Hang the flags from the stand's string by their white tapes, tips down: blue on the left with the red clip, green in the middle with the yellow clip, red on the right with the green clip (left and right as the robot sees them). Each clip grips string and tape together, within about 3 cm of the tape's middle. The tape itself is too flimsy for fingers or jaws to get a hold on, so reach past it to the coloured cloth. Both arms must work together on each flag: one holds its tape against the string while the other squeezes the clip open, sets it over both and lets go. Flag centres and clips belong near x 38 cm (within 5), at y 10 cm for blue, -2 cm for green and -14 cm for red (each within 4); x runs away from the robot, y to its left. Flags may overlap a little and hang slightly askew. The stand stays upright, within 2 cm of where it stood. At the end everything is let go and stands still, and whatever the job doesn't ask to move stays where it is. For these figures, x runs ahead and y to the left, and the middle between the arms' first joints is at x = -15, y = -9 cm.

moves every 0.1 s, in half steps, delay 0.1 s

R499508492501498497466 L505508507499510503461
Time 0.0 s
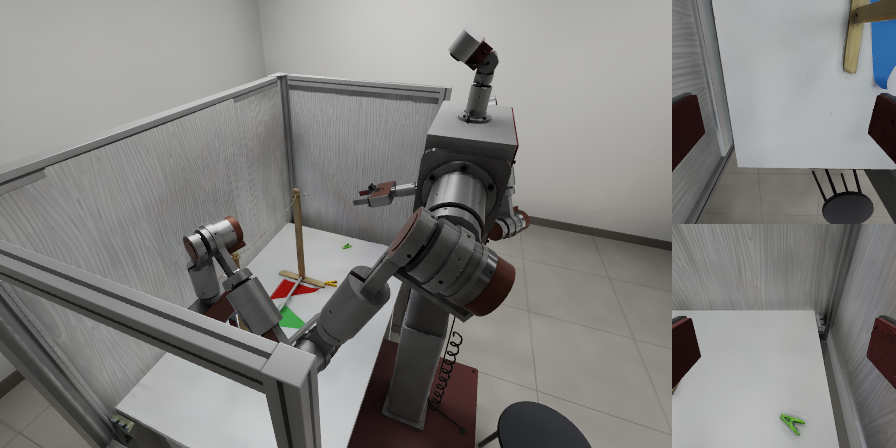C534 R524680570412536532535502594084e639658481 L430679381501600497538502593084e483656353

R500518483501494493466 L513516516498520505461
R499520481501492491484e539506532 L513518516498520505480
R499514487500496496500e549508543 L511514511499514503495
R499514487502494495500 L512512513499514503500
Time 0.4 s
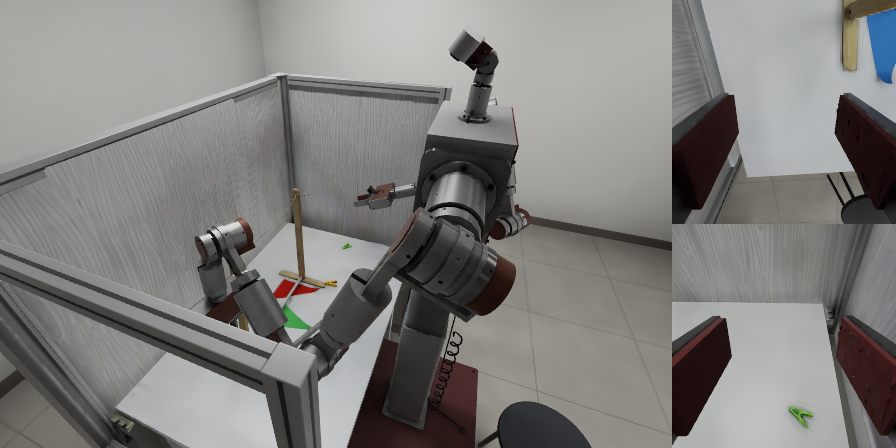C534 R523683567413539529532501595052e642658483 L431681384497600497549504587048e484657351

R500518483501494493500 L514516518499518503500
R500518483501494493500e528504527 L514518518499520503500
R500516485500494494500e535506538 L512514514499516503500
R501518487503494492500 L512514514500516504500
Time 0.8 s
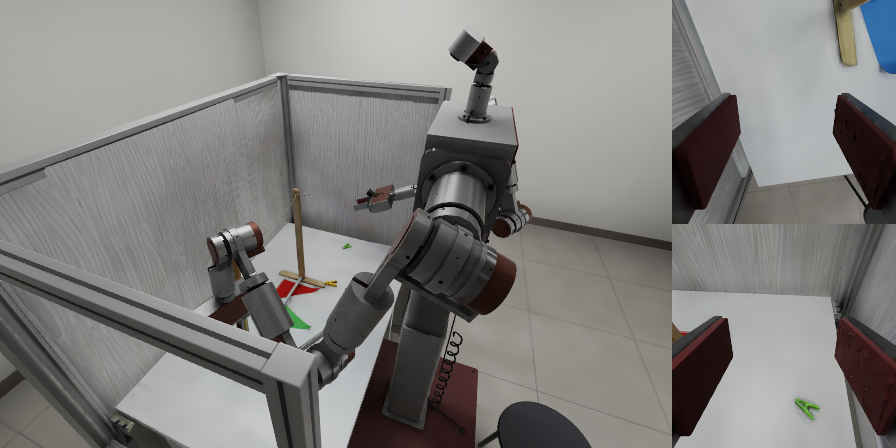C534 R523686563413543525528501596051e647659487 L433685387494600497559506580047e487659349

R500520483501494493500 L514516518500518504500
R499520481501492493500e517504521 L516518517497518503500
R499516486501494493500e520504529 L513514516497516503500
R500518485501494493500 L514514518499516503500
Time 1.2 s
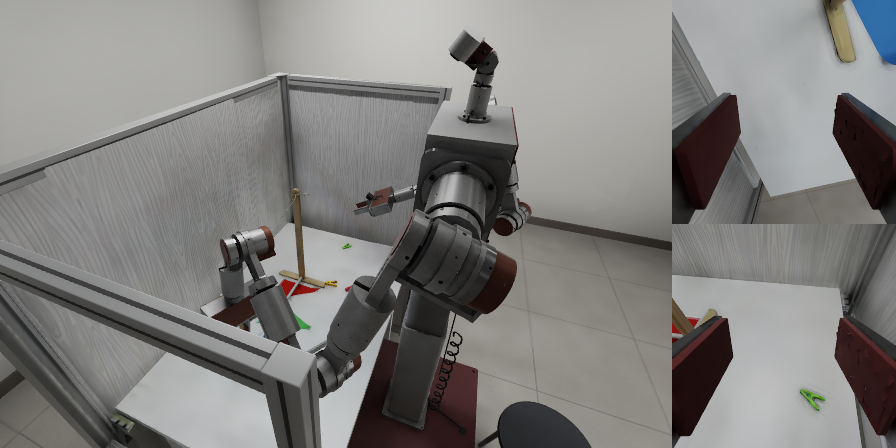C534 R523689560415547522524499597051e650659490 L435688390490599497569509572047e489661347

R500520483501492493500 L516516517500518504500
R499520481501492493500 L516516517500518504500
R499518481501494493500 L516516517499516503500
R499520481501494493500e509504518 L514516520499516503500
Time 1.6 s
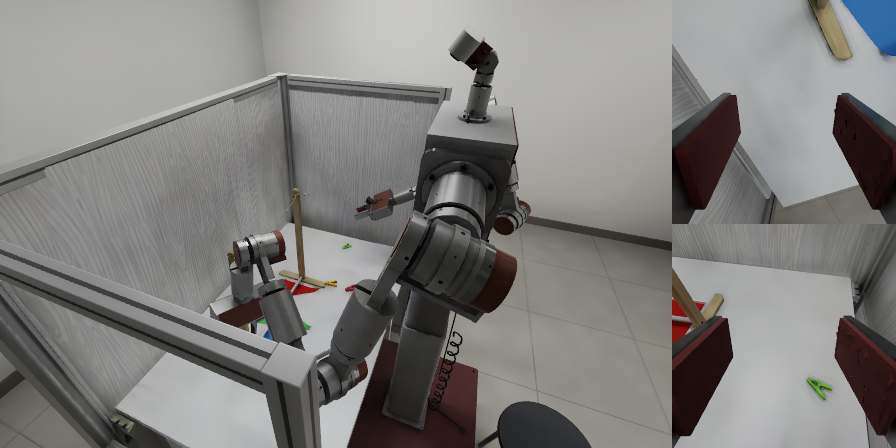C534 R523693556416552518520498598051e651660493 L438691394487599498578511562047e491662344

R499520481501492493500e512504523 L514514520499518503500
R501520480501492493500 L514514520500518504500
R500520483501492493500 L516516519500516504500e518510501
R500514489500494496500 L512510513499510503500e516510507
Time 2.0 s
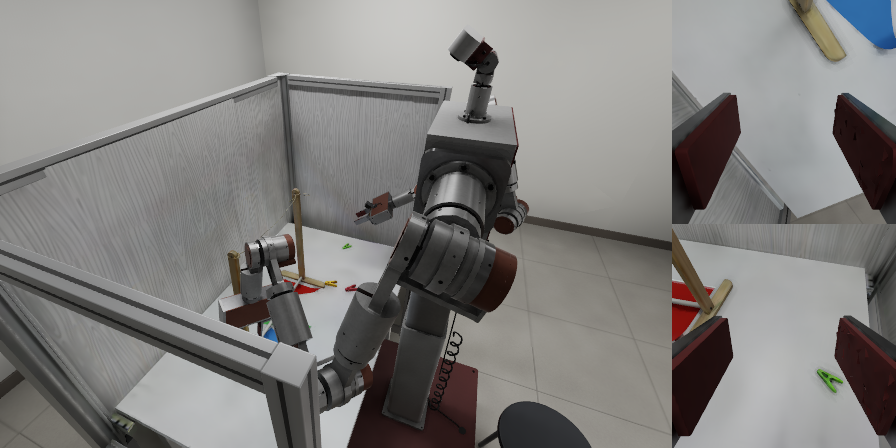C534 R523696552418555515516497599051e652660494 L440694397484599500584514552047e492663342

R500514489500496496500 L510510513501510502500
R500520483501494493500 L512514519501514502500
R499522481501492493500e504504516 L515516522499516503500
R499520481501492493500e506506519 L515516522500516504500
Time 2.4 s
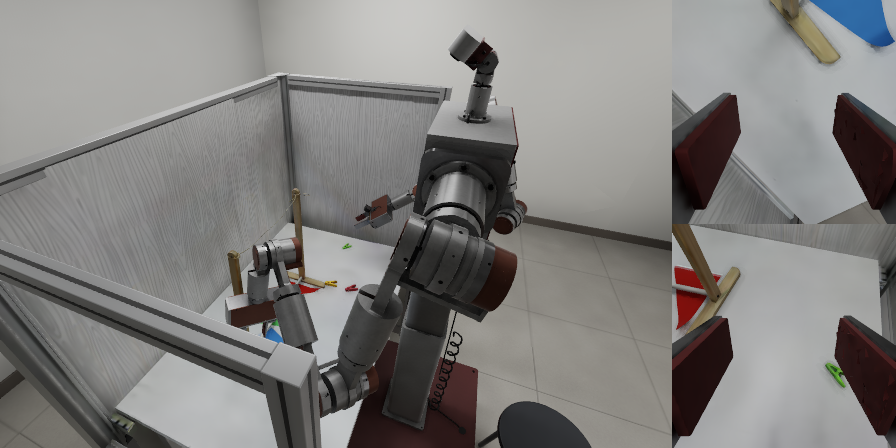C534 R522700549420559511511497599051e651661495 L442697401482598502589516544047e495665342

R501514487502494495500 L512510514499512503500
R499514487502496495500 L512510513499512503500
R500520483501494493500 L512514519499514503500
R499520481500492494500 L513516521499514503500
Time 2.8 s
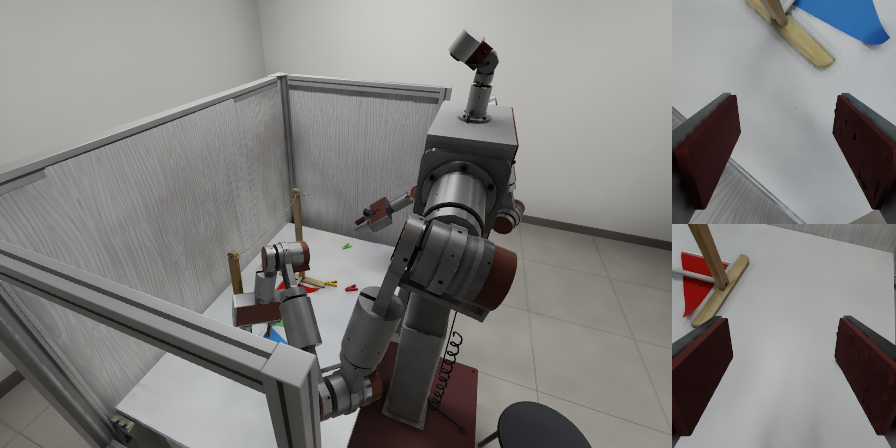C534 R522703545422562508507496600051e651662496 L445700404479598503592518534047e496665340

R499520481501492493500 L512516523500516504500
R501516487502494495500 L511512517499512503500
R501516487500494496500e503504514 L510512515499512503500
R500520483501494493500e501506514 L508514520500514504500
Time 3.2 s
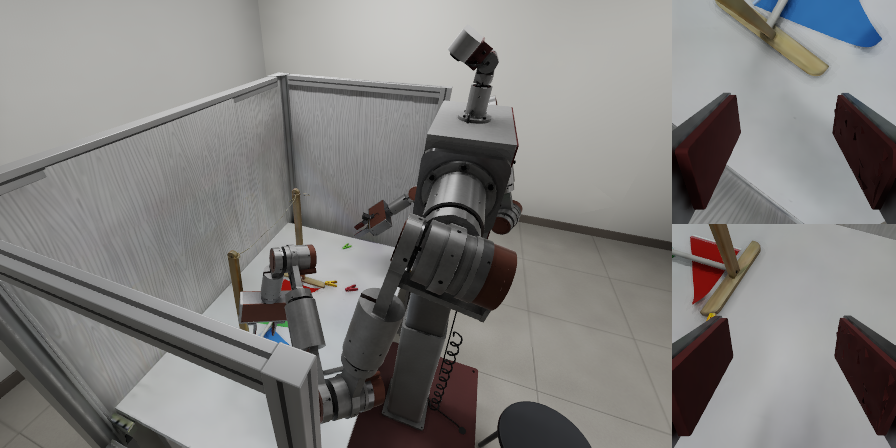C534 R522707541425565504502496600051e650662497 L447703408477597505595521522047e497666339

R499520481501494493500 L511516522500514504500e510506504
R499520481501492493500 L511516522499516503500e510506504
R500518485502494495500 L510512520499512503500
R500518485500494496500 L507514519499512503500
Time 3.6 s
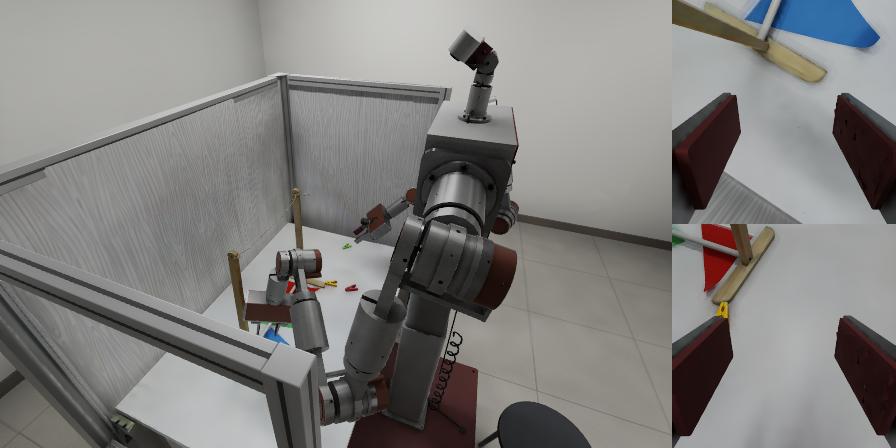C534 R521711536428569501498496600051e649663498 L448707412475596507596525511047e498666338

R500520483500494496500 L506516521500514504500
R500520483501494493500 L507516523500514504500
R501522480501492493500 L507516523499516503500
R500516485502494495500 L506514519499512503500
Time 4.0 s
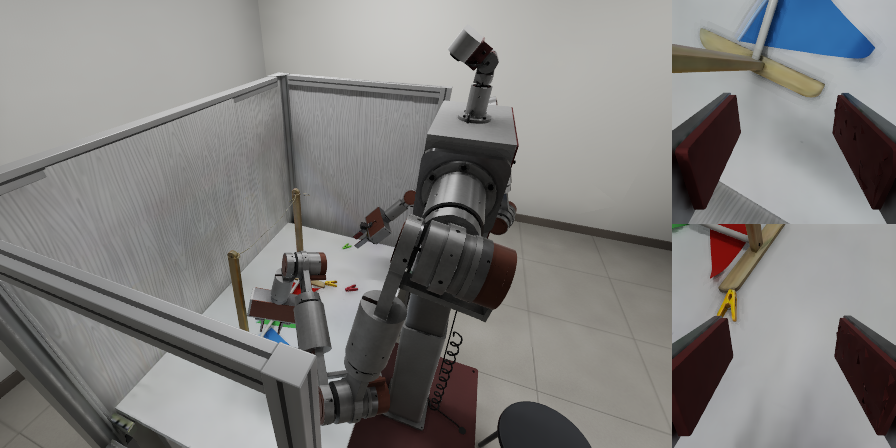C534 R521714533431572498493496600051e648664498 L450710417473596510596527501047e499666339

R500516485502494495500 L505514517499512503500
R500520483502494495500e497506514 L504516520500514504500
R500522483501494493500e498506516 L503516523500514504500
R499520481501492493500 L503518523499516503500
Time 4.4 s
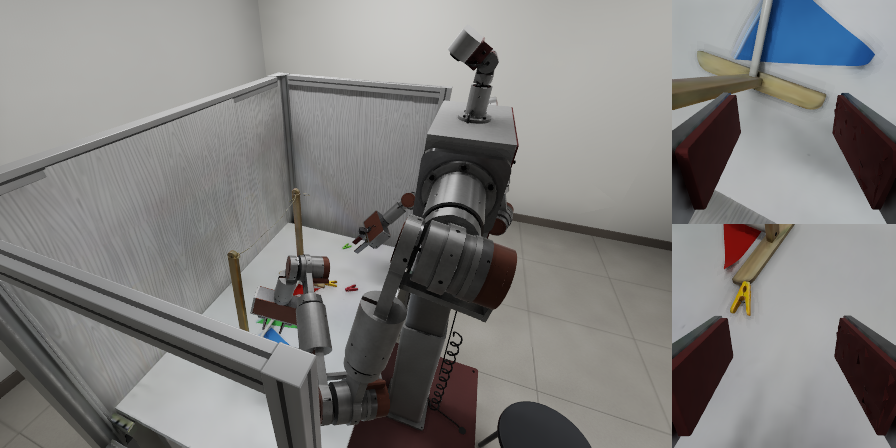C534 R521717528433574495490497599051e647664498 L450713420472595512595529492047e498666338

R501516487500494496500 L501514519499512503500
R501518487500494496500 L500514517499512503500e514508514
R500520483502494495500 L499516520499514503500e517508515
R500520483502494495500 L496516523500514504500
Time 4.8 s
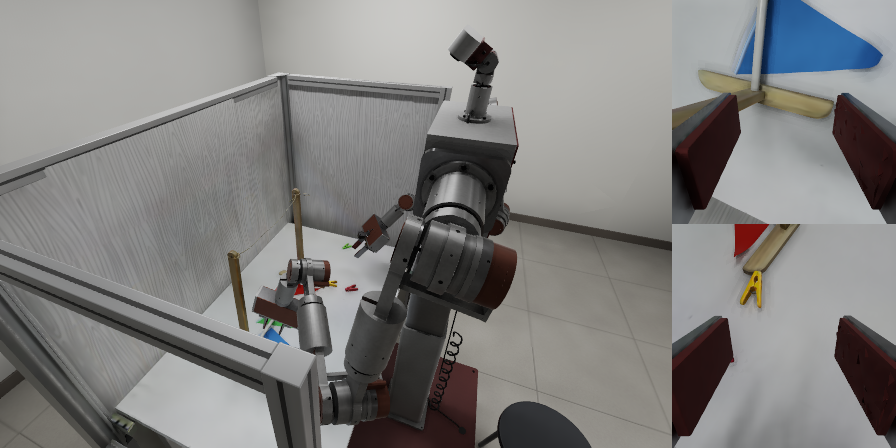C534 R521721525437577493485497599051e645666499 L450718423470594514593532480047e498666338

R499520481502494495500 L498520522497516503500
R500518485500494496500 L499516518499512503500
R501518487500494496500e497506514 L500514515499512503500e513506510
R500520485502494495500 L495516519499514503500e512506513
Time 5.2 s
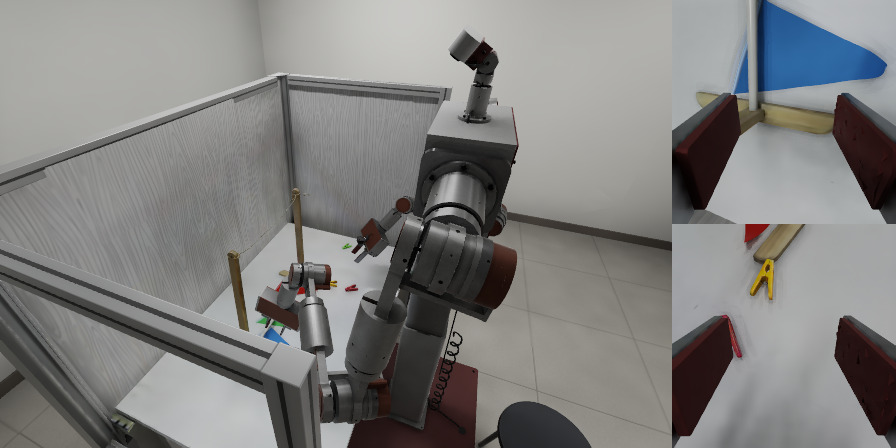C534 R520725520440579490481498598051e643666499 L450722427470594516589534470047e499667339

R500522483502494495500 L496518521499514503500
R499520481500494494500 L495518519499516503500
R501516487500496496500 L496514517499512503500
R502516488503496497500 L493512514499510503500e507504512
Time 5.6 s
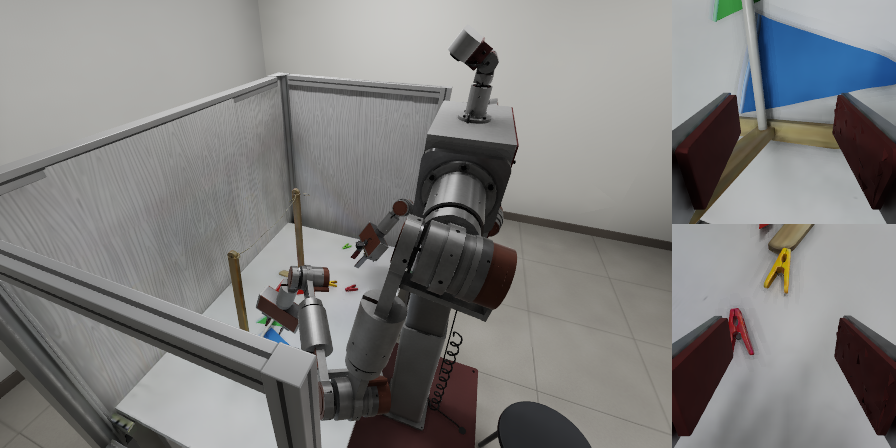C534 R520729517444582488478498597051e641667500 L449726431470594519585535460047e499667341

R501518487502496495500e497506514 L491514514498512501500e510504513
R501516487500496496500e497508519 L493514514500512500500
R500516489501494497500 L493512516501512502500
R501514491501496497500 L494510513499510503500
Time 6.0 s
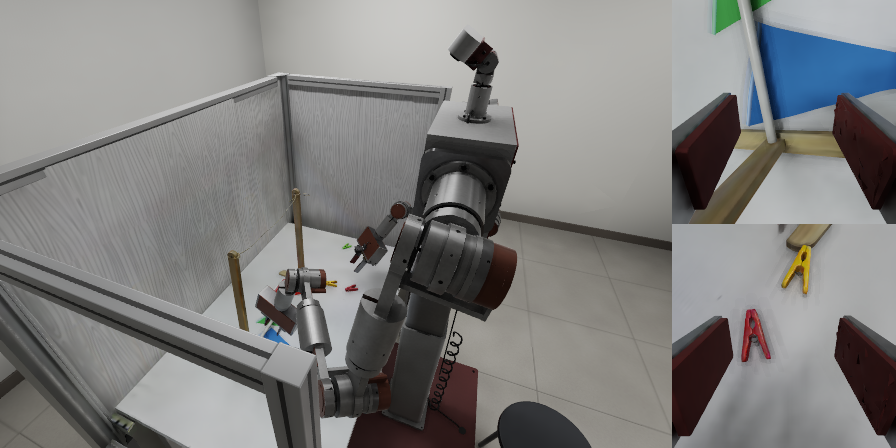C534 R519731512446583487475500597051e640668501 L447730434471593521580536452047e499667342

R501512493503496497500 L494508511498508501500
R501510493 L495506509500506500500e509504512
R501510493501498497500 L495506509500506500500e511506511
R502510495e497506514 L497506508500504500500
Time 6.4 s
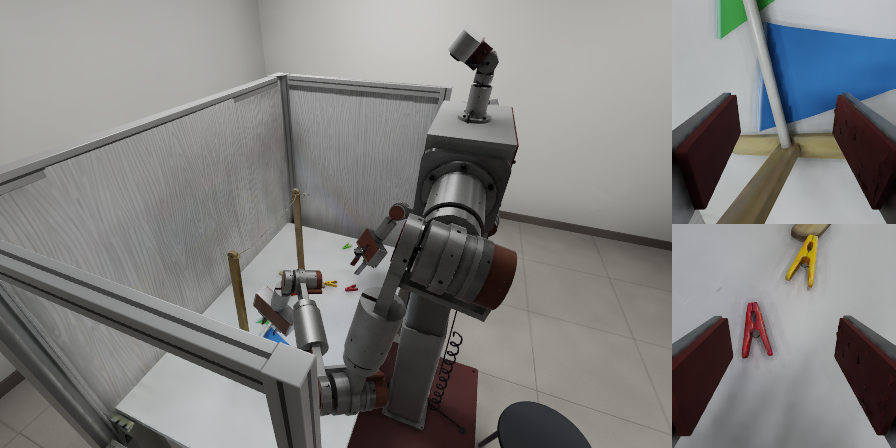C534 R520733511448584487473499596051e639668501 L444731435470593522576537446047e498666343

R500510496501496497500e499506518 L497504508501506502500
R501510497 L497504508500506500500
R501508497 L495504509500504500500
R503508497501498497500 L496504506500504500500
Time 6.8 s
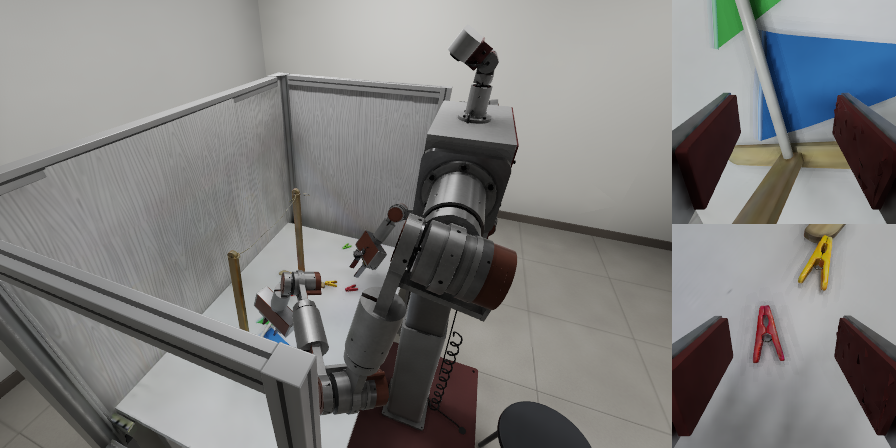C534 R519734509449585485472500596051e638669502 L444733436472593523574537444047e498667343

R503508497 L498502505500504500500
R501508497 L499502507500504500500e507504508
R502508499e500504515 L499502507e508504510
R502506499e500506517 L498502505500502500500
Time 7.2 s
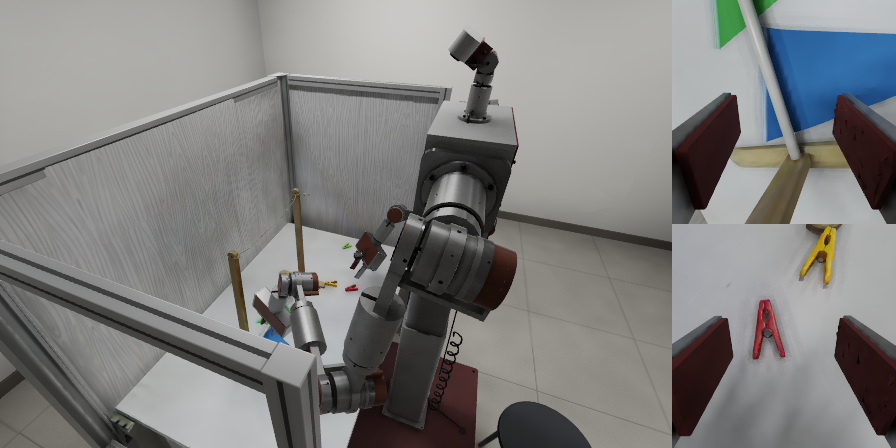C534 R520736509450586485471500596051e638669502 L442734436472593524572537441047e497666343

R501506502501498497500 L498500505
R502506499 L500500504500502500500
R502506499 L500502506500504500500
R503508501502498499500 L499502507
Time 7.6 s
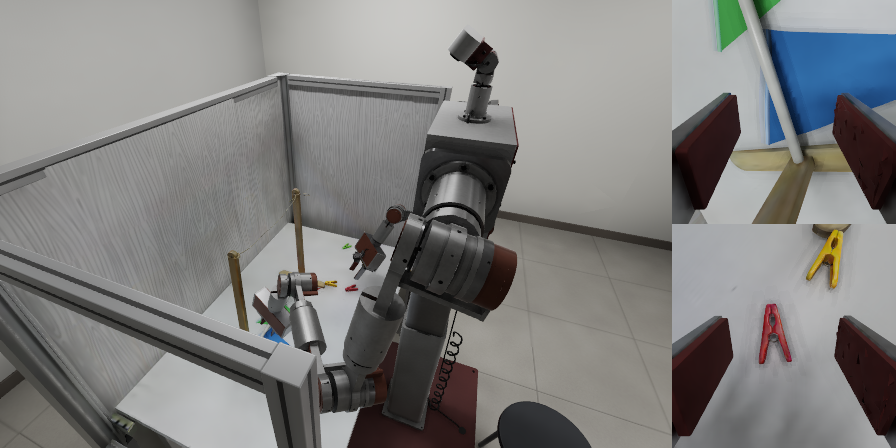C534 R519736507451586485471501596051e637669503 L442734437472593525571537440047e498666344

R503508501 L498500505501502502500
R502506499 L500500504499504503500
R502506499502498499500 L500502504
R502506499 L498502505
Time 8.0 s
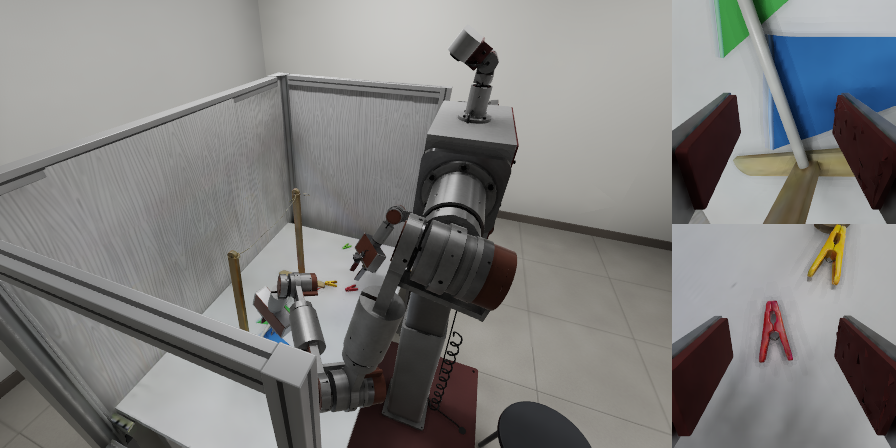C534 R519737507452586485471500596051e637669503 L442735438472593526569538438047e497666344

R502506499501498497500 L499502507500502500500
R503506501e500504515 L500500506
R503504503e501504514 L501498504
R502504506 L501498504
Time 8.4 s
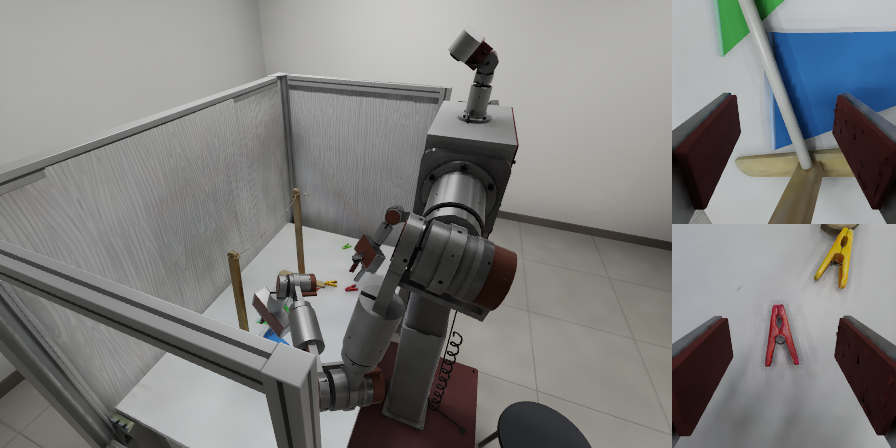C534 R519737505452586484470501595051e636670503 L441735438472593526568538437047e497666344

R501504504 L501498504
R503504503
R503502501
hold
hold
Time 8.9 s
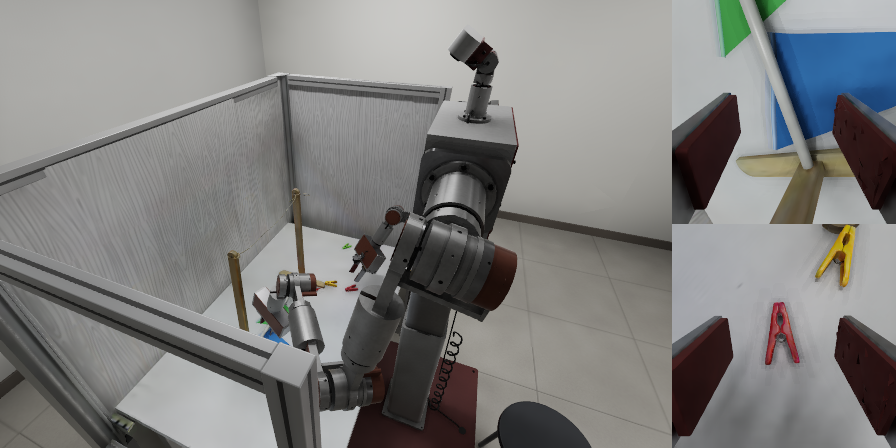C534 R519737505452587484469501595051e636670504 L441735439472592526568538437047e496666345

hold
L502512499500500500460
L504524499500500500460
L505528496500502500473
L503526497500502500492
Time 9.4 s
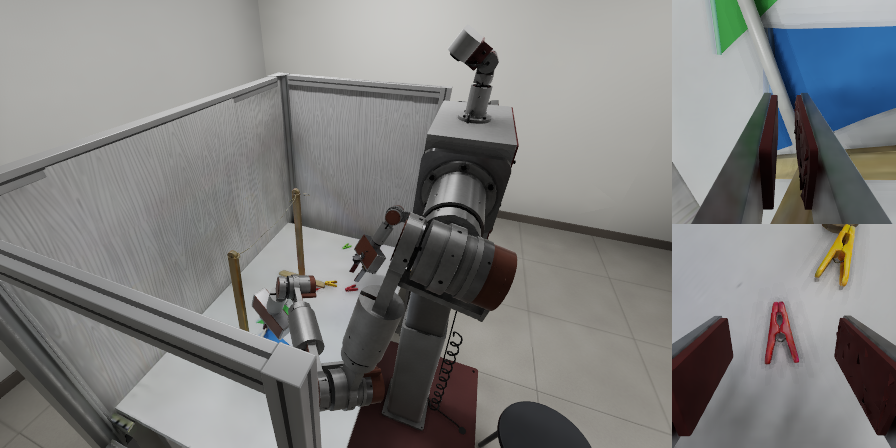C534 R519737505452587484469500595051e636670504 L440738438472592526568538437004e496666345

L503526497
L504526499
L504528499
L504528499
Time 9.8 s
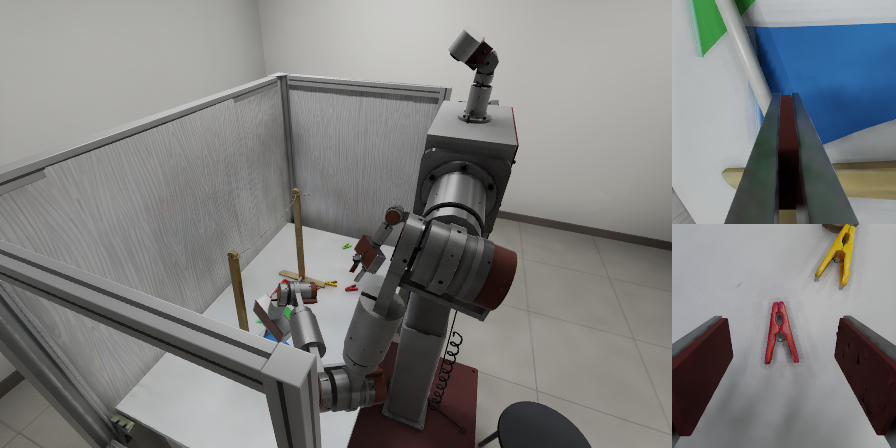C534 R519737505452587484469500595051e636670504 L441743438472592526567538437000e498666344

L506526498
L506526498
L504528499
L504526499
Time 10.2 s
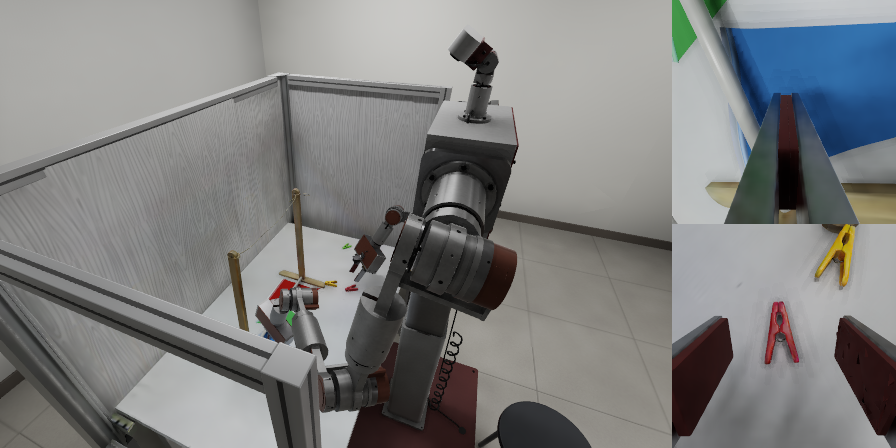C534 R519737505452587484469500595051e636670504 L442748437472592526567538436000e499667345

L504522499
L504518499
L507514497499500498500
L511512496
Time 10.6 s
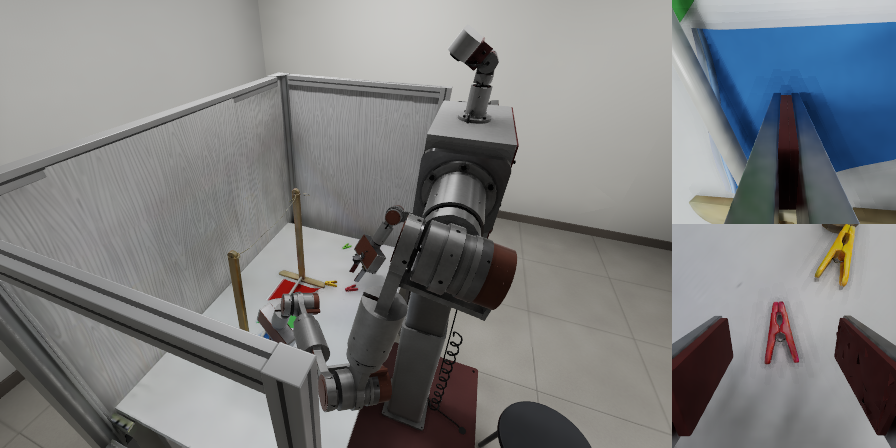C534 R519737505452587484469500595051e636670504 L443754437472592526567538436000e500668345

L515508494499500498500
L515506494497500497500
L520504490
L526500490499500496500e522508496
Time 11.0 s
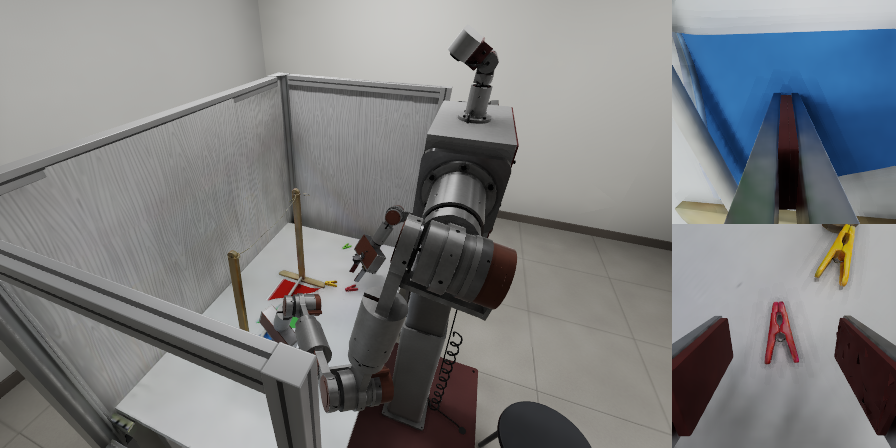C534 R519737505452587484469500595051e636670504 L445755436473593525568536436000e502668345

L530504488496500495500e522510496
L522502491
L522500491
L526502490497500497500
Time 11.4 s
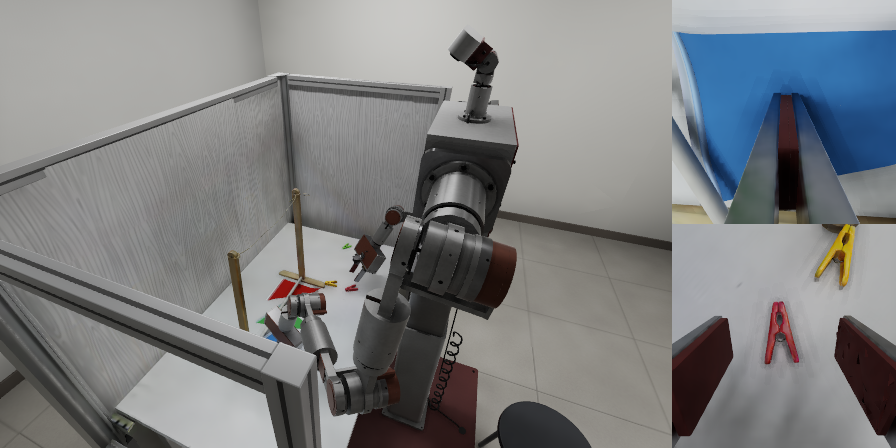C534 R519737505452587484469500595051e636670504 L450755434475594523568534435000e505670344

L528502489
L522500491499500496500
L522502491
L524502490497500497500
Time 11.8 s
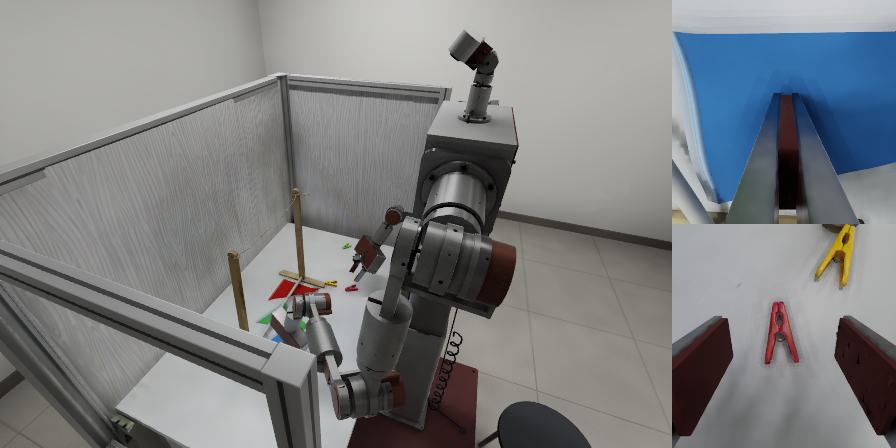C534 R519737505452587484469500595051e636670504 L456755433477595522569532435000e507671343

L528502489
L522500491497500497500
L512490493
L502476499497500497500e506502509
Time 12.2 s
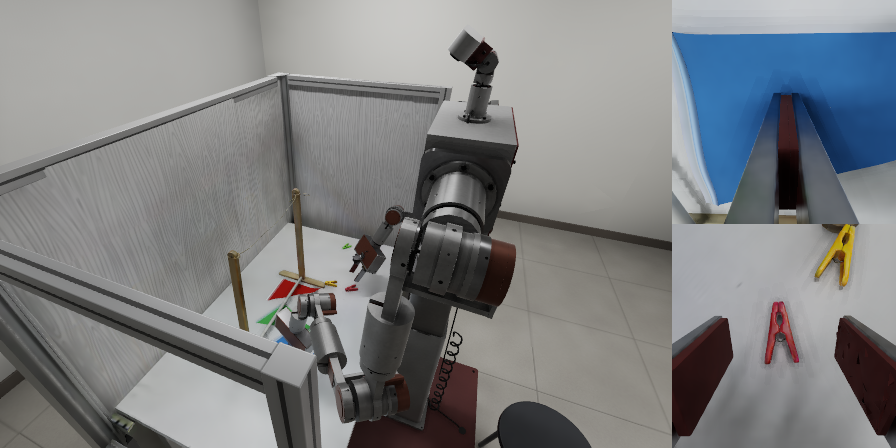C534 R519737505452587484469500595051e636670504 L460755431479596520570529434000e509671342

L500484500e506502510
L499484503499498498500
L495476504499498496500
L497484503
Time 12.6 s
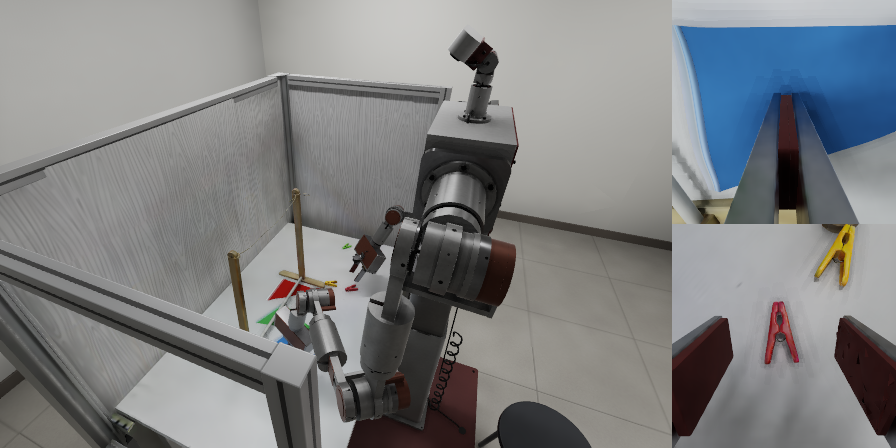C534 R519737505452587484469500595051e636670504 L461752429482597517571525434000e509671343

L493490509496500495500
L488492513493498492500
L483488517493496492500
L487490516493496492500
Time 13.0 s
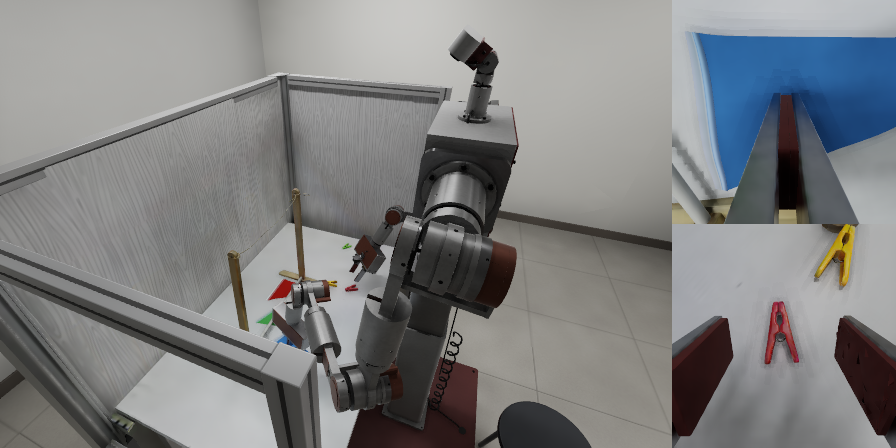C534 R519737505452587484469500595051e636670504 L460750432486598513573519434000e506670348

L491490514495498493500
L490490513495498493500
L492496507
L493496509497498497500
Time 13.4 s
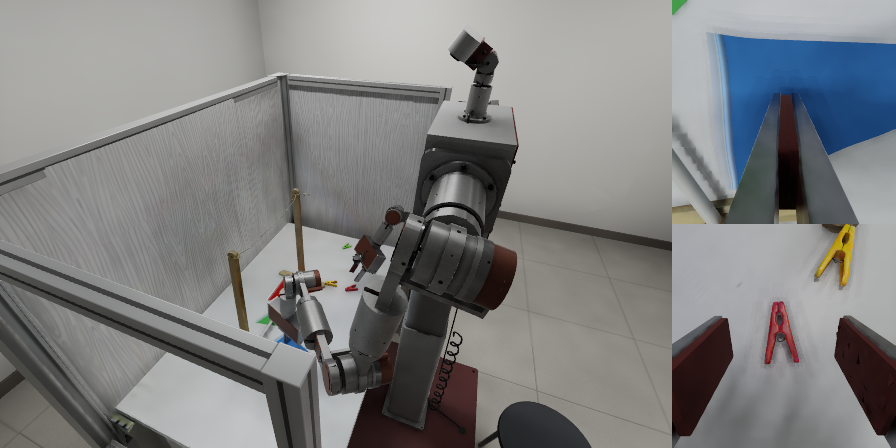C534 R519737505452587484469500595051e636670504 L458748434490599509575513435000e502668355

L495496509496498495500
L497496508
L493496509497500497500
L494498507496500495500
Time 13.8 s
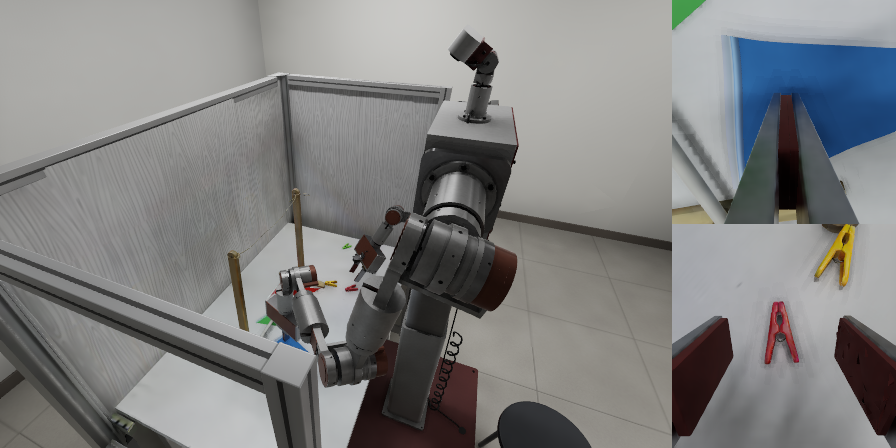C534 R519737505452587484469500595051e636670504 L457747436493600506576509435000e500666358

L494494507
L496496506497498499500
L495498504
L496498506499498496500
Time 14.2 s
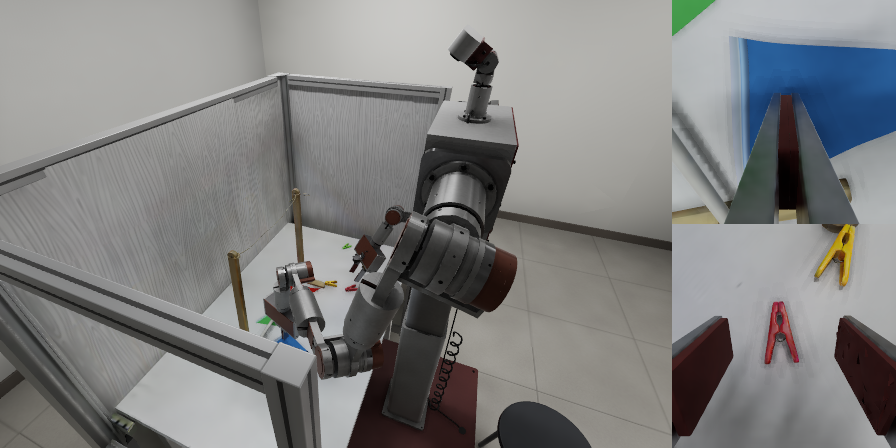C534 R519737505452587484469500595051e636670504 L456747437495600504576506435000e498665362

L497498503
L497496503
L497498503497500499500
L497498503
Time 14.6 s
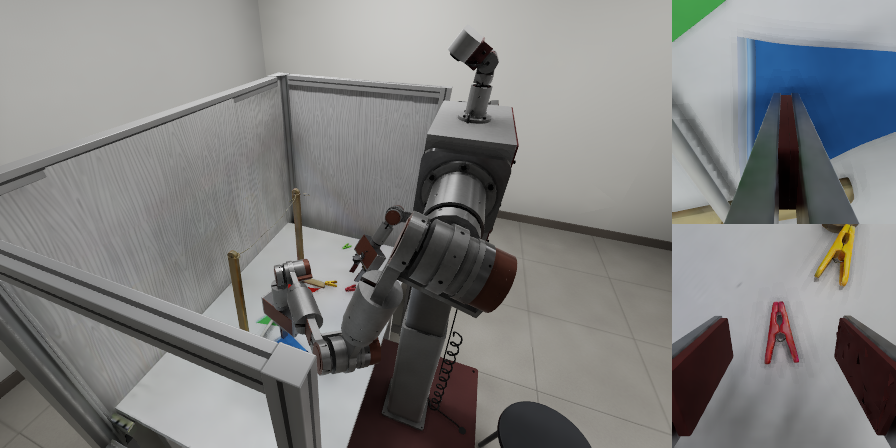C534 R519737505452587484469500595051e636670504 L455746438497600503577504436000e496664364

L497498503499500498500
L497500503e483490507
L497498503497498499500e483488507
L495498504497498497500
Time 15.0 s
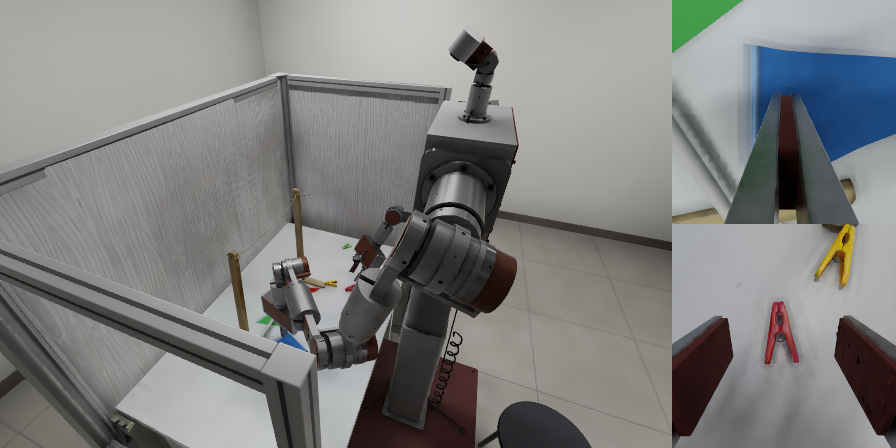C534 R519737505452587484469500595051e636670504 L455746439498600502577503436000e495663366

L495498504
L497498503
L499498503
hold
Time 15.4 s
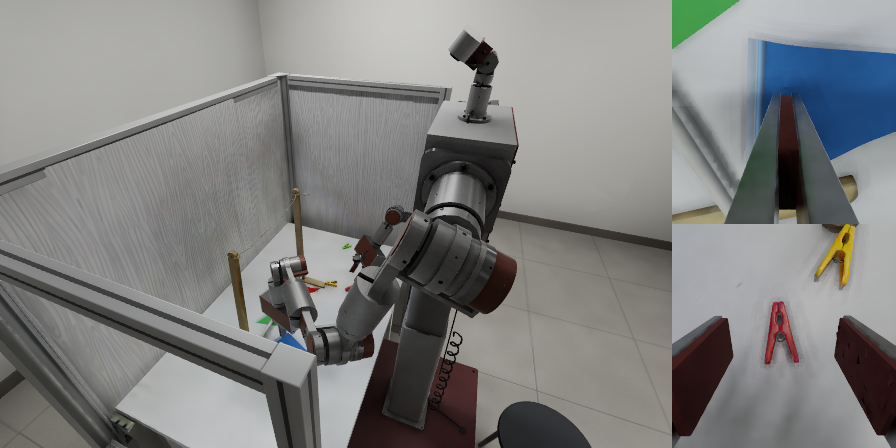C534 R519737505452587484469500595051e636670504 L454746439499600501578501437000e493661367

Le491494504
Le492494501
hold
hold
hold
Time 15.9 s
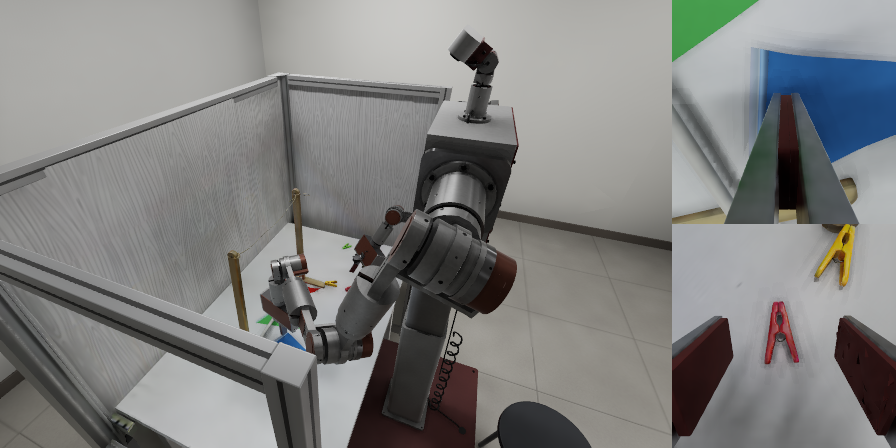C534 R519737505452587484469500595051e636670504 L454745440500600501577501437000e492661367

hold
R500512500500496500500 L497510503499504498530
R502524499 L496520506499506498530
R503526501500496500500 L494520507500506500516
R502522499 L496518506
R501516502500496500500 L497514503500504500500
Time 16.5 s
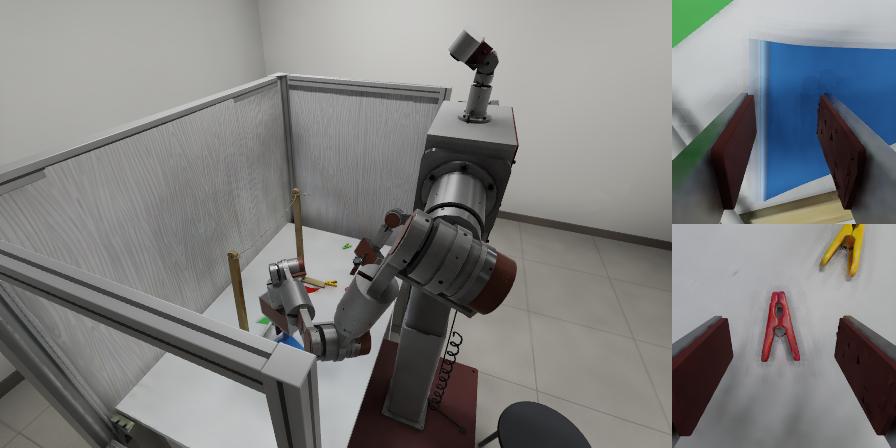C534 R520742506453587483467501594051e636670506 L453749440500600500575500434030e491660369

R500514500 L497510503
R500516500 L499508503
R502516499500498500500 L499508503
R500512500 L499508503
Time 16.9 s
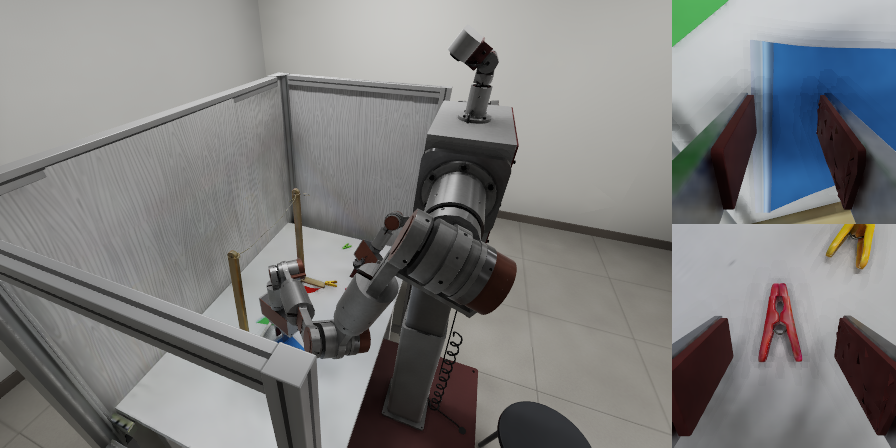C534 R520745506453587482466501594051e636671508 L452751440500600500574500433030e491659370

R500512500500498500500 L499506503
R500512500 L498506501500502500500
R501510502500498500500 L498506501
R500504500
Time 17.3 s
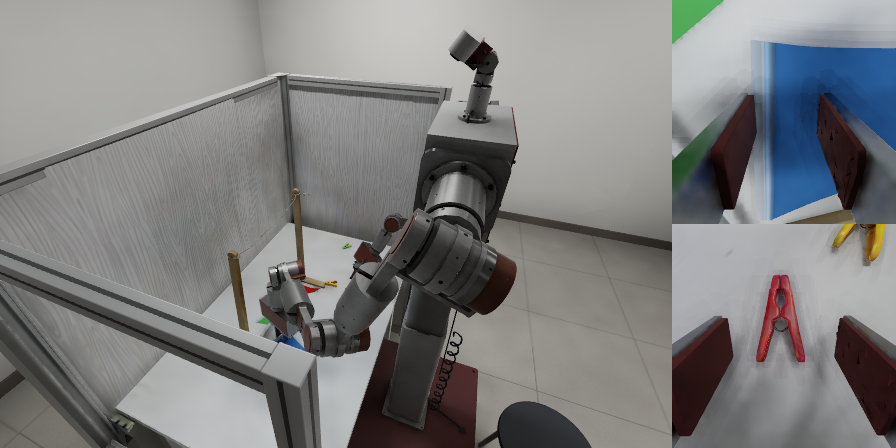C534 R520748505454587482464501593051e636671509 L452753441500600500574500433030e491659371

R500504500 L501502502
R500508500 L501504502
R500508500 L500504500e491496499
R500506500 L500504500e490496497
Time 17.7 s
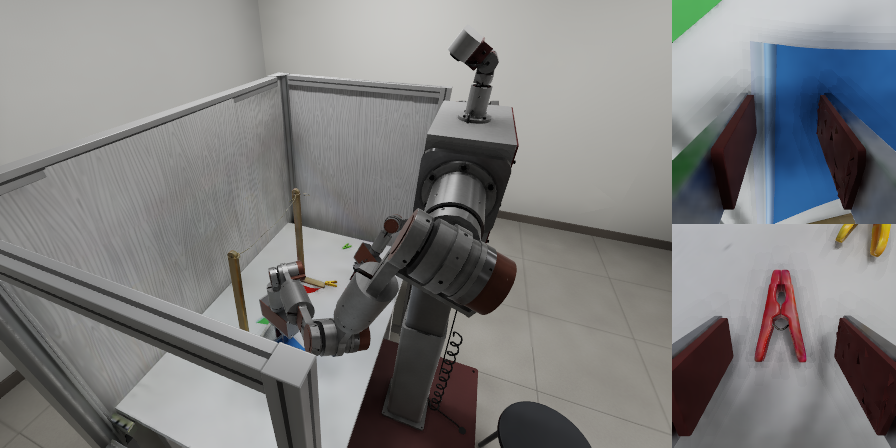C534 R520749505454587481463501593051e636671509 L452754441500600500574500432030e491659371

R500504500 L499504498
R500506500
R498504501 L500502500
R500504500 L500502500
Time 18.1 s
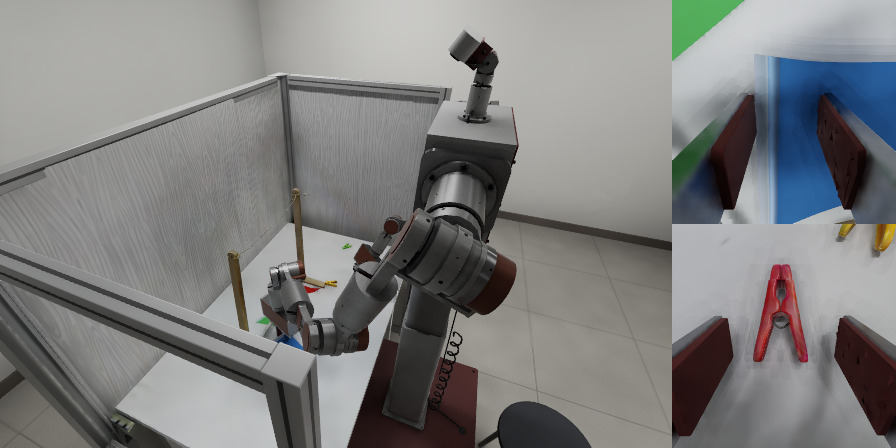C534 R520751505454587481463501593051e636671510 L452754442500600501573500432030e490658371

R500504500 L500502500
R500504500 L500504500
R500504500
R500504500
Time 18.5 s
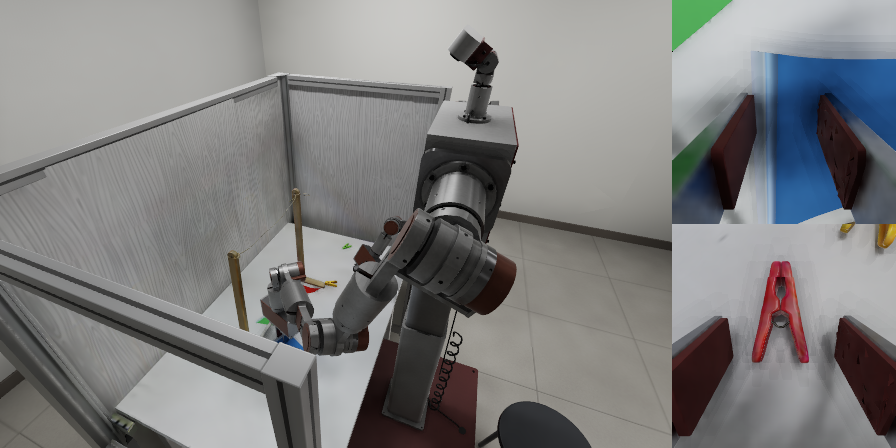C534 R520751505454587481463501593051e636671510 L452755442500600501573500432030e490658371

R500504500 L500502500
R500504500 L500504500
R498504501
R498506501 L500502500
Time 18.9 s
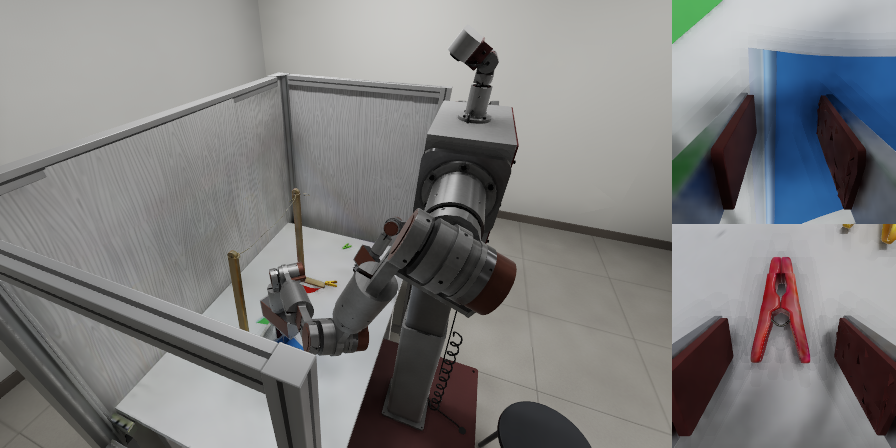C534 R520752505454587481463501593051e636671510 L452755441500600500574500432030e490658371

hold
hold
hold
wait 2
R500500500500500500460 L500502500500502500470
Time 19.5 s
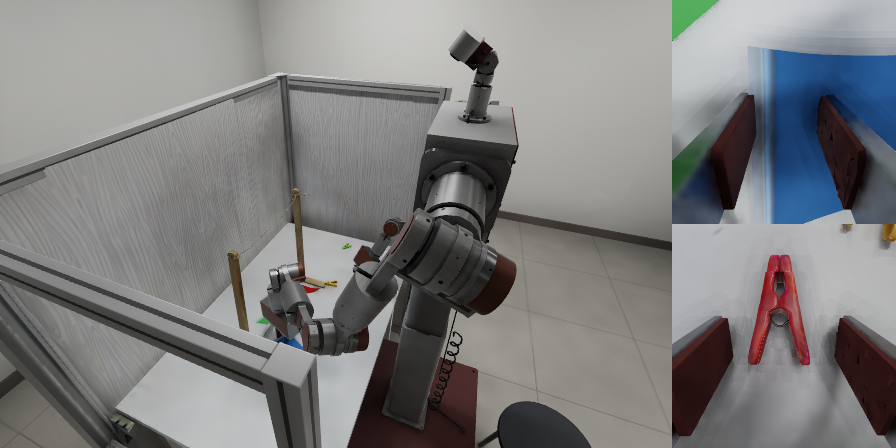C534 R520753505454587481463501593051e635671510 L452756441500600500574500432030e490658371

R500500500500500500460 L500500500500502500470
R500500500500500500469 L500500500500500500489
R500500500500500500483 L500500500500500500493
R500500500500500500486 L500500500500500500493
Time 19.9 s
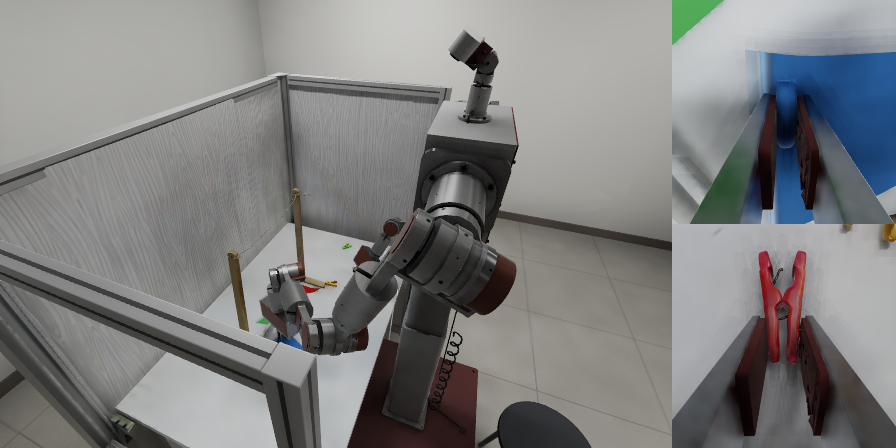C534 R520753505454587481463501593015e635671510 L452755441500600501573501432008e490658371

R500500500500500500486 L500500500500500500493
R500500500500500500486
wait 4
R502488499 L500488500
R500476500 L500476500
R500474500 L500472500
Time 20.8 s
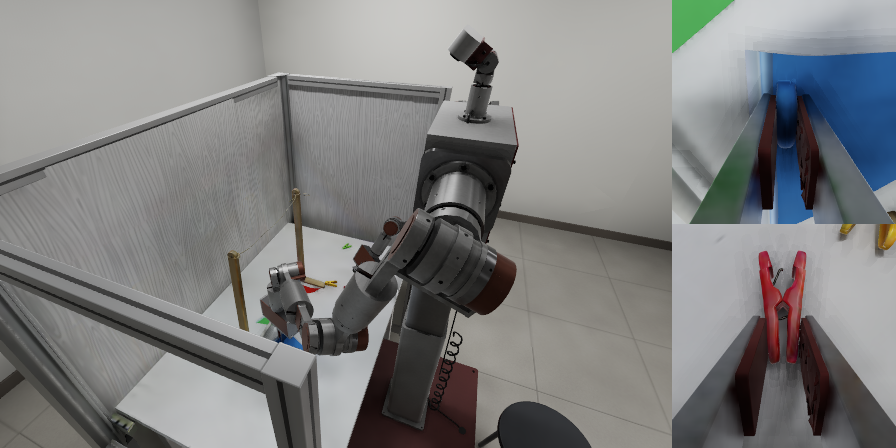C534 R520751505453586481463500593015e635671510 L452754442500600501573501432008e490658371

R500474500 L500474500
R496480501497502499490 L500474500503498503493
R493484503494506500490 L500472500506496509493
R491486504493508499490 L497472499506496510493
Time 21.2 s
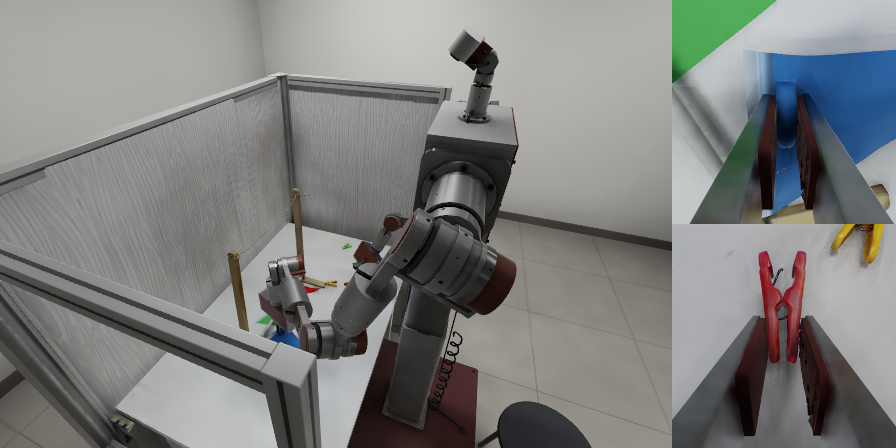C534 R520747506454587481464501593015e636671510 L451747443498600503574504433008e489659368

R491486504493508499490 L501474497507496508493
R489484504493508499490 L499474498507494508493
R493488505495506498490 L499480498507496506493
R489486504493508499490 L499480498507496506493
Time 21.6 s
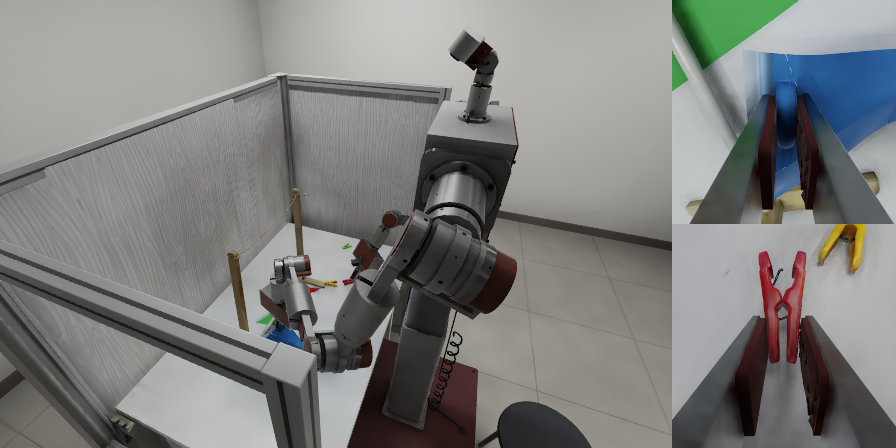C534 R519744507454586479469506595015e634671509 L451741443491599508576512436008e492662362

R487486505491510499490 L500474500507494508493e526516483
R487486505491510499490 L500474500507494508493e528518484
R487486505490510497490 L502474499507494508493
R485486506490510497490 L502472499508496510493
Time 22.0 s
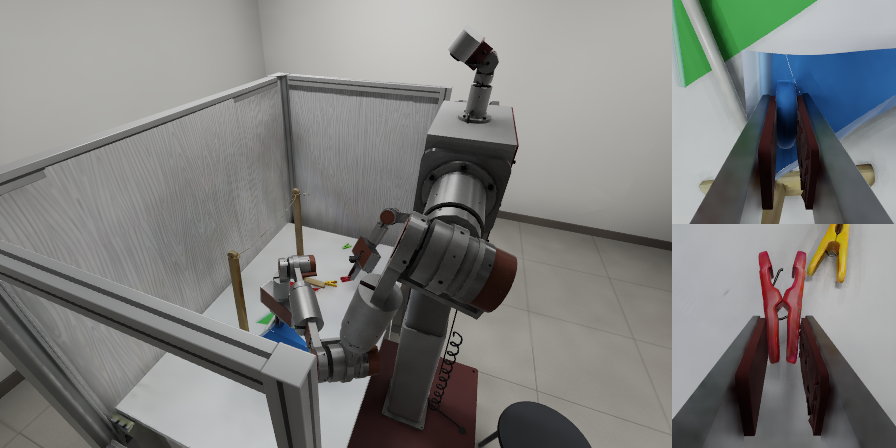C534 R516741508454585477476513596015e631672508 L451736443485598513577520440008e496665358

R487486505493508499490 L499478498506496509493
R488486503493508499490 L499478498506496509493
R488484503491508499490 L500474500507496508493
R487482505491510499490 L501474497507494508493
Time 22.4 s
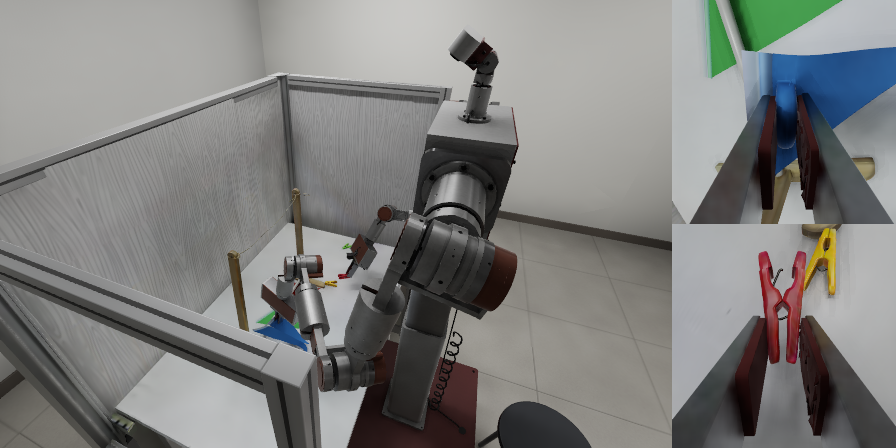C534 R513738509453585475482519597015e628672507 L451730443478596518578528444008e499667355

R487484505490510497490 L500474500507494508493
R486484503490508497490 L500474500508496510493
R489486504493508499490 L499478498506496509493e527512493
R494492502 L501490497e520508503
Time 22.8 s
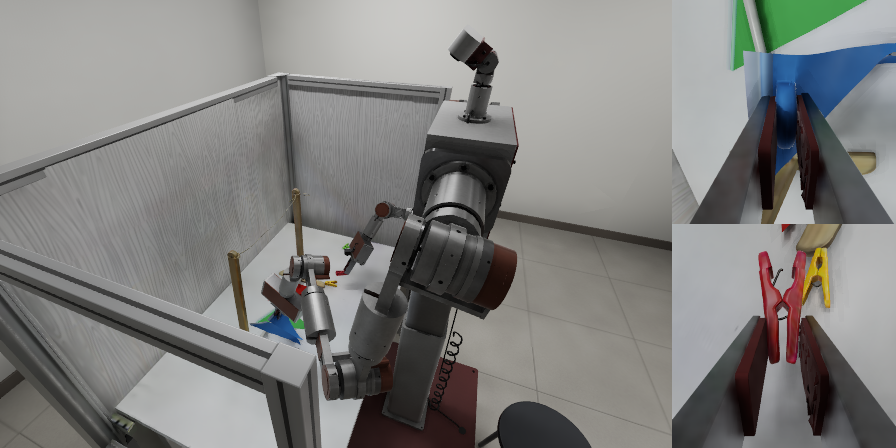C534 R511735510453584472488525596015e625672507 L450725443472594522578535448008e502668351

Re500502511
Re503502512
hold
hold
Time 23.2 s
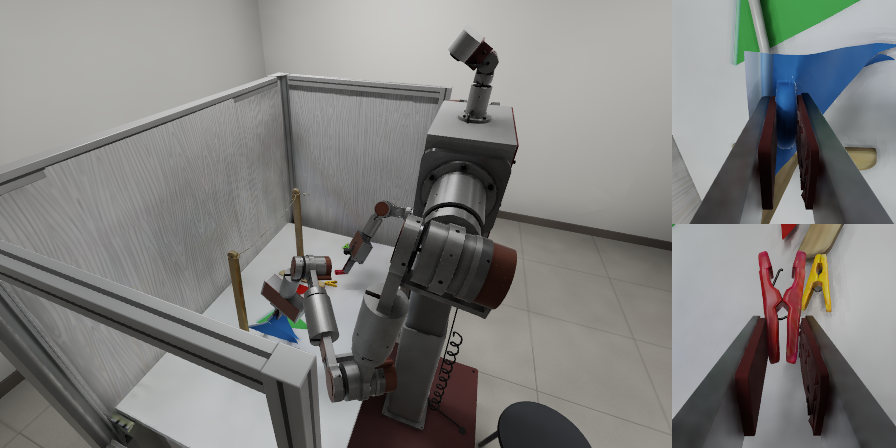C534 R510734509452583472491527596015e625672507 L450724442470593522578537449008e504669351

R494492502496504500490 L501488502503498503493
R491484504490508497490 L501476502507496508493
R487482505490508497490 L500474500508494510493
R487482505490508497490 L501474497507494508493
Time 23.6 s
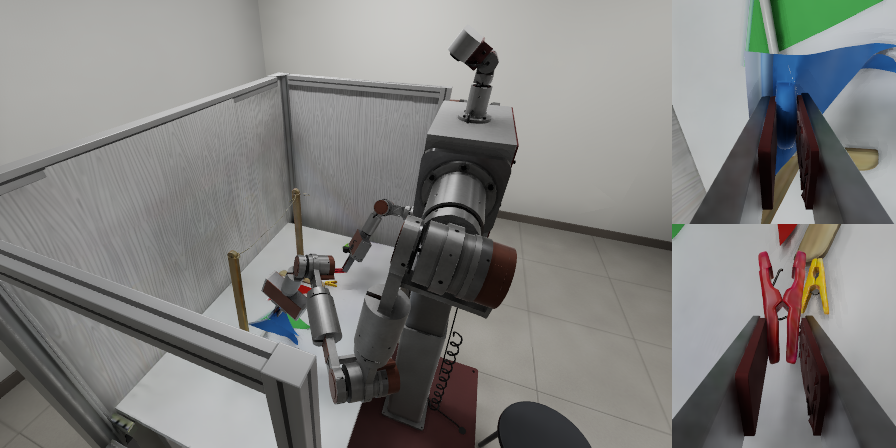C534 R509732510452583470494531595015e623672507 L450720443466591525577542452008e506670350

R486482503490510497490 L502474499507496508493
R488484503493508499490e492504512 L503478501507496508493
R490482502491506499490e493504516 L502478499508494510493e533510496
R490480506490508497490 L502474499509494512493e540512497
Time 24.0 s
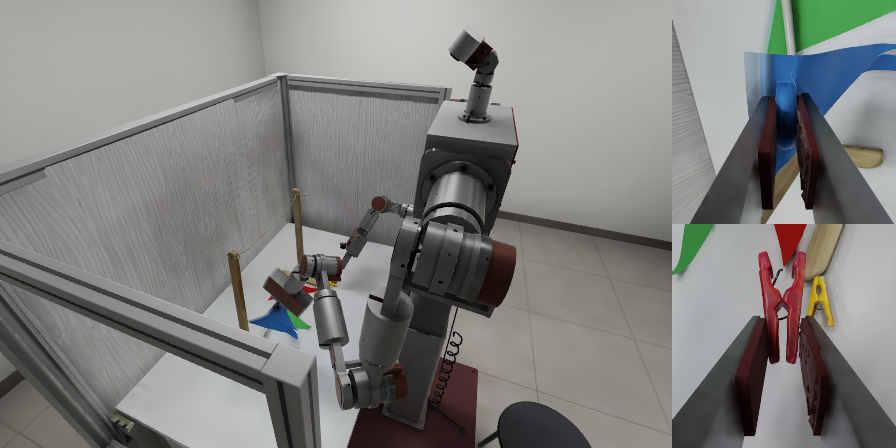C534 R506729511451581468501537593015e620673507 L451715443461588528577548457008e509671348

R487478505488510498490 L502474499507494512493
R486478503488508498490 L503472501509494512493
R490484502493506499490 L503480501506496509493
R490482502493506499490 L502480499506496510493
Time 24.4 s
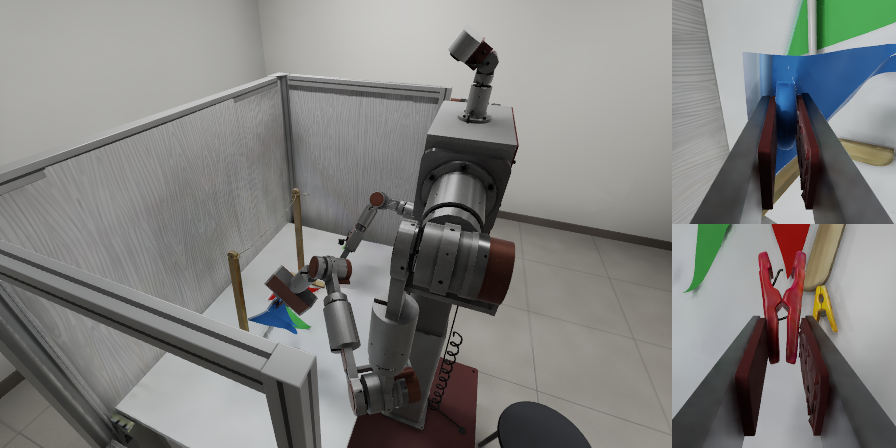C534 R504725512451580464507544589015e617673509 L451709442451581531573558464008e517674346

R490478502490508497490e490504517 L502474499510494513493e543510496
R488474503488508496490e488504520 L504474500510494513493e551510499
R489476504488508496490 L504476500508494514493
R493486503495506498490 L503484501506496509493
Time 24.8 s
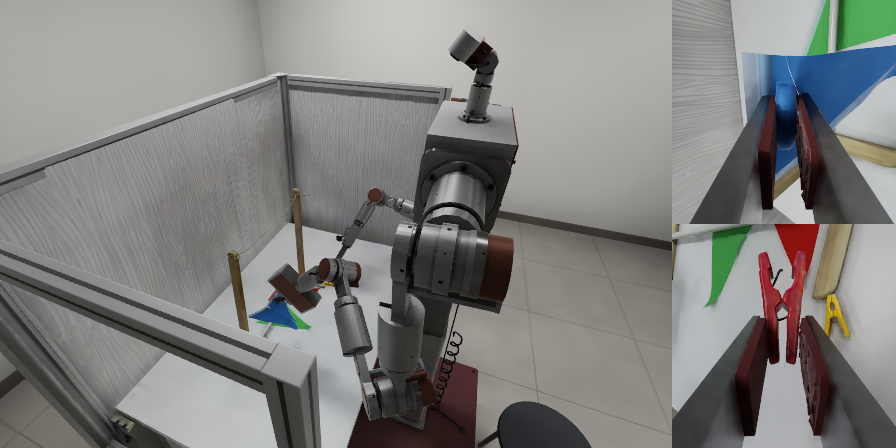C534 R502720512451578461513551585015e614673510 L451704442442574534568567471008e524675345

R493484503495504498490 L504484500506496509493
R490478502490506497490 L503476501507494512493
R488474503488508498490e491502514 L504474500508494514493e548506502
R488474503488508498490e490502517 L504472500510494513493e553506503
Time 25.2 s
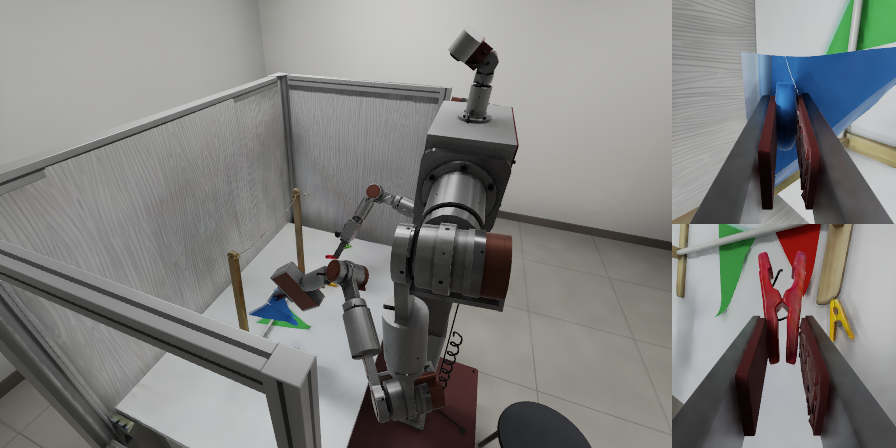C534 R500716513450576459518556581015e611673511 L451699442435567535563574477008e529676344

R493484503493504499490 L506486500505496507493
R494482502493506499490 L504484500506498509493
R493476503490508497490 L503476501509496512493
R490474502490506496490 L504474500507494512493e545502504
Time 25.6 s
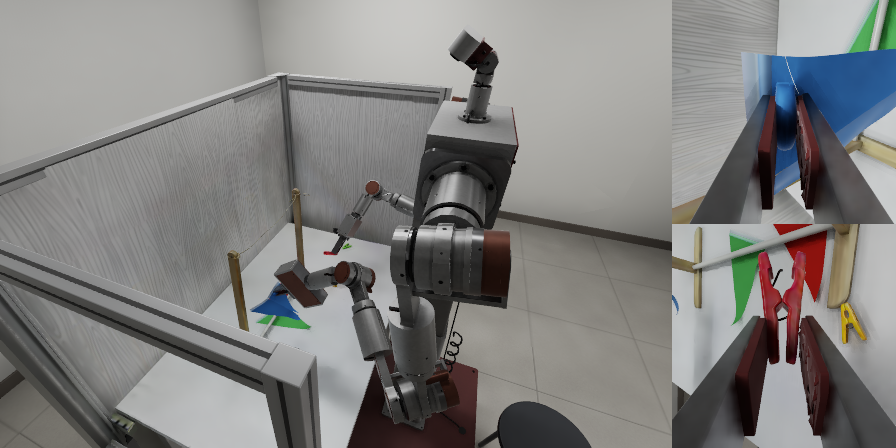C534 R499712513449575457522560577015e609673512 L452695443429561536559579483008e536677344

R490474502488506496490e484502515 L504474500508494514493e548500507
R492480501493504499490e496502517 L504482500506496509493
R494480502493504499490 L504482499506496509493
R494476502490506497490 L504478500509494512493
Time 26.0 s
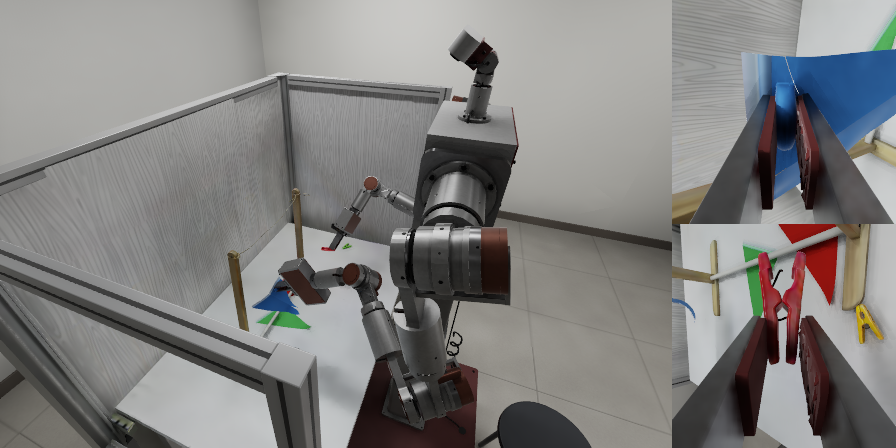C534 R497706513449572453527566570015e606673514 L453689442422551537552585490008e544677344

R493474503490506497490 L504476500507494512493
R493472503490506496490 L504476500507496512493
R494478502490506497490 L504480500506496510493
R494478502491504499490e493502516 L504482500506496510493e527498504
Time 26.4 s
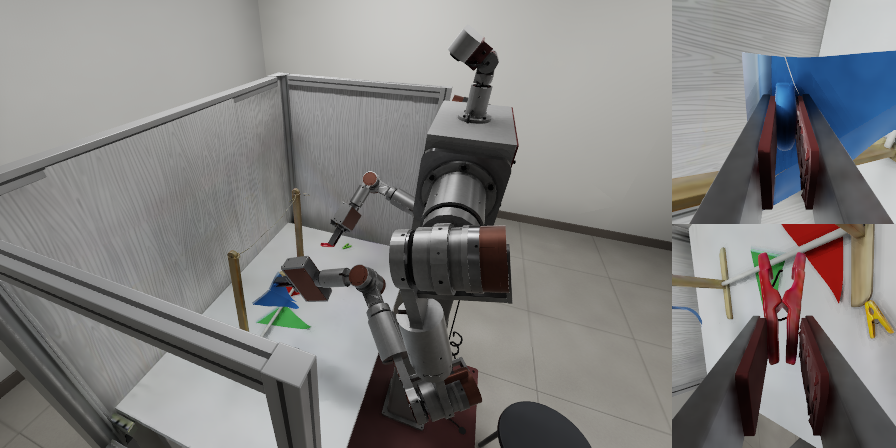C534 R496701514449570450532570564015e602673515 L453684442417542536544590497008e548676344

R494474502490504497490e490502519 L503478501507496512493e527498504
R495472504490506496490 L504478500507494512493
R494472502490506496490 L503476501507494512493
R494476500492504497490 L503478501506496510493
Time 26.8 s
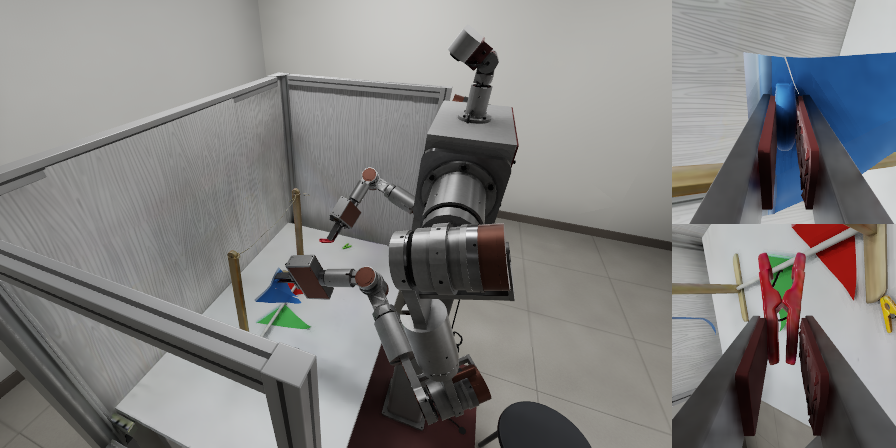C534 R495696515448567447537573557015e600673516 L454679443412532535536593504008e553676344

R494476502490504497490 L502480499506496510493
R496472501490504497490e489500515 L502478499506494510493
R496470501490504496490e490500517 L503476501506494510493
R497472503490504496490 L501476502507496512493
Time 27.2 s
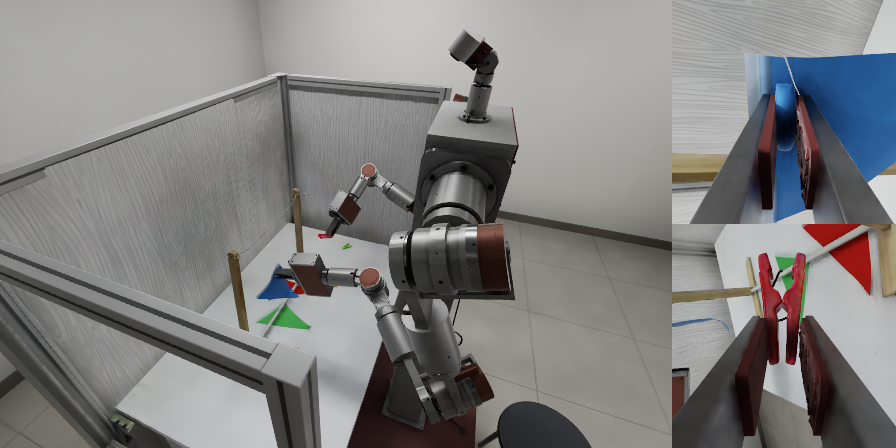C534 R493690514448564444540577550015e597672517 L454674443408523533528595510008e554676344

R495474504490504497490 L500478500507496512493
R496474501492504497490 L500480500504496509493
R498472501492504497490 L501478502500498506493
R498472501490504497490 L499478503501498504493
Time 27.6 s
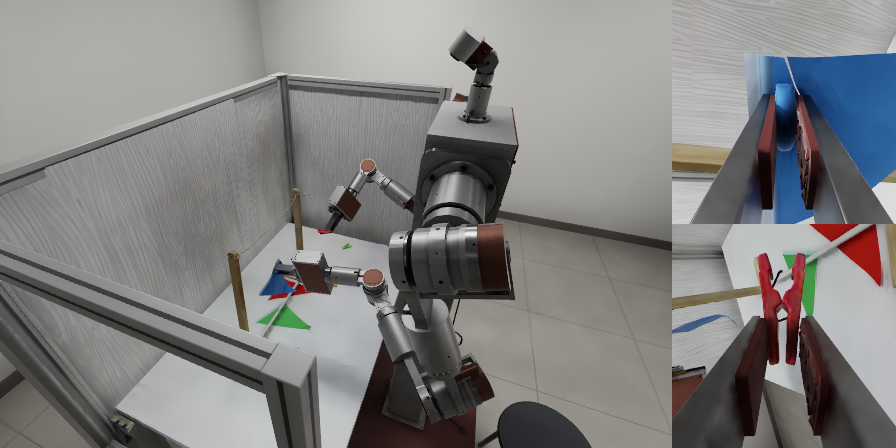C534 R493685515448562441544578544015e594672519 L455670443406516531521597515008e554676345

R499472503490504496490e489498515 L498478501502498506493
R499482503495502498490e494500517 L500486500
R499482503495500498490 L500486500501498502493
R501476502491502495490 L498482501501498504493
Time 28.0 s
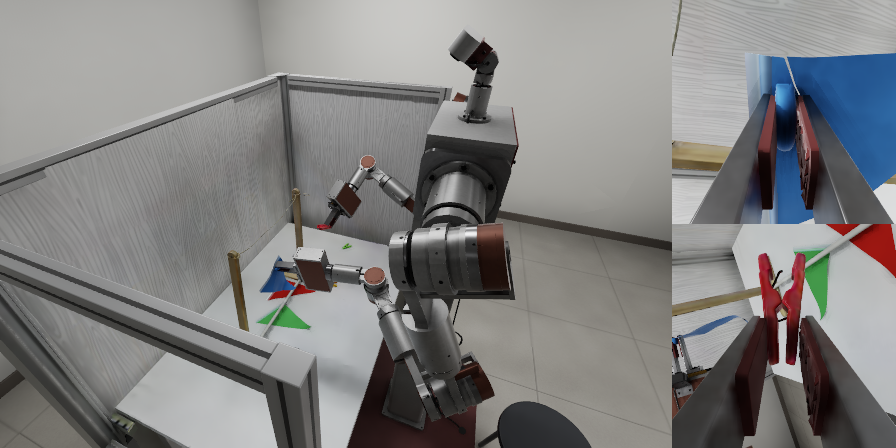C534 R493680515448559439547580538015e591672520 L455667443406513530518597515008e555676345

R501472502490504497490 L498480501502498506493
R501472502490502497490 L498480501500498506493
R501482502494502496490 L499486503
R499480503494502496490 L498486501501498504493
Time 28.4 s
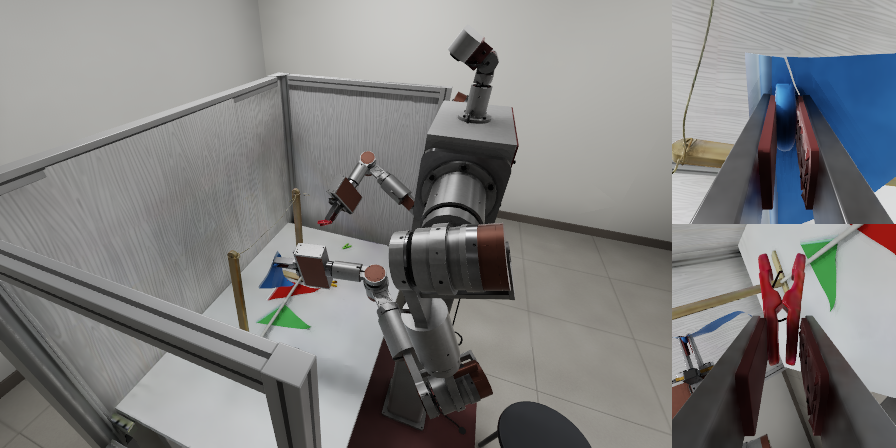C534 R493674516449557436550581532015e588671522 L455662443405509529514598517008e554676347

R501474502492502497490e491498516 L496480501
R501472502492502497490e492500518 L496478501501498504493
R503474503491502495490 L496480501502498506493
R503480501492502497490 L498486501
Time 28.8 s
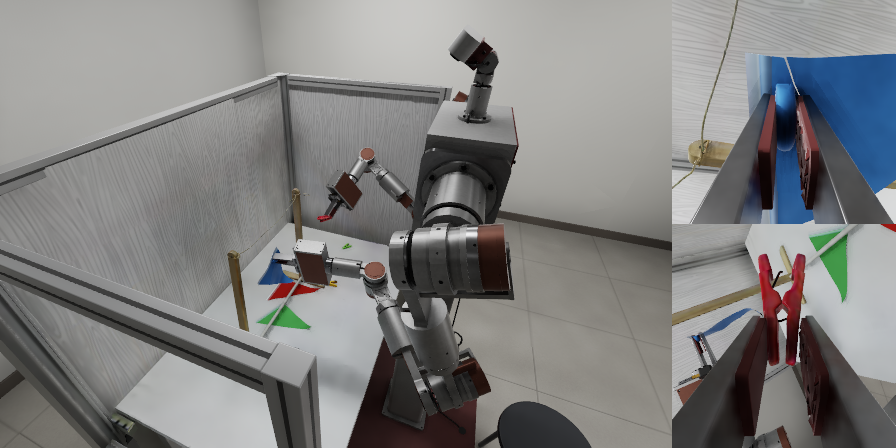C534 R493669516449554433553581525015e585670523 L454659443404506527511598518008e554676349

R503478501495502498490 L498486501501498504493
R503474503492502497490 L494482502502498506493
R503472503491500495490 L494480502500498506493
R505472502491500495490 L494480502500498506493e502500510
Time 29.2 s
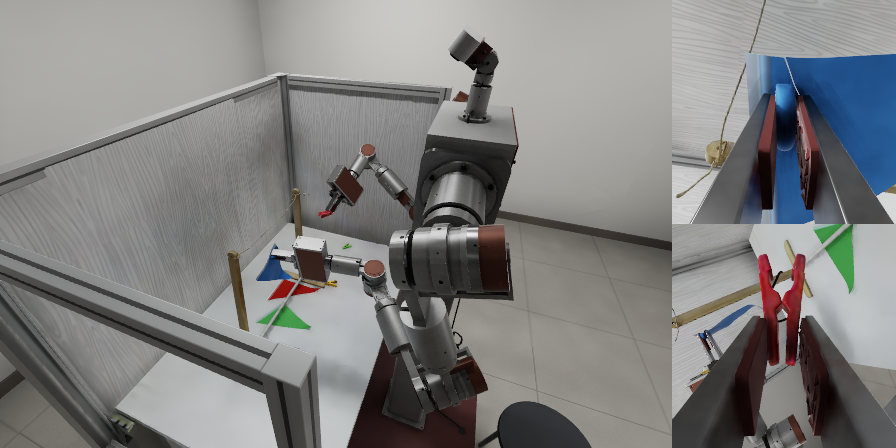C534 R494664517450552431556580521015e583669524 L453655443403503526508598519008e553676350

R503478503494502496490 L494484502
R503478503494502496490e495498515 L493492503491500504493
R505476502492500497490e493498516 L489494504483500505493
R506476504494500496490 L489494504483500505493
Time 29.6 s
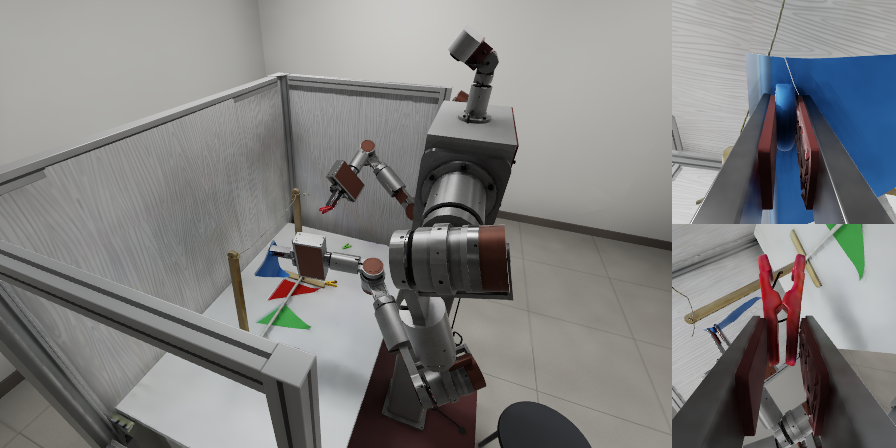C534 R495659517451549428558580515015e580668526 L452652444403500525504599514008e552676351

R504480500494500496490 L491494504486500503493
R504482500495500498490 L491496506486500503493
R505484502495502498490 L491498506486500503493
R505484502497502497490 L491498504488500503493
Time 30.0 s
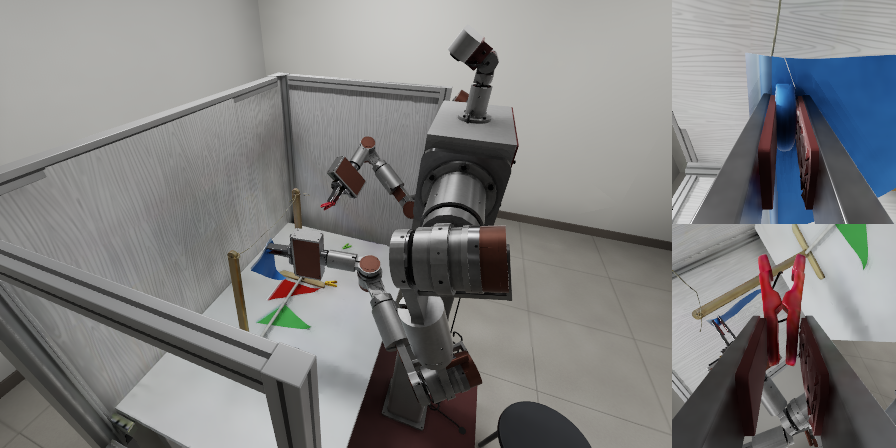C534 R496655517452548426561579512015e577667527 L450651445403500525501600503008e551676353

R504484500497500497490 L493498503491500504493e480502499
R504486500497500497490 L493498503491500504493e480502499
R504488500497500497490e499500513 L493496503490500502493
R503492501e501502514 L494498502
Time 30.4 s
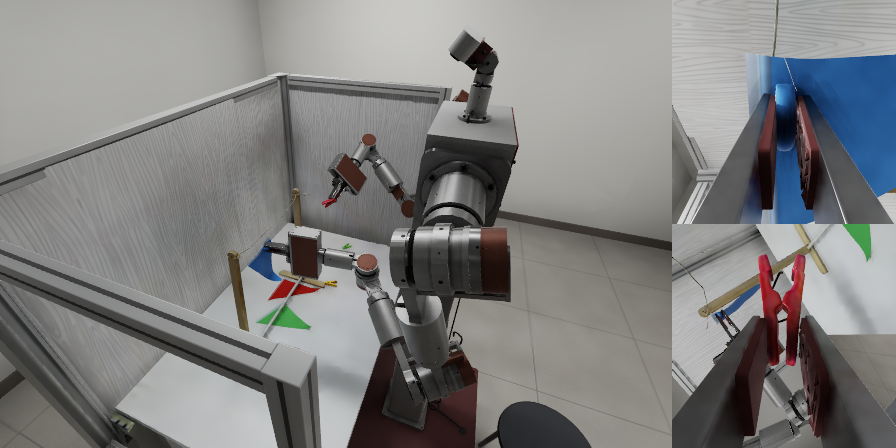C534 R497652517453547425563578509015e576666528 L448650446403500525499600495008e548676354

R503494503497500499490 L496498501496500501493
R503492501 L496498501494500502493
R503492501 L496500501493500503493
R503492501499500498490 L496500501494500502493
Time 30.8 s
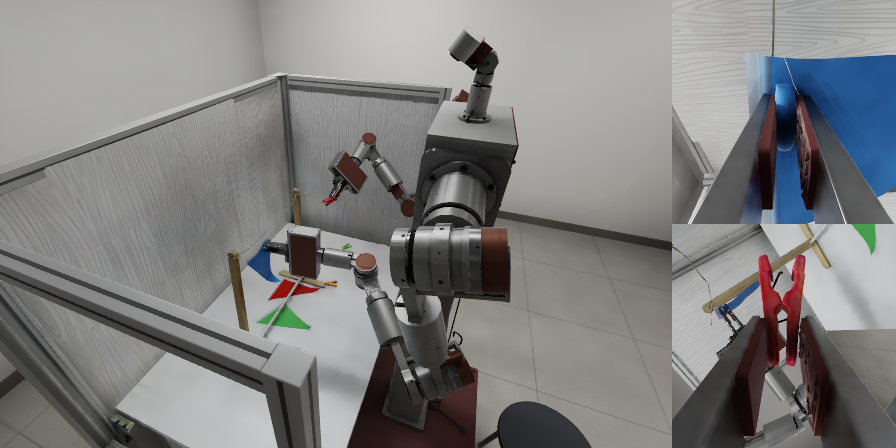C534 R498650517453546424563577508015e575666529 L447650446403500525497600491008e547676354

R503494501 L496500501496500500493
R503494501497500499490 L496498501496500500493
R502494499 L496500501496500501493e486500497
R502496499 L496500501496500501493e486500497
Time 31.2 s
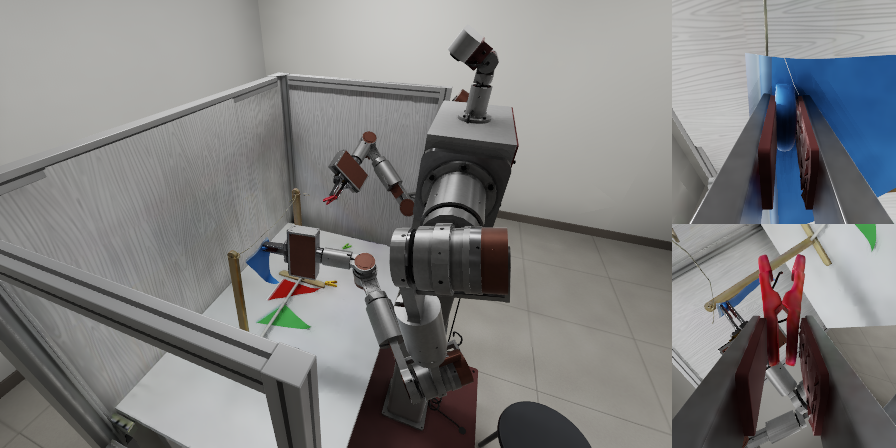C534 R498649518454545424564577507015e575666529 L446650446403500525497599487008e547676355

R501496502499500498490
R501496502 L498500501496500501493
R502496499e504502511 L498500501
R502496499497500499490e504502511 L498500501496500501493
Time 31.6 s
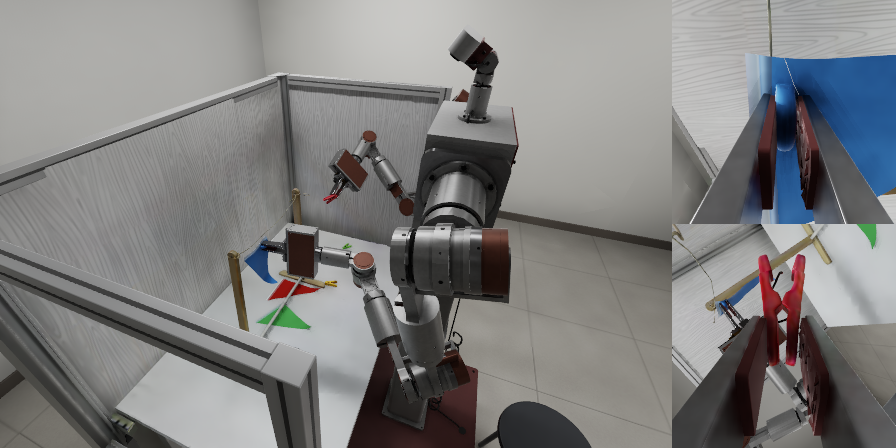C534 R498647518454545424564576506015e574666529 L446650447403500525496599485008e545676355

R503496501 L496500501
R503496501 L496500501496500501493
R503496501 L499498503
R503496501497500499490 L499498503496500500493
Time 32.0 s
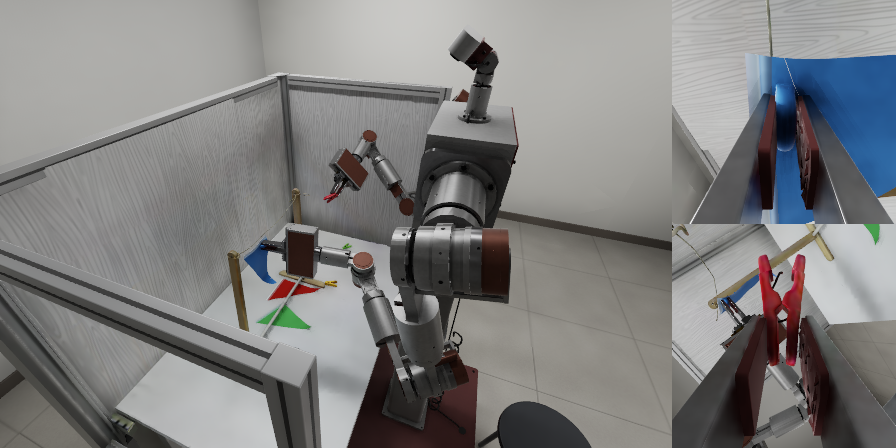C534 R499647518454544423565576505015e574666530 L445649447403500525495598482008e544676355

R501496502 L498500501
R500496500
hold
hold
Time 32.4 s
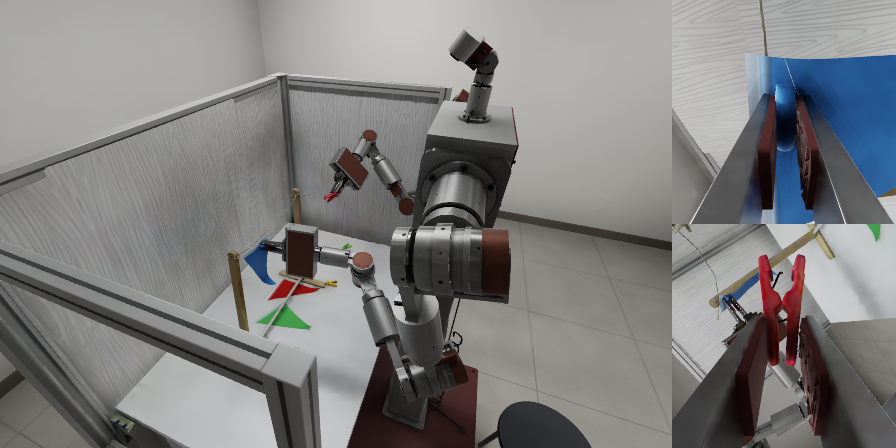C534 R499646518454544423565576505015e574665531 L445650447403500525495598480008e544676355

hold
R493494492499500498490e494498502
R471478471492496497490e479490502
R445454438485492495490e460480503
R424434408479488491490e444470505
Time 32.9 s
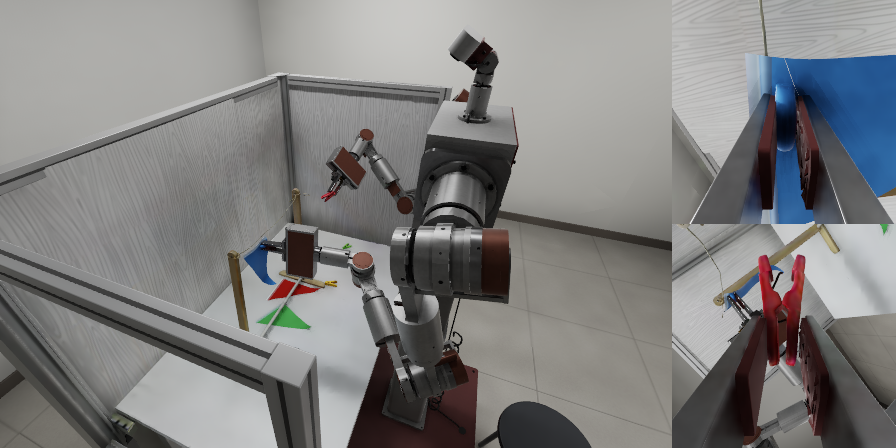C534 R495643514456542420567575502015e570664531 L445650447403500525495598480008e544676355

R416424383477484486490e431460506
R412418361476484477490e421450508
R416424350478486468490e419442509
R420436344484488459490e416434510
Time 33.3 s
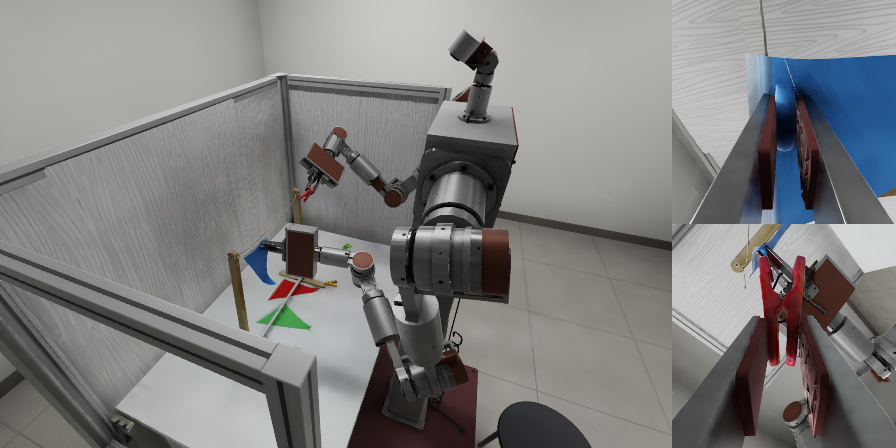C534 R477627487471532410578563497015e556655533 L445650447403500525495598480008e544676355

R426458353490496454490e419428509
R428480367496502452490e426426508
R425500388501508450490e430422509
R423514415505516453490e439424509
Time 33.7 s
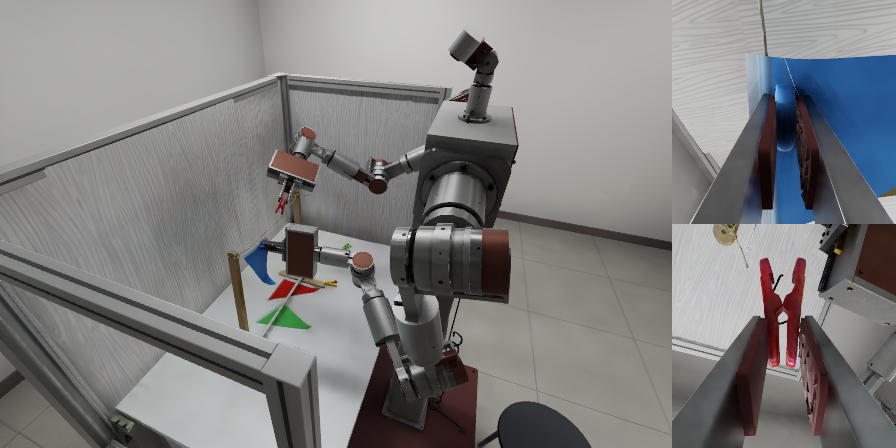C534 R460620457484533407595530494015e540641535 L445650447403500525495598480008e544676355

R423522442508522460490e450432509
R430524470509522468490e462442507
R443520486506518478490e472454505
R465510494504512488490e484474504
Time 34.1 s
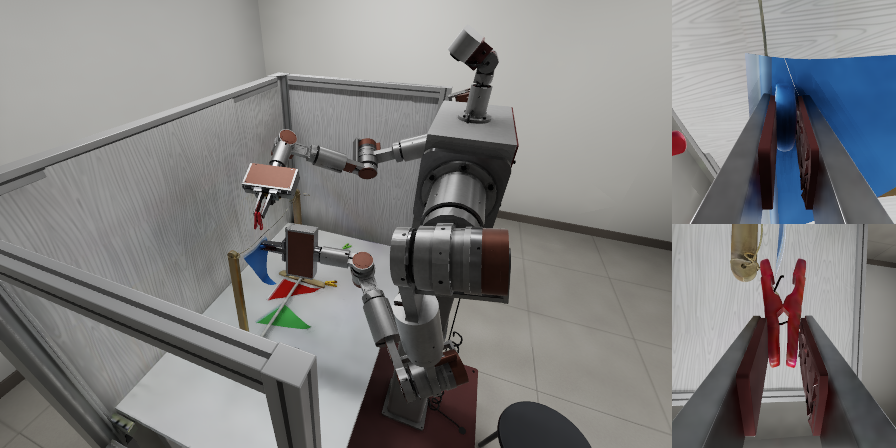C534 R446624446481541411598505482015e530628536 L445650447403500525495598480008e544676355

R488504498e494490502
hold
hold
hold
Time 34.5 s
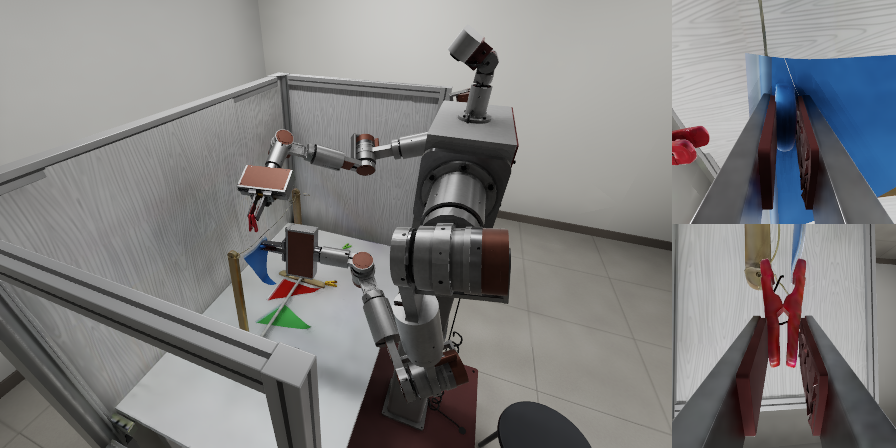C534 R442625446479544413597500477015e528625537 L445650447403500525495598480008e544676355

hold
R499512496 L496498501
R497522493 L492498501
R498520490 L492498501
R499520492 L493498503
R498520494 L493498503
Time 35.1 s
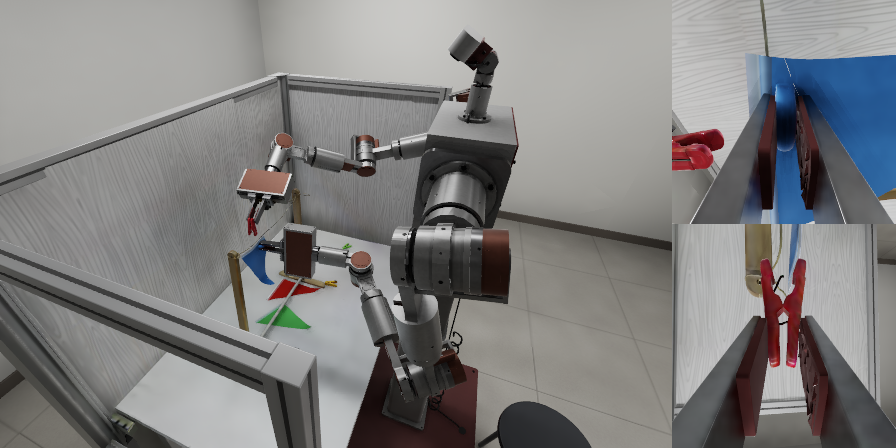C534 R441628444479544413597500476015e529626535 L444649447403500525495598480008e543676356

R498520494e507512480 L493496503
R500516494e506510478 L494498500
R501514493 L496498501e485500495
R499514498 L496498501e485500495
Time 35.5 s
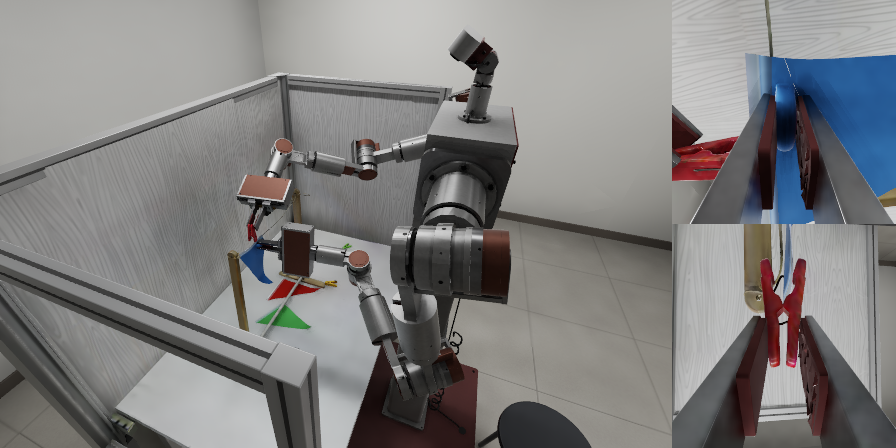C534 R441632443479544413597500477015e530627532 L442649448403500525495598480008e542676356

R500512500 L494498502
R500512500 L496500501
R500512500 L498498501
R501510497 L496498501
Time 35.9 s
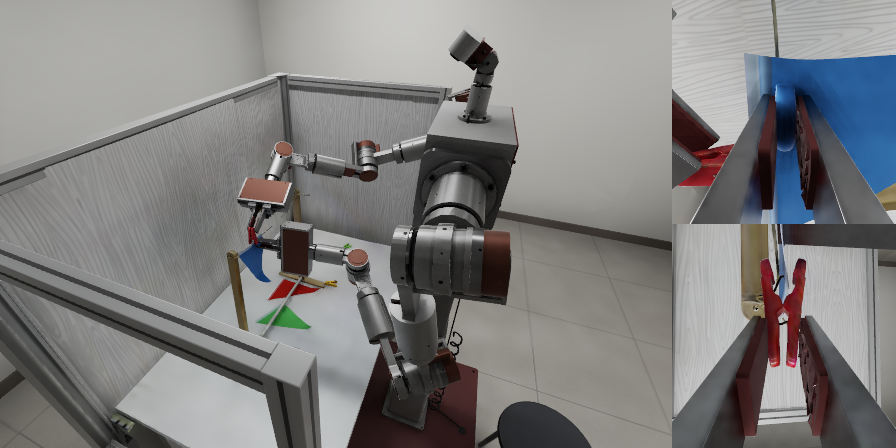C534 R441635443479544413597500477015e530628532 L441648448403500525495598480008e540676357

R499508498
R500506500
R500506500
R500506500e504506488
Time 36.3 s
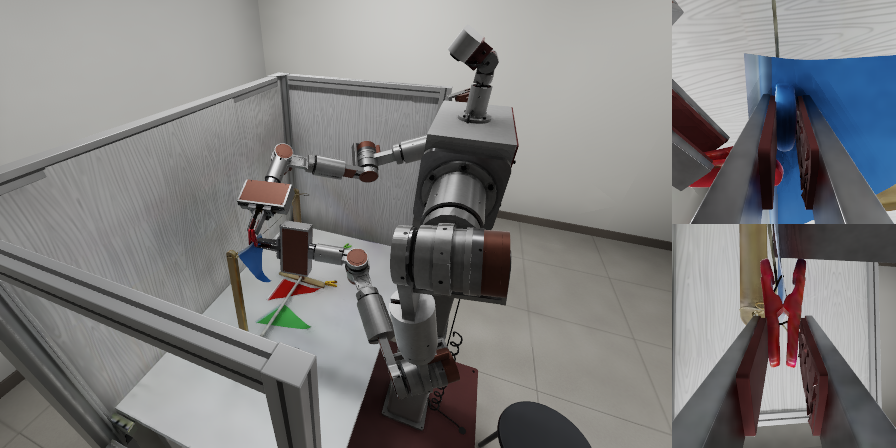C534 R441636443479544413597500477015e531629531 L441648448403500525495598480008e540676357

R500506500e506506487
R502506499
R502506499
R500506500
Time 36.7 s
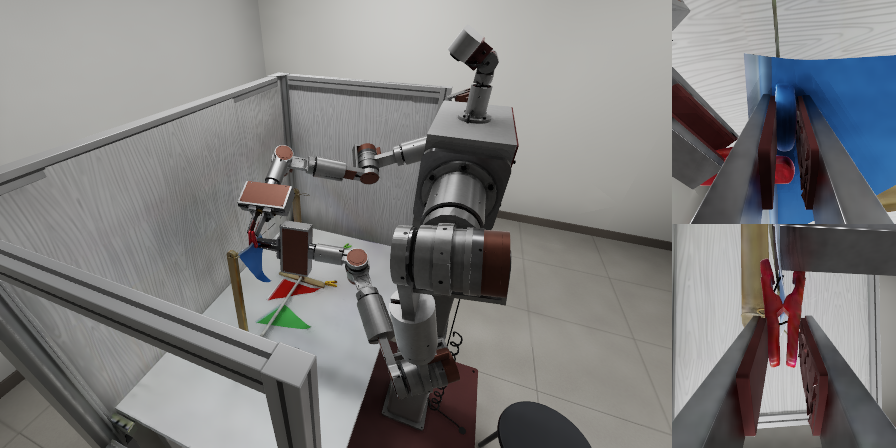C534 R441638443479544413597500476015e531630530 L441648448403500525495598480008e540676357

R500506500
R500506500
R500504500
R500504500
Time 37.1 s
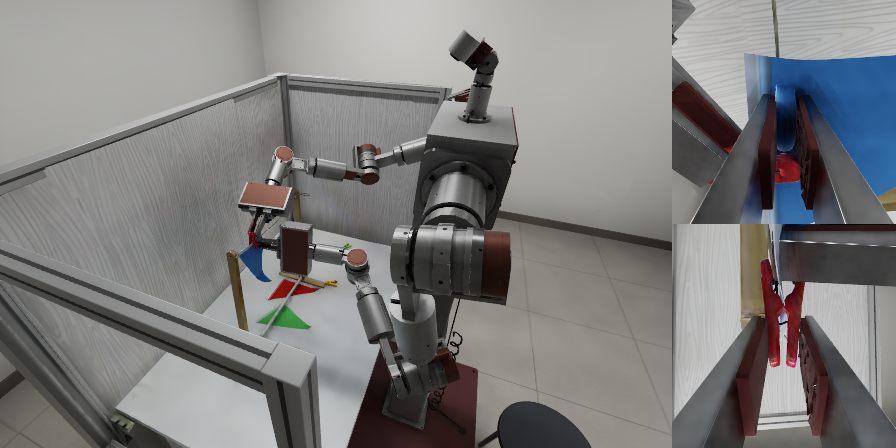C534 R441639443479544413597500476015e531630530 L441648448403500525495598480008e540676357

R500504500
R502506499
R502506499
hold
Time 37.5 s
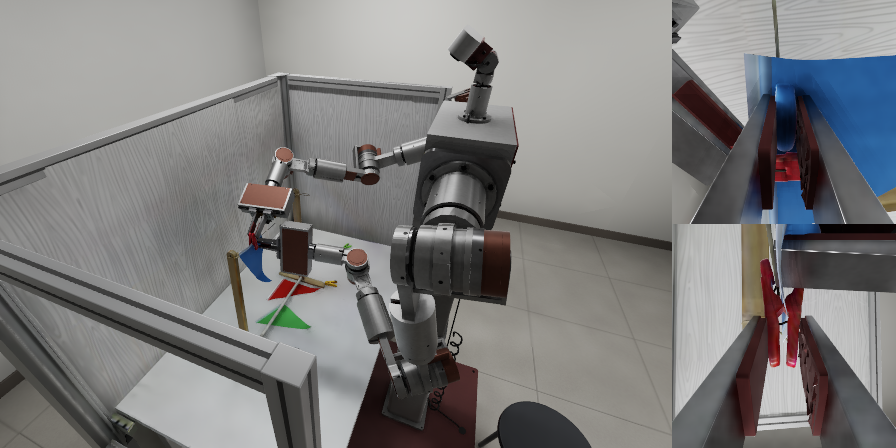C534 R441639443479544413597500476015e532631530 L441648448403500525495598480008e540676357

hold
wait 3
R500500500500500500530
R500500500500500500530
R500500500500500500518
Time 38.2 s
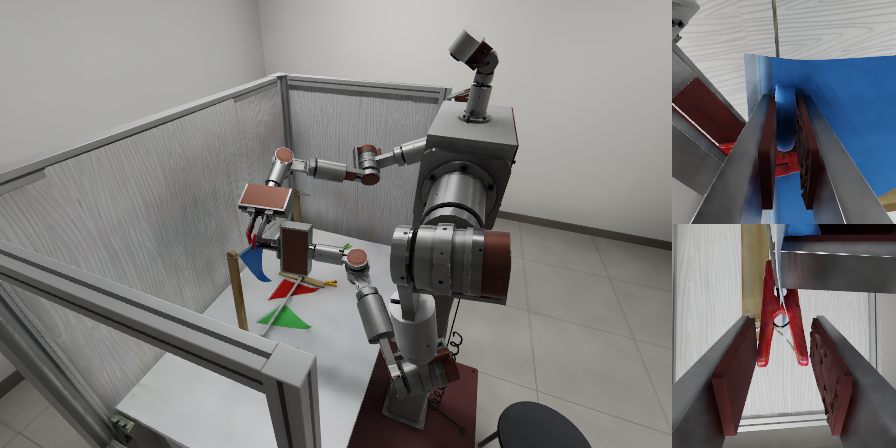C534 R441639443479544413597500476035e532631530 L441648448403500525495598480008e540676357

hold
hold
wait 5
L499500498500500500517
L500500500500500500517
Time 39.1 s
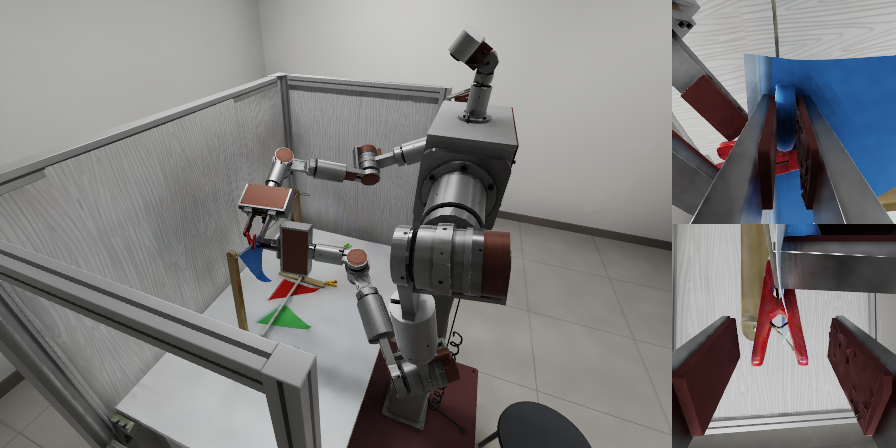C534 R441639443479544413597500476044e532631530 L441648448403500525495598480012e540676357

L500500500500500500507
hold
hold
hold
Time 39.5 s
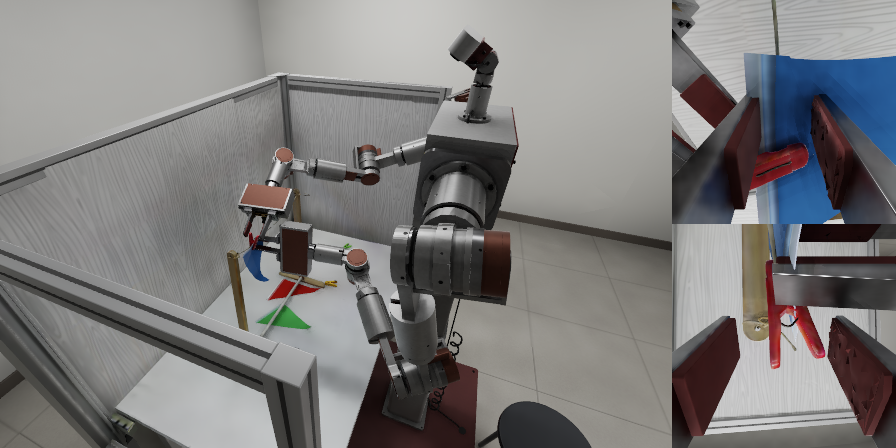C534 R441639443479544413597500476044e532631530 L441648448403500525495598480024e540676357

R502490506 L508500499
R504480511 L514500497
R503476512 L516502496
R504480509 L512502497
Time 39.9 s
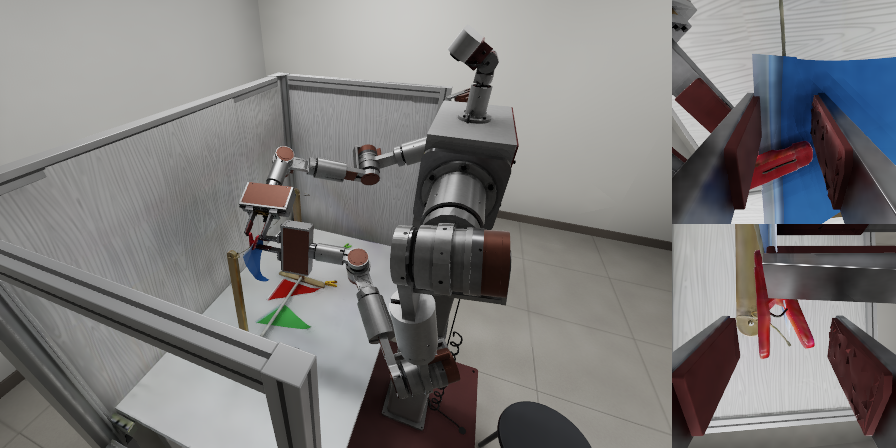C534 R442638443480544412597499477044e532631530 L442648448403500525495598480024e540676357

R504478511 L512500497
R503476514 L513500495
R503476514 L516500496
R504480509 L514500497
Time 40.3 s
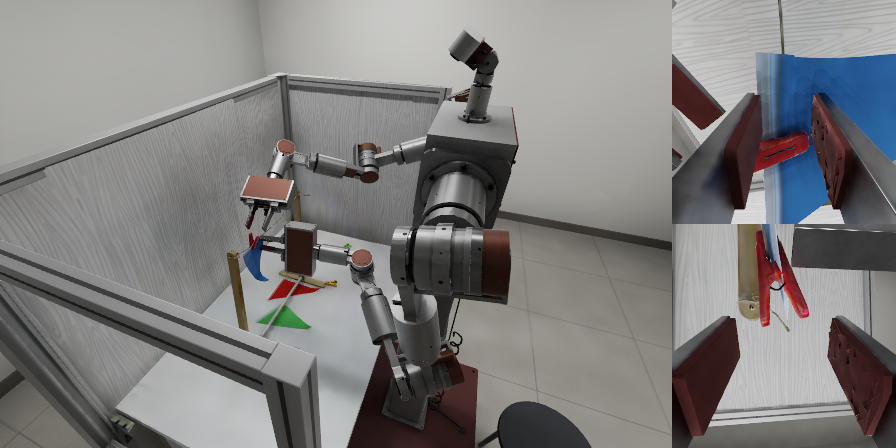C534 R443633445480544413597499477044e531630532 L445648447403500525495598480024e542676355

R510492504502498506500 L511512500500506496500
R517502504504496511500 L510522504501514491500
R519504503505496513500e516524498 L511526506501516491500
R516506502504496511500e515522494 L511522506501512491500
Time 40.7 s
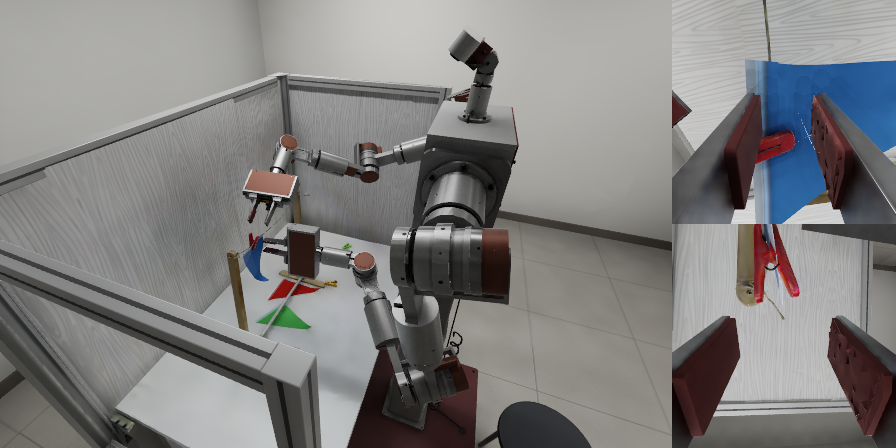C534 R445631447478544413598506479044e532631534 L447651448405503531497598481024e544677352

R515504500502498510500 L512522504499510492500e520500486
R516504502502498510500 L514524503499510492500e524500484
R517504504504498511500 L514526503498512490500
R517504504504498511500 L514526503498512490500
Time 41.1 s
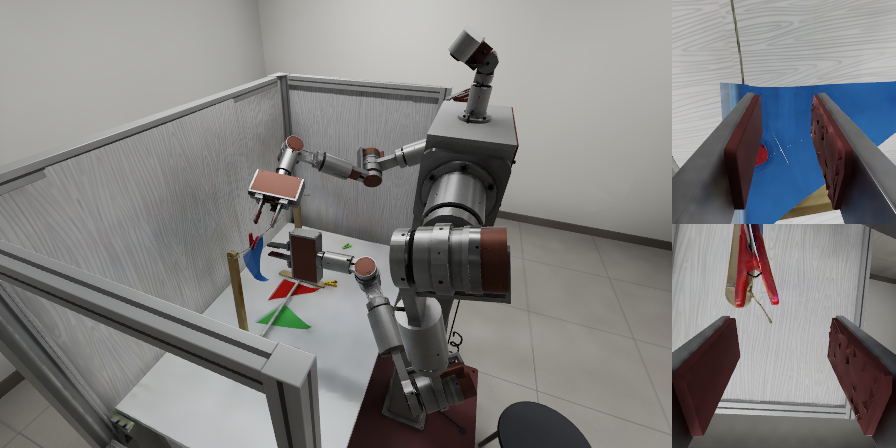C534 R449631447477544413597514481044e535635534 L450655449408510539502598480024e546677347

R512502502503498507500 L510518503500508494500
R512502504502498506500 L511518500499506492500e518498491
R514502503503498507500 L513522499497508493500e524498490
R512504504504498509500 L512524497497508493500
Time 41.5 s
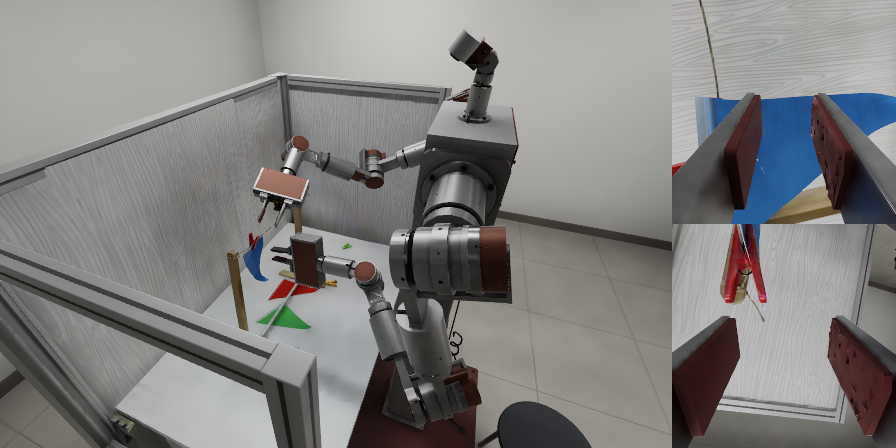C534 R452631448475545414596520483044e537638536 L453660449412516545506597478024e547677344

R512504504503498507500 L510520498497508493500
R512502502503498507500 L511518500499506492500
R510502503503500507500 L511516500500506494500e514498492
R505502502 L506510500e518498497
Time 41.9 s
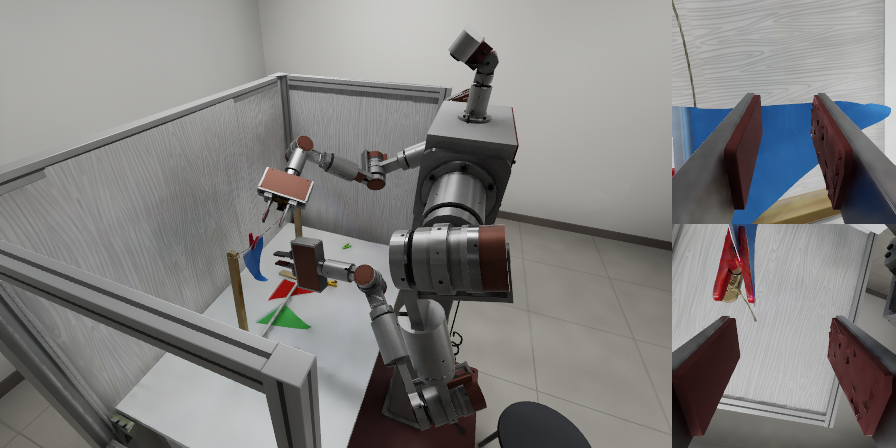C534 R454632448473545415595526484044e539640537 L455664449415521549510597476024e549676341

R505502502501500502500e505506491 L506510498499502496500
R507500501501498504500e505508491 L507512497496504495500
R506500500 L506510498
R505502502501500504500 L506508498499502498500e514498497
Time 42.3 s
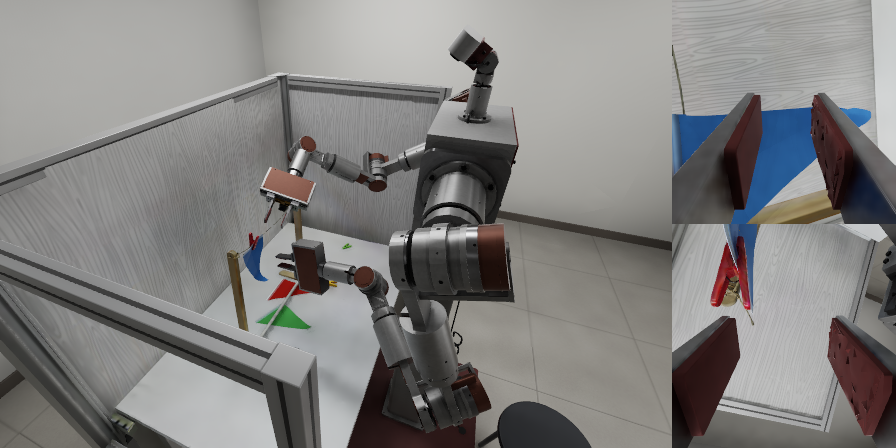C534 R455633449472546416595529485044e541642537 L456666449417524551512596475024e551676340

R505502502 L506508498499504496500e517498500
R504500500501500504500 L506508498
R504500500 L504508499499502498500
R505502502501498502500 L504506499
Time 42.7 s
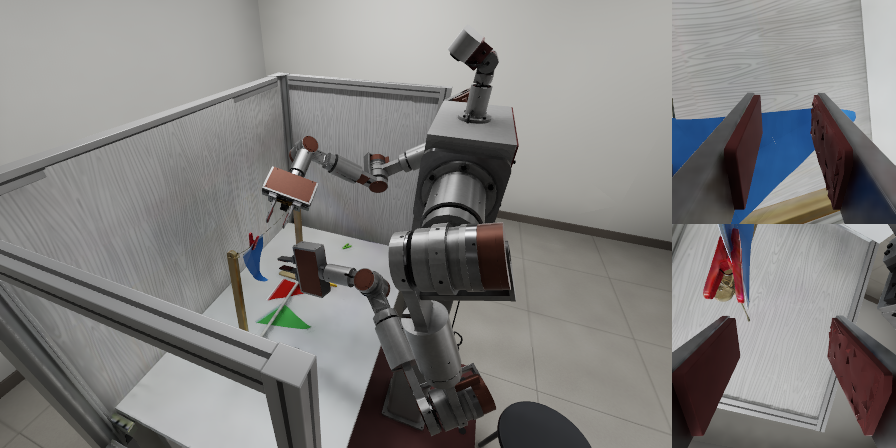C534 R457632449472546416594531486044e541643537 L457668448419526552513595473024e553676339

R503502501 L504506499499502496500
R503500501501500502500 L504506499
L502504499e512498502
R503500501501500502500 L503504501e514498503
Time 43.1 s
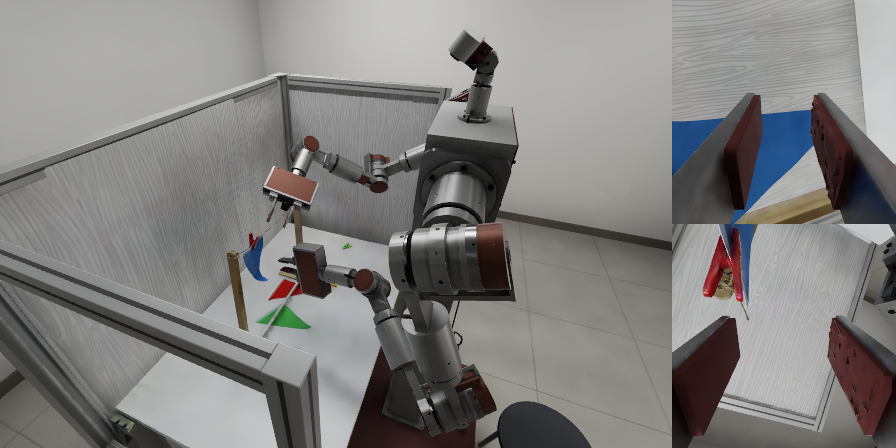C534 R457632449471546416593533486044e542643538 L458670448420528553515595472024e553676338

L504506499499502498500
R503502501501500502500 L504504499
L502504499
R503500501501500502500 L502504499499502498500
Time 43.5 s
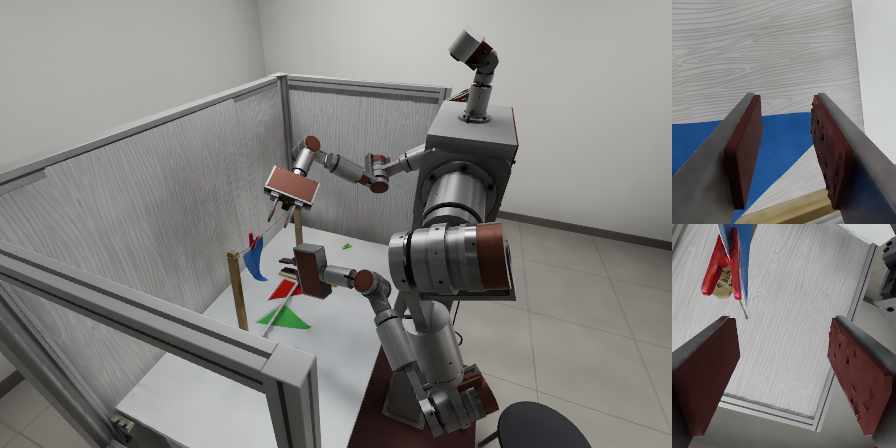C534 R458632449471545416593534486044e542644538 L459670448420529553515595472024e554676338

L502504499
R503500501501500502500 L502504499e515498505
L504504499499502498500e517498504
R503502501501500502500 L503506497
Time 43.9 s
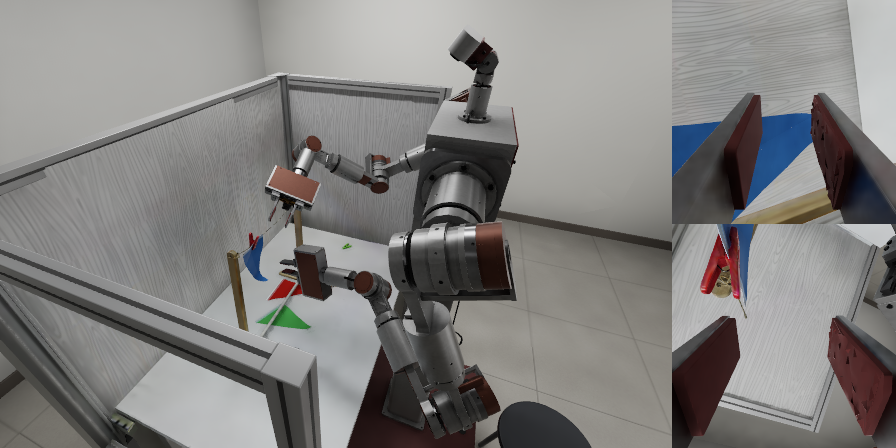C534 R458632449470546416593535486044e543644538 L459672447422530554516594471024e554675337

hold
hold
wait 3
L500508506499500496500e493502505
L501532523496504491500e479504513
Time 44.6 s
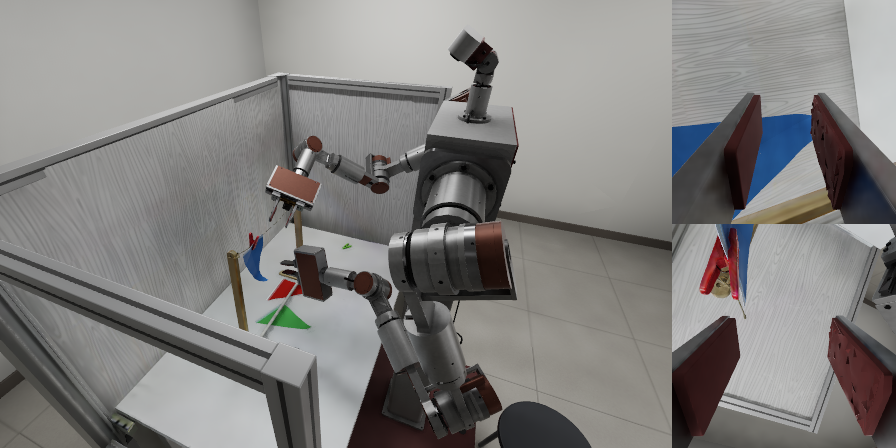C534 R459632450470546416592536486044e543645538 L460672447422531555517594470024e555675338

L502560542494508485500e462506519
L502588558492508480500e445506529
L502608564487510473500e429506537
L501620562484510470500e419502541
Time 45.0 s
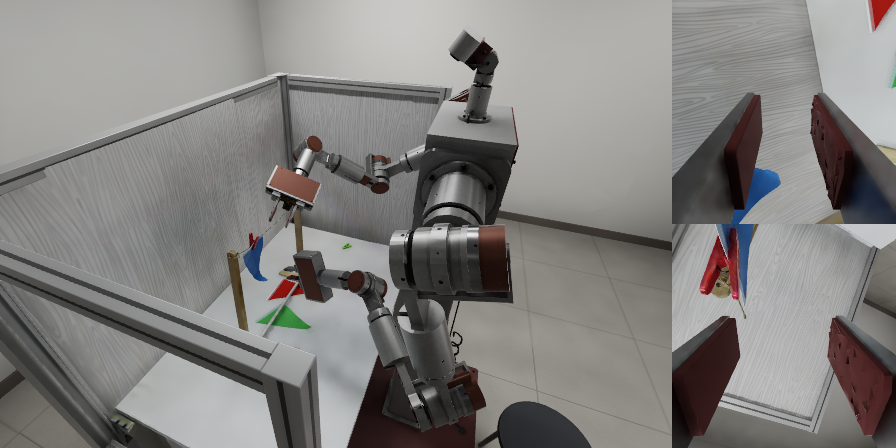C534 R459632450470546416592536486044e543645538 L461689457430545556528589464024e546676342

L498628555480508467500e412498544
L495630541478506466500e409492547
L491624525476504467500e407486548
L488614509474502467500e412482544
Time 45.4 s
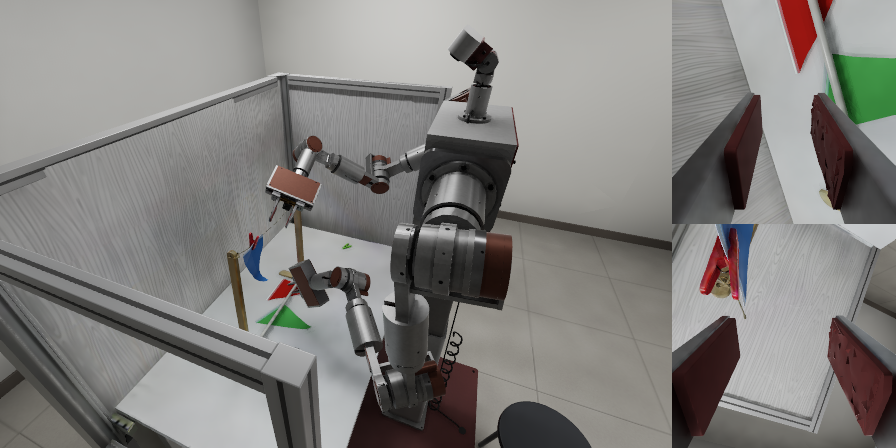C534 R459632450470546416592536486044e543645538 L461717467448569551546572449024e528675351

L486596497475498471500e418478543
L482578488477496475500e427476538
L484558483481496480500e441478530
L486536486485496484500e455482522
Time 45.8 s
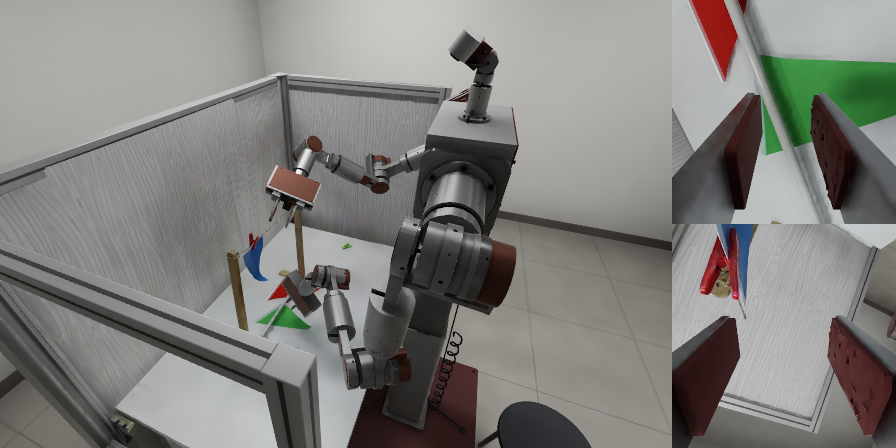C534 R459632450470546416592536486044e543645538 L459736466463585538559553439024e513672359

L490518491493498492500e474488515
L495506498e491496504
hold
hold
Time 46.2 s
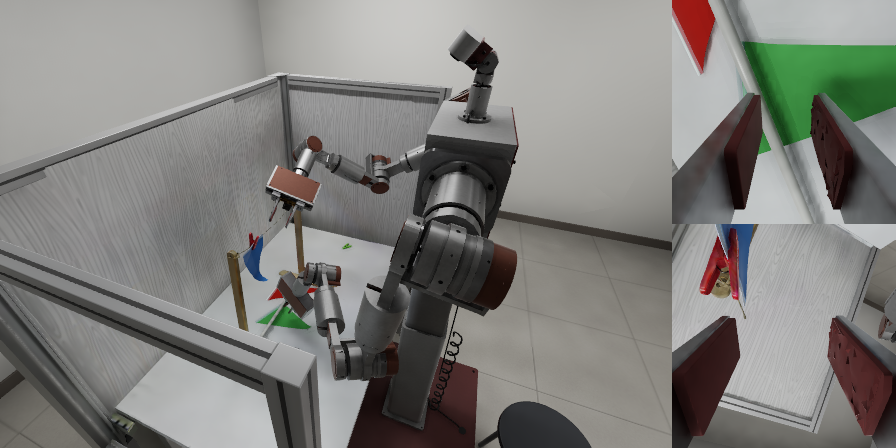C534 R459632450470546416592536486044e543645538 L456740464468589531564545437024e506669363

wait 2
R502500499501498502500e500500500
R502502499502498506500e501502497
R504506500503498507500e507508495
R509508501503494512500e512514493
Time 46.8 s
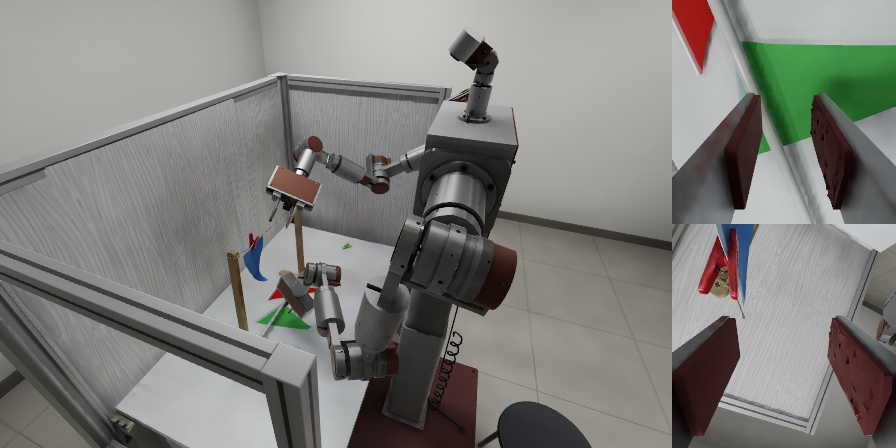C534 R459633450470546416592538487044e543645538 L456740464468589531564545437024e506669363

R512512502504492516500e517518489
R514514503505494517500e523522487
R515516505506492521500e529526486
R516518507508490525500e530528484
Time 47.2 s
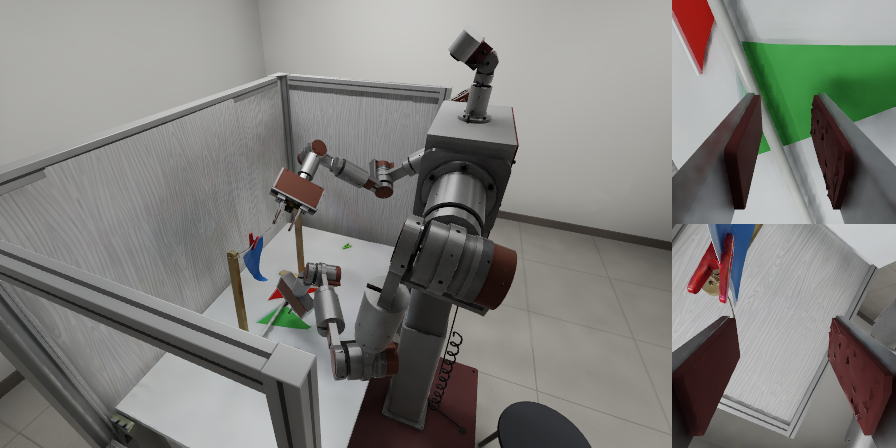C534 R461636451468545417586550494044e548650536 L456740464468589531564545437024e506669363

R518520508509492527500e536532481
R520524512509492529500e542534481
R521526515510492530500e543534478
R522528517512492530500e547534477
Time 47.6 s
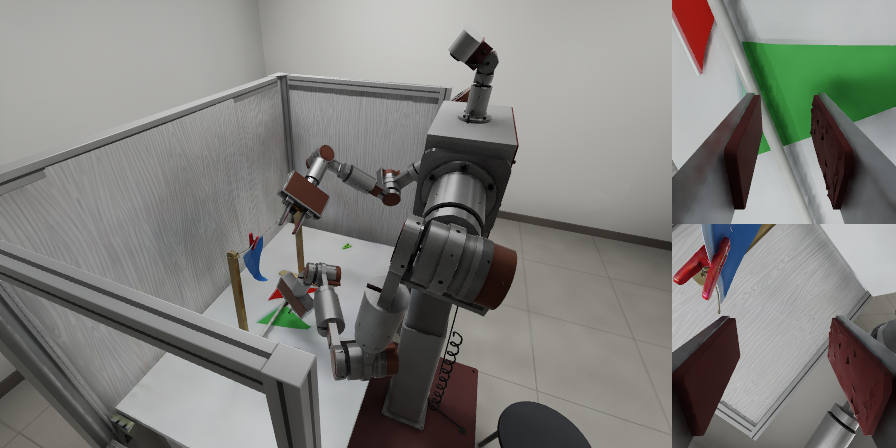C534 R465640453464544418573568504044e556656533 L456740464468589531564545437024e506669363

R523530519514492531500e548532474
R523530525515492533500e553532472
R525534529518494534500e556532473
R525538531520494533500e558530472
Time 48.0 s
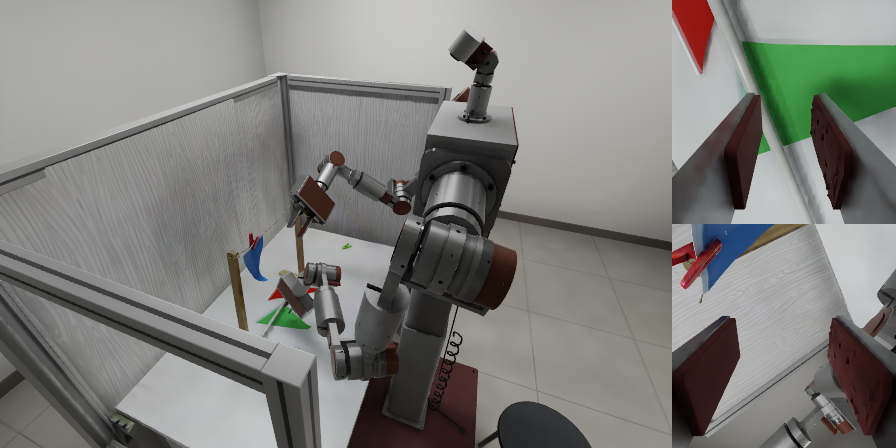C534 R469646457459543420556582515044e565662528 L456740464468589531564545437024e506669363

R527540535521494530500e559526470
R528542538523496530500e561524469
R531544539525496529500e563522470
R532546541526494526500e562518471
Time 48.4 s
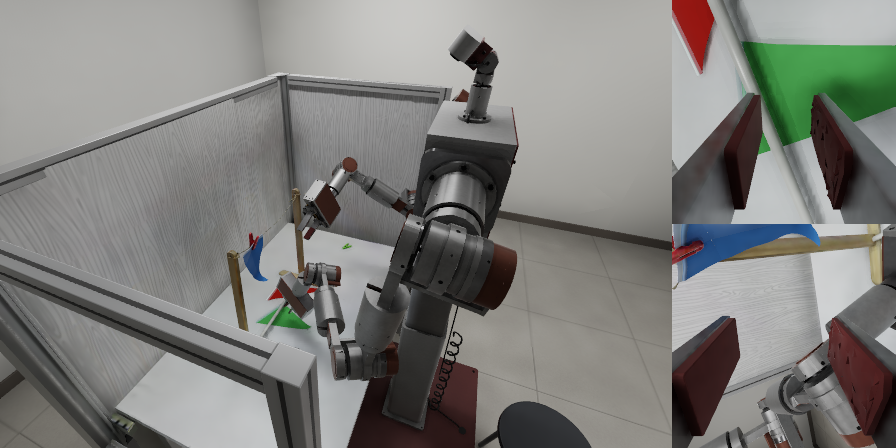C534 R475655466450545426530589534044e579668521 L456740464468589531564545437024e506669363

R536548546527496526500e562516471
R538546545529496523500e562514471
R541550548530494520500e559510470
R543550548531494518500e560508472
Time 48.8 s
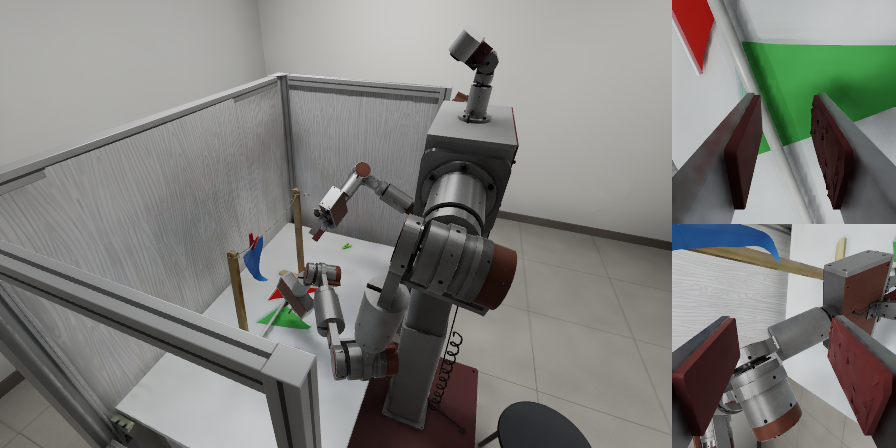C534 R482665476443550434511583554044e592672515 L456740464468589531564545437024e506669363

R545550547529496514500e558504472
R545548549529494512500e556502473
R546544546528494510500e550500475
R545542542527494509500e549500478
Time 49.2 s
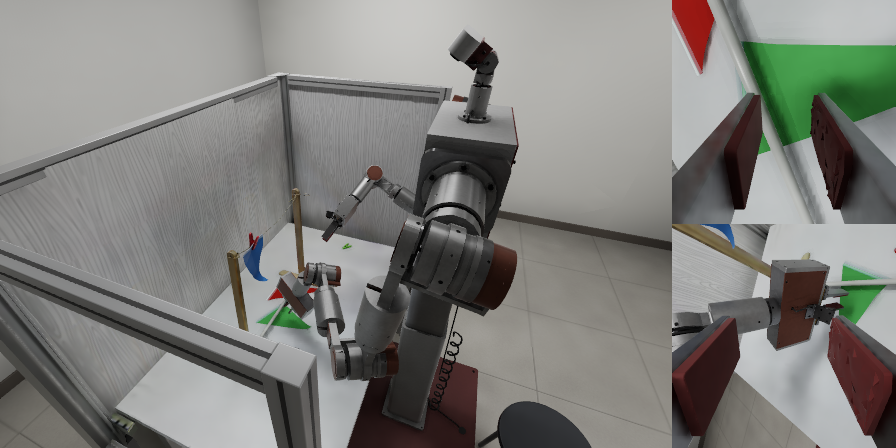C534 R490674485440556443500571570044e603673510 L456740464468589531564545437024e506669363

R545540538526492507500e544498480
R543534537526492505500e540496482
R541532533523494504500e536496483
R537528528519494503500e535496484
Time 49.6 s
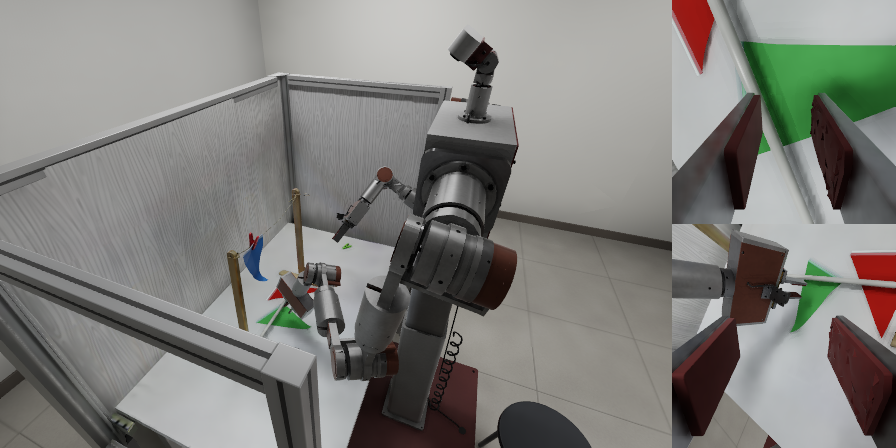C534 R500682494440563452492555583044e613672505 L456740464468589531564545437024e506669363

R531522524515494500500e525496488
R527518519513496499500e520496490
R518512512509498501500e517498493
R511508506e511498496
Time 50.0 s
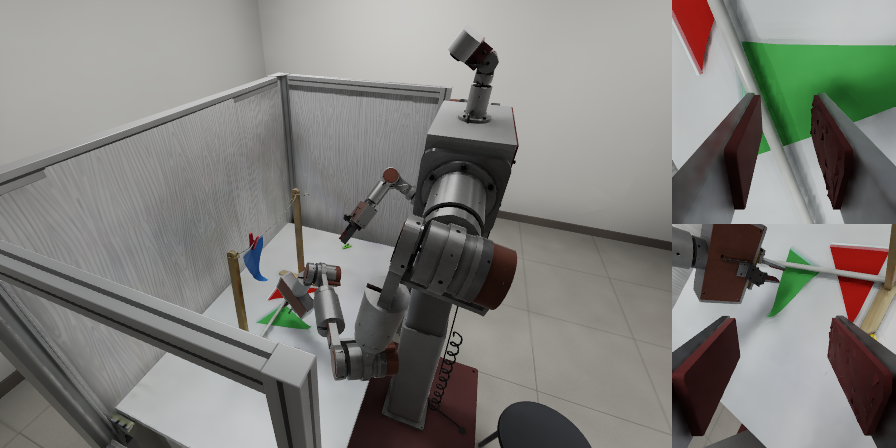C534 R506687500441568458488544589044e618671503 L456740464468589531564545437024e506669363

R505504502e504500499
hold
hold
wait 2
R496510501502500499506 L498512501500500500476
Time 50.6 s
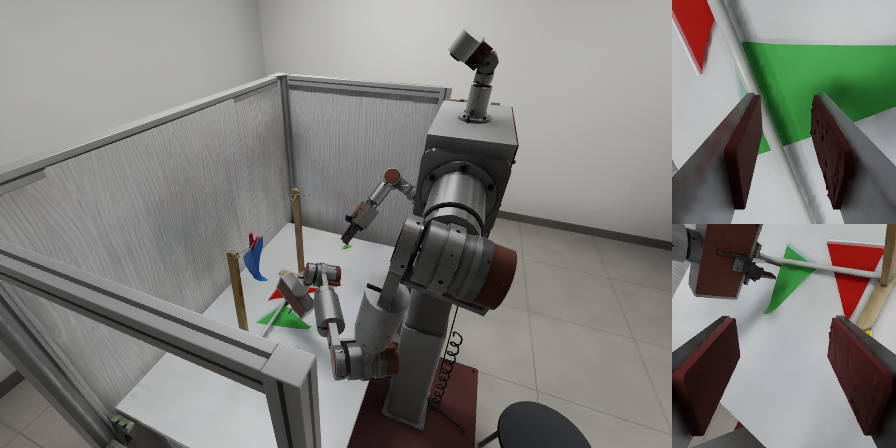C534 R508688501441569459487543589044e620671502 L456740464468589531564545437024e506669363

R493520505503502497506 L496522501500502500476
R491524506503504497500e504506522 L495526504500502500494
R491522506503504497500e507508529 L495524504e515502516
R493522505505502496500 L495524504500502500500e517502515
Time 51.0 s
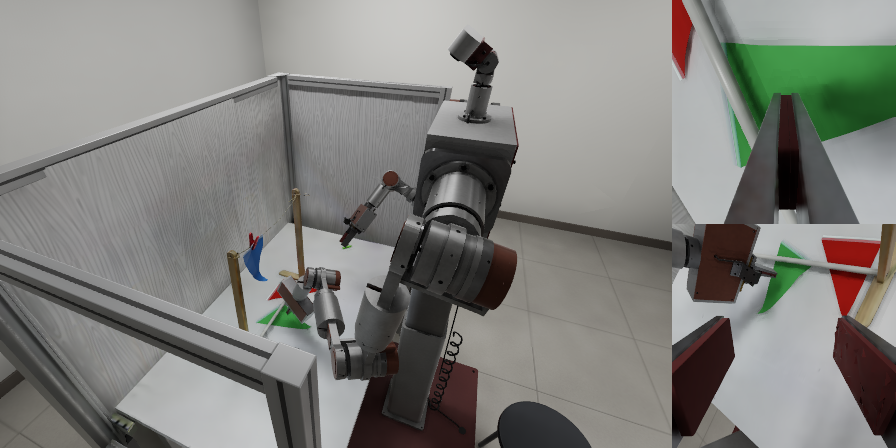C534 R507692501441571461490542590049e620672503 L455746464469590531563544436000e507669363

R491524506506502498500 L498526505
R493524505504504499500 L495528504500504500500
R495522504503504497500e502504516 L494524502
R493524505505502496500e500506522 L498516501
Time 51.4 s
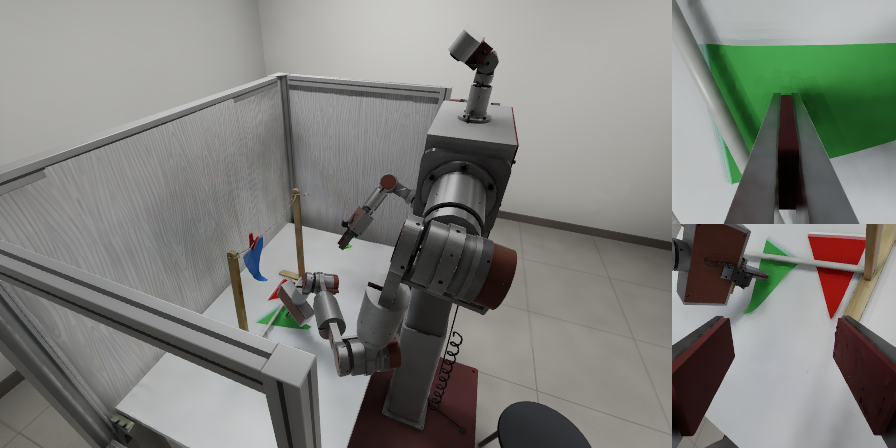C534 R505696503442573465494539592049e621672505 L455752465469590532562544435000e508669365

R492528507505502496500 L503510501
R493526505505504496500 L503510501
R495520504 L502508499
R495522504504502499500e501504514 L504506499499500498500
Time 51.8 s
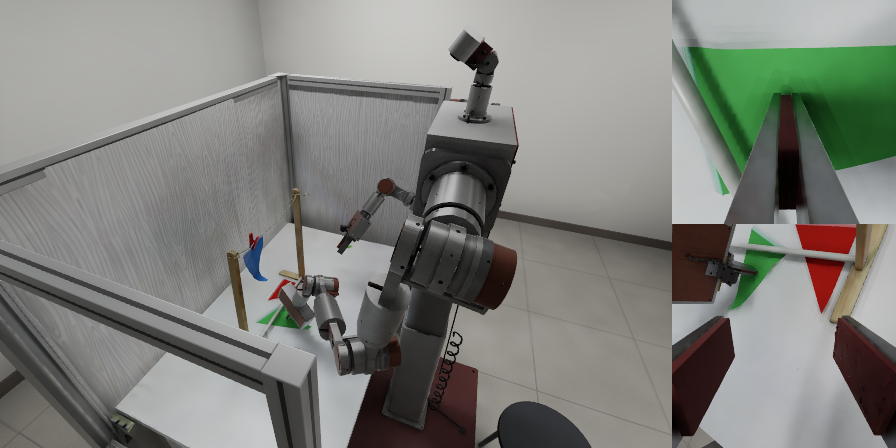C534 R504702504443576469497536593049e621673507 L455754465470590532562544435000e508669366

R493526505506502498500e500504515 L506506498
R494526507507502497500 L507506497
R495520504505502496500 L507504497
R495522504503502497500 L506504498497500499500
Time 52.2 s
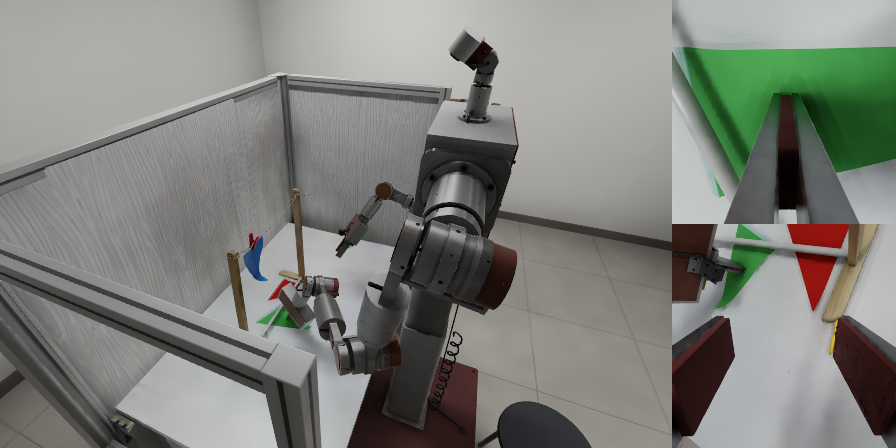C534 R502707505444578472499533594049e621673509 L455755465470590532562544435000e508669366

R496526506506502498500 L507504497
R496526506507502497500 L507502497
R495522504e500502511 L507502497
R494520502504502499500e501504514 L515502494499500498500
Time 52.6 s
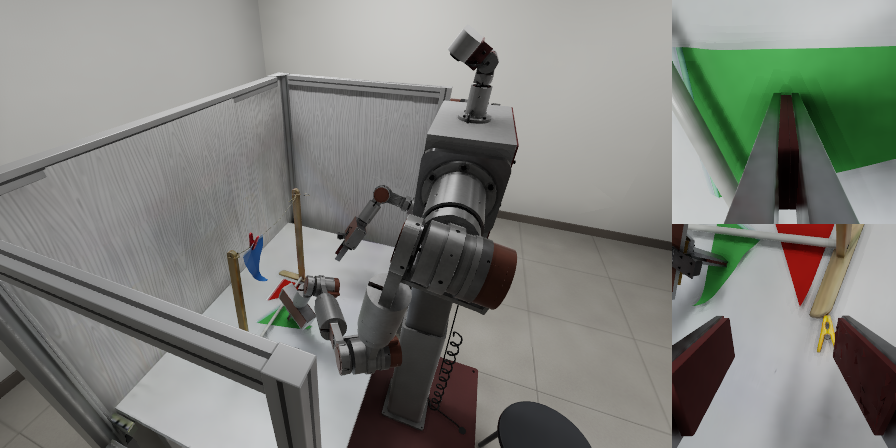C534 R501713506445580477501529596049e620673509 L456755465470590531562543435000e509669366

R497520503506502498500 L524500490
R498522505506500498500 L528502489497500499500
R496524506506500498500 L528502489e526508496
R497516503 L519502493e522506500
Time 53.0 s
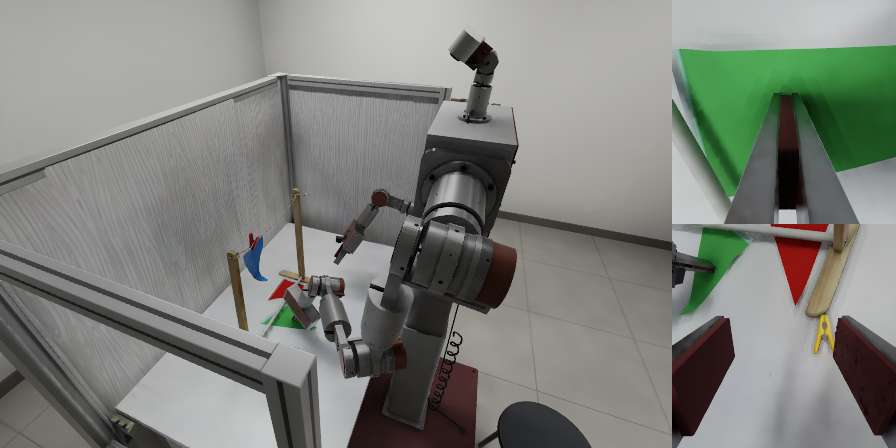C534 R500717507446582480503526597049e620673510 L461755463471591531562542434000e512670365

R499516503504502499500 L520502492499500496500
R497520503506502500500 L524500490
R497522503508500499500 L528502489
R498524505507500497500 L528502489497500499500
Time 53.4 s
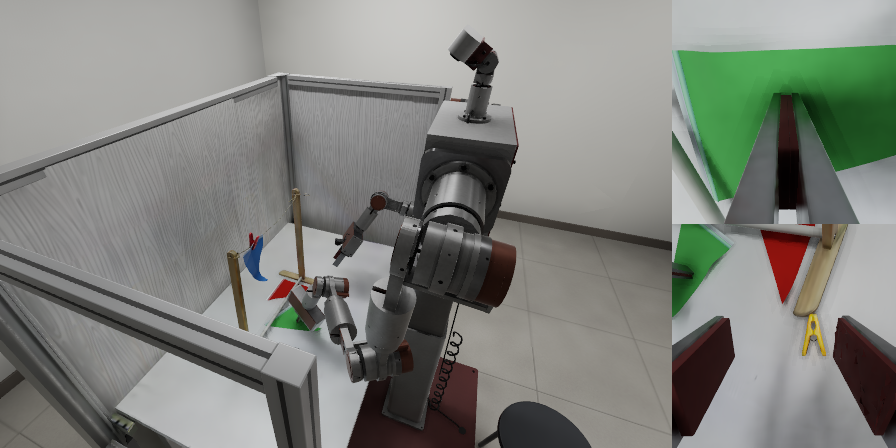C534 R500721509447583484503521598049e620673510 L466755462472591530563541434000e515672363

R499516503 L519502493
R499514503504500499500e500502511 L517500495
R497520503506500500500e499502513 L524500490497500499500
R496522506506500500500 L528502489e529506497
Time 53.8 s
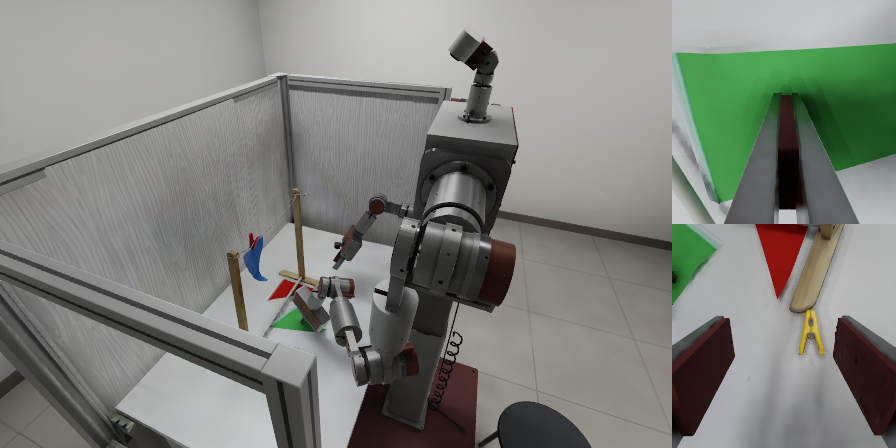C534 R499725508448584487504518598049e619674510 L470755460473592529563540433000e518673362

R499524507507500497500 L527502491e531506496
R499516503 L519502493499500498500
R497514503504500500500 L519502493
R498520505506500500500 L524500490499500496500
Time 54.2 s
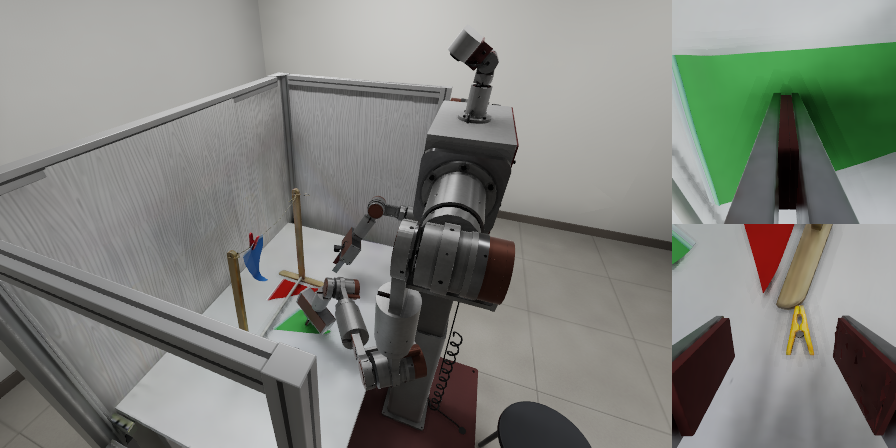C534 R499729510449586491504513599049e619674511 L475755458473592528563539433000e523674360

R500524504508500499500 L528500489
R498522505508500499500 L526500490
R499514503 L519502493e524504501
R499514503504498500500 L519502493497500499500e525504503
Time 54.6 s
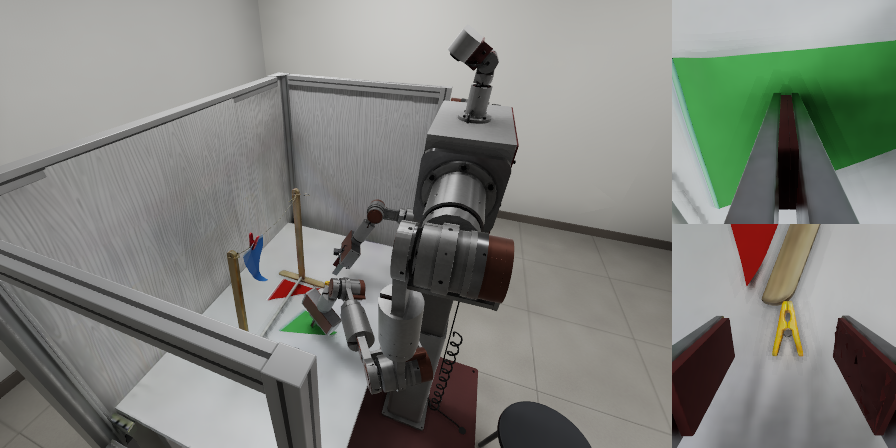C534 R499734512450586496504507600049e619674511 L480755457475593528564538433000e526675359

R498522505508498499500 L526502490
R500524504508500499500 L529500491497500499500
R498524505508500499500 L528502489
R499514503e498502512 L517500493
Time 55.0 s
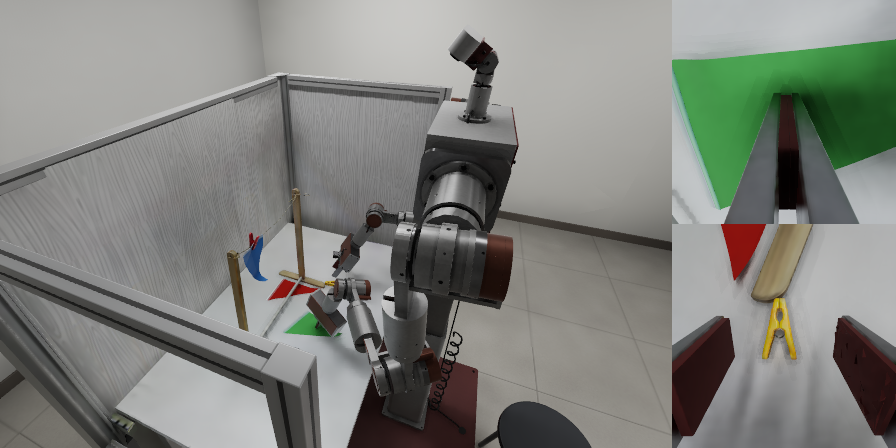C534 R499739513450587500503502600049e619674511 L485755455475593526564536432000e530675358

Re500502515 L507490497499500496500
L502478499497500497500
L498474501497500497500
L494476502497500497500
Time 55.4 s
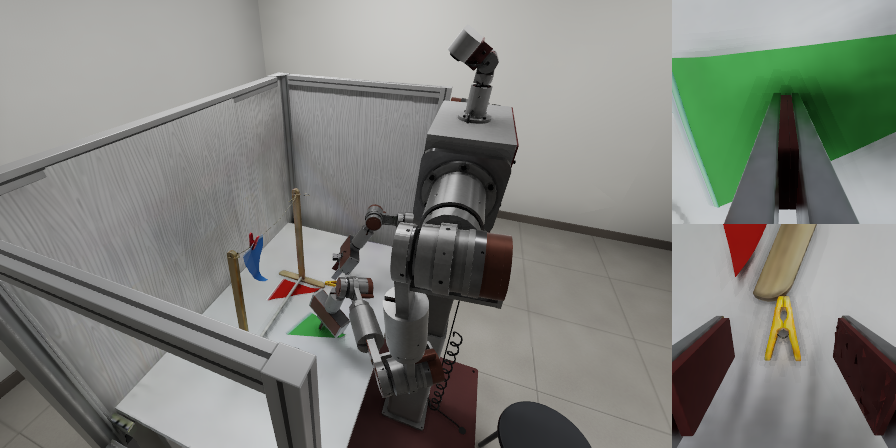C534 R498740511450587501503501600049e618674512 L488754453478595524565533431000e531675358

L486482501496498495500e491496521
L477488503493498492500e481494529
L475490501492498490500
L473490502493496492500
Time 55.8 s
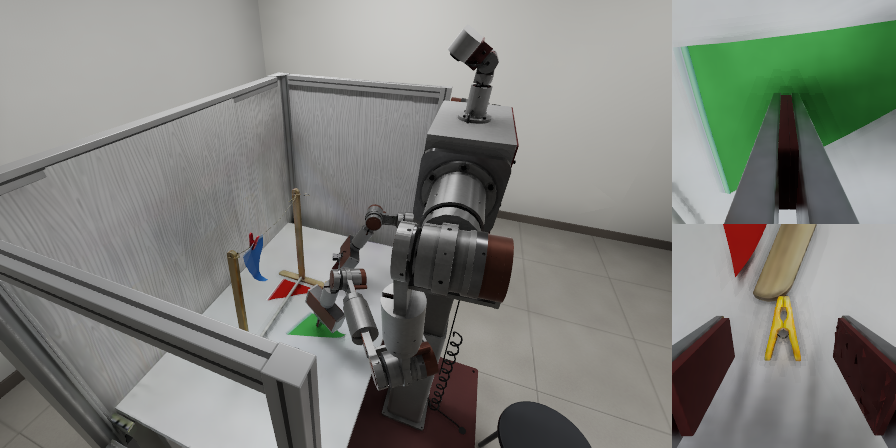C534 R498740511450587501503501600049e618674512 L484750453482596519567527431000e528674362

L477492503493496494500
L478492504493498494500e458488519
L475492503493498494500e450486516
L473492502493498494500
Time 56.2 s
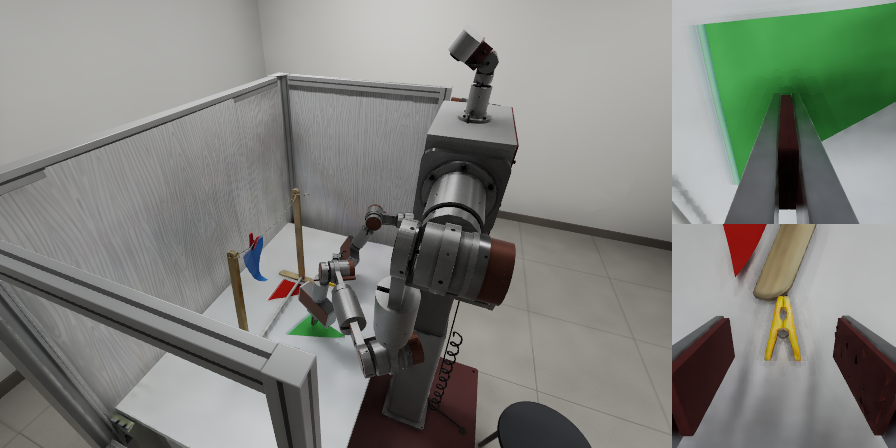C534 R498740511450587501503501600049e618674512 L480748454487598514570519431000e521672368

L475494501495498493500
L477496501495498493500
L481496501494498496500e458484515
L486496501497500497500e460486507
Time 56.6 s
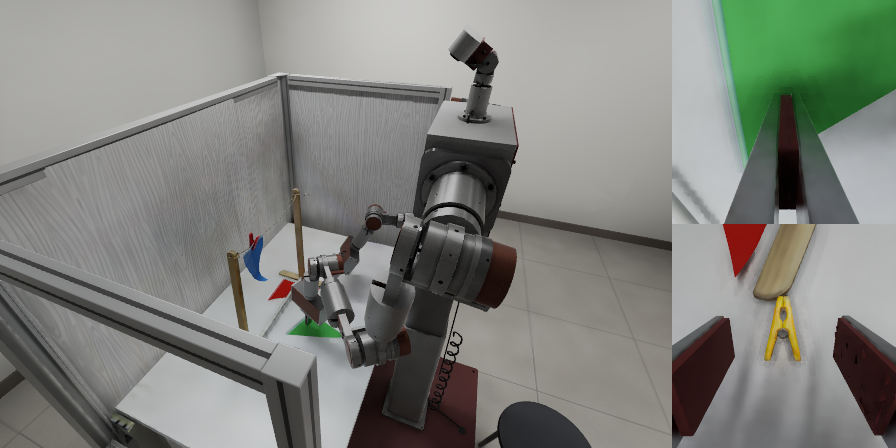C534 R498740511450587501503501600049e618674512 L475747454491599510572513431000e514669371

L484494504497500497500
L485498500496498495500
L488496503496500495500
L488496503
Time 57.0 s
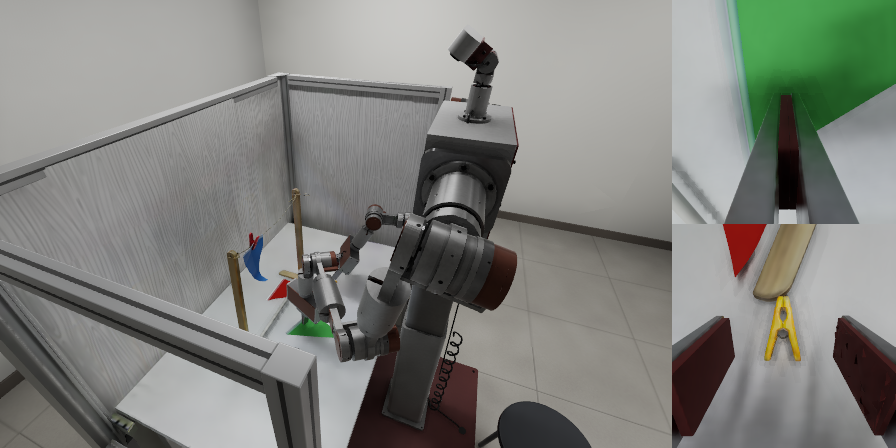C534 R498740511450587501503501600049e618674512 L472747454494600507572509431000e509667373

L488496503497498499500e472488505
L489498500497498497500e469486504
L493496503
L492498501499500498500
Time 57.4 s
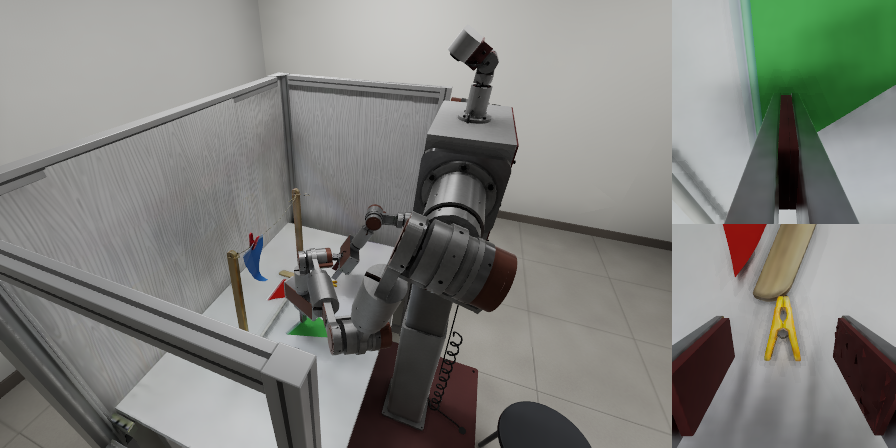C534 R498740511450587501503501600049e618674512 L470746455496600505573506432000e504664376

Re502502510 L494498500
Re502502510 L494498500497500499500
L494500500e481490507
L494498500499498498500e480490504
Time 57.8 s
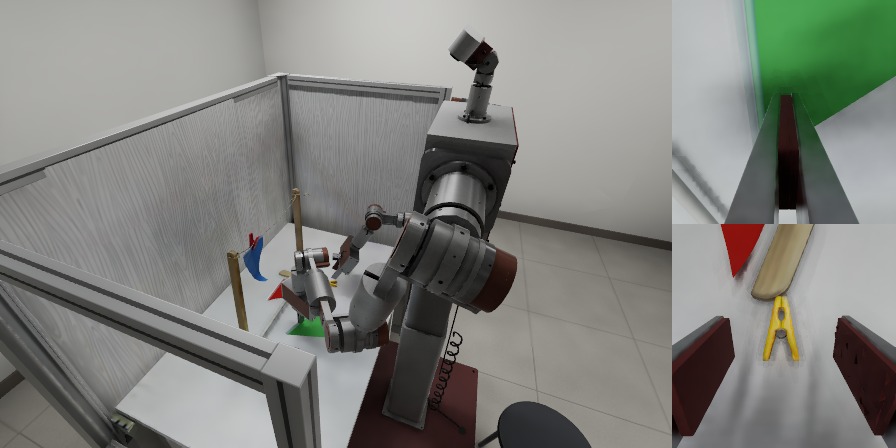C534 R498740512450587501503501600049e618674513 L468746454497600503573504432000e502663377

L494498500
L496500500497500499500
L496500500
L494498500
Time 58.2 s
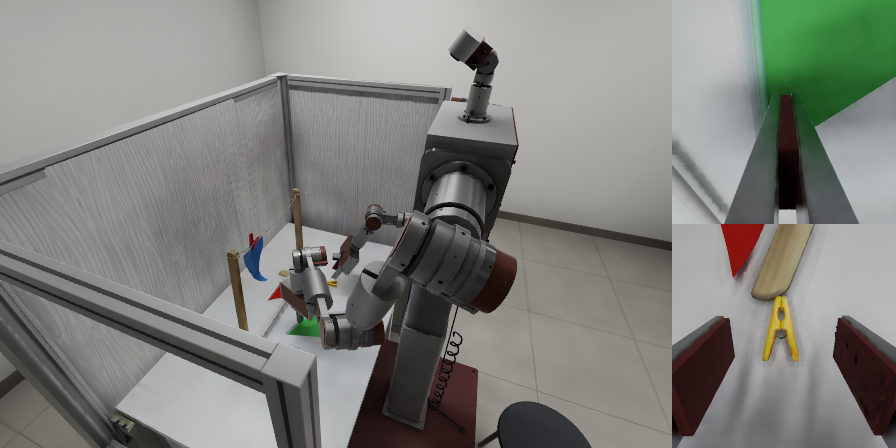C534 R498740512450587501503501600049e618674513 L468746454498600502573503432000e500662377

L496498500499500498500
L496498501
L496498501499500498500
L496500500497498499500
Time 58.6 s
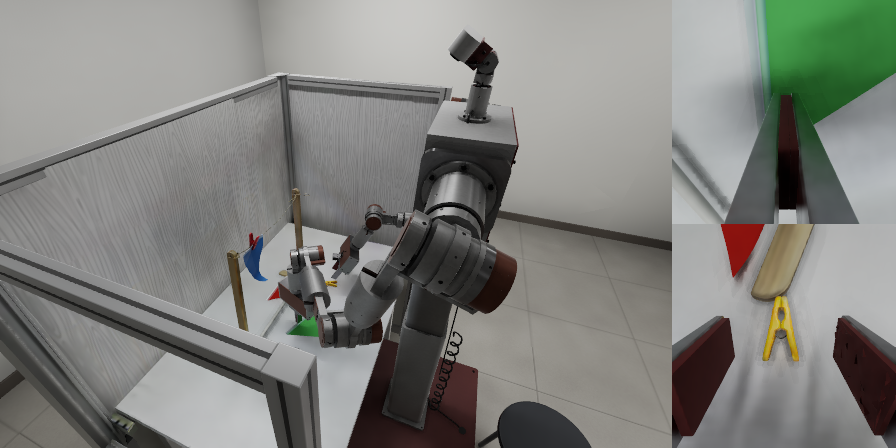C534 R498740512450587501503501600049e618674513 L466746454499600501573502432000e498661378

L494500500e484490504
Le486492501
hold
hold
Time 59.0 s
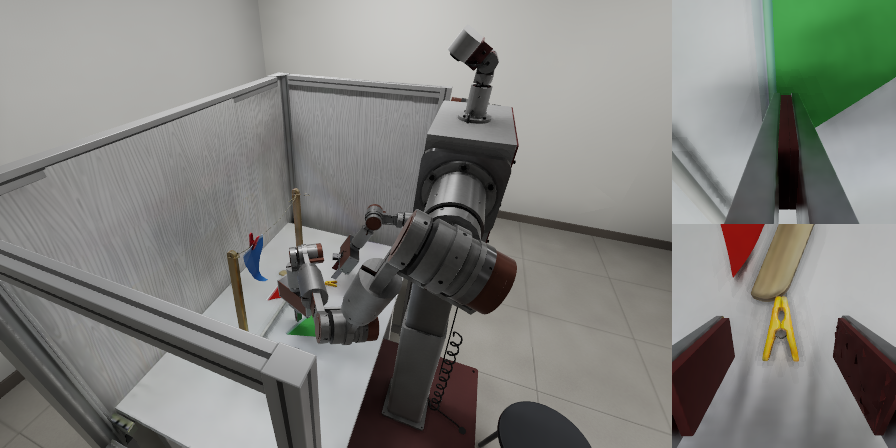C534 R498740512450587501503501600049e618674513 L466745455500600501574501432000e497659380

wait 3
R500512500500498500500 L499508498499500498530
R501520497 L497514499499498498530
R501522497 L496514500500498500516
R499520498500498500500 L495514498
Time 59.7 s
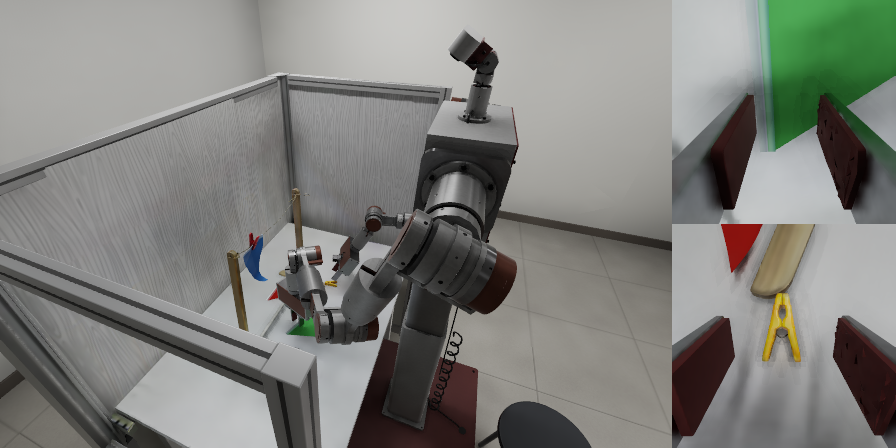C534 R498742512450587500502501600049e618674514 L465748454500600500574500433030e496659380

R500518500 L497512497
R500516500500498500500 L497512499500498500500
R502514499 L497510499
R500514500 L498508501
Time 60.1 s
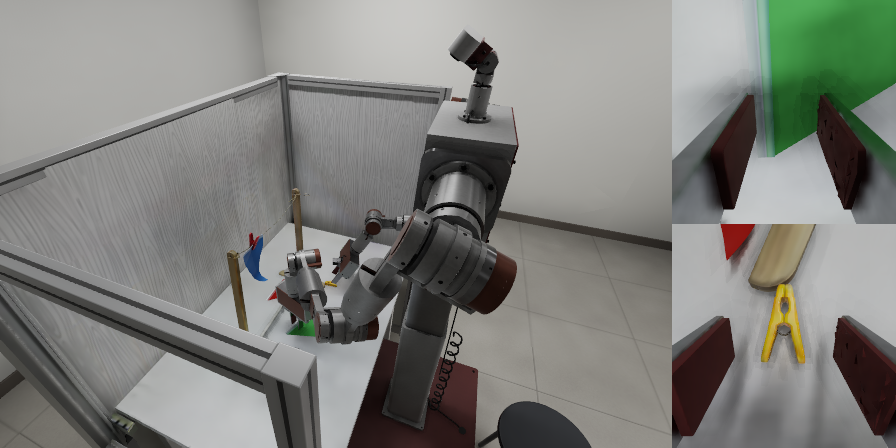C534 R498745511450587500501501600049e618675514 L465750453500600500575500434030e496659380

R499512498 L497510499
R500510500500498500500 L498508501
R500510500 L500508500500498500500
R500510500 L500508500
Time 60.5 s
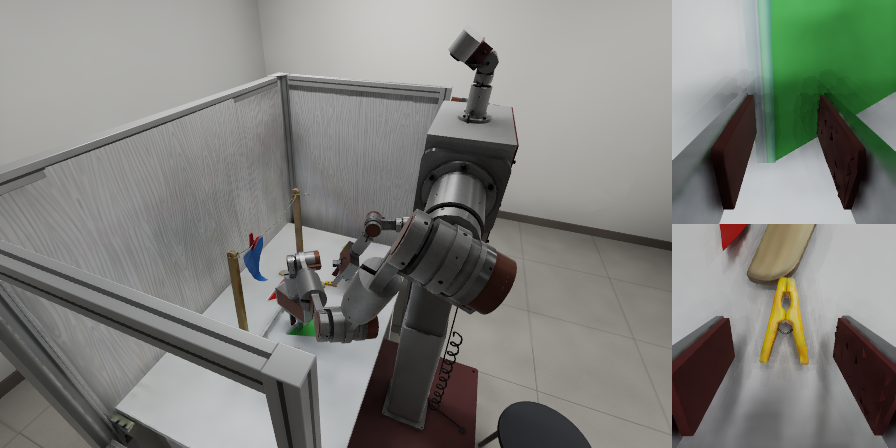C534 R498748511450587499501501600049e618675515 L464752453500600500575500434030e496659380

R500508500 L499506498
R500506500 L497504499
R500506500 L498506501
R500504500
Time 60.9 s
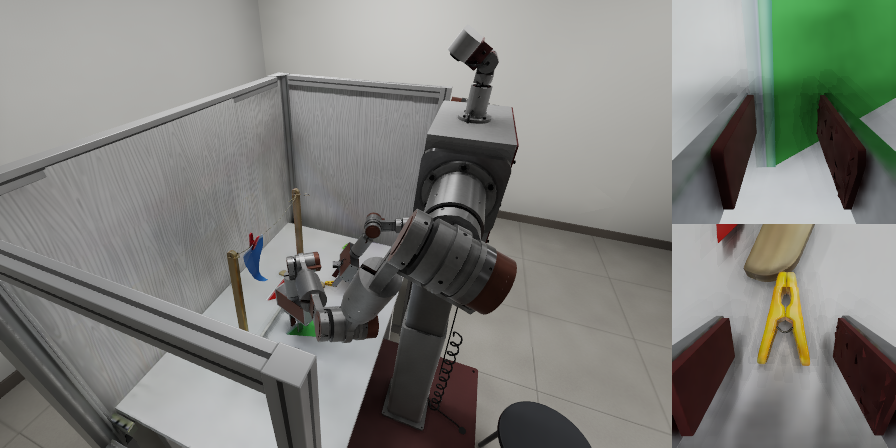C534 R498750511450587499500501600049e618675515 L464754453500600500576500435030e496659381

R502504499 L500502500
R499504498 L500502500
R500506500 L500504500
R500506500
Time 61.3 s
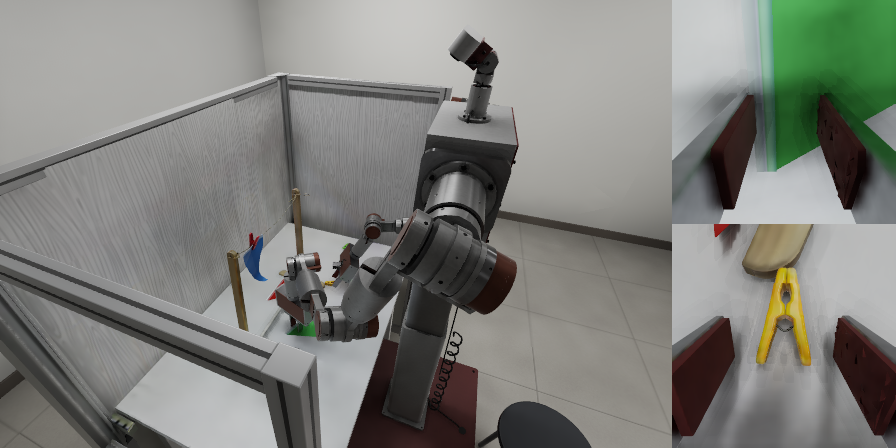C534 R498751511450587499500501600049e618675515 L464754453500600500576500435030e496659381

R500504500 L500502500
R500504500 L500504500
R500504500 L500504500
R500504500 L500504500
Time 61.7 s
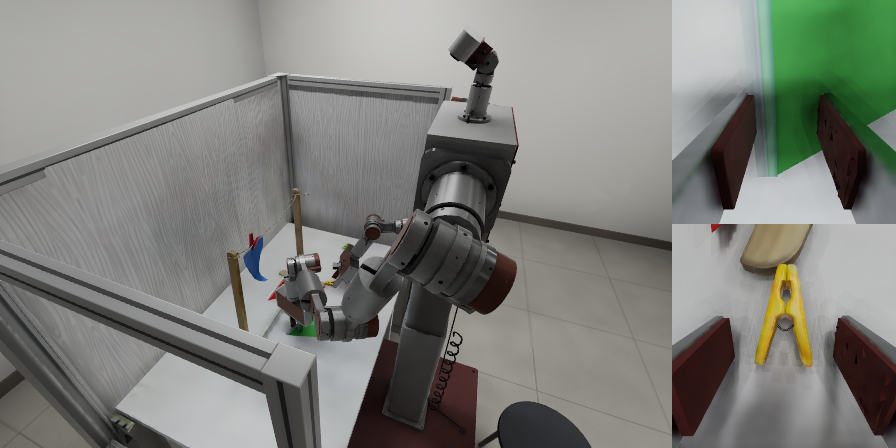C534 R498752511450587499500501600049e617675515 L464755453500600500576500435030e497659381

R499506498
R500506500 L500504500
R500504500 L500504500
hold
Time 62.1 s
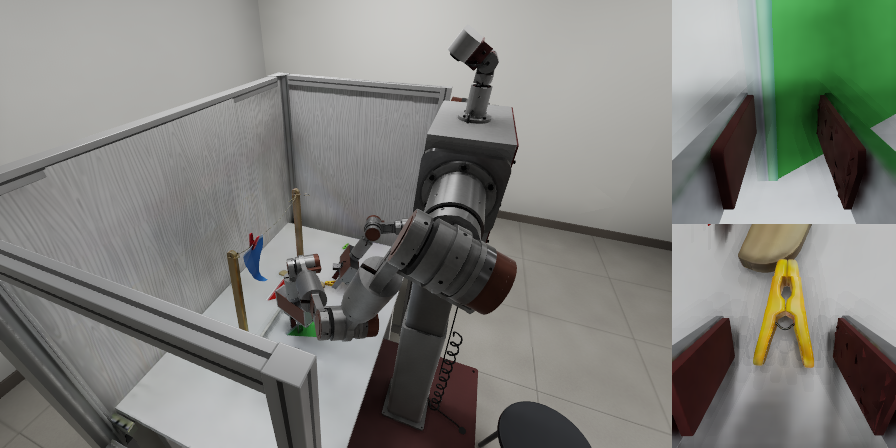C534 R498753511450587499500501600049e617675516 L464756453500600500576500435030e497659381

hold
hold
hold
hold
R500500500500500500460 L500500500500500500470
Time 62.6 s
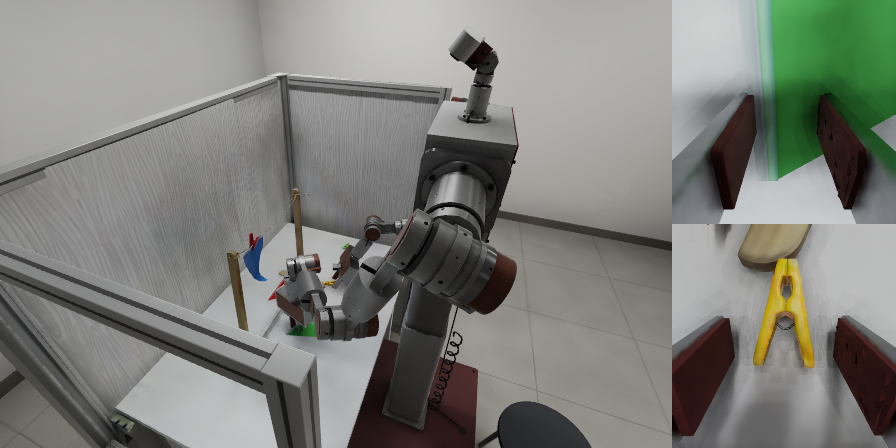C534 R498753511450587499500501600049e617675516 L464756453500600500576500435030e496659381

R500500500501500502460 L500500500500500500470
R500500500500500500469 L501500502500500500488
R500500500500500500484 L500500500500500500493
R500500500500500500486 L500500500500500500493
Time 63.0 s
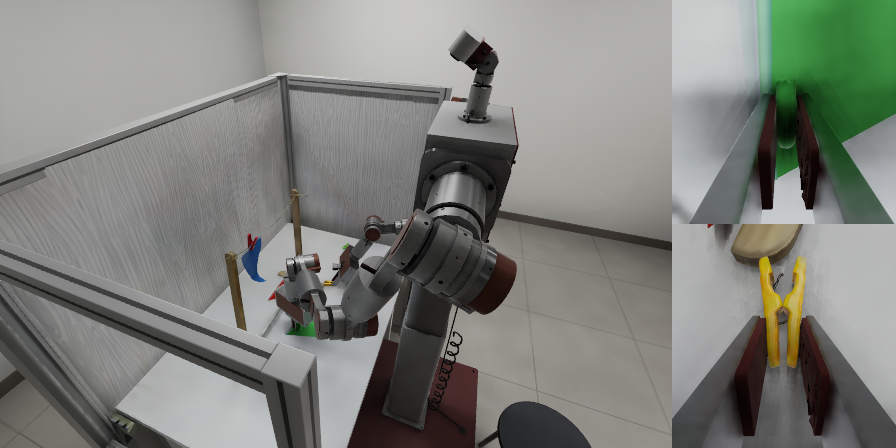C534 R498753511450586499500501600015e617675516 L463756453500600500576500435008e496658382

R500502500500500500486 L500500500500500500493
R500500500500500500486
hold
hold
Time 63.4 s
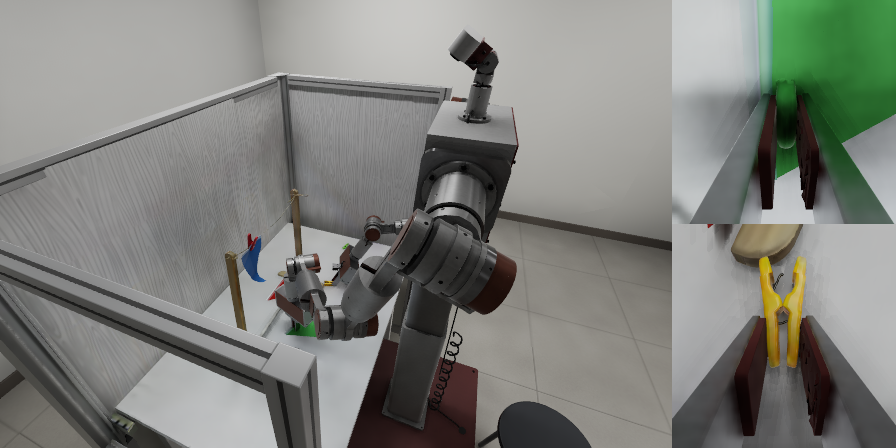C534 R498753511450586499500501600015e617675516 L463756453500600500576500435008e496659381

hold
hold
R500490500 L500496500502500516493
R500482500 L502490499504500531493
R500478500 L509492496503500533493
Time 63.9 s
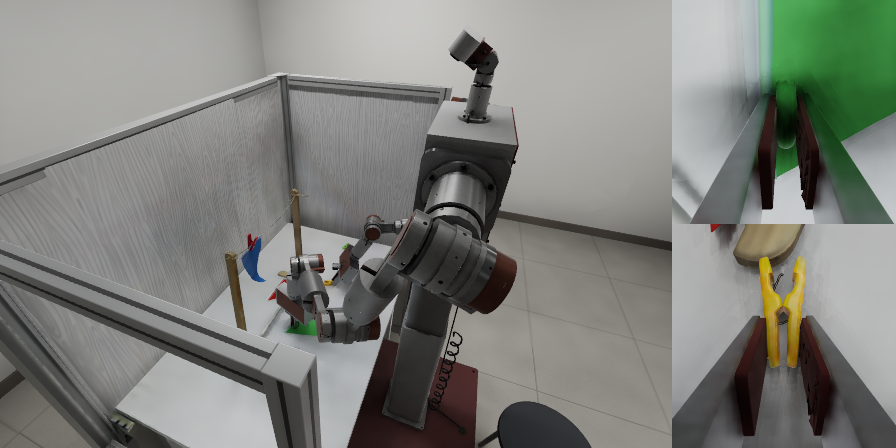C534 R498752511450586499500501600015e617675516 L463754455491600502576508435008e499660379

R500478500 L505490496502500536493
R500478500 L506490498502502536493e567534480
R500476500 L507492497502502536493e578534484
R497476499496504500490 L511494496503500535493
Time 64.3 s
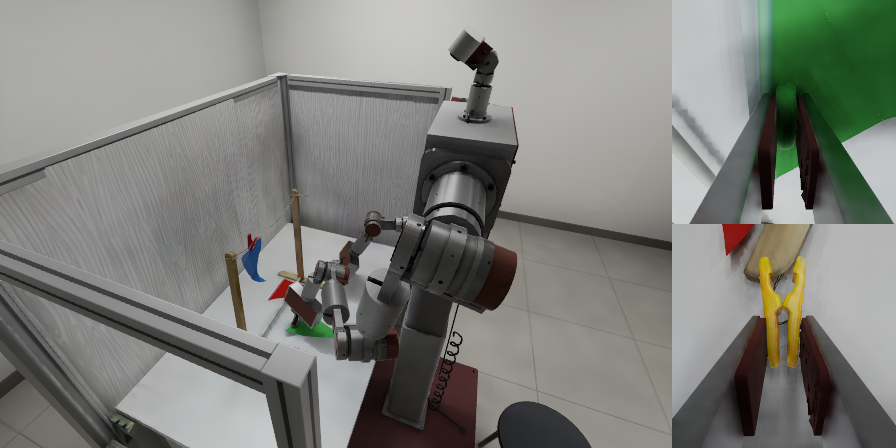C534 R498747511450586499500501600015e618675515 L462752454467595503571526435008e508667373

R495478498491508499490 L511492500503500535493
R491480499491508499490 L506484500501502523493e555516493
R488480498491506499490 L504476499500502511493e552512496
R488478496491508499490 L504476494501498508493
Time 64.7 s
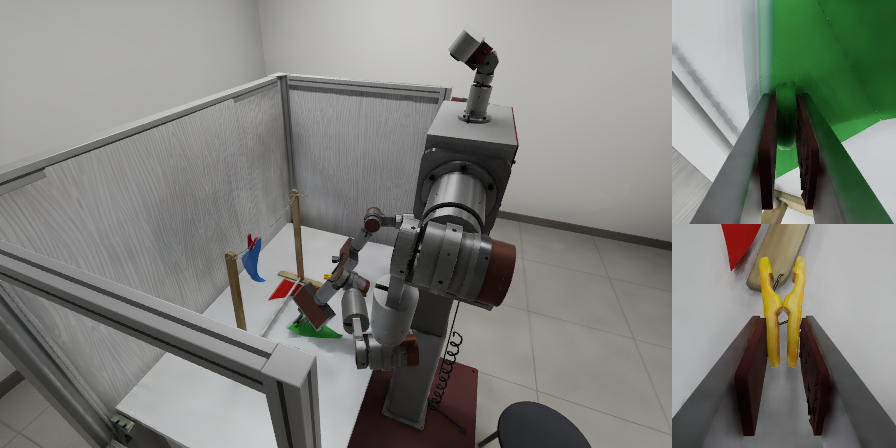C534 R497743511451587497504506600015e617675514 L464749453446584504563544435008e520671371

R488478496492508501490 L504474499501500508493
R488478496492508501490 L499472498501500508493
R488478498491508499490 L499472498501500508493e536506498
R493486499495504498490 L502484499e540506503
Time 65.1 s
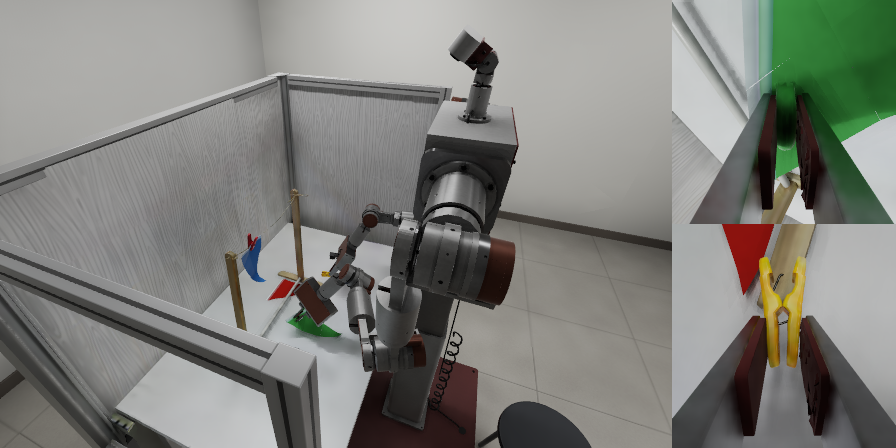C534 R495738511450587495510512599015e615674513 L464742453441580505560548436008e524672370

R495486498496504500490 L505488496501498502493
R492480497492506501490 L500476500500500506493
R492478497489506500490 L500472500501500508493
R491476495491508499490 L500472500501500508493
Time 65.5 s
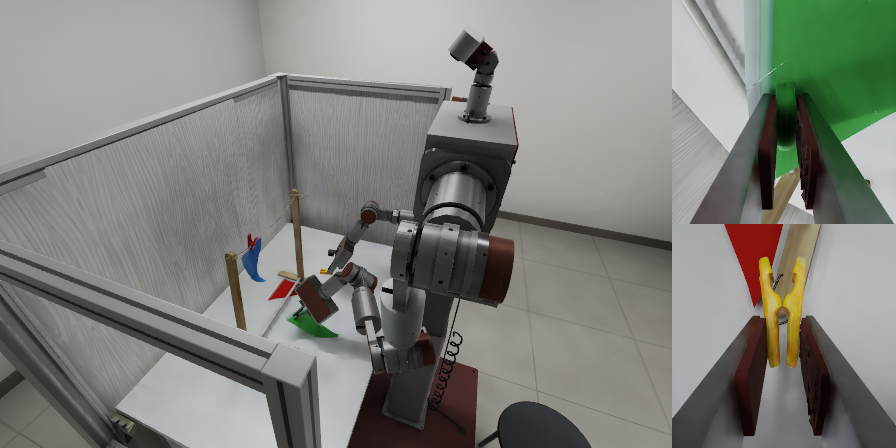C534 R494735510451587492514517598015e613674512 L464738453437578506558551437008e529673369

R490476496491508499490 L499472498500500506493e527504498
R490476496491506499490e487502512 L499472498500500506493e532504498
R493482499493504499490e491502516 L501482497
R497492499 L500492500
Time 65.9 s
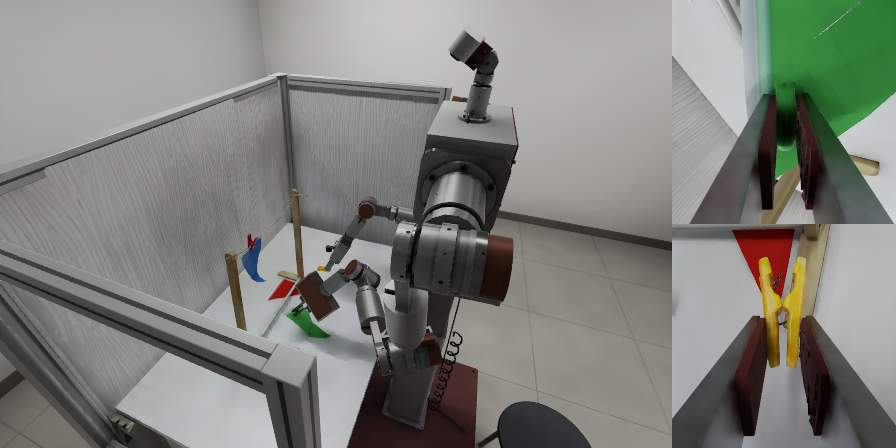C534 R491729509450586488519524595015e610674511 L463732453433574506555554437008e533674369

hold
hold
hold
hold
R497490497496504500490 L500488500504502500493
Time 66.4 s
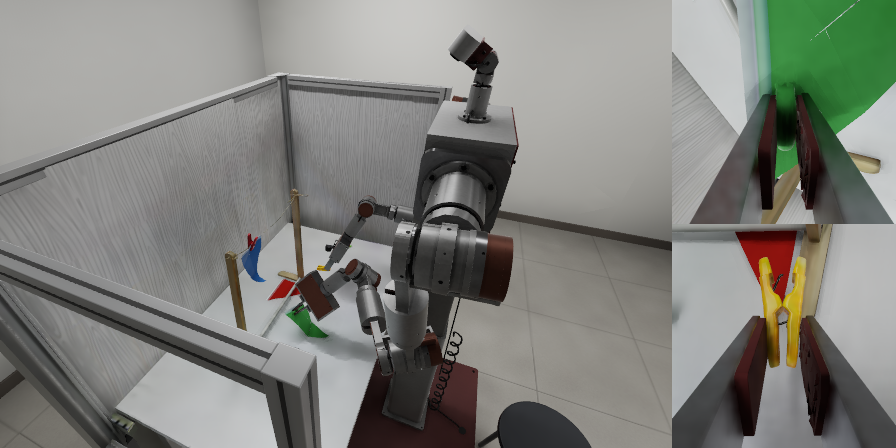C534 R491729509451586488519525595015e610674512 L463732453433574506555554437008e533674368

R494478496491506499490 L498478501509504501493
R494474496491506499490 L496474501509506501493
R491472495491506499490 L496474501507506501493
R491474495491506499490 L496474501507504501493e518504486
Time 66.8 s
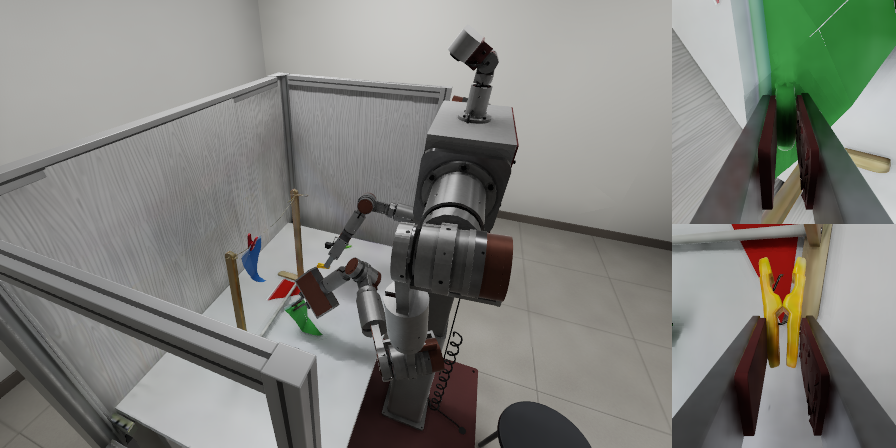C534 R491726509451586486523528593015e609674512 L463727453433574511553558438008e533675366

R491474495489506500490e492502512 L496472501509504501493e523504487
R494482496494504500490e497504519 L498482501506502500493
R497480499496504500490 L498482501506504500493
R496474495491504499490 L499476503507504501493
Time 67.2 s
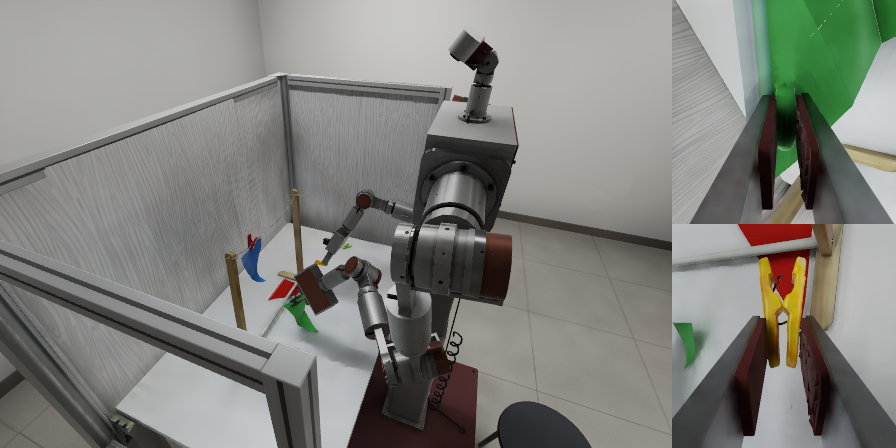C534 R489720507450585482527535590015e606674512 L462721454433572518551562440008e536675363

R495472493489504500490 L496474501507504501493
R496474495491506499490 L496474501508504499493
R495472493491506499490 L496474501508504499493e515502490
R495472493491504499490e489502515 L497474503507504501493e520502490
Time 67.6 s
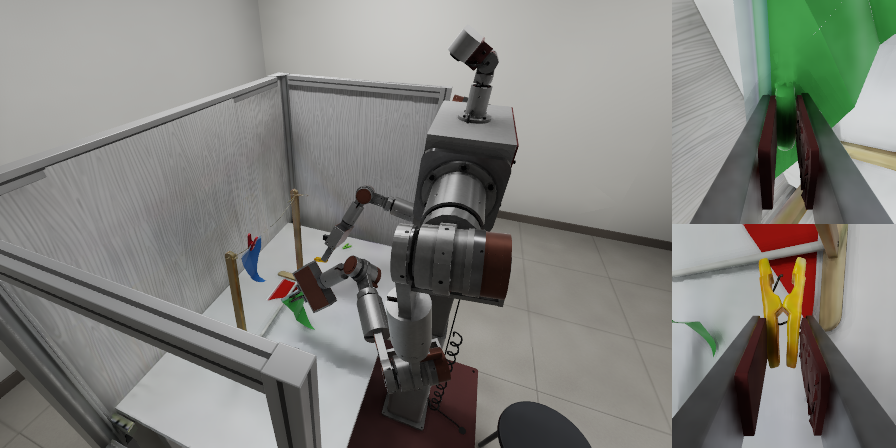C534 R489715506450584478531541586015e604673512 L462716454434571524549565442008e536676359

R496476495491504499490e491502521 L499480503507504501493
R497476497494504500490 L496478501507504501493
R496474495491504499490 L496478501506504500493
R498474494491502499490 L497476503506504500493
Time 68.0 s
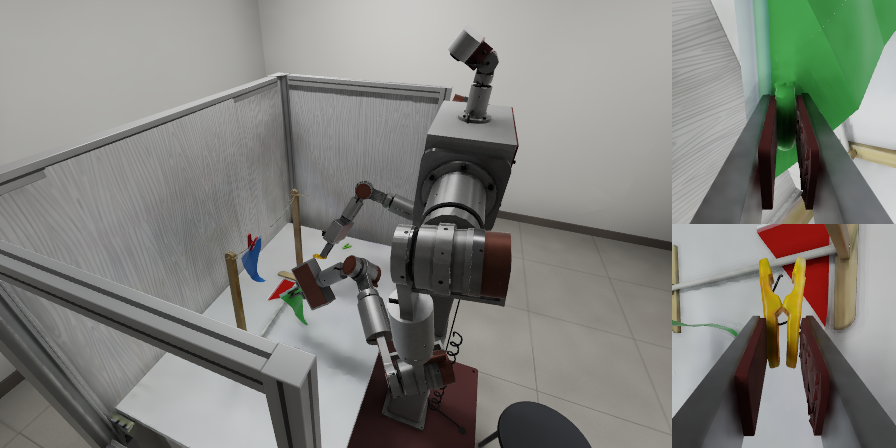C534 R488709505450583474534546582015e602673514 L461711455434569530547569444008e537676357

R498472494491502499490 L499476503507502501493e514500497
R498472494491504499490e490500513 L499476503507502501493e518500497
R498472494491504499490e490502517 L500478504507504501493
R498472494491504499490 L497476503507504501493
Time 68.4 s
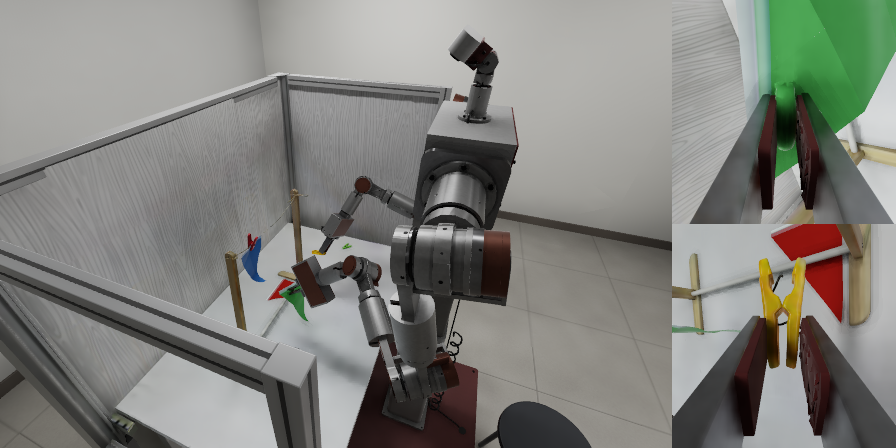C534 R487703504449581469536552577015e600673514 L461706455434567534545571446008e539676355

R497482497494502500490 L498484501
R499480496496502500490 L499484503503498501493
R502474495493502499490 L497480503504498505493
R501472493491502499490e491500514 L497476503504498505493
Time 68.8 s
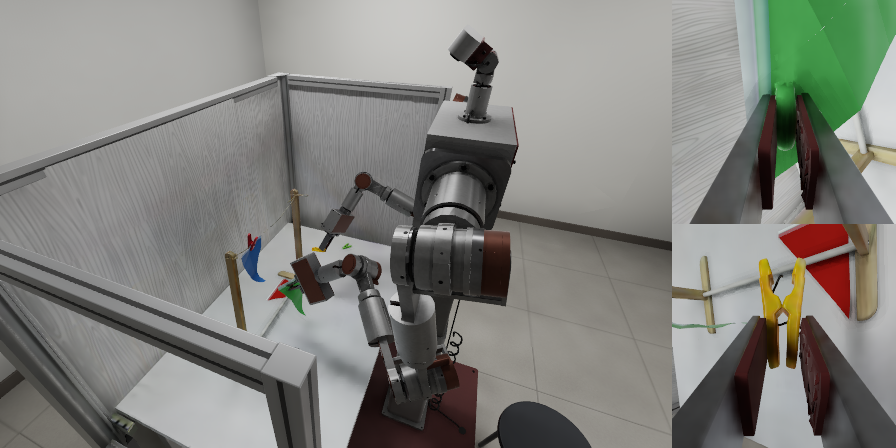C534 R487698503450580467538555574015e598673515 L461702456434565537543574448008e539676354

R500472494491504499490e491500516 L499476503504498505493e519500510
R500474496493502499490 L500476504504498505493e522500511
R502472495493502499490 L500478504504496505493
R501472493491502499490 L497478503504498505493
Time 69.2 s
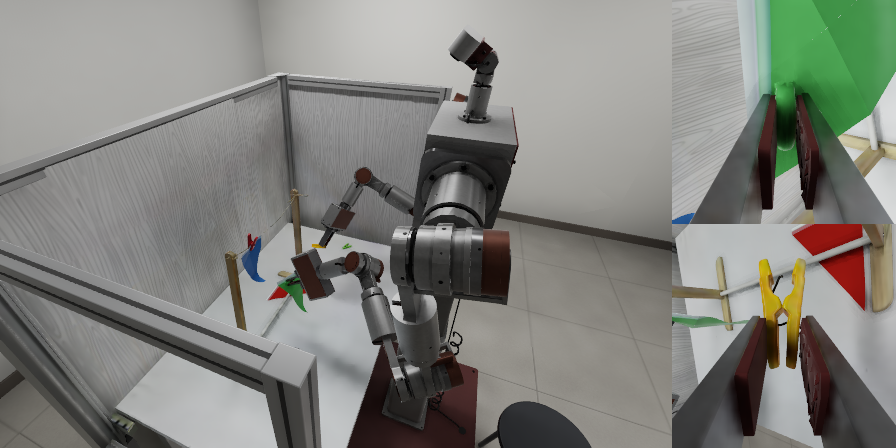C534 R487693501450578463540559570015e596673516 L460697456431561538541577451008e542676356

R500478496493502499490 L499480503
R502478495494502500490e493500516 L499480503503498503493
R504474494494502500490e494502517 L498478505504496505493
R505474496493502499490 L498478505504498505493
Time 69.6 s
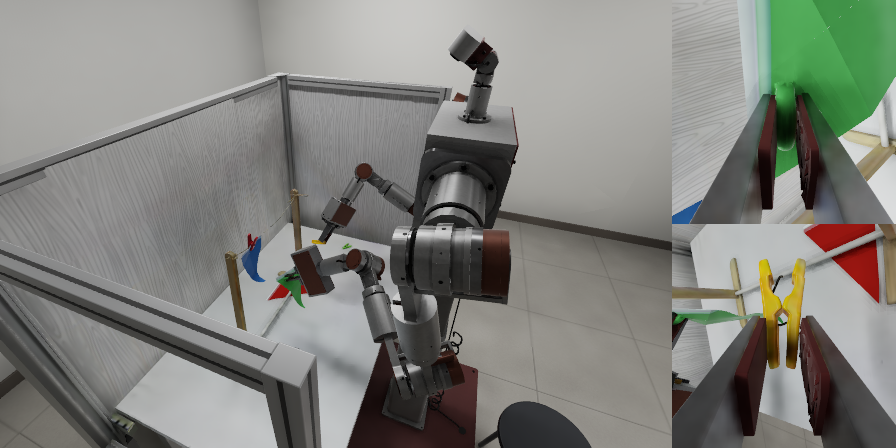C534 R488687500449576459542563565015e594672517 L460692457428558538539579453008e542676357

R505472496493502499490 L500476504504498505493
R505472496493500499490 L500476504504496505493
R504472494491500499490 L500476504504498505493
R504472494491502499490 L500476504504498505493
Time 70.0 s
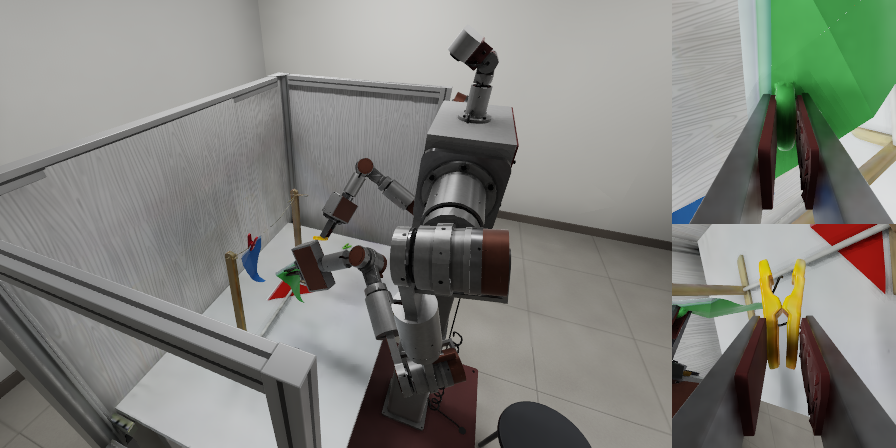C534 R489682499450574456543566562015e592672518 L459687458425554539537582457008e544676358

R504478494493502499490e493500516 L499482503
R505478496495500498490e494500522 L497482503501498504493
R507476497496500500490 L498478505504498505493
R507472495494502500490 L500476504504498505493
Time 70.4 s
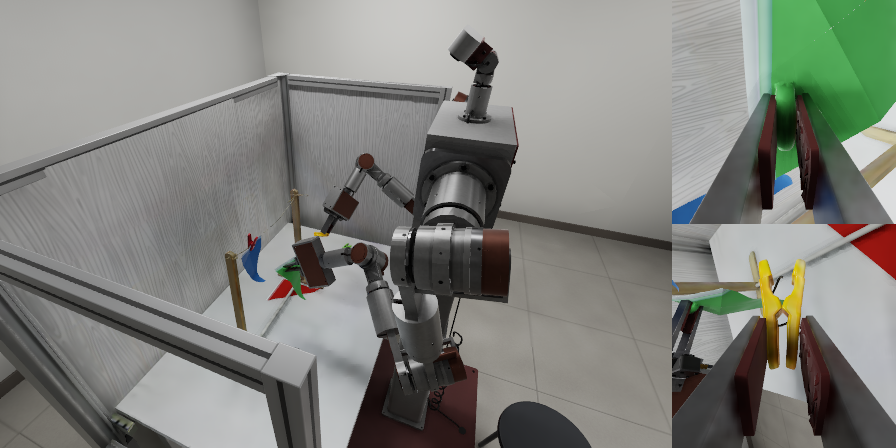C534 R490676498450572452544569558015e590672519 L459683459423551539535584459008e544676359

R509474494493500499490 L500476504504496505493
R509474494493500499490 L498476505504496505493
R507472495493500499490e493500514 L498476505504498505493
R507472495493500499490e492500518 L500476504504498505493
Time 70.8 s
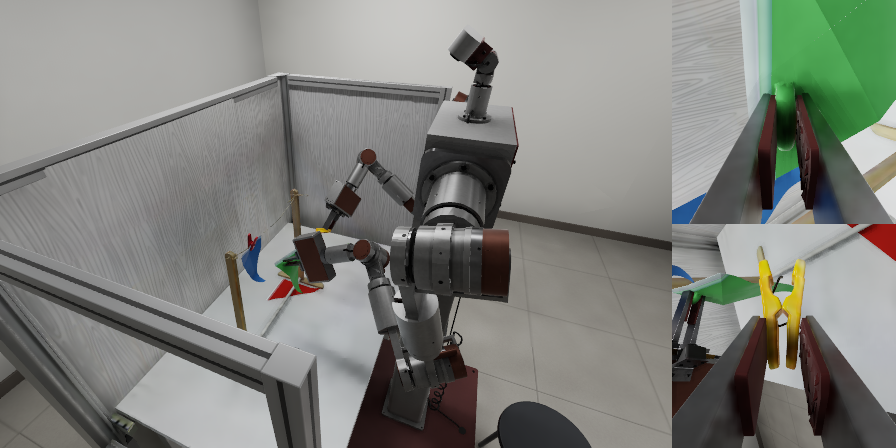C534 R492672497451571449545571555015e588671519 L459678460421548538533586462008e545676361

R507480497 L499482503
R509480496496500500490 L497480503503498503493
R511476496493500499490 L497478503504498505493
R511474496493500499490 L497476503505498507493
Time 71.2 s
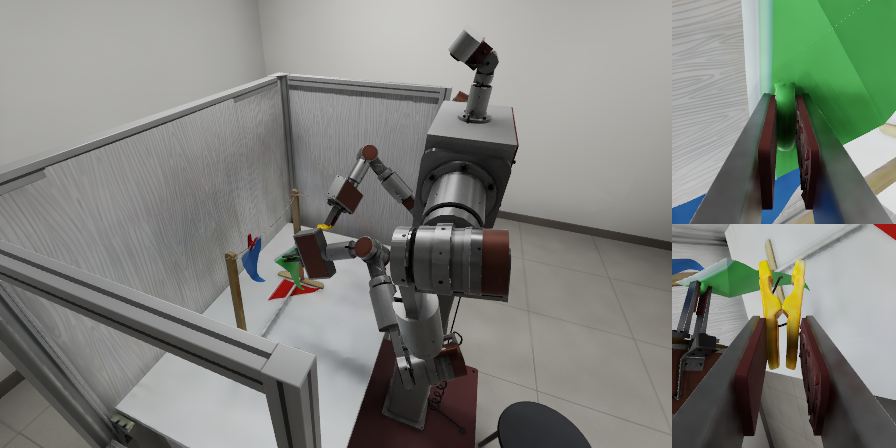C534 R494666496451569446546573551015e586671521 L459674460419544538531588464008e545675362

R511474496493500499490e493498514 L497476503504498505493
R511474496493500499490e493500516 L498476505504498505493
R510476498 L497478503504498505493
R511478496496500500490 L495478504504498505493
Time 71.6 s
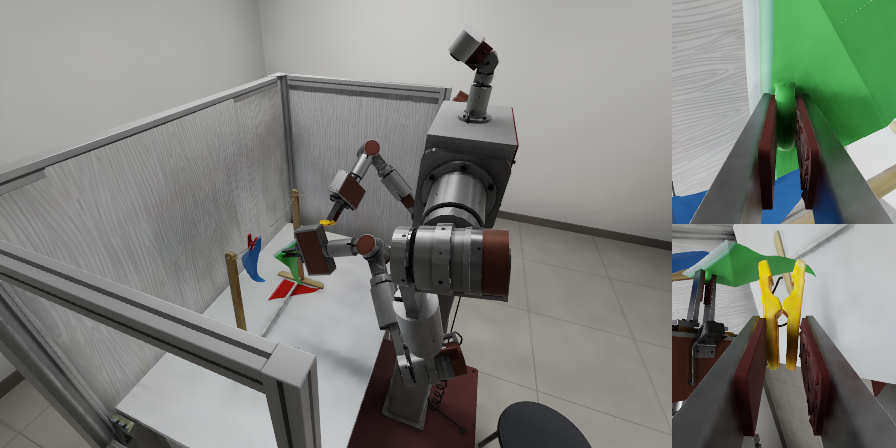C534 R496660495452566442547575547015e584670522 L458669461417540538528590468008e545675363

R513476495493500499490 L495476504504498505493
R516476496495500498490 L495476504504500505493
R514478497495498498490e491498516 L496478501506500504493
R513478495e492498518 L494478502507498506493
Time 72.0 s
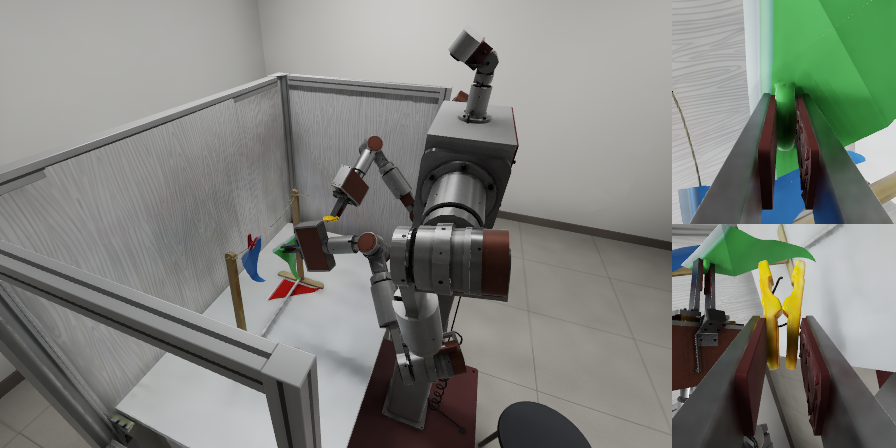C534 R499656495453565440548576545015e583670522 L458665462415537539526592470008e545675364

R514480499497500499490 L494478502505498507493
R516478498495500498490 L494476502504500505493
R516480496 L494480502506500504493
R516480496496498500490 L493478503506500504493e504500505
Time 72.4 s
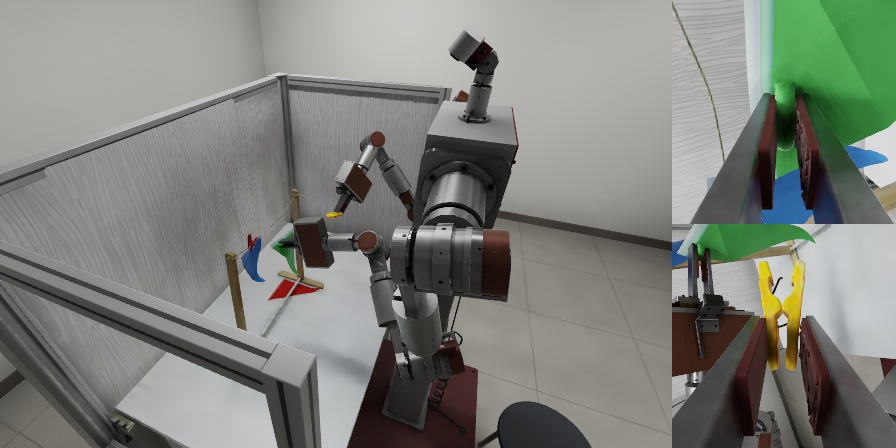C534 R503651494454564438549576542015e581669524 L457659462414531539523594475008e545675364

R516480498495498498490e493498516 L491478504505500507493e505498507
R518478497495498498490e492498518 L491478504507498506493
R516482498 L493480503504498505493
R512486497497500499490 L493488503
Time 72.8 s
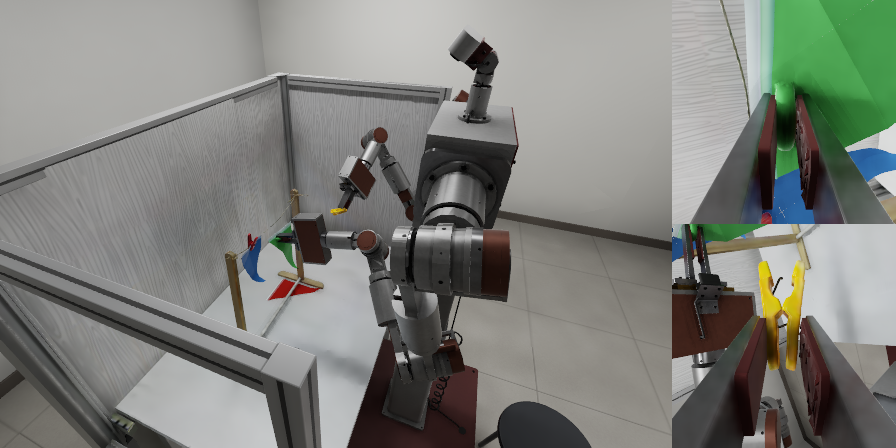C534 R506646493456562435549577540015e579668525 L455654463412526540518596479008e544675365

R510488498 L491492504
R508492499 L491494506
R508492499497498499490e498500516 L491496504
R508492499e499500518 L493496503
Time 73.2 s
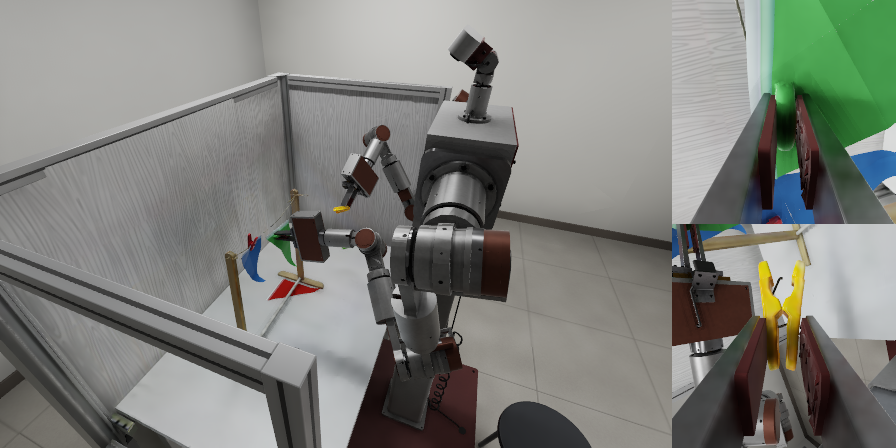C534 R509644492457561434550578539015e578668526 L453653464412525540518596480008e543675366

R507494501 L494496502
R504496500 L494496502
R504496500 L494498502
R506496498 L494498502e486500497
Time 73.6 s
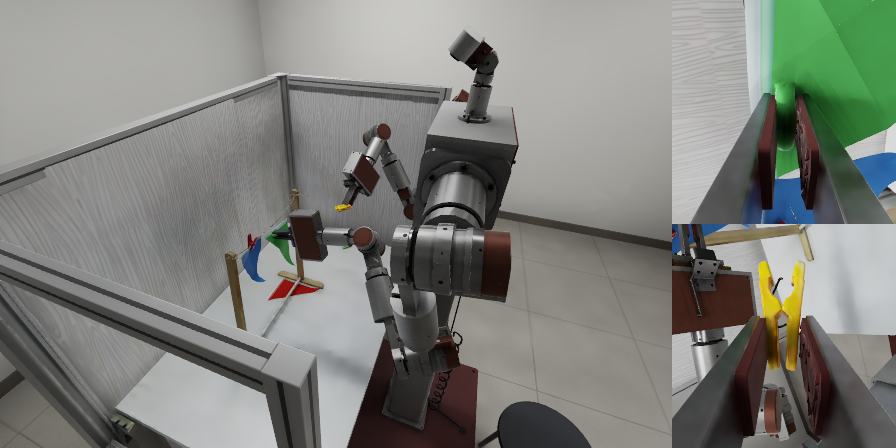C534 R510643492457561433550578538015e578668527 L452652464412525540518596480008e542675367

R506496498499500498490 L494498502e483500496
R504496500 L494498502
R504496500e501500514 L496500501
R504496499e502502516 L496500501
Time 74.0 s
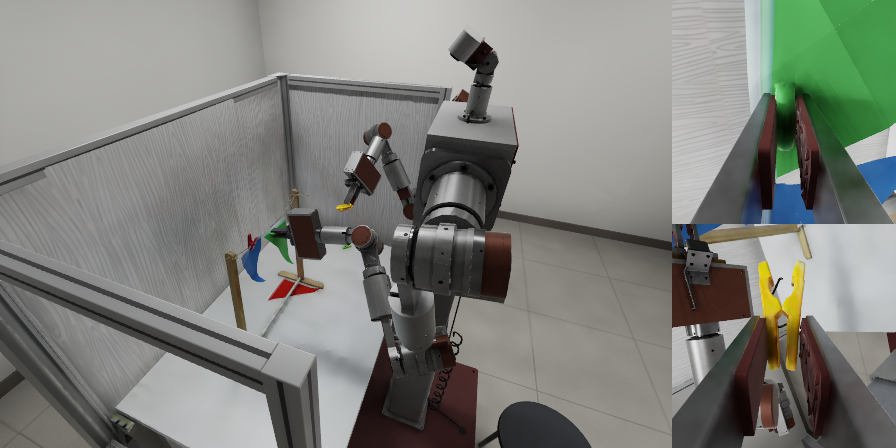C534 R511642492458561433551577538015e577668527 L451651465412525540518596480008e540674368

R503496501 L496498501
R503496501497500499490 L496498501
R504498500
R504498499 L496500501
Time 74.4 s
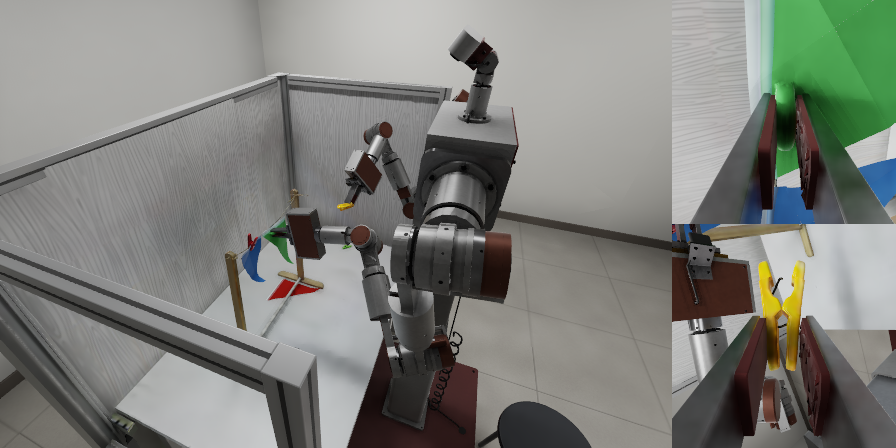C534 R512641492458560432550578538015e577668529 L450651465412525540518596480008e540674368

R504496499 L496500501
R504496499 L496498501
R503498501 L496498501
R503498501 L496500501e486500497
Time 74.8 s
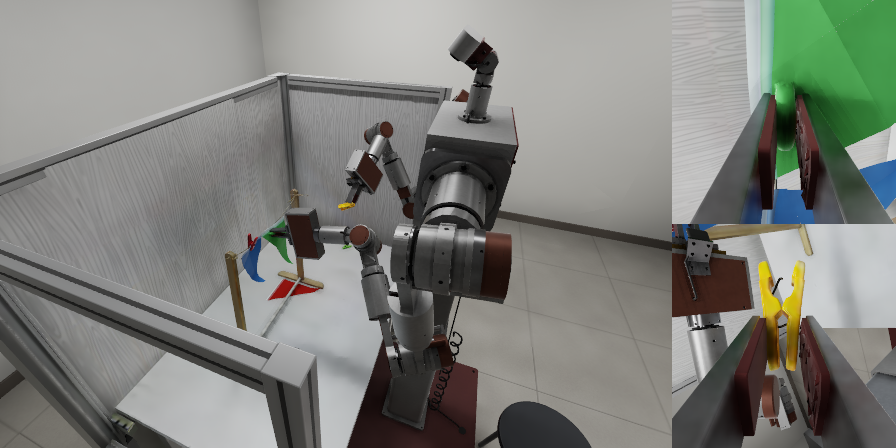C534 R513641492458560432551577538015e577668529 L450651465412525540518596480008e539674368

R502498499 L496500501e487500494
hold
Re500500511
Re500500511
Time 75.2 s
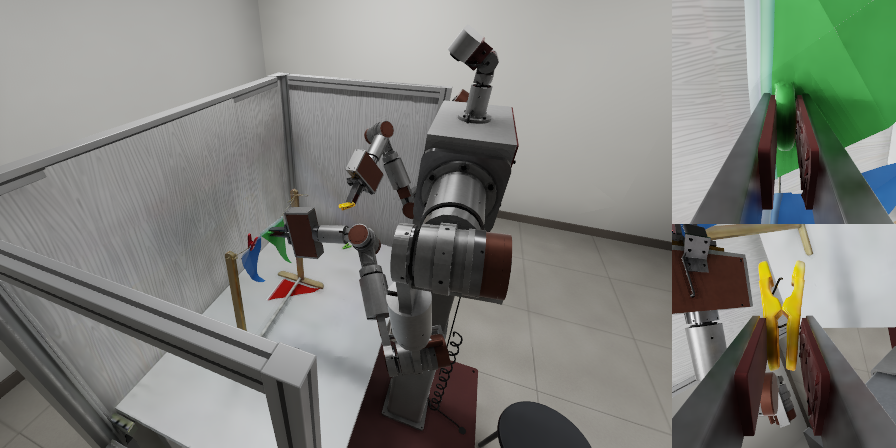C534 R513641492458560432551578537015e577668529 L449651466412525540518596480008e537674369

hold
hold
hold
R496496500497500497490e495498504
R477492496490504491490e484494502
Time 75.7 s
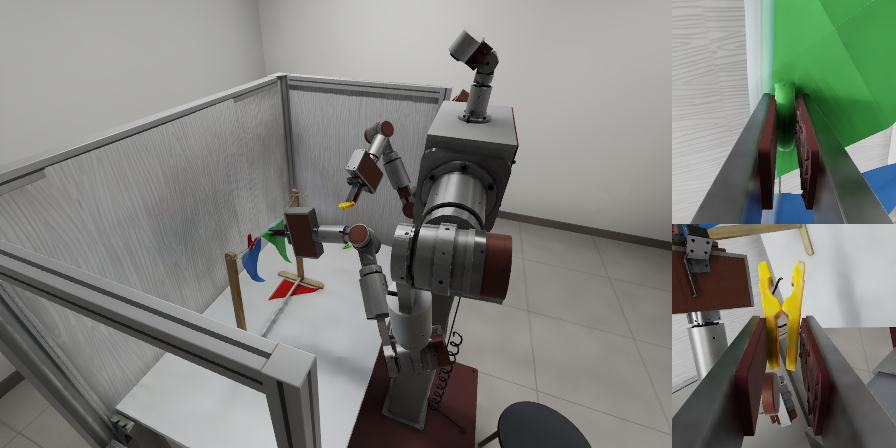C534 R513640492458560432551578537015e577668530 L449651466412525540518596480008e537674369

R452486493483512485490e472488500
R433480488478516477490e460480501
R416476484475518469490e447474502
R403476478471522466490e441468502
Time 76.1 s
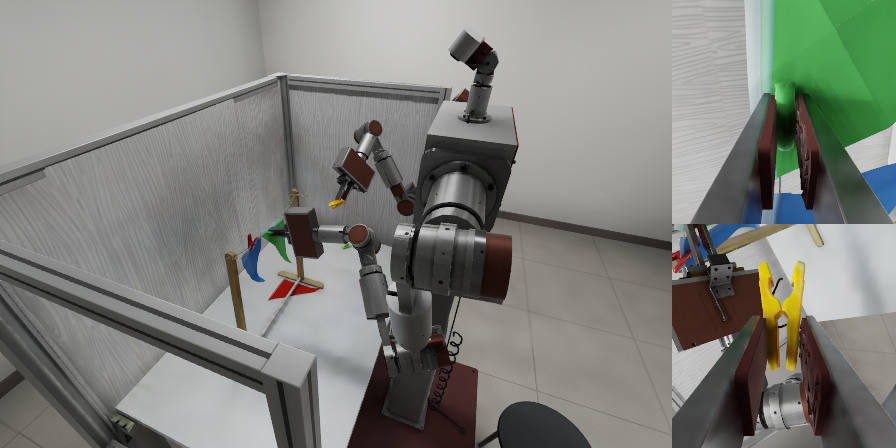C534 R501637491460556428566573520015e570664531 L449651466412525540518596480008e537674369

R395474475469526461490e440464500
R391476470471526455490e434456501
R390480467473526455490e434452501
R396486466475526454490e439452499
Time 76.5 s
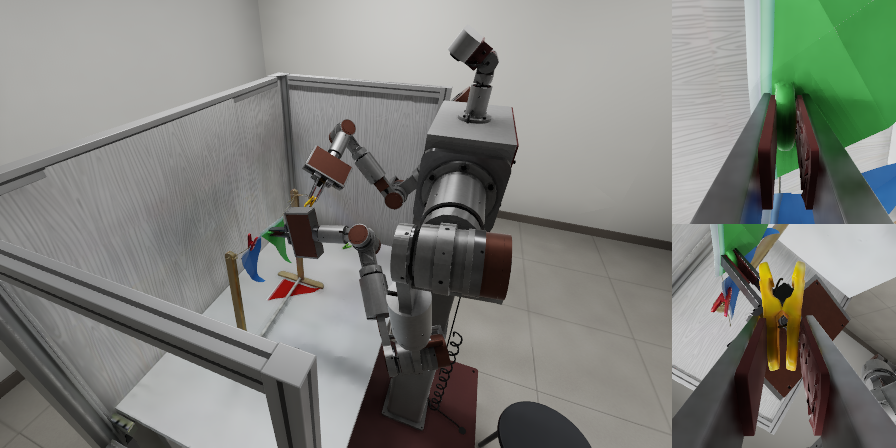C534 R482633486462552423585553494015e558657531 L449651466412525540518596480008e537674369

R404490465478524455490e441450498
R413492466483522457490e447452497
R425496470487522462490e454456499
R441498476491518471490e467466498
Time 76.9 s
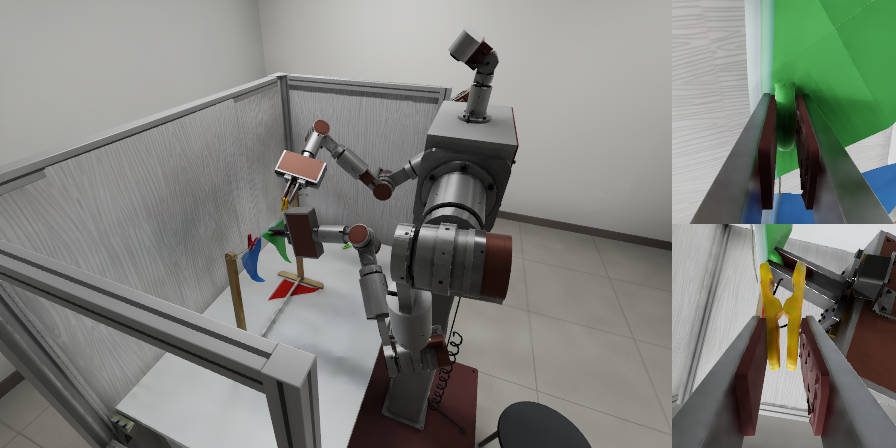C534 R461631479466551421594518471015e546647530 L449651466412525540518596480008e537674369

R457502483494514479490e476474499
R475500491496508489490e487486499
R490500497e496494500
hold
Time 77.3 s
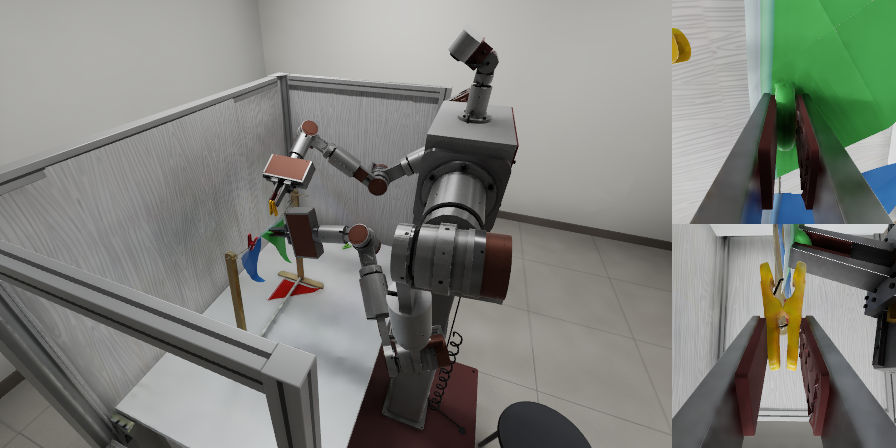C534 R451631475466553422592500460015e541641530 L449651466412525540518596480008e537674369

hold
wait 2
R498510501 L496500501
R496518501 L493500503
R497516503 L491498506
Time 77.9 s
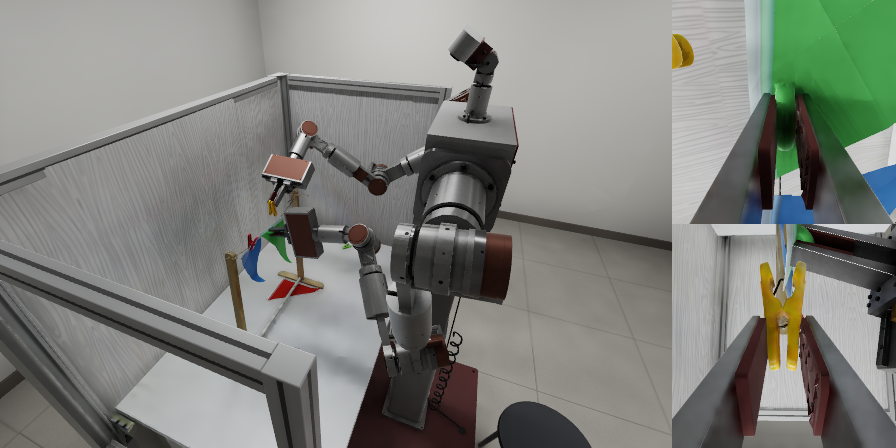C534 R450632474466552422592501460015e541641530 L449651466412525540518596480008e537674369

R499516503 L494500502
R500516500e506506519
R500516500e506506521
R499514503
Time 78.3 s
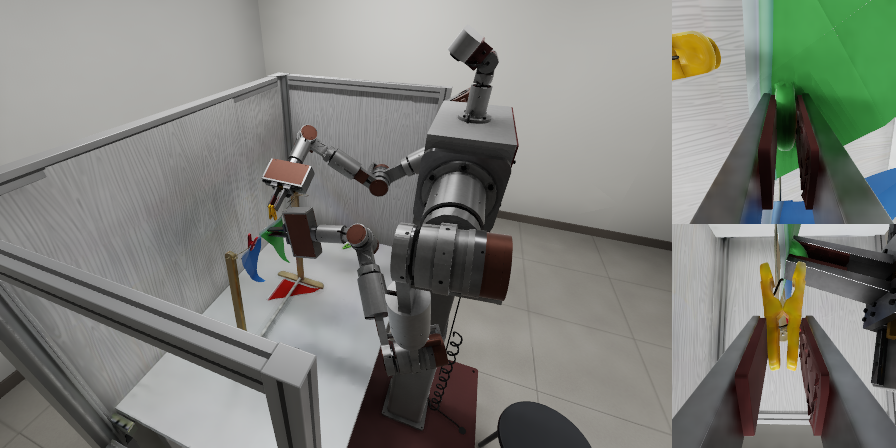C534 R450635474466552422592501460015e542643531 L448651466412525540518596480008e536674369

R499512503
R500510500
R500510500
R500510500
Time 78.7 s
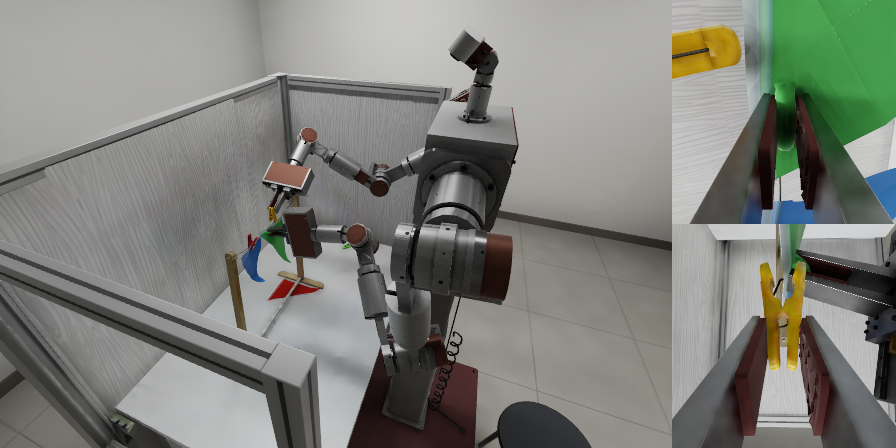C534 R450637474466552422592501460015e543644532 L448651466412525540518596480008e536674369

R500508500e502502516
R501508502e503502518 Le491500495
R501506502 Le491500495
R500504500
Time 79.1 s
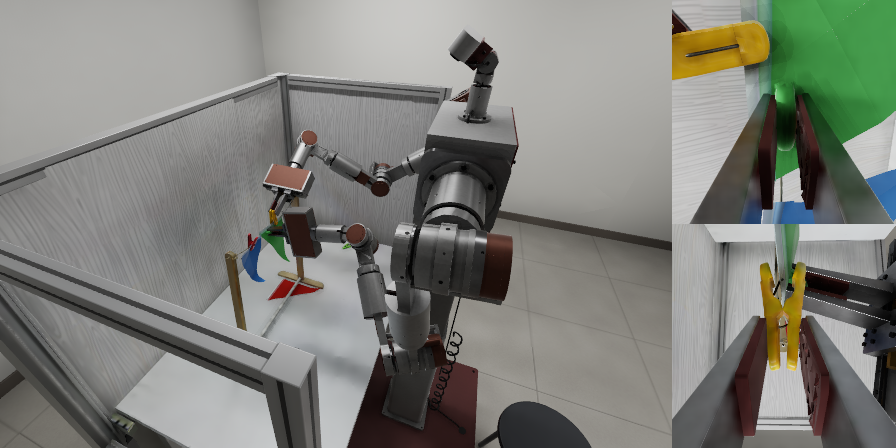C534 R450639474466552422592500461015e544645534 L447651466412525540518596480008e536674369

R500506500
R500506500
R500504500
R500504500
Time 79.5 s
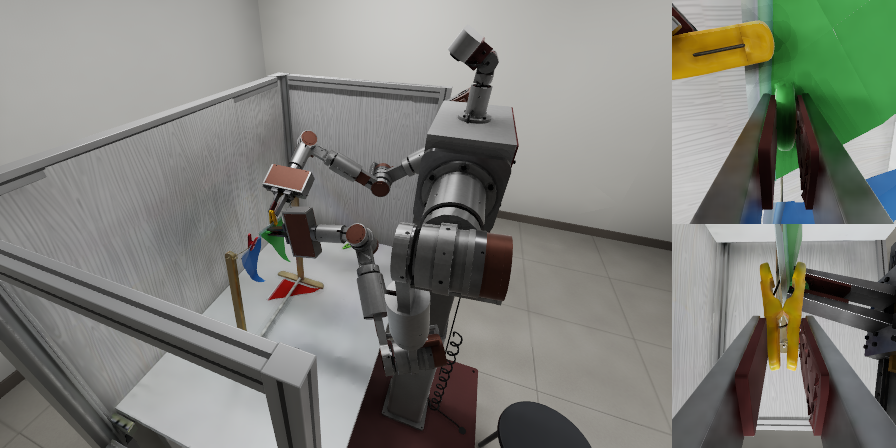C534 R450640474466552422592501460015e544645534 L447651466412525540518596480008e535674369

R500506500e501500514
R500506500e502500516
R499506503
R501504502
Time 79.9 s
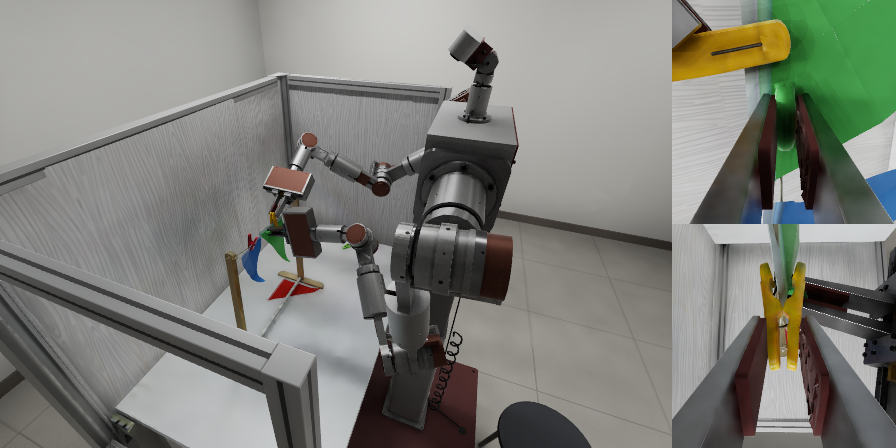C534 R450641474466552422592500461015e544646536 L447651466412525540518596480008e535674369

R500504500
R500506500
R500504500
hold
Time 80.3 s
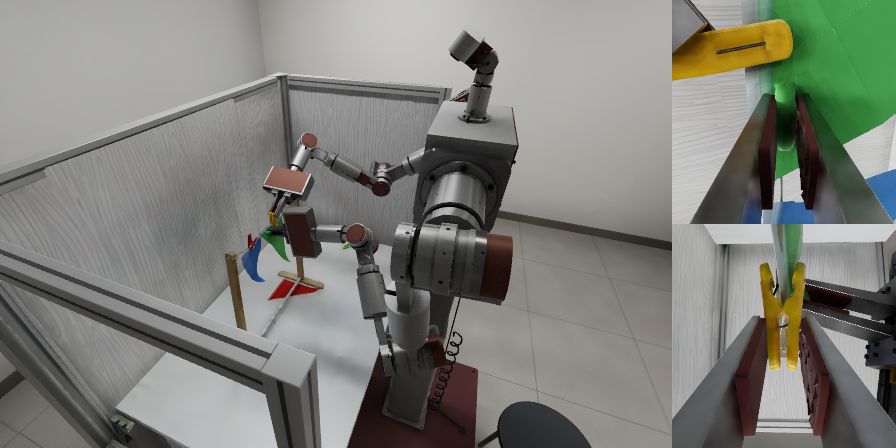C534 R450642474466552422592501460015e544646536 L447651466412525540518596480008e535674369

hold
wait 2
R500500500500500500530
R500500500500500500530
R500500500500500500517
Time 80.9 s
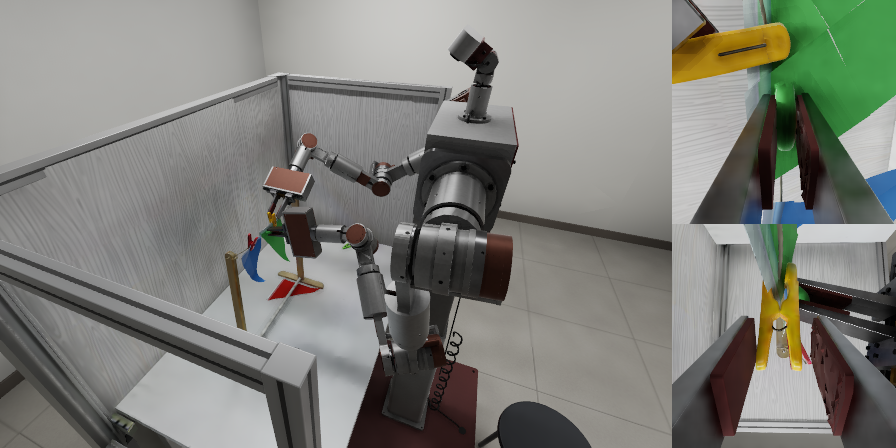C534 R450642474466552422592501460035e545646536 L447651466412525540518596480008e535674369

hold
hold
hold
hold
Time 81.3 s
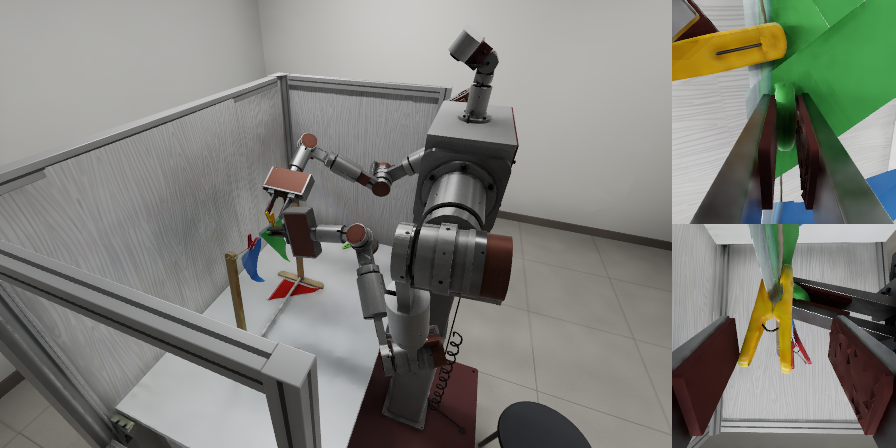C534 R450642474466552422592501460044e545646536 L447651466412525540518596480008e535674369

hold
hold
hold
hold
hold
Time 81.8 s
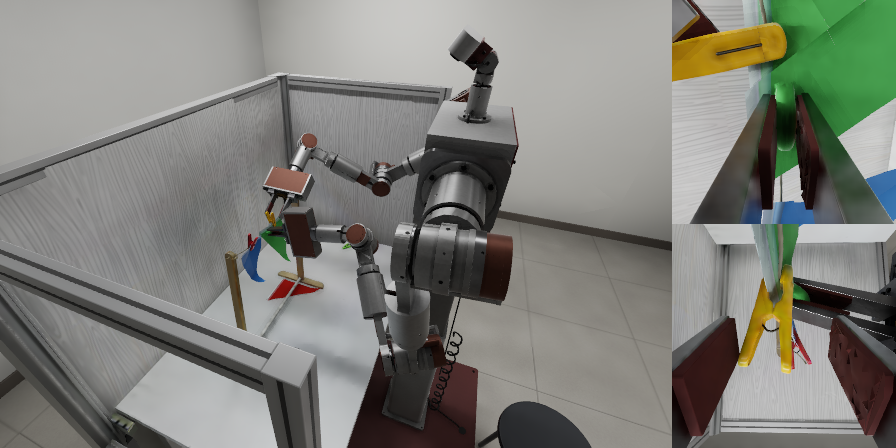C534 R450642474466552422592501460044e545646536 L447651466412525540518596480008e535674369

hold
L500500500503500501517
L500500500503500501517
L500500500500500500507
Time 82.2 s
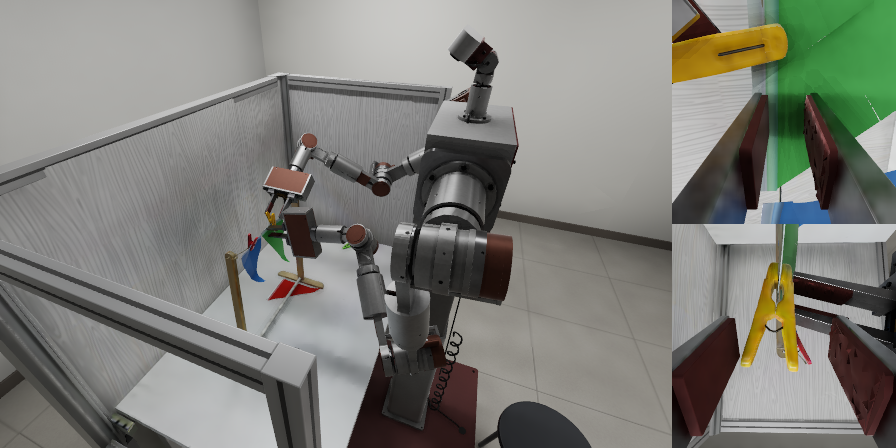C534 R450642474466552422592501460044e545646536 L447651466412524540518597481021e535674368

hold
hold
hold
R502490506 L507498497
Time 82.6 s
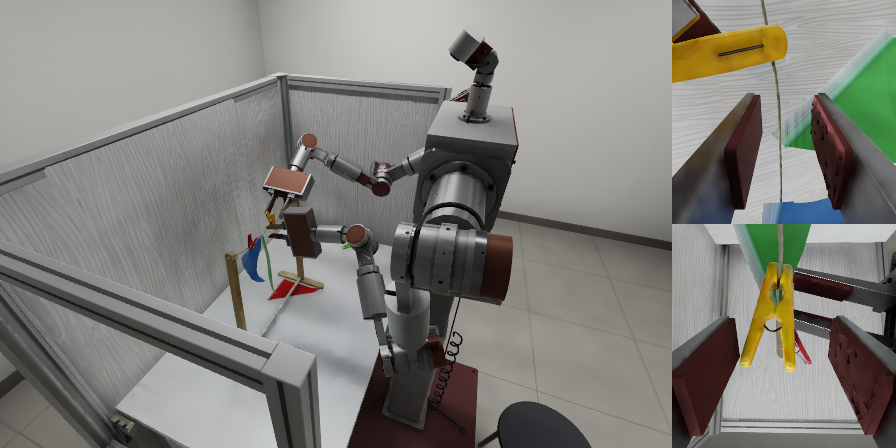C534 R450642474466552422592501460044e544646536 L447651466412524540518597481024e535674368

R504480511 L513496495
R505476513 L515498494
R504478509 L510498494
R504478509 L510498494
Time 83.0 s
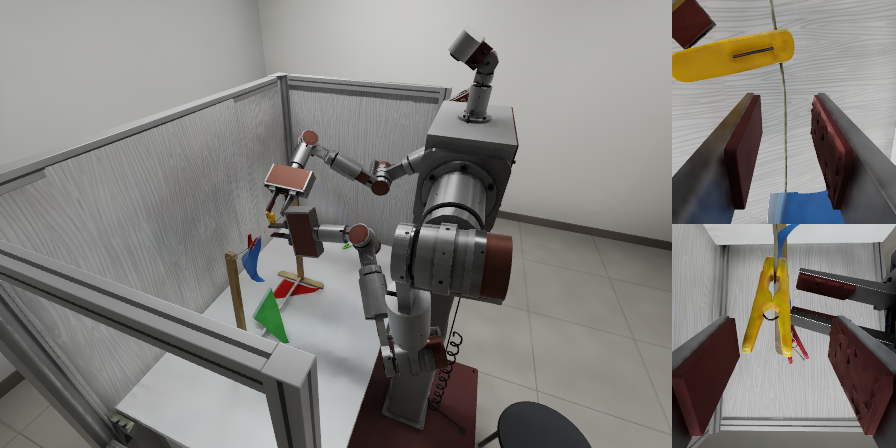C534 R451640475466553422592500461044e544645537 L449650466412524540517597481024e536674368

R504476511 L513496495
R505474513 L515496494
R504480511 L511496496
R511488500499498498500 L511510500499504498500
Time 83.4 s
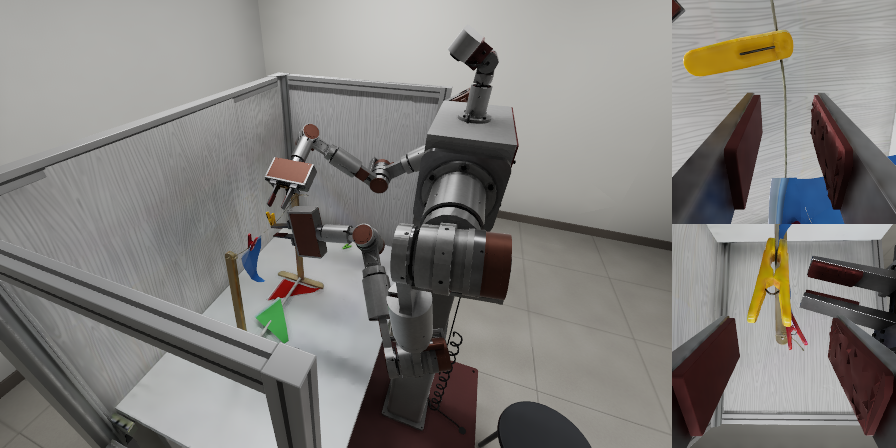C534 R452635478466553422592500461044e543644538 L452649465412524540517597481024e538674367

R520492490497496497500 L512522502497506497500
R523492487495496498500 L512526502497506497500e518504486
R523492487496496500500 L512526504499506498500e522502485
R523494487497496499500 L512526504499506498500
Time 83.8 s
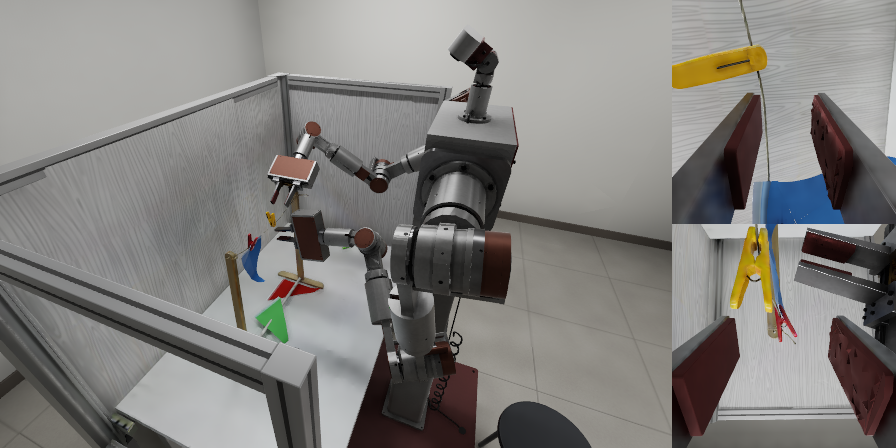C534 R456632477469552420593499463044e543644539 L454653465414525544518596479024e540675365

R520496490497496497500 L510522503497506497500
R520494492495496498500 L510522503499506496500
R523494493495496498500 L512526502499506496500
R525496492497496497500 L513526499497506497500e521502487
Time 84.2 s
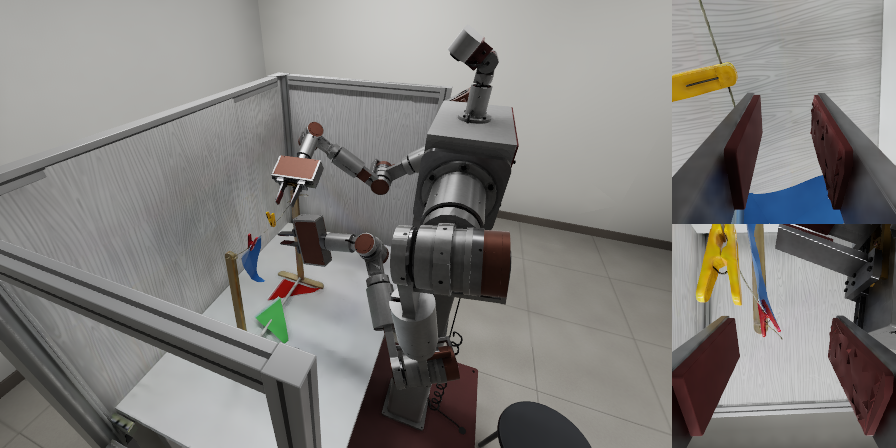C534 R460631476471550418594497465044e544645538 L456657466416528547519596477024e541676362

R525496492497496497500 L513526501497506499500e525502488
R525494492495496498500 L513526501499506496500
R520494492495498498500e510508509 L511522500
R522498496494498496500e511510511 L511522500499504496500
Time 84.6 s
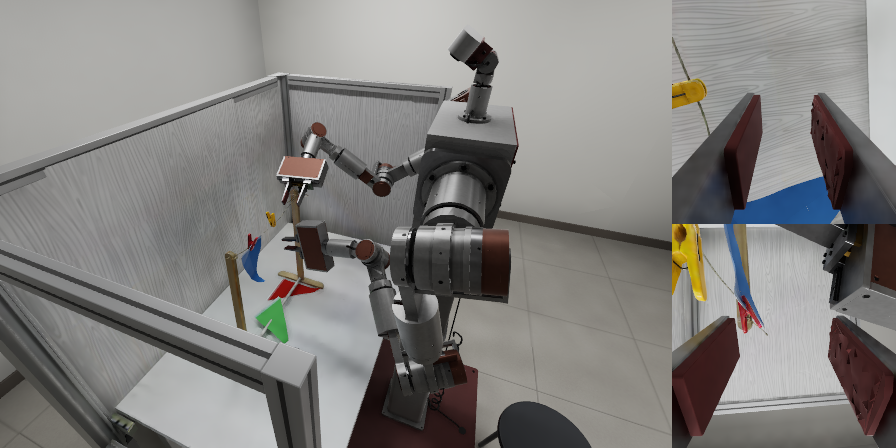C534 R466630473475547415595493468044e546647537 L459663466419530550520595474024e544676358

R526500496494496496500 L511524500499506496500
R527500498494496496500 L512526497499506496500e520500486
R527498498496498495500 L512524497497504497500e526500490
R527498498496498495500 L514526499499504496500
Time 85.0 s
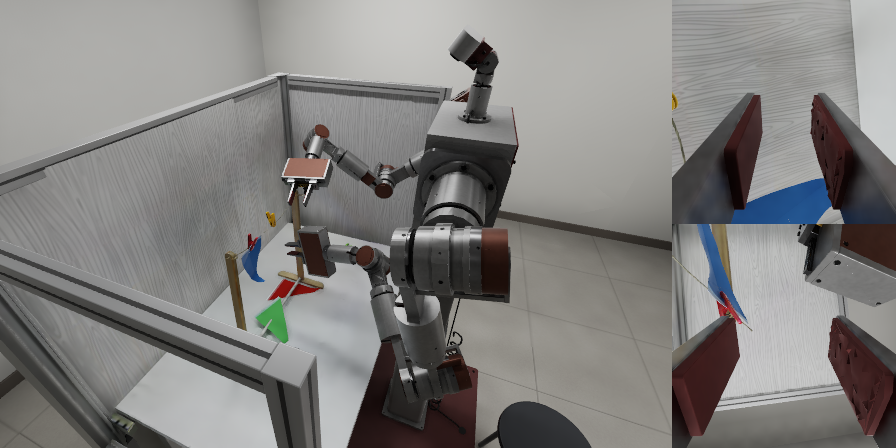C534 R470629472478544413595490471044e548649537 L461668465421533552521594472024e546676355

R523500497495498498500 L510522498499506496500
R522502500494498496500 L509522496499506496500
R524504501493498494500 L512524497499504496500e519500488
R526504500493498494500 L514524497497504497500e525498492
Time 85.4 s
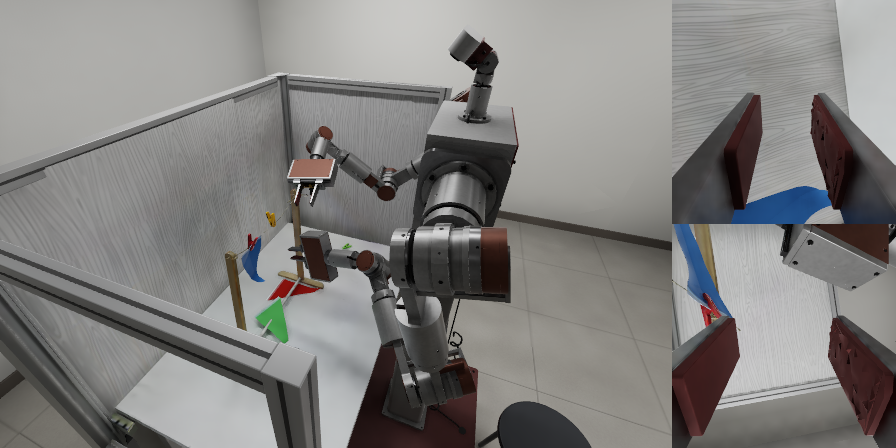C534 R475629472481542411595486473044e550651537 L464673465424536555522593470024e547676352

R524504501496498495500 L513524495497504497500
R522502502496498495500e514510509 L511520496499504496500
R520502501494498496500 L509518496
R515502500 L507516497499502498500
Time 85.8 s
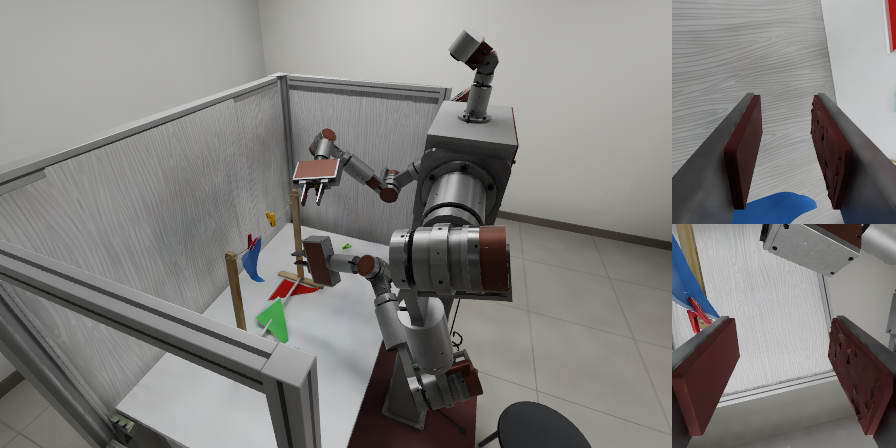C534 R480629472484539409595481475044e553654537 L466677464427538556524592468024e550676350

R515504500497500497500 L507514497499504498500
R513504501496500495500 L507512497e518498497
R513504501 L506512498499502498500e524498501
R512502502499500496500 L505514496499502496500
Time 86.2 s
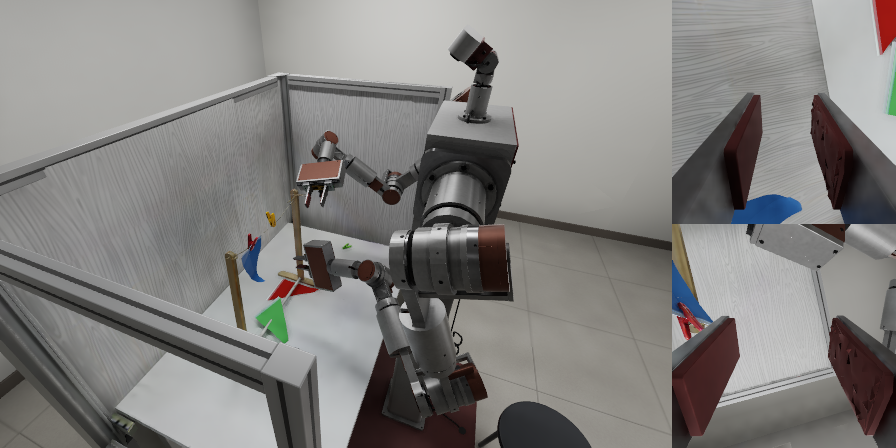C534 R484630472485537408595478476044e556656537 L468681463429540558524591467024e551676347

R511502500 L505510496
R509504501497500497500 L506508498499502498500
R509504501 L504508499
R507502501 L504506499e512498502
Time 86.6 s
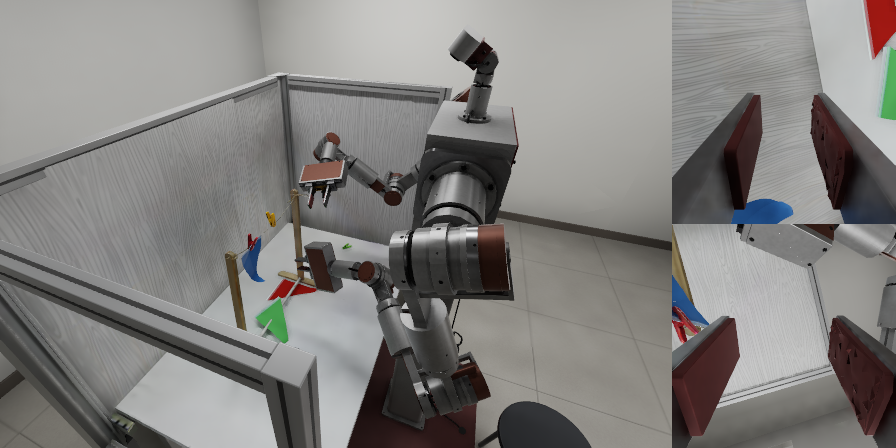C534 R486631472486535408594476477044e558657537 L469683463430541558525591466024e553676347

R507502501499498498500 L504506499497502499500e514498503
R506502500497498497500 L504506499
R504500500 L504506499
R504500500 L502504499
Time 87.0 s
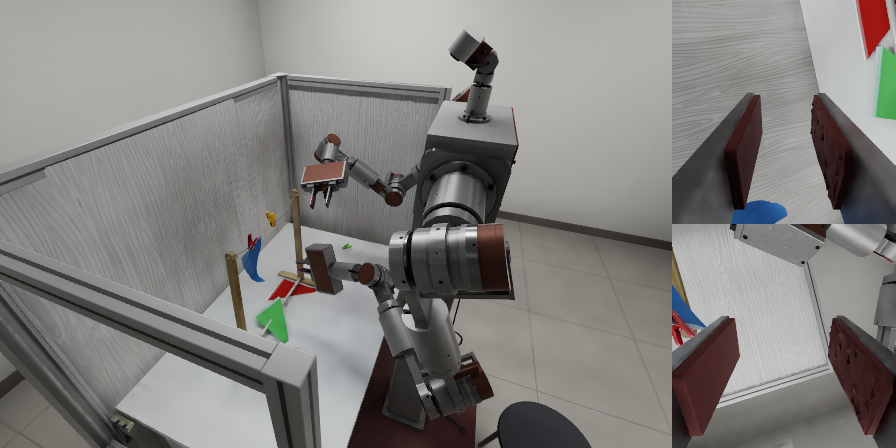C534 R488631472487534407594475478044e559658536 L470684463431542559525590464024e554676346

R504502500 L502504499
R506502500 L502504499
R504500500499500498500 L502504499499502498500
R504500500 L501504497
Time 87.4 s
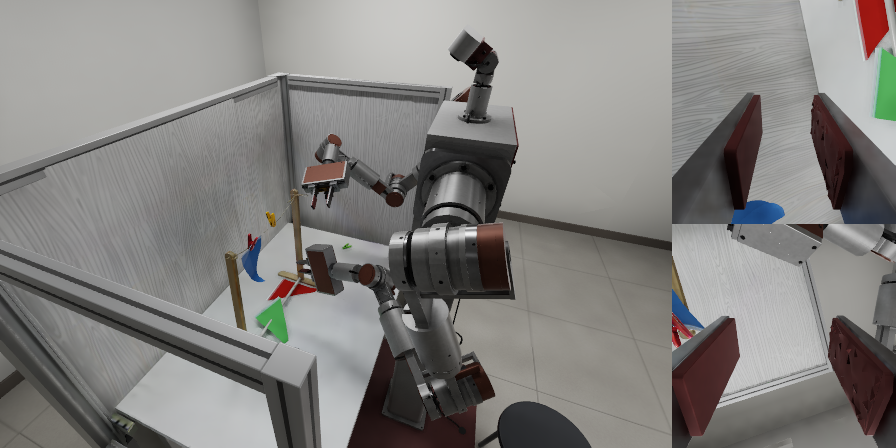C534 R489631472487534407594474478044e559658536 L470685463431542559525590465024e555676346

R504502500499500498500 L502504499
R504502500 L504504499e512498502
R504502500497500499500 L504504499
R504502500 L502504499
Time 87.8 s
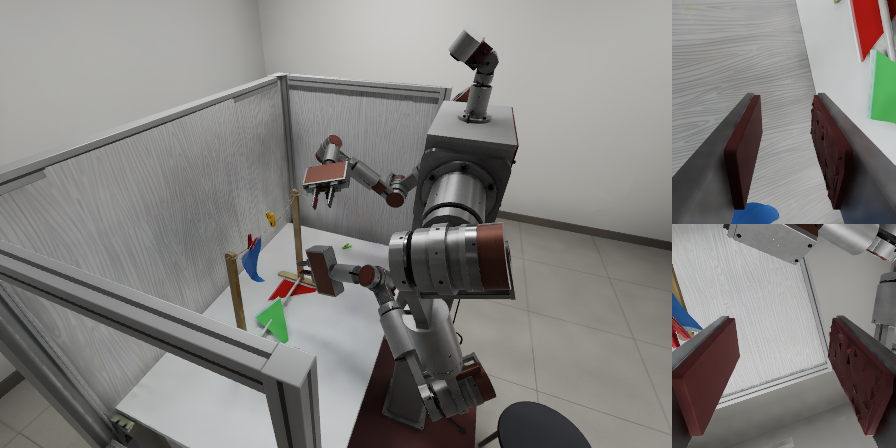C534 R489632472488534407594473478044e560658536 L470686462432543559525590464024e555676345

R504502500 L502504499499500498500
R504500500499500498500
hold
hold
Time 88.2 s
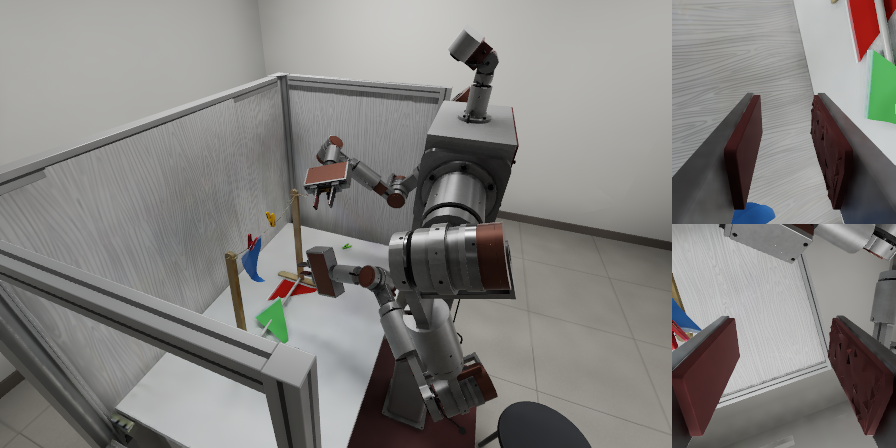C534 R490632472488533406594472478044e561659536 L471687462432544559526590464024e556676345

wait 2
L502510510499504498500e490502502
L509536539497510493500e470504516
L517568575493516488500e444506538
L518592594487520484500e422504553
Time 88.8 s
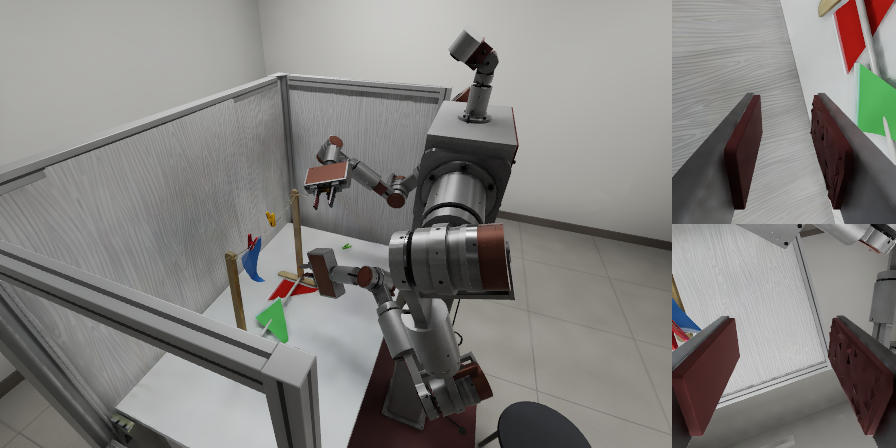C534 R490632472488533406593472478044e561659536 L473694467437548561528587460024e552676348

L519610600483522479500e406498566
L512620594480522476500e395490572
L499620574476518477500e392480575
L487610553474512478500e396472574
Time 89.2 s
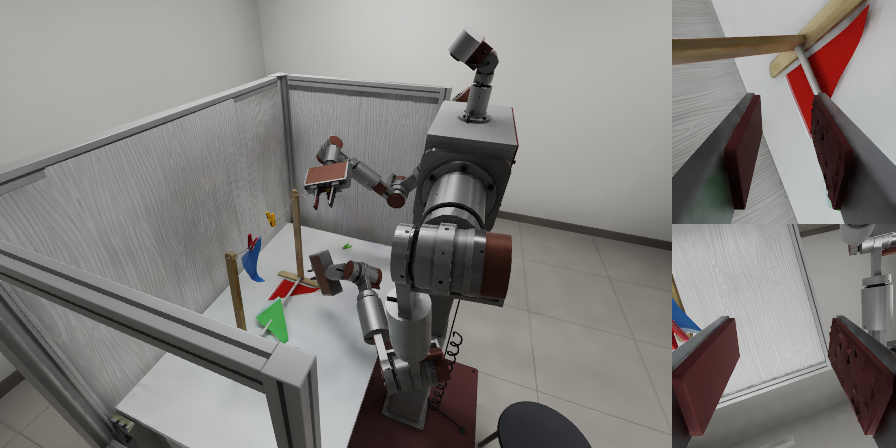C534 R490632472488533406593472478044e561659536 L477719487457566562534575444024e533675361

L475594534475508480500e405466568
L468572517478504483500e419466556
L469550504482502488500e439470542
L478526500491500493500e464482523
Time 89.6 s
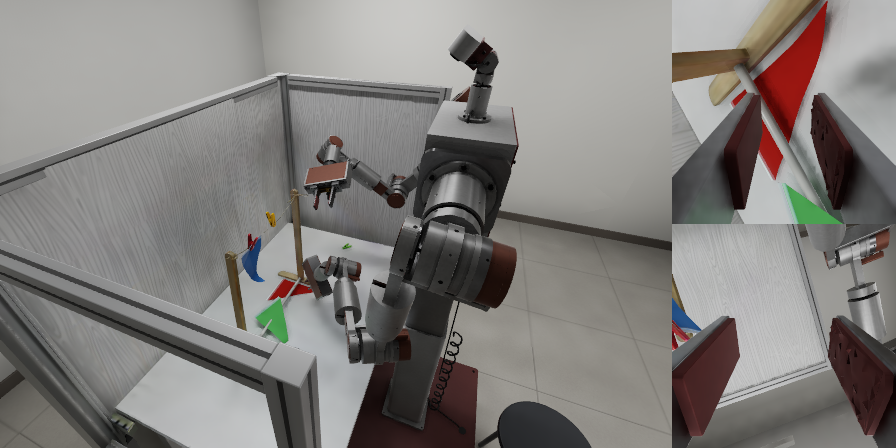C534 R490632472488533406593472478044e561659536 L473737492470580552541560431024e515669373

L492508501e488494507
hold
hold
hold
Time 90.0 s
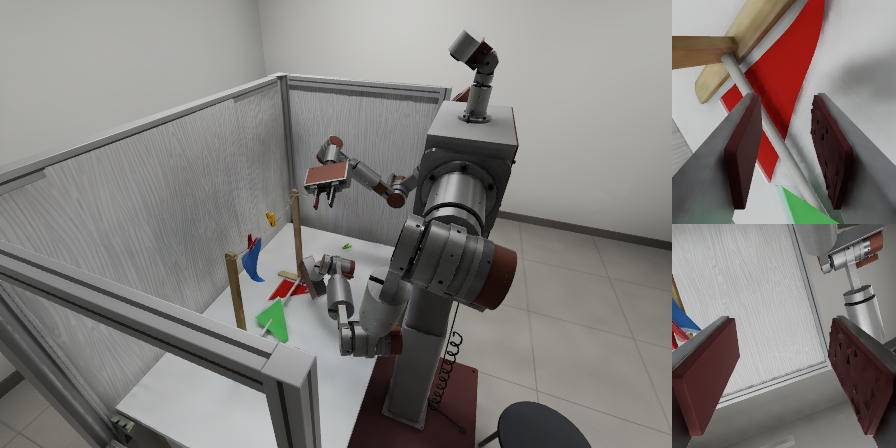C534 R490632473488533406593472478044e561659536 L470740493472583548542556428024e510667376

hold
R499504503e502500499
R497516508507502506500e505504496
R493530516513504512500e512508491
R490546523517506517500e517512489
R490558534523508519500e524514484
R491570547529508519500e527516481
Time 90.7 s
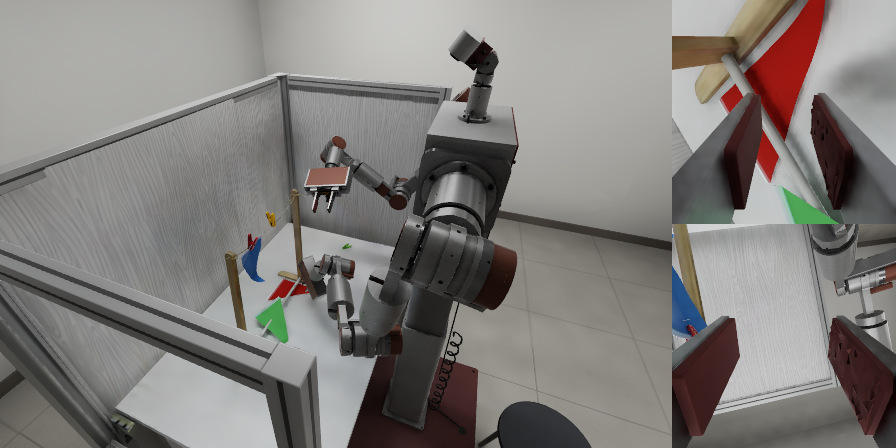C534 R488640477481541411595484472044e564661534 L470740493472583548542556428024e510667376

R491580559534508521500e530516479
R498586570538508519500e534518478
R506592584540508514500e537518474
R516596595543508511500e539518474
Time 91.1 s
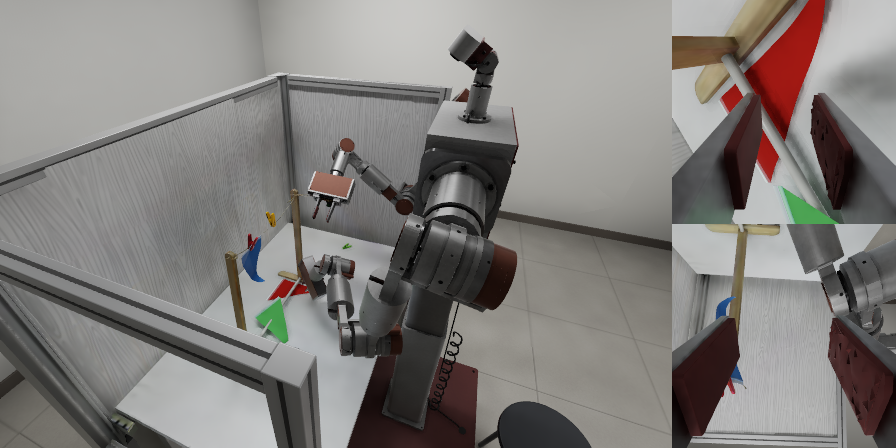C534 R487655489470557424594505466044e569664531 L470740493472583548542556428024e510667376

R530596602545506506500e541518473
R546596611545504499500e541516473
R561590614543504494500e543514474
R574586610540504488500e543514474
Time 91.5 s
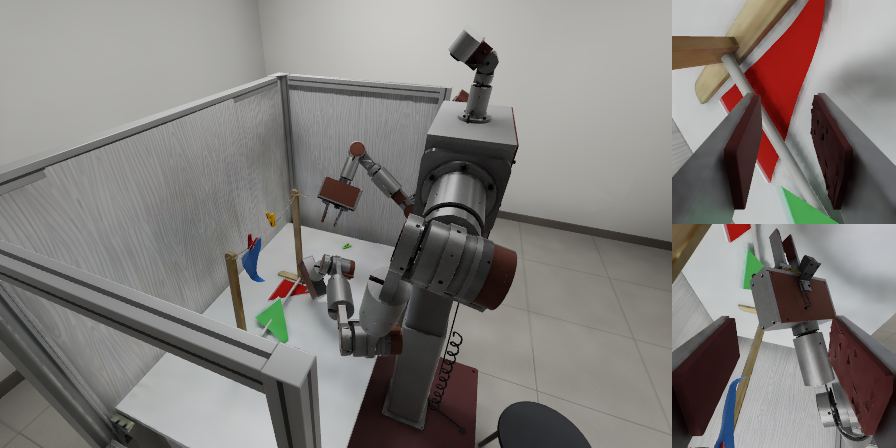C534 R493675511464577448592522468044e578668525 L470740493472583548542556428024e510667376

R586576601537502485500e540512475
R594566596531500481500e538510476
R600558587528500478500e534508478
R598548573523500478500e533506480
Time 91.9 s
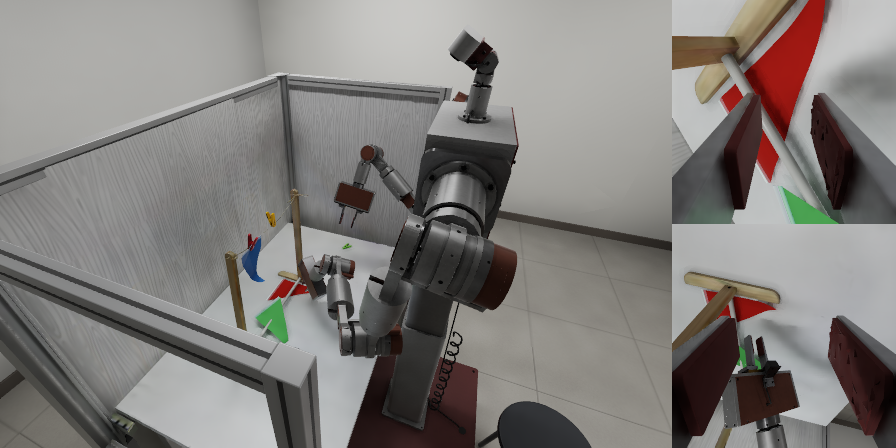C534 R513693537474593475595519474044e587670519 L470740493472583548542556428024e510667376

R592536558518500480500e529504482
R578526544513500484500e523504487
R558518531508500488500e517502489
R532510515505500491500e507500495
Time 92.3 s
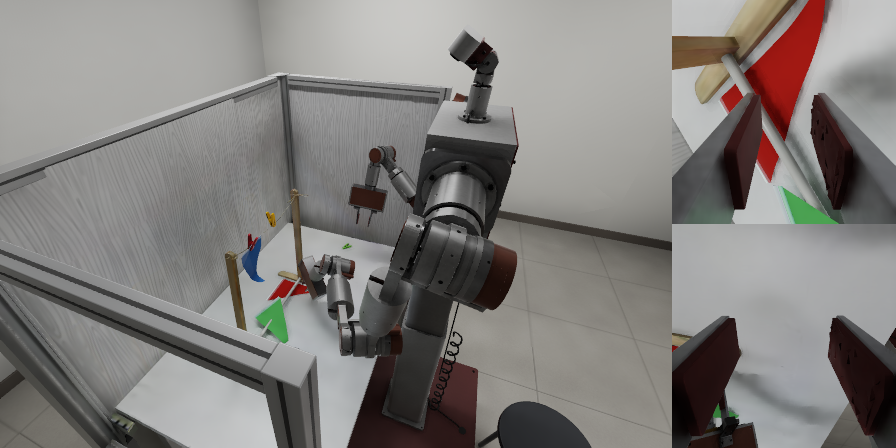C534 R531700548487598487597510476044e593671516 L470740493472583548542556428024e510667376

R513504506e502500499
hold
hold
hold
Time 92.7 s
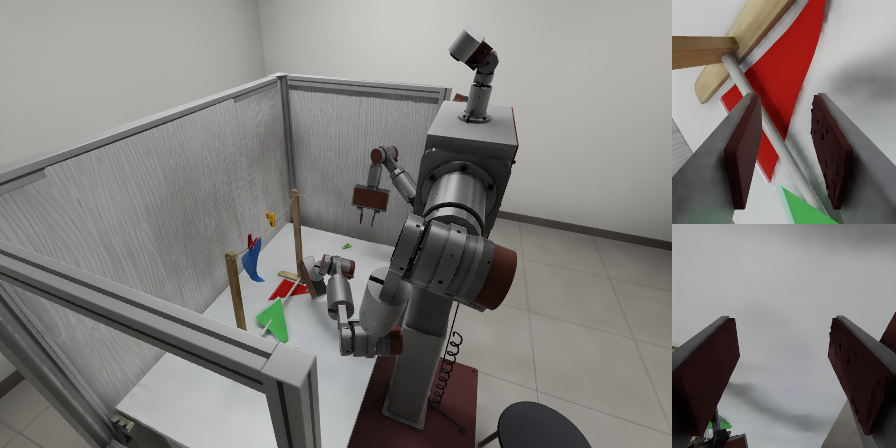C534 R534701550490599488597507476044e593671516 L470740493472583548542556428024e510667376

hold
L496500489498498501500
L491500478497496499500
L488502475497496497500
L487502473497496497500e520508492
L487500473497494499500e527510491
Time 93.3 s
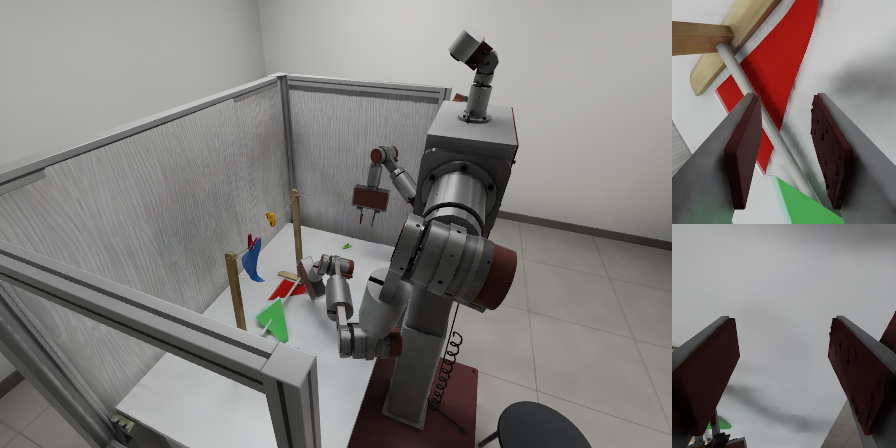C534 R534701550490599488597507476044e593671516 L468739489472584547544555429024e510667375

L491504471497494497500
L490502474497496497500
L493500481
L492500480497496499500
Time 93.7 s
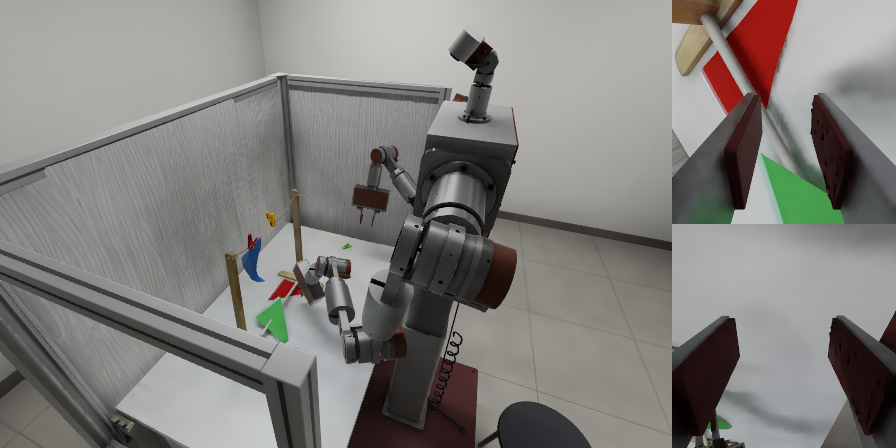C534 R534701550490599488597507476044e593671516 L466739484471585544547553429024e512669373

L490500474497494497500
L489500472497494497500
L487502473497496497500
L488502475497496499500
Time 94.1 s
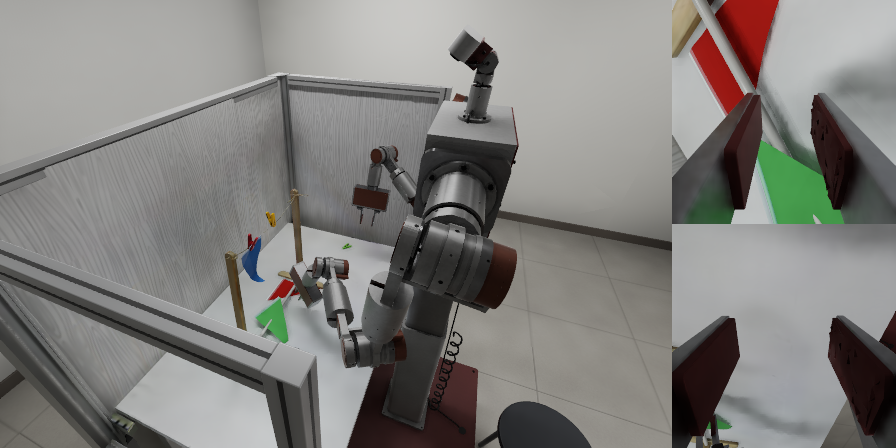C534 R534701550490599488597507476044e593671516 L464739480471586541550551430024e512669371

L488500475497494499500e507504491
L489500472497494497500
L492500480
L492500480497496499500
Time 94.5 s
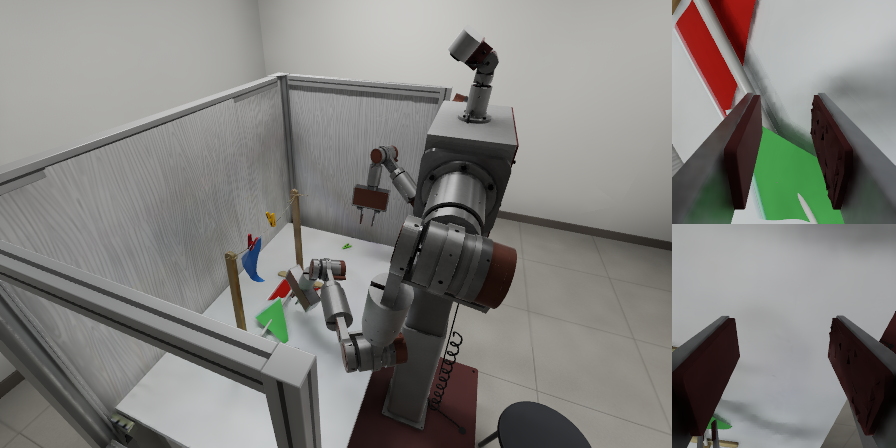C534 R534701550490599488597507476044e593671516 L461739474471588538554548431024e512670368

L490502476497496497500
L488502475497496497500
L487500473497494499500
L490500474497494499500
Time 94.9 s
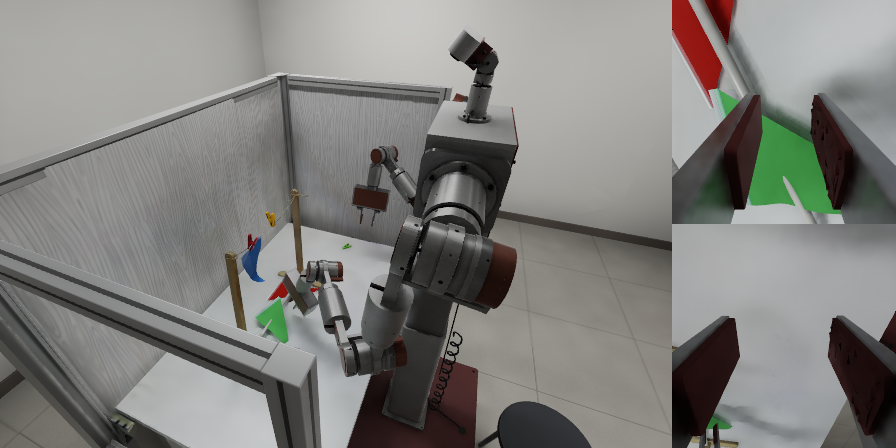C534 R534701550490599488597507476044e593671516 L460740469472589536557546432024e512670366

L490500474497496497500
L488500477497496497500
L490500480
L492502480497496499500
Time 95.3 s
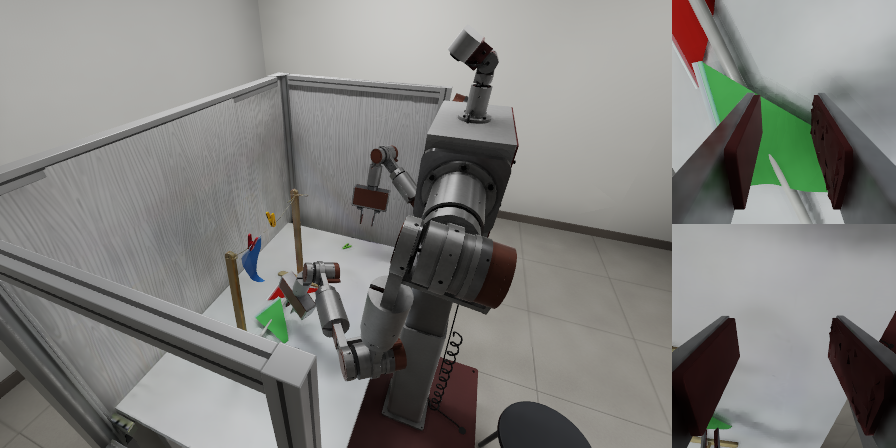C534 R534701550490599488597507476044e593671516 L458740464472590533560543433024e511670364

L492502480
L493500483497496499500
L494500485
L493500488499498498500e489498489
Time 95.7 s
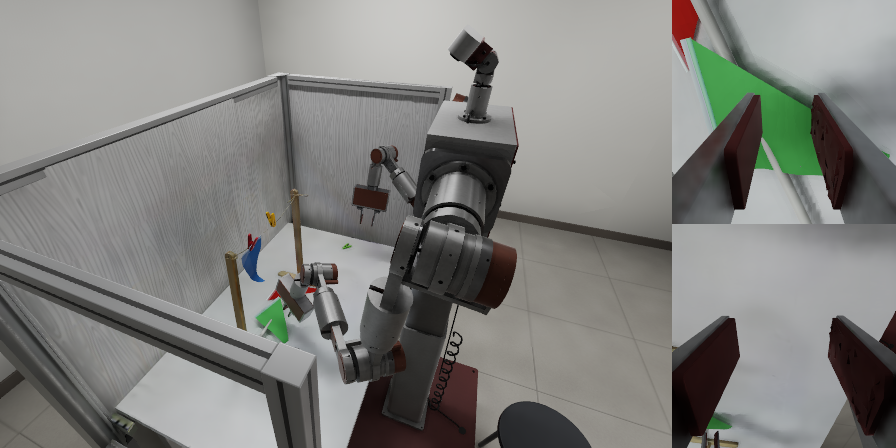C534 R534701550490599488597507476044e593671516 L456740460472591531562542434024e511670362

L493500488
L493500488497498499500
L496500489
L496500491
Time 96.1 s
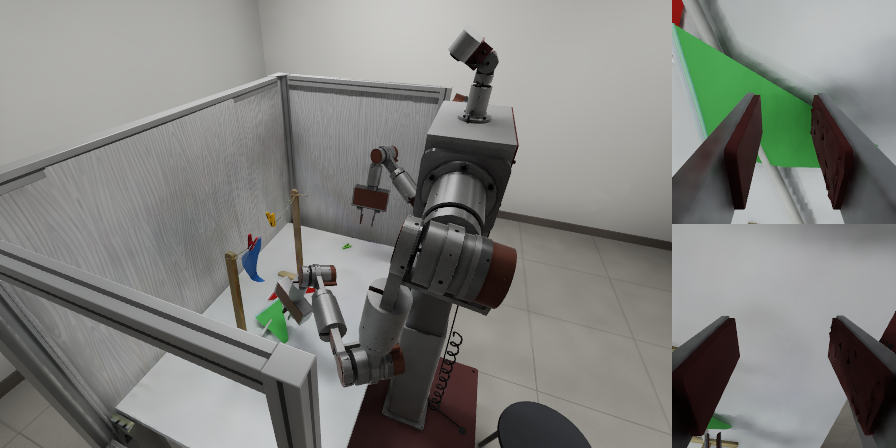C534 R534701550490599488597507476044e593671516 L456741457473592529564540434024e510670360

L496500491500498500500
L497500493
L498500494499498498500
L497500493
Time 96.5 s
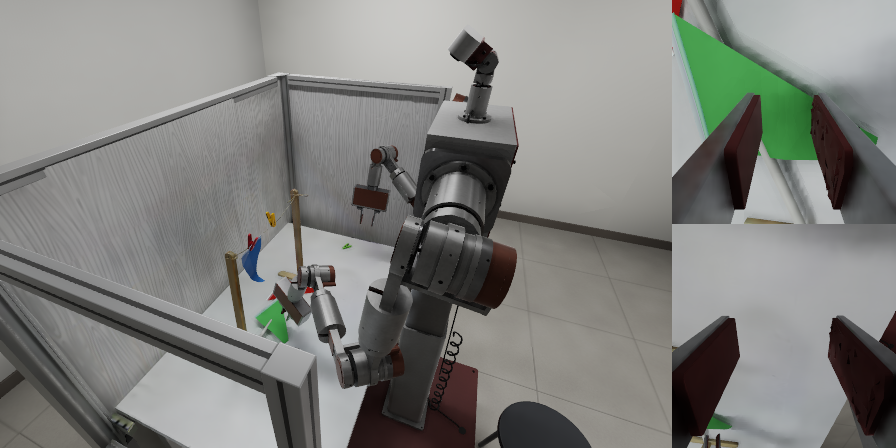C534 R534701550490599488597507476044e593671516 L455740456473592529565539435024e509670359

L498500494
L498500494
L498500494
L498500494498498501500
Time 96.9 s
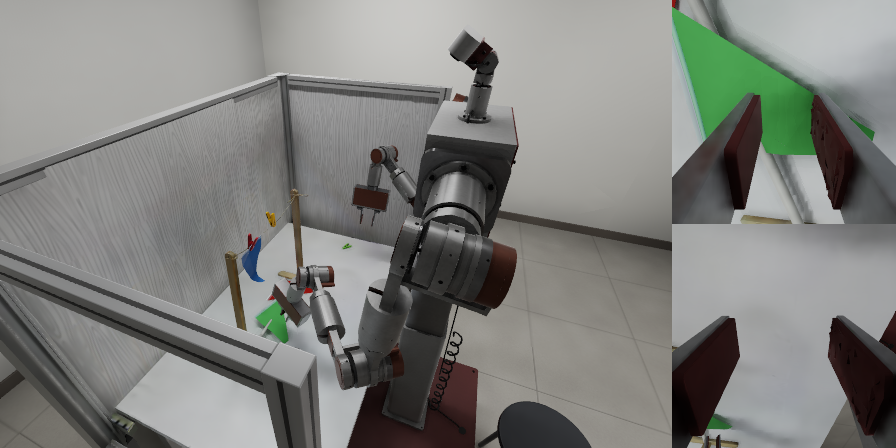C534 R534701550490599488597507476044e593671516 L454740454473592528565539435024e509670359

L499500496
L497500497
L498500494
L498500494499498498500
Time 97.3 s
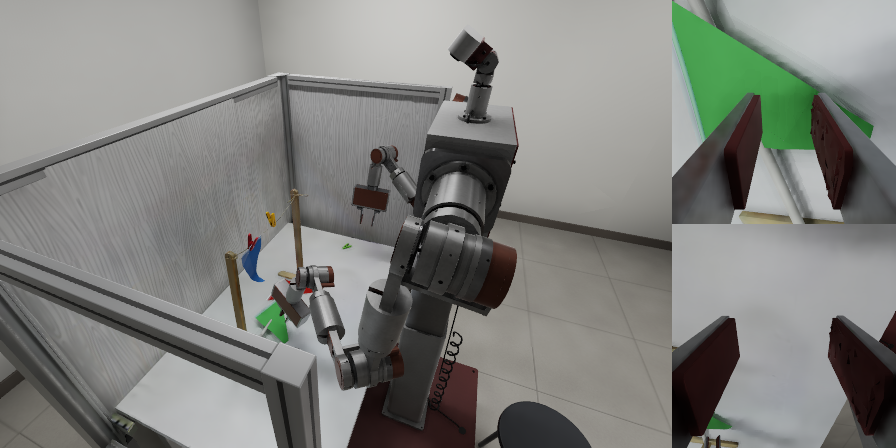C534 R534701550490599488597507476044e593671516 L453740453472592527566539435024e509670358

L499500496
L499500496
L498500494
hold
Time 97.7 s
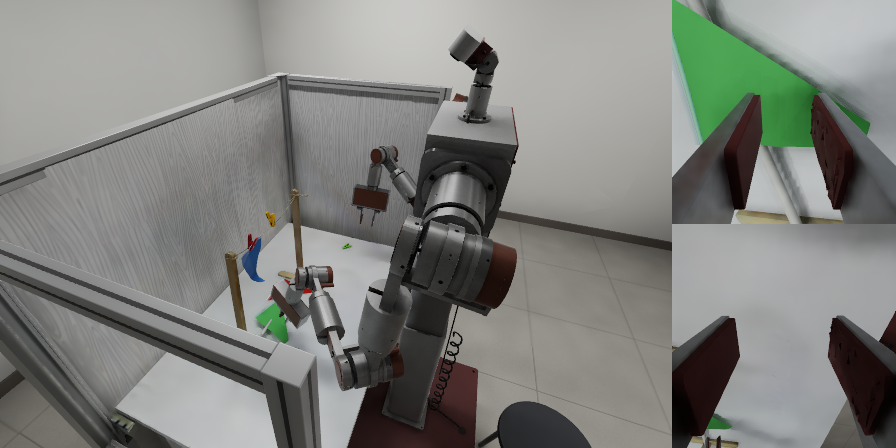C534 R534701550490599488597507476044e593671516 L453741453473593527566538436024e509670358

hold
hold
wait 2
L496510495500496500476
L490520491500494500476
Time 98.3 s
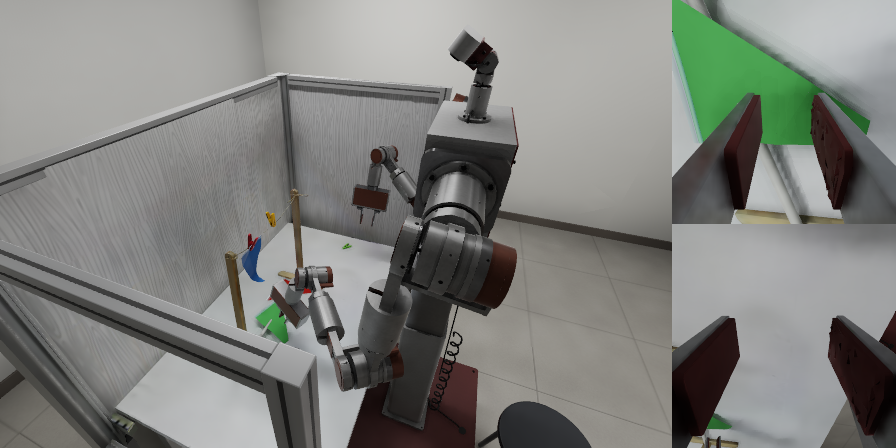C534 R534701550490599488597507476044e593671516 L453741452473592527567538436015e509670358

L489524489500492500494
L490522491500492500500
L489522489500494500500
L489522489500494500500
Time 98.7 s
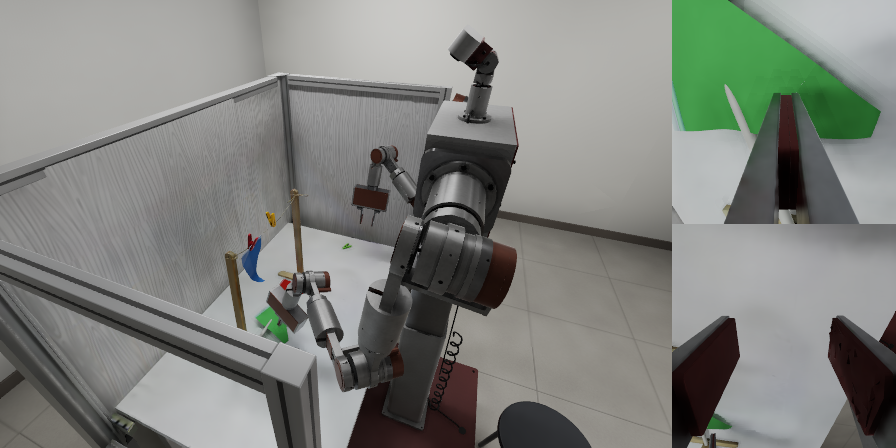C534 R534701550490599488597507476044e593671516 L449745449471592525570538440000e509670358

L489522489500494500500
L490520491500494500500
L498522494
L506524498
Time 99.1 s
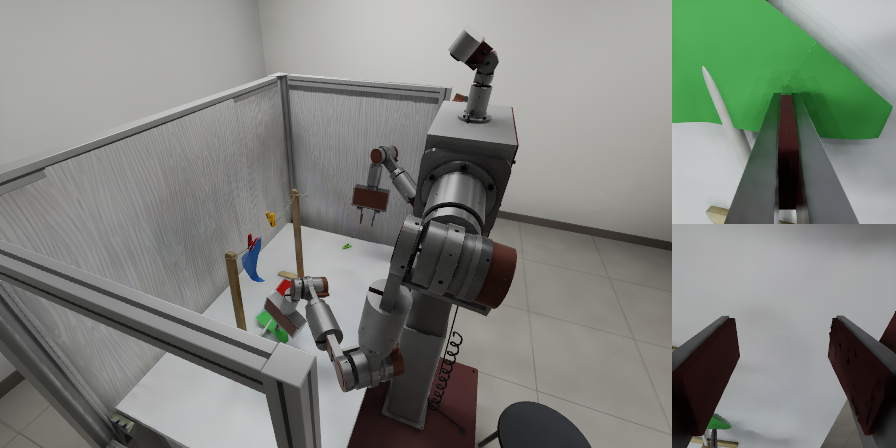C534 R534701550490599488597507476044e593671516 L447750447470592524573538443000e509671358

L507522497e494498496
L507518497e492498497
L509512501499500498500
L511510496
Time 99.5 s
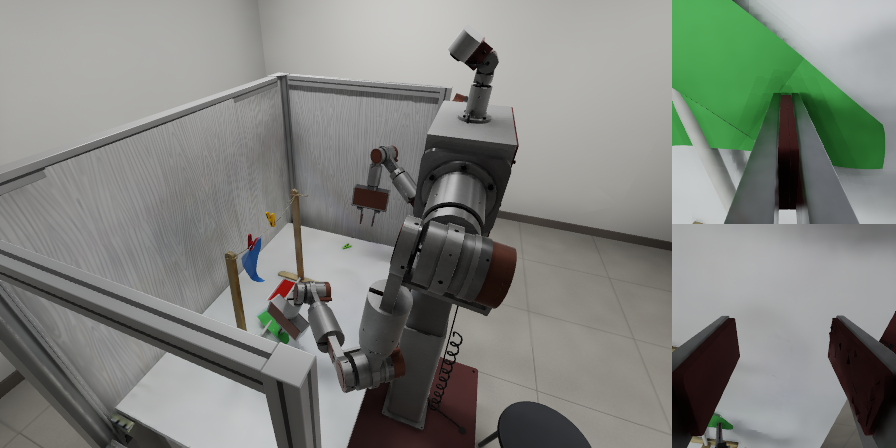C534 R534701550490599488597507476044e593671516 L450754448470592524573538443000e510671357

L513508495497500499500
L516506496497500497500
L522502496
L527502491
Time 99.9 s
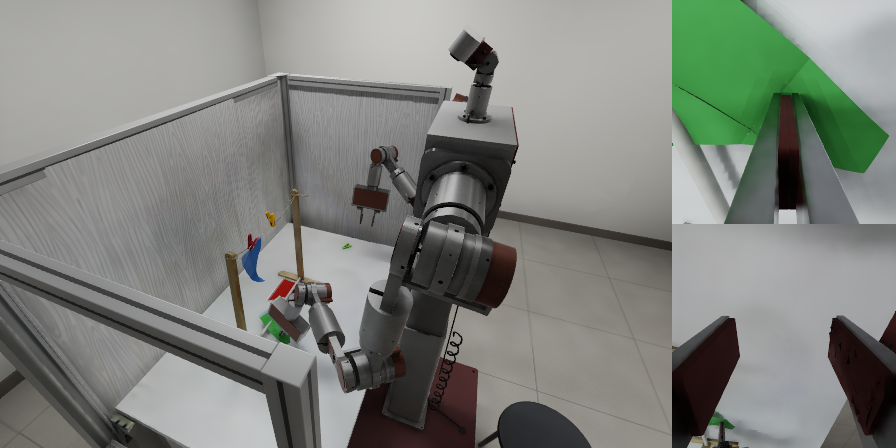C534 R534701550490599488597507476044e593671516 L451755446471593522574536443000e511671357

L529504491499500498500
L525502492
L524500490497500499500
L529502491
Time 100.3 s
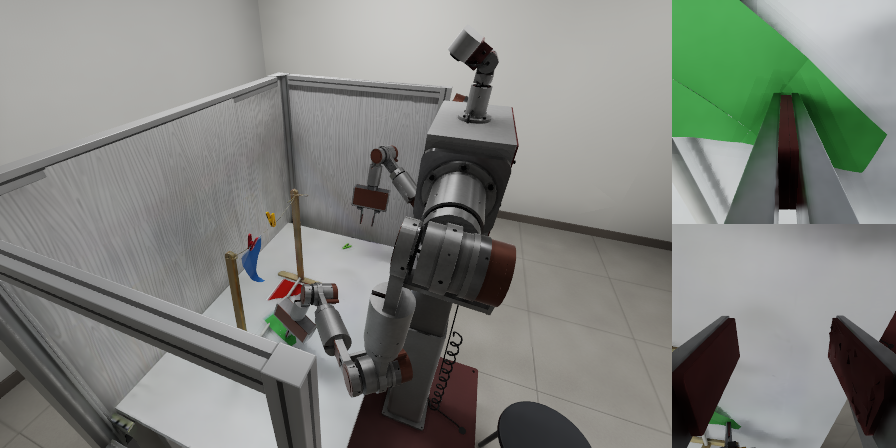C534 R534701550490599488597507476044e593671516 L457755445472594522574535443000e514672355

L529502491499500498500
L524502490e508504488
L524502490499500498500
L527500491
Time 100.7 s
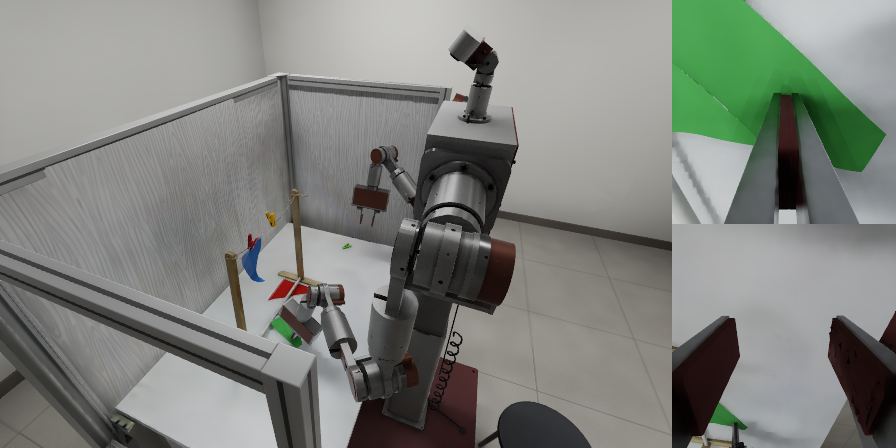C534 R534701550490599488597507476044e593671516 L463755443473594521574534442000e517673353

L529502491497500497500
L524502490
L525500492
L527500491
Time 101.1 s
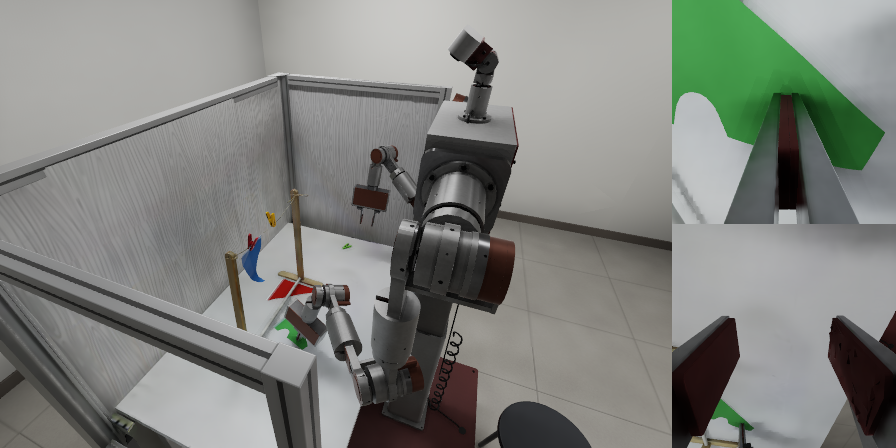C534 R534701550490599488597507476044e593671516 L467755442474595520575533442000e519674352

L529502491499500498500
L525502492
L525502492499500498500e528504500
L527500491e530504501
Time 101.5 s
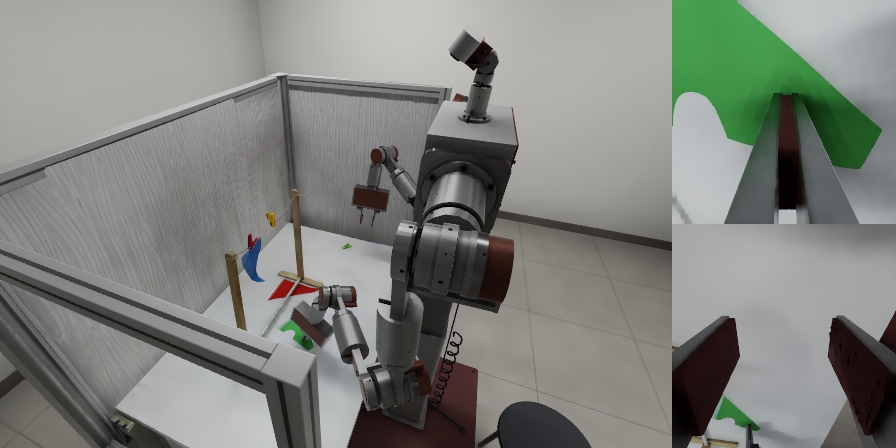C534 R534701550490599488597507476044e593671516 L473755440475595520575532442000e523675350

L528502489497500497500
L525502492
L525500492
L529502491
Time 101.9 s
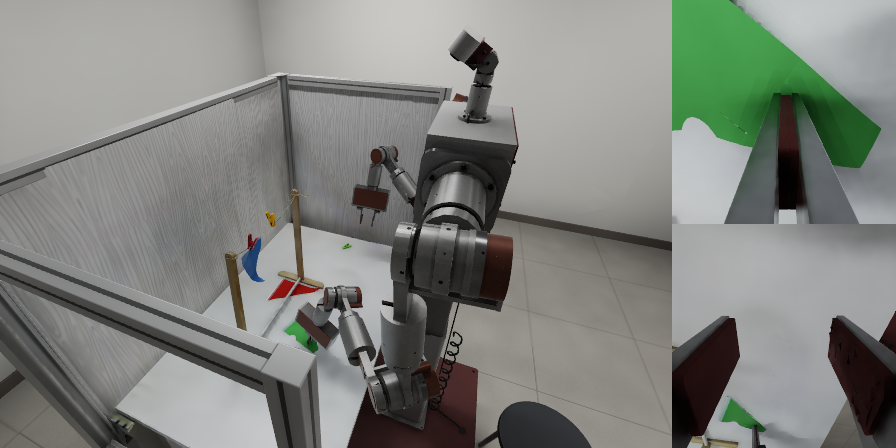C534 R534701550490599488597507476044e593671516 L478755438476595518575530441000e528676349

L529502491499500498500
L525500492
L513488495497500497500e520502507
L504478499e513500512
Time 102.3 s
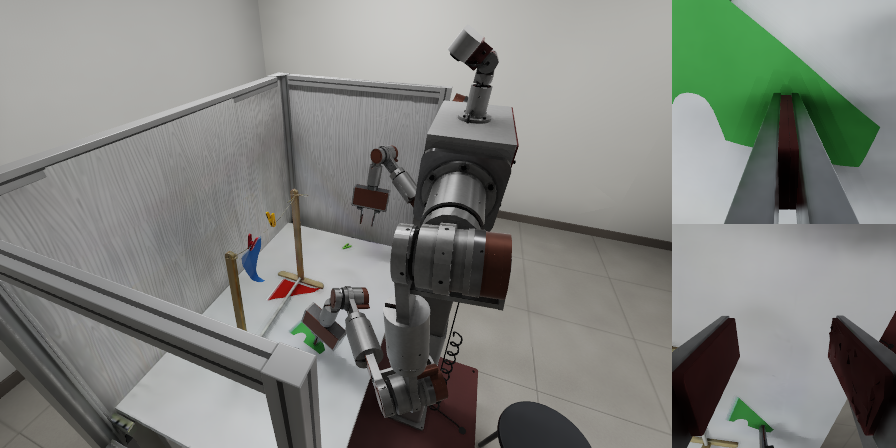C534 R534701550490599488597507476044e593671516 L483755436477596517575529441000e531676347

L500486500
L500484500499500496500
L499476503
L497482503
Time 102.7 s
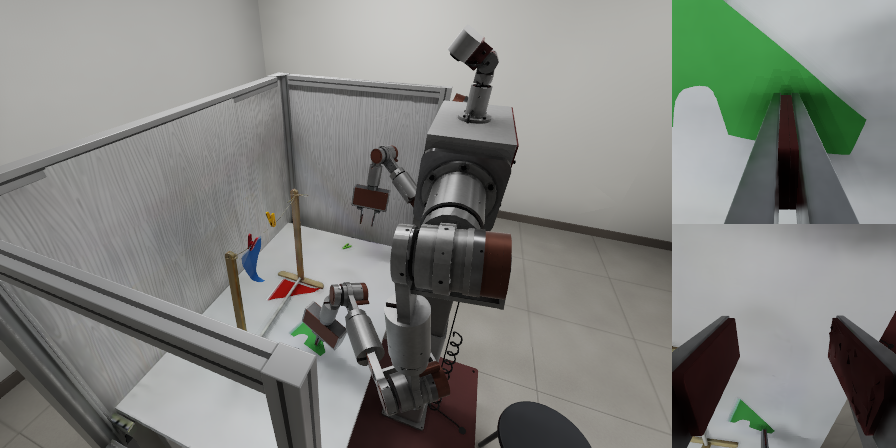C534 R534701550490599488597507476044e593671516 L485753435480597515576526440000e532676348

L490490508497498497500
L484492515495496493500
L480490519495494493500
L480490519495494493500
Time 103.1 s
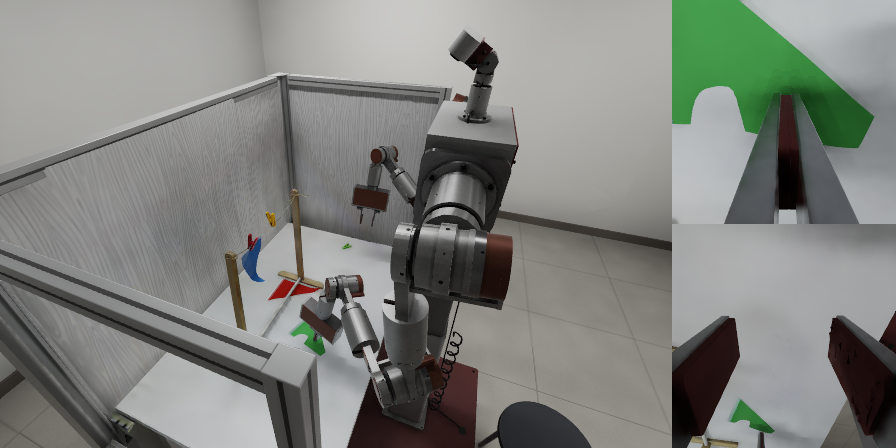C534 R534701550490599488597507476044e593671516 L483749437483598513578521441000e530676353

L480490519497496493500
L479492517498496494500e460490525
L479494517496494495500e454488525
L478494520495496493500
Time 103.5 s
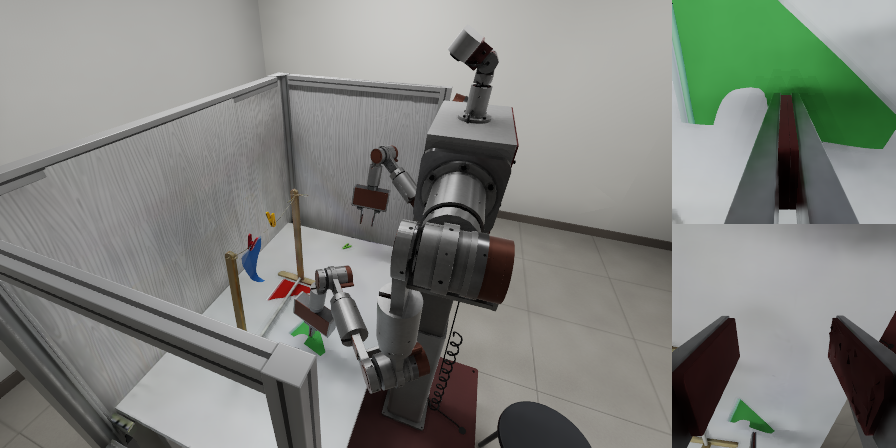C534 R534701550490599488597507476044e593671516 L479748441487599509581516444000e523674360

L477494518495496493500
L481494516498496494500
L484494515499496496500e462486517
L486496514497496497500e458486513
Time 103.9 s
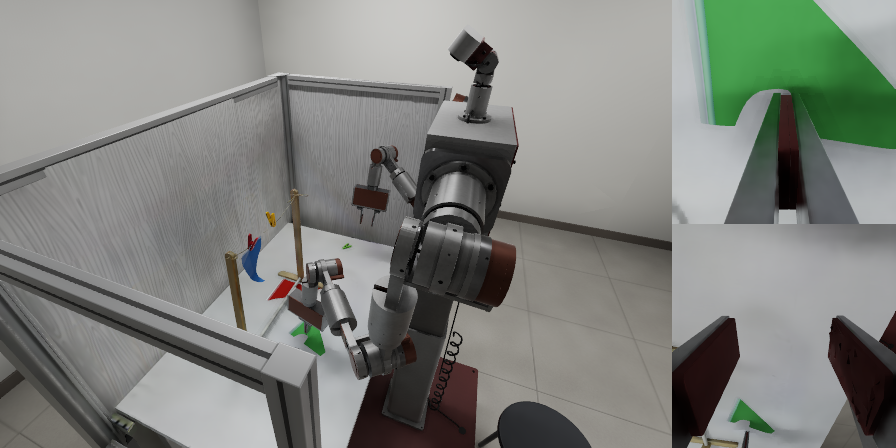C534 R534701550490599488597507476044e593671516 L475747444491599507583511446000e518672366

L486496512497498497500
L487496510499498496500
L488498507499498496500
L490498508497498497500e470486510
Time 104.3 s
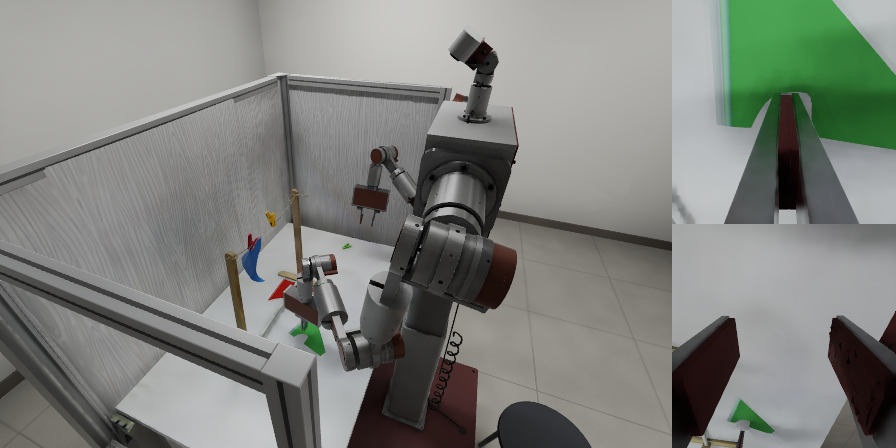C534 R534701550490599488597507476044e593671516 L472746447494600504585507448000e510669369

L491496510e466486507
L488496507499498498500
L491498506
L494498507499498498500
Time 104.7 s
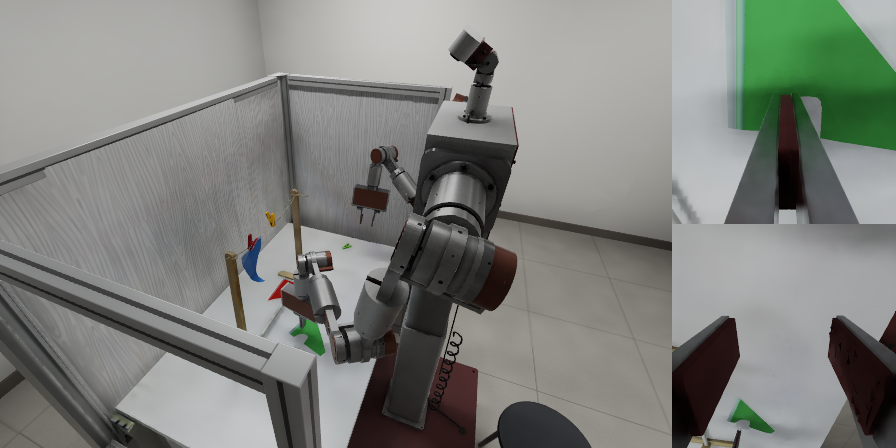C534 R534701550490599488597507476044e593671516 L470746448496600503586505449000e506666372

L495500504
L493498505499498498500e478490504
L495498504e475488503
L493498505
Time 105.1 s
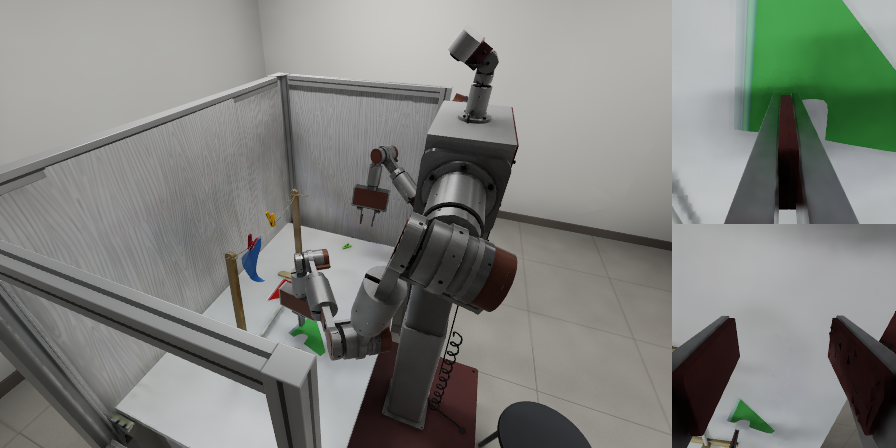C534 R534701550490599488597507476044e593671516 L469745450498600503587503450000e503665373

L494500502497500499500
L497500503
L495498504
L497498503499498498500
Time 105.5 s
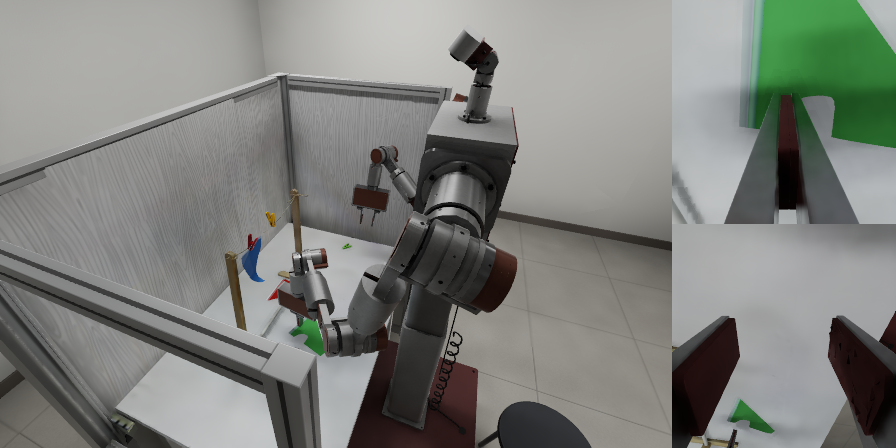C534 R534701550490599488597507476044e593671516 L468746450498600501587502451000e501664374

L497498503
L495498504e486492501
L494500502e483492500
L494500502
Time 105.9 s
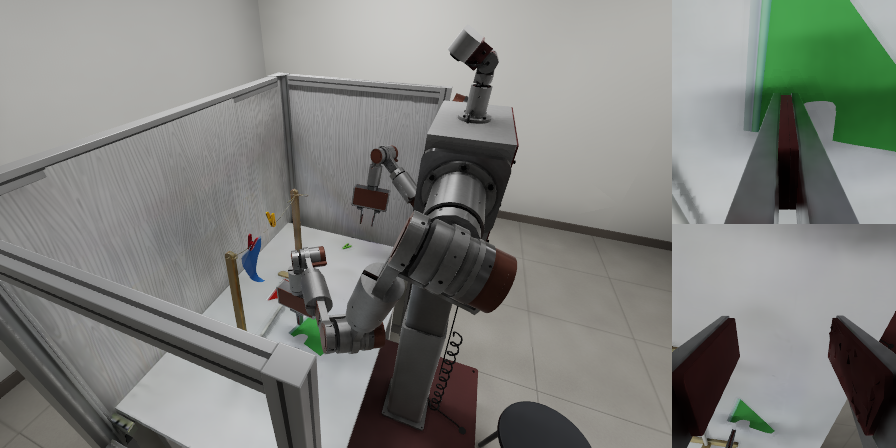C534 R534701550490599488597507476044e593671516 L468745451499600501587501451000e500663375

L496500501499498498500
L497498503
hold
hold
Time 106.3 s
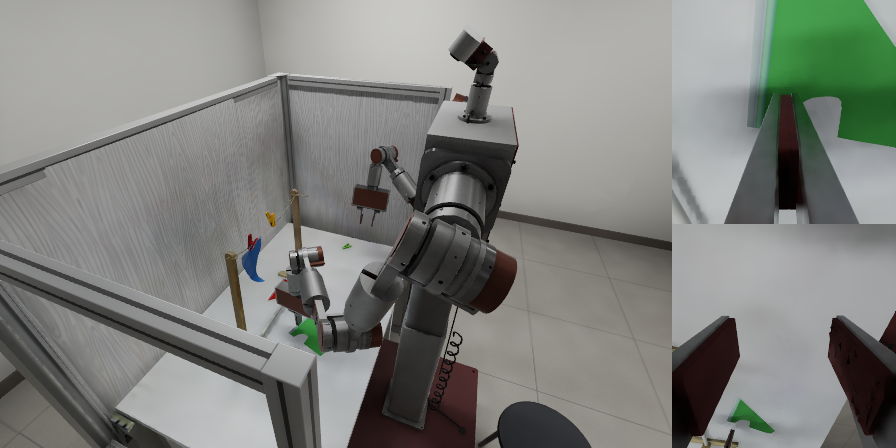C534 R534701550490599488597507476044e593671516 L467745451500600500588500452000e498662376

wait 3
R490494496499502503500 L498502501500502500530
R480488488497502503500 L498504501500502500530
R480488487495502504500 L498504501500502500516
R478488487496504506500e497502514 L498506501
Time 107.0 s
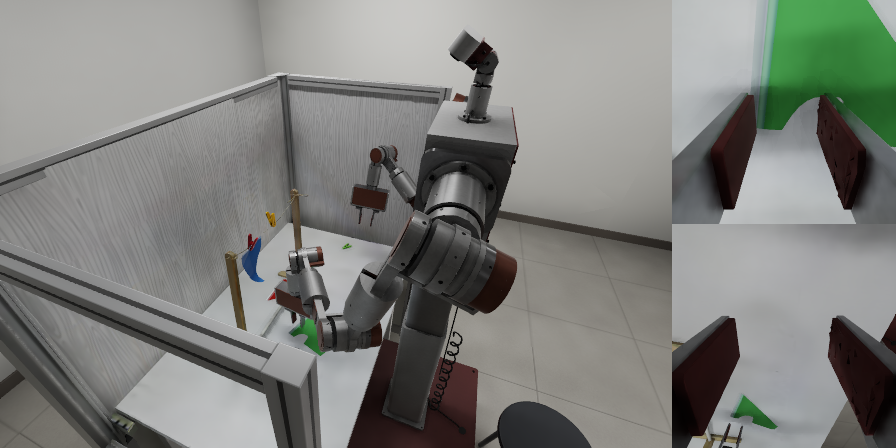C534 R532700549489599488597508475044e592671515 L466746451500600500587500451030e498662376

R478488487498504505500e499504520 L497506499500504500500
R478488489497502503500 L497506499
R478486489497502503500 L497504499500502500500
R484490491 L498504501
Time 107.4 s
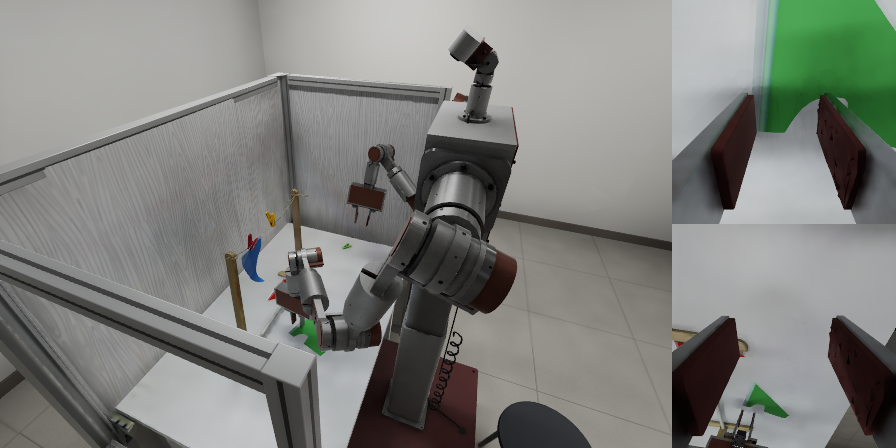C534 R527697546485598485595511472044e590671517 L466747451500600500586500450030e498661376

R483490490497502503500e499502513 L498504501500504500500
R480486487495502504500e499502518 L498504501
R481486490495502504500 L497506499
R480486488495502504500 L497506499500504500500
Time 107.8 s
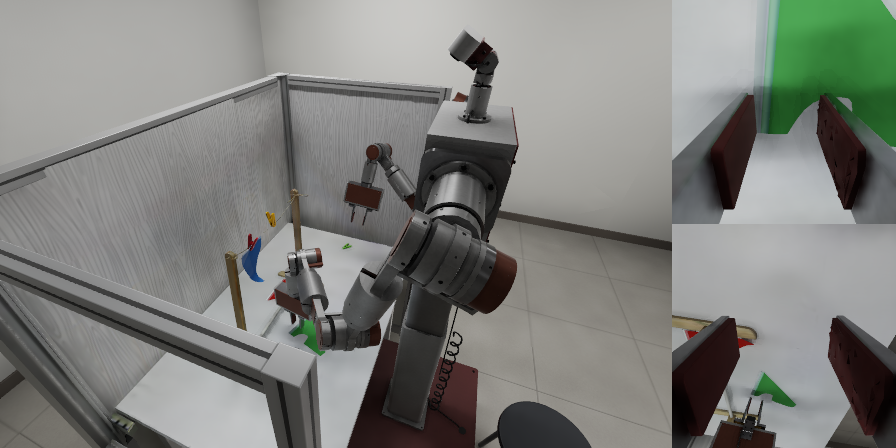C534 R523695543482597482595513471044e589670518 L466747451500600501586500448030e497661376

R479486485497502503500 L498504501
R479486485498504505500e495500509 L497504499
R480484487496504506500e497502514 L497504499500504500500
R486490493 L499504498
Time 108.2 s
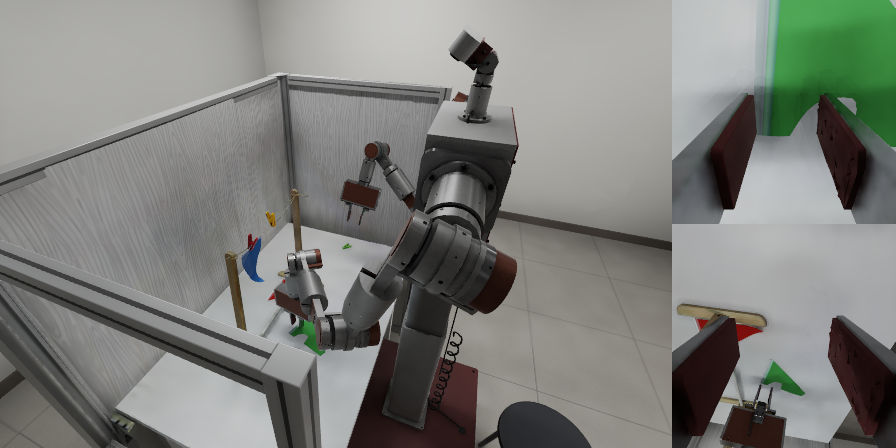C534 R519691539478595480594515468044e586670518 L465748451500600501585500447030e497661376

R487488490496500501500 L498504501
R484484487495502504500 L498504501498502501500
R481484486495502504500e493498509 L497504499500504500500
R481484484497502503500e493500516 L499504498
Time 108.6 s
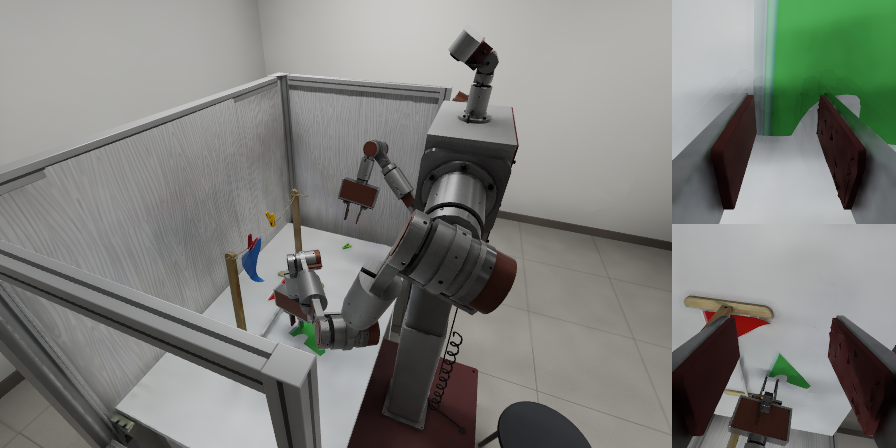C534 R516689537476594478593516467044e584669518 L465749451500600500584500445030e497661377

R481484486497502503500 L500504500500502500500
R481484486495502504500 L498506501500504500500
R481484486495502504500 L497506499
R487488490e494500513
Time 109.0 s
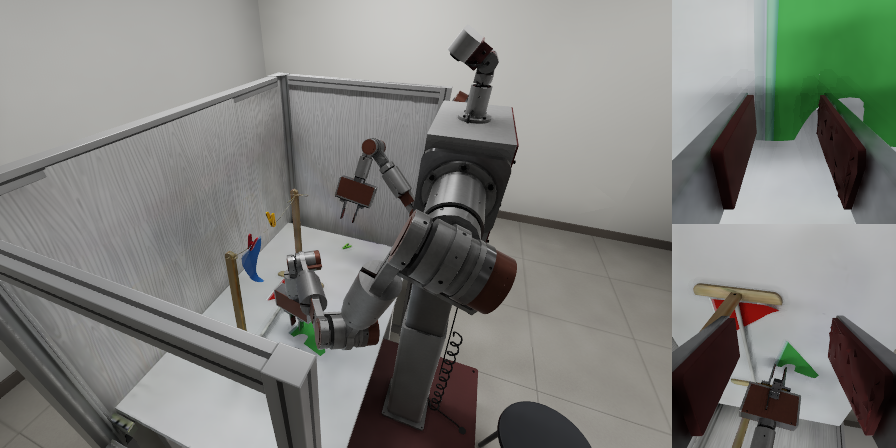C534 R512685535473593476592518465044e582669519 L465750452500600501583500444030e496660377

R487486488496502501500e496500517 L500502500498502501500
R484484487495502504500 L498504501
R483482485495502504500 L498504501
R485482484494502502500 L497504499500502500500
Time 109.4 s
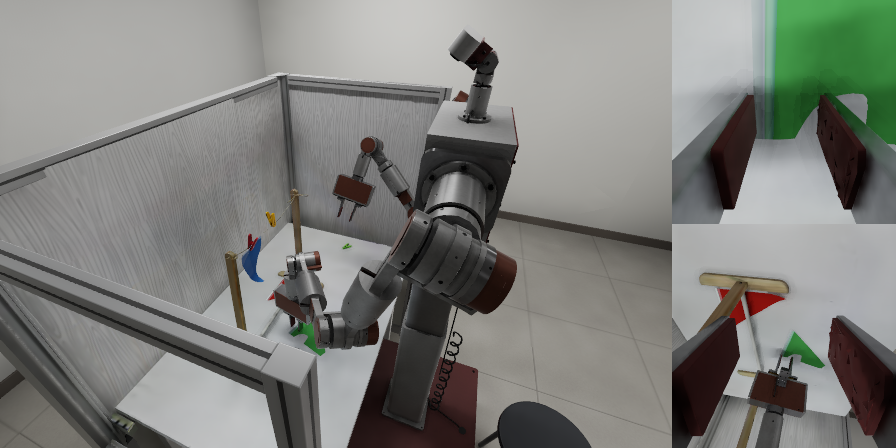C534 R509682532470592473591518463044e580668521 L464751451500600500582500443030e496660377

R483482485e490498513 L500504500
R483482485497502503500e493500516 L499504498
R483482485495500504500 L497504499
R489488489 L498504501500502500500
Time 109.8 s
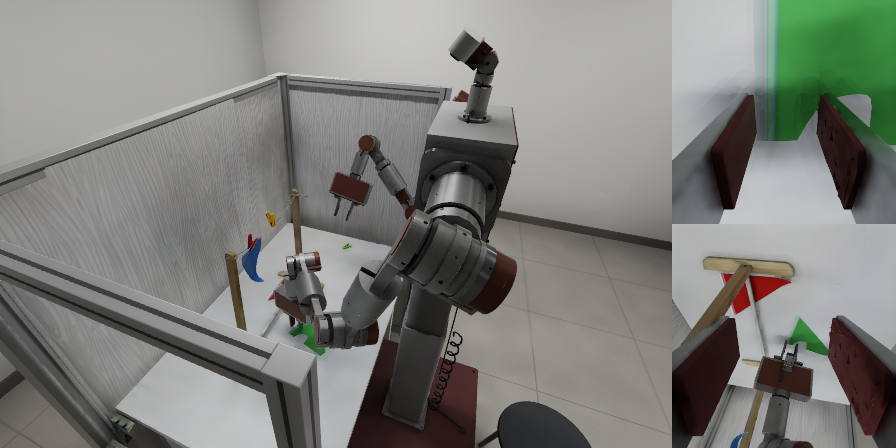C534 R505678528468590470590519461044e578667521 L464751451500600500582500442030e496660377

R489486489496502501500
R487482484494502502500e493498509 L499504498
R486480482494502502500e493498514 L499504498500502500500
R486482486497502503500 L500504500
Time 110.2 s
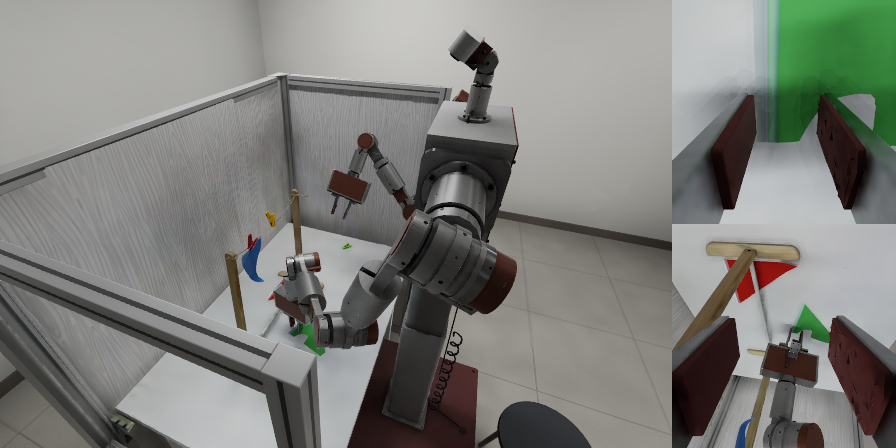C534 R503675525467588467589519459044e576666521 L464752451500600500581500442030e496660377

R485480484495500504500 L500504500
R487480484494500502500 L500504500500502500500
R487480484494502502500e489496511 L499504498
R490486487e497500519
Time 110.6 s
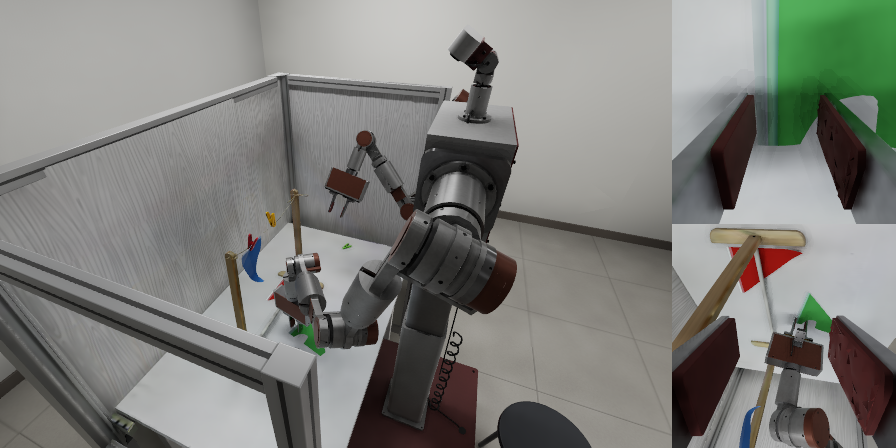C534 R499671522464587465589519458044e573665521 L464752451500600501581500441030e496660377

R491486488496500501500 L500502500498502501500
R490482485 L498504501
R489480483494502502500
R489480483494502502500e491496510 L500504500500502500500
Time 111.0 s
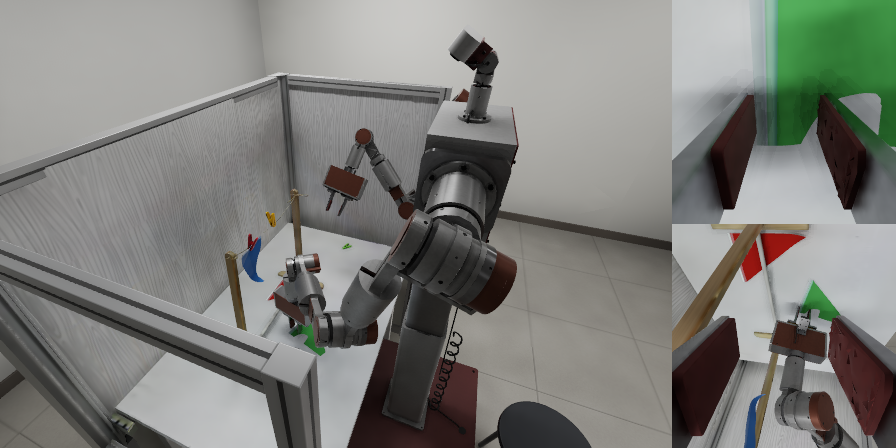C534 R497667519463585463588519457044e571664523 L464753451500600500580500441030e496660377

R489480483494500502500e491496516
R490480485496500501500
R489478483494502502500 L499504498500502500500
R491484488 L499504498
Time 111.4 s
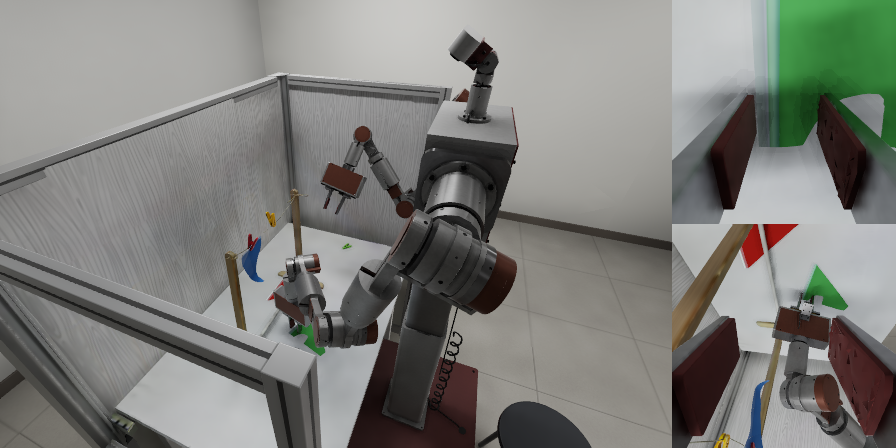C534 R495663516462583460587519455044e569663523 L464753451500600501580500440030e496660377

R493484488496500501500e493498516
R493480483496500500500e490496519 L500502500
R491480484496500500500 L500504500
R491480482494500502500
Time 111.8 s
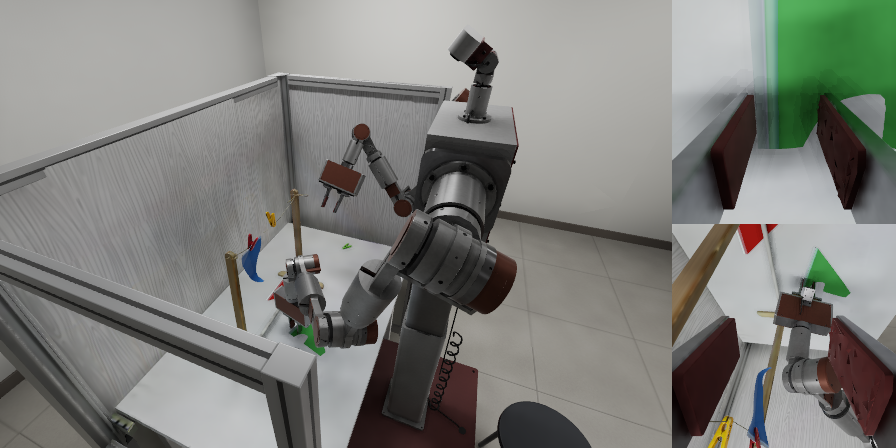C534 R493659513461581457587517454044e567662524 L464754451500600500580500440030e496660377

R493480483494500502500 L500502500
R493478483e488494513 L500504500
R491478484496500500500e488494518
R495486487
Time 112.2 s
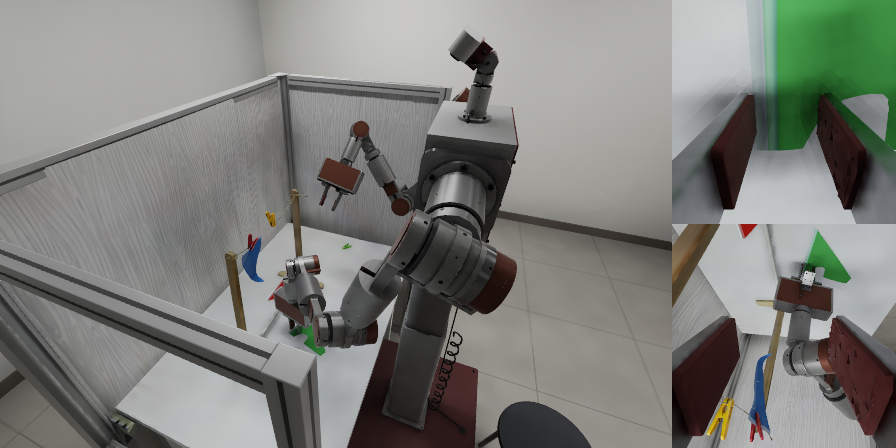C534 R492655509460579454587516453044e564661524 L464754451500600500580500440030e496660377

R497484486496500500500
R495480483494500500500 L500502500
R494478481e490494513 L500504500
R495478483496500500500e490496519
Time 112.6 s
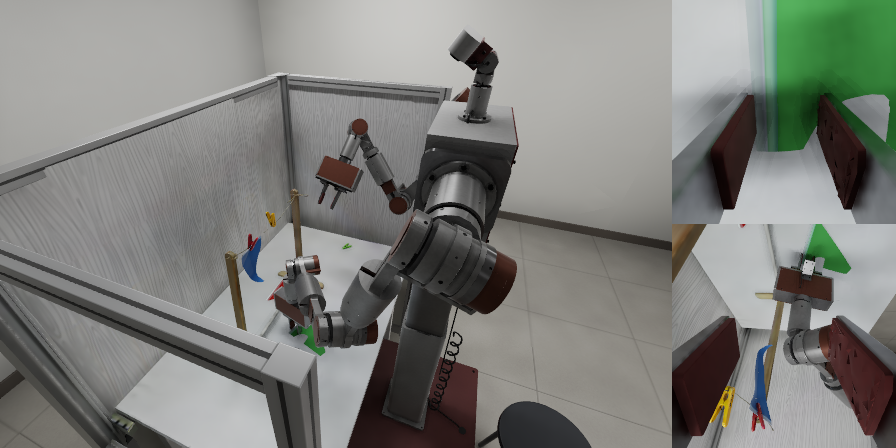C534 R491651505460578451587515453044e562659524 L464755451500600500580500439030e496660378

R495478483494500500500
R495478483 L500502500
R496482484496500500500
R497484486e494496517 L500502500
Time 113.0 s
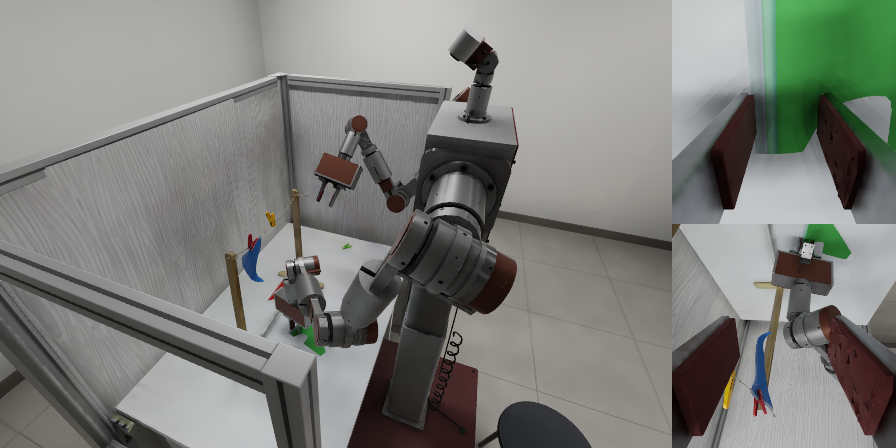C534 R490647502460576449587513452044e559658525 L464755451500600500580500439030e496660378

R499486487496500500500e494498524
R500486489
R500486489497498499500 L500502500
R498486490
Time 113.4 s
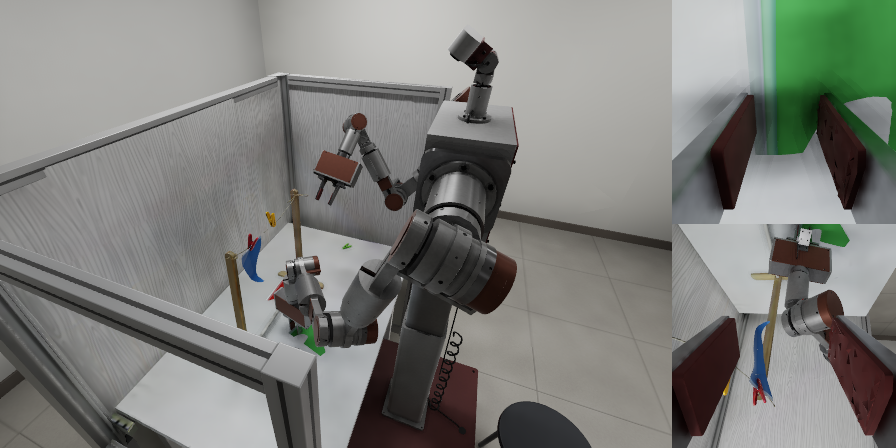C534 R489643499460575447587511452044e558657527 L464755451500600500580500439030e496660378

R498488490497500499500e496498517
R501490491e498500522 L500502500
R501492493498500501500
R500492494
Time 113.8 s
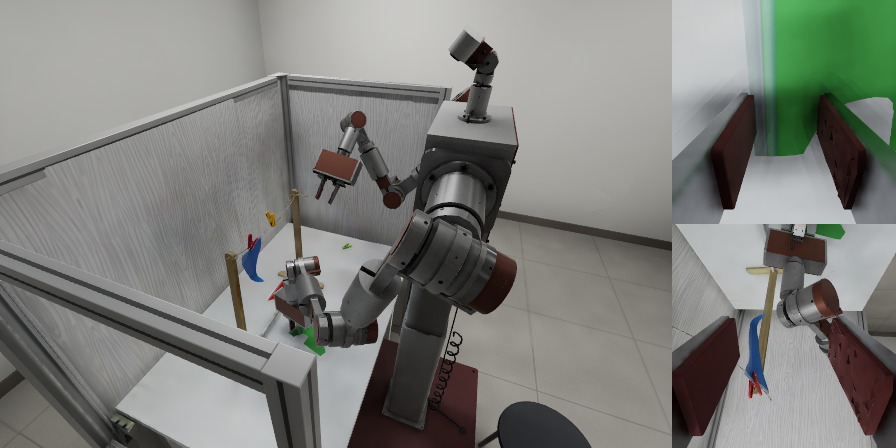C534 R490641497462574445587510452044e556656528 L464756451500600500580500439030e496660378

R500492494497500499500
R500492494e498498516
R500494494e499500520
R499496496498498501500
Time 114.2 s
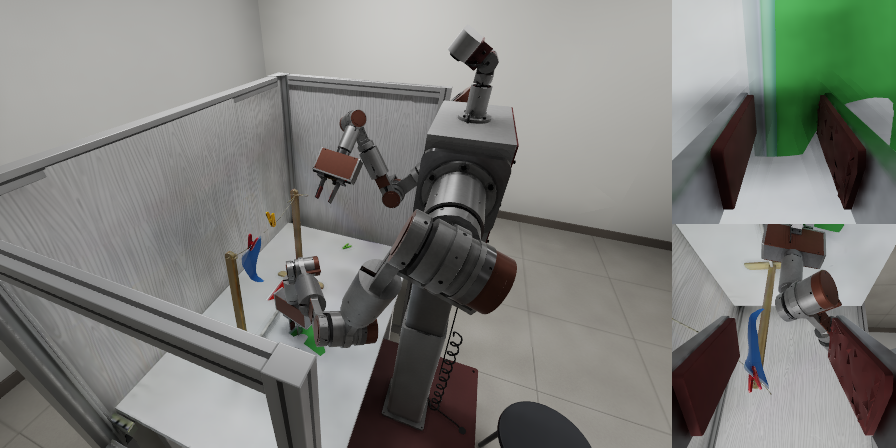C534 R490639495462573444587509452044e555655529 L464756451500600500580500439030e496660378

R499496496
R500496496 L500502500
R501496497
R499496498e499498518
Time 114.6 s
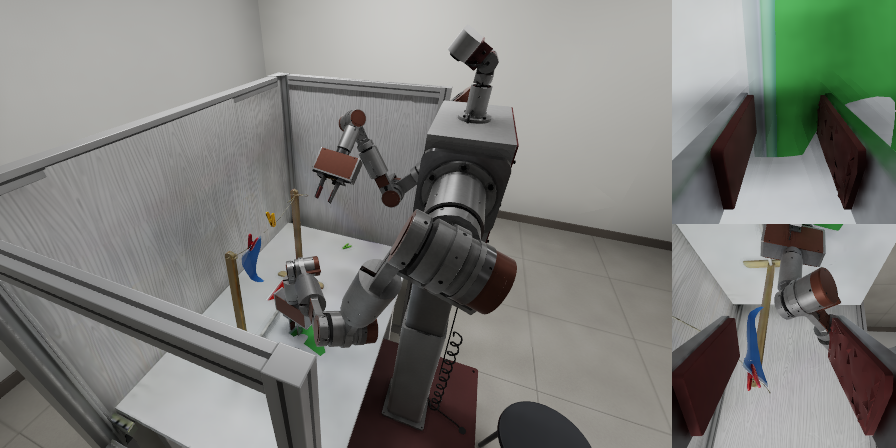C534 R489638495462573443588509453044e555655531 L464756451500600500580500439030e496660378

R499496496e499498520
R499496498
R501496497
R501496497497500499500
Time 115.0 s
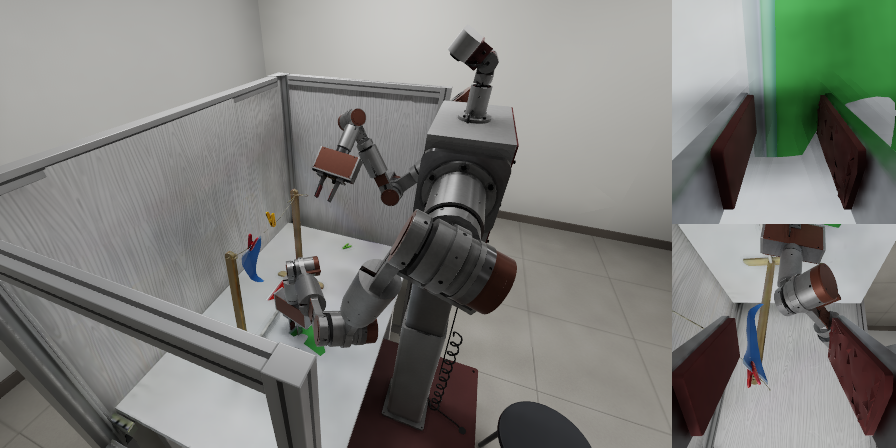C534 R489637494462572443588509452044e554654532 L464756451500600500580500439030e496660378

R499496498
R499496496
R500496496e500500515
R501496497e500500517
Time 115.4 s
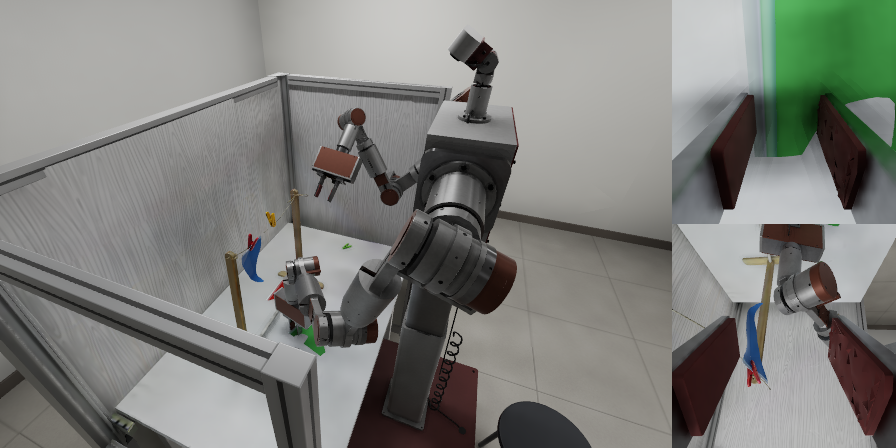C534 R489637493462572442588508453044e554654533 L464756451500600500580500439030e496660378

hold
hold
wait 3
R490498496498500501500e497498499
R464490484492496501500e488490496
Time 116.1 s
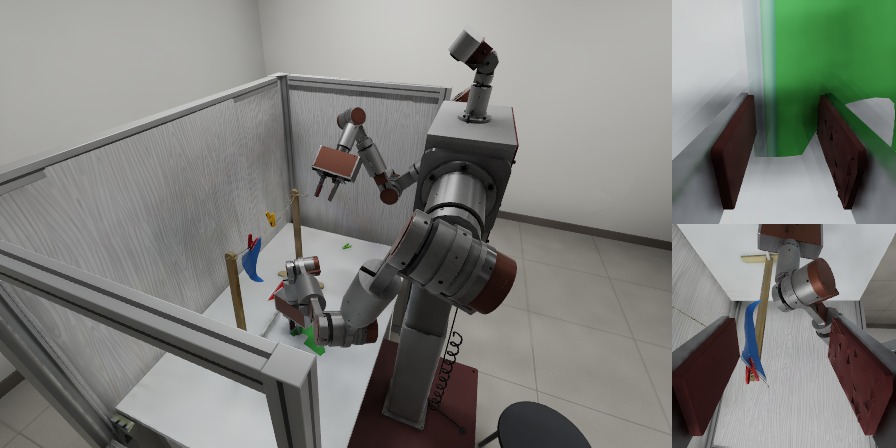C534 R489636493462572442588508452044e553653534 L464756451500600500580500439030e496660378

R434482470486492501500e475480493
R413478460482490503500e466472490
R399478452480490504500e463466489
R396480449480492504500e461464488
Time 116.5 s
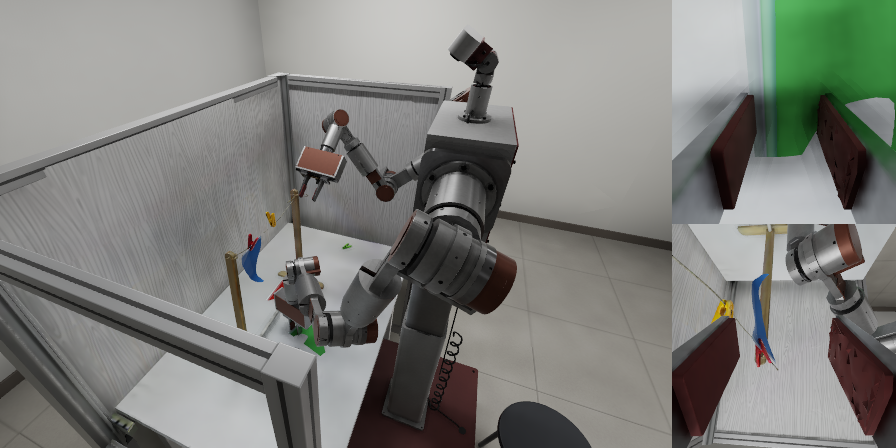C534 R474633487464564432590504457044e548649533 L464756451500600500580500439030e496660378

R397484448482496503500e462462487
R411492456484498502500e467466487
R432496465487498501500e475472491
R461500479494498500500e484482493
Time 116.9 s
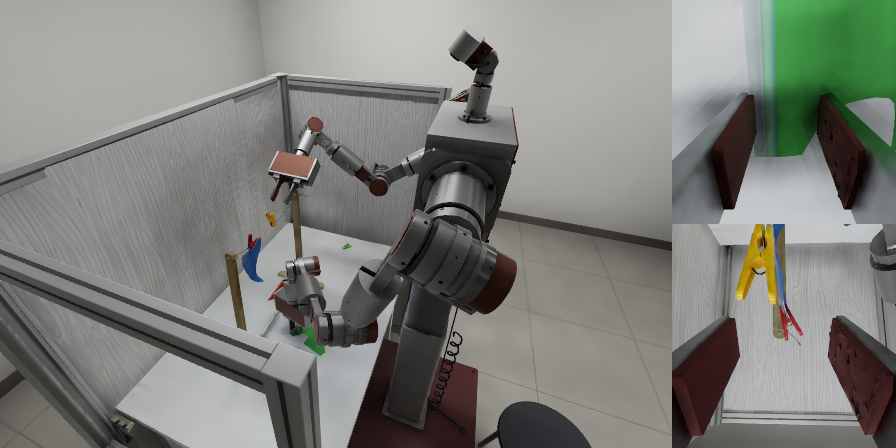C534 R453630477466554423591500459044e541642531 L464756451500600500580500439030e496660378

R486498493e495492498
hold
hold
hold
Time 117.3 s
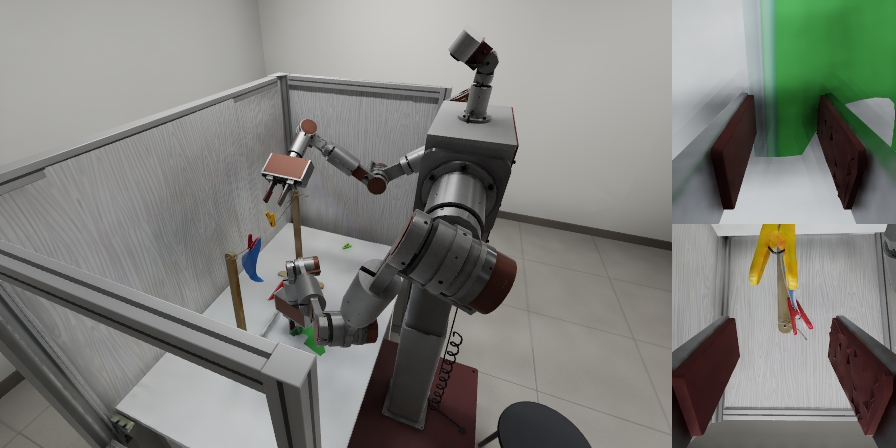C534 R450630475466553422592500460044e540640530 L464756451500600500580500439030e496660378

hold
R498510501 L500500500500500500470
R496518501 L500500500499500498470
R498518501 L500500500499500498488
R498518501 L500500500500500500493
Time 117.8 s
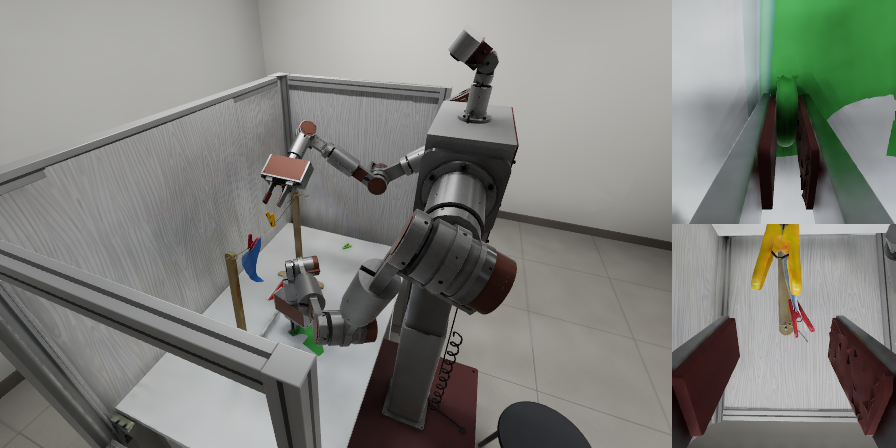C534 R449632475466553422592501460044e540641530 L463756451500600500579500439008e495659378

R498516501e505506517 L500502500500500500493
R498514501e504506520 L500500500500500500493
R499512503
R500512500
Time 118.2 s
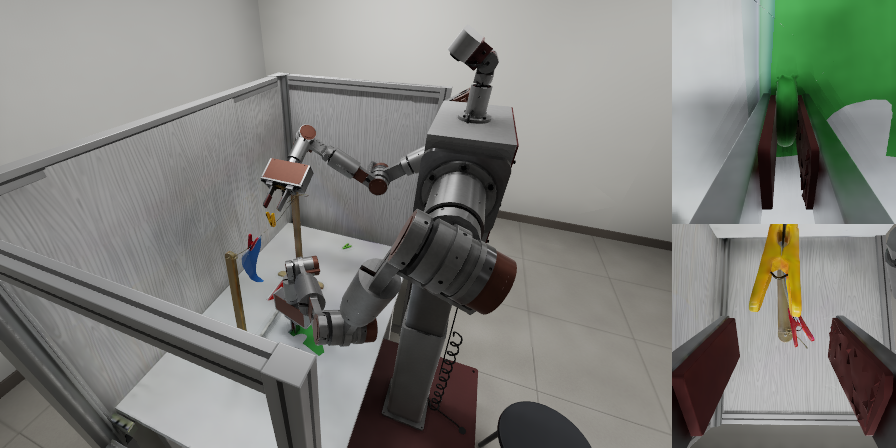C534 R449635474466552422592500461044e541642532 L463756451500600500579500439008e495659378

R500512500
R500510500
R500508500
R500508500e502502516
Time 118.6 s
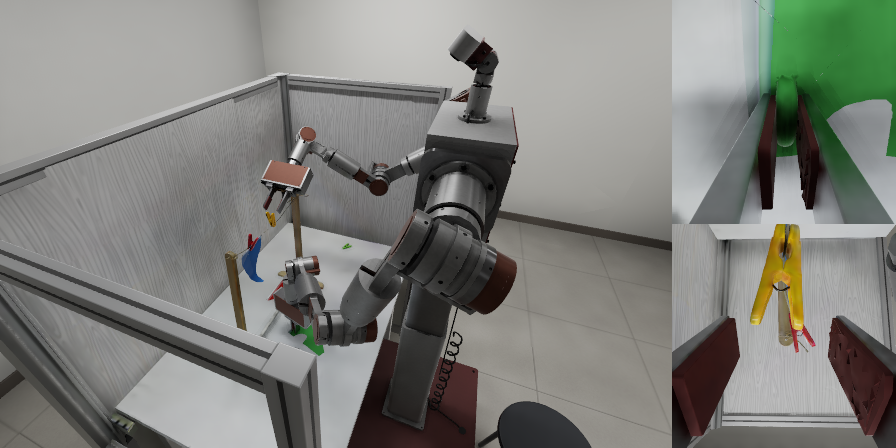C534 R449637474466552422592501461044e542643532 L463756451500600500579500439008e495659378

R500508500e503502518
R499506503
R500506500
R500506500
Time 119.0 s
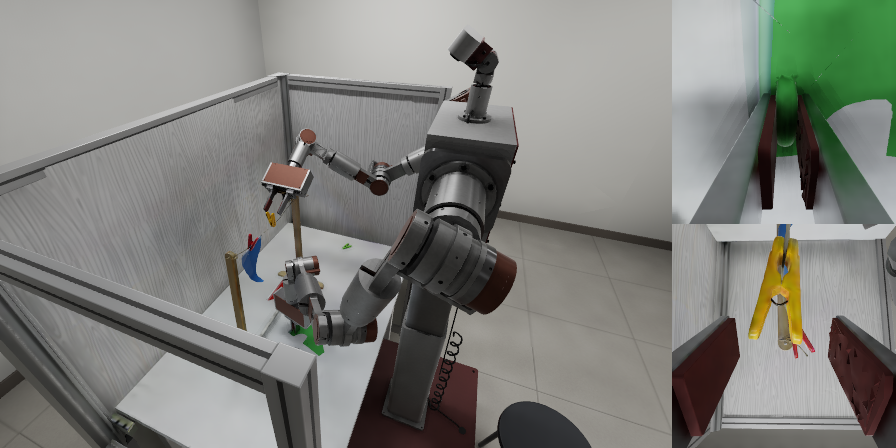C534 R449638474466552422592500461044e543644534 L463756451500600500579500439008e495659378

R500506500
R500504500
R500504500
R500506500
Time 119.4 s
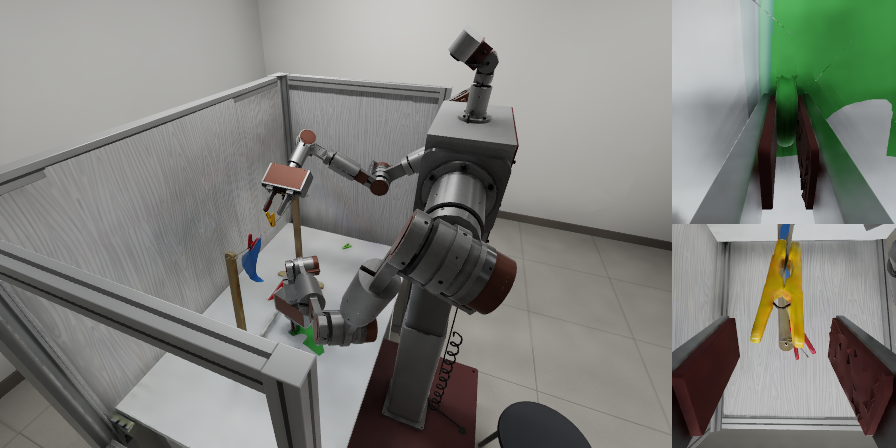C534 R449639474466552422592501461044e543644534 L463756451500600500579500439008e495659378

R500506500e501502513
R500504500e501502514
R501504502
R500506500
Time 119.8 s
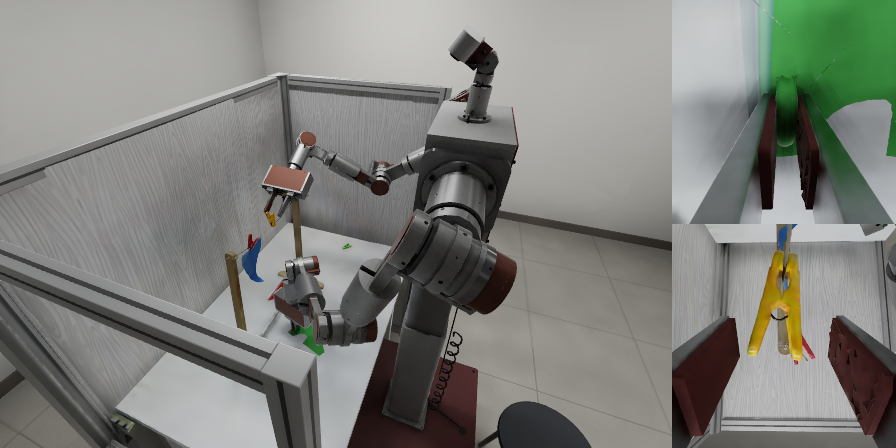C534 R449641474466552422592500461044e543645536 L463756451500600500579500439008e495659378

R500506500
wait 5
R500502500
R500504500
R500504500
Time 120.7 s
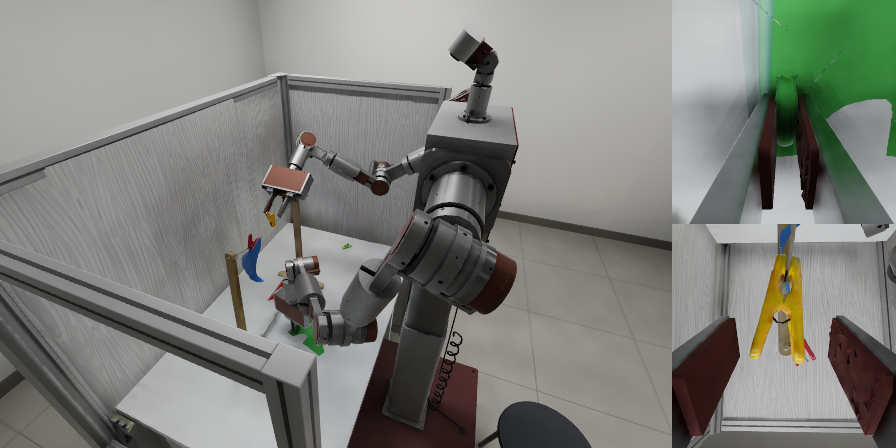C534 R449641474466552422592501461044e544645536 L463756451500600500579500439008e495659378

R500506500
hold
hold
hold
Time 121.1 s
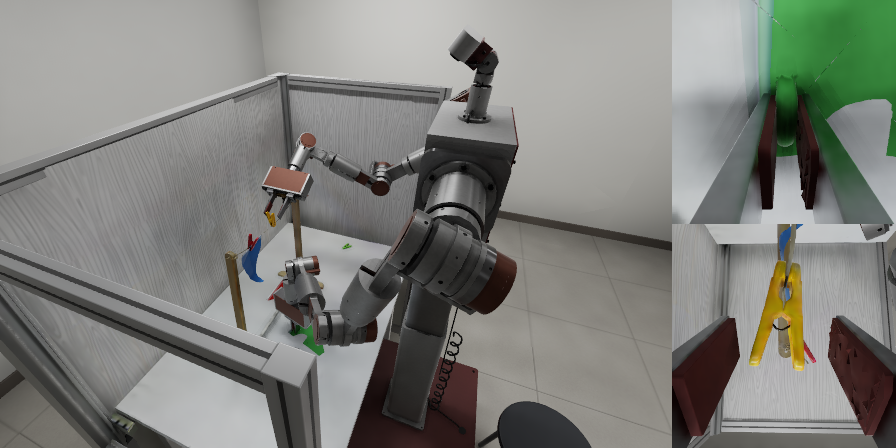C534 R449642474466552422592501461044e544645536 L463756451500600500579500439008e495659378

hold
R500500500500500500460
R500500500500500500460
R500500500500500500475
R500500500500500500486
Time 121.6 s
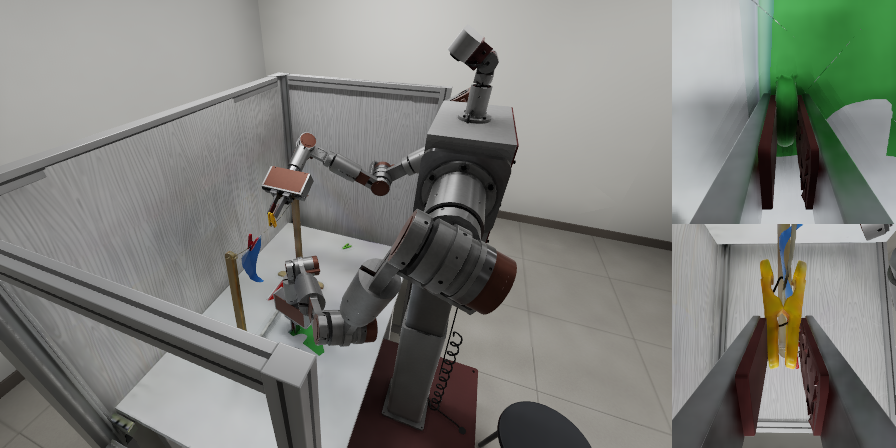C534 R449642474466552422592501461015e544645536 L463756451500600500579500439008e495659378

R500500500499500498486
R500500500500500500486
hold
hold
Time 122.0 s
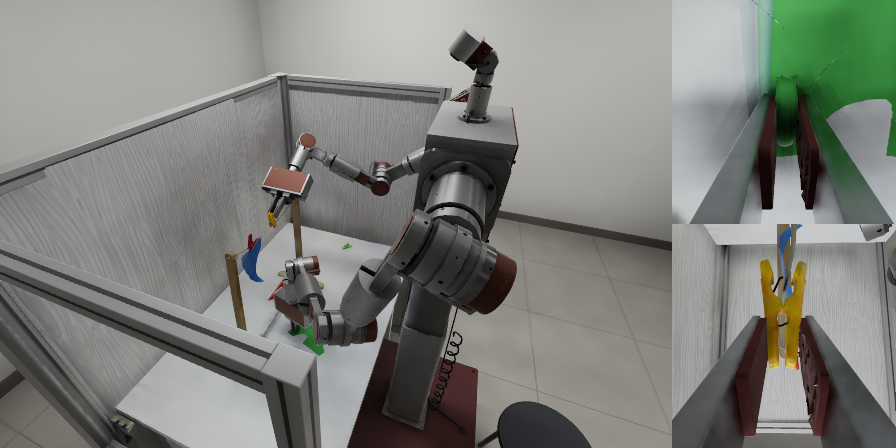C534 R449642474466552422592500461015e544645536 L463756451500600500579500439008e495659378

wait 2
R500494500 L502488499
R500488500 L504478499
R500484500 L504474499
R500486500 L504474499
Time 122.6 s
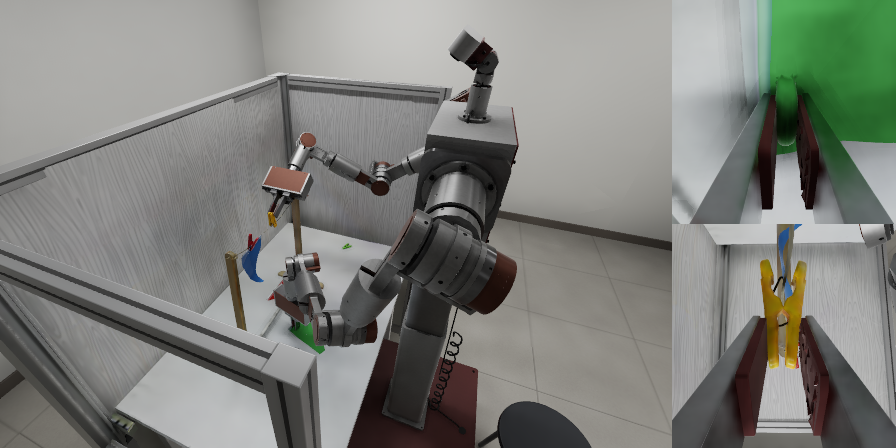C534 R449641474466553422592500461015e544645536 L463752452500600501579501439008e495660378

R500488500 L502474499501500504493
R500490500 L500474500504500509493
R499490498 L502472499506500510493
R499490498 L502474499506500509493
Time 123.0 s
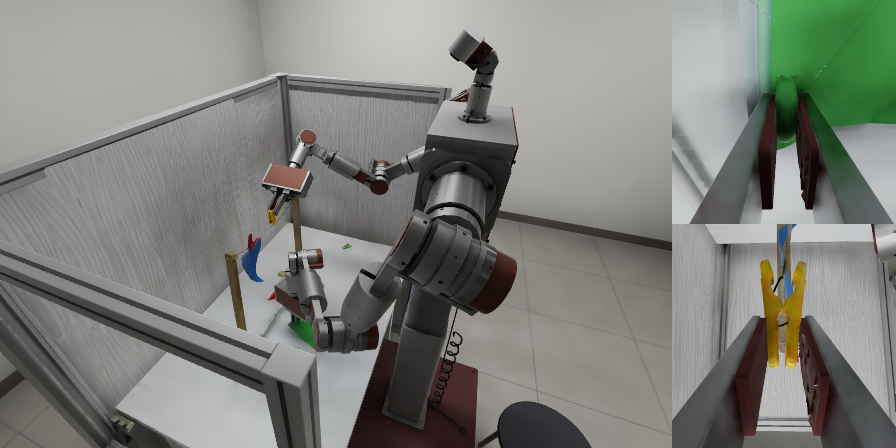C534 R449639475466553422592500461015e543644536 L464746453496600503579506439008e496661374

R500490500 L501474497506500509493
R500490500 L502474499506502510493e527518483
R499490498 L501474497506502510493e533520485
R498490494 L504474499506500509493
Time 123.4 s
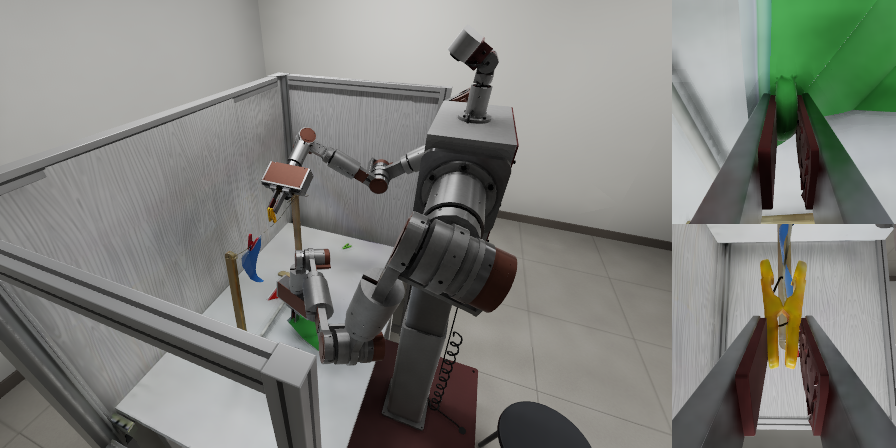C534 R449638475466553422592500460015e542643536 L464740452488599508578514439008e500664369

R498490494 L503474501506500509493
R498490494e495494509 L500472500506500510493
R498492494e496494510 L500472500506500510493
R498492494 L502474499506500510493e533514491
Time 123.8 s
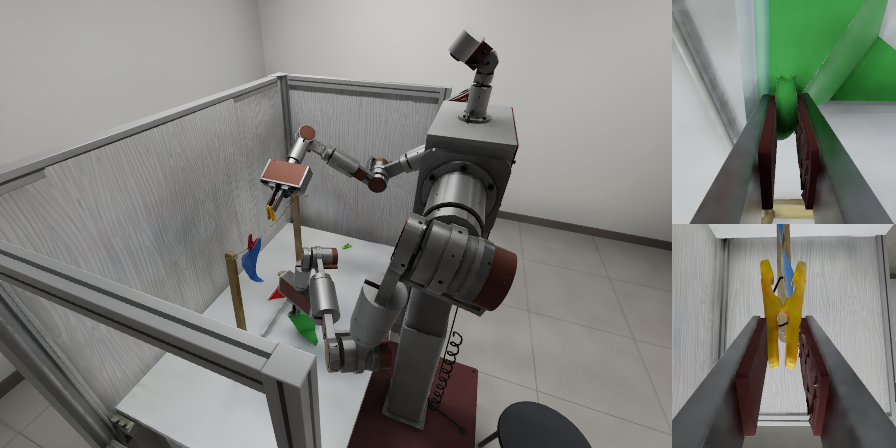C534 R449635473466552422592500461015e541642537 L464734453481597513577523440008e503667366

R499494498 L502484499503500507493e534514499
R499494496 L502484499502498506493
R497494493 L501474502506500509493
R496494491 L501474502506500510493
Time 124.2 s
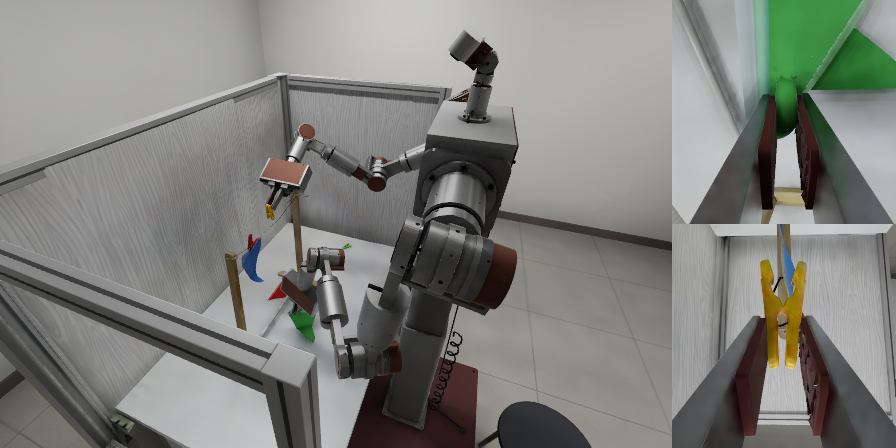C534 R448633473466553422592500460015e540641537 L465730452476596515575529441008e509670363

R496494491 L501474502506500510493e529512493
R496494491 L502474499506500509493e535512495
R496494491 L501474497506500509493
R498494494 L503482501505500507493
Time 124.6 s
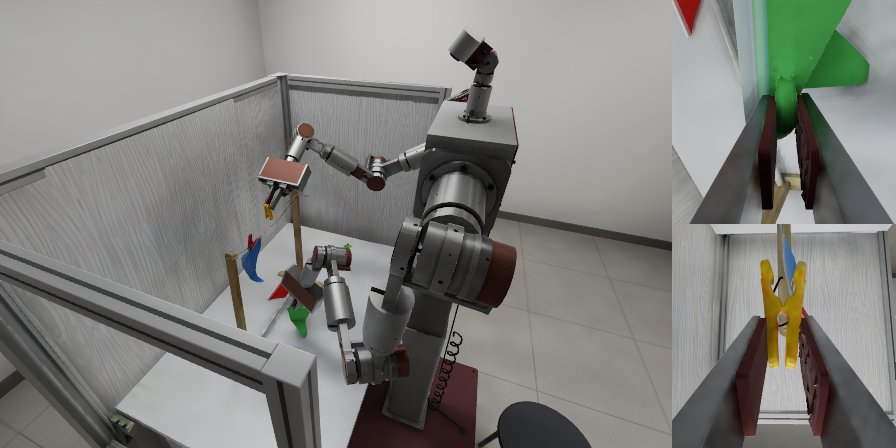C534 R448632471466552422592500460015e539640536 L464723452468593520573537443008e513671361

L500484500503500507493
L498476501506500509493e529508497
L498472501506500510493e535510497
L500474500506500510493
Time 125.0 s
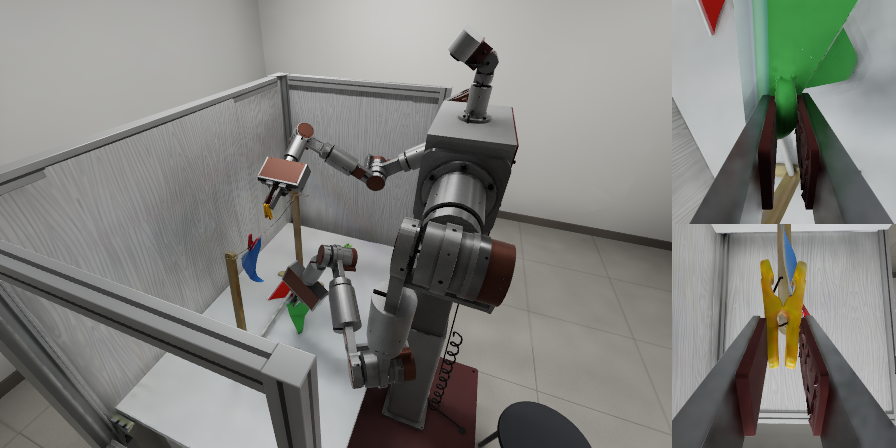C534 R448632471466552422592500460015e539640536 L464719452463590522570543443008e516672360

L501472502506500510493
L498476501506500510493
L498476501505500513493e535508497
L498472501506498515493e545508499
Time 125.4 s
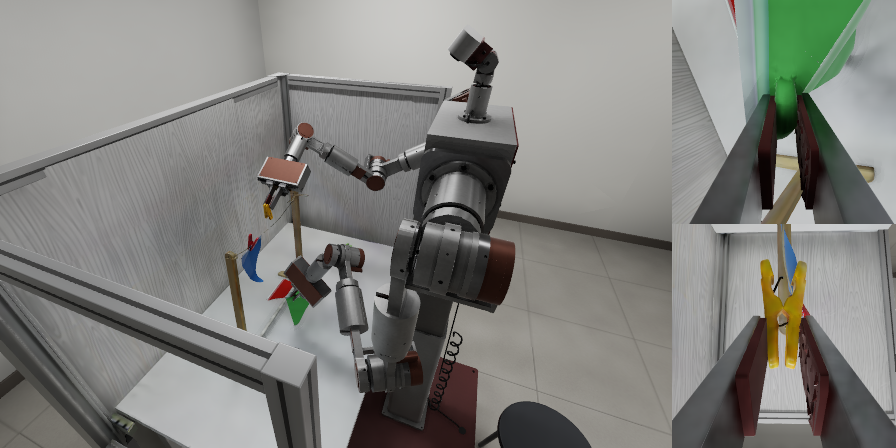C534 R447632471466552422592500460015e539640536 L463713453455585527566552446008e520674358

L500472504508498514493
L499474503506500515493
L498484501504500511493e532504498
L498484501504498511493e539506501
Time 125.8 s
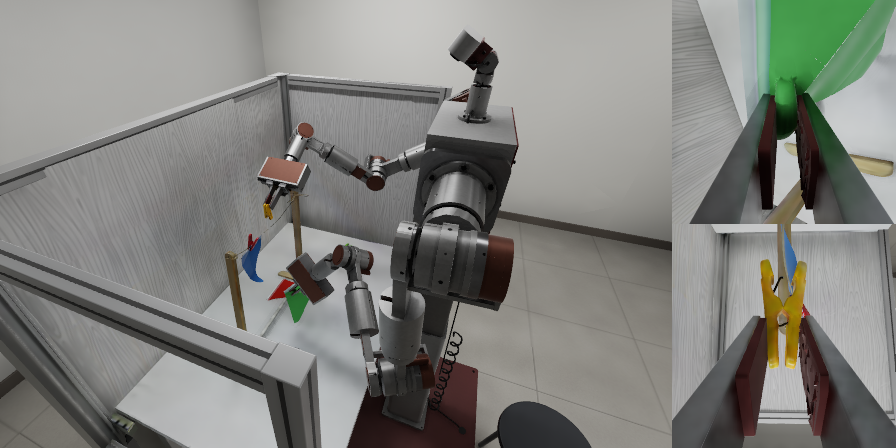C534 R447632471466552422592500460015e539640536 L463707453446578531560562449008e527675357

L499476503505498513493
L497472503506500515493
L497472503507500517493
L498484501504500509493e539502501
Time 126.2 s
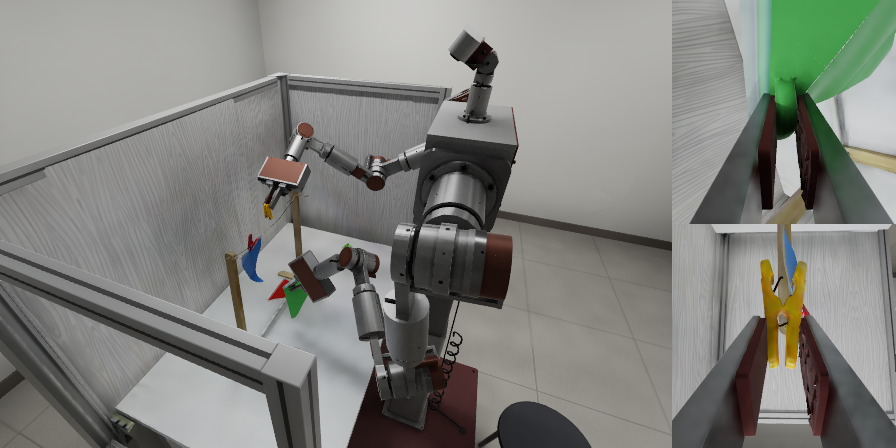C534 R447632471466552422592500460015e539639536 L462701454438571534554570453008e532676356

Re500500511 L498484501504500509493e545502504
Re500500511 L497474503508498514493
L496472501507498517493
L496472501507498517493
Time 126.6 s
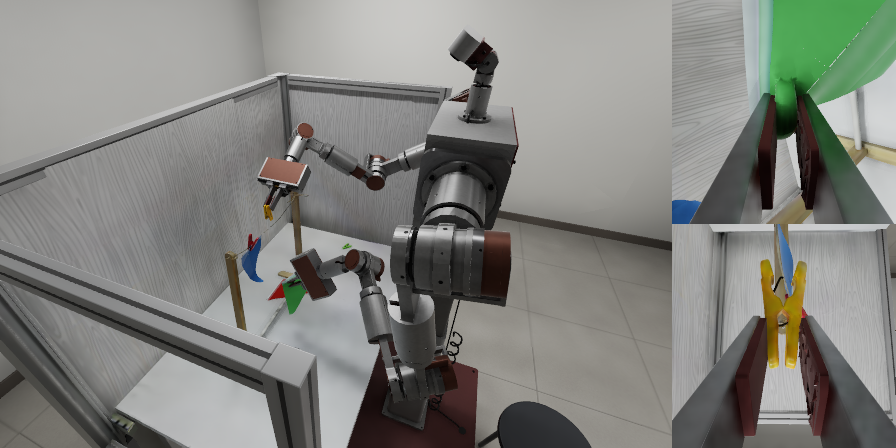C534 R448632469467553422592500461015e539639536 L461697455431563536547576456008e538676355

L499484503504500509493e532500500
L499484503504500509493e536500503
L496476501506498515493
L494472502507498517493
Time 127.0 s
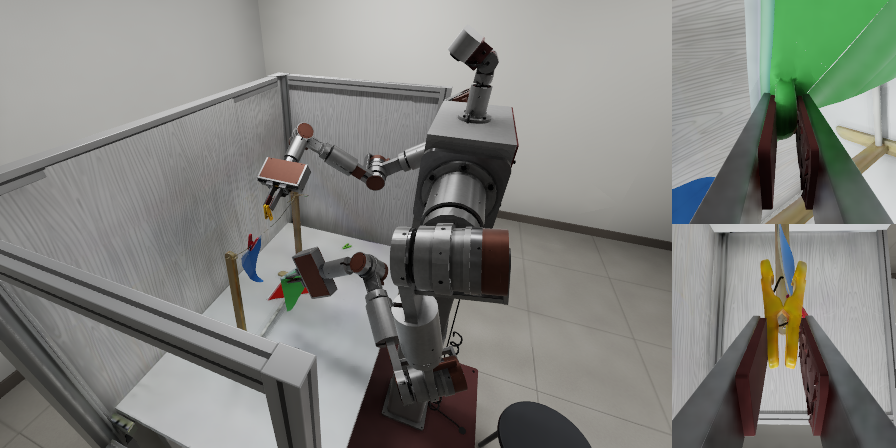C534 R448632469467553422592500461015e539639536 L460692455425555538540582460008e543677353

L494472502507500517493
L498484501502500510493e526498500
L498484501502500510493e531498503
L497474503508498514493
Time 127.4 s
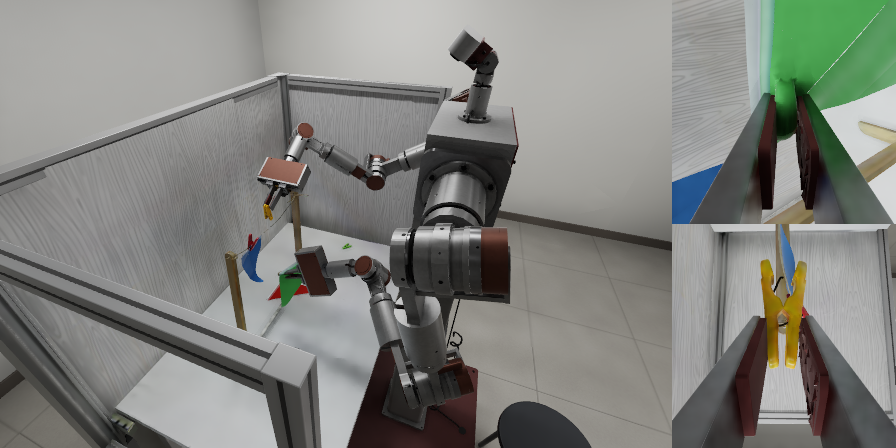C534 R448632470466552422592500461015e539639536 L460687455420545539531587463008e546677351

L497472503507498517493
L497472503507500517493
L496484501504500509493
L496484501502500510493e522498502
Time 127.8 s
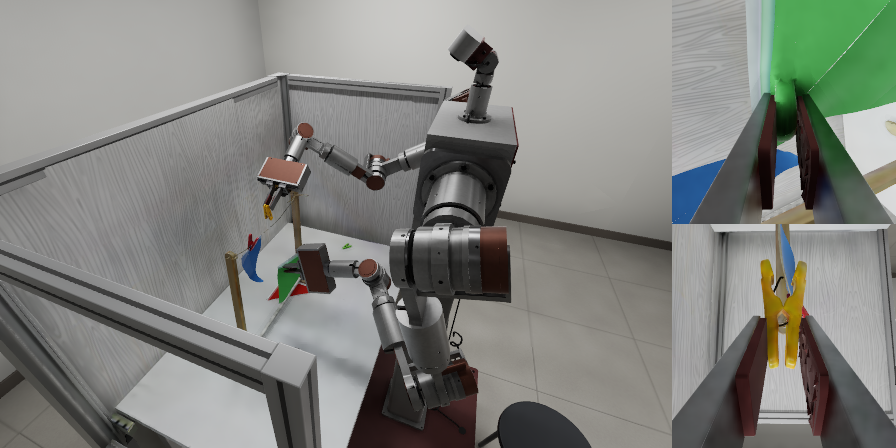C534 R448631470466552422592500461015e539639536 L459681456415535540523592468008e548677351

L496474501506500515493e523498499
L496472501507498517493
L496472501507498517493
L496484501504500509493
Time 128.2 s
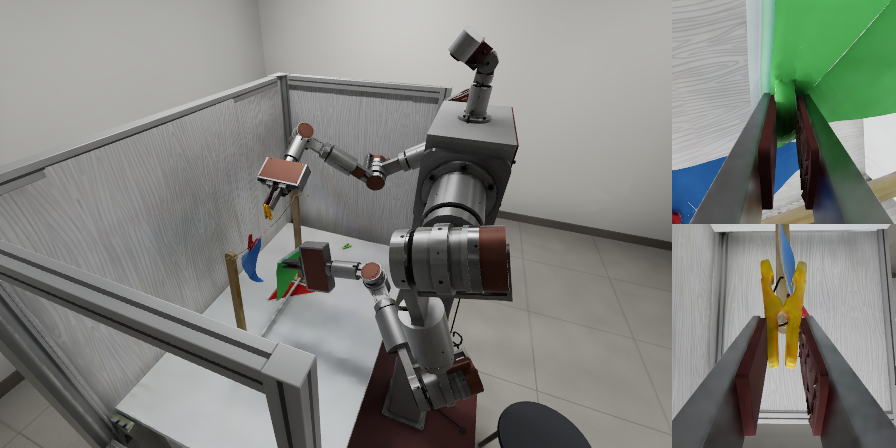C534 R448631470466552422592500461015e539639536 L458676456412523541513595472008e550676350

L496484501500500506493
L496476501503500507493e513498506
L496472501504500509493e513498506
L497476503503500507493
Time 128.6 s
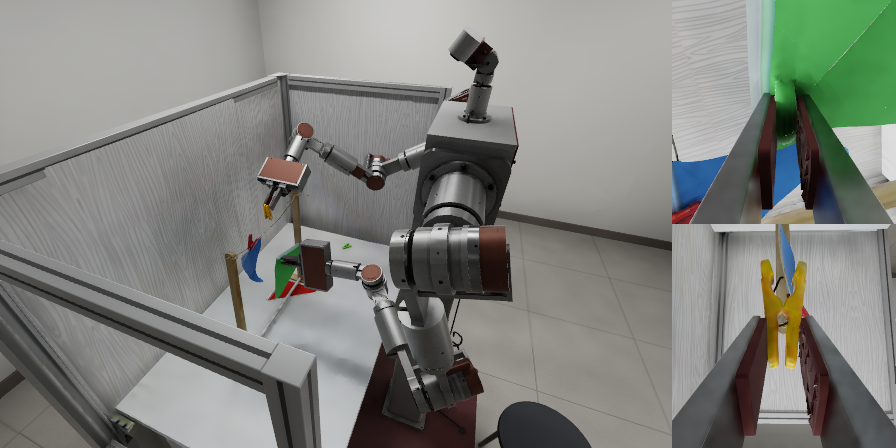C534 R448631470466552422592500461015e539639536 L457672457411518541507596473008e550676349

L497480503502500506493
L496474501
L496472501502500506493
L498482501
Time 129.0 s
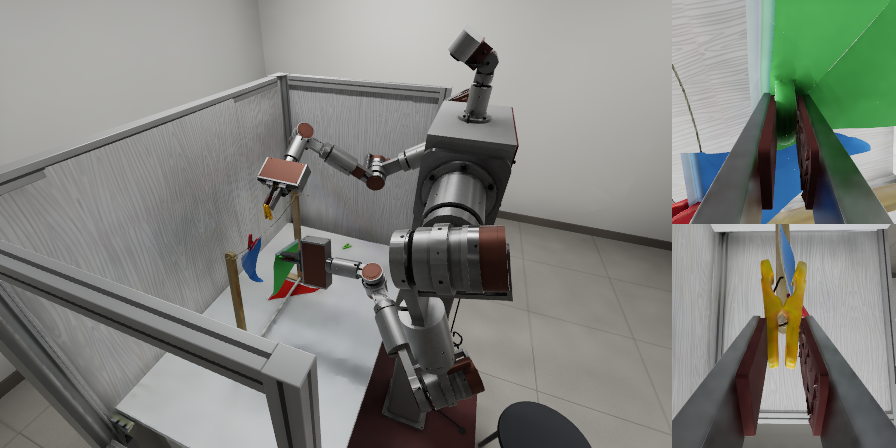C534 R448631470466552422592500461015e539639536 L457667457410513541503597475008e551676350

L496482501501500504493e509498507
L496474501501500504493e508498510
L496472501502500506493
L496484500
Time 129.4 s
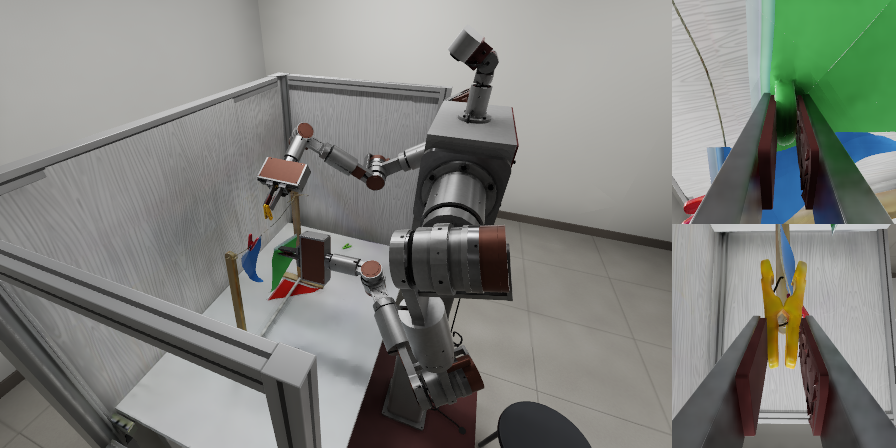C534 R448631470466552422592500461015e539639536 L456663457409509541499597476008e551676351

L496482501501500504493
L496476501
L496474501503500503493
L499482503
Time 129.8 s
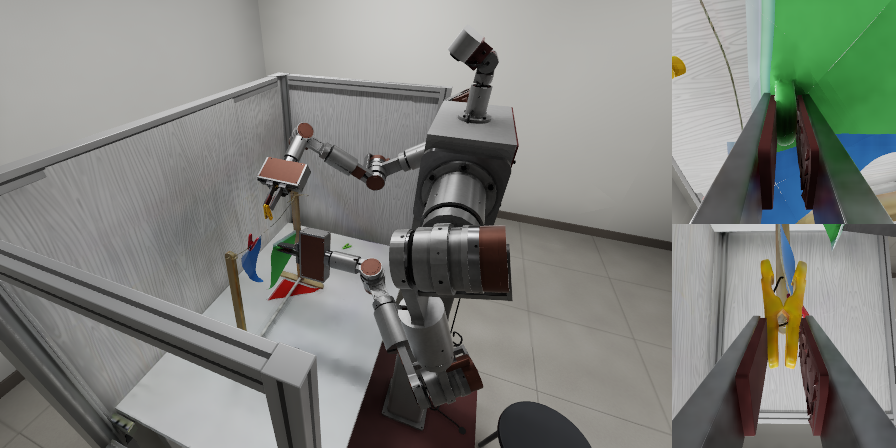C534 R448631470466552422592500461015e539639536 L456659457409507541497597477008e551676351

L493486503503500503493
L489486504507500501493
L490488506506500500493
L489490504506500498493
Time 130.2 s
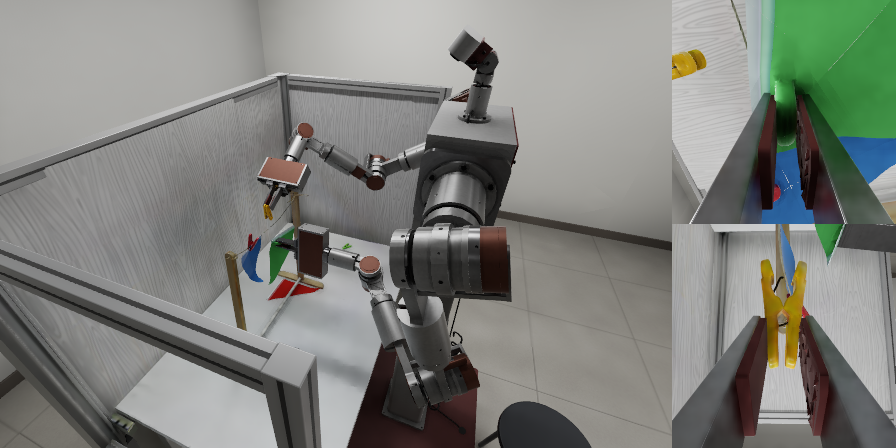C534 R448631470466552422592500461015e539639536 L454655458409504542496598482008e549676352

L494494502
L493496503504500499493
L491498504506500498493
L491496504
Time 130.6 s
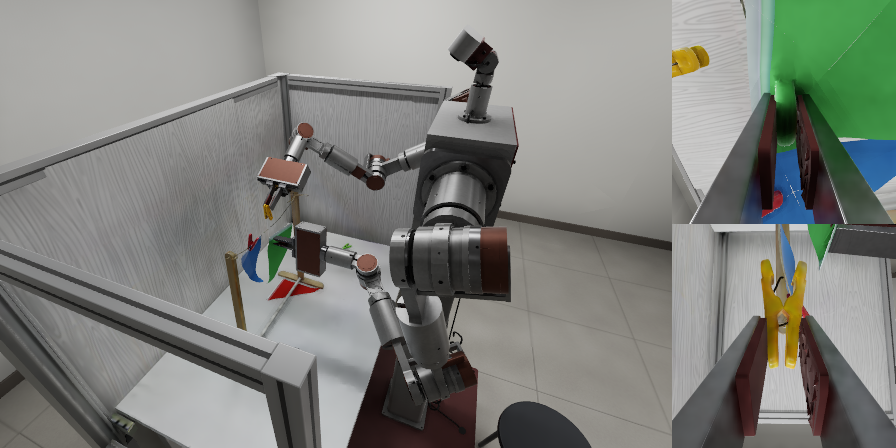C534 R448631470466552422592500461015e539639536 L453654459409504542497599485008e548676354

L491498504504500499493
L491498504506500498493
L493498503
L494498502504500499493
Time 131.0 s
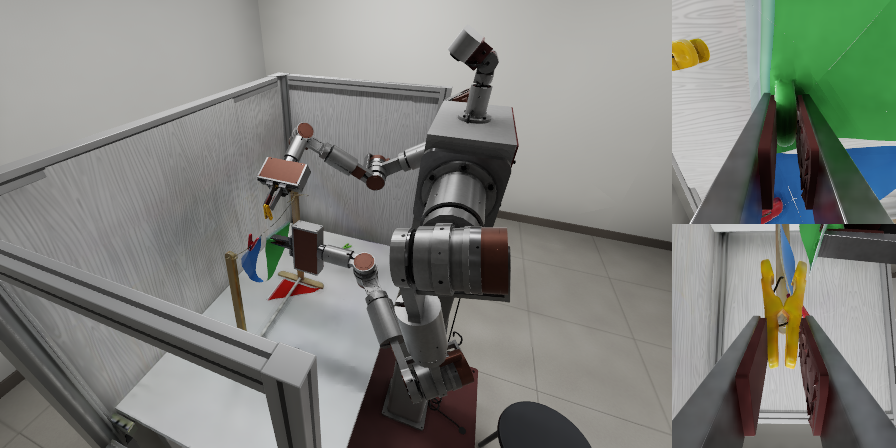C534 R448631470466552422592500461015e539639536 L451653459409504542499599488008e547676355

L494498502
L494498502502500499493
L496498501
L496498501504498499493
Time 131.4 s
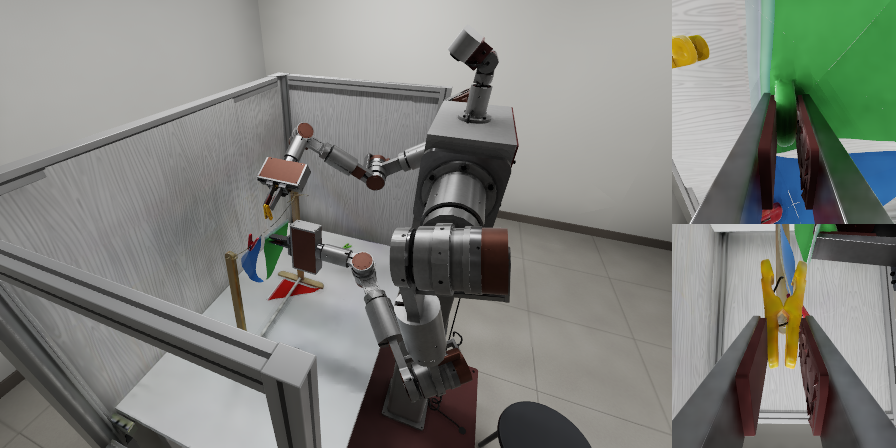C534 R448631470466552422592500461015e539639536 L450653460409504542499599490008e546676355

L495500504e483500500
L495500504e480502497
L496498501502502499493
L496498501
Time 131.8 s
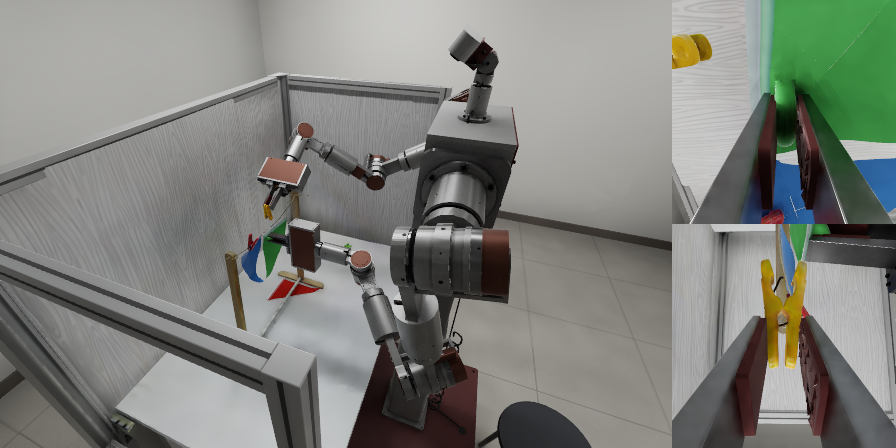C534 R448631470466552422592500461015e539639536 L449652461409504541501600492008e544676357

L496500501502500499493
L494498502
L494498502504500499493
L496498501
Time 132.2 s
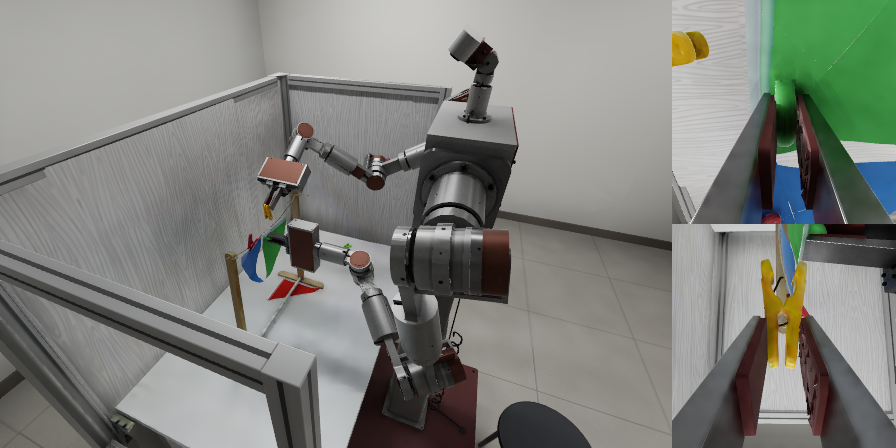C534 R448631470466552422592500461015e539639536 L448652461409504542501600494008e543676356

L496500501
hold
hold
hold
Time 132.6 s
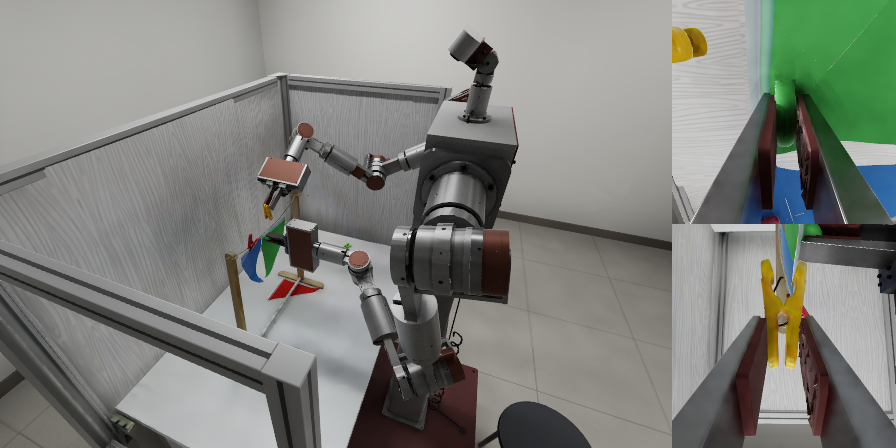C534 R448631470466552422592500461015e539639536 L447652461409504542501600494008e543676356

hold
R500512500 L496500501
R500522500 L494500502
R500520500 L494498502
R500518500 L495500504
R500518500 L495500504
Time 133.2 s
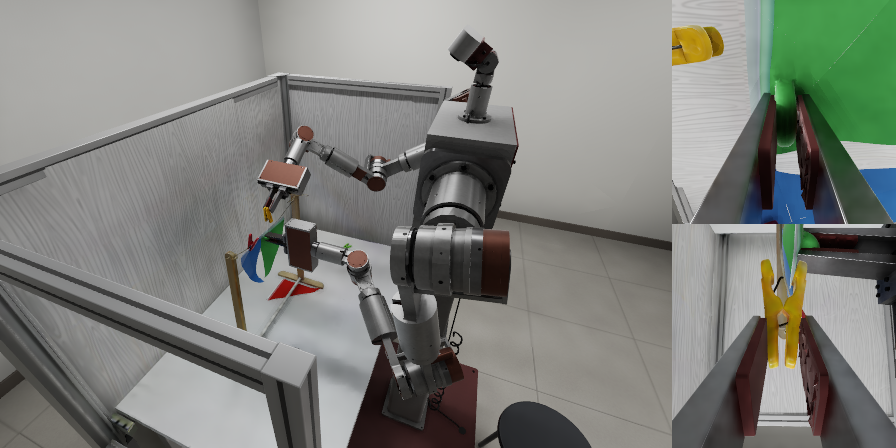C534 R447634470466552422592501461015e540640536 L446652461409504542502600495008e542676357

R501518502 L494498502
R501516502 L496500501
R502514499 Le484500498
R502514499 Le483500496
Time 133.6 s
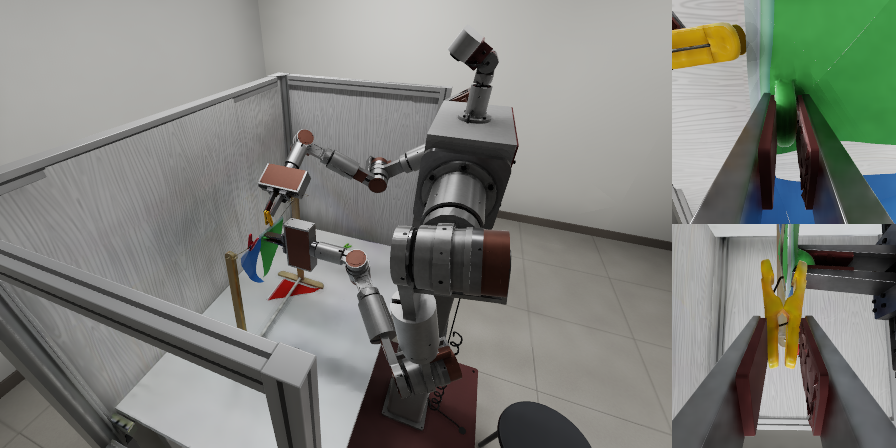C534 R447638470466552422592501461015e541642536 L445652462409504542502600495008e541676357

R500512500
R500510500
R500510500
R500510500
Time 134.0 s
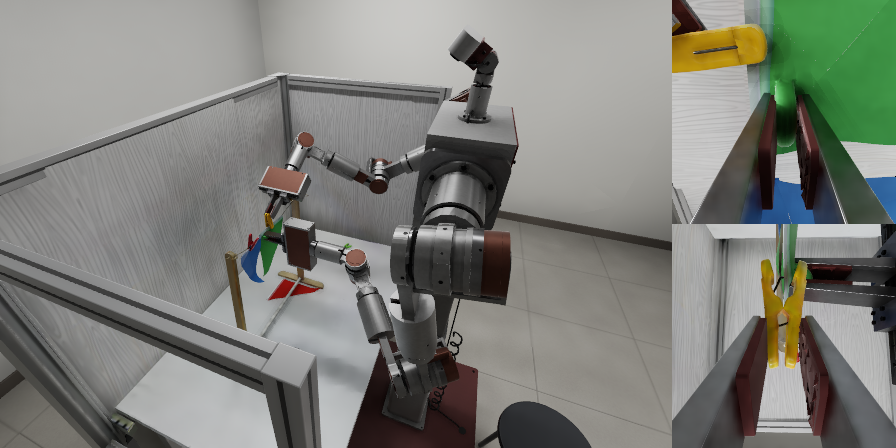C534 R448640470466552422592501461015e542643536 L445652462409504542502600495008e540676357

R500506500
R500506500
R500506500
R500506500
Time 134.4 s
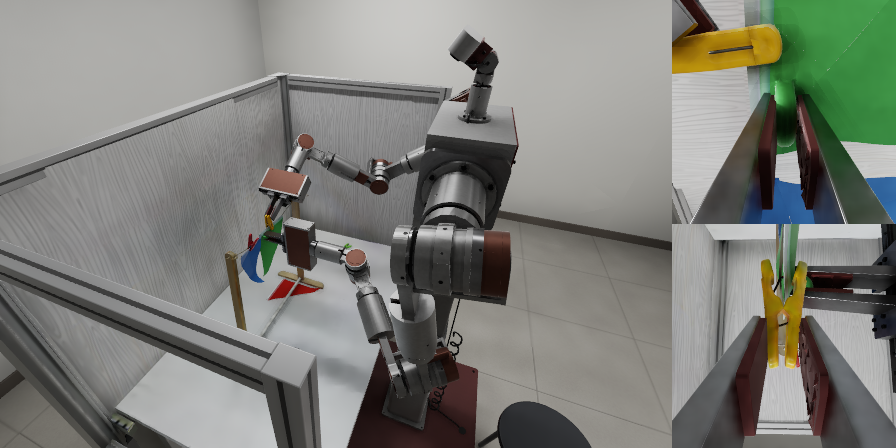C534 R447641470466552422592501461015e542644536 L445652462409504542502600495008e540676357

R500506500
R500506500
R500506500
R500506500
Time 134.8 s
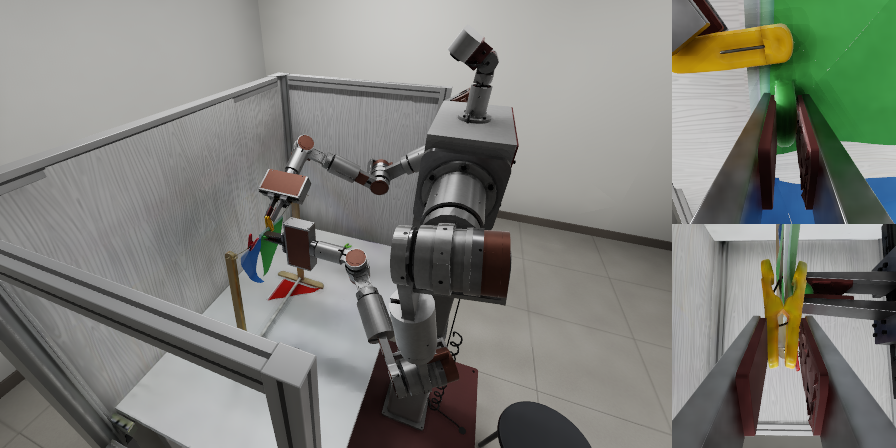C534 R447642470466552422592501461015e543644536 L445652462409504542502600495008e540676357

R500504500
R500504500e500500511
R500506500e500500511
R501506502
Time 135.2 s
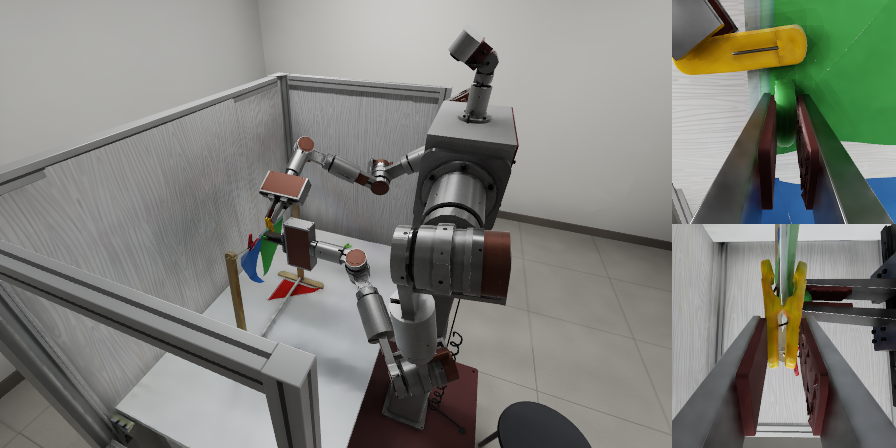C534 R448644469466552422592500461015e543645537 L445652462409504542502600495008e540676357

R500506500
R500506500
hold
hold
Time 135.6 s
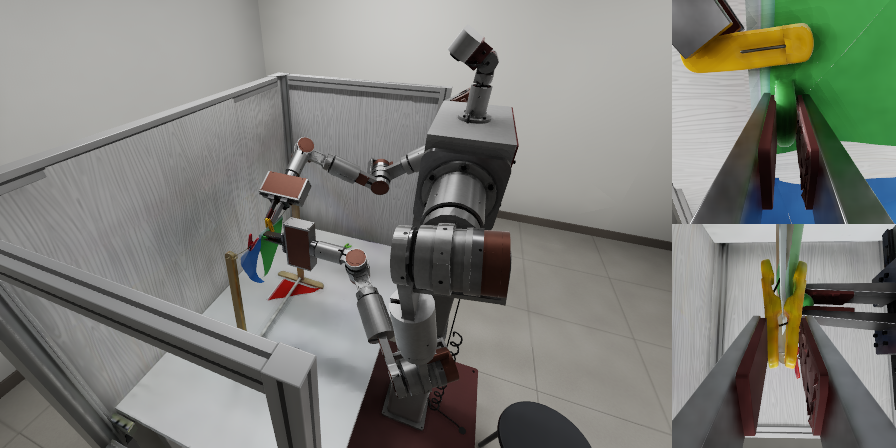C534 R447644470466552422592501461015e543645537 L445652462409504542502600495008e540676357

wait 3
R500500500500500500530
R500500500500500500530
R500500500500500500518
hold
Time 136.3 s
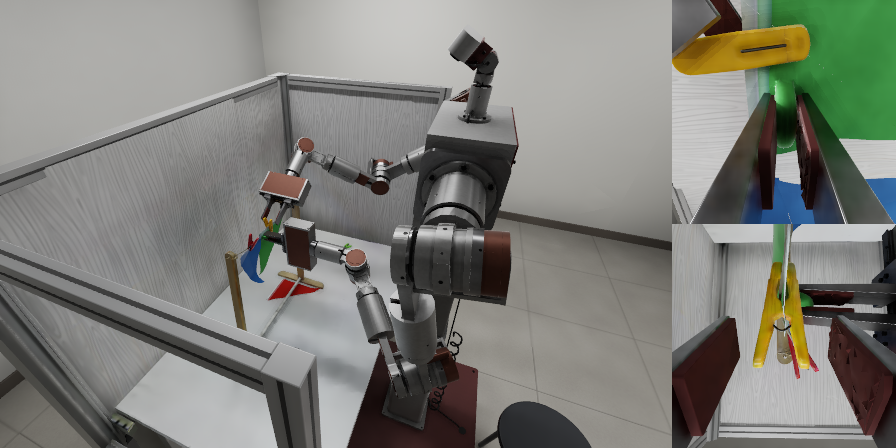C534 R447644470466552422592501461044e544645537 L445652462409504542502600495008e540676357

hold
hold
hold
hold
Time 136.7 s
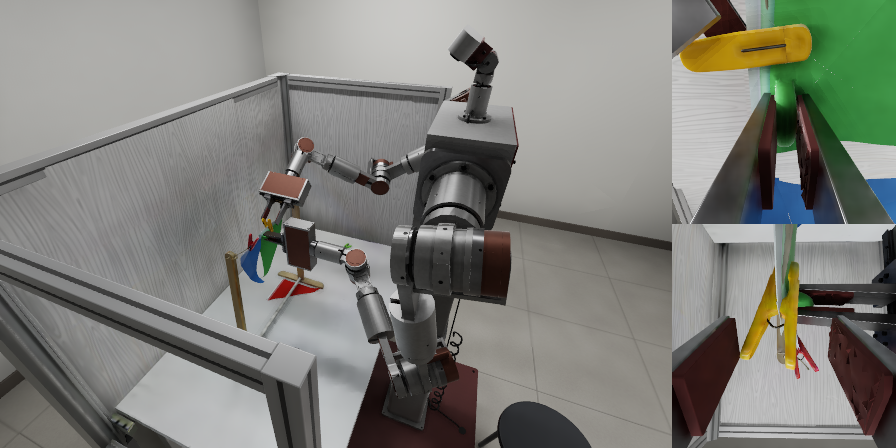C534 R447644470466552422592501461044e544645537 L445652462409504542502600495008e540676357

hold
hold
hold
R500500500500500500506 L498500501500500500517
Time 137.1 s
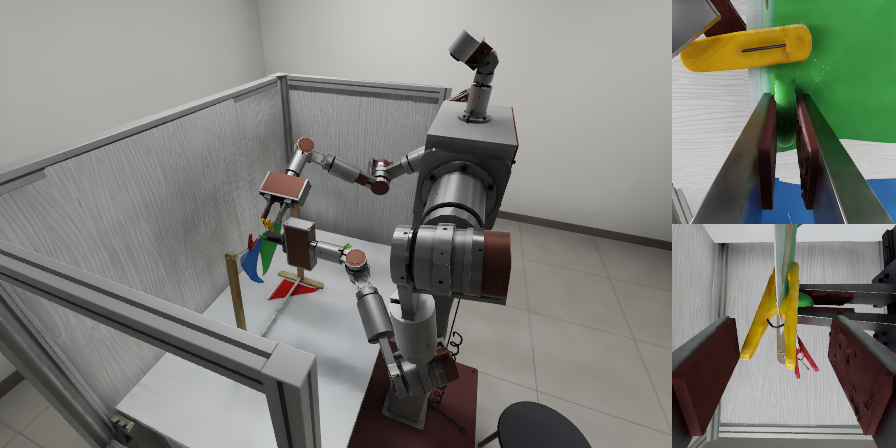C534 R447644470466552422592501461044e544645537 L445652462409504542502600495008e540676357

R500500500500500500506 L498498501500500500517
L500500500502500499507
hold
hold
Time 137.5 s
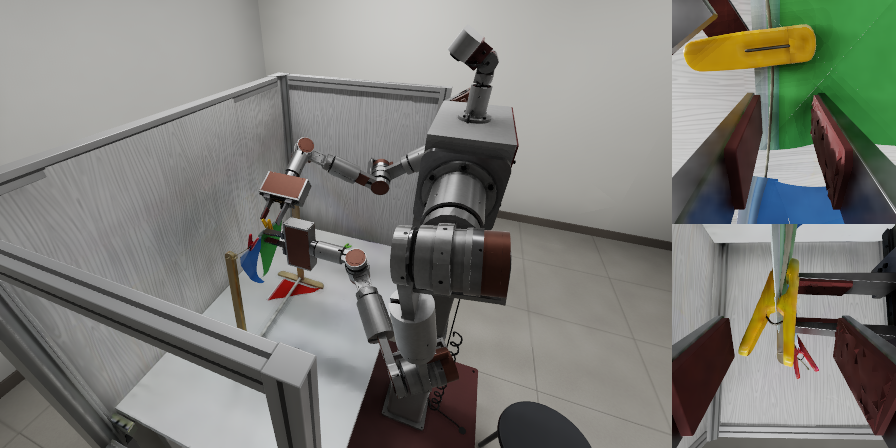C534 R447644470466552422592501461050e544645537 L445652462409504542502600496024e539676357

hold
R502490506 L506500498
R504478511 L512498493
R504474511 L514500492
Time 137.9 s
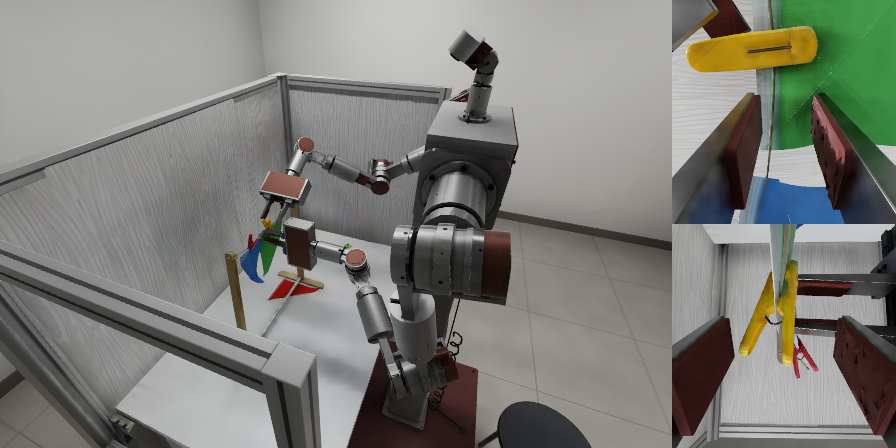C534 R448644470466553422592500461050e543645538 L445651462409503542502600496024e540676357

R504480509 L513502495
R503480512 L513500495
R503476514 L513500495
R505474513 L514500492
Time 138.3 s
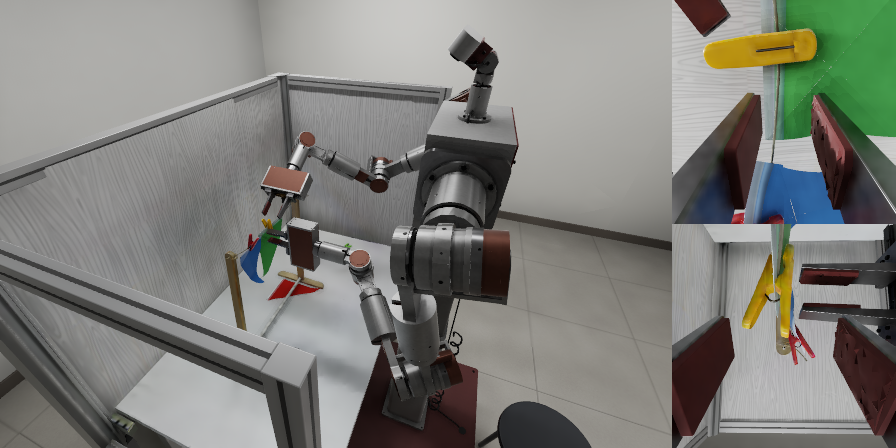C534 R449640472467553422592500461050e543643539 L448651461409503542501600496024e541676356

R504480509 L510500494
R507484497497498499500 L509510501497502499500
R514484486496496500500 L511518506497506497500
R516484481494496500500 L512520508498508494500
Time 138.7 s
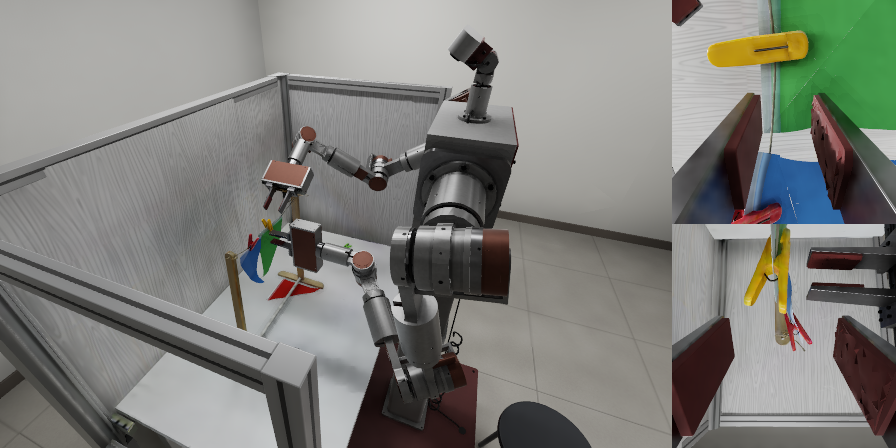C534 R450635474467552421592500461050e542642540 L450652460410504543502600495024e543676354

R516484481494496500500 L511520506496510495500
R517484483494496502500 L511522506497510497500e514500486
R512486487494498502500 L509518505499506496500e519500493
R513488488494496500500 L510518503499506496500
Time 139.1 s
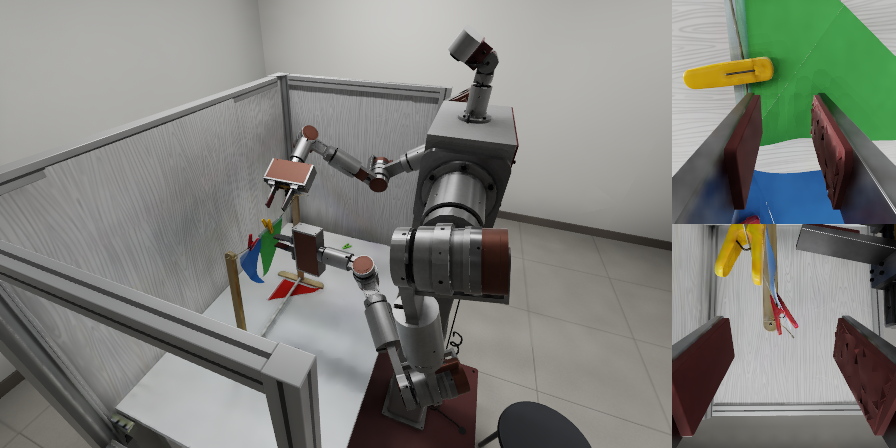C534 R453632471469548418593500464050e542643539 L453657462413508549504600491024e544677351

R516484487493496499500 L512520504497508497500
R519482484491496499500 L512522504496508495500
R519484484492496501500 L510522504498508494500e513500490
R518484486492496501500 L510522504497508497500e516500491
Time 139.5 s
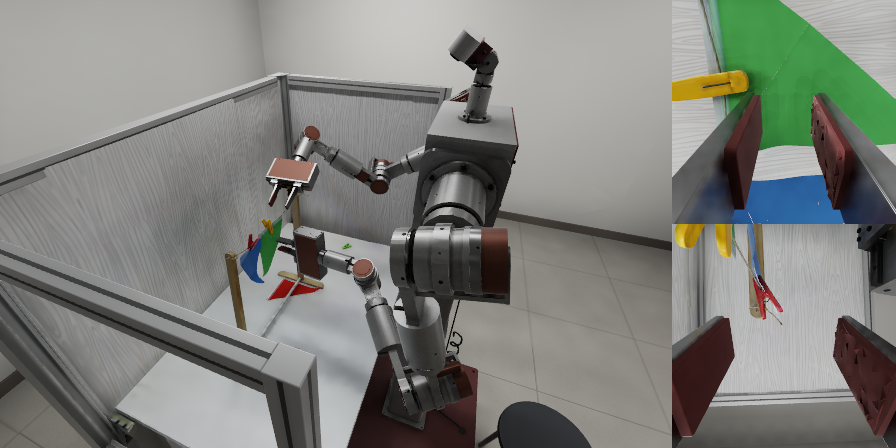C534 R457628467471544415594498467050e543644537 L455661463416512553507599489024e544677348

R515486490494496500500 L509518501497506497500
R516488491493498499500 L511516500499506496500
R520486492488498498500 L513520501498506494500
R525486492487496499500 L513524501496506495500
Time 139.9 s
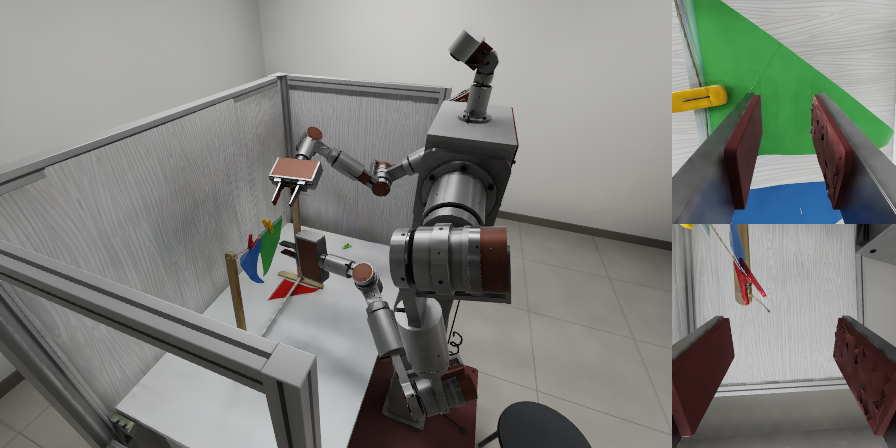C534 R460625465473539412595496469050e545646536 L457665463419515557509599487024e546677346

R525486492488496498500 L512522502496508495500
R525486492488498498500 L512522502496508495500e515498490
R517490495491498499500e513510510 L509516501499504496500e523498497
R518496497490498497500e514512514 L510518498499504496500
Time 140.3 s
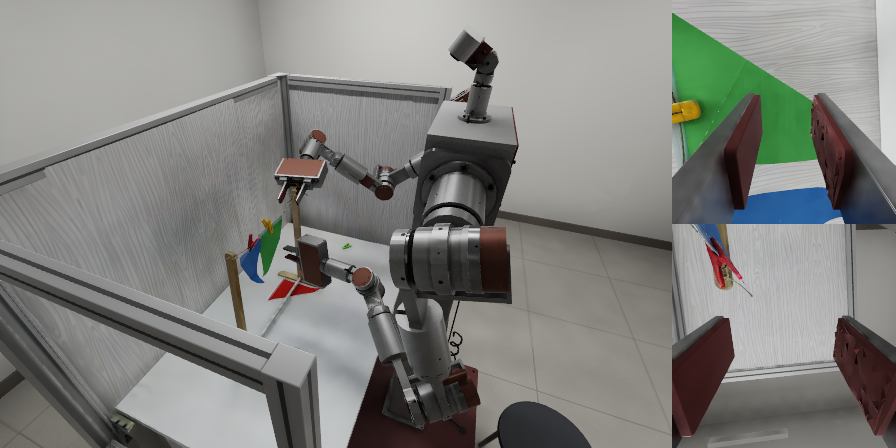C534 R466622463475531408596492472050e548649534 L460670463423519561511598482024e546677343

R523500499488498496500 L514524499496508495500
R526500500487498494500 L514526497496508495500
R526498500487498494500 L514524497496508495500e511498489
R524498501488498496500 L514522497496506495500e516498491
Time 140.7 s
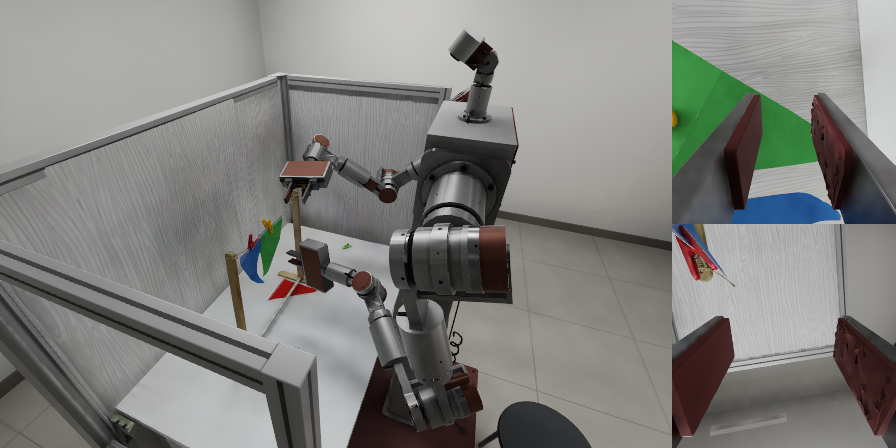C534 R471621463478523405596487475050e552653534 L463674463427523564513597479024e547676340

R524504501487500494500 L514522497496506495500
R524506501487500494500 L514522497496506495500
R522508502489500494500 L511522496496506495500
R520508501489500494500e526518505 L511520496496506495500
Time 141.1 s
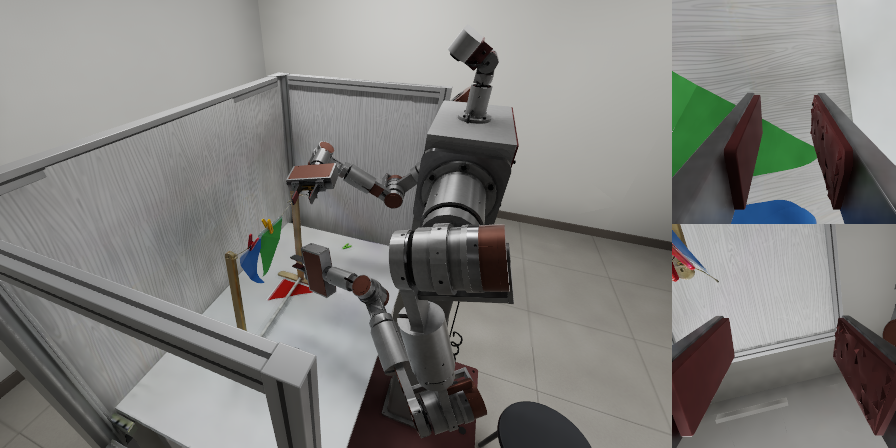C534 R475621463479516403596482477050e557657532 L465679462430528566515596476024e548676338

R518506501491500495500e522516506 L509516496497504497500e513498495
R518506501491498495500 L510514498497504497500e519498499
R511504500495498498500 L506510500
R508506499497500497500 L506508498499502498500
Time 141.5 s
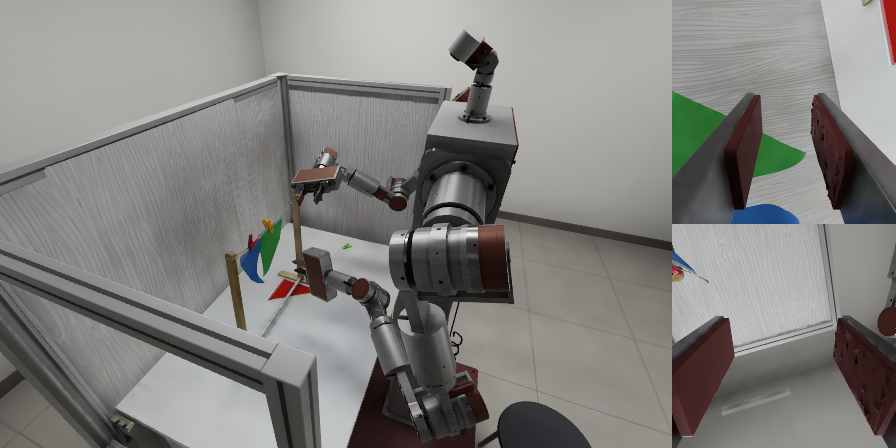C534 R479623463480509402595477478050e562660532 L467683461433531568516595472024e548676335

R511506500494500496500 L507510495499504498500
R513506499494500496500 L507510497499504496500
R511504500 L506510498e511500500
R511504500497500497500 L503508497497502499500e516500502
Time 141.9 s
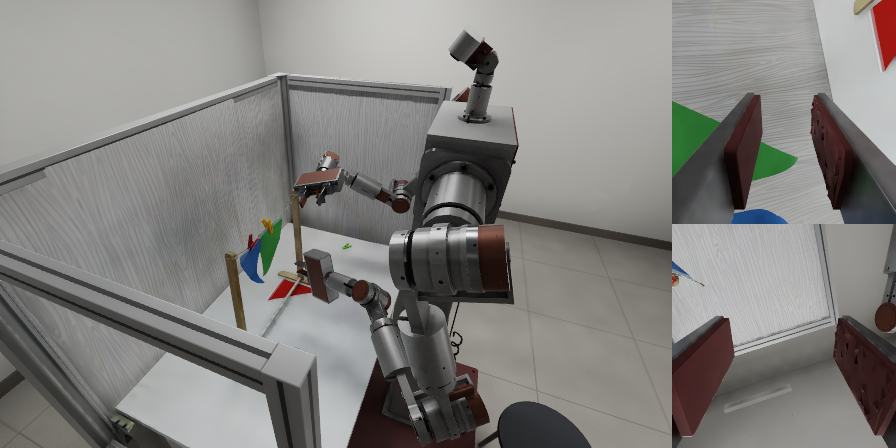C534 R481624463480507402594474479050e565662531 L469684461436533569517594471024e548676334

R508504499495500498500 L505508496
R506504500495500498500e512506508 L504506499
R506504500e511506511 L504506499499502498500
R507506501499500496500 L504506499
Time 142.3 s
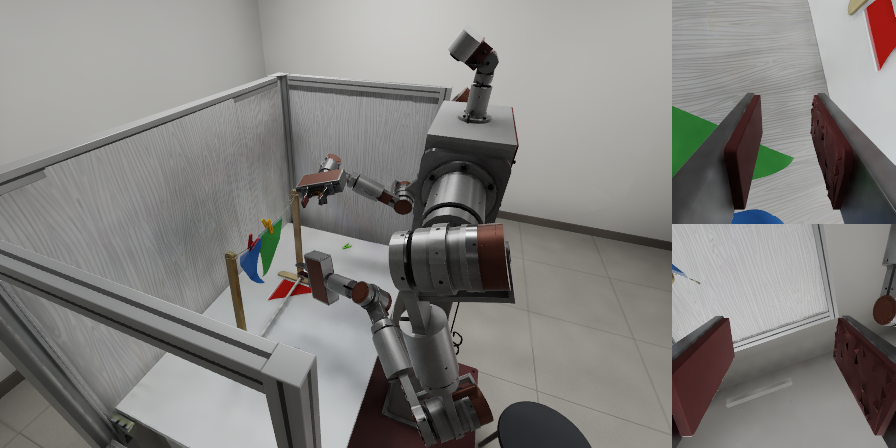C534 R483624464480503402594472480050e567663531 L470686460437534569518594470024e549676333

R506504500 L502504499
R504502500497500499500 L504504499499500498500
R504502500 L504504499
R504502500497500499500 L502504499
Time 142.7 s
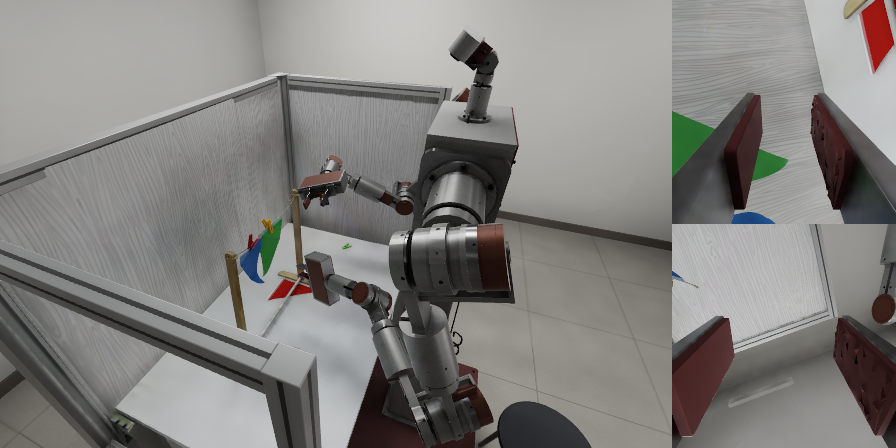C534 R484625463480502402593470481050e569664531 L470687460437535570519593469024e549676333

R504502500 L502504499499502498500
R504502499497500499500 L502504499
R504502499 L501502497e515500505
R504502500497500499500 L501504497e519500505
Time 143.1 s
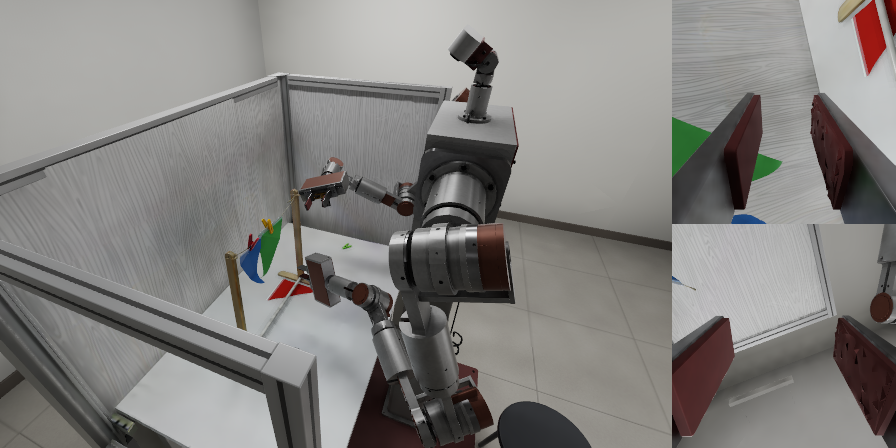C534 R485626463481501402593469481050e570665530 L471688460438536570519593468024e549675332

R504502500 L502504499499500498500
R504502500499498498500 L503504501
R504502500499498498500 L502504499
R504502499497500499500 L503504497499502498500
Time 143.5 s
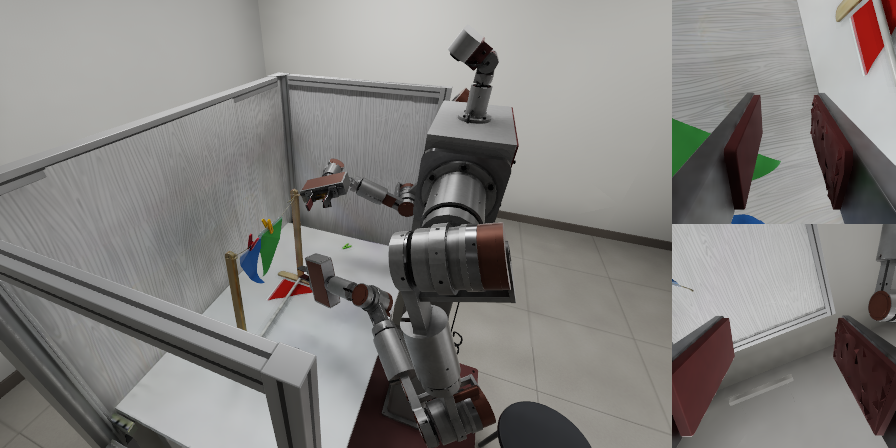C534 R486626463481500402593468482050e571665530 L471689460439537570519593468024e550675332

L502502499
Re503502507 Le509500505
Re502500510 Le513500506
hold
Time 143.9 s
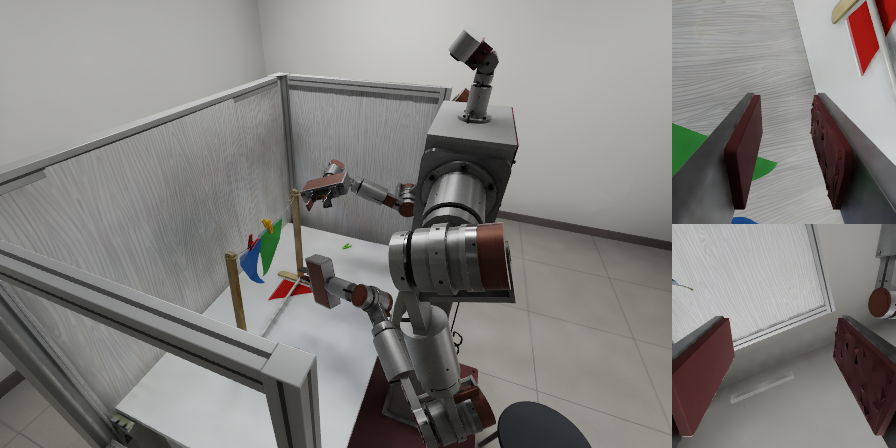C534 R486626463481499402593467482050e572666530 L471689459440538570519592467024e550675332

hold
hold
L501510508499500498500e499502507
L504536533495504493500e479504523
L509568561490510485500e451508545
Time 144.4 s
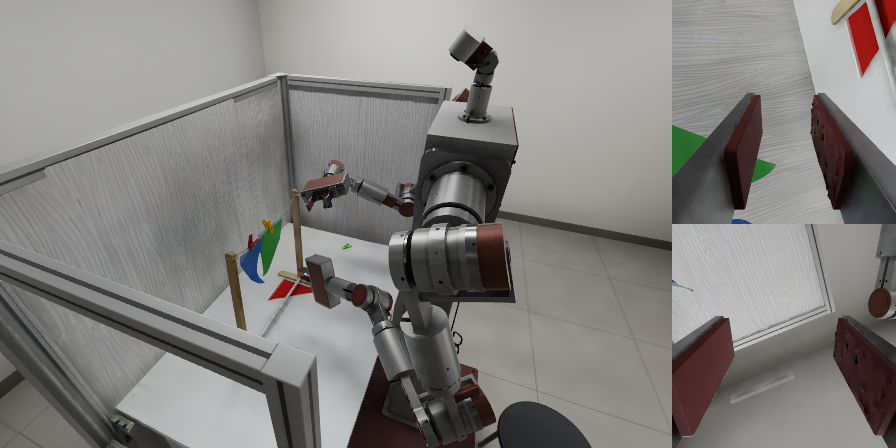C534 R486626463481499402593467482050e572666530 L472691461441539570521592466024e548676334

L511594582485512478500e429508565
L510610589480512476500e411502579
L506614586475512475500e401494587
L500614569471512477500e400484590
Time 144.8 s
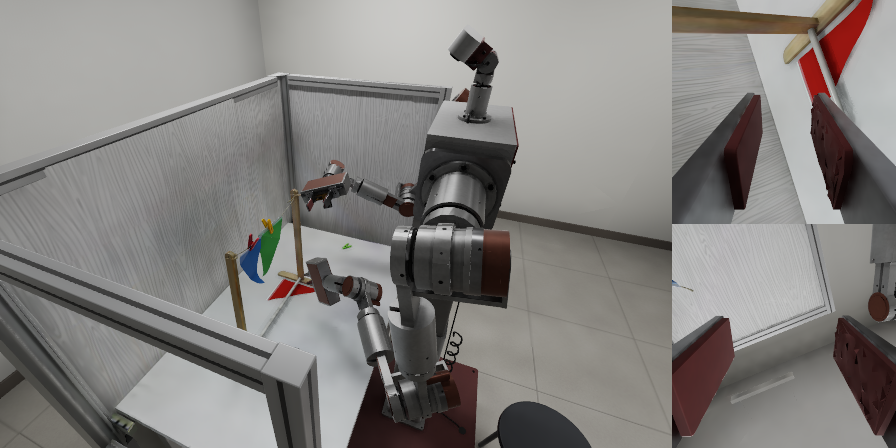C534 R486626463481499402593467482050e572666530 L475714477455558568532582452024e534676347

L489600552470510480500e403476586
L480586536469506482500e411468583
L476564520473504487500e423466572
L478542511479502491500e442470554
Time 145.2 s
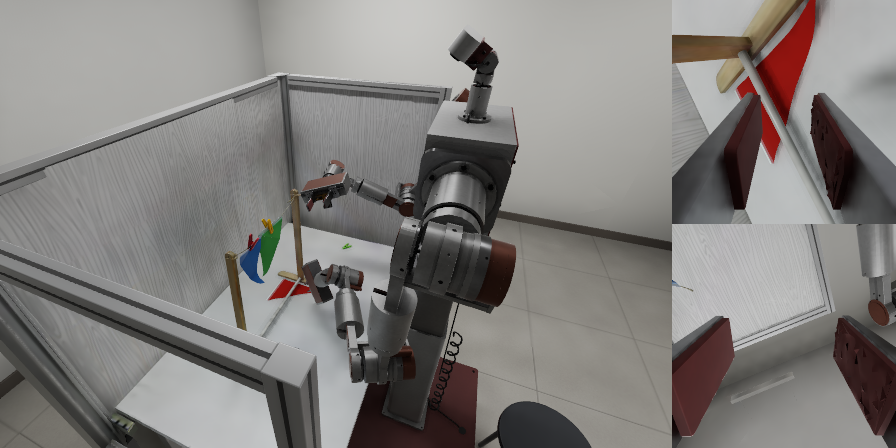C534 R486626463481499402593467482050e572666530 L473734486468576557540565435024e516672363

L484522504487500494500e467480535
L493504503e489492515
L499500503
hold
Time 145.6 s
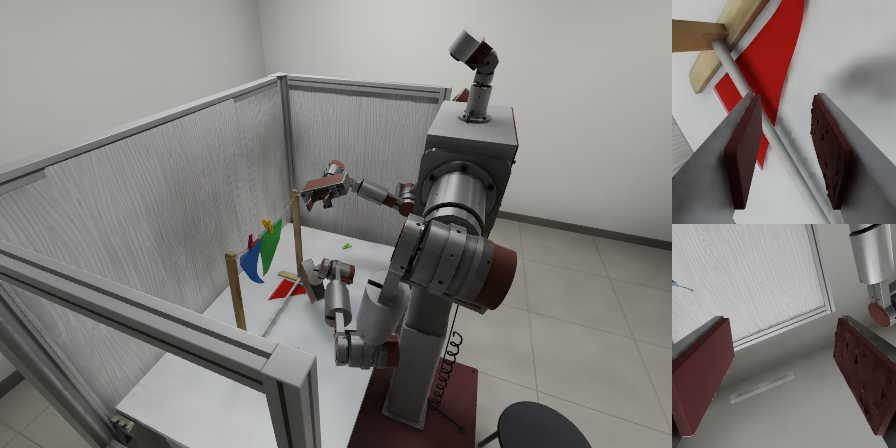C534 R486626463481499402593467482050e572666530 L470739487472583549542556429024e508668370

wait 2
R501502502503500501500e502500499
R500512504507502506500e504502499
R497526508513506510500e509504494
R494540513519508514500e512506491
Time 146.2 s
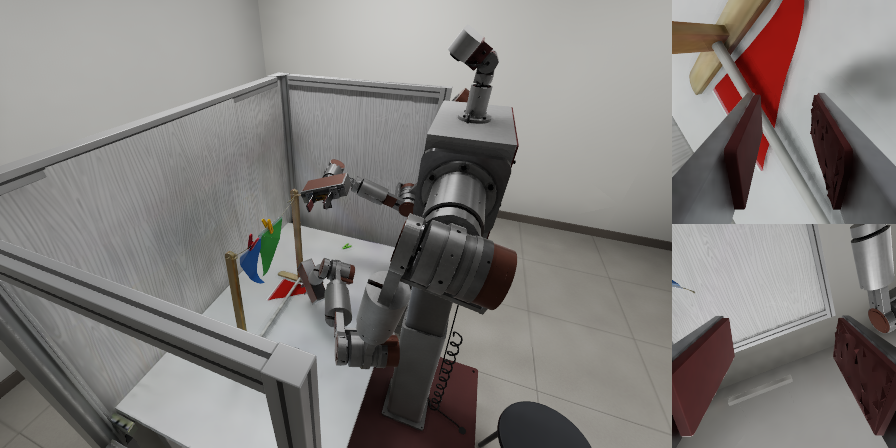C534 R486628464480502402594471480050e572666530 L470739488472583549542556429024e508668370

R493552520525510518500e515506490
R491564527532510520500e518508486
R491576538538512519500e519508484
R491584549542512520500e524508484
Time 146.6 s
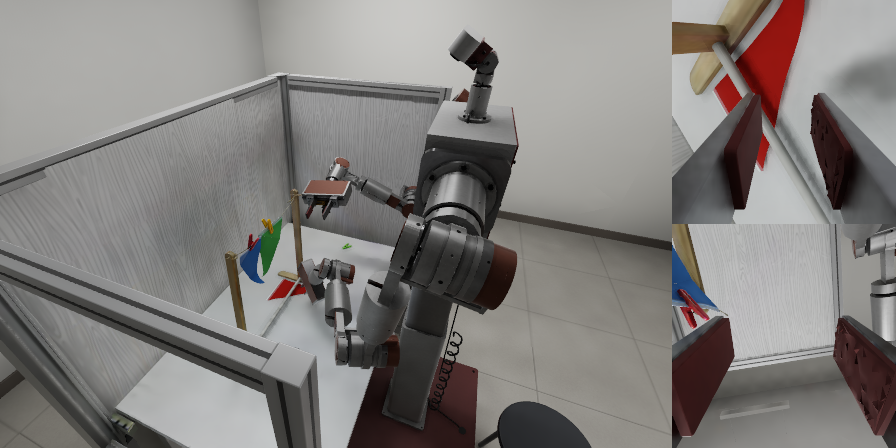C534 R484638468472516405595487470050e575667529 L470739488472583549542556429024e508668370

R493592563544512519500e526508483
R496598577547512516500e527510481
R504602591549512510500e529508480
R514602600552510505500e529508480
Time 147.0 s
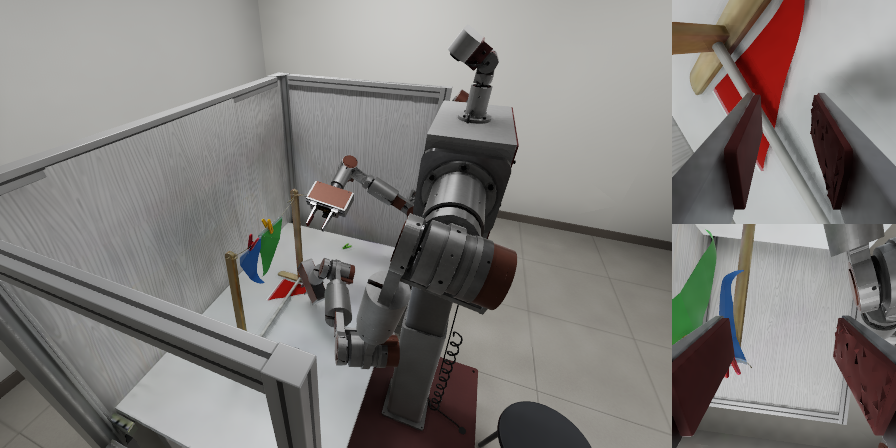C534 R483660484459544420591515461050e581669525 L470739488472583549542556429024e508668370

R525604611552508501500e529508480
R539600618551508497500e530508479
R554598625550508491500e531506481
R568592626546506486500e529506482
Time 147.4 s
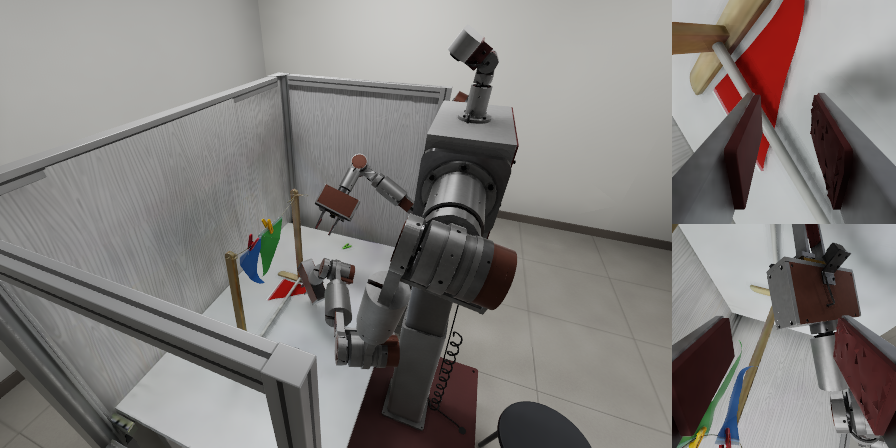C534 R489682508454571446589531466050e587671521 L470739488472583549542556429024e508668370

R578580620542504481500e526504483
R591572614539504478500e526504483
R595560602532504477500e524502484
R596550589527504476500e523502487
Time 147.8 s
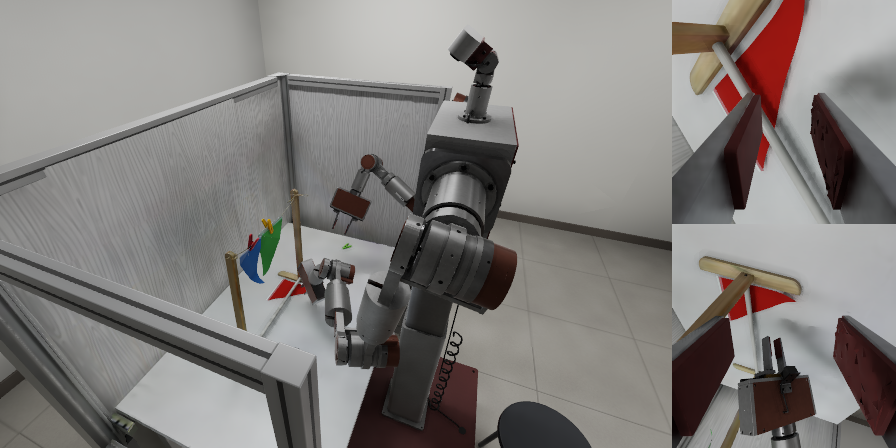C534 R504697531462588470591530472050e592671518 L470739488472583549542556429024e508668370

R593540577523504476500e521502487
R585530563517502478500e515502490
R571522547512502482500e514500492
R552514533508502488500e510500494
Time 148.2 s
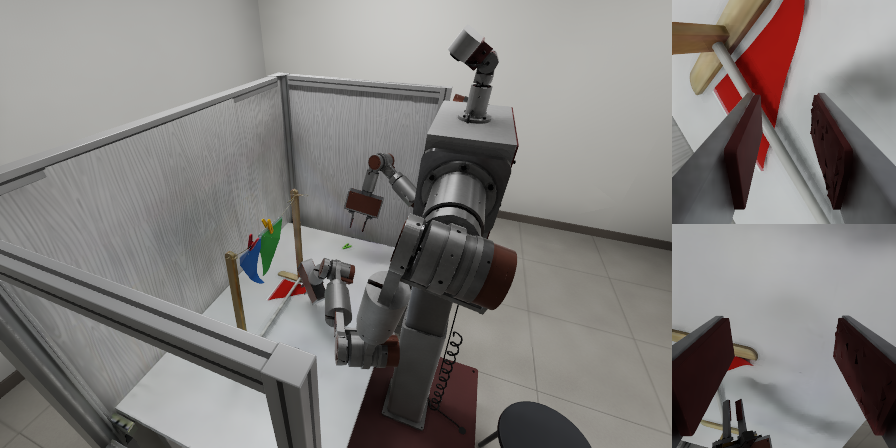C534 R523706548478597487595518475050e596672515 L470739488472583549542556429024e508668370

R532508520505502491500e507500495
R513504506e502500499
hold
hold
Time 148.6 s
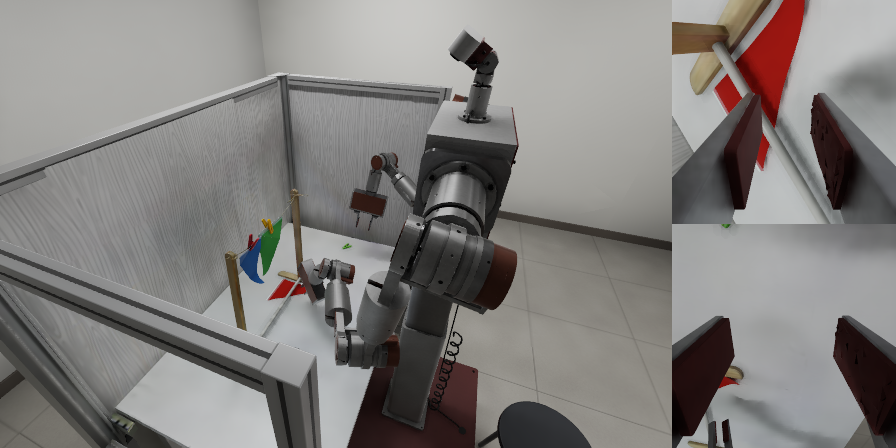C534 R530708553484598491596513474050e598672514 L470739488472583549542556429024e508668370

hold
hold
R500502504 L500504511500500500476
R499504507500504500500 L500510522500500500476
R497506508 L500510528500500500494e532500537
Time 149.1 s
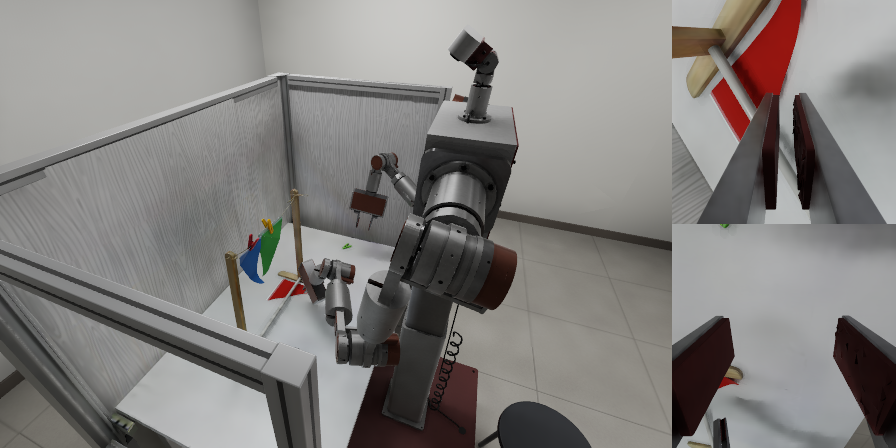C534 R531709553484598491596513474050e598672514 L471741489472583548542556428003e509668372

R497506508500504500500e508504520 L500508526e536500537
R497506508e510506524 L505510528
R499506509501504497500 L502510527
R498504505 L499506518
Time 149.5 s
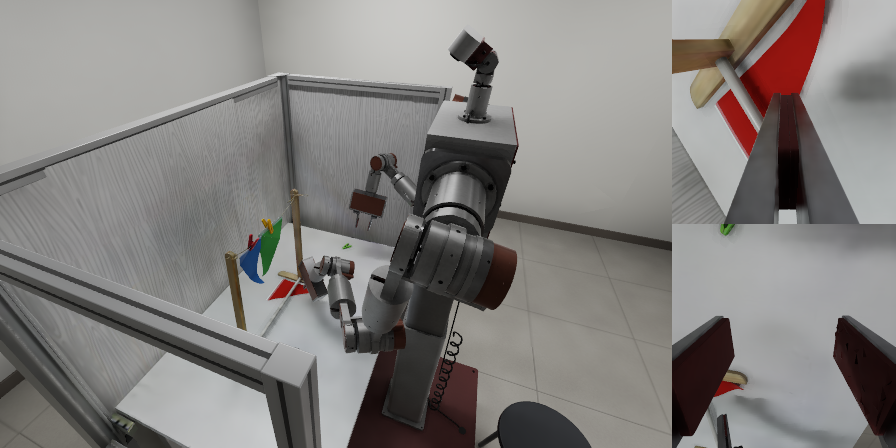C534 R530710555484598491595512470050e599673517 L470743494472583548541556428000e513667379

R498506505 L498508516
R497506508500504500500 L499516518
R496508510499506498500e502502516 L497518520
R496508510499506498500e501502519 L498516522
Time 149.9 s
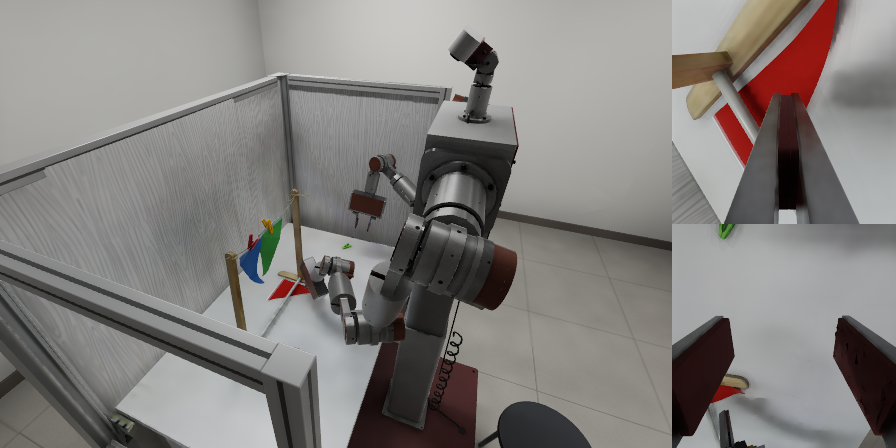C534 R530712555485599491594511468050e598673517 L470746498472583548542556428000e513665384

R497506510 L500510515
R497506508500504500500 L498512512
R496508510499506498500 L497520514
R494510513499506498500 L497522519
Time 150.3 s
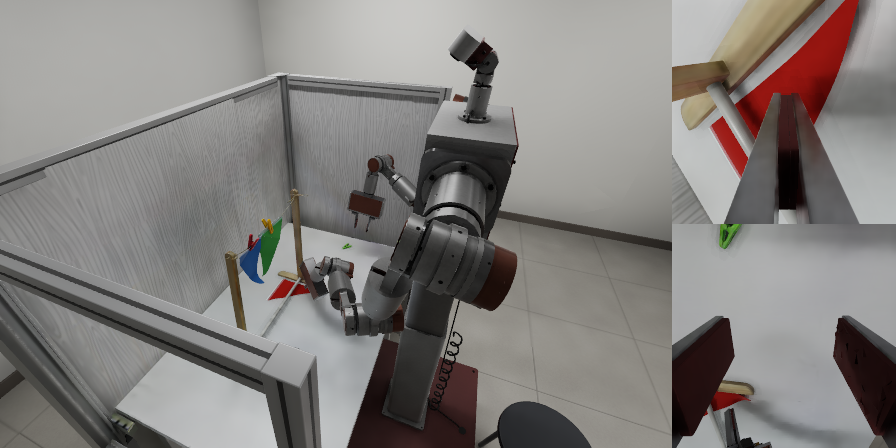C534 R529713557486599492593510465050e598673519 L470750501472583548542556428000e513663389

R494508511500506500500 L498520516
R494512513501508497500 L499516509
R494518517500510496500 L503514501
R494510513499508498500 L502508499
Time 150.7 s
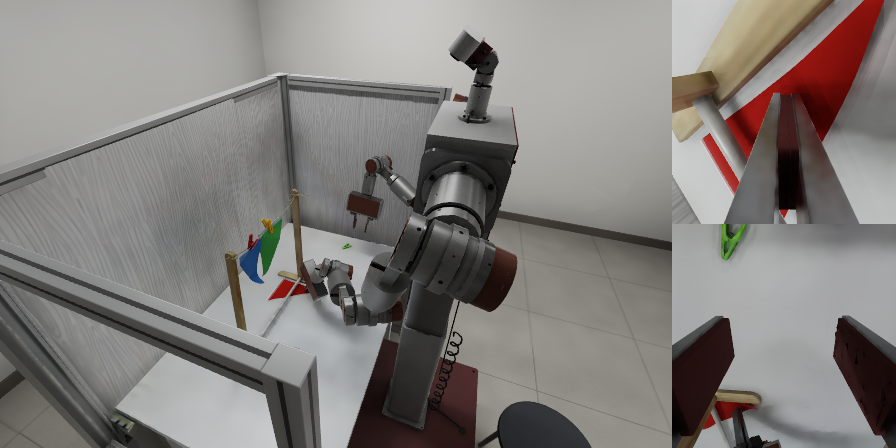C534 R527716560487599492591509460050e597673520 L470754503472583548542556428000e513660393

R494510513500508500500 L504508494
R492516518499510498500e497500514 L507510491497500499500
R494512513499506498500e500502515 L506508493
R495512515502506499500 L506504493
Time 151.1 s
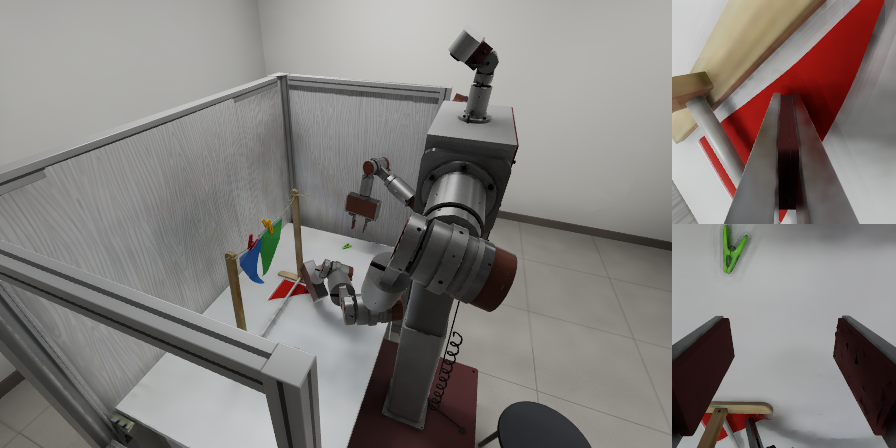C534 R526719563488599493588507454050e595672522 L470754503472583548542556428000e513660393

R494516517501510497500 L509504490497500499500
R496510510499508498500 L505504491
R497508508 L510502487
R497508508499504498500 L516500481497500497500
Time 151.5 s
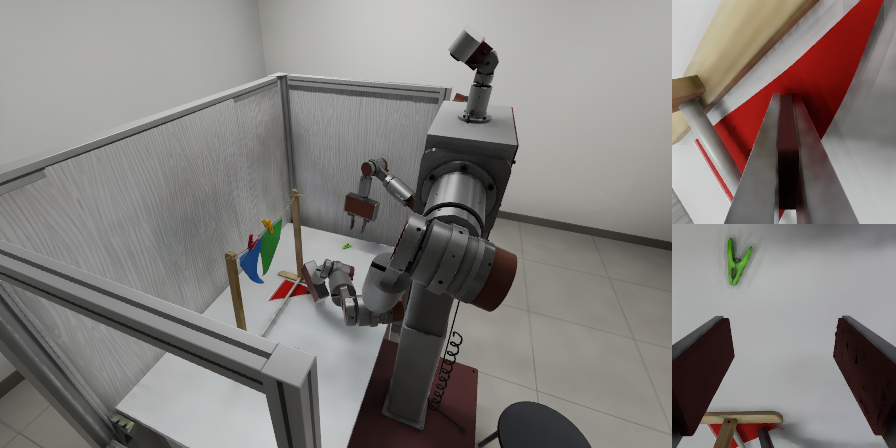C534 R525721565488599493586507450050e594672523 L472755502473584547542555428000e513661392

R495508509499506498500 L519502477
R496508510502506499500 L519502477497500497500
R497508508 L516504481
R496508506499504498500 L516502481495500498500
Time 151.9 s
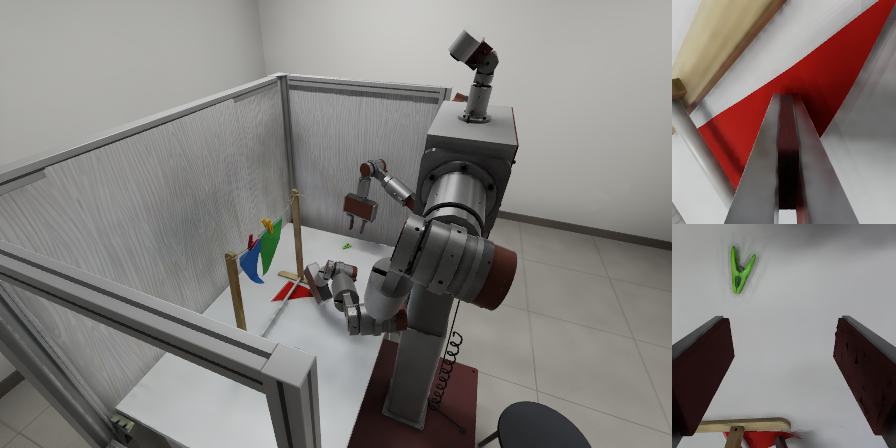C534 R524723567489599494584506447050e593672523 L475755498474585546543552426000e515663388

R497508508499506498500 L517502478
R497508510500506500500 L519502477497498497500
R497510508500506500500 L521502477495500498500
R496508506 L517502483
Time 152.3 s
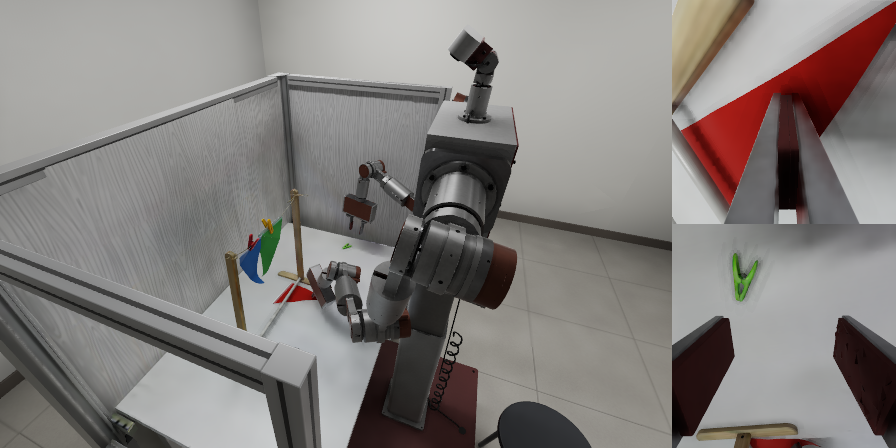C534 R524725569490599494582505443050e592672524 L479755494475587543544549425000e517666385

R497508508499504498500 L515502483497500499500e519510488
R497510508 L517502478497498497500e523510487
R497508508499504498500 L521502477496498495500
R497508510501506497500 L519502477495500498500
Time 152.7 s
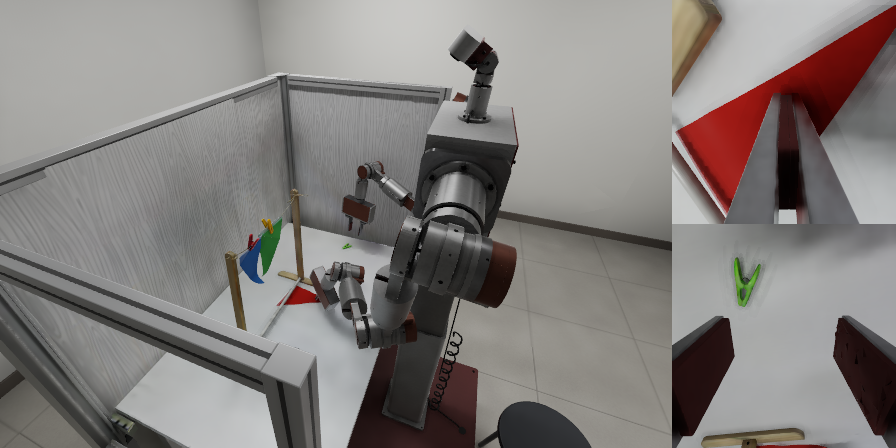C534 R523727570491599494580504441050e591671524 L483755490477588540545547424000e520668382

R497508508 L516502481
R496508506500504500500 L516502481497500499500
R496510506500506500500 L517502478497500497500
R497510508499506498500 L519502477495500498500
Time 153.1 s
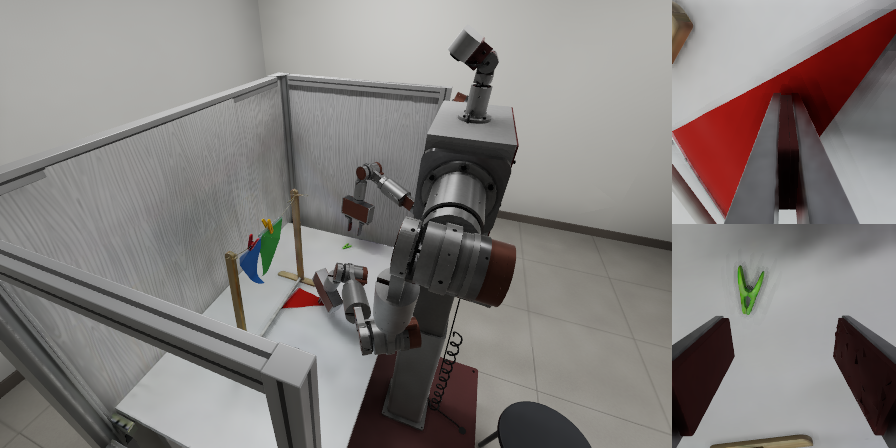C534 R522729572491599495578504438050e590671525 L486755486478590538545544423000e523669379

R497510508499506498500 L519502477495500498500
R497508508 L516502481
R496508506500504500500 L515500483497500497500e522506491
R497508508499506498500 L518500480e525506492
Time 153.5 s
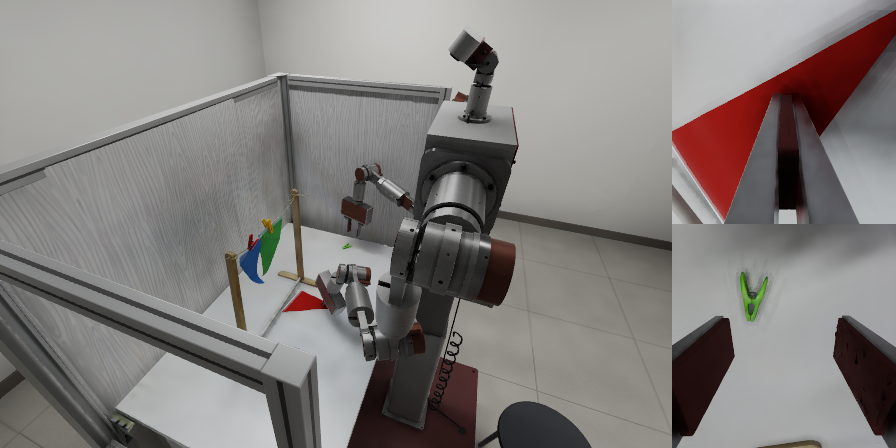C534 R521731573492600495576503435050e588671526 L489755481479591536546541421000e525671376

R497508508499506498500 L522500478497500497500
R495510509502506499500 L521504477
R496508506 L516502481497500497500
R498508505499504498500 L516500481495500498500
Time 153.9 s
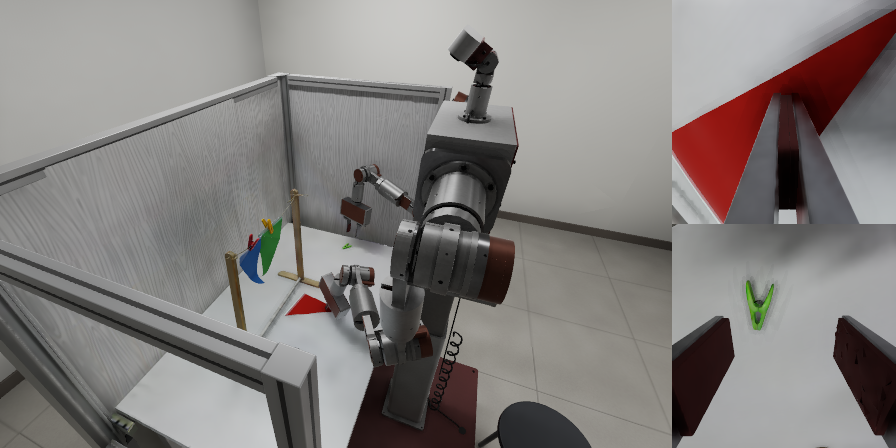C534 R521733575493600496573502432050e587670526 L493755477481592534546539420000e528672373

R496510506 L517502478
R496510506500504500500 L519502477495500498500
R497510508500506500500 L519502477e523504493
R496508506499506498500 L517502483497500497500e523504493
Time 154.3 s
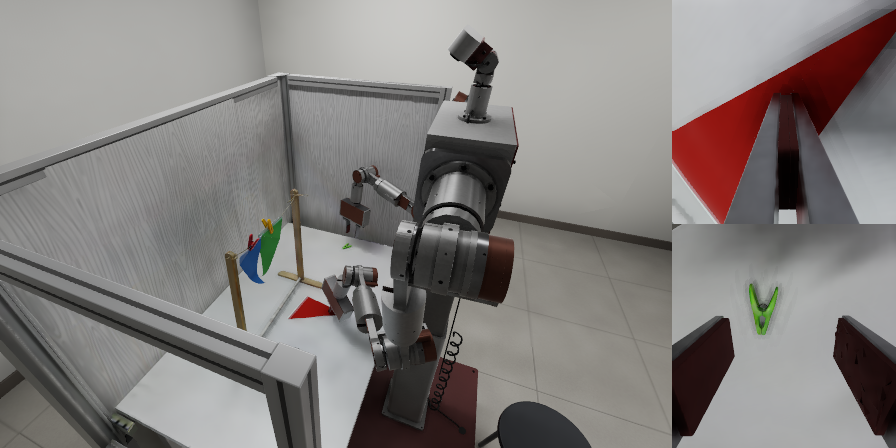C534 R520735576493600495571502429050e586670527 L497755473482593531547536419000e531673371

R496508506 L519502482
R496510506501504497500 L517500478497498497500
R496510506501506497500 L518502475495500498500
R496510506500506500500 L519502477495500498500
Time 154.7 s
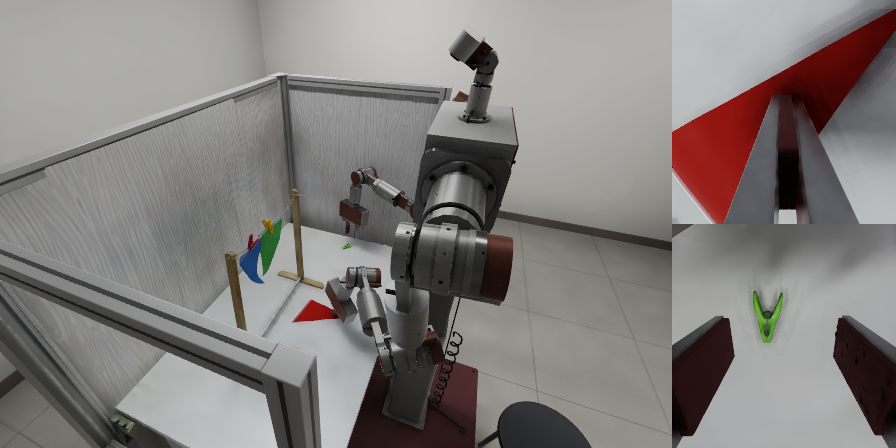C534 R519737577495600496568500427050e584670528 L500755469484594528548533418000e534674369

R498508505 L517502483
R498510505499504498500 L517502483497500499500
R496510506499506498500 L517502478495500498500
R493510505500506500500 L519500477
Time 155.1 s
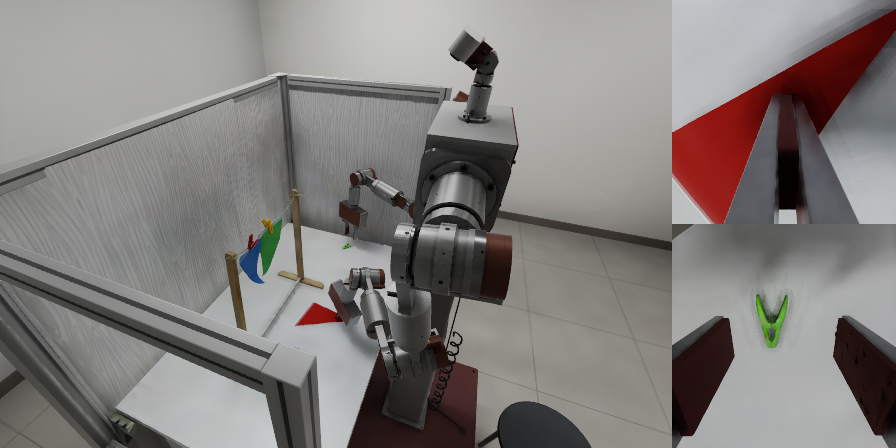C534 R518739578495600496566500424050e583669528 L504755465485595526548530418000e537675366

R494512507502506499500 L521500477497500497500e527502491
R496508506 L516502481e525502497
L509490490497500497500
L503478497495500498500
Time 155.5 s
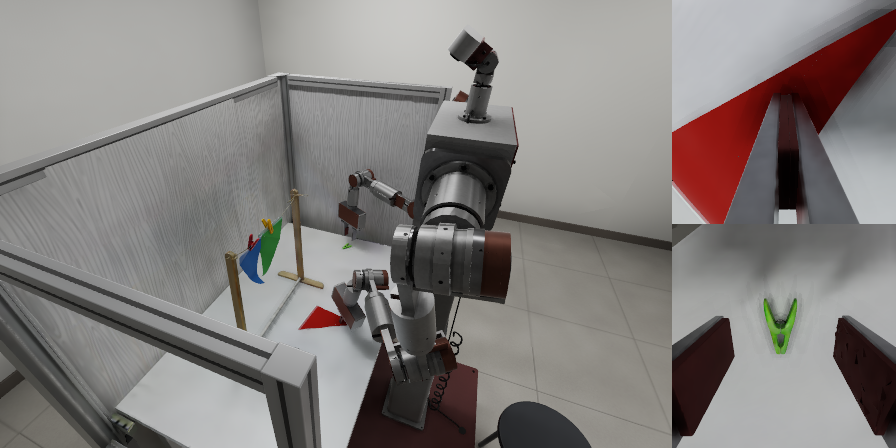C534 R517741579496600497563500422050e582669529 L507755460486596523548527417000e540675364

L500484500
L496482501497498499500
L492478501495498498500
L494484502
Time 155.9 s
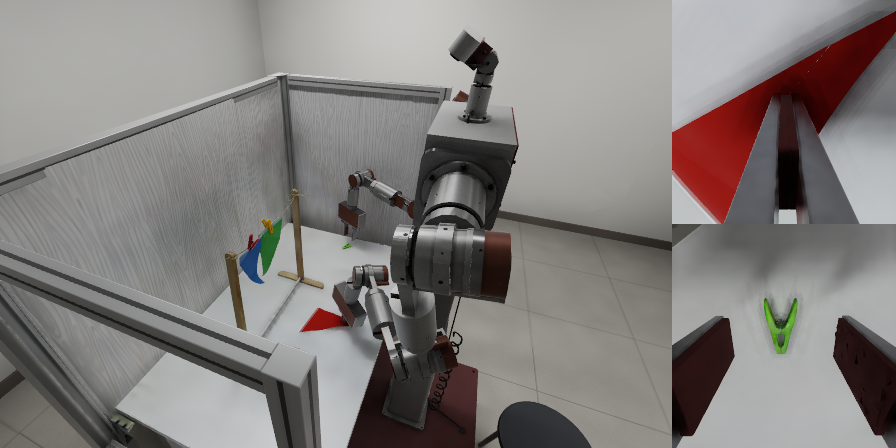C534 R517741579496600497563500422050e582669529 L508752459488597519549523416000e541675366

L486490503499490496500
L478494504498480494500
L474492506496478495500
L475494503496480495500
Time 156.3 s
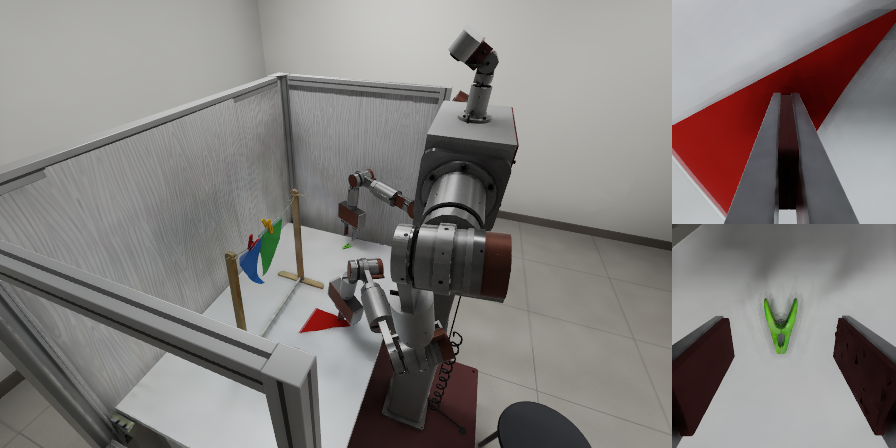C534 R517741579496600497563500422050e582669529 L506750460489598517556520420000e540674369

L474494506496480495500e464494519
L474494506496478495500e455492518
L479496502497488499500
L481496501497488497500
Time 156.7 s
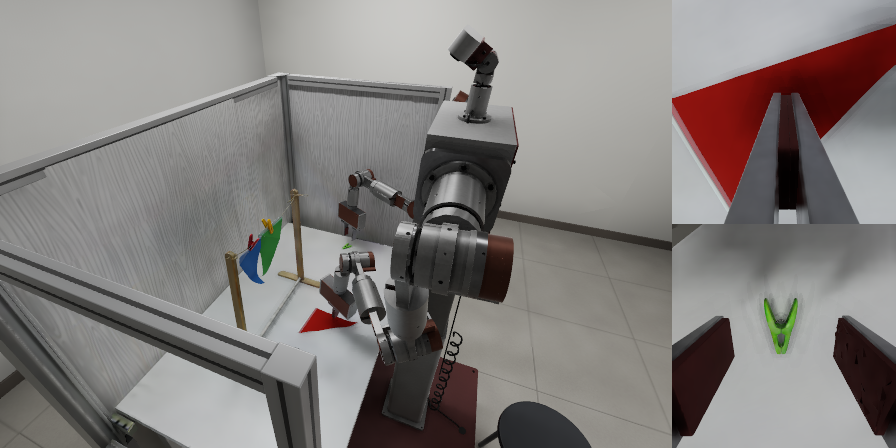C534 R517741579496600497563500422050e582669529 L499748462490599513570516430000e534672375

L475496503496482495500
L473494507498480494500e457490517
L483496505499486496500e454494503
L479498502497488499500
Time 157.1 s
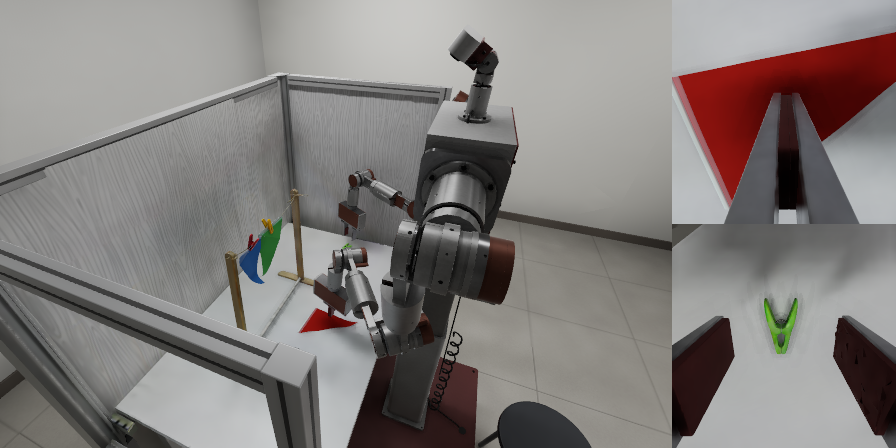C534 R517741579496600497563500422050e582669529 L495747463493599510578512439000e530670379

L477498503497484497500
L478496504496484495500
L481494506497486497500e459488510
L482496503499486496500e454490503
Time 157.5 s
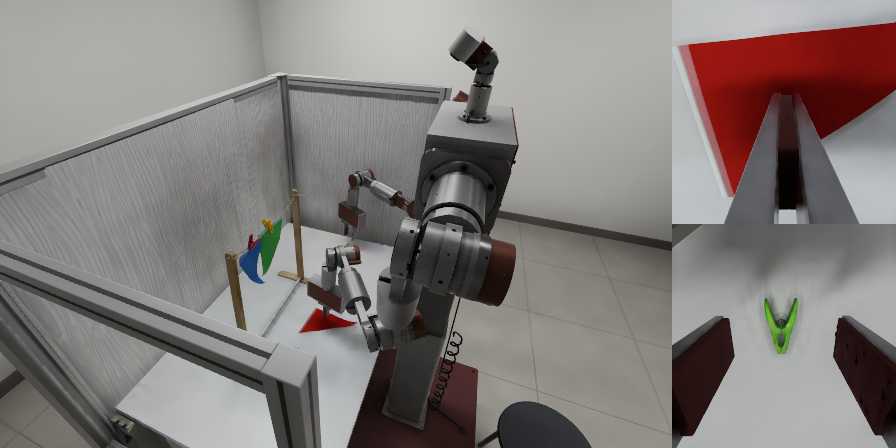C534 R517741579496600497563500422050e582669529 L492748462494600506584508446000e526669381

L481498501497488497500
L486496501497490499500
L486496501499490498500e471490503
L488498503499490496500e467490503
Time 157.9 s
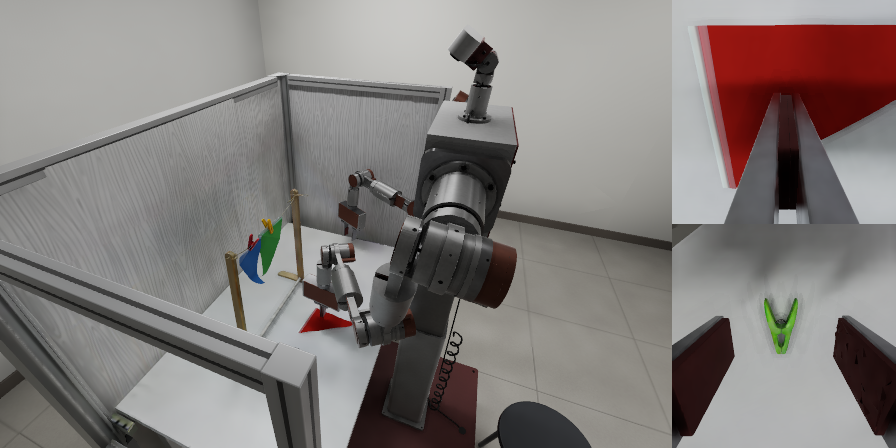C534 R517741579496600497563500422050e582669529 L488747463496600504589505455000e519667383

L486498501497492499500
L490498502
L493498503499496498500
L492498501499494498500e475492501
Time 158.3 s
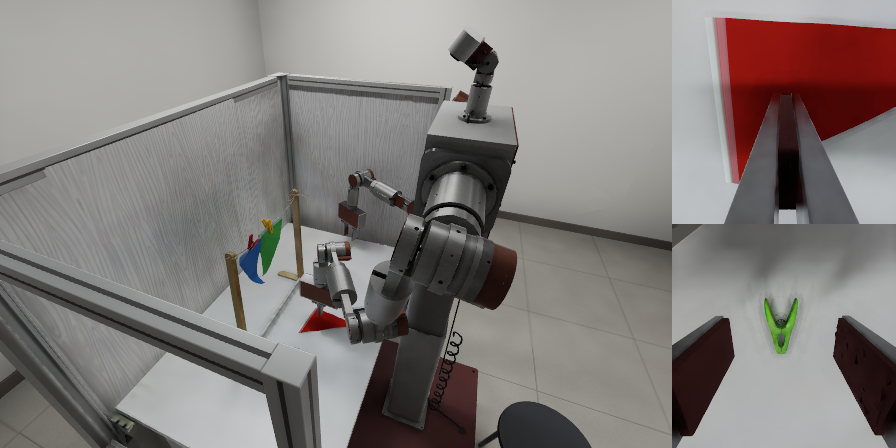C534 R517741579496600497563500422050e582669529 L486747463497600503592504460000e515665384

L492498501499494498500e473492498
L491500499499494498500
L494498500
L494498502498496501500
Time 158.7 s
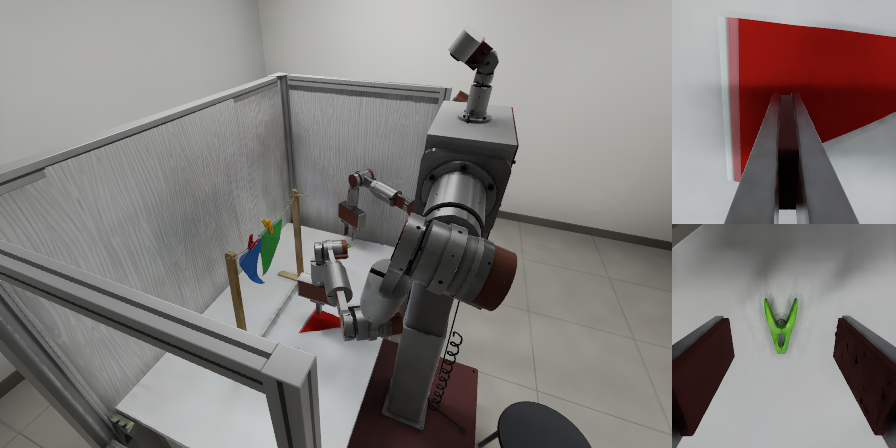C534 R517741579496600497563500422050e582669529 L485746464499600502593502464000e512664385

L494500500
L494500500499496498500e482494499
L496500500e480494499
L494498502500496500500
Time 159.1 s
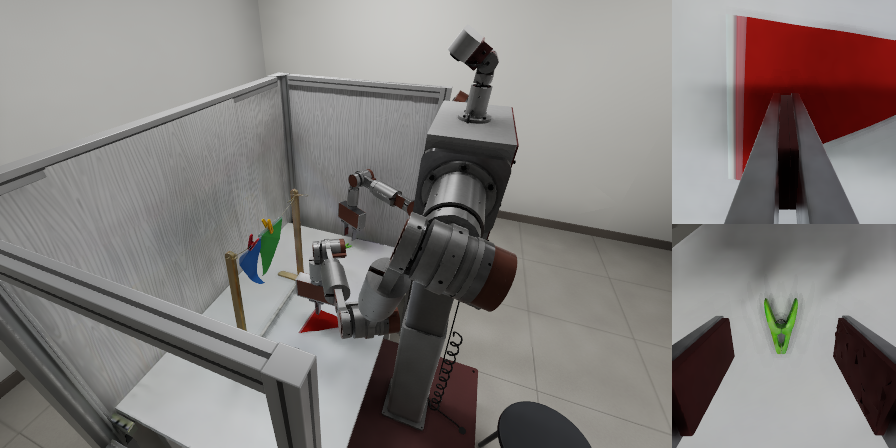C534 R517741579496600497563500422050e582669529 L484745465499600502594501467000e510663386

L494498502
L496498501499496498500
L496500500
L496500500500496500500
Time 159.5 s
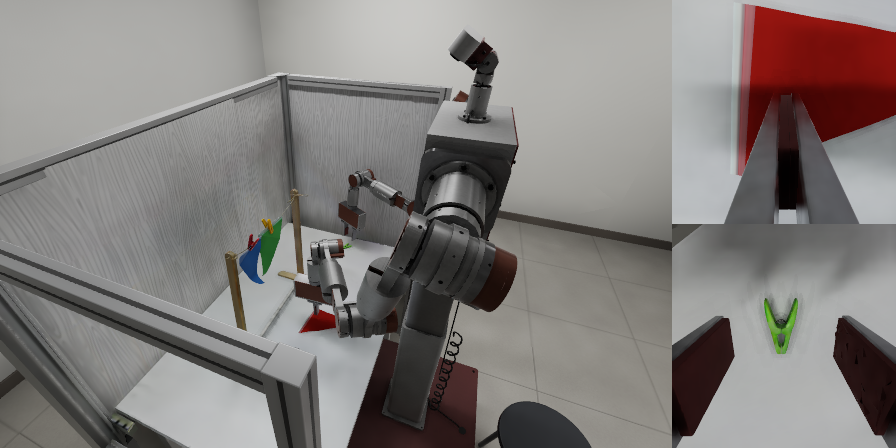C534 R517741579496600497563500422050e582669529 L482746464500600501595501469000e508662386

L494498502
L494500500499498498500e481492501
Le483492500
hold
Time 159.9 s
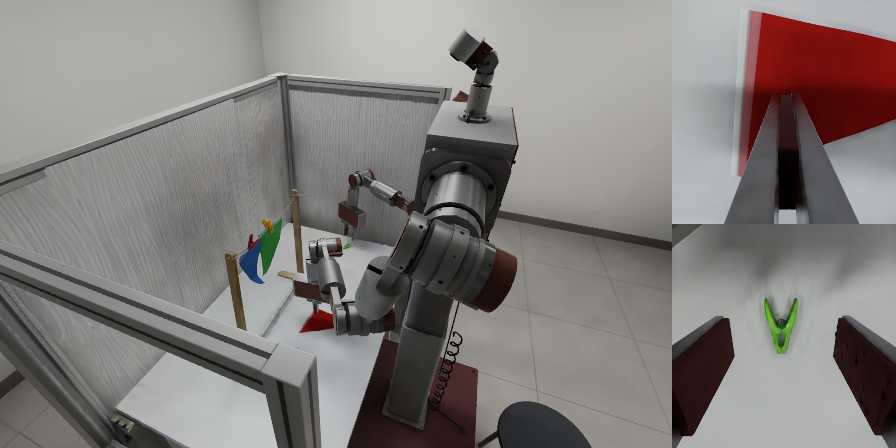C534 R517741579496600497563500422050e582669529 L482745465501600501596500471000e507661387

hold
hold
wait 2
R500512500 L501506508500504500530
R498522501 L501512514500508500530
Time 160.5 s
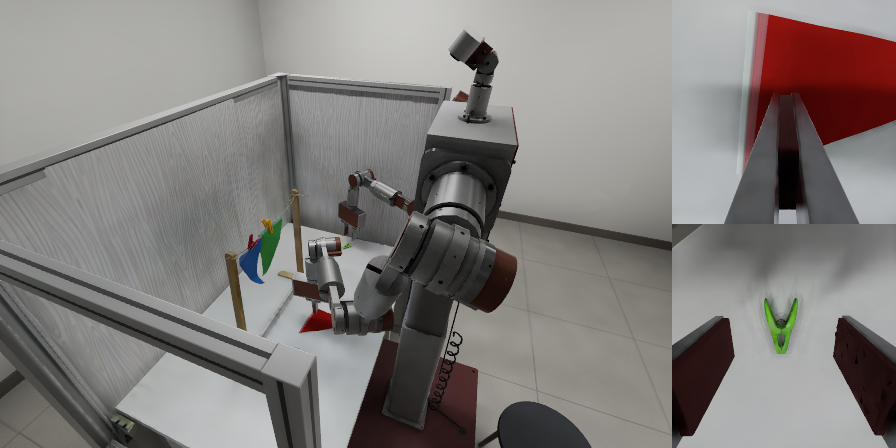C534 R517741579496600497563500422050e582669529 L481746465500600501596500471007e506661387

R501524502 L500514515500510500516
R501522502 L499510513500510500500
R498518501 L498510512500508500500
R498516501 L498510512500506500500
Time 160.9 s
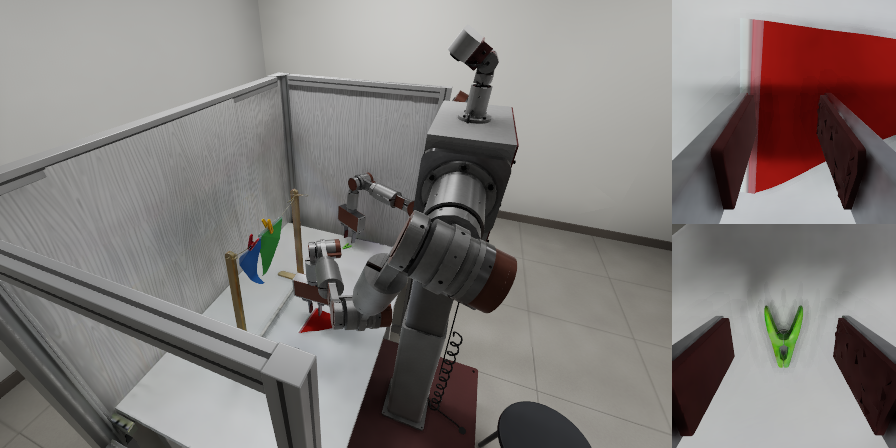C534 R517746580496600497563500422050e582669529 L481749467501600500594499465030e505659390

R501512502 L499506509500506500500
R501510502 L501506508
R500510500 L501510508500504500500
R500510500 L499510507500506500500
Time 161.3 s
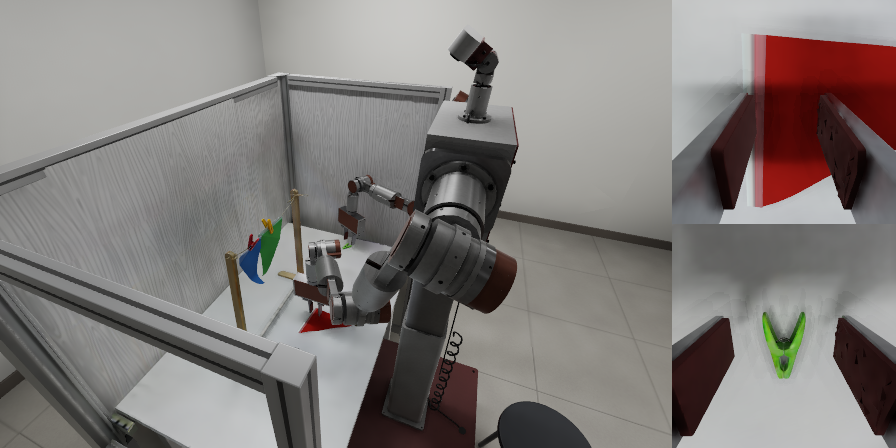C534 R517749580496600497563500422050e582669530 L481751468501600500592499461030e505658392

R500510500 L499508507
R500508500 L500506506500504500500
R500508500 L500506504
R501506502 L500506504500504500500
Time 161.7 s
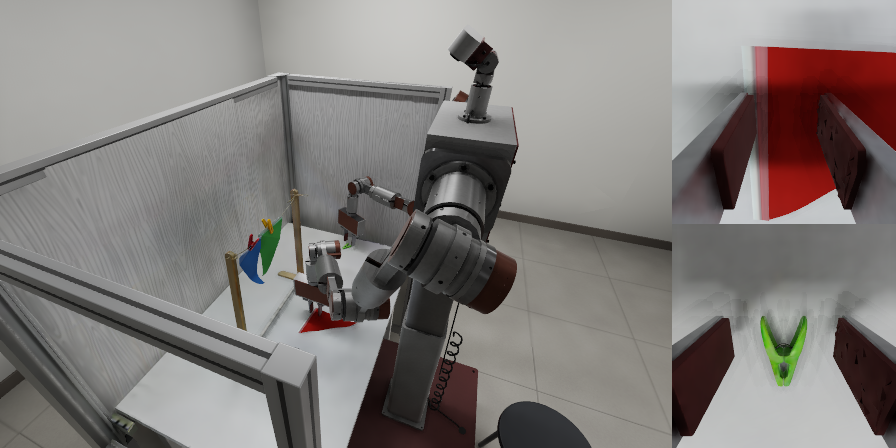C534 R517751580496600497563500422050e583669530 L481752470501600500591499458030e505656394

R499506503 L500506504
R500506500 L500506504
R500504500 L499504503
R500504500 L501504502
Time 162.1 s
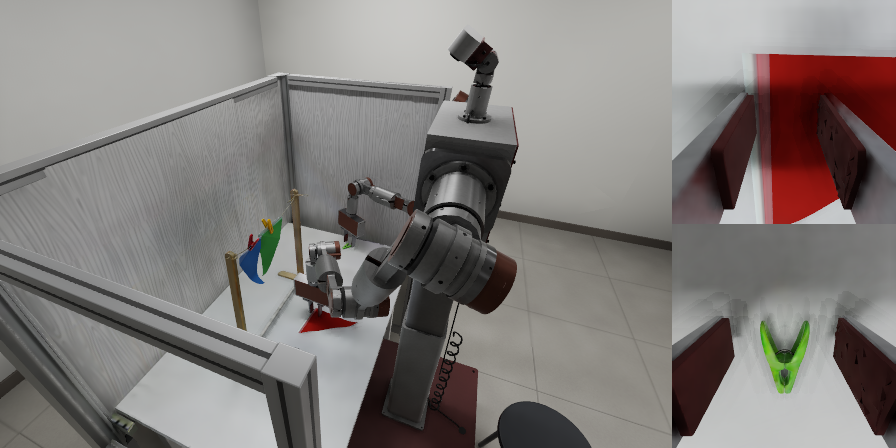C534 R517752580496600497563500422050e583669530 L481754470501600500590499457030e504655395

R500504500
R500504500 L500504500
R500506500 L500504500
R500506500 L500504500
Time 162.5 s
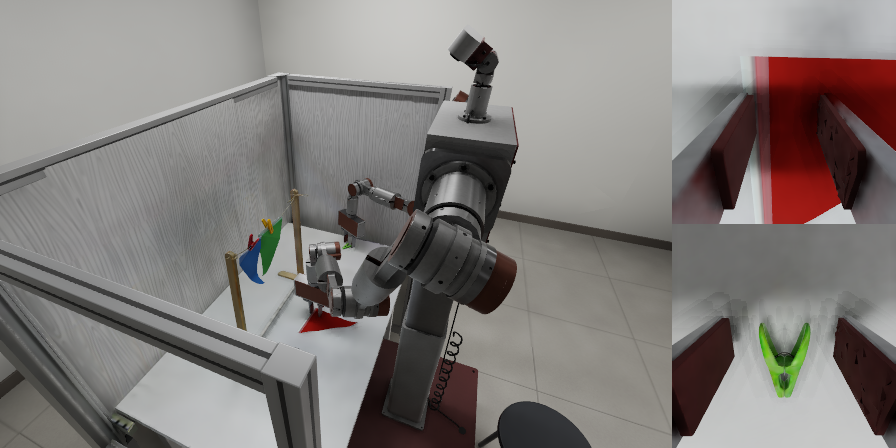C534 R517753580496600497563500422050e583669530 L481755471501600500590499457030e505655396

R500504500 L500504500
R500504500 L500504500
R500504500 L498504501
R501504502 L500504500
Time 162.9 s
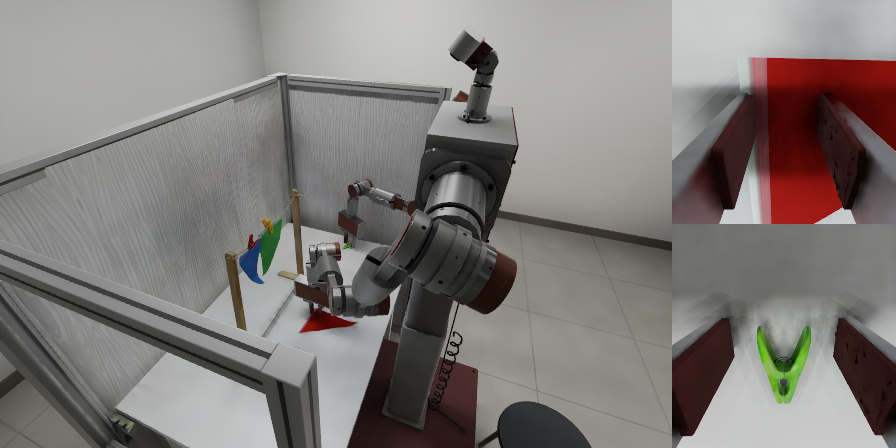C534 R517754580496600497563500422050e583669530 L481755471501600500590499457030e505655396

R500504500 L500504500
R500504500
hold
hold
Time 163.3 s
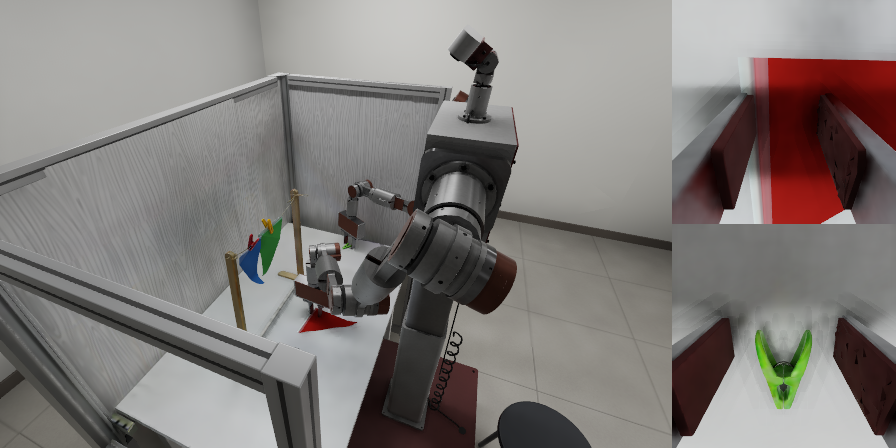C534 R517755580496600497563500422050e583669531 L481756471500600500590500456030e504655397

hold
hold
R500500500499500498460 L500500500500502500470
R500500500499500498460 L500500500500502500470
R498498501500500500469 L500500500500500500488
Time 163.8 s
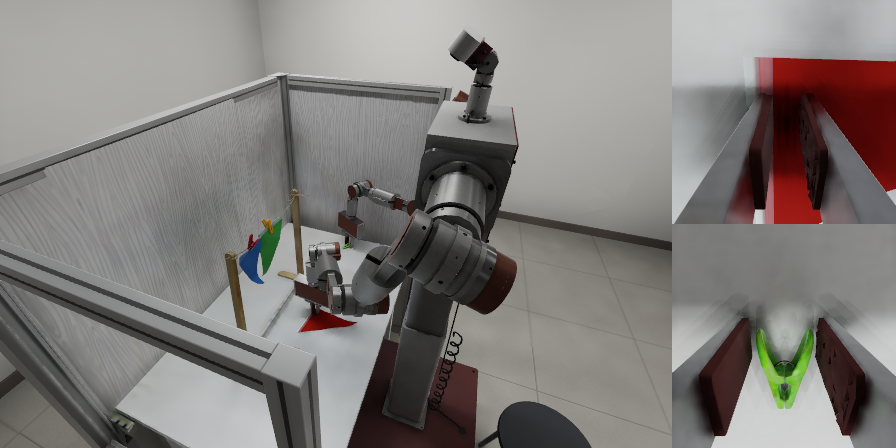C534 R517755580496600496563500422024e582669531 L481755471500600500590500456010e504654397

R500500500500500500484 L500500500500500500493
R500500500500500500488 L500500500500500500493
R500500500500500500488 L500500500500500500493
R500500500500500500488
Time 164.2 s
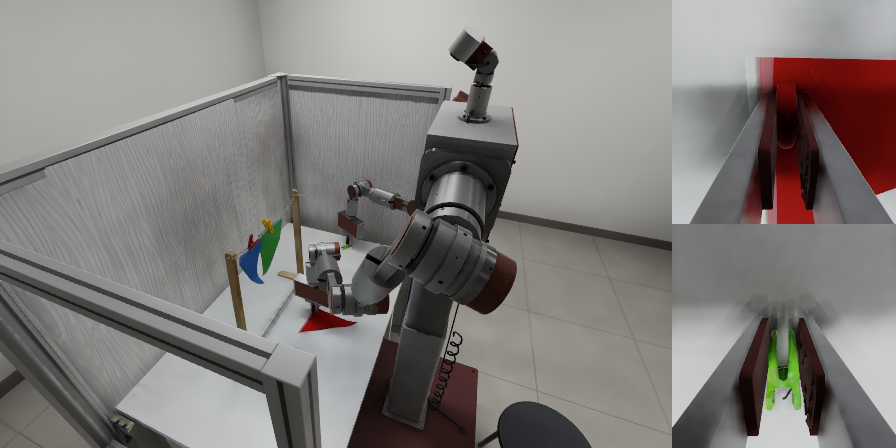C534 R517755580496600497563500422013e582669531 L480755471500600500590500456008e504654397

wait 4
R500488500 L500494500
R500476500 L500488500
R500472500 L500486500
R500472500 L500486500
R500478500 L500488500
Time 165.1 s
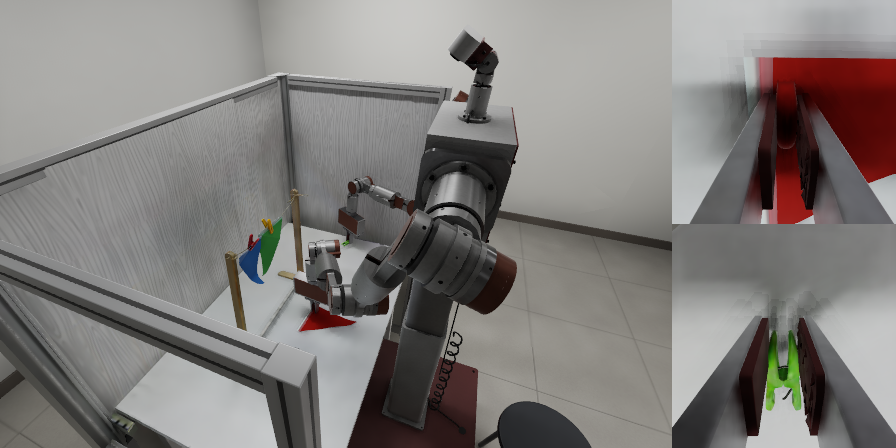C534 R517750582496600497562500422013e582669531 L480752472500600501590500456008e504655396

R493482494498494501490 L500486500501500502493
R485482489497488503490 L500482500501500504493
R482482488497486503490 L499482498502500506493
R482482488497486503490 L500482500
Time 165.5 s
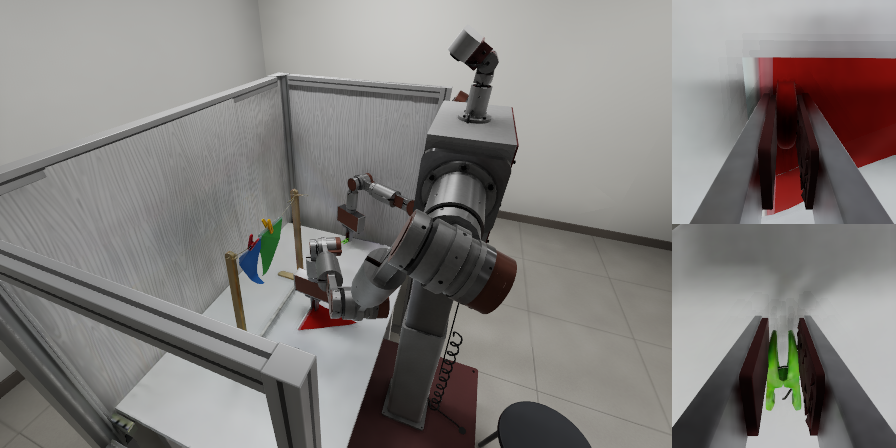C534 R516747581495600496566500425013e582669531 L480749472499600502590502456008e504656395

R480482488499488503490 L499482498501500504493
R486486493498490501490 L500486500
R486484493499490503490 L501486497504498505493
R483482490499488503490 L500478500506498509493
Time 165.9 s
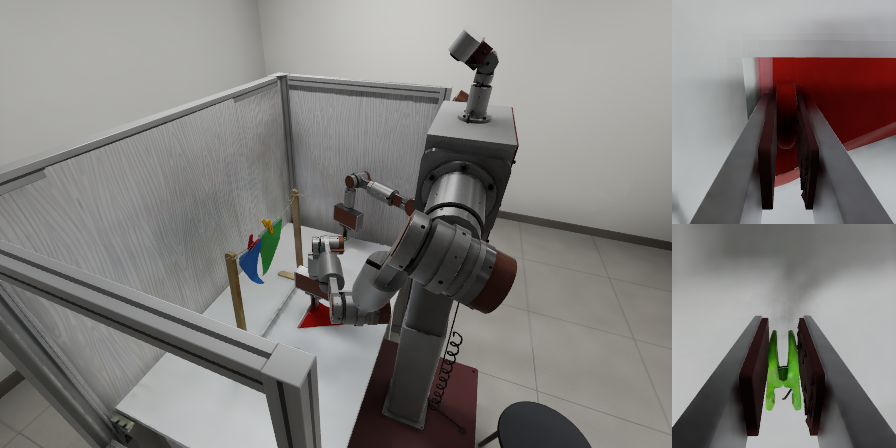C534 R512743578494600493573500432013e580668531 L480745472495600504590506456008e505658392

R482480488497486503490 L499478498504498509493
R483480490497486503490 L499476498504498509493e523516487
R485482489497486503490 L499478498505500507493e525516486
R486486493499490503490 L502486499504500505493
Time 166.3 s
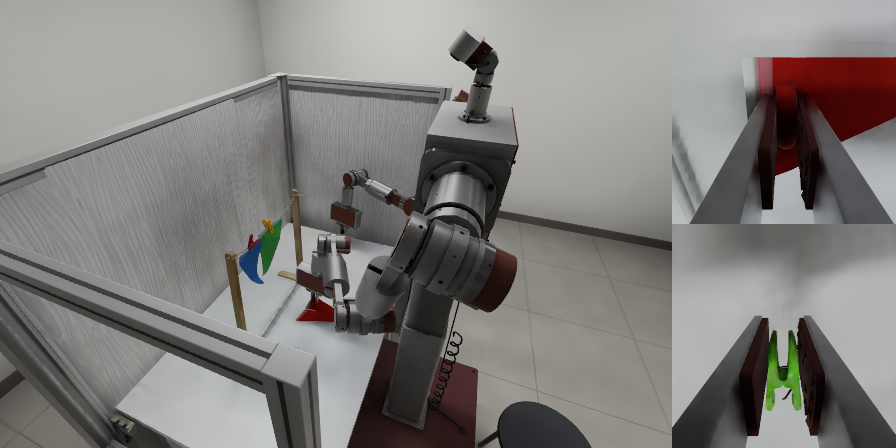C534 R509739575493599491579500439013e579668532 L480741472489599506590513458008e507661388

R494494496 L500494500
hold
hold
hold
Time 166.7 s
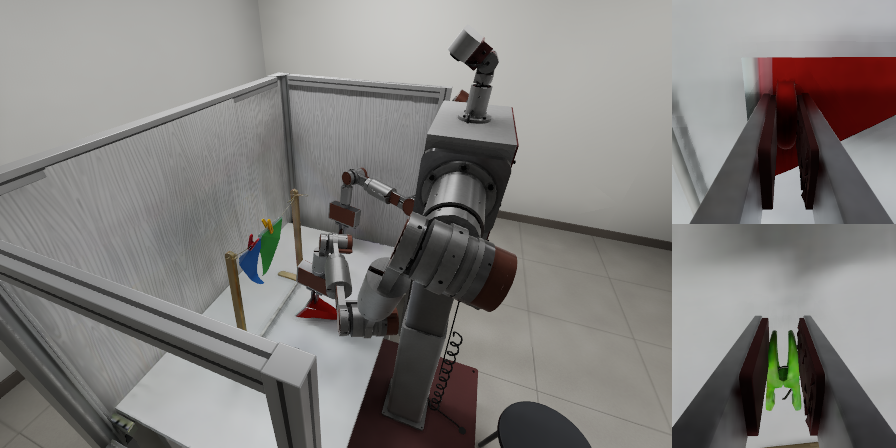C534 R507737574492599490581501442013e578667532 L480739472487599508589515458008e509662387

R492490497499494503490 L500490500501498504493
R486482491497488503490 L500480500503498507493
R484480487497488503490 L500478500506500509493
R484480487499486503490 L500476500506498509493
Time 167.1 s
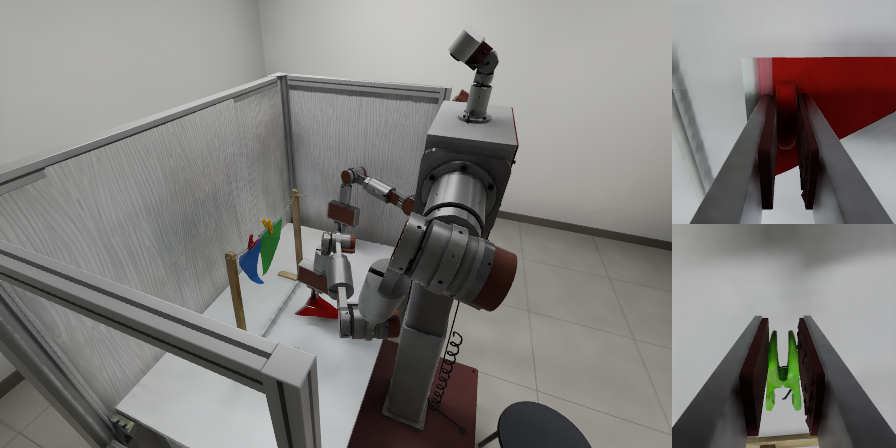C534 R506735572491599488585501447013e577667532 L480736473483598510589519459008e510663385

R484480487499486503490 L499478498504498509493e526512490
R488486492499492503490 L500486500502500506493e526510496
R488486492500490504490 L502486499504500505493
R487482488498486505490 L500478500505498507493
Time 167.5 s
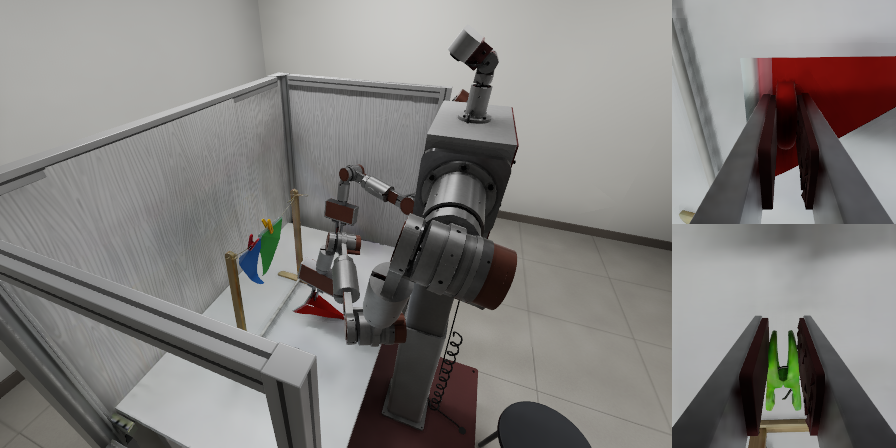C534 R503732570490599486588502453013e576666533 L480733471478597512588524460008e514665383

R486480486497488503490 L500478500504498509493
R484480487499488503490 L500478500506498509493
R485480489498486505490 L500478500505498507493e527510493
R491486493499490503490 L500486500e528508500
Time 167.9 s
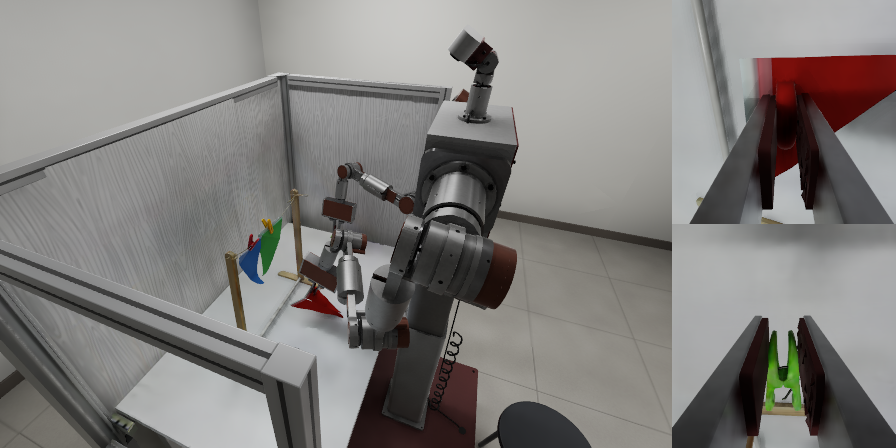C534 R500727567489598484593505464013e574666533 L479727472472595516587532463008e516667381

R491486493499492503490 L501486502504500505493
R487480488498488505490 L501480502506500509493
R486478486498486505490 L500480500504498509493
R486478486500486504490 L499478503504498509493
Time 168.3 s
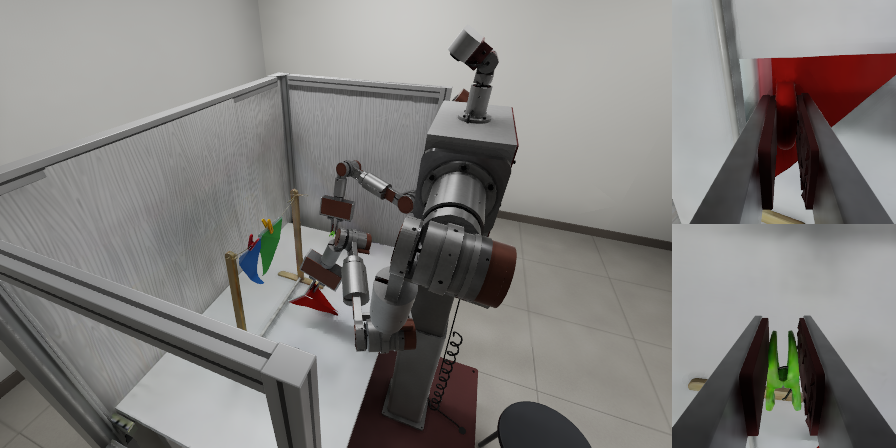C534 R497724565487597481596507472013e573665534 L479723473467592519585538464008e520668380

R487480488500486504490 L499478503506500509493e527508498
R491488493499492503490 L500486500504500505493e530506499
R490486491499492503490 L501488502504498505493
R488480487498488505490 L498482505505498507493
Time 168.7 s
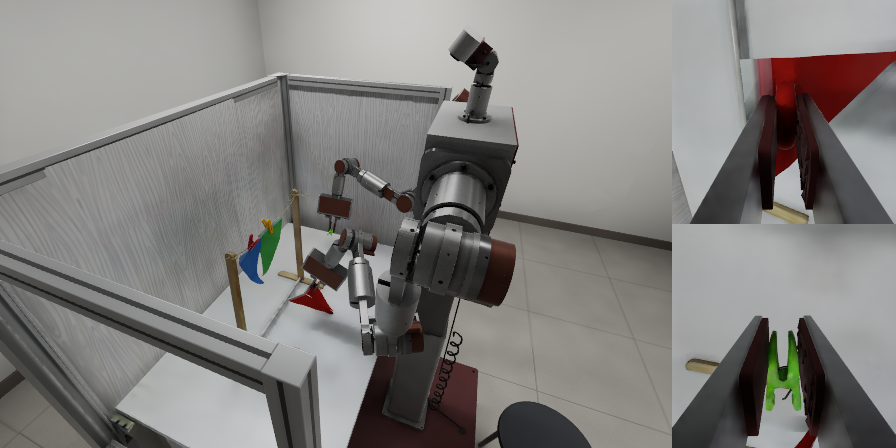C534 R495720563486597479597510480013e571664534 L479720472462590520584543466008e524670379

R488478487498486505490 L499480507506500509493
R488478487500486504490 L498480505504500509493
R486478486500486504490 L498478505506498509493e527504502
R491486493499492503490 L499486503e529504503
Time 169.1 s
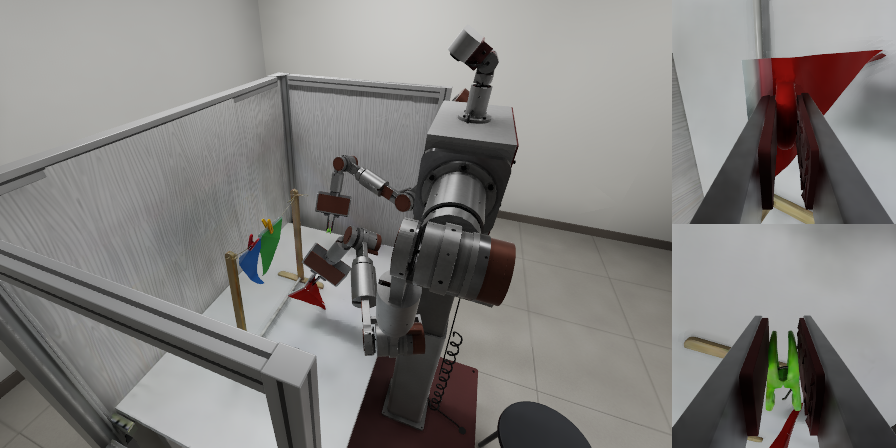C534 R492716560485596477599513490013e570664535 L478715474456587524581550469008e525670379

R493486492499492503490 L501490504501500504493
R490482487498488505490 L499484507505500507493
R488478487499486507490 L497482508506498509493
R488478487500486506490 L497482508506500509493e523502499
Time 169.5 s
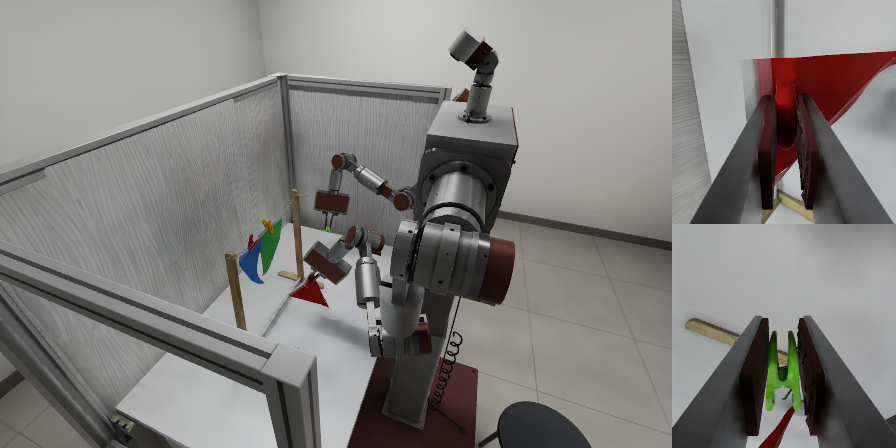C534 R491713558484596475599515496013e569663535 L478712475453584526579554470008e528671378

R488478487500486504490 L496482506506500509493e528504500
R490478487498486505490 L500486506505498507493
R488476486499486507490 L499484509506500509493
R488476487500486506490 L497482510506500509493
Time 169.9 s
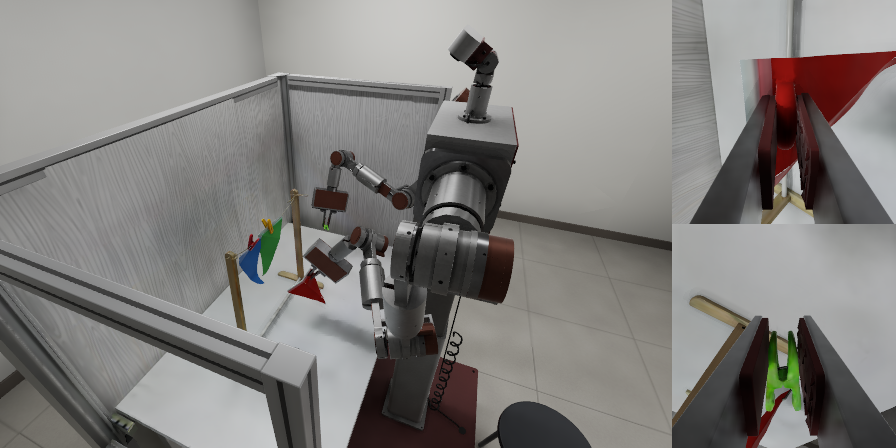C534 R488708555483594472598520508013e567662536 L477708476446579529575560474008e532671378

R490476487500486504490 L495482509506500509493
R490480487498486505490 L497484508505500507493e524502501
R490478487499486507490 L497484508505500507493e530502501
R490478487500486506490 L497486508506498509493
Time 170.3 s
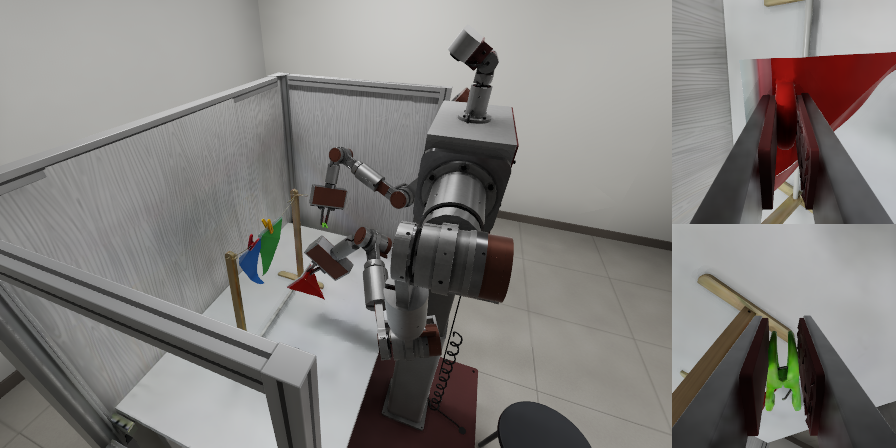C534 R486703552482594470595524517013e565661537 L476705478442575531572565475008e534672377

R490478487500486506490 L496484510506498509493
R490476487499486507490 L496482512506500509493
R493478488498488505490 L497484510506500509493
R492478486500488504490 L497486508505500507493e522500500
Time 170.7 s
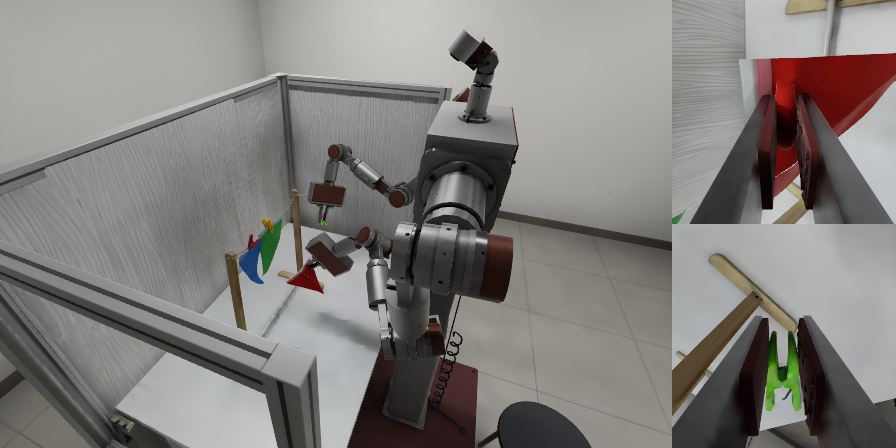C534 R484698549481592467591529528013e564660537 L475700481437569535567571480008e537672377

R492476486500486506490 L496484510505500507493e527500502
R492476486499486507490 L497486510506498509493
R492476486499486507490 L496484510506500509493
R493480488500486506490 L497486510505500507493
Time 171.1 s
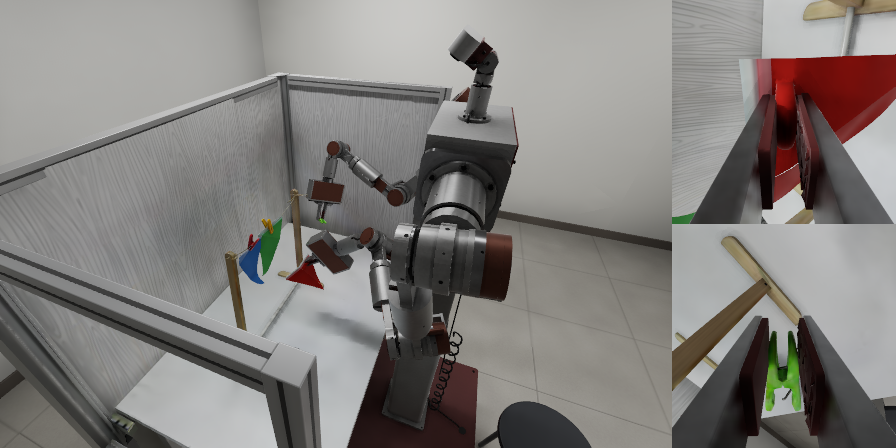C534 R483693546480591465586534537013e562659538 L474697482433564537563576483008e540672377

R493480488500486506490 L497486510505500507493e518500501
R493476488499486507490 L496484510506500509493e520500503
R492476486499486507490 L496484510506498509493
R492476486499486507490 L496484510506498509493
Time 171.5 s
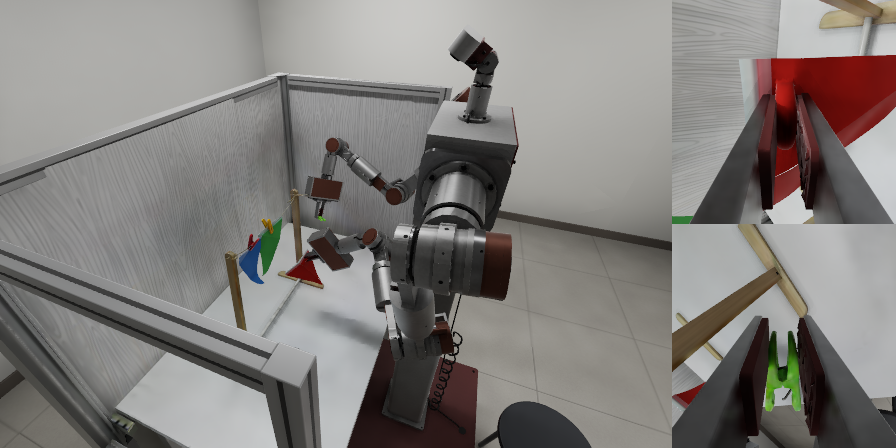C534 R481688543479590462580538546013e560658538 L474694485429558539558580486008e542672377

R495480487500488506490 L497486510505500507493
R495480487500488506490 L497486510505500507493
R497476486499486507490 L496484510506500509493e516498502
R495474487499486509490 L496484510506500509493e519498503
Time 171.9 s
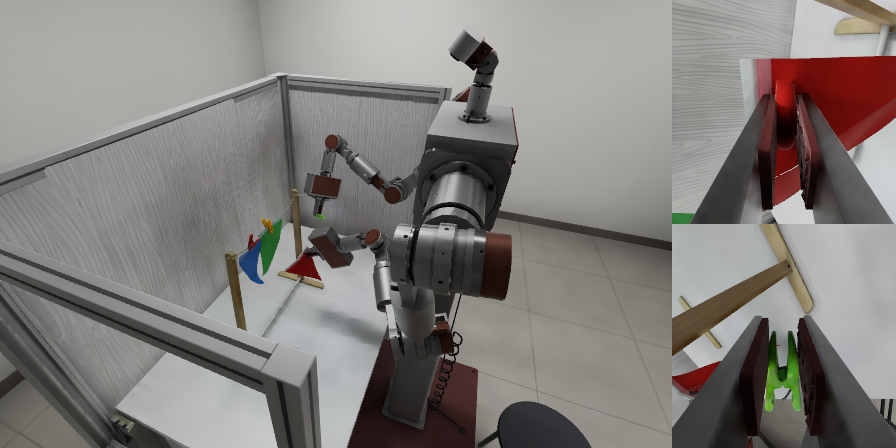C534 R480684541479589460573542554013e559657539 L473690487426553541554584490008e542672378

R494476485501486508490 L497486510505500507493
R495480487500488506490 L495486509505500507493
R496480489499488507490 L495486509505500507493
R497478486499486507490 L496484510506500509493
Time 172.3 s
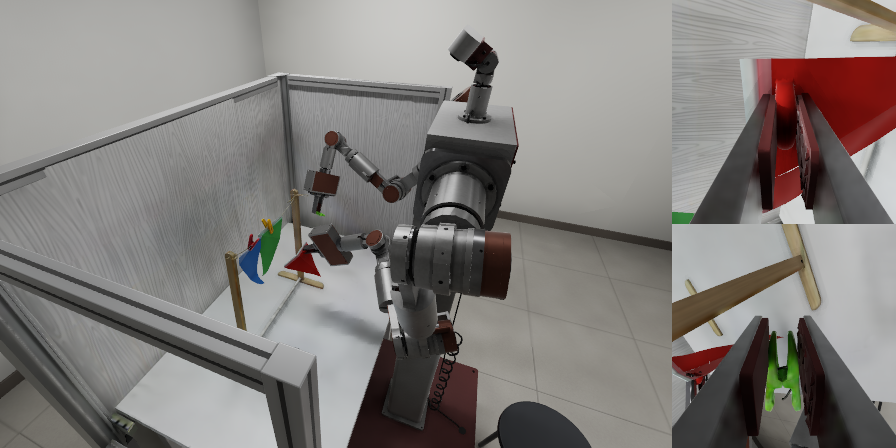C534 R479680538478588458566545560013e558656540 L472688488423548543550586493008e544672378

R496476484501486508490 L496482512506498509493e513498506
R497476486501486508490 L496482510504498509493e516496509
R497480488500488506490 L499486509505500507493
R497480488499488507490 L497486510505500507493
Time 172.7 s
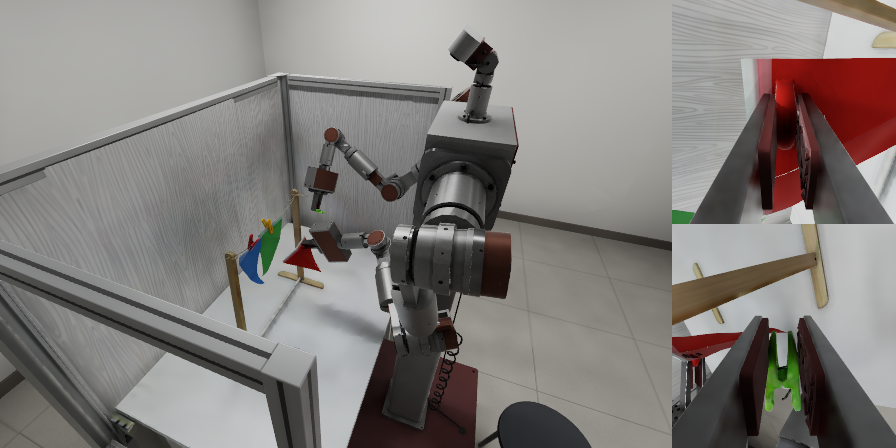C534 R479675535477587455556549567013e556655540 L471683491420540544544590498008e544671379

R497478486499486509490 L495484509505500507493
R497476486499486509490 L496482510506500509493
R498474484499486509490 L497482510506500509493e509498505
R497480488500490506490 L499486507503500507493e515498505
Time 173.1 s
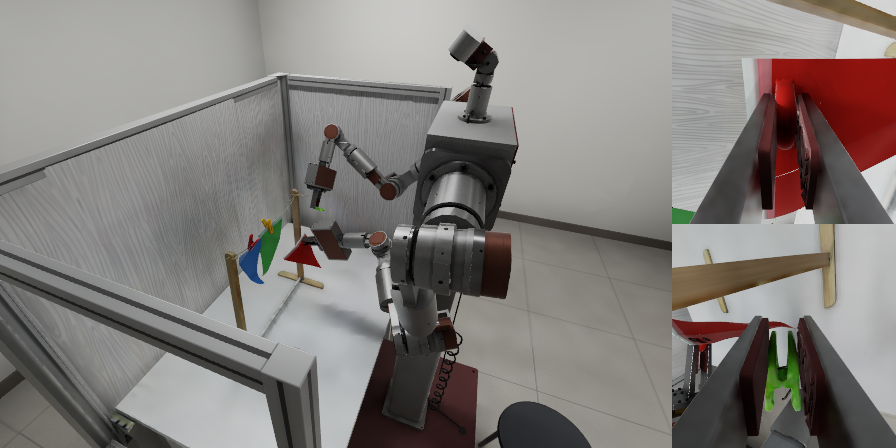C534 R478670533477585452545553572013e555653541 L471680493418534545539592501008e544671379

R497482488500490506490 L496488506503498507493
R499478486501486508490 L499488507505498507493
R500476485499484509490 L497486508505500507493
R499474486499486509490 L497484508503500507493
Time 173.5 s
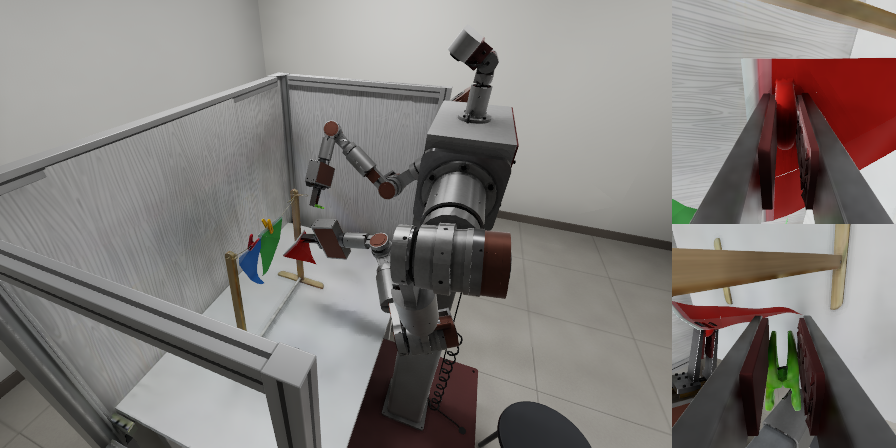C534 R478665530477584451535555576013e553652541 L470678494416529545535594505008e545671380

R498482490500490506490 L498488505e509498505
R500482489500490506490 L500490504502500506493e513498506
R500478485499486509490 L500488504504498505493
R500474485500484511490 L498488505504498505493
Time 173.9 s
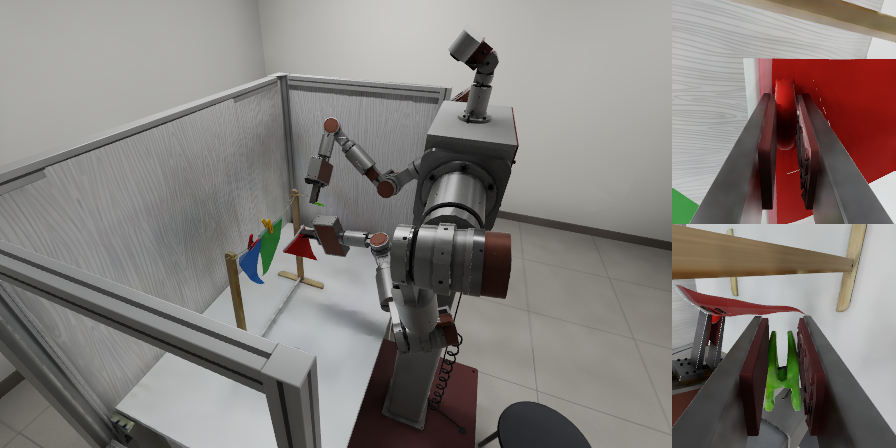C534 R478661527477582448525557579013e552651541 L470674496414523546530595507008e545671381

R500474485500486511490 L499486507503500507493
R500482489500490506490 L500492504502500506493
R500482489500490506490 L499492503502500506493
R501478487499486509490 L497488503502498506493
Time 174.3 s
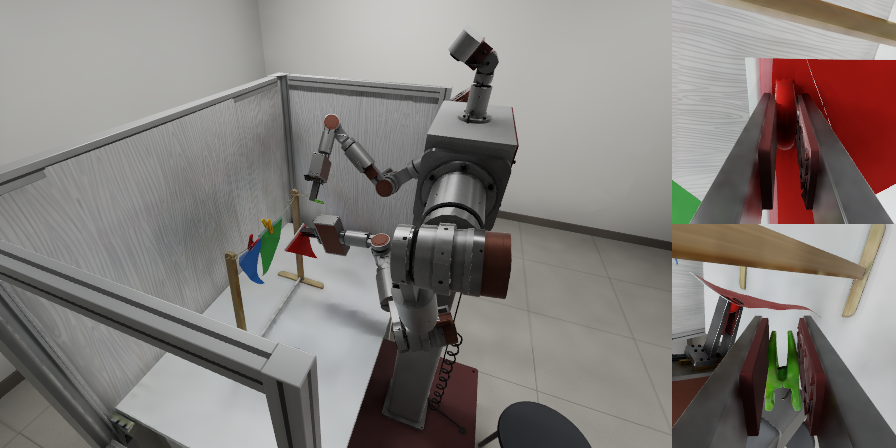C534 R478656525476581446514558581013e550650541 L470673497413520546527596509008e545670382

R502476484500484511490 L498486505502498506493e509496507
R502476484500486511490 L500488504502498506493e511498506
R500484489500490506490 L501494504
R500482489500490506490 L500492504501500504493
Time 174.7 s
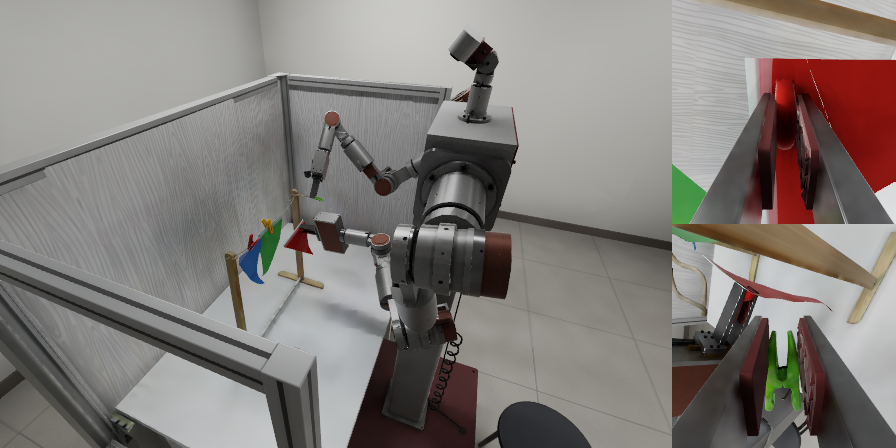C534 R478652522476579444501558581013e549648541 L469670498412515545522597511008e545670383

R503476486499488509490 L499488503502500506493
R503476486500486511490 L499488503503500507493
R503476486500486511490 L500488504504498505493
R502484488500490506490 L500492504e509498507
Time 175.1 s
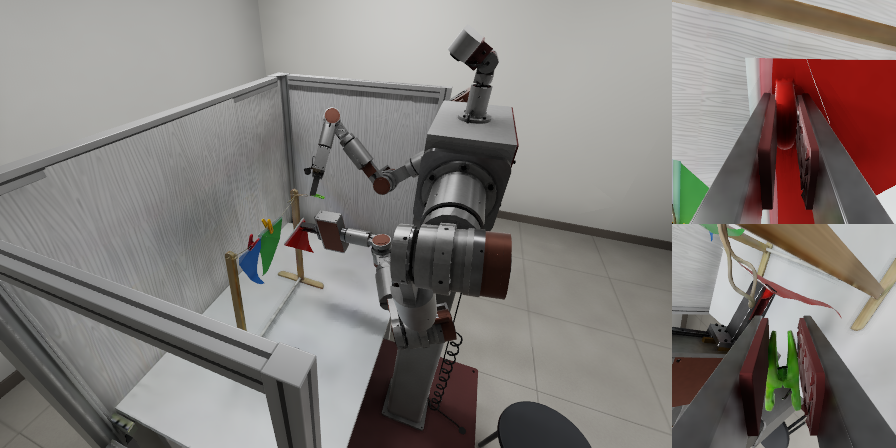C534 R479647519477578441489558581013e547647541 L470668498411511545519597513008e544670383

R502484488500490506490e499496513 L499492503501500504493
R503478486500486511490e497496514 L499490503502500506493
R504476488500486511490 L500488504503498507493
R506476487500486511490 L500488504503498507493
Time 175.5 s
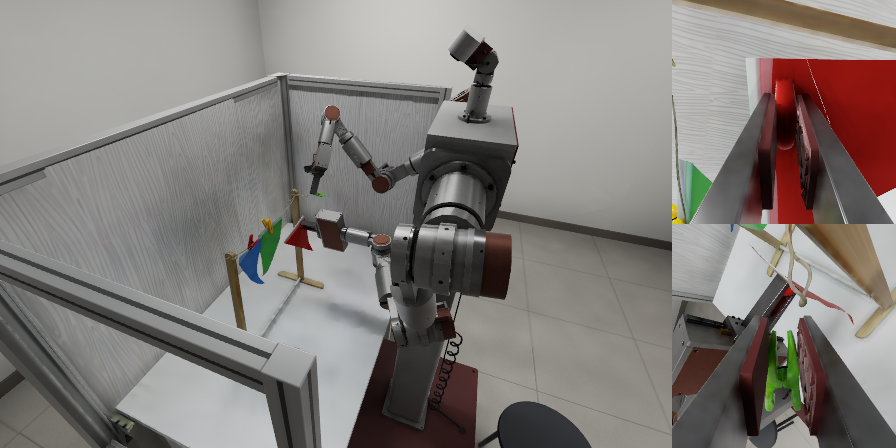C534 R480644515478576440479557580013e546646542 L469666499411508545517597515008e544669384

R503484490500490506490 L499492503
R503486490500490506490 L499492503501500504493
R505480485500488511490 L500488504502500506493
R505476485500486511490 L500486504502498506493
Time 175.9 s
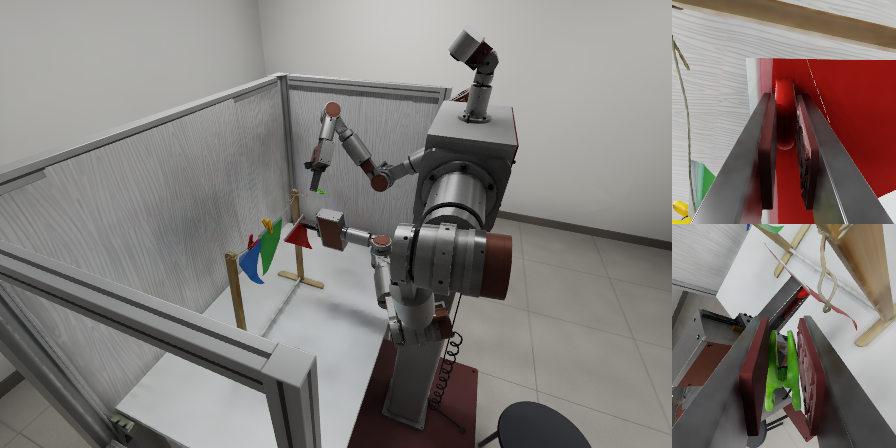C534 R480639514478575438468555577013e545645542 L469664499410503544512598517008e542669385

R505476485500486511490e494492513 L499488503502498506493
R503484490500492506490e500496515 L499492503
R505486491500490506490 L499492503501500504493
R506478487500486511490 L499490503502500506493
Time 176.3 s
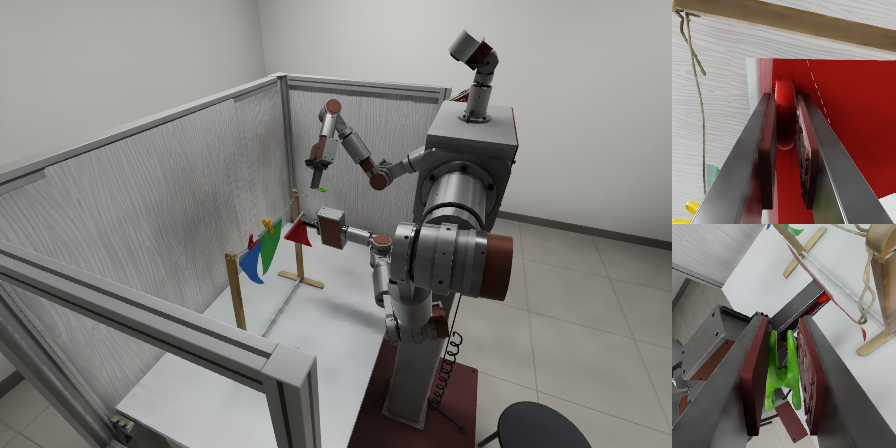C534 R481635510479573435457552574013e544643543 L469662500410500543508598518008e540669386

R507476486499486513490 L500488504502498506493
R507478486500486511490 L500486504502498506493
R503486490500492506490 L499490503
R503484490499492507490 L499494503503500501493
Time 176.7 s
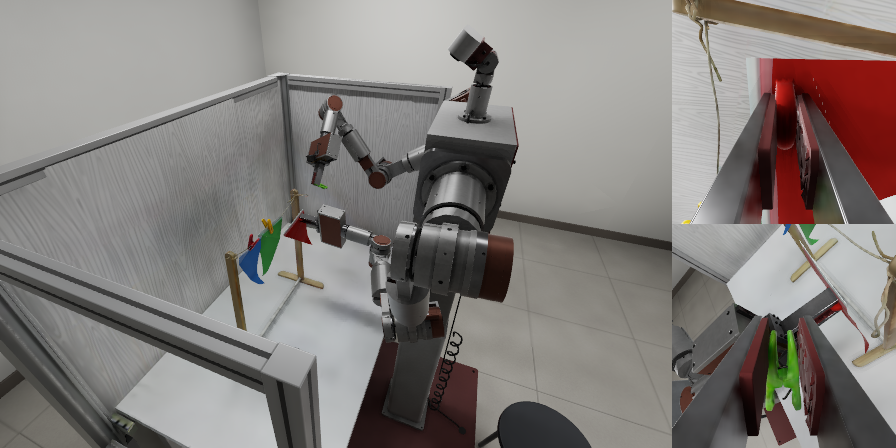C534 R482631508479572434446548569013e543642544 L469660501410496543504598520008e538668387

R507480486500486511490e496494512 L497494503503500503493
R509478486501486513490e497494514 L497492503
R509478486501486513490 L497490503501498504493
R505486491500492506490 L498494501
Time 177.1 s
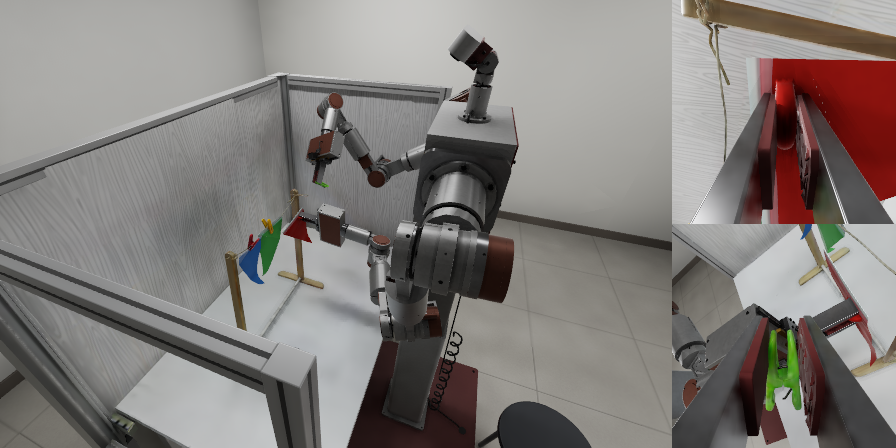C534 R484627504480570432436544563013e542641545 L469658501410493542502598522008e536668388

R505486491499492507490 L494494502
R508480488500486511490 L493494505
R509476486501486513490 L493494505501500502493
R507478486500486511490 L494496502501500504493
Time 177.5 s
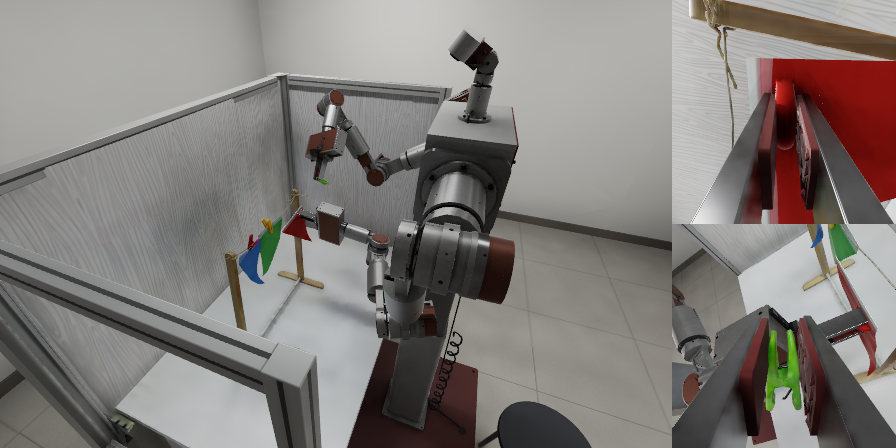C534 R486623503481569430428539558013e541640545 L468657502409492542501597522008e534667389

R505486491499492507490e499496513 L496496501
R505488491499494507490e501498514 L496496501
R508486493501490508490 L494498502
R507484491501490508490 L494498502
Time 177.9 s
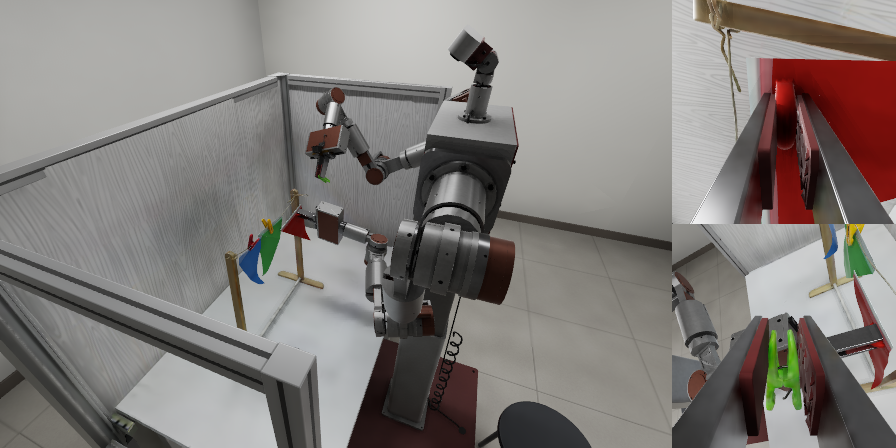C534 R487619500482567428422535552013e540638546 L467656503410490542500597523008e532667390

R505486491499492509490 L496496501
R505488491499492507490 L496498501
R506490493500492506490 L496498501
R504492494500494506490 L496498501502500499493
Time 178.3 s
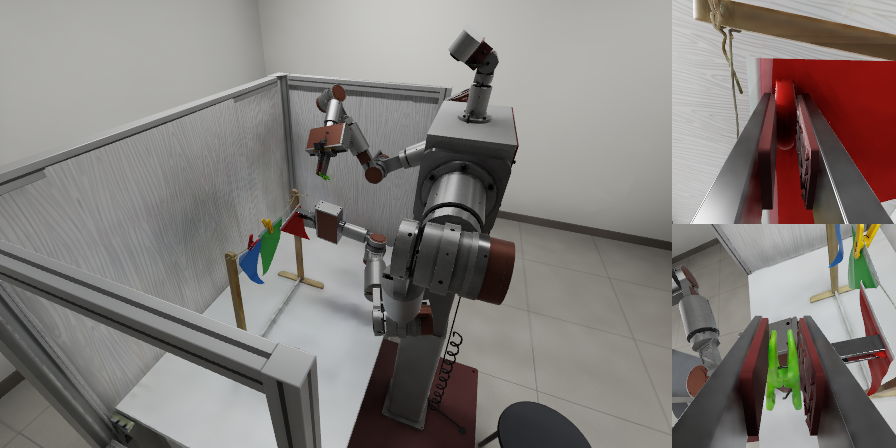C534 R488617499482566427417530547013e539637546 L466655503410490542500597523008e532666390

R504492494500496504490
R504492494500494504490e498496512 L498500501
R504492494500494504490e499496513 L496500501
R503492497500496504490
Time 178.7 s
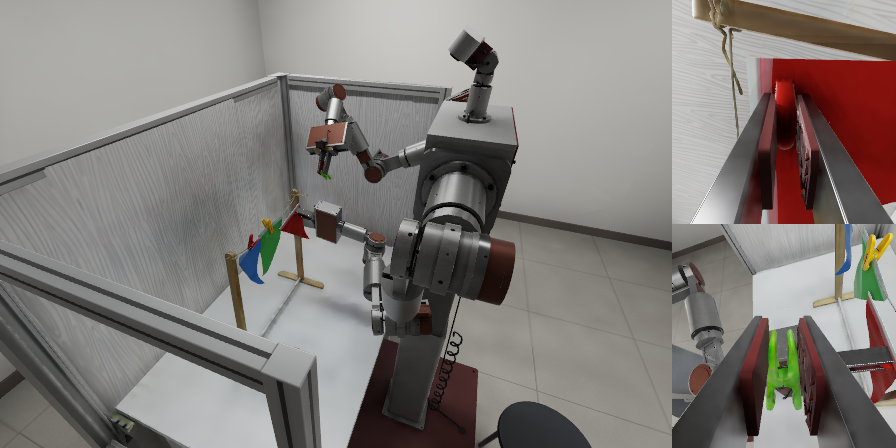C534 R490615497484565426414527543013e539637546 L465655503410490542500597524008e531666390

R503494497500496504490
R503494497 L498500501
R503494497501498502490 L496500501
R503496497501496502490
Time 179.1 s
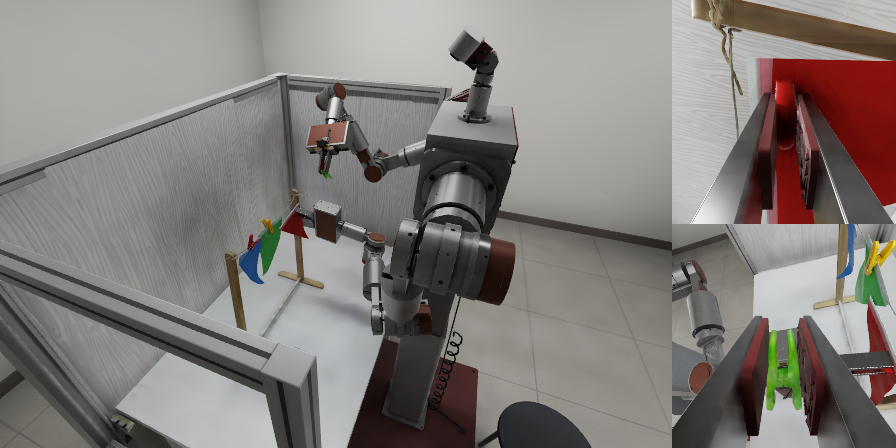C534 R490614497484565426412525541013e539636547 L465655503410490542500597524008e531666390

R501496497499496503490
R501496497 L498500501
R503496497501498502490
R503496497 L498498501
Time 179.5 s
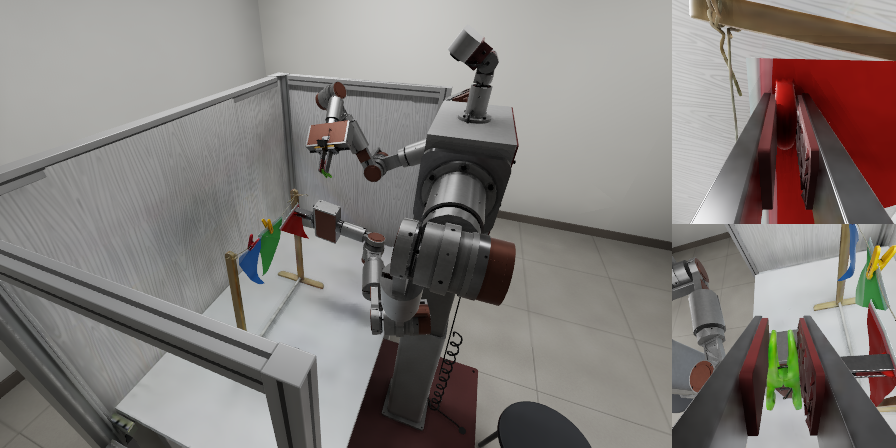C534 R490613496484565426411523539013e538636547 L465655503410490542500597524008e530666390

R502496499500498504490
R502496499e502500510
R503496497501498502490 L498500501
R501496497501496502490 L496500501
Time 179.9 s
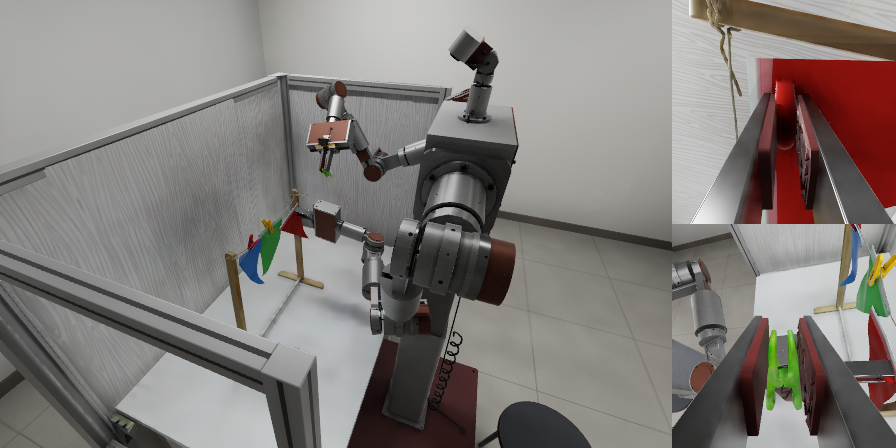C534 R491612495484564425410521537013e538636547 L464655503410490542500597524008e530666390

R501496497
R503496497499498503490
hold
hold
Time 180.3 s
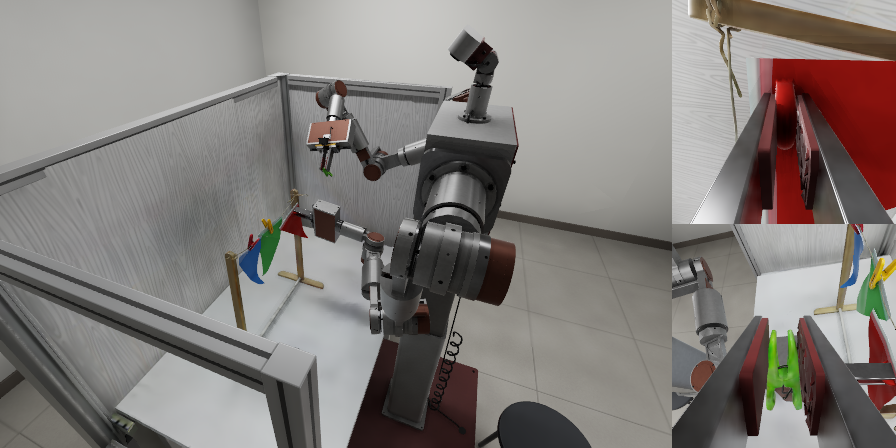C534 R491611495485564425409520536013e538635547 L464655504410490542500597524008e530666391

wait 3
R491500499e499498496
R465502499498502505490e497500486
R436508496496504510490e496502474
R414516496495504515490e496502463
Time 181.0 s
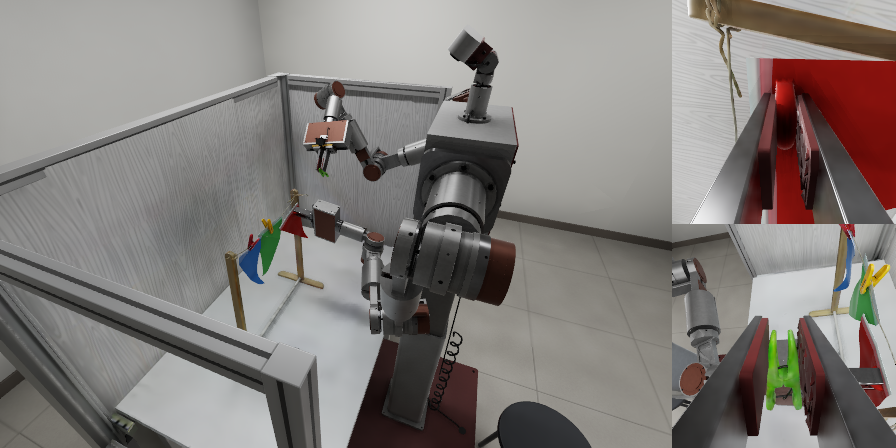C534 R486612495482563425408517536013e537635546 L464655504410490542500597524008e530666391

R404528497498504516490e496502457
R404542497501504514490e496500457
R413550498505504513490e497500456
R428554499506502509490e497500460
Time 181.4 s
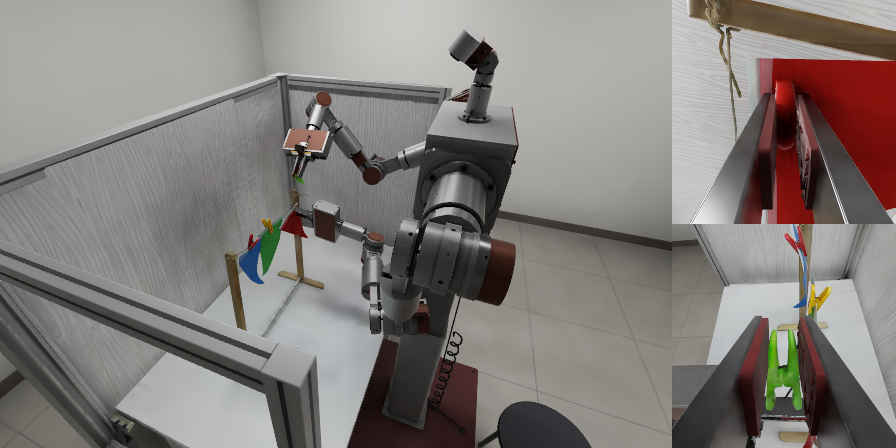C534 R466619495472560425408505538013e536635538 L464655504410490542500597524008e530666391

R449548497507500506490e499500470
R471530497e499500481
R488512498e501500491
hold
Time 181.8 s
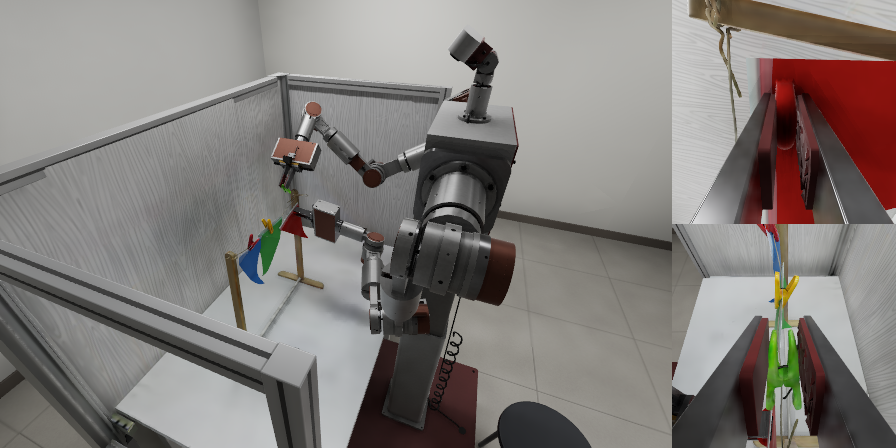C534 R456626495470562427408500539013e536635532 L464655504410490542500597524008e530666391

hold
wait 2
R500508496 L500488500
R501516491 L498476501
R500520489 L498474501
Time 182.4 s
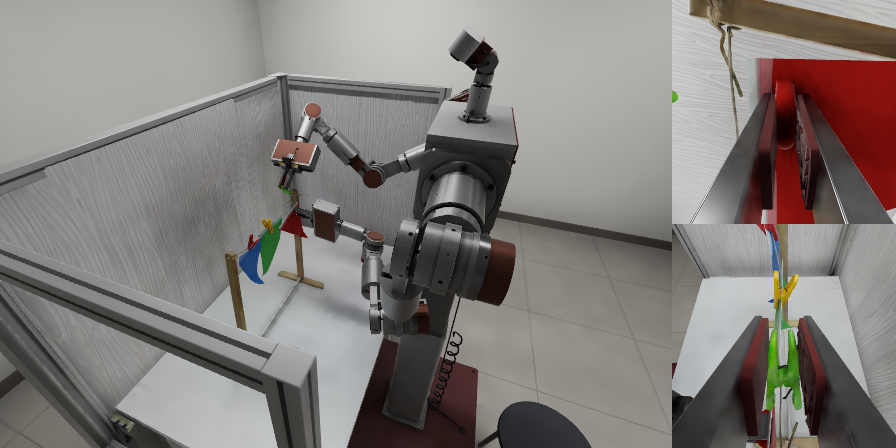C534 R456628494470561427408501539013e536636531 L464654503409490541500597523008e530666391

R500520489 L498474501
R501512493e509510516 L498486501
R500512494e508510520 L496492501
R498518494 L493488503
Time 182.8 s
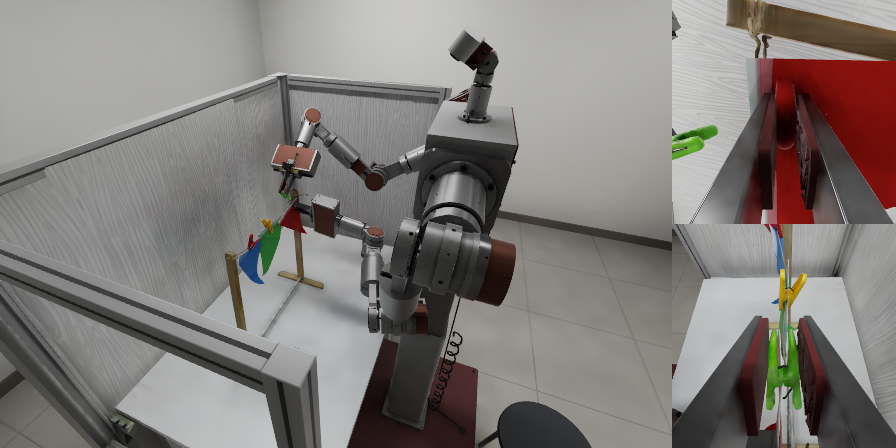C534 R456631491470561427408500538013e538638531 L463650504410490542500597524008e529665391

R500512496 L494492502
R501512497
R499514498
R501516497e508510514
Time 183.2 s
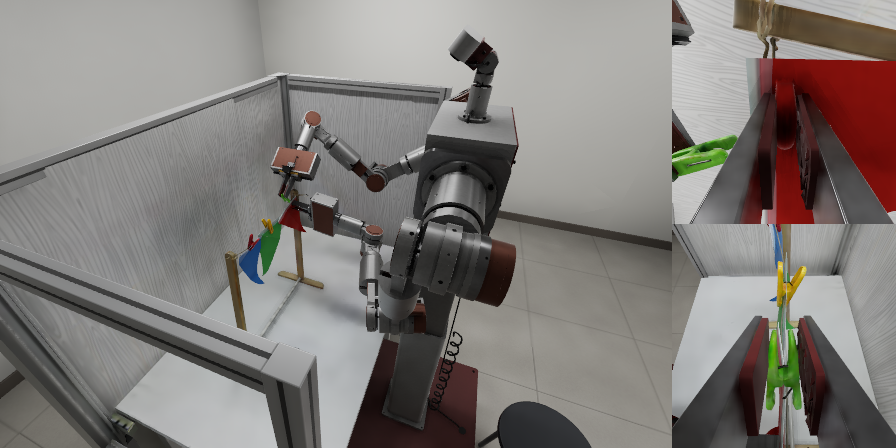C534 R456633490470561427408500539013e539639532 L463649504410490542500597524008e528665392

R502512499e507510519
R501512502
R500512500
R500512500
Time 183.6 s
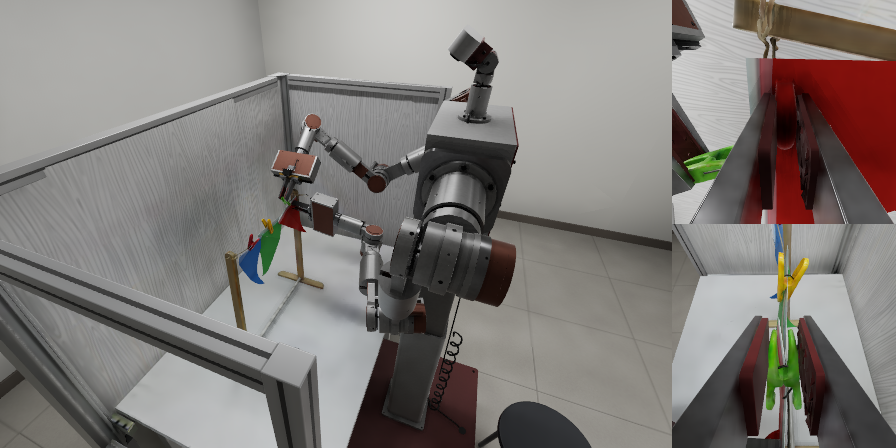C534 R456636490470561427408500538013e541641534 L463649504410490542500597524008e528665392

R500510500
R500510500
R500508500e506506515
R500506500e505504517
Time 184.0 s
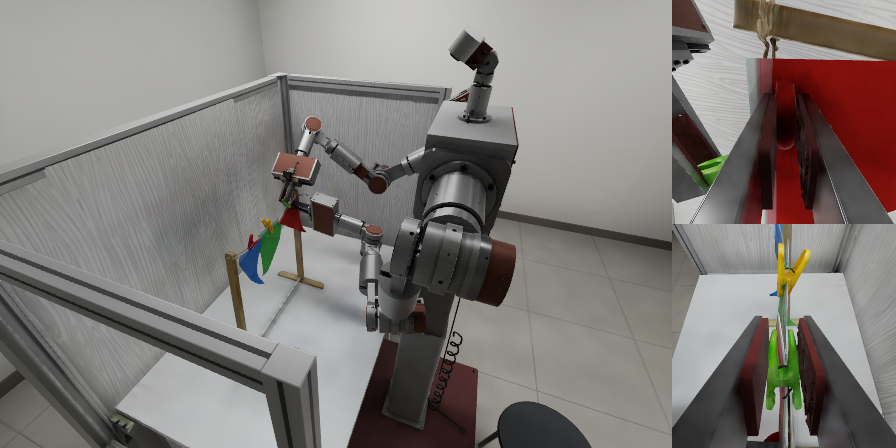C534 R456638490470561427408500538013e542642534 L463649504410490542500597524008e528665392

R499506503
R501506502
R500506500
R500504500
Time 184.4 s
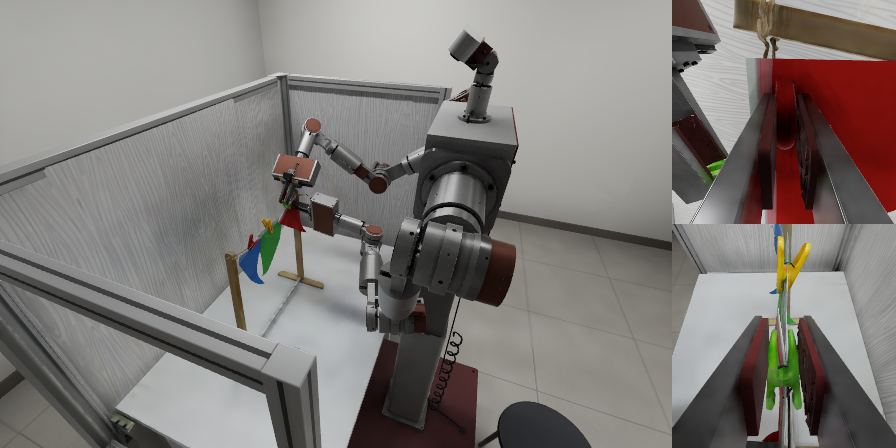C534 R456639490470561427408500539013e542643536 L463649504410490542500597524008e528665392

R500504500
R500506500
R500506500
R500504500
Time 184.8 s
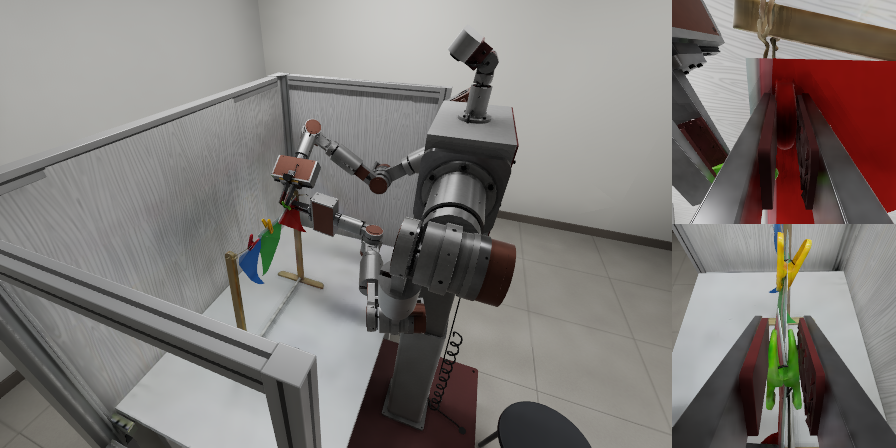C534 R456640490470561427408500538013e543643536 L463649504410490542500597524008e528665392

R500504500e503502514
R500506500e504504516
R501506502
R500504500
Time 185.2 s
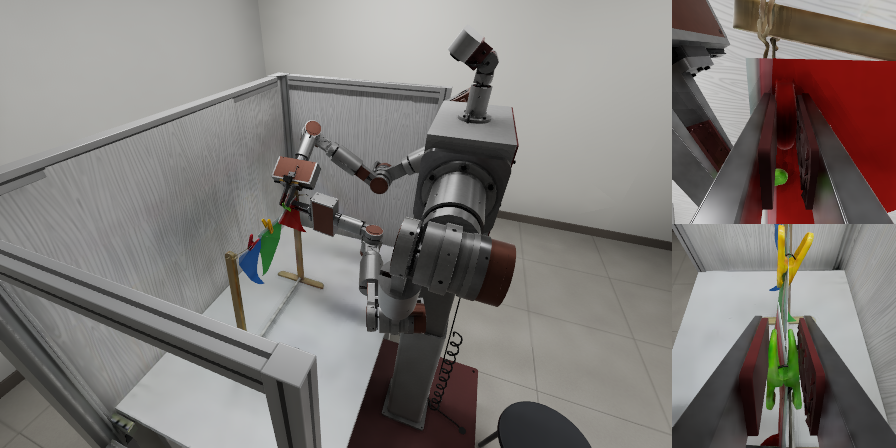C534 R456641490470561427408500538013e543644537 L463649504410490542500597524008e528665392

R500504500
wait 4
R501502502
R499504503
R499504503
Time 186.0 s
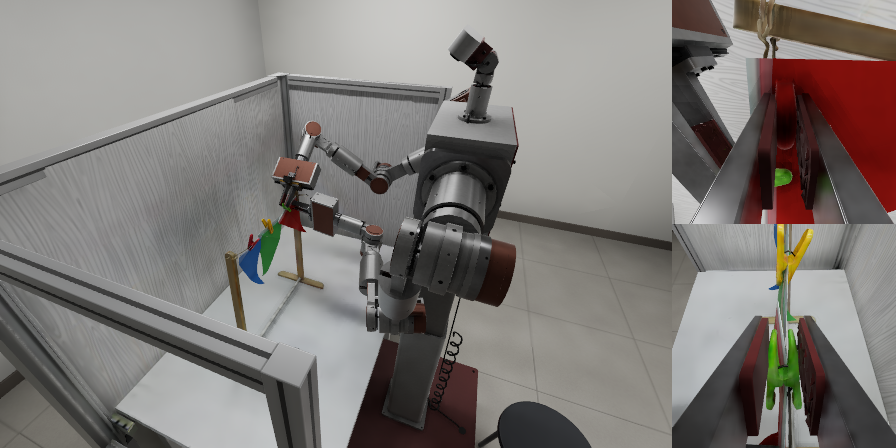C534 R456642490470561427408500539013e544644538 L463648504410490542500597524008e528665392

R501504502
R500506500
R501506502
R501504502
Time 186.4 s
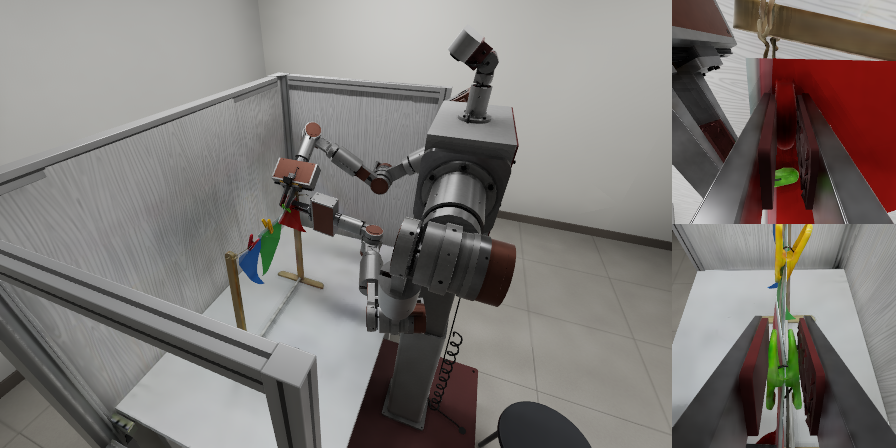C534 R456643490470561427408500538013e544645538 L463648504410490542500597524008e528665392

hold
hold
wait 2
R500500500501500502532
R500500500501500502532
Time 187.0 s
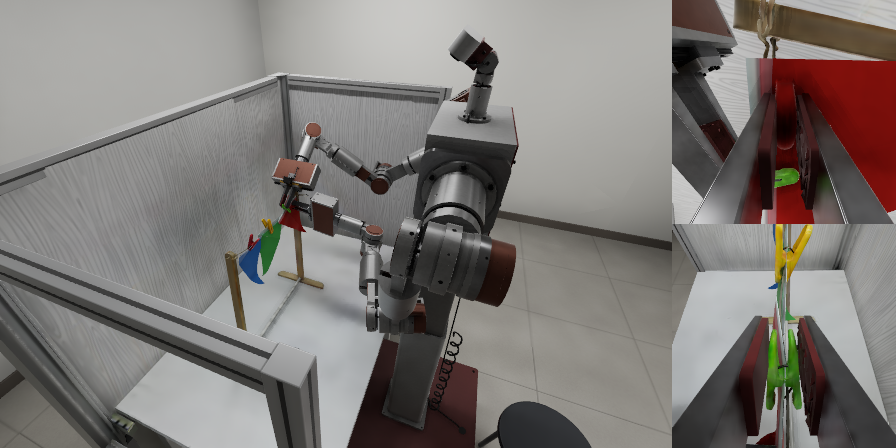C534 R456643490470561427408500538013e544645538 L463648504410490542500597524008e528665392

R500500500500500500519
hold
hold
hold
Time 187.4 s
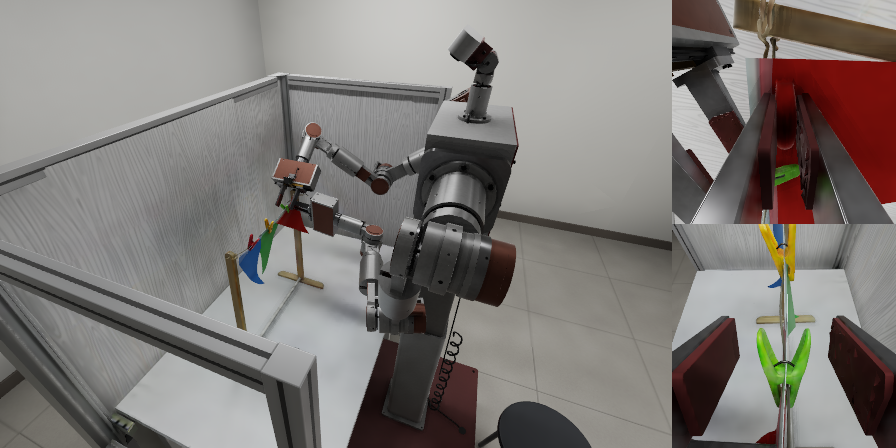C534 R456643490470561427408500538044e544645538 L463648504410490542500597524008e528665392

hold
hold
hold
hold
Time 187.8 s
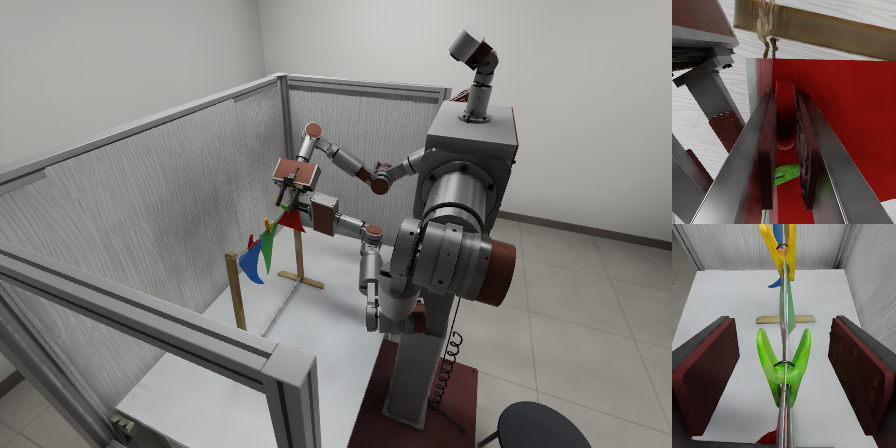C534 R456643490470561427408500538044e544645538 L463648504410490542500597524008e528665392

hold
hold
hold
hold
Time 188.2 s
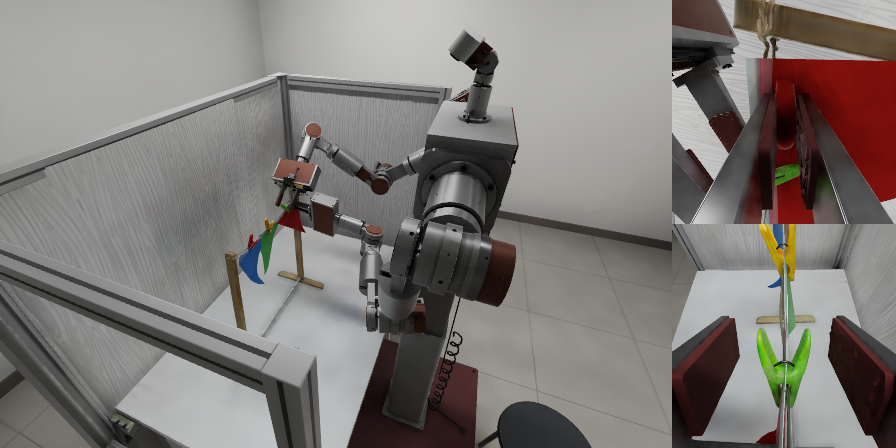C534 R456643490470561427408500538044e544645538 L463648504410490542500597524008e528665392

hold
hold
hold
R502490506 L500500500502500499517
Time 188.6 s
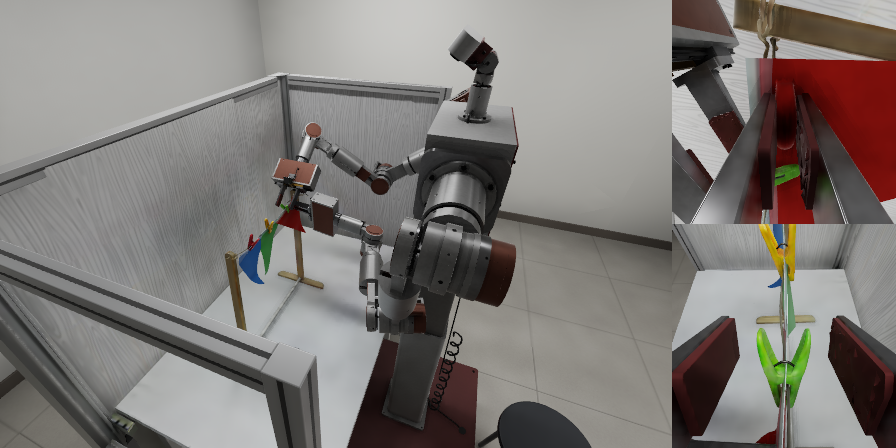C534 R456643490470561427408500538044e544645538 L463648504410490542500597524008e528665392

R503480512 L500500500502500499517
R502486510 L500500500500500500507
R502484510 L510500494
R504478511 L522502489
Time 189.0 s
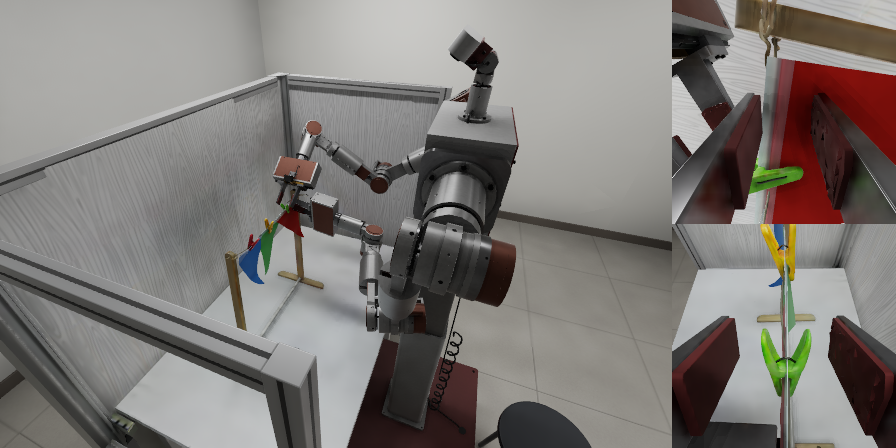C534 R457642492470561427408500538044e544644539 L463648504410490542500597524024e528665392

R503484507 L517502493
R501486508 L514504492e532510489
R502478510 L518504486497502499500e546514480
R501482508 L513506490
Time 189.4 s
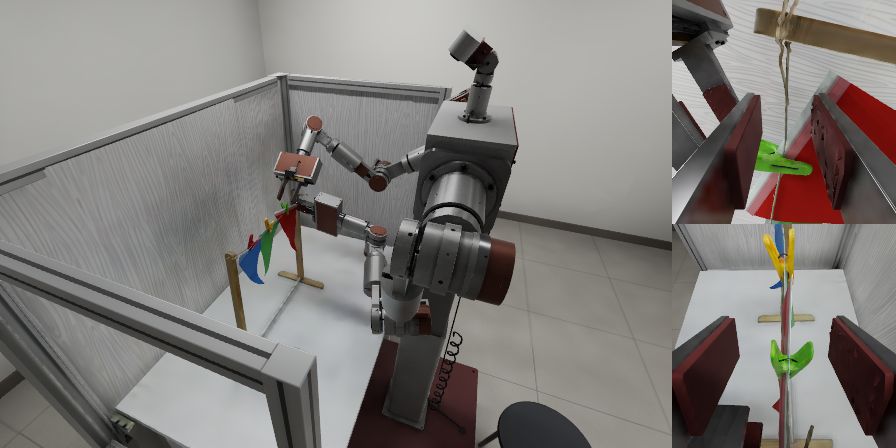C534 R457639493470562427408500538044e543643540 L466647503410489542499597525024e531666391

R502484506 L511506489492508497500
R502480506 L509506486486514493500
R502478506 L509508484486514491500e545518461
R502486506 L506506489491508495500e549510476
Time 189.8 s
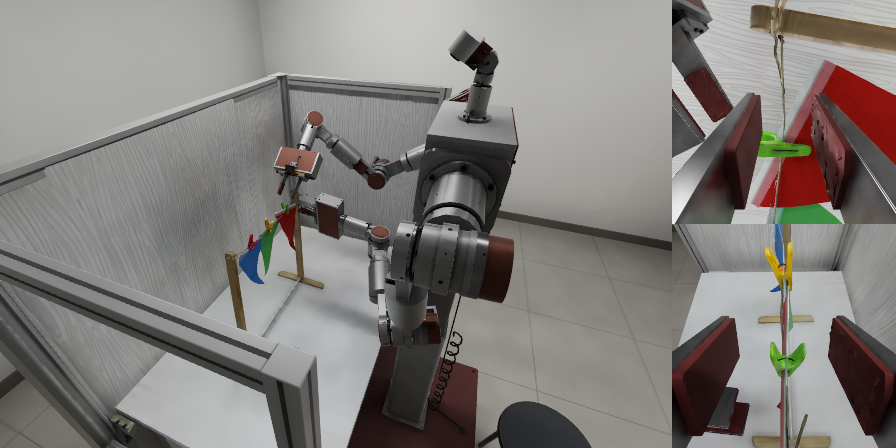C534 R458634495470562427408500538044e541641541 L468648500413496548504599516024e536669384

R501488504 L504508490493506494500
R501484504 L507504491490508496500
R501484504 L507504491491508495500
R501486504 L505506491494508496500
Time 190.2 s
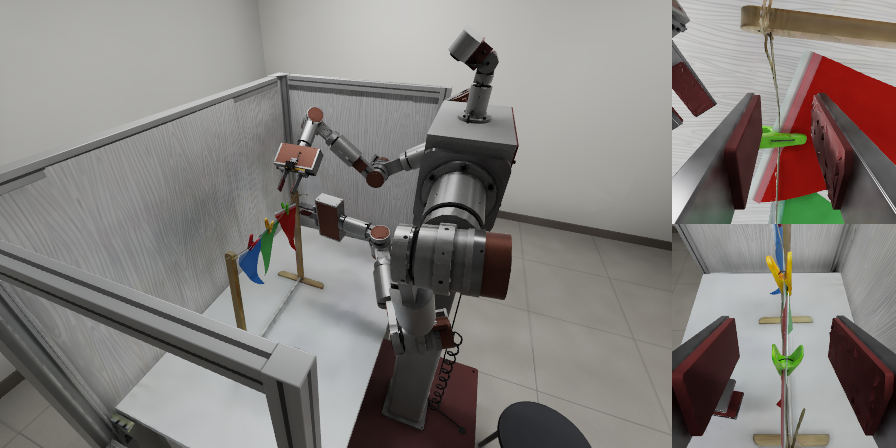C534 R458631496470562427408500538044e540639542 L470649498415502553508599509024e543671380

R501488502 L503504492492508497500
R501488502 L503504492492506497500e526502490
R501492502 L502502495e526500496
R501494502 L502504495499502496500
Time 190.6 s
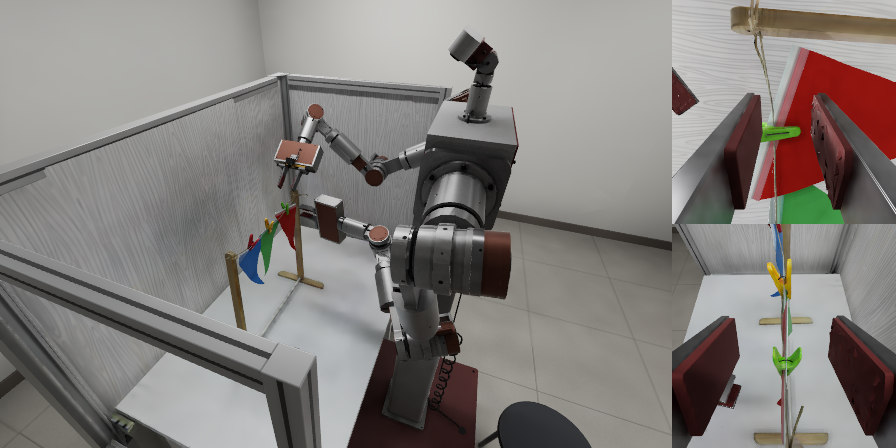C534 R458629496470562427408500538044e539638542 L470649496418507557510599502024e545672377

R501492502 L502502495497504497500
R501492502 L503502497495504498500
R500492500 L503502497497504497500
R500492500 L503502497497504497500
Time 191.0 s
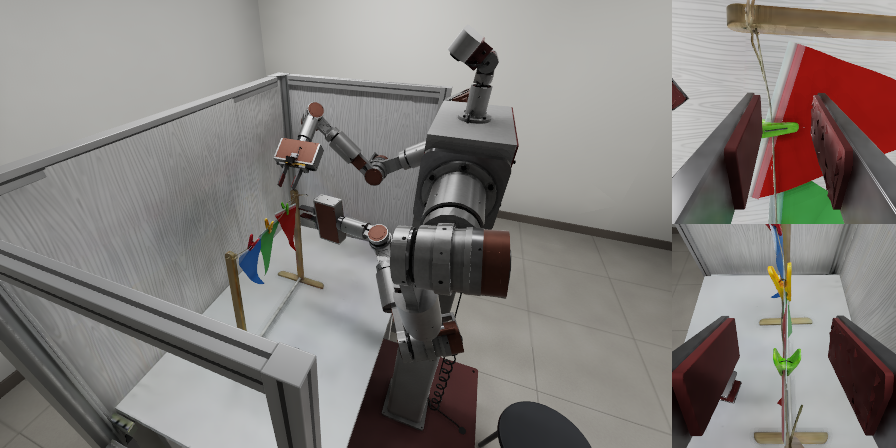C534 R459627497470562427408500538044e538637542 L470650495420510559512599499024e547672376

R501494502 L501502497
R501494502 L501502497497502499500
R500494500 L501502497
R500496500 L501502497499504498500
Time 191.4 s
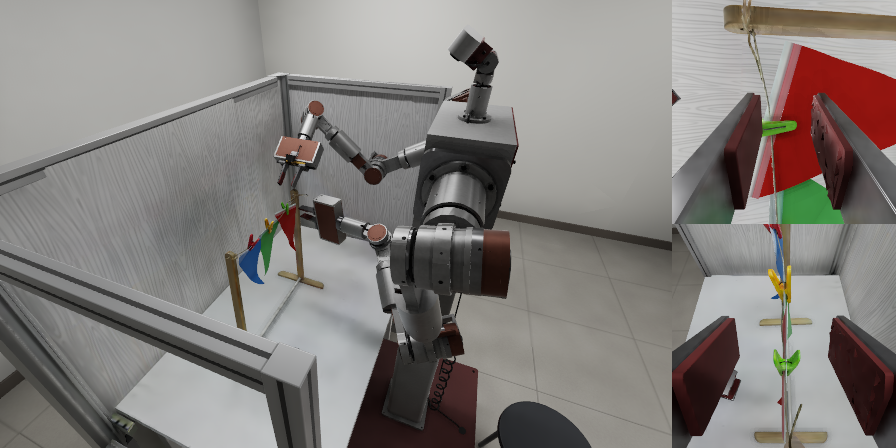C534 R459626497470562427408500538044e538637543 L471650494421512560513599497024e547672375

R501496502 L501502497497504499500
R502494499 L501502497e508500499
R502494499 L503500497497502497500e511500500
R500494500 L503502497
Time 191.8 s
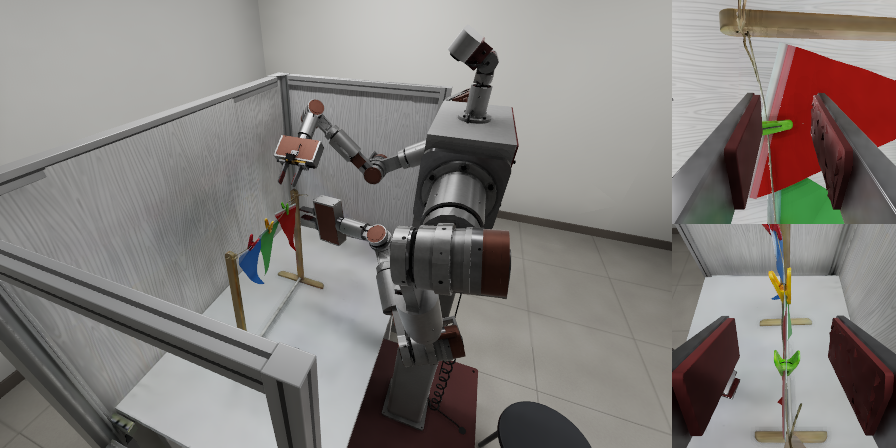C534 R459625497470562427408500538044e538636543 L471651494423514562513599494024e547673374

R501496502 L501502497499502498500
R501494502 L501502497497502499500
R500494500 L501502497497502499500
hold
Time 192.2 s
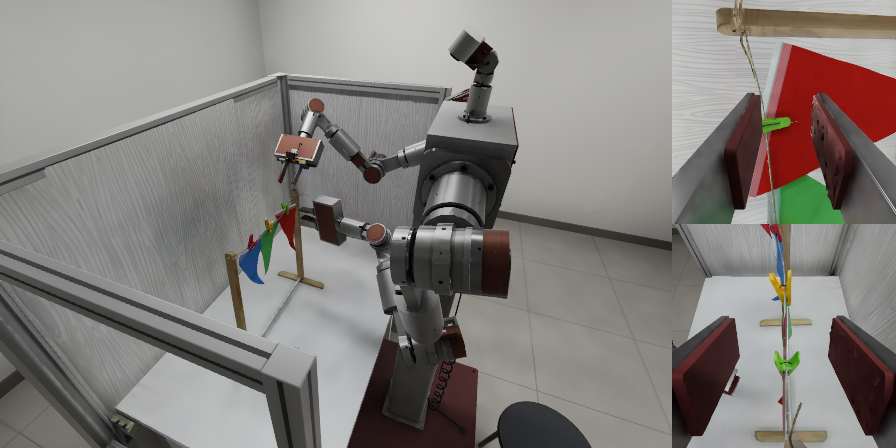C534 R459624497470562427408500538044e537636543 L472651493424516563514599492024e548673374

hold
hold
hold
hold
L497498499513496490508
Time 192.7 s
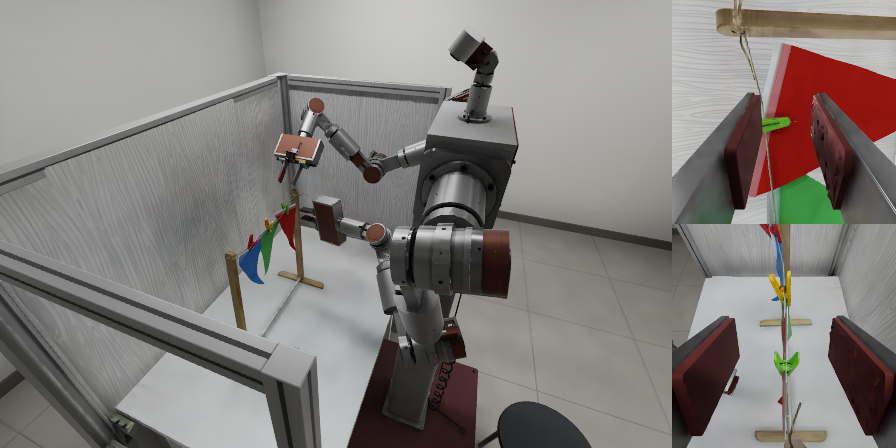C534 R459624497470562427408500538044e537635543 L472651493424516563515599492024e548673373

L495494498525492481508
L495494498529492480500
L493494499529490482500
L493494499529490482500
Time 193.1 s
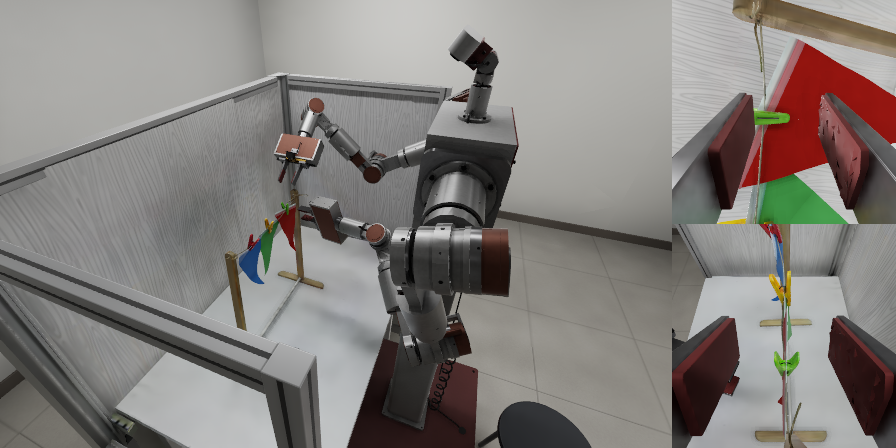C534 R459624497470562427408500538044e537635543 L471649492423515562527596511032e551672374

L495494498529492480500e498498505
L495494498529490480500e490500506
L496496500527490481500
L494494500527490483500
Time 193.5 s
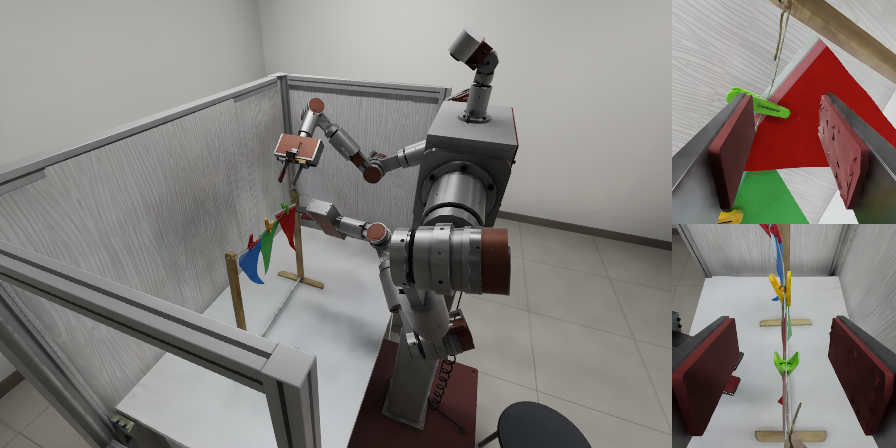C534 R459624497470562427408500538044e537635543 L470649492420514559540585534032e553672376

L493494499529490482500
L493496499529490480500e490500506
L493494499529492480500e479502506
L493492499529492482500
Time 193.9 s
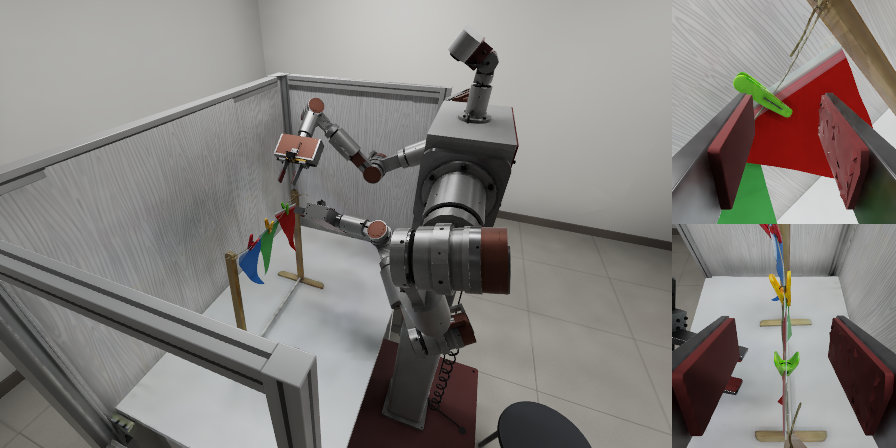C534 R459624497470562427408500538044e537635543 L468647492418513556548568555032e555671378

L493494499529490480500
L493494499529490480500e489498511
L493494499529490482500e480500508
L493494499527490483500
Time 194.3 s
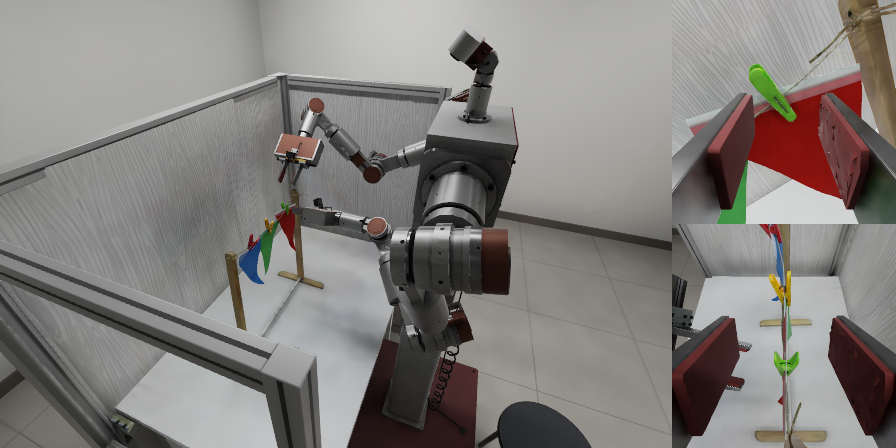C534 R459624497470562427408500538044e537635543 L467646491416513553552545572032e553670380

L493494499529490480500
L493492499529490480500
L494492500529490482500
L494494500529490482500
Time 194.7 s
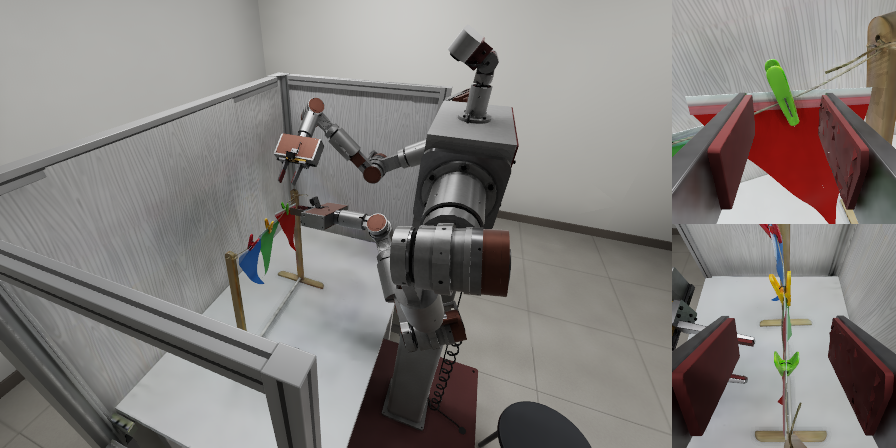C534 R459624497470562427408500538044e537635543 L465646491414515550552524582032e550670382

L493494499527492481500
L494494500529492480500
L494496500529490482500
L492498501515494490500
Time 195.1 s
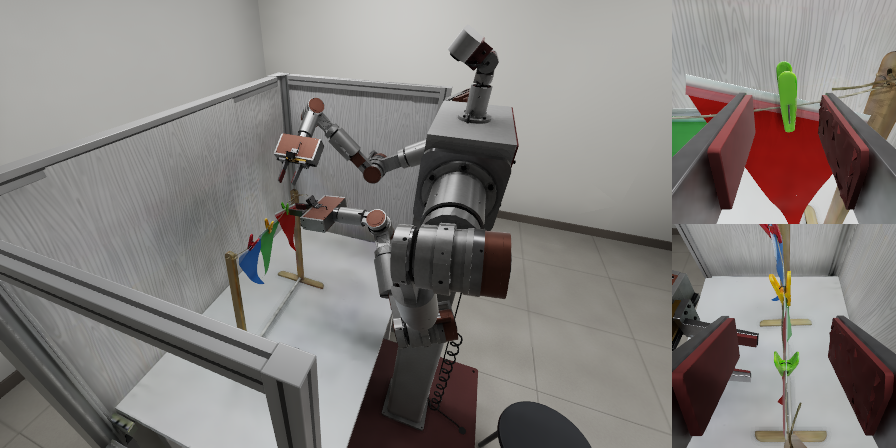C534 R459624497470562427408500538044e537635543 L464645491413517547547497588032e546669384

L491500504
L491500506
L493500505
L494500502
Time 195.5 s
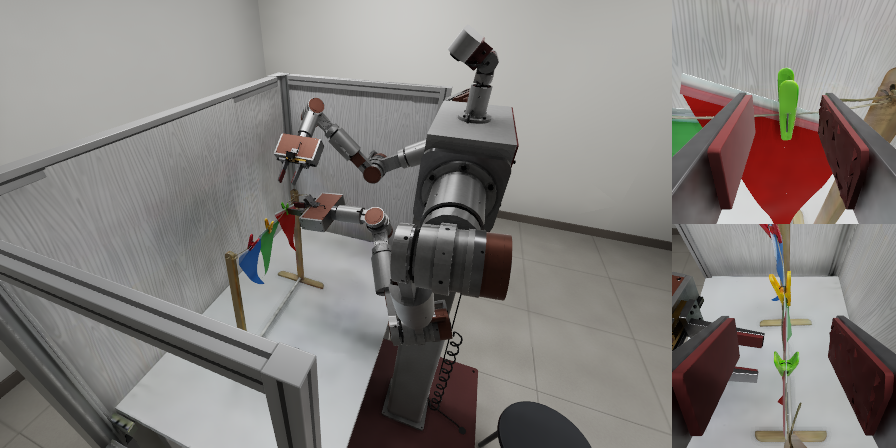C534 R459624497470562427408500538044e537635543 L462644491413518546545489589032e542669385

L494500502
L496500501
L496500501
L494500502e482500499
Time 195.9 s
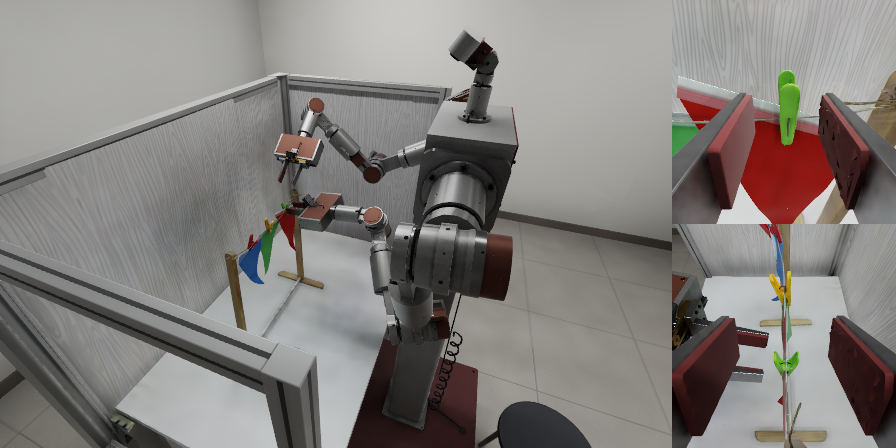C534 R459624497470562427408500538044e537635543 L461644492413518546545489589032e541669386

L494500502e480500497
L497498503
L496502501
L496502501
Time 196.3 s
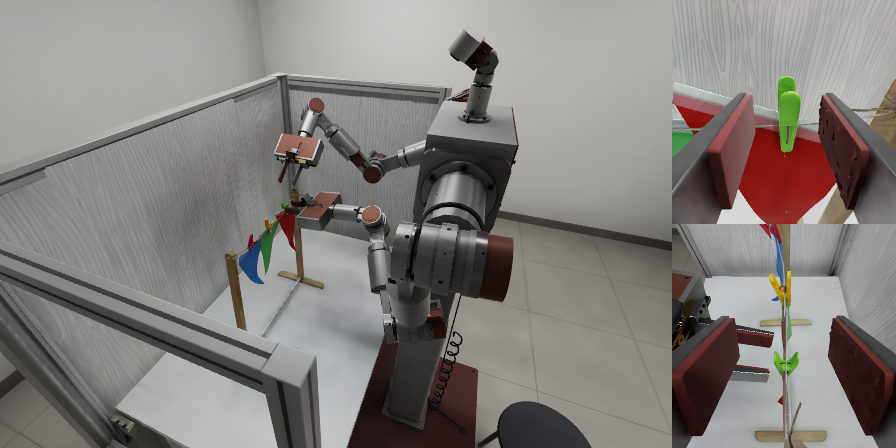C534 R459624497470562427408500538044e537635543 L460644492413518546544488589032e539668386

L495500504
L495500504
L496500501
L496502501
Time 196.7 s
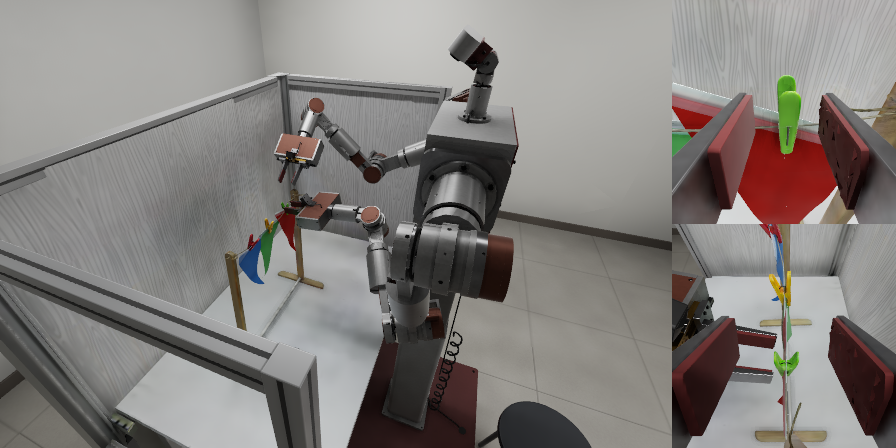C534 R459624497470562427408500538044e537635543 L460644493413518546544488589032e538668386

L496502501
hold
Le490500497
Le490500497
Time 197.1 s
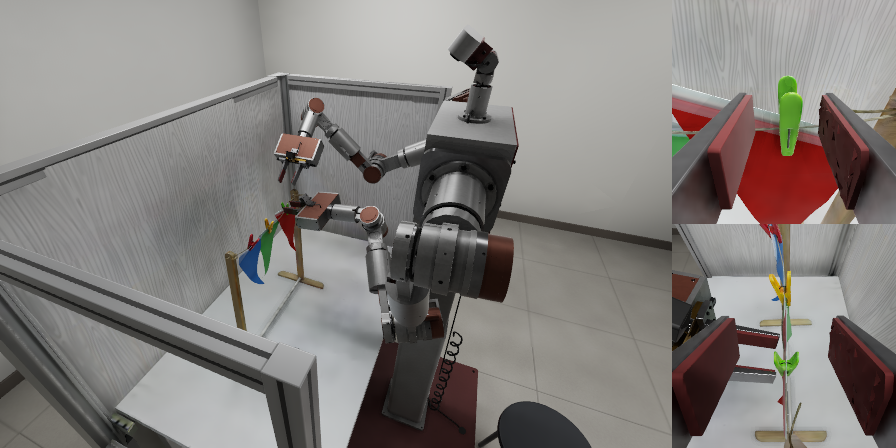C534 R459624497470562427408500538044e537635543 L459644493413518546544488589032e538668387

hold
hold
hold
L499500503500500500491
L497498503500500500491
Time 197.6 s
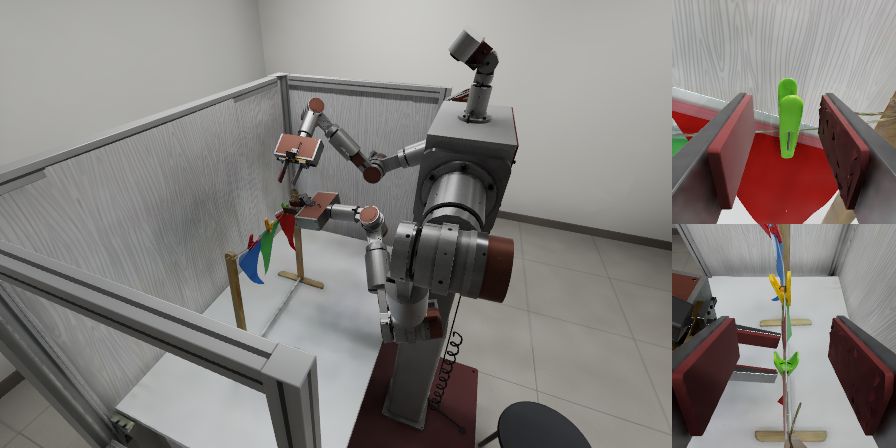C534 R459624497470562427408500538044e537635543 L459644493413518546544488589032e537668387

L497498503
L497498503
L497498503
L495498504
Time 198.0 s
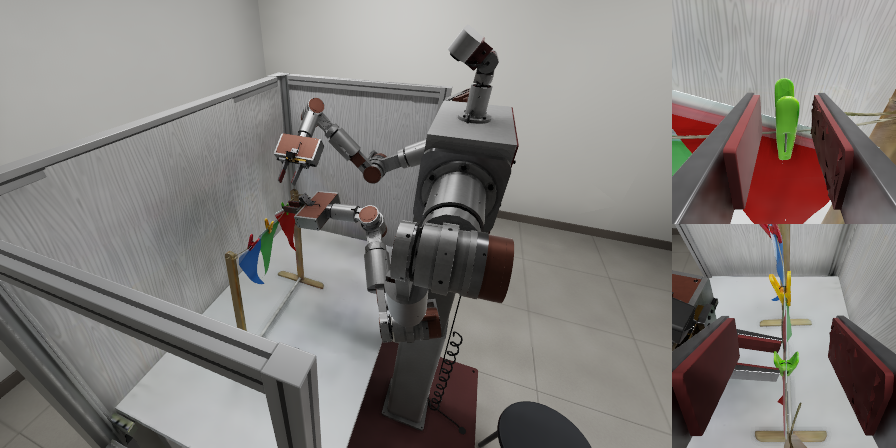C534 R459624497470562427408500538044e537635543 L459644494413518546545488589024e536668387

L497500503
hold
hold
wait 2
L500500500500500500484
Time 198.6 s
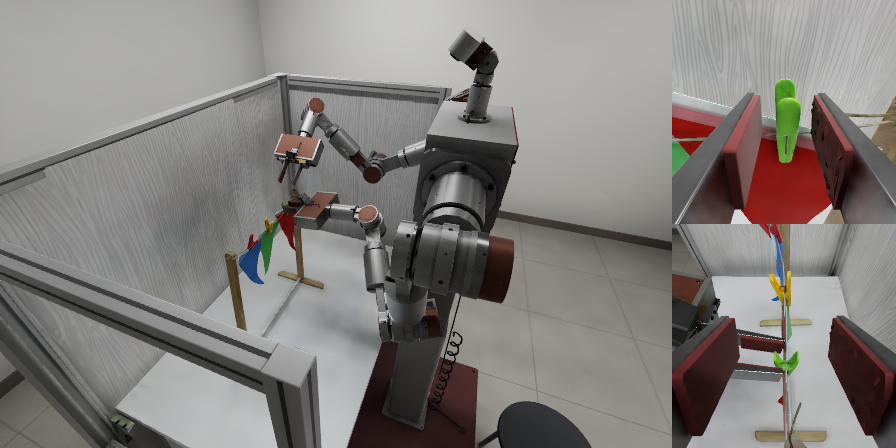C534 R459624497470562427408500538044e537635543 L458644494413518546544489589024e536668387

L500500500500500500484
L500500500500500500495
hold
hold
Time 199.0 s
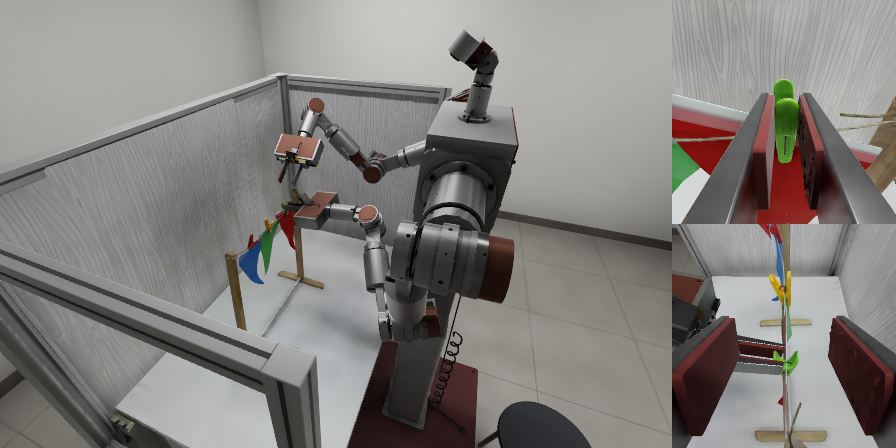C534 R459624497470562427408500538044e537635543 L458644494413518546545489589010e536668387

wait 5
L501498502
L501498504
L501500504
L501498504
L501498504
L501498504
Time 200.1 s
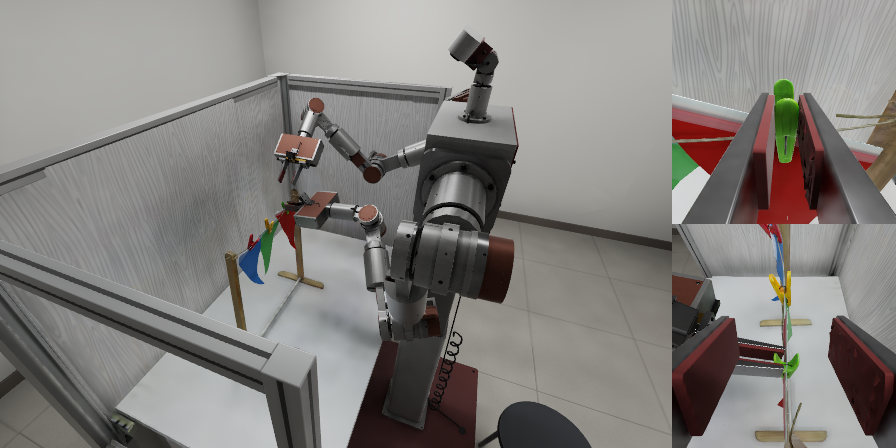C534 R459624497470562427408500538044e537635543 L458644495413518546544489589010e535668388

L501498504
L502498506
L502498506
L501498504
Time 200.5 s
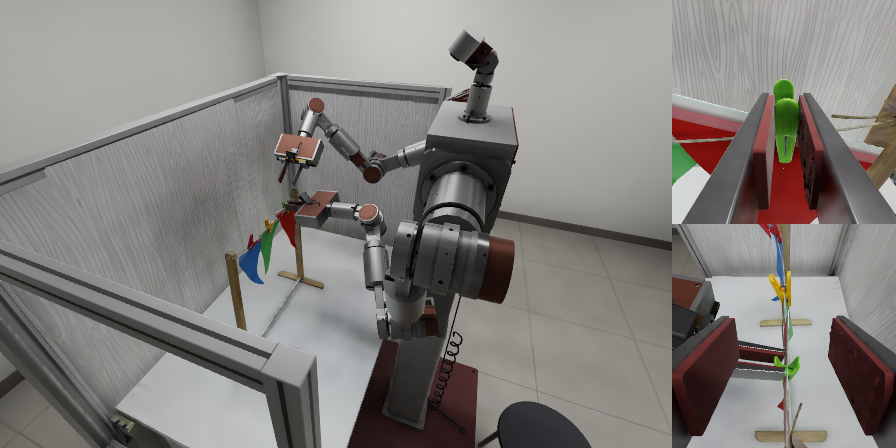C534 R459624497470562427408500538044e537635543 L458644496413518546544489589010e534667388

L501498504
L501500504
hold
hold
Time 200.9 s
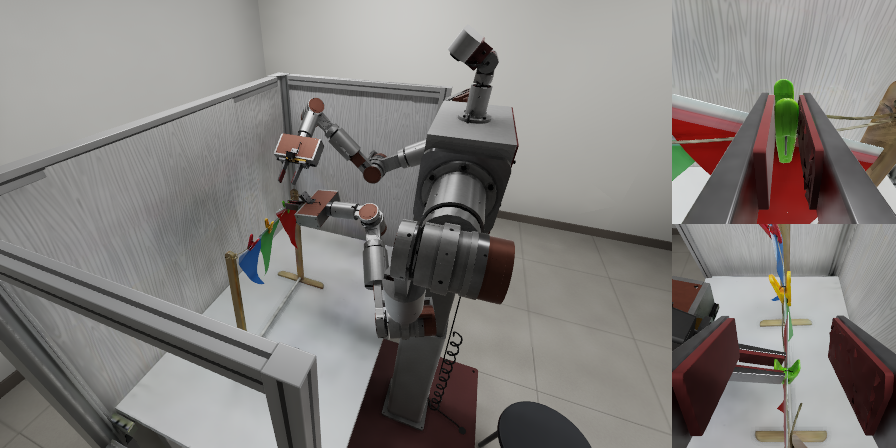C534 R459624497470562427408500538044e537635543 L459644496413518546544489589010e533667389

hold
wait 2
L500498500500500500520
L500498500500500500520
L500500500500500500508
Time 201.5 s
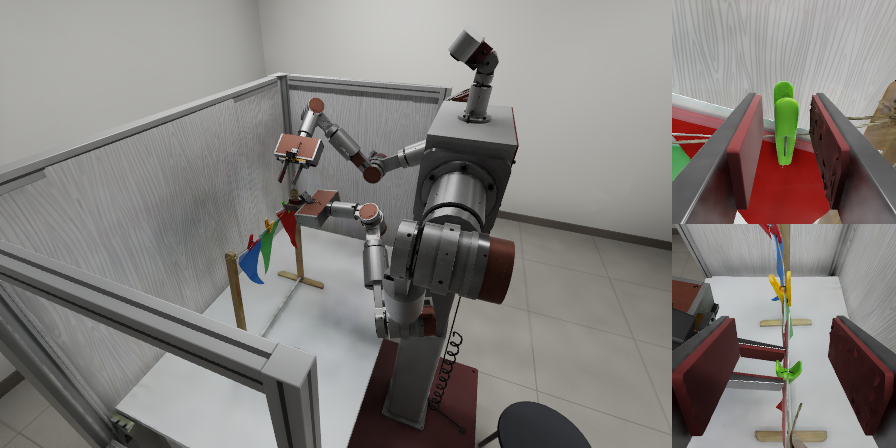C534 R459624497470562427408500538044e537635543 L459644496413518546544489589023e533667389

hold
hold
hold
L509498496
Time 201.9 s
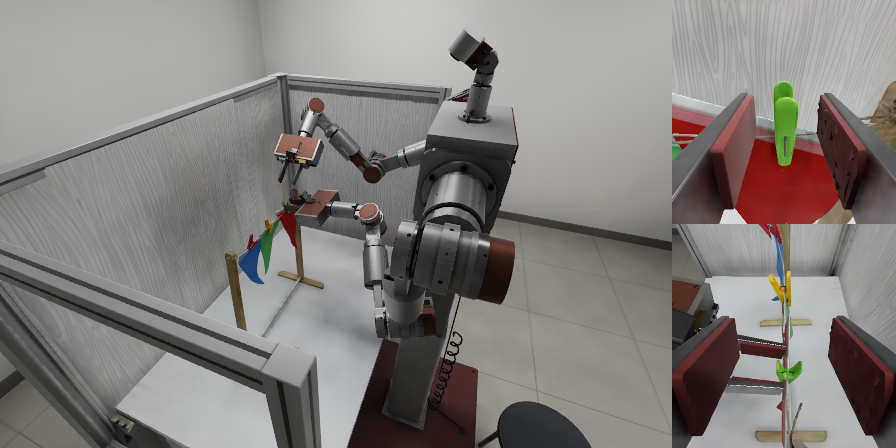C534 R459624497470562427408500538044e537635543 L459644496413518546544489589030e533667389

L518498491
L520498490
L520498490
L512500493
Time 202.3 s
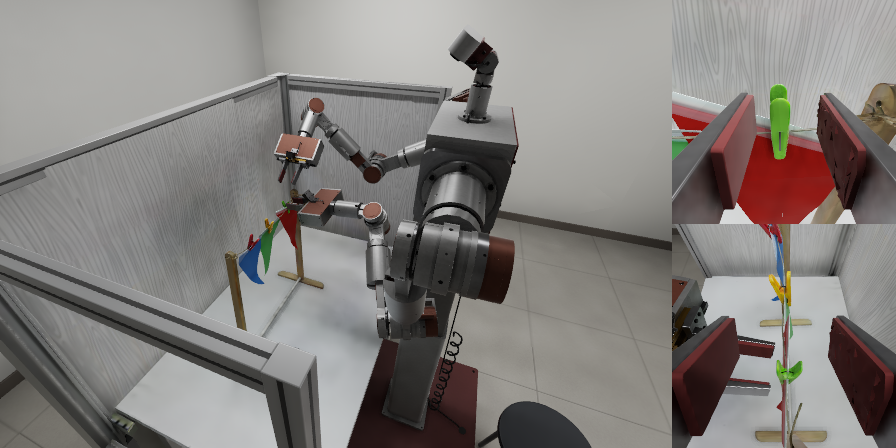C534 R459624497470562427408500538044e537635543 L462642496413517546545488589030e535667389

L510506494
L512510491
L512510491e526506490
L510508494e529506491
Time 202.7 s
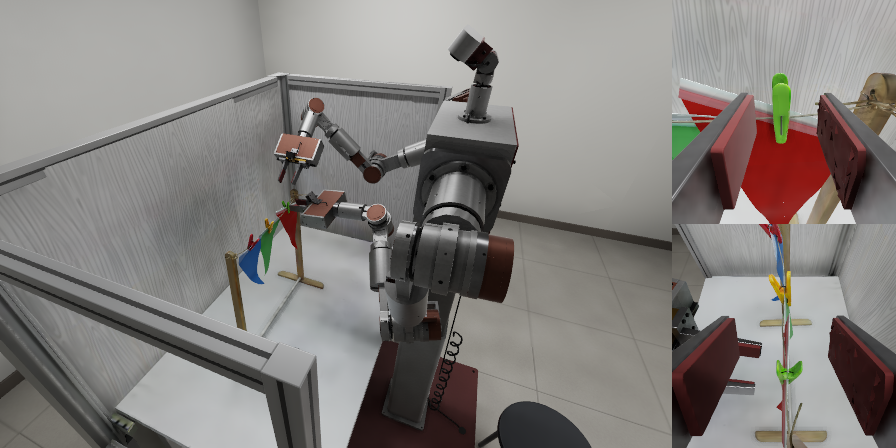C534 R459624497470562427408500538044e537635543 L464643494413517546545488589030e536668387

L510510494
L510506494
L507504495
L505504496
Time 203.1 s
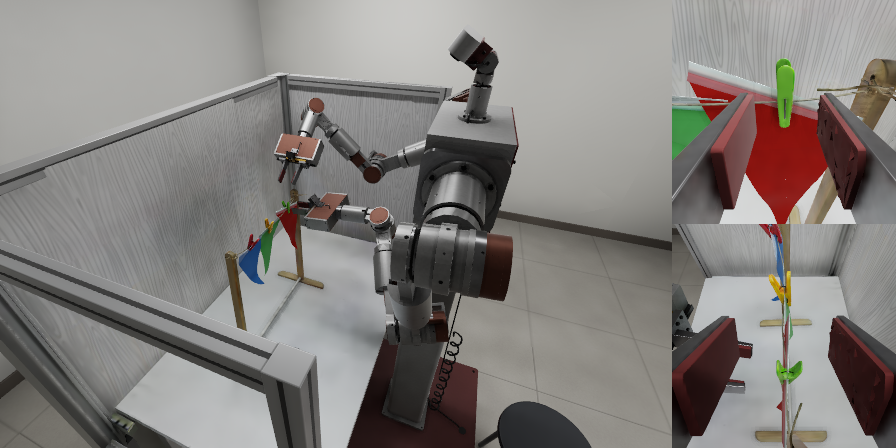C534 R459624497470562427408500538044e537635543 L466645493413517546544488589030e541669385

L505506496
L505506496e523502493
L506506498e526502494
L507508495
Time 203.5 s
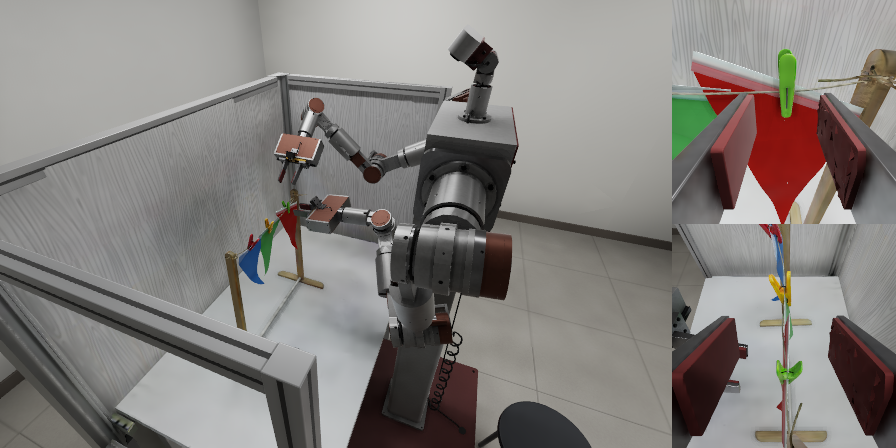C534 R459624497470562427408500538044e537635543 L468646492413517546545489589030e543669384

L505504496
L503502497
L504504499
L504502499
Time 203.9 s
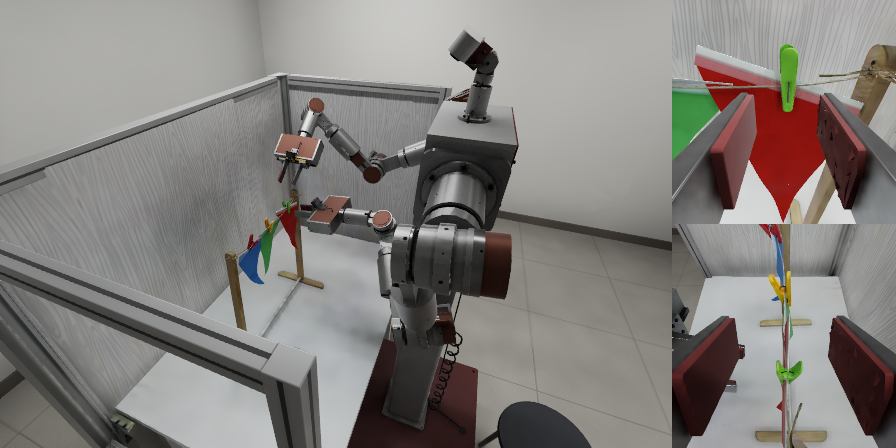C534 R459624497470562427408500538044e537635543 L468647491413517546544489589030e544670384

L504502499e516500496
L504502499e518500497
L503506497
L501502497
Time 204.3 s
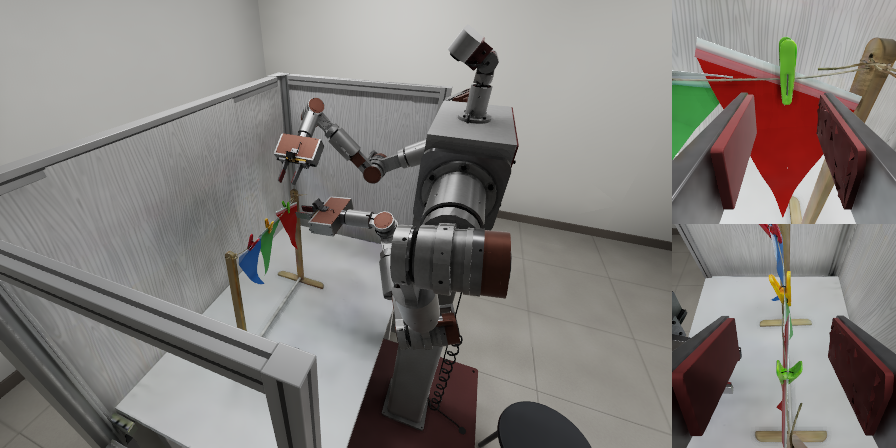C534 R459624497470562427408500538044e537635543 L470648491413517546545489589030e547670383

L503502497
L504504499
Re498498501 Le494502496
L501502497
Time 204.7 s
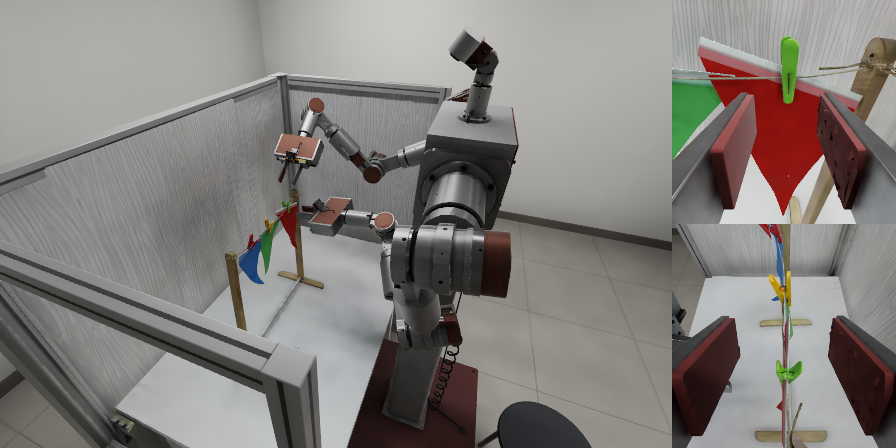C534 R459624497470562427408500538044e537635543 L470648490413517546544488589030e547670383

L501502497
L502502499
hold
Le510500498
Le510500498
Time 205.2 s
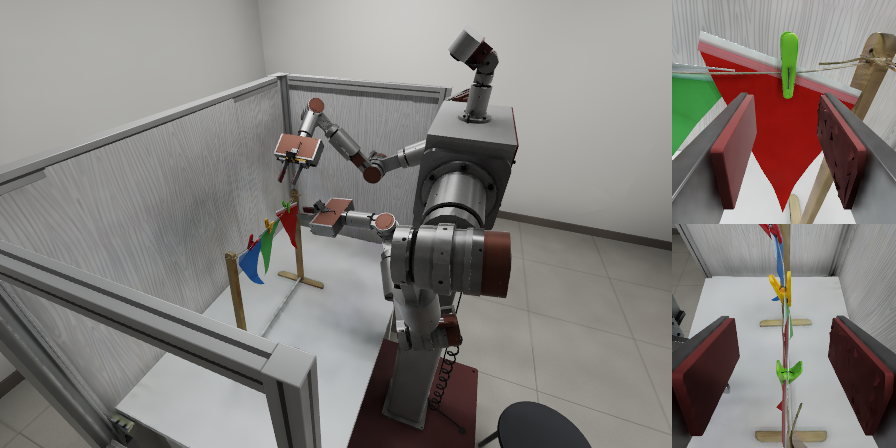C534 R459624497470562427408500538044e537635543 L471648490413517546545488589030e547670382

hold
hold
hold
hold
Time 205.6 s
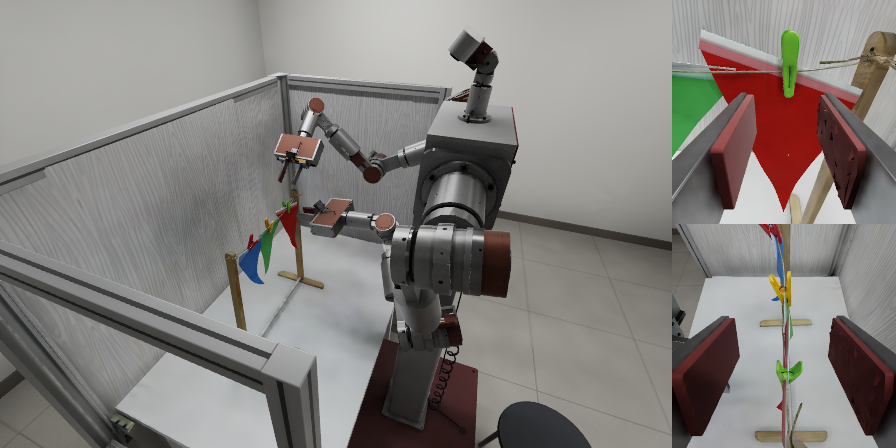C534 R459624497470562427408500538044e537635543 L471649490413517546545488589030e548670382

hold
hold
hold
hold
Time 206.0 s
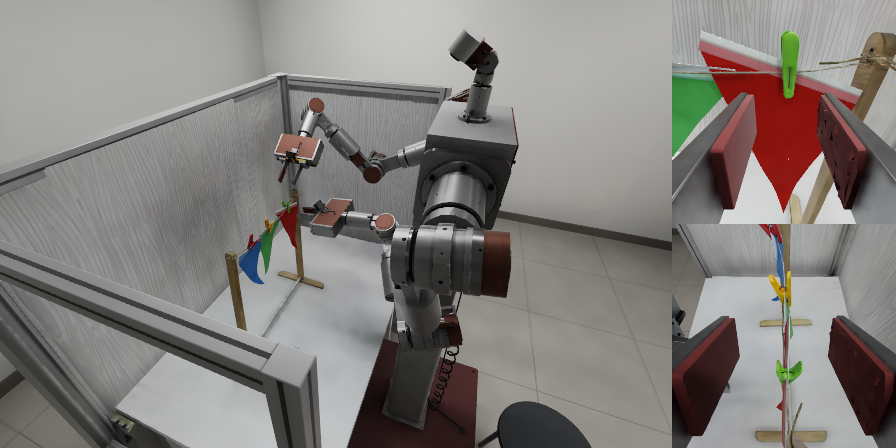C534 R459624497470562427408500538044e537635543 L471649490413517546545488589030e548670382

hold
hold
hold
hold
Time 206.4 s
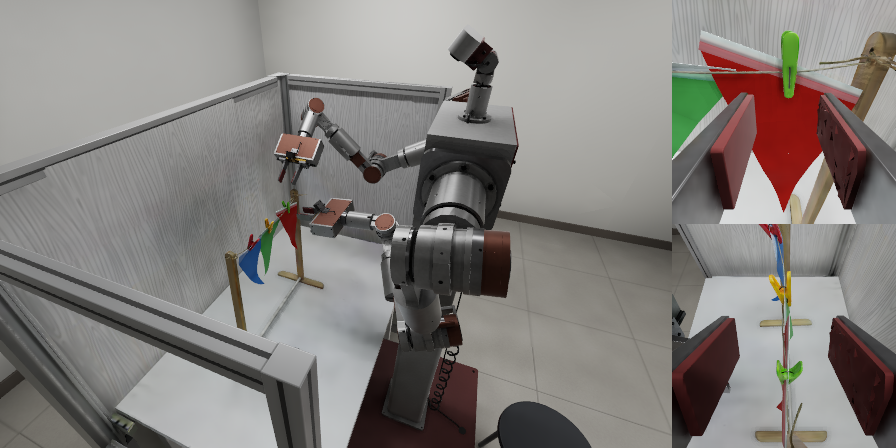C534 R459624497470562427408500538044e537635543 L471649490413517546545488589030e548670382

hold
hold
hold
hold
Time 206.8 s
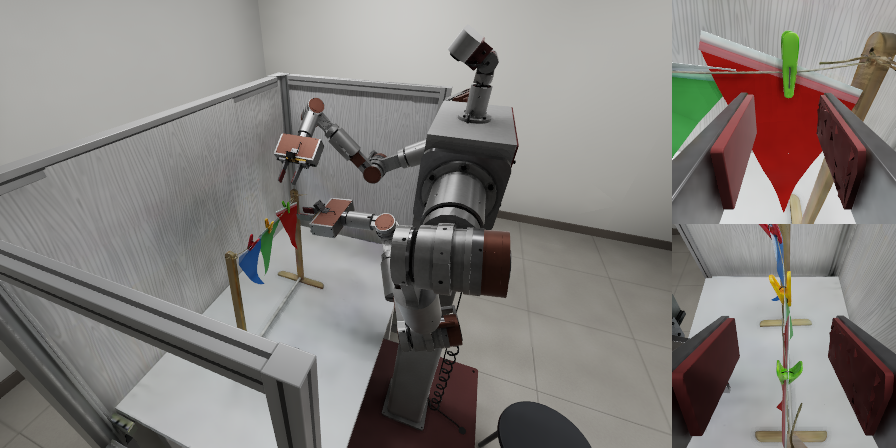C534 R459624497470562427408500538044e537635543 L471649490413517546545488589030e548670382

done
